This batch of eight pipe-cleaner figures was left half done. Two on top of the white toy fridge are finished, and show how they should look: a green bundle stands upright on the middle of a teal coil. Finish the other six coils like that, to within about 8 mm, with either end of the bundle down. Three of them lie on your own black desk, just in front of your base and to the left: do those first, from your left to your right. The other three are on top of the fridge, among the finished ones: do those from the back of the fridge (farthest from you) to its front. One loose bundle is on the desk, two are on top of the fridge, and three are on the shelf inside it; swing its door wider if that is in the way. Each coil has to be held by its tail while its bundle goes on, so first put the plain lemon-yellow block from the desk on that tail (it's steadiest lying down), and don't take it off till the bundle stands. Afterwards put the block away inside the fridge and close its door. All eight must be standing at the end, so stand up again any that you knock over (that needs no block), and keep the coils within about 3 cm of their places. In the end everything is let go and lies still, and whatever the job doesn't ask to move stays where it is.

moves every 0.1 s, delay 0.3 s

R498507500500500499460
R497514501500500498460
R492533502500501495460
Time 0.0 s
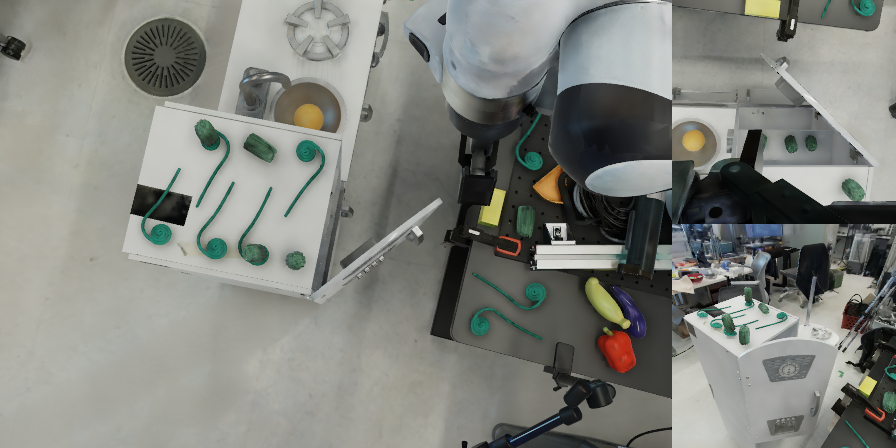C583 R537694293511598484489485402088e649617294

R487549504500501493460
R481569507500502492460
R477581510501502491460
R475588513501502491460
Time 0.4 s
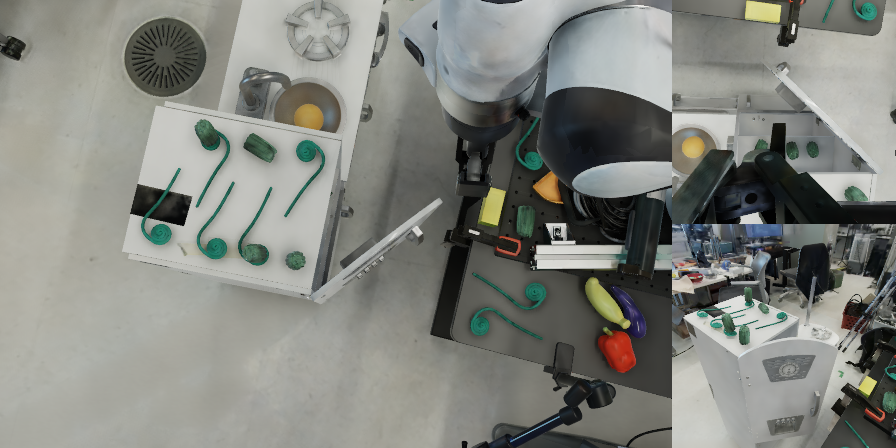C583 R537700293514598483488485402053e645617295

R474589516502502492468
R473588519502502493478
R472586520502502494489
R471582520502502495500
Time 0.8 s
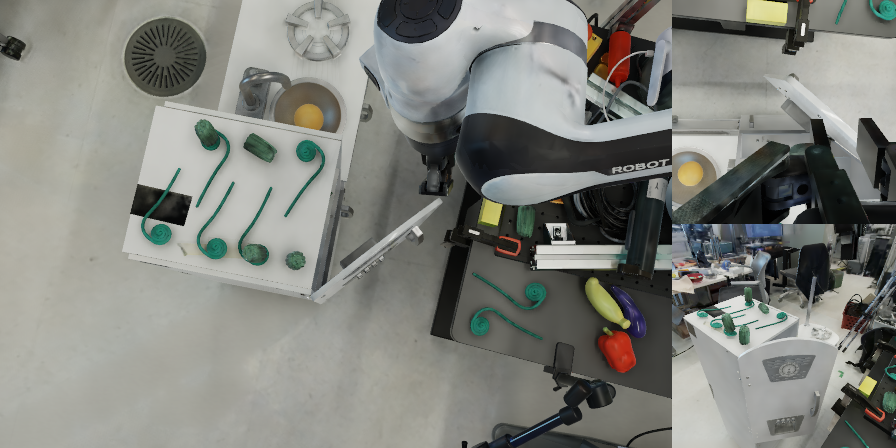C583 R531725295523596483485486402012e629620297

R469580519502501496500
R472570515502501497500
R475562512502500497500
R482544507
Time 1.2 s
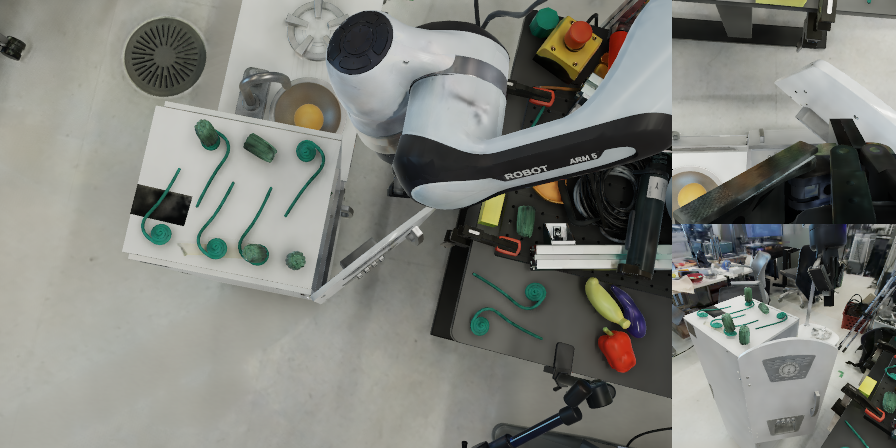C583 R526751299528594483482488402000e611626300

R488530505
R490514504
R492504504
R492499504
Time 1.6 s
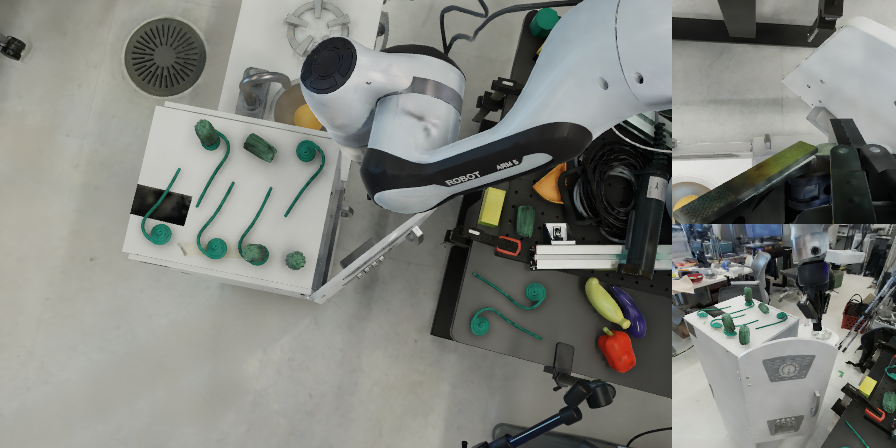C583 R523768300531593483481488403000e600634302

R492498504
R493498504
R494499504
R495499503
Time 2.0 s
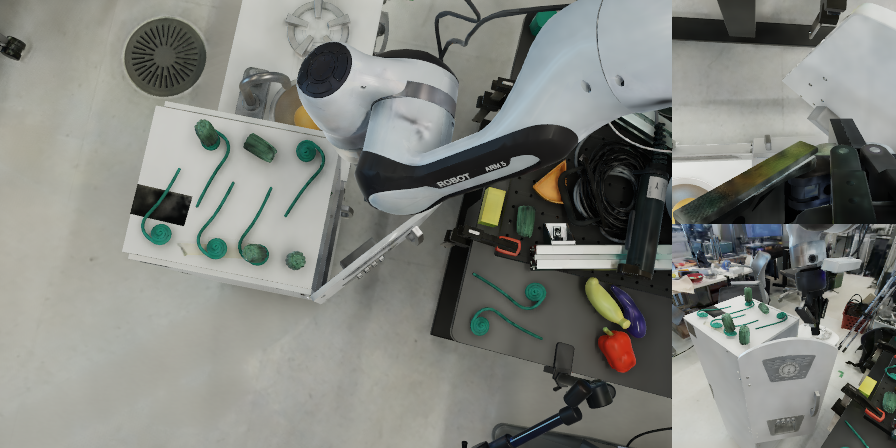C583 R522770300531593483480488403000e598635303

R497500501
R498501500
hold
hold
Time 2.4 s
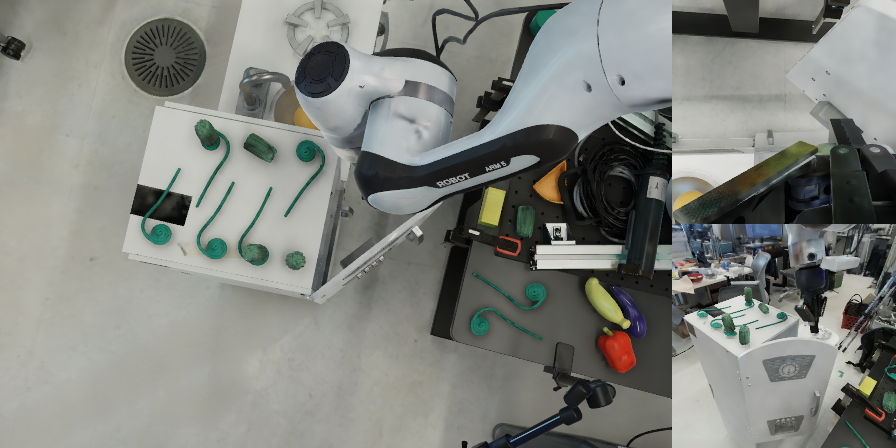C583 R521769301530594484482489402000e597635303

hold
hold
hold
hold
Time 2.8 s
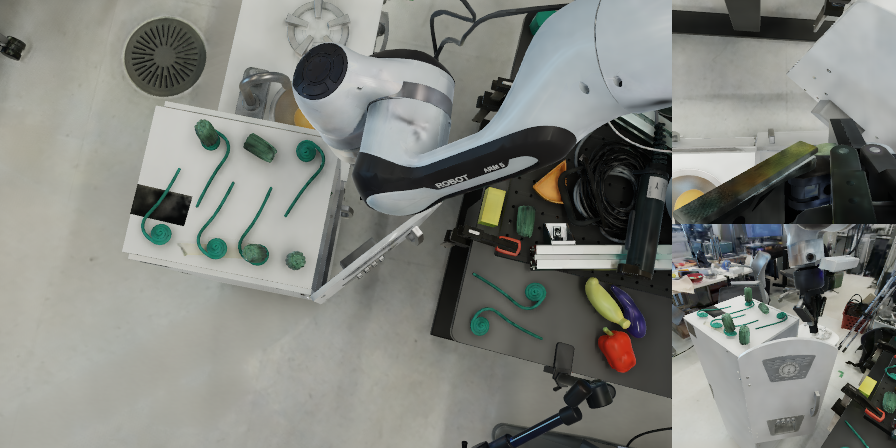C583 R520770301530594484481490402000e597636302

R506500496499501501500
R512501492
R520503484498501502500
R528503477497501504500
R535500468497501506500
R540495463496502507500
R544491453496503510500
R547489446496503512500
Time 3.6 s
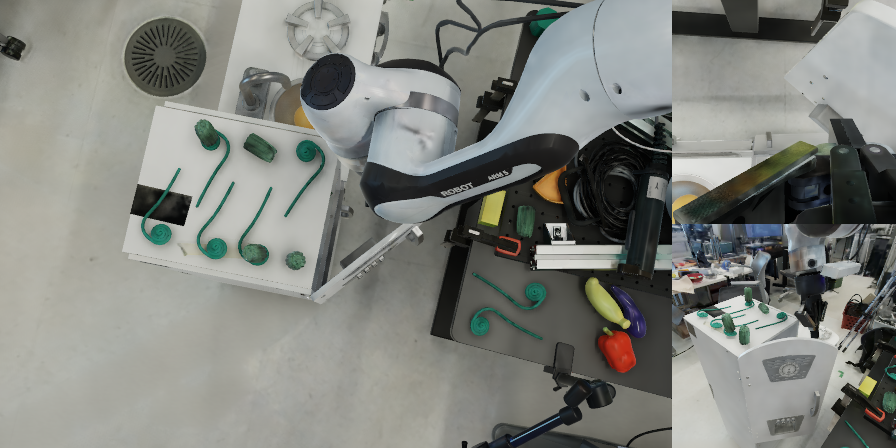C583 R524773297529594484482489402000e599634301

R546489441496503513500
R546491437497503513500
R540493444498503511500
R534494453499503509500
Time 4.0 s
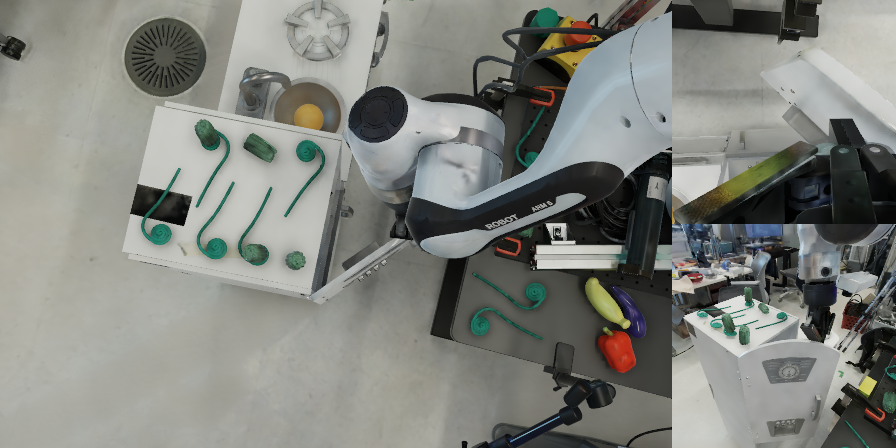C583 R532772283519596480482484403000e606629297

R527495468499503505500
R521495478499502503500
R515495489
R512495494
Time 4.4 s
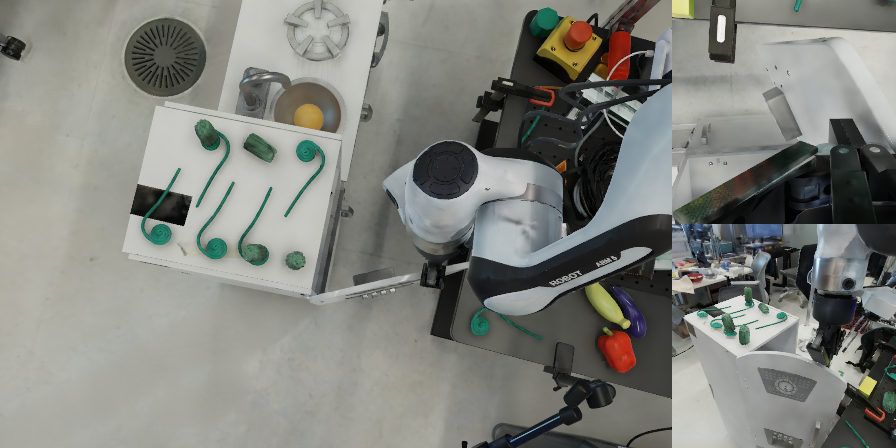C583 R539772267510597479483481403000e613625293

R511495497
R511495497
R511495497
R510496497
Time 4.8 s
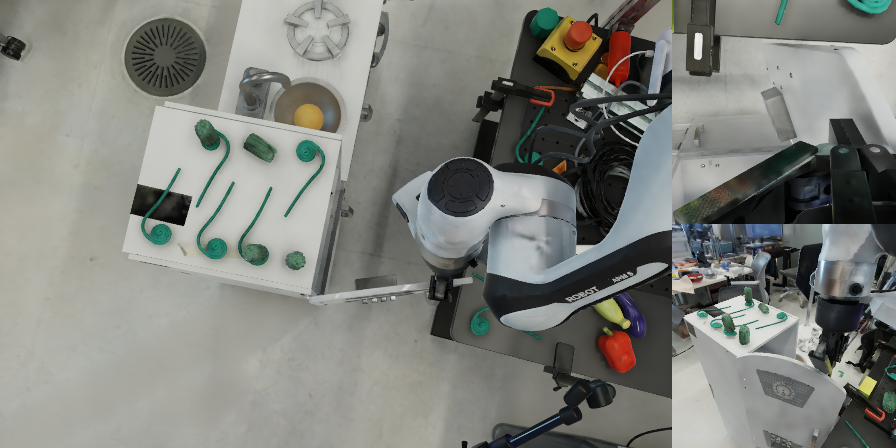C583 R540772265509597479483481403000e615624292

R508496498
R504497499
hold
hold
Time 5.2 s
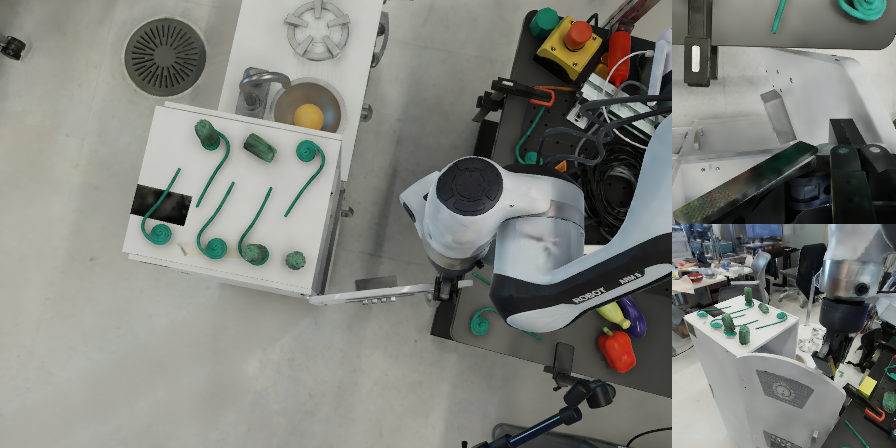C583 R542771264508597478481480404000e617623292

R498501501
R497502501
R497502501
R497502501
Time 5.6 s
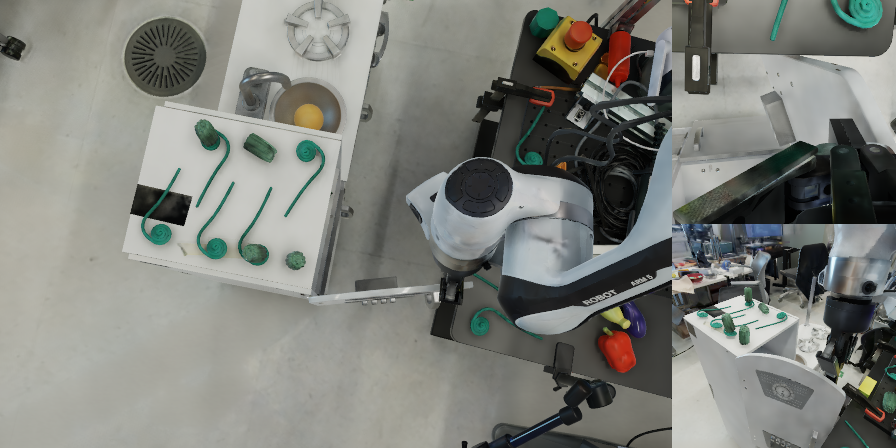C583 R543770264508597478481480404000e619623291

R497502501
R497502501
R497502501
R497502501
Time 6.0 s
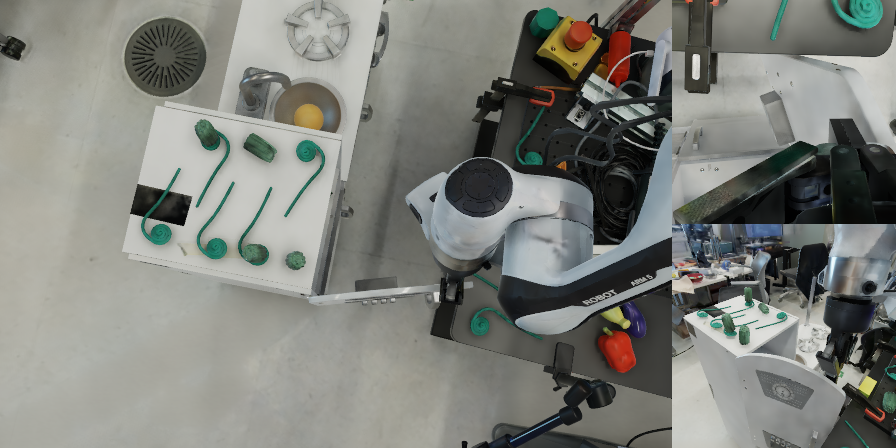C583 R543770264508597478481480404000e618623292

R497502501
R498502501
R498502501
R498502501
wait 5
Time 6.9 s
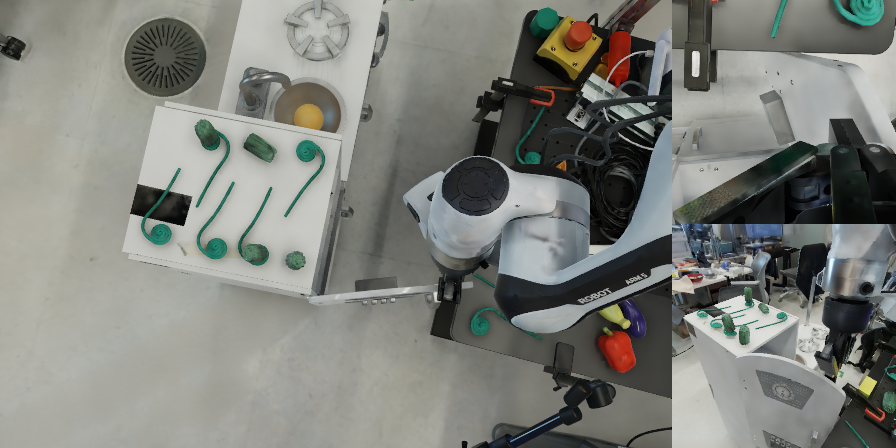C583 R543771264508597478481480404000e618623292

hold
R499500506500500500540
R498500513500500500540
R496500521500500500540
R496500526500500500540
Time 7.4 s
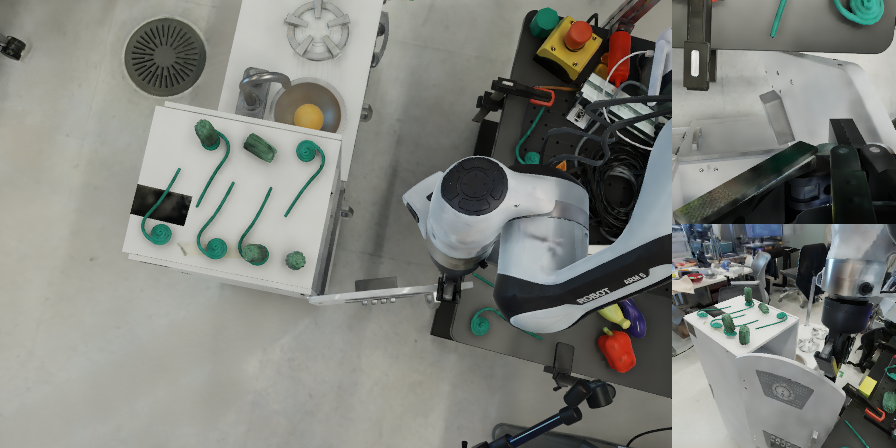C583 R542771264508597478481480404004e617623292

R497500530500501499533
R498500532500502498523
R508502535499508494514
R517503538498514490500
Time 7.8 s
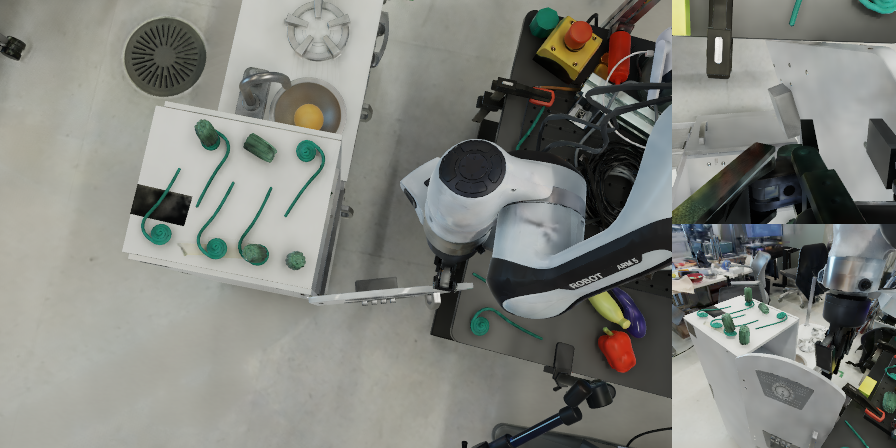C583 R541771271507597478481480404043e617623294

R528506539495522486500
R535508539493528483500
R538510534492532481500
R539512529491534481500
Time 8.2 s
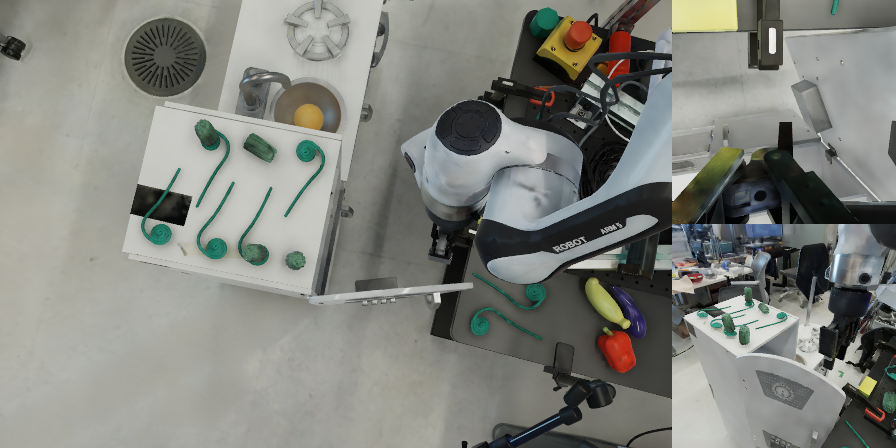C583 R542772283509596475469479407056e617623297

R536512522490534481500
R535512517489534481500
R531511512488535481500
R529510509487535481500
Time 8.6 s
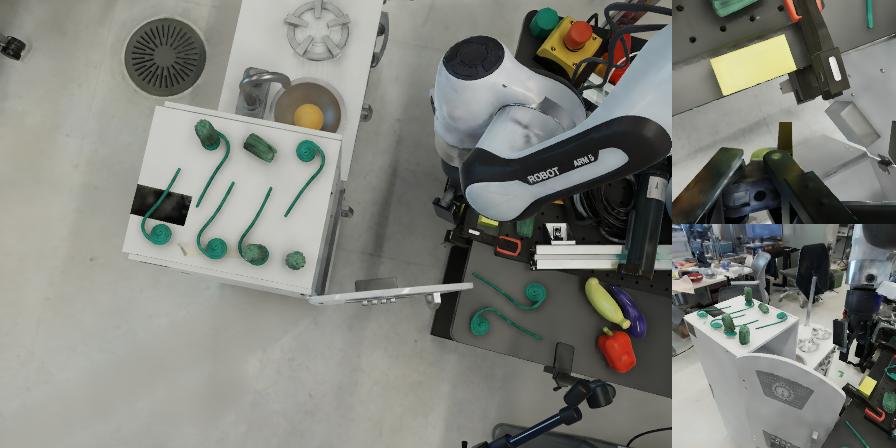C583 R552776294515592463438479424056e615624302

R526508507485535482500
R524506506484535483500
R521503505482535484500
R520501504481536485500
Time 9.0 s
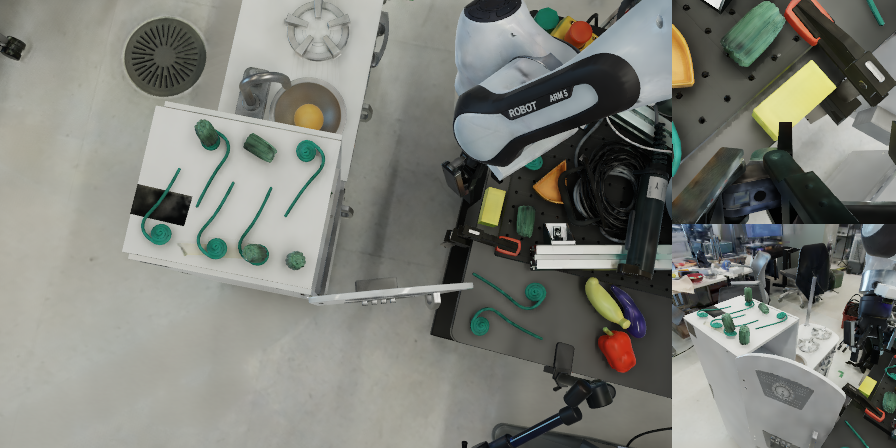C583 R559780299513584447413483453056e612627308

R518500504480535487500
R517498503480534488500
R514497502482530491500
R511496500483526492500
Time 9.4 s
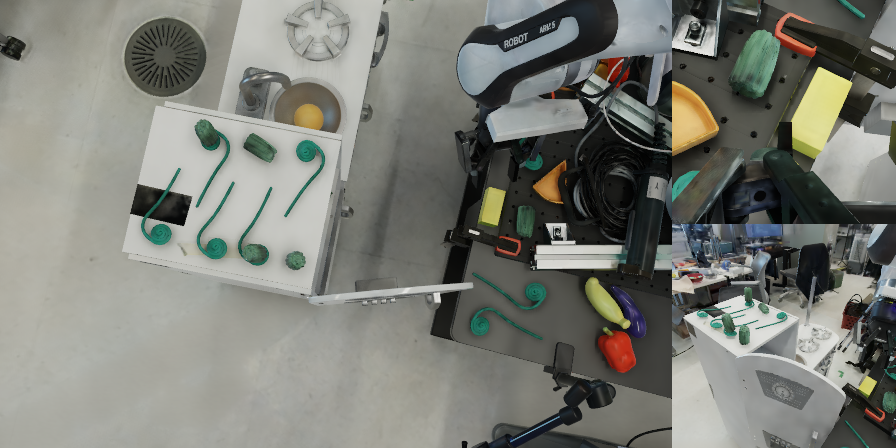C583 R564783303500572431401490489056e610629315

R508496496487520494500
R506497493489514496500
R505496491492508497500
R504495491494504498500
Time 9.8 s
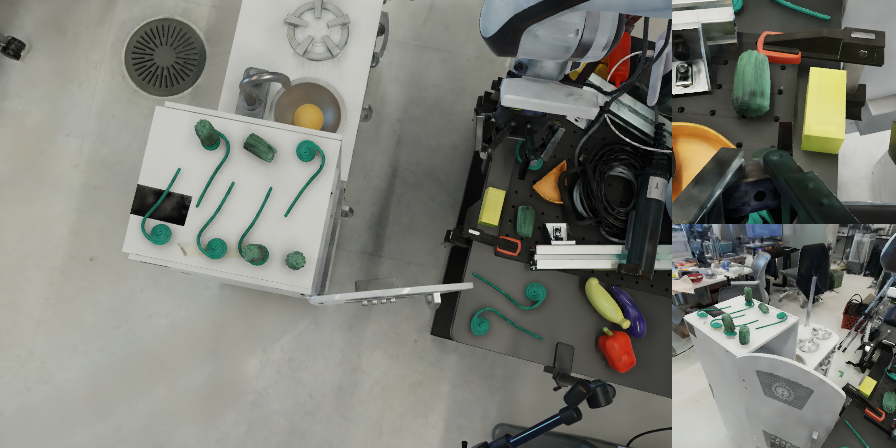C583 R567784305483562423402496518056e609632321

R504494492496502498500
R503493493496502499500
R503493493496502499500
R503493493496501499500
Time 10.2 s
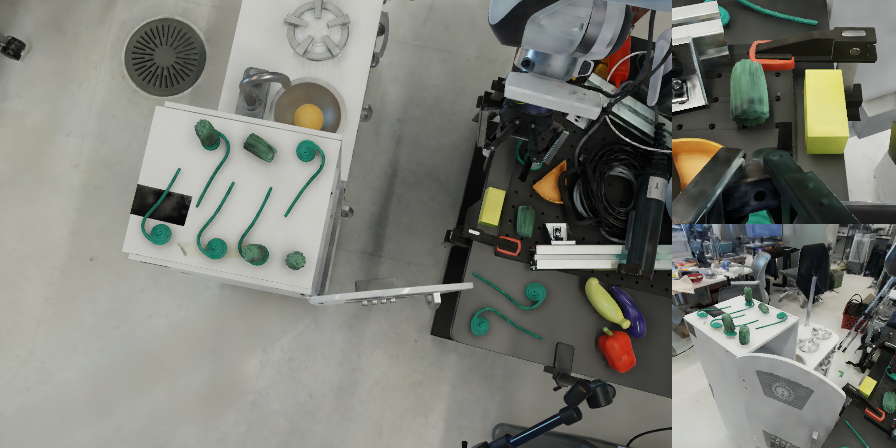C583 R567784305480560422403498524056e608633323

R504494495497501499500
R503496497
R502497498
R501497499
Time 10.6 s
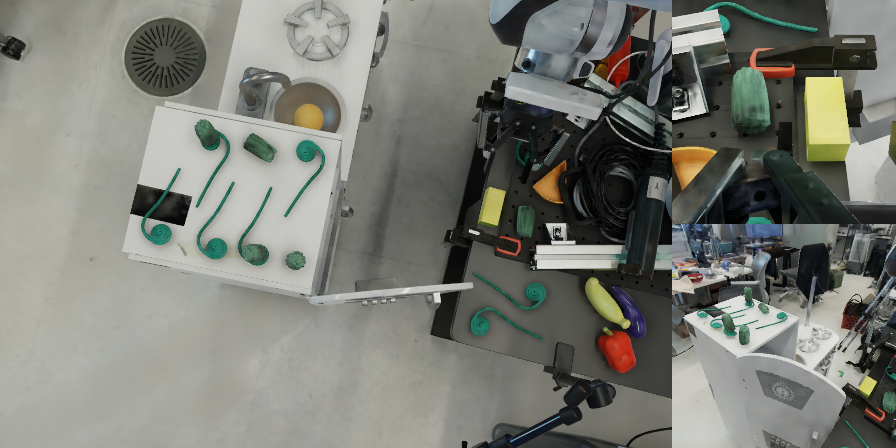C583 R567783304479558421403499525056e608633323

R500497499
R500498500
R500498500
R500498500
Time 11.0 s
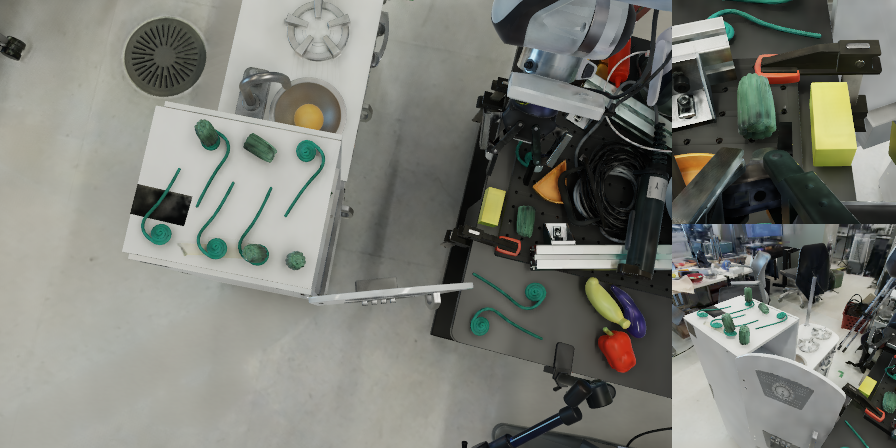C583 R568783303479557420403500525056e608633324

R500498500
hold
hold
hold
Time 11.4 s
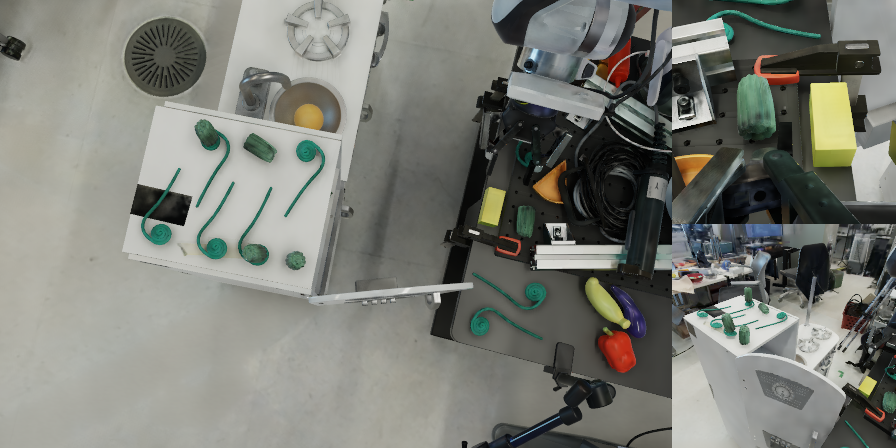C583 R568783303479557420403500526056e609633323

hold
hold
hold
R498507495501500499492
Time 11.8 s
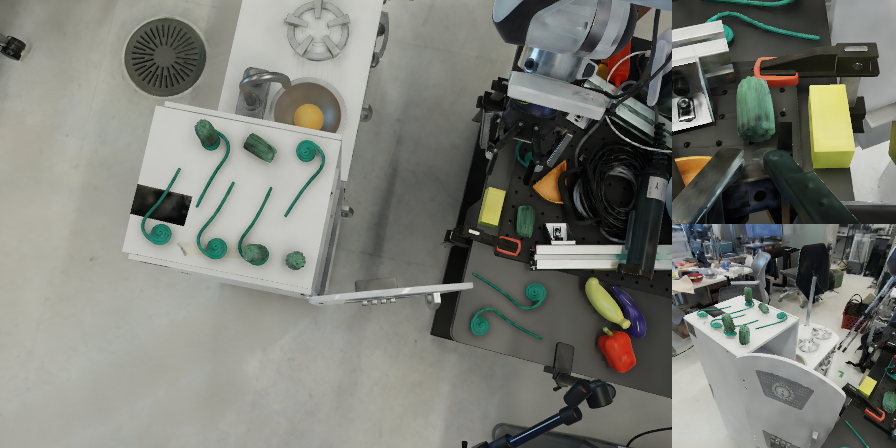C583 R568782303479557421403500526056e609633323

R495513489501499499492
R494519485501499499494
R493523483
R494527485
R496524491
R496523494
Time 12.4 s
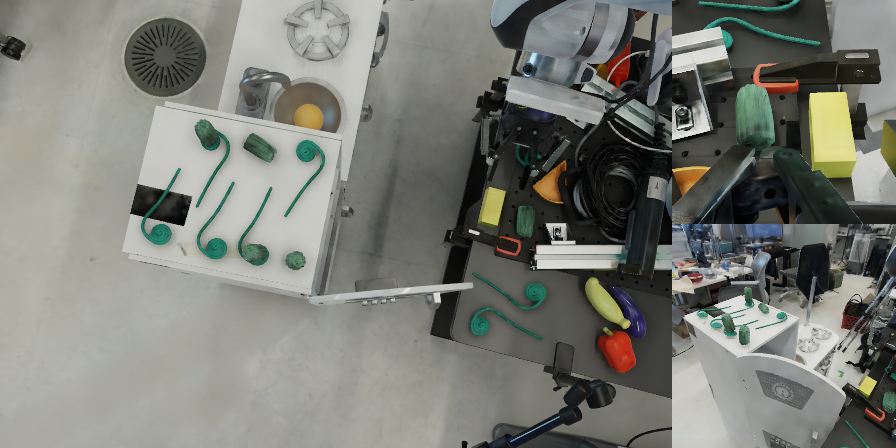C583 R567783300479556420403501526048e608633322

R495522496
R493522496
R493522496
R493522496
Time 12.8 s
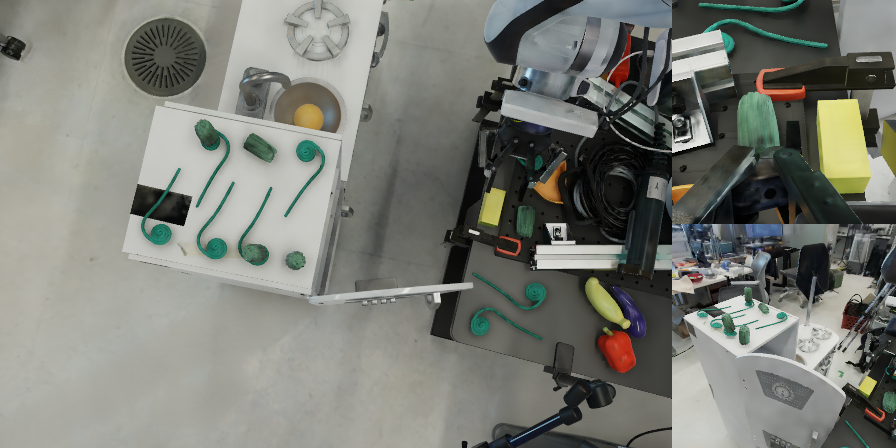C583 R567786297480556420403502526048e605635322

R493522496
R493521497
R494520497
R494518498
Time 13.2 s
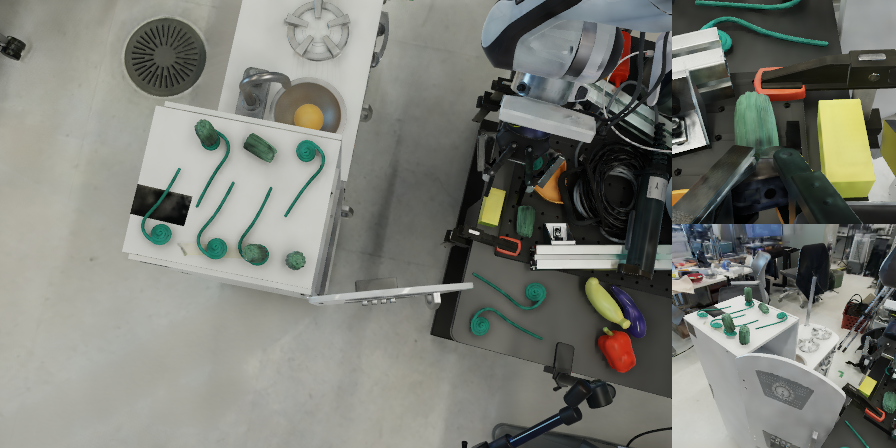C583 R567788296480556420403502526048e604636323

R494516499
R495515500
R495515501
R496513500
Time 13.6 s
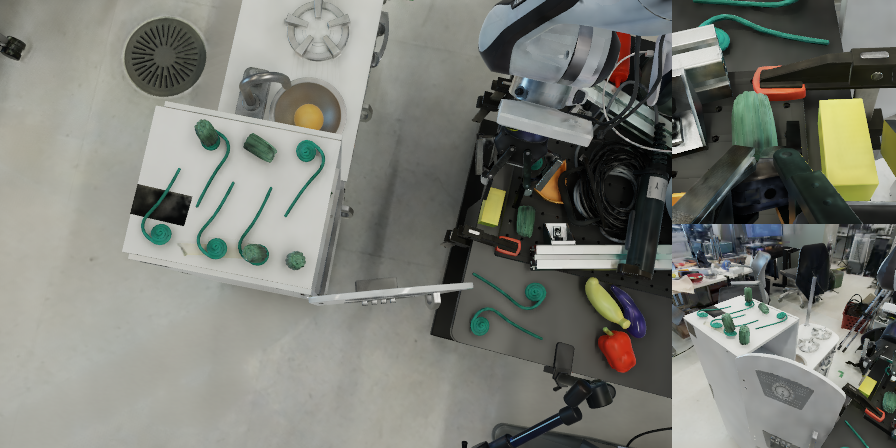C583 R567789295480556420403502526048e602637323

R497510500
R498506500
R499502500
hold
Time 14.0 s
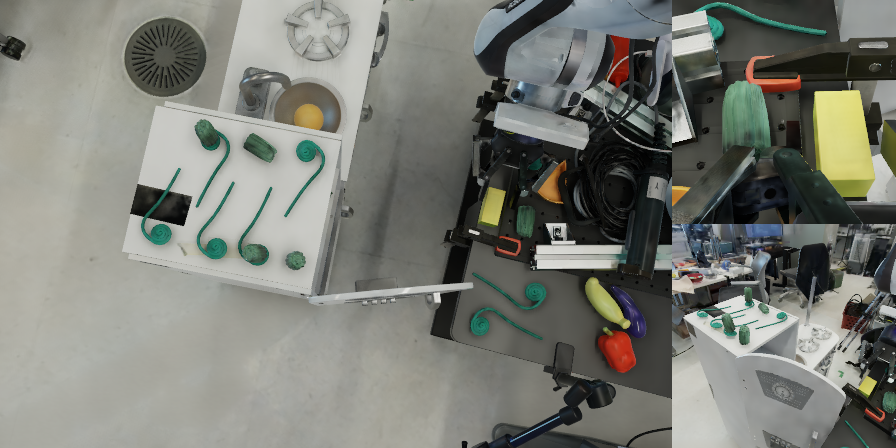C583 R565792295480558421403501525048e601639324

R500497501
R500497501
R501497500
R501497500
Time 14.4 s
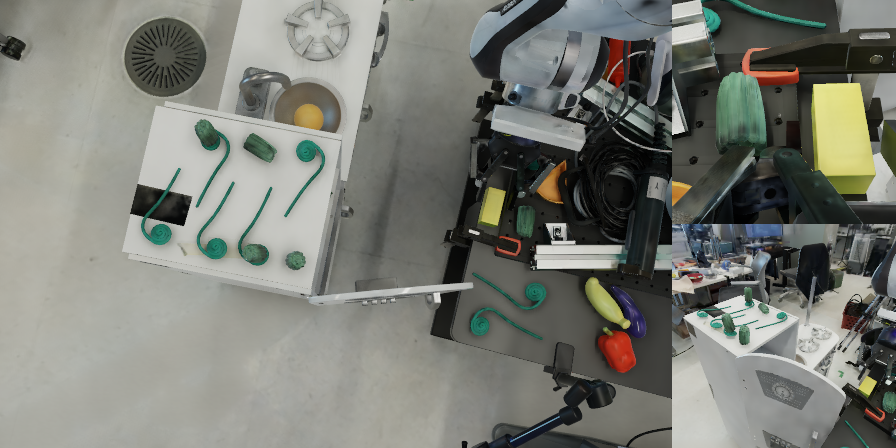C583 R565793295480558421403500525048e600640324

R501497500
R501497500
R501497500
R501497500
R501497500
R501497500
R502498500
R502498500
R502499500
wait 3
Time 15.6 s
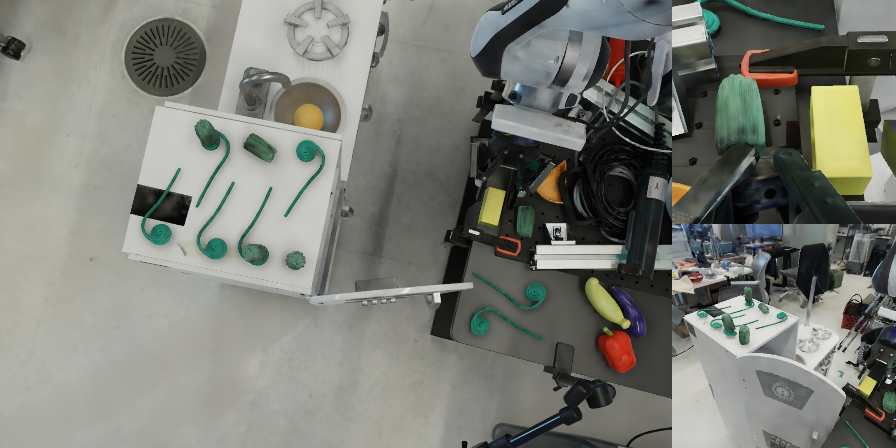C583 R565793295480558421403500525048e600640324

hold
R500500501500501500460
R500500501500501500460
R500500501500501500460
R500500501499500500466
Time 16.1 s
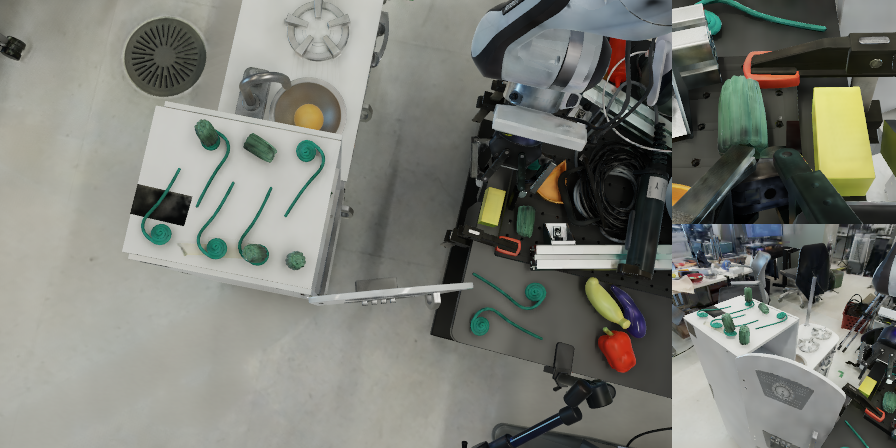C583 R565793295480558421403500525045e600639324

R500500501499500500471
R500500500499500500471
R500500500499500500471
hold
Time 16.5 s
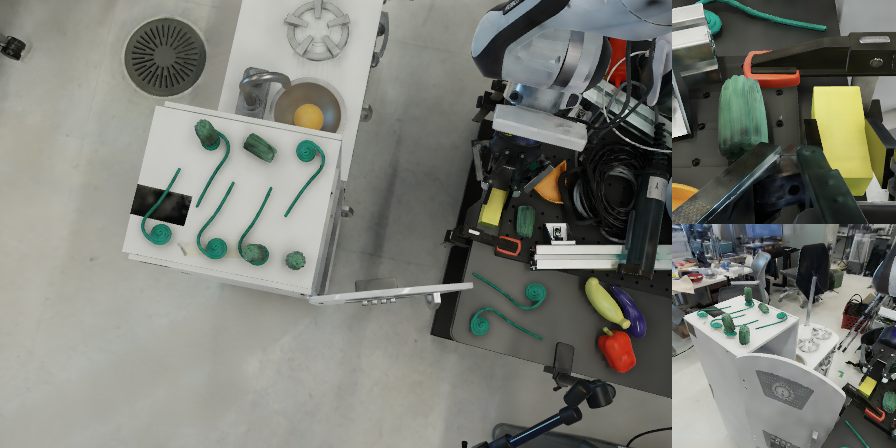C583 R565793295480558421403500525029e600639324

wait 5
R500493499
R500486499
R502475499
R506465498
R511460491
R515458484501500500490
R515462465502501500490
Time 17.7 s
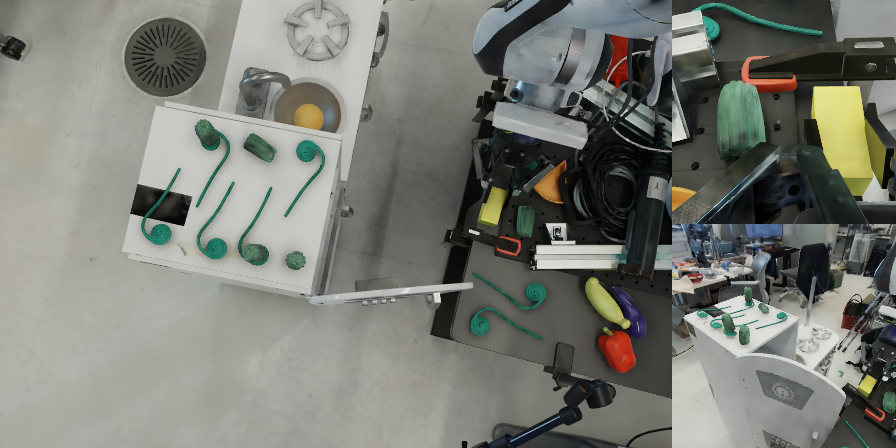C583 R565790295479557420403501526029e603637323

R513467448
R507478427504502500490
R504490415506503499490
R507503412508503498490
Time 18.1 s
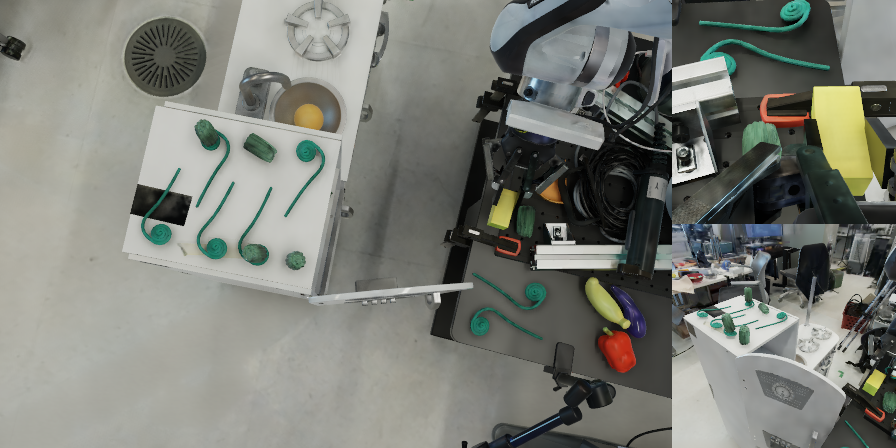C583 R568780289477556420404500528029e610630316

R511512413509502498490
R519518424509502498490
R524522433509502498490
R527526453508501498490
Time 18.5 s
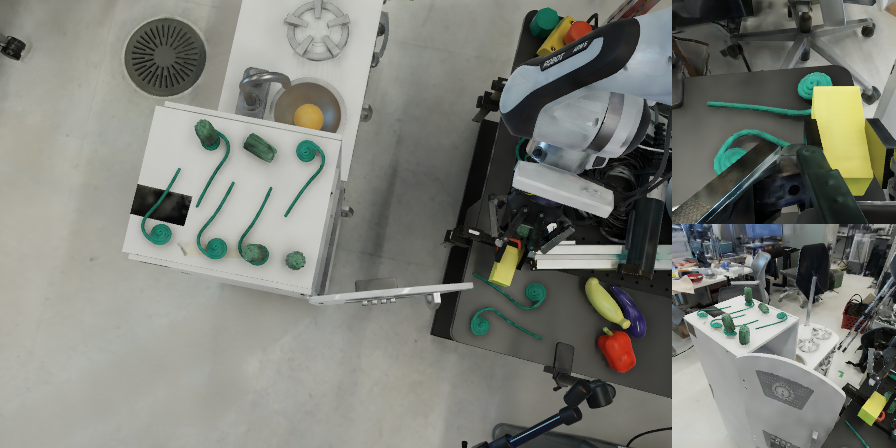C583 R567778262474557422406501533029e612626304

R529531467507501498490
R522534484505500499490
R515535494504499499490
R509531499504499499490
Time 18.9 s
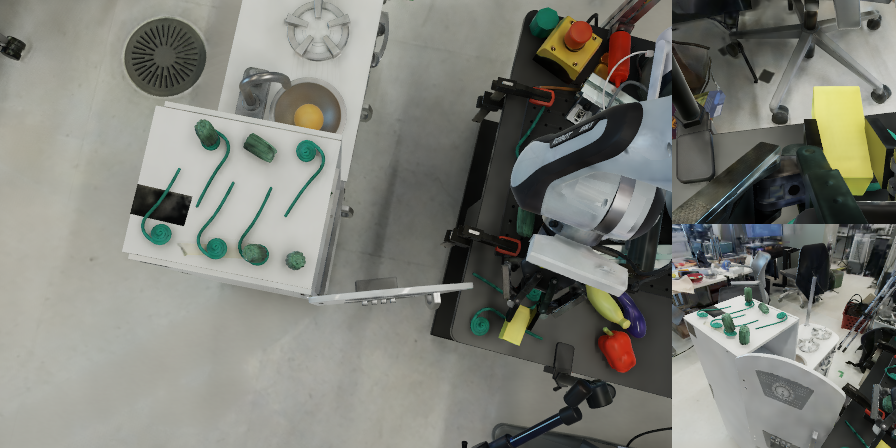C583 R573782243472561426407501536029e609627296

R502527499503499499490
R500520500
R499515500
R500511500
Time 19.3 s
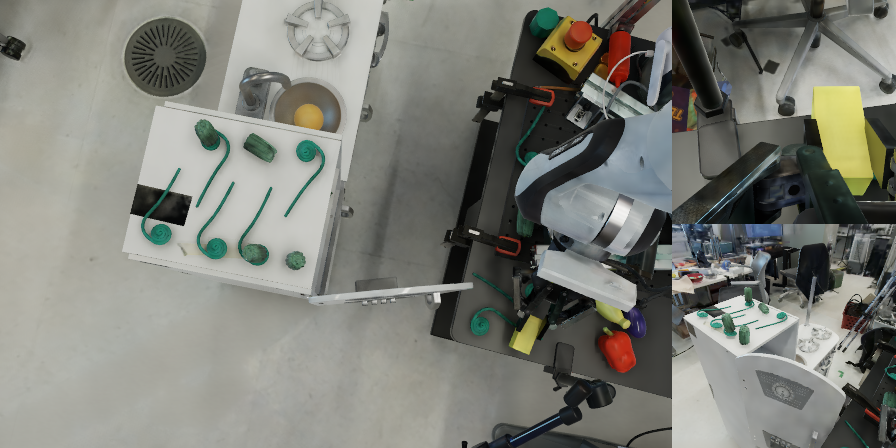C583 R577788242472563427407501537029e603631295

R500509500503499501490
R501509500503499501490
R501509500503499501490
R502508500
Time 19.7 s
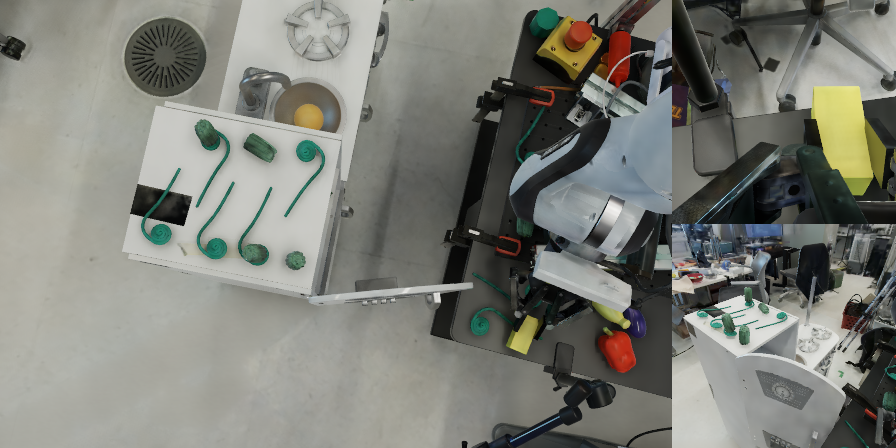C583 R576790242472563427407502537029e600633296

R502507499
R502505500
R501502500
hold
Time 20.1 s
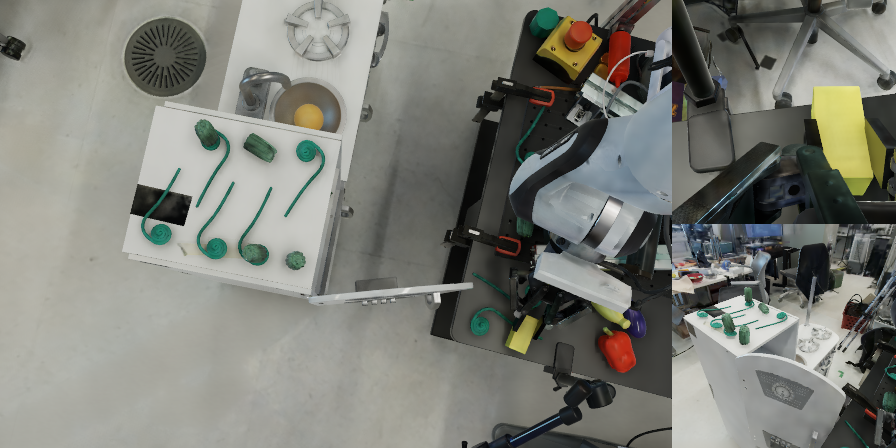C583 R576792242472563428407500537029e599634296

hold
hold
hold
R500499501500500499527
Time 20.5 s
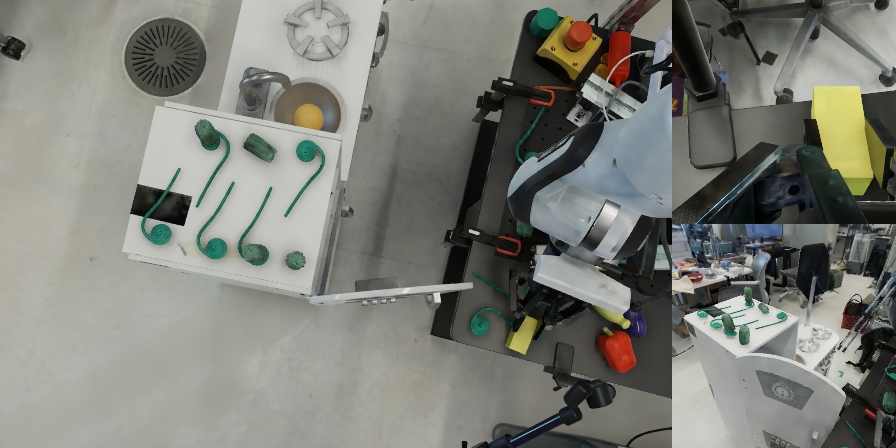C583 R576792242472564428407500536029e598634296

R500499501500500499527
R500499501500500499527
R500498499499500500519
R500498499499500500509
R500498499
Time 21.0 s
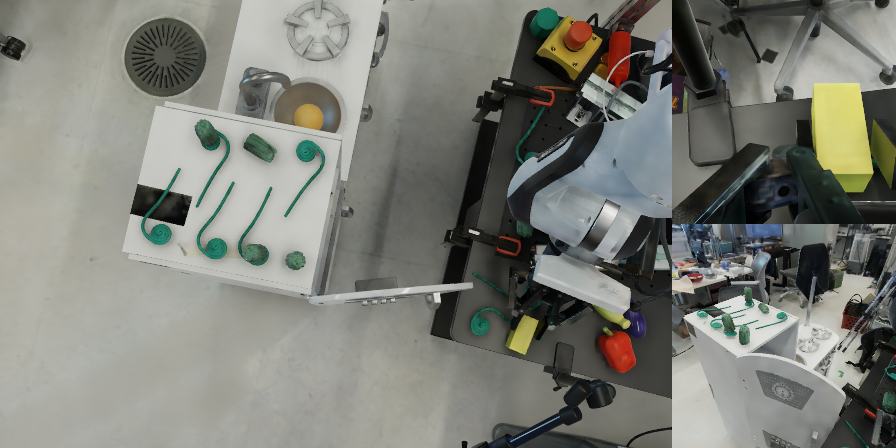C583 R577793242473565429407500536047e598634295

R500498499
R500498499
R500498499
R500498499
R500498499
R500498499
R501492503
R503486506
R503477514
R504469521500499500500
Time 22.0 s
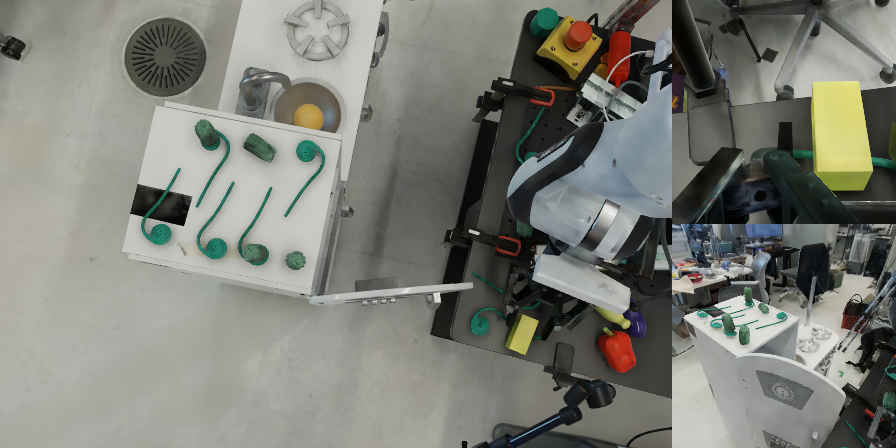C583 R577793242473565429407500536056e599634295

R496468530500498499500
R487469537500496498500
R483474551501495497500
R483478561501495495500
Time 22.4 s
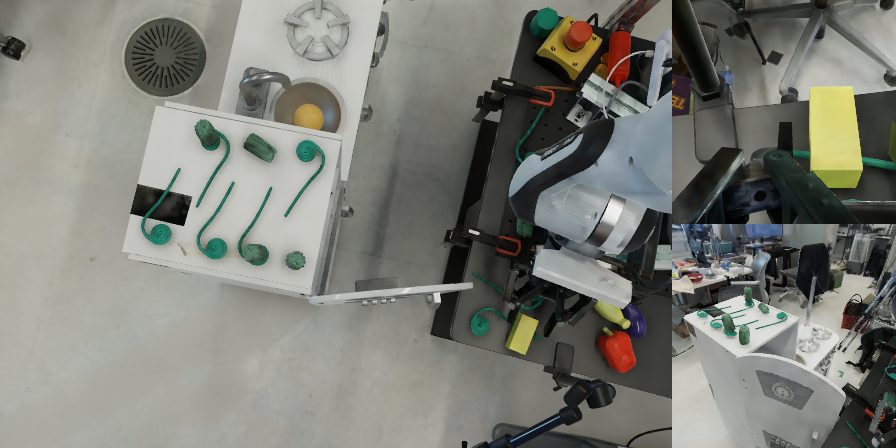C583 R576787245475564427406502534056e605630296

R493484573501495494500
R501487579500495494500
R512492579499495493500
R519495577499494492500
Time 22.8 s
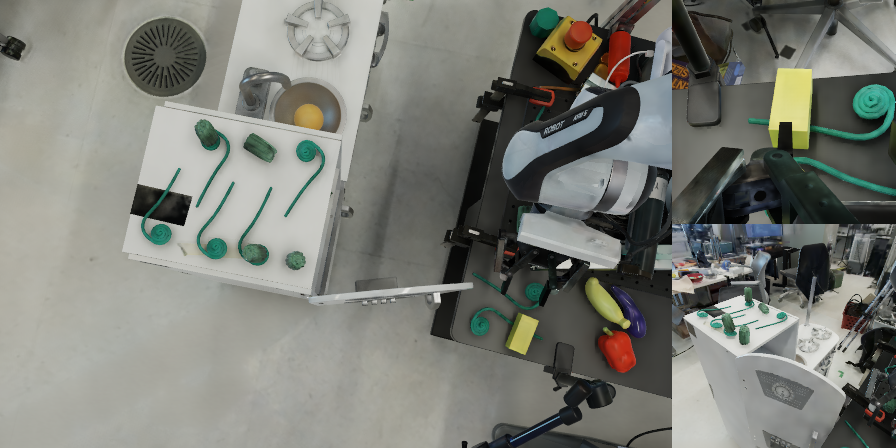C583 R572781261485566427404507526056e614625300

R518499566500493492500
R513502555500492492500
R506506536500493493500
R502510521499493494500
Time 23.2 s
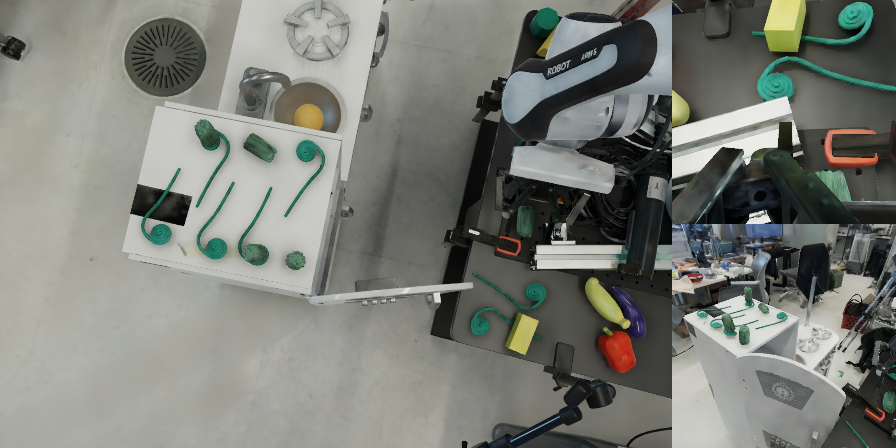C583 R577779286495569428403514520056e617624307

R500510509498495495500
R501509503497497497500
R501506500497499498500
R501504499497499499500
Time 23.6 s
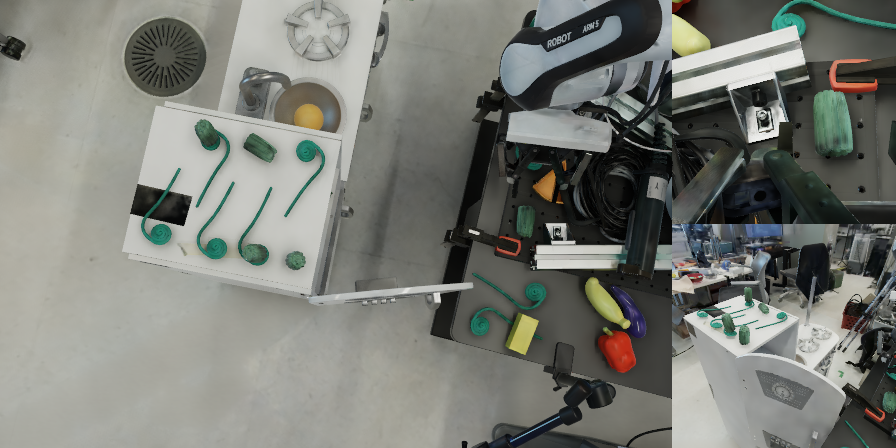C583 R578780296504571430403519514056e617625311

R500503500497499499500
R500502500497499499500
R499502500497500500500
R500502501
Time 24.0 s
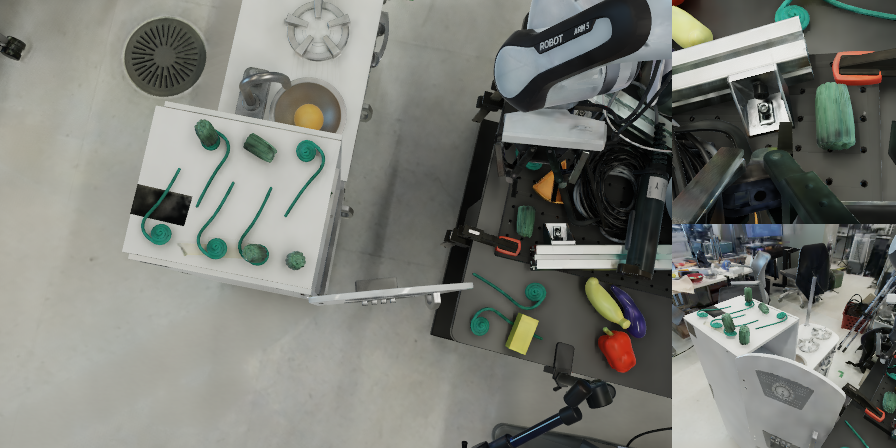C583 R578781296505571430403520513056e615626312

hold
hold
hold
hold
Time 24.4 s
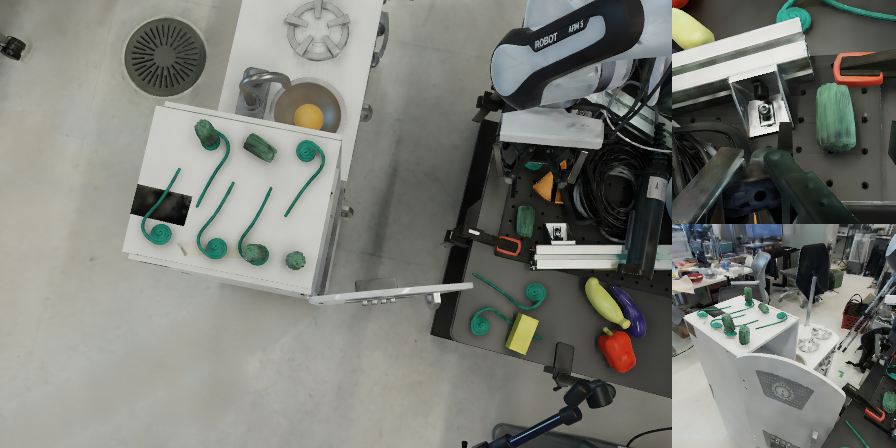C583 R578781296506569428403522513056e614627313

hold
R500499498
hold
hold
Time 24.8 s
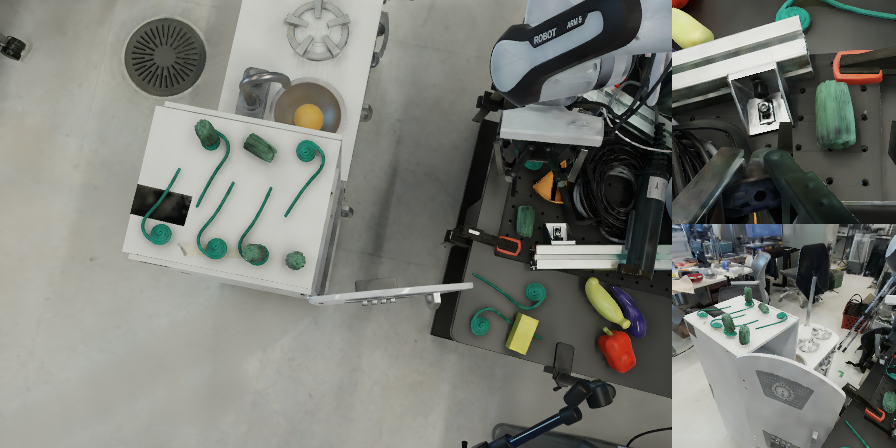C583 R578782296506569428403521513056e614627313

hold
hold
hold
hold
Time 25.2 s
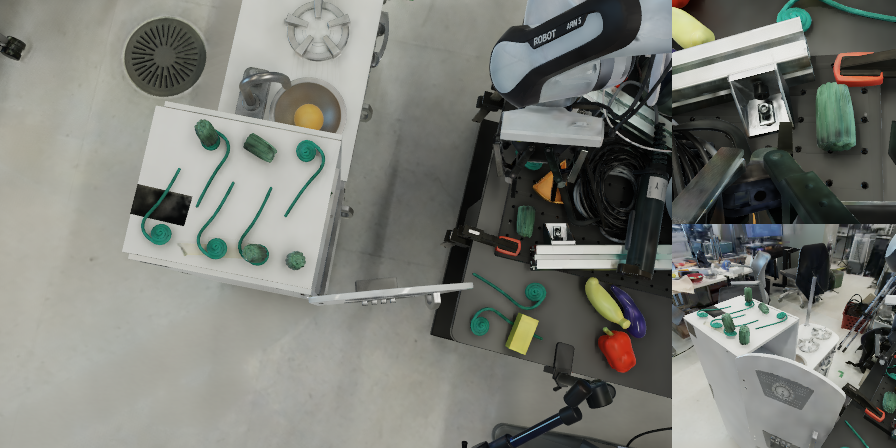C583 R578781296506569428403521512056e613627314

R500506496
R500512491
R500518488
R501522488
R502524490
R501523492
R500521494
R499519496
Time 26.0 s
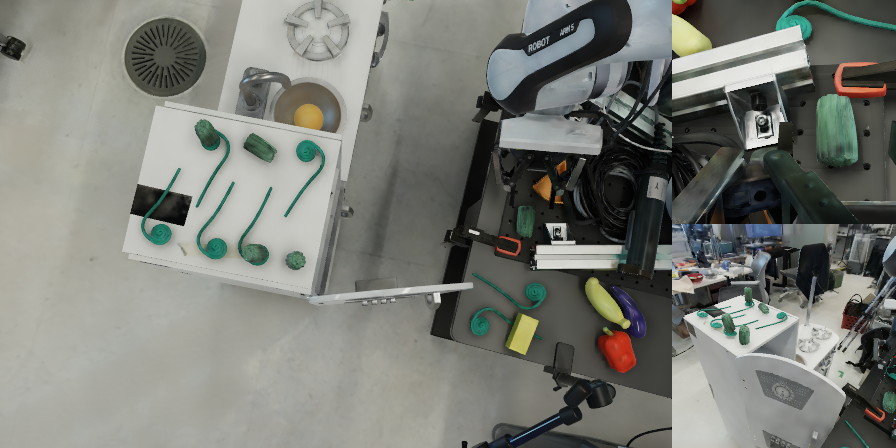C583 R578784292505568427403521512056e611629314

R498517498
R497516498
R497516498
R496515499503500499500
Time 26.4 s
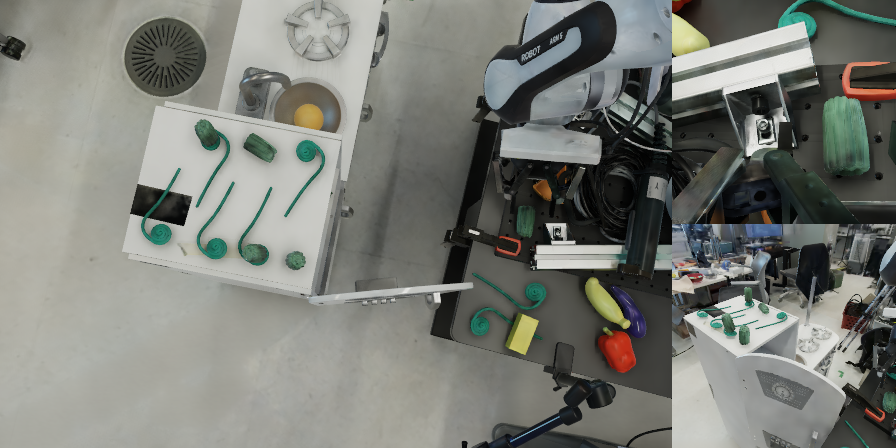C583 R579787290506567426403521512056e608630315

R497515499503500499500
R496513500503500499500
R497512501503500500500
R497511501503500500500
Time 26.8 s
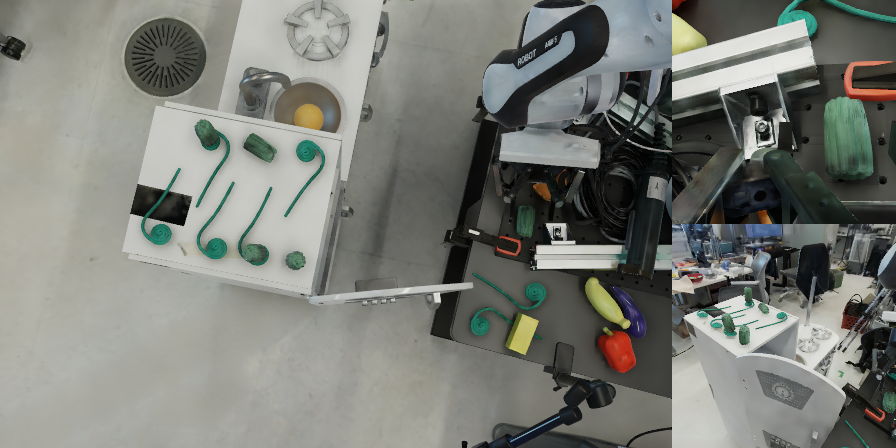C583 R579789289506567426403521512056e606631315

R497510501503500500500
R497510501503500500500
R497510501503500500500
R498509501
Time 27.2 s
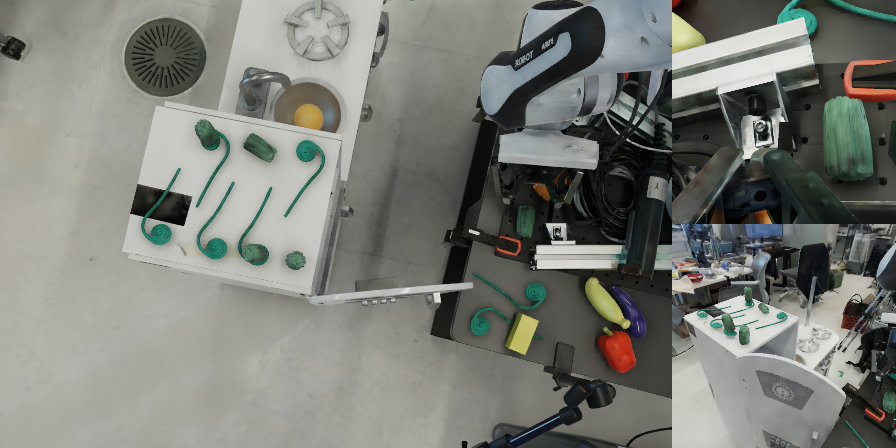C583 R579789288506567426403521511056e605632316

R499506500
R499504501
hold
R500499502
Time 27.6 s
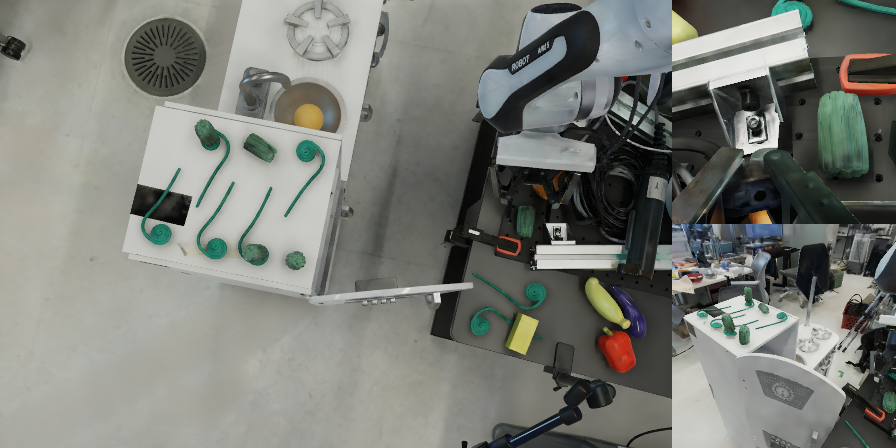C583 R579792288506569428403521512056e604633315

R500499502
R501498502
R501498501
R501498501
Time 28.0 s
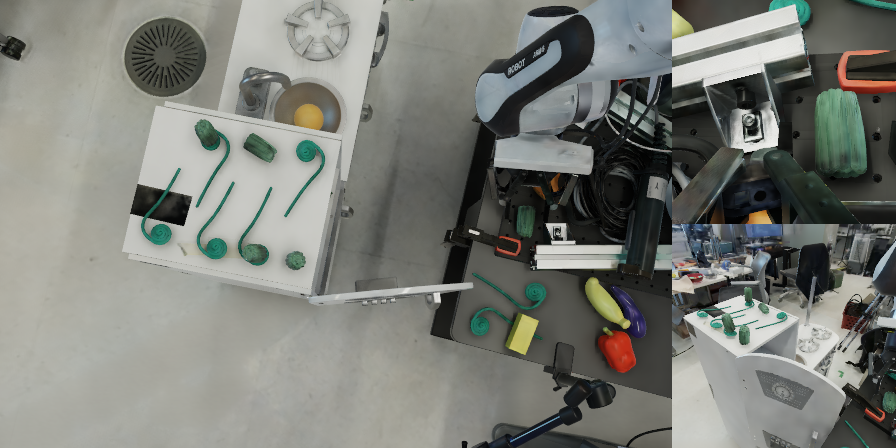C583 R578792289506569428403521512056e603633315

R501498500
R500498499
R500498499
R500498499
R500498499
R500498499
R500498499
R500498499
R500498499
R500498499
R500498499500500500460
R500498500500500500460
R500498500500500500460
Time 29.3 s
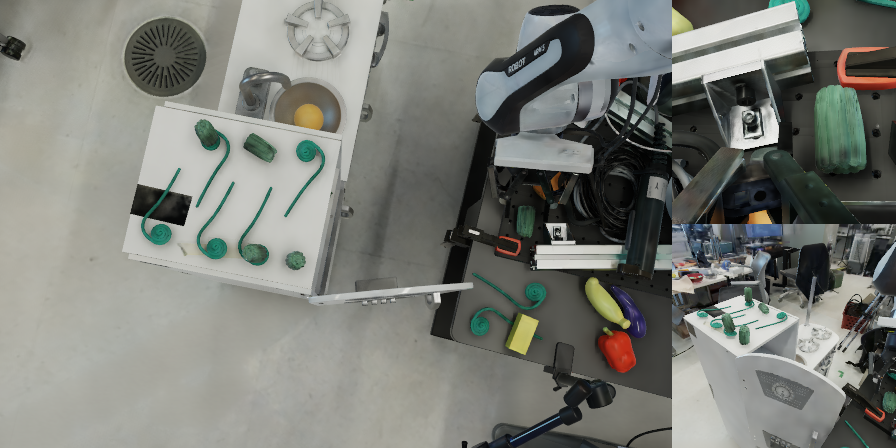C583 R578792289506569428403521512056e603633315

R501498500500501499460
R501499499500501499468
R501499499500500499478
R502499499500500499478
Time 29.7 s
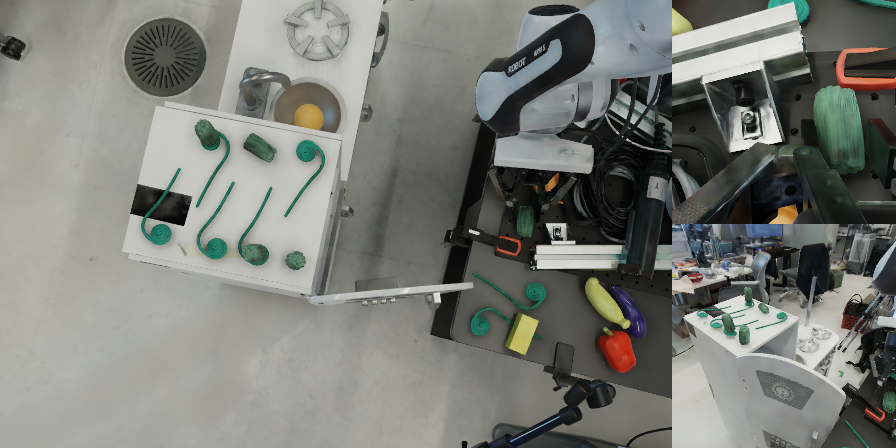C583 R578792289506569428403520512023e604633315

R502499499500500499478
hold
hold
hold
hold
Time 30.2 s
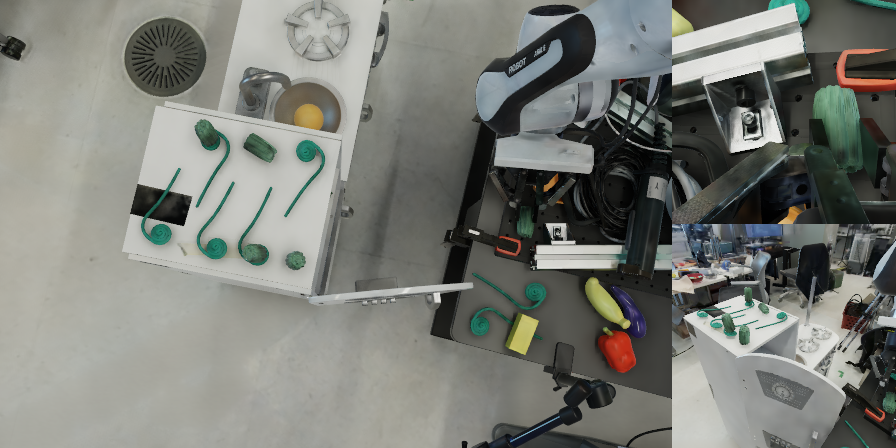C583 R578792289506569428403521512022e604633315

hold
hold
R500494501
R500488501
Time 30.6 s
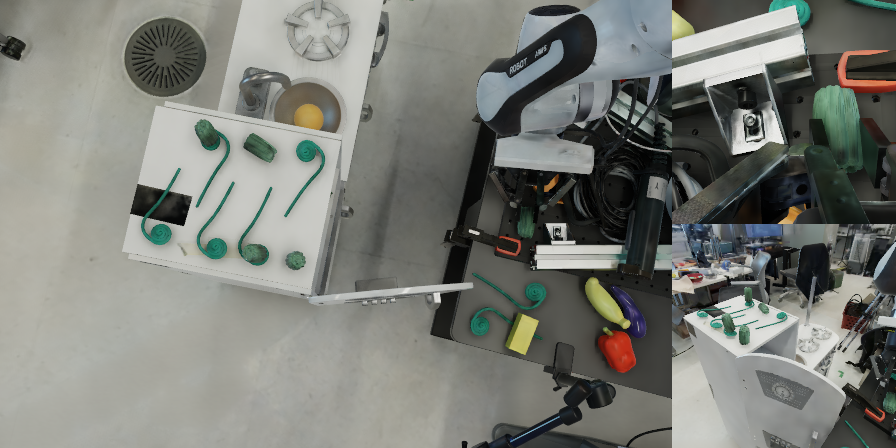C583 R578792289506569428403521512022e605632314

R500480504502498500490
R499474507505497501490
R497471512511492501490
R495470516516488502490
R493471519524481502490
R491472522530476503490
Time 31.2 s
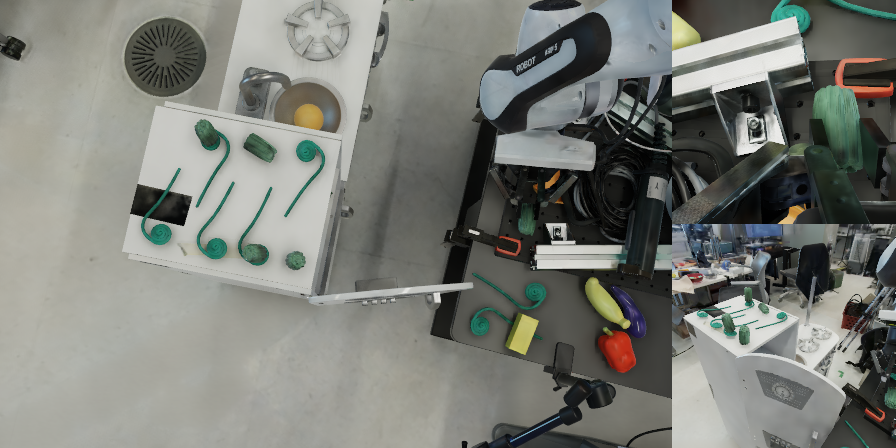C583 R578786290508571430403521510022e610629311

R491476519533471505490
R490479514534469506490
R491484507533467508490
R491487502531466509490
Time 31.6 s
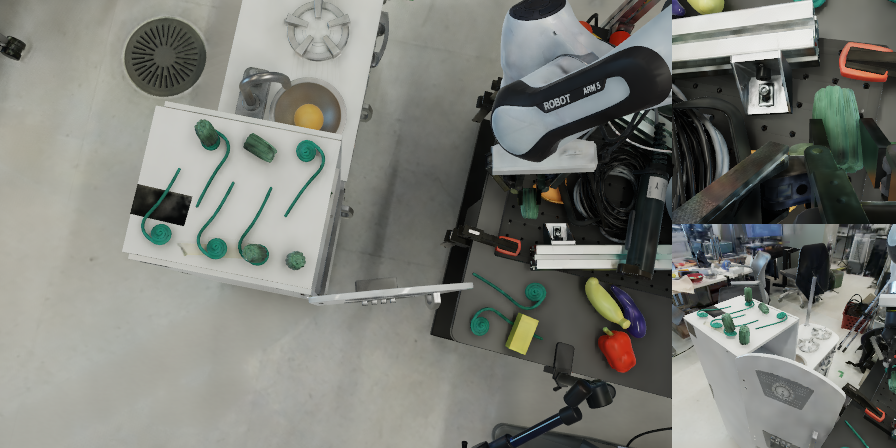C583 R576778296522586453402521492022e621622303

R491491495529464511490
R490494491526463512490
R490497484524462514490
R490498479522461514490
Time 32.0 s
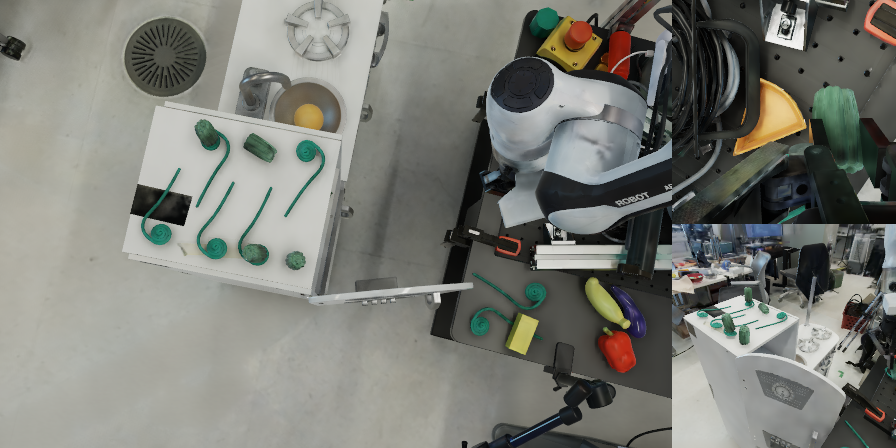C583 R574773298527596493409523465022e632618296

R490500473519462515490
R490501468516462515490
R490503465512464515490
R491505462509465515490
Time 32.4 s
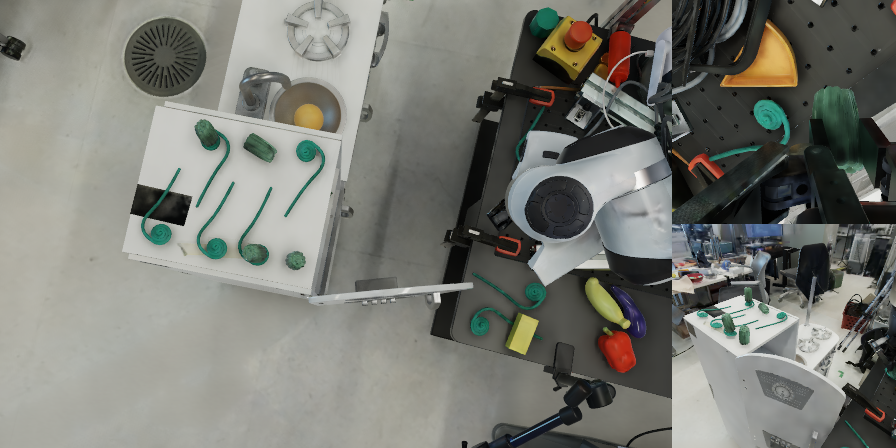C583 R572772294511596527425526439022e637618292

R491506459506467514490
R492507457504468513490
R493509453502469512490
R494512450500469512490
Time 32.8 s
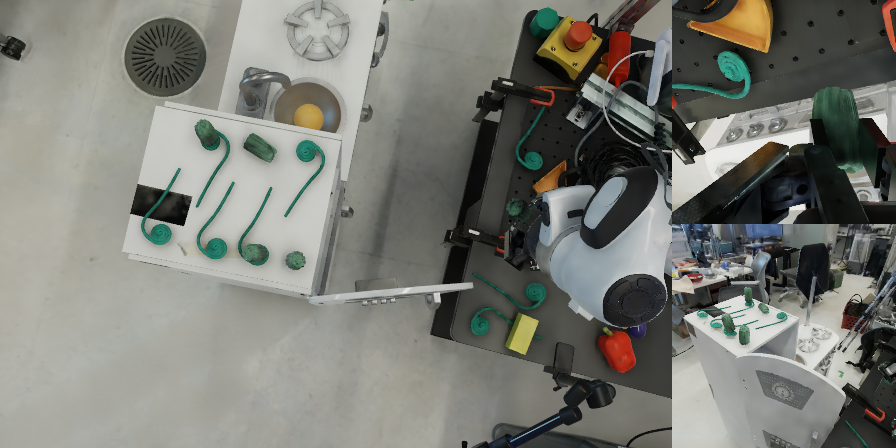C583 R570772287483589541446527420022e639618288

R495516444497469511490
R495519441496469511490
R493521437494470510490
R491522433492470510490
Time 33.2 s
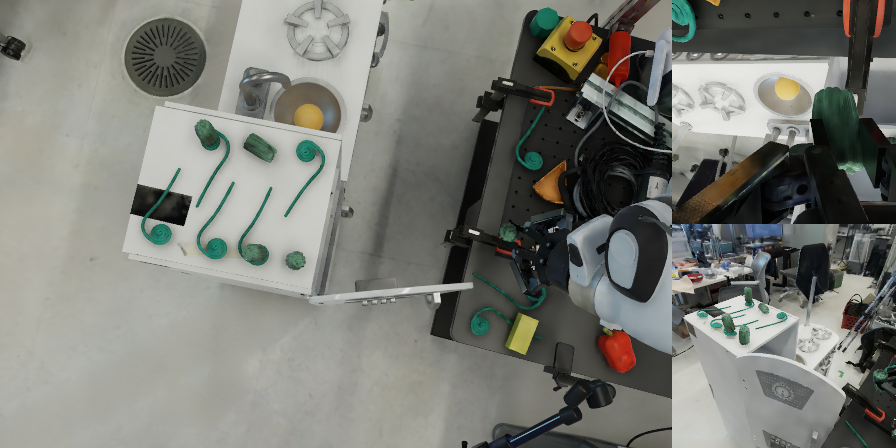C583 R566772277456582536468523408022e638618286

R489524430489472509490
R490526430487474507490
R492528435485479504490
R494530441485482502490
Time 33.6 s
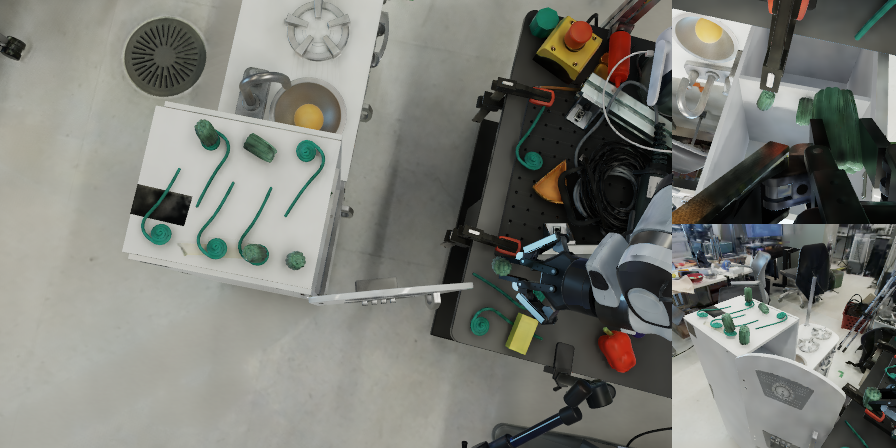C583 R563774263435574516494516402022e631619285

R499532456489488499490
R503534467492492496490
R506529477496496495490e452522512
R506523483497497494490e463517512
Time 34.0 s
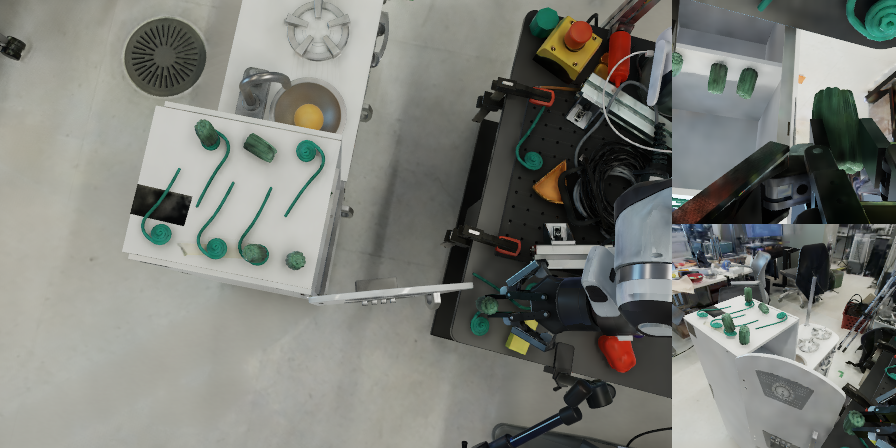C583 R558777250427568494512504401022e620623285

R506518487498498495490
R505514489499498495490
R505512488500497496490
R506511488500497496490
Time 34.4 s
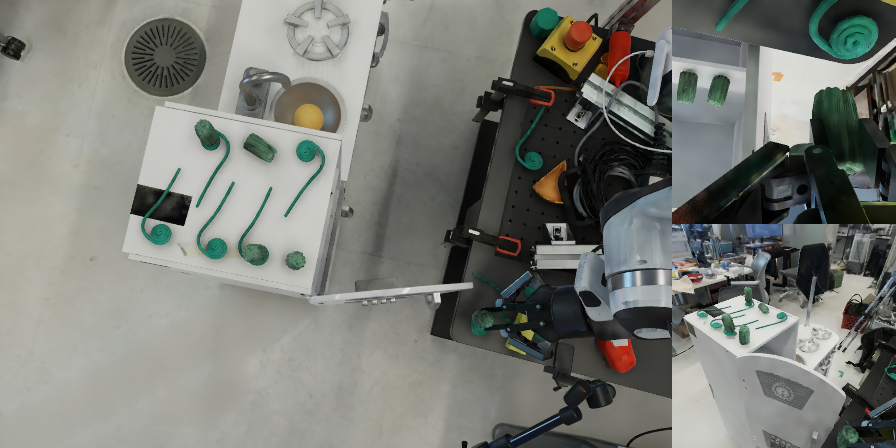C583 R558782247427568491513501401022e612626285

R505510490500497496490
R503508494500498497490
R502506498
R501503500
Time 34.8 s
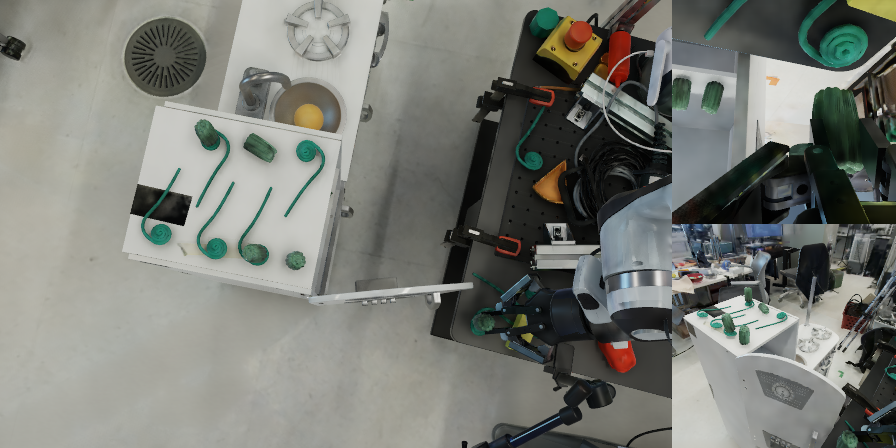C583 R559783245429569489515500401022e610627287

hold
hold
R501498500
R501498500
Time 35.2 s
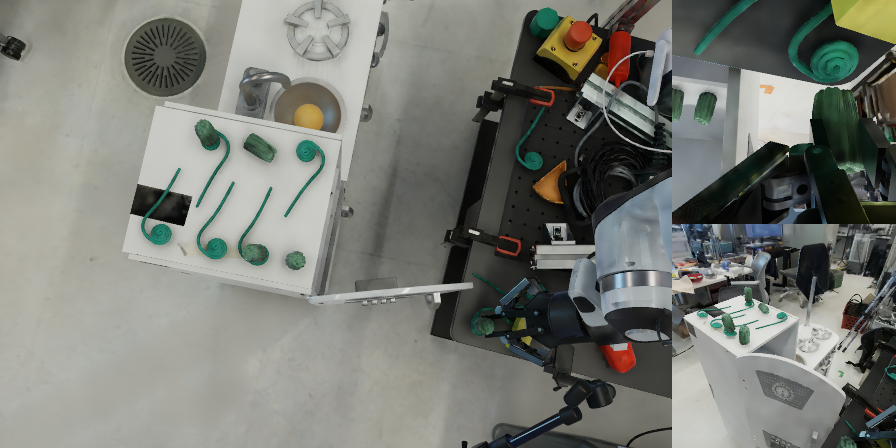C583 R559785244430571489516500401022e607629288

R501498500
R501498500
R501498500
R501498500
R501498501
R501498501
R501498501
R501498501
R500498501
R500498501
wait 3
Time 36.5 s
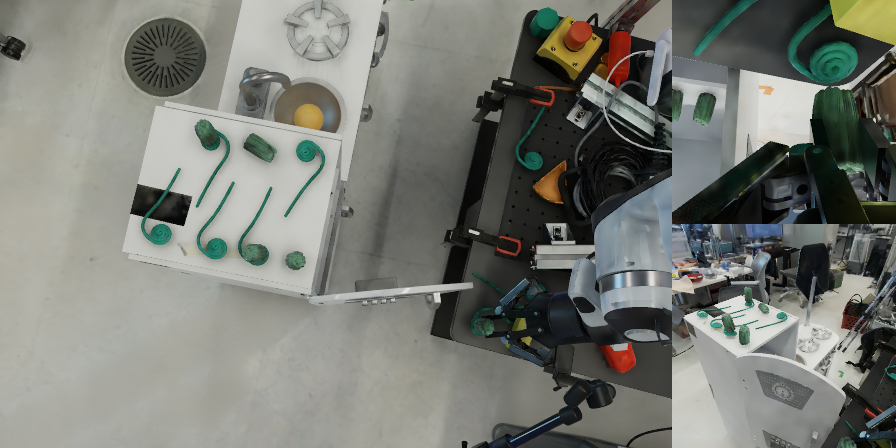C583 R559785244430571489516500401022e607629288

hold
hold
hold
hold
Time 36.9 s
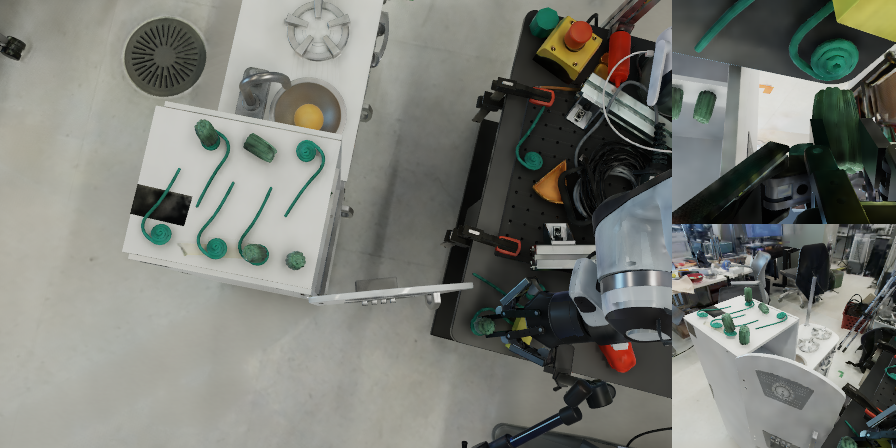C583 R560785244430571488517500401022e608628288

R501502500
R502504500500501499490
R502505500
R502507501e484508514
R501508501e481511518
R500509501
R499510502
R498510501
R498509499e474516527
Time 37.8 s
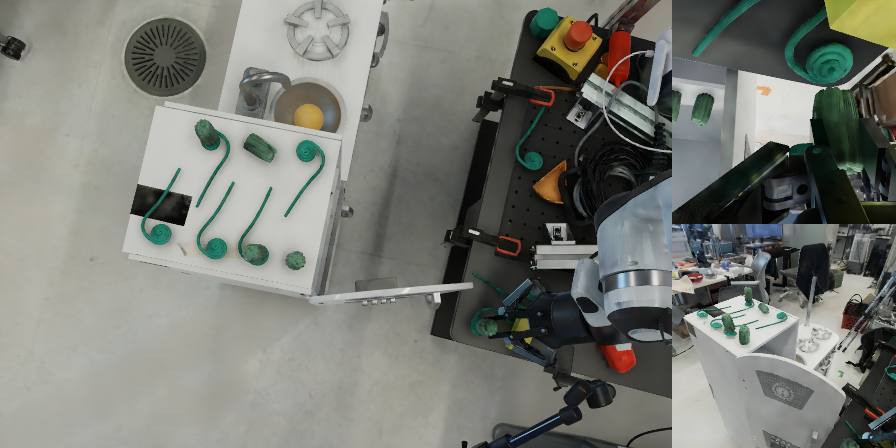C583 R561785244431571488516499401022e607628289

R498508499e474517530
R497508500
R497508500
R497506498
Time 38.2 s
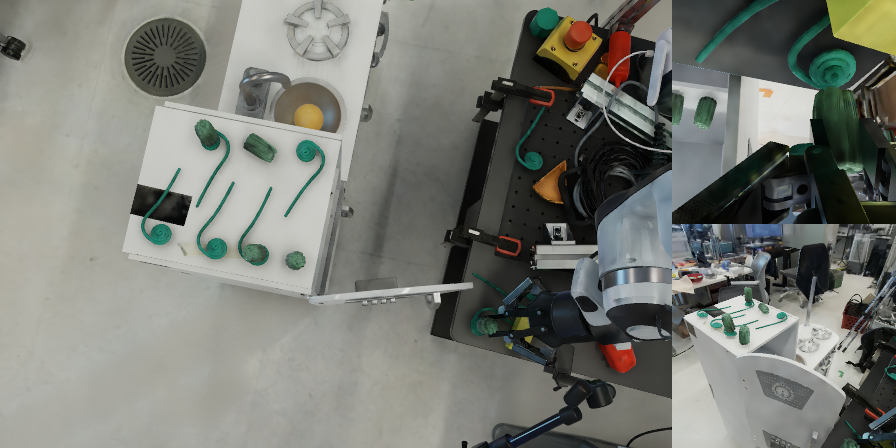C583 R561785244431571488516500401022e605630291

R498505497
R499504496
R499502497
R499501498
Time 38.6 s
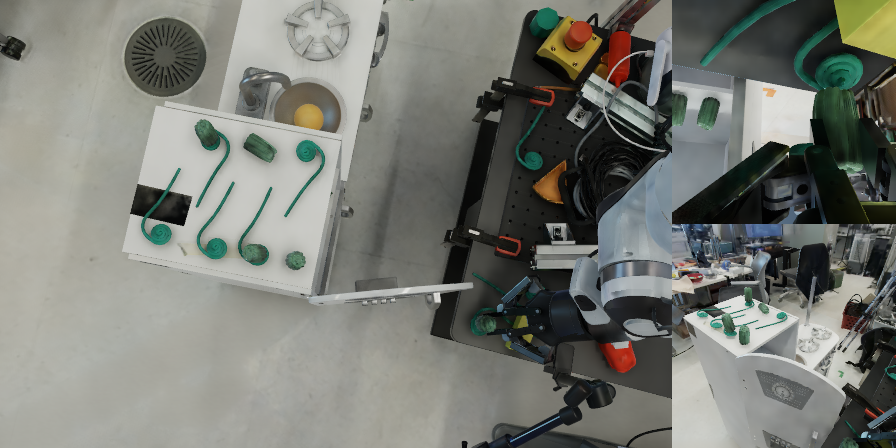C583 R561787245430571489516500401022e601632296

hold
hold
hold
hold
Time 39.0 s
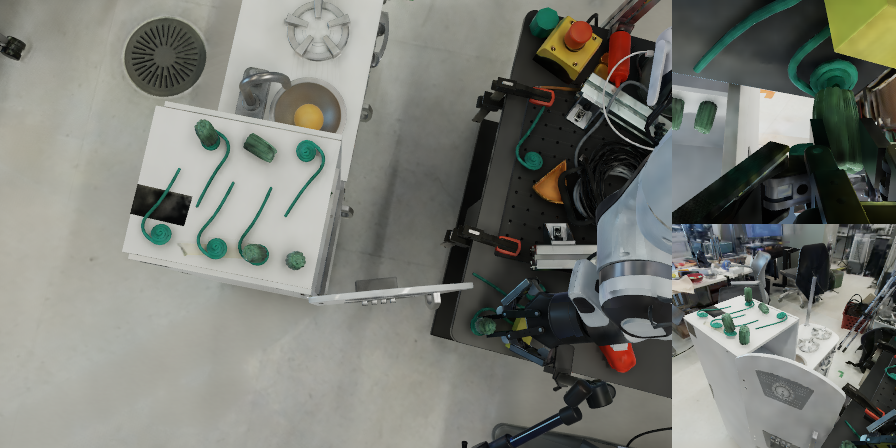C583 R560788244431571489515500401022e599634297

hold
R500499501500500500534
R500499501500500500534
R500499501500500500534
R500499501500500500524
R500499501500500500514
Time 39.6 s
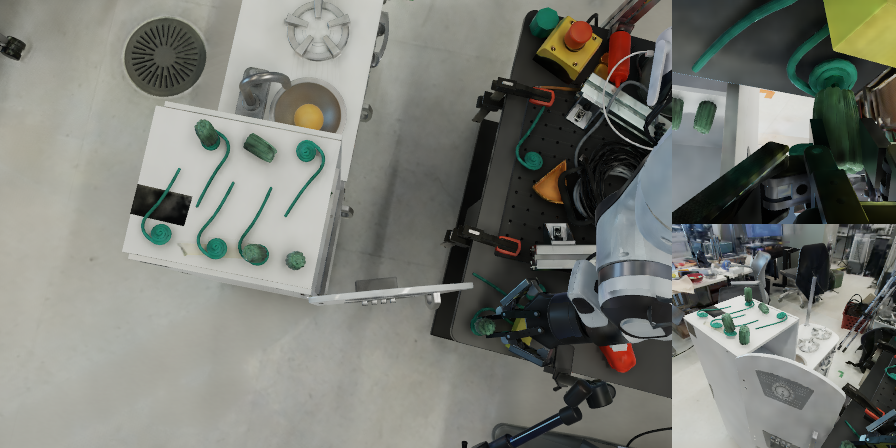C583 R560788244431571489515500401032e599634298

R500499501500500500505
hold
hold
hold
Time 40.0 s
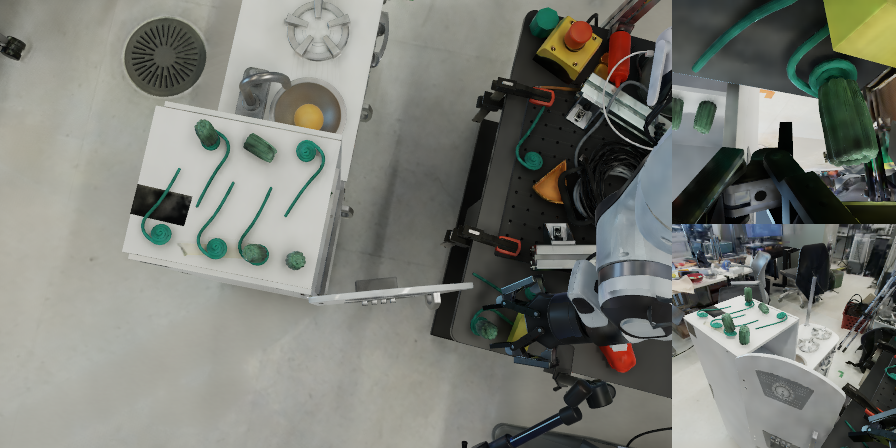C583 R560788244431571489515500401056e599633297

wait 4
R505493501
R509487501
R513481502500499499500
R515476504e539475498
R511482508503496496500e534480505
R507490511505493493500
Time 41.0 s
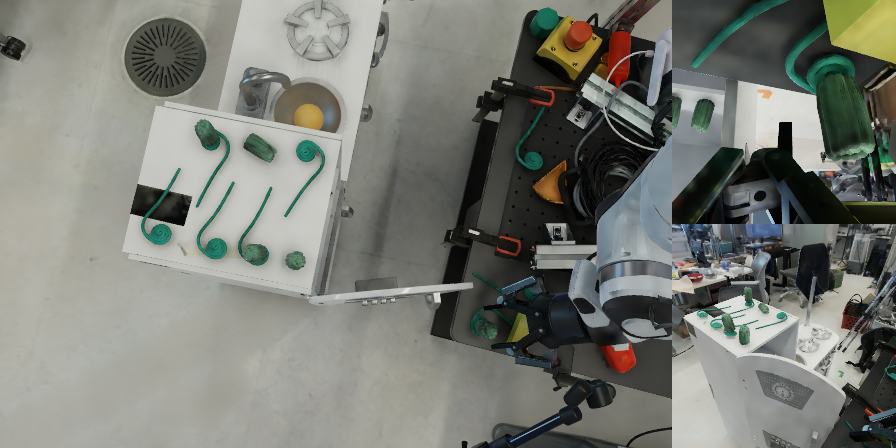C583 R561786243431572487518499402056e603631297

R503498512508488489500
R501501509508484487500
R500500505509481486500e501500516
R499500505509479485500e496503517
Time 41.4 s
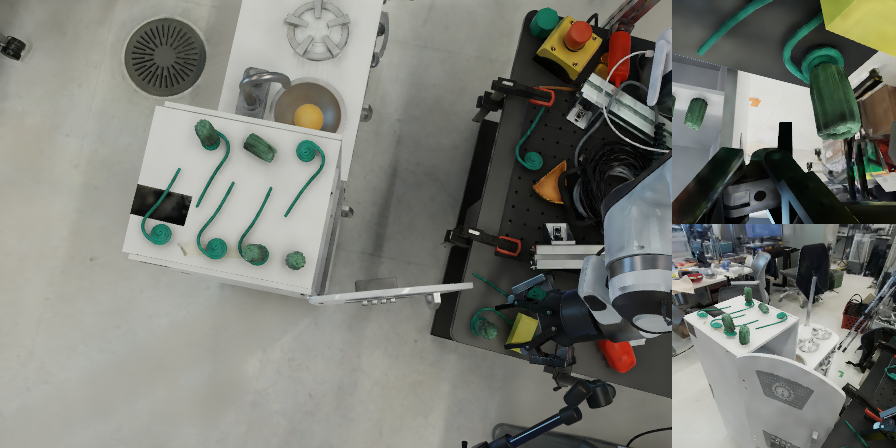C583 R565782246437576485524501403056e610627298

R501500505509477485500
R503499506509476485500
R509497505509473485500
R513495504509471485500
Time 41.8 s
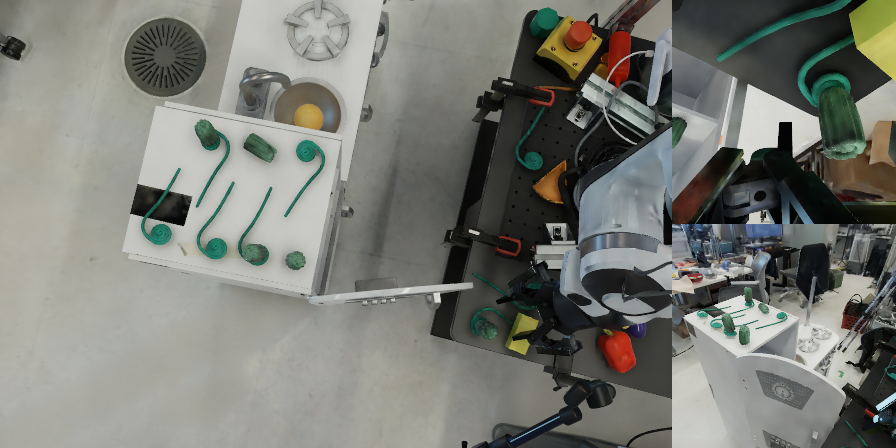C583 R567782248453587482545506411056e612626300

R520491497507467487500
R524488492505465489500
R518493480503467493500
R510499472501470496500
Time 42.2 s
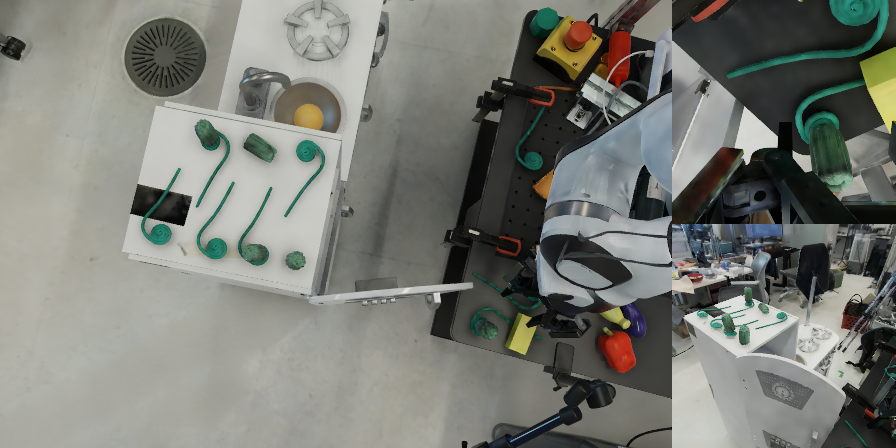C583 R573782252475595480570504429056e611626300

R501506470500478499500
R496511473500485499500
R496513482499492499500
R497513489499496498500e480512499
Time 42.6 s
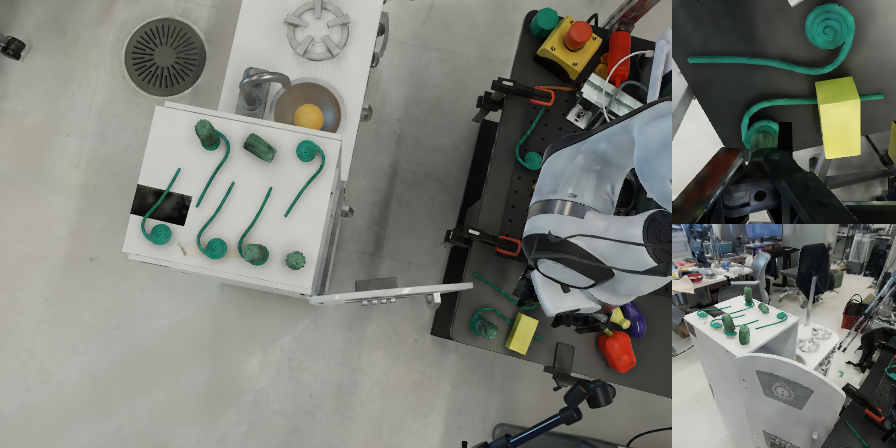C583 R578780248487597478589501454056e611626295

R498512493499498498500
R497511495
R497509495
R496509495
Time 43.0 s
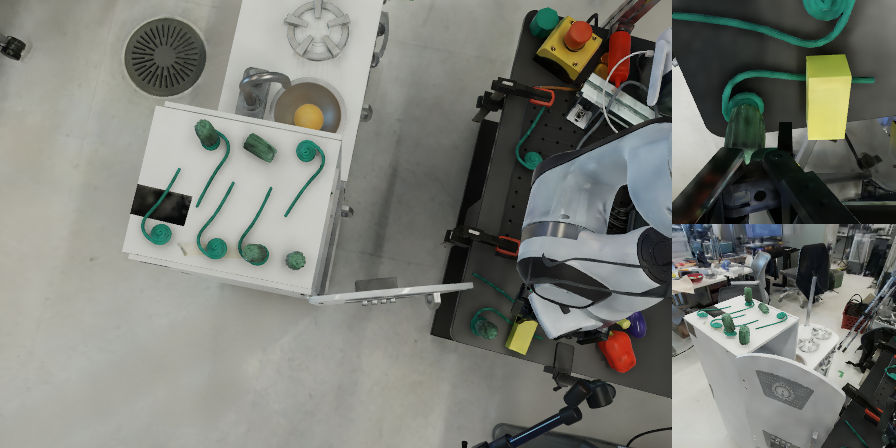C583 R578781245488597477592502461056e609627292

R497508495
R498507496
R499505497
R500502498
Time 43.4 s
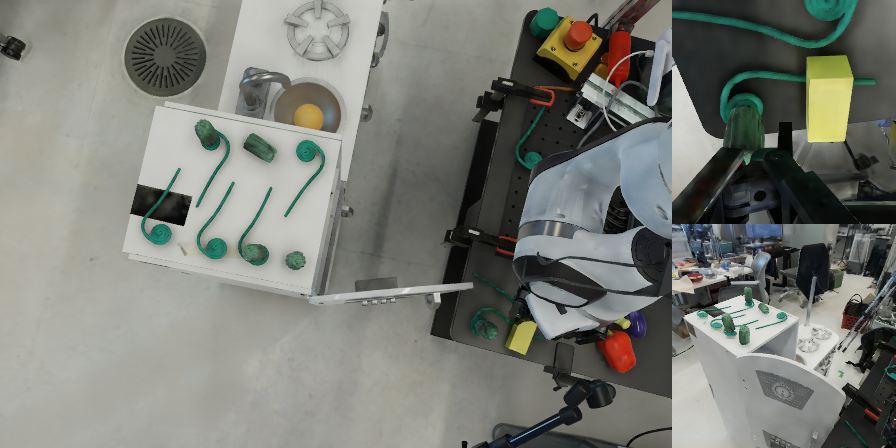C583 R578782244489597476592501461056e607628292

hold
hold
R499498501
R498498502
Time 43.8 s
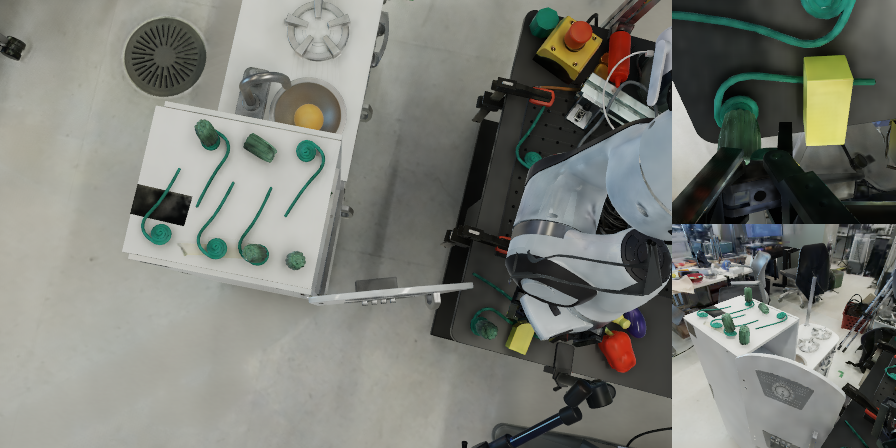C583 R578783243491597476592499461056e605630293

R498498502
R499498502
R499498502
R500498501
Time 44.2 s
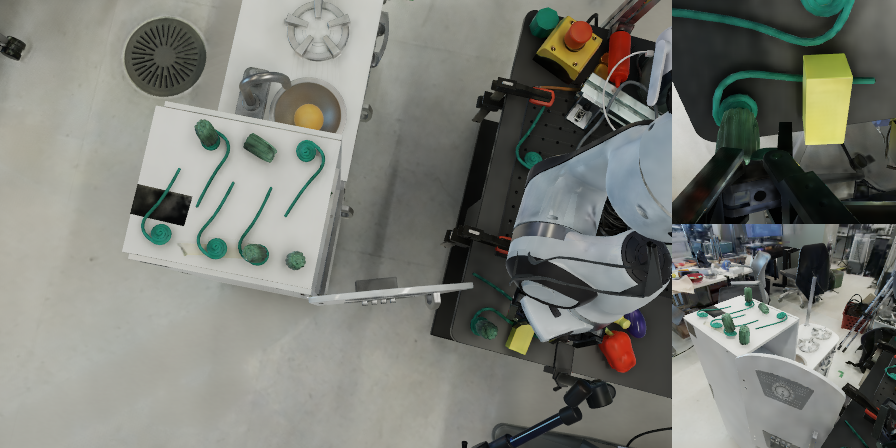C583 R578784243491597476592499461056e605630292

R500497501
R500498501
R501498501
R502499501
R503499501
R503500501
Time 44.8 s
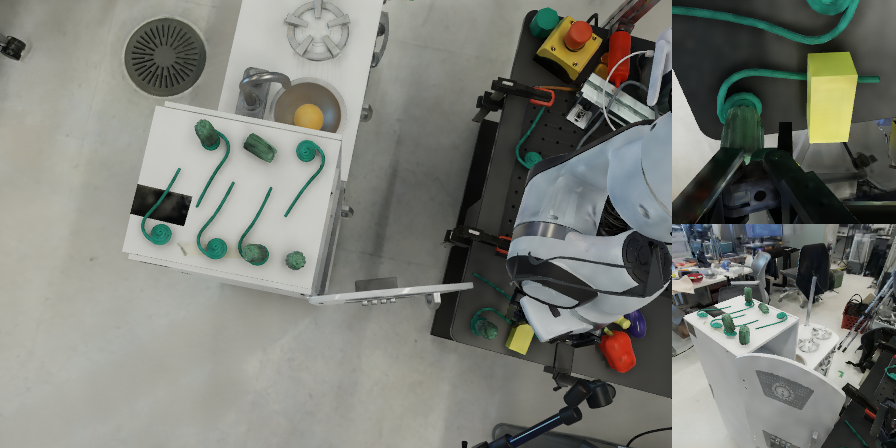C583 R577783243490596476592500461056e605630292

R502500501
hold
hold
hold
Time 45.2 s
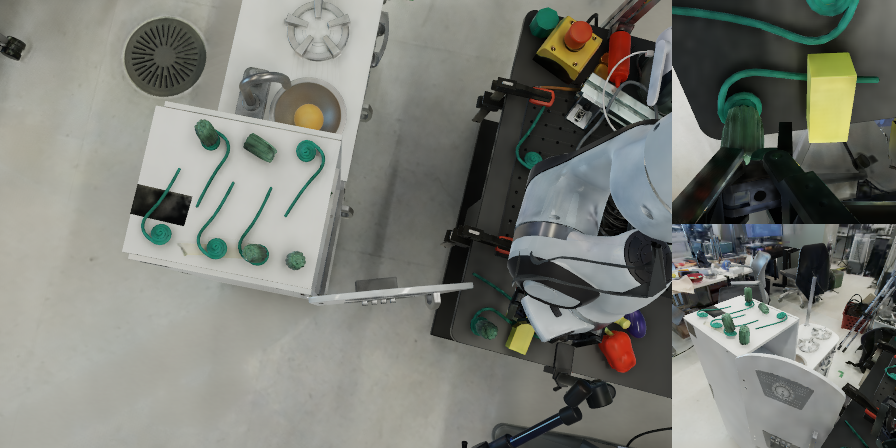C583 R577783243490597476592500461056e605629292

hold
R499507499
R498513498500499500500
R498519497
R499523495500498498500
R501524494499497498500
R500520493499497498500
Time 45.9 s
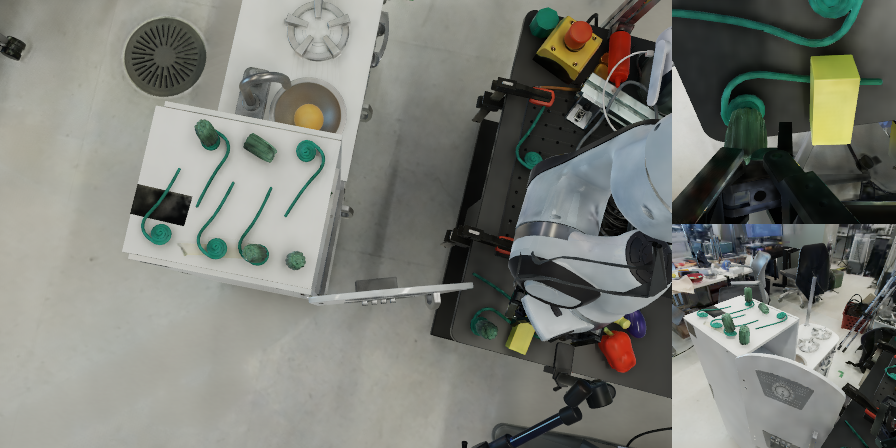C583 R576784244488597477592502460056e605630292

R498519493498497498500
R497517492498496498500
R496518492498496499500
R497516492498496499500
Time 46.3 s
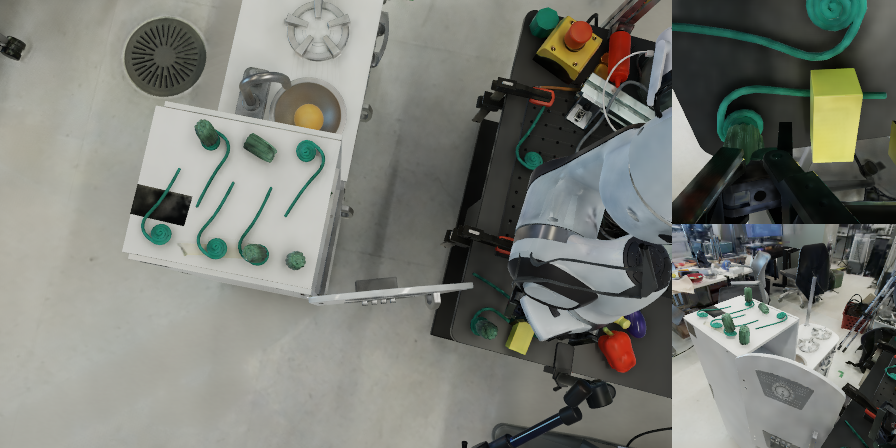C583 R577788244489597478591502459056e602632292

R497515493498496499500
R497514492498496499500
R497513492498496499500
R497512492498495499500
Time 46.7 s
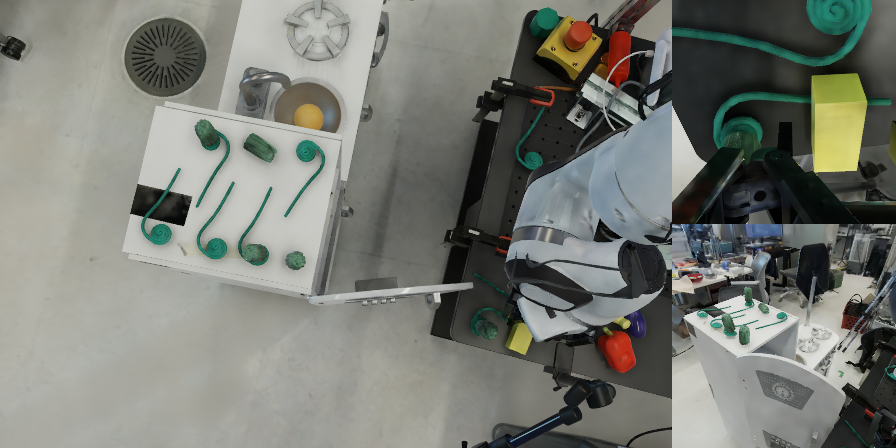C583 R577790244489597478591501459056e600633293

R498511493498495499500
R498510493498495499500
R498509494498496499500
R497508494498496499500
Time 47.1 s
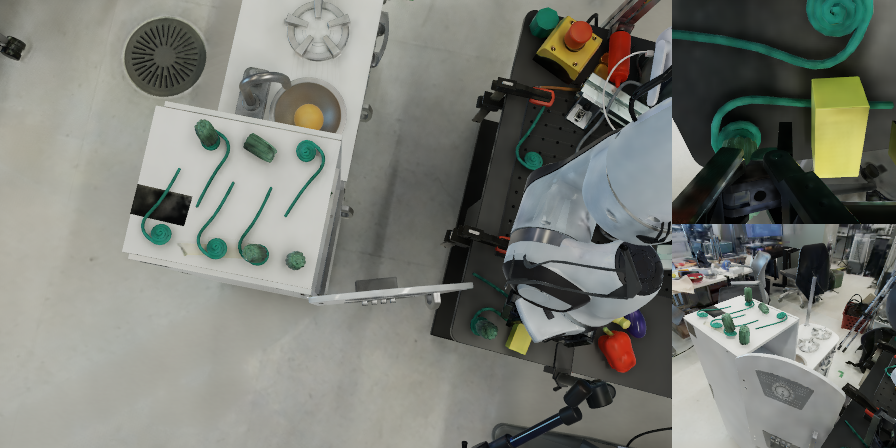C583 R577792243489597478591501459056e598634293

R497508494498496499500
R498507494498497499500
R499506495498498499500
R500504497
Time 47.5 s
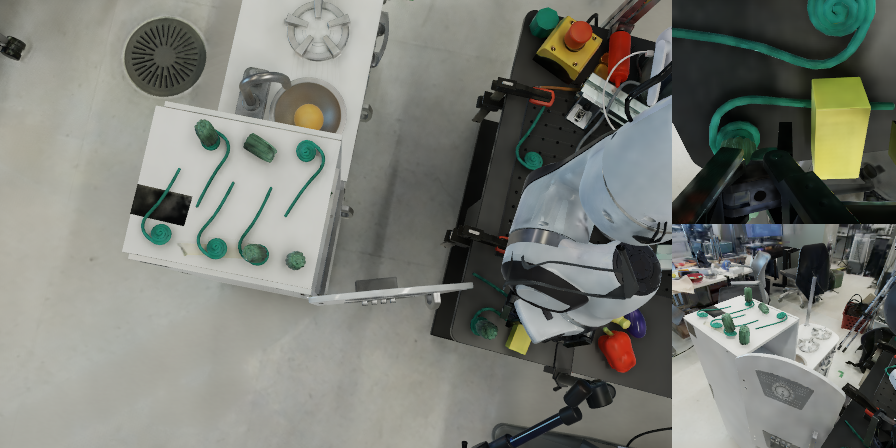C583 R576792243489597478592501461056e597636293

hold
hold
R500498502
R500497501
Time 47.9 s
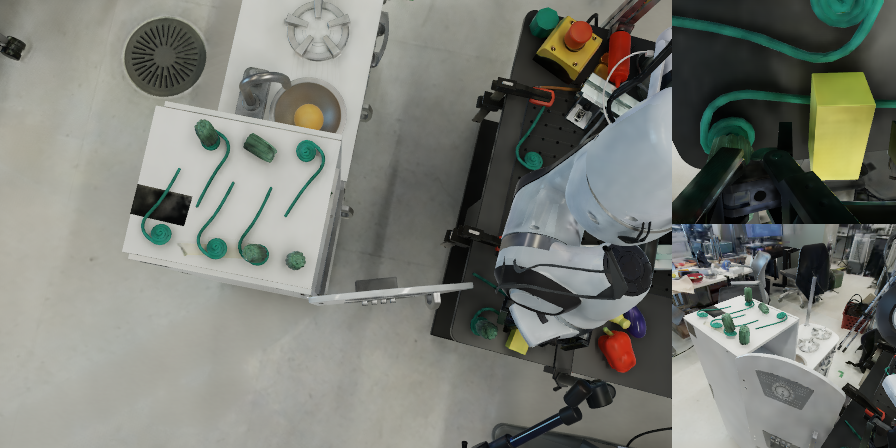C583 R576794241491597476593499463056e594638294

R501497501
R501497501
R500498502
R500498502
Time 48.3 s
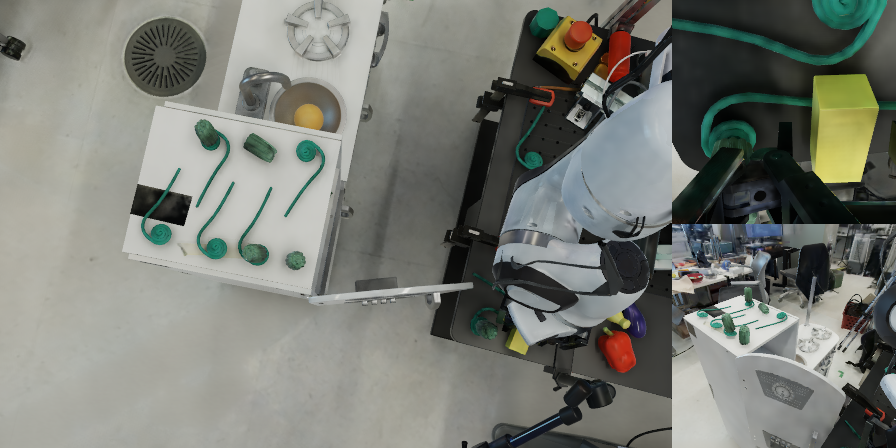C583 R576794241491596475593499463056e594638295

R500498502
R500498502
R500498502
R500498502
R501498502
R501499502
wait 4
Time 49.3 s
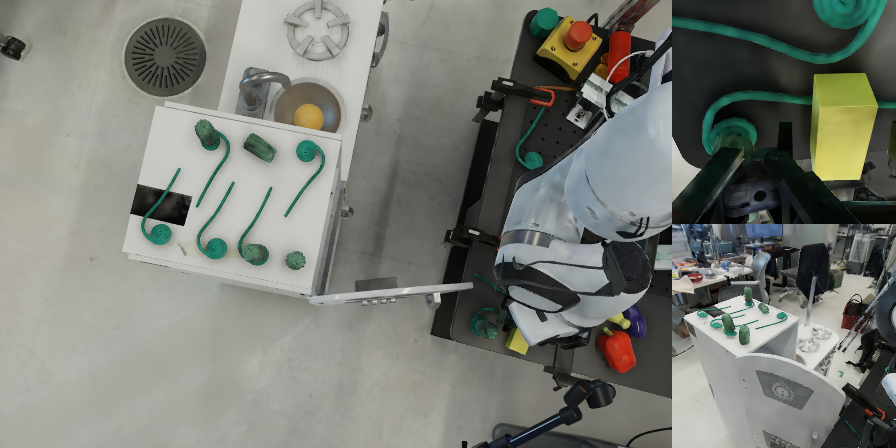C583 R576794242491597476593500463056e594638295

hold
R500500499500500500460
R500500499500500500460
R500500499500500500460
R500500499500500500460
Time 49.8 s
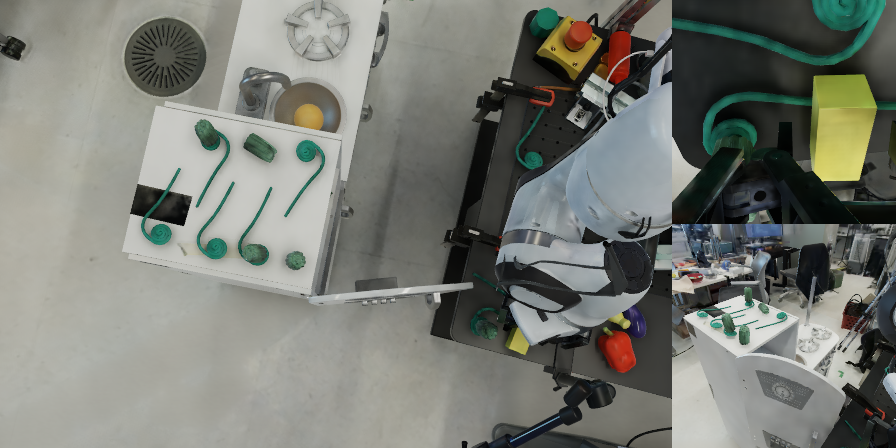C583 R576794242490597476593500463053e595637295

R500500499500500500468
R500500499500500500471
R500500499500500500471
R500500499500500500471
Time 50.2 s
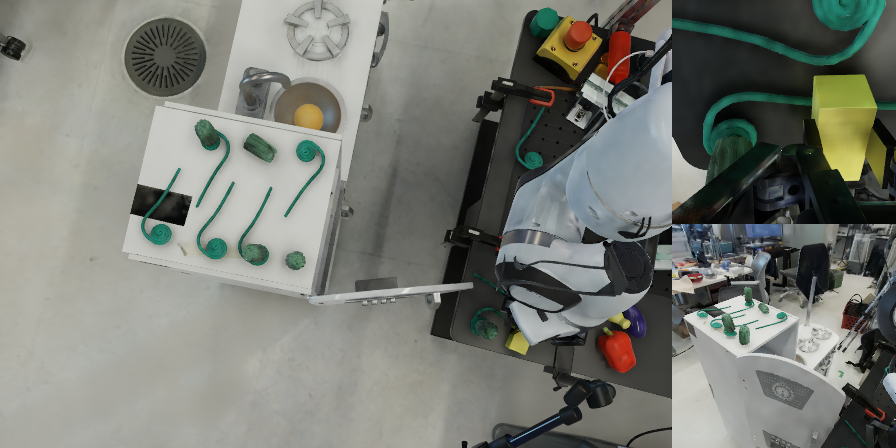C583 R576794242490597476593500463029e595637295

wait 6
R499494501
R499487501
R500475505500499499490
R503464509499497497490
R502456526498494496490
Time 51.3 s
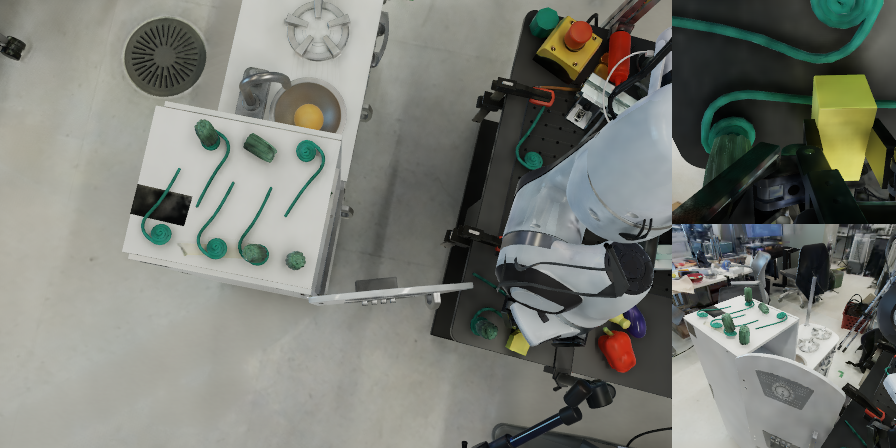C583 R576793241490597476593500463029e596636294

R499452541496491495490
R489465557494489497490
R480480567492489499490
R474504559490490502490
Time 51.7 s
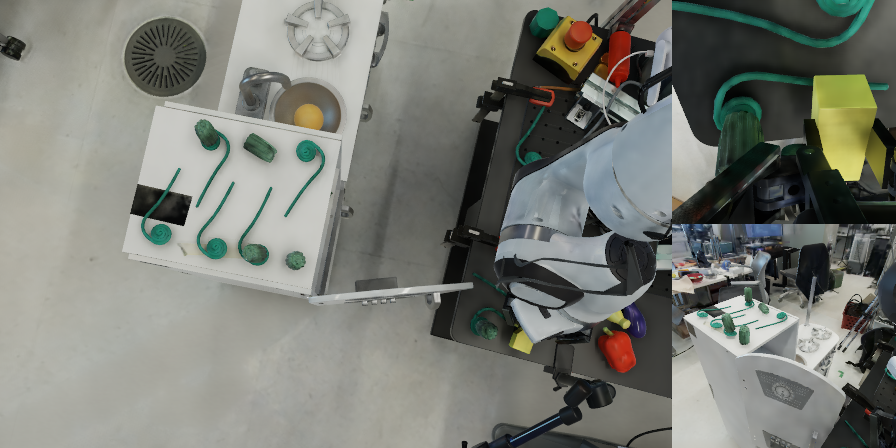C583 R576783245494596474594497467029e601632296

R471522545487490503490e474537579
R475532519486491503490
R478537499486493502490
R484536487488495501490
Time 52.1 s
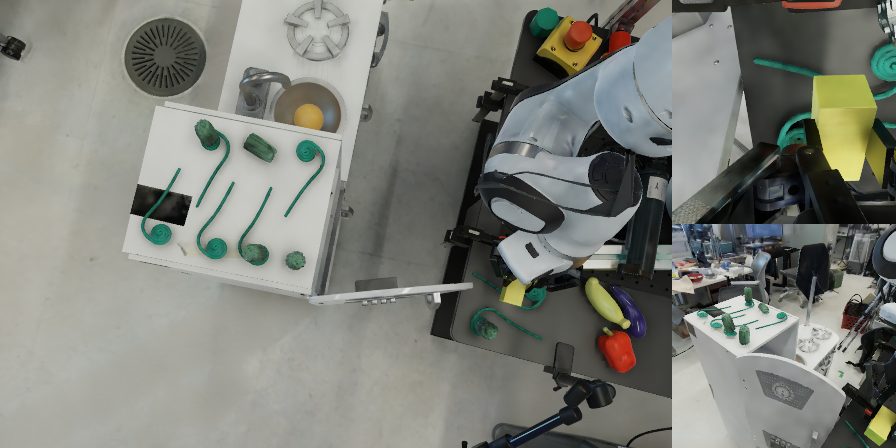C583 R568780266492595471597500475029e604632309

R487532483491496501490
R489524484493497501490
R491517487494498501490
R492510491495499501490
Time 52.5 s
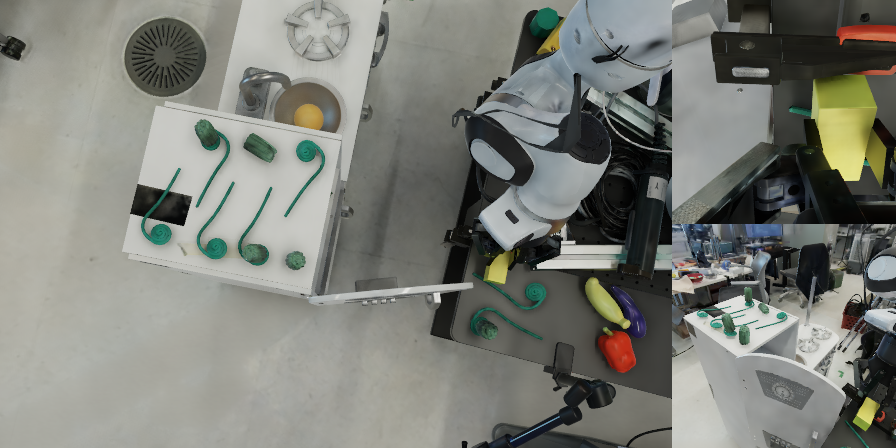C583 R565789269493593464598500480029e598640322

R492508494496499501490
R493508495496499501490
R493508495496499501490
R493508495496499501490
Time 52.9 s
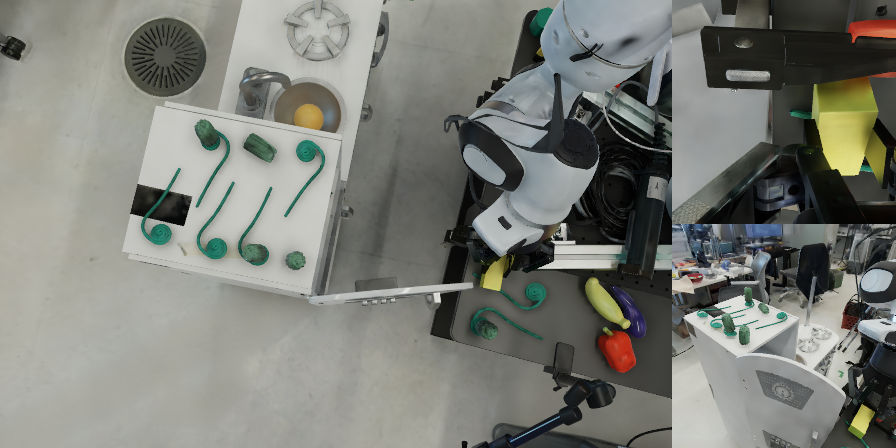C583 R564792267493592462598499480029e595645325

R493507495496499501490
R493507495496499501490
R493507495496499501490
R495507496496499501490
R497507497497500500490
R500504497
R501501497
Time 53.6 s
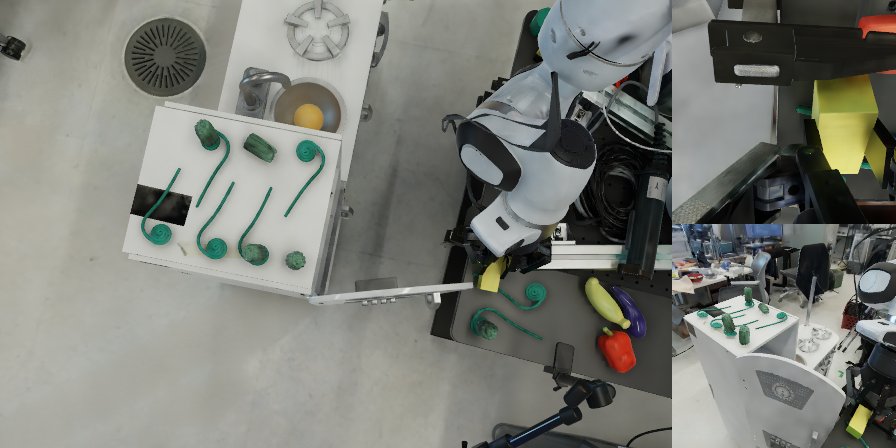C583 R563793267492592461598500481029e594646326

R501500497
R501500497
R501500497
R501500497
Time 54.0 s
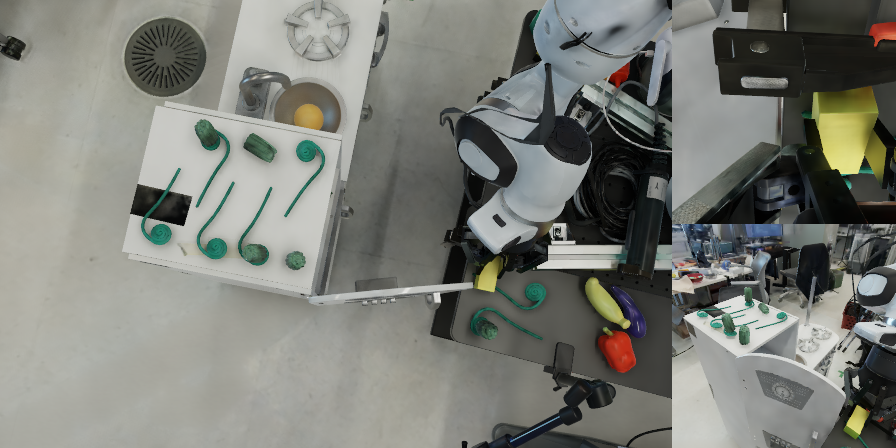C583 R562793267492591459598500481029e594648329

R501500497499500500527
R501500497499500500527
R501500497500500500527
R501500498500500500519
R501498499500500500509
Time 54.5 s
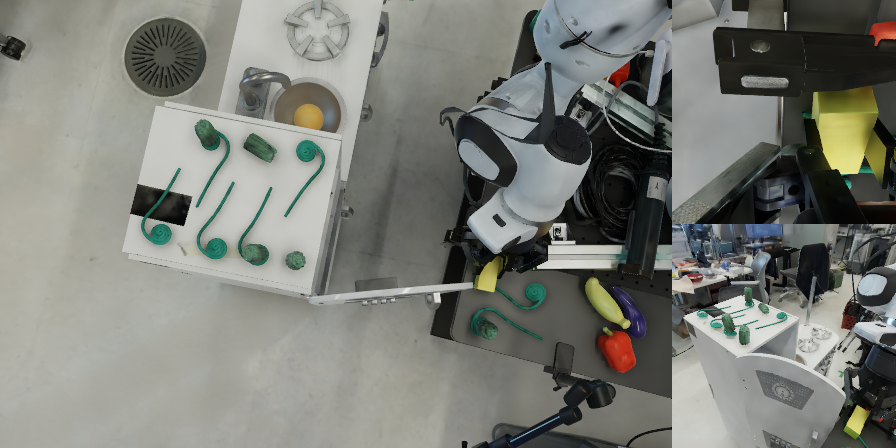C583 R562794267492591459598500481037e594648329

R500498500
R500497500
R500498501
R500498501
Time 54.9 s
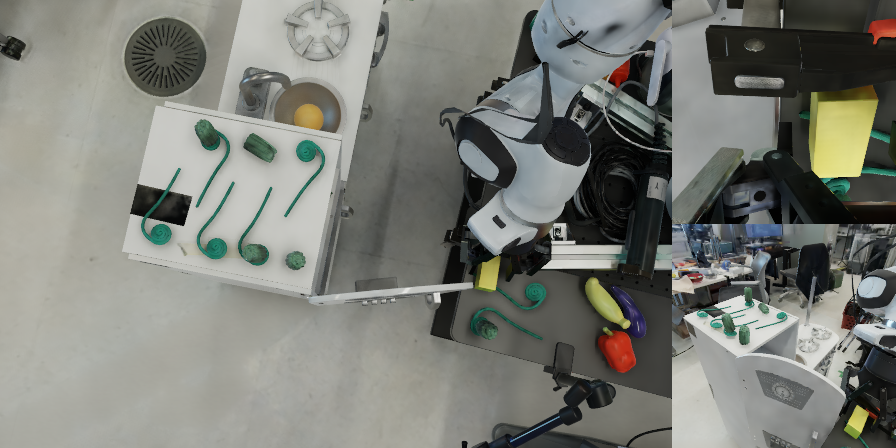C583 R562794266492591459598500481056e594648329

R500498502
R500498502
R500498502
R501491504
R501484506
R498470511501502499500
R497457516502505498500
R481455525504516497500
R467457533507526496500
R454471535508534496500
R444483531507538496500
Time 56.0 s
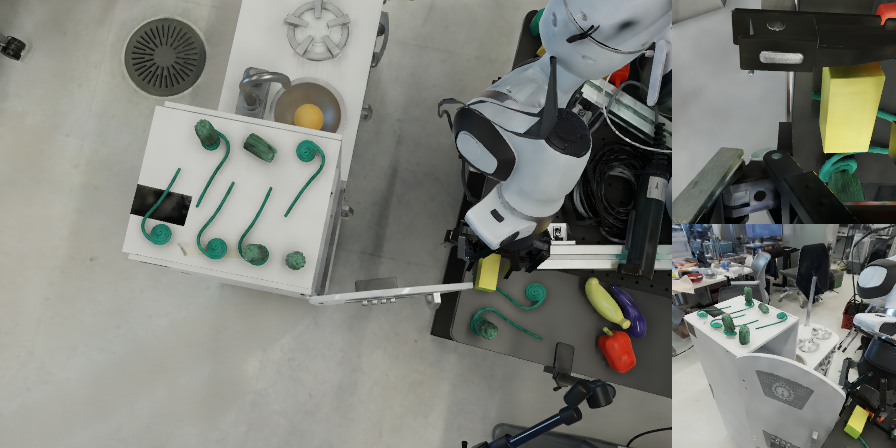C583 R559786269490590458597499476056e597643326

R438498523505540498500
R436512519503542499500
R434527518502543501500
R434539517501543501500
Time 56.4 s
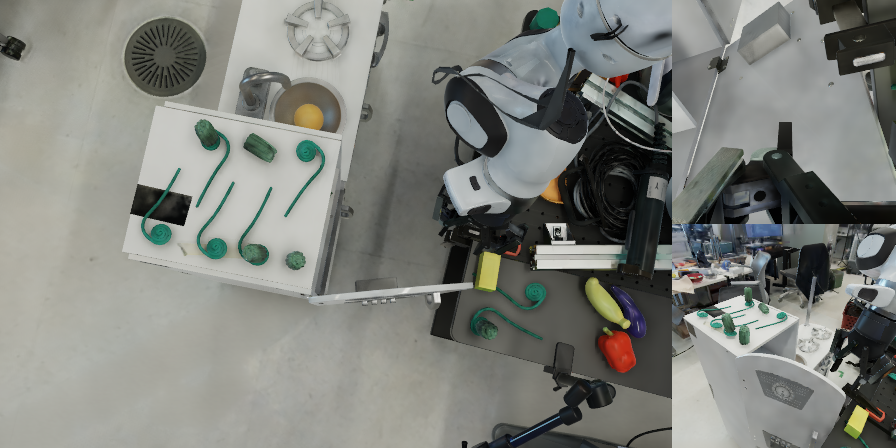C583 R543780280480593471582500443056e600637317

R433550514499542503500
R431557511497542504500e464553536
R429561504495540508500e465565549
R429561500492539511500
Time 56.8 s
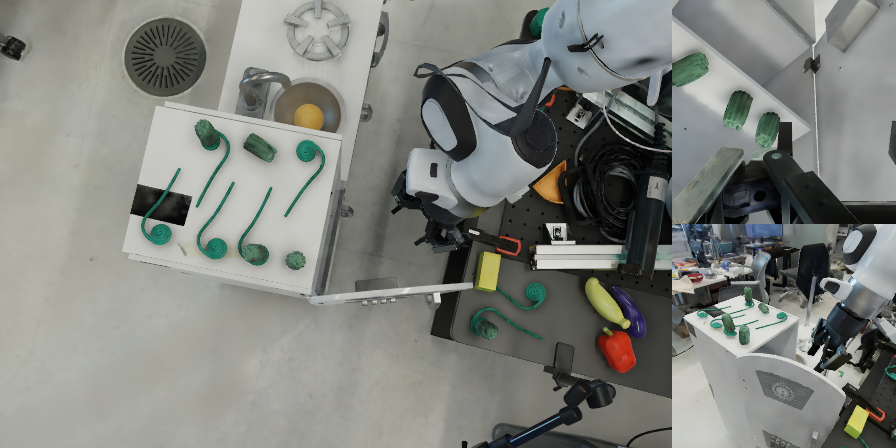C583 R522785286465593486549505413056e595641315

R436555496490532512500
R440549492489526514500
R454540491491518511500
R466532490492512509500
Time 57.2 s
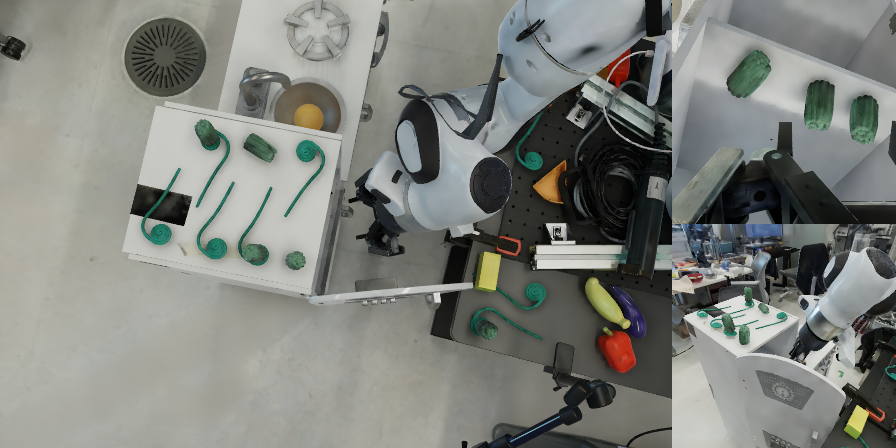C583 R503799289454589502512508401056e587654324

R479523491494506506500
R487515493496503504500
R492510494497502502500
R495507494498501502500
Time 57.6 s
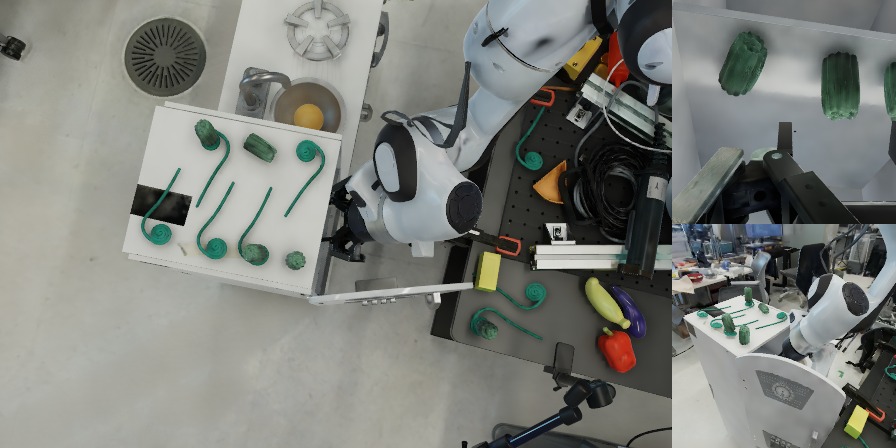C583 R493808288446584504497503400056e582667330

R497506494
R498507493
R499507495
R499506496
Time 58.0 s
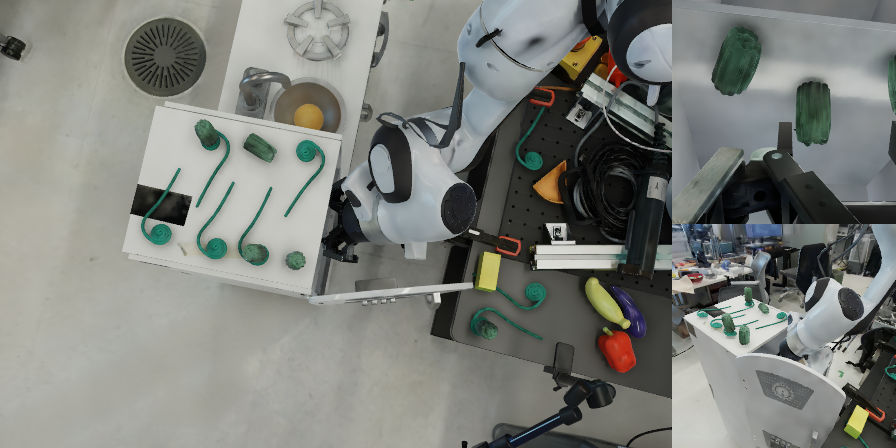C583 R491808288445584504495501400056e581670331

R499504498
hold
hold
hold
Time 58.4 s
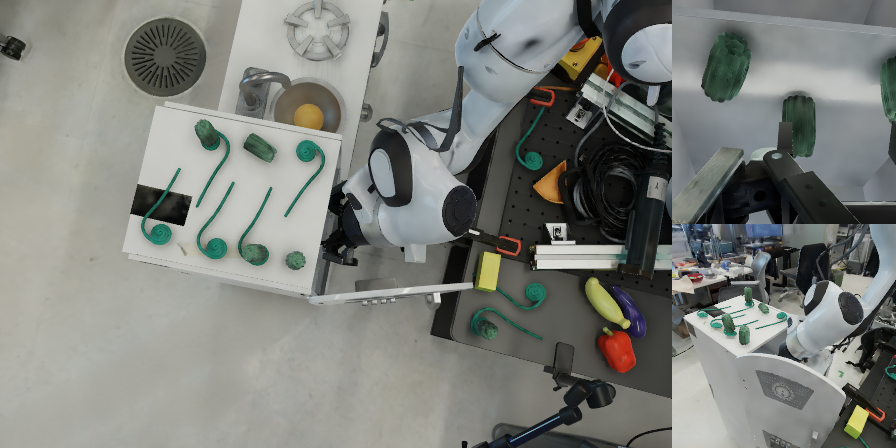C583 R491810287445583503495500400056e581671331

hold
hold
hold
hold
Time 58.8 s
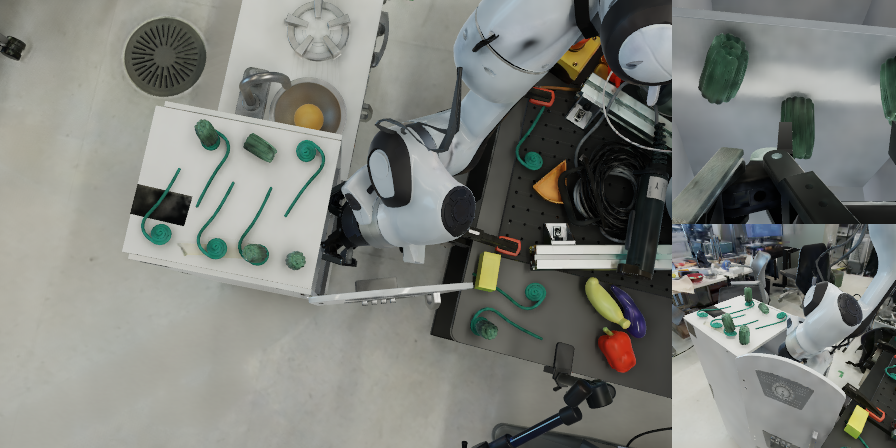C583 R490811287444583503495500400056e581672331

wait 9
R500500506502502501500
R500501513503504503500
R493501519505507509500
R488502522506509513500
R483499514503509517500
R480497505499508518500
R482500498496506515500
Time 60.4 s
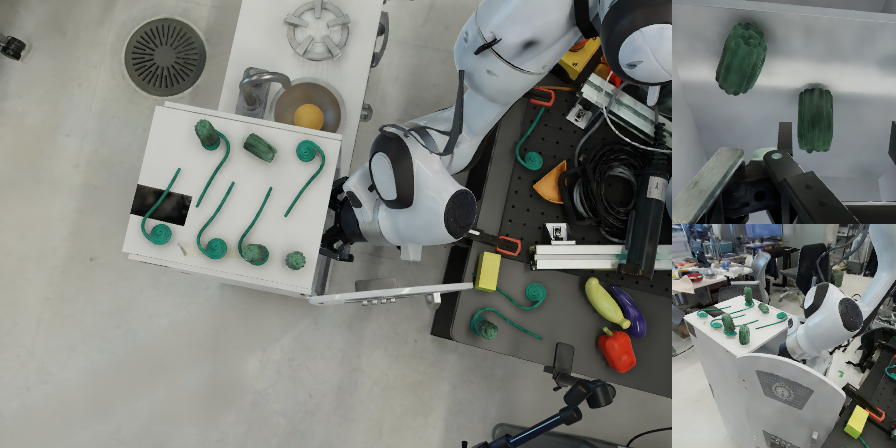C583 R488810292438578510490505401056e580672331

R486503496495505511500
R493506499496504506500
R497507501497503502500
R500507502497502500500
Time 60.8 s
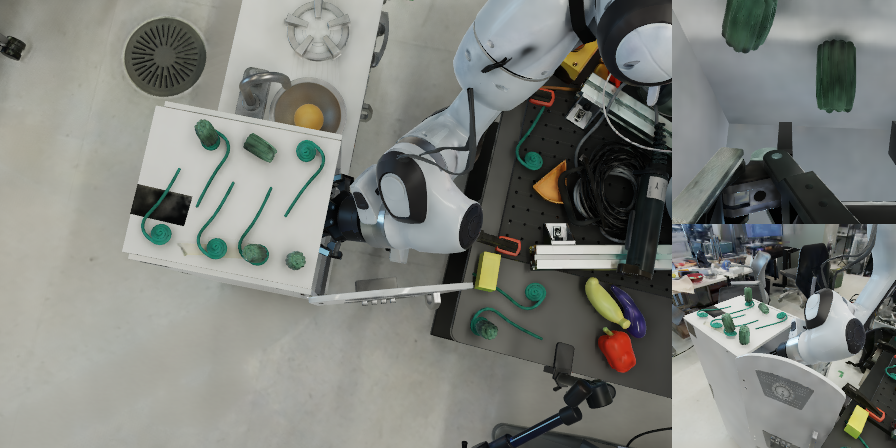C583 R481808292426566514484503401056e580674331

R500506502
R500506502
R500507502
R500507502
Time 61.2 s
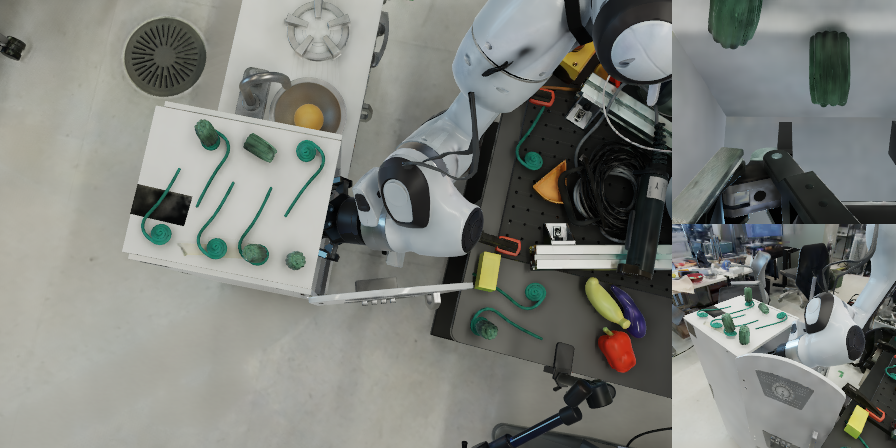C583 R481808292425564514483501402056e580676332

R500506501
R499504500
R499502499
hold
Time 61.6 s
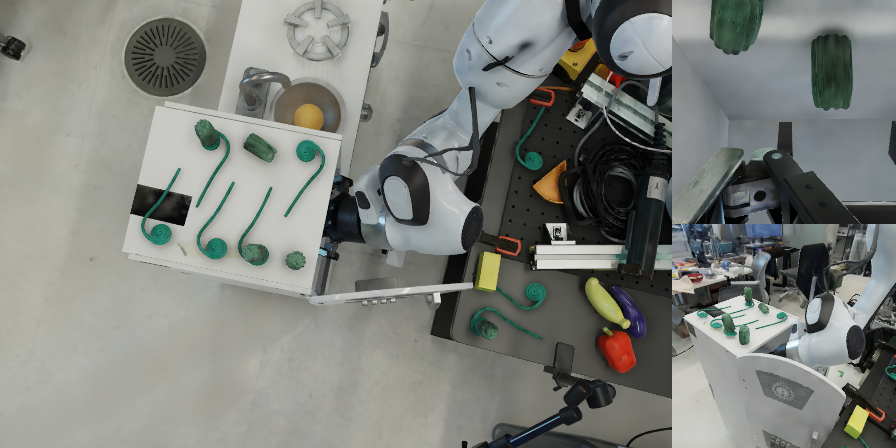C583 R481809293425565514481499402056e580677334

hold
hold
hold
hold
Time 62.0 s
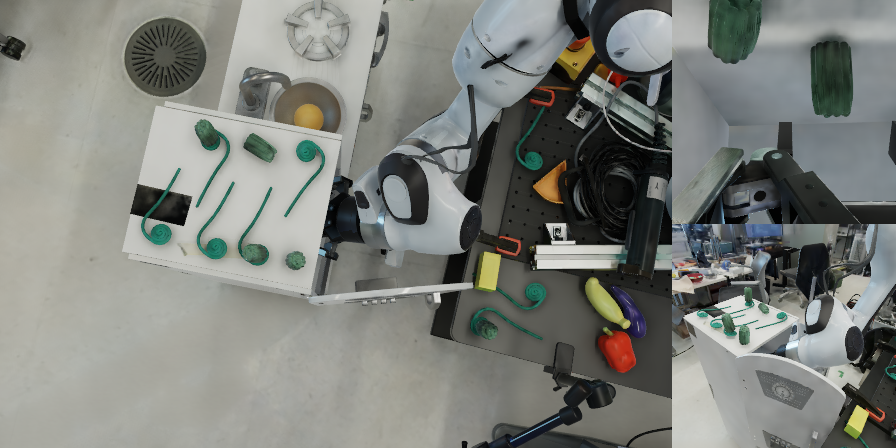C583 R481810292425565514481499402056e580678335

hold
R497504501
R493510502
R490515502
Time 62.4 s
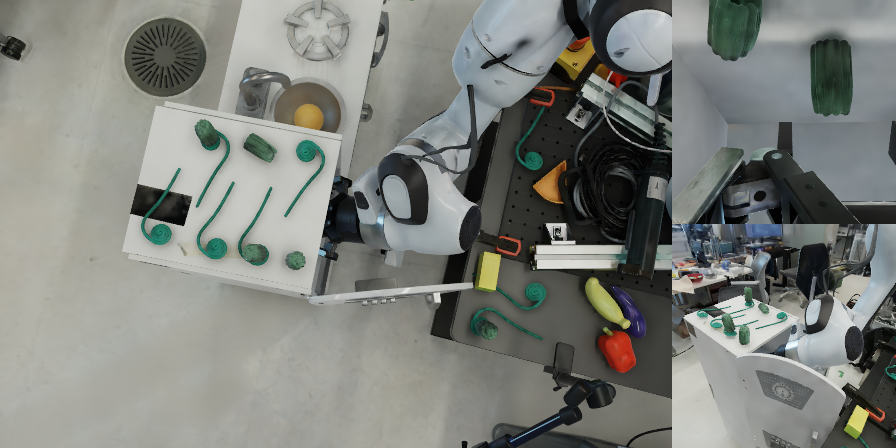C583 R480810292425565514482500402056e580679335

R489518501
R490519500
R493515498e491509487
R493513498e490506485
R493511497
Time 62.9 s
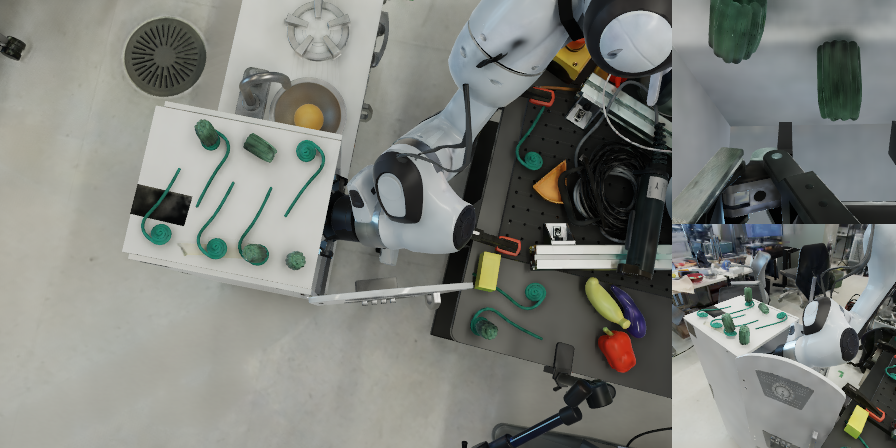C583 R478812294425565515481500402056e579681335

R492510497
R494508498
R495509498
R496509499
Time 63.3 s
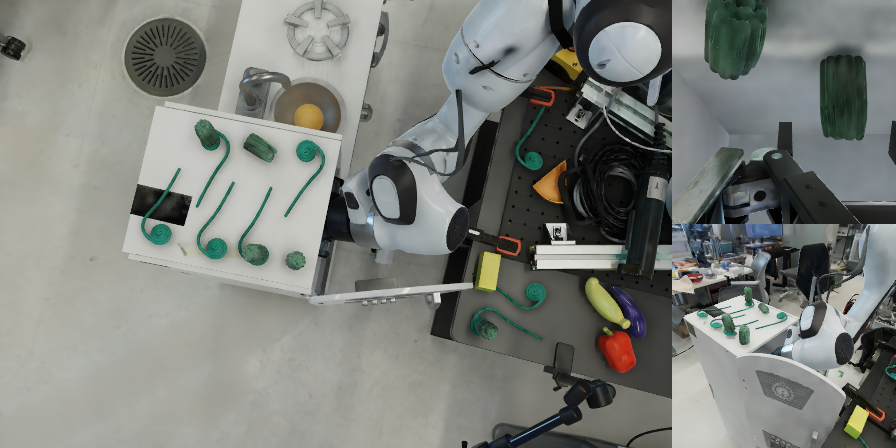C583 R476815294425564515481501402056e578684333

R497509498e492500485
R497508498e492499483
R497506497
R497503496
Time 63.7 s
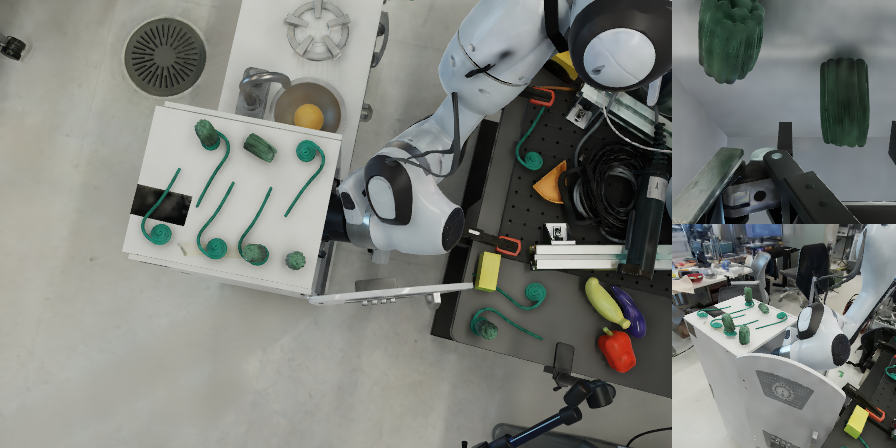C583 R475817294425565515481501402056e577685332

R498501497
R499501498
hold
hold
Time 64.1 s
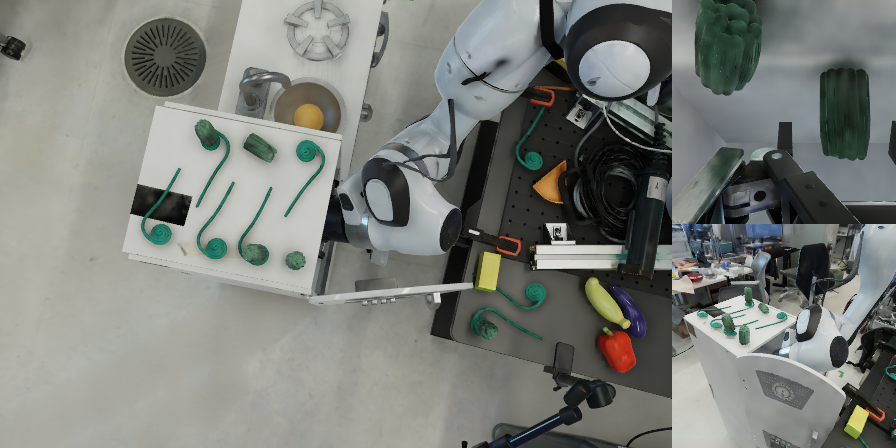C583 R475818294425565515481501402056e576686330

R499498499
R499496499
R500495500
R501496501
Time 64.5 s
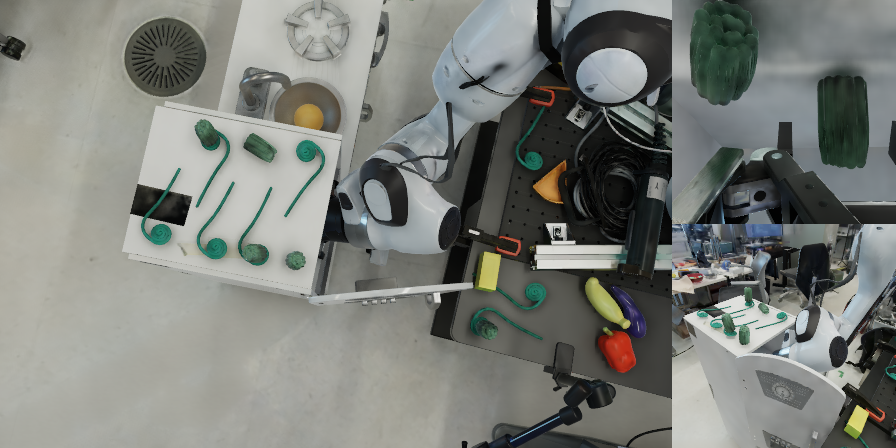C583 R475819293425565514481500402056e576686329

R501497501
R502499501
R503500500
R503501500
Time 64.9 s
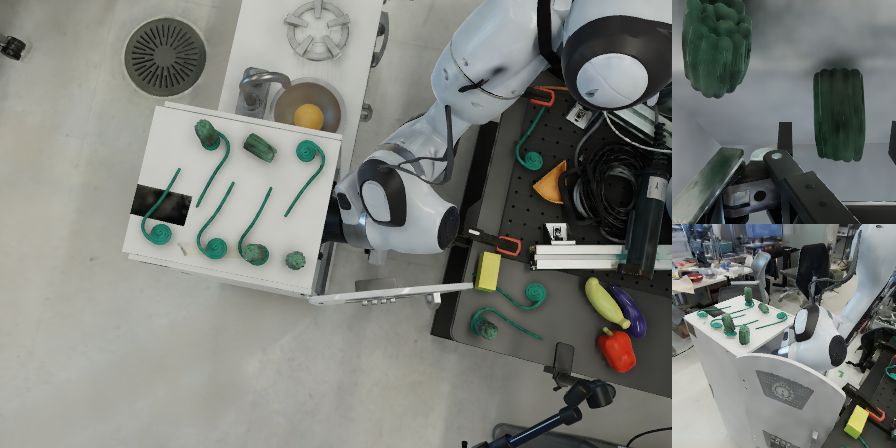C583 R474818293425565514482499402056e575685328

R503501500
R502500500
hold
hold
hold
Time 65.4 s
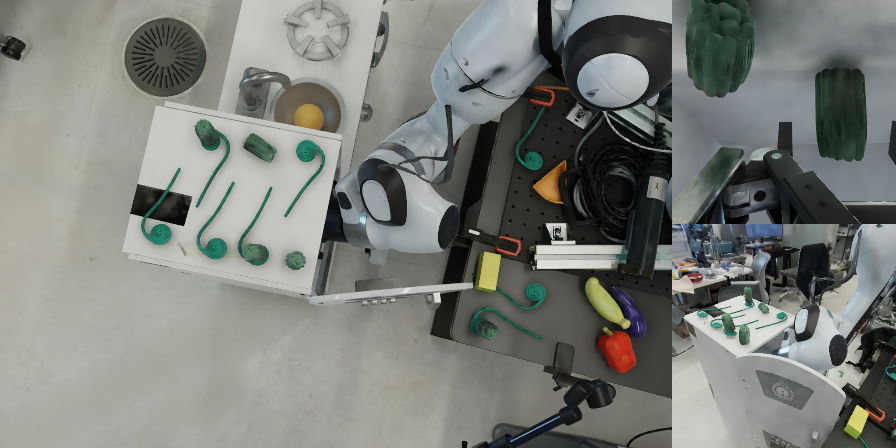C583 R474819293425565513482499402056e576685328

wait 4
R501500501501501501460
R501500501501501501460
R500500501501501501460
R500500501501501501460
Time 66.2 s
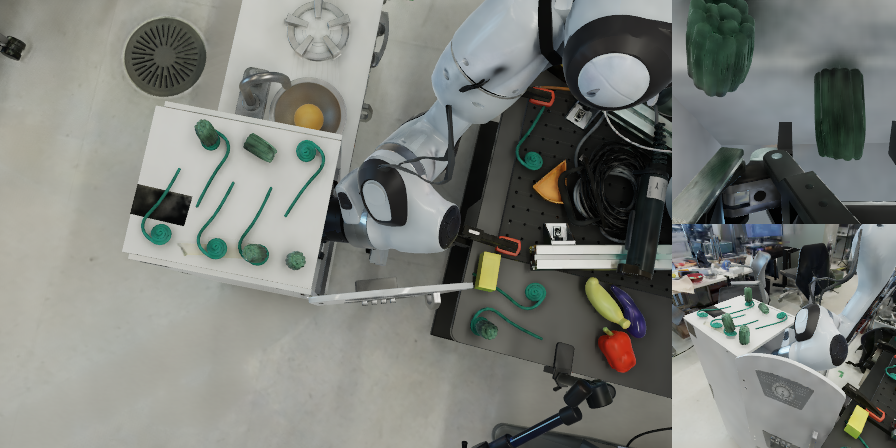C583 R475818293425565513482500402053e576685328

R499499501500500501468
R499500500500500500478
R499500500500500500482
R499500500500500500482
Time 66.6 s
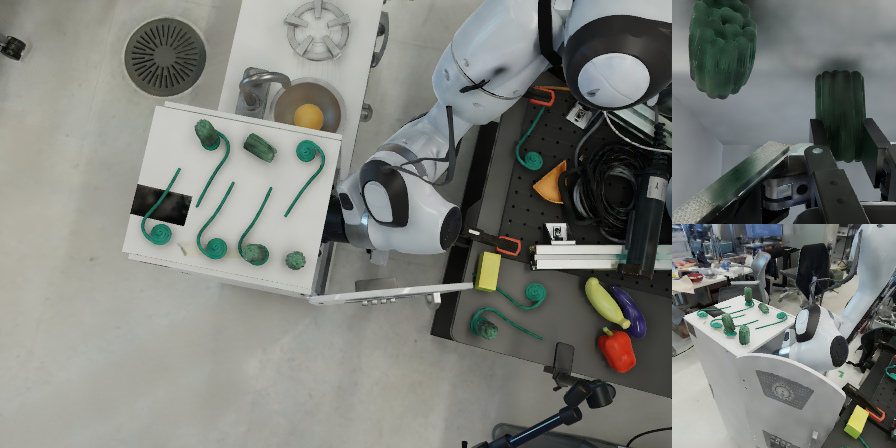C583 R475818293425565514481500402019e576685328

R499500500500500500482
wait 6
R503494499
R506488498
R519478498500497496490
R531469498500495492490
R544464499500492487490
R552462500501489483490
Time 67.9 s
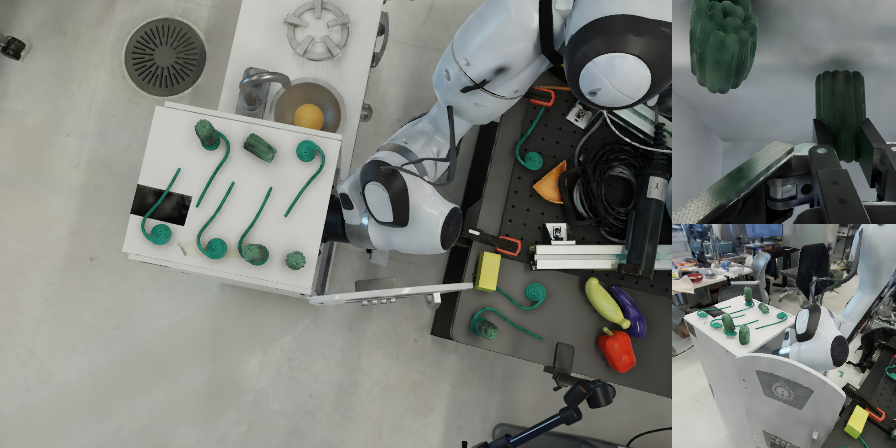C583 R475817293425564514482500402019e576682329

R560459499502485481490
R565457498503482479490
R572455497505479478490
R575452495506476478490e533431473
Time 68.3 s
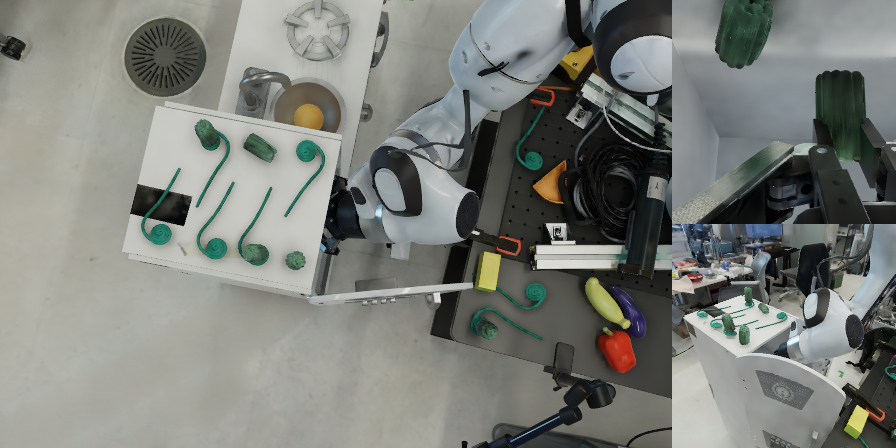C583 R486807292432573506492501400019e581669329

R577448491508472480490e535431462
R578445487509469482490
R577444482510466485490
R574442478510465488490
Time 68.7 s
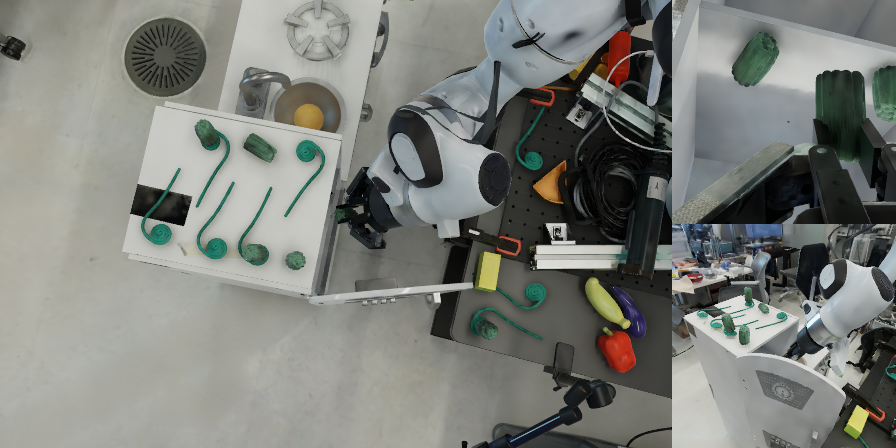C583 R507796290451587495517504402019e589652324

R569443473509463493490
R565445470507462496490
R563452469504461498490
R563458473502460499490
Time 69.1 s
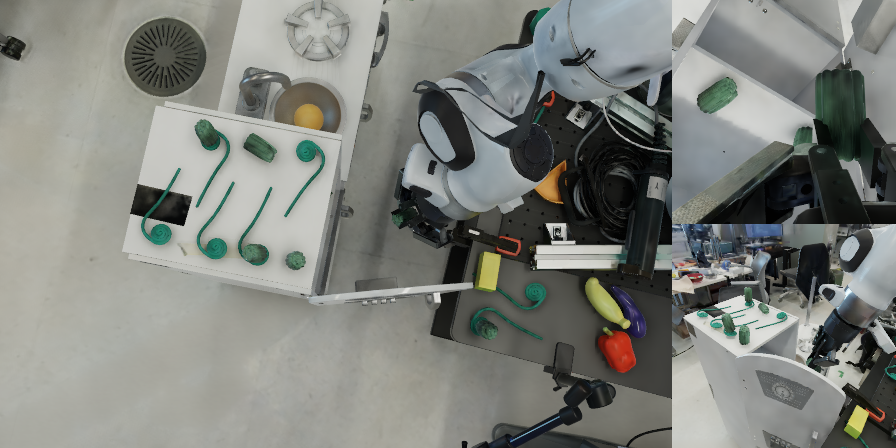C583 R530783286468594489552507415019e598637310

R556467476499462501490
R550473478497464502490
R544479479494467503490
R540483478491469503490
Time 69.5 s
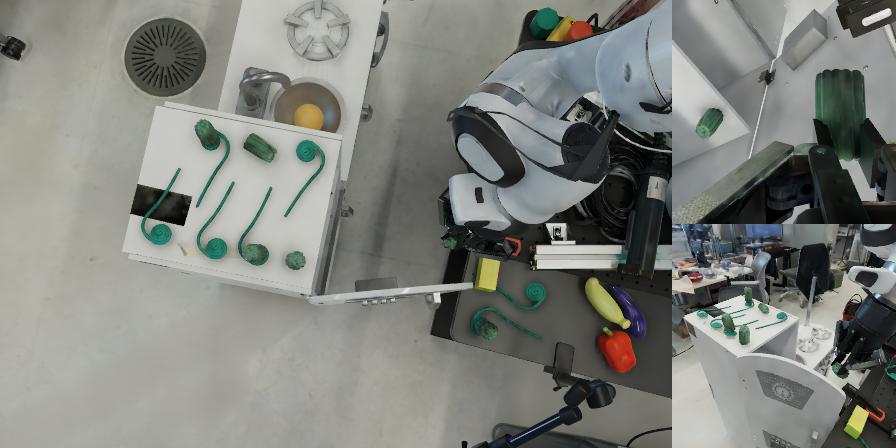C583 R548771275477595480581508441019e609627302

R538488475487469503490
R538491473484469503490e494506520
R538500470478468501490e475519533
R538509467473468500490
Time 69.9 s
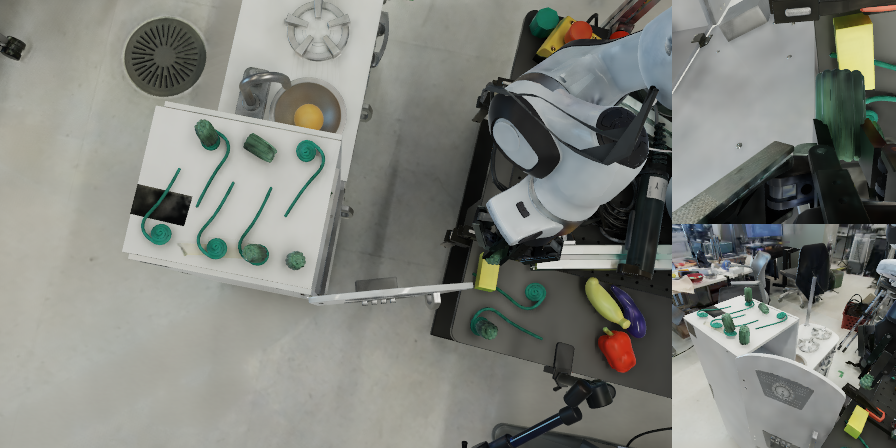C583 R562767270484593468595506470019e615625306

R535524470469472497490
R532535472465476495490
R524541477466483494490
R514542479467489495490
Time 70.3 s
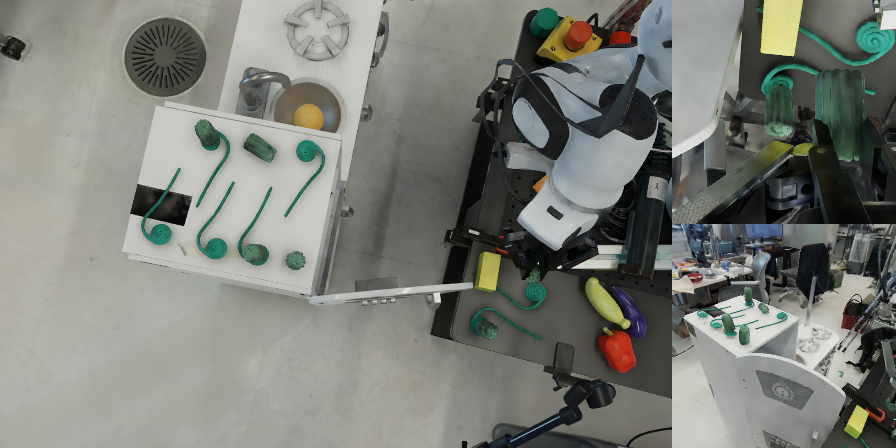C583 R576767263498586449600503501018e610631315

R501535481474494497490
R493527483481497500490
R489515486487498501490e488550531
R487505490492498503490e494530518
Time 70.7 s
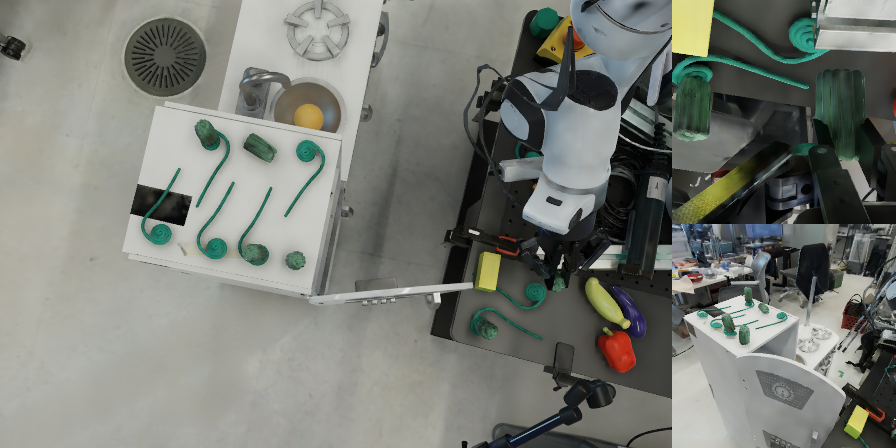C583 R586780260512572432599497514018e598649334

R486499494494499503490
R486497497496500502490
R488497498497500502490
R489498498497500502490
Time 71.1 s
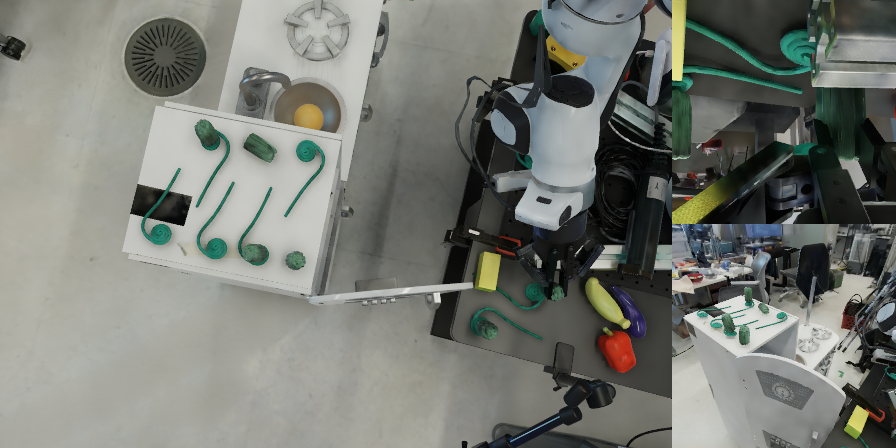C583 R587784257513566426599498516018e594661343

R491498498497500501490
R495498498
R498499498
hold
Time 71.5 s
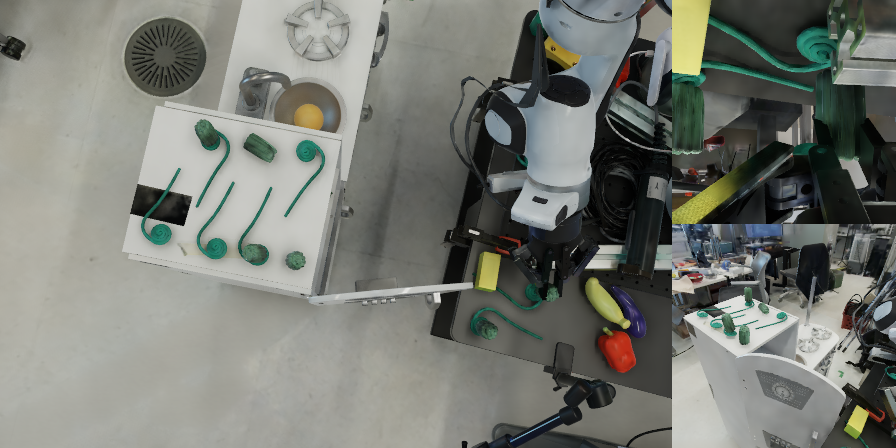C583 R584784257512566426599500516018e594662344

hold
hold
hold
hold
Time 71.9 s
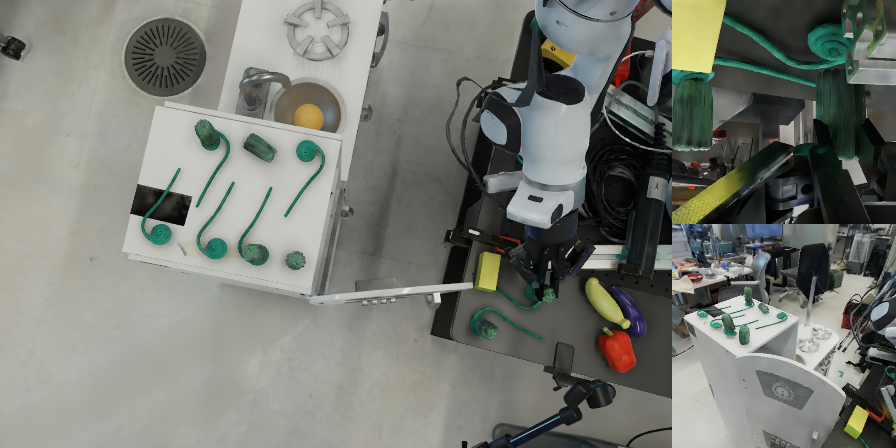C583 R583784257512564424599500516018e594664345

hold
R500501502
R500502503
R500504503
R500505504
R501505503e502508508
R501506503e502509508
R500506501
R498506500
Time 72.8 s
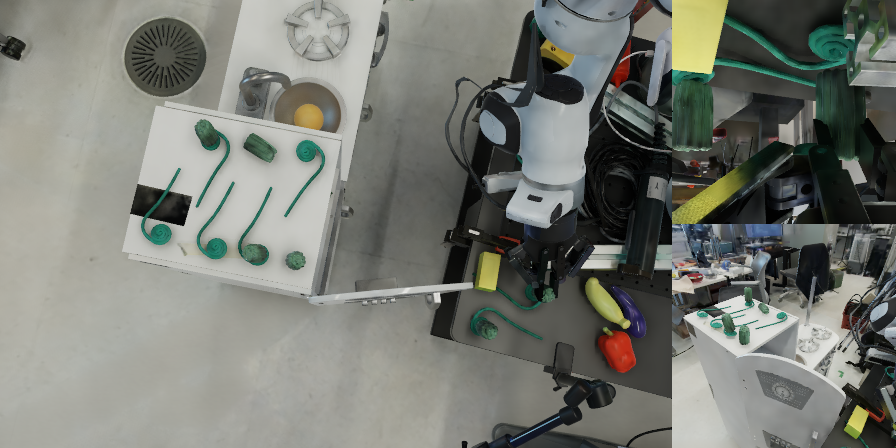C583 R584784257513564424599500517018e594664345

R499506498
R499506498
R499505498
R499505499
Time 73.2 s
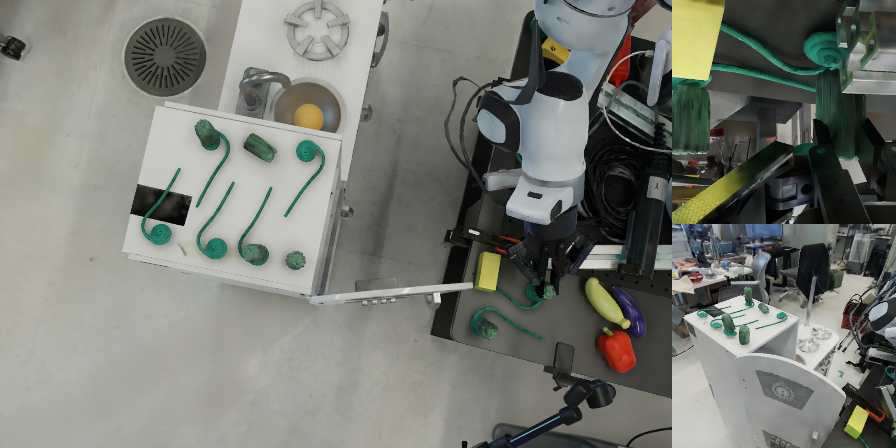C583 R584784258513563424599500517018e594666347

R499505499
R500504500
R500503500
hold
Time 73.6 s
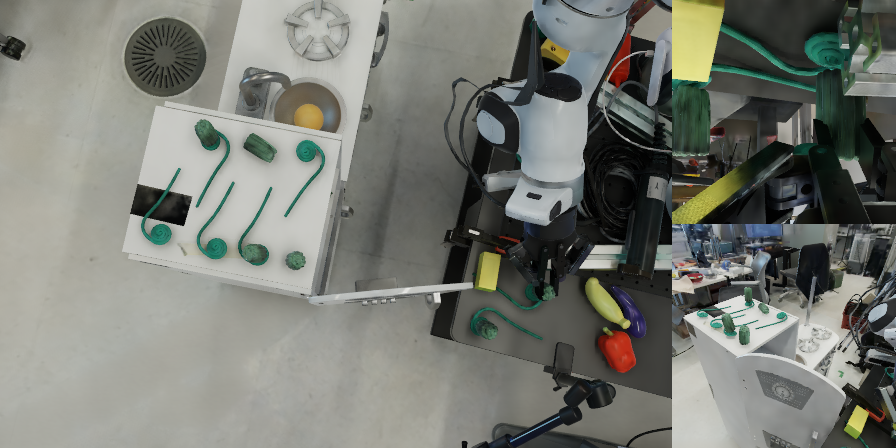C583 R584785257513563424599500516018e594666347

hold
hold
hold
R500499500499500500538
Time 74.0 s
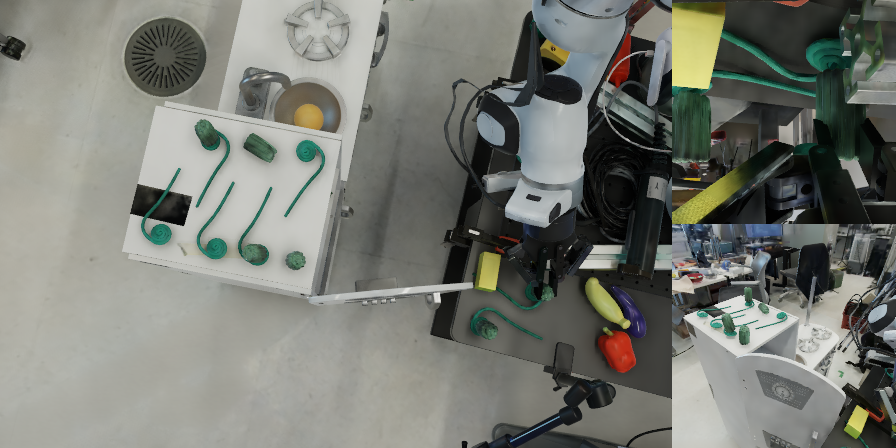C583 R583786257512564424599500516018e594667347

R501499500499500500538
R501499500499500500537
R501499500499500500527
R500499499500500500517
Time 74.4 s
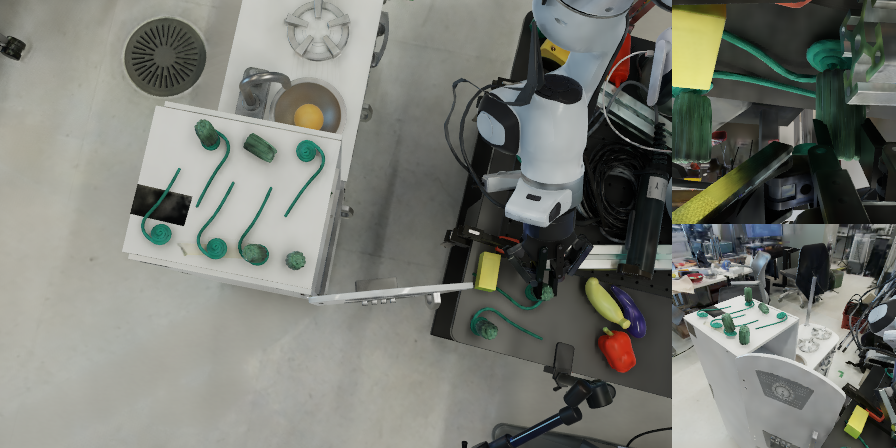C583 R583786258512564424599500516029e594667347

R500499499500500500508
hold
hold
hold
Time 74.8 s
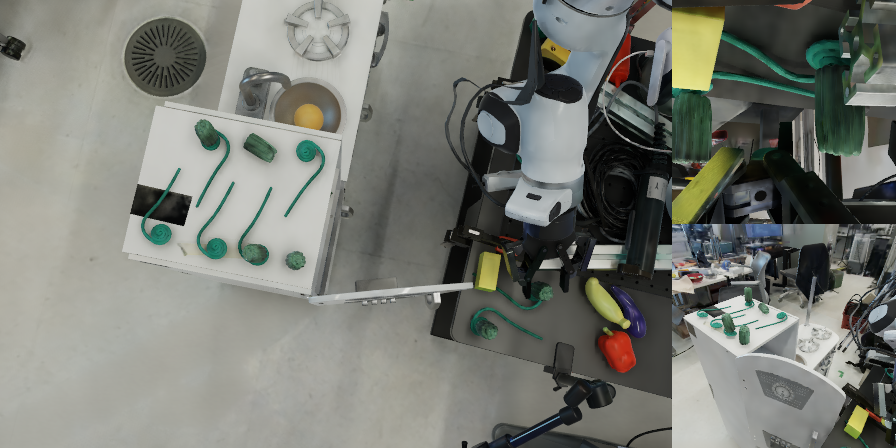C583 R583786257512564424599500516056e595666347

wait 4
R500497502503500500500
R500494504506500501500
R500488507512500502500
R499483511518500503500
R497478516523501503500
R496475520526502503500
R487477524530507503500
R478479526532512503500
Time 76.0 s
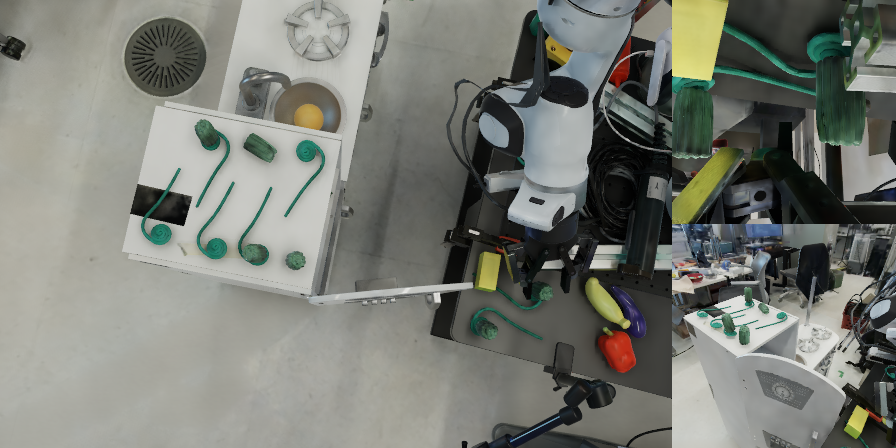C583 R583783258511570429599500516056e596659342

R464487529532518503500
R453493531531522503500
R452505523526522502500
R454514512521520502500
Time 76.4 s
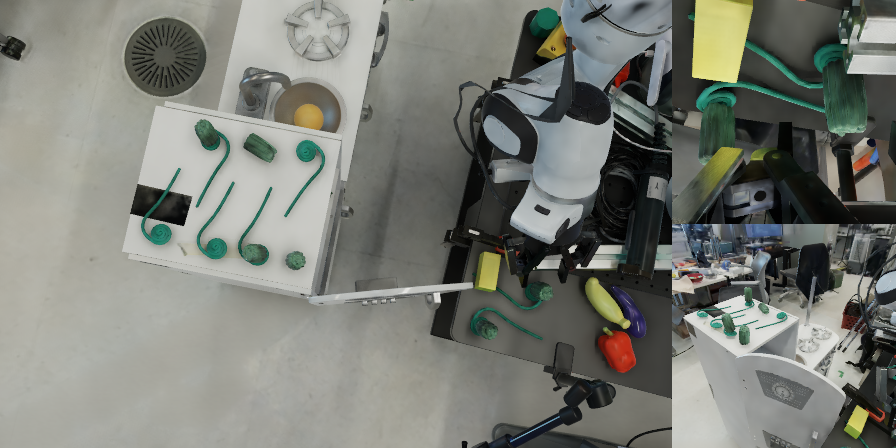C583 R578780264506585448600497506056e600642327

R466516503515515501500
R477516500510510501500
R486511502506506500500
R491507506503503500500
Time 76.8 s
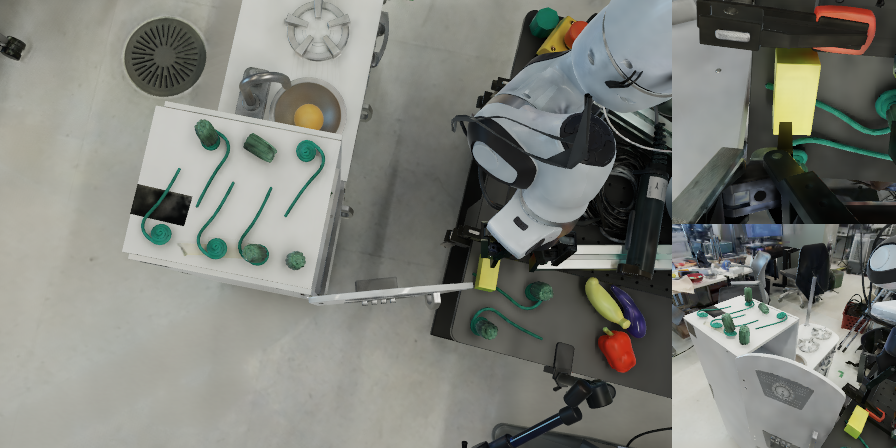C583 R567783268497595469599499485056e601634310

R493505508
R494504507
R494504505
R495503504
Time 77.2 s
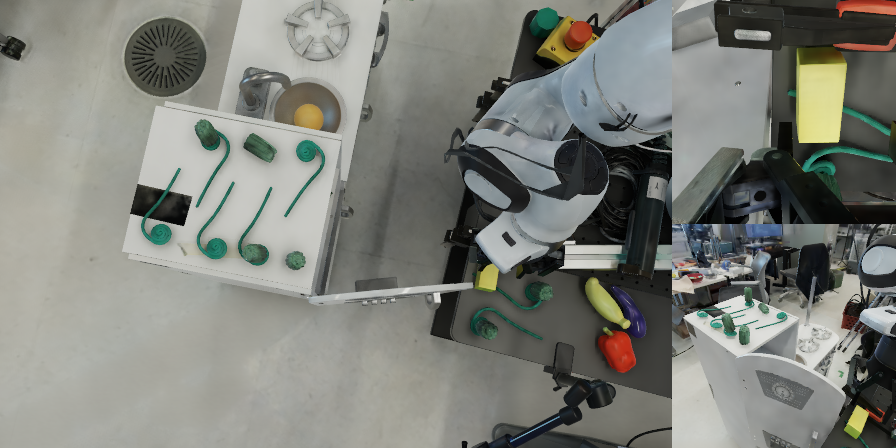C583 R565784267495596473598500481056e599635305

R495502502
R497502500
R499501499
hold
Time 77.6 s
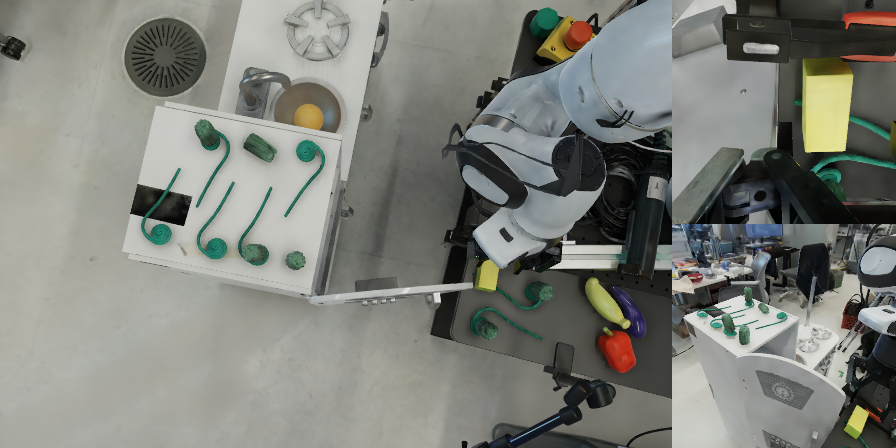C583 R564785269495596474598500480056e598635305

hold
hold
hold
hold
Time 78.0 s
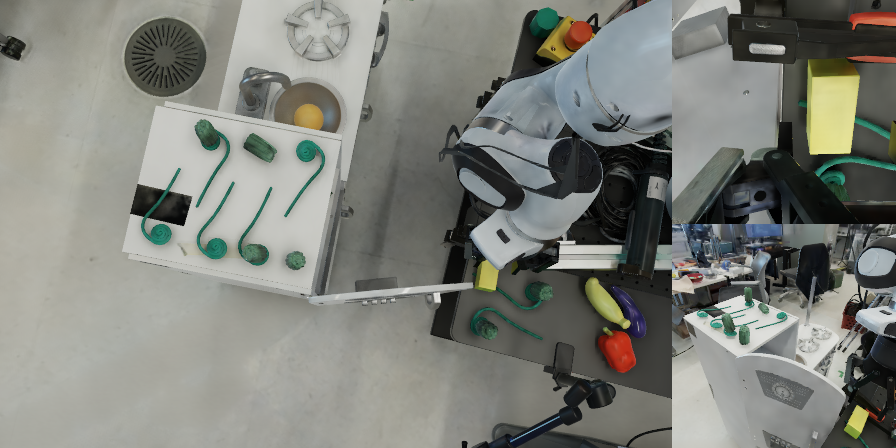C583 R563786269495596474598500481056e597636305

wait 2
R500505499
R499512498
R499518497
R499521496
R498520494
R497514494
R496511494
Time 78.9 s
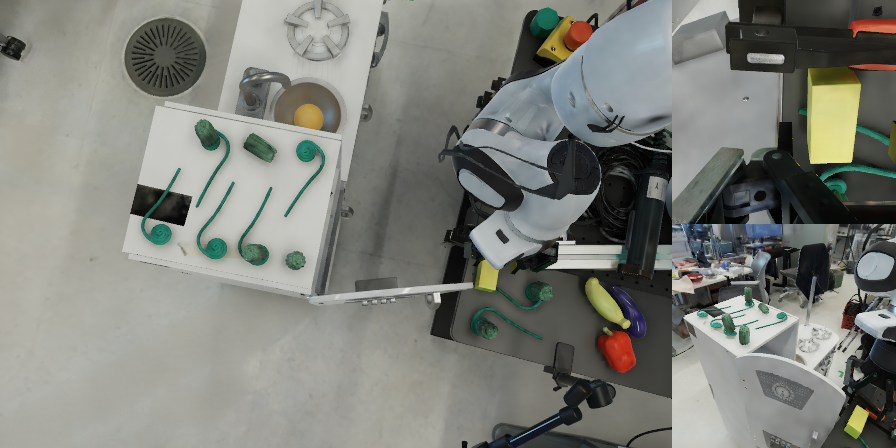C583 R563789269495597475598500480056e596637305

R496509495
R496509495
R497507496
R497507496
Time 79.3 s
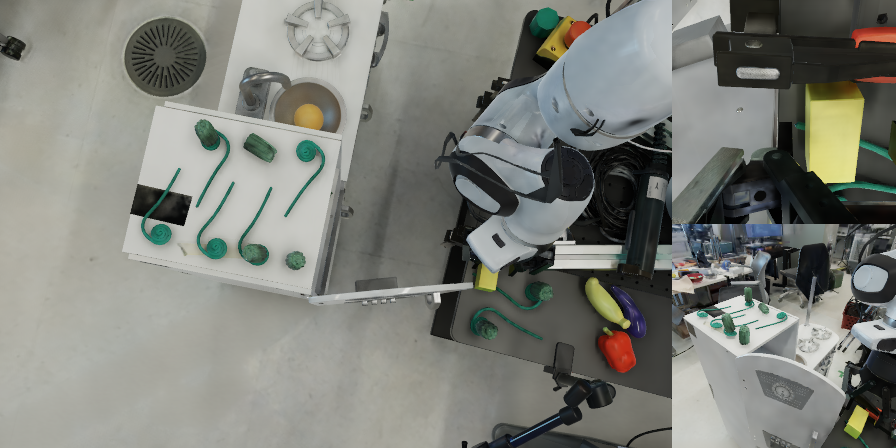C583 R564793268496597475598499480056e593640306

R497507496
R497506497
R497506497
R497504497
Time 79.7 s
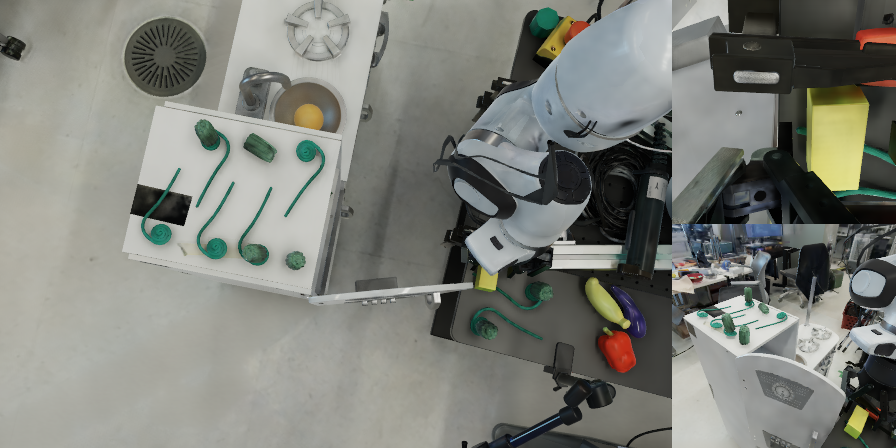C583 R563795268496597476598499480056e592641306

R497503497
R497501497
R497501497
R497500497
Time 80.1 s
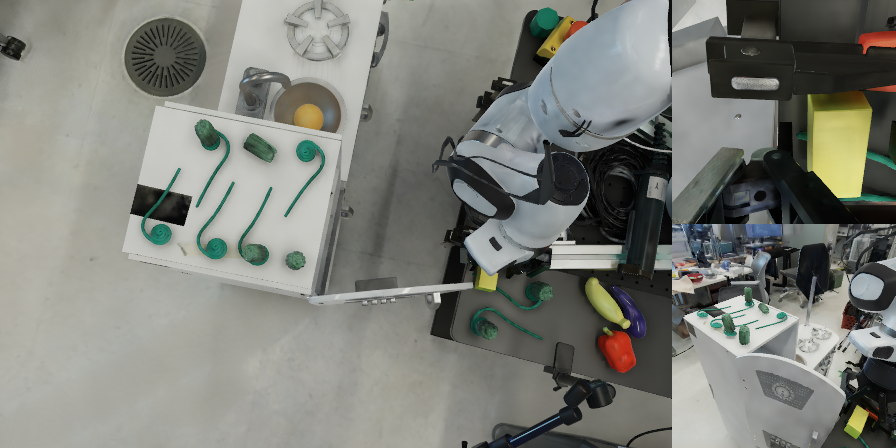C583 R563796268496597475598499480056e591642307

R497500497
R498501498
hold
hold
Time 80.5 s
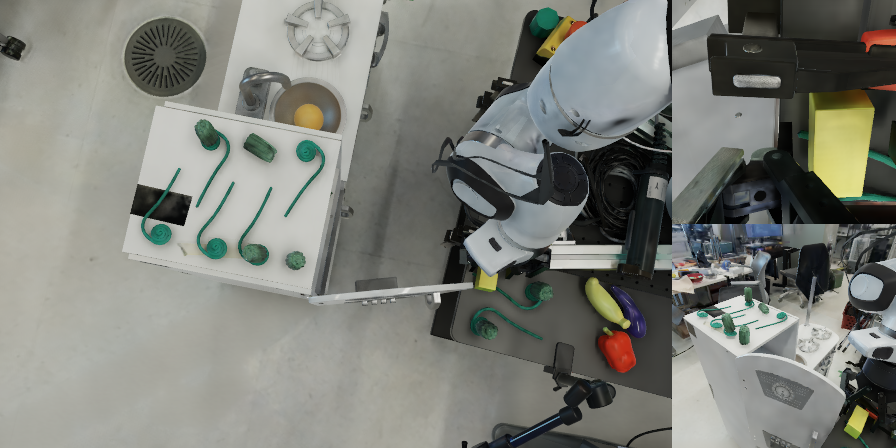C583 R563796267496597475598499481056e591642307

hold
hold
hold
hold
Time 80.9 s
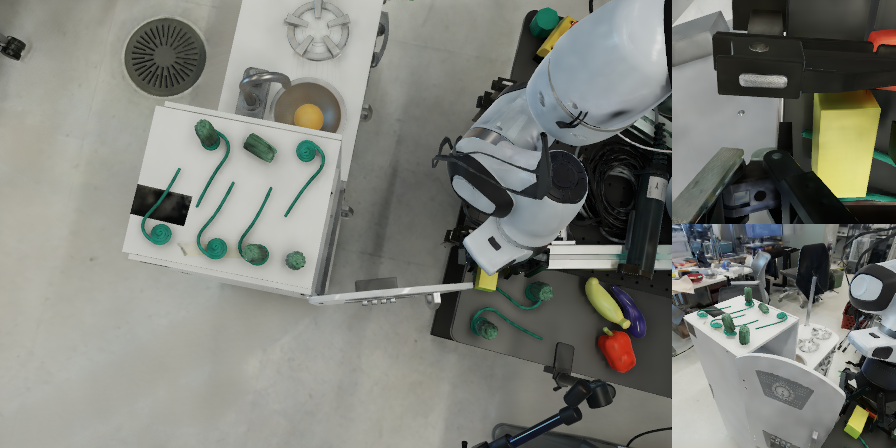C583 R563796267495596474598500481056e590643309

hold
hold
R500499501501500500460
R501499501501500500460
R500499501501500500460
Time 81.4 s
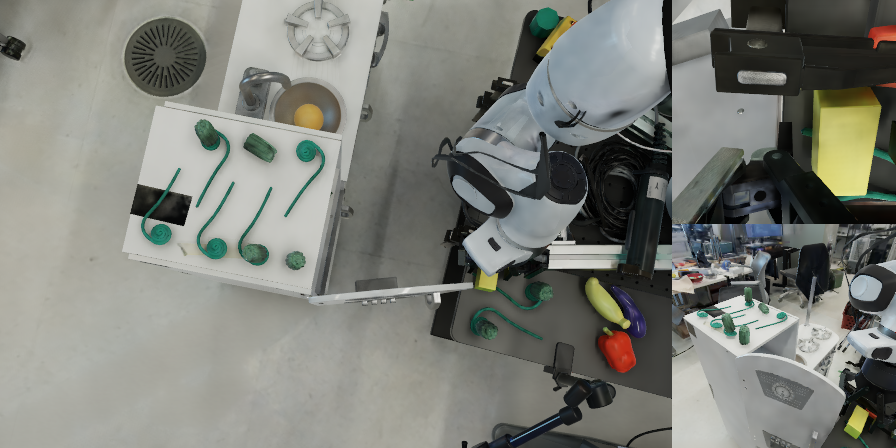C583 R563796267495596474598500481056e590643309

R501499501501500500460
R501499501501500500468
R500499501501500500470
R500499501501500500471
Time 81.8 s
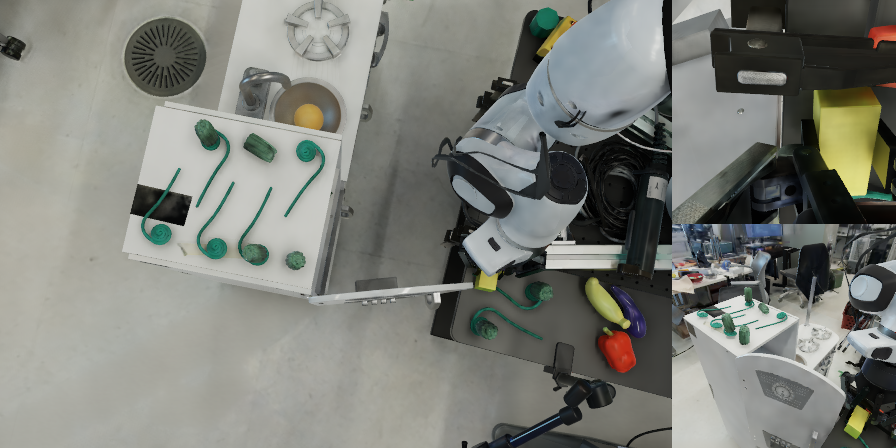C583 R563796267495596474598500481030e590643309

R500499501501501500471
hold
hold
hold
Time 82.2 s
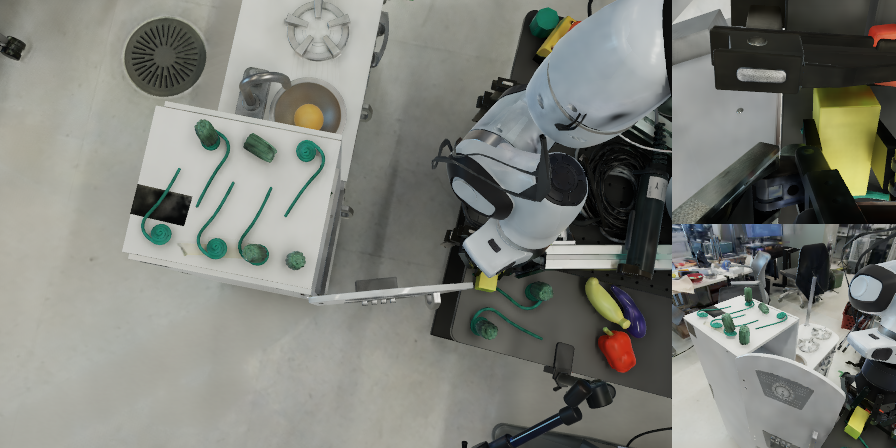C583 R563796267495597474598500481030e590643308

hold
hold
hold
R500492499
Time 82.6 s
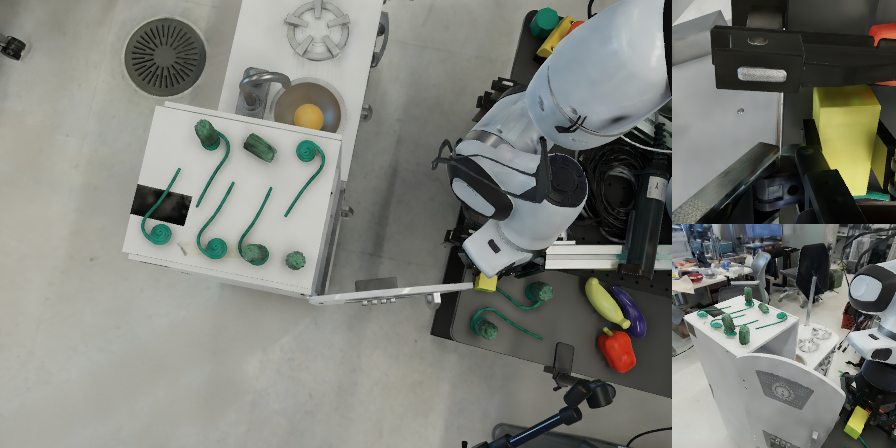C583 R562796267495597475598500481030e590643308

R500484498
R502471500501499500490
R505459502501498499490
R515447516504497500490
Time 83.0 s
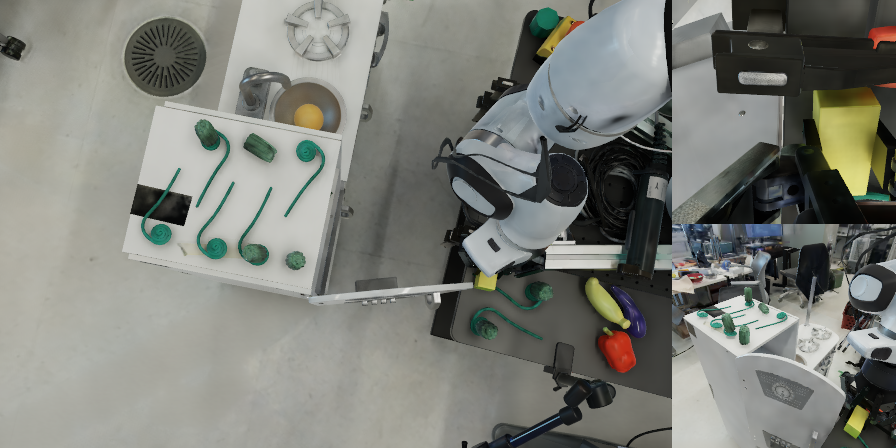C583 R562796267495597475598500480030e592641306

R524440530507495501490
R535444550509494503490
R541450563509494505490
R543466575507494505490
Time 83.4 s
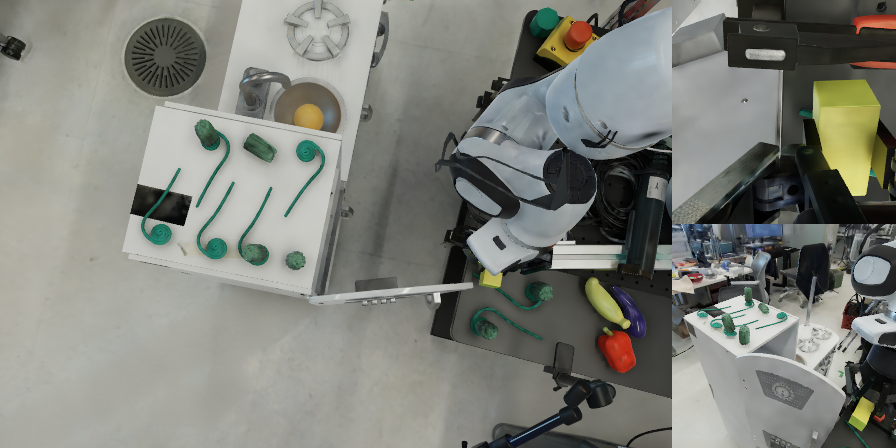C583 R564785270496598478598500482030e600634301

R543481583505494504490
R539498589503493502490
R535511592502492500490
R527524588501492497490e484515541
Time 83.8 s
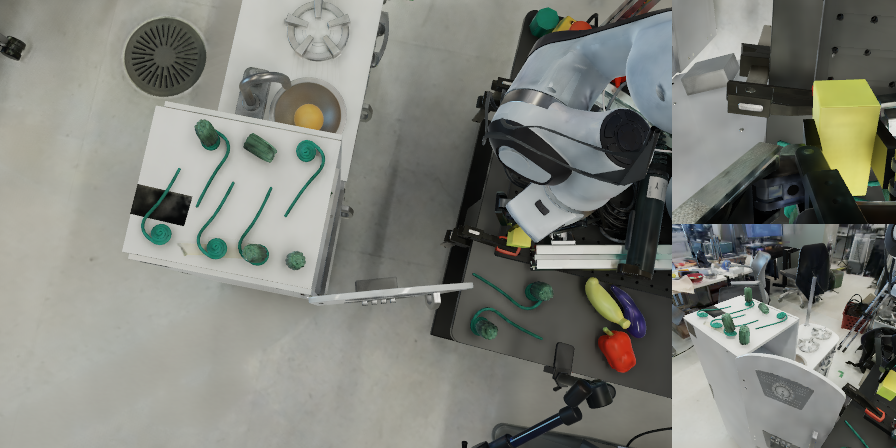C583 R574774289492599486599506486030e615625302

R520532581501491495490e467525542
R513539564500491492490
R506544552499490490490
R501544530497492492490
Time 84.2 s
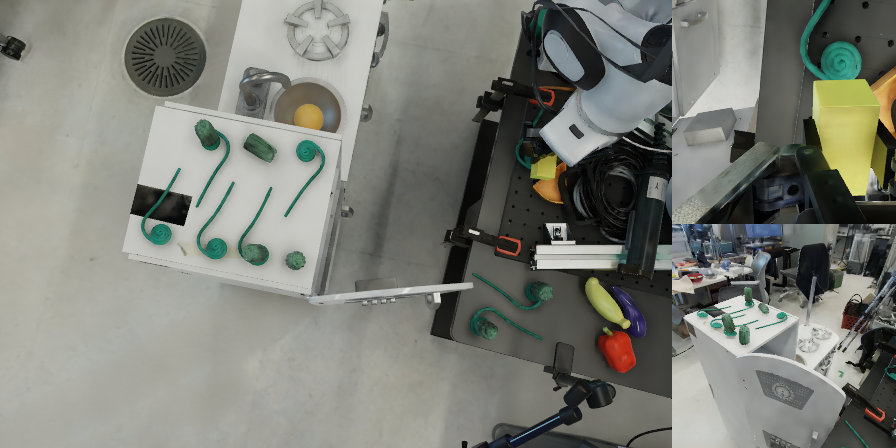C583 R583776316491599490599508490030e619624312

R499542515496493493490
R500535505495495495490
R500528501496496497490
R499520501497497498490
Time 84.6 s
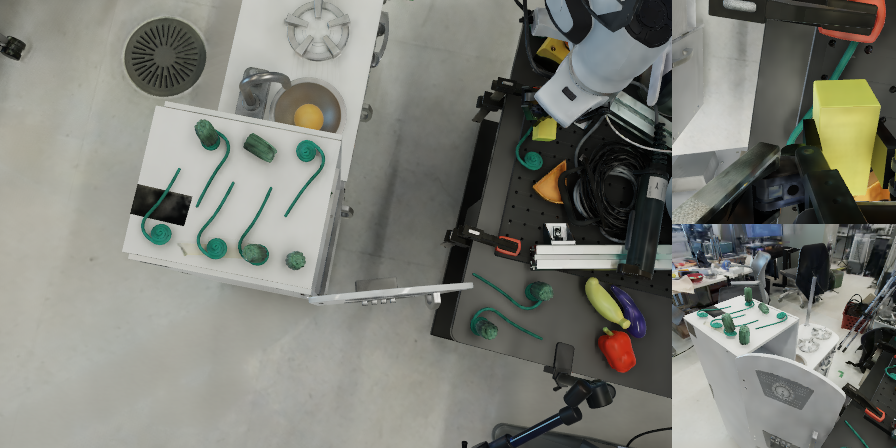C583 R584785329497600492600503495030e611630319

R498514502497497499490
R497510502498497500490
R497508502498497500490
R498508502498497500490
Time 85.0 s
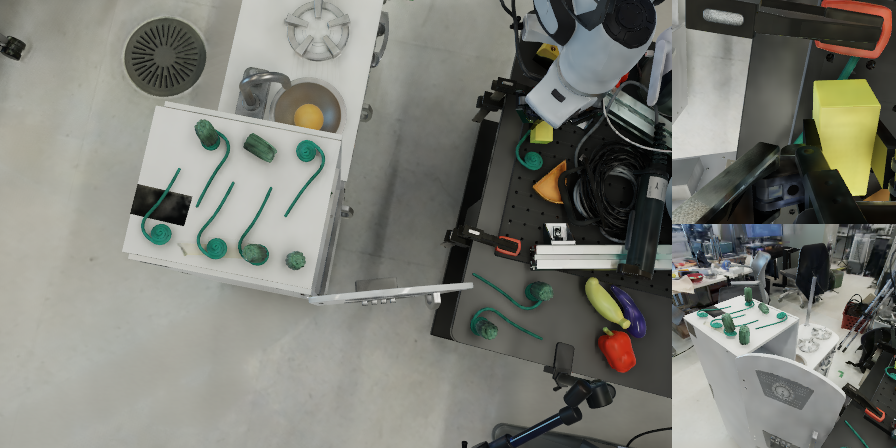C583 R585790329500600490600500496030e606634322

R498508502498497500490
R499508502498498500490
R500507501
R500505500
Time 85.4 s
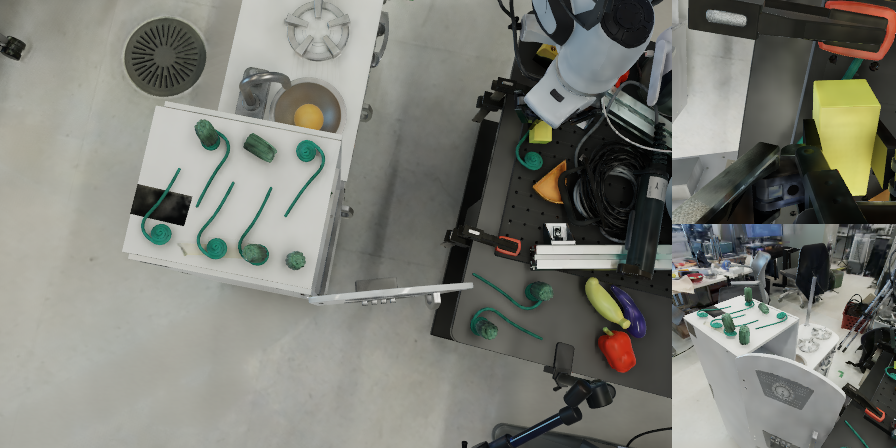C583 R584790329499599490600501497030e605635323

R500502499
hold
R499498499
R499498499
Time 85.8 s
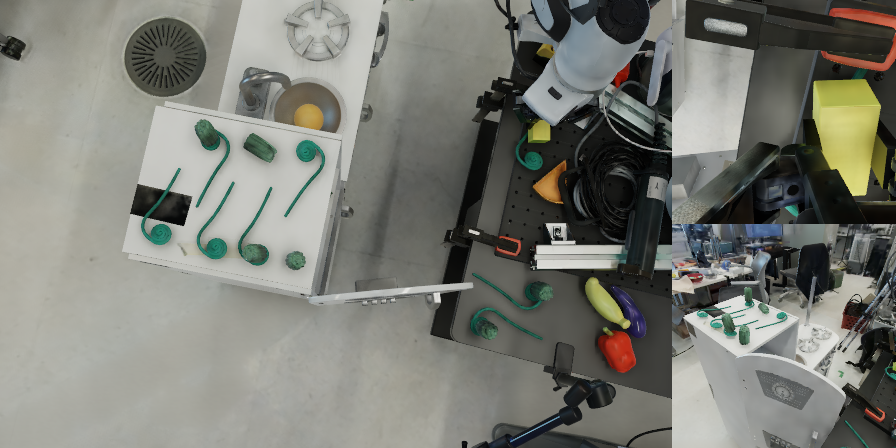C583 R585792329500599489600500498030e604637325

R500498499
R500498499
R500498499
R500498499
R500498499
R500498499
R500498499
R500498499
R500498499
R500498499
R500498499
R500498499
R500498499500500500527
R500498499500500500527
R501499499500500500527
R502499500500500499518
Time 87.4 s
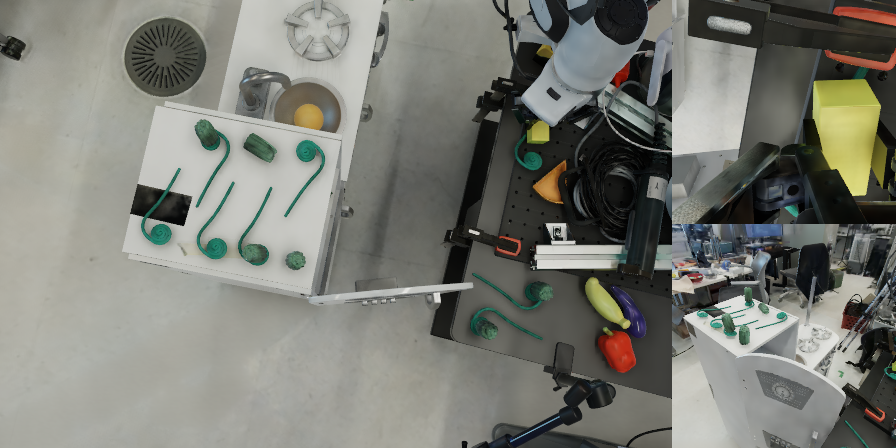C583 R584792329500599489600500499030e604637325

R502499500500500499508
R502500500
R502500501
R502500502
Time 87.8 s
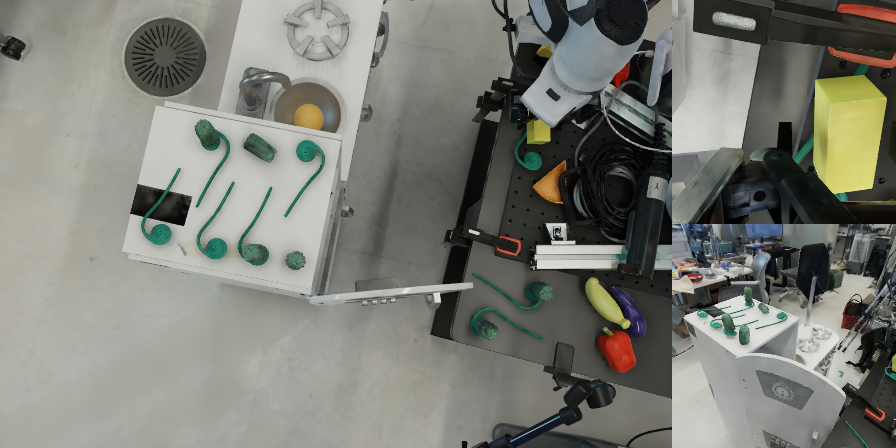C583 R584792329500599488600500499057e604637325

R502500502
R502500502
hold
hold
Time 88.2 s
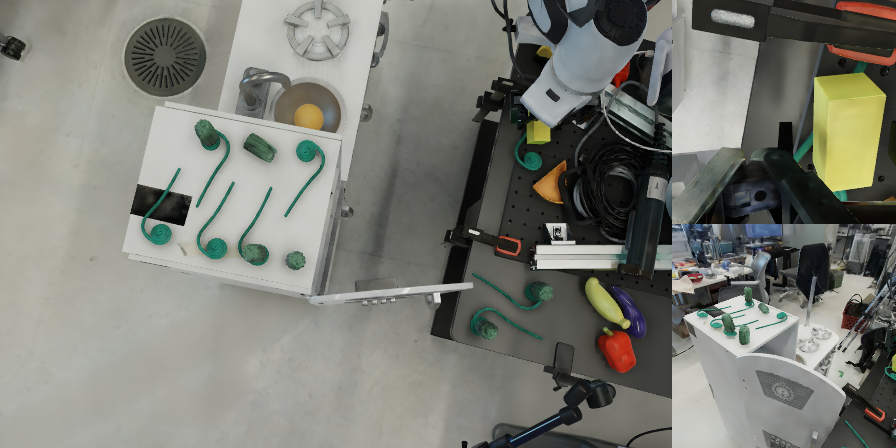C583 R584792329500599489600500499056e604637324

R501493501
R501486501
R496474500500504501500
R491464498501508503500
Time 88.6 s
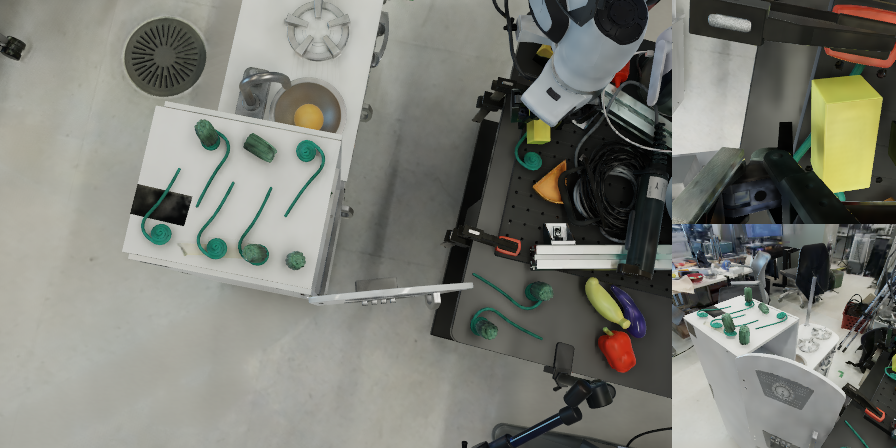C583 R585792329500599488600500499056e604636324

R479463491502518506500
R470466484503526508500
R459473476503533510500
R450479472504538511500
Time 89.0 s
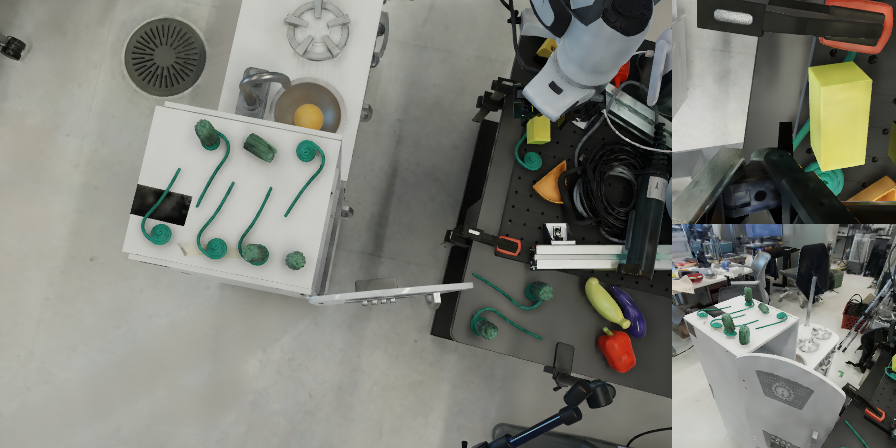C583 R583784329499599488600500491056e607633319

R443488473504541511500
R439495474504542511500
R434502476503542511500
R432508478503542510500
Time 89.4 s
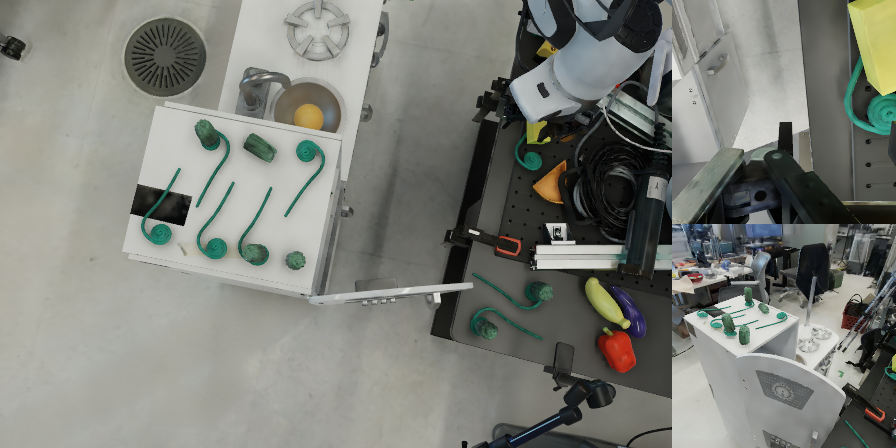C583 R569777320487599492590509457056e612627311

R427514482501542511500
R422521484501541511500
R419531487499540511500
R419540487498539511500
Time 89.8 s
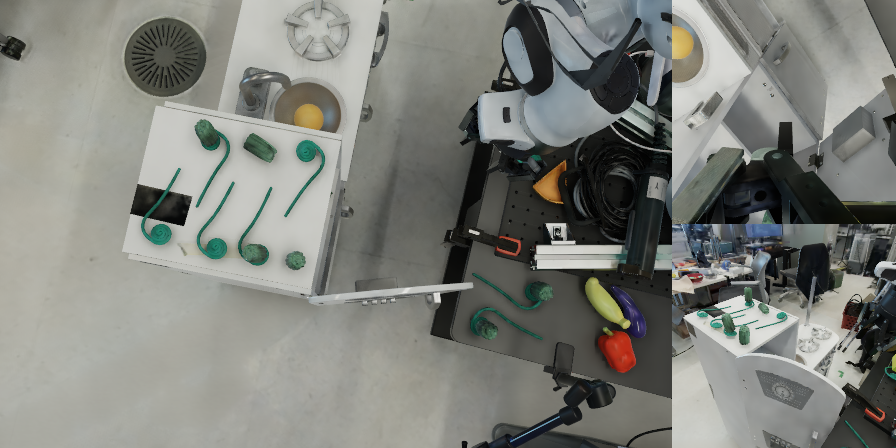C583 R550775310474597501562517423056e611627304

R419548487496537513500e445542519
R419554488494536515500e442549524
R424558491492534517500
R429560493492532519500
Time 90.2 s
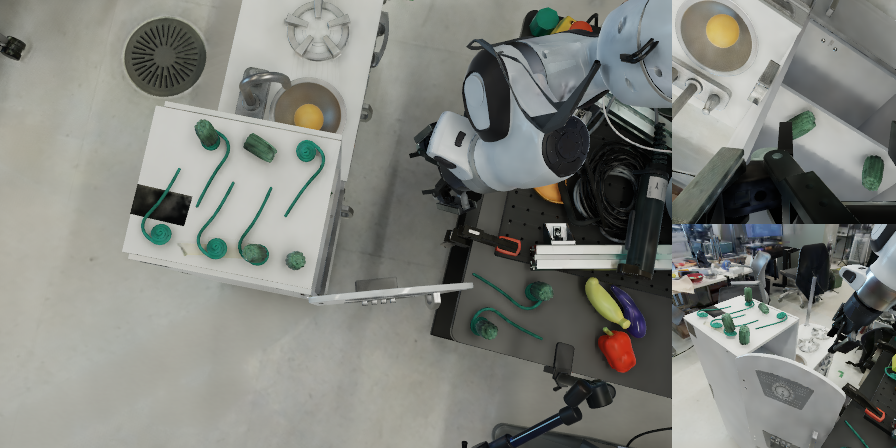C583 R527780304463592513524523406056e603632301

R439559495491528520500
R449557496491526520500
R462552499492522519500
R471547501493520517500
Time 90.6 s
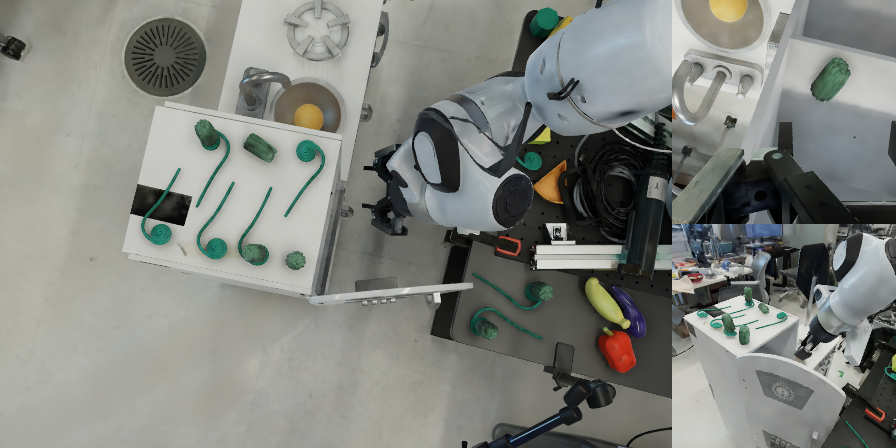C583 R507793301451584522488518402056e590643305

R481541503494517515500
R487536504494515514500
R490532506495512511500e486536527
R492529507496509508500e489534530
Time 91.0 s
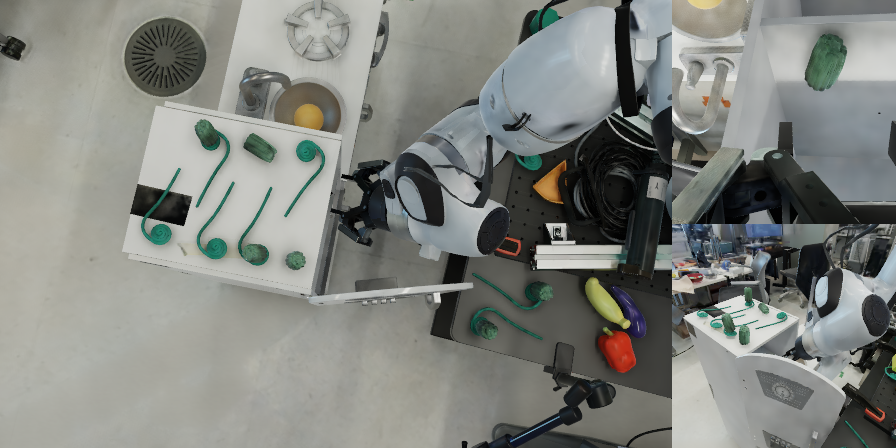C583 R499805300441576528466508406056e582654308

R494523506497507504500
R494517506498505502500
R495512503499503501500
R495509501
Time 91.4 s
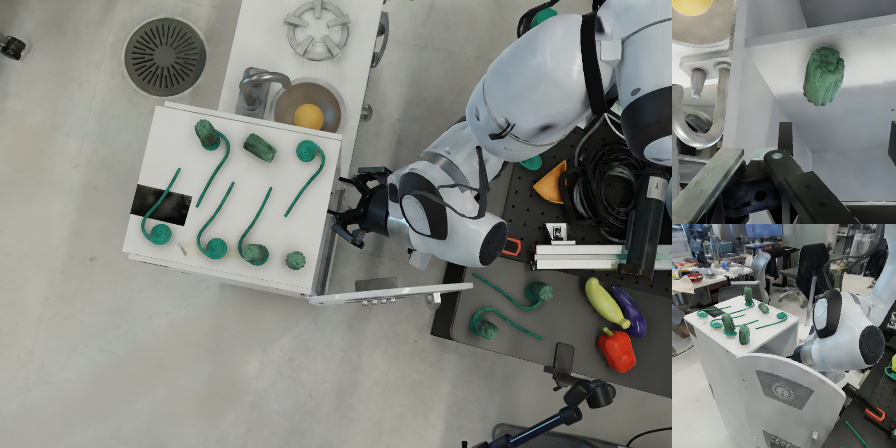C583 R498811301437571531457501410056e578660311

R496508500
R497509501
R498509501
R499508502
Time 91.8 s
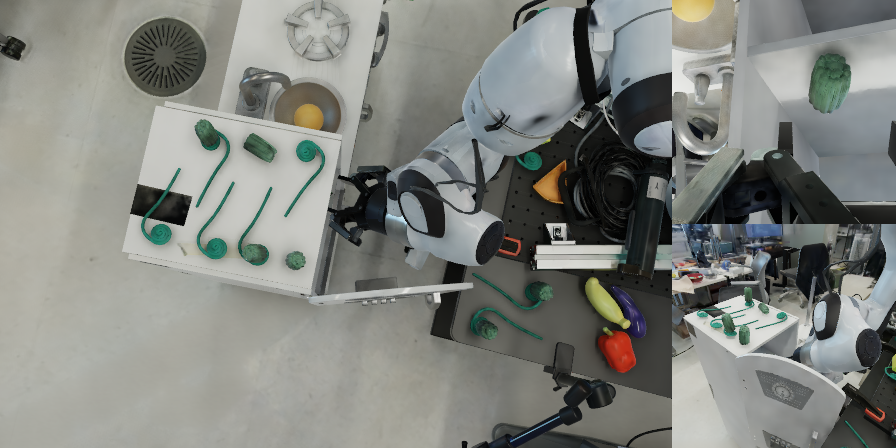C583 R497812302437571531456500410056e578663313

R499505502
R499502501
hold
R500498499
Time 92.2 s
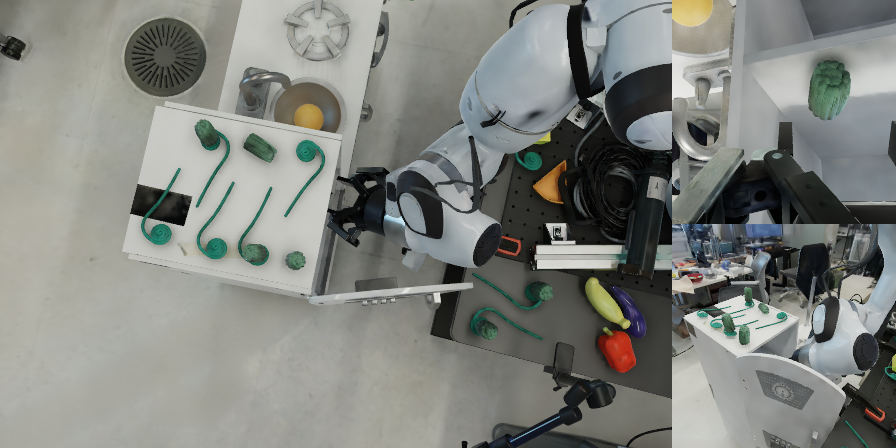C583 R497814302437571532454499411056e577665315

R501498499
R501498500
R501498500
R501498500
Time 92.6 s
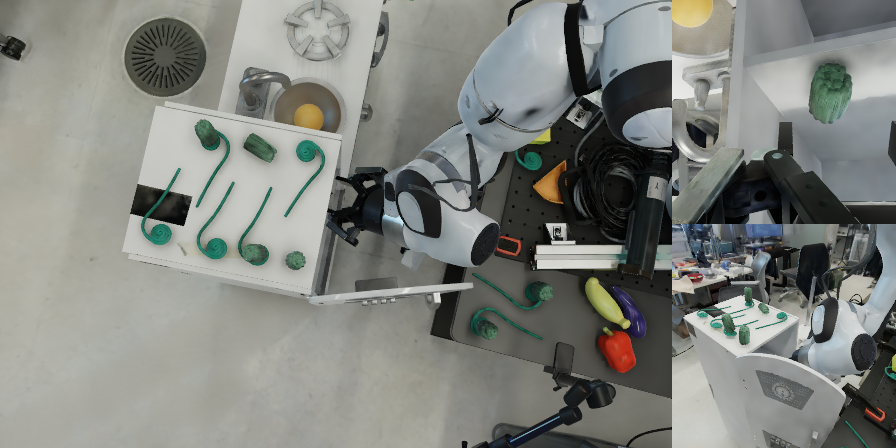C583 R496814302437571531455500411056e577666316

R501498500
R501498500
R501498500
R501498500
R501498500
R501498500
R501498500
R501498500
R501498500
R498505502
R495511504
R491517505
R489522507e494526515
R488526506e493530517
R489527506
R489525504
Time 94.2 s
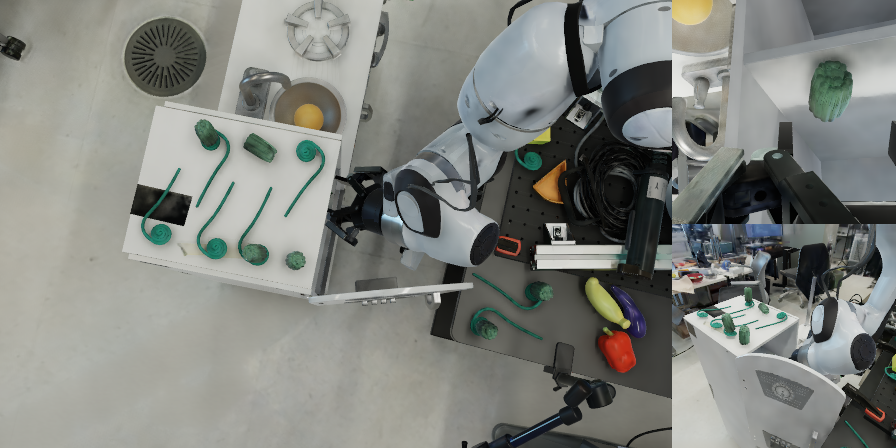C583 R495815303437571532455500411056e577667316

R489523503
R489519502e497526517
R490518501e498525517
R491517502
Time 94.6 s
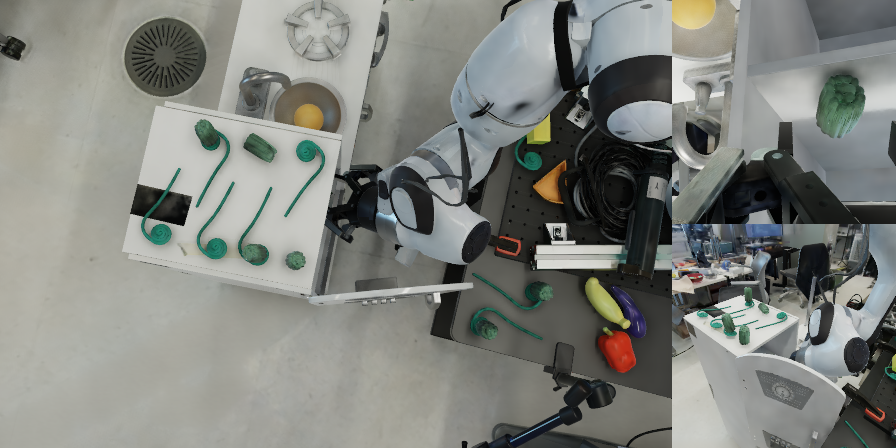C583 R494819305438571533455501411056e576671318

R492517502
R492515502
R493513500
R494512500
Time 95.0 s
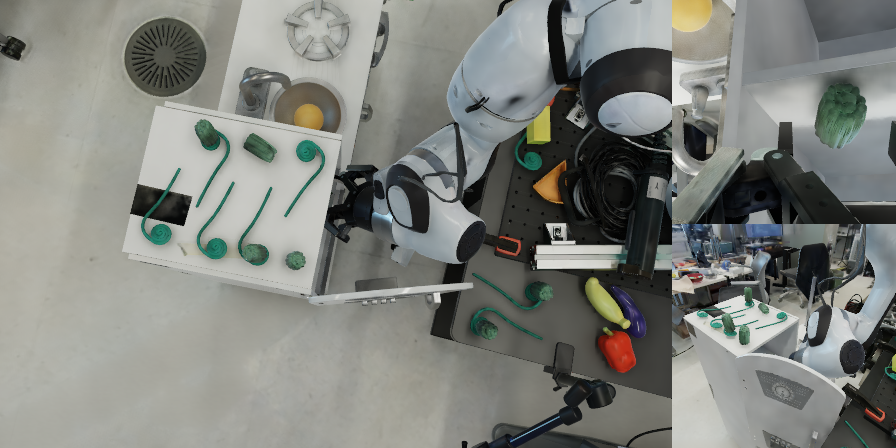C583 R493821305438571532455501411056e575674320

R494511500
R495510500
R496509501
R498507501
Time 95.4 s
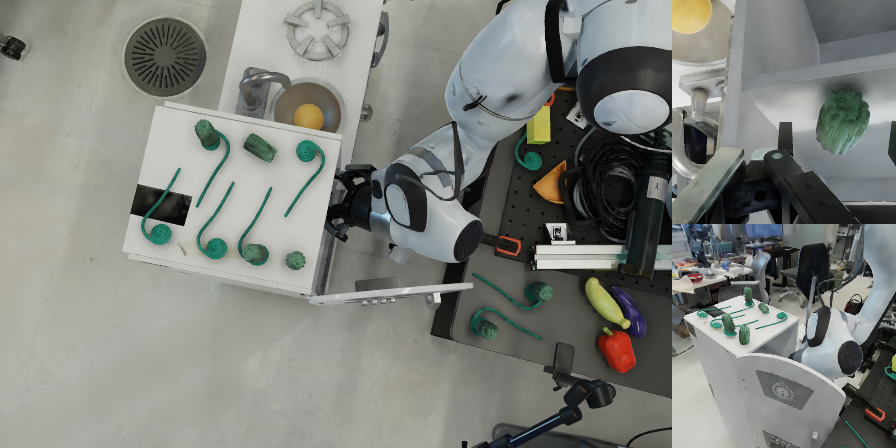C583 R492822305437571532455501411056e575675321

R498504500
hold
hold
R500498499
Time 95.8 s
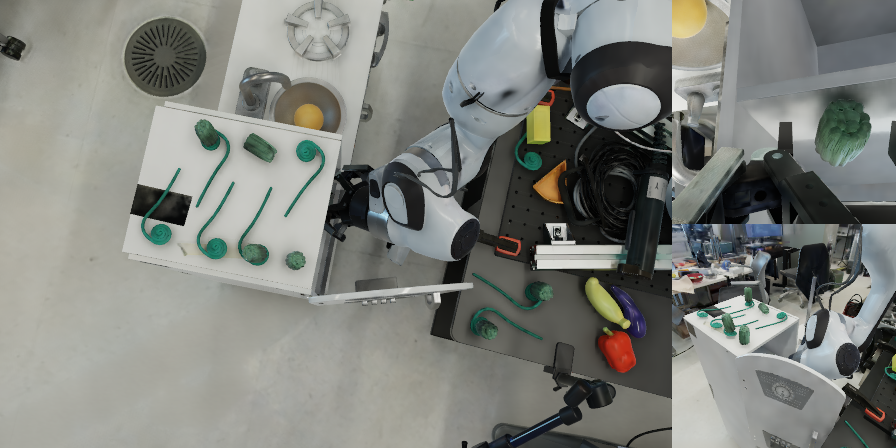C583 R491825305437571532455500411056e575678323

R501498500
R501498500
R501498500
R501498500
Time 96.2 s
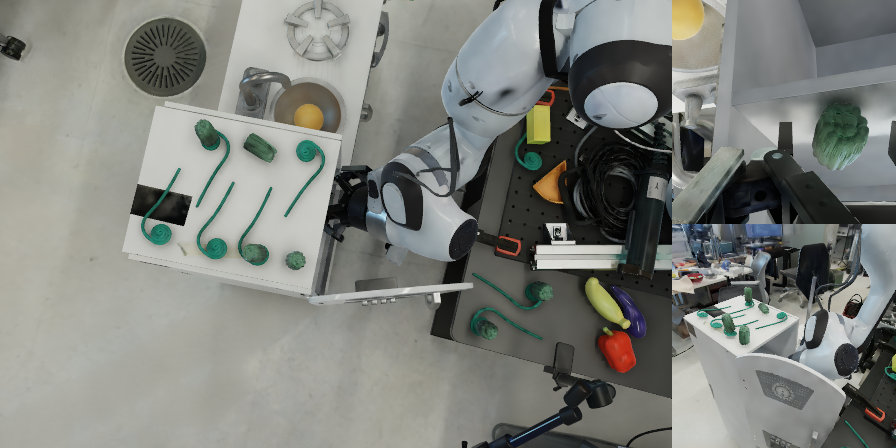C583 R491825305437571531455500411056e575678323

R501498500
R501498500
R501498500
R501498500
R501498500
R501498500
R501498500
R501498500
R501498500
R501499500
R502499500
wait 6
R500500501500500500460
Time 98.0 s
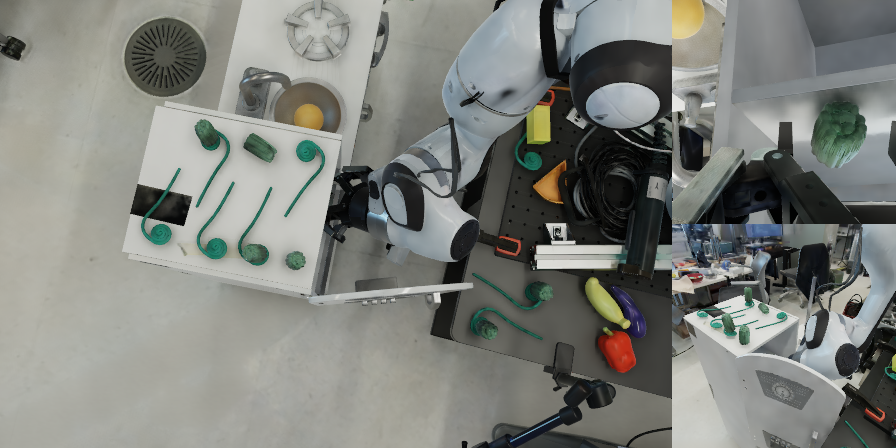C583 R491824305437571532455500411056e575678323

R500500501500500500460
R499500500500500500460
R499500500500501500460
R500500500500501500469
R500500500500501500478
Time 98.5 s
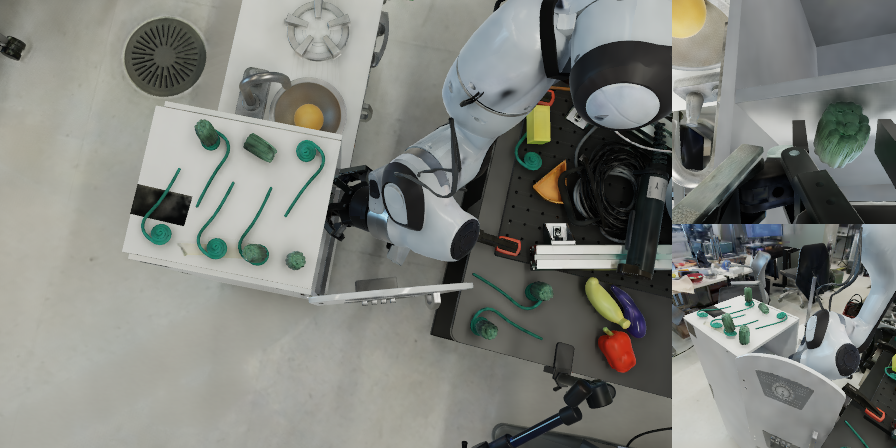C583 R491824305437571532455501411031e575678323

R500501500500501500482
R500501500499501500482
R500501501499501500482
hold
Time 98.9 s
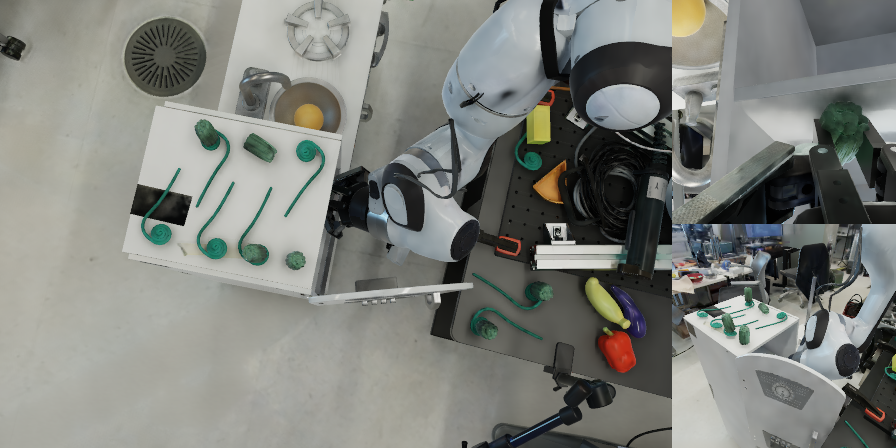C583 R491824305437571532455501410018e575678322

hold
hold
hold
hold
hold
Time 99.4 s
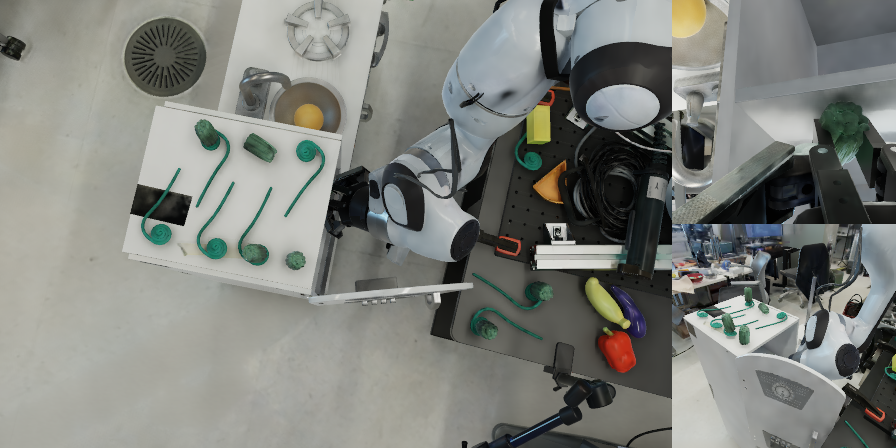C583 R491824305437571532455500411018e575677322

R502494498
R505488497
R511475494502496495490
R516463492503492491490
R521456490505488485490
R523452491506485482490
R527453494507483480490
R530457497508483480490
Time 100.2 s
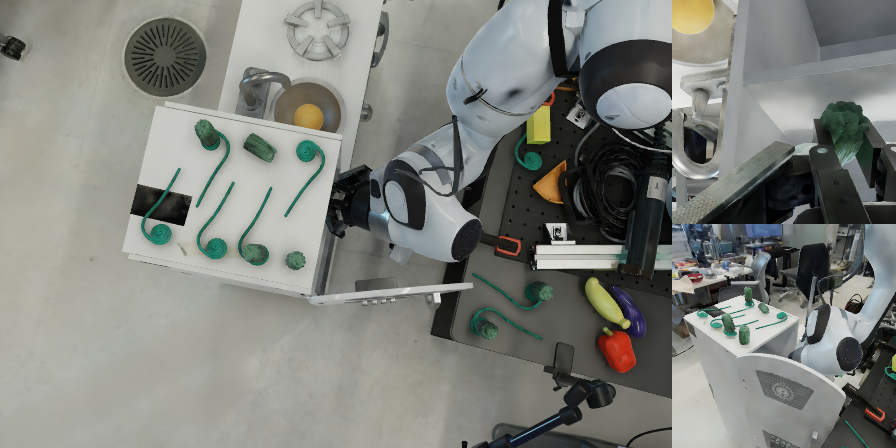C583 R493818304441574532457505410018e577671321

R535460500509483479490
R539462500509483479490
R544462500510483478490
R547462502510483478490
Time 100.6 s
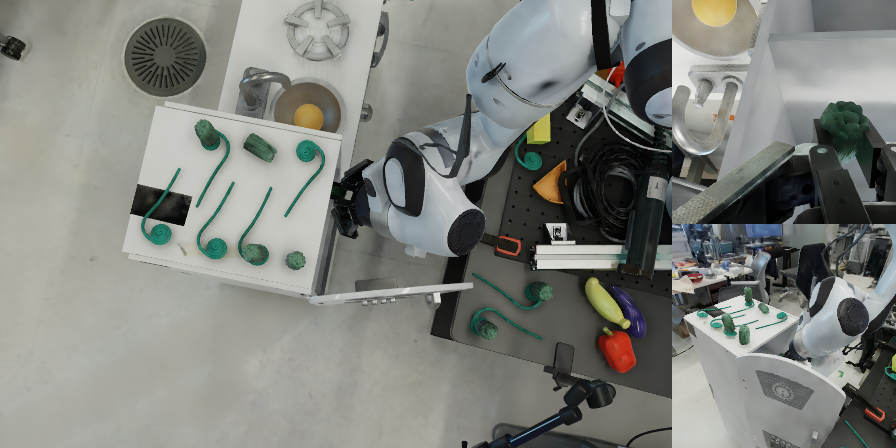C583 R500806303453583529472518406018e582657318

R554462503510484477490
R559461505509485476490
R567461507508486474490
R574461510509486473490
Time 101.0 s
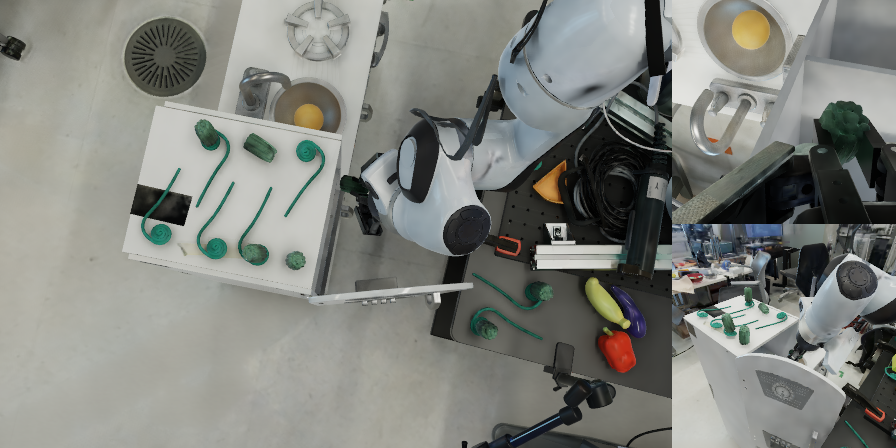C583 R511796304468589532490531405018e590645313

R582462513508487471490
R589464515506489469490
R593468517503491466490
R594471519501493464490
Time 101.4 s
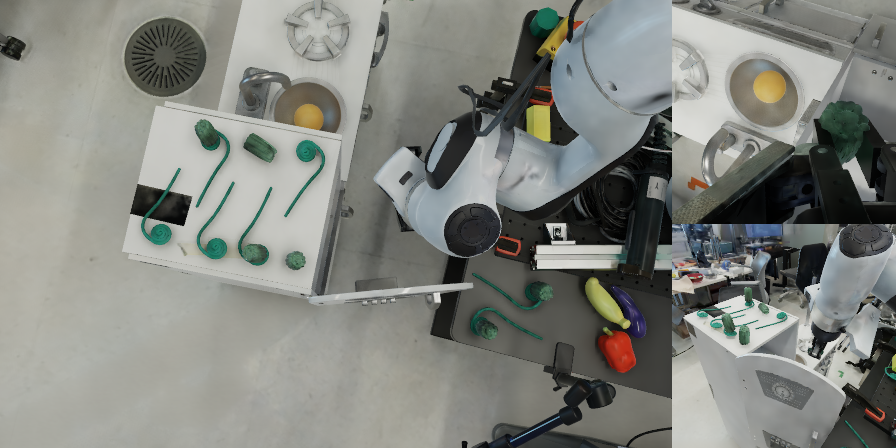C583 R529786305489593536508537407018e601634309

R589477518497494462490
R584482516493496461490
R572490513490497462490
R561496511487498463490
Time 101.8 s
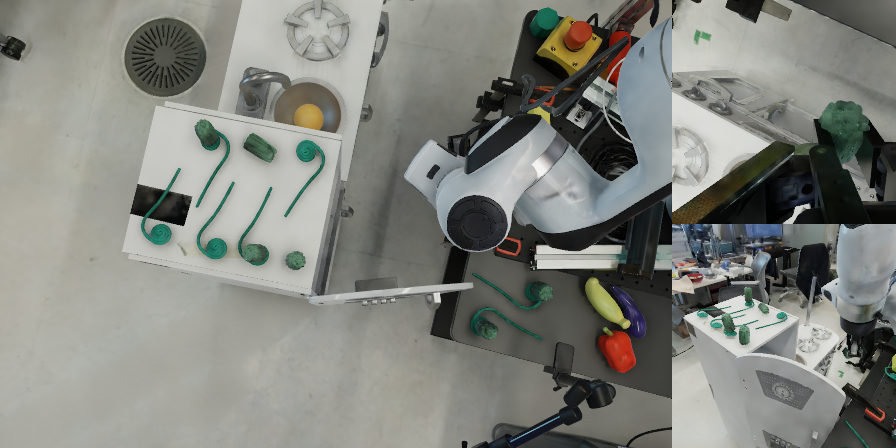C583 R556779309522590537523532408018e612626305

R545505507487499468490
R530513502486499472490
R514520498488499480490e462528530
R504524497490499487490e465527525
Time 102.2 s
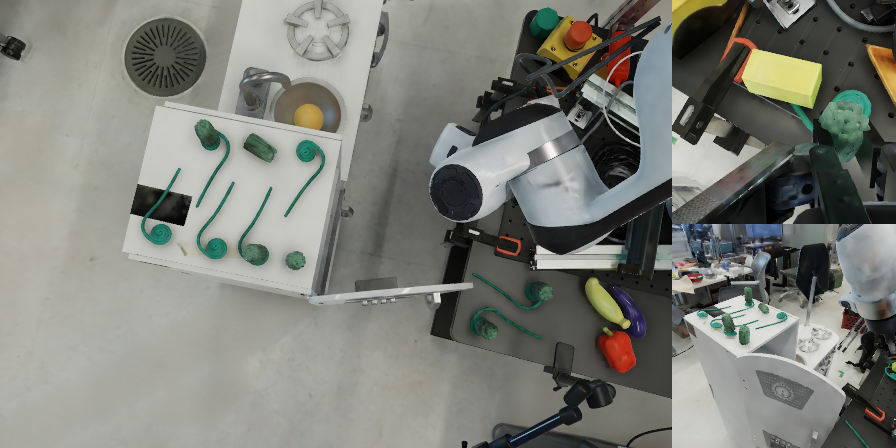C583 R579775314553579531531516406018e613626307

R498518498493499492490
R495511498496498494490
R494505499497498496490
R493502500498497497490
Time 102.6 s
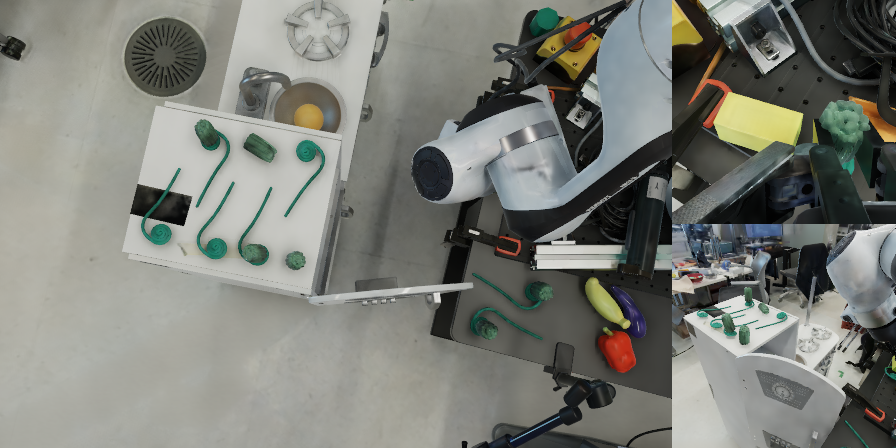C583 R584780314564573524531504405018e607630312

R494501501498497497490
R495501501498497497490
R495501501498498498490
R497502501
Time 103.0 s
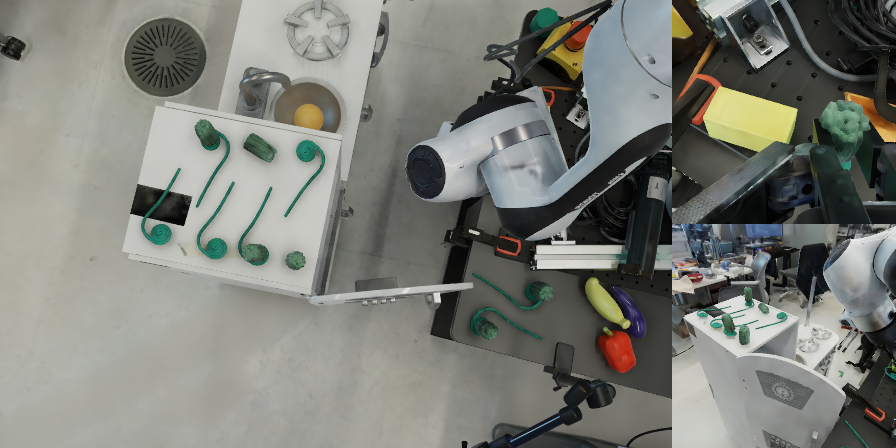C583 R583781313565572523531502405018e604632314

R498502501
hold
hold
hold
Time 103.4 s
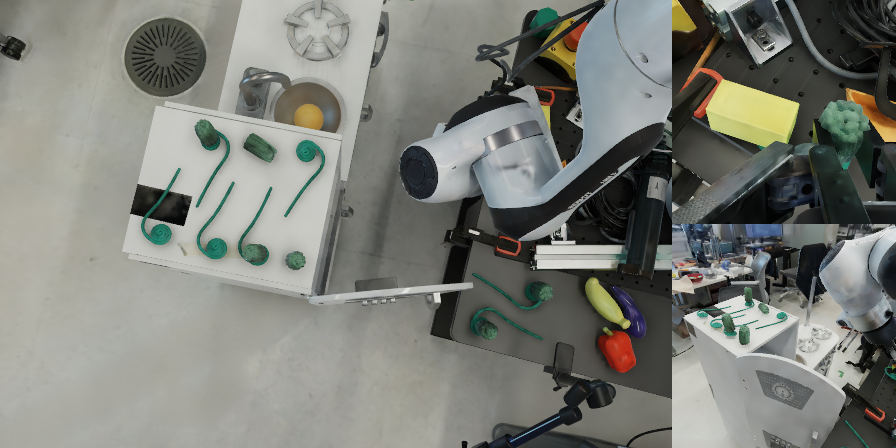C583 R582781313566572523533500406018e603633314

R501499502
R501499502
R501499502
R501499502
R501499502
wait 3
R501501501
R501502501
R501504500
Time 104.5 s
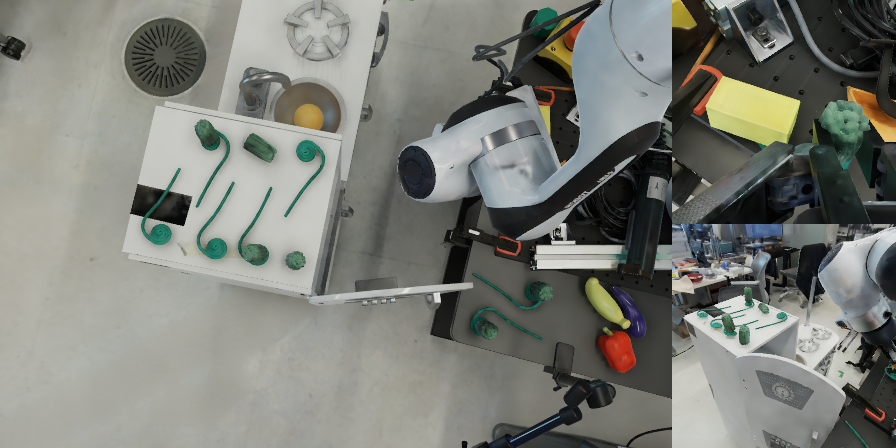C583 R582782314566572523533500406018e603634315

R502505500
R502506499
R502507498
R501508497
R501508497
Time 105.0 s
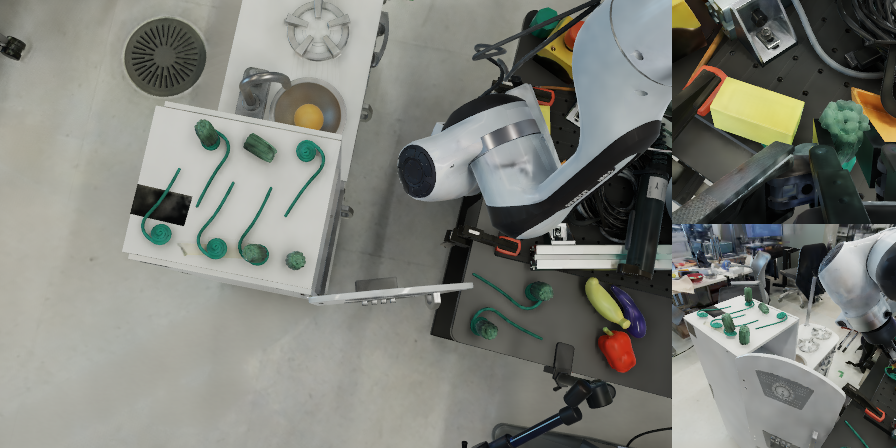C583 R582782314566571524534500406018e603634315

R500508497
R500508496
R500508496
R500507496
R499507496
R499507497
R498506497
R498504498
R498502499
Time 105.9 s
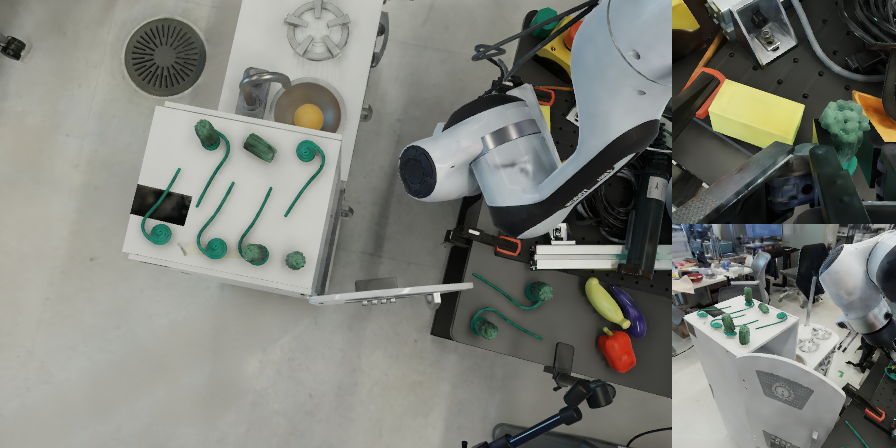C583 R583783314566571523534500406018e602634315

hold
hold
hold
R499499500500500499538
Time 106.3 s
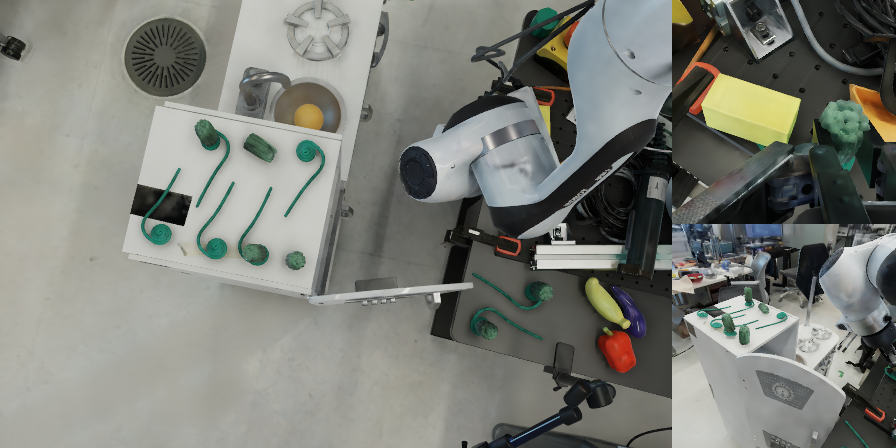C583 R583784314566572523533500406018e602635316

R499499500500500499538
R499499500500500499537
R500499500500499499528
R500499500500499499518
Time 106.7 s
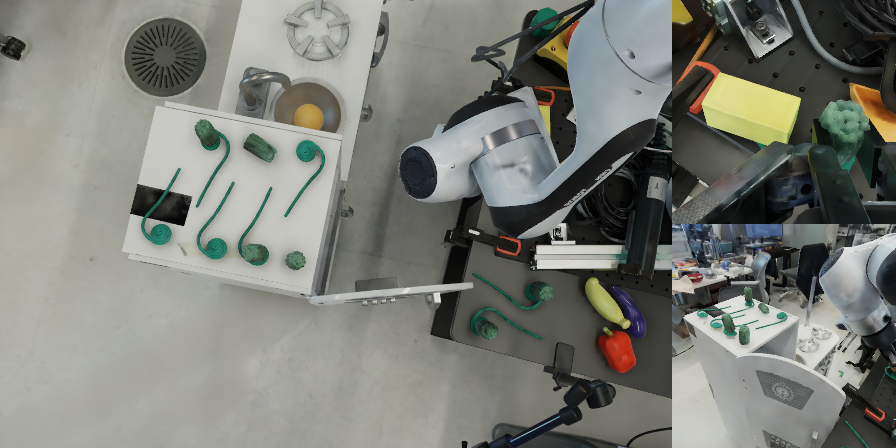C583 R582784314566572523533500406028e602635316

R501499500500499499508
hold
hold
hold
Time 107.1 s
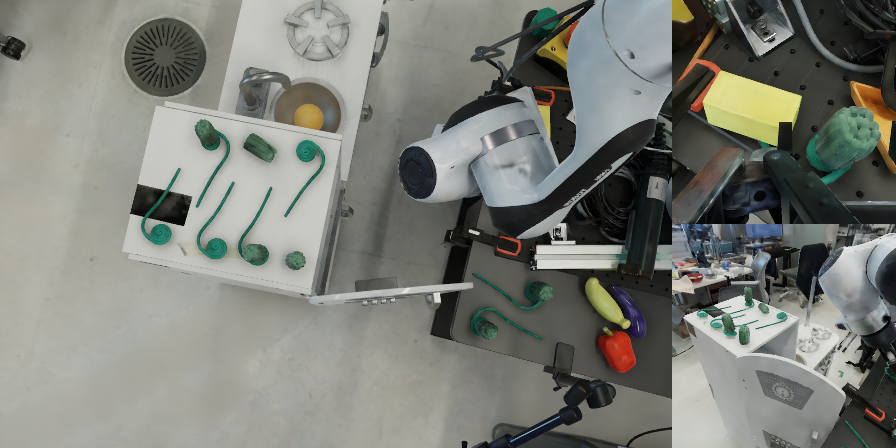C583 R582784314566572523533500406056e602635316

hold
hold
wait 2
R496494499
R493488497
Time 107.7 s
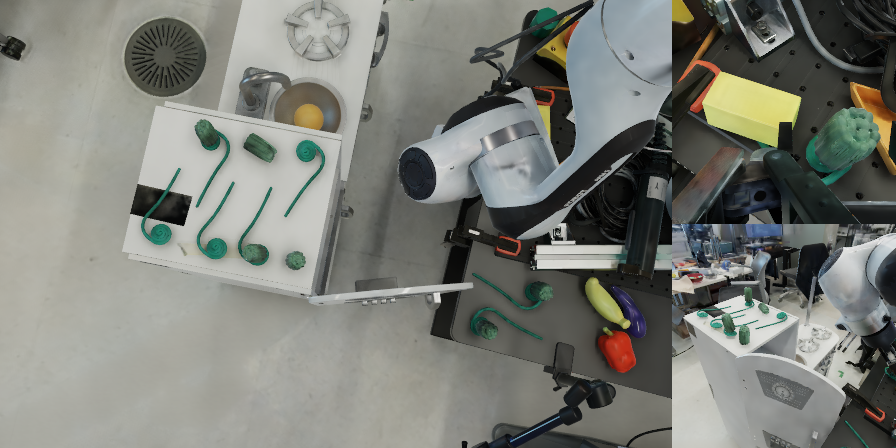C583 R582784314566571523533500406056e601635316

R490476499498499501500
R489465500497498502500
R496460509491495506500
R503458518485491509500
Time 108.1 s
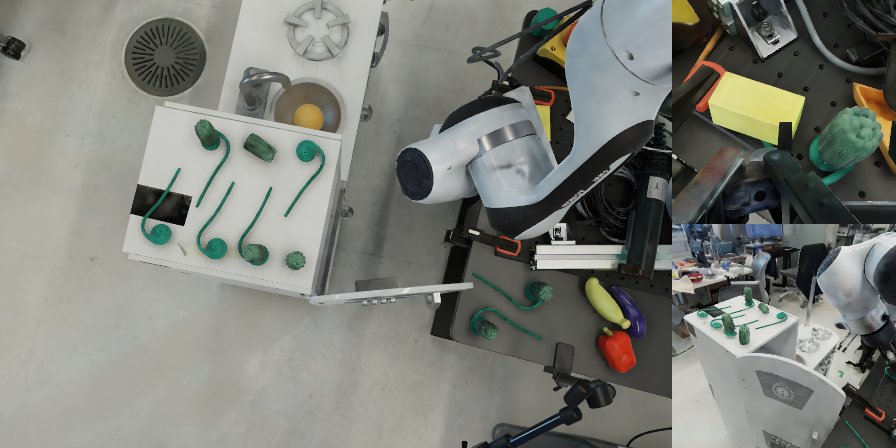C583 R581783315566571524534500406056e603634315

R510466526480486513500
R514476529477483517500
R515489526477481520500
R514497522477480521500
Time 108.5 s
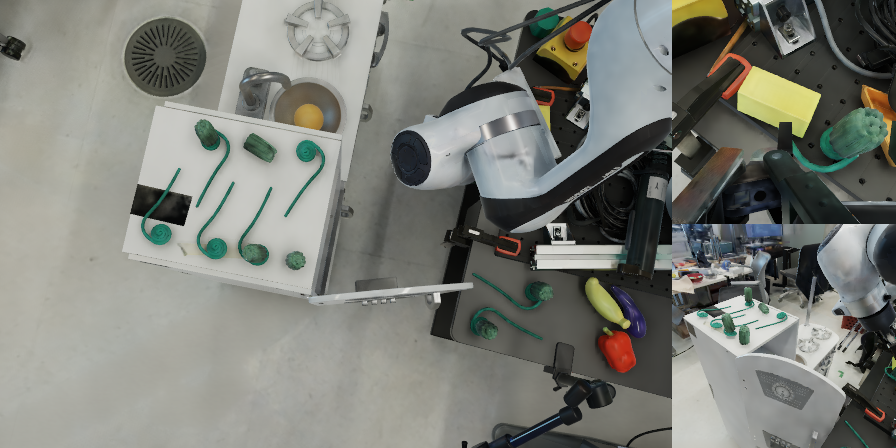C583 R577773319561576521543490410056e611628311

R512505517478478521500
R510509516479478520500
R509512513480478520500
R507513512481478519500
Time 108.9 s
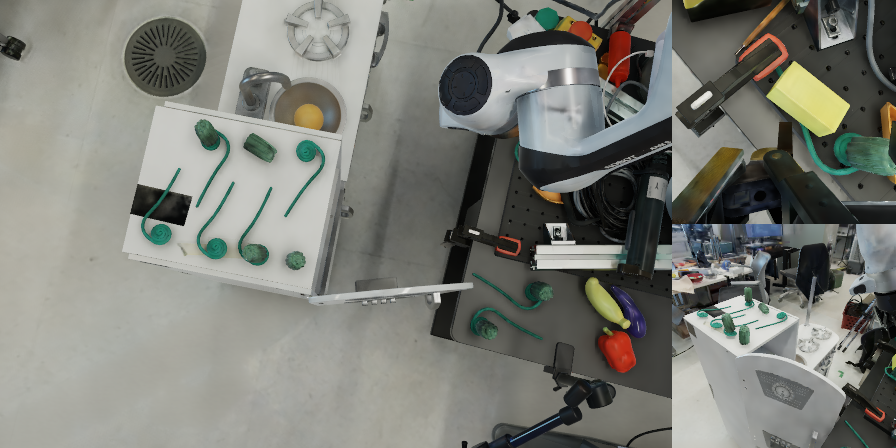C583 R578772326543590510564477426056e624621307

R507513510484479518500
R507512509485479518500
R508510507487480517500
R509509507488481517500
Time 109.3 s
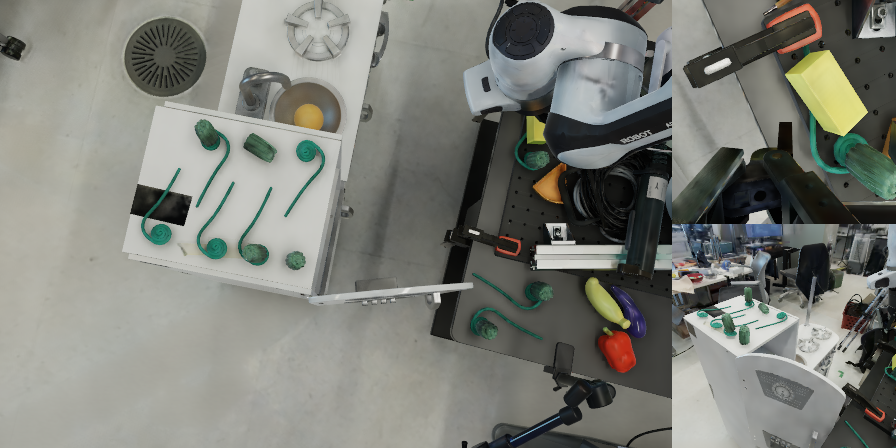C583 R579777329527596497583475450056e628620306

R509508507490482516500
R510507508491483515500
R511506508492484515500
R512506508492484514500
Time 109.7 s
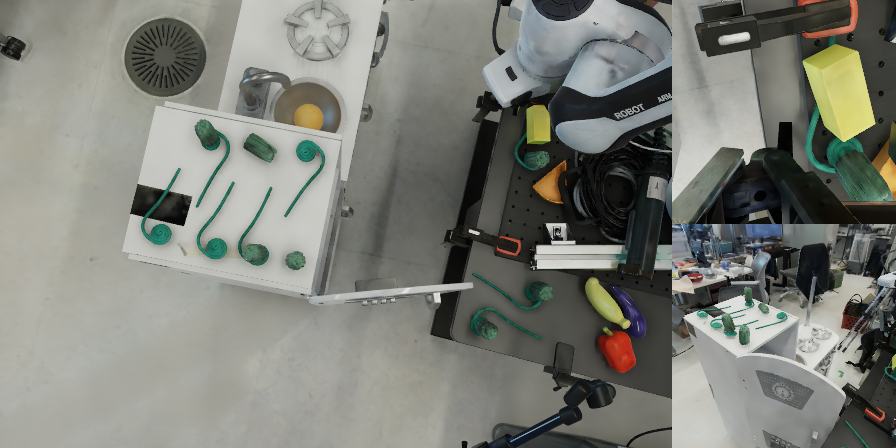C583 R580780329515598486594481473056e629620307

R513505508494487513500
R513504509496489511500
R512504508498493509500
R511504507499495507500
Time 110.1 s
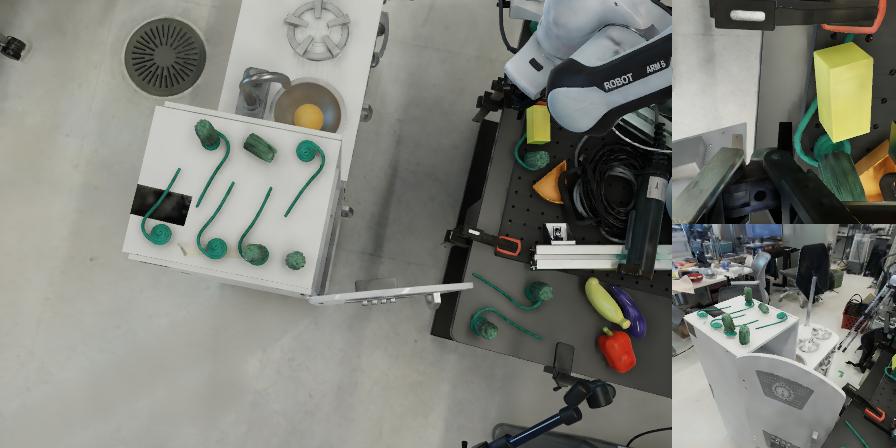C583 R582781329506597476599492493056e630620308

R510504506500498505500
R509503506501500503500
R508503506502502502500
R508503507502503501500
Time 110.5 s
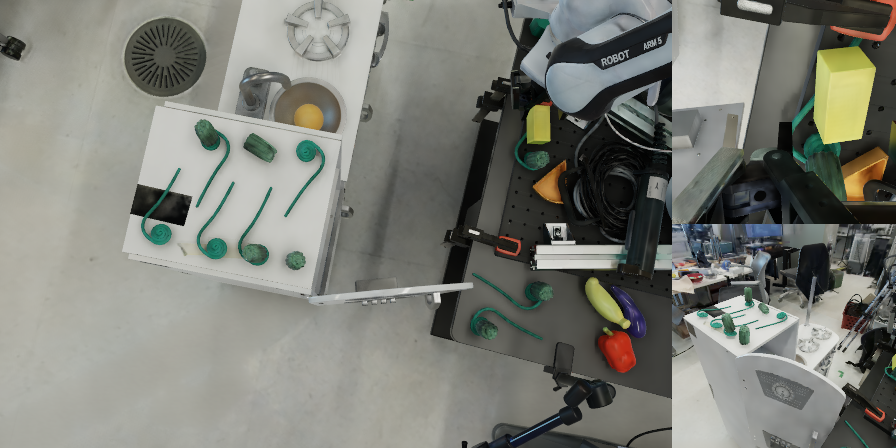C583 R583781330502596473600499502056e630620309

R508502507502503501500
R507502506502503501500
R505501504
R502500502
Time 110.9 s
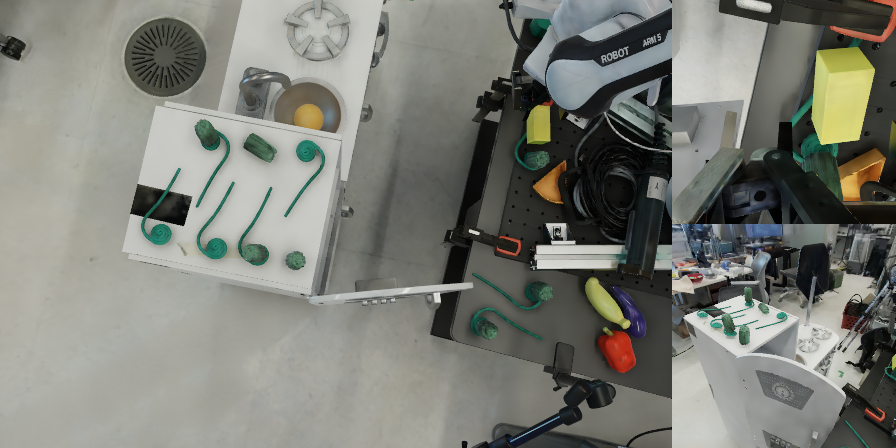C583 R584781330501596473600499502056e630620310

hold
R498499500
R498499499
R499499499
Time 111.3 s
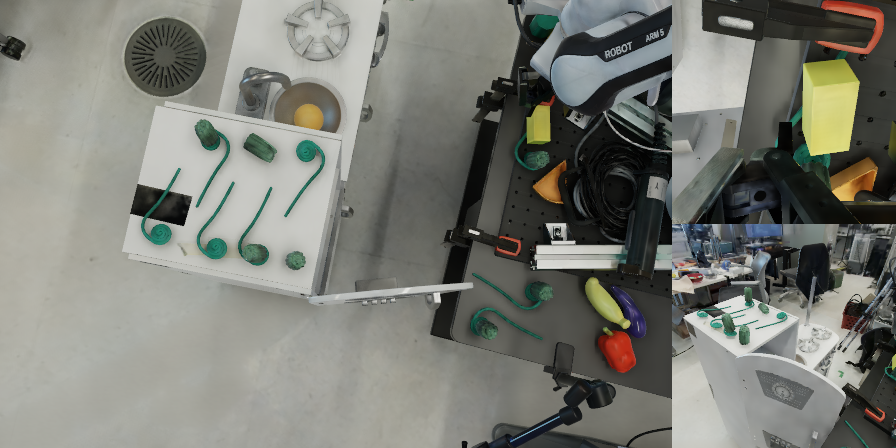C583 R585782331500596474600500500056e630620310

hold
hold
hold
hold
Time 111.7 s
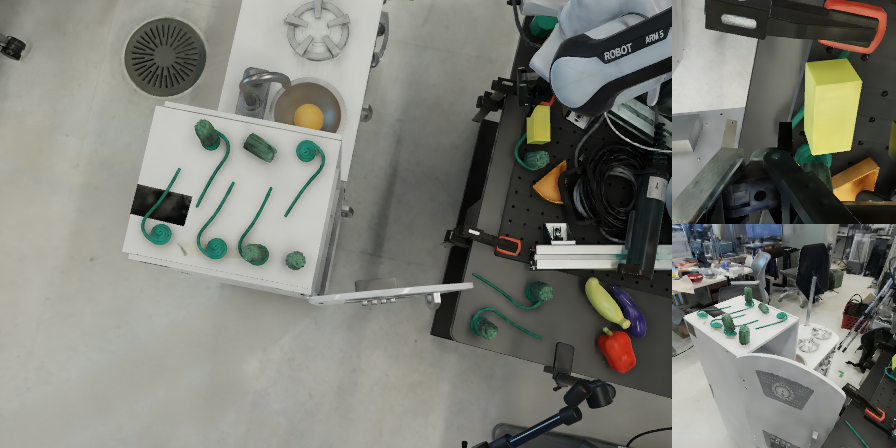C583 R585782331500597474600500500056e630620310

R500505499
R499512497
R500517495
R499521494
R499522494
R498521494
R497519495
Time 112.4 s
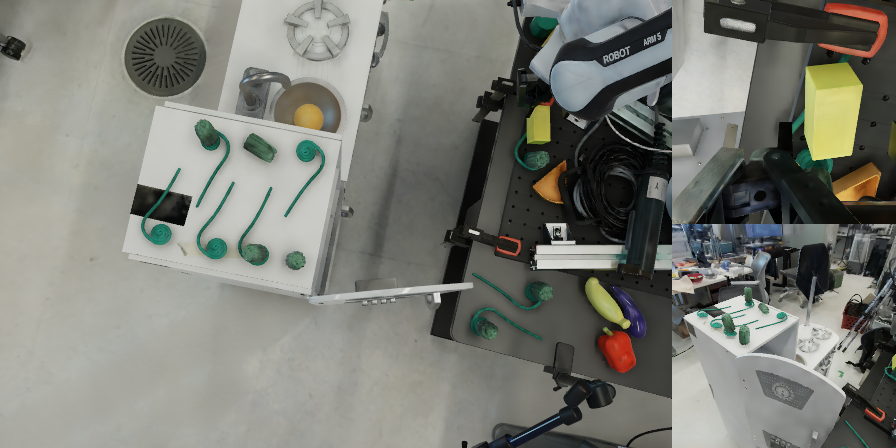C583 R585784331500597475600500500056e629621312

R496517496
R495513497
R494512497
R494511498e494509522
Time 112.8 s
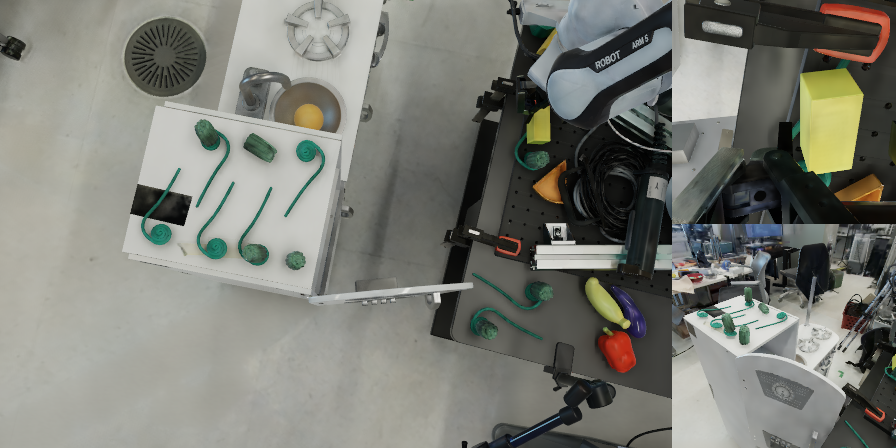C583 R586788330500597475600500499056e626623316

R494511498e496509522
R495510499
R496509499
R495507499
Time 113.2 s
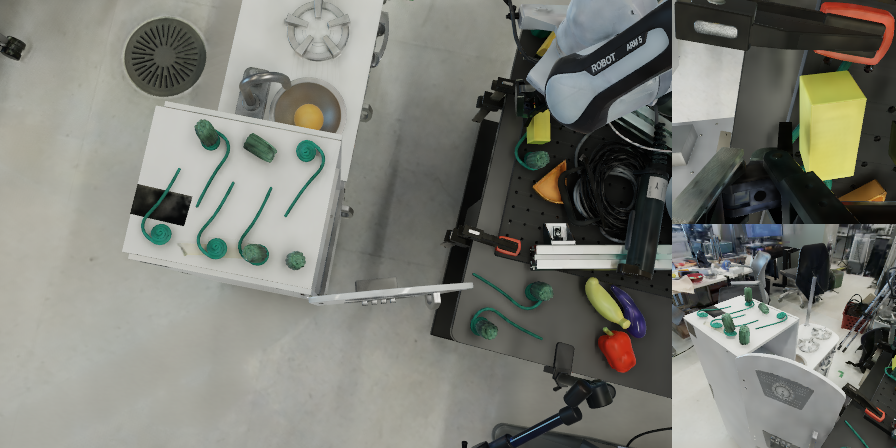C583 R586790329500597475600500500056e625624319

R495506499
R494505499
R495505500
R495505500
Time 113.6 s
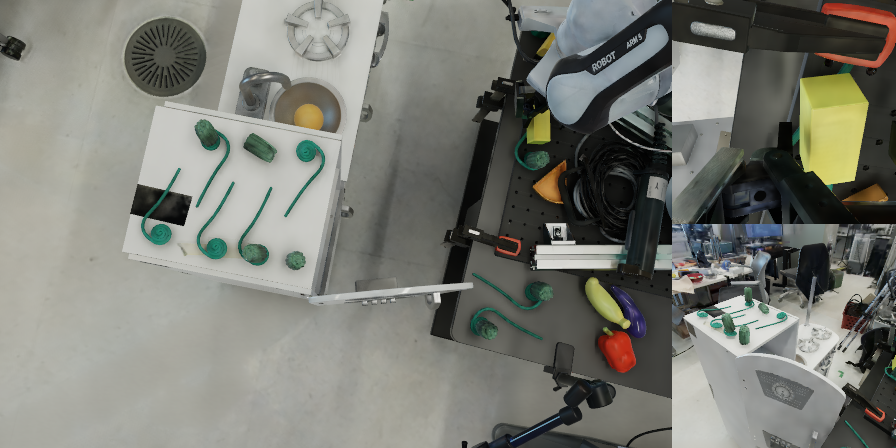C583 R586791329500597475600500500056e625625321

R497504500
R499503500
hold
hold
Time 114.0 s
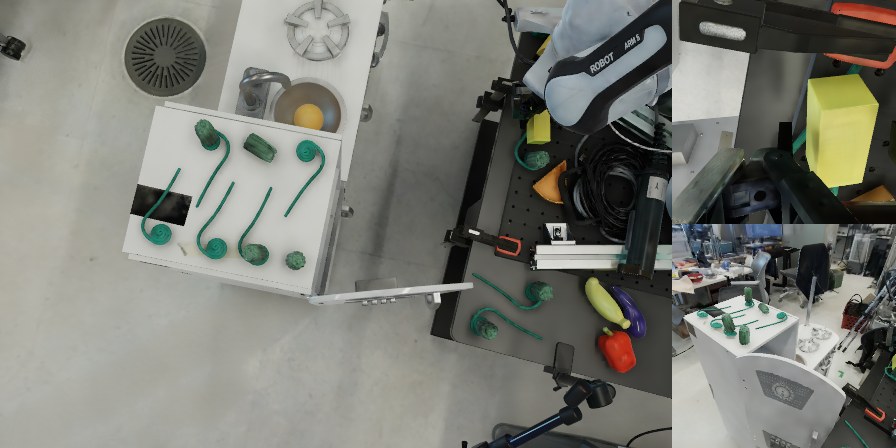C583 R585792329500597474600500500056e624625322

hold
hold
hold
hold
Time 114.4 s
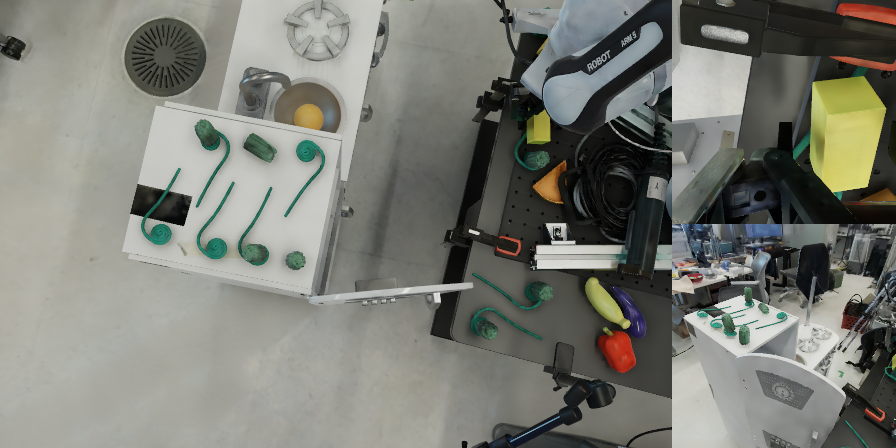C583 R584792329500597474600500499056e624626324

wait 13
R501500498
R501500499500499500460
R500500499500499500460
R500500499500499500460
R500500499500499500460
R500500500500499500468
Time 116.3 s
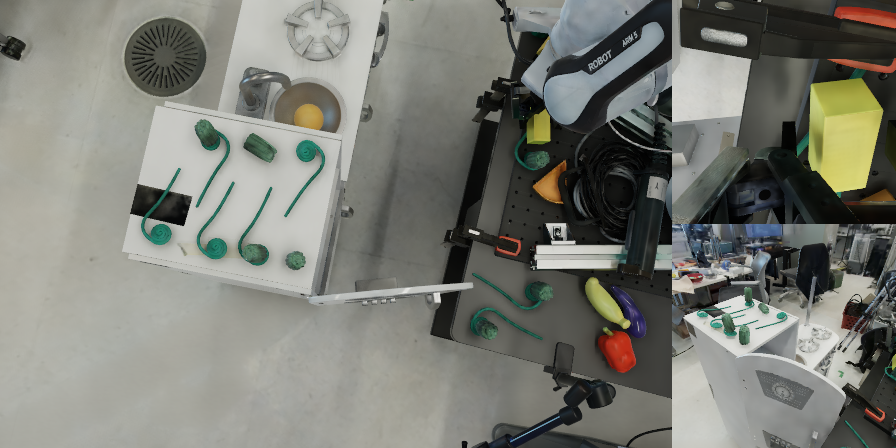C583 R585792329500597474600500500042e624626323

R500500500500500500468
R500500500500500500469
hold
hold
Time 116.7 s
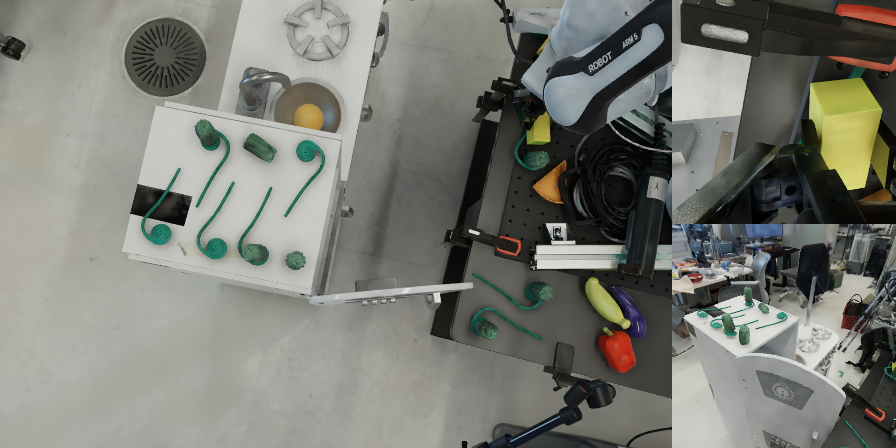C583 R585792329500597474600500500032e624625323

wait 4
R500492500
R500485500
R490475501
R480468501
R458465499499502500490
R438464497499505499490
R421465491499507498490
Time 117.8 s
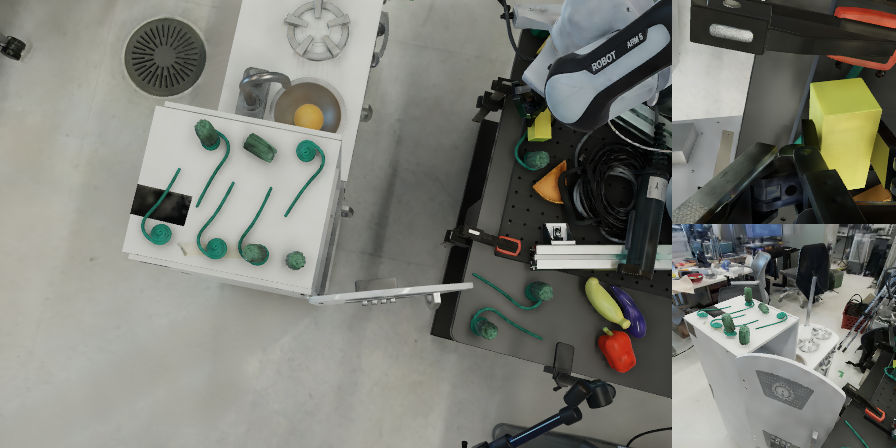C583 R584788330500597475600500501031e626624319

R413468487499509497490
R409470481498512496490
R409473478497514496490
R408476474496516496490
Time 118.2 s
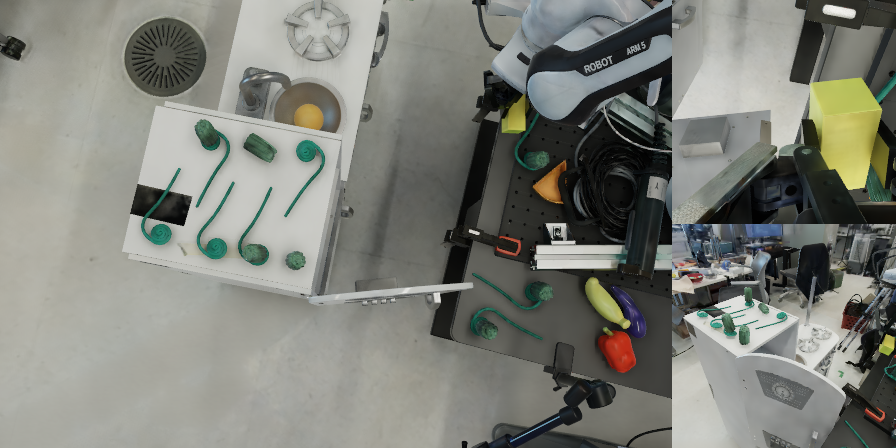C583 R565778330500597477600500497031e626622312

R408480472496517496490
R408483470495518496490
R407485470495519495490
R407487470495521495490
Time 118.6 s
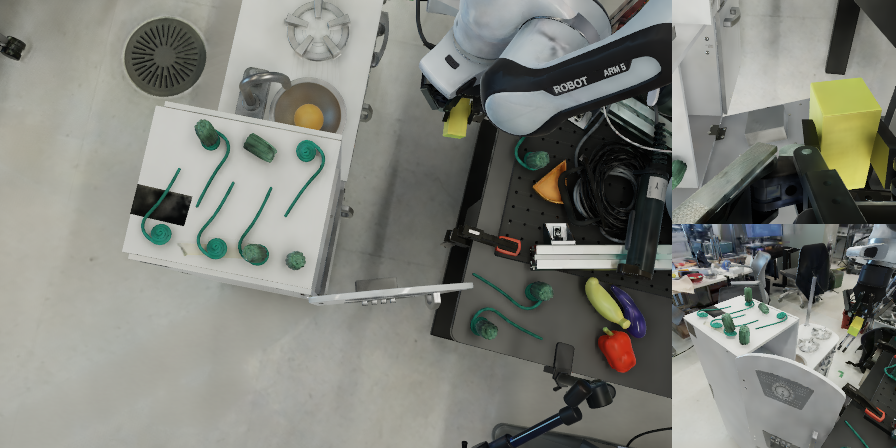C583 R540767324499598479599498484031e622623311

R407488471495522495490
R408491472495523495490
R408493473495524496490
R407495474496525496490
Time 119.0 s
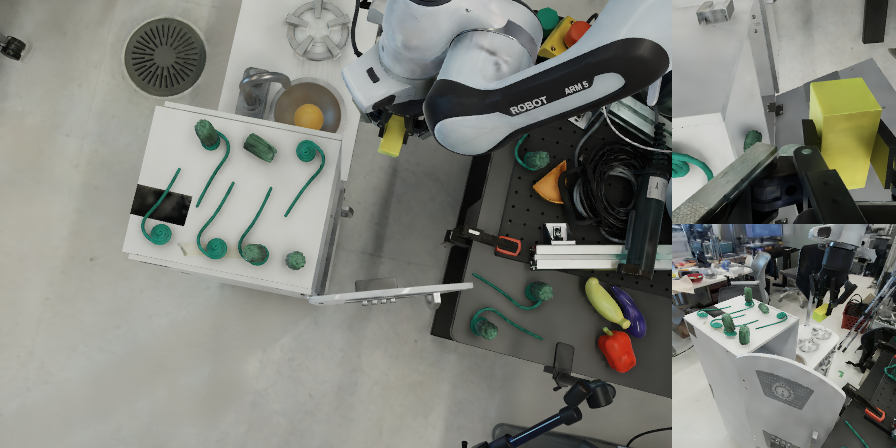C583 R514759314496598479594496466031e613627313

R405497475496526496490
R402500477496528497490
R400504479497530498490
R398511484498532499490
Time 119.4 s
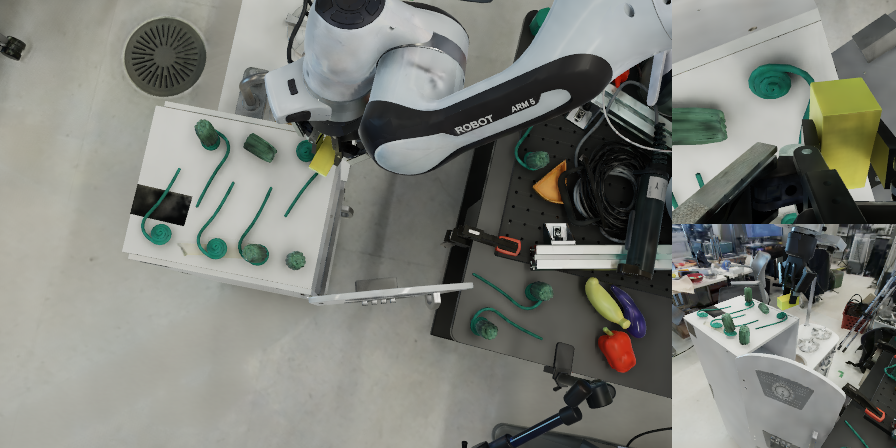C583 R490752305492597479583495445031e601635314

R397516489498533500490
R400526498500533501490
R403535506501532502490
R419545513502527503490
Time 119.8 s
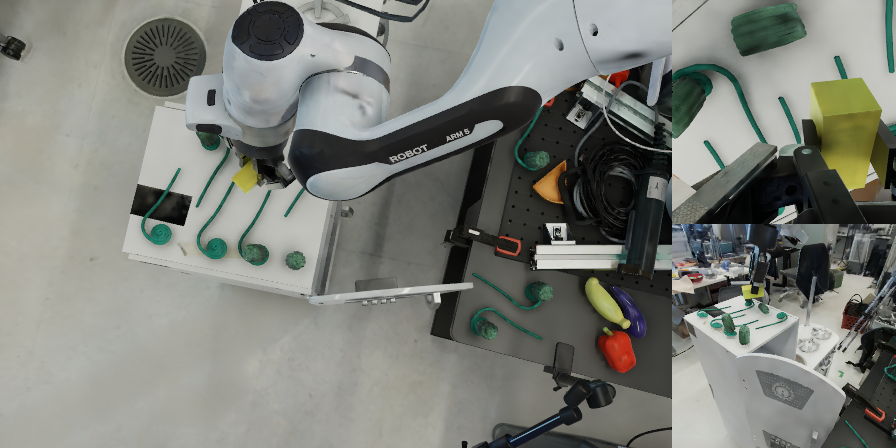C583 R463749298484597481563495423031e587648310

R431548518502522504490
R451543518501515504490
R470541515500509501490
R484535511500506500490
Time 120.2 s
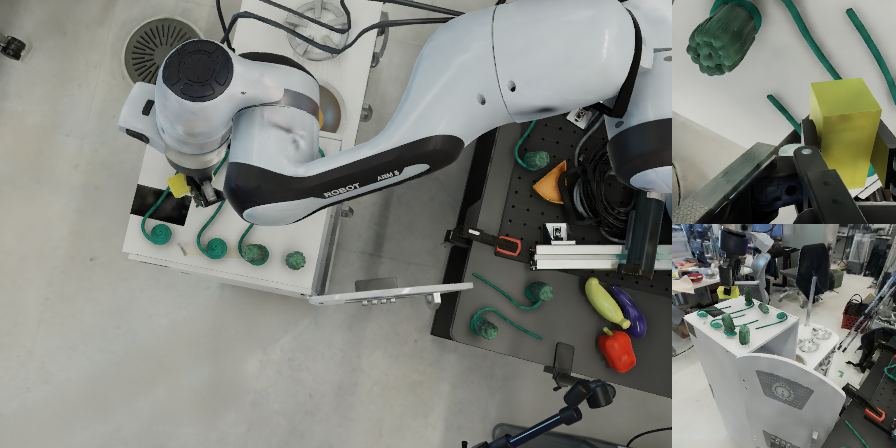C583 R441757298477597489541499409031e575667304

R490529508500505499490
R493521507500504499490
R495516506499504499490
R497514506499503499490
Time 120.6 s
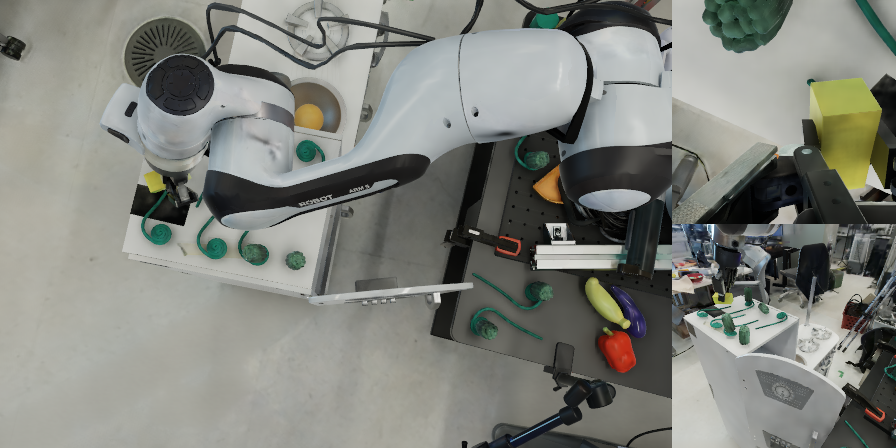C583 R435765300475596491536501407031e570679303

R499514507499503498490
R499515507499503498490
R500516507499503498490
R498514506499503499490
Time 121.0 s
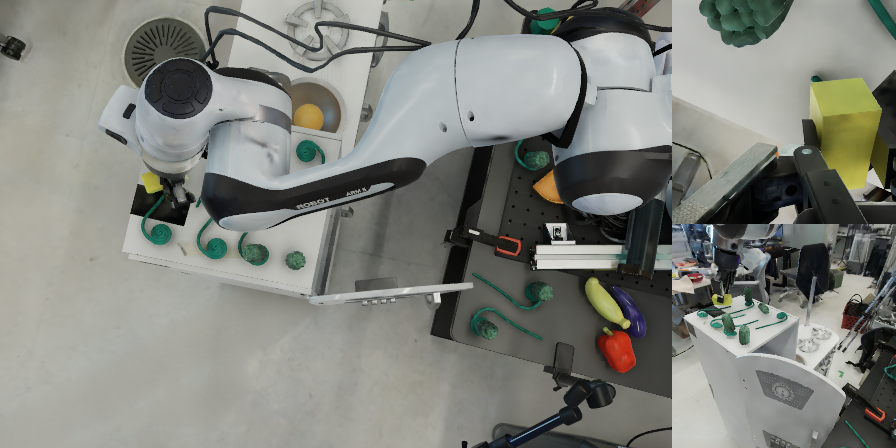C583 R434765300474596491536501407031e569682302

R497509505
R497502504
R499501502
R500501501
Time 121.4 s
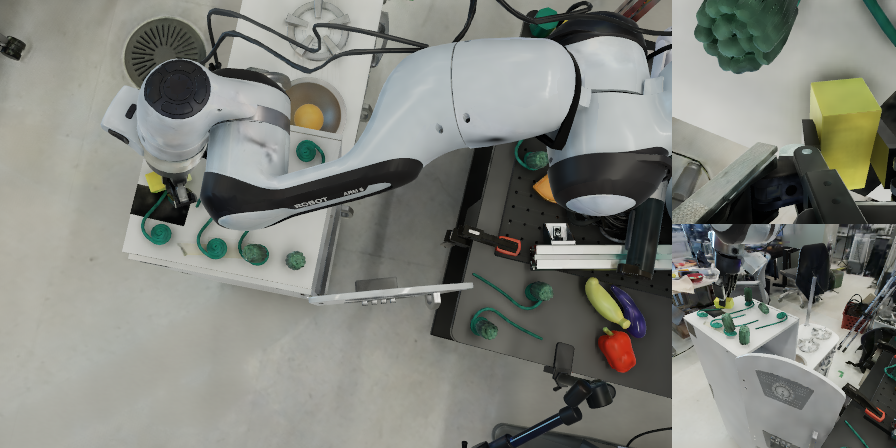C583 R434769301476597491534500406031e569685303

hold
hold
hold
R501500500500500500526
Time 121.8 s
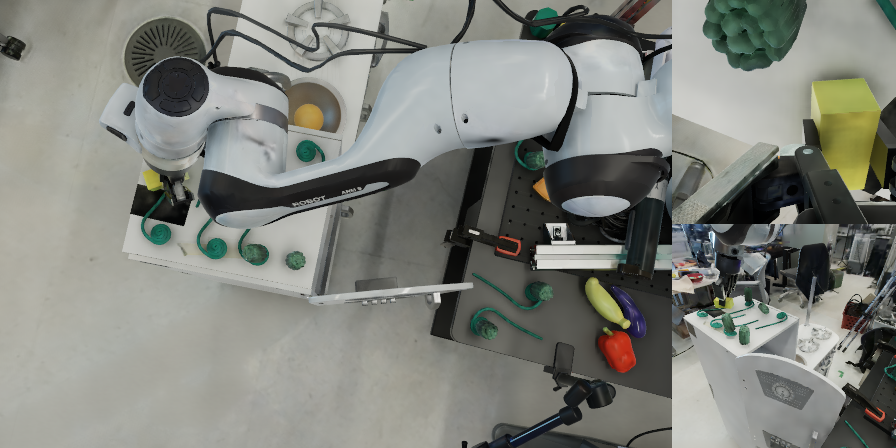C583 R434769301475597491533500406030e569687303

R501500500500500500526
R501500500500500500526
R501499499500500500517
R500497498500500500507
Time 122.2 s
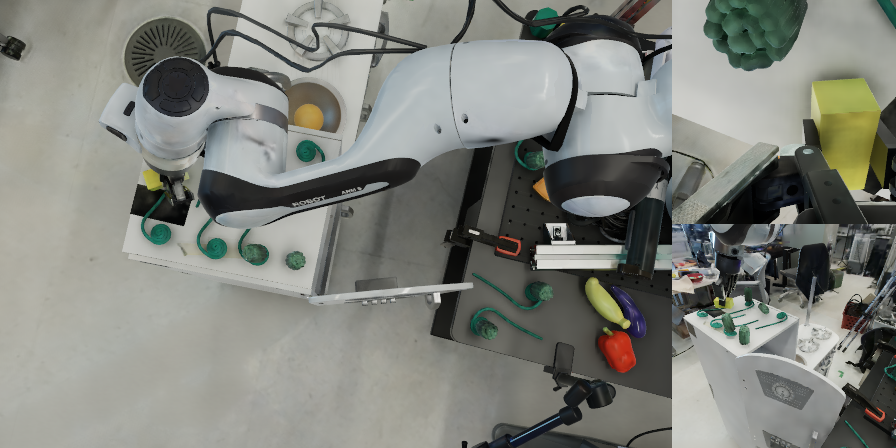C583 R434769302475597492533500406039e569687303

R500496498
R500496498
R500496497
R500496498
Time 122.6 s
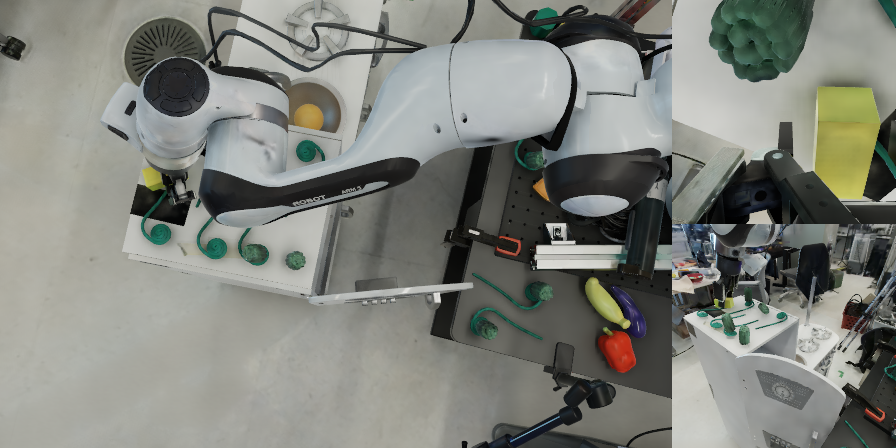C583 R434770302476597492533500406056e569687303

R500496498
R500497499
R501498499
R502492500
R504486501
R509475501501496500500
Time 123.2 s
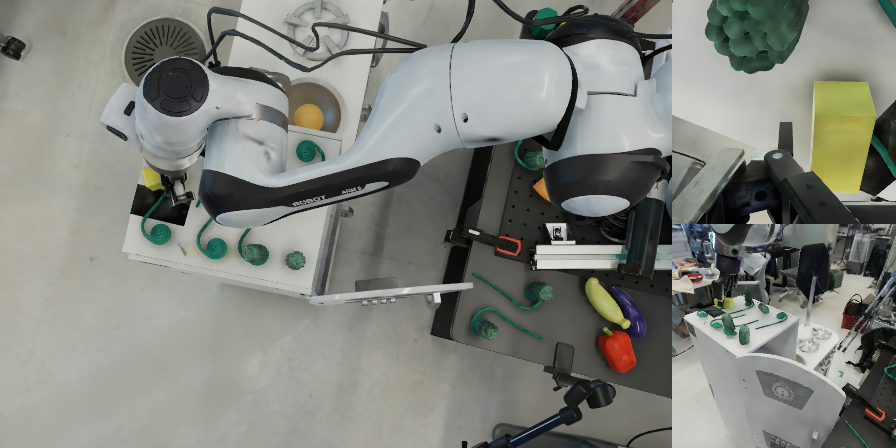C583 R434769301475597492533500406056e569686303

R515466501502493499500
R526463501506483497500
R536463502510473495500
R545471502513467492500
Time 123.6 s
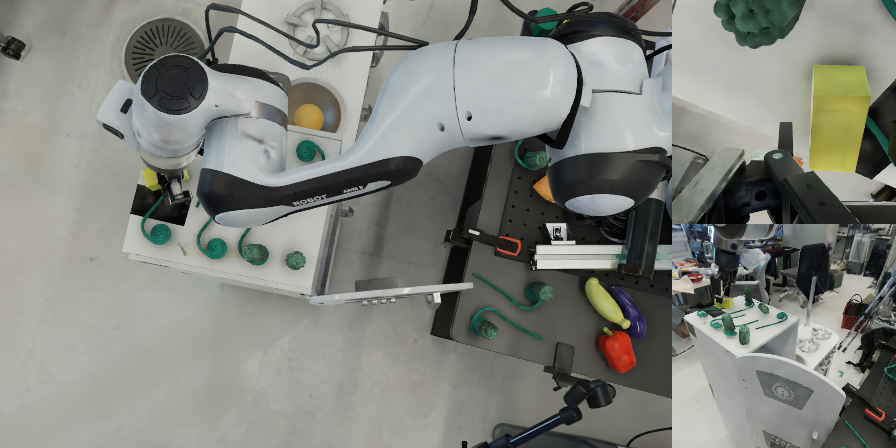C583 R433763301474596492534501406056e570682303

R550478502515463490500
R550488502516462488500
R549494503517462488500
R546500504518463488500
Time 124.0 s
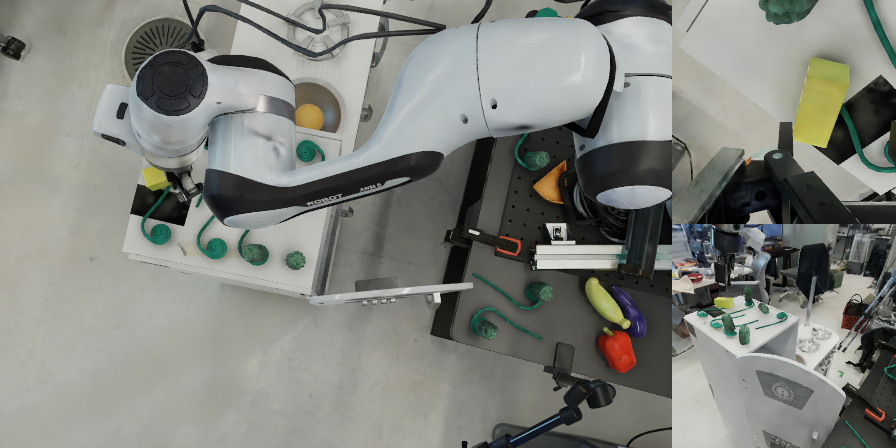C583 R441752301480598498558511420056e573670302

R543503504518463489500
R540505504519463490500
R538506505519463491500
R536506507519463492500
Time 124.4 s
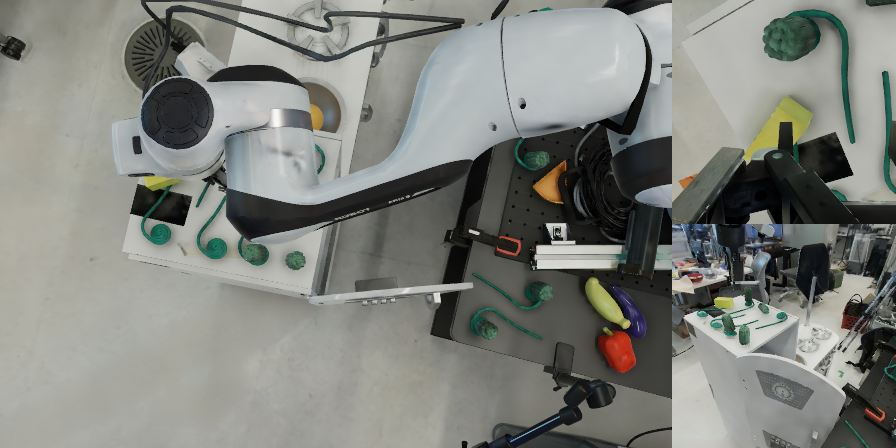C583 R452750302489599511584516449056e577660301

R533507508519463494500
R529507509519462496500
R528508510518462497500
R527508510518461498500
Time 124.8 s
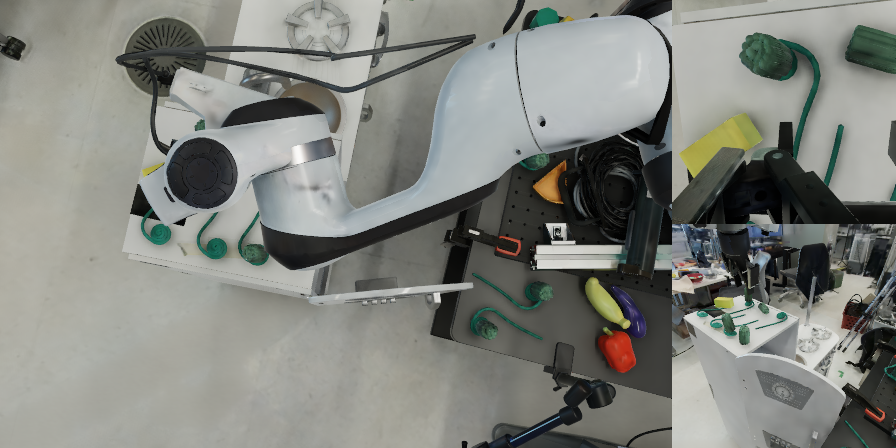C583 R461752303490596528598514485056e581653298

R526508510517461499500
R525507510516460500500
R525506509515460501500
R523505509514460501500
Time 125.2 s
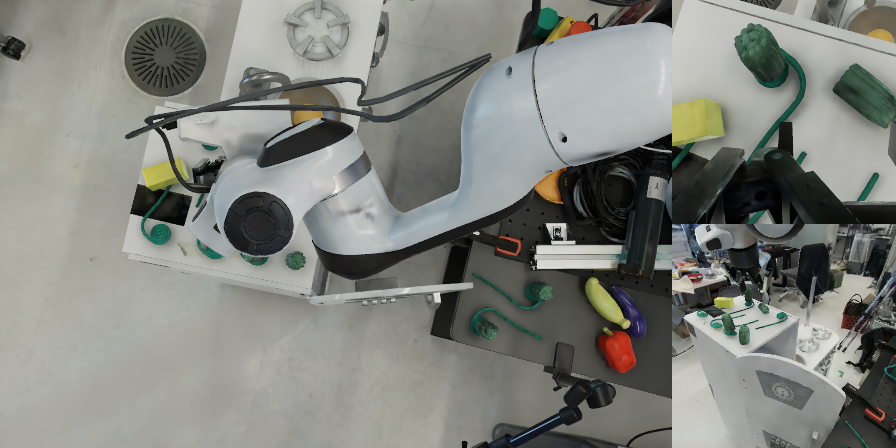C583 R466755305479589541596511525056e586647297

R522505508513461501500
R519504506510465500500
R516504505508469500500
R511503503505477500500
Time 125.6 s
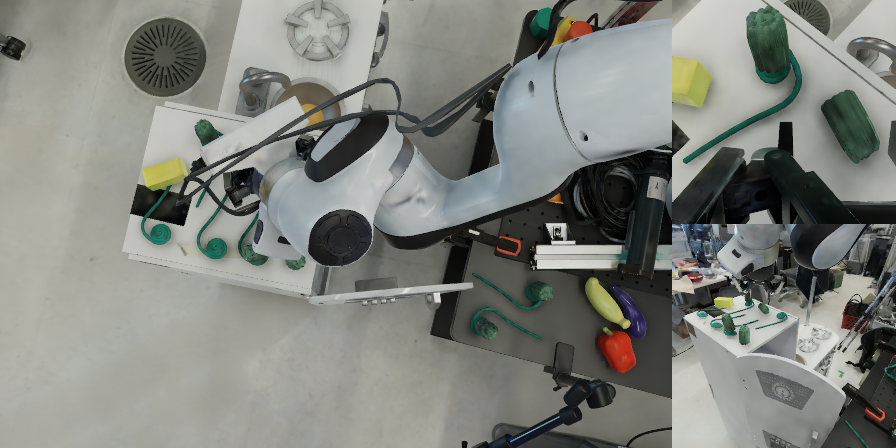C583 R470757309459580544578506562056e591641297

R507503501503483500500
R505502498501490500500
R503501496499495500500
R503501496498497500500
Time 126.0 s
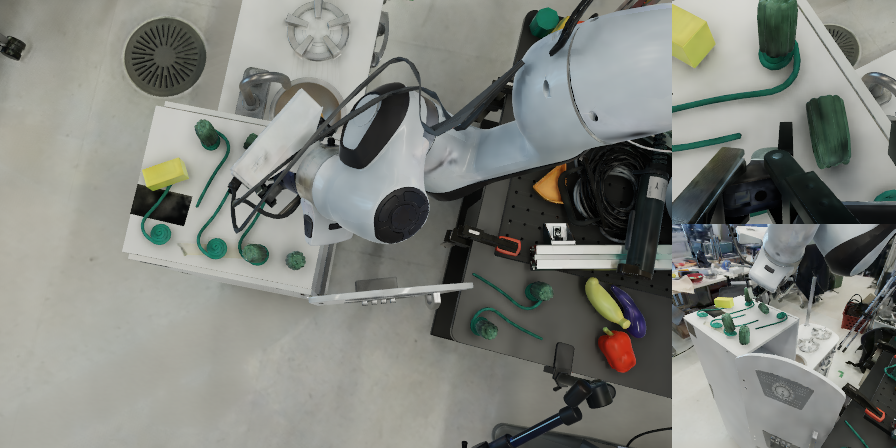C583 R473759311448576538559499581056e593639298

R503500496
R503500497
R503500498
R503500499
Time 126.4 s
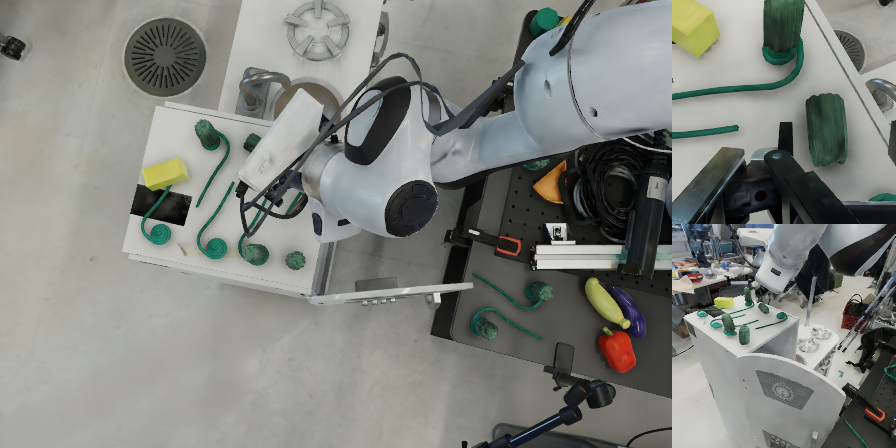C583 R473759311447576537556499583056e593639298

R502500499
hold
hold
hold
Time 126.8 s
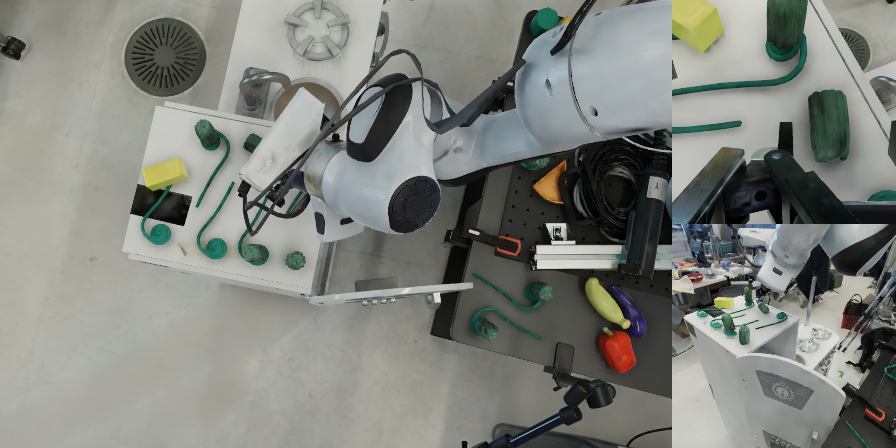C583 R473759310446577535555500584056e593638298

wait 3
R497507503
R494513504
R491519506
R489523505
R486523504
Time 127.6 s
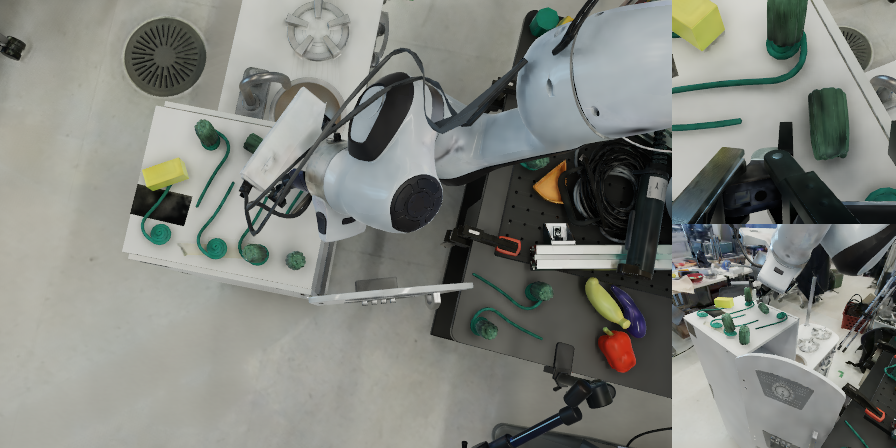C583 R473759311446577535555500584056e593639298

R484518502
R483516502
R483515502
R483515502
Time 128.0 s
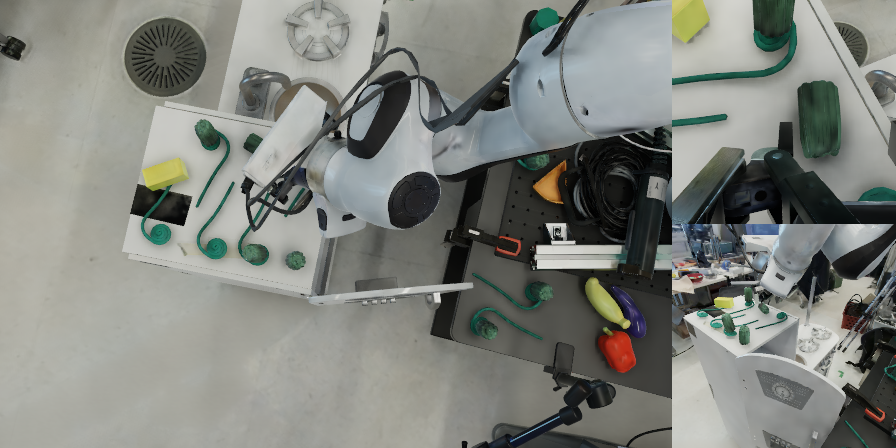C583 R474763312448577536555499583056e592640299

R484514502
R484514502
R484514501
R485513501
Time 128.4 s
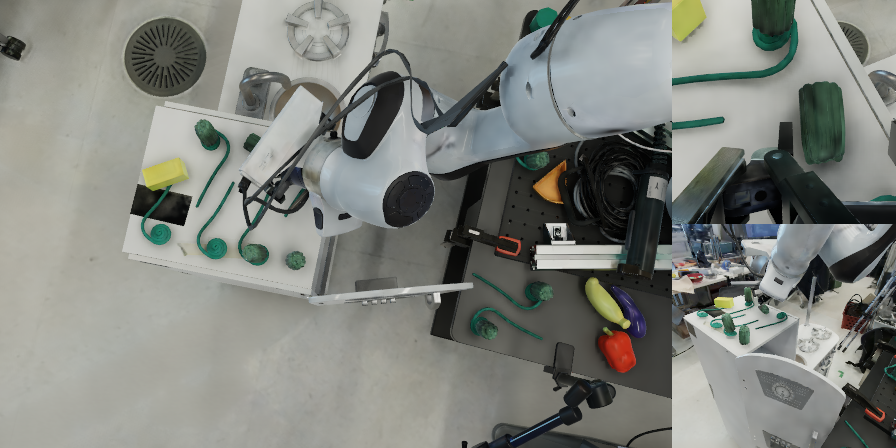C583 R473766313447577536555499583056e590642299

R486512501
R487510501
R487508500
R488507500
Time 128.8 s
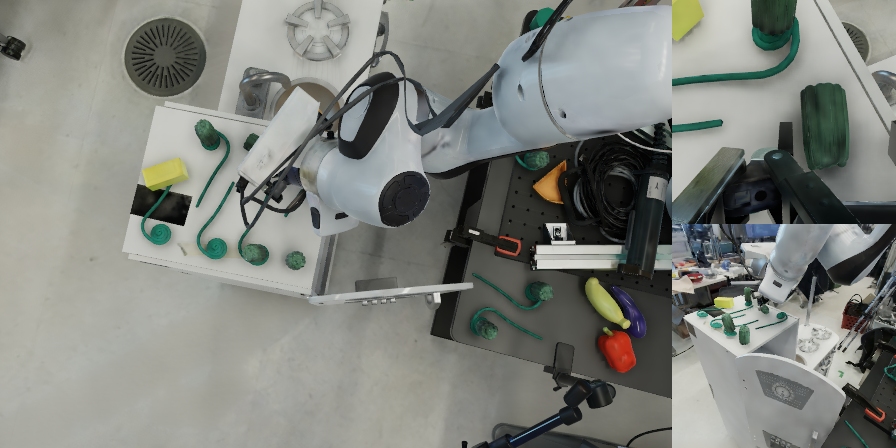C583 R472767313447577536555499583056e589643299

R488507500
R490507500
R492506500
R495503501
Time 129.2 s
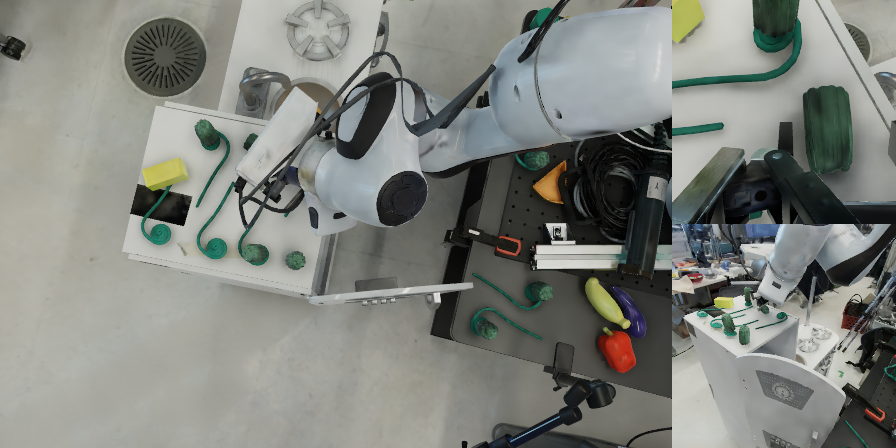C583 R470768313447577536555500583056e588645299

R498501501
hold
R502498501
R502498501
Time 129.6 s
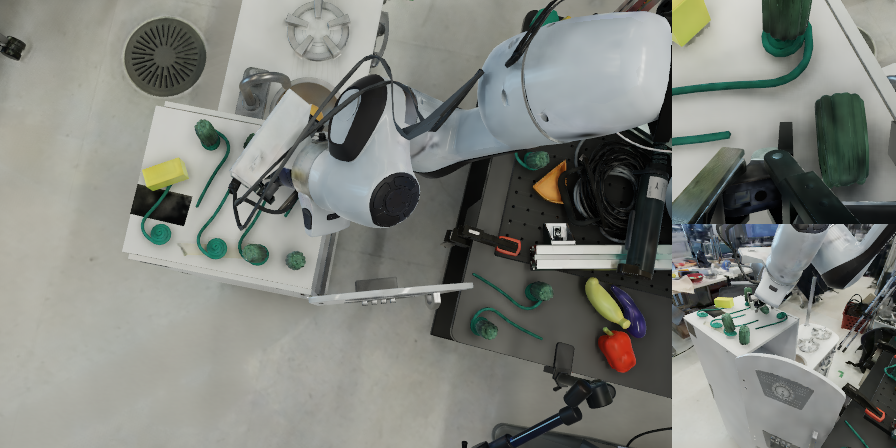C583 R468770313446577535555500584056e586647299

R502498501
R502498500
R502498499
R502498499
R502498499
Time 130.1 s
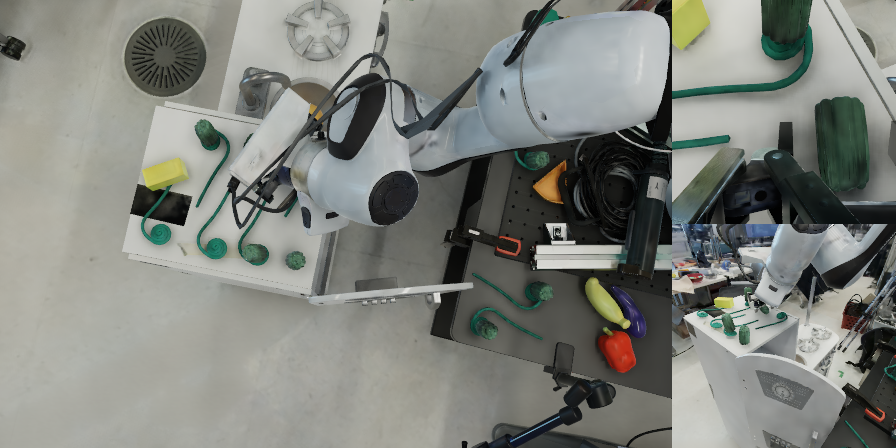C583 R468770314446577535555500584056e586647299

R502498499
R502498499
R502498499
R502498499
R502499499
R503499500
R503500500
R503500501
R503500501
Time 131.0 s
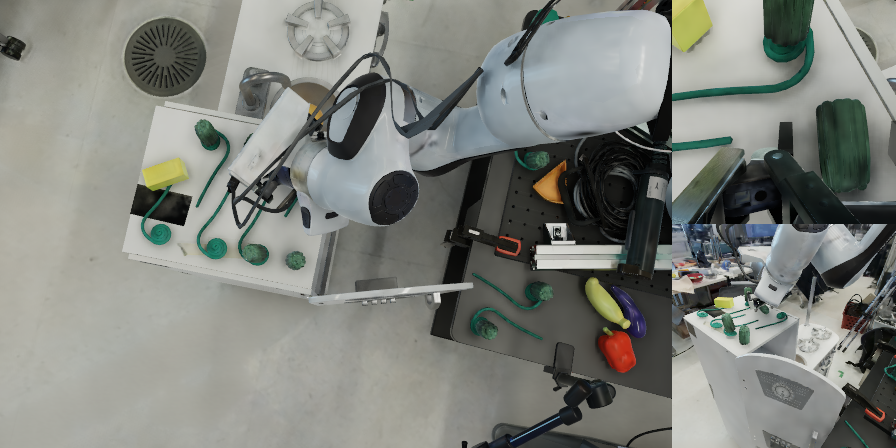C583 R468769313446576535555501584056e586647299

R502500501
hold
hold
hold
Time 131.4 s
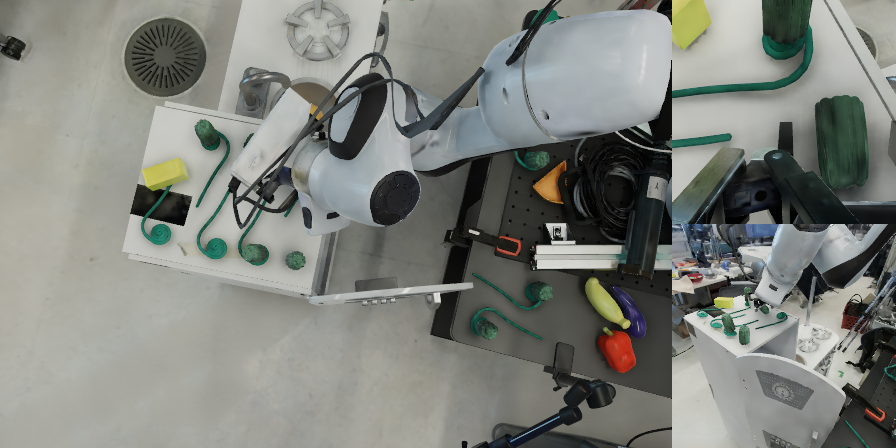C583 R469769313446577535555501584056e586646299

hold
R500500500501499500460
R500500500501499500460
R500500500501500500460
R499500500500500500460
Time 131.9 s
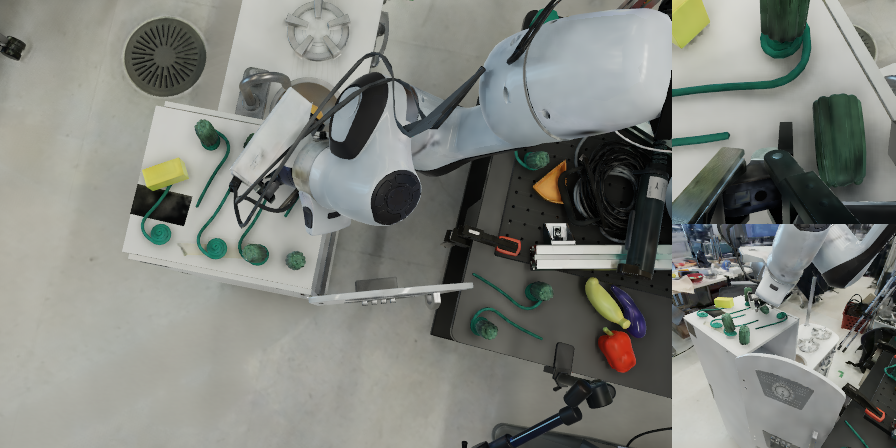C583 R469769313446577535555501584052e586646299

R499500500500500500469
R499501500500500500478
R499501500500500500482
R499501500500500500482
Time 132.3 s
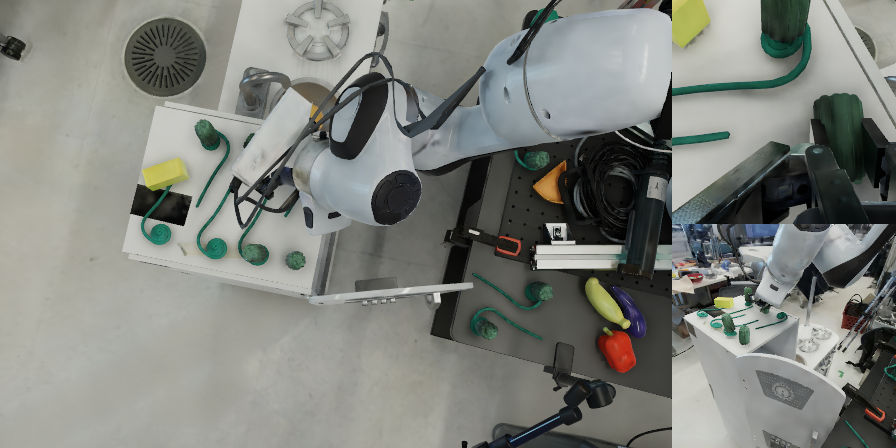C583 R469769313446577535555500584018e586646299

R499501500500500500482
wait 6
R499494500
R499487500
R504477498499507499490
R509469497497514498490
R518468493493524494490
R525471490490530491490
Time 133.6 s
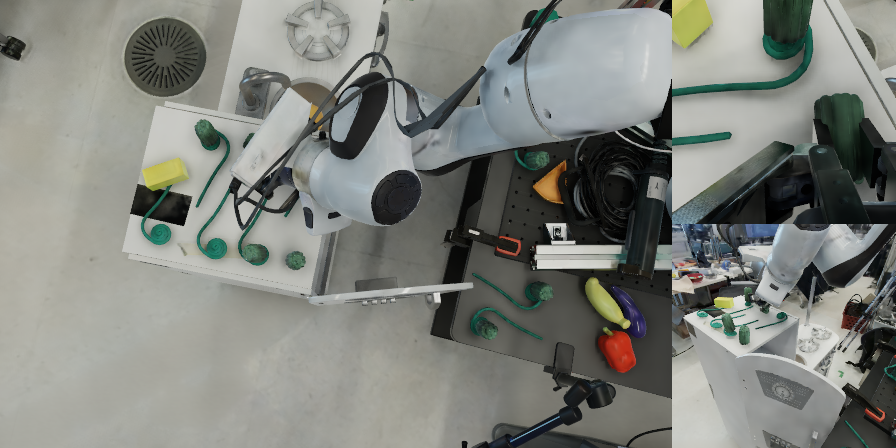C583 R468768313446577535555500583018e587645299

R528475488486533489490
R527479488483533488490
R522482490480532488490
R514483491477532489490
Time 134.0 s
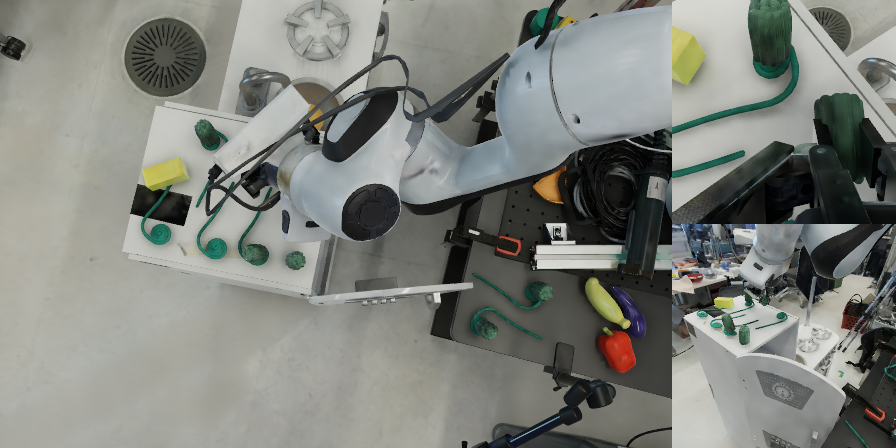C583 R471759310462583541576503565018e591641299

R506485491475531490490
R500487489473530491490
R493489487471528493490
R487493485470528494490
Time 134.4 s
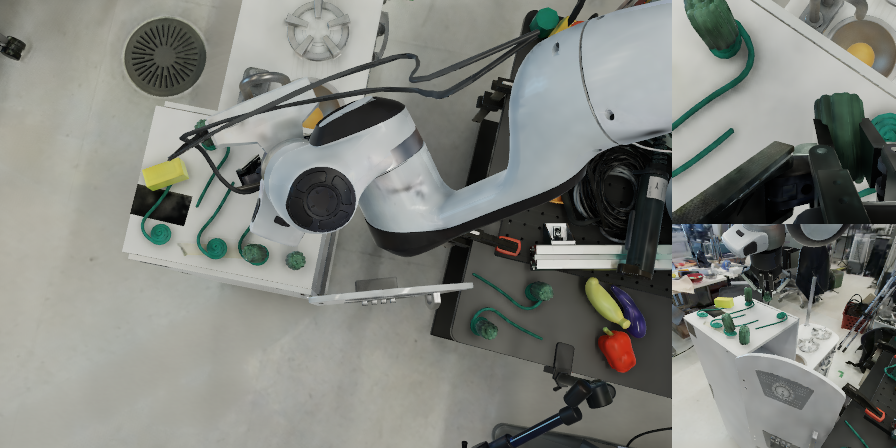C583 R478753307484594530593504535018e594639300

R481497483469527496490
R477499481468527498490
R471501479468527500490
R468501479468528502490
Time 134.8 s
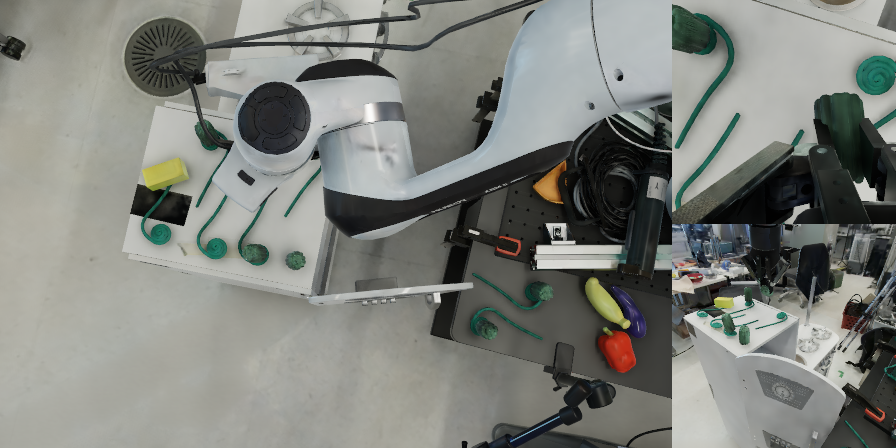C583 R478748304495600505600505505018e593640306

R463502477468529504490
R458502477469530507490
R451505476471532509490
R448507475472533510490
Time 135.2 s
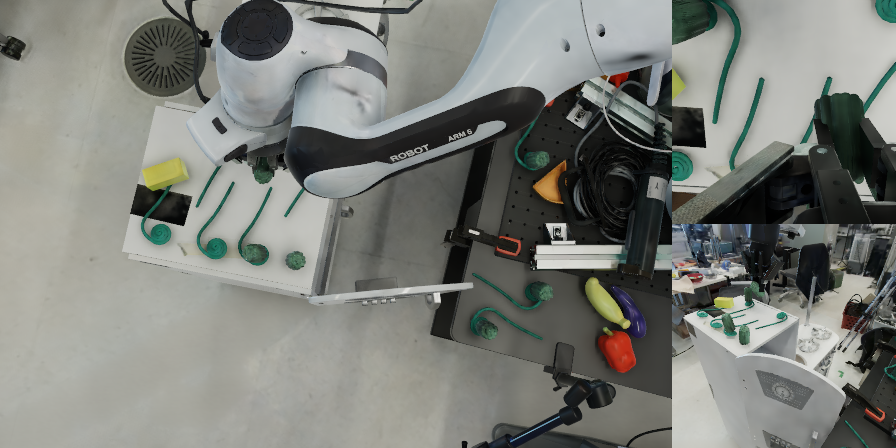C583 R471747298491596475597504478018e590644312

R443511473474534512490
R441515472476534513490
R440520472479535513490
R439524472482535512490
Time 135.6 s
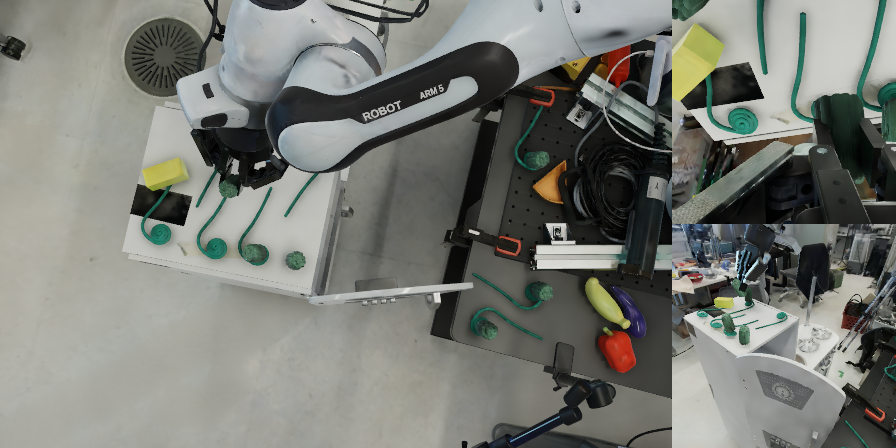C583 R457747291469584455586504448018e587649317

R444526475486532509490
R446528478489529508490
R459527486493520505490
R471526493495513503490
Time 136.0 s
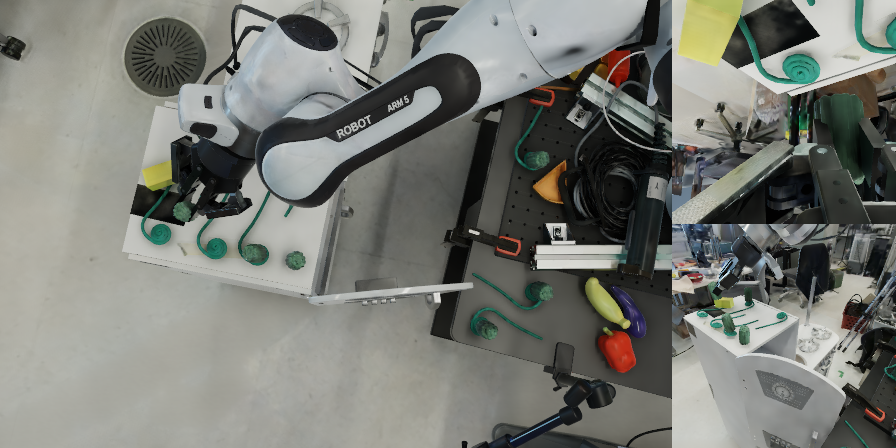C583 R442752283444570456564503423018e581658317

R481519500496508502490
R486511505497506501490
R489506505498505501490
R491504503498504501490
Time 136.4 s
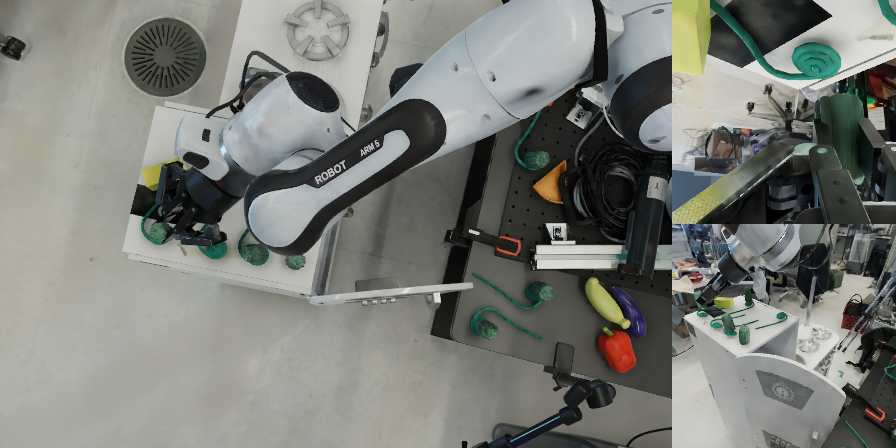C583 R434758278436566461553501415018e576667314

R493505501498504500490
R494506500499504500490
R495507500
R496505499
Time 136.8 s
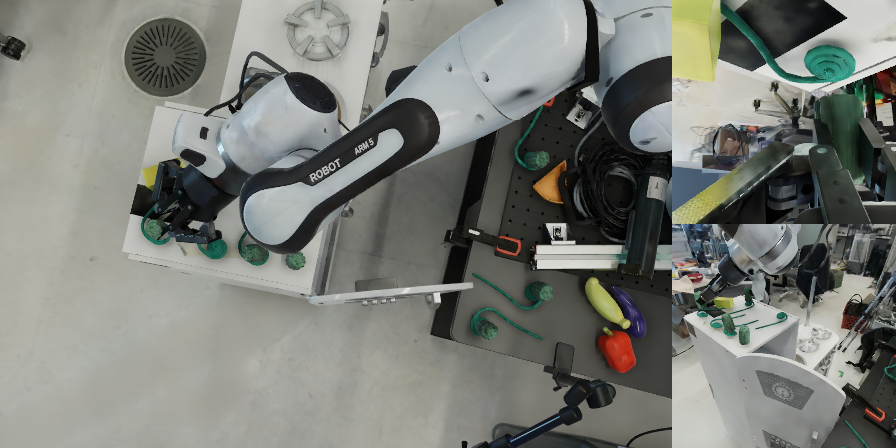C583 R433758279434565461551500414018e575669314

R497504499
R498501500
R499500502
R500499503
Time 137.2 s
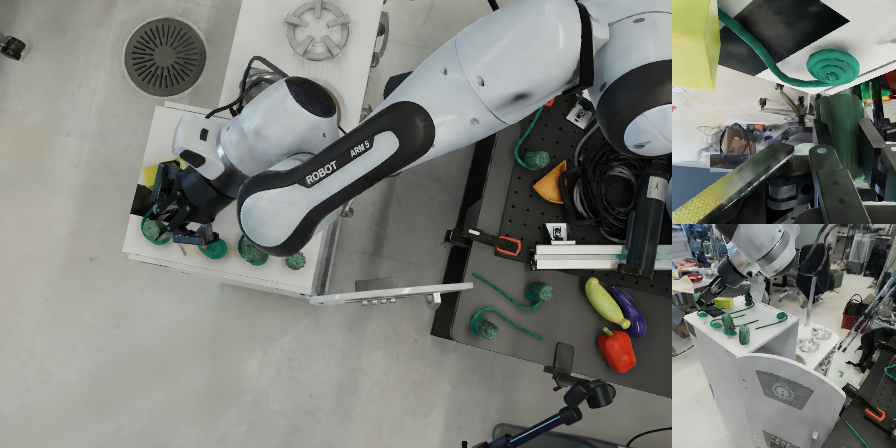C583 R432760278433564462549500413018e574671313

R501499502
R502500501
R502500500
R502499499
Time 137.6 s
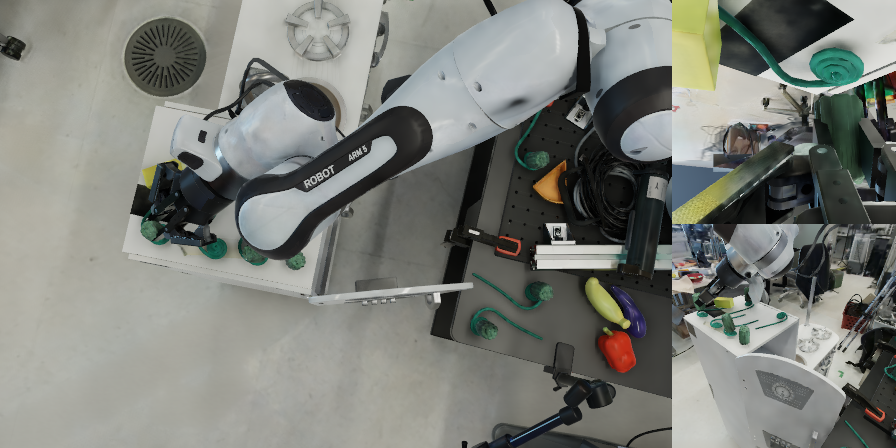C583 R431760279433564463548500413018e574671312

R502499499
R502499499
R502499500
R502499500
R502499500
R502499500
R502499500
R502499500
R502499500
R502500499
R502501499
R503501499
R503501499
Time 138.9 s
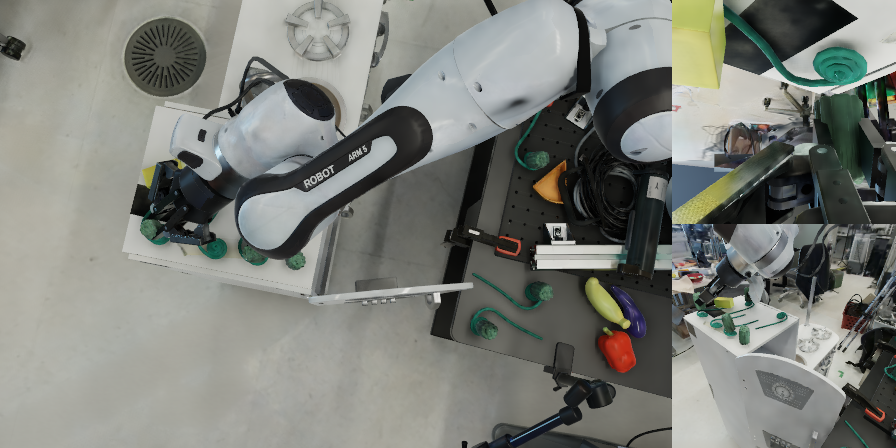C583 R431760279433564463548501412018e574671312

R502501499
hold
hold
hold
hold
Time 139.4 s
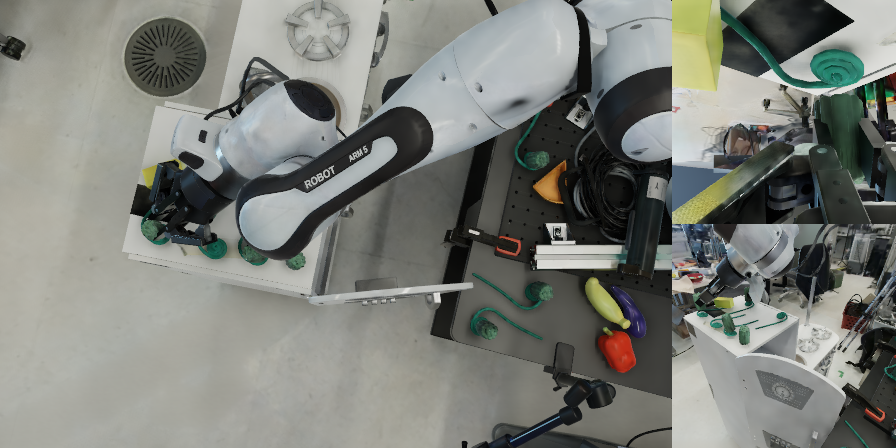C583 R432760279433565463549500413018e574671312

R500501500
R500502499499499501490
R499504499
R499505499
R498506500
R498506500
R497506500
R497505500
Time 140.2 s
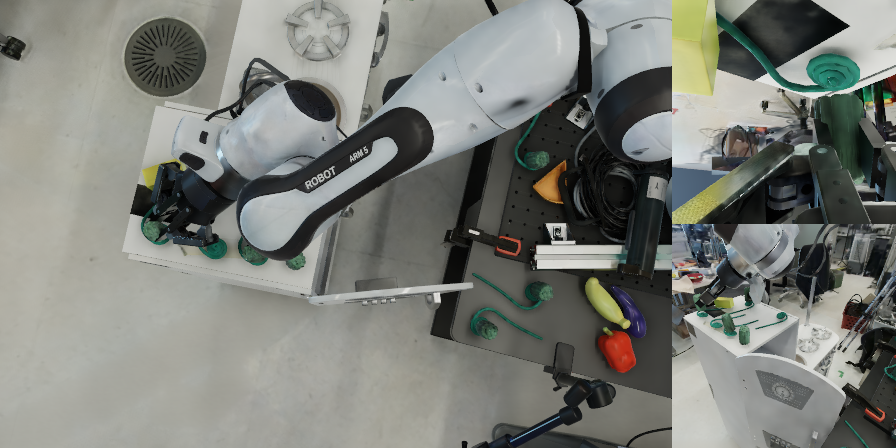C583 R432761279434565463549500413018e574671312

R496505500
R496505500
R496505500
R496504500
R495502501
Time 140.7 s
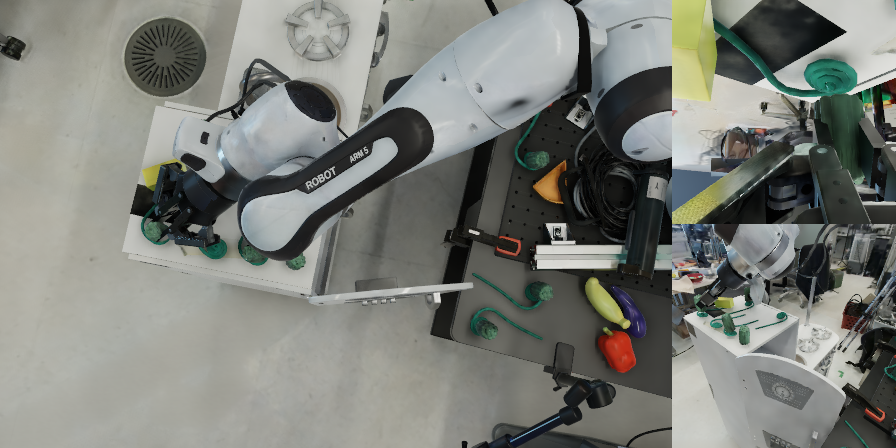C583 R433761279434565463549500413018e574671312

R494500501
R494498501
R495498500
R497499500
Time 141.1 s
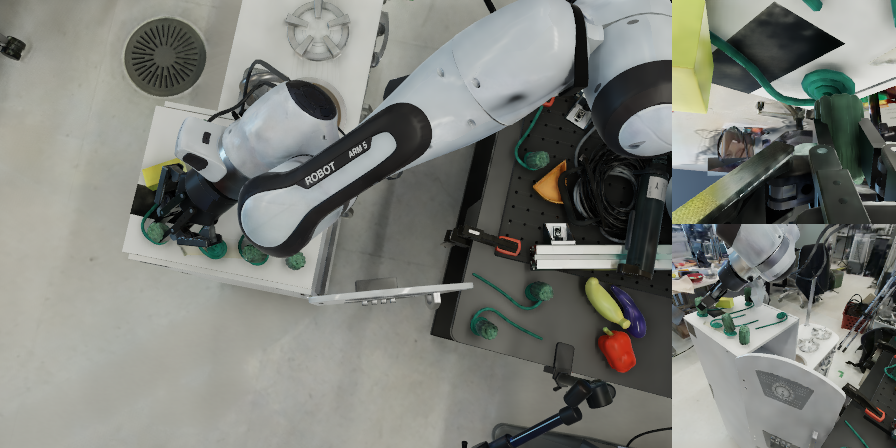C583 R433763279434564461550499413018e574672313

hold
hold
hold
hold
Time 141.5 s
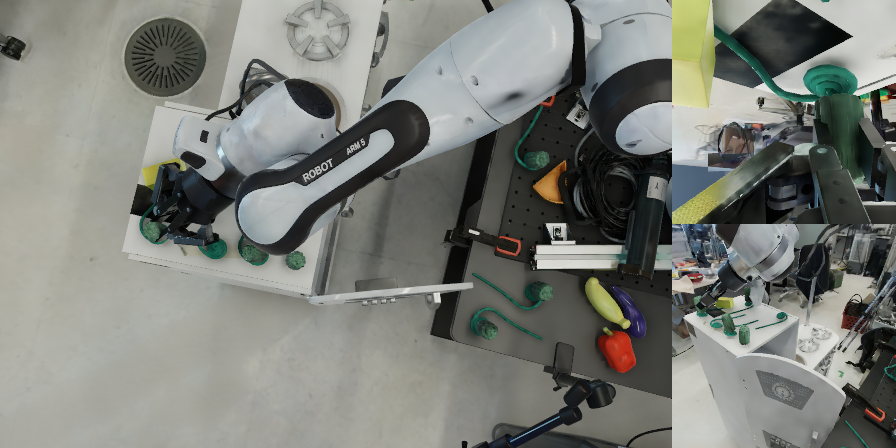C583 R432762279433564461550499413018e574673314

hold
hold
R500499499
hold
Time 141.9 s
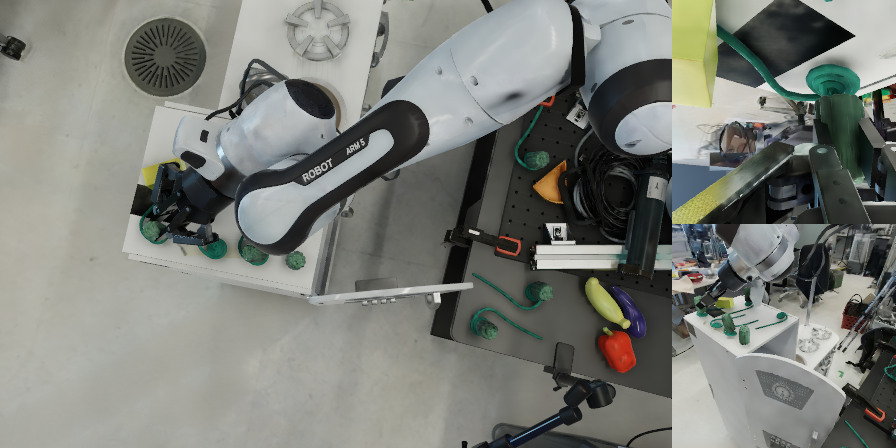C583 R431762279433564462549500413018e573673314

R500499501
R499499502
R498499503
R498499503
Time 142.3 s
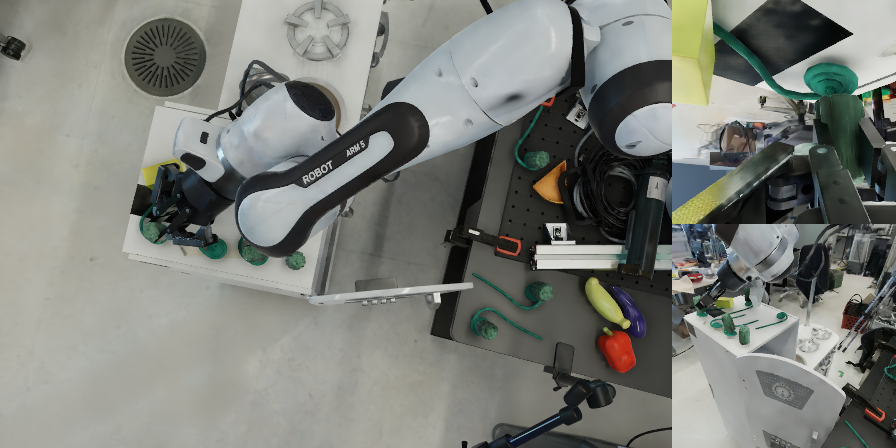C583 R431762278433564462550500413018e573673313

R498500503
R499501502
R499501502
R499502502
R499502502
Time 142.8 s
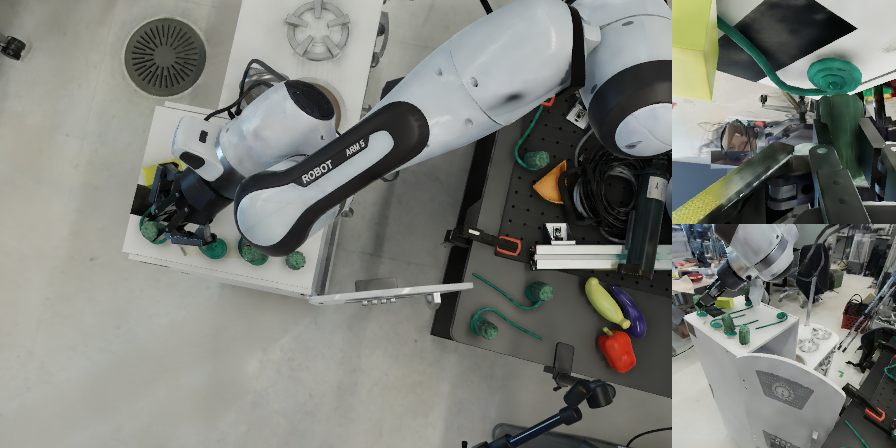C583 R431761279432563462549500413018e573673313

R500502501
hold
hold
hold
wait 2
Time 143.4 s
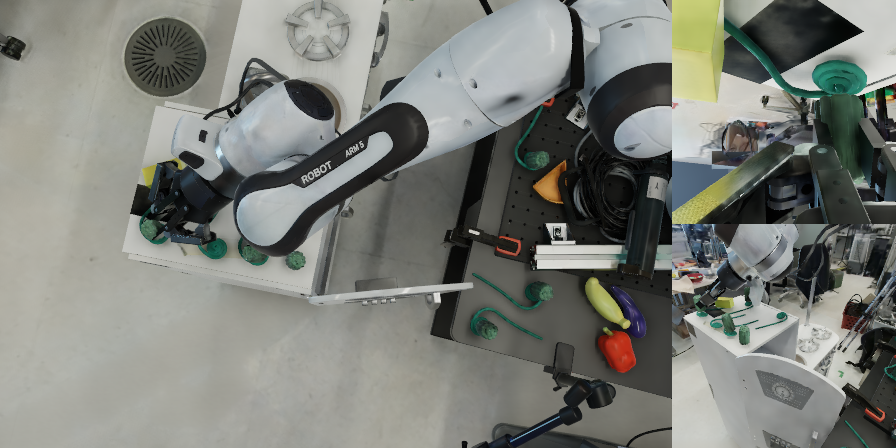C583 R431762279432564463549501413018e573673313

hold
hold
hold
R500499500500500500538
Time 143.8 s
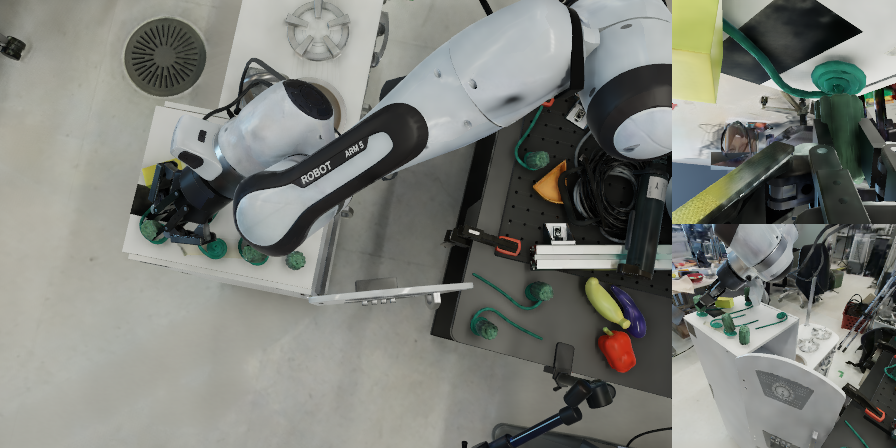C583 R431762279433564462549500413018e573673313

R500499501500500500538
R500499501500500500537
R501499500500500500527
R501500500500500500518
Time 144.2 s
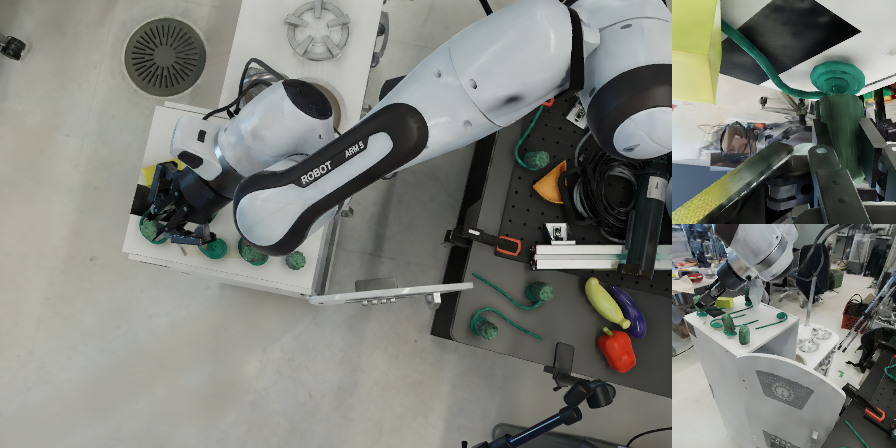C583 R431762279433564462549500413029e573673313

R501500500500500500508
hold
hold
hold
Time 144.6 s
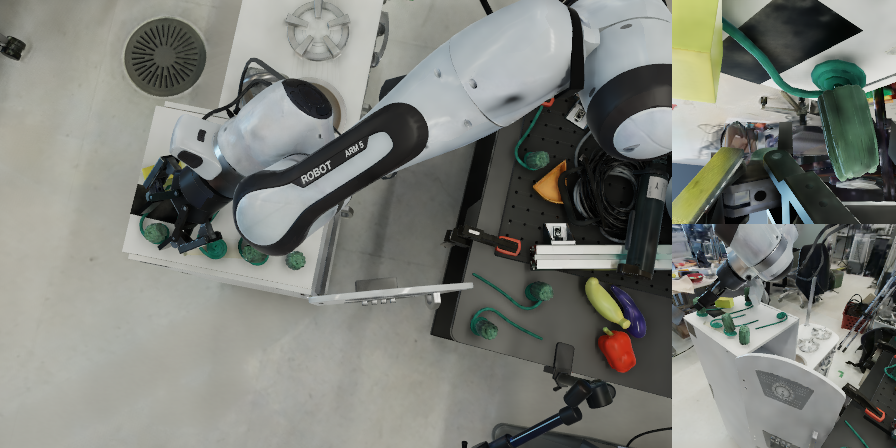C583 R430762279433564462549500413056e573673313

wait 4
R504495502
R507489504
R513481507500500499500
R519472510
R521472513501501493500
R522475515503501488500
R521480523506502481500
R518482530509504477500
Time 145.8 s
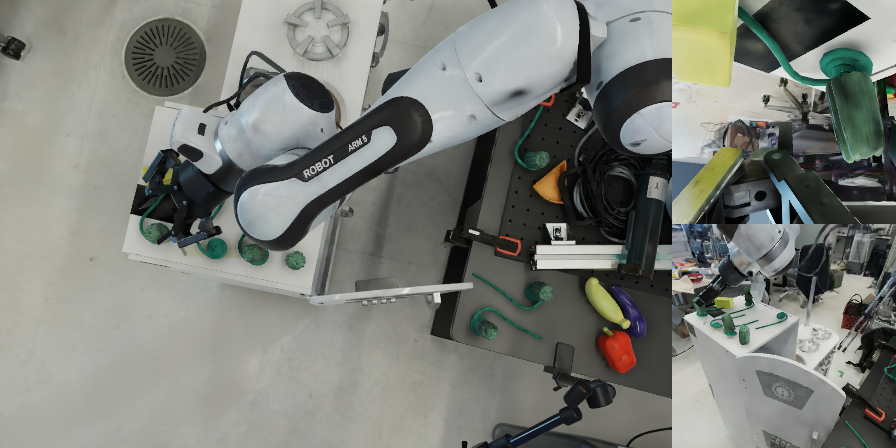C583 R431757282433564462549500413056e575669312

R511490539512507474500
R503496546514510473500
R496508541513512477500
R491517532513513482500
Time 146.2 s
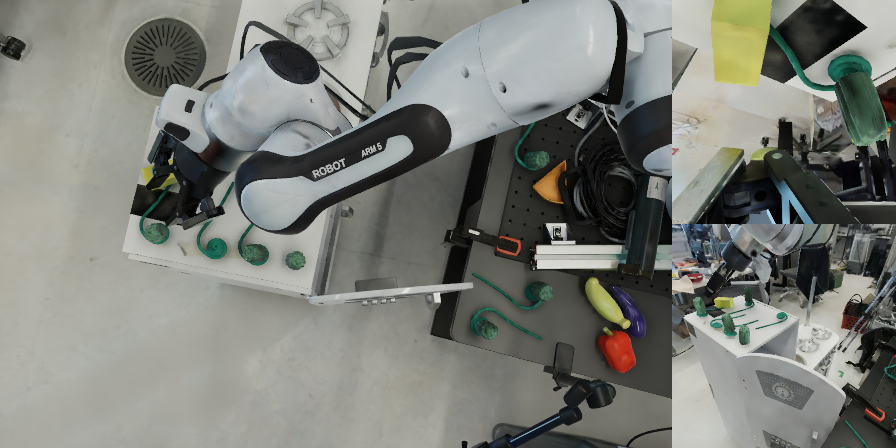C583 R437753290448579468547496412056e577661306

R488522518509510488500
R487525507507507492500
R487519501504504496500
R489512500502502498500
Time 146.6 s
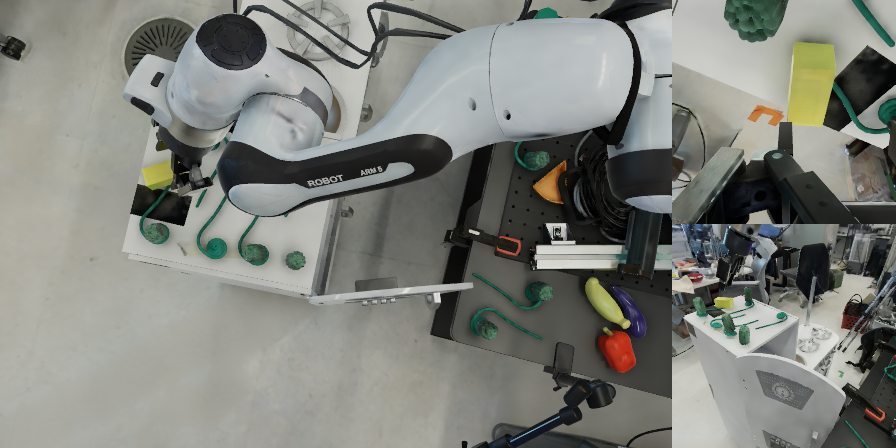C583 R438754302465592485535498406056e576663300

R491505500
R492502500
R494501500
R494501499
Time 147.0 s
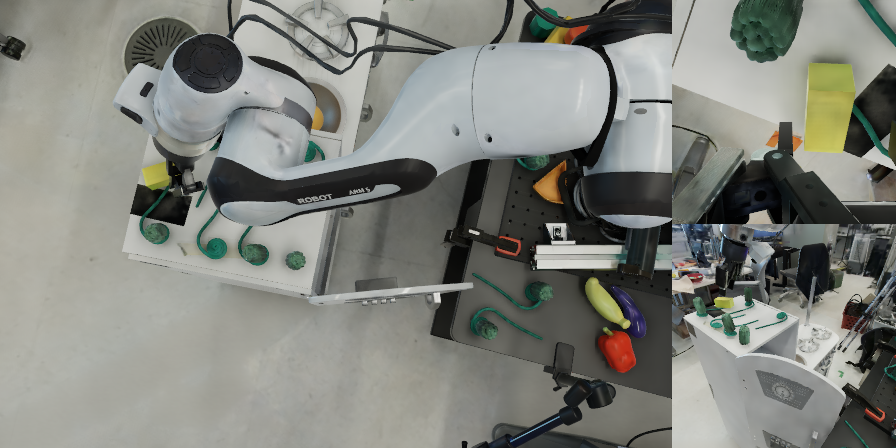C583 R437759303468594489532500405056e573669298

R495502499
R497503499
R498502499
hold
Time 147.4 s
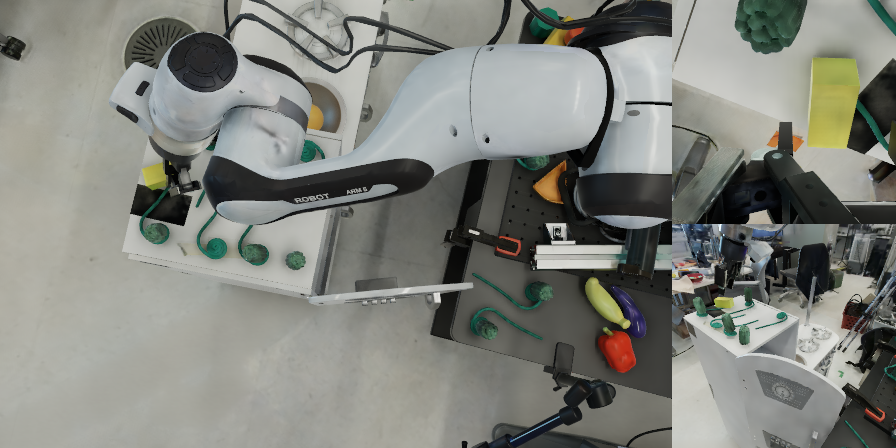C583 R436758303468594489532500405056e572670298

hold
hold
hold
hold
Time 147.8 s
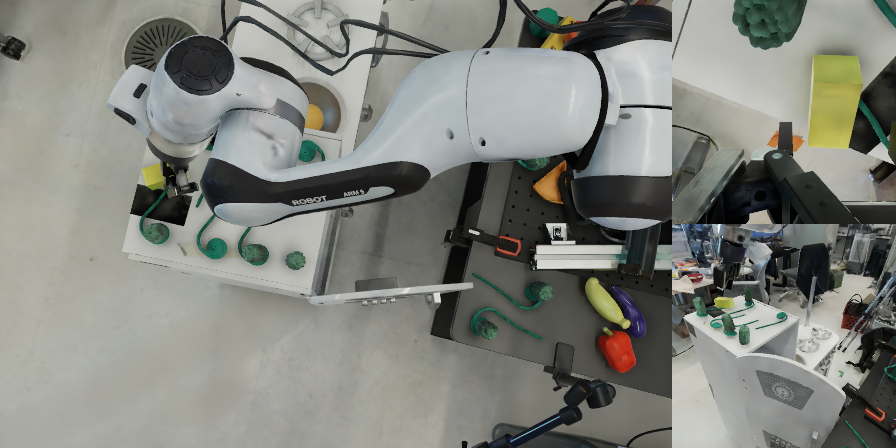C583 R435759303468594489532500405056e572672298

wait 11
R501506500
R500512499
R498518498500501500500
R496521498
R494521498
R492518498
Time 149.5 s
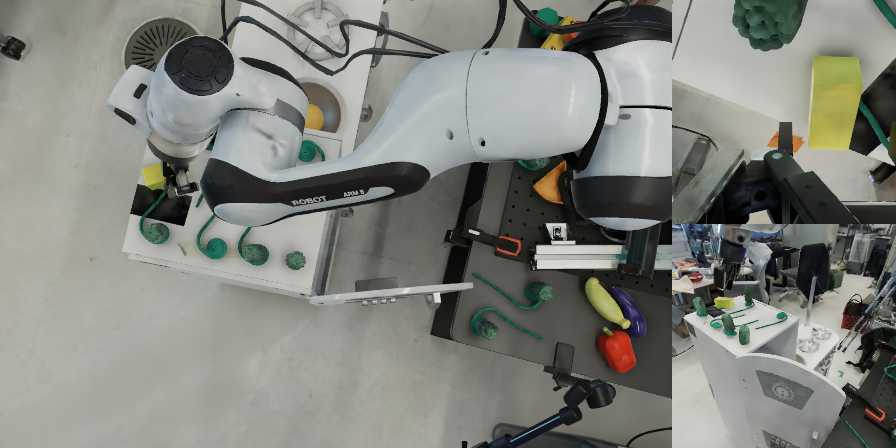C583 R435760303469594489532500405056e572672298

R490515499
R487512499500501503500
R487509500500501504500
R486509500500501504500
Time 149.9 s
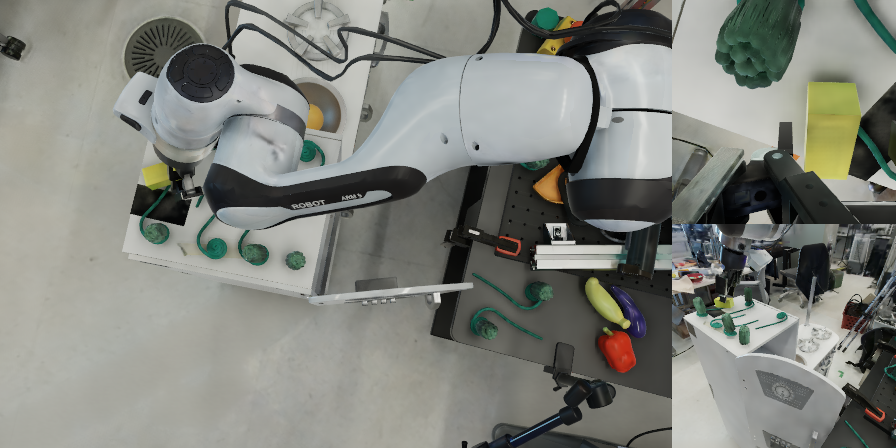C583 R437765302471595489531499405056e571674298

R486509500500500504500
R486508499500500504500
R486508500500500504500
R486506500500500504500
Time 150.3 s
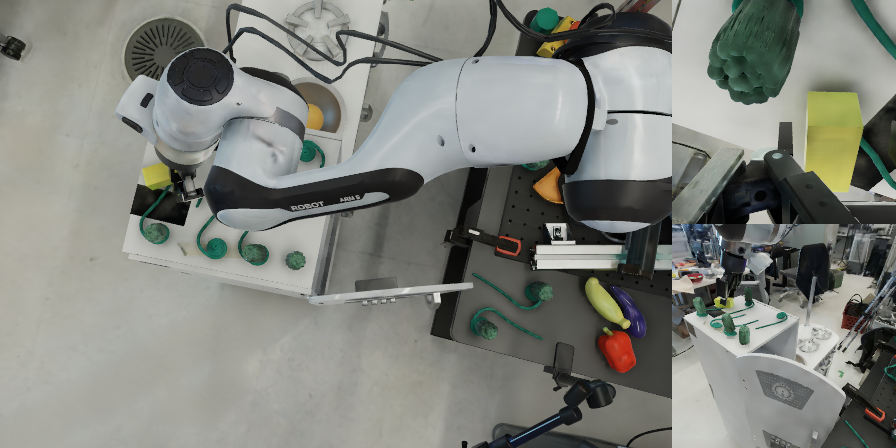C583 R437767302471595489531498405056e571676298

R487505500500500504500
R487504500500500504500
R488503500500500504500
R488503500500500504500
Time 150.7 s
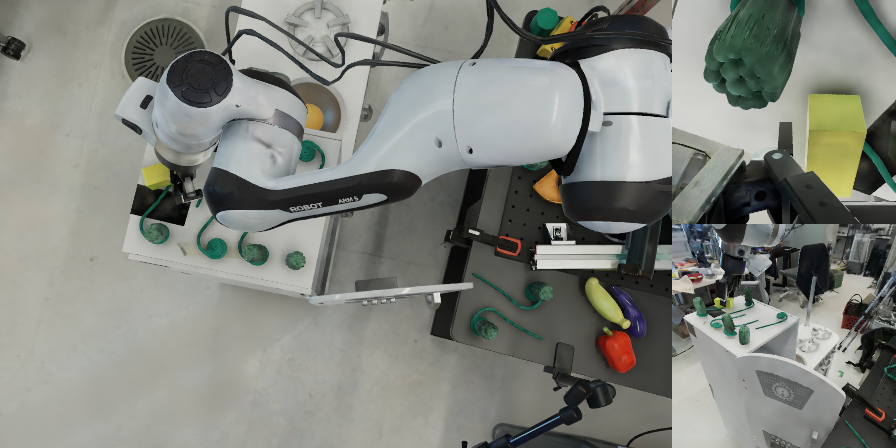C583 R436768302471595489531499405056e570677298

R490503500500500504500
R492503500
R495502499
R498500499
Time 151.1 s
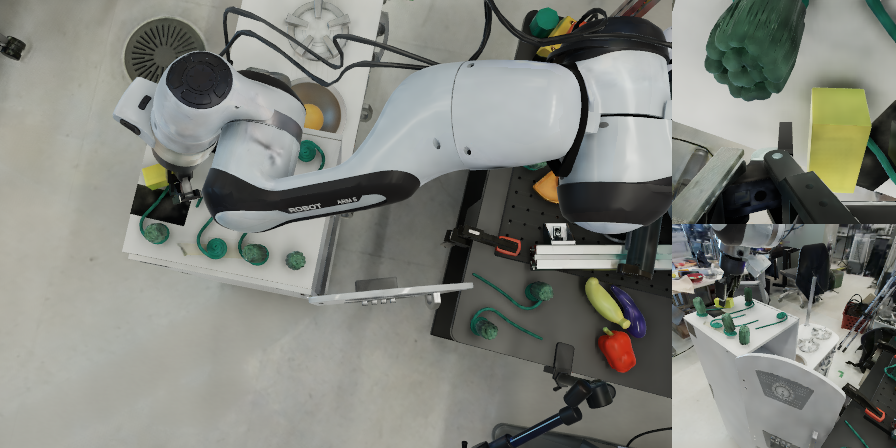C583 R434769302469595490531500405056e570678298

R500499499
R501498499
R501498500
R502499500
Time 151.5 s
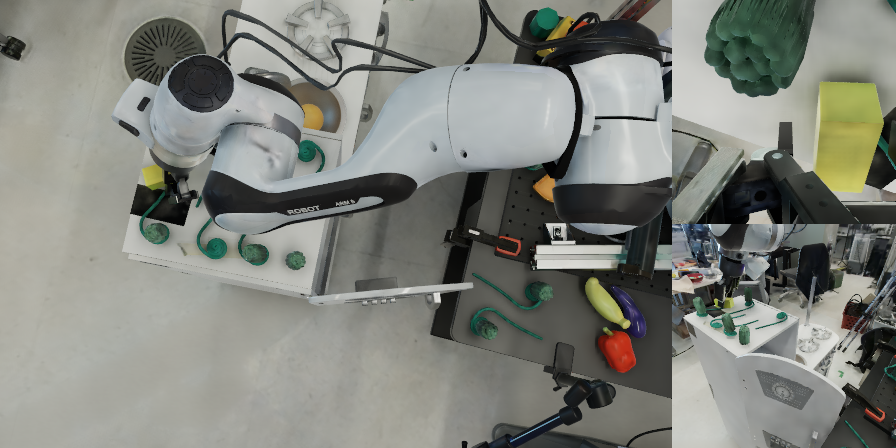C583 R433770302467594490531501405056e569680298

R502499500
R502499500
R502499500
R502499500
R502499500
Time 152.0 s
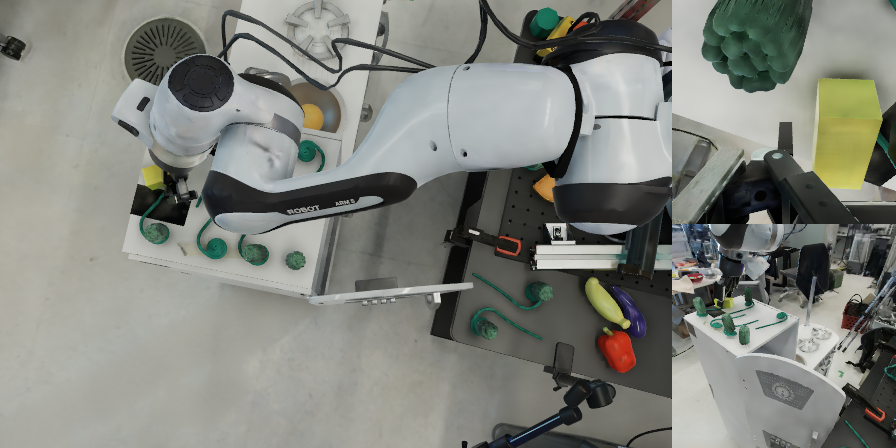C583 R433769302467594489531500405056e569680298

R502499500
R502499500
R502499500
R502499499
R502499499
R502499500
R502499500
R502500500
R502500500
R502501499
R502501499
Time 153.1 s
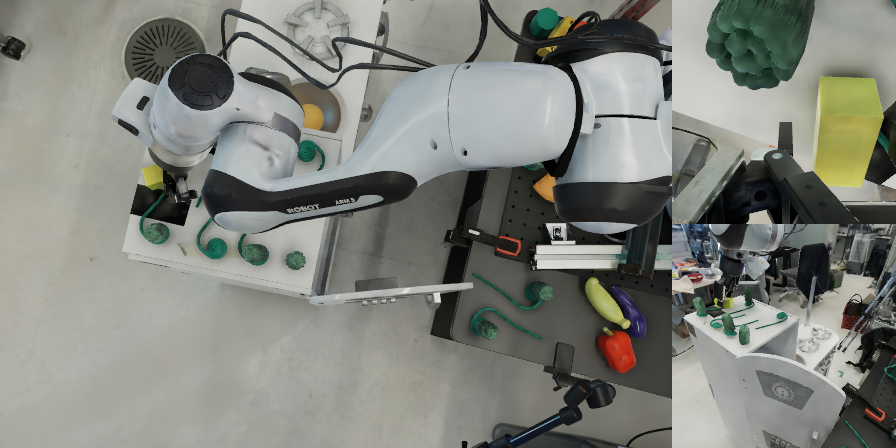C583 R433769302467594489531500405056e570680298

hold
hold
hold
hold
hold
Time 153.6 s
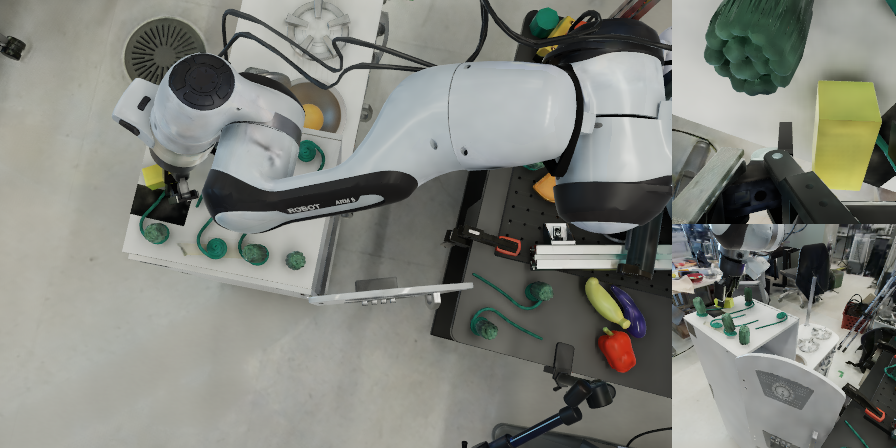C583 R433769302468594489531500405056e570680298

R500500500500500500460
R500500500500500500460
R500500500500500500460
R500500500500501500460
R500500500500501500469
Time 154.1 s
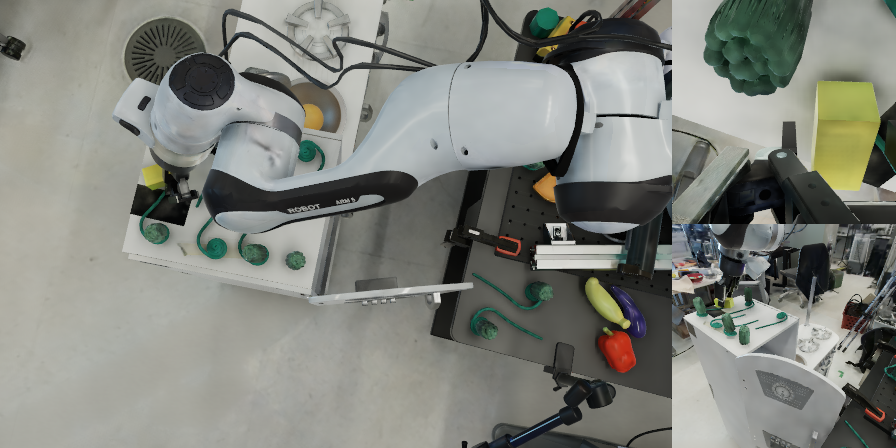C583 R433769302468594489531500405042e570679298

R500500500500501500470
R500500500500501500470
R500500500500501500470
hold
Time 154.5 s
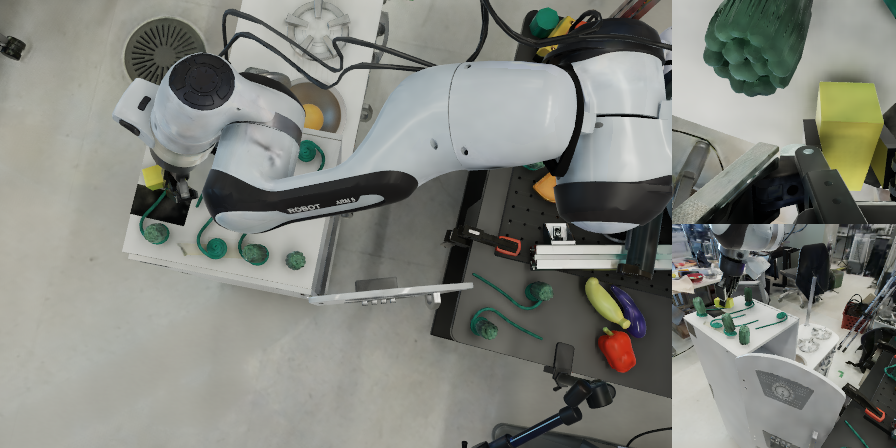C583 R433769302468594489531500405030e570679298

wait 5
R499492500
R499484500
R504480498
R510479496500499500490
R525484491499498502490
R538489486499498504490
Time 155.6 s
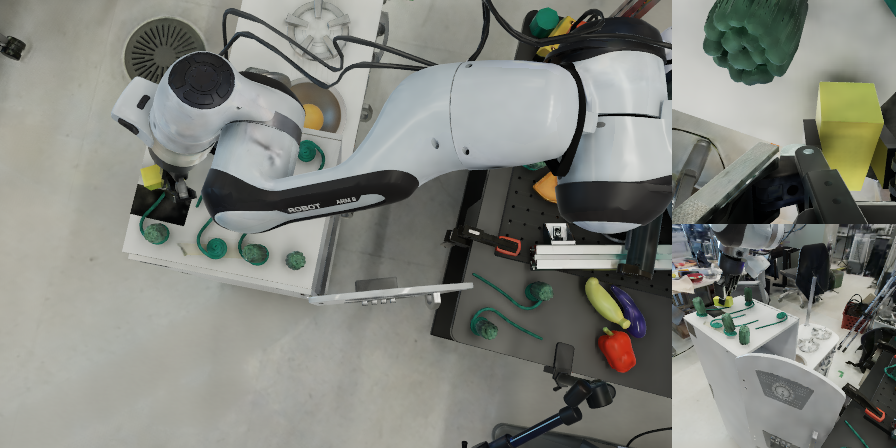C583 R433766301467594489531500405030e570677298

R554495483499497505490
R567499482499496504490
R569501484499496504490
R566501488499496503490
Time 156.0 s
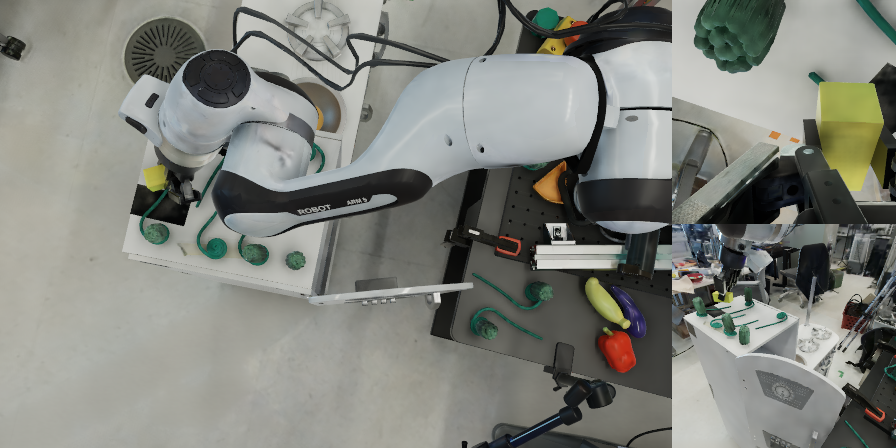C583 R438763299463592488530500405030e574666297

R548506493500496502490
R530512497500497502490
R513512499500497502490
R503512500500497502490
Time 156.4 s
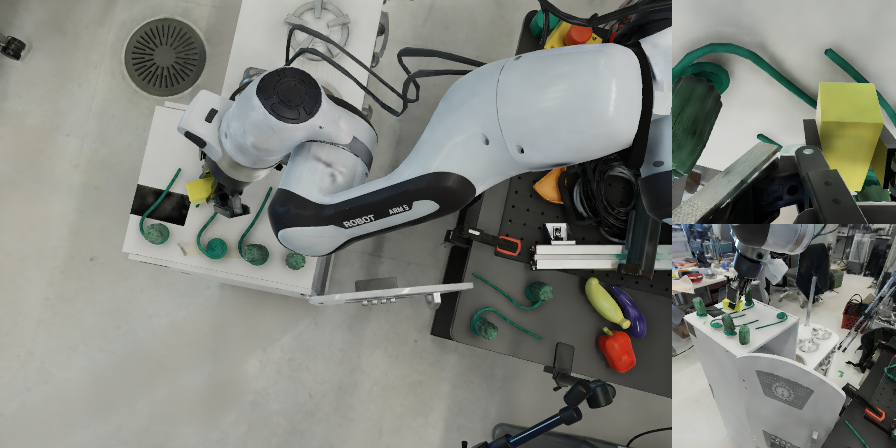C583 R455765295461591486531499405030e581653296

R497506500500497502490
R494502499500497502490
R492500499500497503490
R491500499500497503490
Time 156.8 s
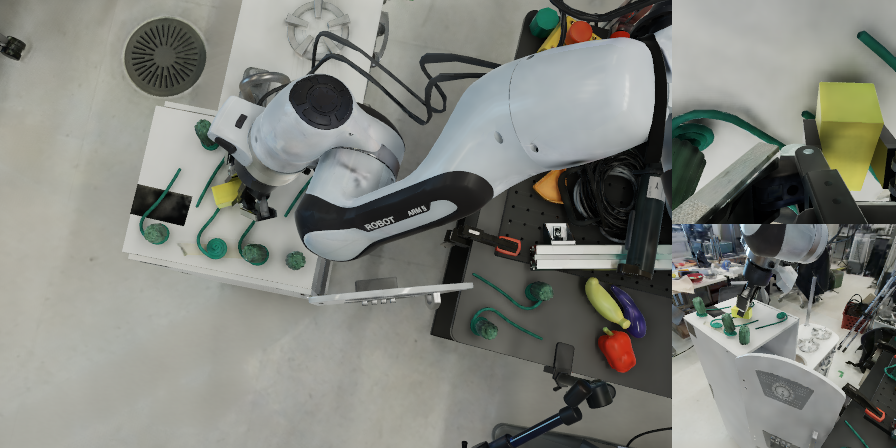C583 R460769295461591487531499405030e583650296

R492500499499497502490
R492500499499498502490
R492500500
R492500500
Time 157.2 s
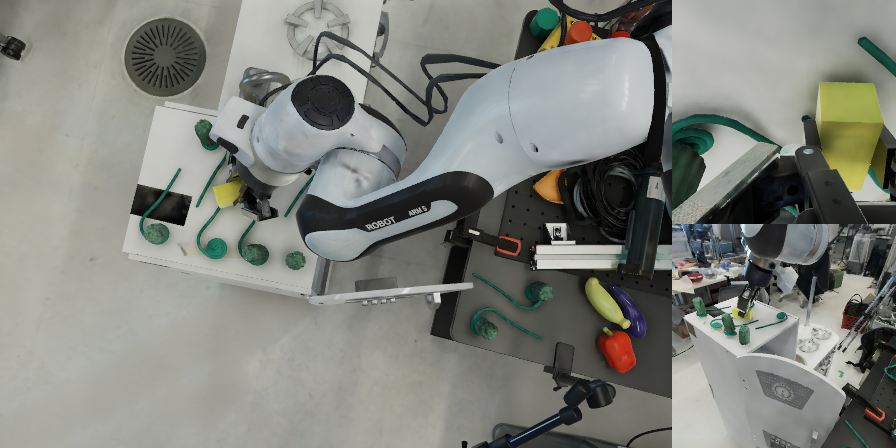C583 R460769295461591487532500405030e583650297

R493501499
R493502499
R495502499
R496502500
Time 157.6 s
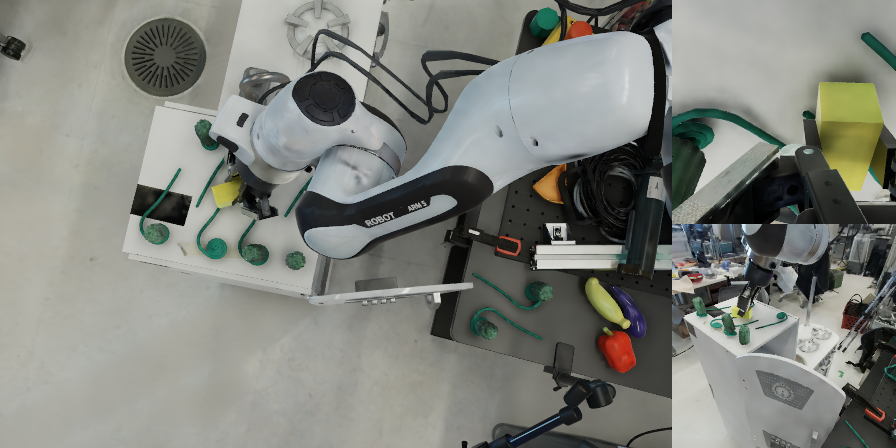C583 R460768295460590486533499406030e583650298

R498502500
hold
hold
hold
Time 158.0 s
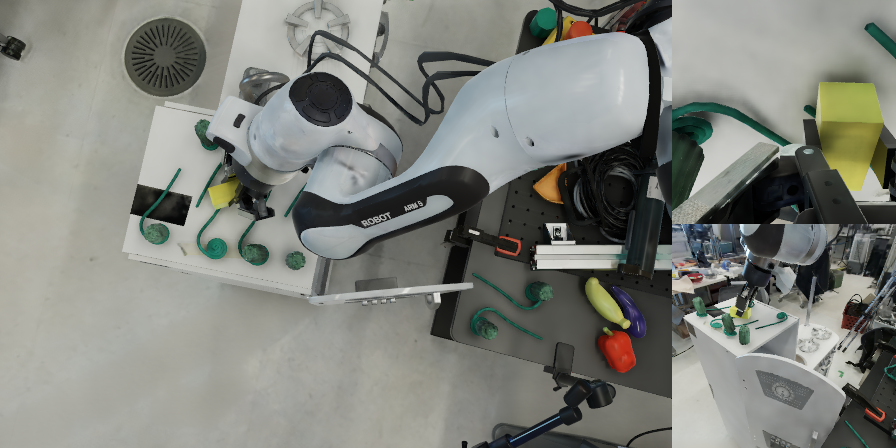C583 R458769295460590485533499406030e582651298

hold
R501499500500500500526
R501499500500500500526
R501499500500500500526
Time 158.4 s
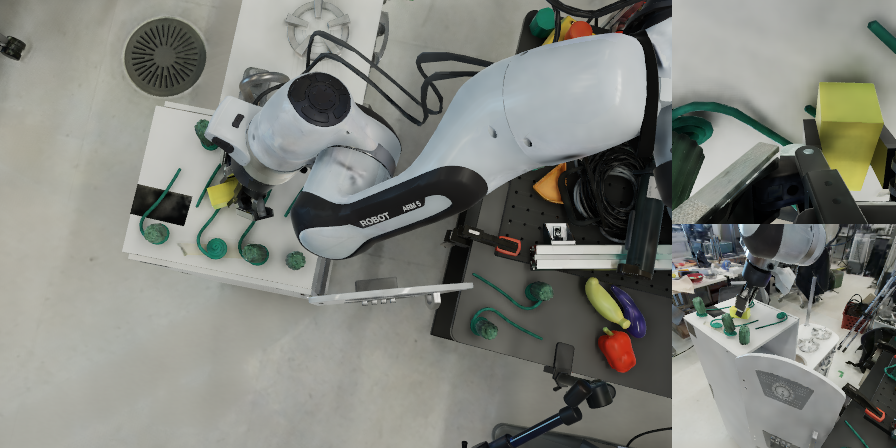C583 R458769295459590485533499406030e582651298

R501499500500500500517
R501499500500500500508
hold
hold
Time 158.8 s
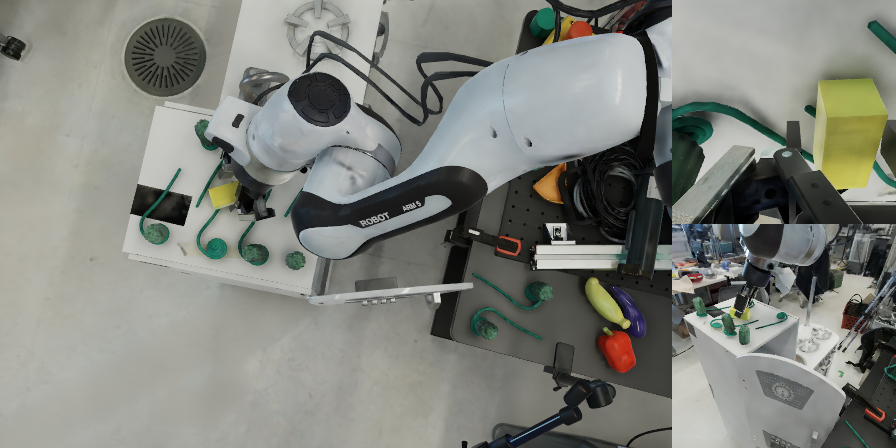C583 R458769295459590485533499406056e582651298

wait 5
R503492501
R506485502
R513474500
R520466498501501499500
R539462485501504496500
R555461473501507493500
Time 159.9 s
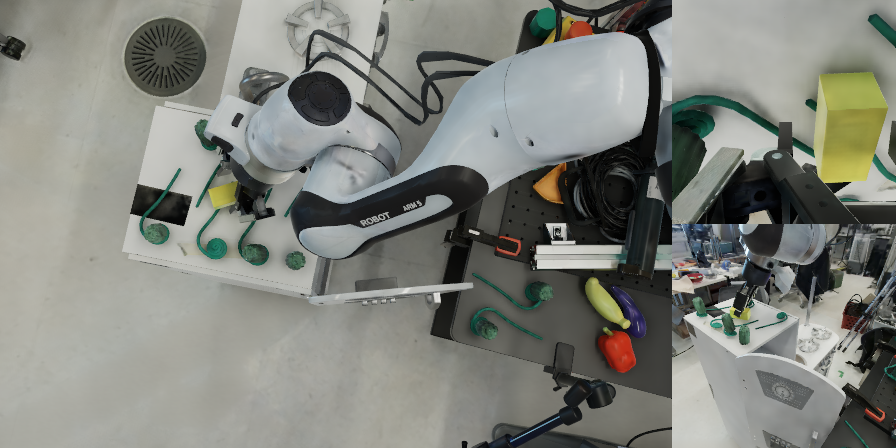C583 R457766295458590485533500406056e584649297

R568469455501511490500
R576477444502513489500
R571491446502512490500
R563503452503511491500
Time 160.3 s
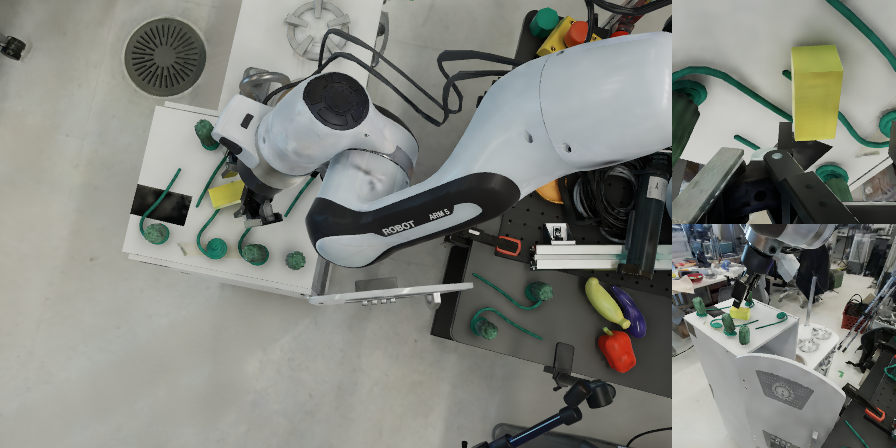C583 R464756288459590487529499404056e591642293

R547510472503508493500
R532513487503506495500
R519509501503505498500
R511504508503504499500
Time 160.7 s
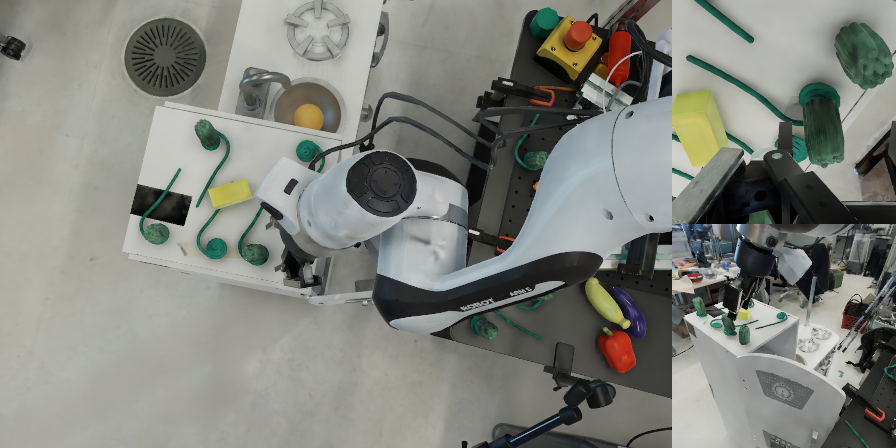C583 R481754269465593491520498402056e600634284

R507500509502503500500
R505499507502502500500
R505498505
R506499505
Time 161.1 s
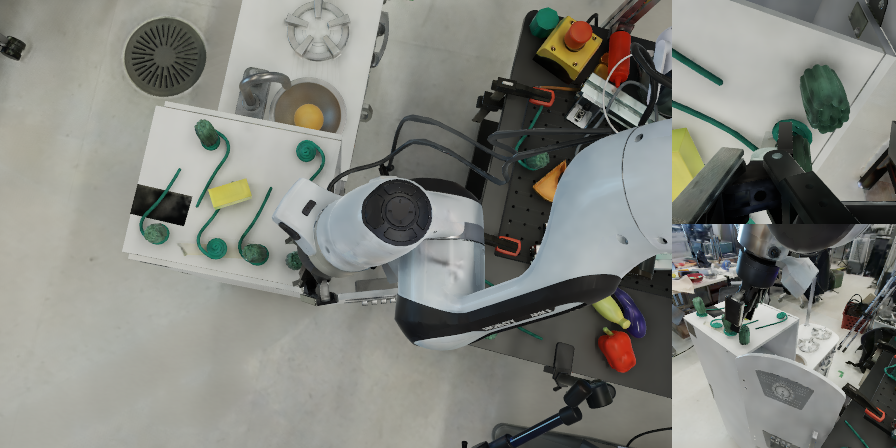C583 R484757268466594492518499402056e601633282

R506499504
R505498502
R503498501
R501498500
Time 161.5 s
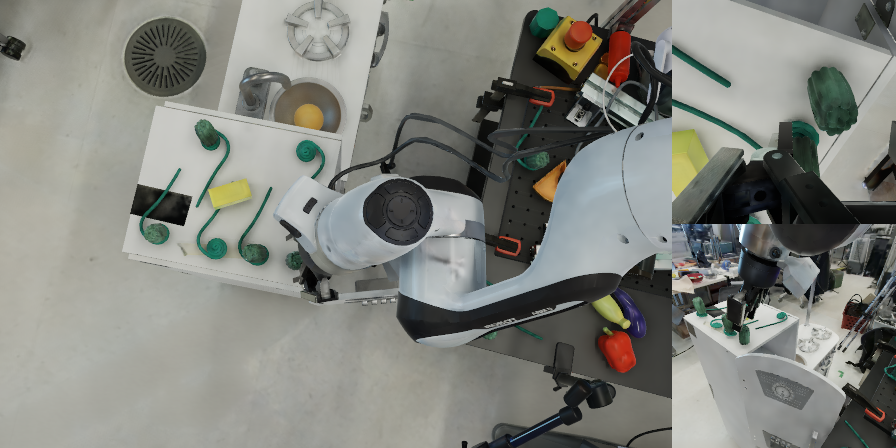C583 R485757269466594494517500401056e602633282

hold
hold
hold
hold
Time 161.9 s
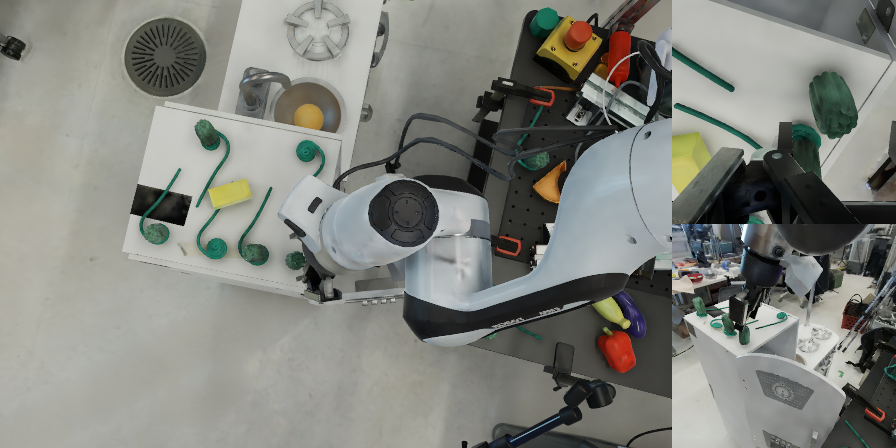C583 R486756269466594494517500401056e603633282

R498507499
R497512499
R495517499
R493520499
R492520498
R492517497
R491515496
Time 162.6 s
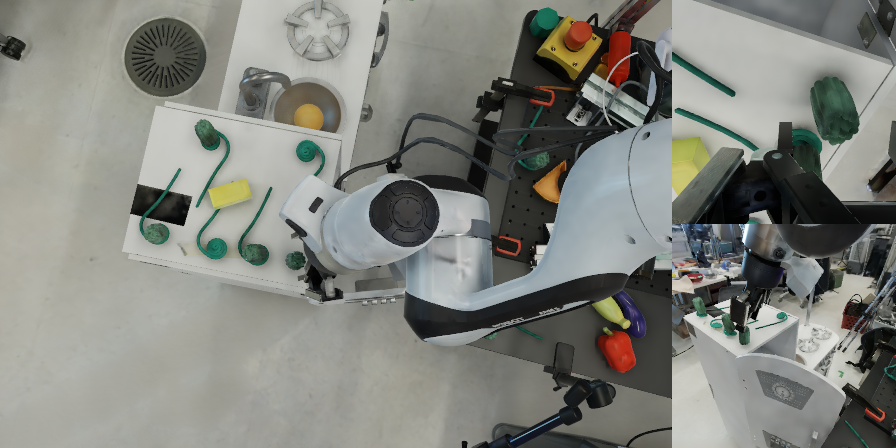C583 R486758269467594495516500401056e602633281

R490514496
R489513495
R489513496
R488513496
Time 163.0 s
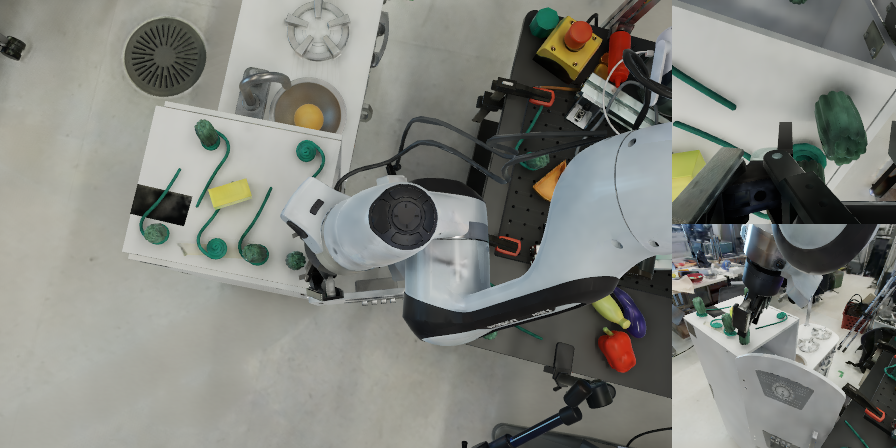C583 R486761270467594496517501401056e600634281

R488511496
R488510496
R488508496
R488507496
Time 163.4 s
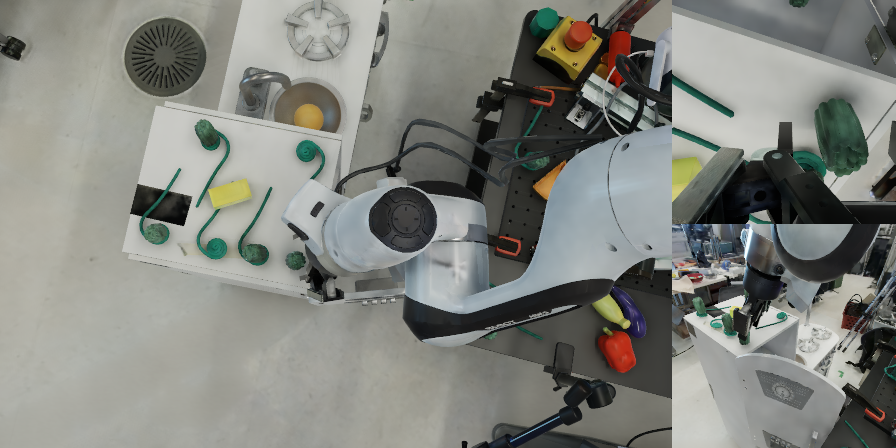C583 R486763270467594496517502401056e600635280

R488507496
R488507496
R489507497
R492505499
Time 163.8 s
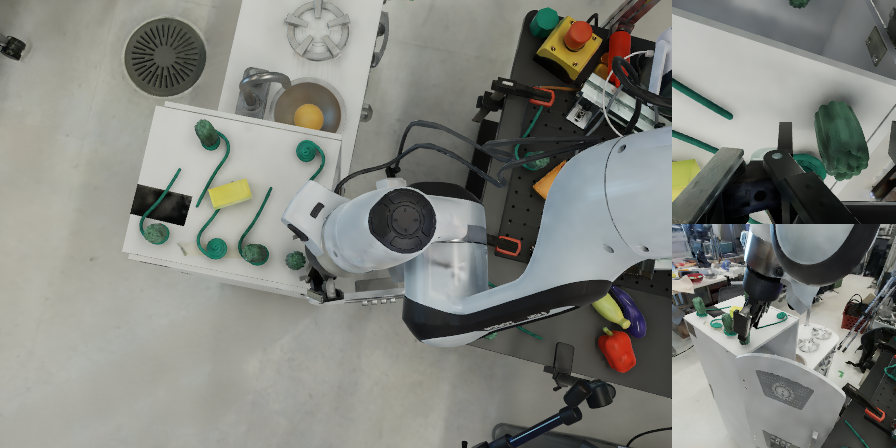C583 R486764269467594496517502401056e599636280

R495503500
hold
hold
R502498499
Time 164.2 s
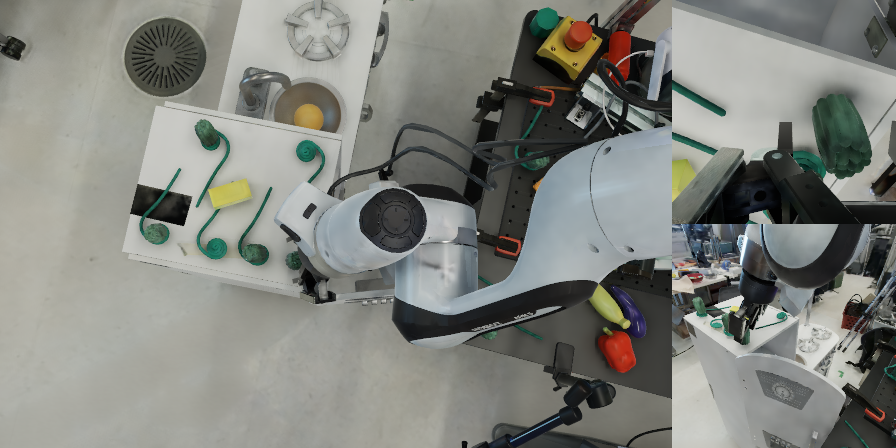C583 R483766269466594495516500401056e597637280

R502498500
R503498500
R503498500
R503498500
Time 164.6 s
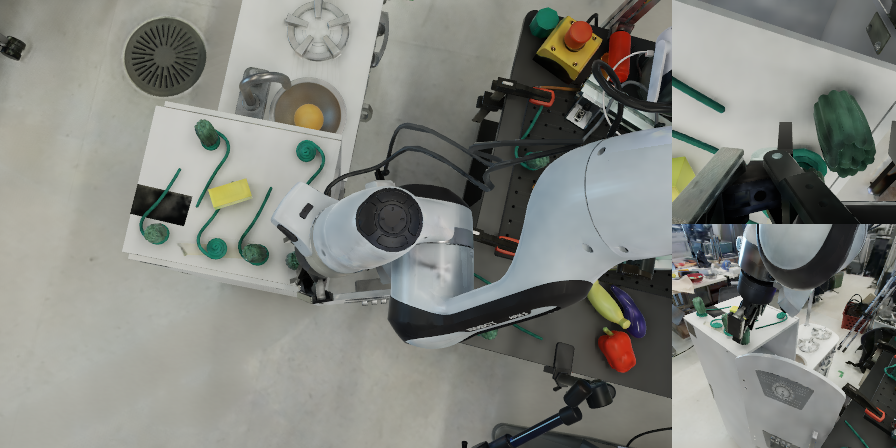C583 R483766268466594494517500401056e596638280

R503498500
R503498500
R503498500
R503498500
R503498500
R503498500
R503499500
R503500500
R502500500
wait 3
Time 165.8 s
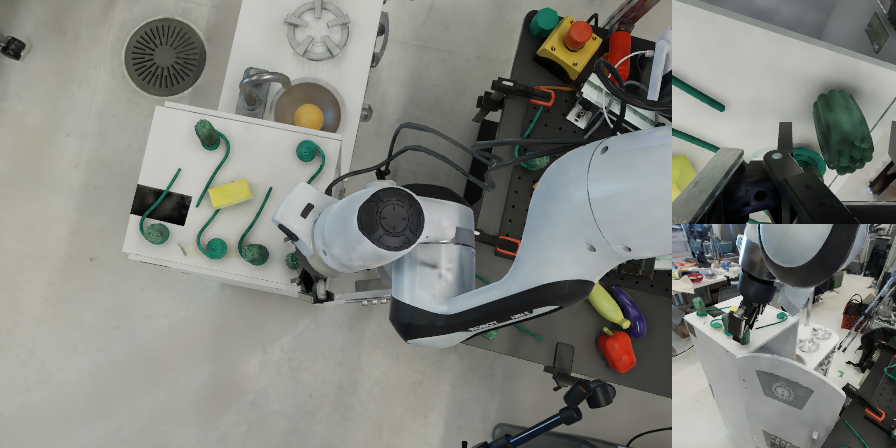C583 R483765269466594494517500401056e597638280

hold
R500500500500500499460
R500500501500500499460
R500500501500500499460
R500501501500500499460
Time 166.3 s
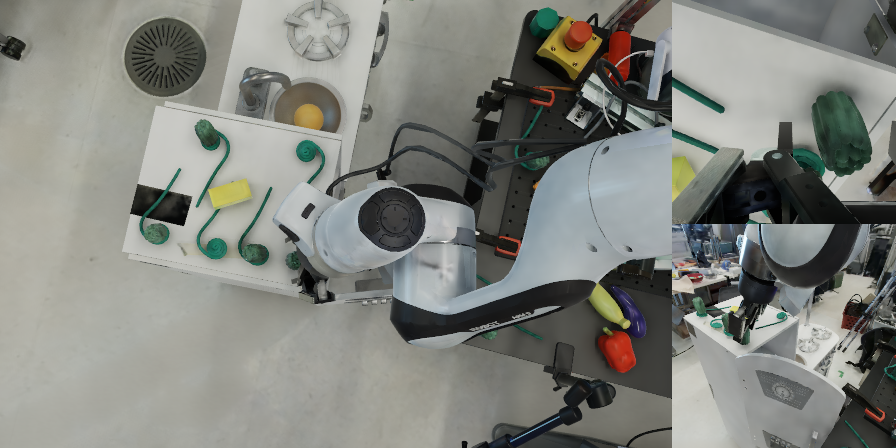C583 R483765268466594494517500401053e597637280

R500500501500500499468
R500501501500500499478
R500501501500500499481
R500501501500500499481
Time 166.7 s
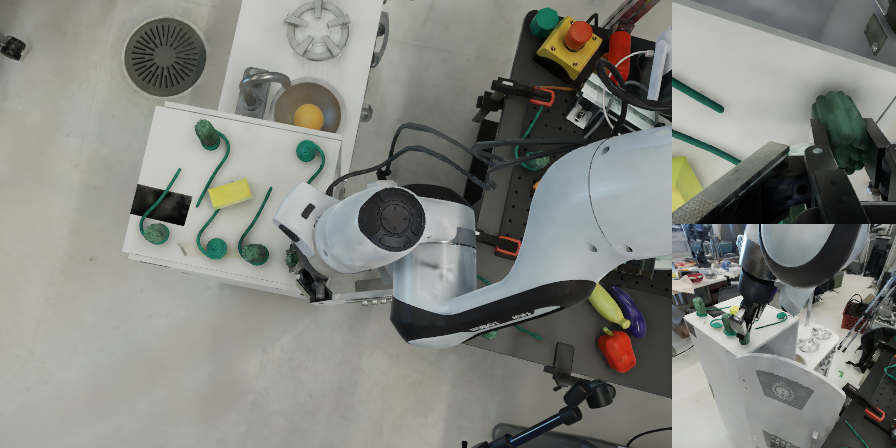C583 R483765268466594494517500401020e597637280

R500501501500500499481
hold
hold
hold
hold
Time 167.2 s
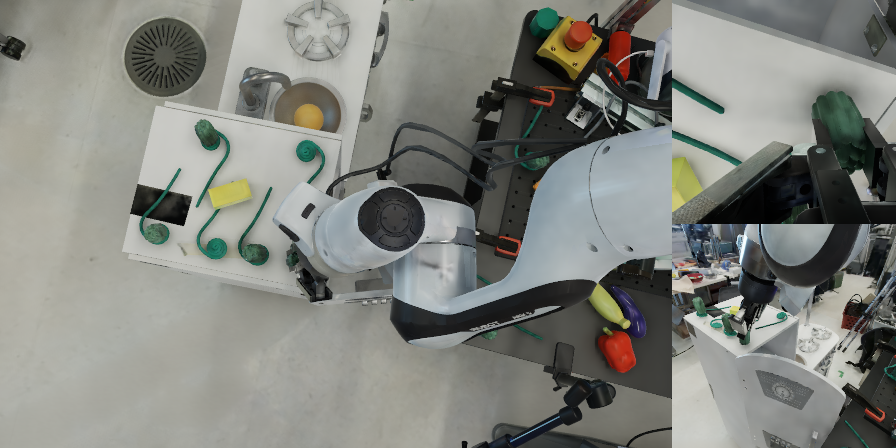C583 R484765268467594494517500401020e597637280

hold
hold
R499493500
R499486500
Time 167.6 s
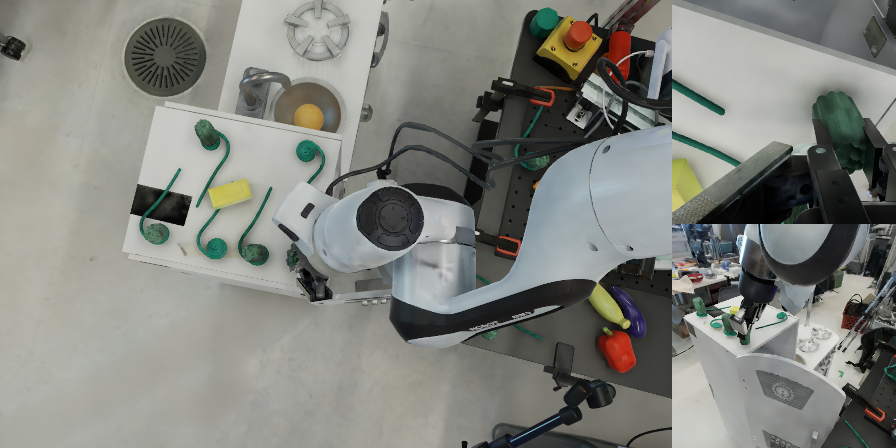C583 R484765269467594494517500401019e597637280

R494476492
R489466484499498501490
R473462471499495501490
R460462462499493501490
R446474471501491500490
R436488484502490499490
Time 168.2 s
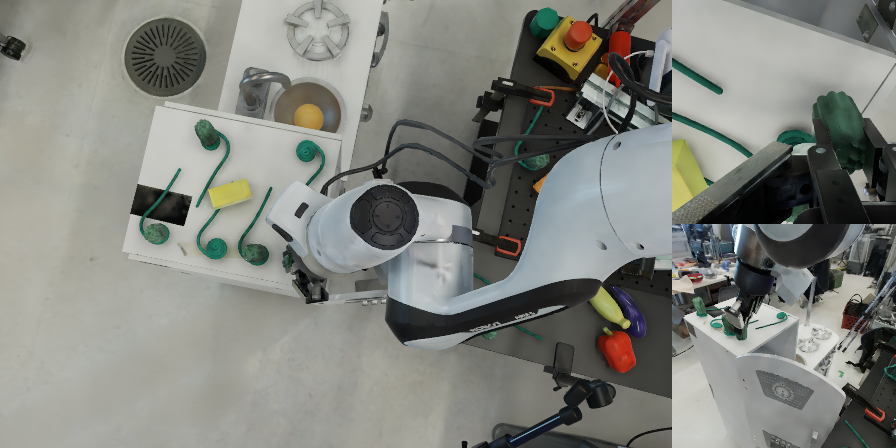C583 R481758265468594492518498402019e598636280

R433507511503490499490
R432521534504491499490
R443528544504494499490
R453528543503496499490
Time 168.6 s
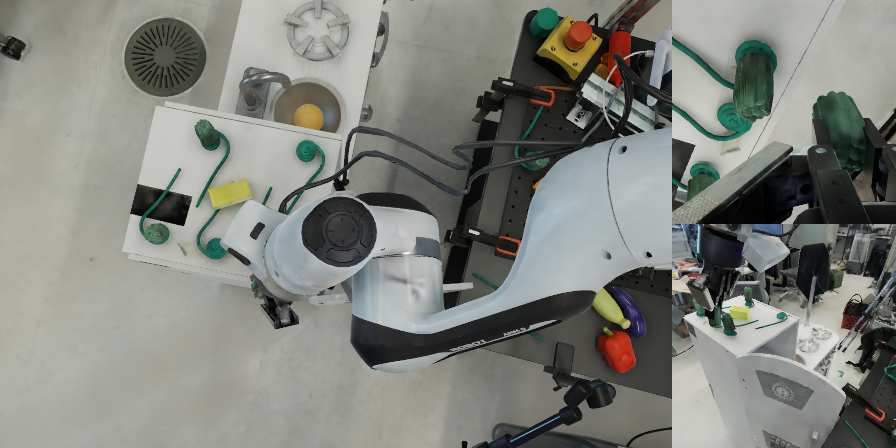C583 R468748259470595489527497404019e594640280

R467525525501497500490
R477522509
R485515498
R489510493
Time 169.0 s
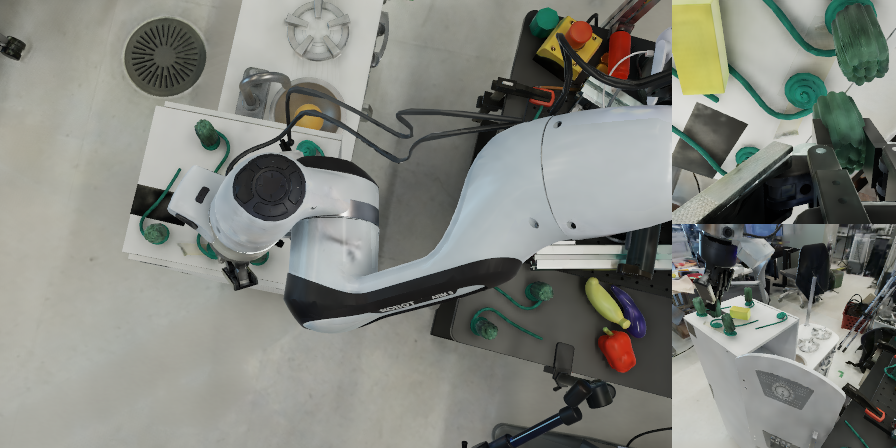C583 R456755274473596491532500405019e585649283

R490505494
R491503496
R491503497
R492504498
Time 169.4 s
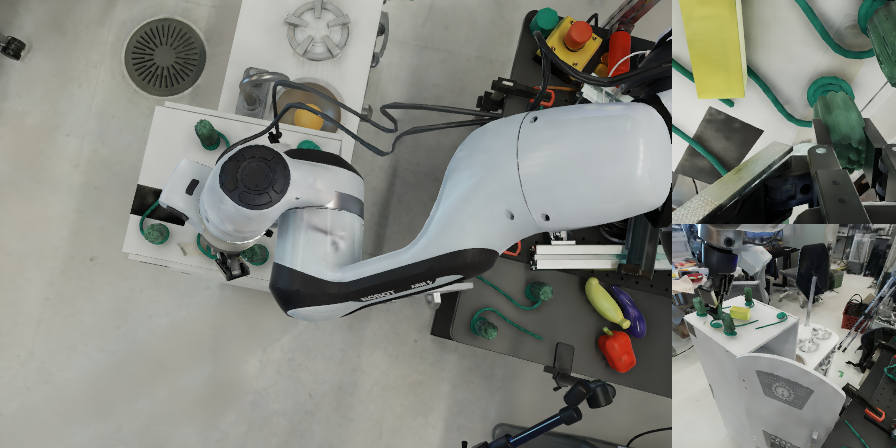C583 R455758274474596490533500406019e582653285

R493504498
R494504500
R496502500
R497500501
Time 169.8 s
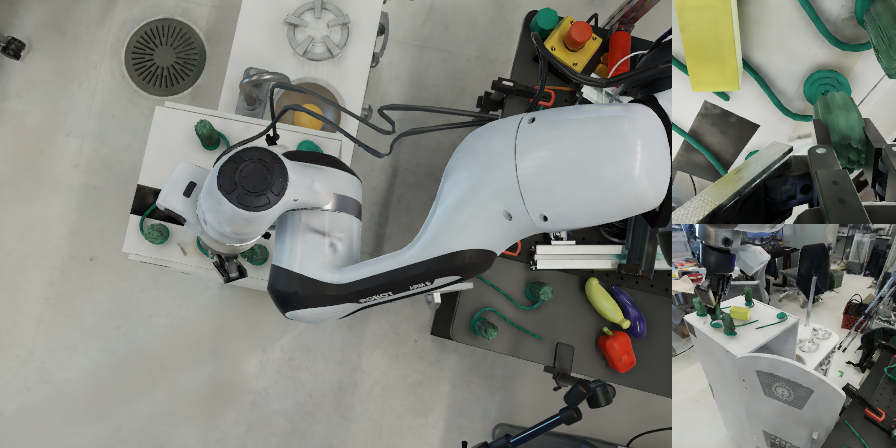C583 R454759273473596490533499406019e582654285

hold
hold
hold
hold
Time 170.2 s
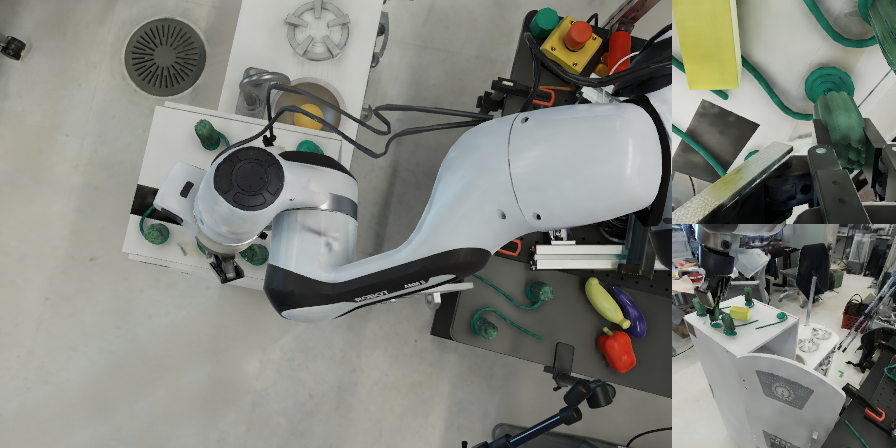C583 R453759273473596489533499406019e581655285

hold
hold
hold
hold
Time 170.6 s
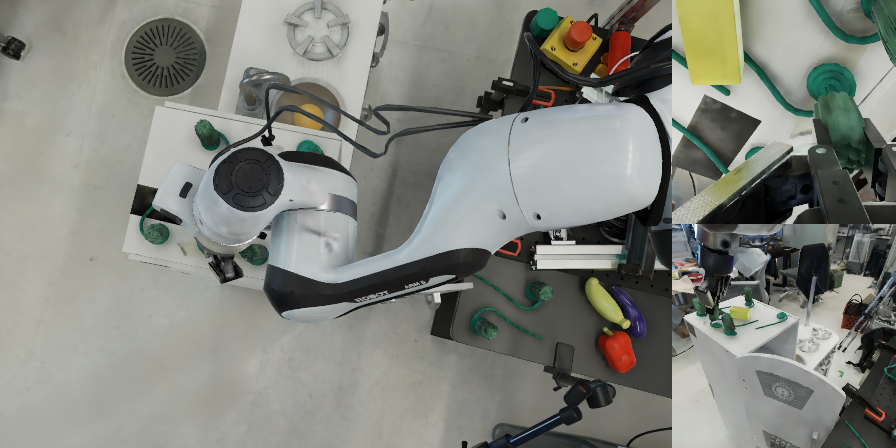C583 R452759273472596490534500406019e581655285

R502501500
R502502500
R503503500501501499490
R503505501
R503506500
R502505500
R502505500
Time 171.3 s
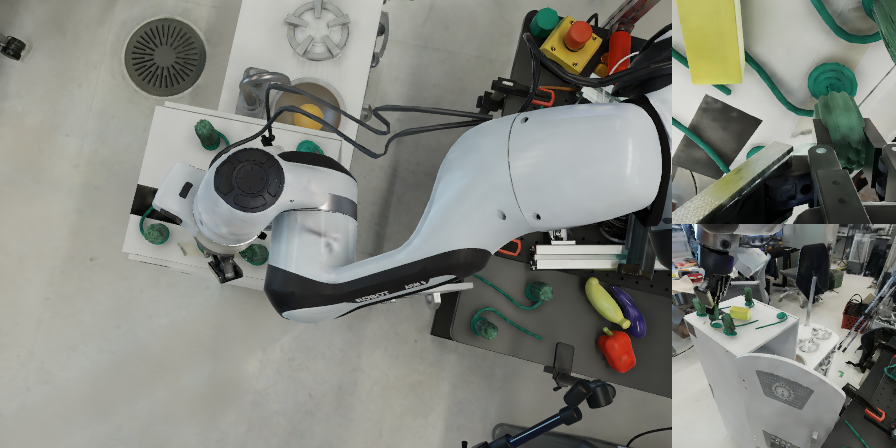C583 R452759273472596490533500406019e581655285

R501503500
R501503500
R501502500
hold
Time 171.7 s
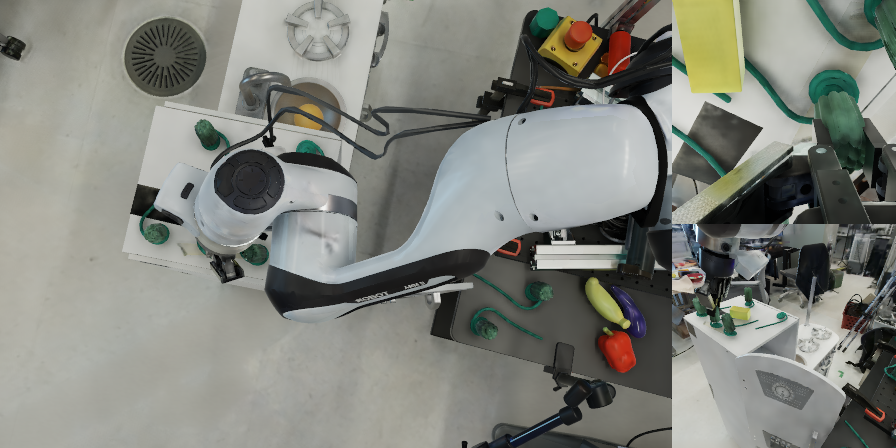C583 R453761273473596490533500406019e580655285

hold
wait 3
R501500499500500500537
R501500499500500500537
R501500499500500500536
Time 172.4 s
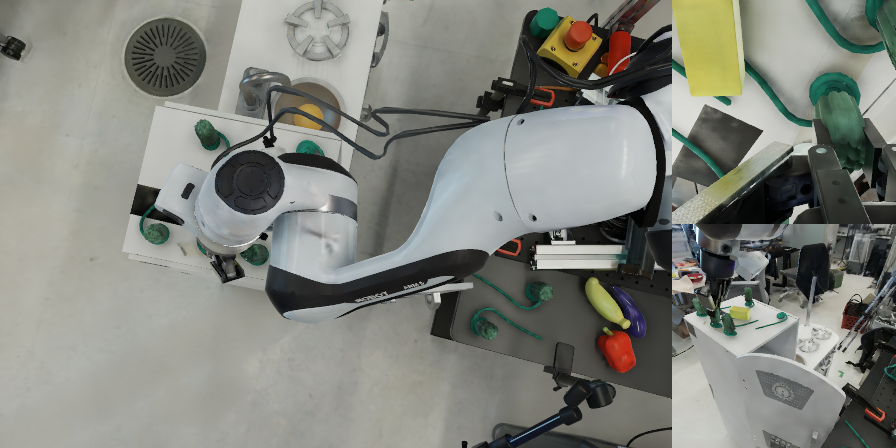C583 R453761274473596491533500406019e580655285

R501499499500500500527
R500499499500500500517
R500499500500500500507
hold
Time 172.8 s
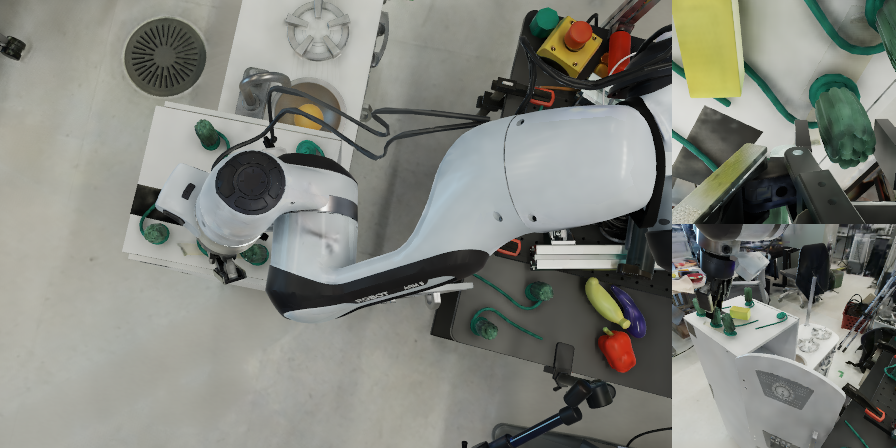C583 R453762273473596491533500406049e580655285

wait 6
R502492501
R503485501
R506477505
R510472509
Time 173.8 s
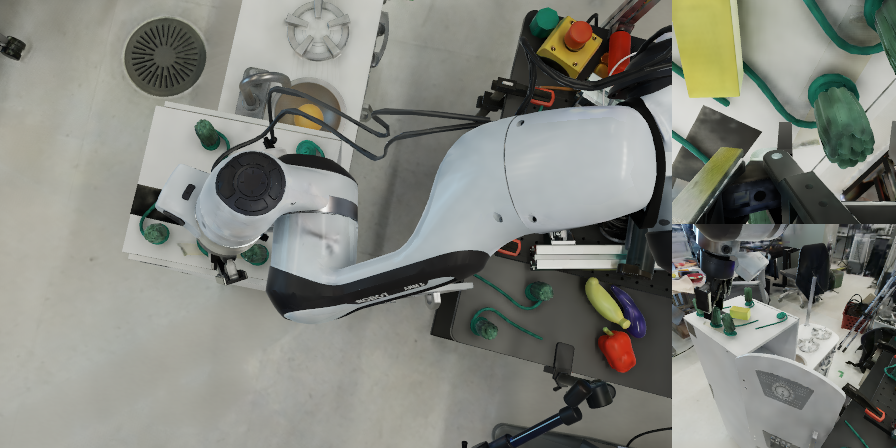C583 R453761273473596491533500406057e581655285

R518479526500500498500
R525488542500500496500
R528501551500500495500
R527510554500500494500
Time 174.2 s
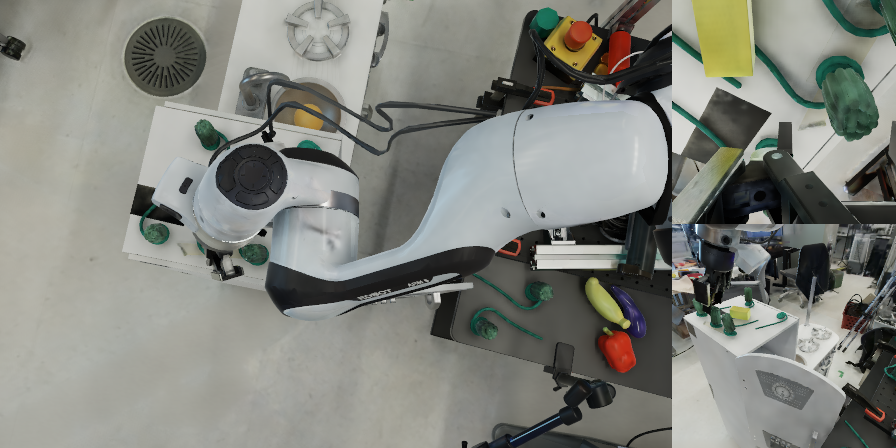C583 R452755276470595491532501405057e582653286

R523513540500500495500
R518512526499500496500
R513507509498498497500
R508502500498498498500
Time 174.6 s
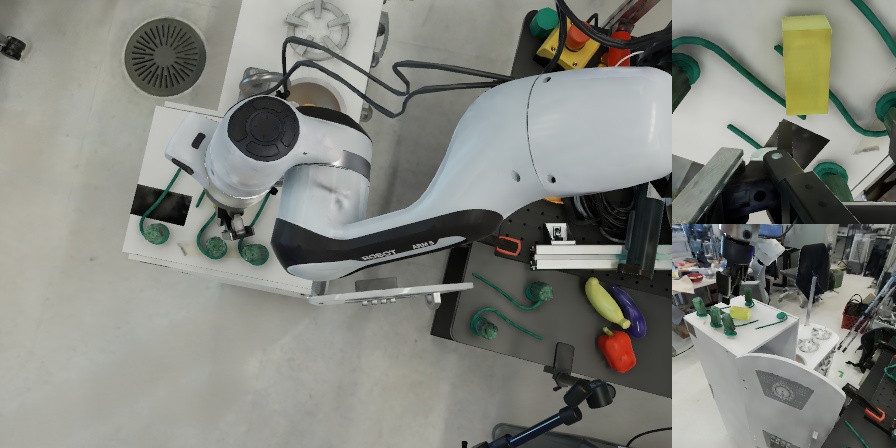C583 R457757293473596494528502404057e584649290

R506499497498497499500
R505498496498497499500
R505498496498497499500
R505498496498498499500
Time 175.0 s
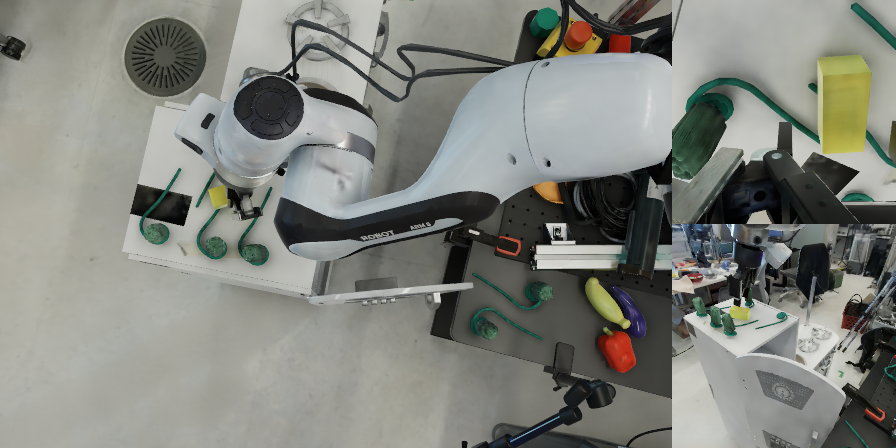C583 R459759296475597495528502404056e584649292

R505498496498498499500
R504498497
R504498497
R503499498
hold
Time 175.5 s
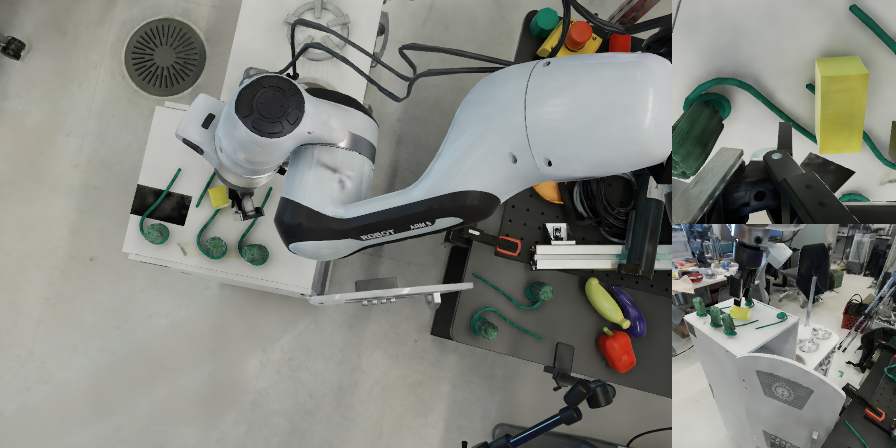C583 R460759295475597494529501404056e584649292

hold
hold
hold
hold
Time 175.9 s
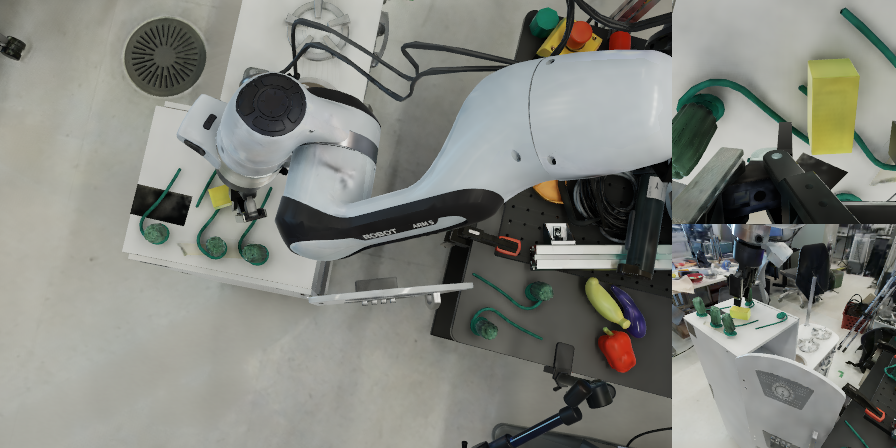C583 R460758295476597493530500405056e585648292

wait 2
R498507500
R497513500
R495518499500499500500
R493522500
R491522500
R490517501
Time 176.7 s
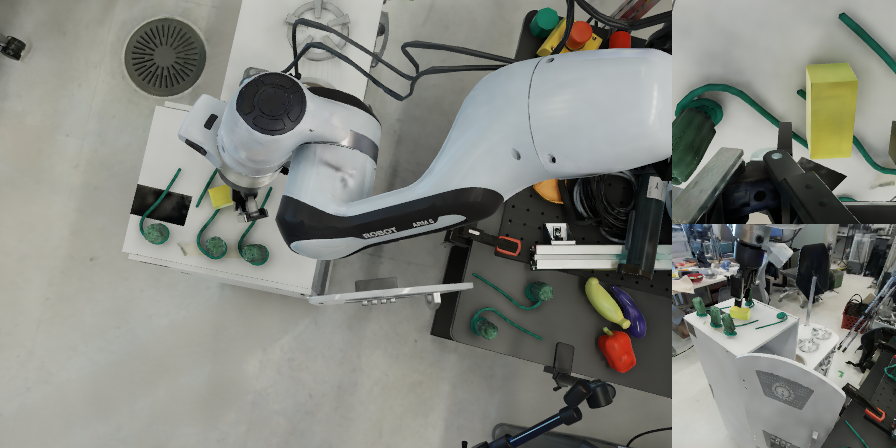C583 R461760294477597492530500405056e584649292

R487514501
R485513501501500503500
R484513501501500504500
R483512501501500504500
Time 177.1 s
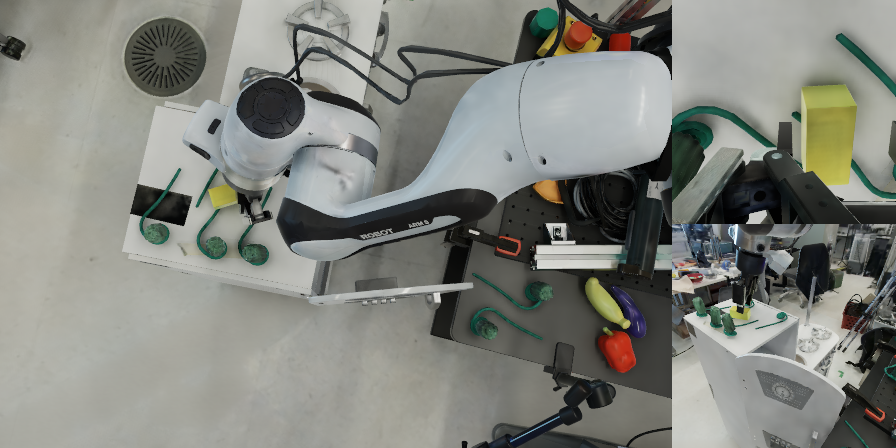C583 R463764294479597492531498405056e583650292

R483512501501500504500
R483512501501500504500
R483511502500500504500
R483510502500501504500
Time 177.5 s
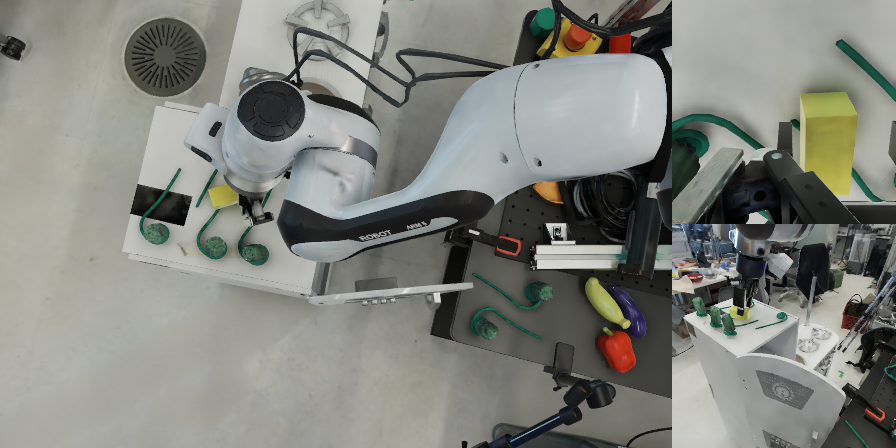C583 R463766294479597492531499405056e583651292

R483509502501501504500
R483507502501501504500
R484506501501500503500
R484506501501500503500
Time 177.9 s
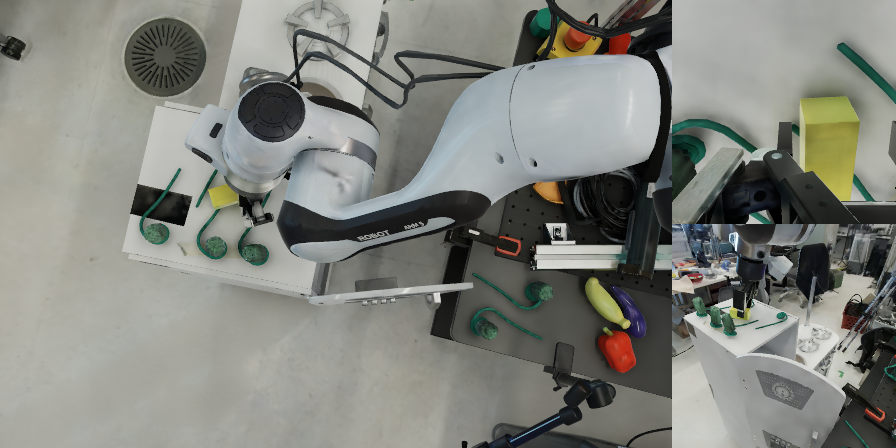C583 R463768294479597491531498405056e582652292

R484506501501500503500
R486506501501500503500
R490505501
R494503501
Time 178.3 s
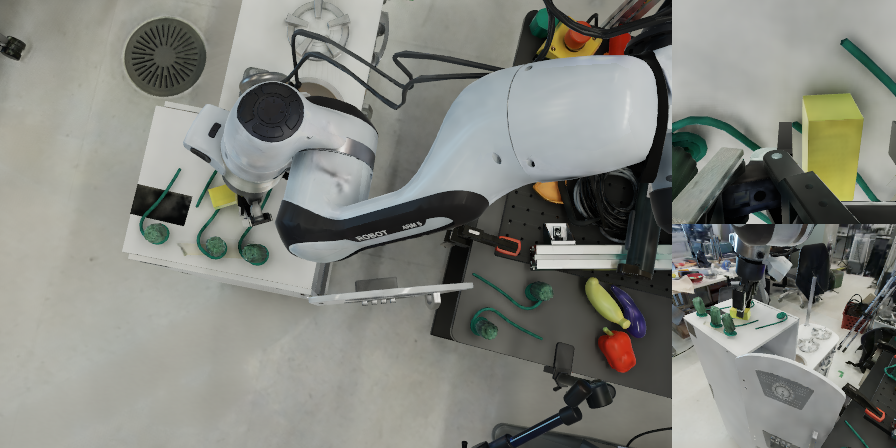C583 R461768294478597491531499405056e581653292

R498500500
R500498500
R501497500
R502498500
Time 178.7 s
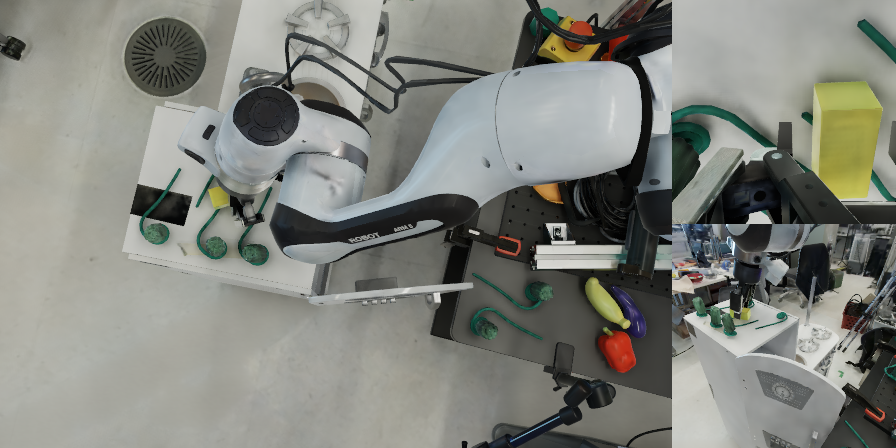C583 R458770294476597492531500405056e580655292

R503499500
R503499500
R503499500
R503499500
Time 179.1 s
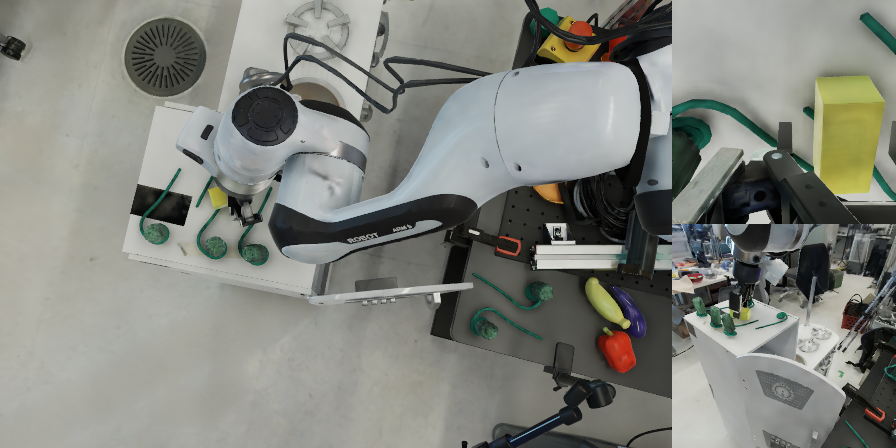C583 R458770294476597492531500405056e580655292

R503499500
R503499500
R503499500
R503499500
R503499500
R503499500
R503499500
R503499500
R503499500
R502499500
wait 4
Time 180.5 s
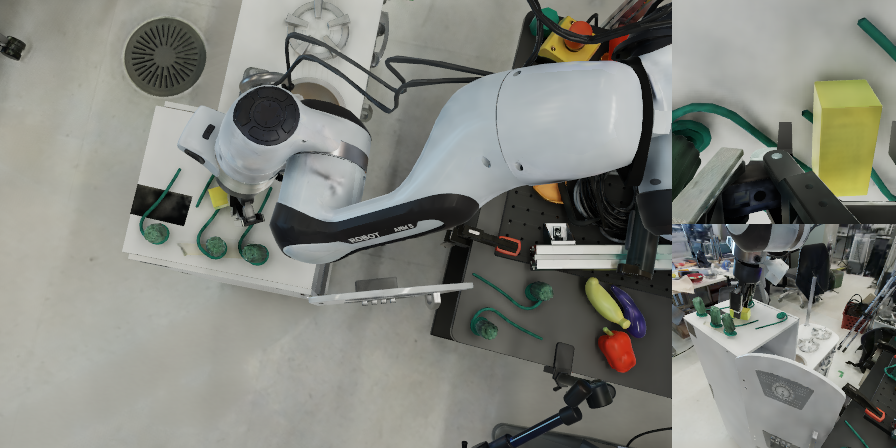C583 R458769294476597492531500405056e580655292

hold
R500500500500500500460
R500500500500500500460
R500500500500500500460
R500500500500500500460
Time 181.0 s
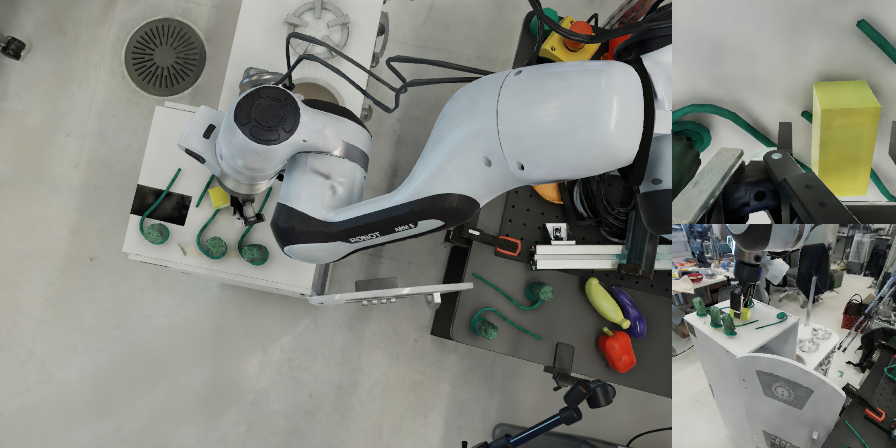C583 R459769294476597492531500405053e580655292

R500500500500500500468
R500500500500500500470
R500500500500500500470
R500500500500500500470
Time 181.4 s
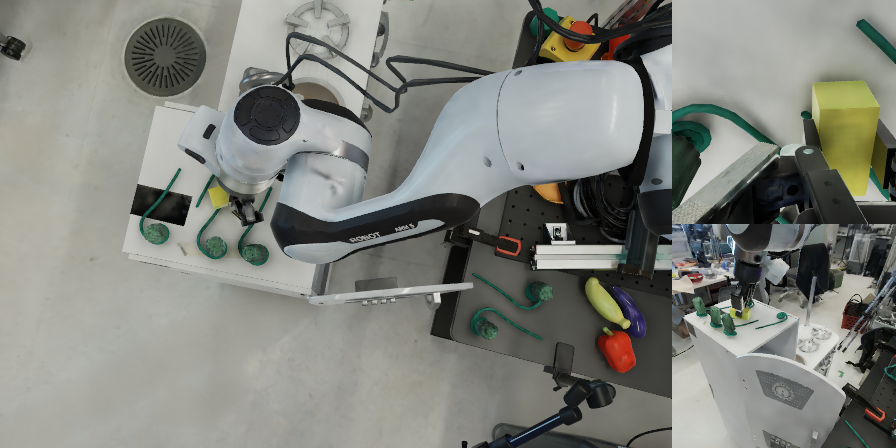C583 R459769294476597492531500405030e580654292

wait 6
R500494500
R500488500
R505482499500501500490
R511479498500502500490
R530483496500506499490
R547489493500509499490
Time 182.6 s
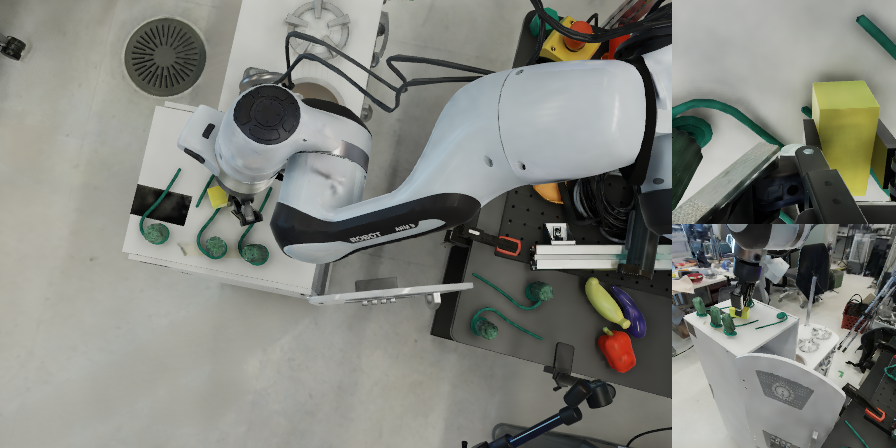C583 R458767294475596492531500405030e581653292

R559494491500512500490
R565496489500513501490
R558501491500511501490
R549503493500510501490
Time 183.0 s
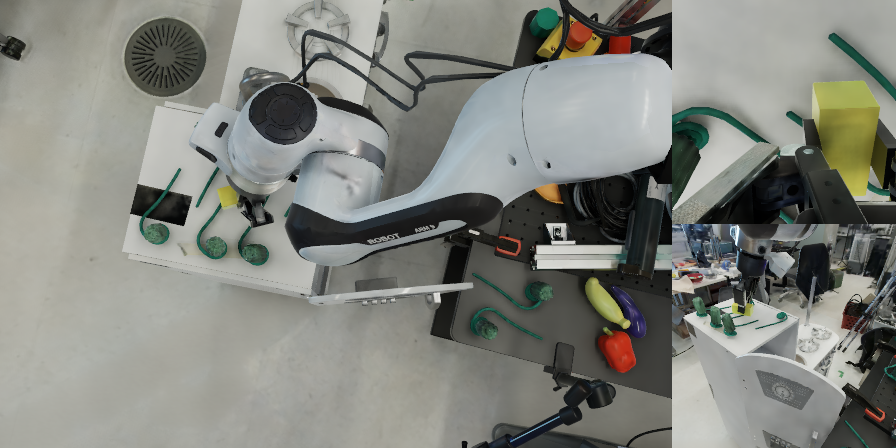C583 R467764292475597493527500404030e586646291

R531508498500507501490
R516513501500505501490
R505513503500504501490
R498511502500504502490
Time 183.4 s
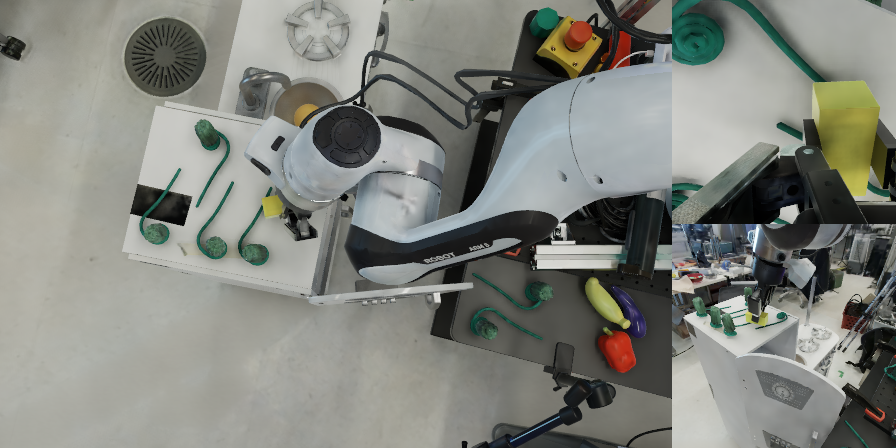C583 R482766289475597494520499402030e593639289

R494507501501503502490
R492505500501503502490
R492504500
R492504500
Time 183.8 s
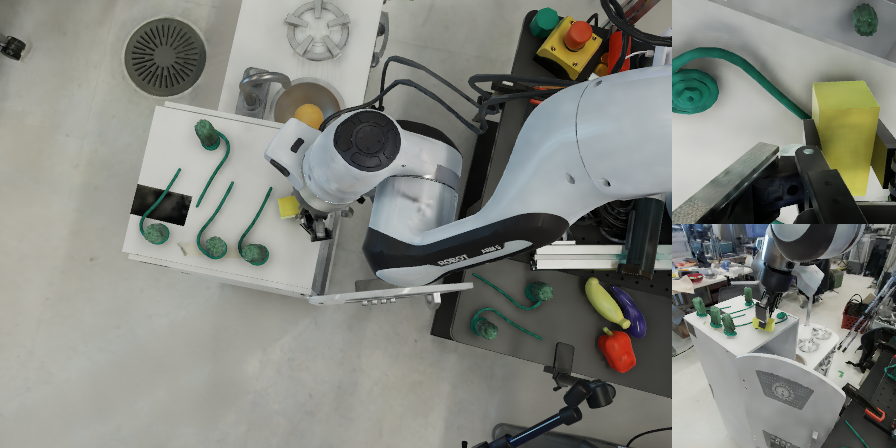C583 R485768290475597495518499402030e595638289

R492504500
R492504501
R492504501
R494504501
R494502501
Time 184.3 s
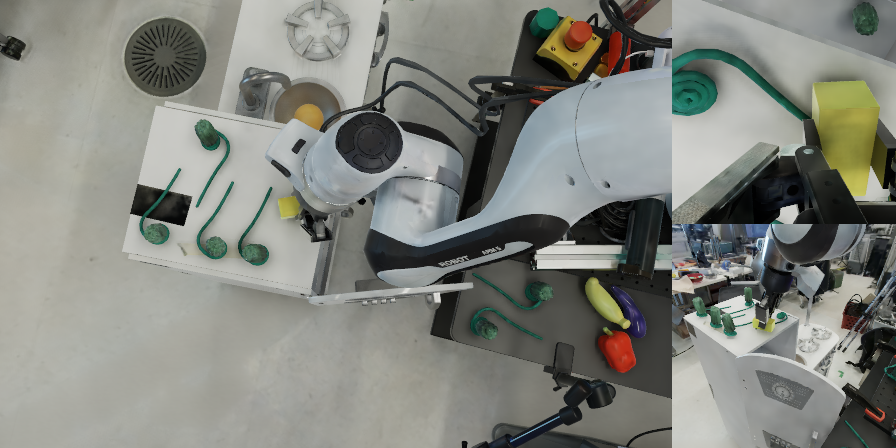C583 R485768290474597495517500401030e594638288

R495501500
R496501501
R497501500
hold
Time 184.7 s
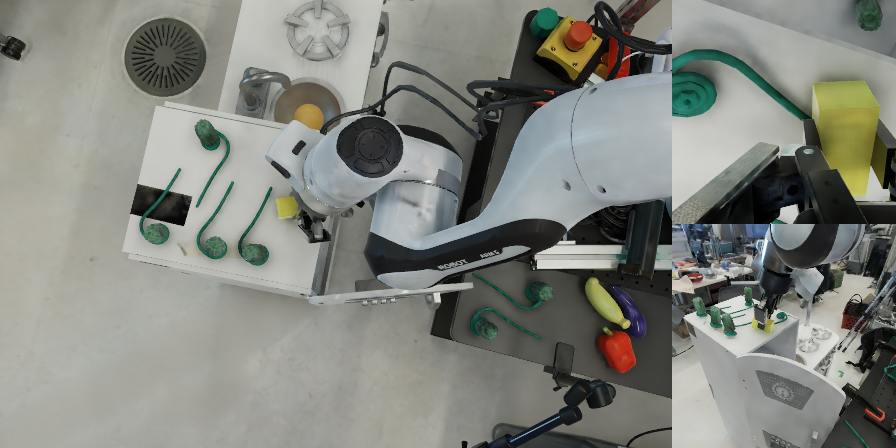C583 R484769290474596496516500401030e594639288

hold
hold
R502501500
R502501500
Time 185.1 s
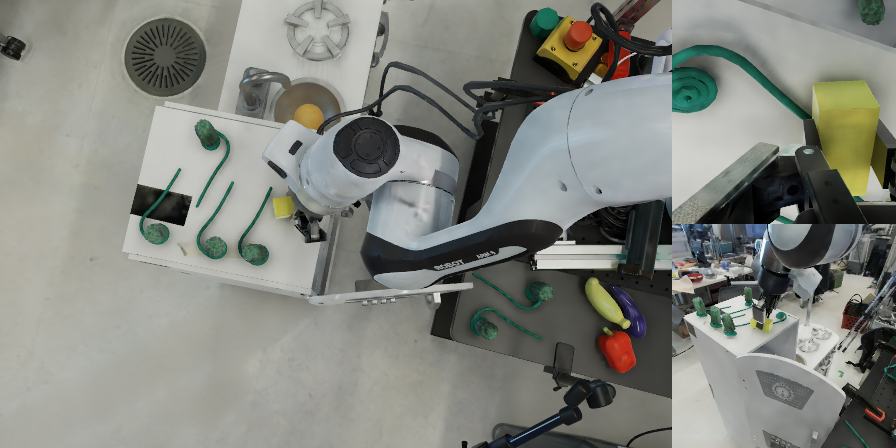C583 R483769290473596496516501401030e593639288

R502501500
R502501500
R502501500
R502501500
R502501500
R502501500
R502501500
R502501500
R502501500500499499526
R502501500500499499526
R502501500499499499526
R500498500499500500518
R498495500499500501508
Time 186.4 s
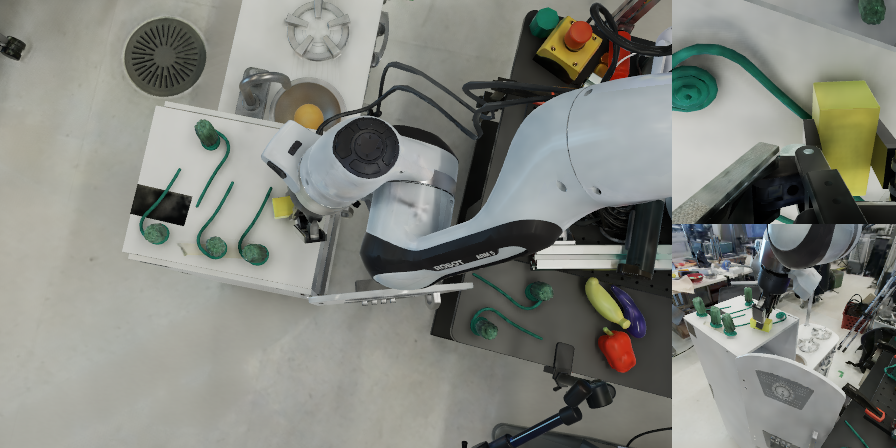C583 R483770290474596496516501401038e593639288

R498494500
R498494500
R498494500
R499495499
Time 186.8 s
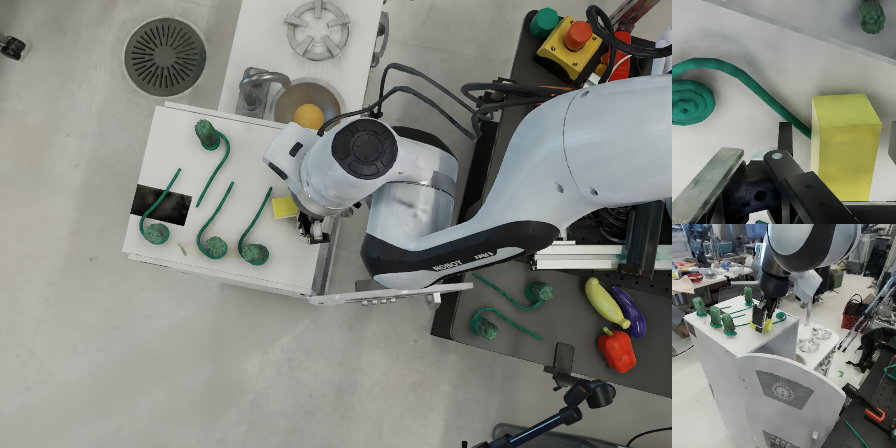C583 R484771290475597496516501401056e593640288

R500496498
R501497498
R502498498
R504492500
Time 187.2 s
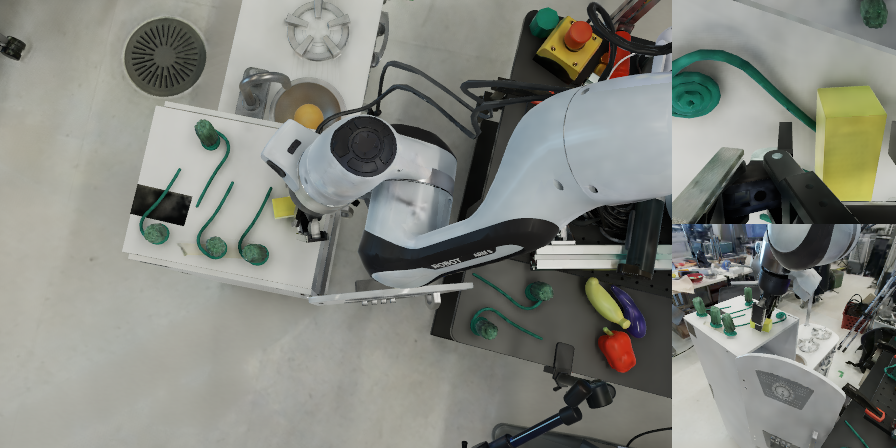C583 R483770290474596496516500401056e593640288

R505486500
R513475501498500502500
R522467502496500503500
R537467503492501507500
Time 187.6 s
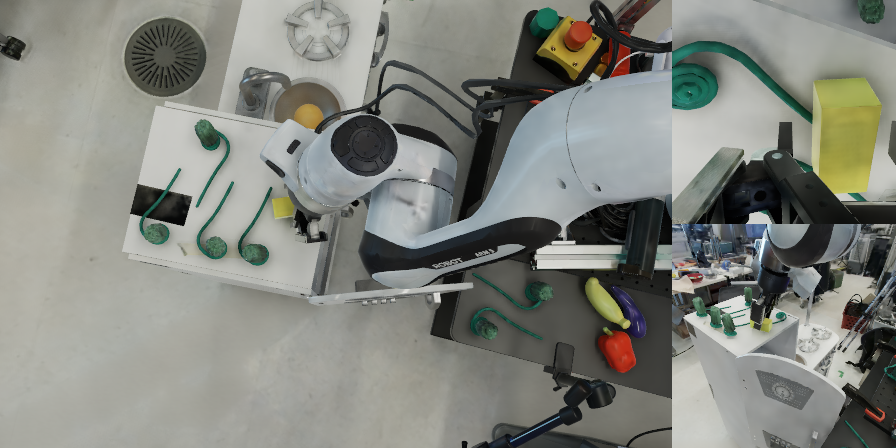C583 R482768290473596496516500401056e594638289

R547470503489502511500
R551479504489503512500
R552487505491504511500
R548496505493506508500
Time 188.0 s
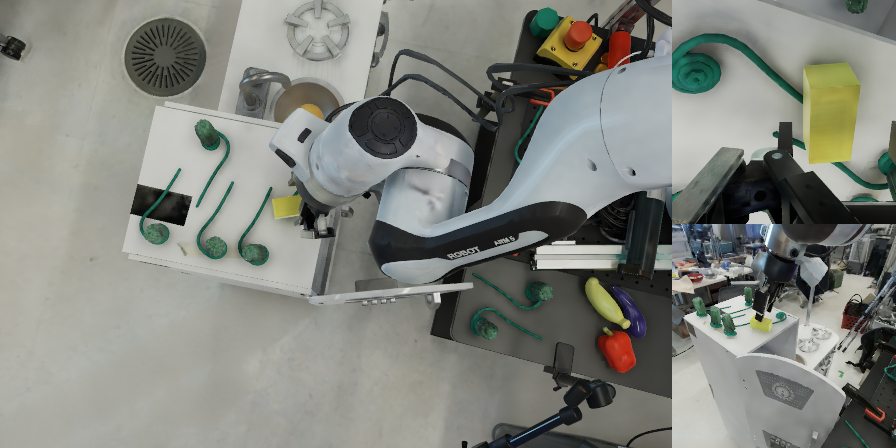C583 R487759289467594488516493402056e601633292

R544503504494507506500
R538514502495509504500
R534524500496510502500
R525542497499510499500
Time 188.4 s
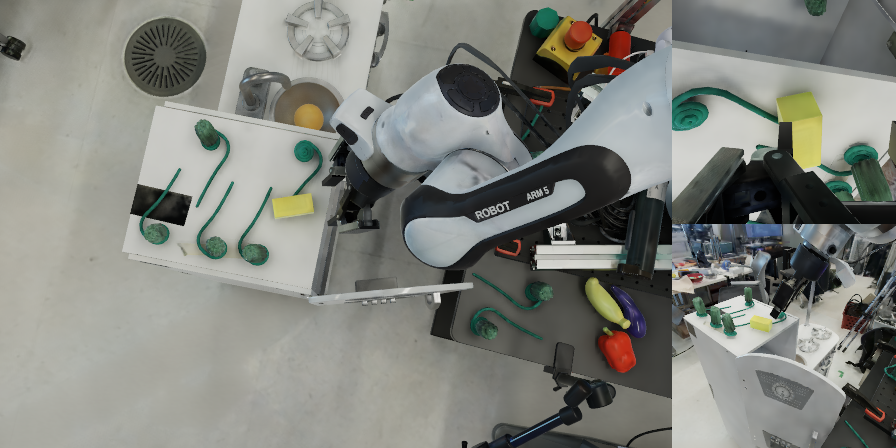C583 R500756288458588478512481403056e610627297

R516558494501509496500
R502570492504506495500
R489578492506503496500
R476584493509499499500
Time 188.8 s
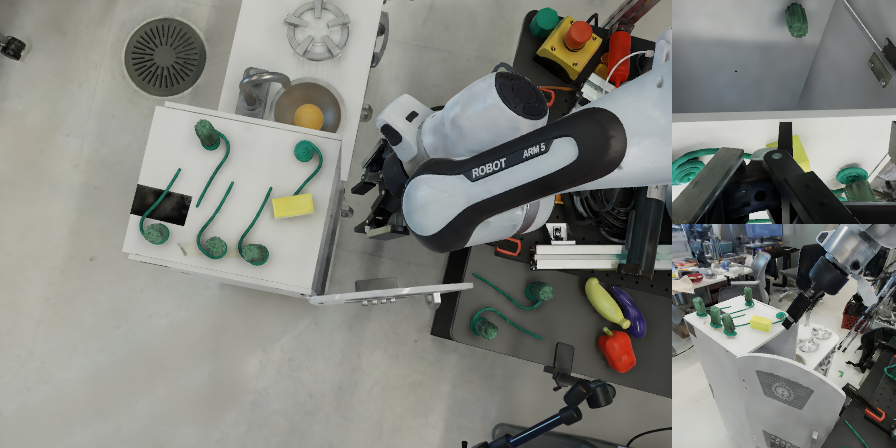C583 R509762285454585477505476403056e608628298

R470588495513495502500
R467583495514490507500
R467577496514487511500
R470565501513485515500
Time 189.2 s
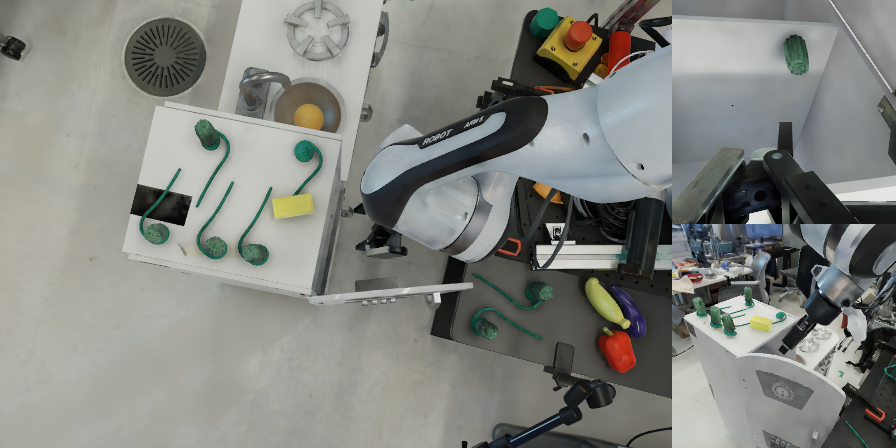C583 R506781280453585478505478403056e595638293

R473556505512485517500e477549450
R479545509510486516500e483542460
R483537510508487515500
R487531508506488514500
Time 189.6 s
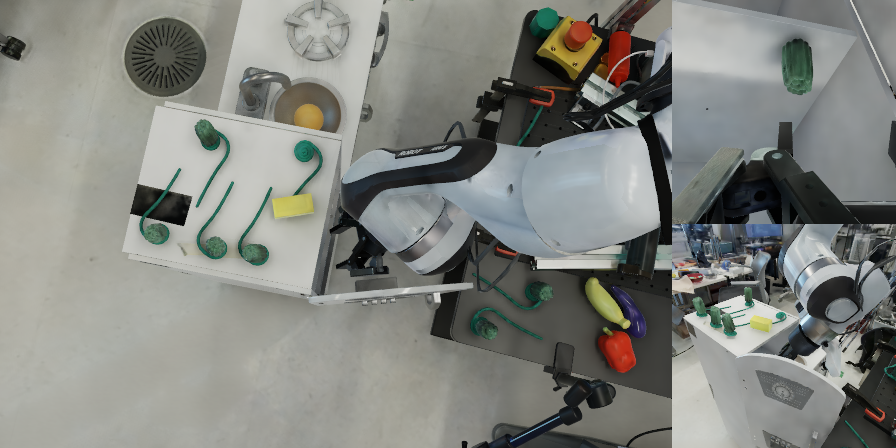C583 R497798275443579476522487403056e585651280

R489527508504488514500
R492524508504490511500e492531477
R495523509504493508500e494529474
R500519508504496504500
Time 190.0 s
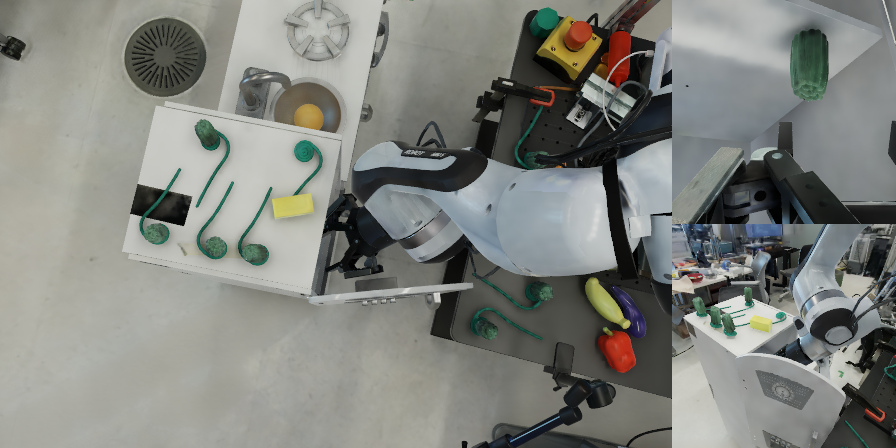C583 R492806274434568469537494407056e581659274

R502516505504497501500
R502512505504499499500
R502509508504500499500
R501509509504500499500
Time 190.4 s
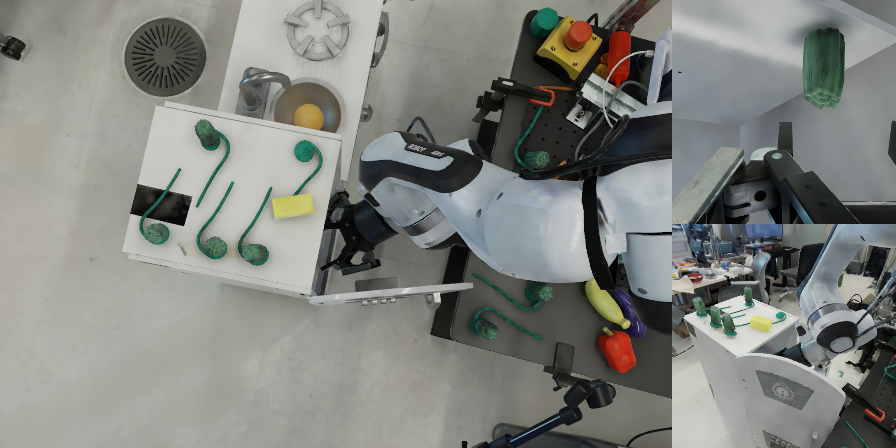C583 R490809274431563465543497410056e579664271

R502509509504500499500
R502509507504500499500
R502508504
R501506501
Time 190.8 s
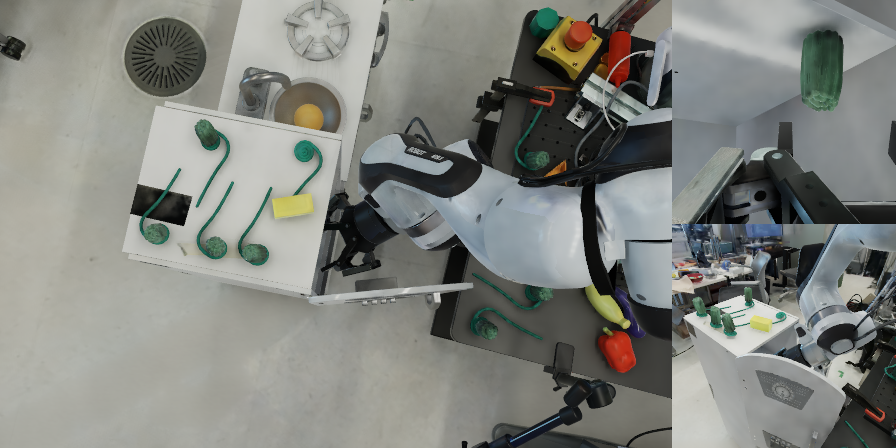C583 R490809275431563466543498410056e579665269

R500503501
hold
R499499502
R500499502
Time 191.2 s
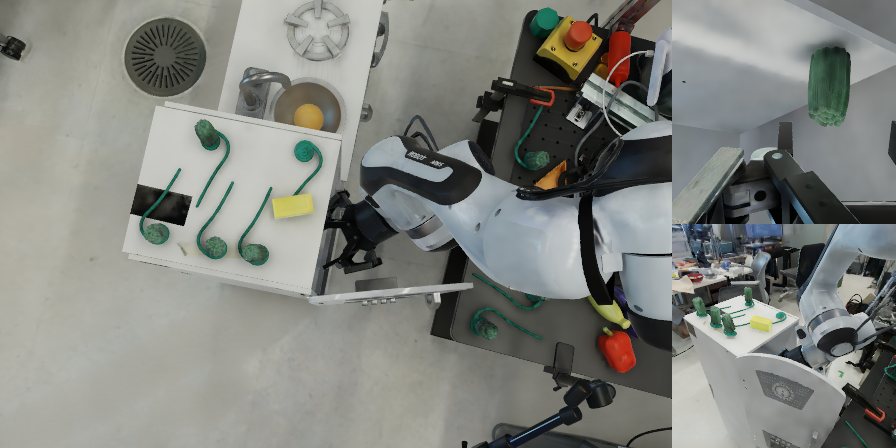C583 R491812276431564467544500410056e579667267

hold
hold
hold
R498504499
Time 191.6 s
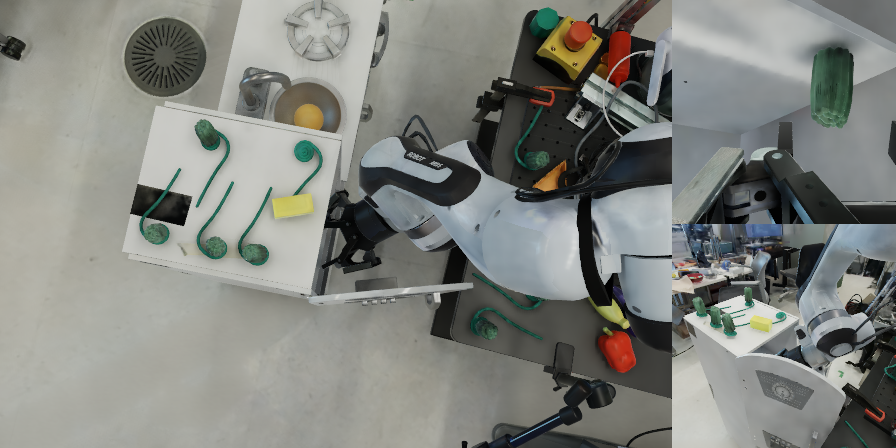C583 R490812276431564467544501410056e579667267

R494509497
R491513495
R490517494e496521489
R491518494e497522488
R493517494
R493515495
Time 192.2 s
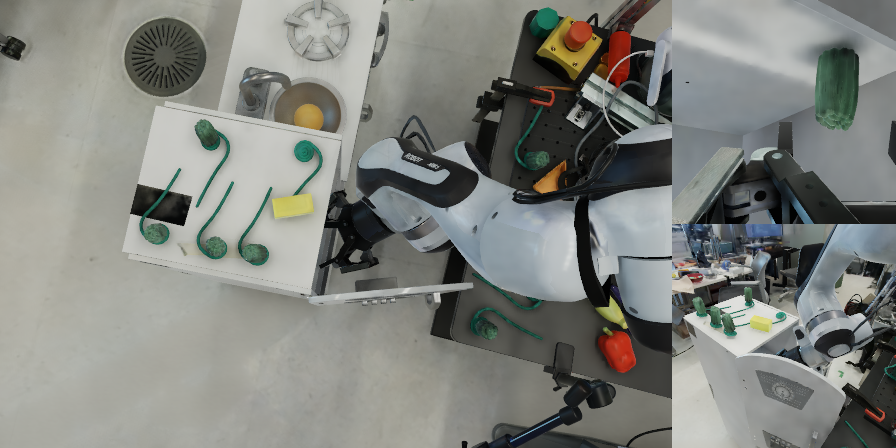C583 R489813276431564467543501410056e578669267

R493513496
R494509498
R495507499
R496507499e501511490
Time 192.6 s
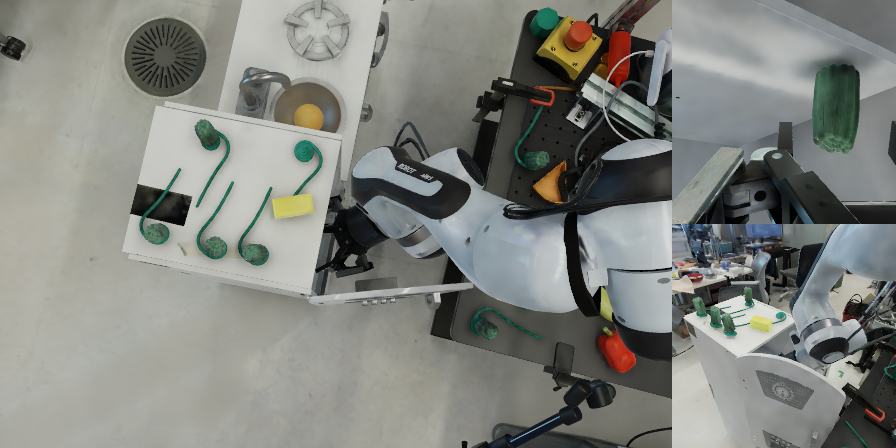C583 R487817274431564467543501410056e578673265

R496506499e501510490
R497506498
R498505497
R498504498
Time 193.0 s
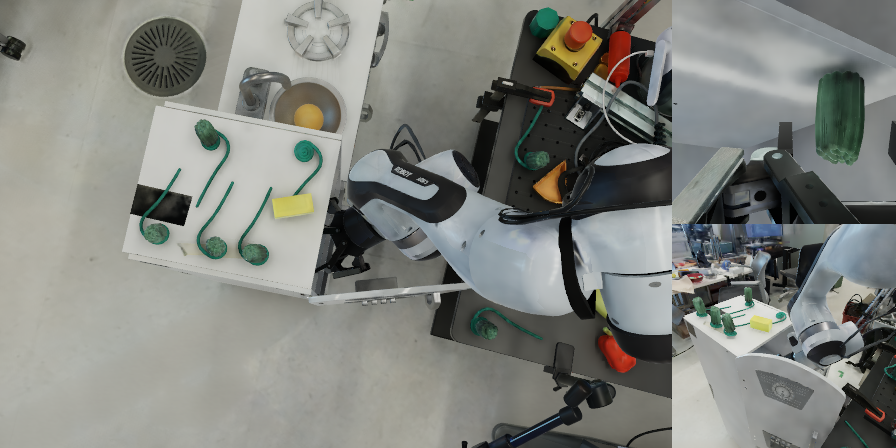C583 R486819274431565468543501410056e577676264

R499502500
R499502500
hold
hold
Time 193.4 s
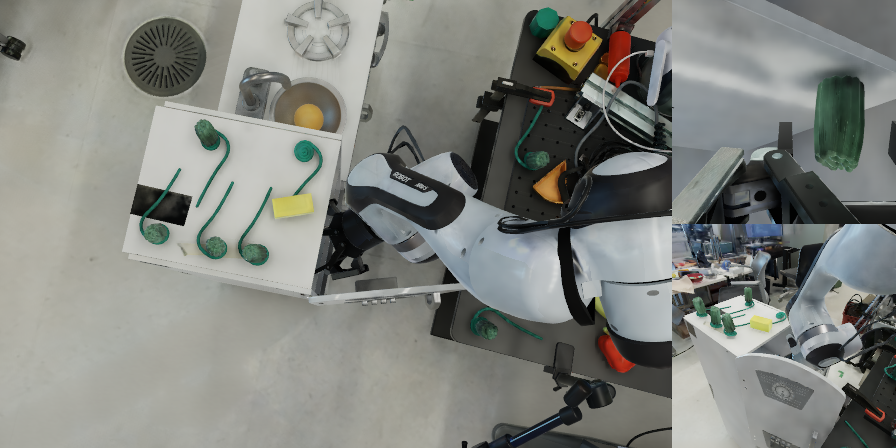C583 R486819274431565467543501410056e577677263

hold
hold
hold
hold
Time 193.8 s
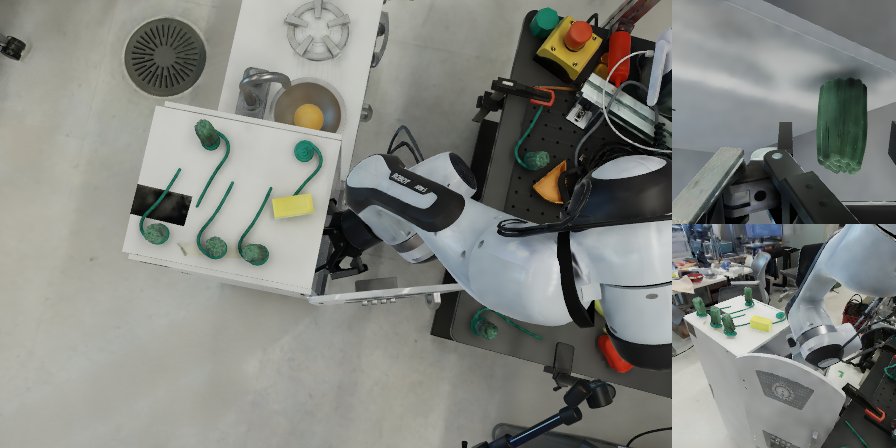C583 R485820274431565468543501410056e577678262

hold
R500499500499500500460
R500499500499500500460
R500499500499500500460
R500499500499500500460
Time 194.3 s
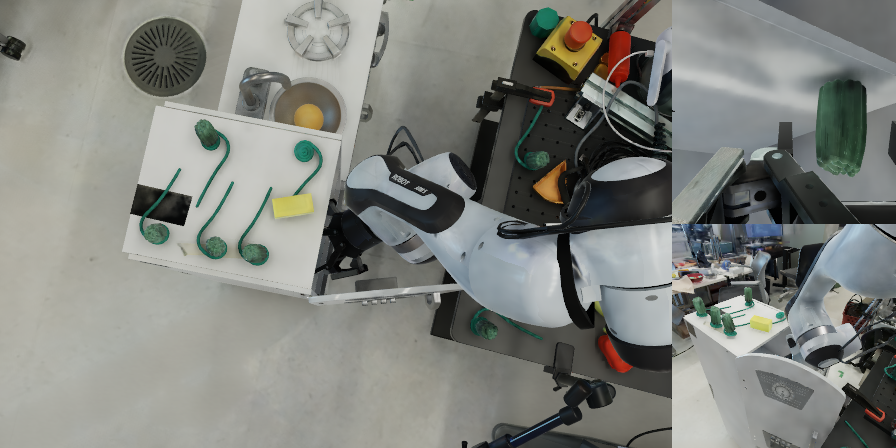C583 R485820274431565468543500410052e577678262

R500499500499500500469
R500499499499500500478
R500500500500500500480
R501500500500500500480
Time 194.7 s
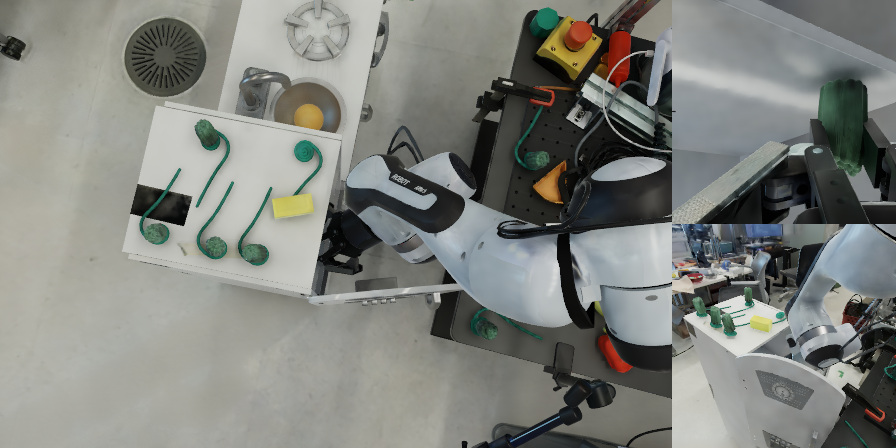C583 R485820274431565468543500410020e578678262

R501500500500500500480
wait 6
R503494501
R506488503
R516480515500497497490
R526472526501494495490
R538457536501492493490
R547444541501493491490
R551430537500495492490
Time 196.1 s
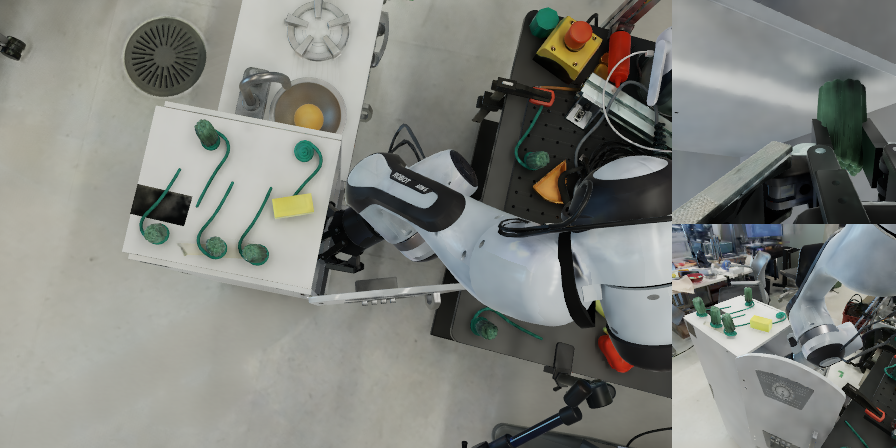C583 R488819277433567467545500411020e578674263

R552419529498497493490
R547411521497499494490
R543406516497500495490
R530404515498500497490
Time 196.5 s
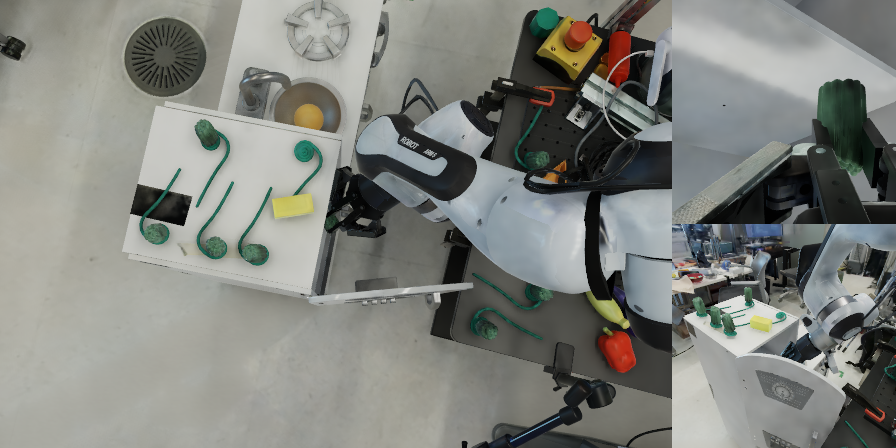C583 R498805291441573465550499414020e583660269

R520403515
R500408517499497501490
R485414520499495503490
R468433524499493505490
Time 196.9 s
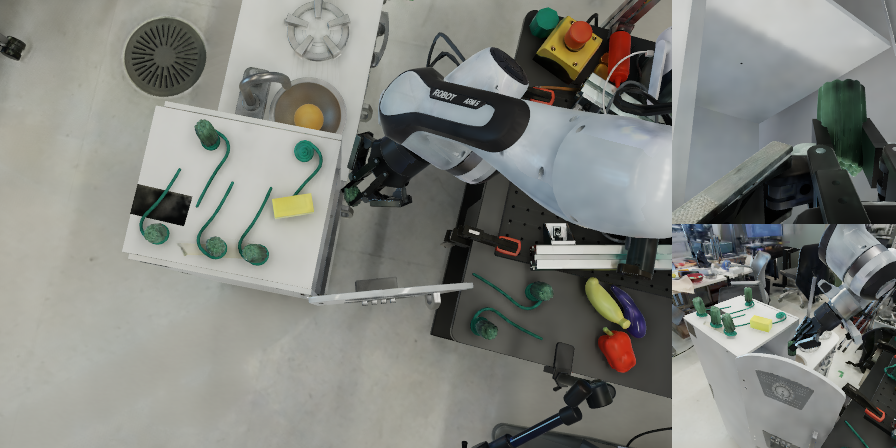C583 R505780298444574463551496414020e595641278

R455450527500492505490
R452473525500491504490
R453492523501490503490
R466511516501493500490
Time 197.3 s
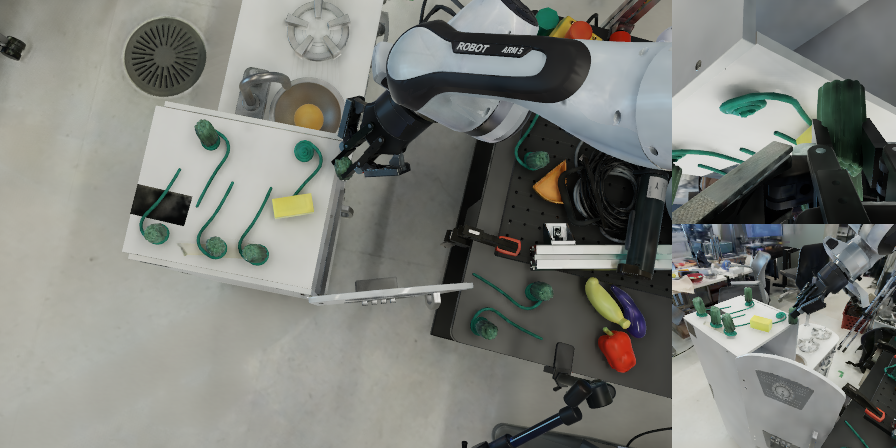C583 R497757305442570458557498418019e603631285

R478523510502495498490
R487522504502497498490
R491515500502498498490
R491506499
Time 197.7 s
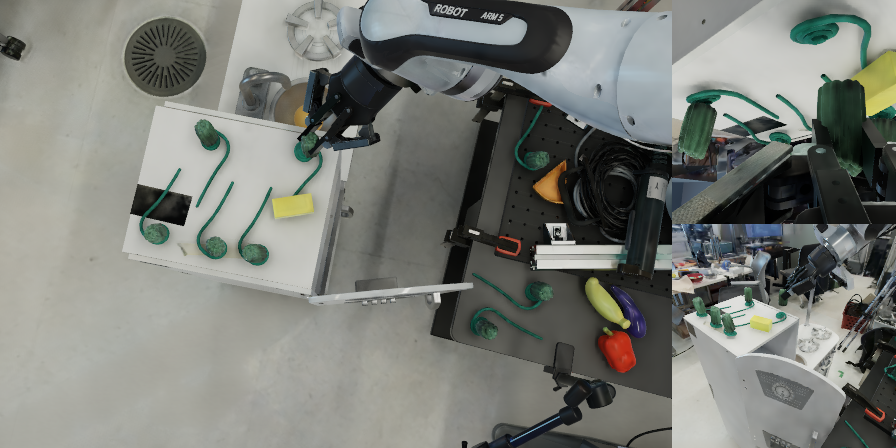C583 R487754311442568454562499421019e599634287

R492500500
R492498500
R493498500
R494499500
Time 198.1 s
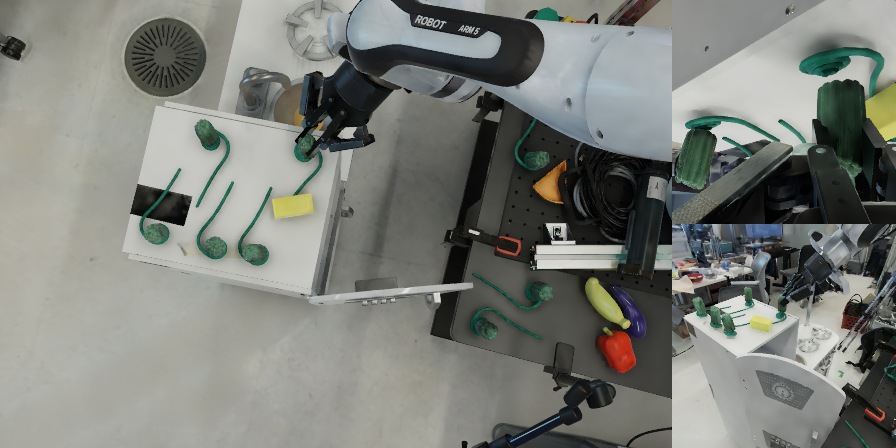C583 R487758310445569454563499422019e595637286

R496501501
R498502501
hold
hold
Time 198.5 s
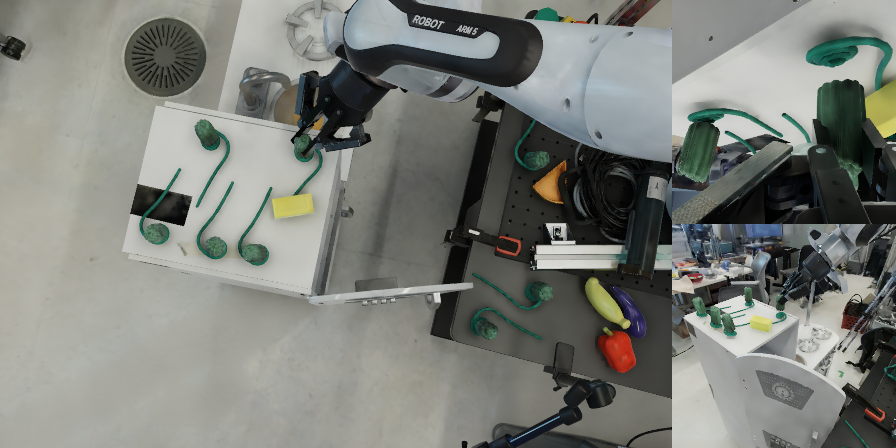C583 R485758310444569454563500423019e595638286

hold
hold
hold
hold
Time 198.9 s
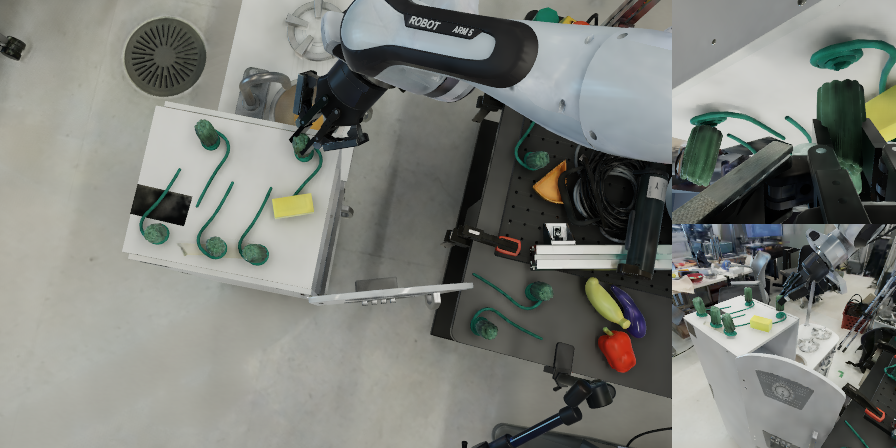C583 R485759311445569454563499423019e594638286

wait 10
R502500499
R503501499
R503503499
R504505499
R504506499
R504506499
R503507500
R503507500
R503506500
R502506500
R502505499
R502505499
R502504500
R501503500
hold
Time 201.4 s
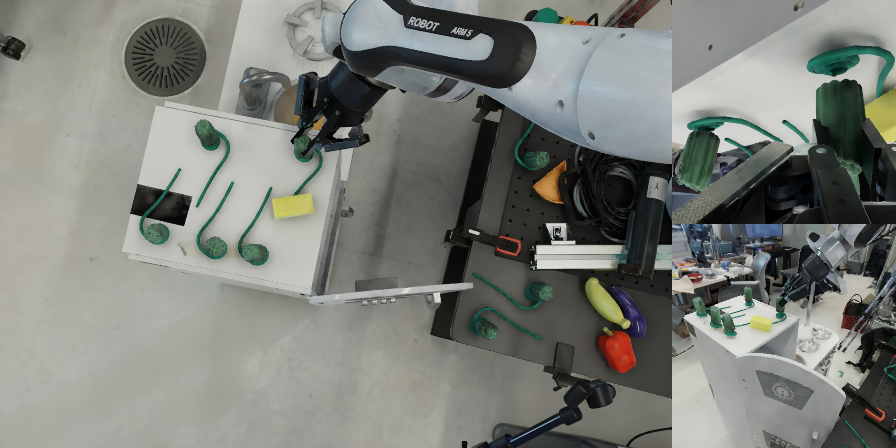C583 R486759310445570454563499423019e594639286

hold
hold
hold
hold
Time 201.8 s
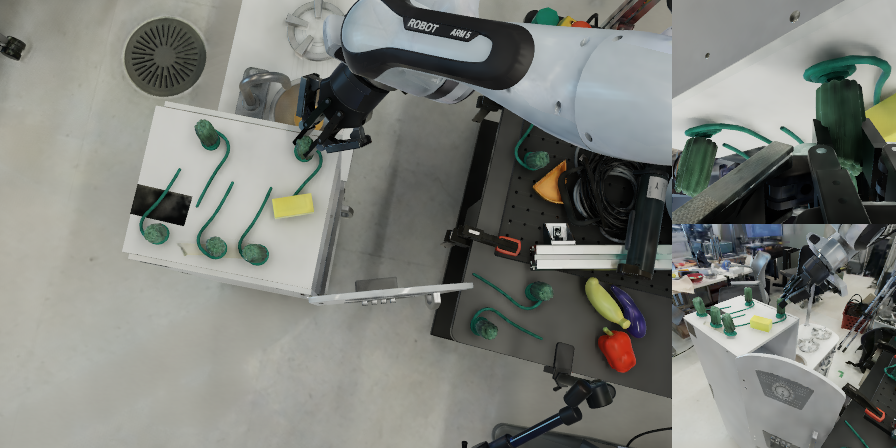C583 R486760310445570454563499423019e594639286

hold
hold
R500500500500500500537
R500500500500500500537
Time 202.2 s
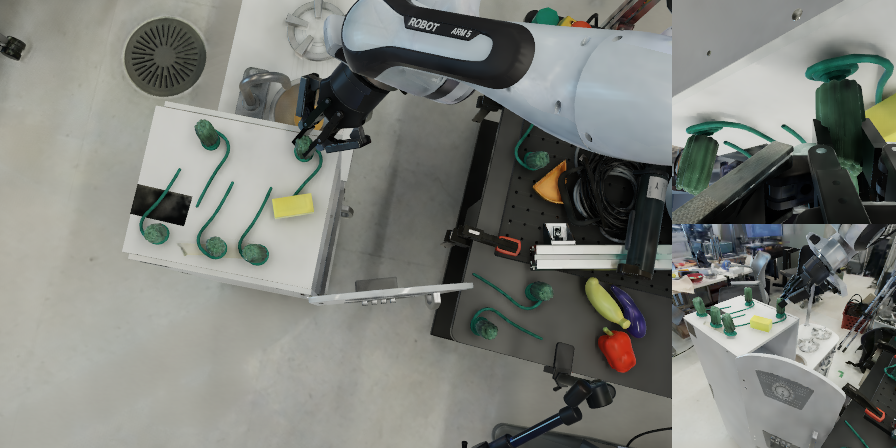C583 R486760311444569454563500423019e594639286

R500500500500500500536
R500500500500500500527
R500500500500500500517
R500500500500500500507
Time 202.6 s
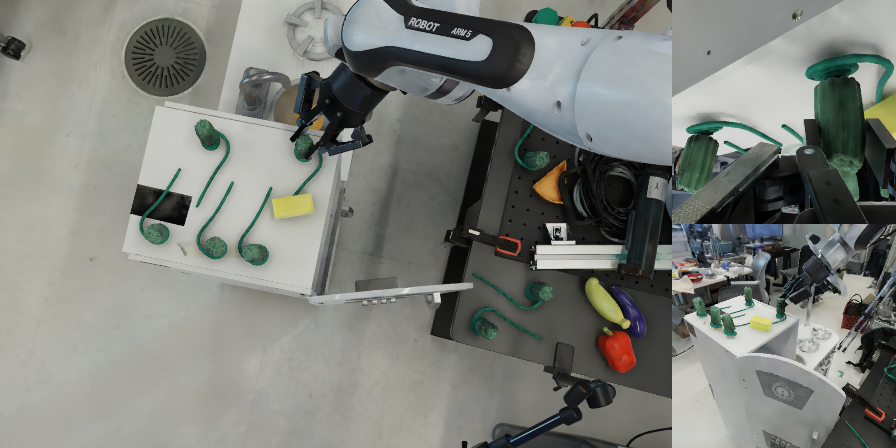C583 R486760311444569454563500423039e594639286

hold
hold
hold
hold
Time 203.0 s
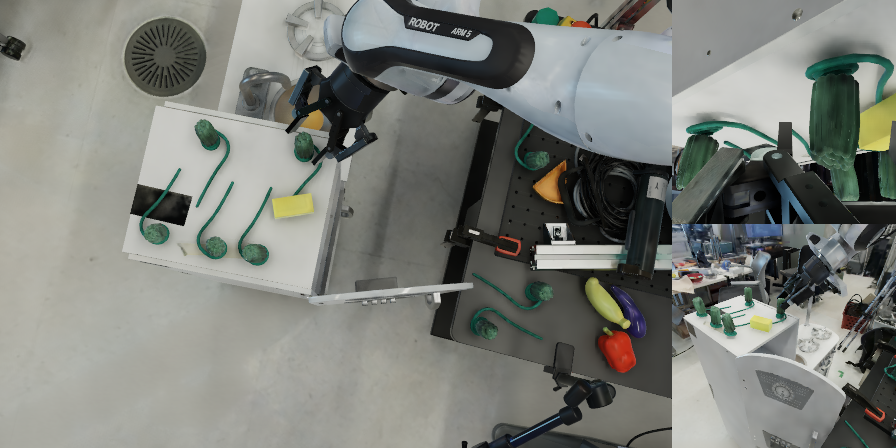C583 R486760311444569454563500423056e594638286

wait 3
R503494502
R506489504
R509480507
R512471510499500501500
R505467503497503506500
R497467494495505510500
R489471479493509514500
R485475467492512516500
R494486453493516513500
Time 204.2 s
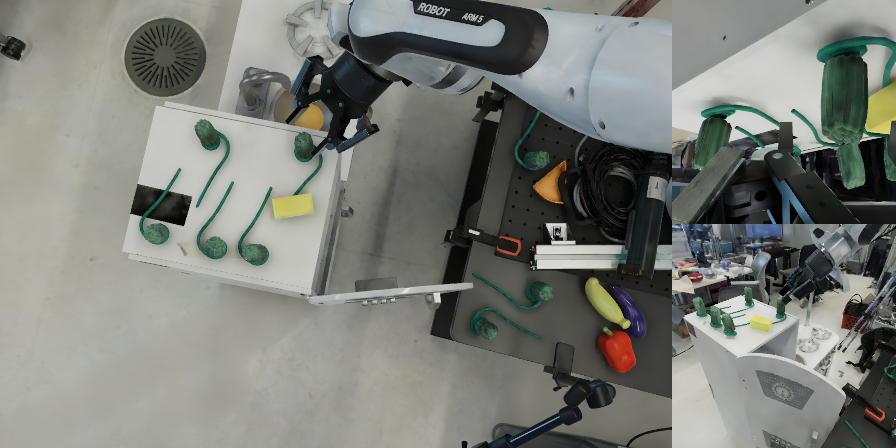C583 R485754313440566455561501421056e597636287

R504495445494519509500
R521506449497523501500
R533513455499525495500
R537515470500523491500
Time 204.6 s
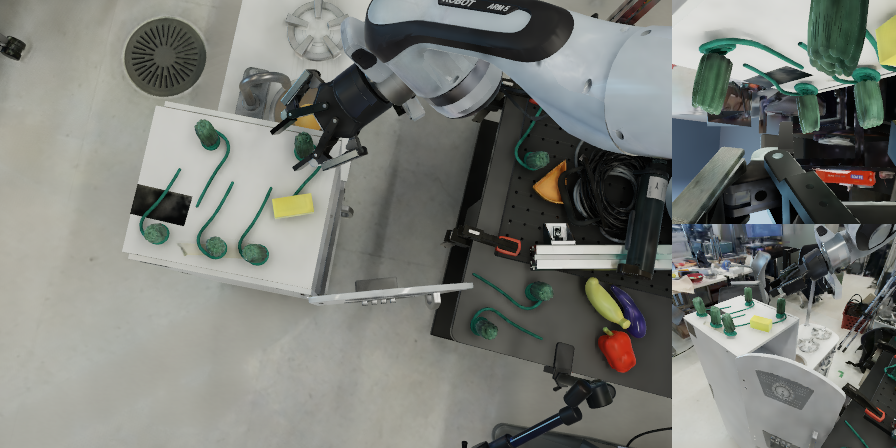C583 R479749302423549460548503412056e600634285

R536514483501520490500
R527510495501515492500
R519507502501512494500
R513503504501507496500e507498490
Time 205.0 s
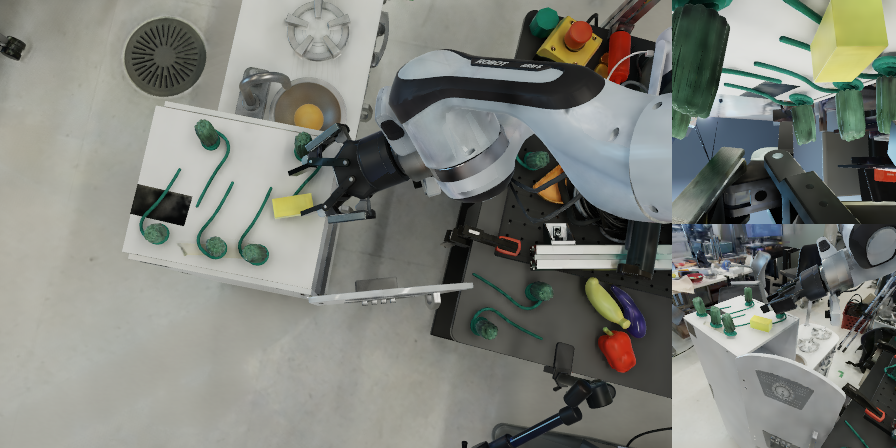C583 R486755290418553479525500403056e604632279

R509500503501504497500e507498492
R507499502501502497500
R506499501501502497500
R506500502501502497500
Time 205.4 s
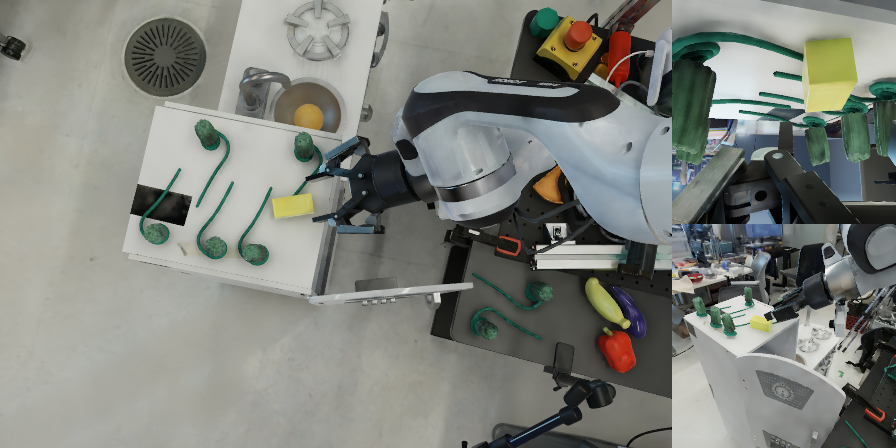C583 R490757290418555486516500401056e606632276

R505500502501502497500
R504500500
R503499499
hold
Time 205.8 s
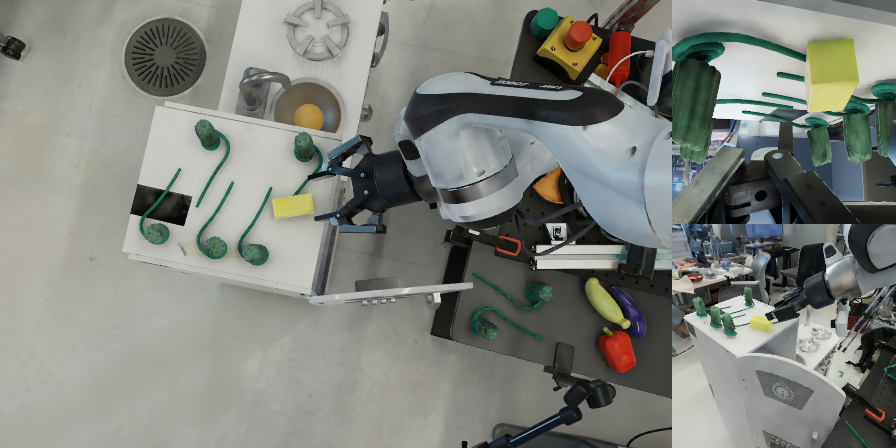C583 R491757291418556488516501401056e606632275

hold
hold
hold
hold
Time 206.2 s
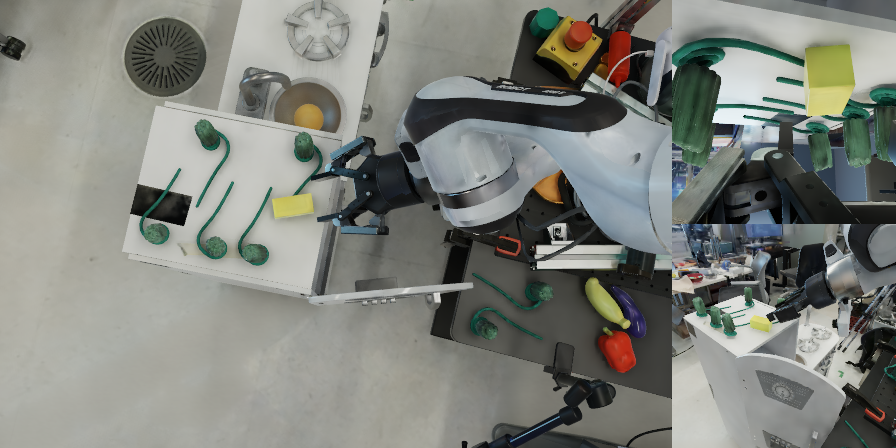C583 R491757290419558488515501401056e607632274

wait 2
R494505500499498500500
R489512500499497500500
R484517499500496500500
R481522499500496500500e478522481
R480525497500496500500e476525479
R481526497500496500500
R483523497501496500500
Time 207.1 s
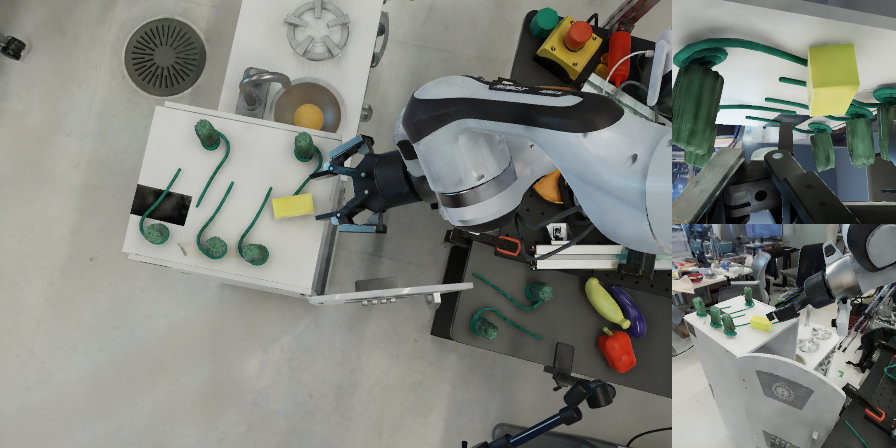C583 R490758291419557488515500401056e605633273

R485520497501496500500
R487517497500496500500
R487516496500496500500
R488515496500496500500e487517486
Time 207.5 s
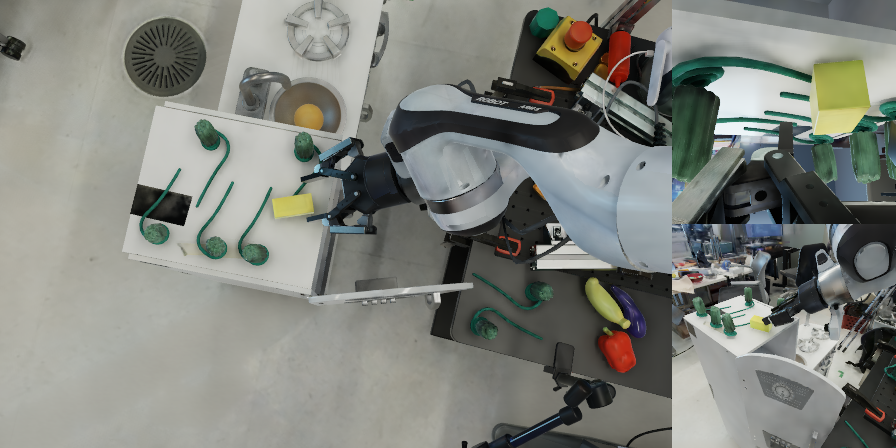C583 R487763291419558488515500401056e602637270

R489515496500497500500e488517487
R490514496500497500500
R492512496500497500500
R493510497500497500500
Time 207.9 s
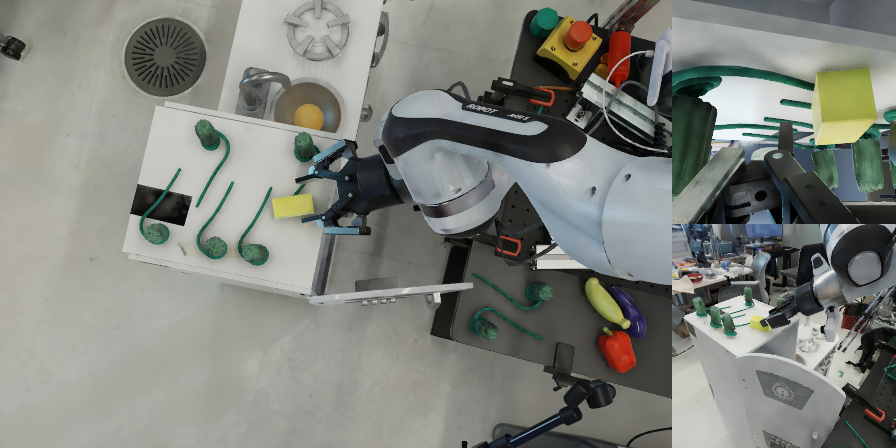C583 R485764291419558487515500401056e600639268

R493508498500497501500
R494508498500497501500
R494507498500497501500
R496508498
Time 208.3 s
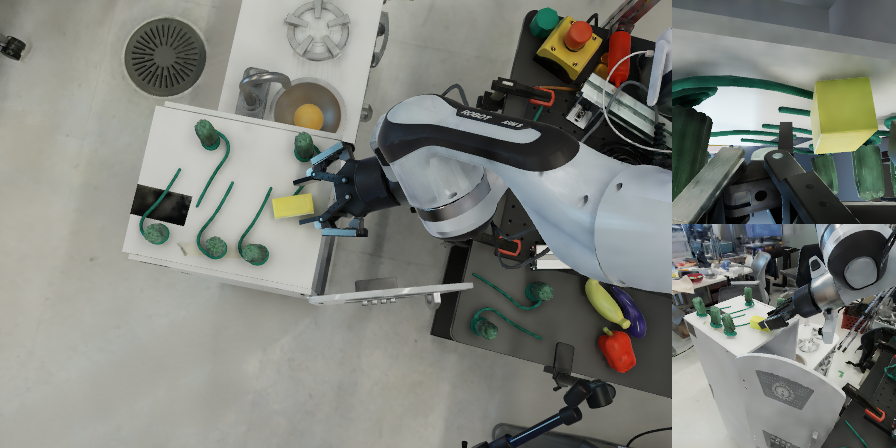C583 R484766290419558487516500401056e599640267

R497506499
R498503499
hold
hold
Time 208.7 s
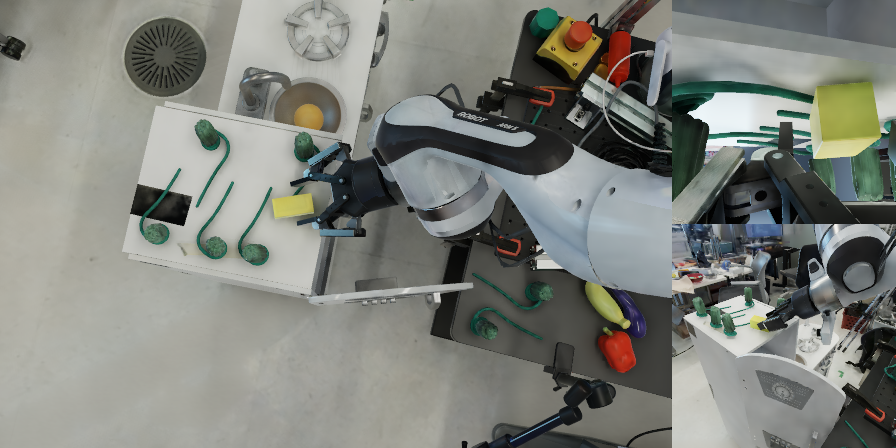C583 R483767290419557485518500402056e598642266

R501498500
R501498500
hold
hold
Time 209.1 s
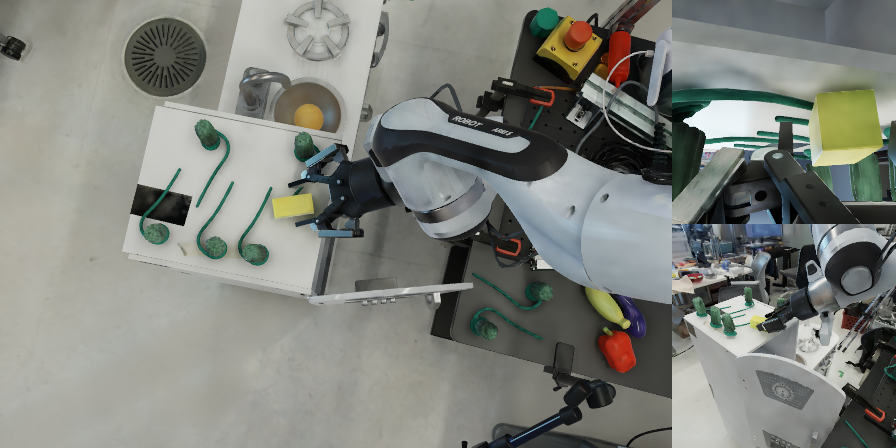C583 R482768290419557485518500402056e597643265

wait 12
R502501501
R502501501
R502501501
hold
hold
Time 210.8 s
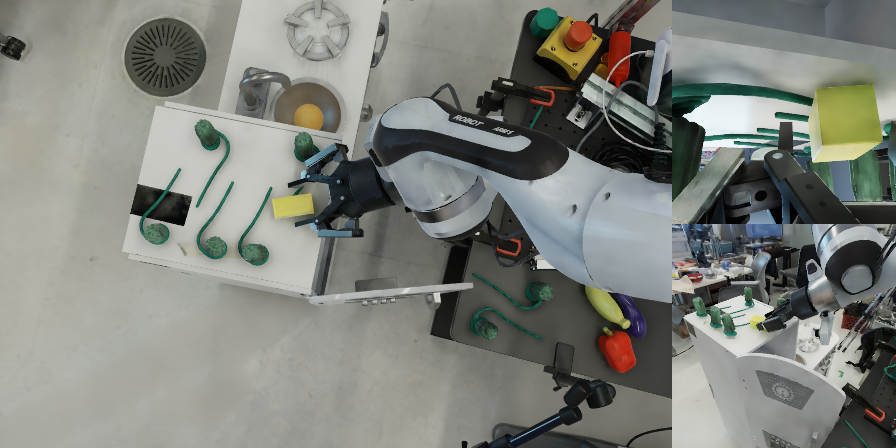C583 R483767290419557485518500402056e597642266

hold
hold
R500500500500499500460
R500500500500499500460
R500500500500500500460
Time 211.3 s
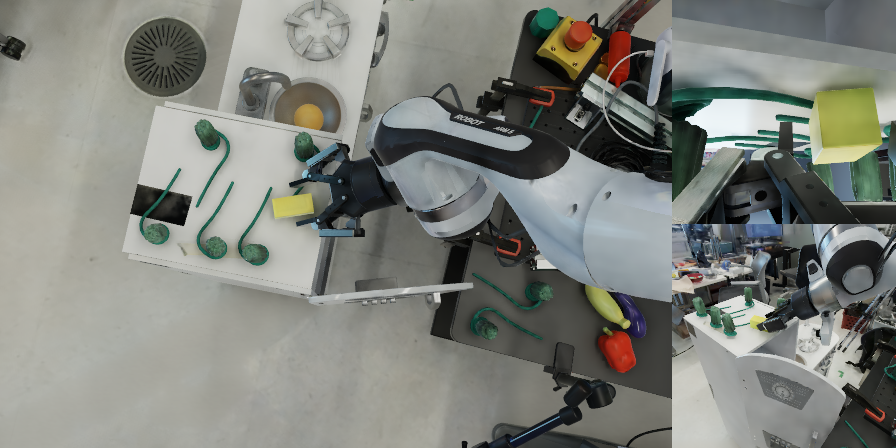C583 R483767290419557485518500402056e598642266

R499500500500500500460
R499500500500500500469
R499500500500500500470
R499500500500500500470
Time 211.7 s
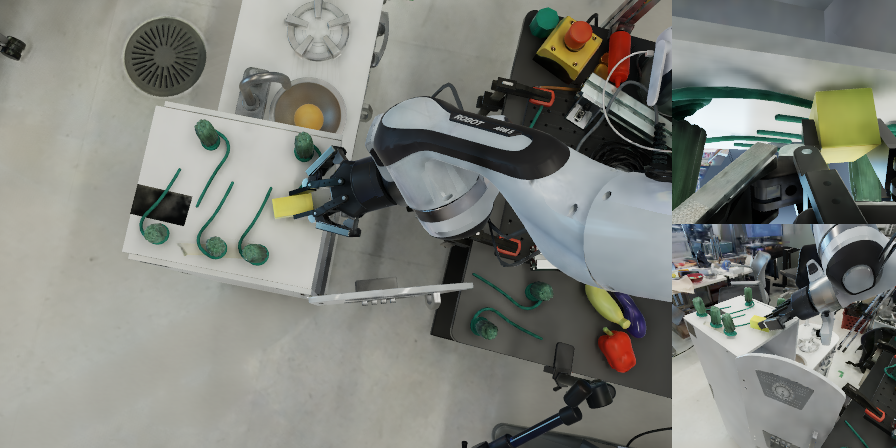C583 R483767290419557485518500402030e598642266

R499500500500500500470
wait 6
R499492500
R499485500
R511474496500497498490
R524467494500494495490
R551474492502485493490
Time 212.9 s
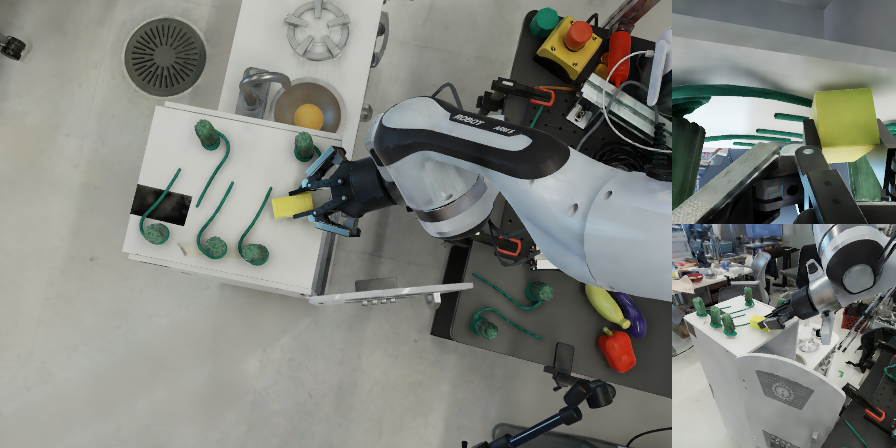C583 R483766289419557484519500402030e599641267

R573483490502477491490
R578509495503474493490
R574529499502474495490
R552555503501478499490
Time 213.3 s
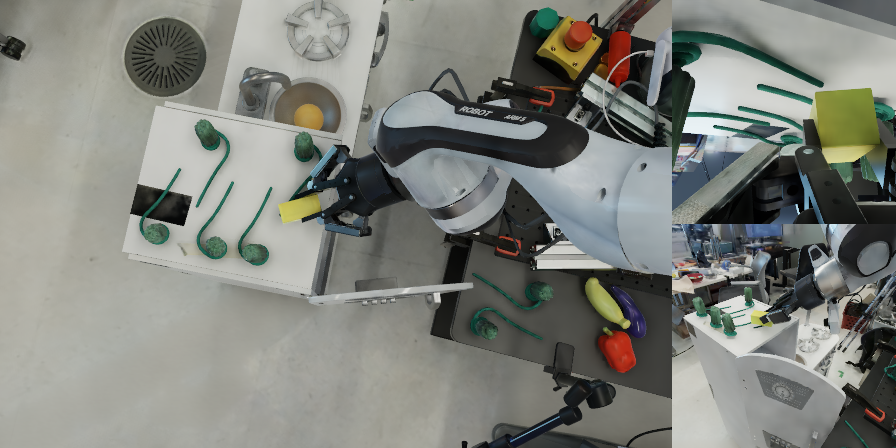C583 R491760287426563475533502406030e604634272

R533575508501483501490
R506589510502492502490
R485601510502499501490
R464603507502508501490
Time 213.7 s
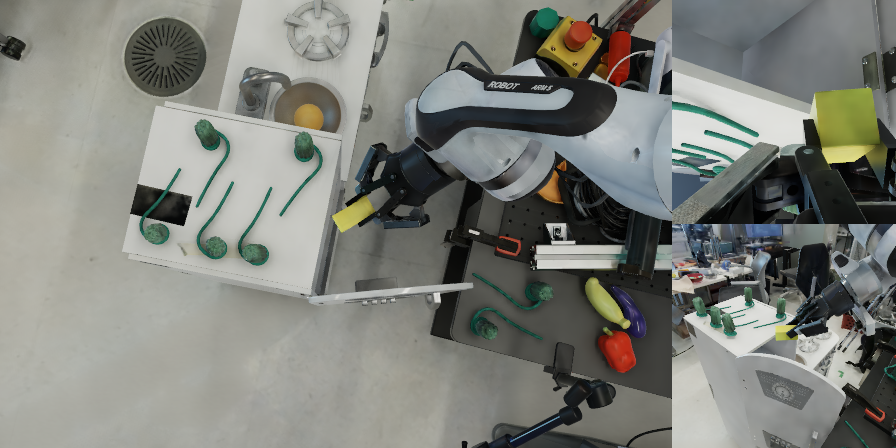C583 R509769287436565459555501416030e604633277

R450602504502513501490e438603454
R443593501501517501490e451599459
R441584499500519501490
R444572499499520500490
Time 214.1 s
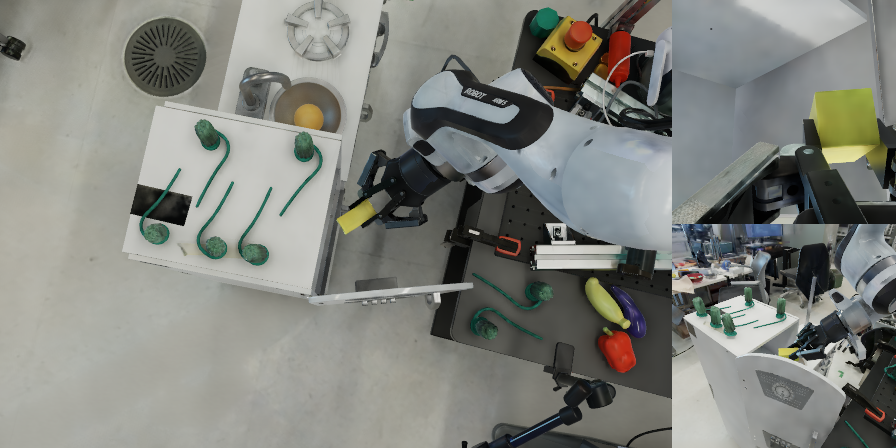C583 R505792288433563461551501414030e590649271

R447563500499520499490
R457551502500516499490
R467544504500512499490
R478535507501508499490
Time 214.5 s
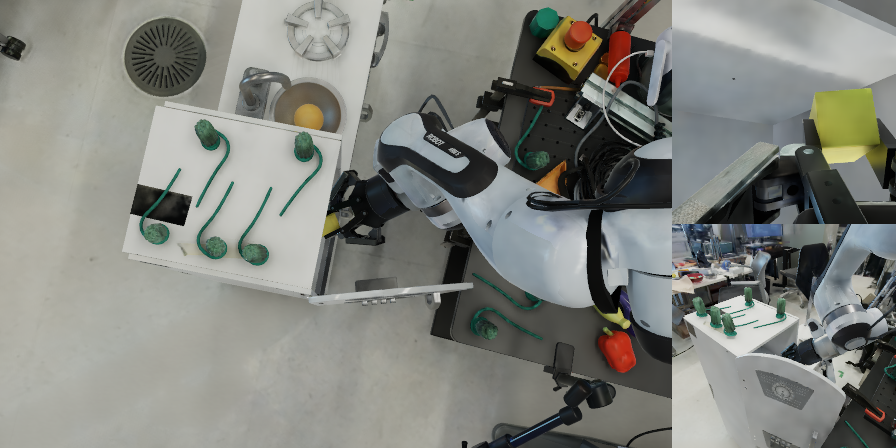C583 R490811285426562472535500406030e580669263

R485530509501505499490
R491523510502504499490
R494518509502504499490
R497514507502504499490e496513503
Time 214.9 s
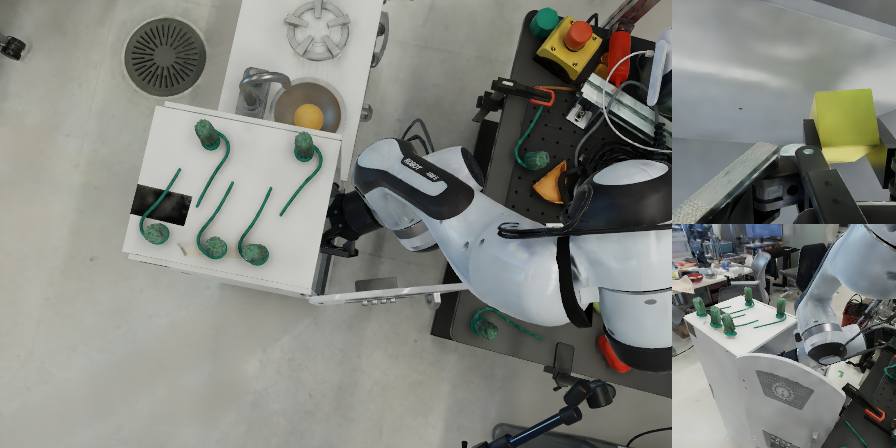C583 R483819284425562477528499404030e577679262

R498513506501504499490e497511502
R498512506501503499490
R499511507502503500490
R499510505
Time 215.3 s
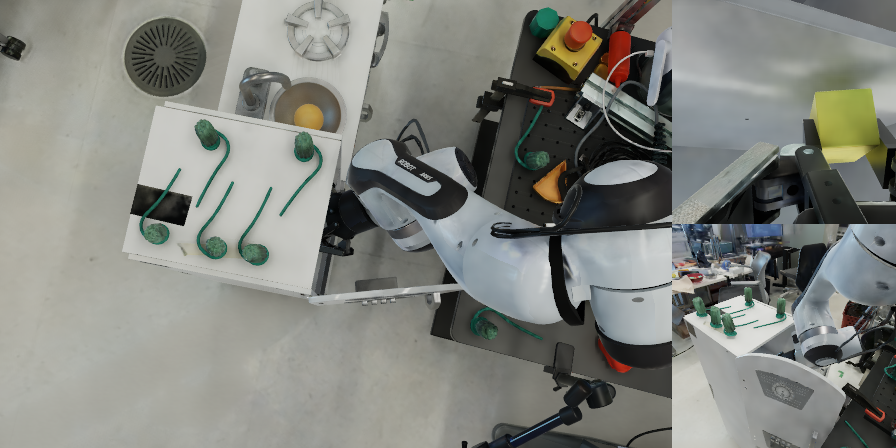C583 R482821285425562477528499404030e576682262

R500509503
R500506501
R500502500
hold
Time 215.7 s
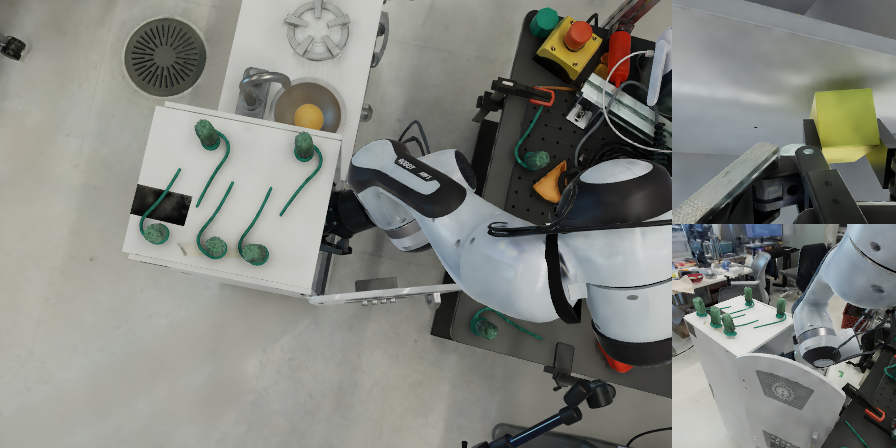C583 R481823286425563480525499403030e576683263

hold
hold
R501501500500500500526
R501501500500500499526
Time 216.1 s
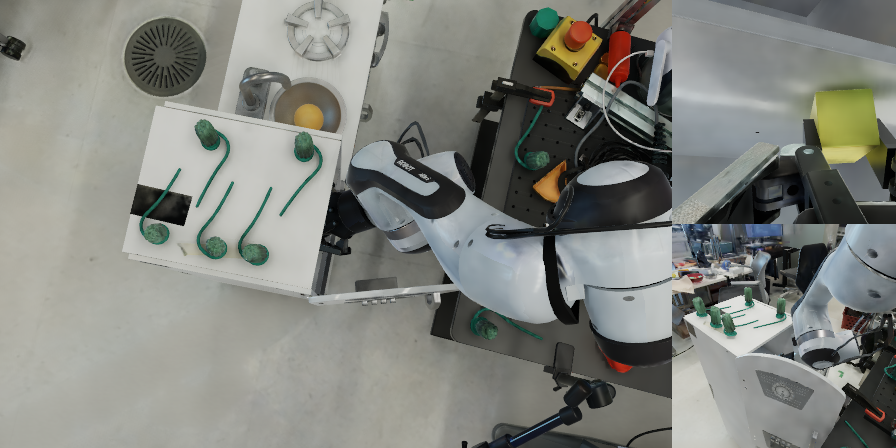C583 R481824286424562480525500403030e576684262

R501501500500500499526
R500499499500500500518
R499498498499500500508
R499497498
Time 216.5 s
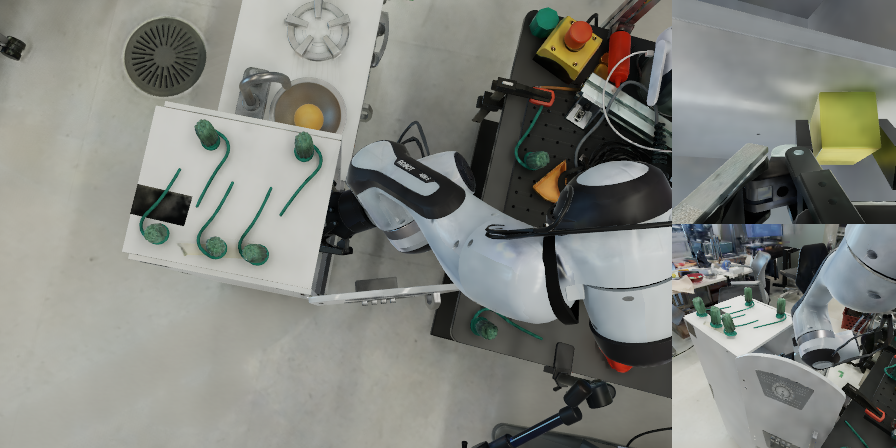C583 R482824287425563481525500403048e576684262

R499497499
R500498499
R500498499
R500498499
R501498499
R501498499
R505492501
R509486502
R519472504499498498500
R529459506498496497500
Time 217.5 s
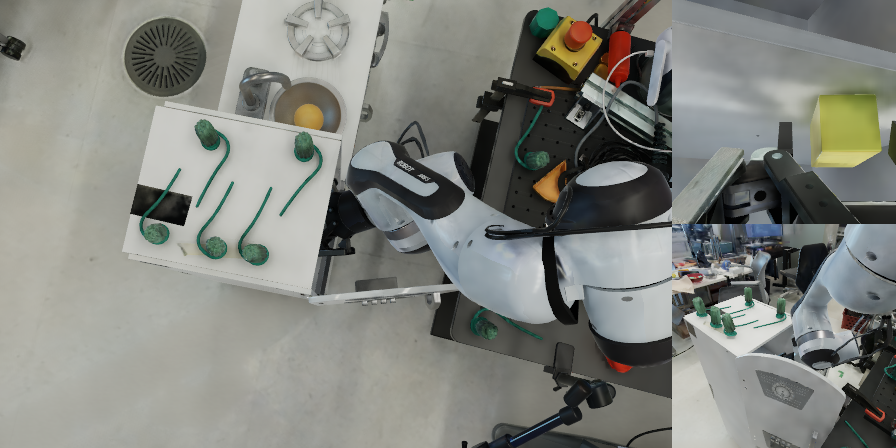C583 R481824286425563481525500403056e576684263

R537448507496493494500
R541441506493491491500
R544439503492489490500
R546439501491489490500
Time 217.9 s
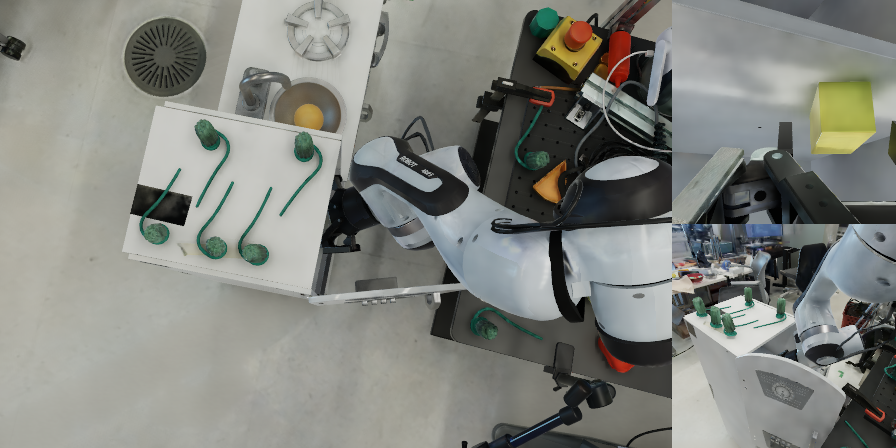C583 R485819288427565479527499404056e577676264

R551436498491488489500
R557432495490488488500
R564426491491487488500
R569421488491487487500
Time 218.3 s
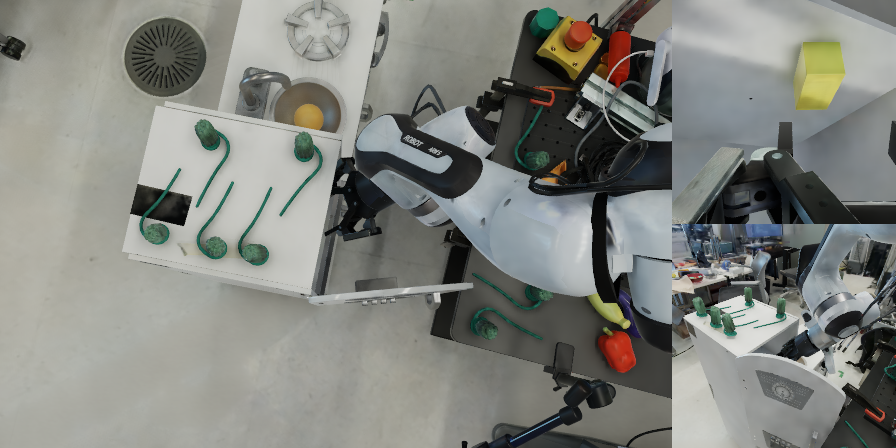C583 R495804290439573469537491408056e583659269

R574419483493489488500
R577419478495490488500
R579422469498492489500
R581425462499493489500
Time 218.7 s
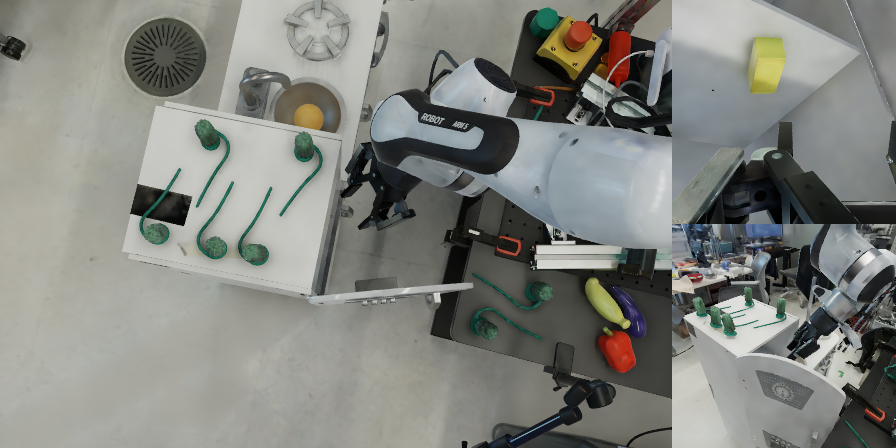C583 R510784290454578458547481414056e596640277

R576434457501496491500
R570442456502497493500
R561454457503500495500
R553465459503501495500
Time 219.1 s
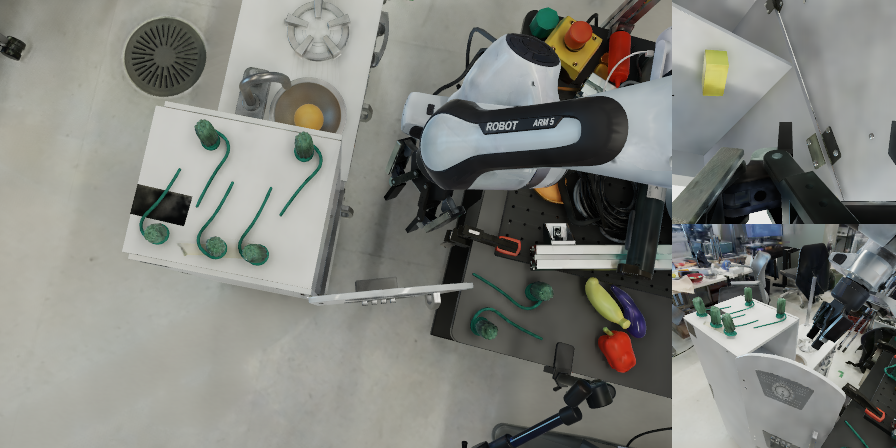C583 R527764284467585458551479417056e620623289

R545476461505503495500
R539484466507504495500
R533493470510505494500
R528499472511506493500
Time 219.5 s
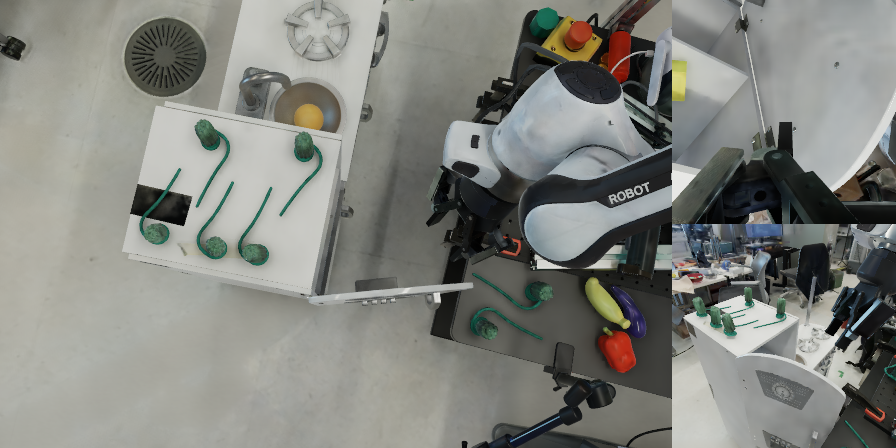C583 R540751271472589463550481415056e641617301

R522507473513508491500
R517512475514509490500
R513519475515510488500
R508526476515511486500
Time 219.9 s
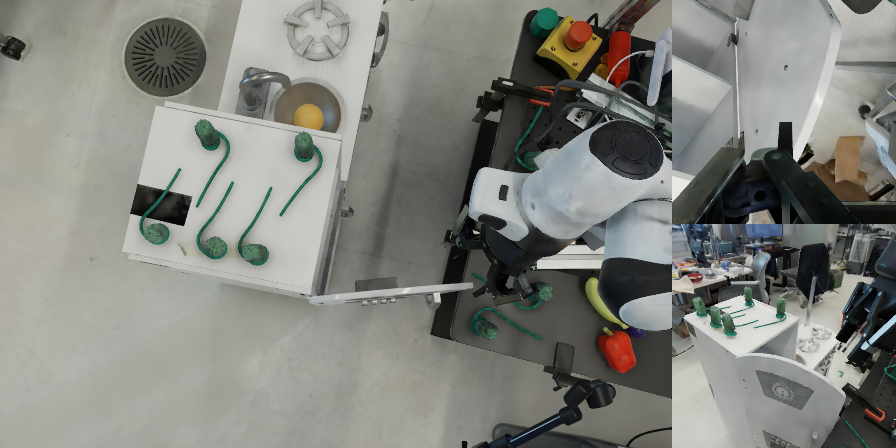C583 R545747260473593474545488411056e649617299

R500531476515512484500
R494535476515513482500
R489539478515514481500
R485542480515514480500
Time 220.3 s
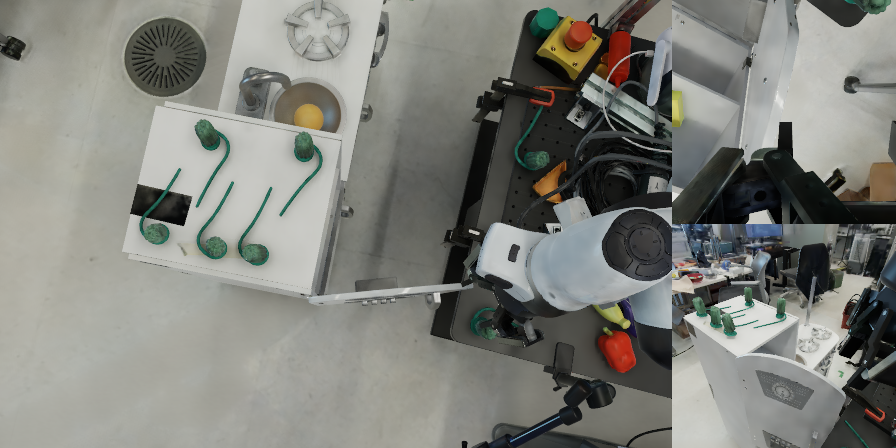C583 R548749251478597490536499407056e646617291

R482546484514514479500
R480549488513513479500
R484545496511511482500
R490540502509508486500
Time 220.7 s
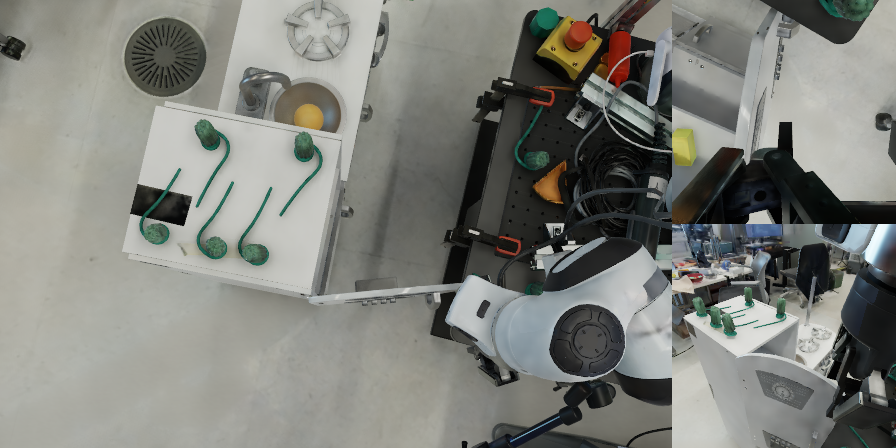C583 R545757243491600505524507403056e631620286

R496529507507505490500
R501519510506503493500
R504510510506502494500
R506506510506501495500
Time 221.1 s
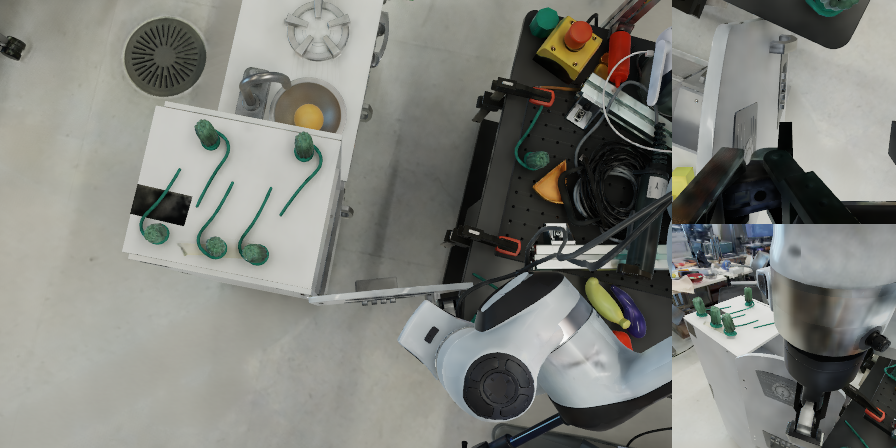C583 R539767240504599510517509402056e615625284

R507505510506501496500
R508506510505501496500
R507506508504501496500
R504505505503500497500
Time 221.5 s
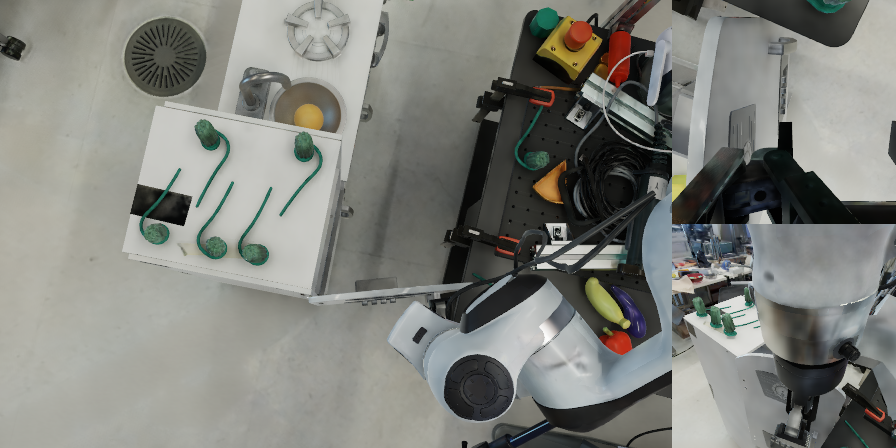C583 R539768240505599511516510402056e611627283

R502503503
hold
hold
hold
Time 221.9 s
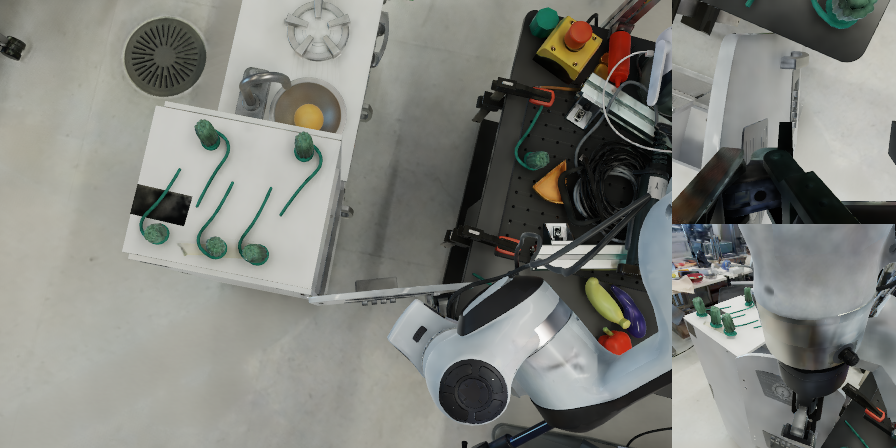C583 R540769243509599515516513402056e611627283

hold
hold
R502500507500500502460
R503501514501501503460
R505501525501501506460
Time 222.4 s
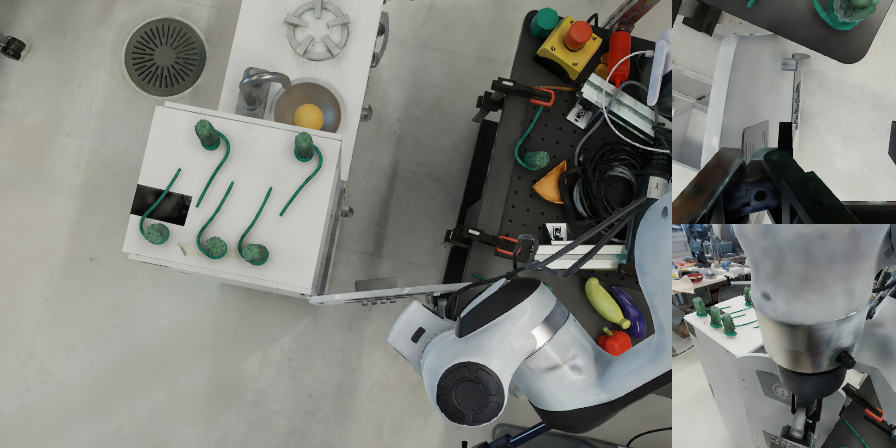C583 R540769242509598515516513402056e610627283

R508502532501502508460
R509501540500502511469
R510499545500502512479
R507497554500502515489
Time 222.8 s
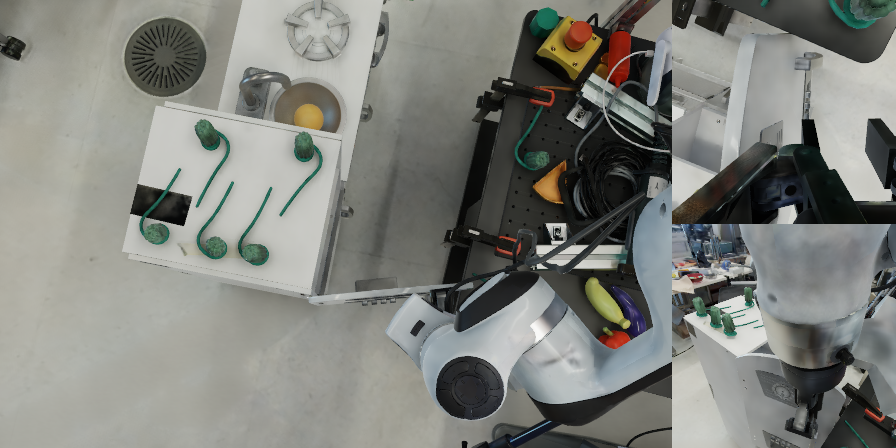C583 R540771248507598517515516402021e611627283

R505496560500502517500
R498496570498503519500
R492495576495504519500
R483495576492505518500
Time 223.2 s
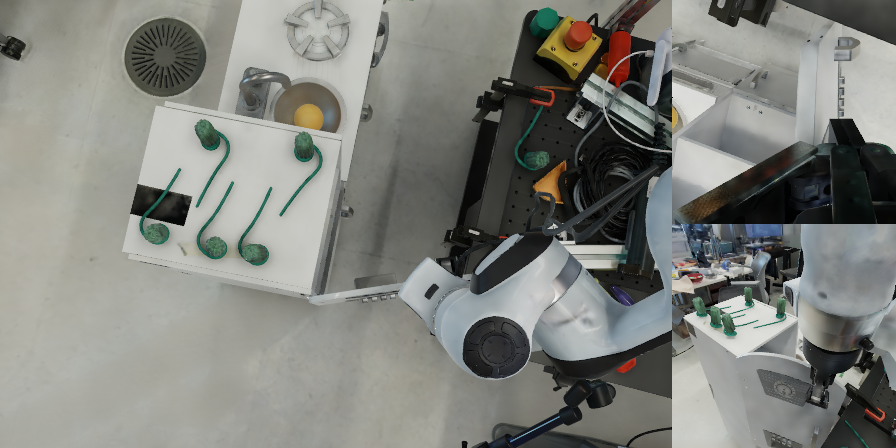C583 R539772262495598520511520403000e614625287

R476494574491506517500
R465495566489506515500
R456497558488506513500
R446500546488506511500
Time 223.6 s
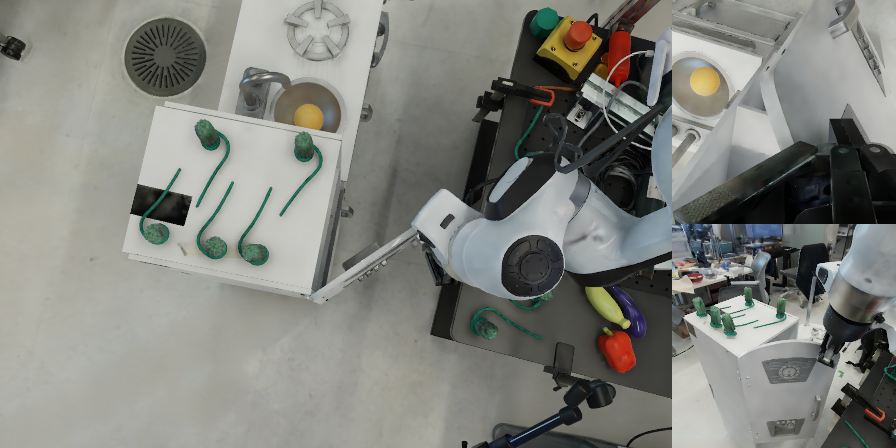C583 R531772285477596518503519402000e616624292

R436503539489505510500
R438504527490504508500e465522532
R443504518491502506500e470522534
R453503509492500505500
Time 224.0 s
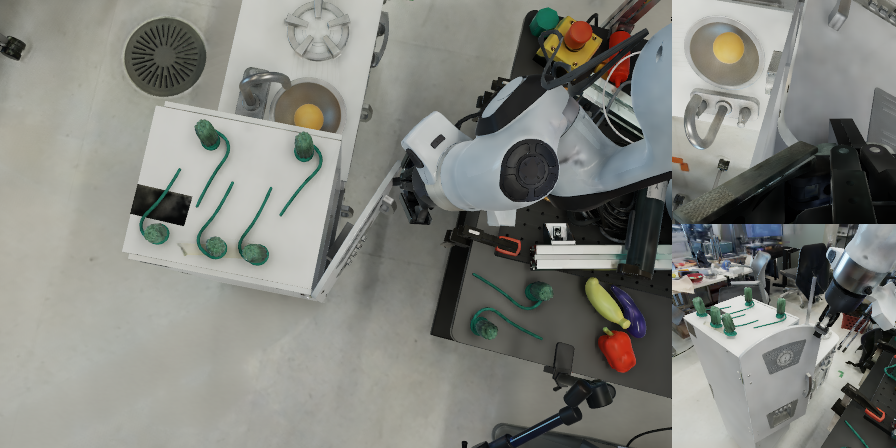C583 R519770303468594512493510401000e611626299

R461502506494499503500
R469501502495499502500
R473500501496499502500
R474498501497499502500
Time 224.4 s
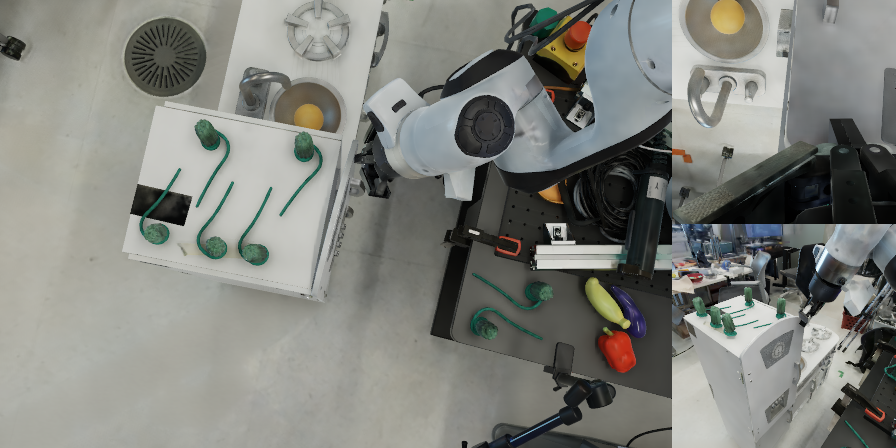C583 R506771309465593508490505401000e604631306

R470495503498499503500
R470493503498498504500
R470491503498498505500
R470490503497498506500
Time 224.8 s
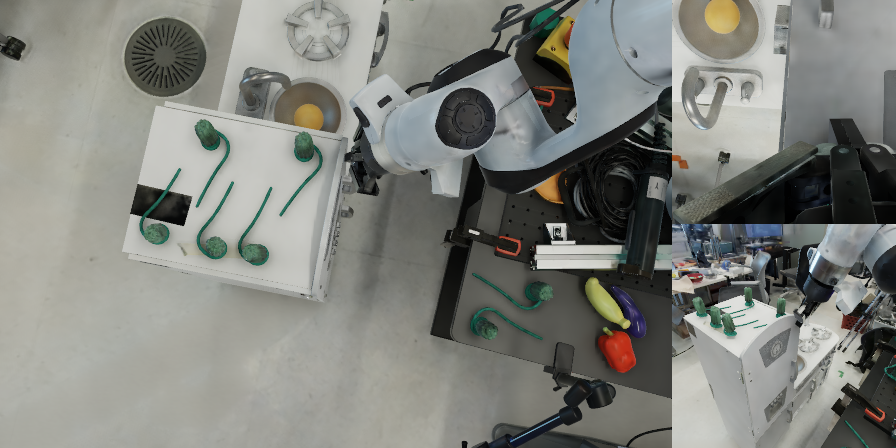C583 R505773310467594508489504401000e602633309

R470490503497499506500
R470490503497499506500
R470490503497499506500
R470490503497499506500
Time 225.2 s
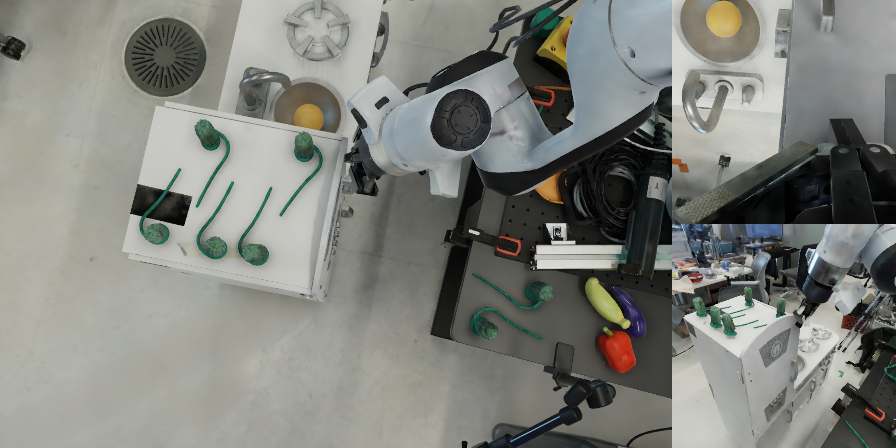C583 R505774310468594508489504401000e602633309

R470490503498498506500
R484495502498498506500
R497500501498498506500
R507498497498498506500
R517495493497499505500
R528486486497499504500
R537478482497500503500
R540465481497500503500
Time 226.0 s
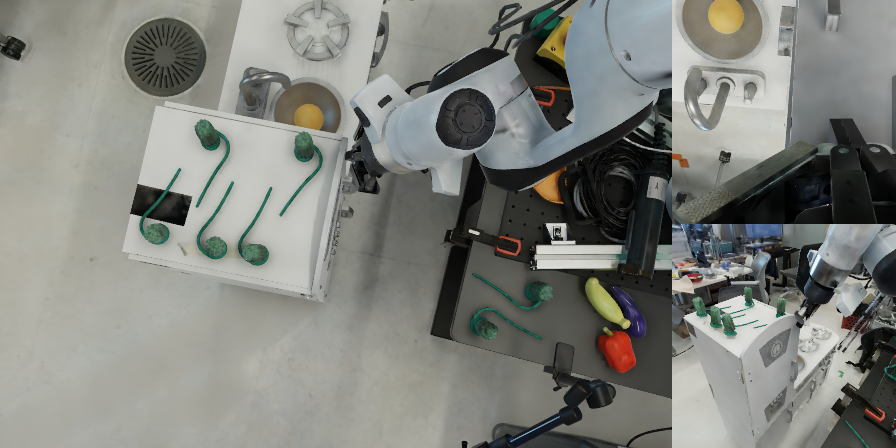C583 R505775311466594508490505401000e602633307

R541455482497500503500
R536455486497500503500
R534460491
R529471497
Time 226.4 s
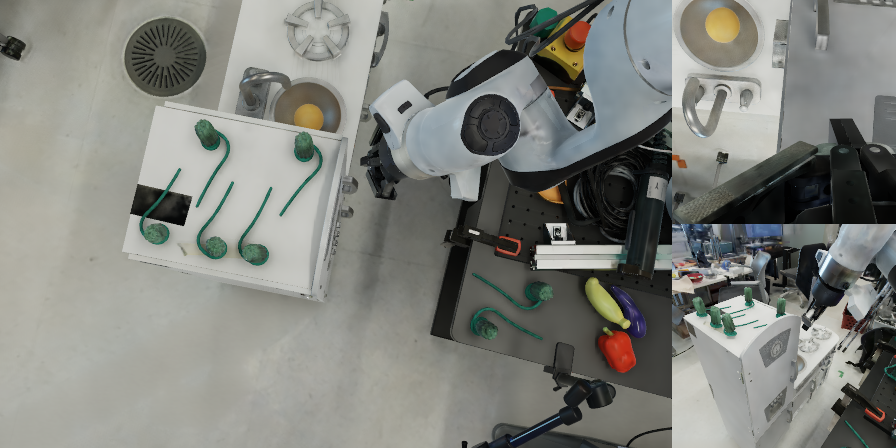C583 R512771307465593507490503401000e607629305

R525481499
R519488500
R515492501
R512494501
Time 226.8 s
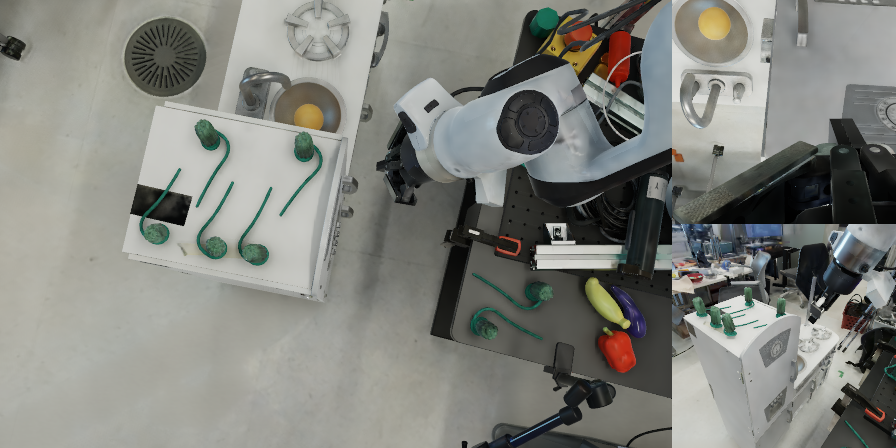C583 R517762304463593505490501401000e617624304

R511495501
R510495501
R510495501
R509494501
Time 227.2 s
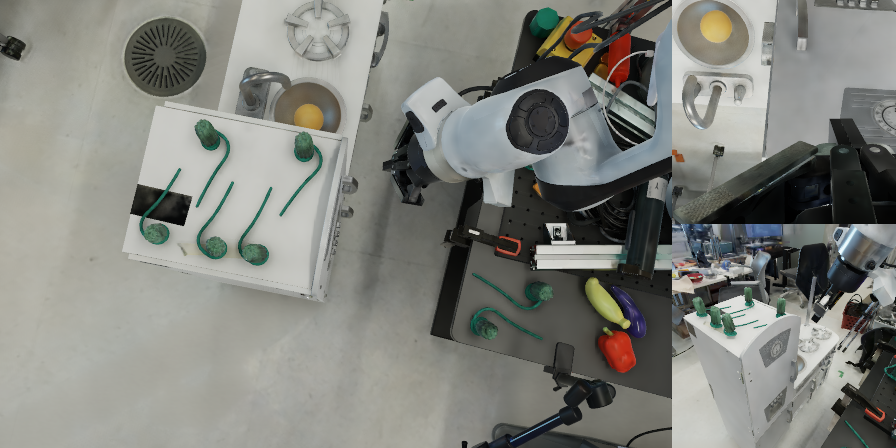C583 R519761304464593505490501401000e619622303

R506495501
R503496500
hold
hold
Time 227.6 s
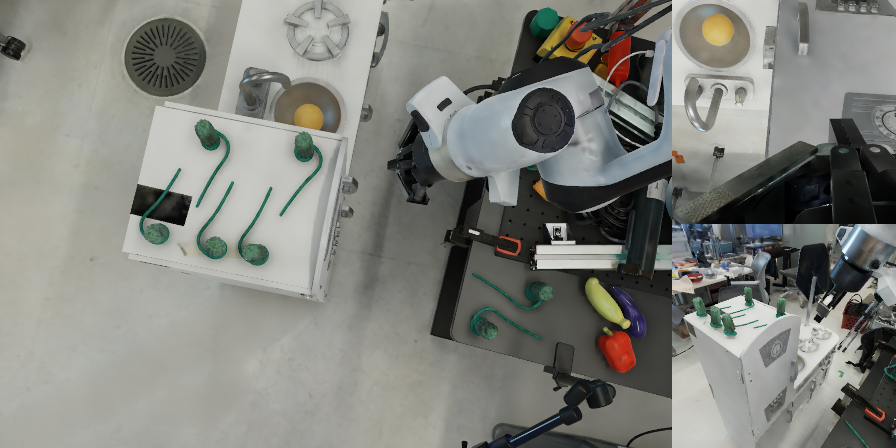C583 R521760304464593505490502400000e621622302

R498501499
R498502500
R498502500
R498502500
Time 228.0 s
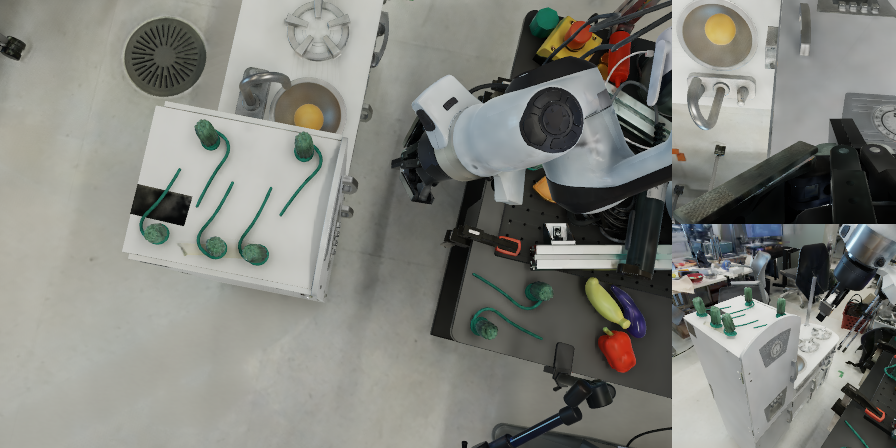C583 R522759304463593505490502400000e623621302

R498502499
R498502499
R498502499
R498502499
R498502499
R498502499
R497501500
R498501500
R498500501
R498499501
R498499501
R498499501500500500540
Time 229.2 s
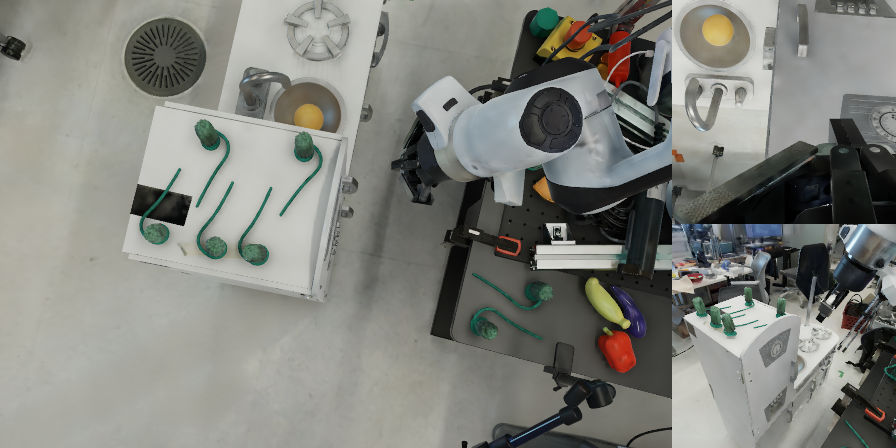C583 R522760304463593505491501400000e622621302

R499500501500500500540
R499500501500500500540
R500501500500500500540
R500500500500500500540
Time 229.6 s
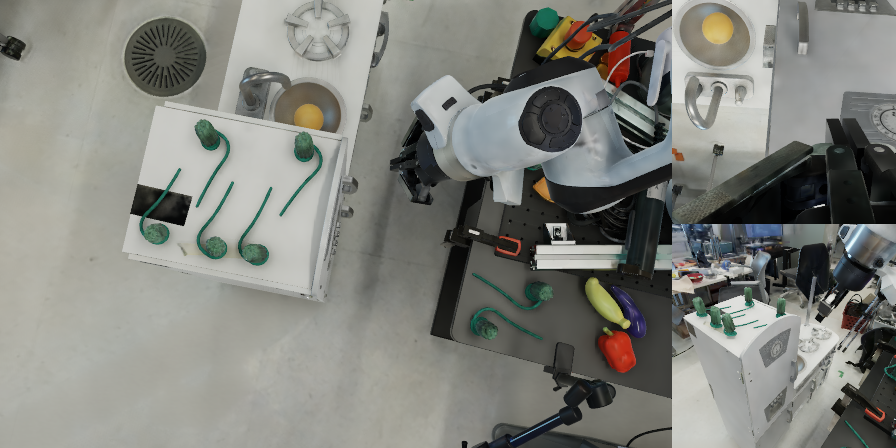C583 R521760304463593505490501400014e622621302

R500500500500500500540
R500500500500500500540
R500500500500500500535
R500500500500500500525
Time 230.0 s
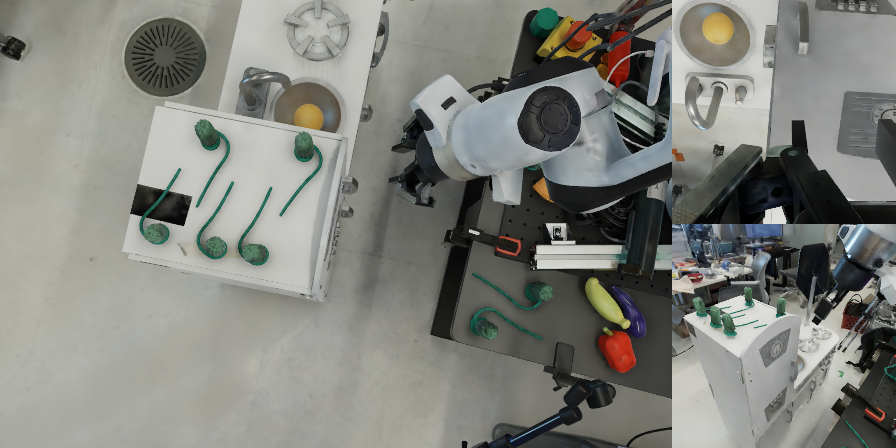C583 R521760304463593505490501400053e622622302

R500500500500500500515
R500500500500500500506
hold
hold
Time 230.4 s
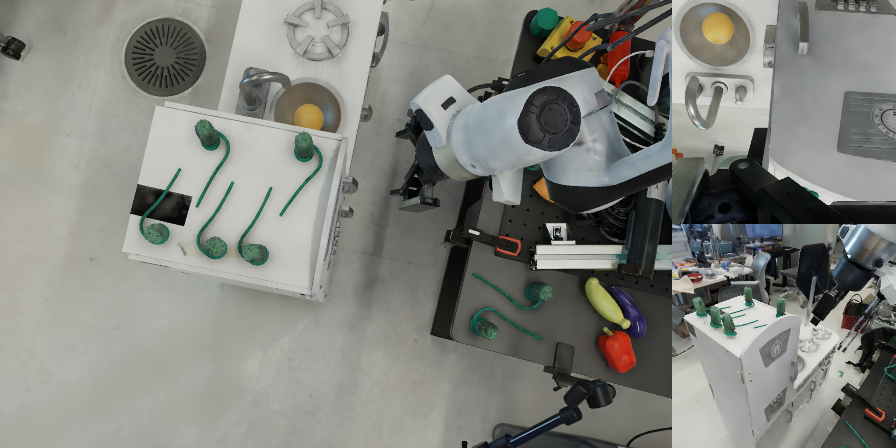C583 R521760304463593505490501400088e622622302

hold
hold
hold
hold
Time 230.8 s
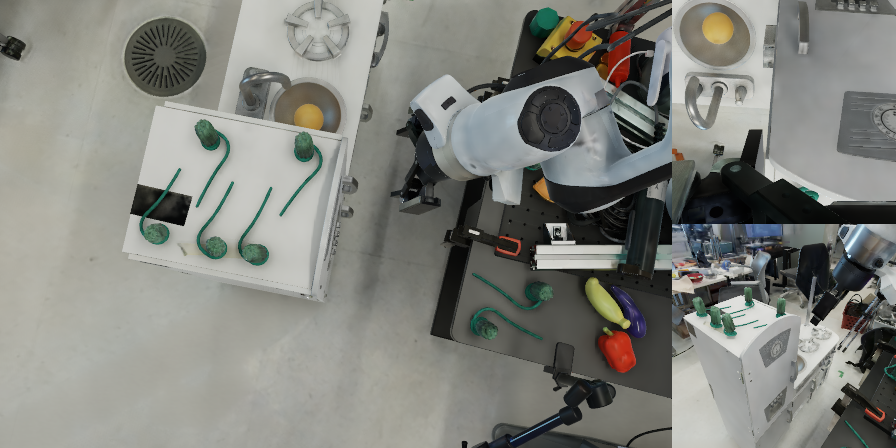C583 R521760304463593505490501400087e622622302

hold
hold
hold
hold
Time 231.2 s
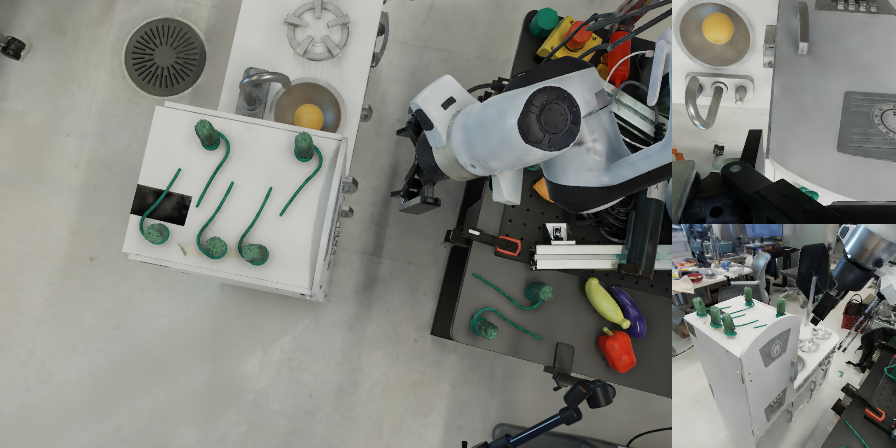C583 R521760304463593505490501400087e622622302

hold
hold
hold
hold
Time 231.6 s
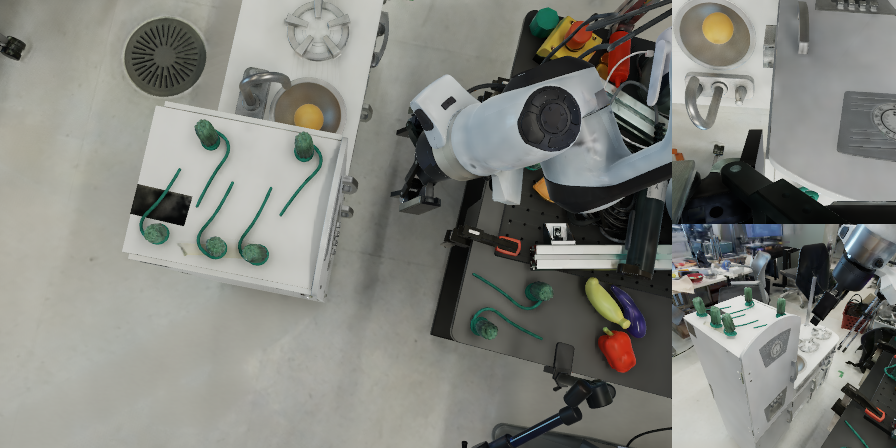C583 R521760304463593505490501400087e622622302

done
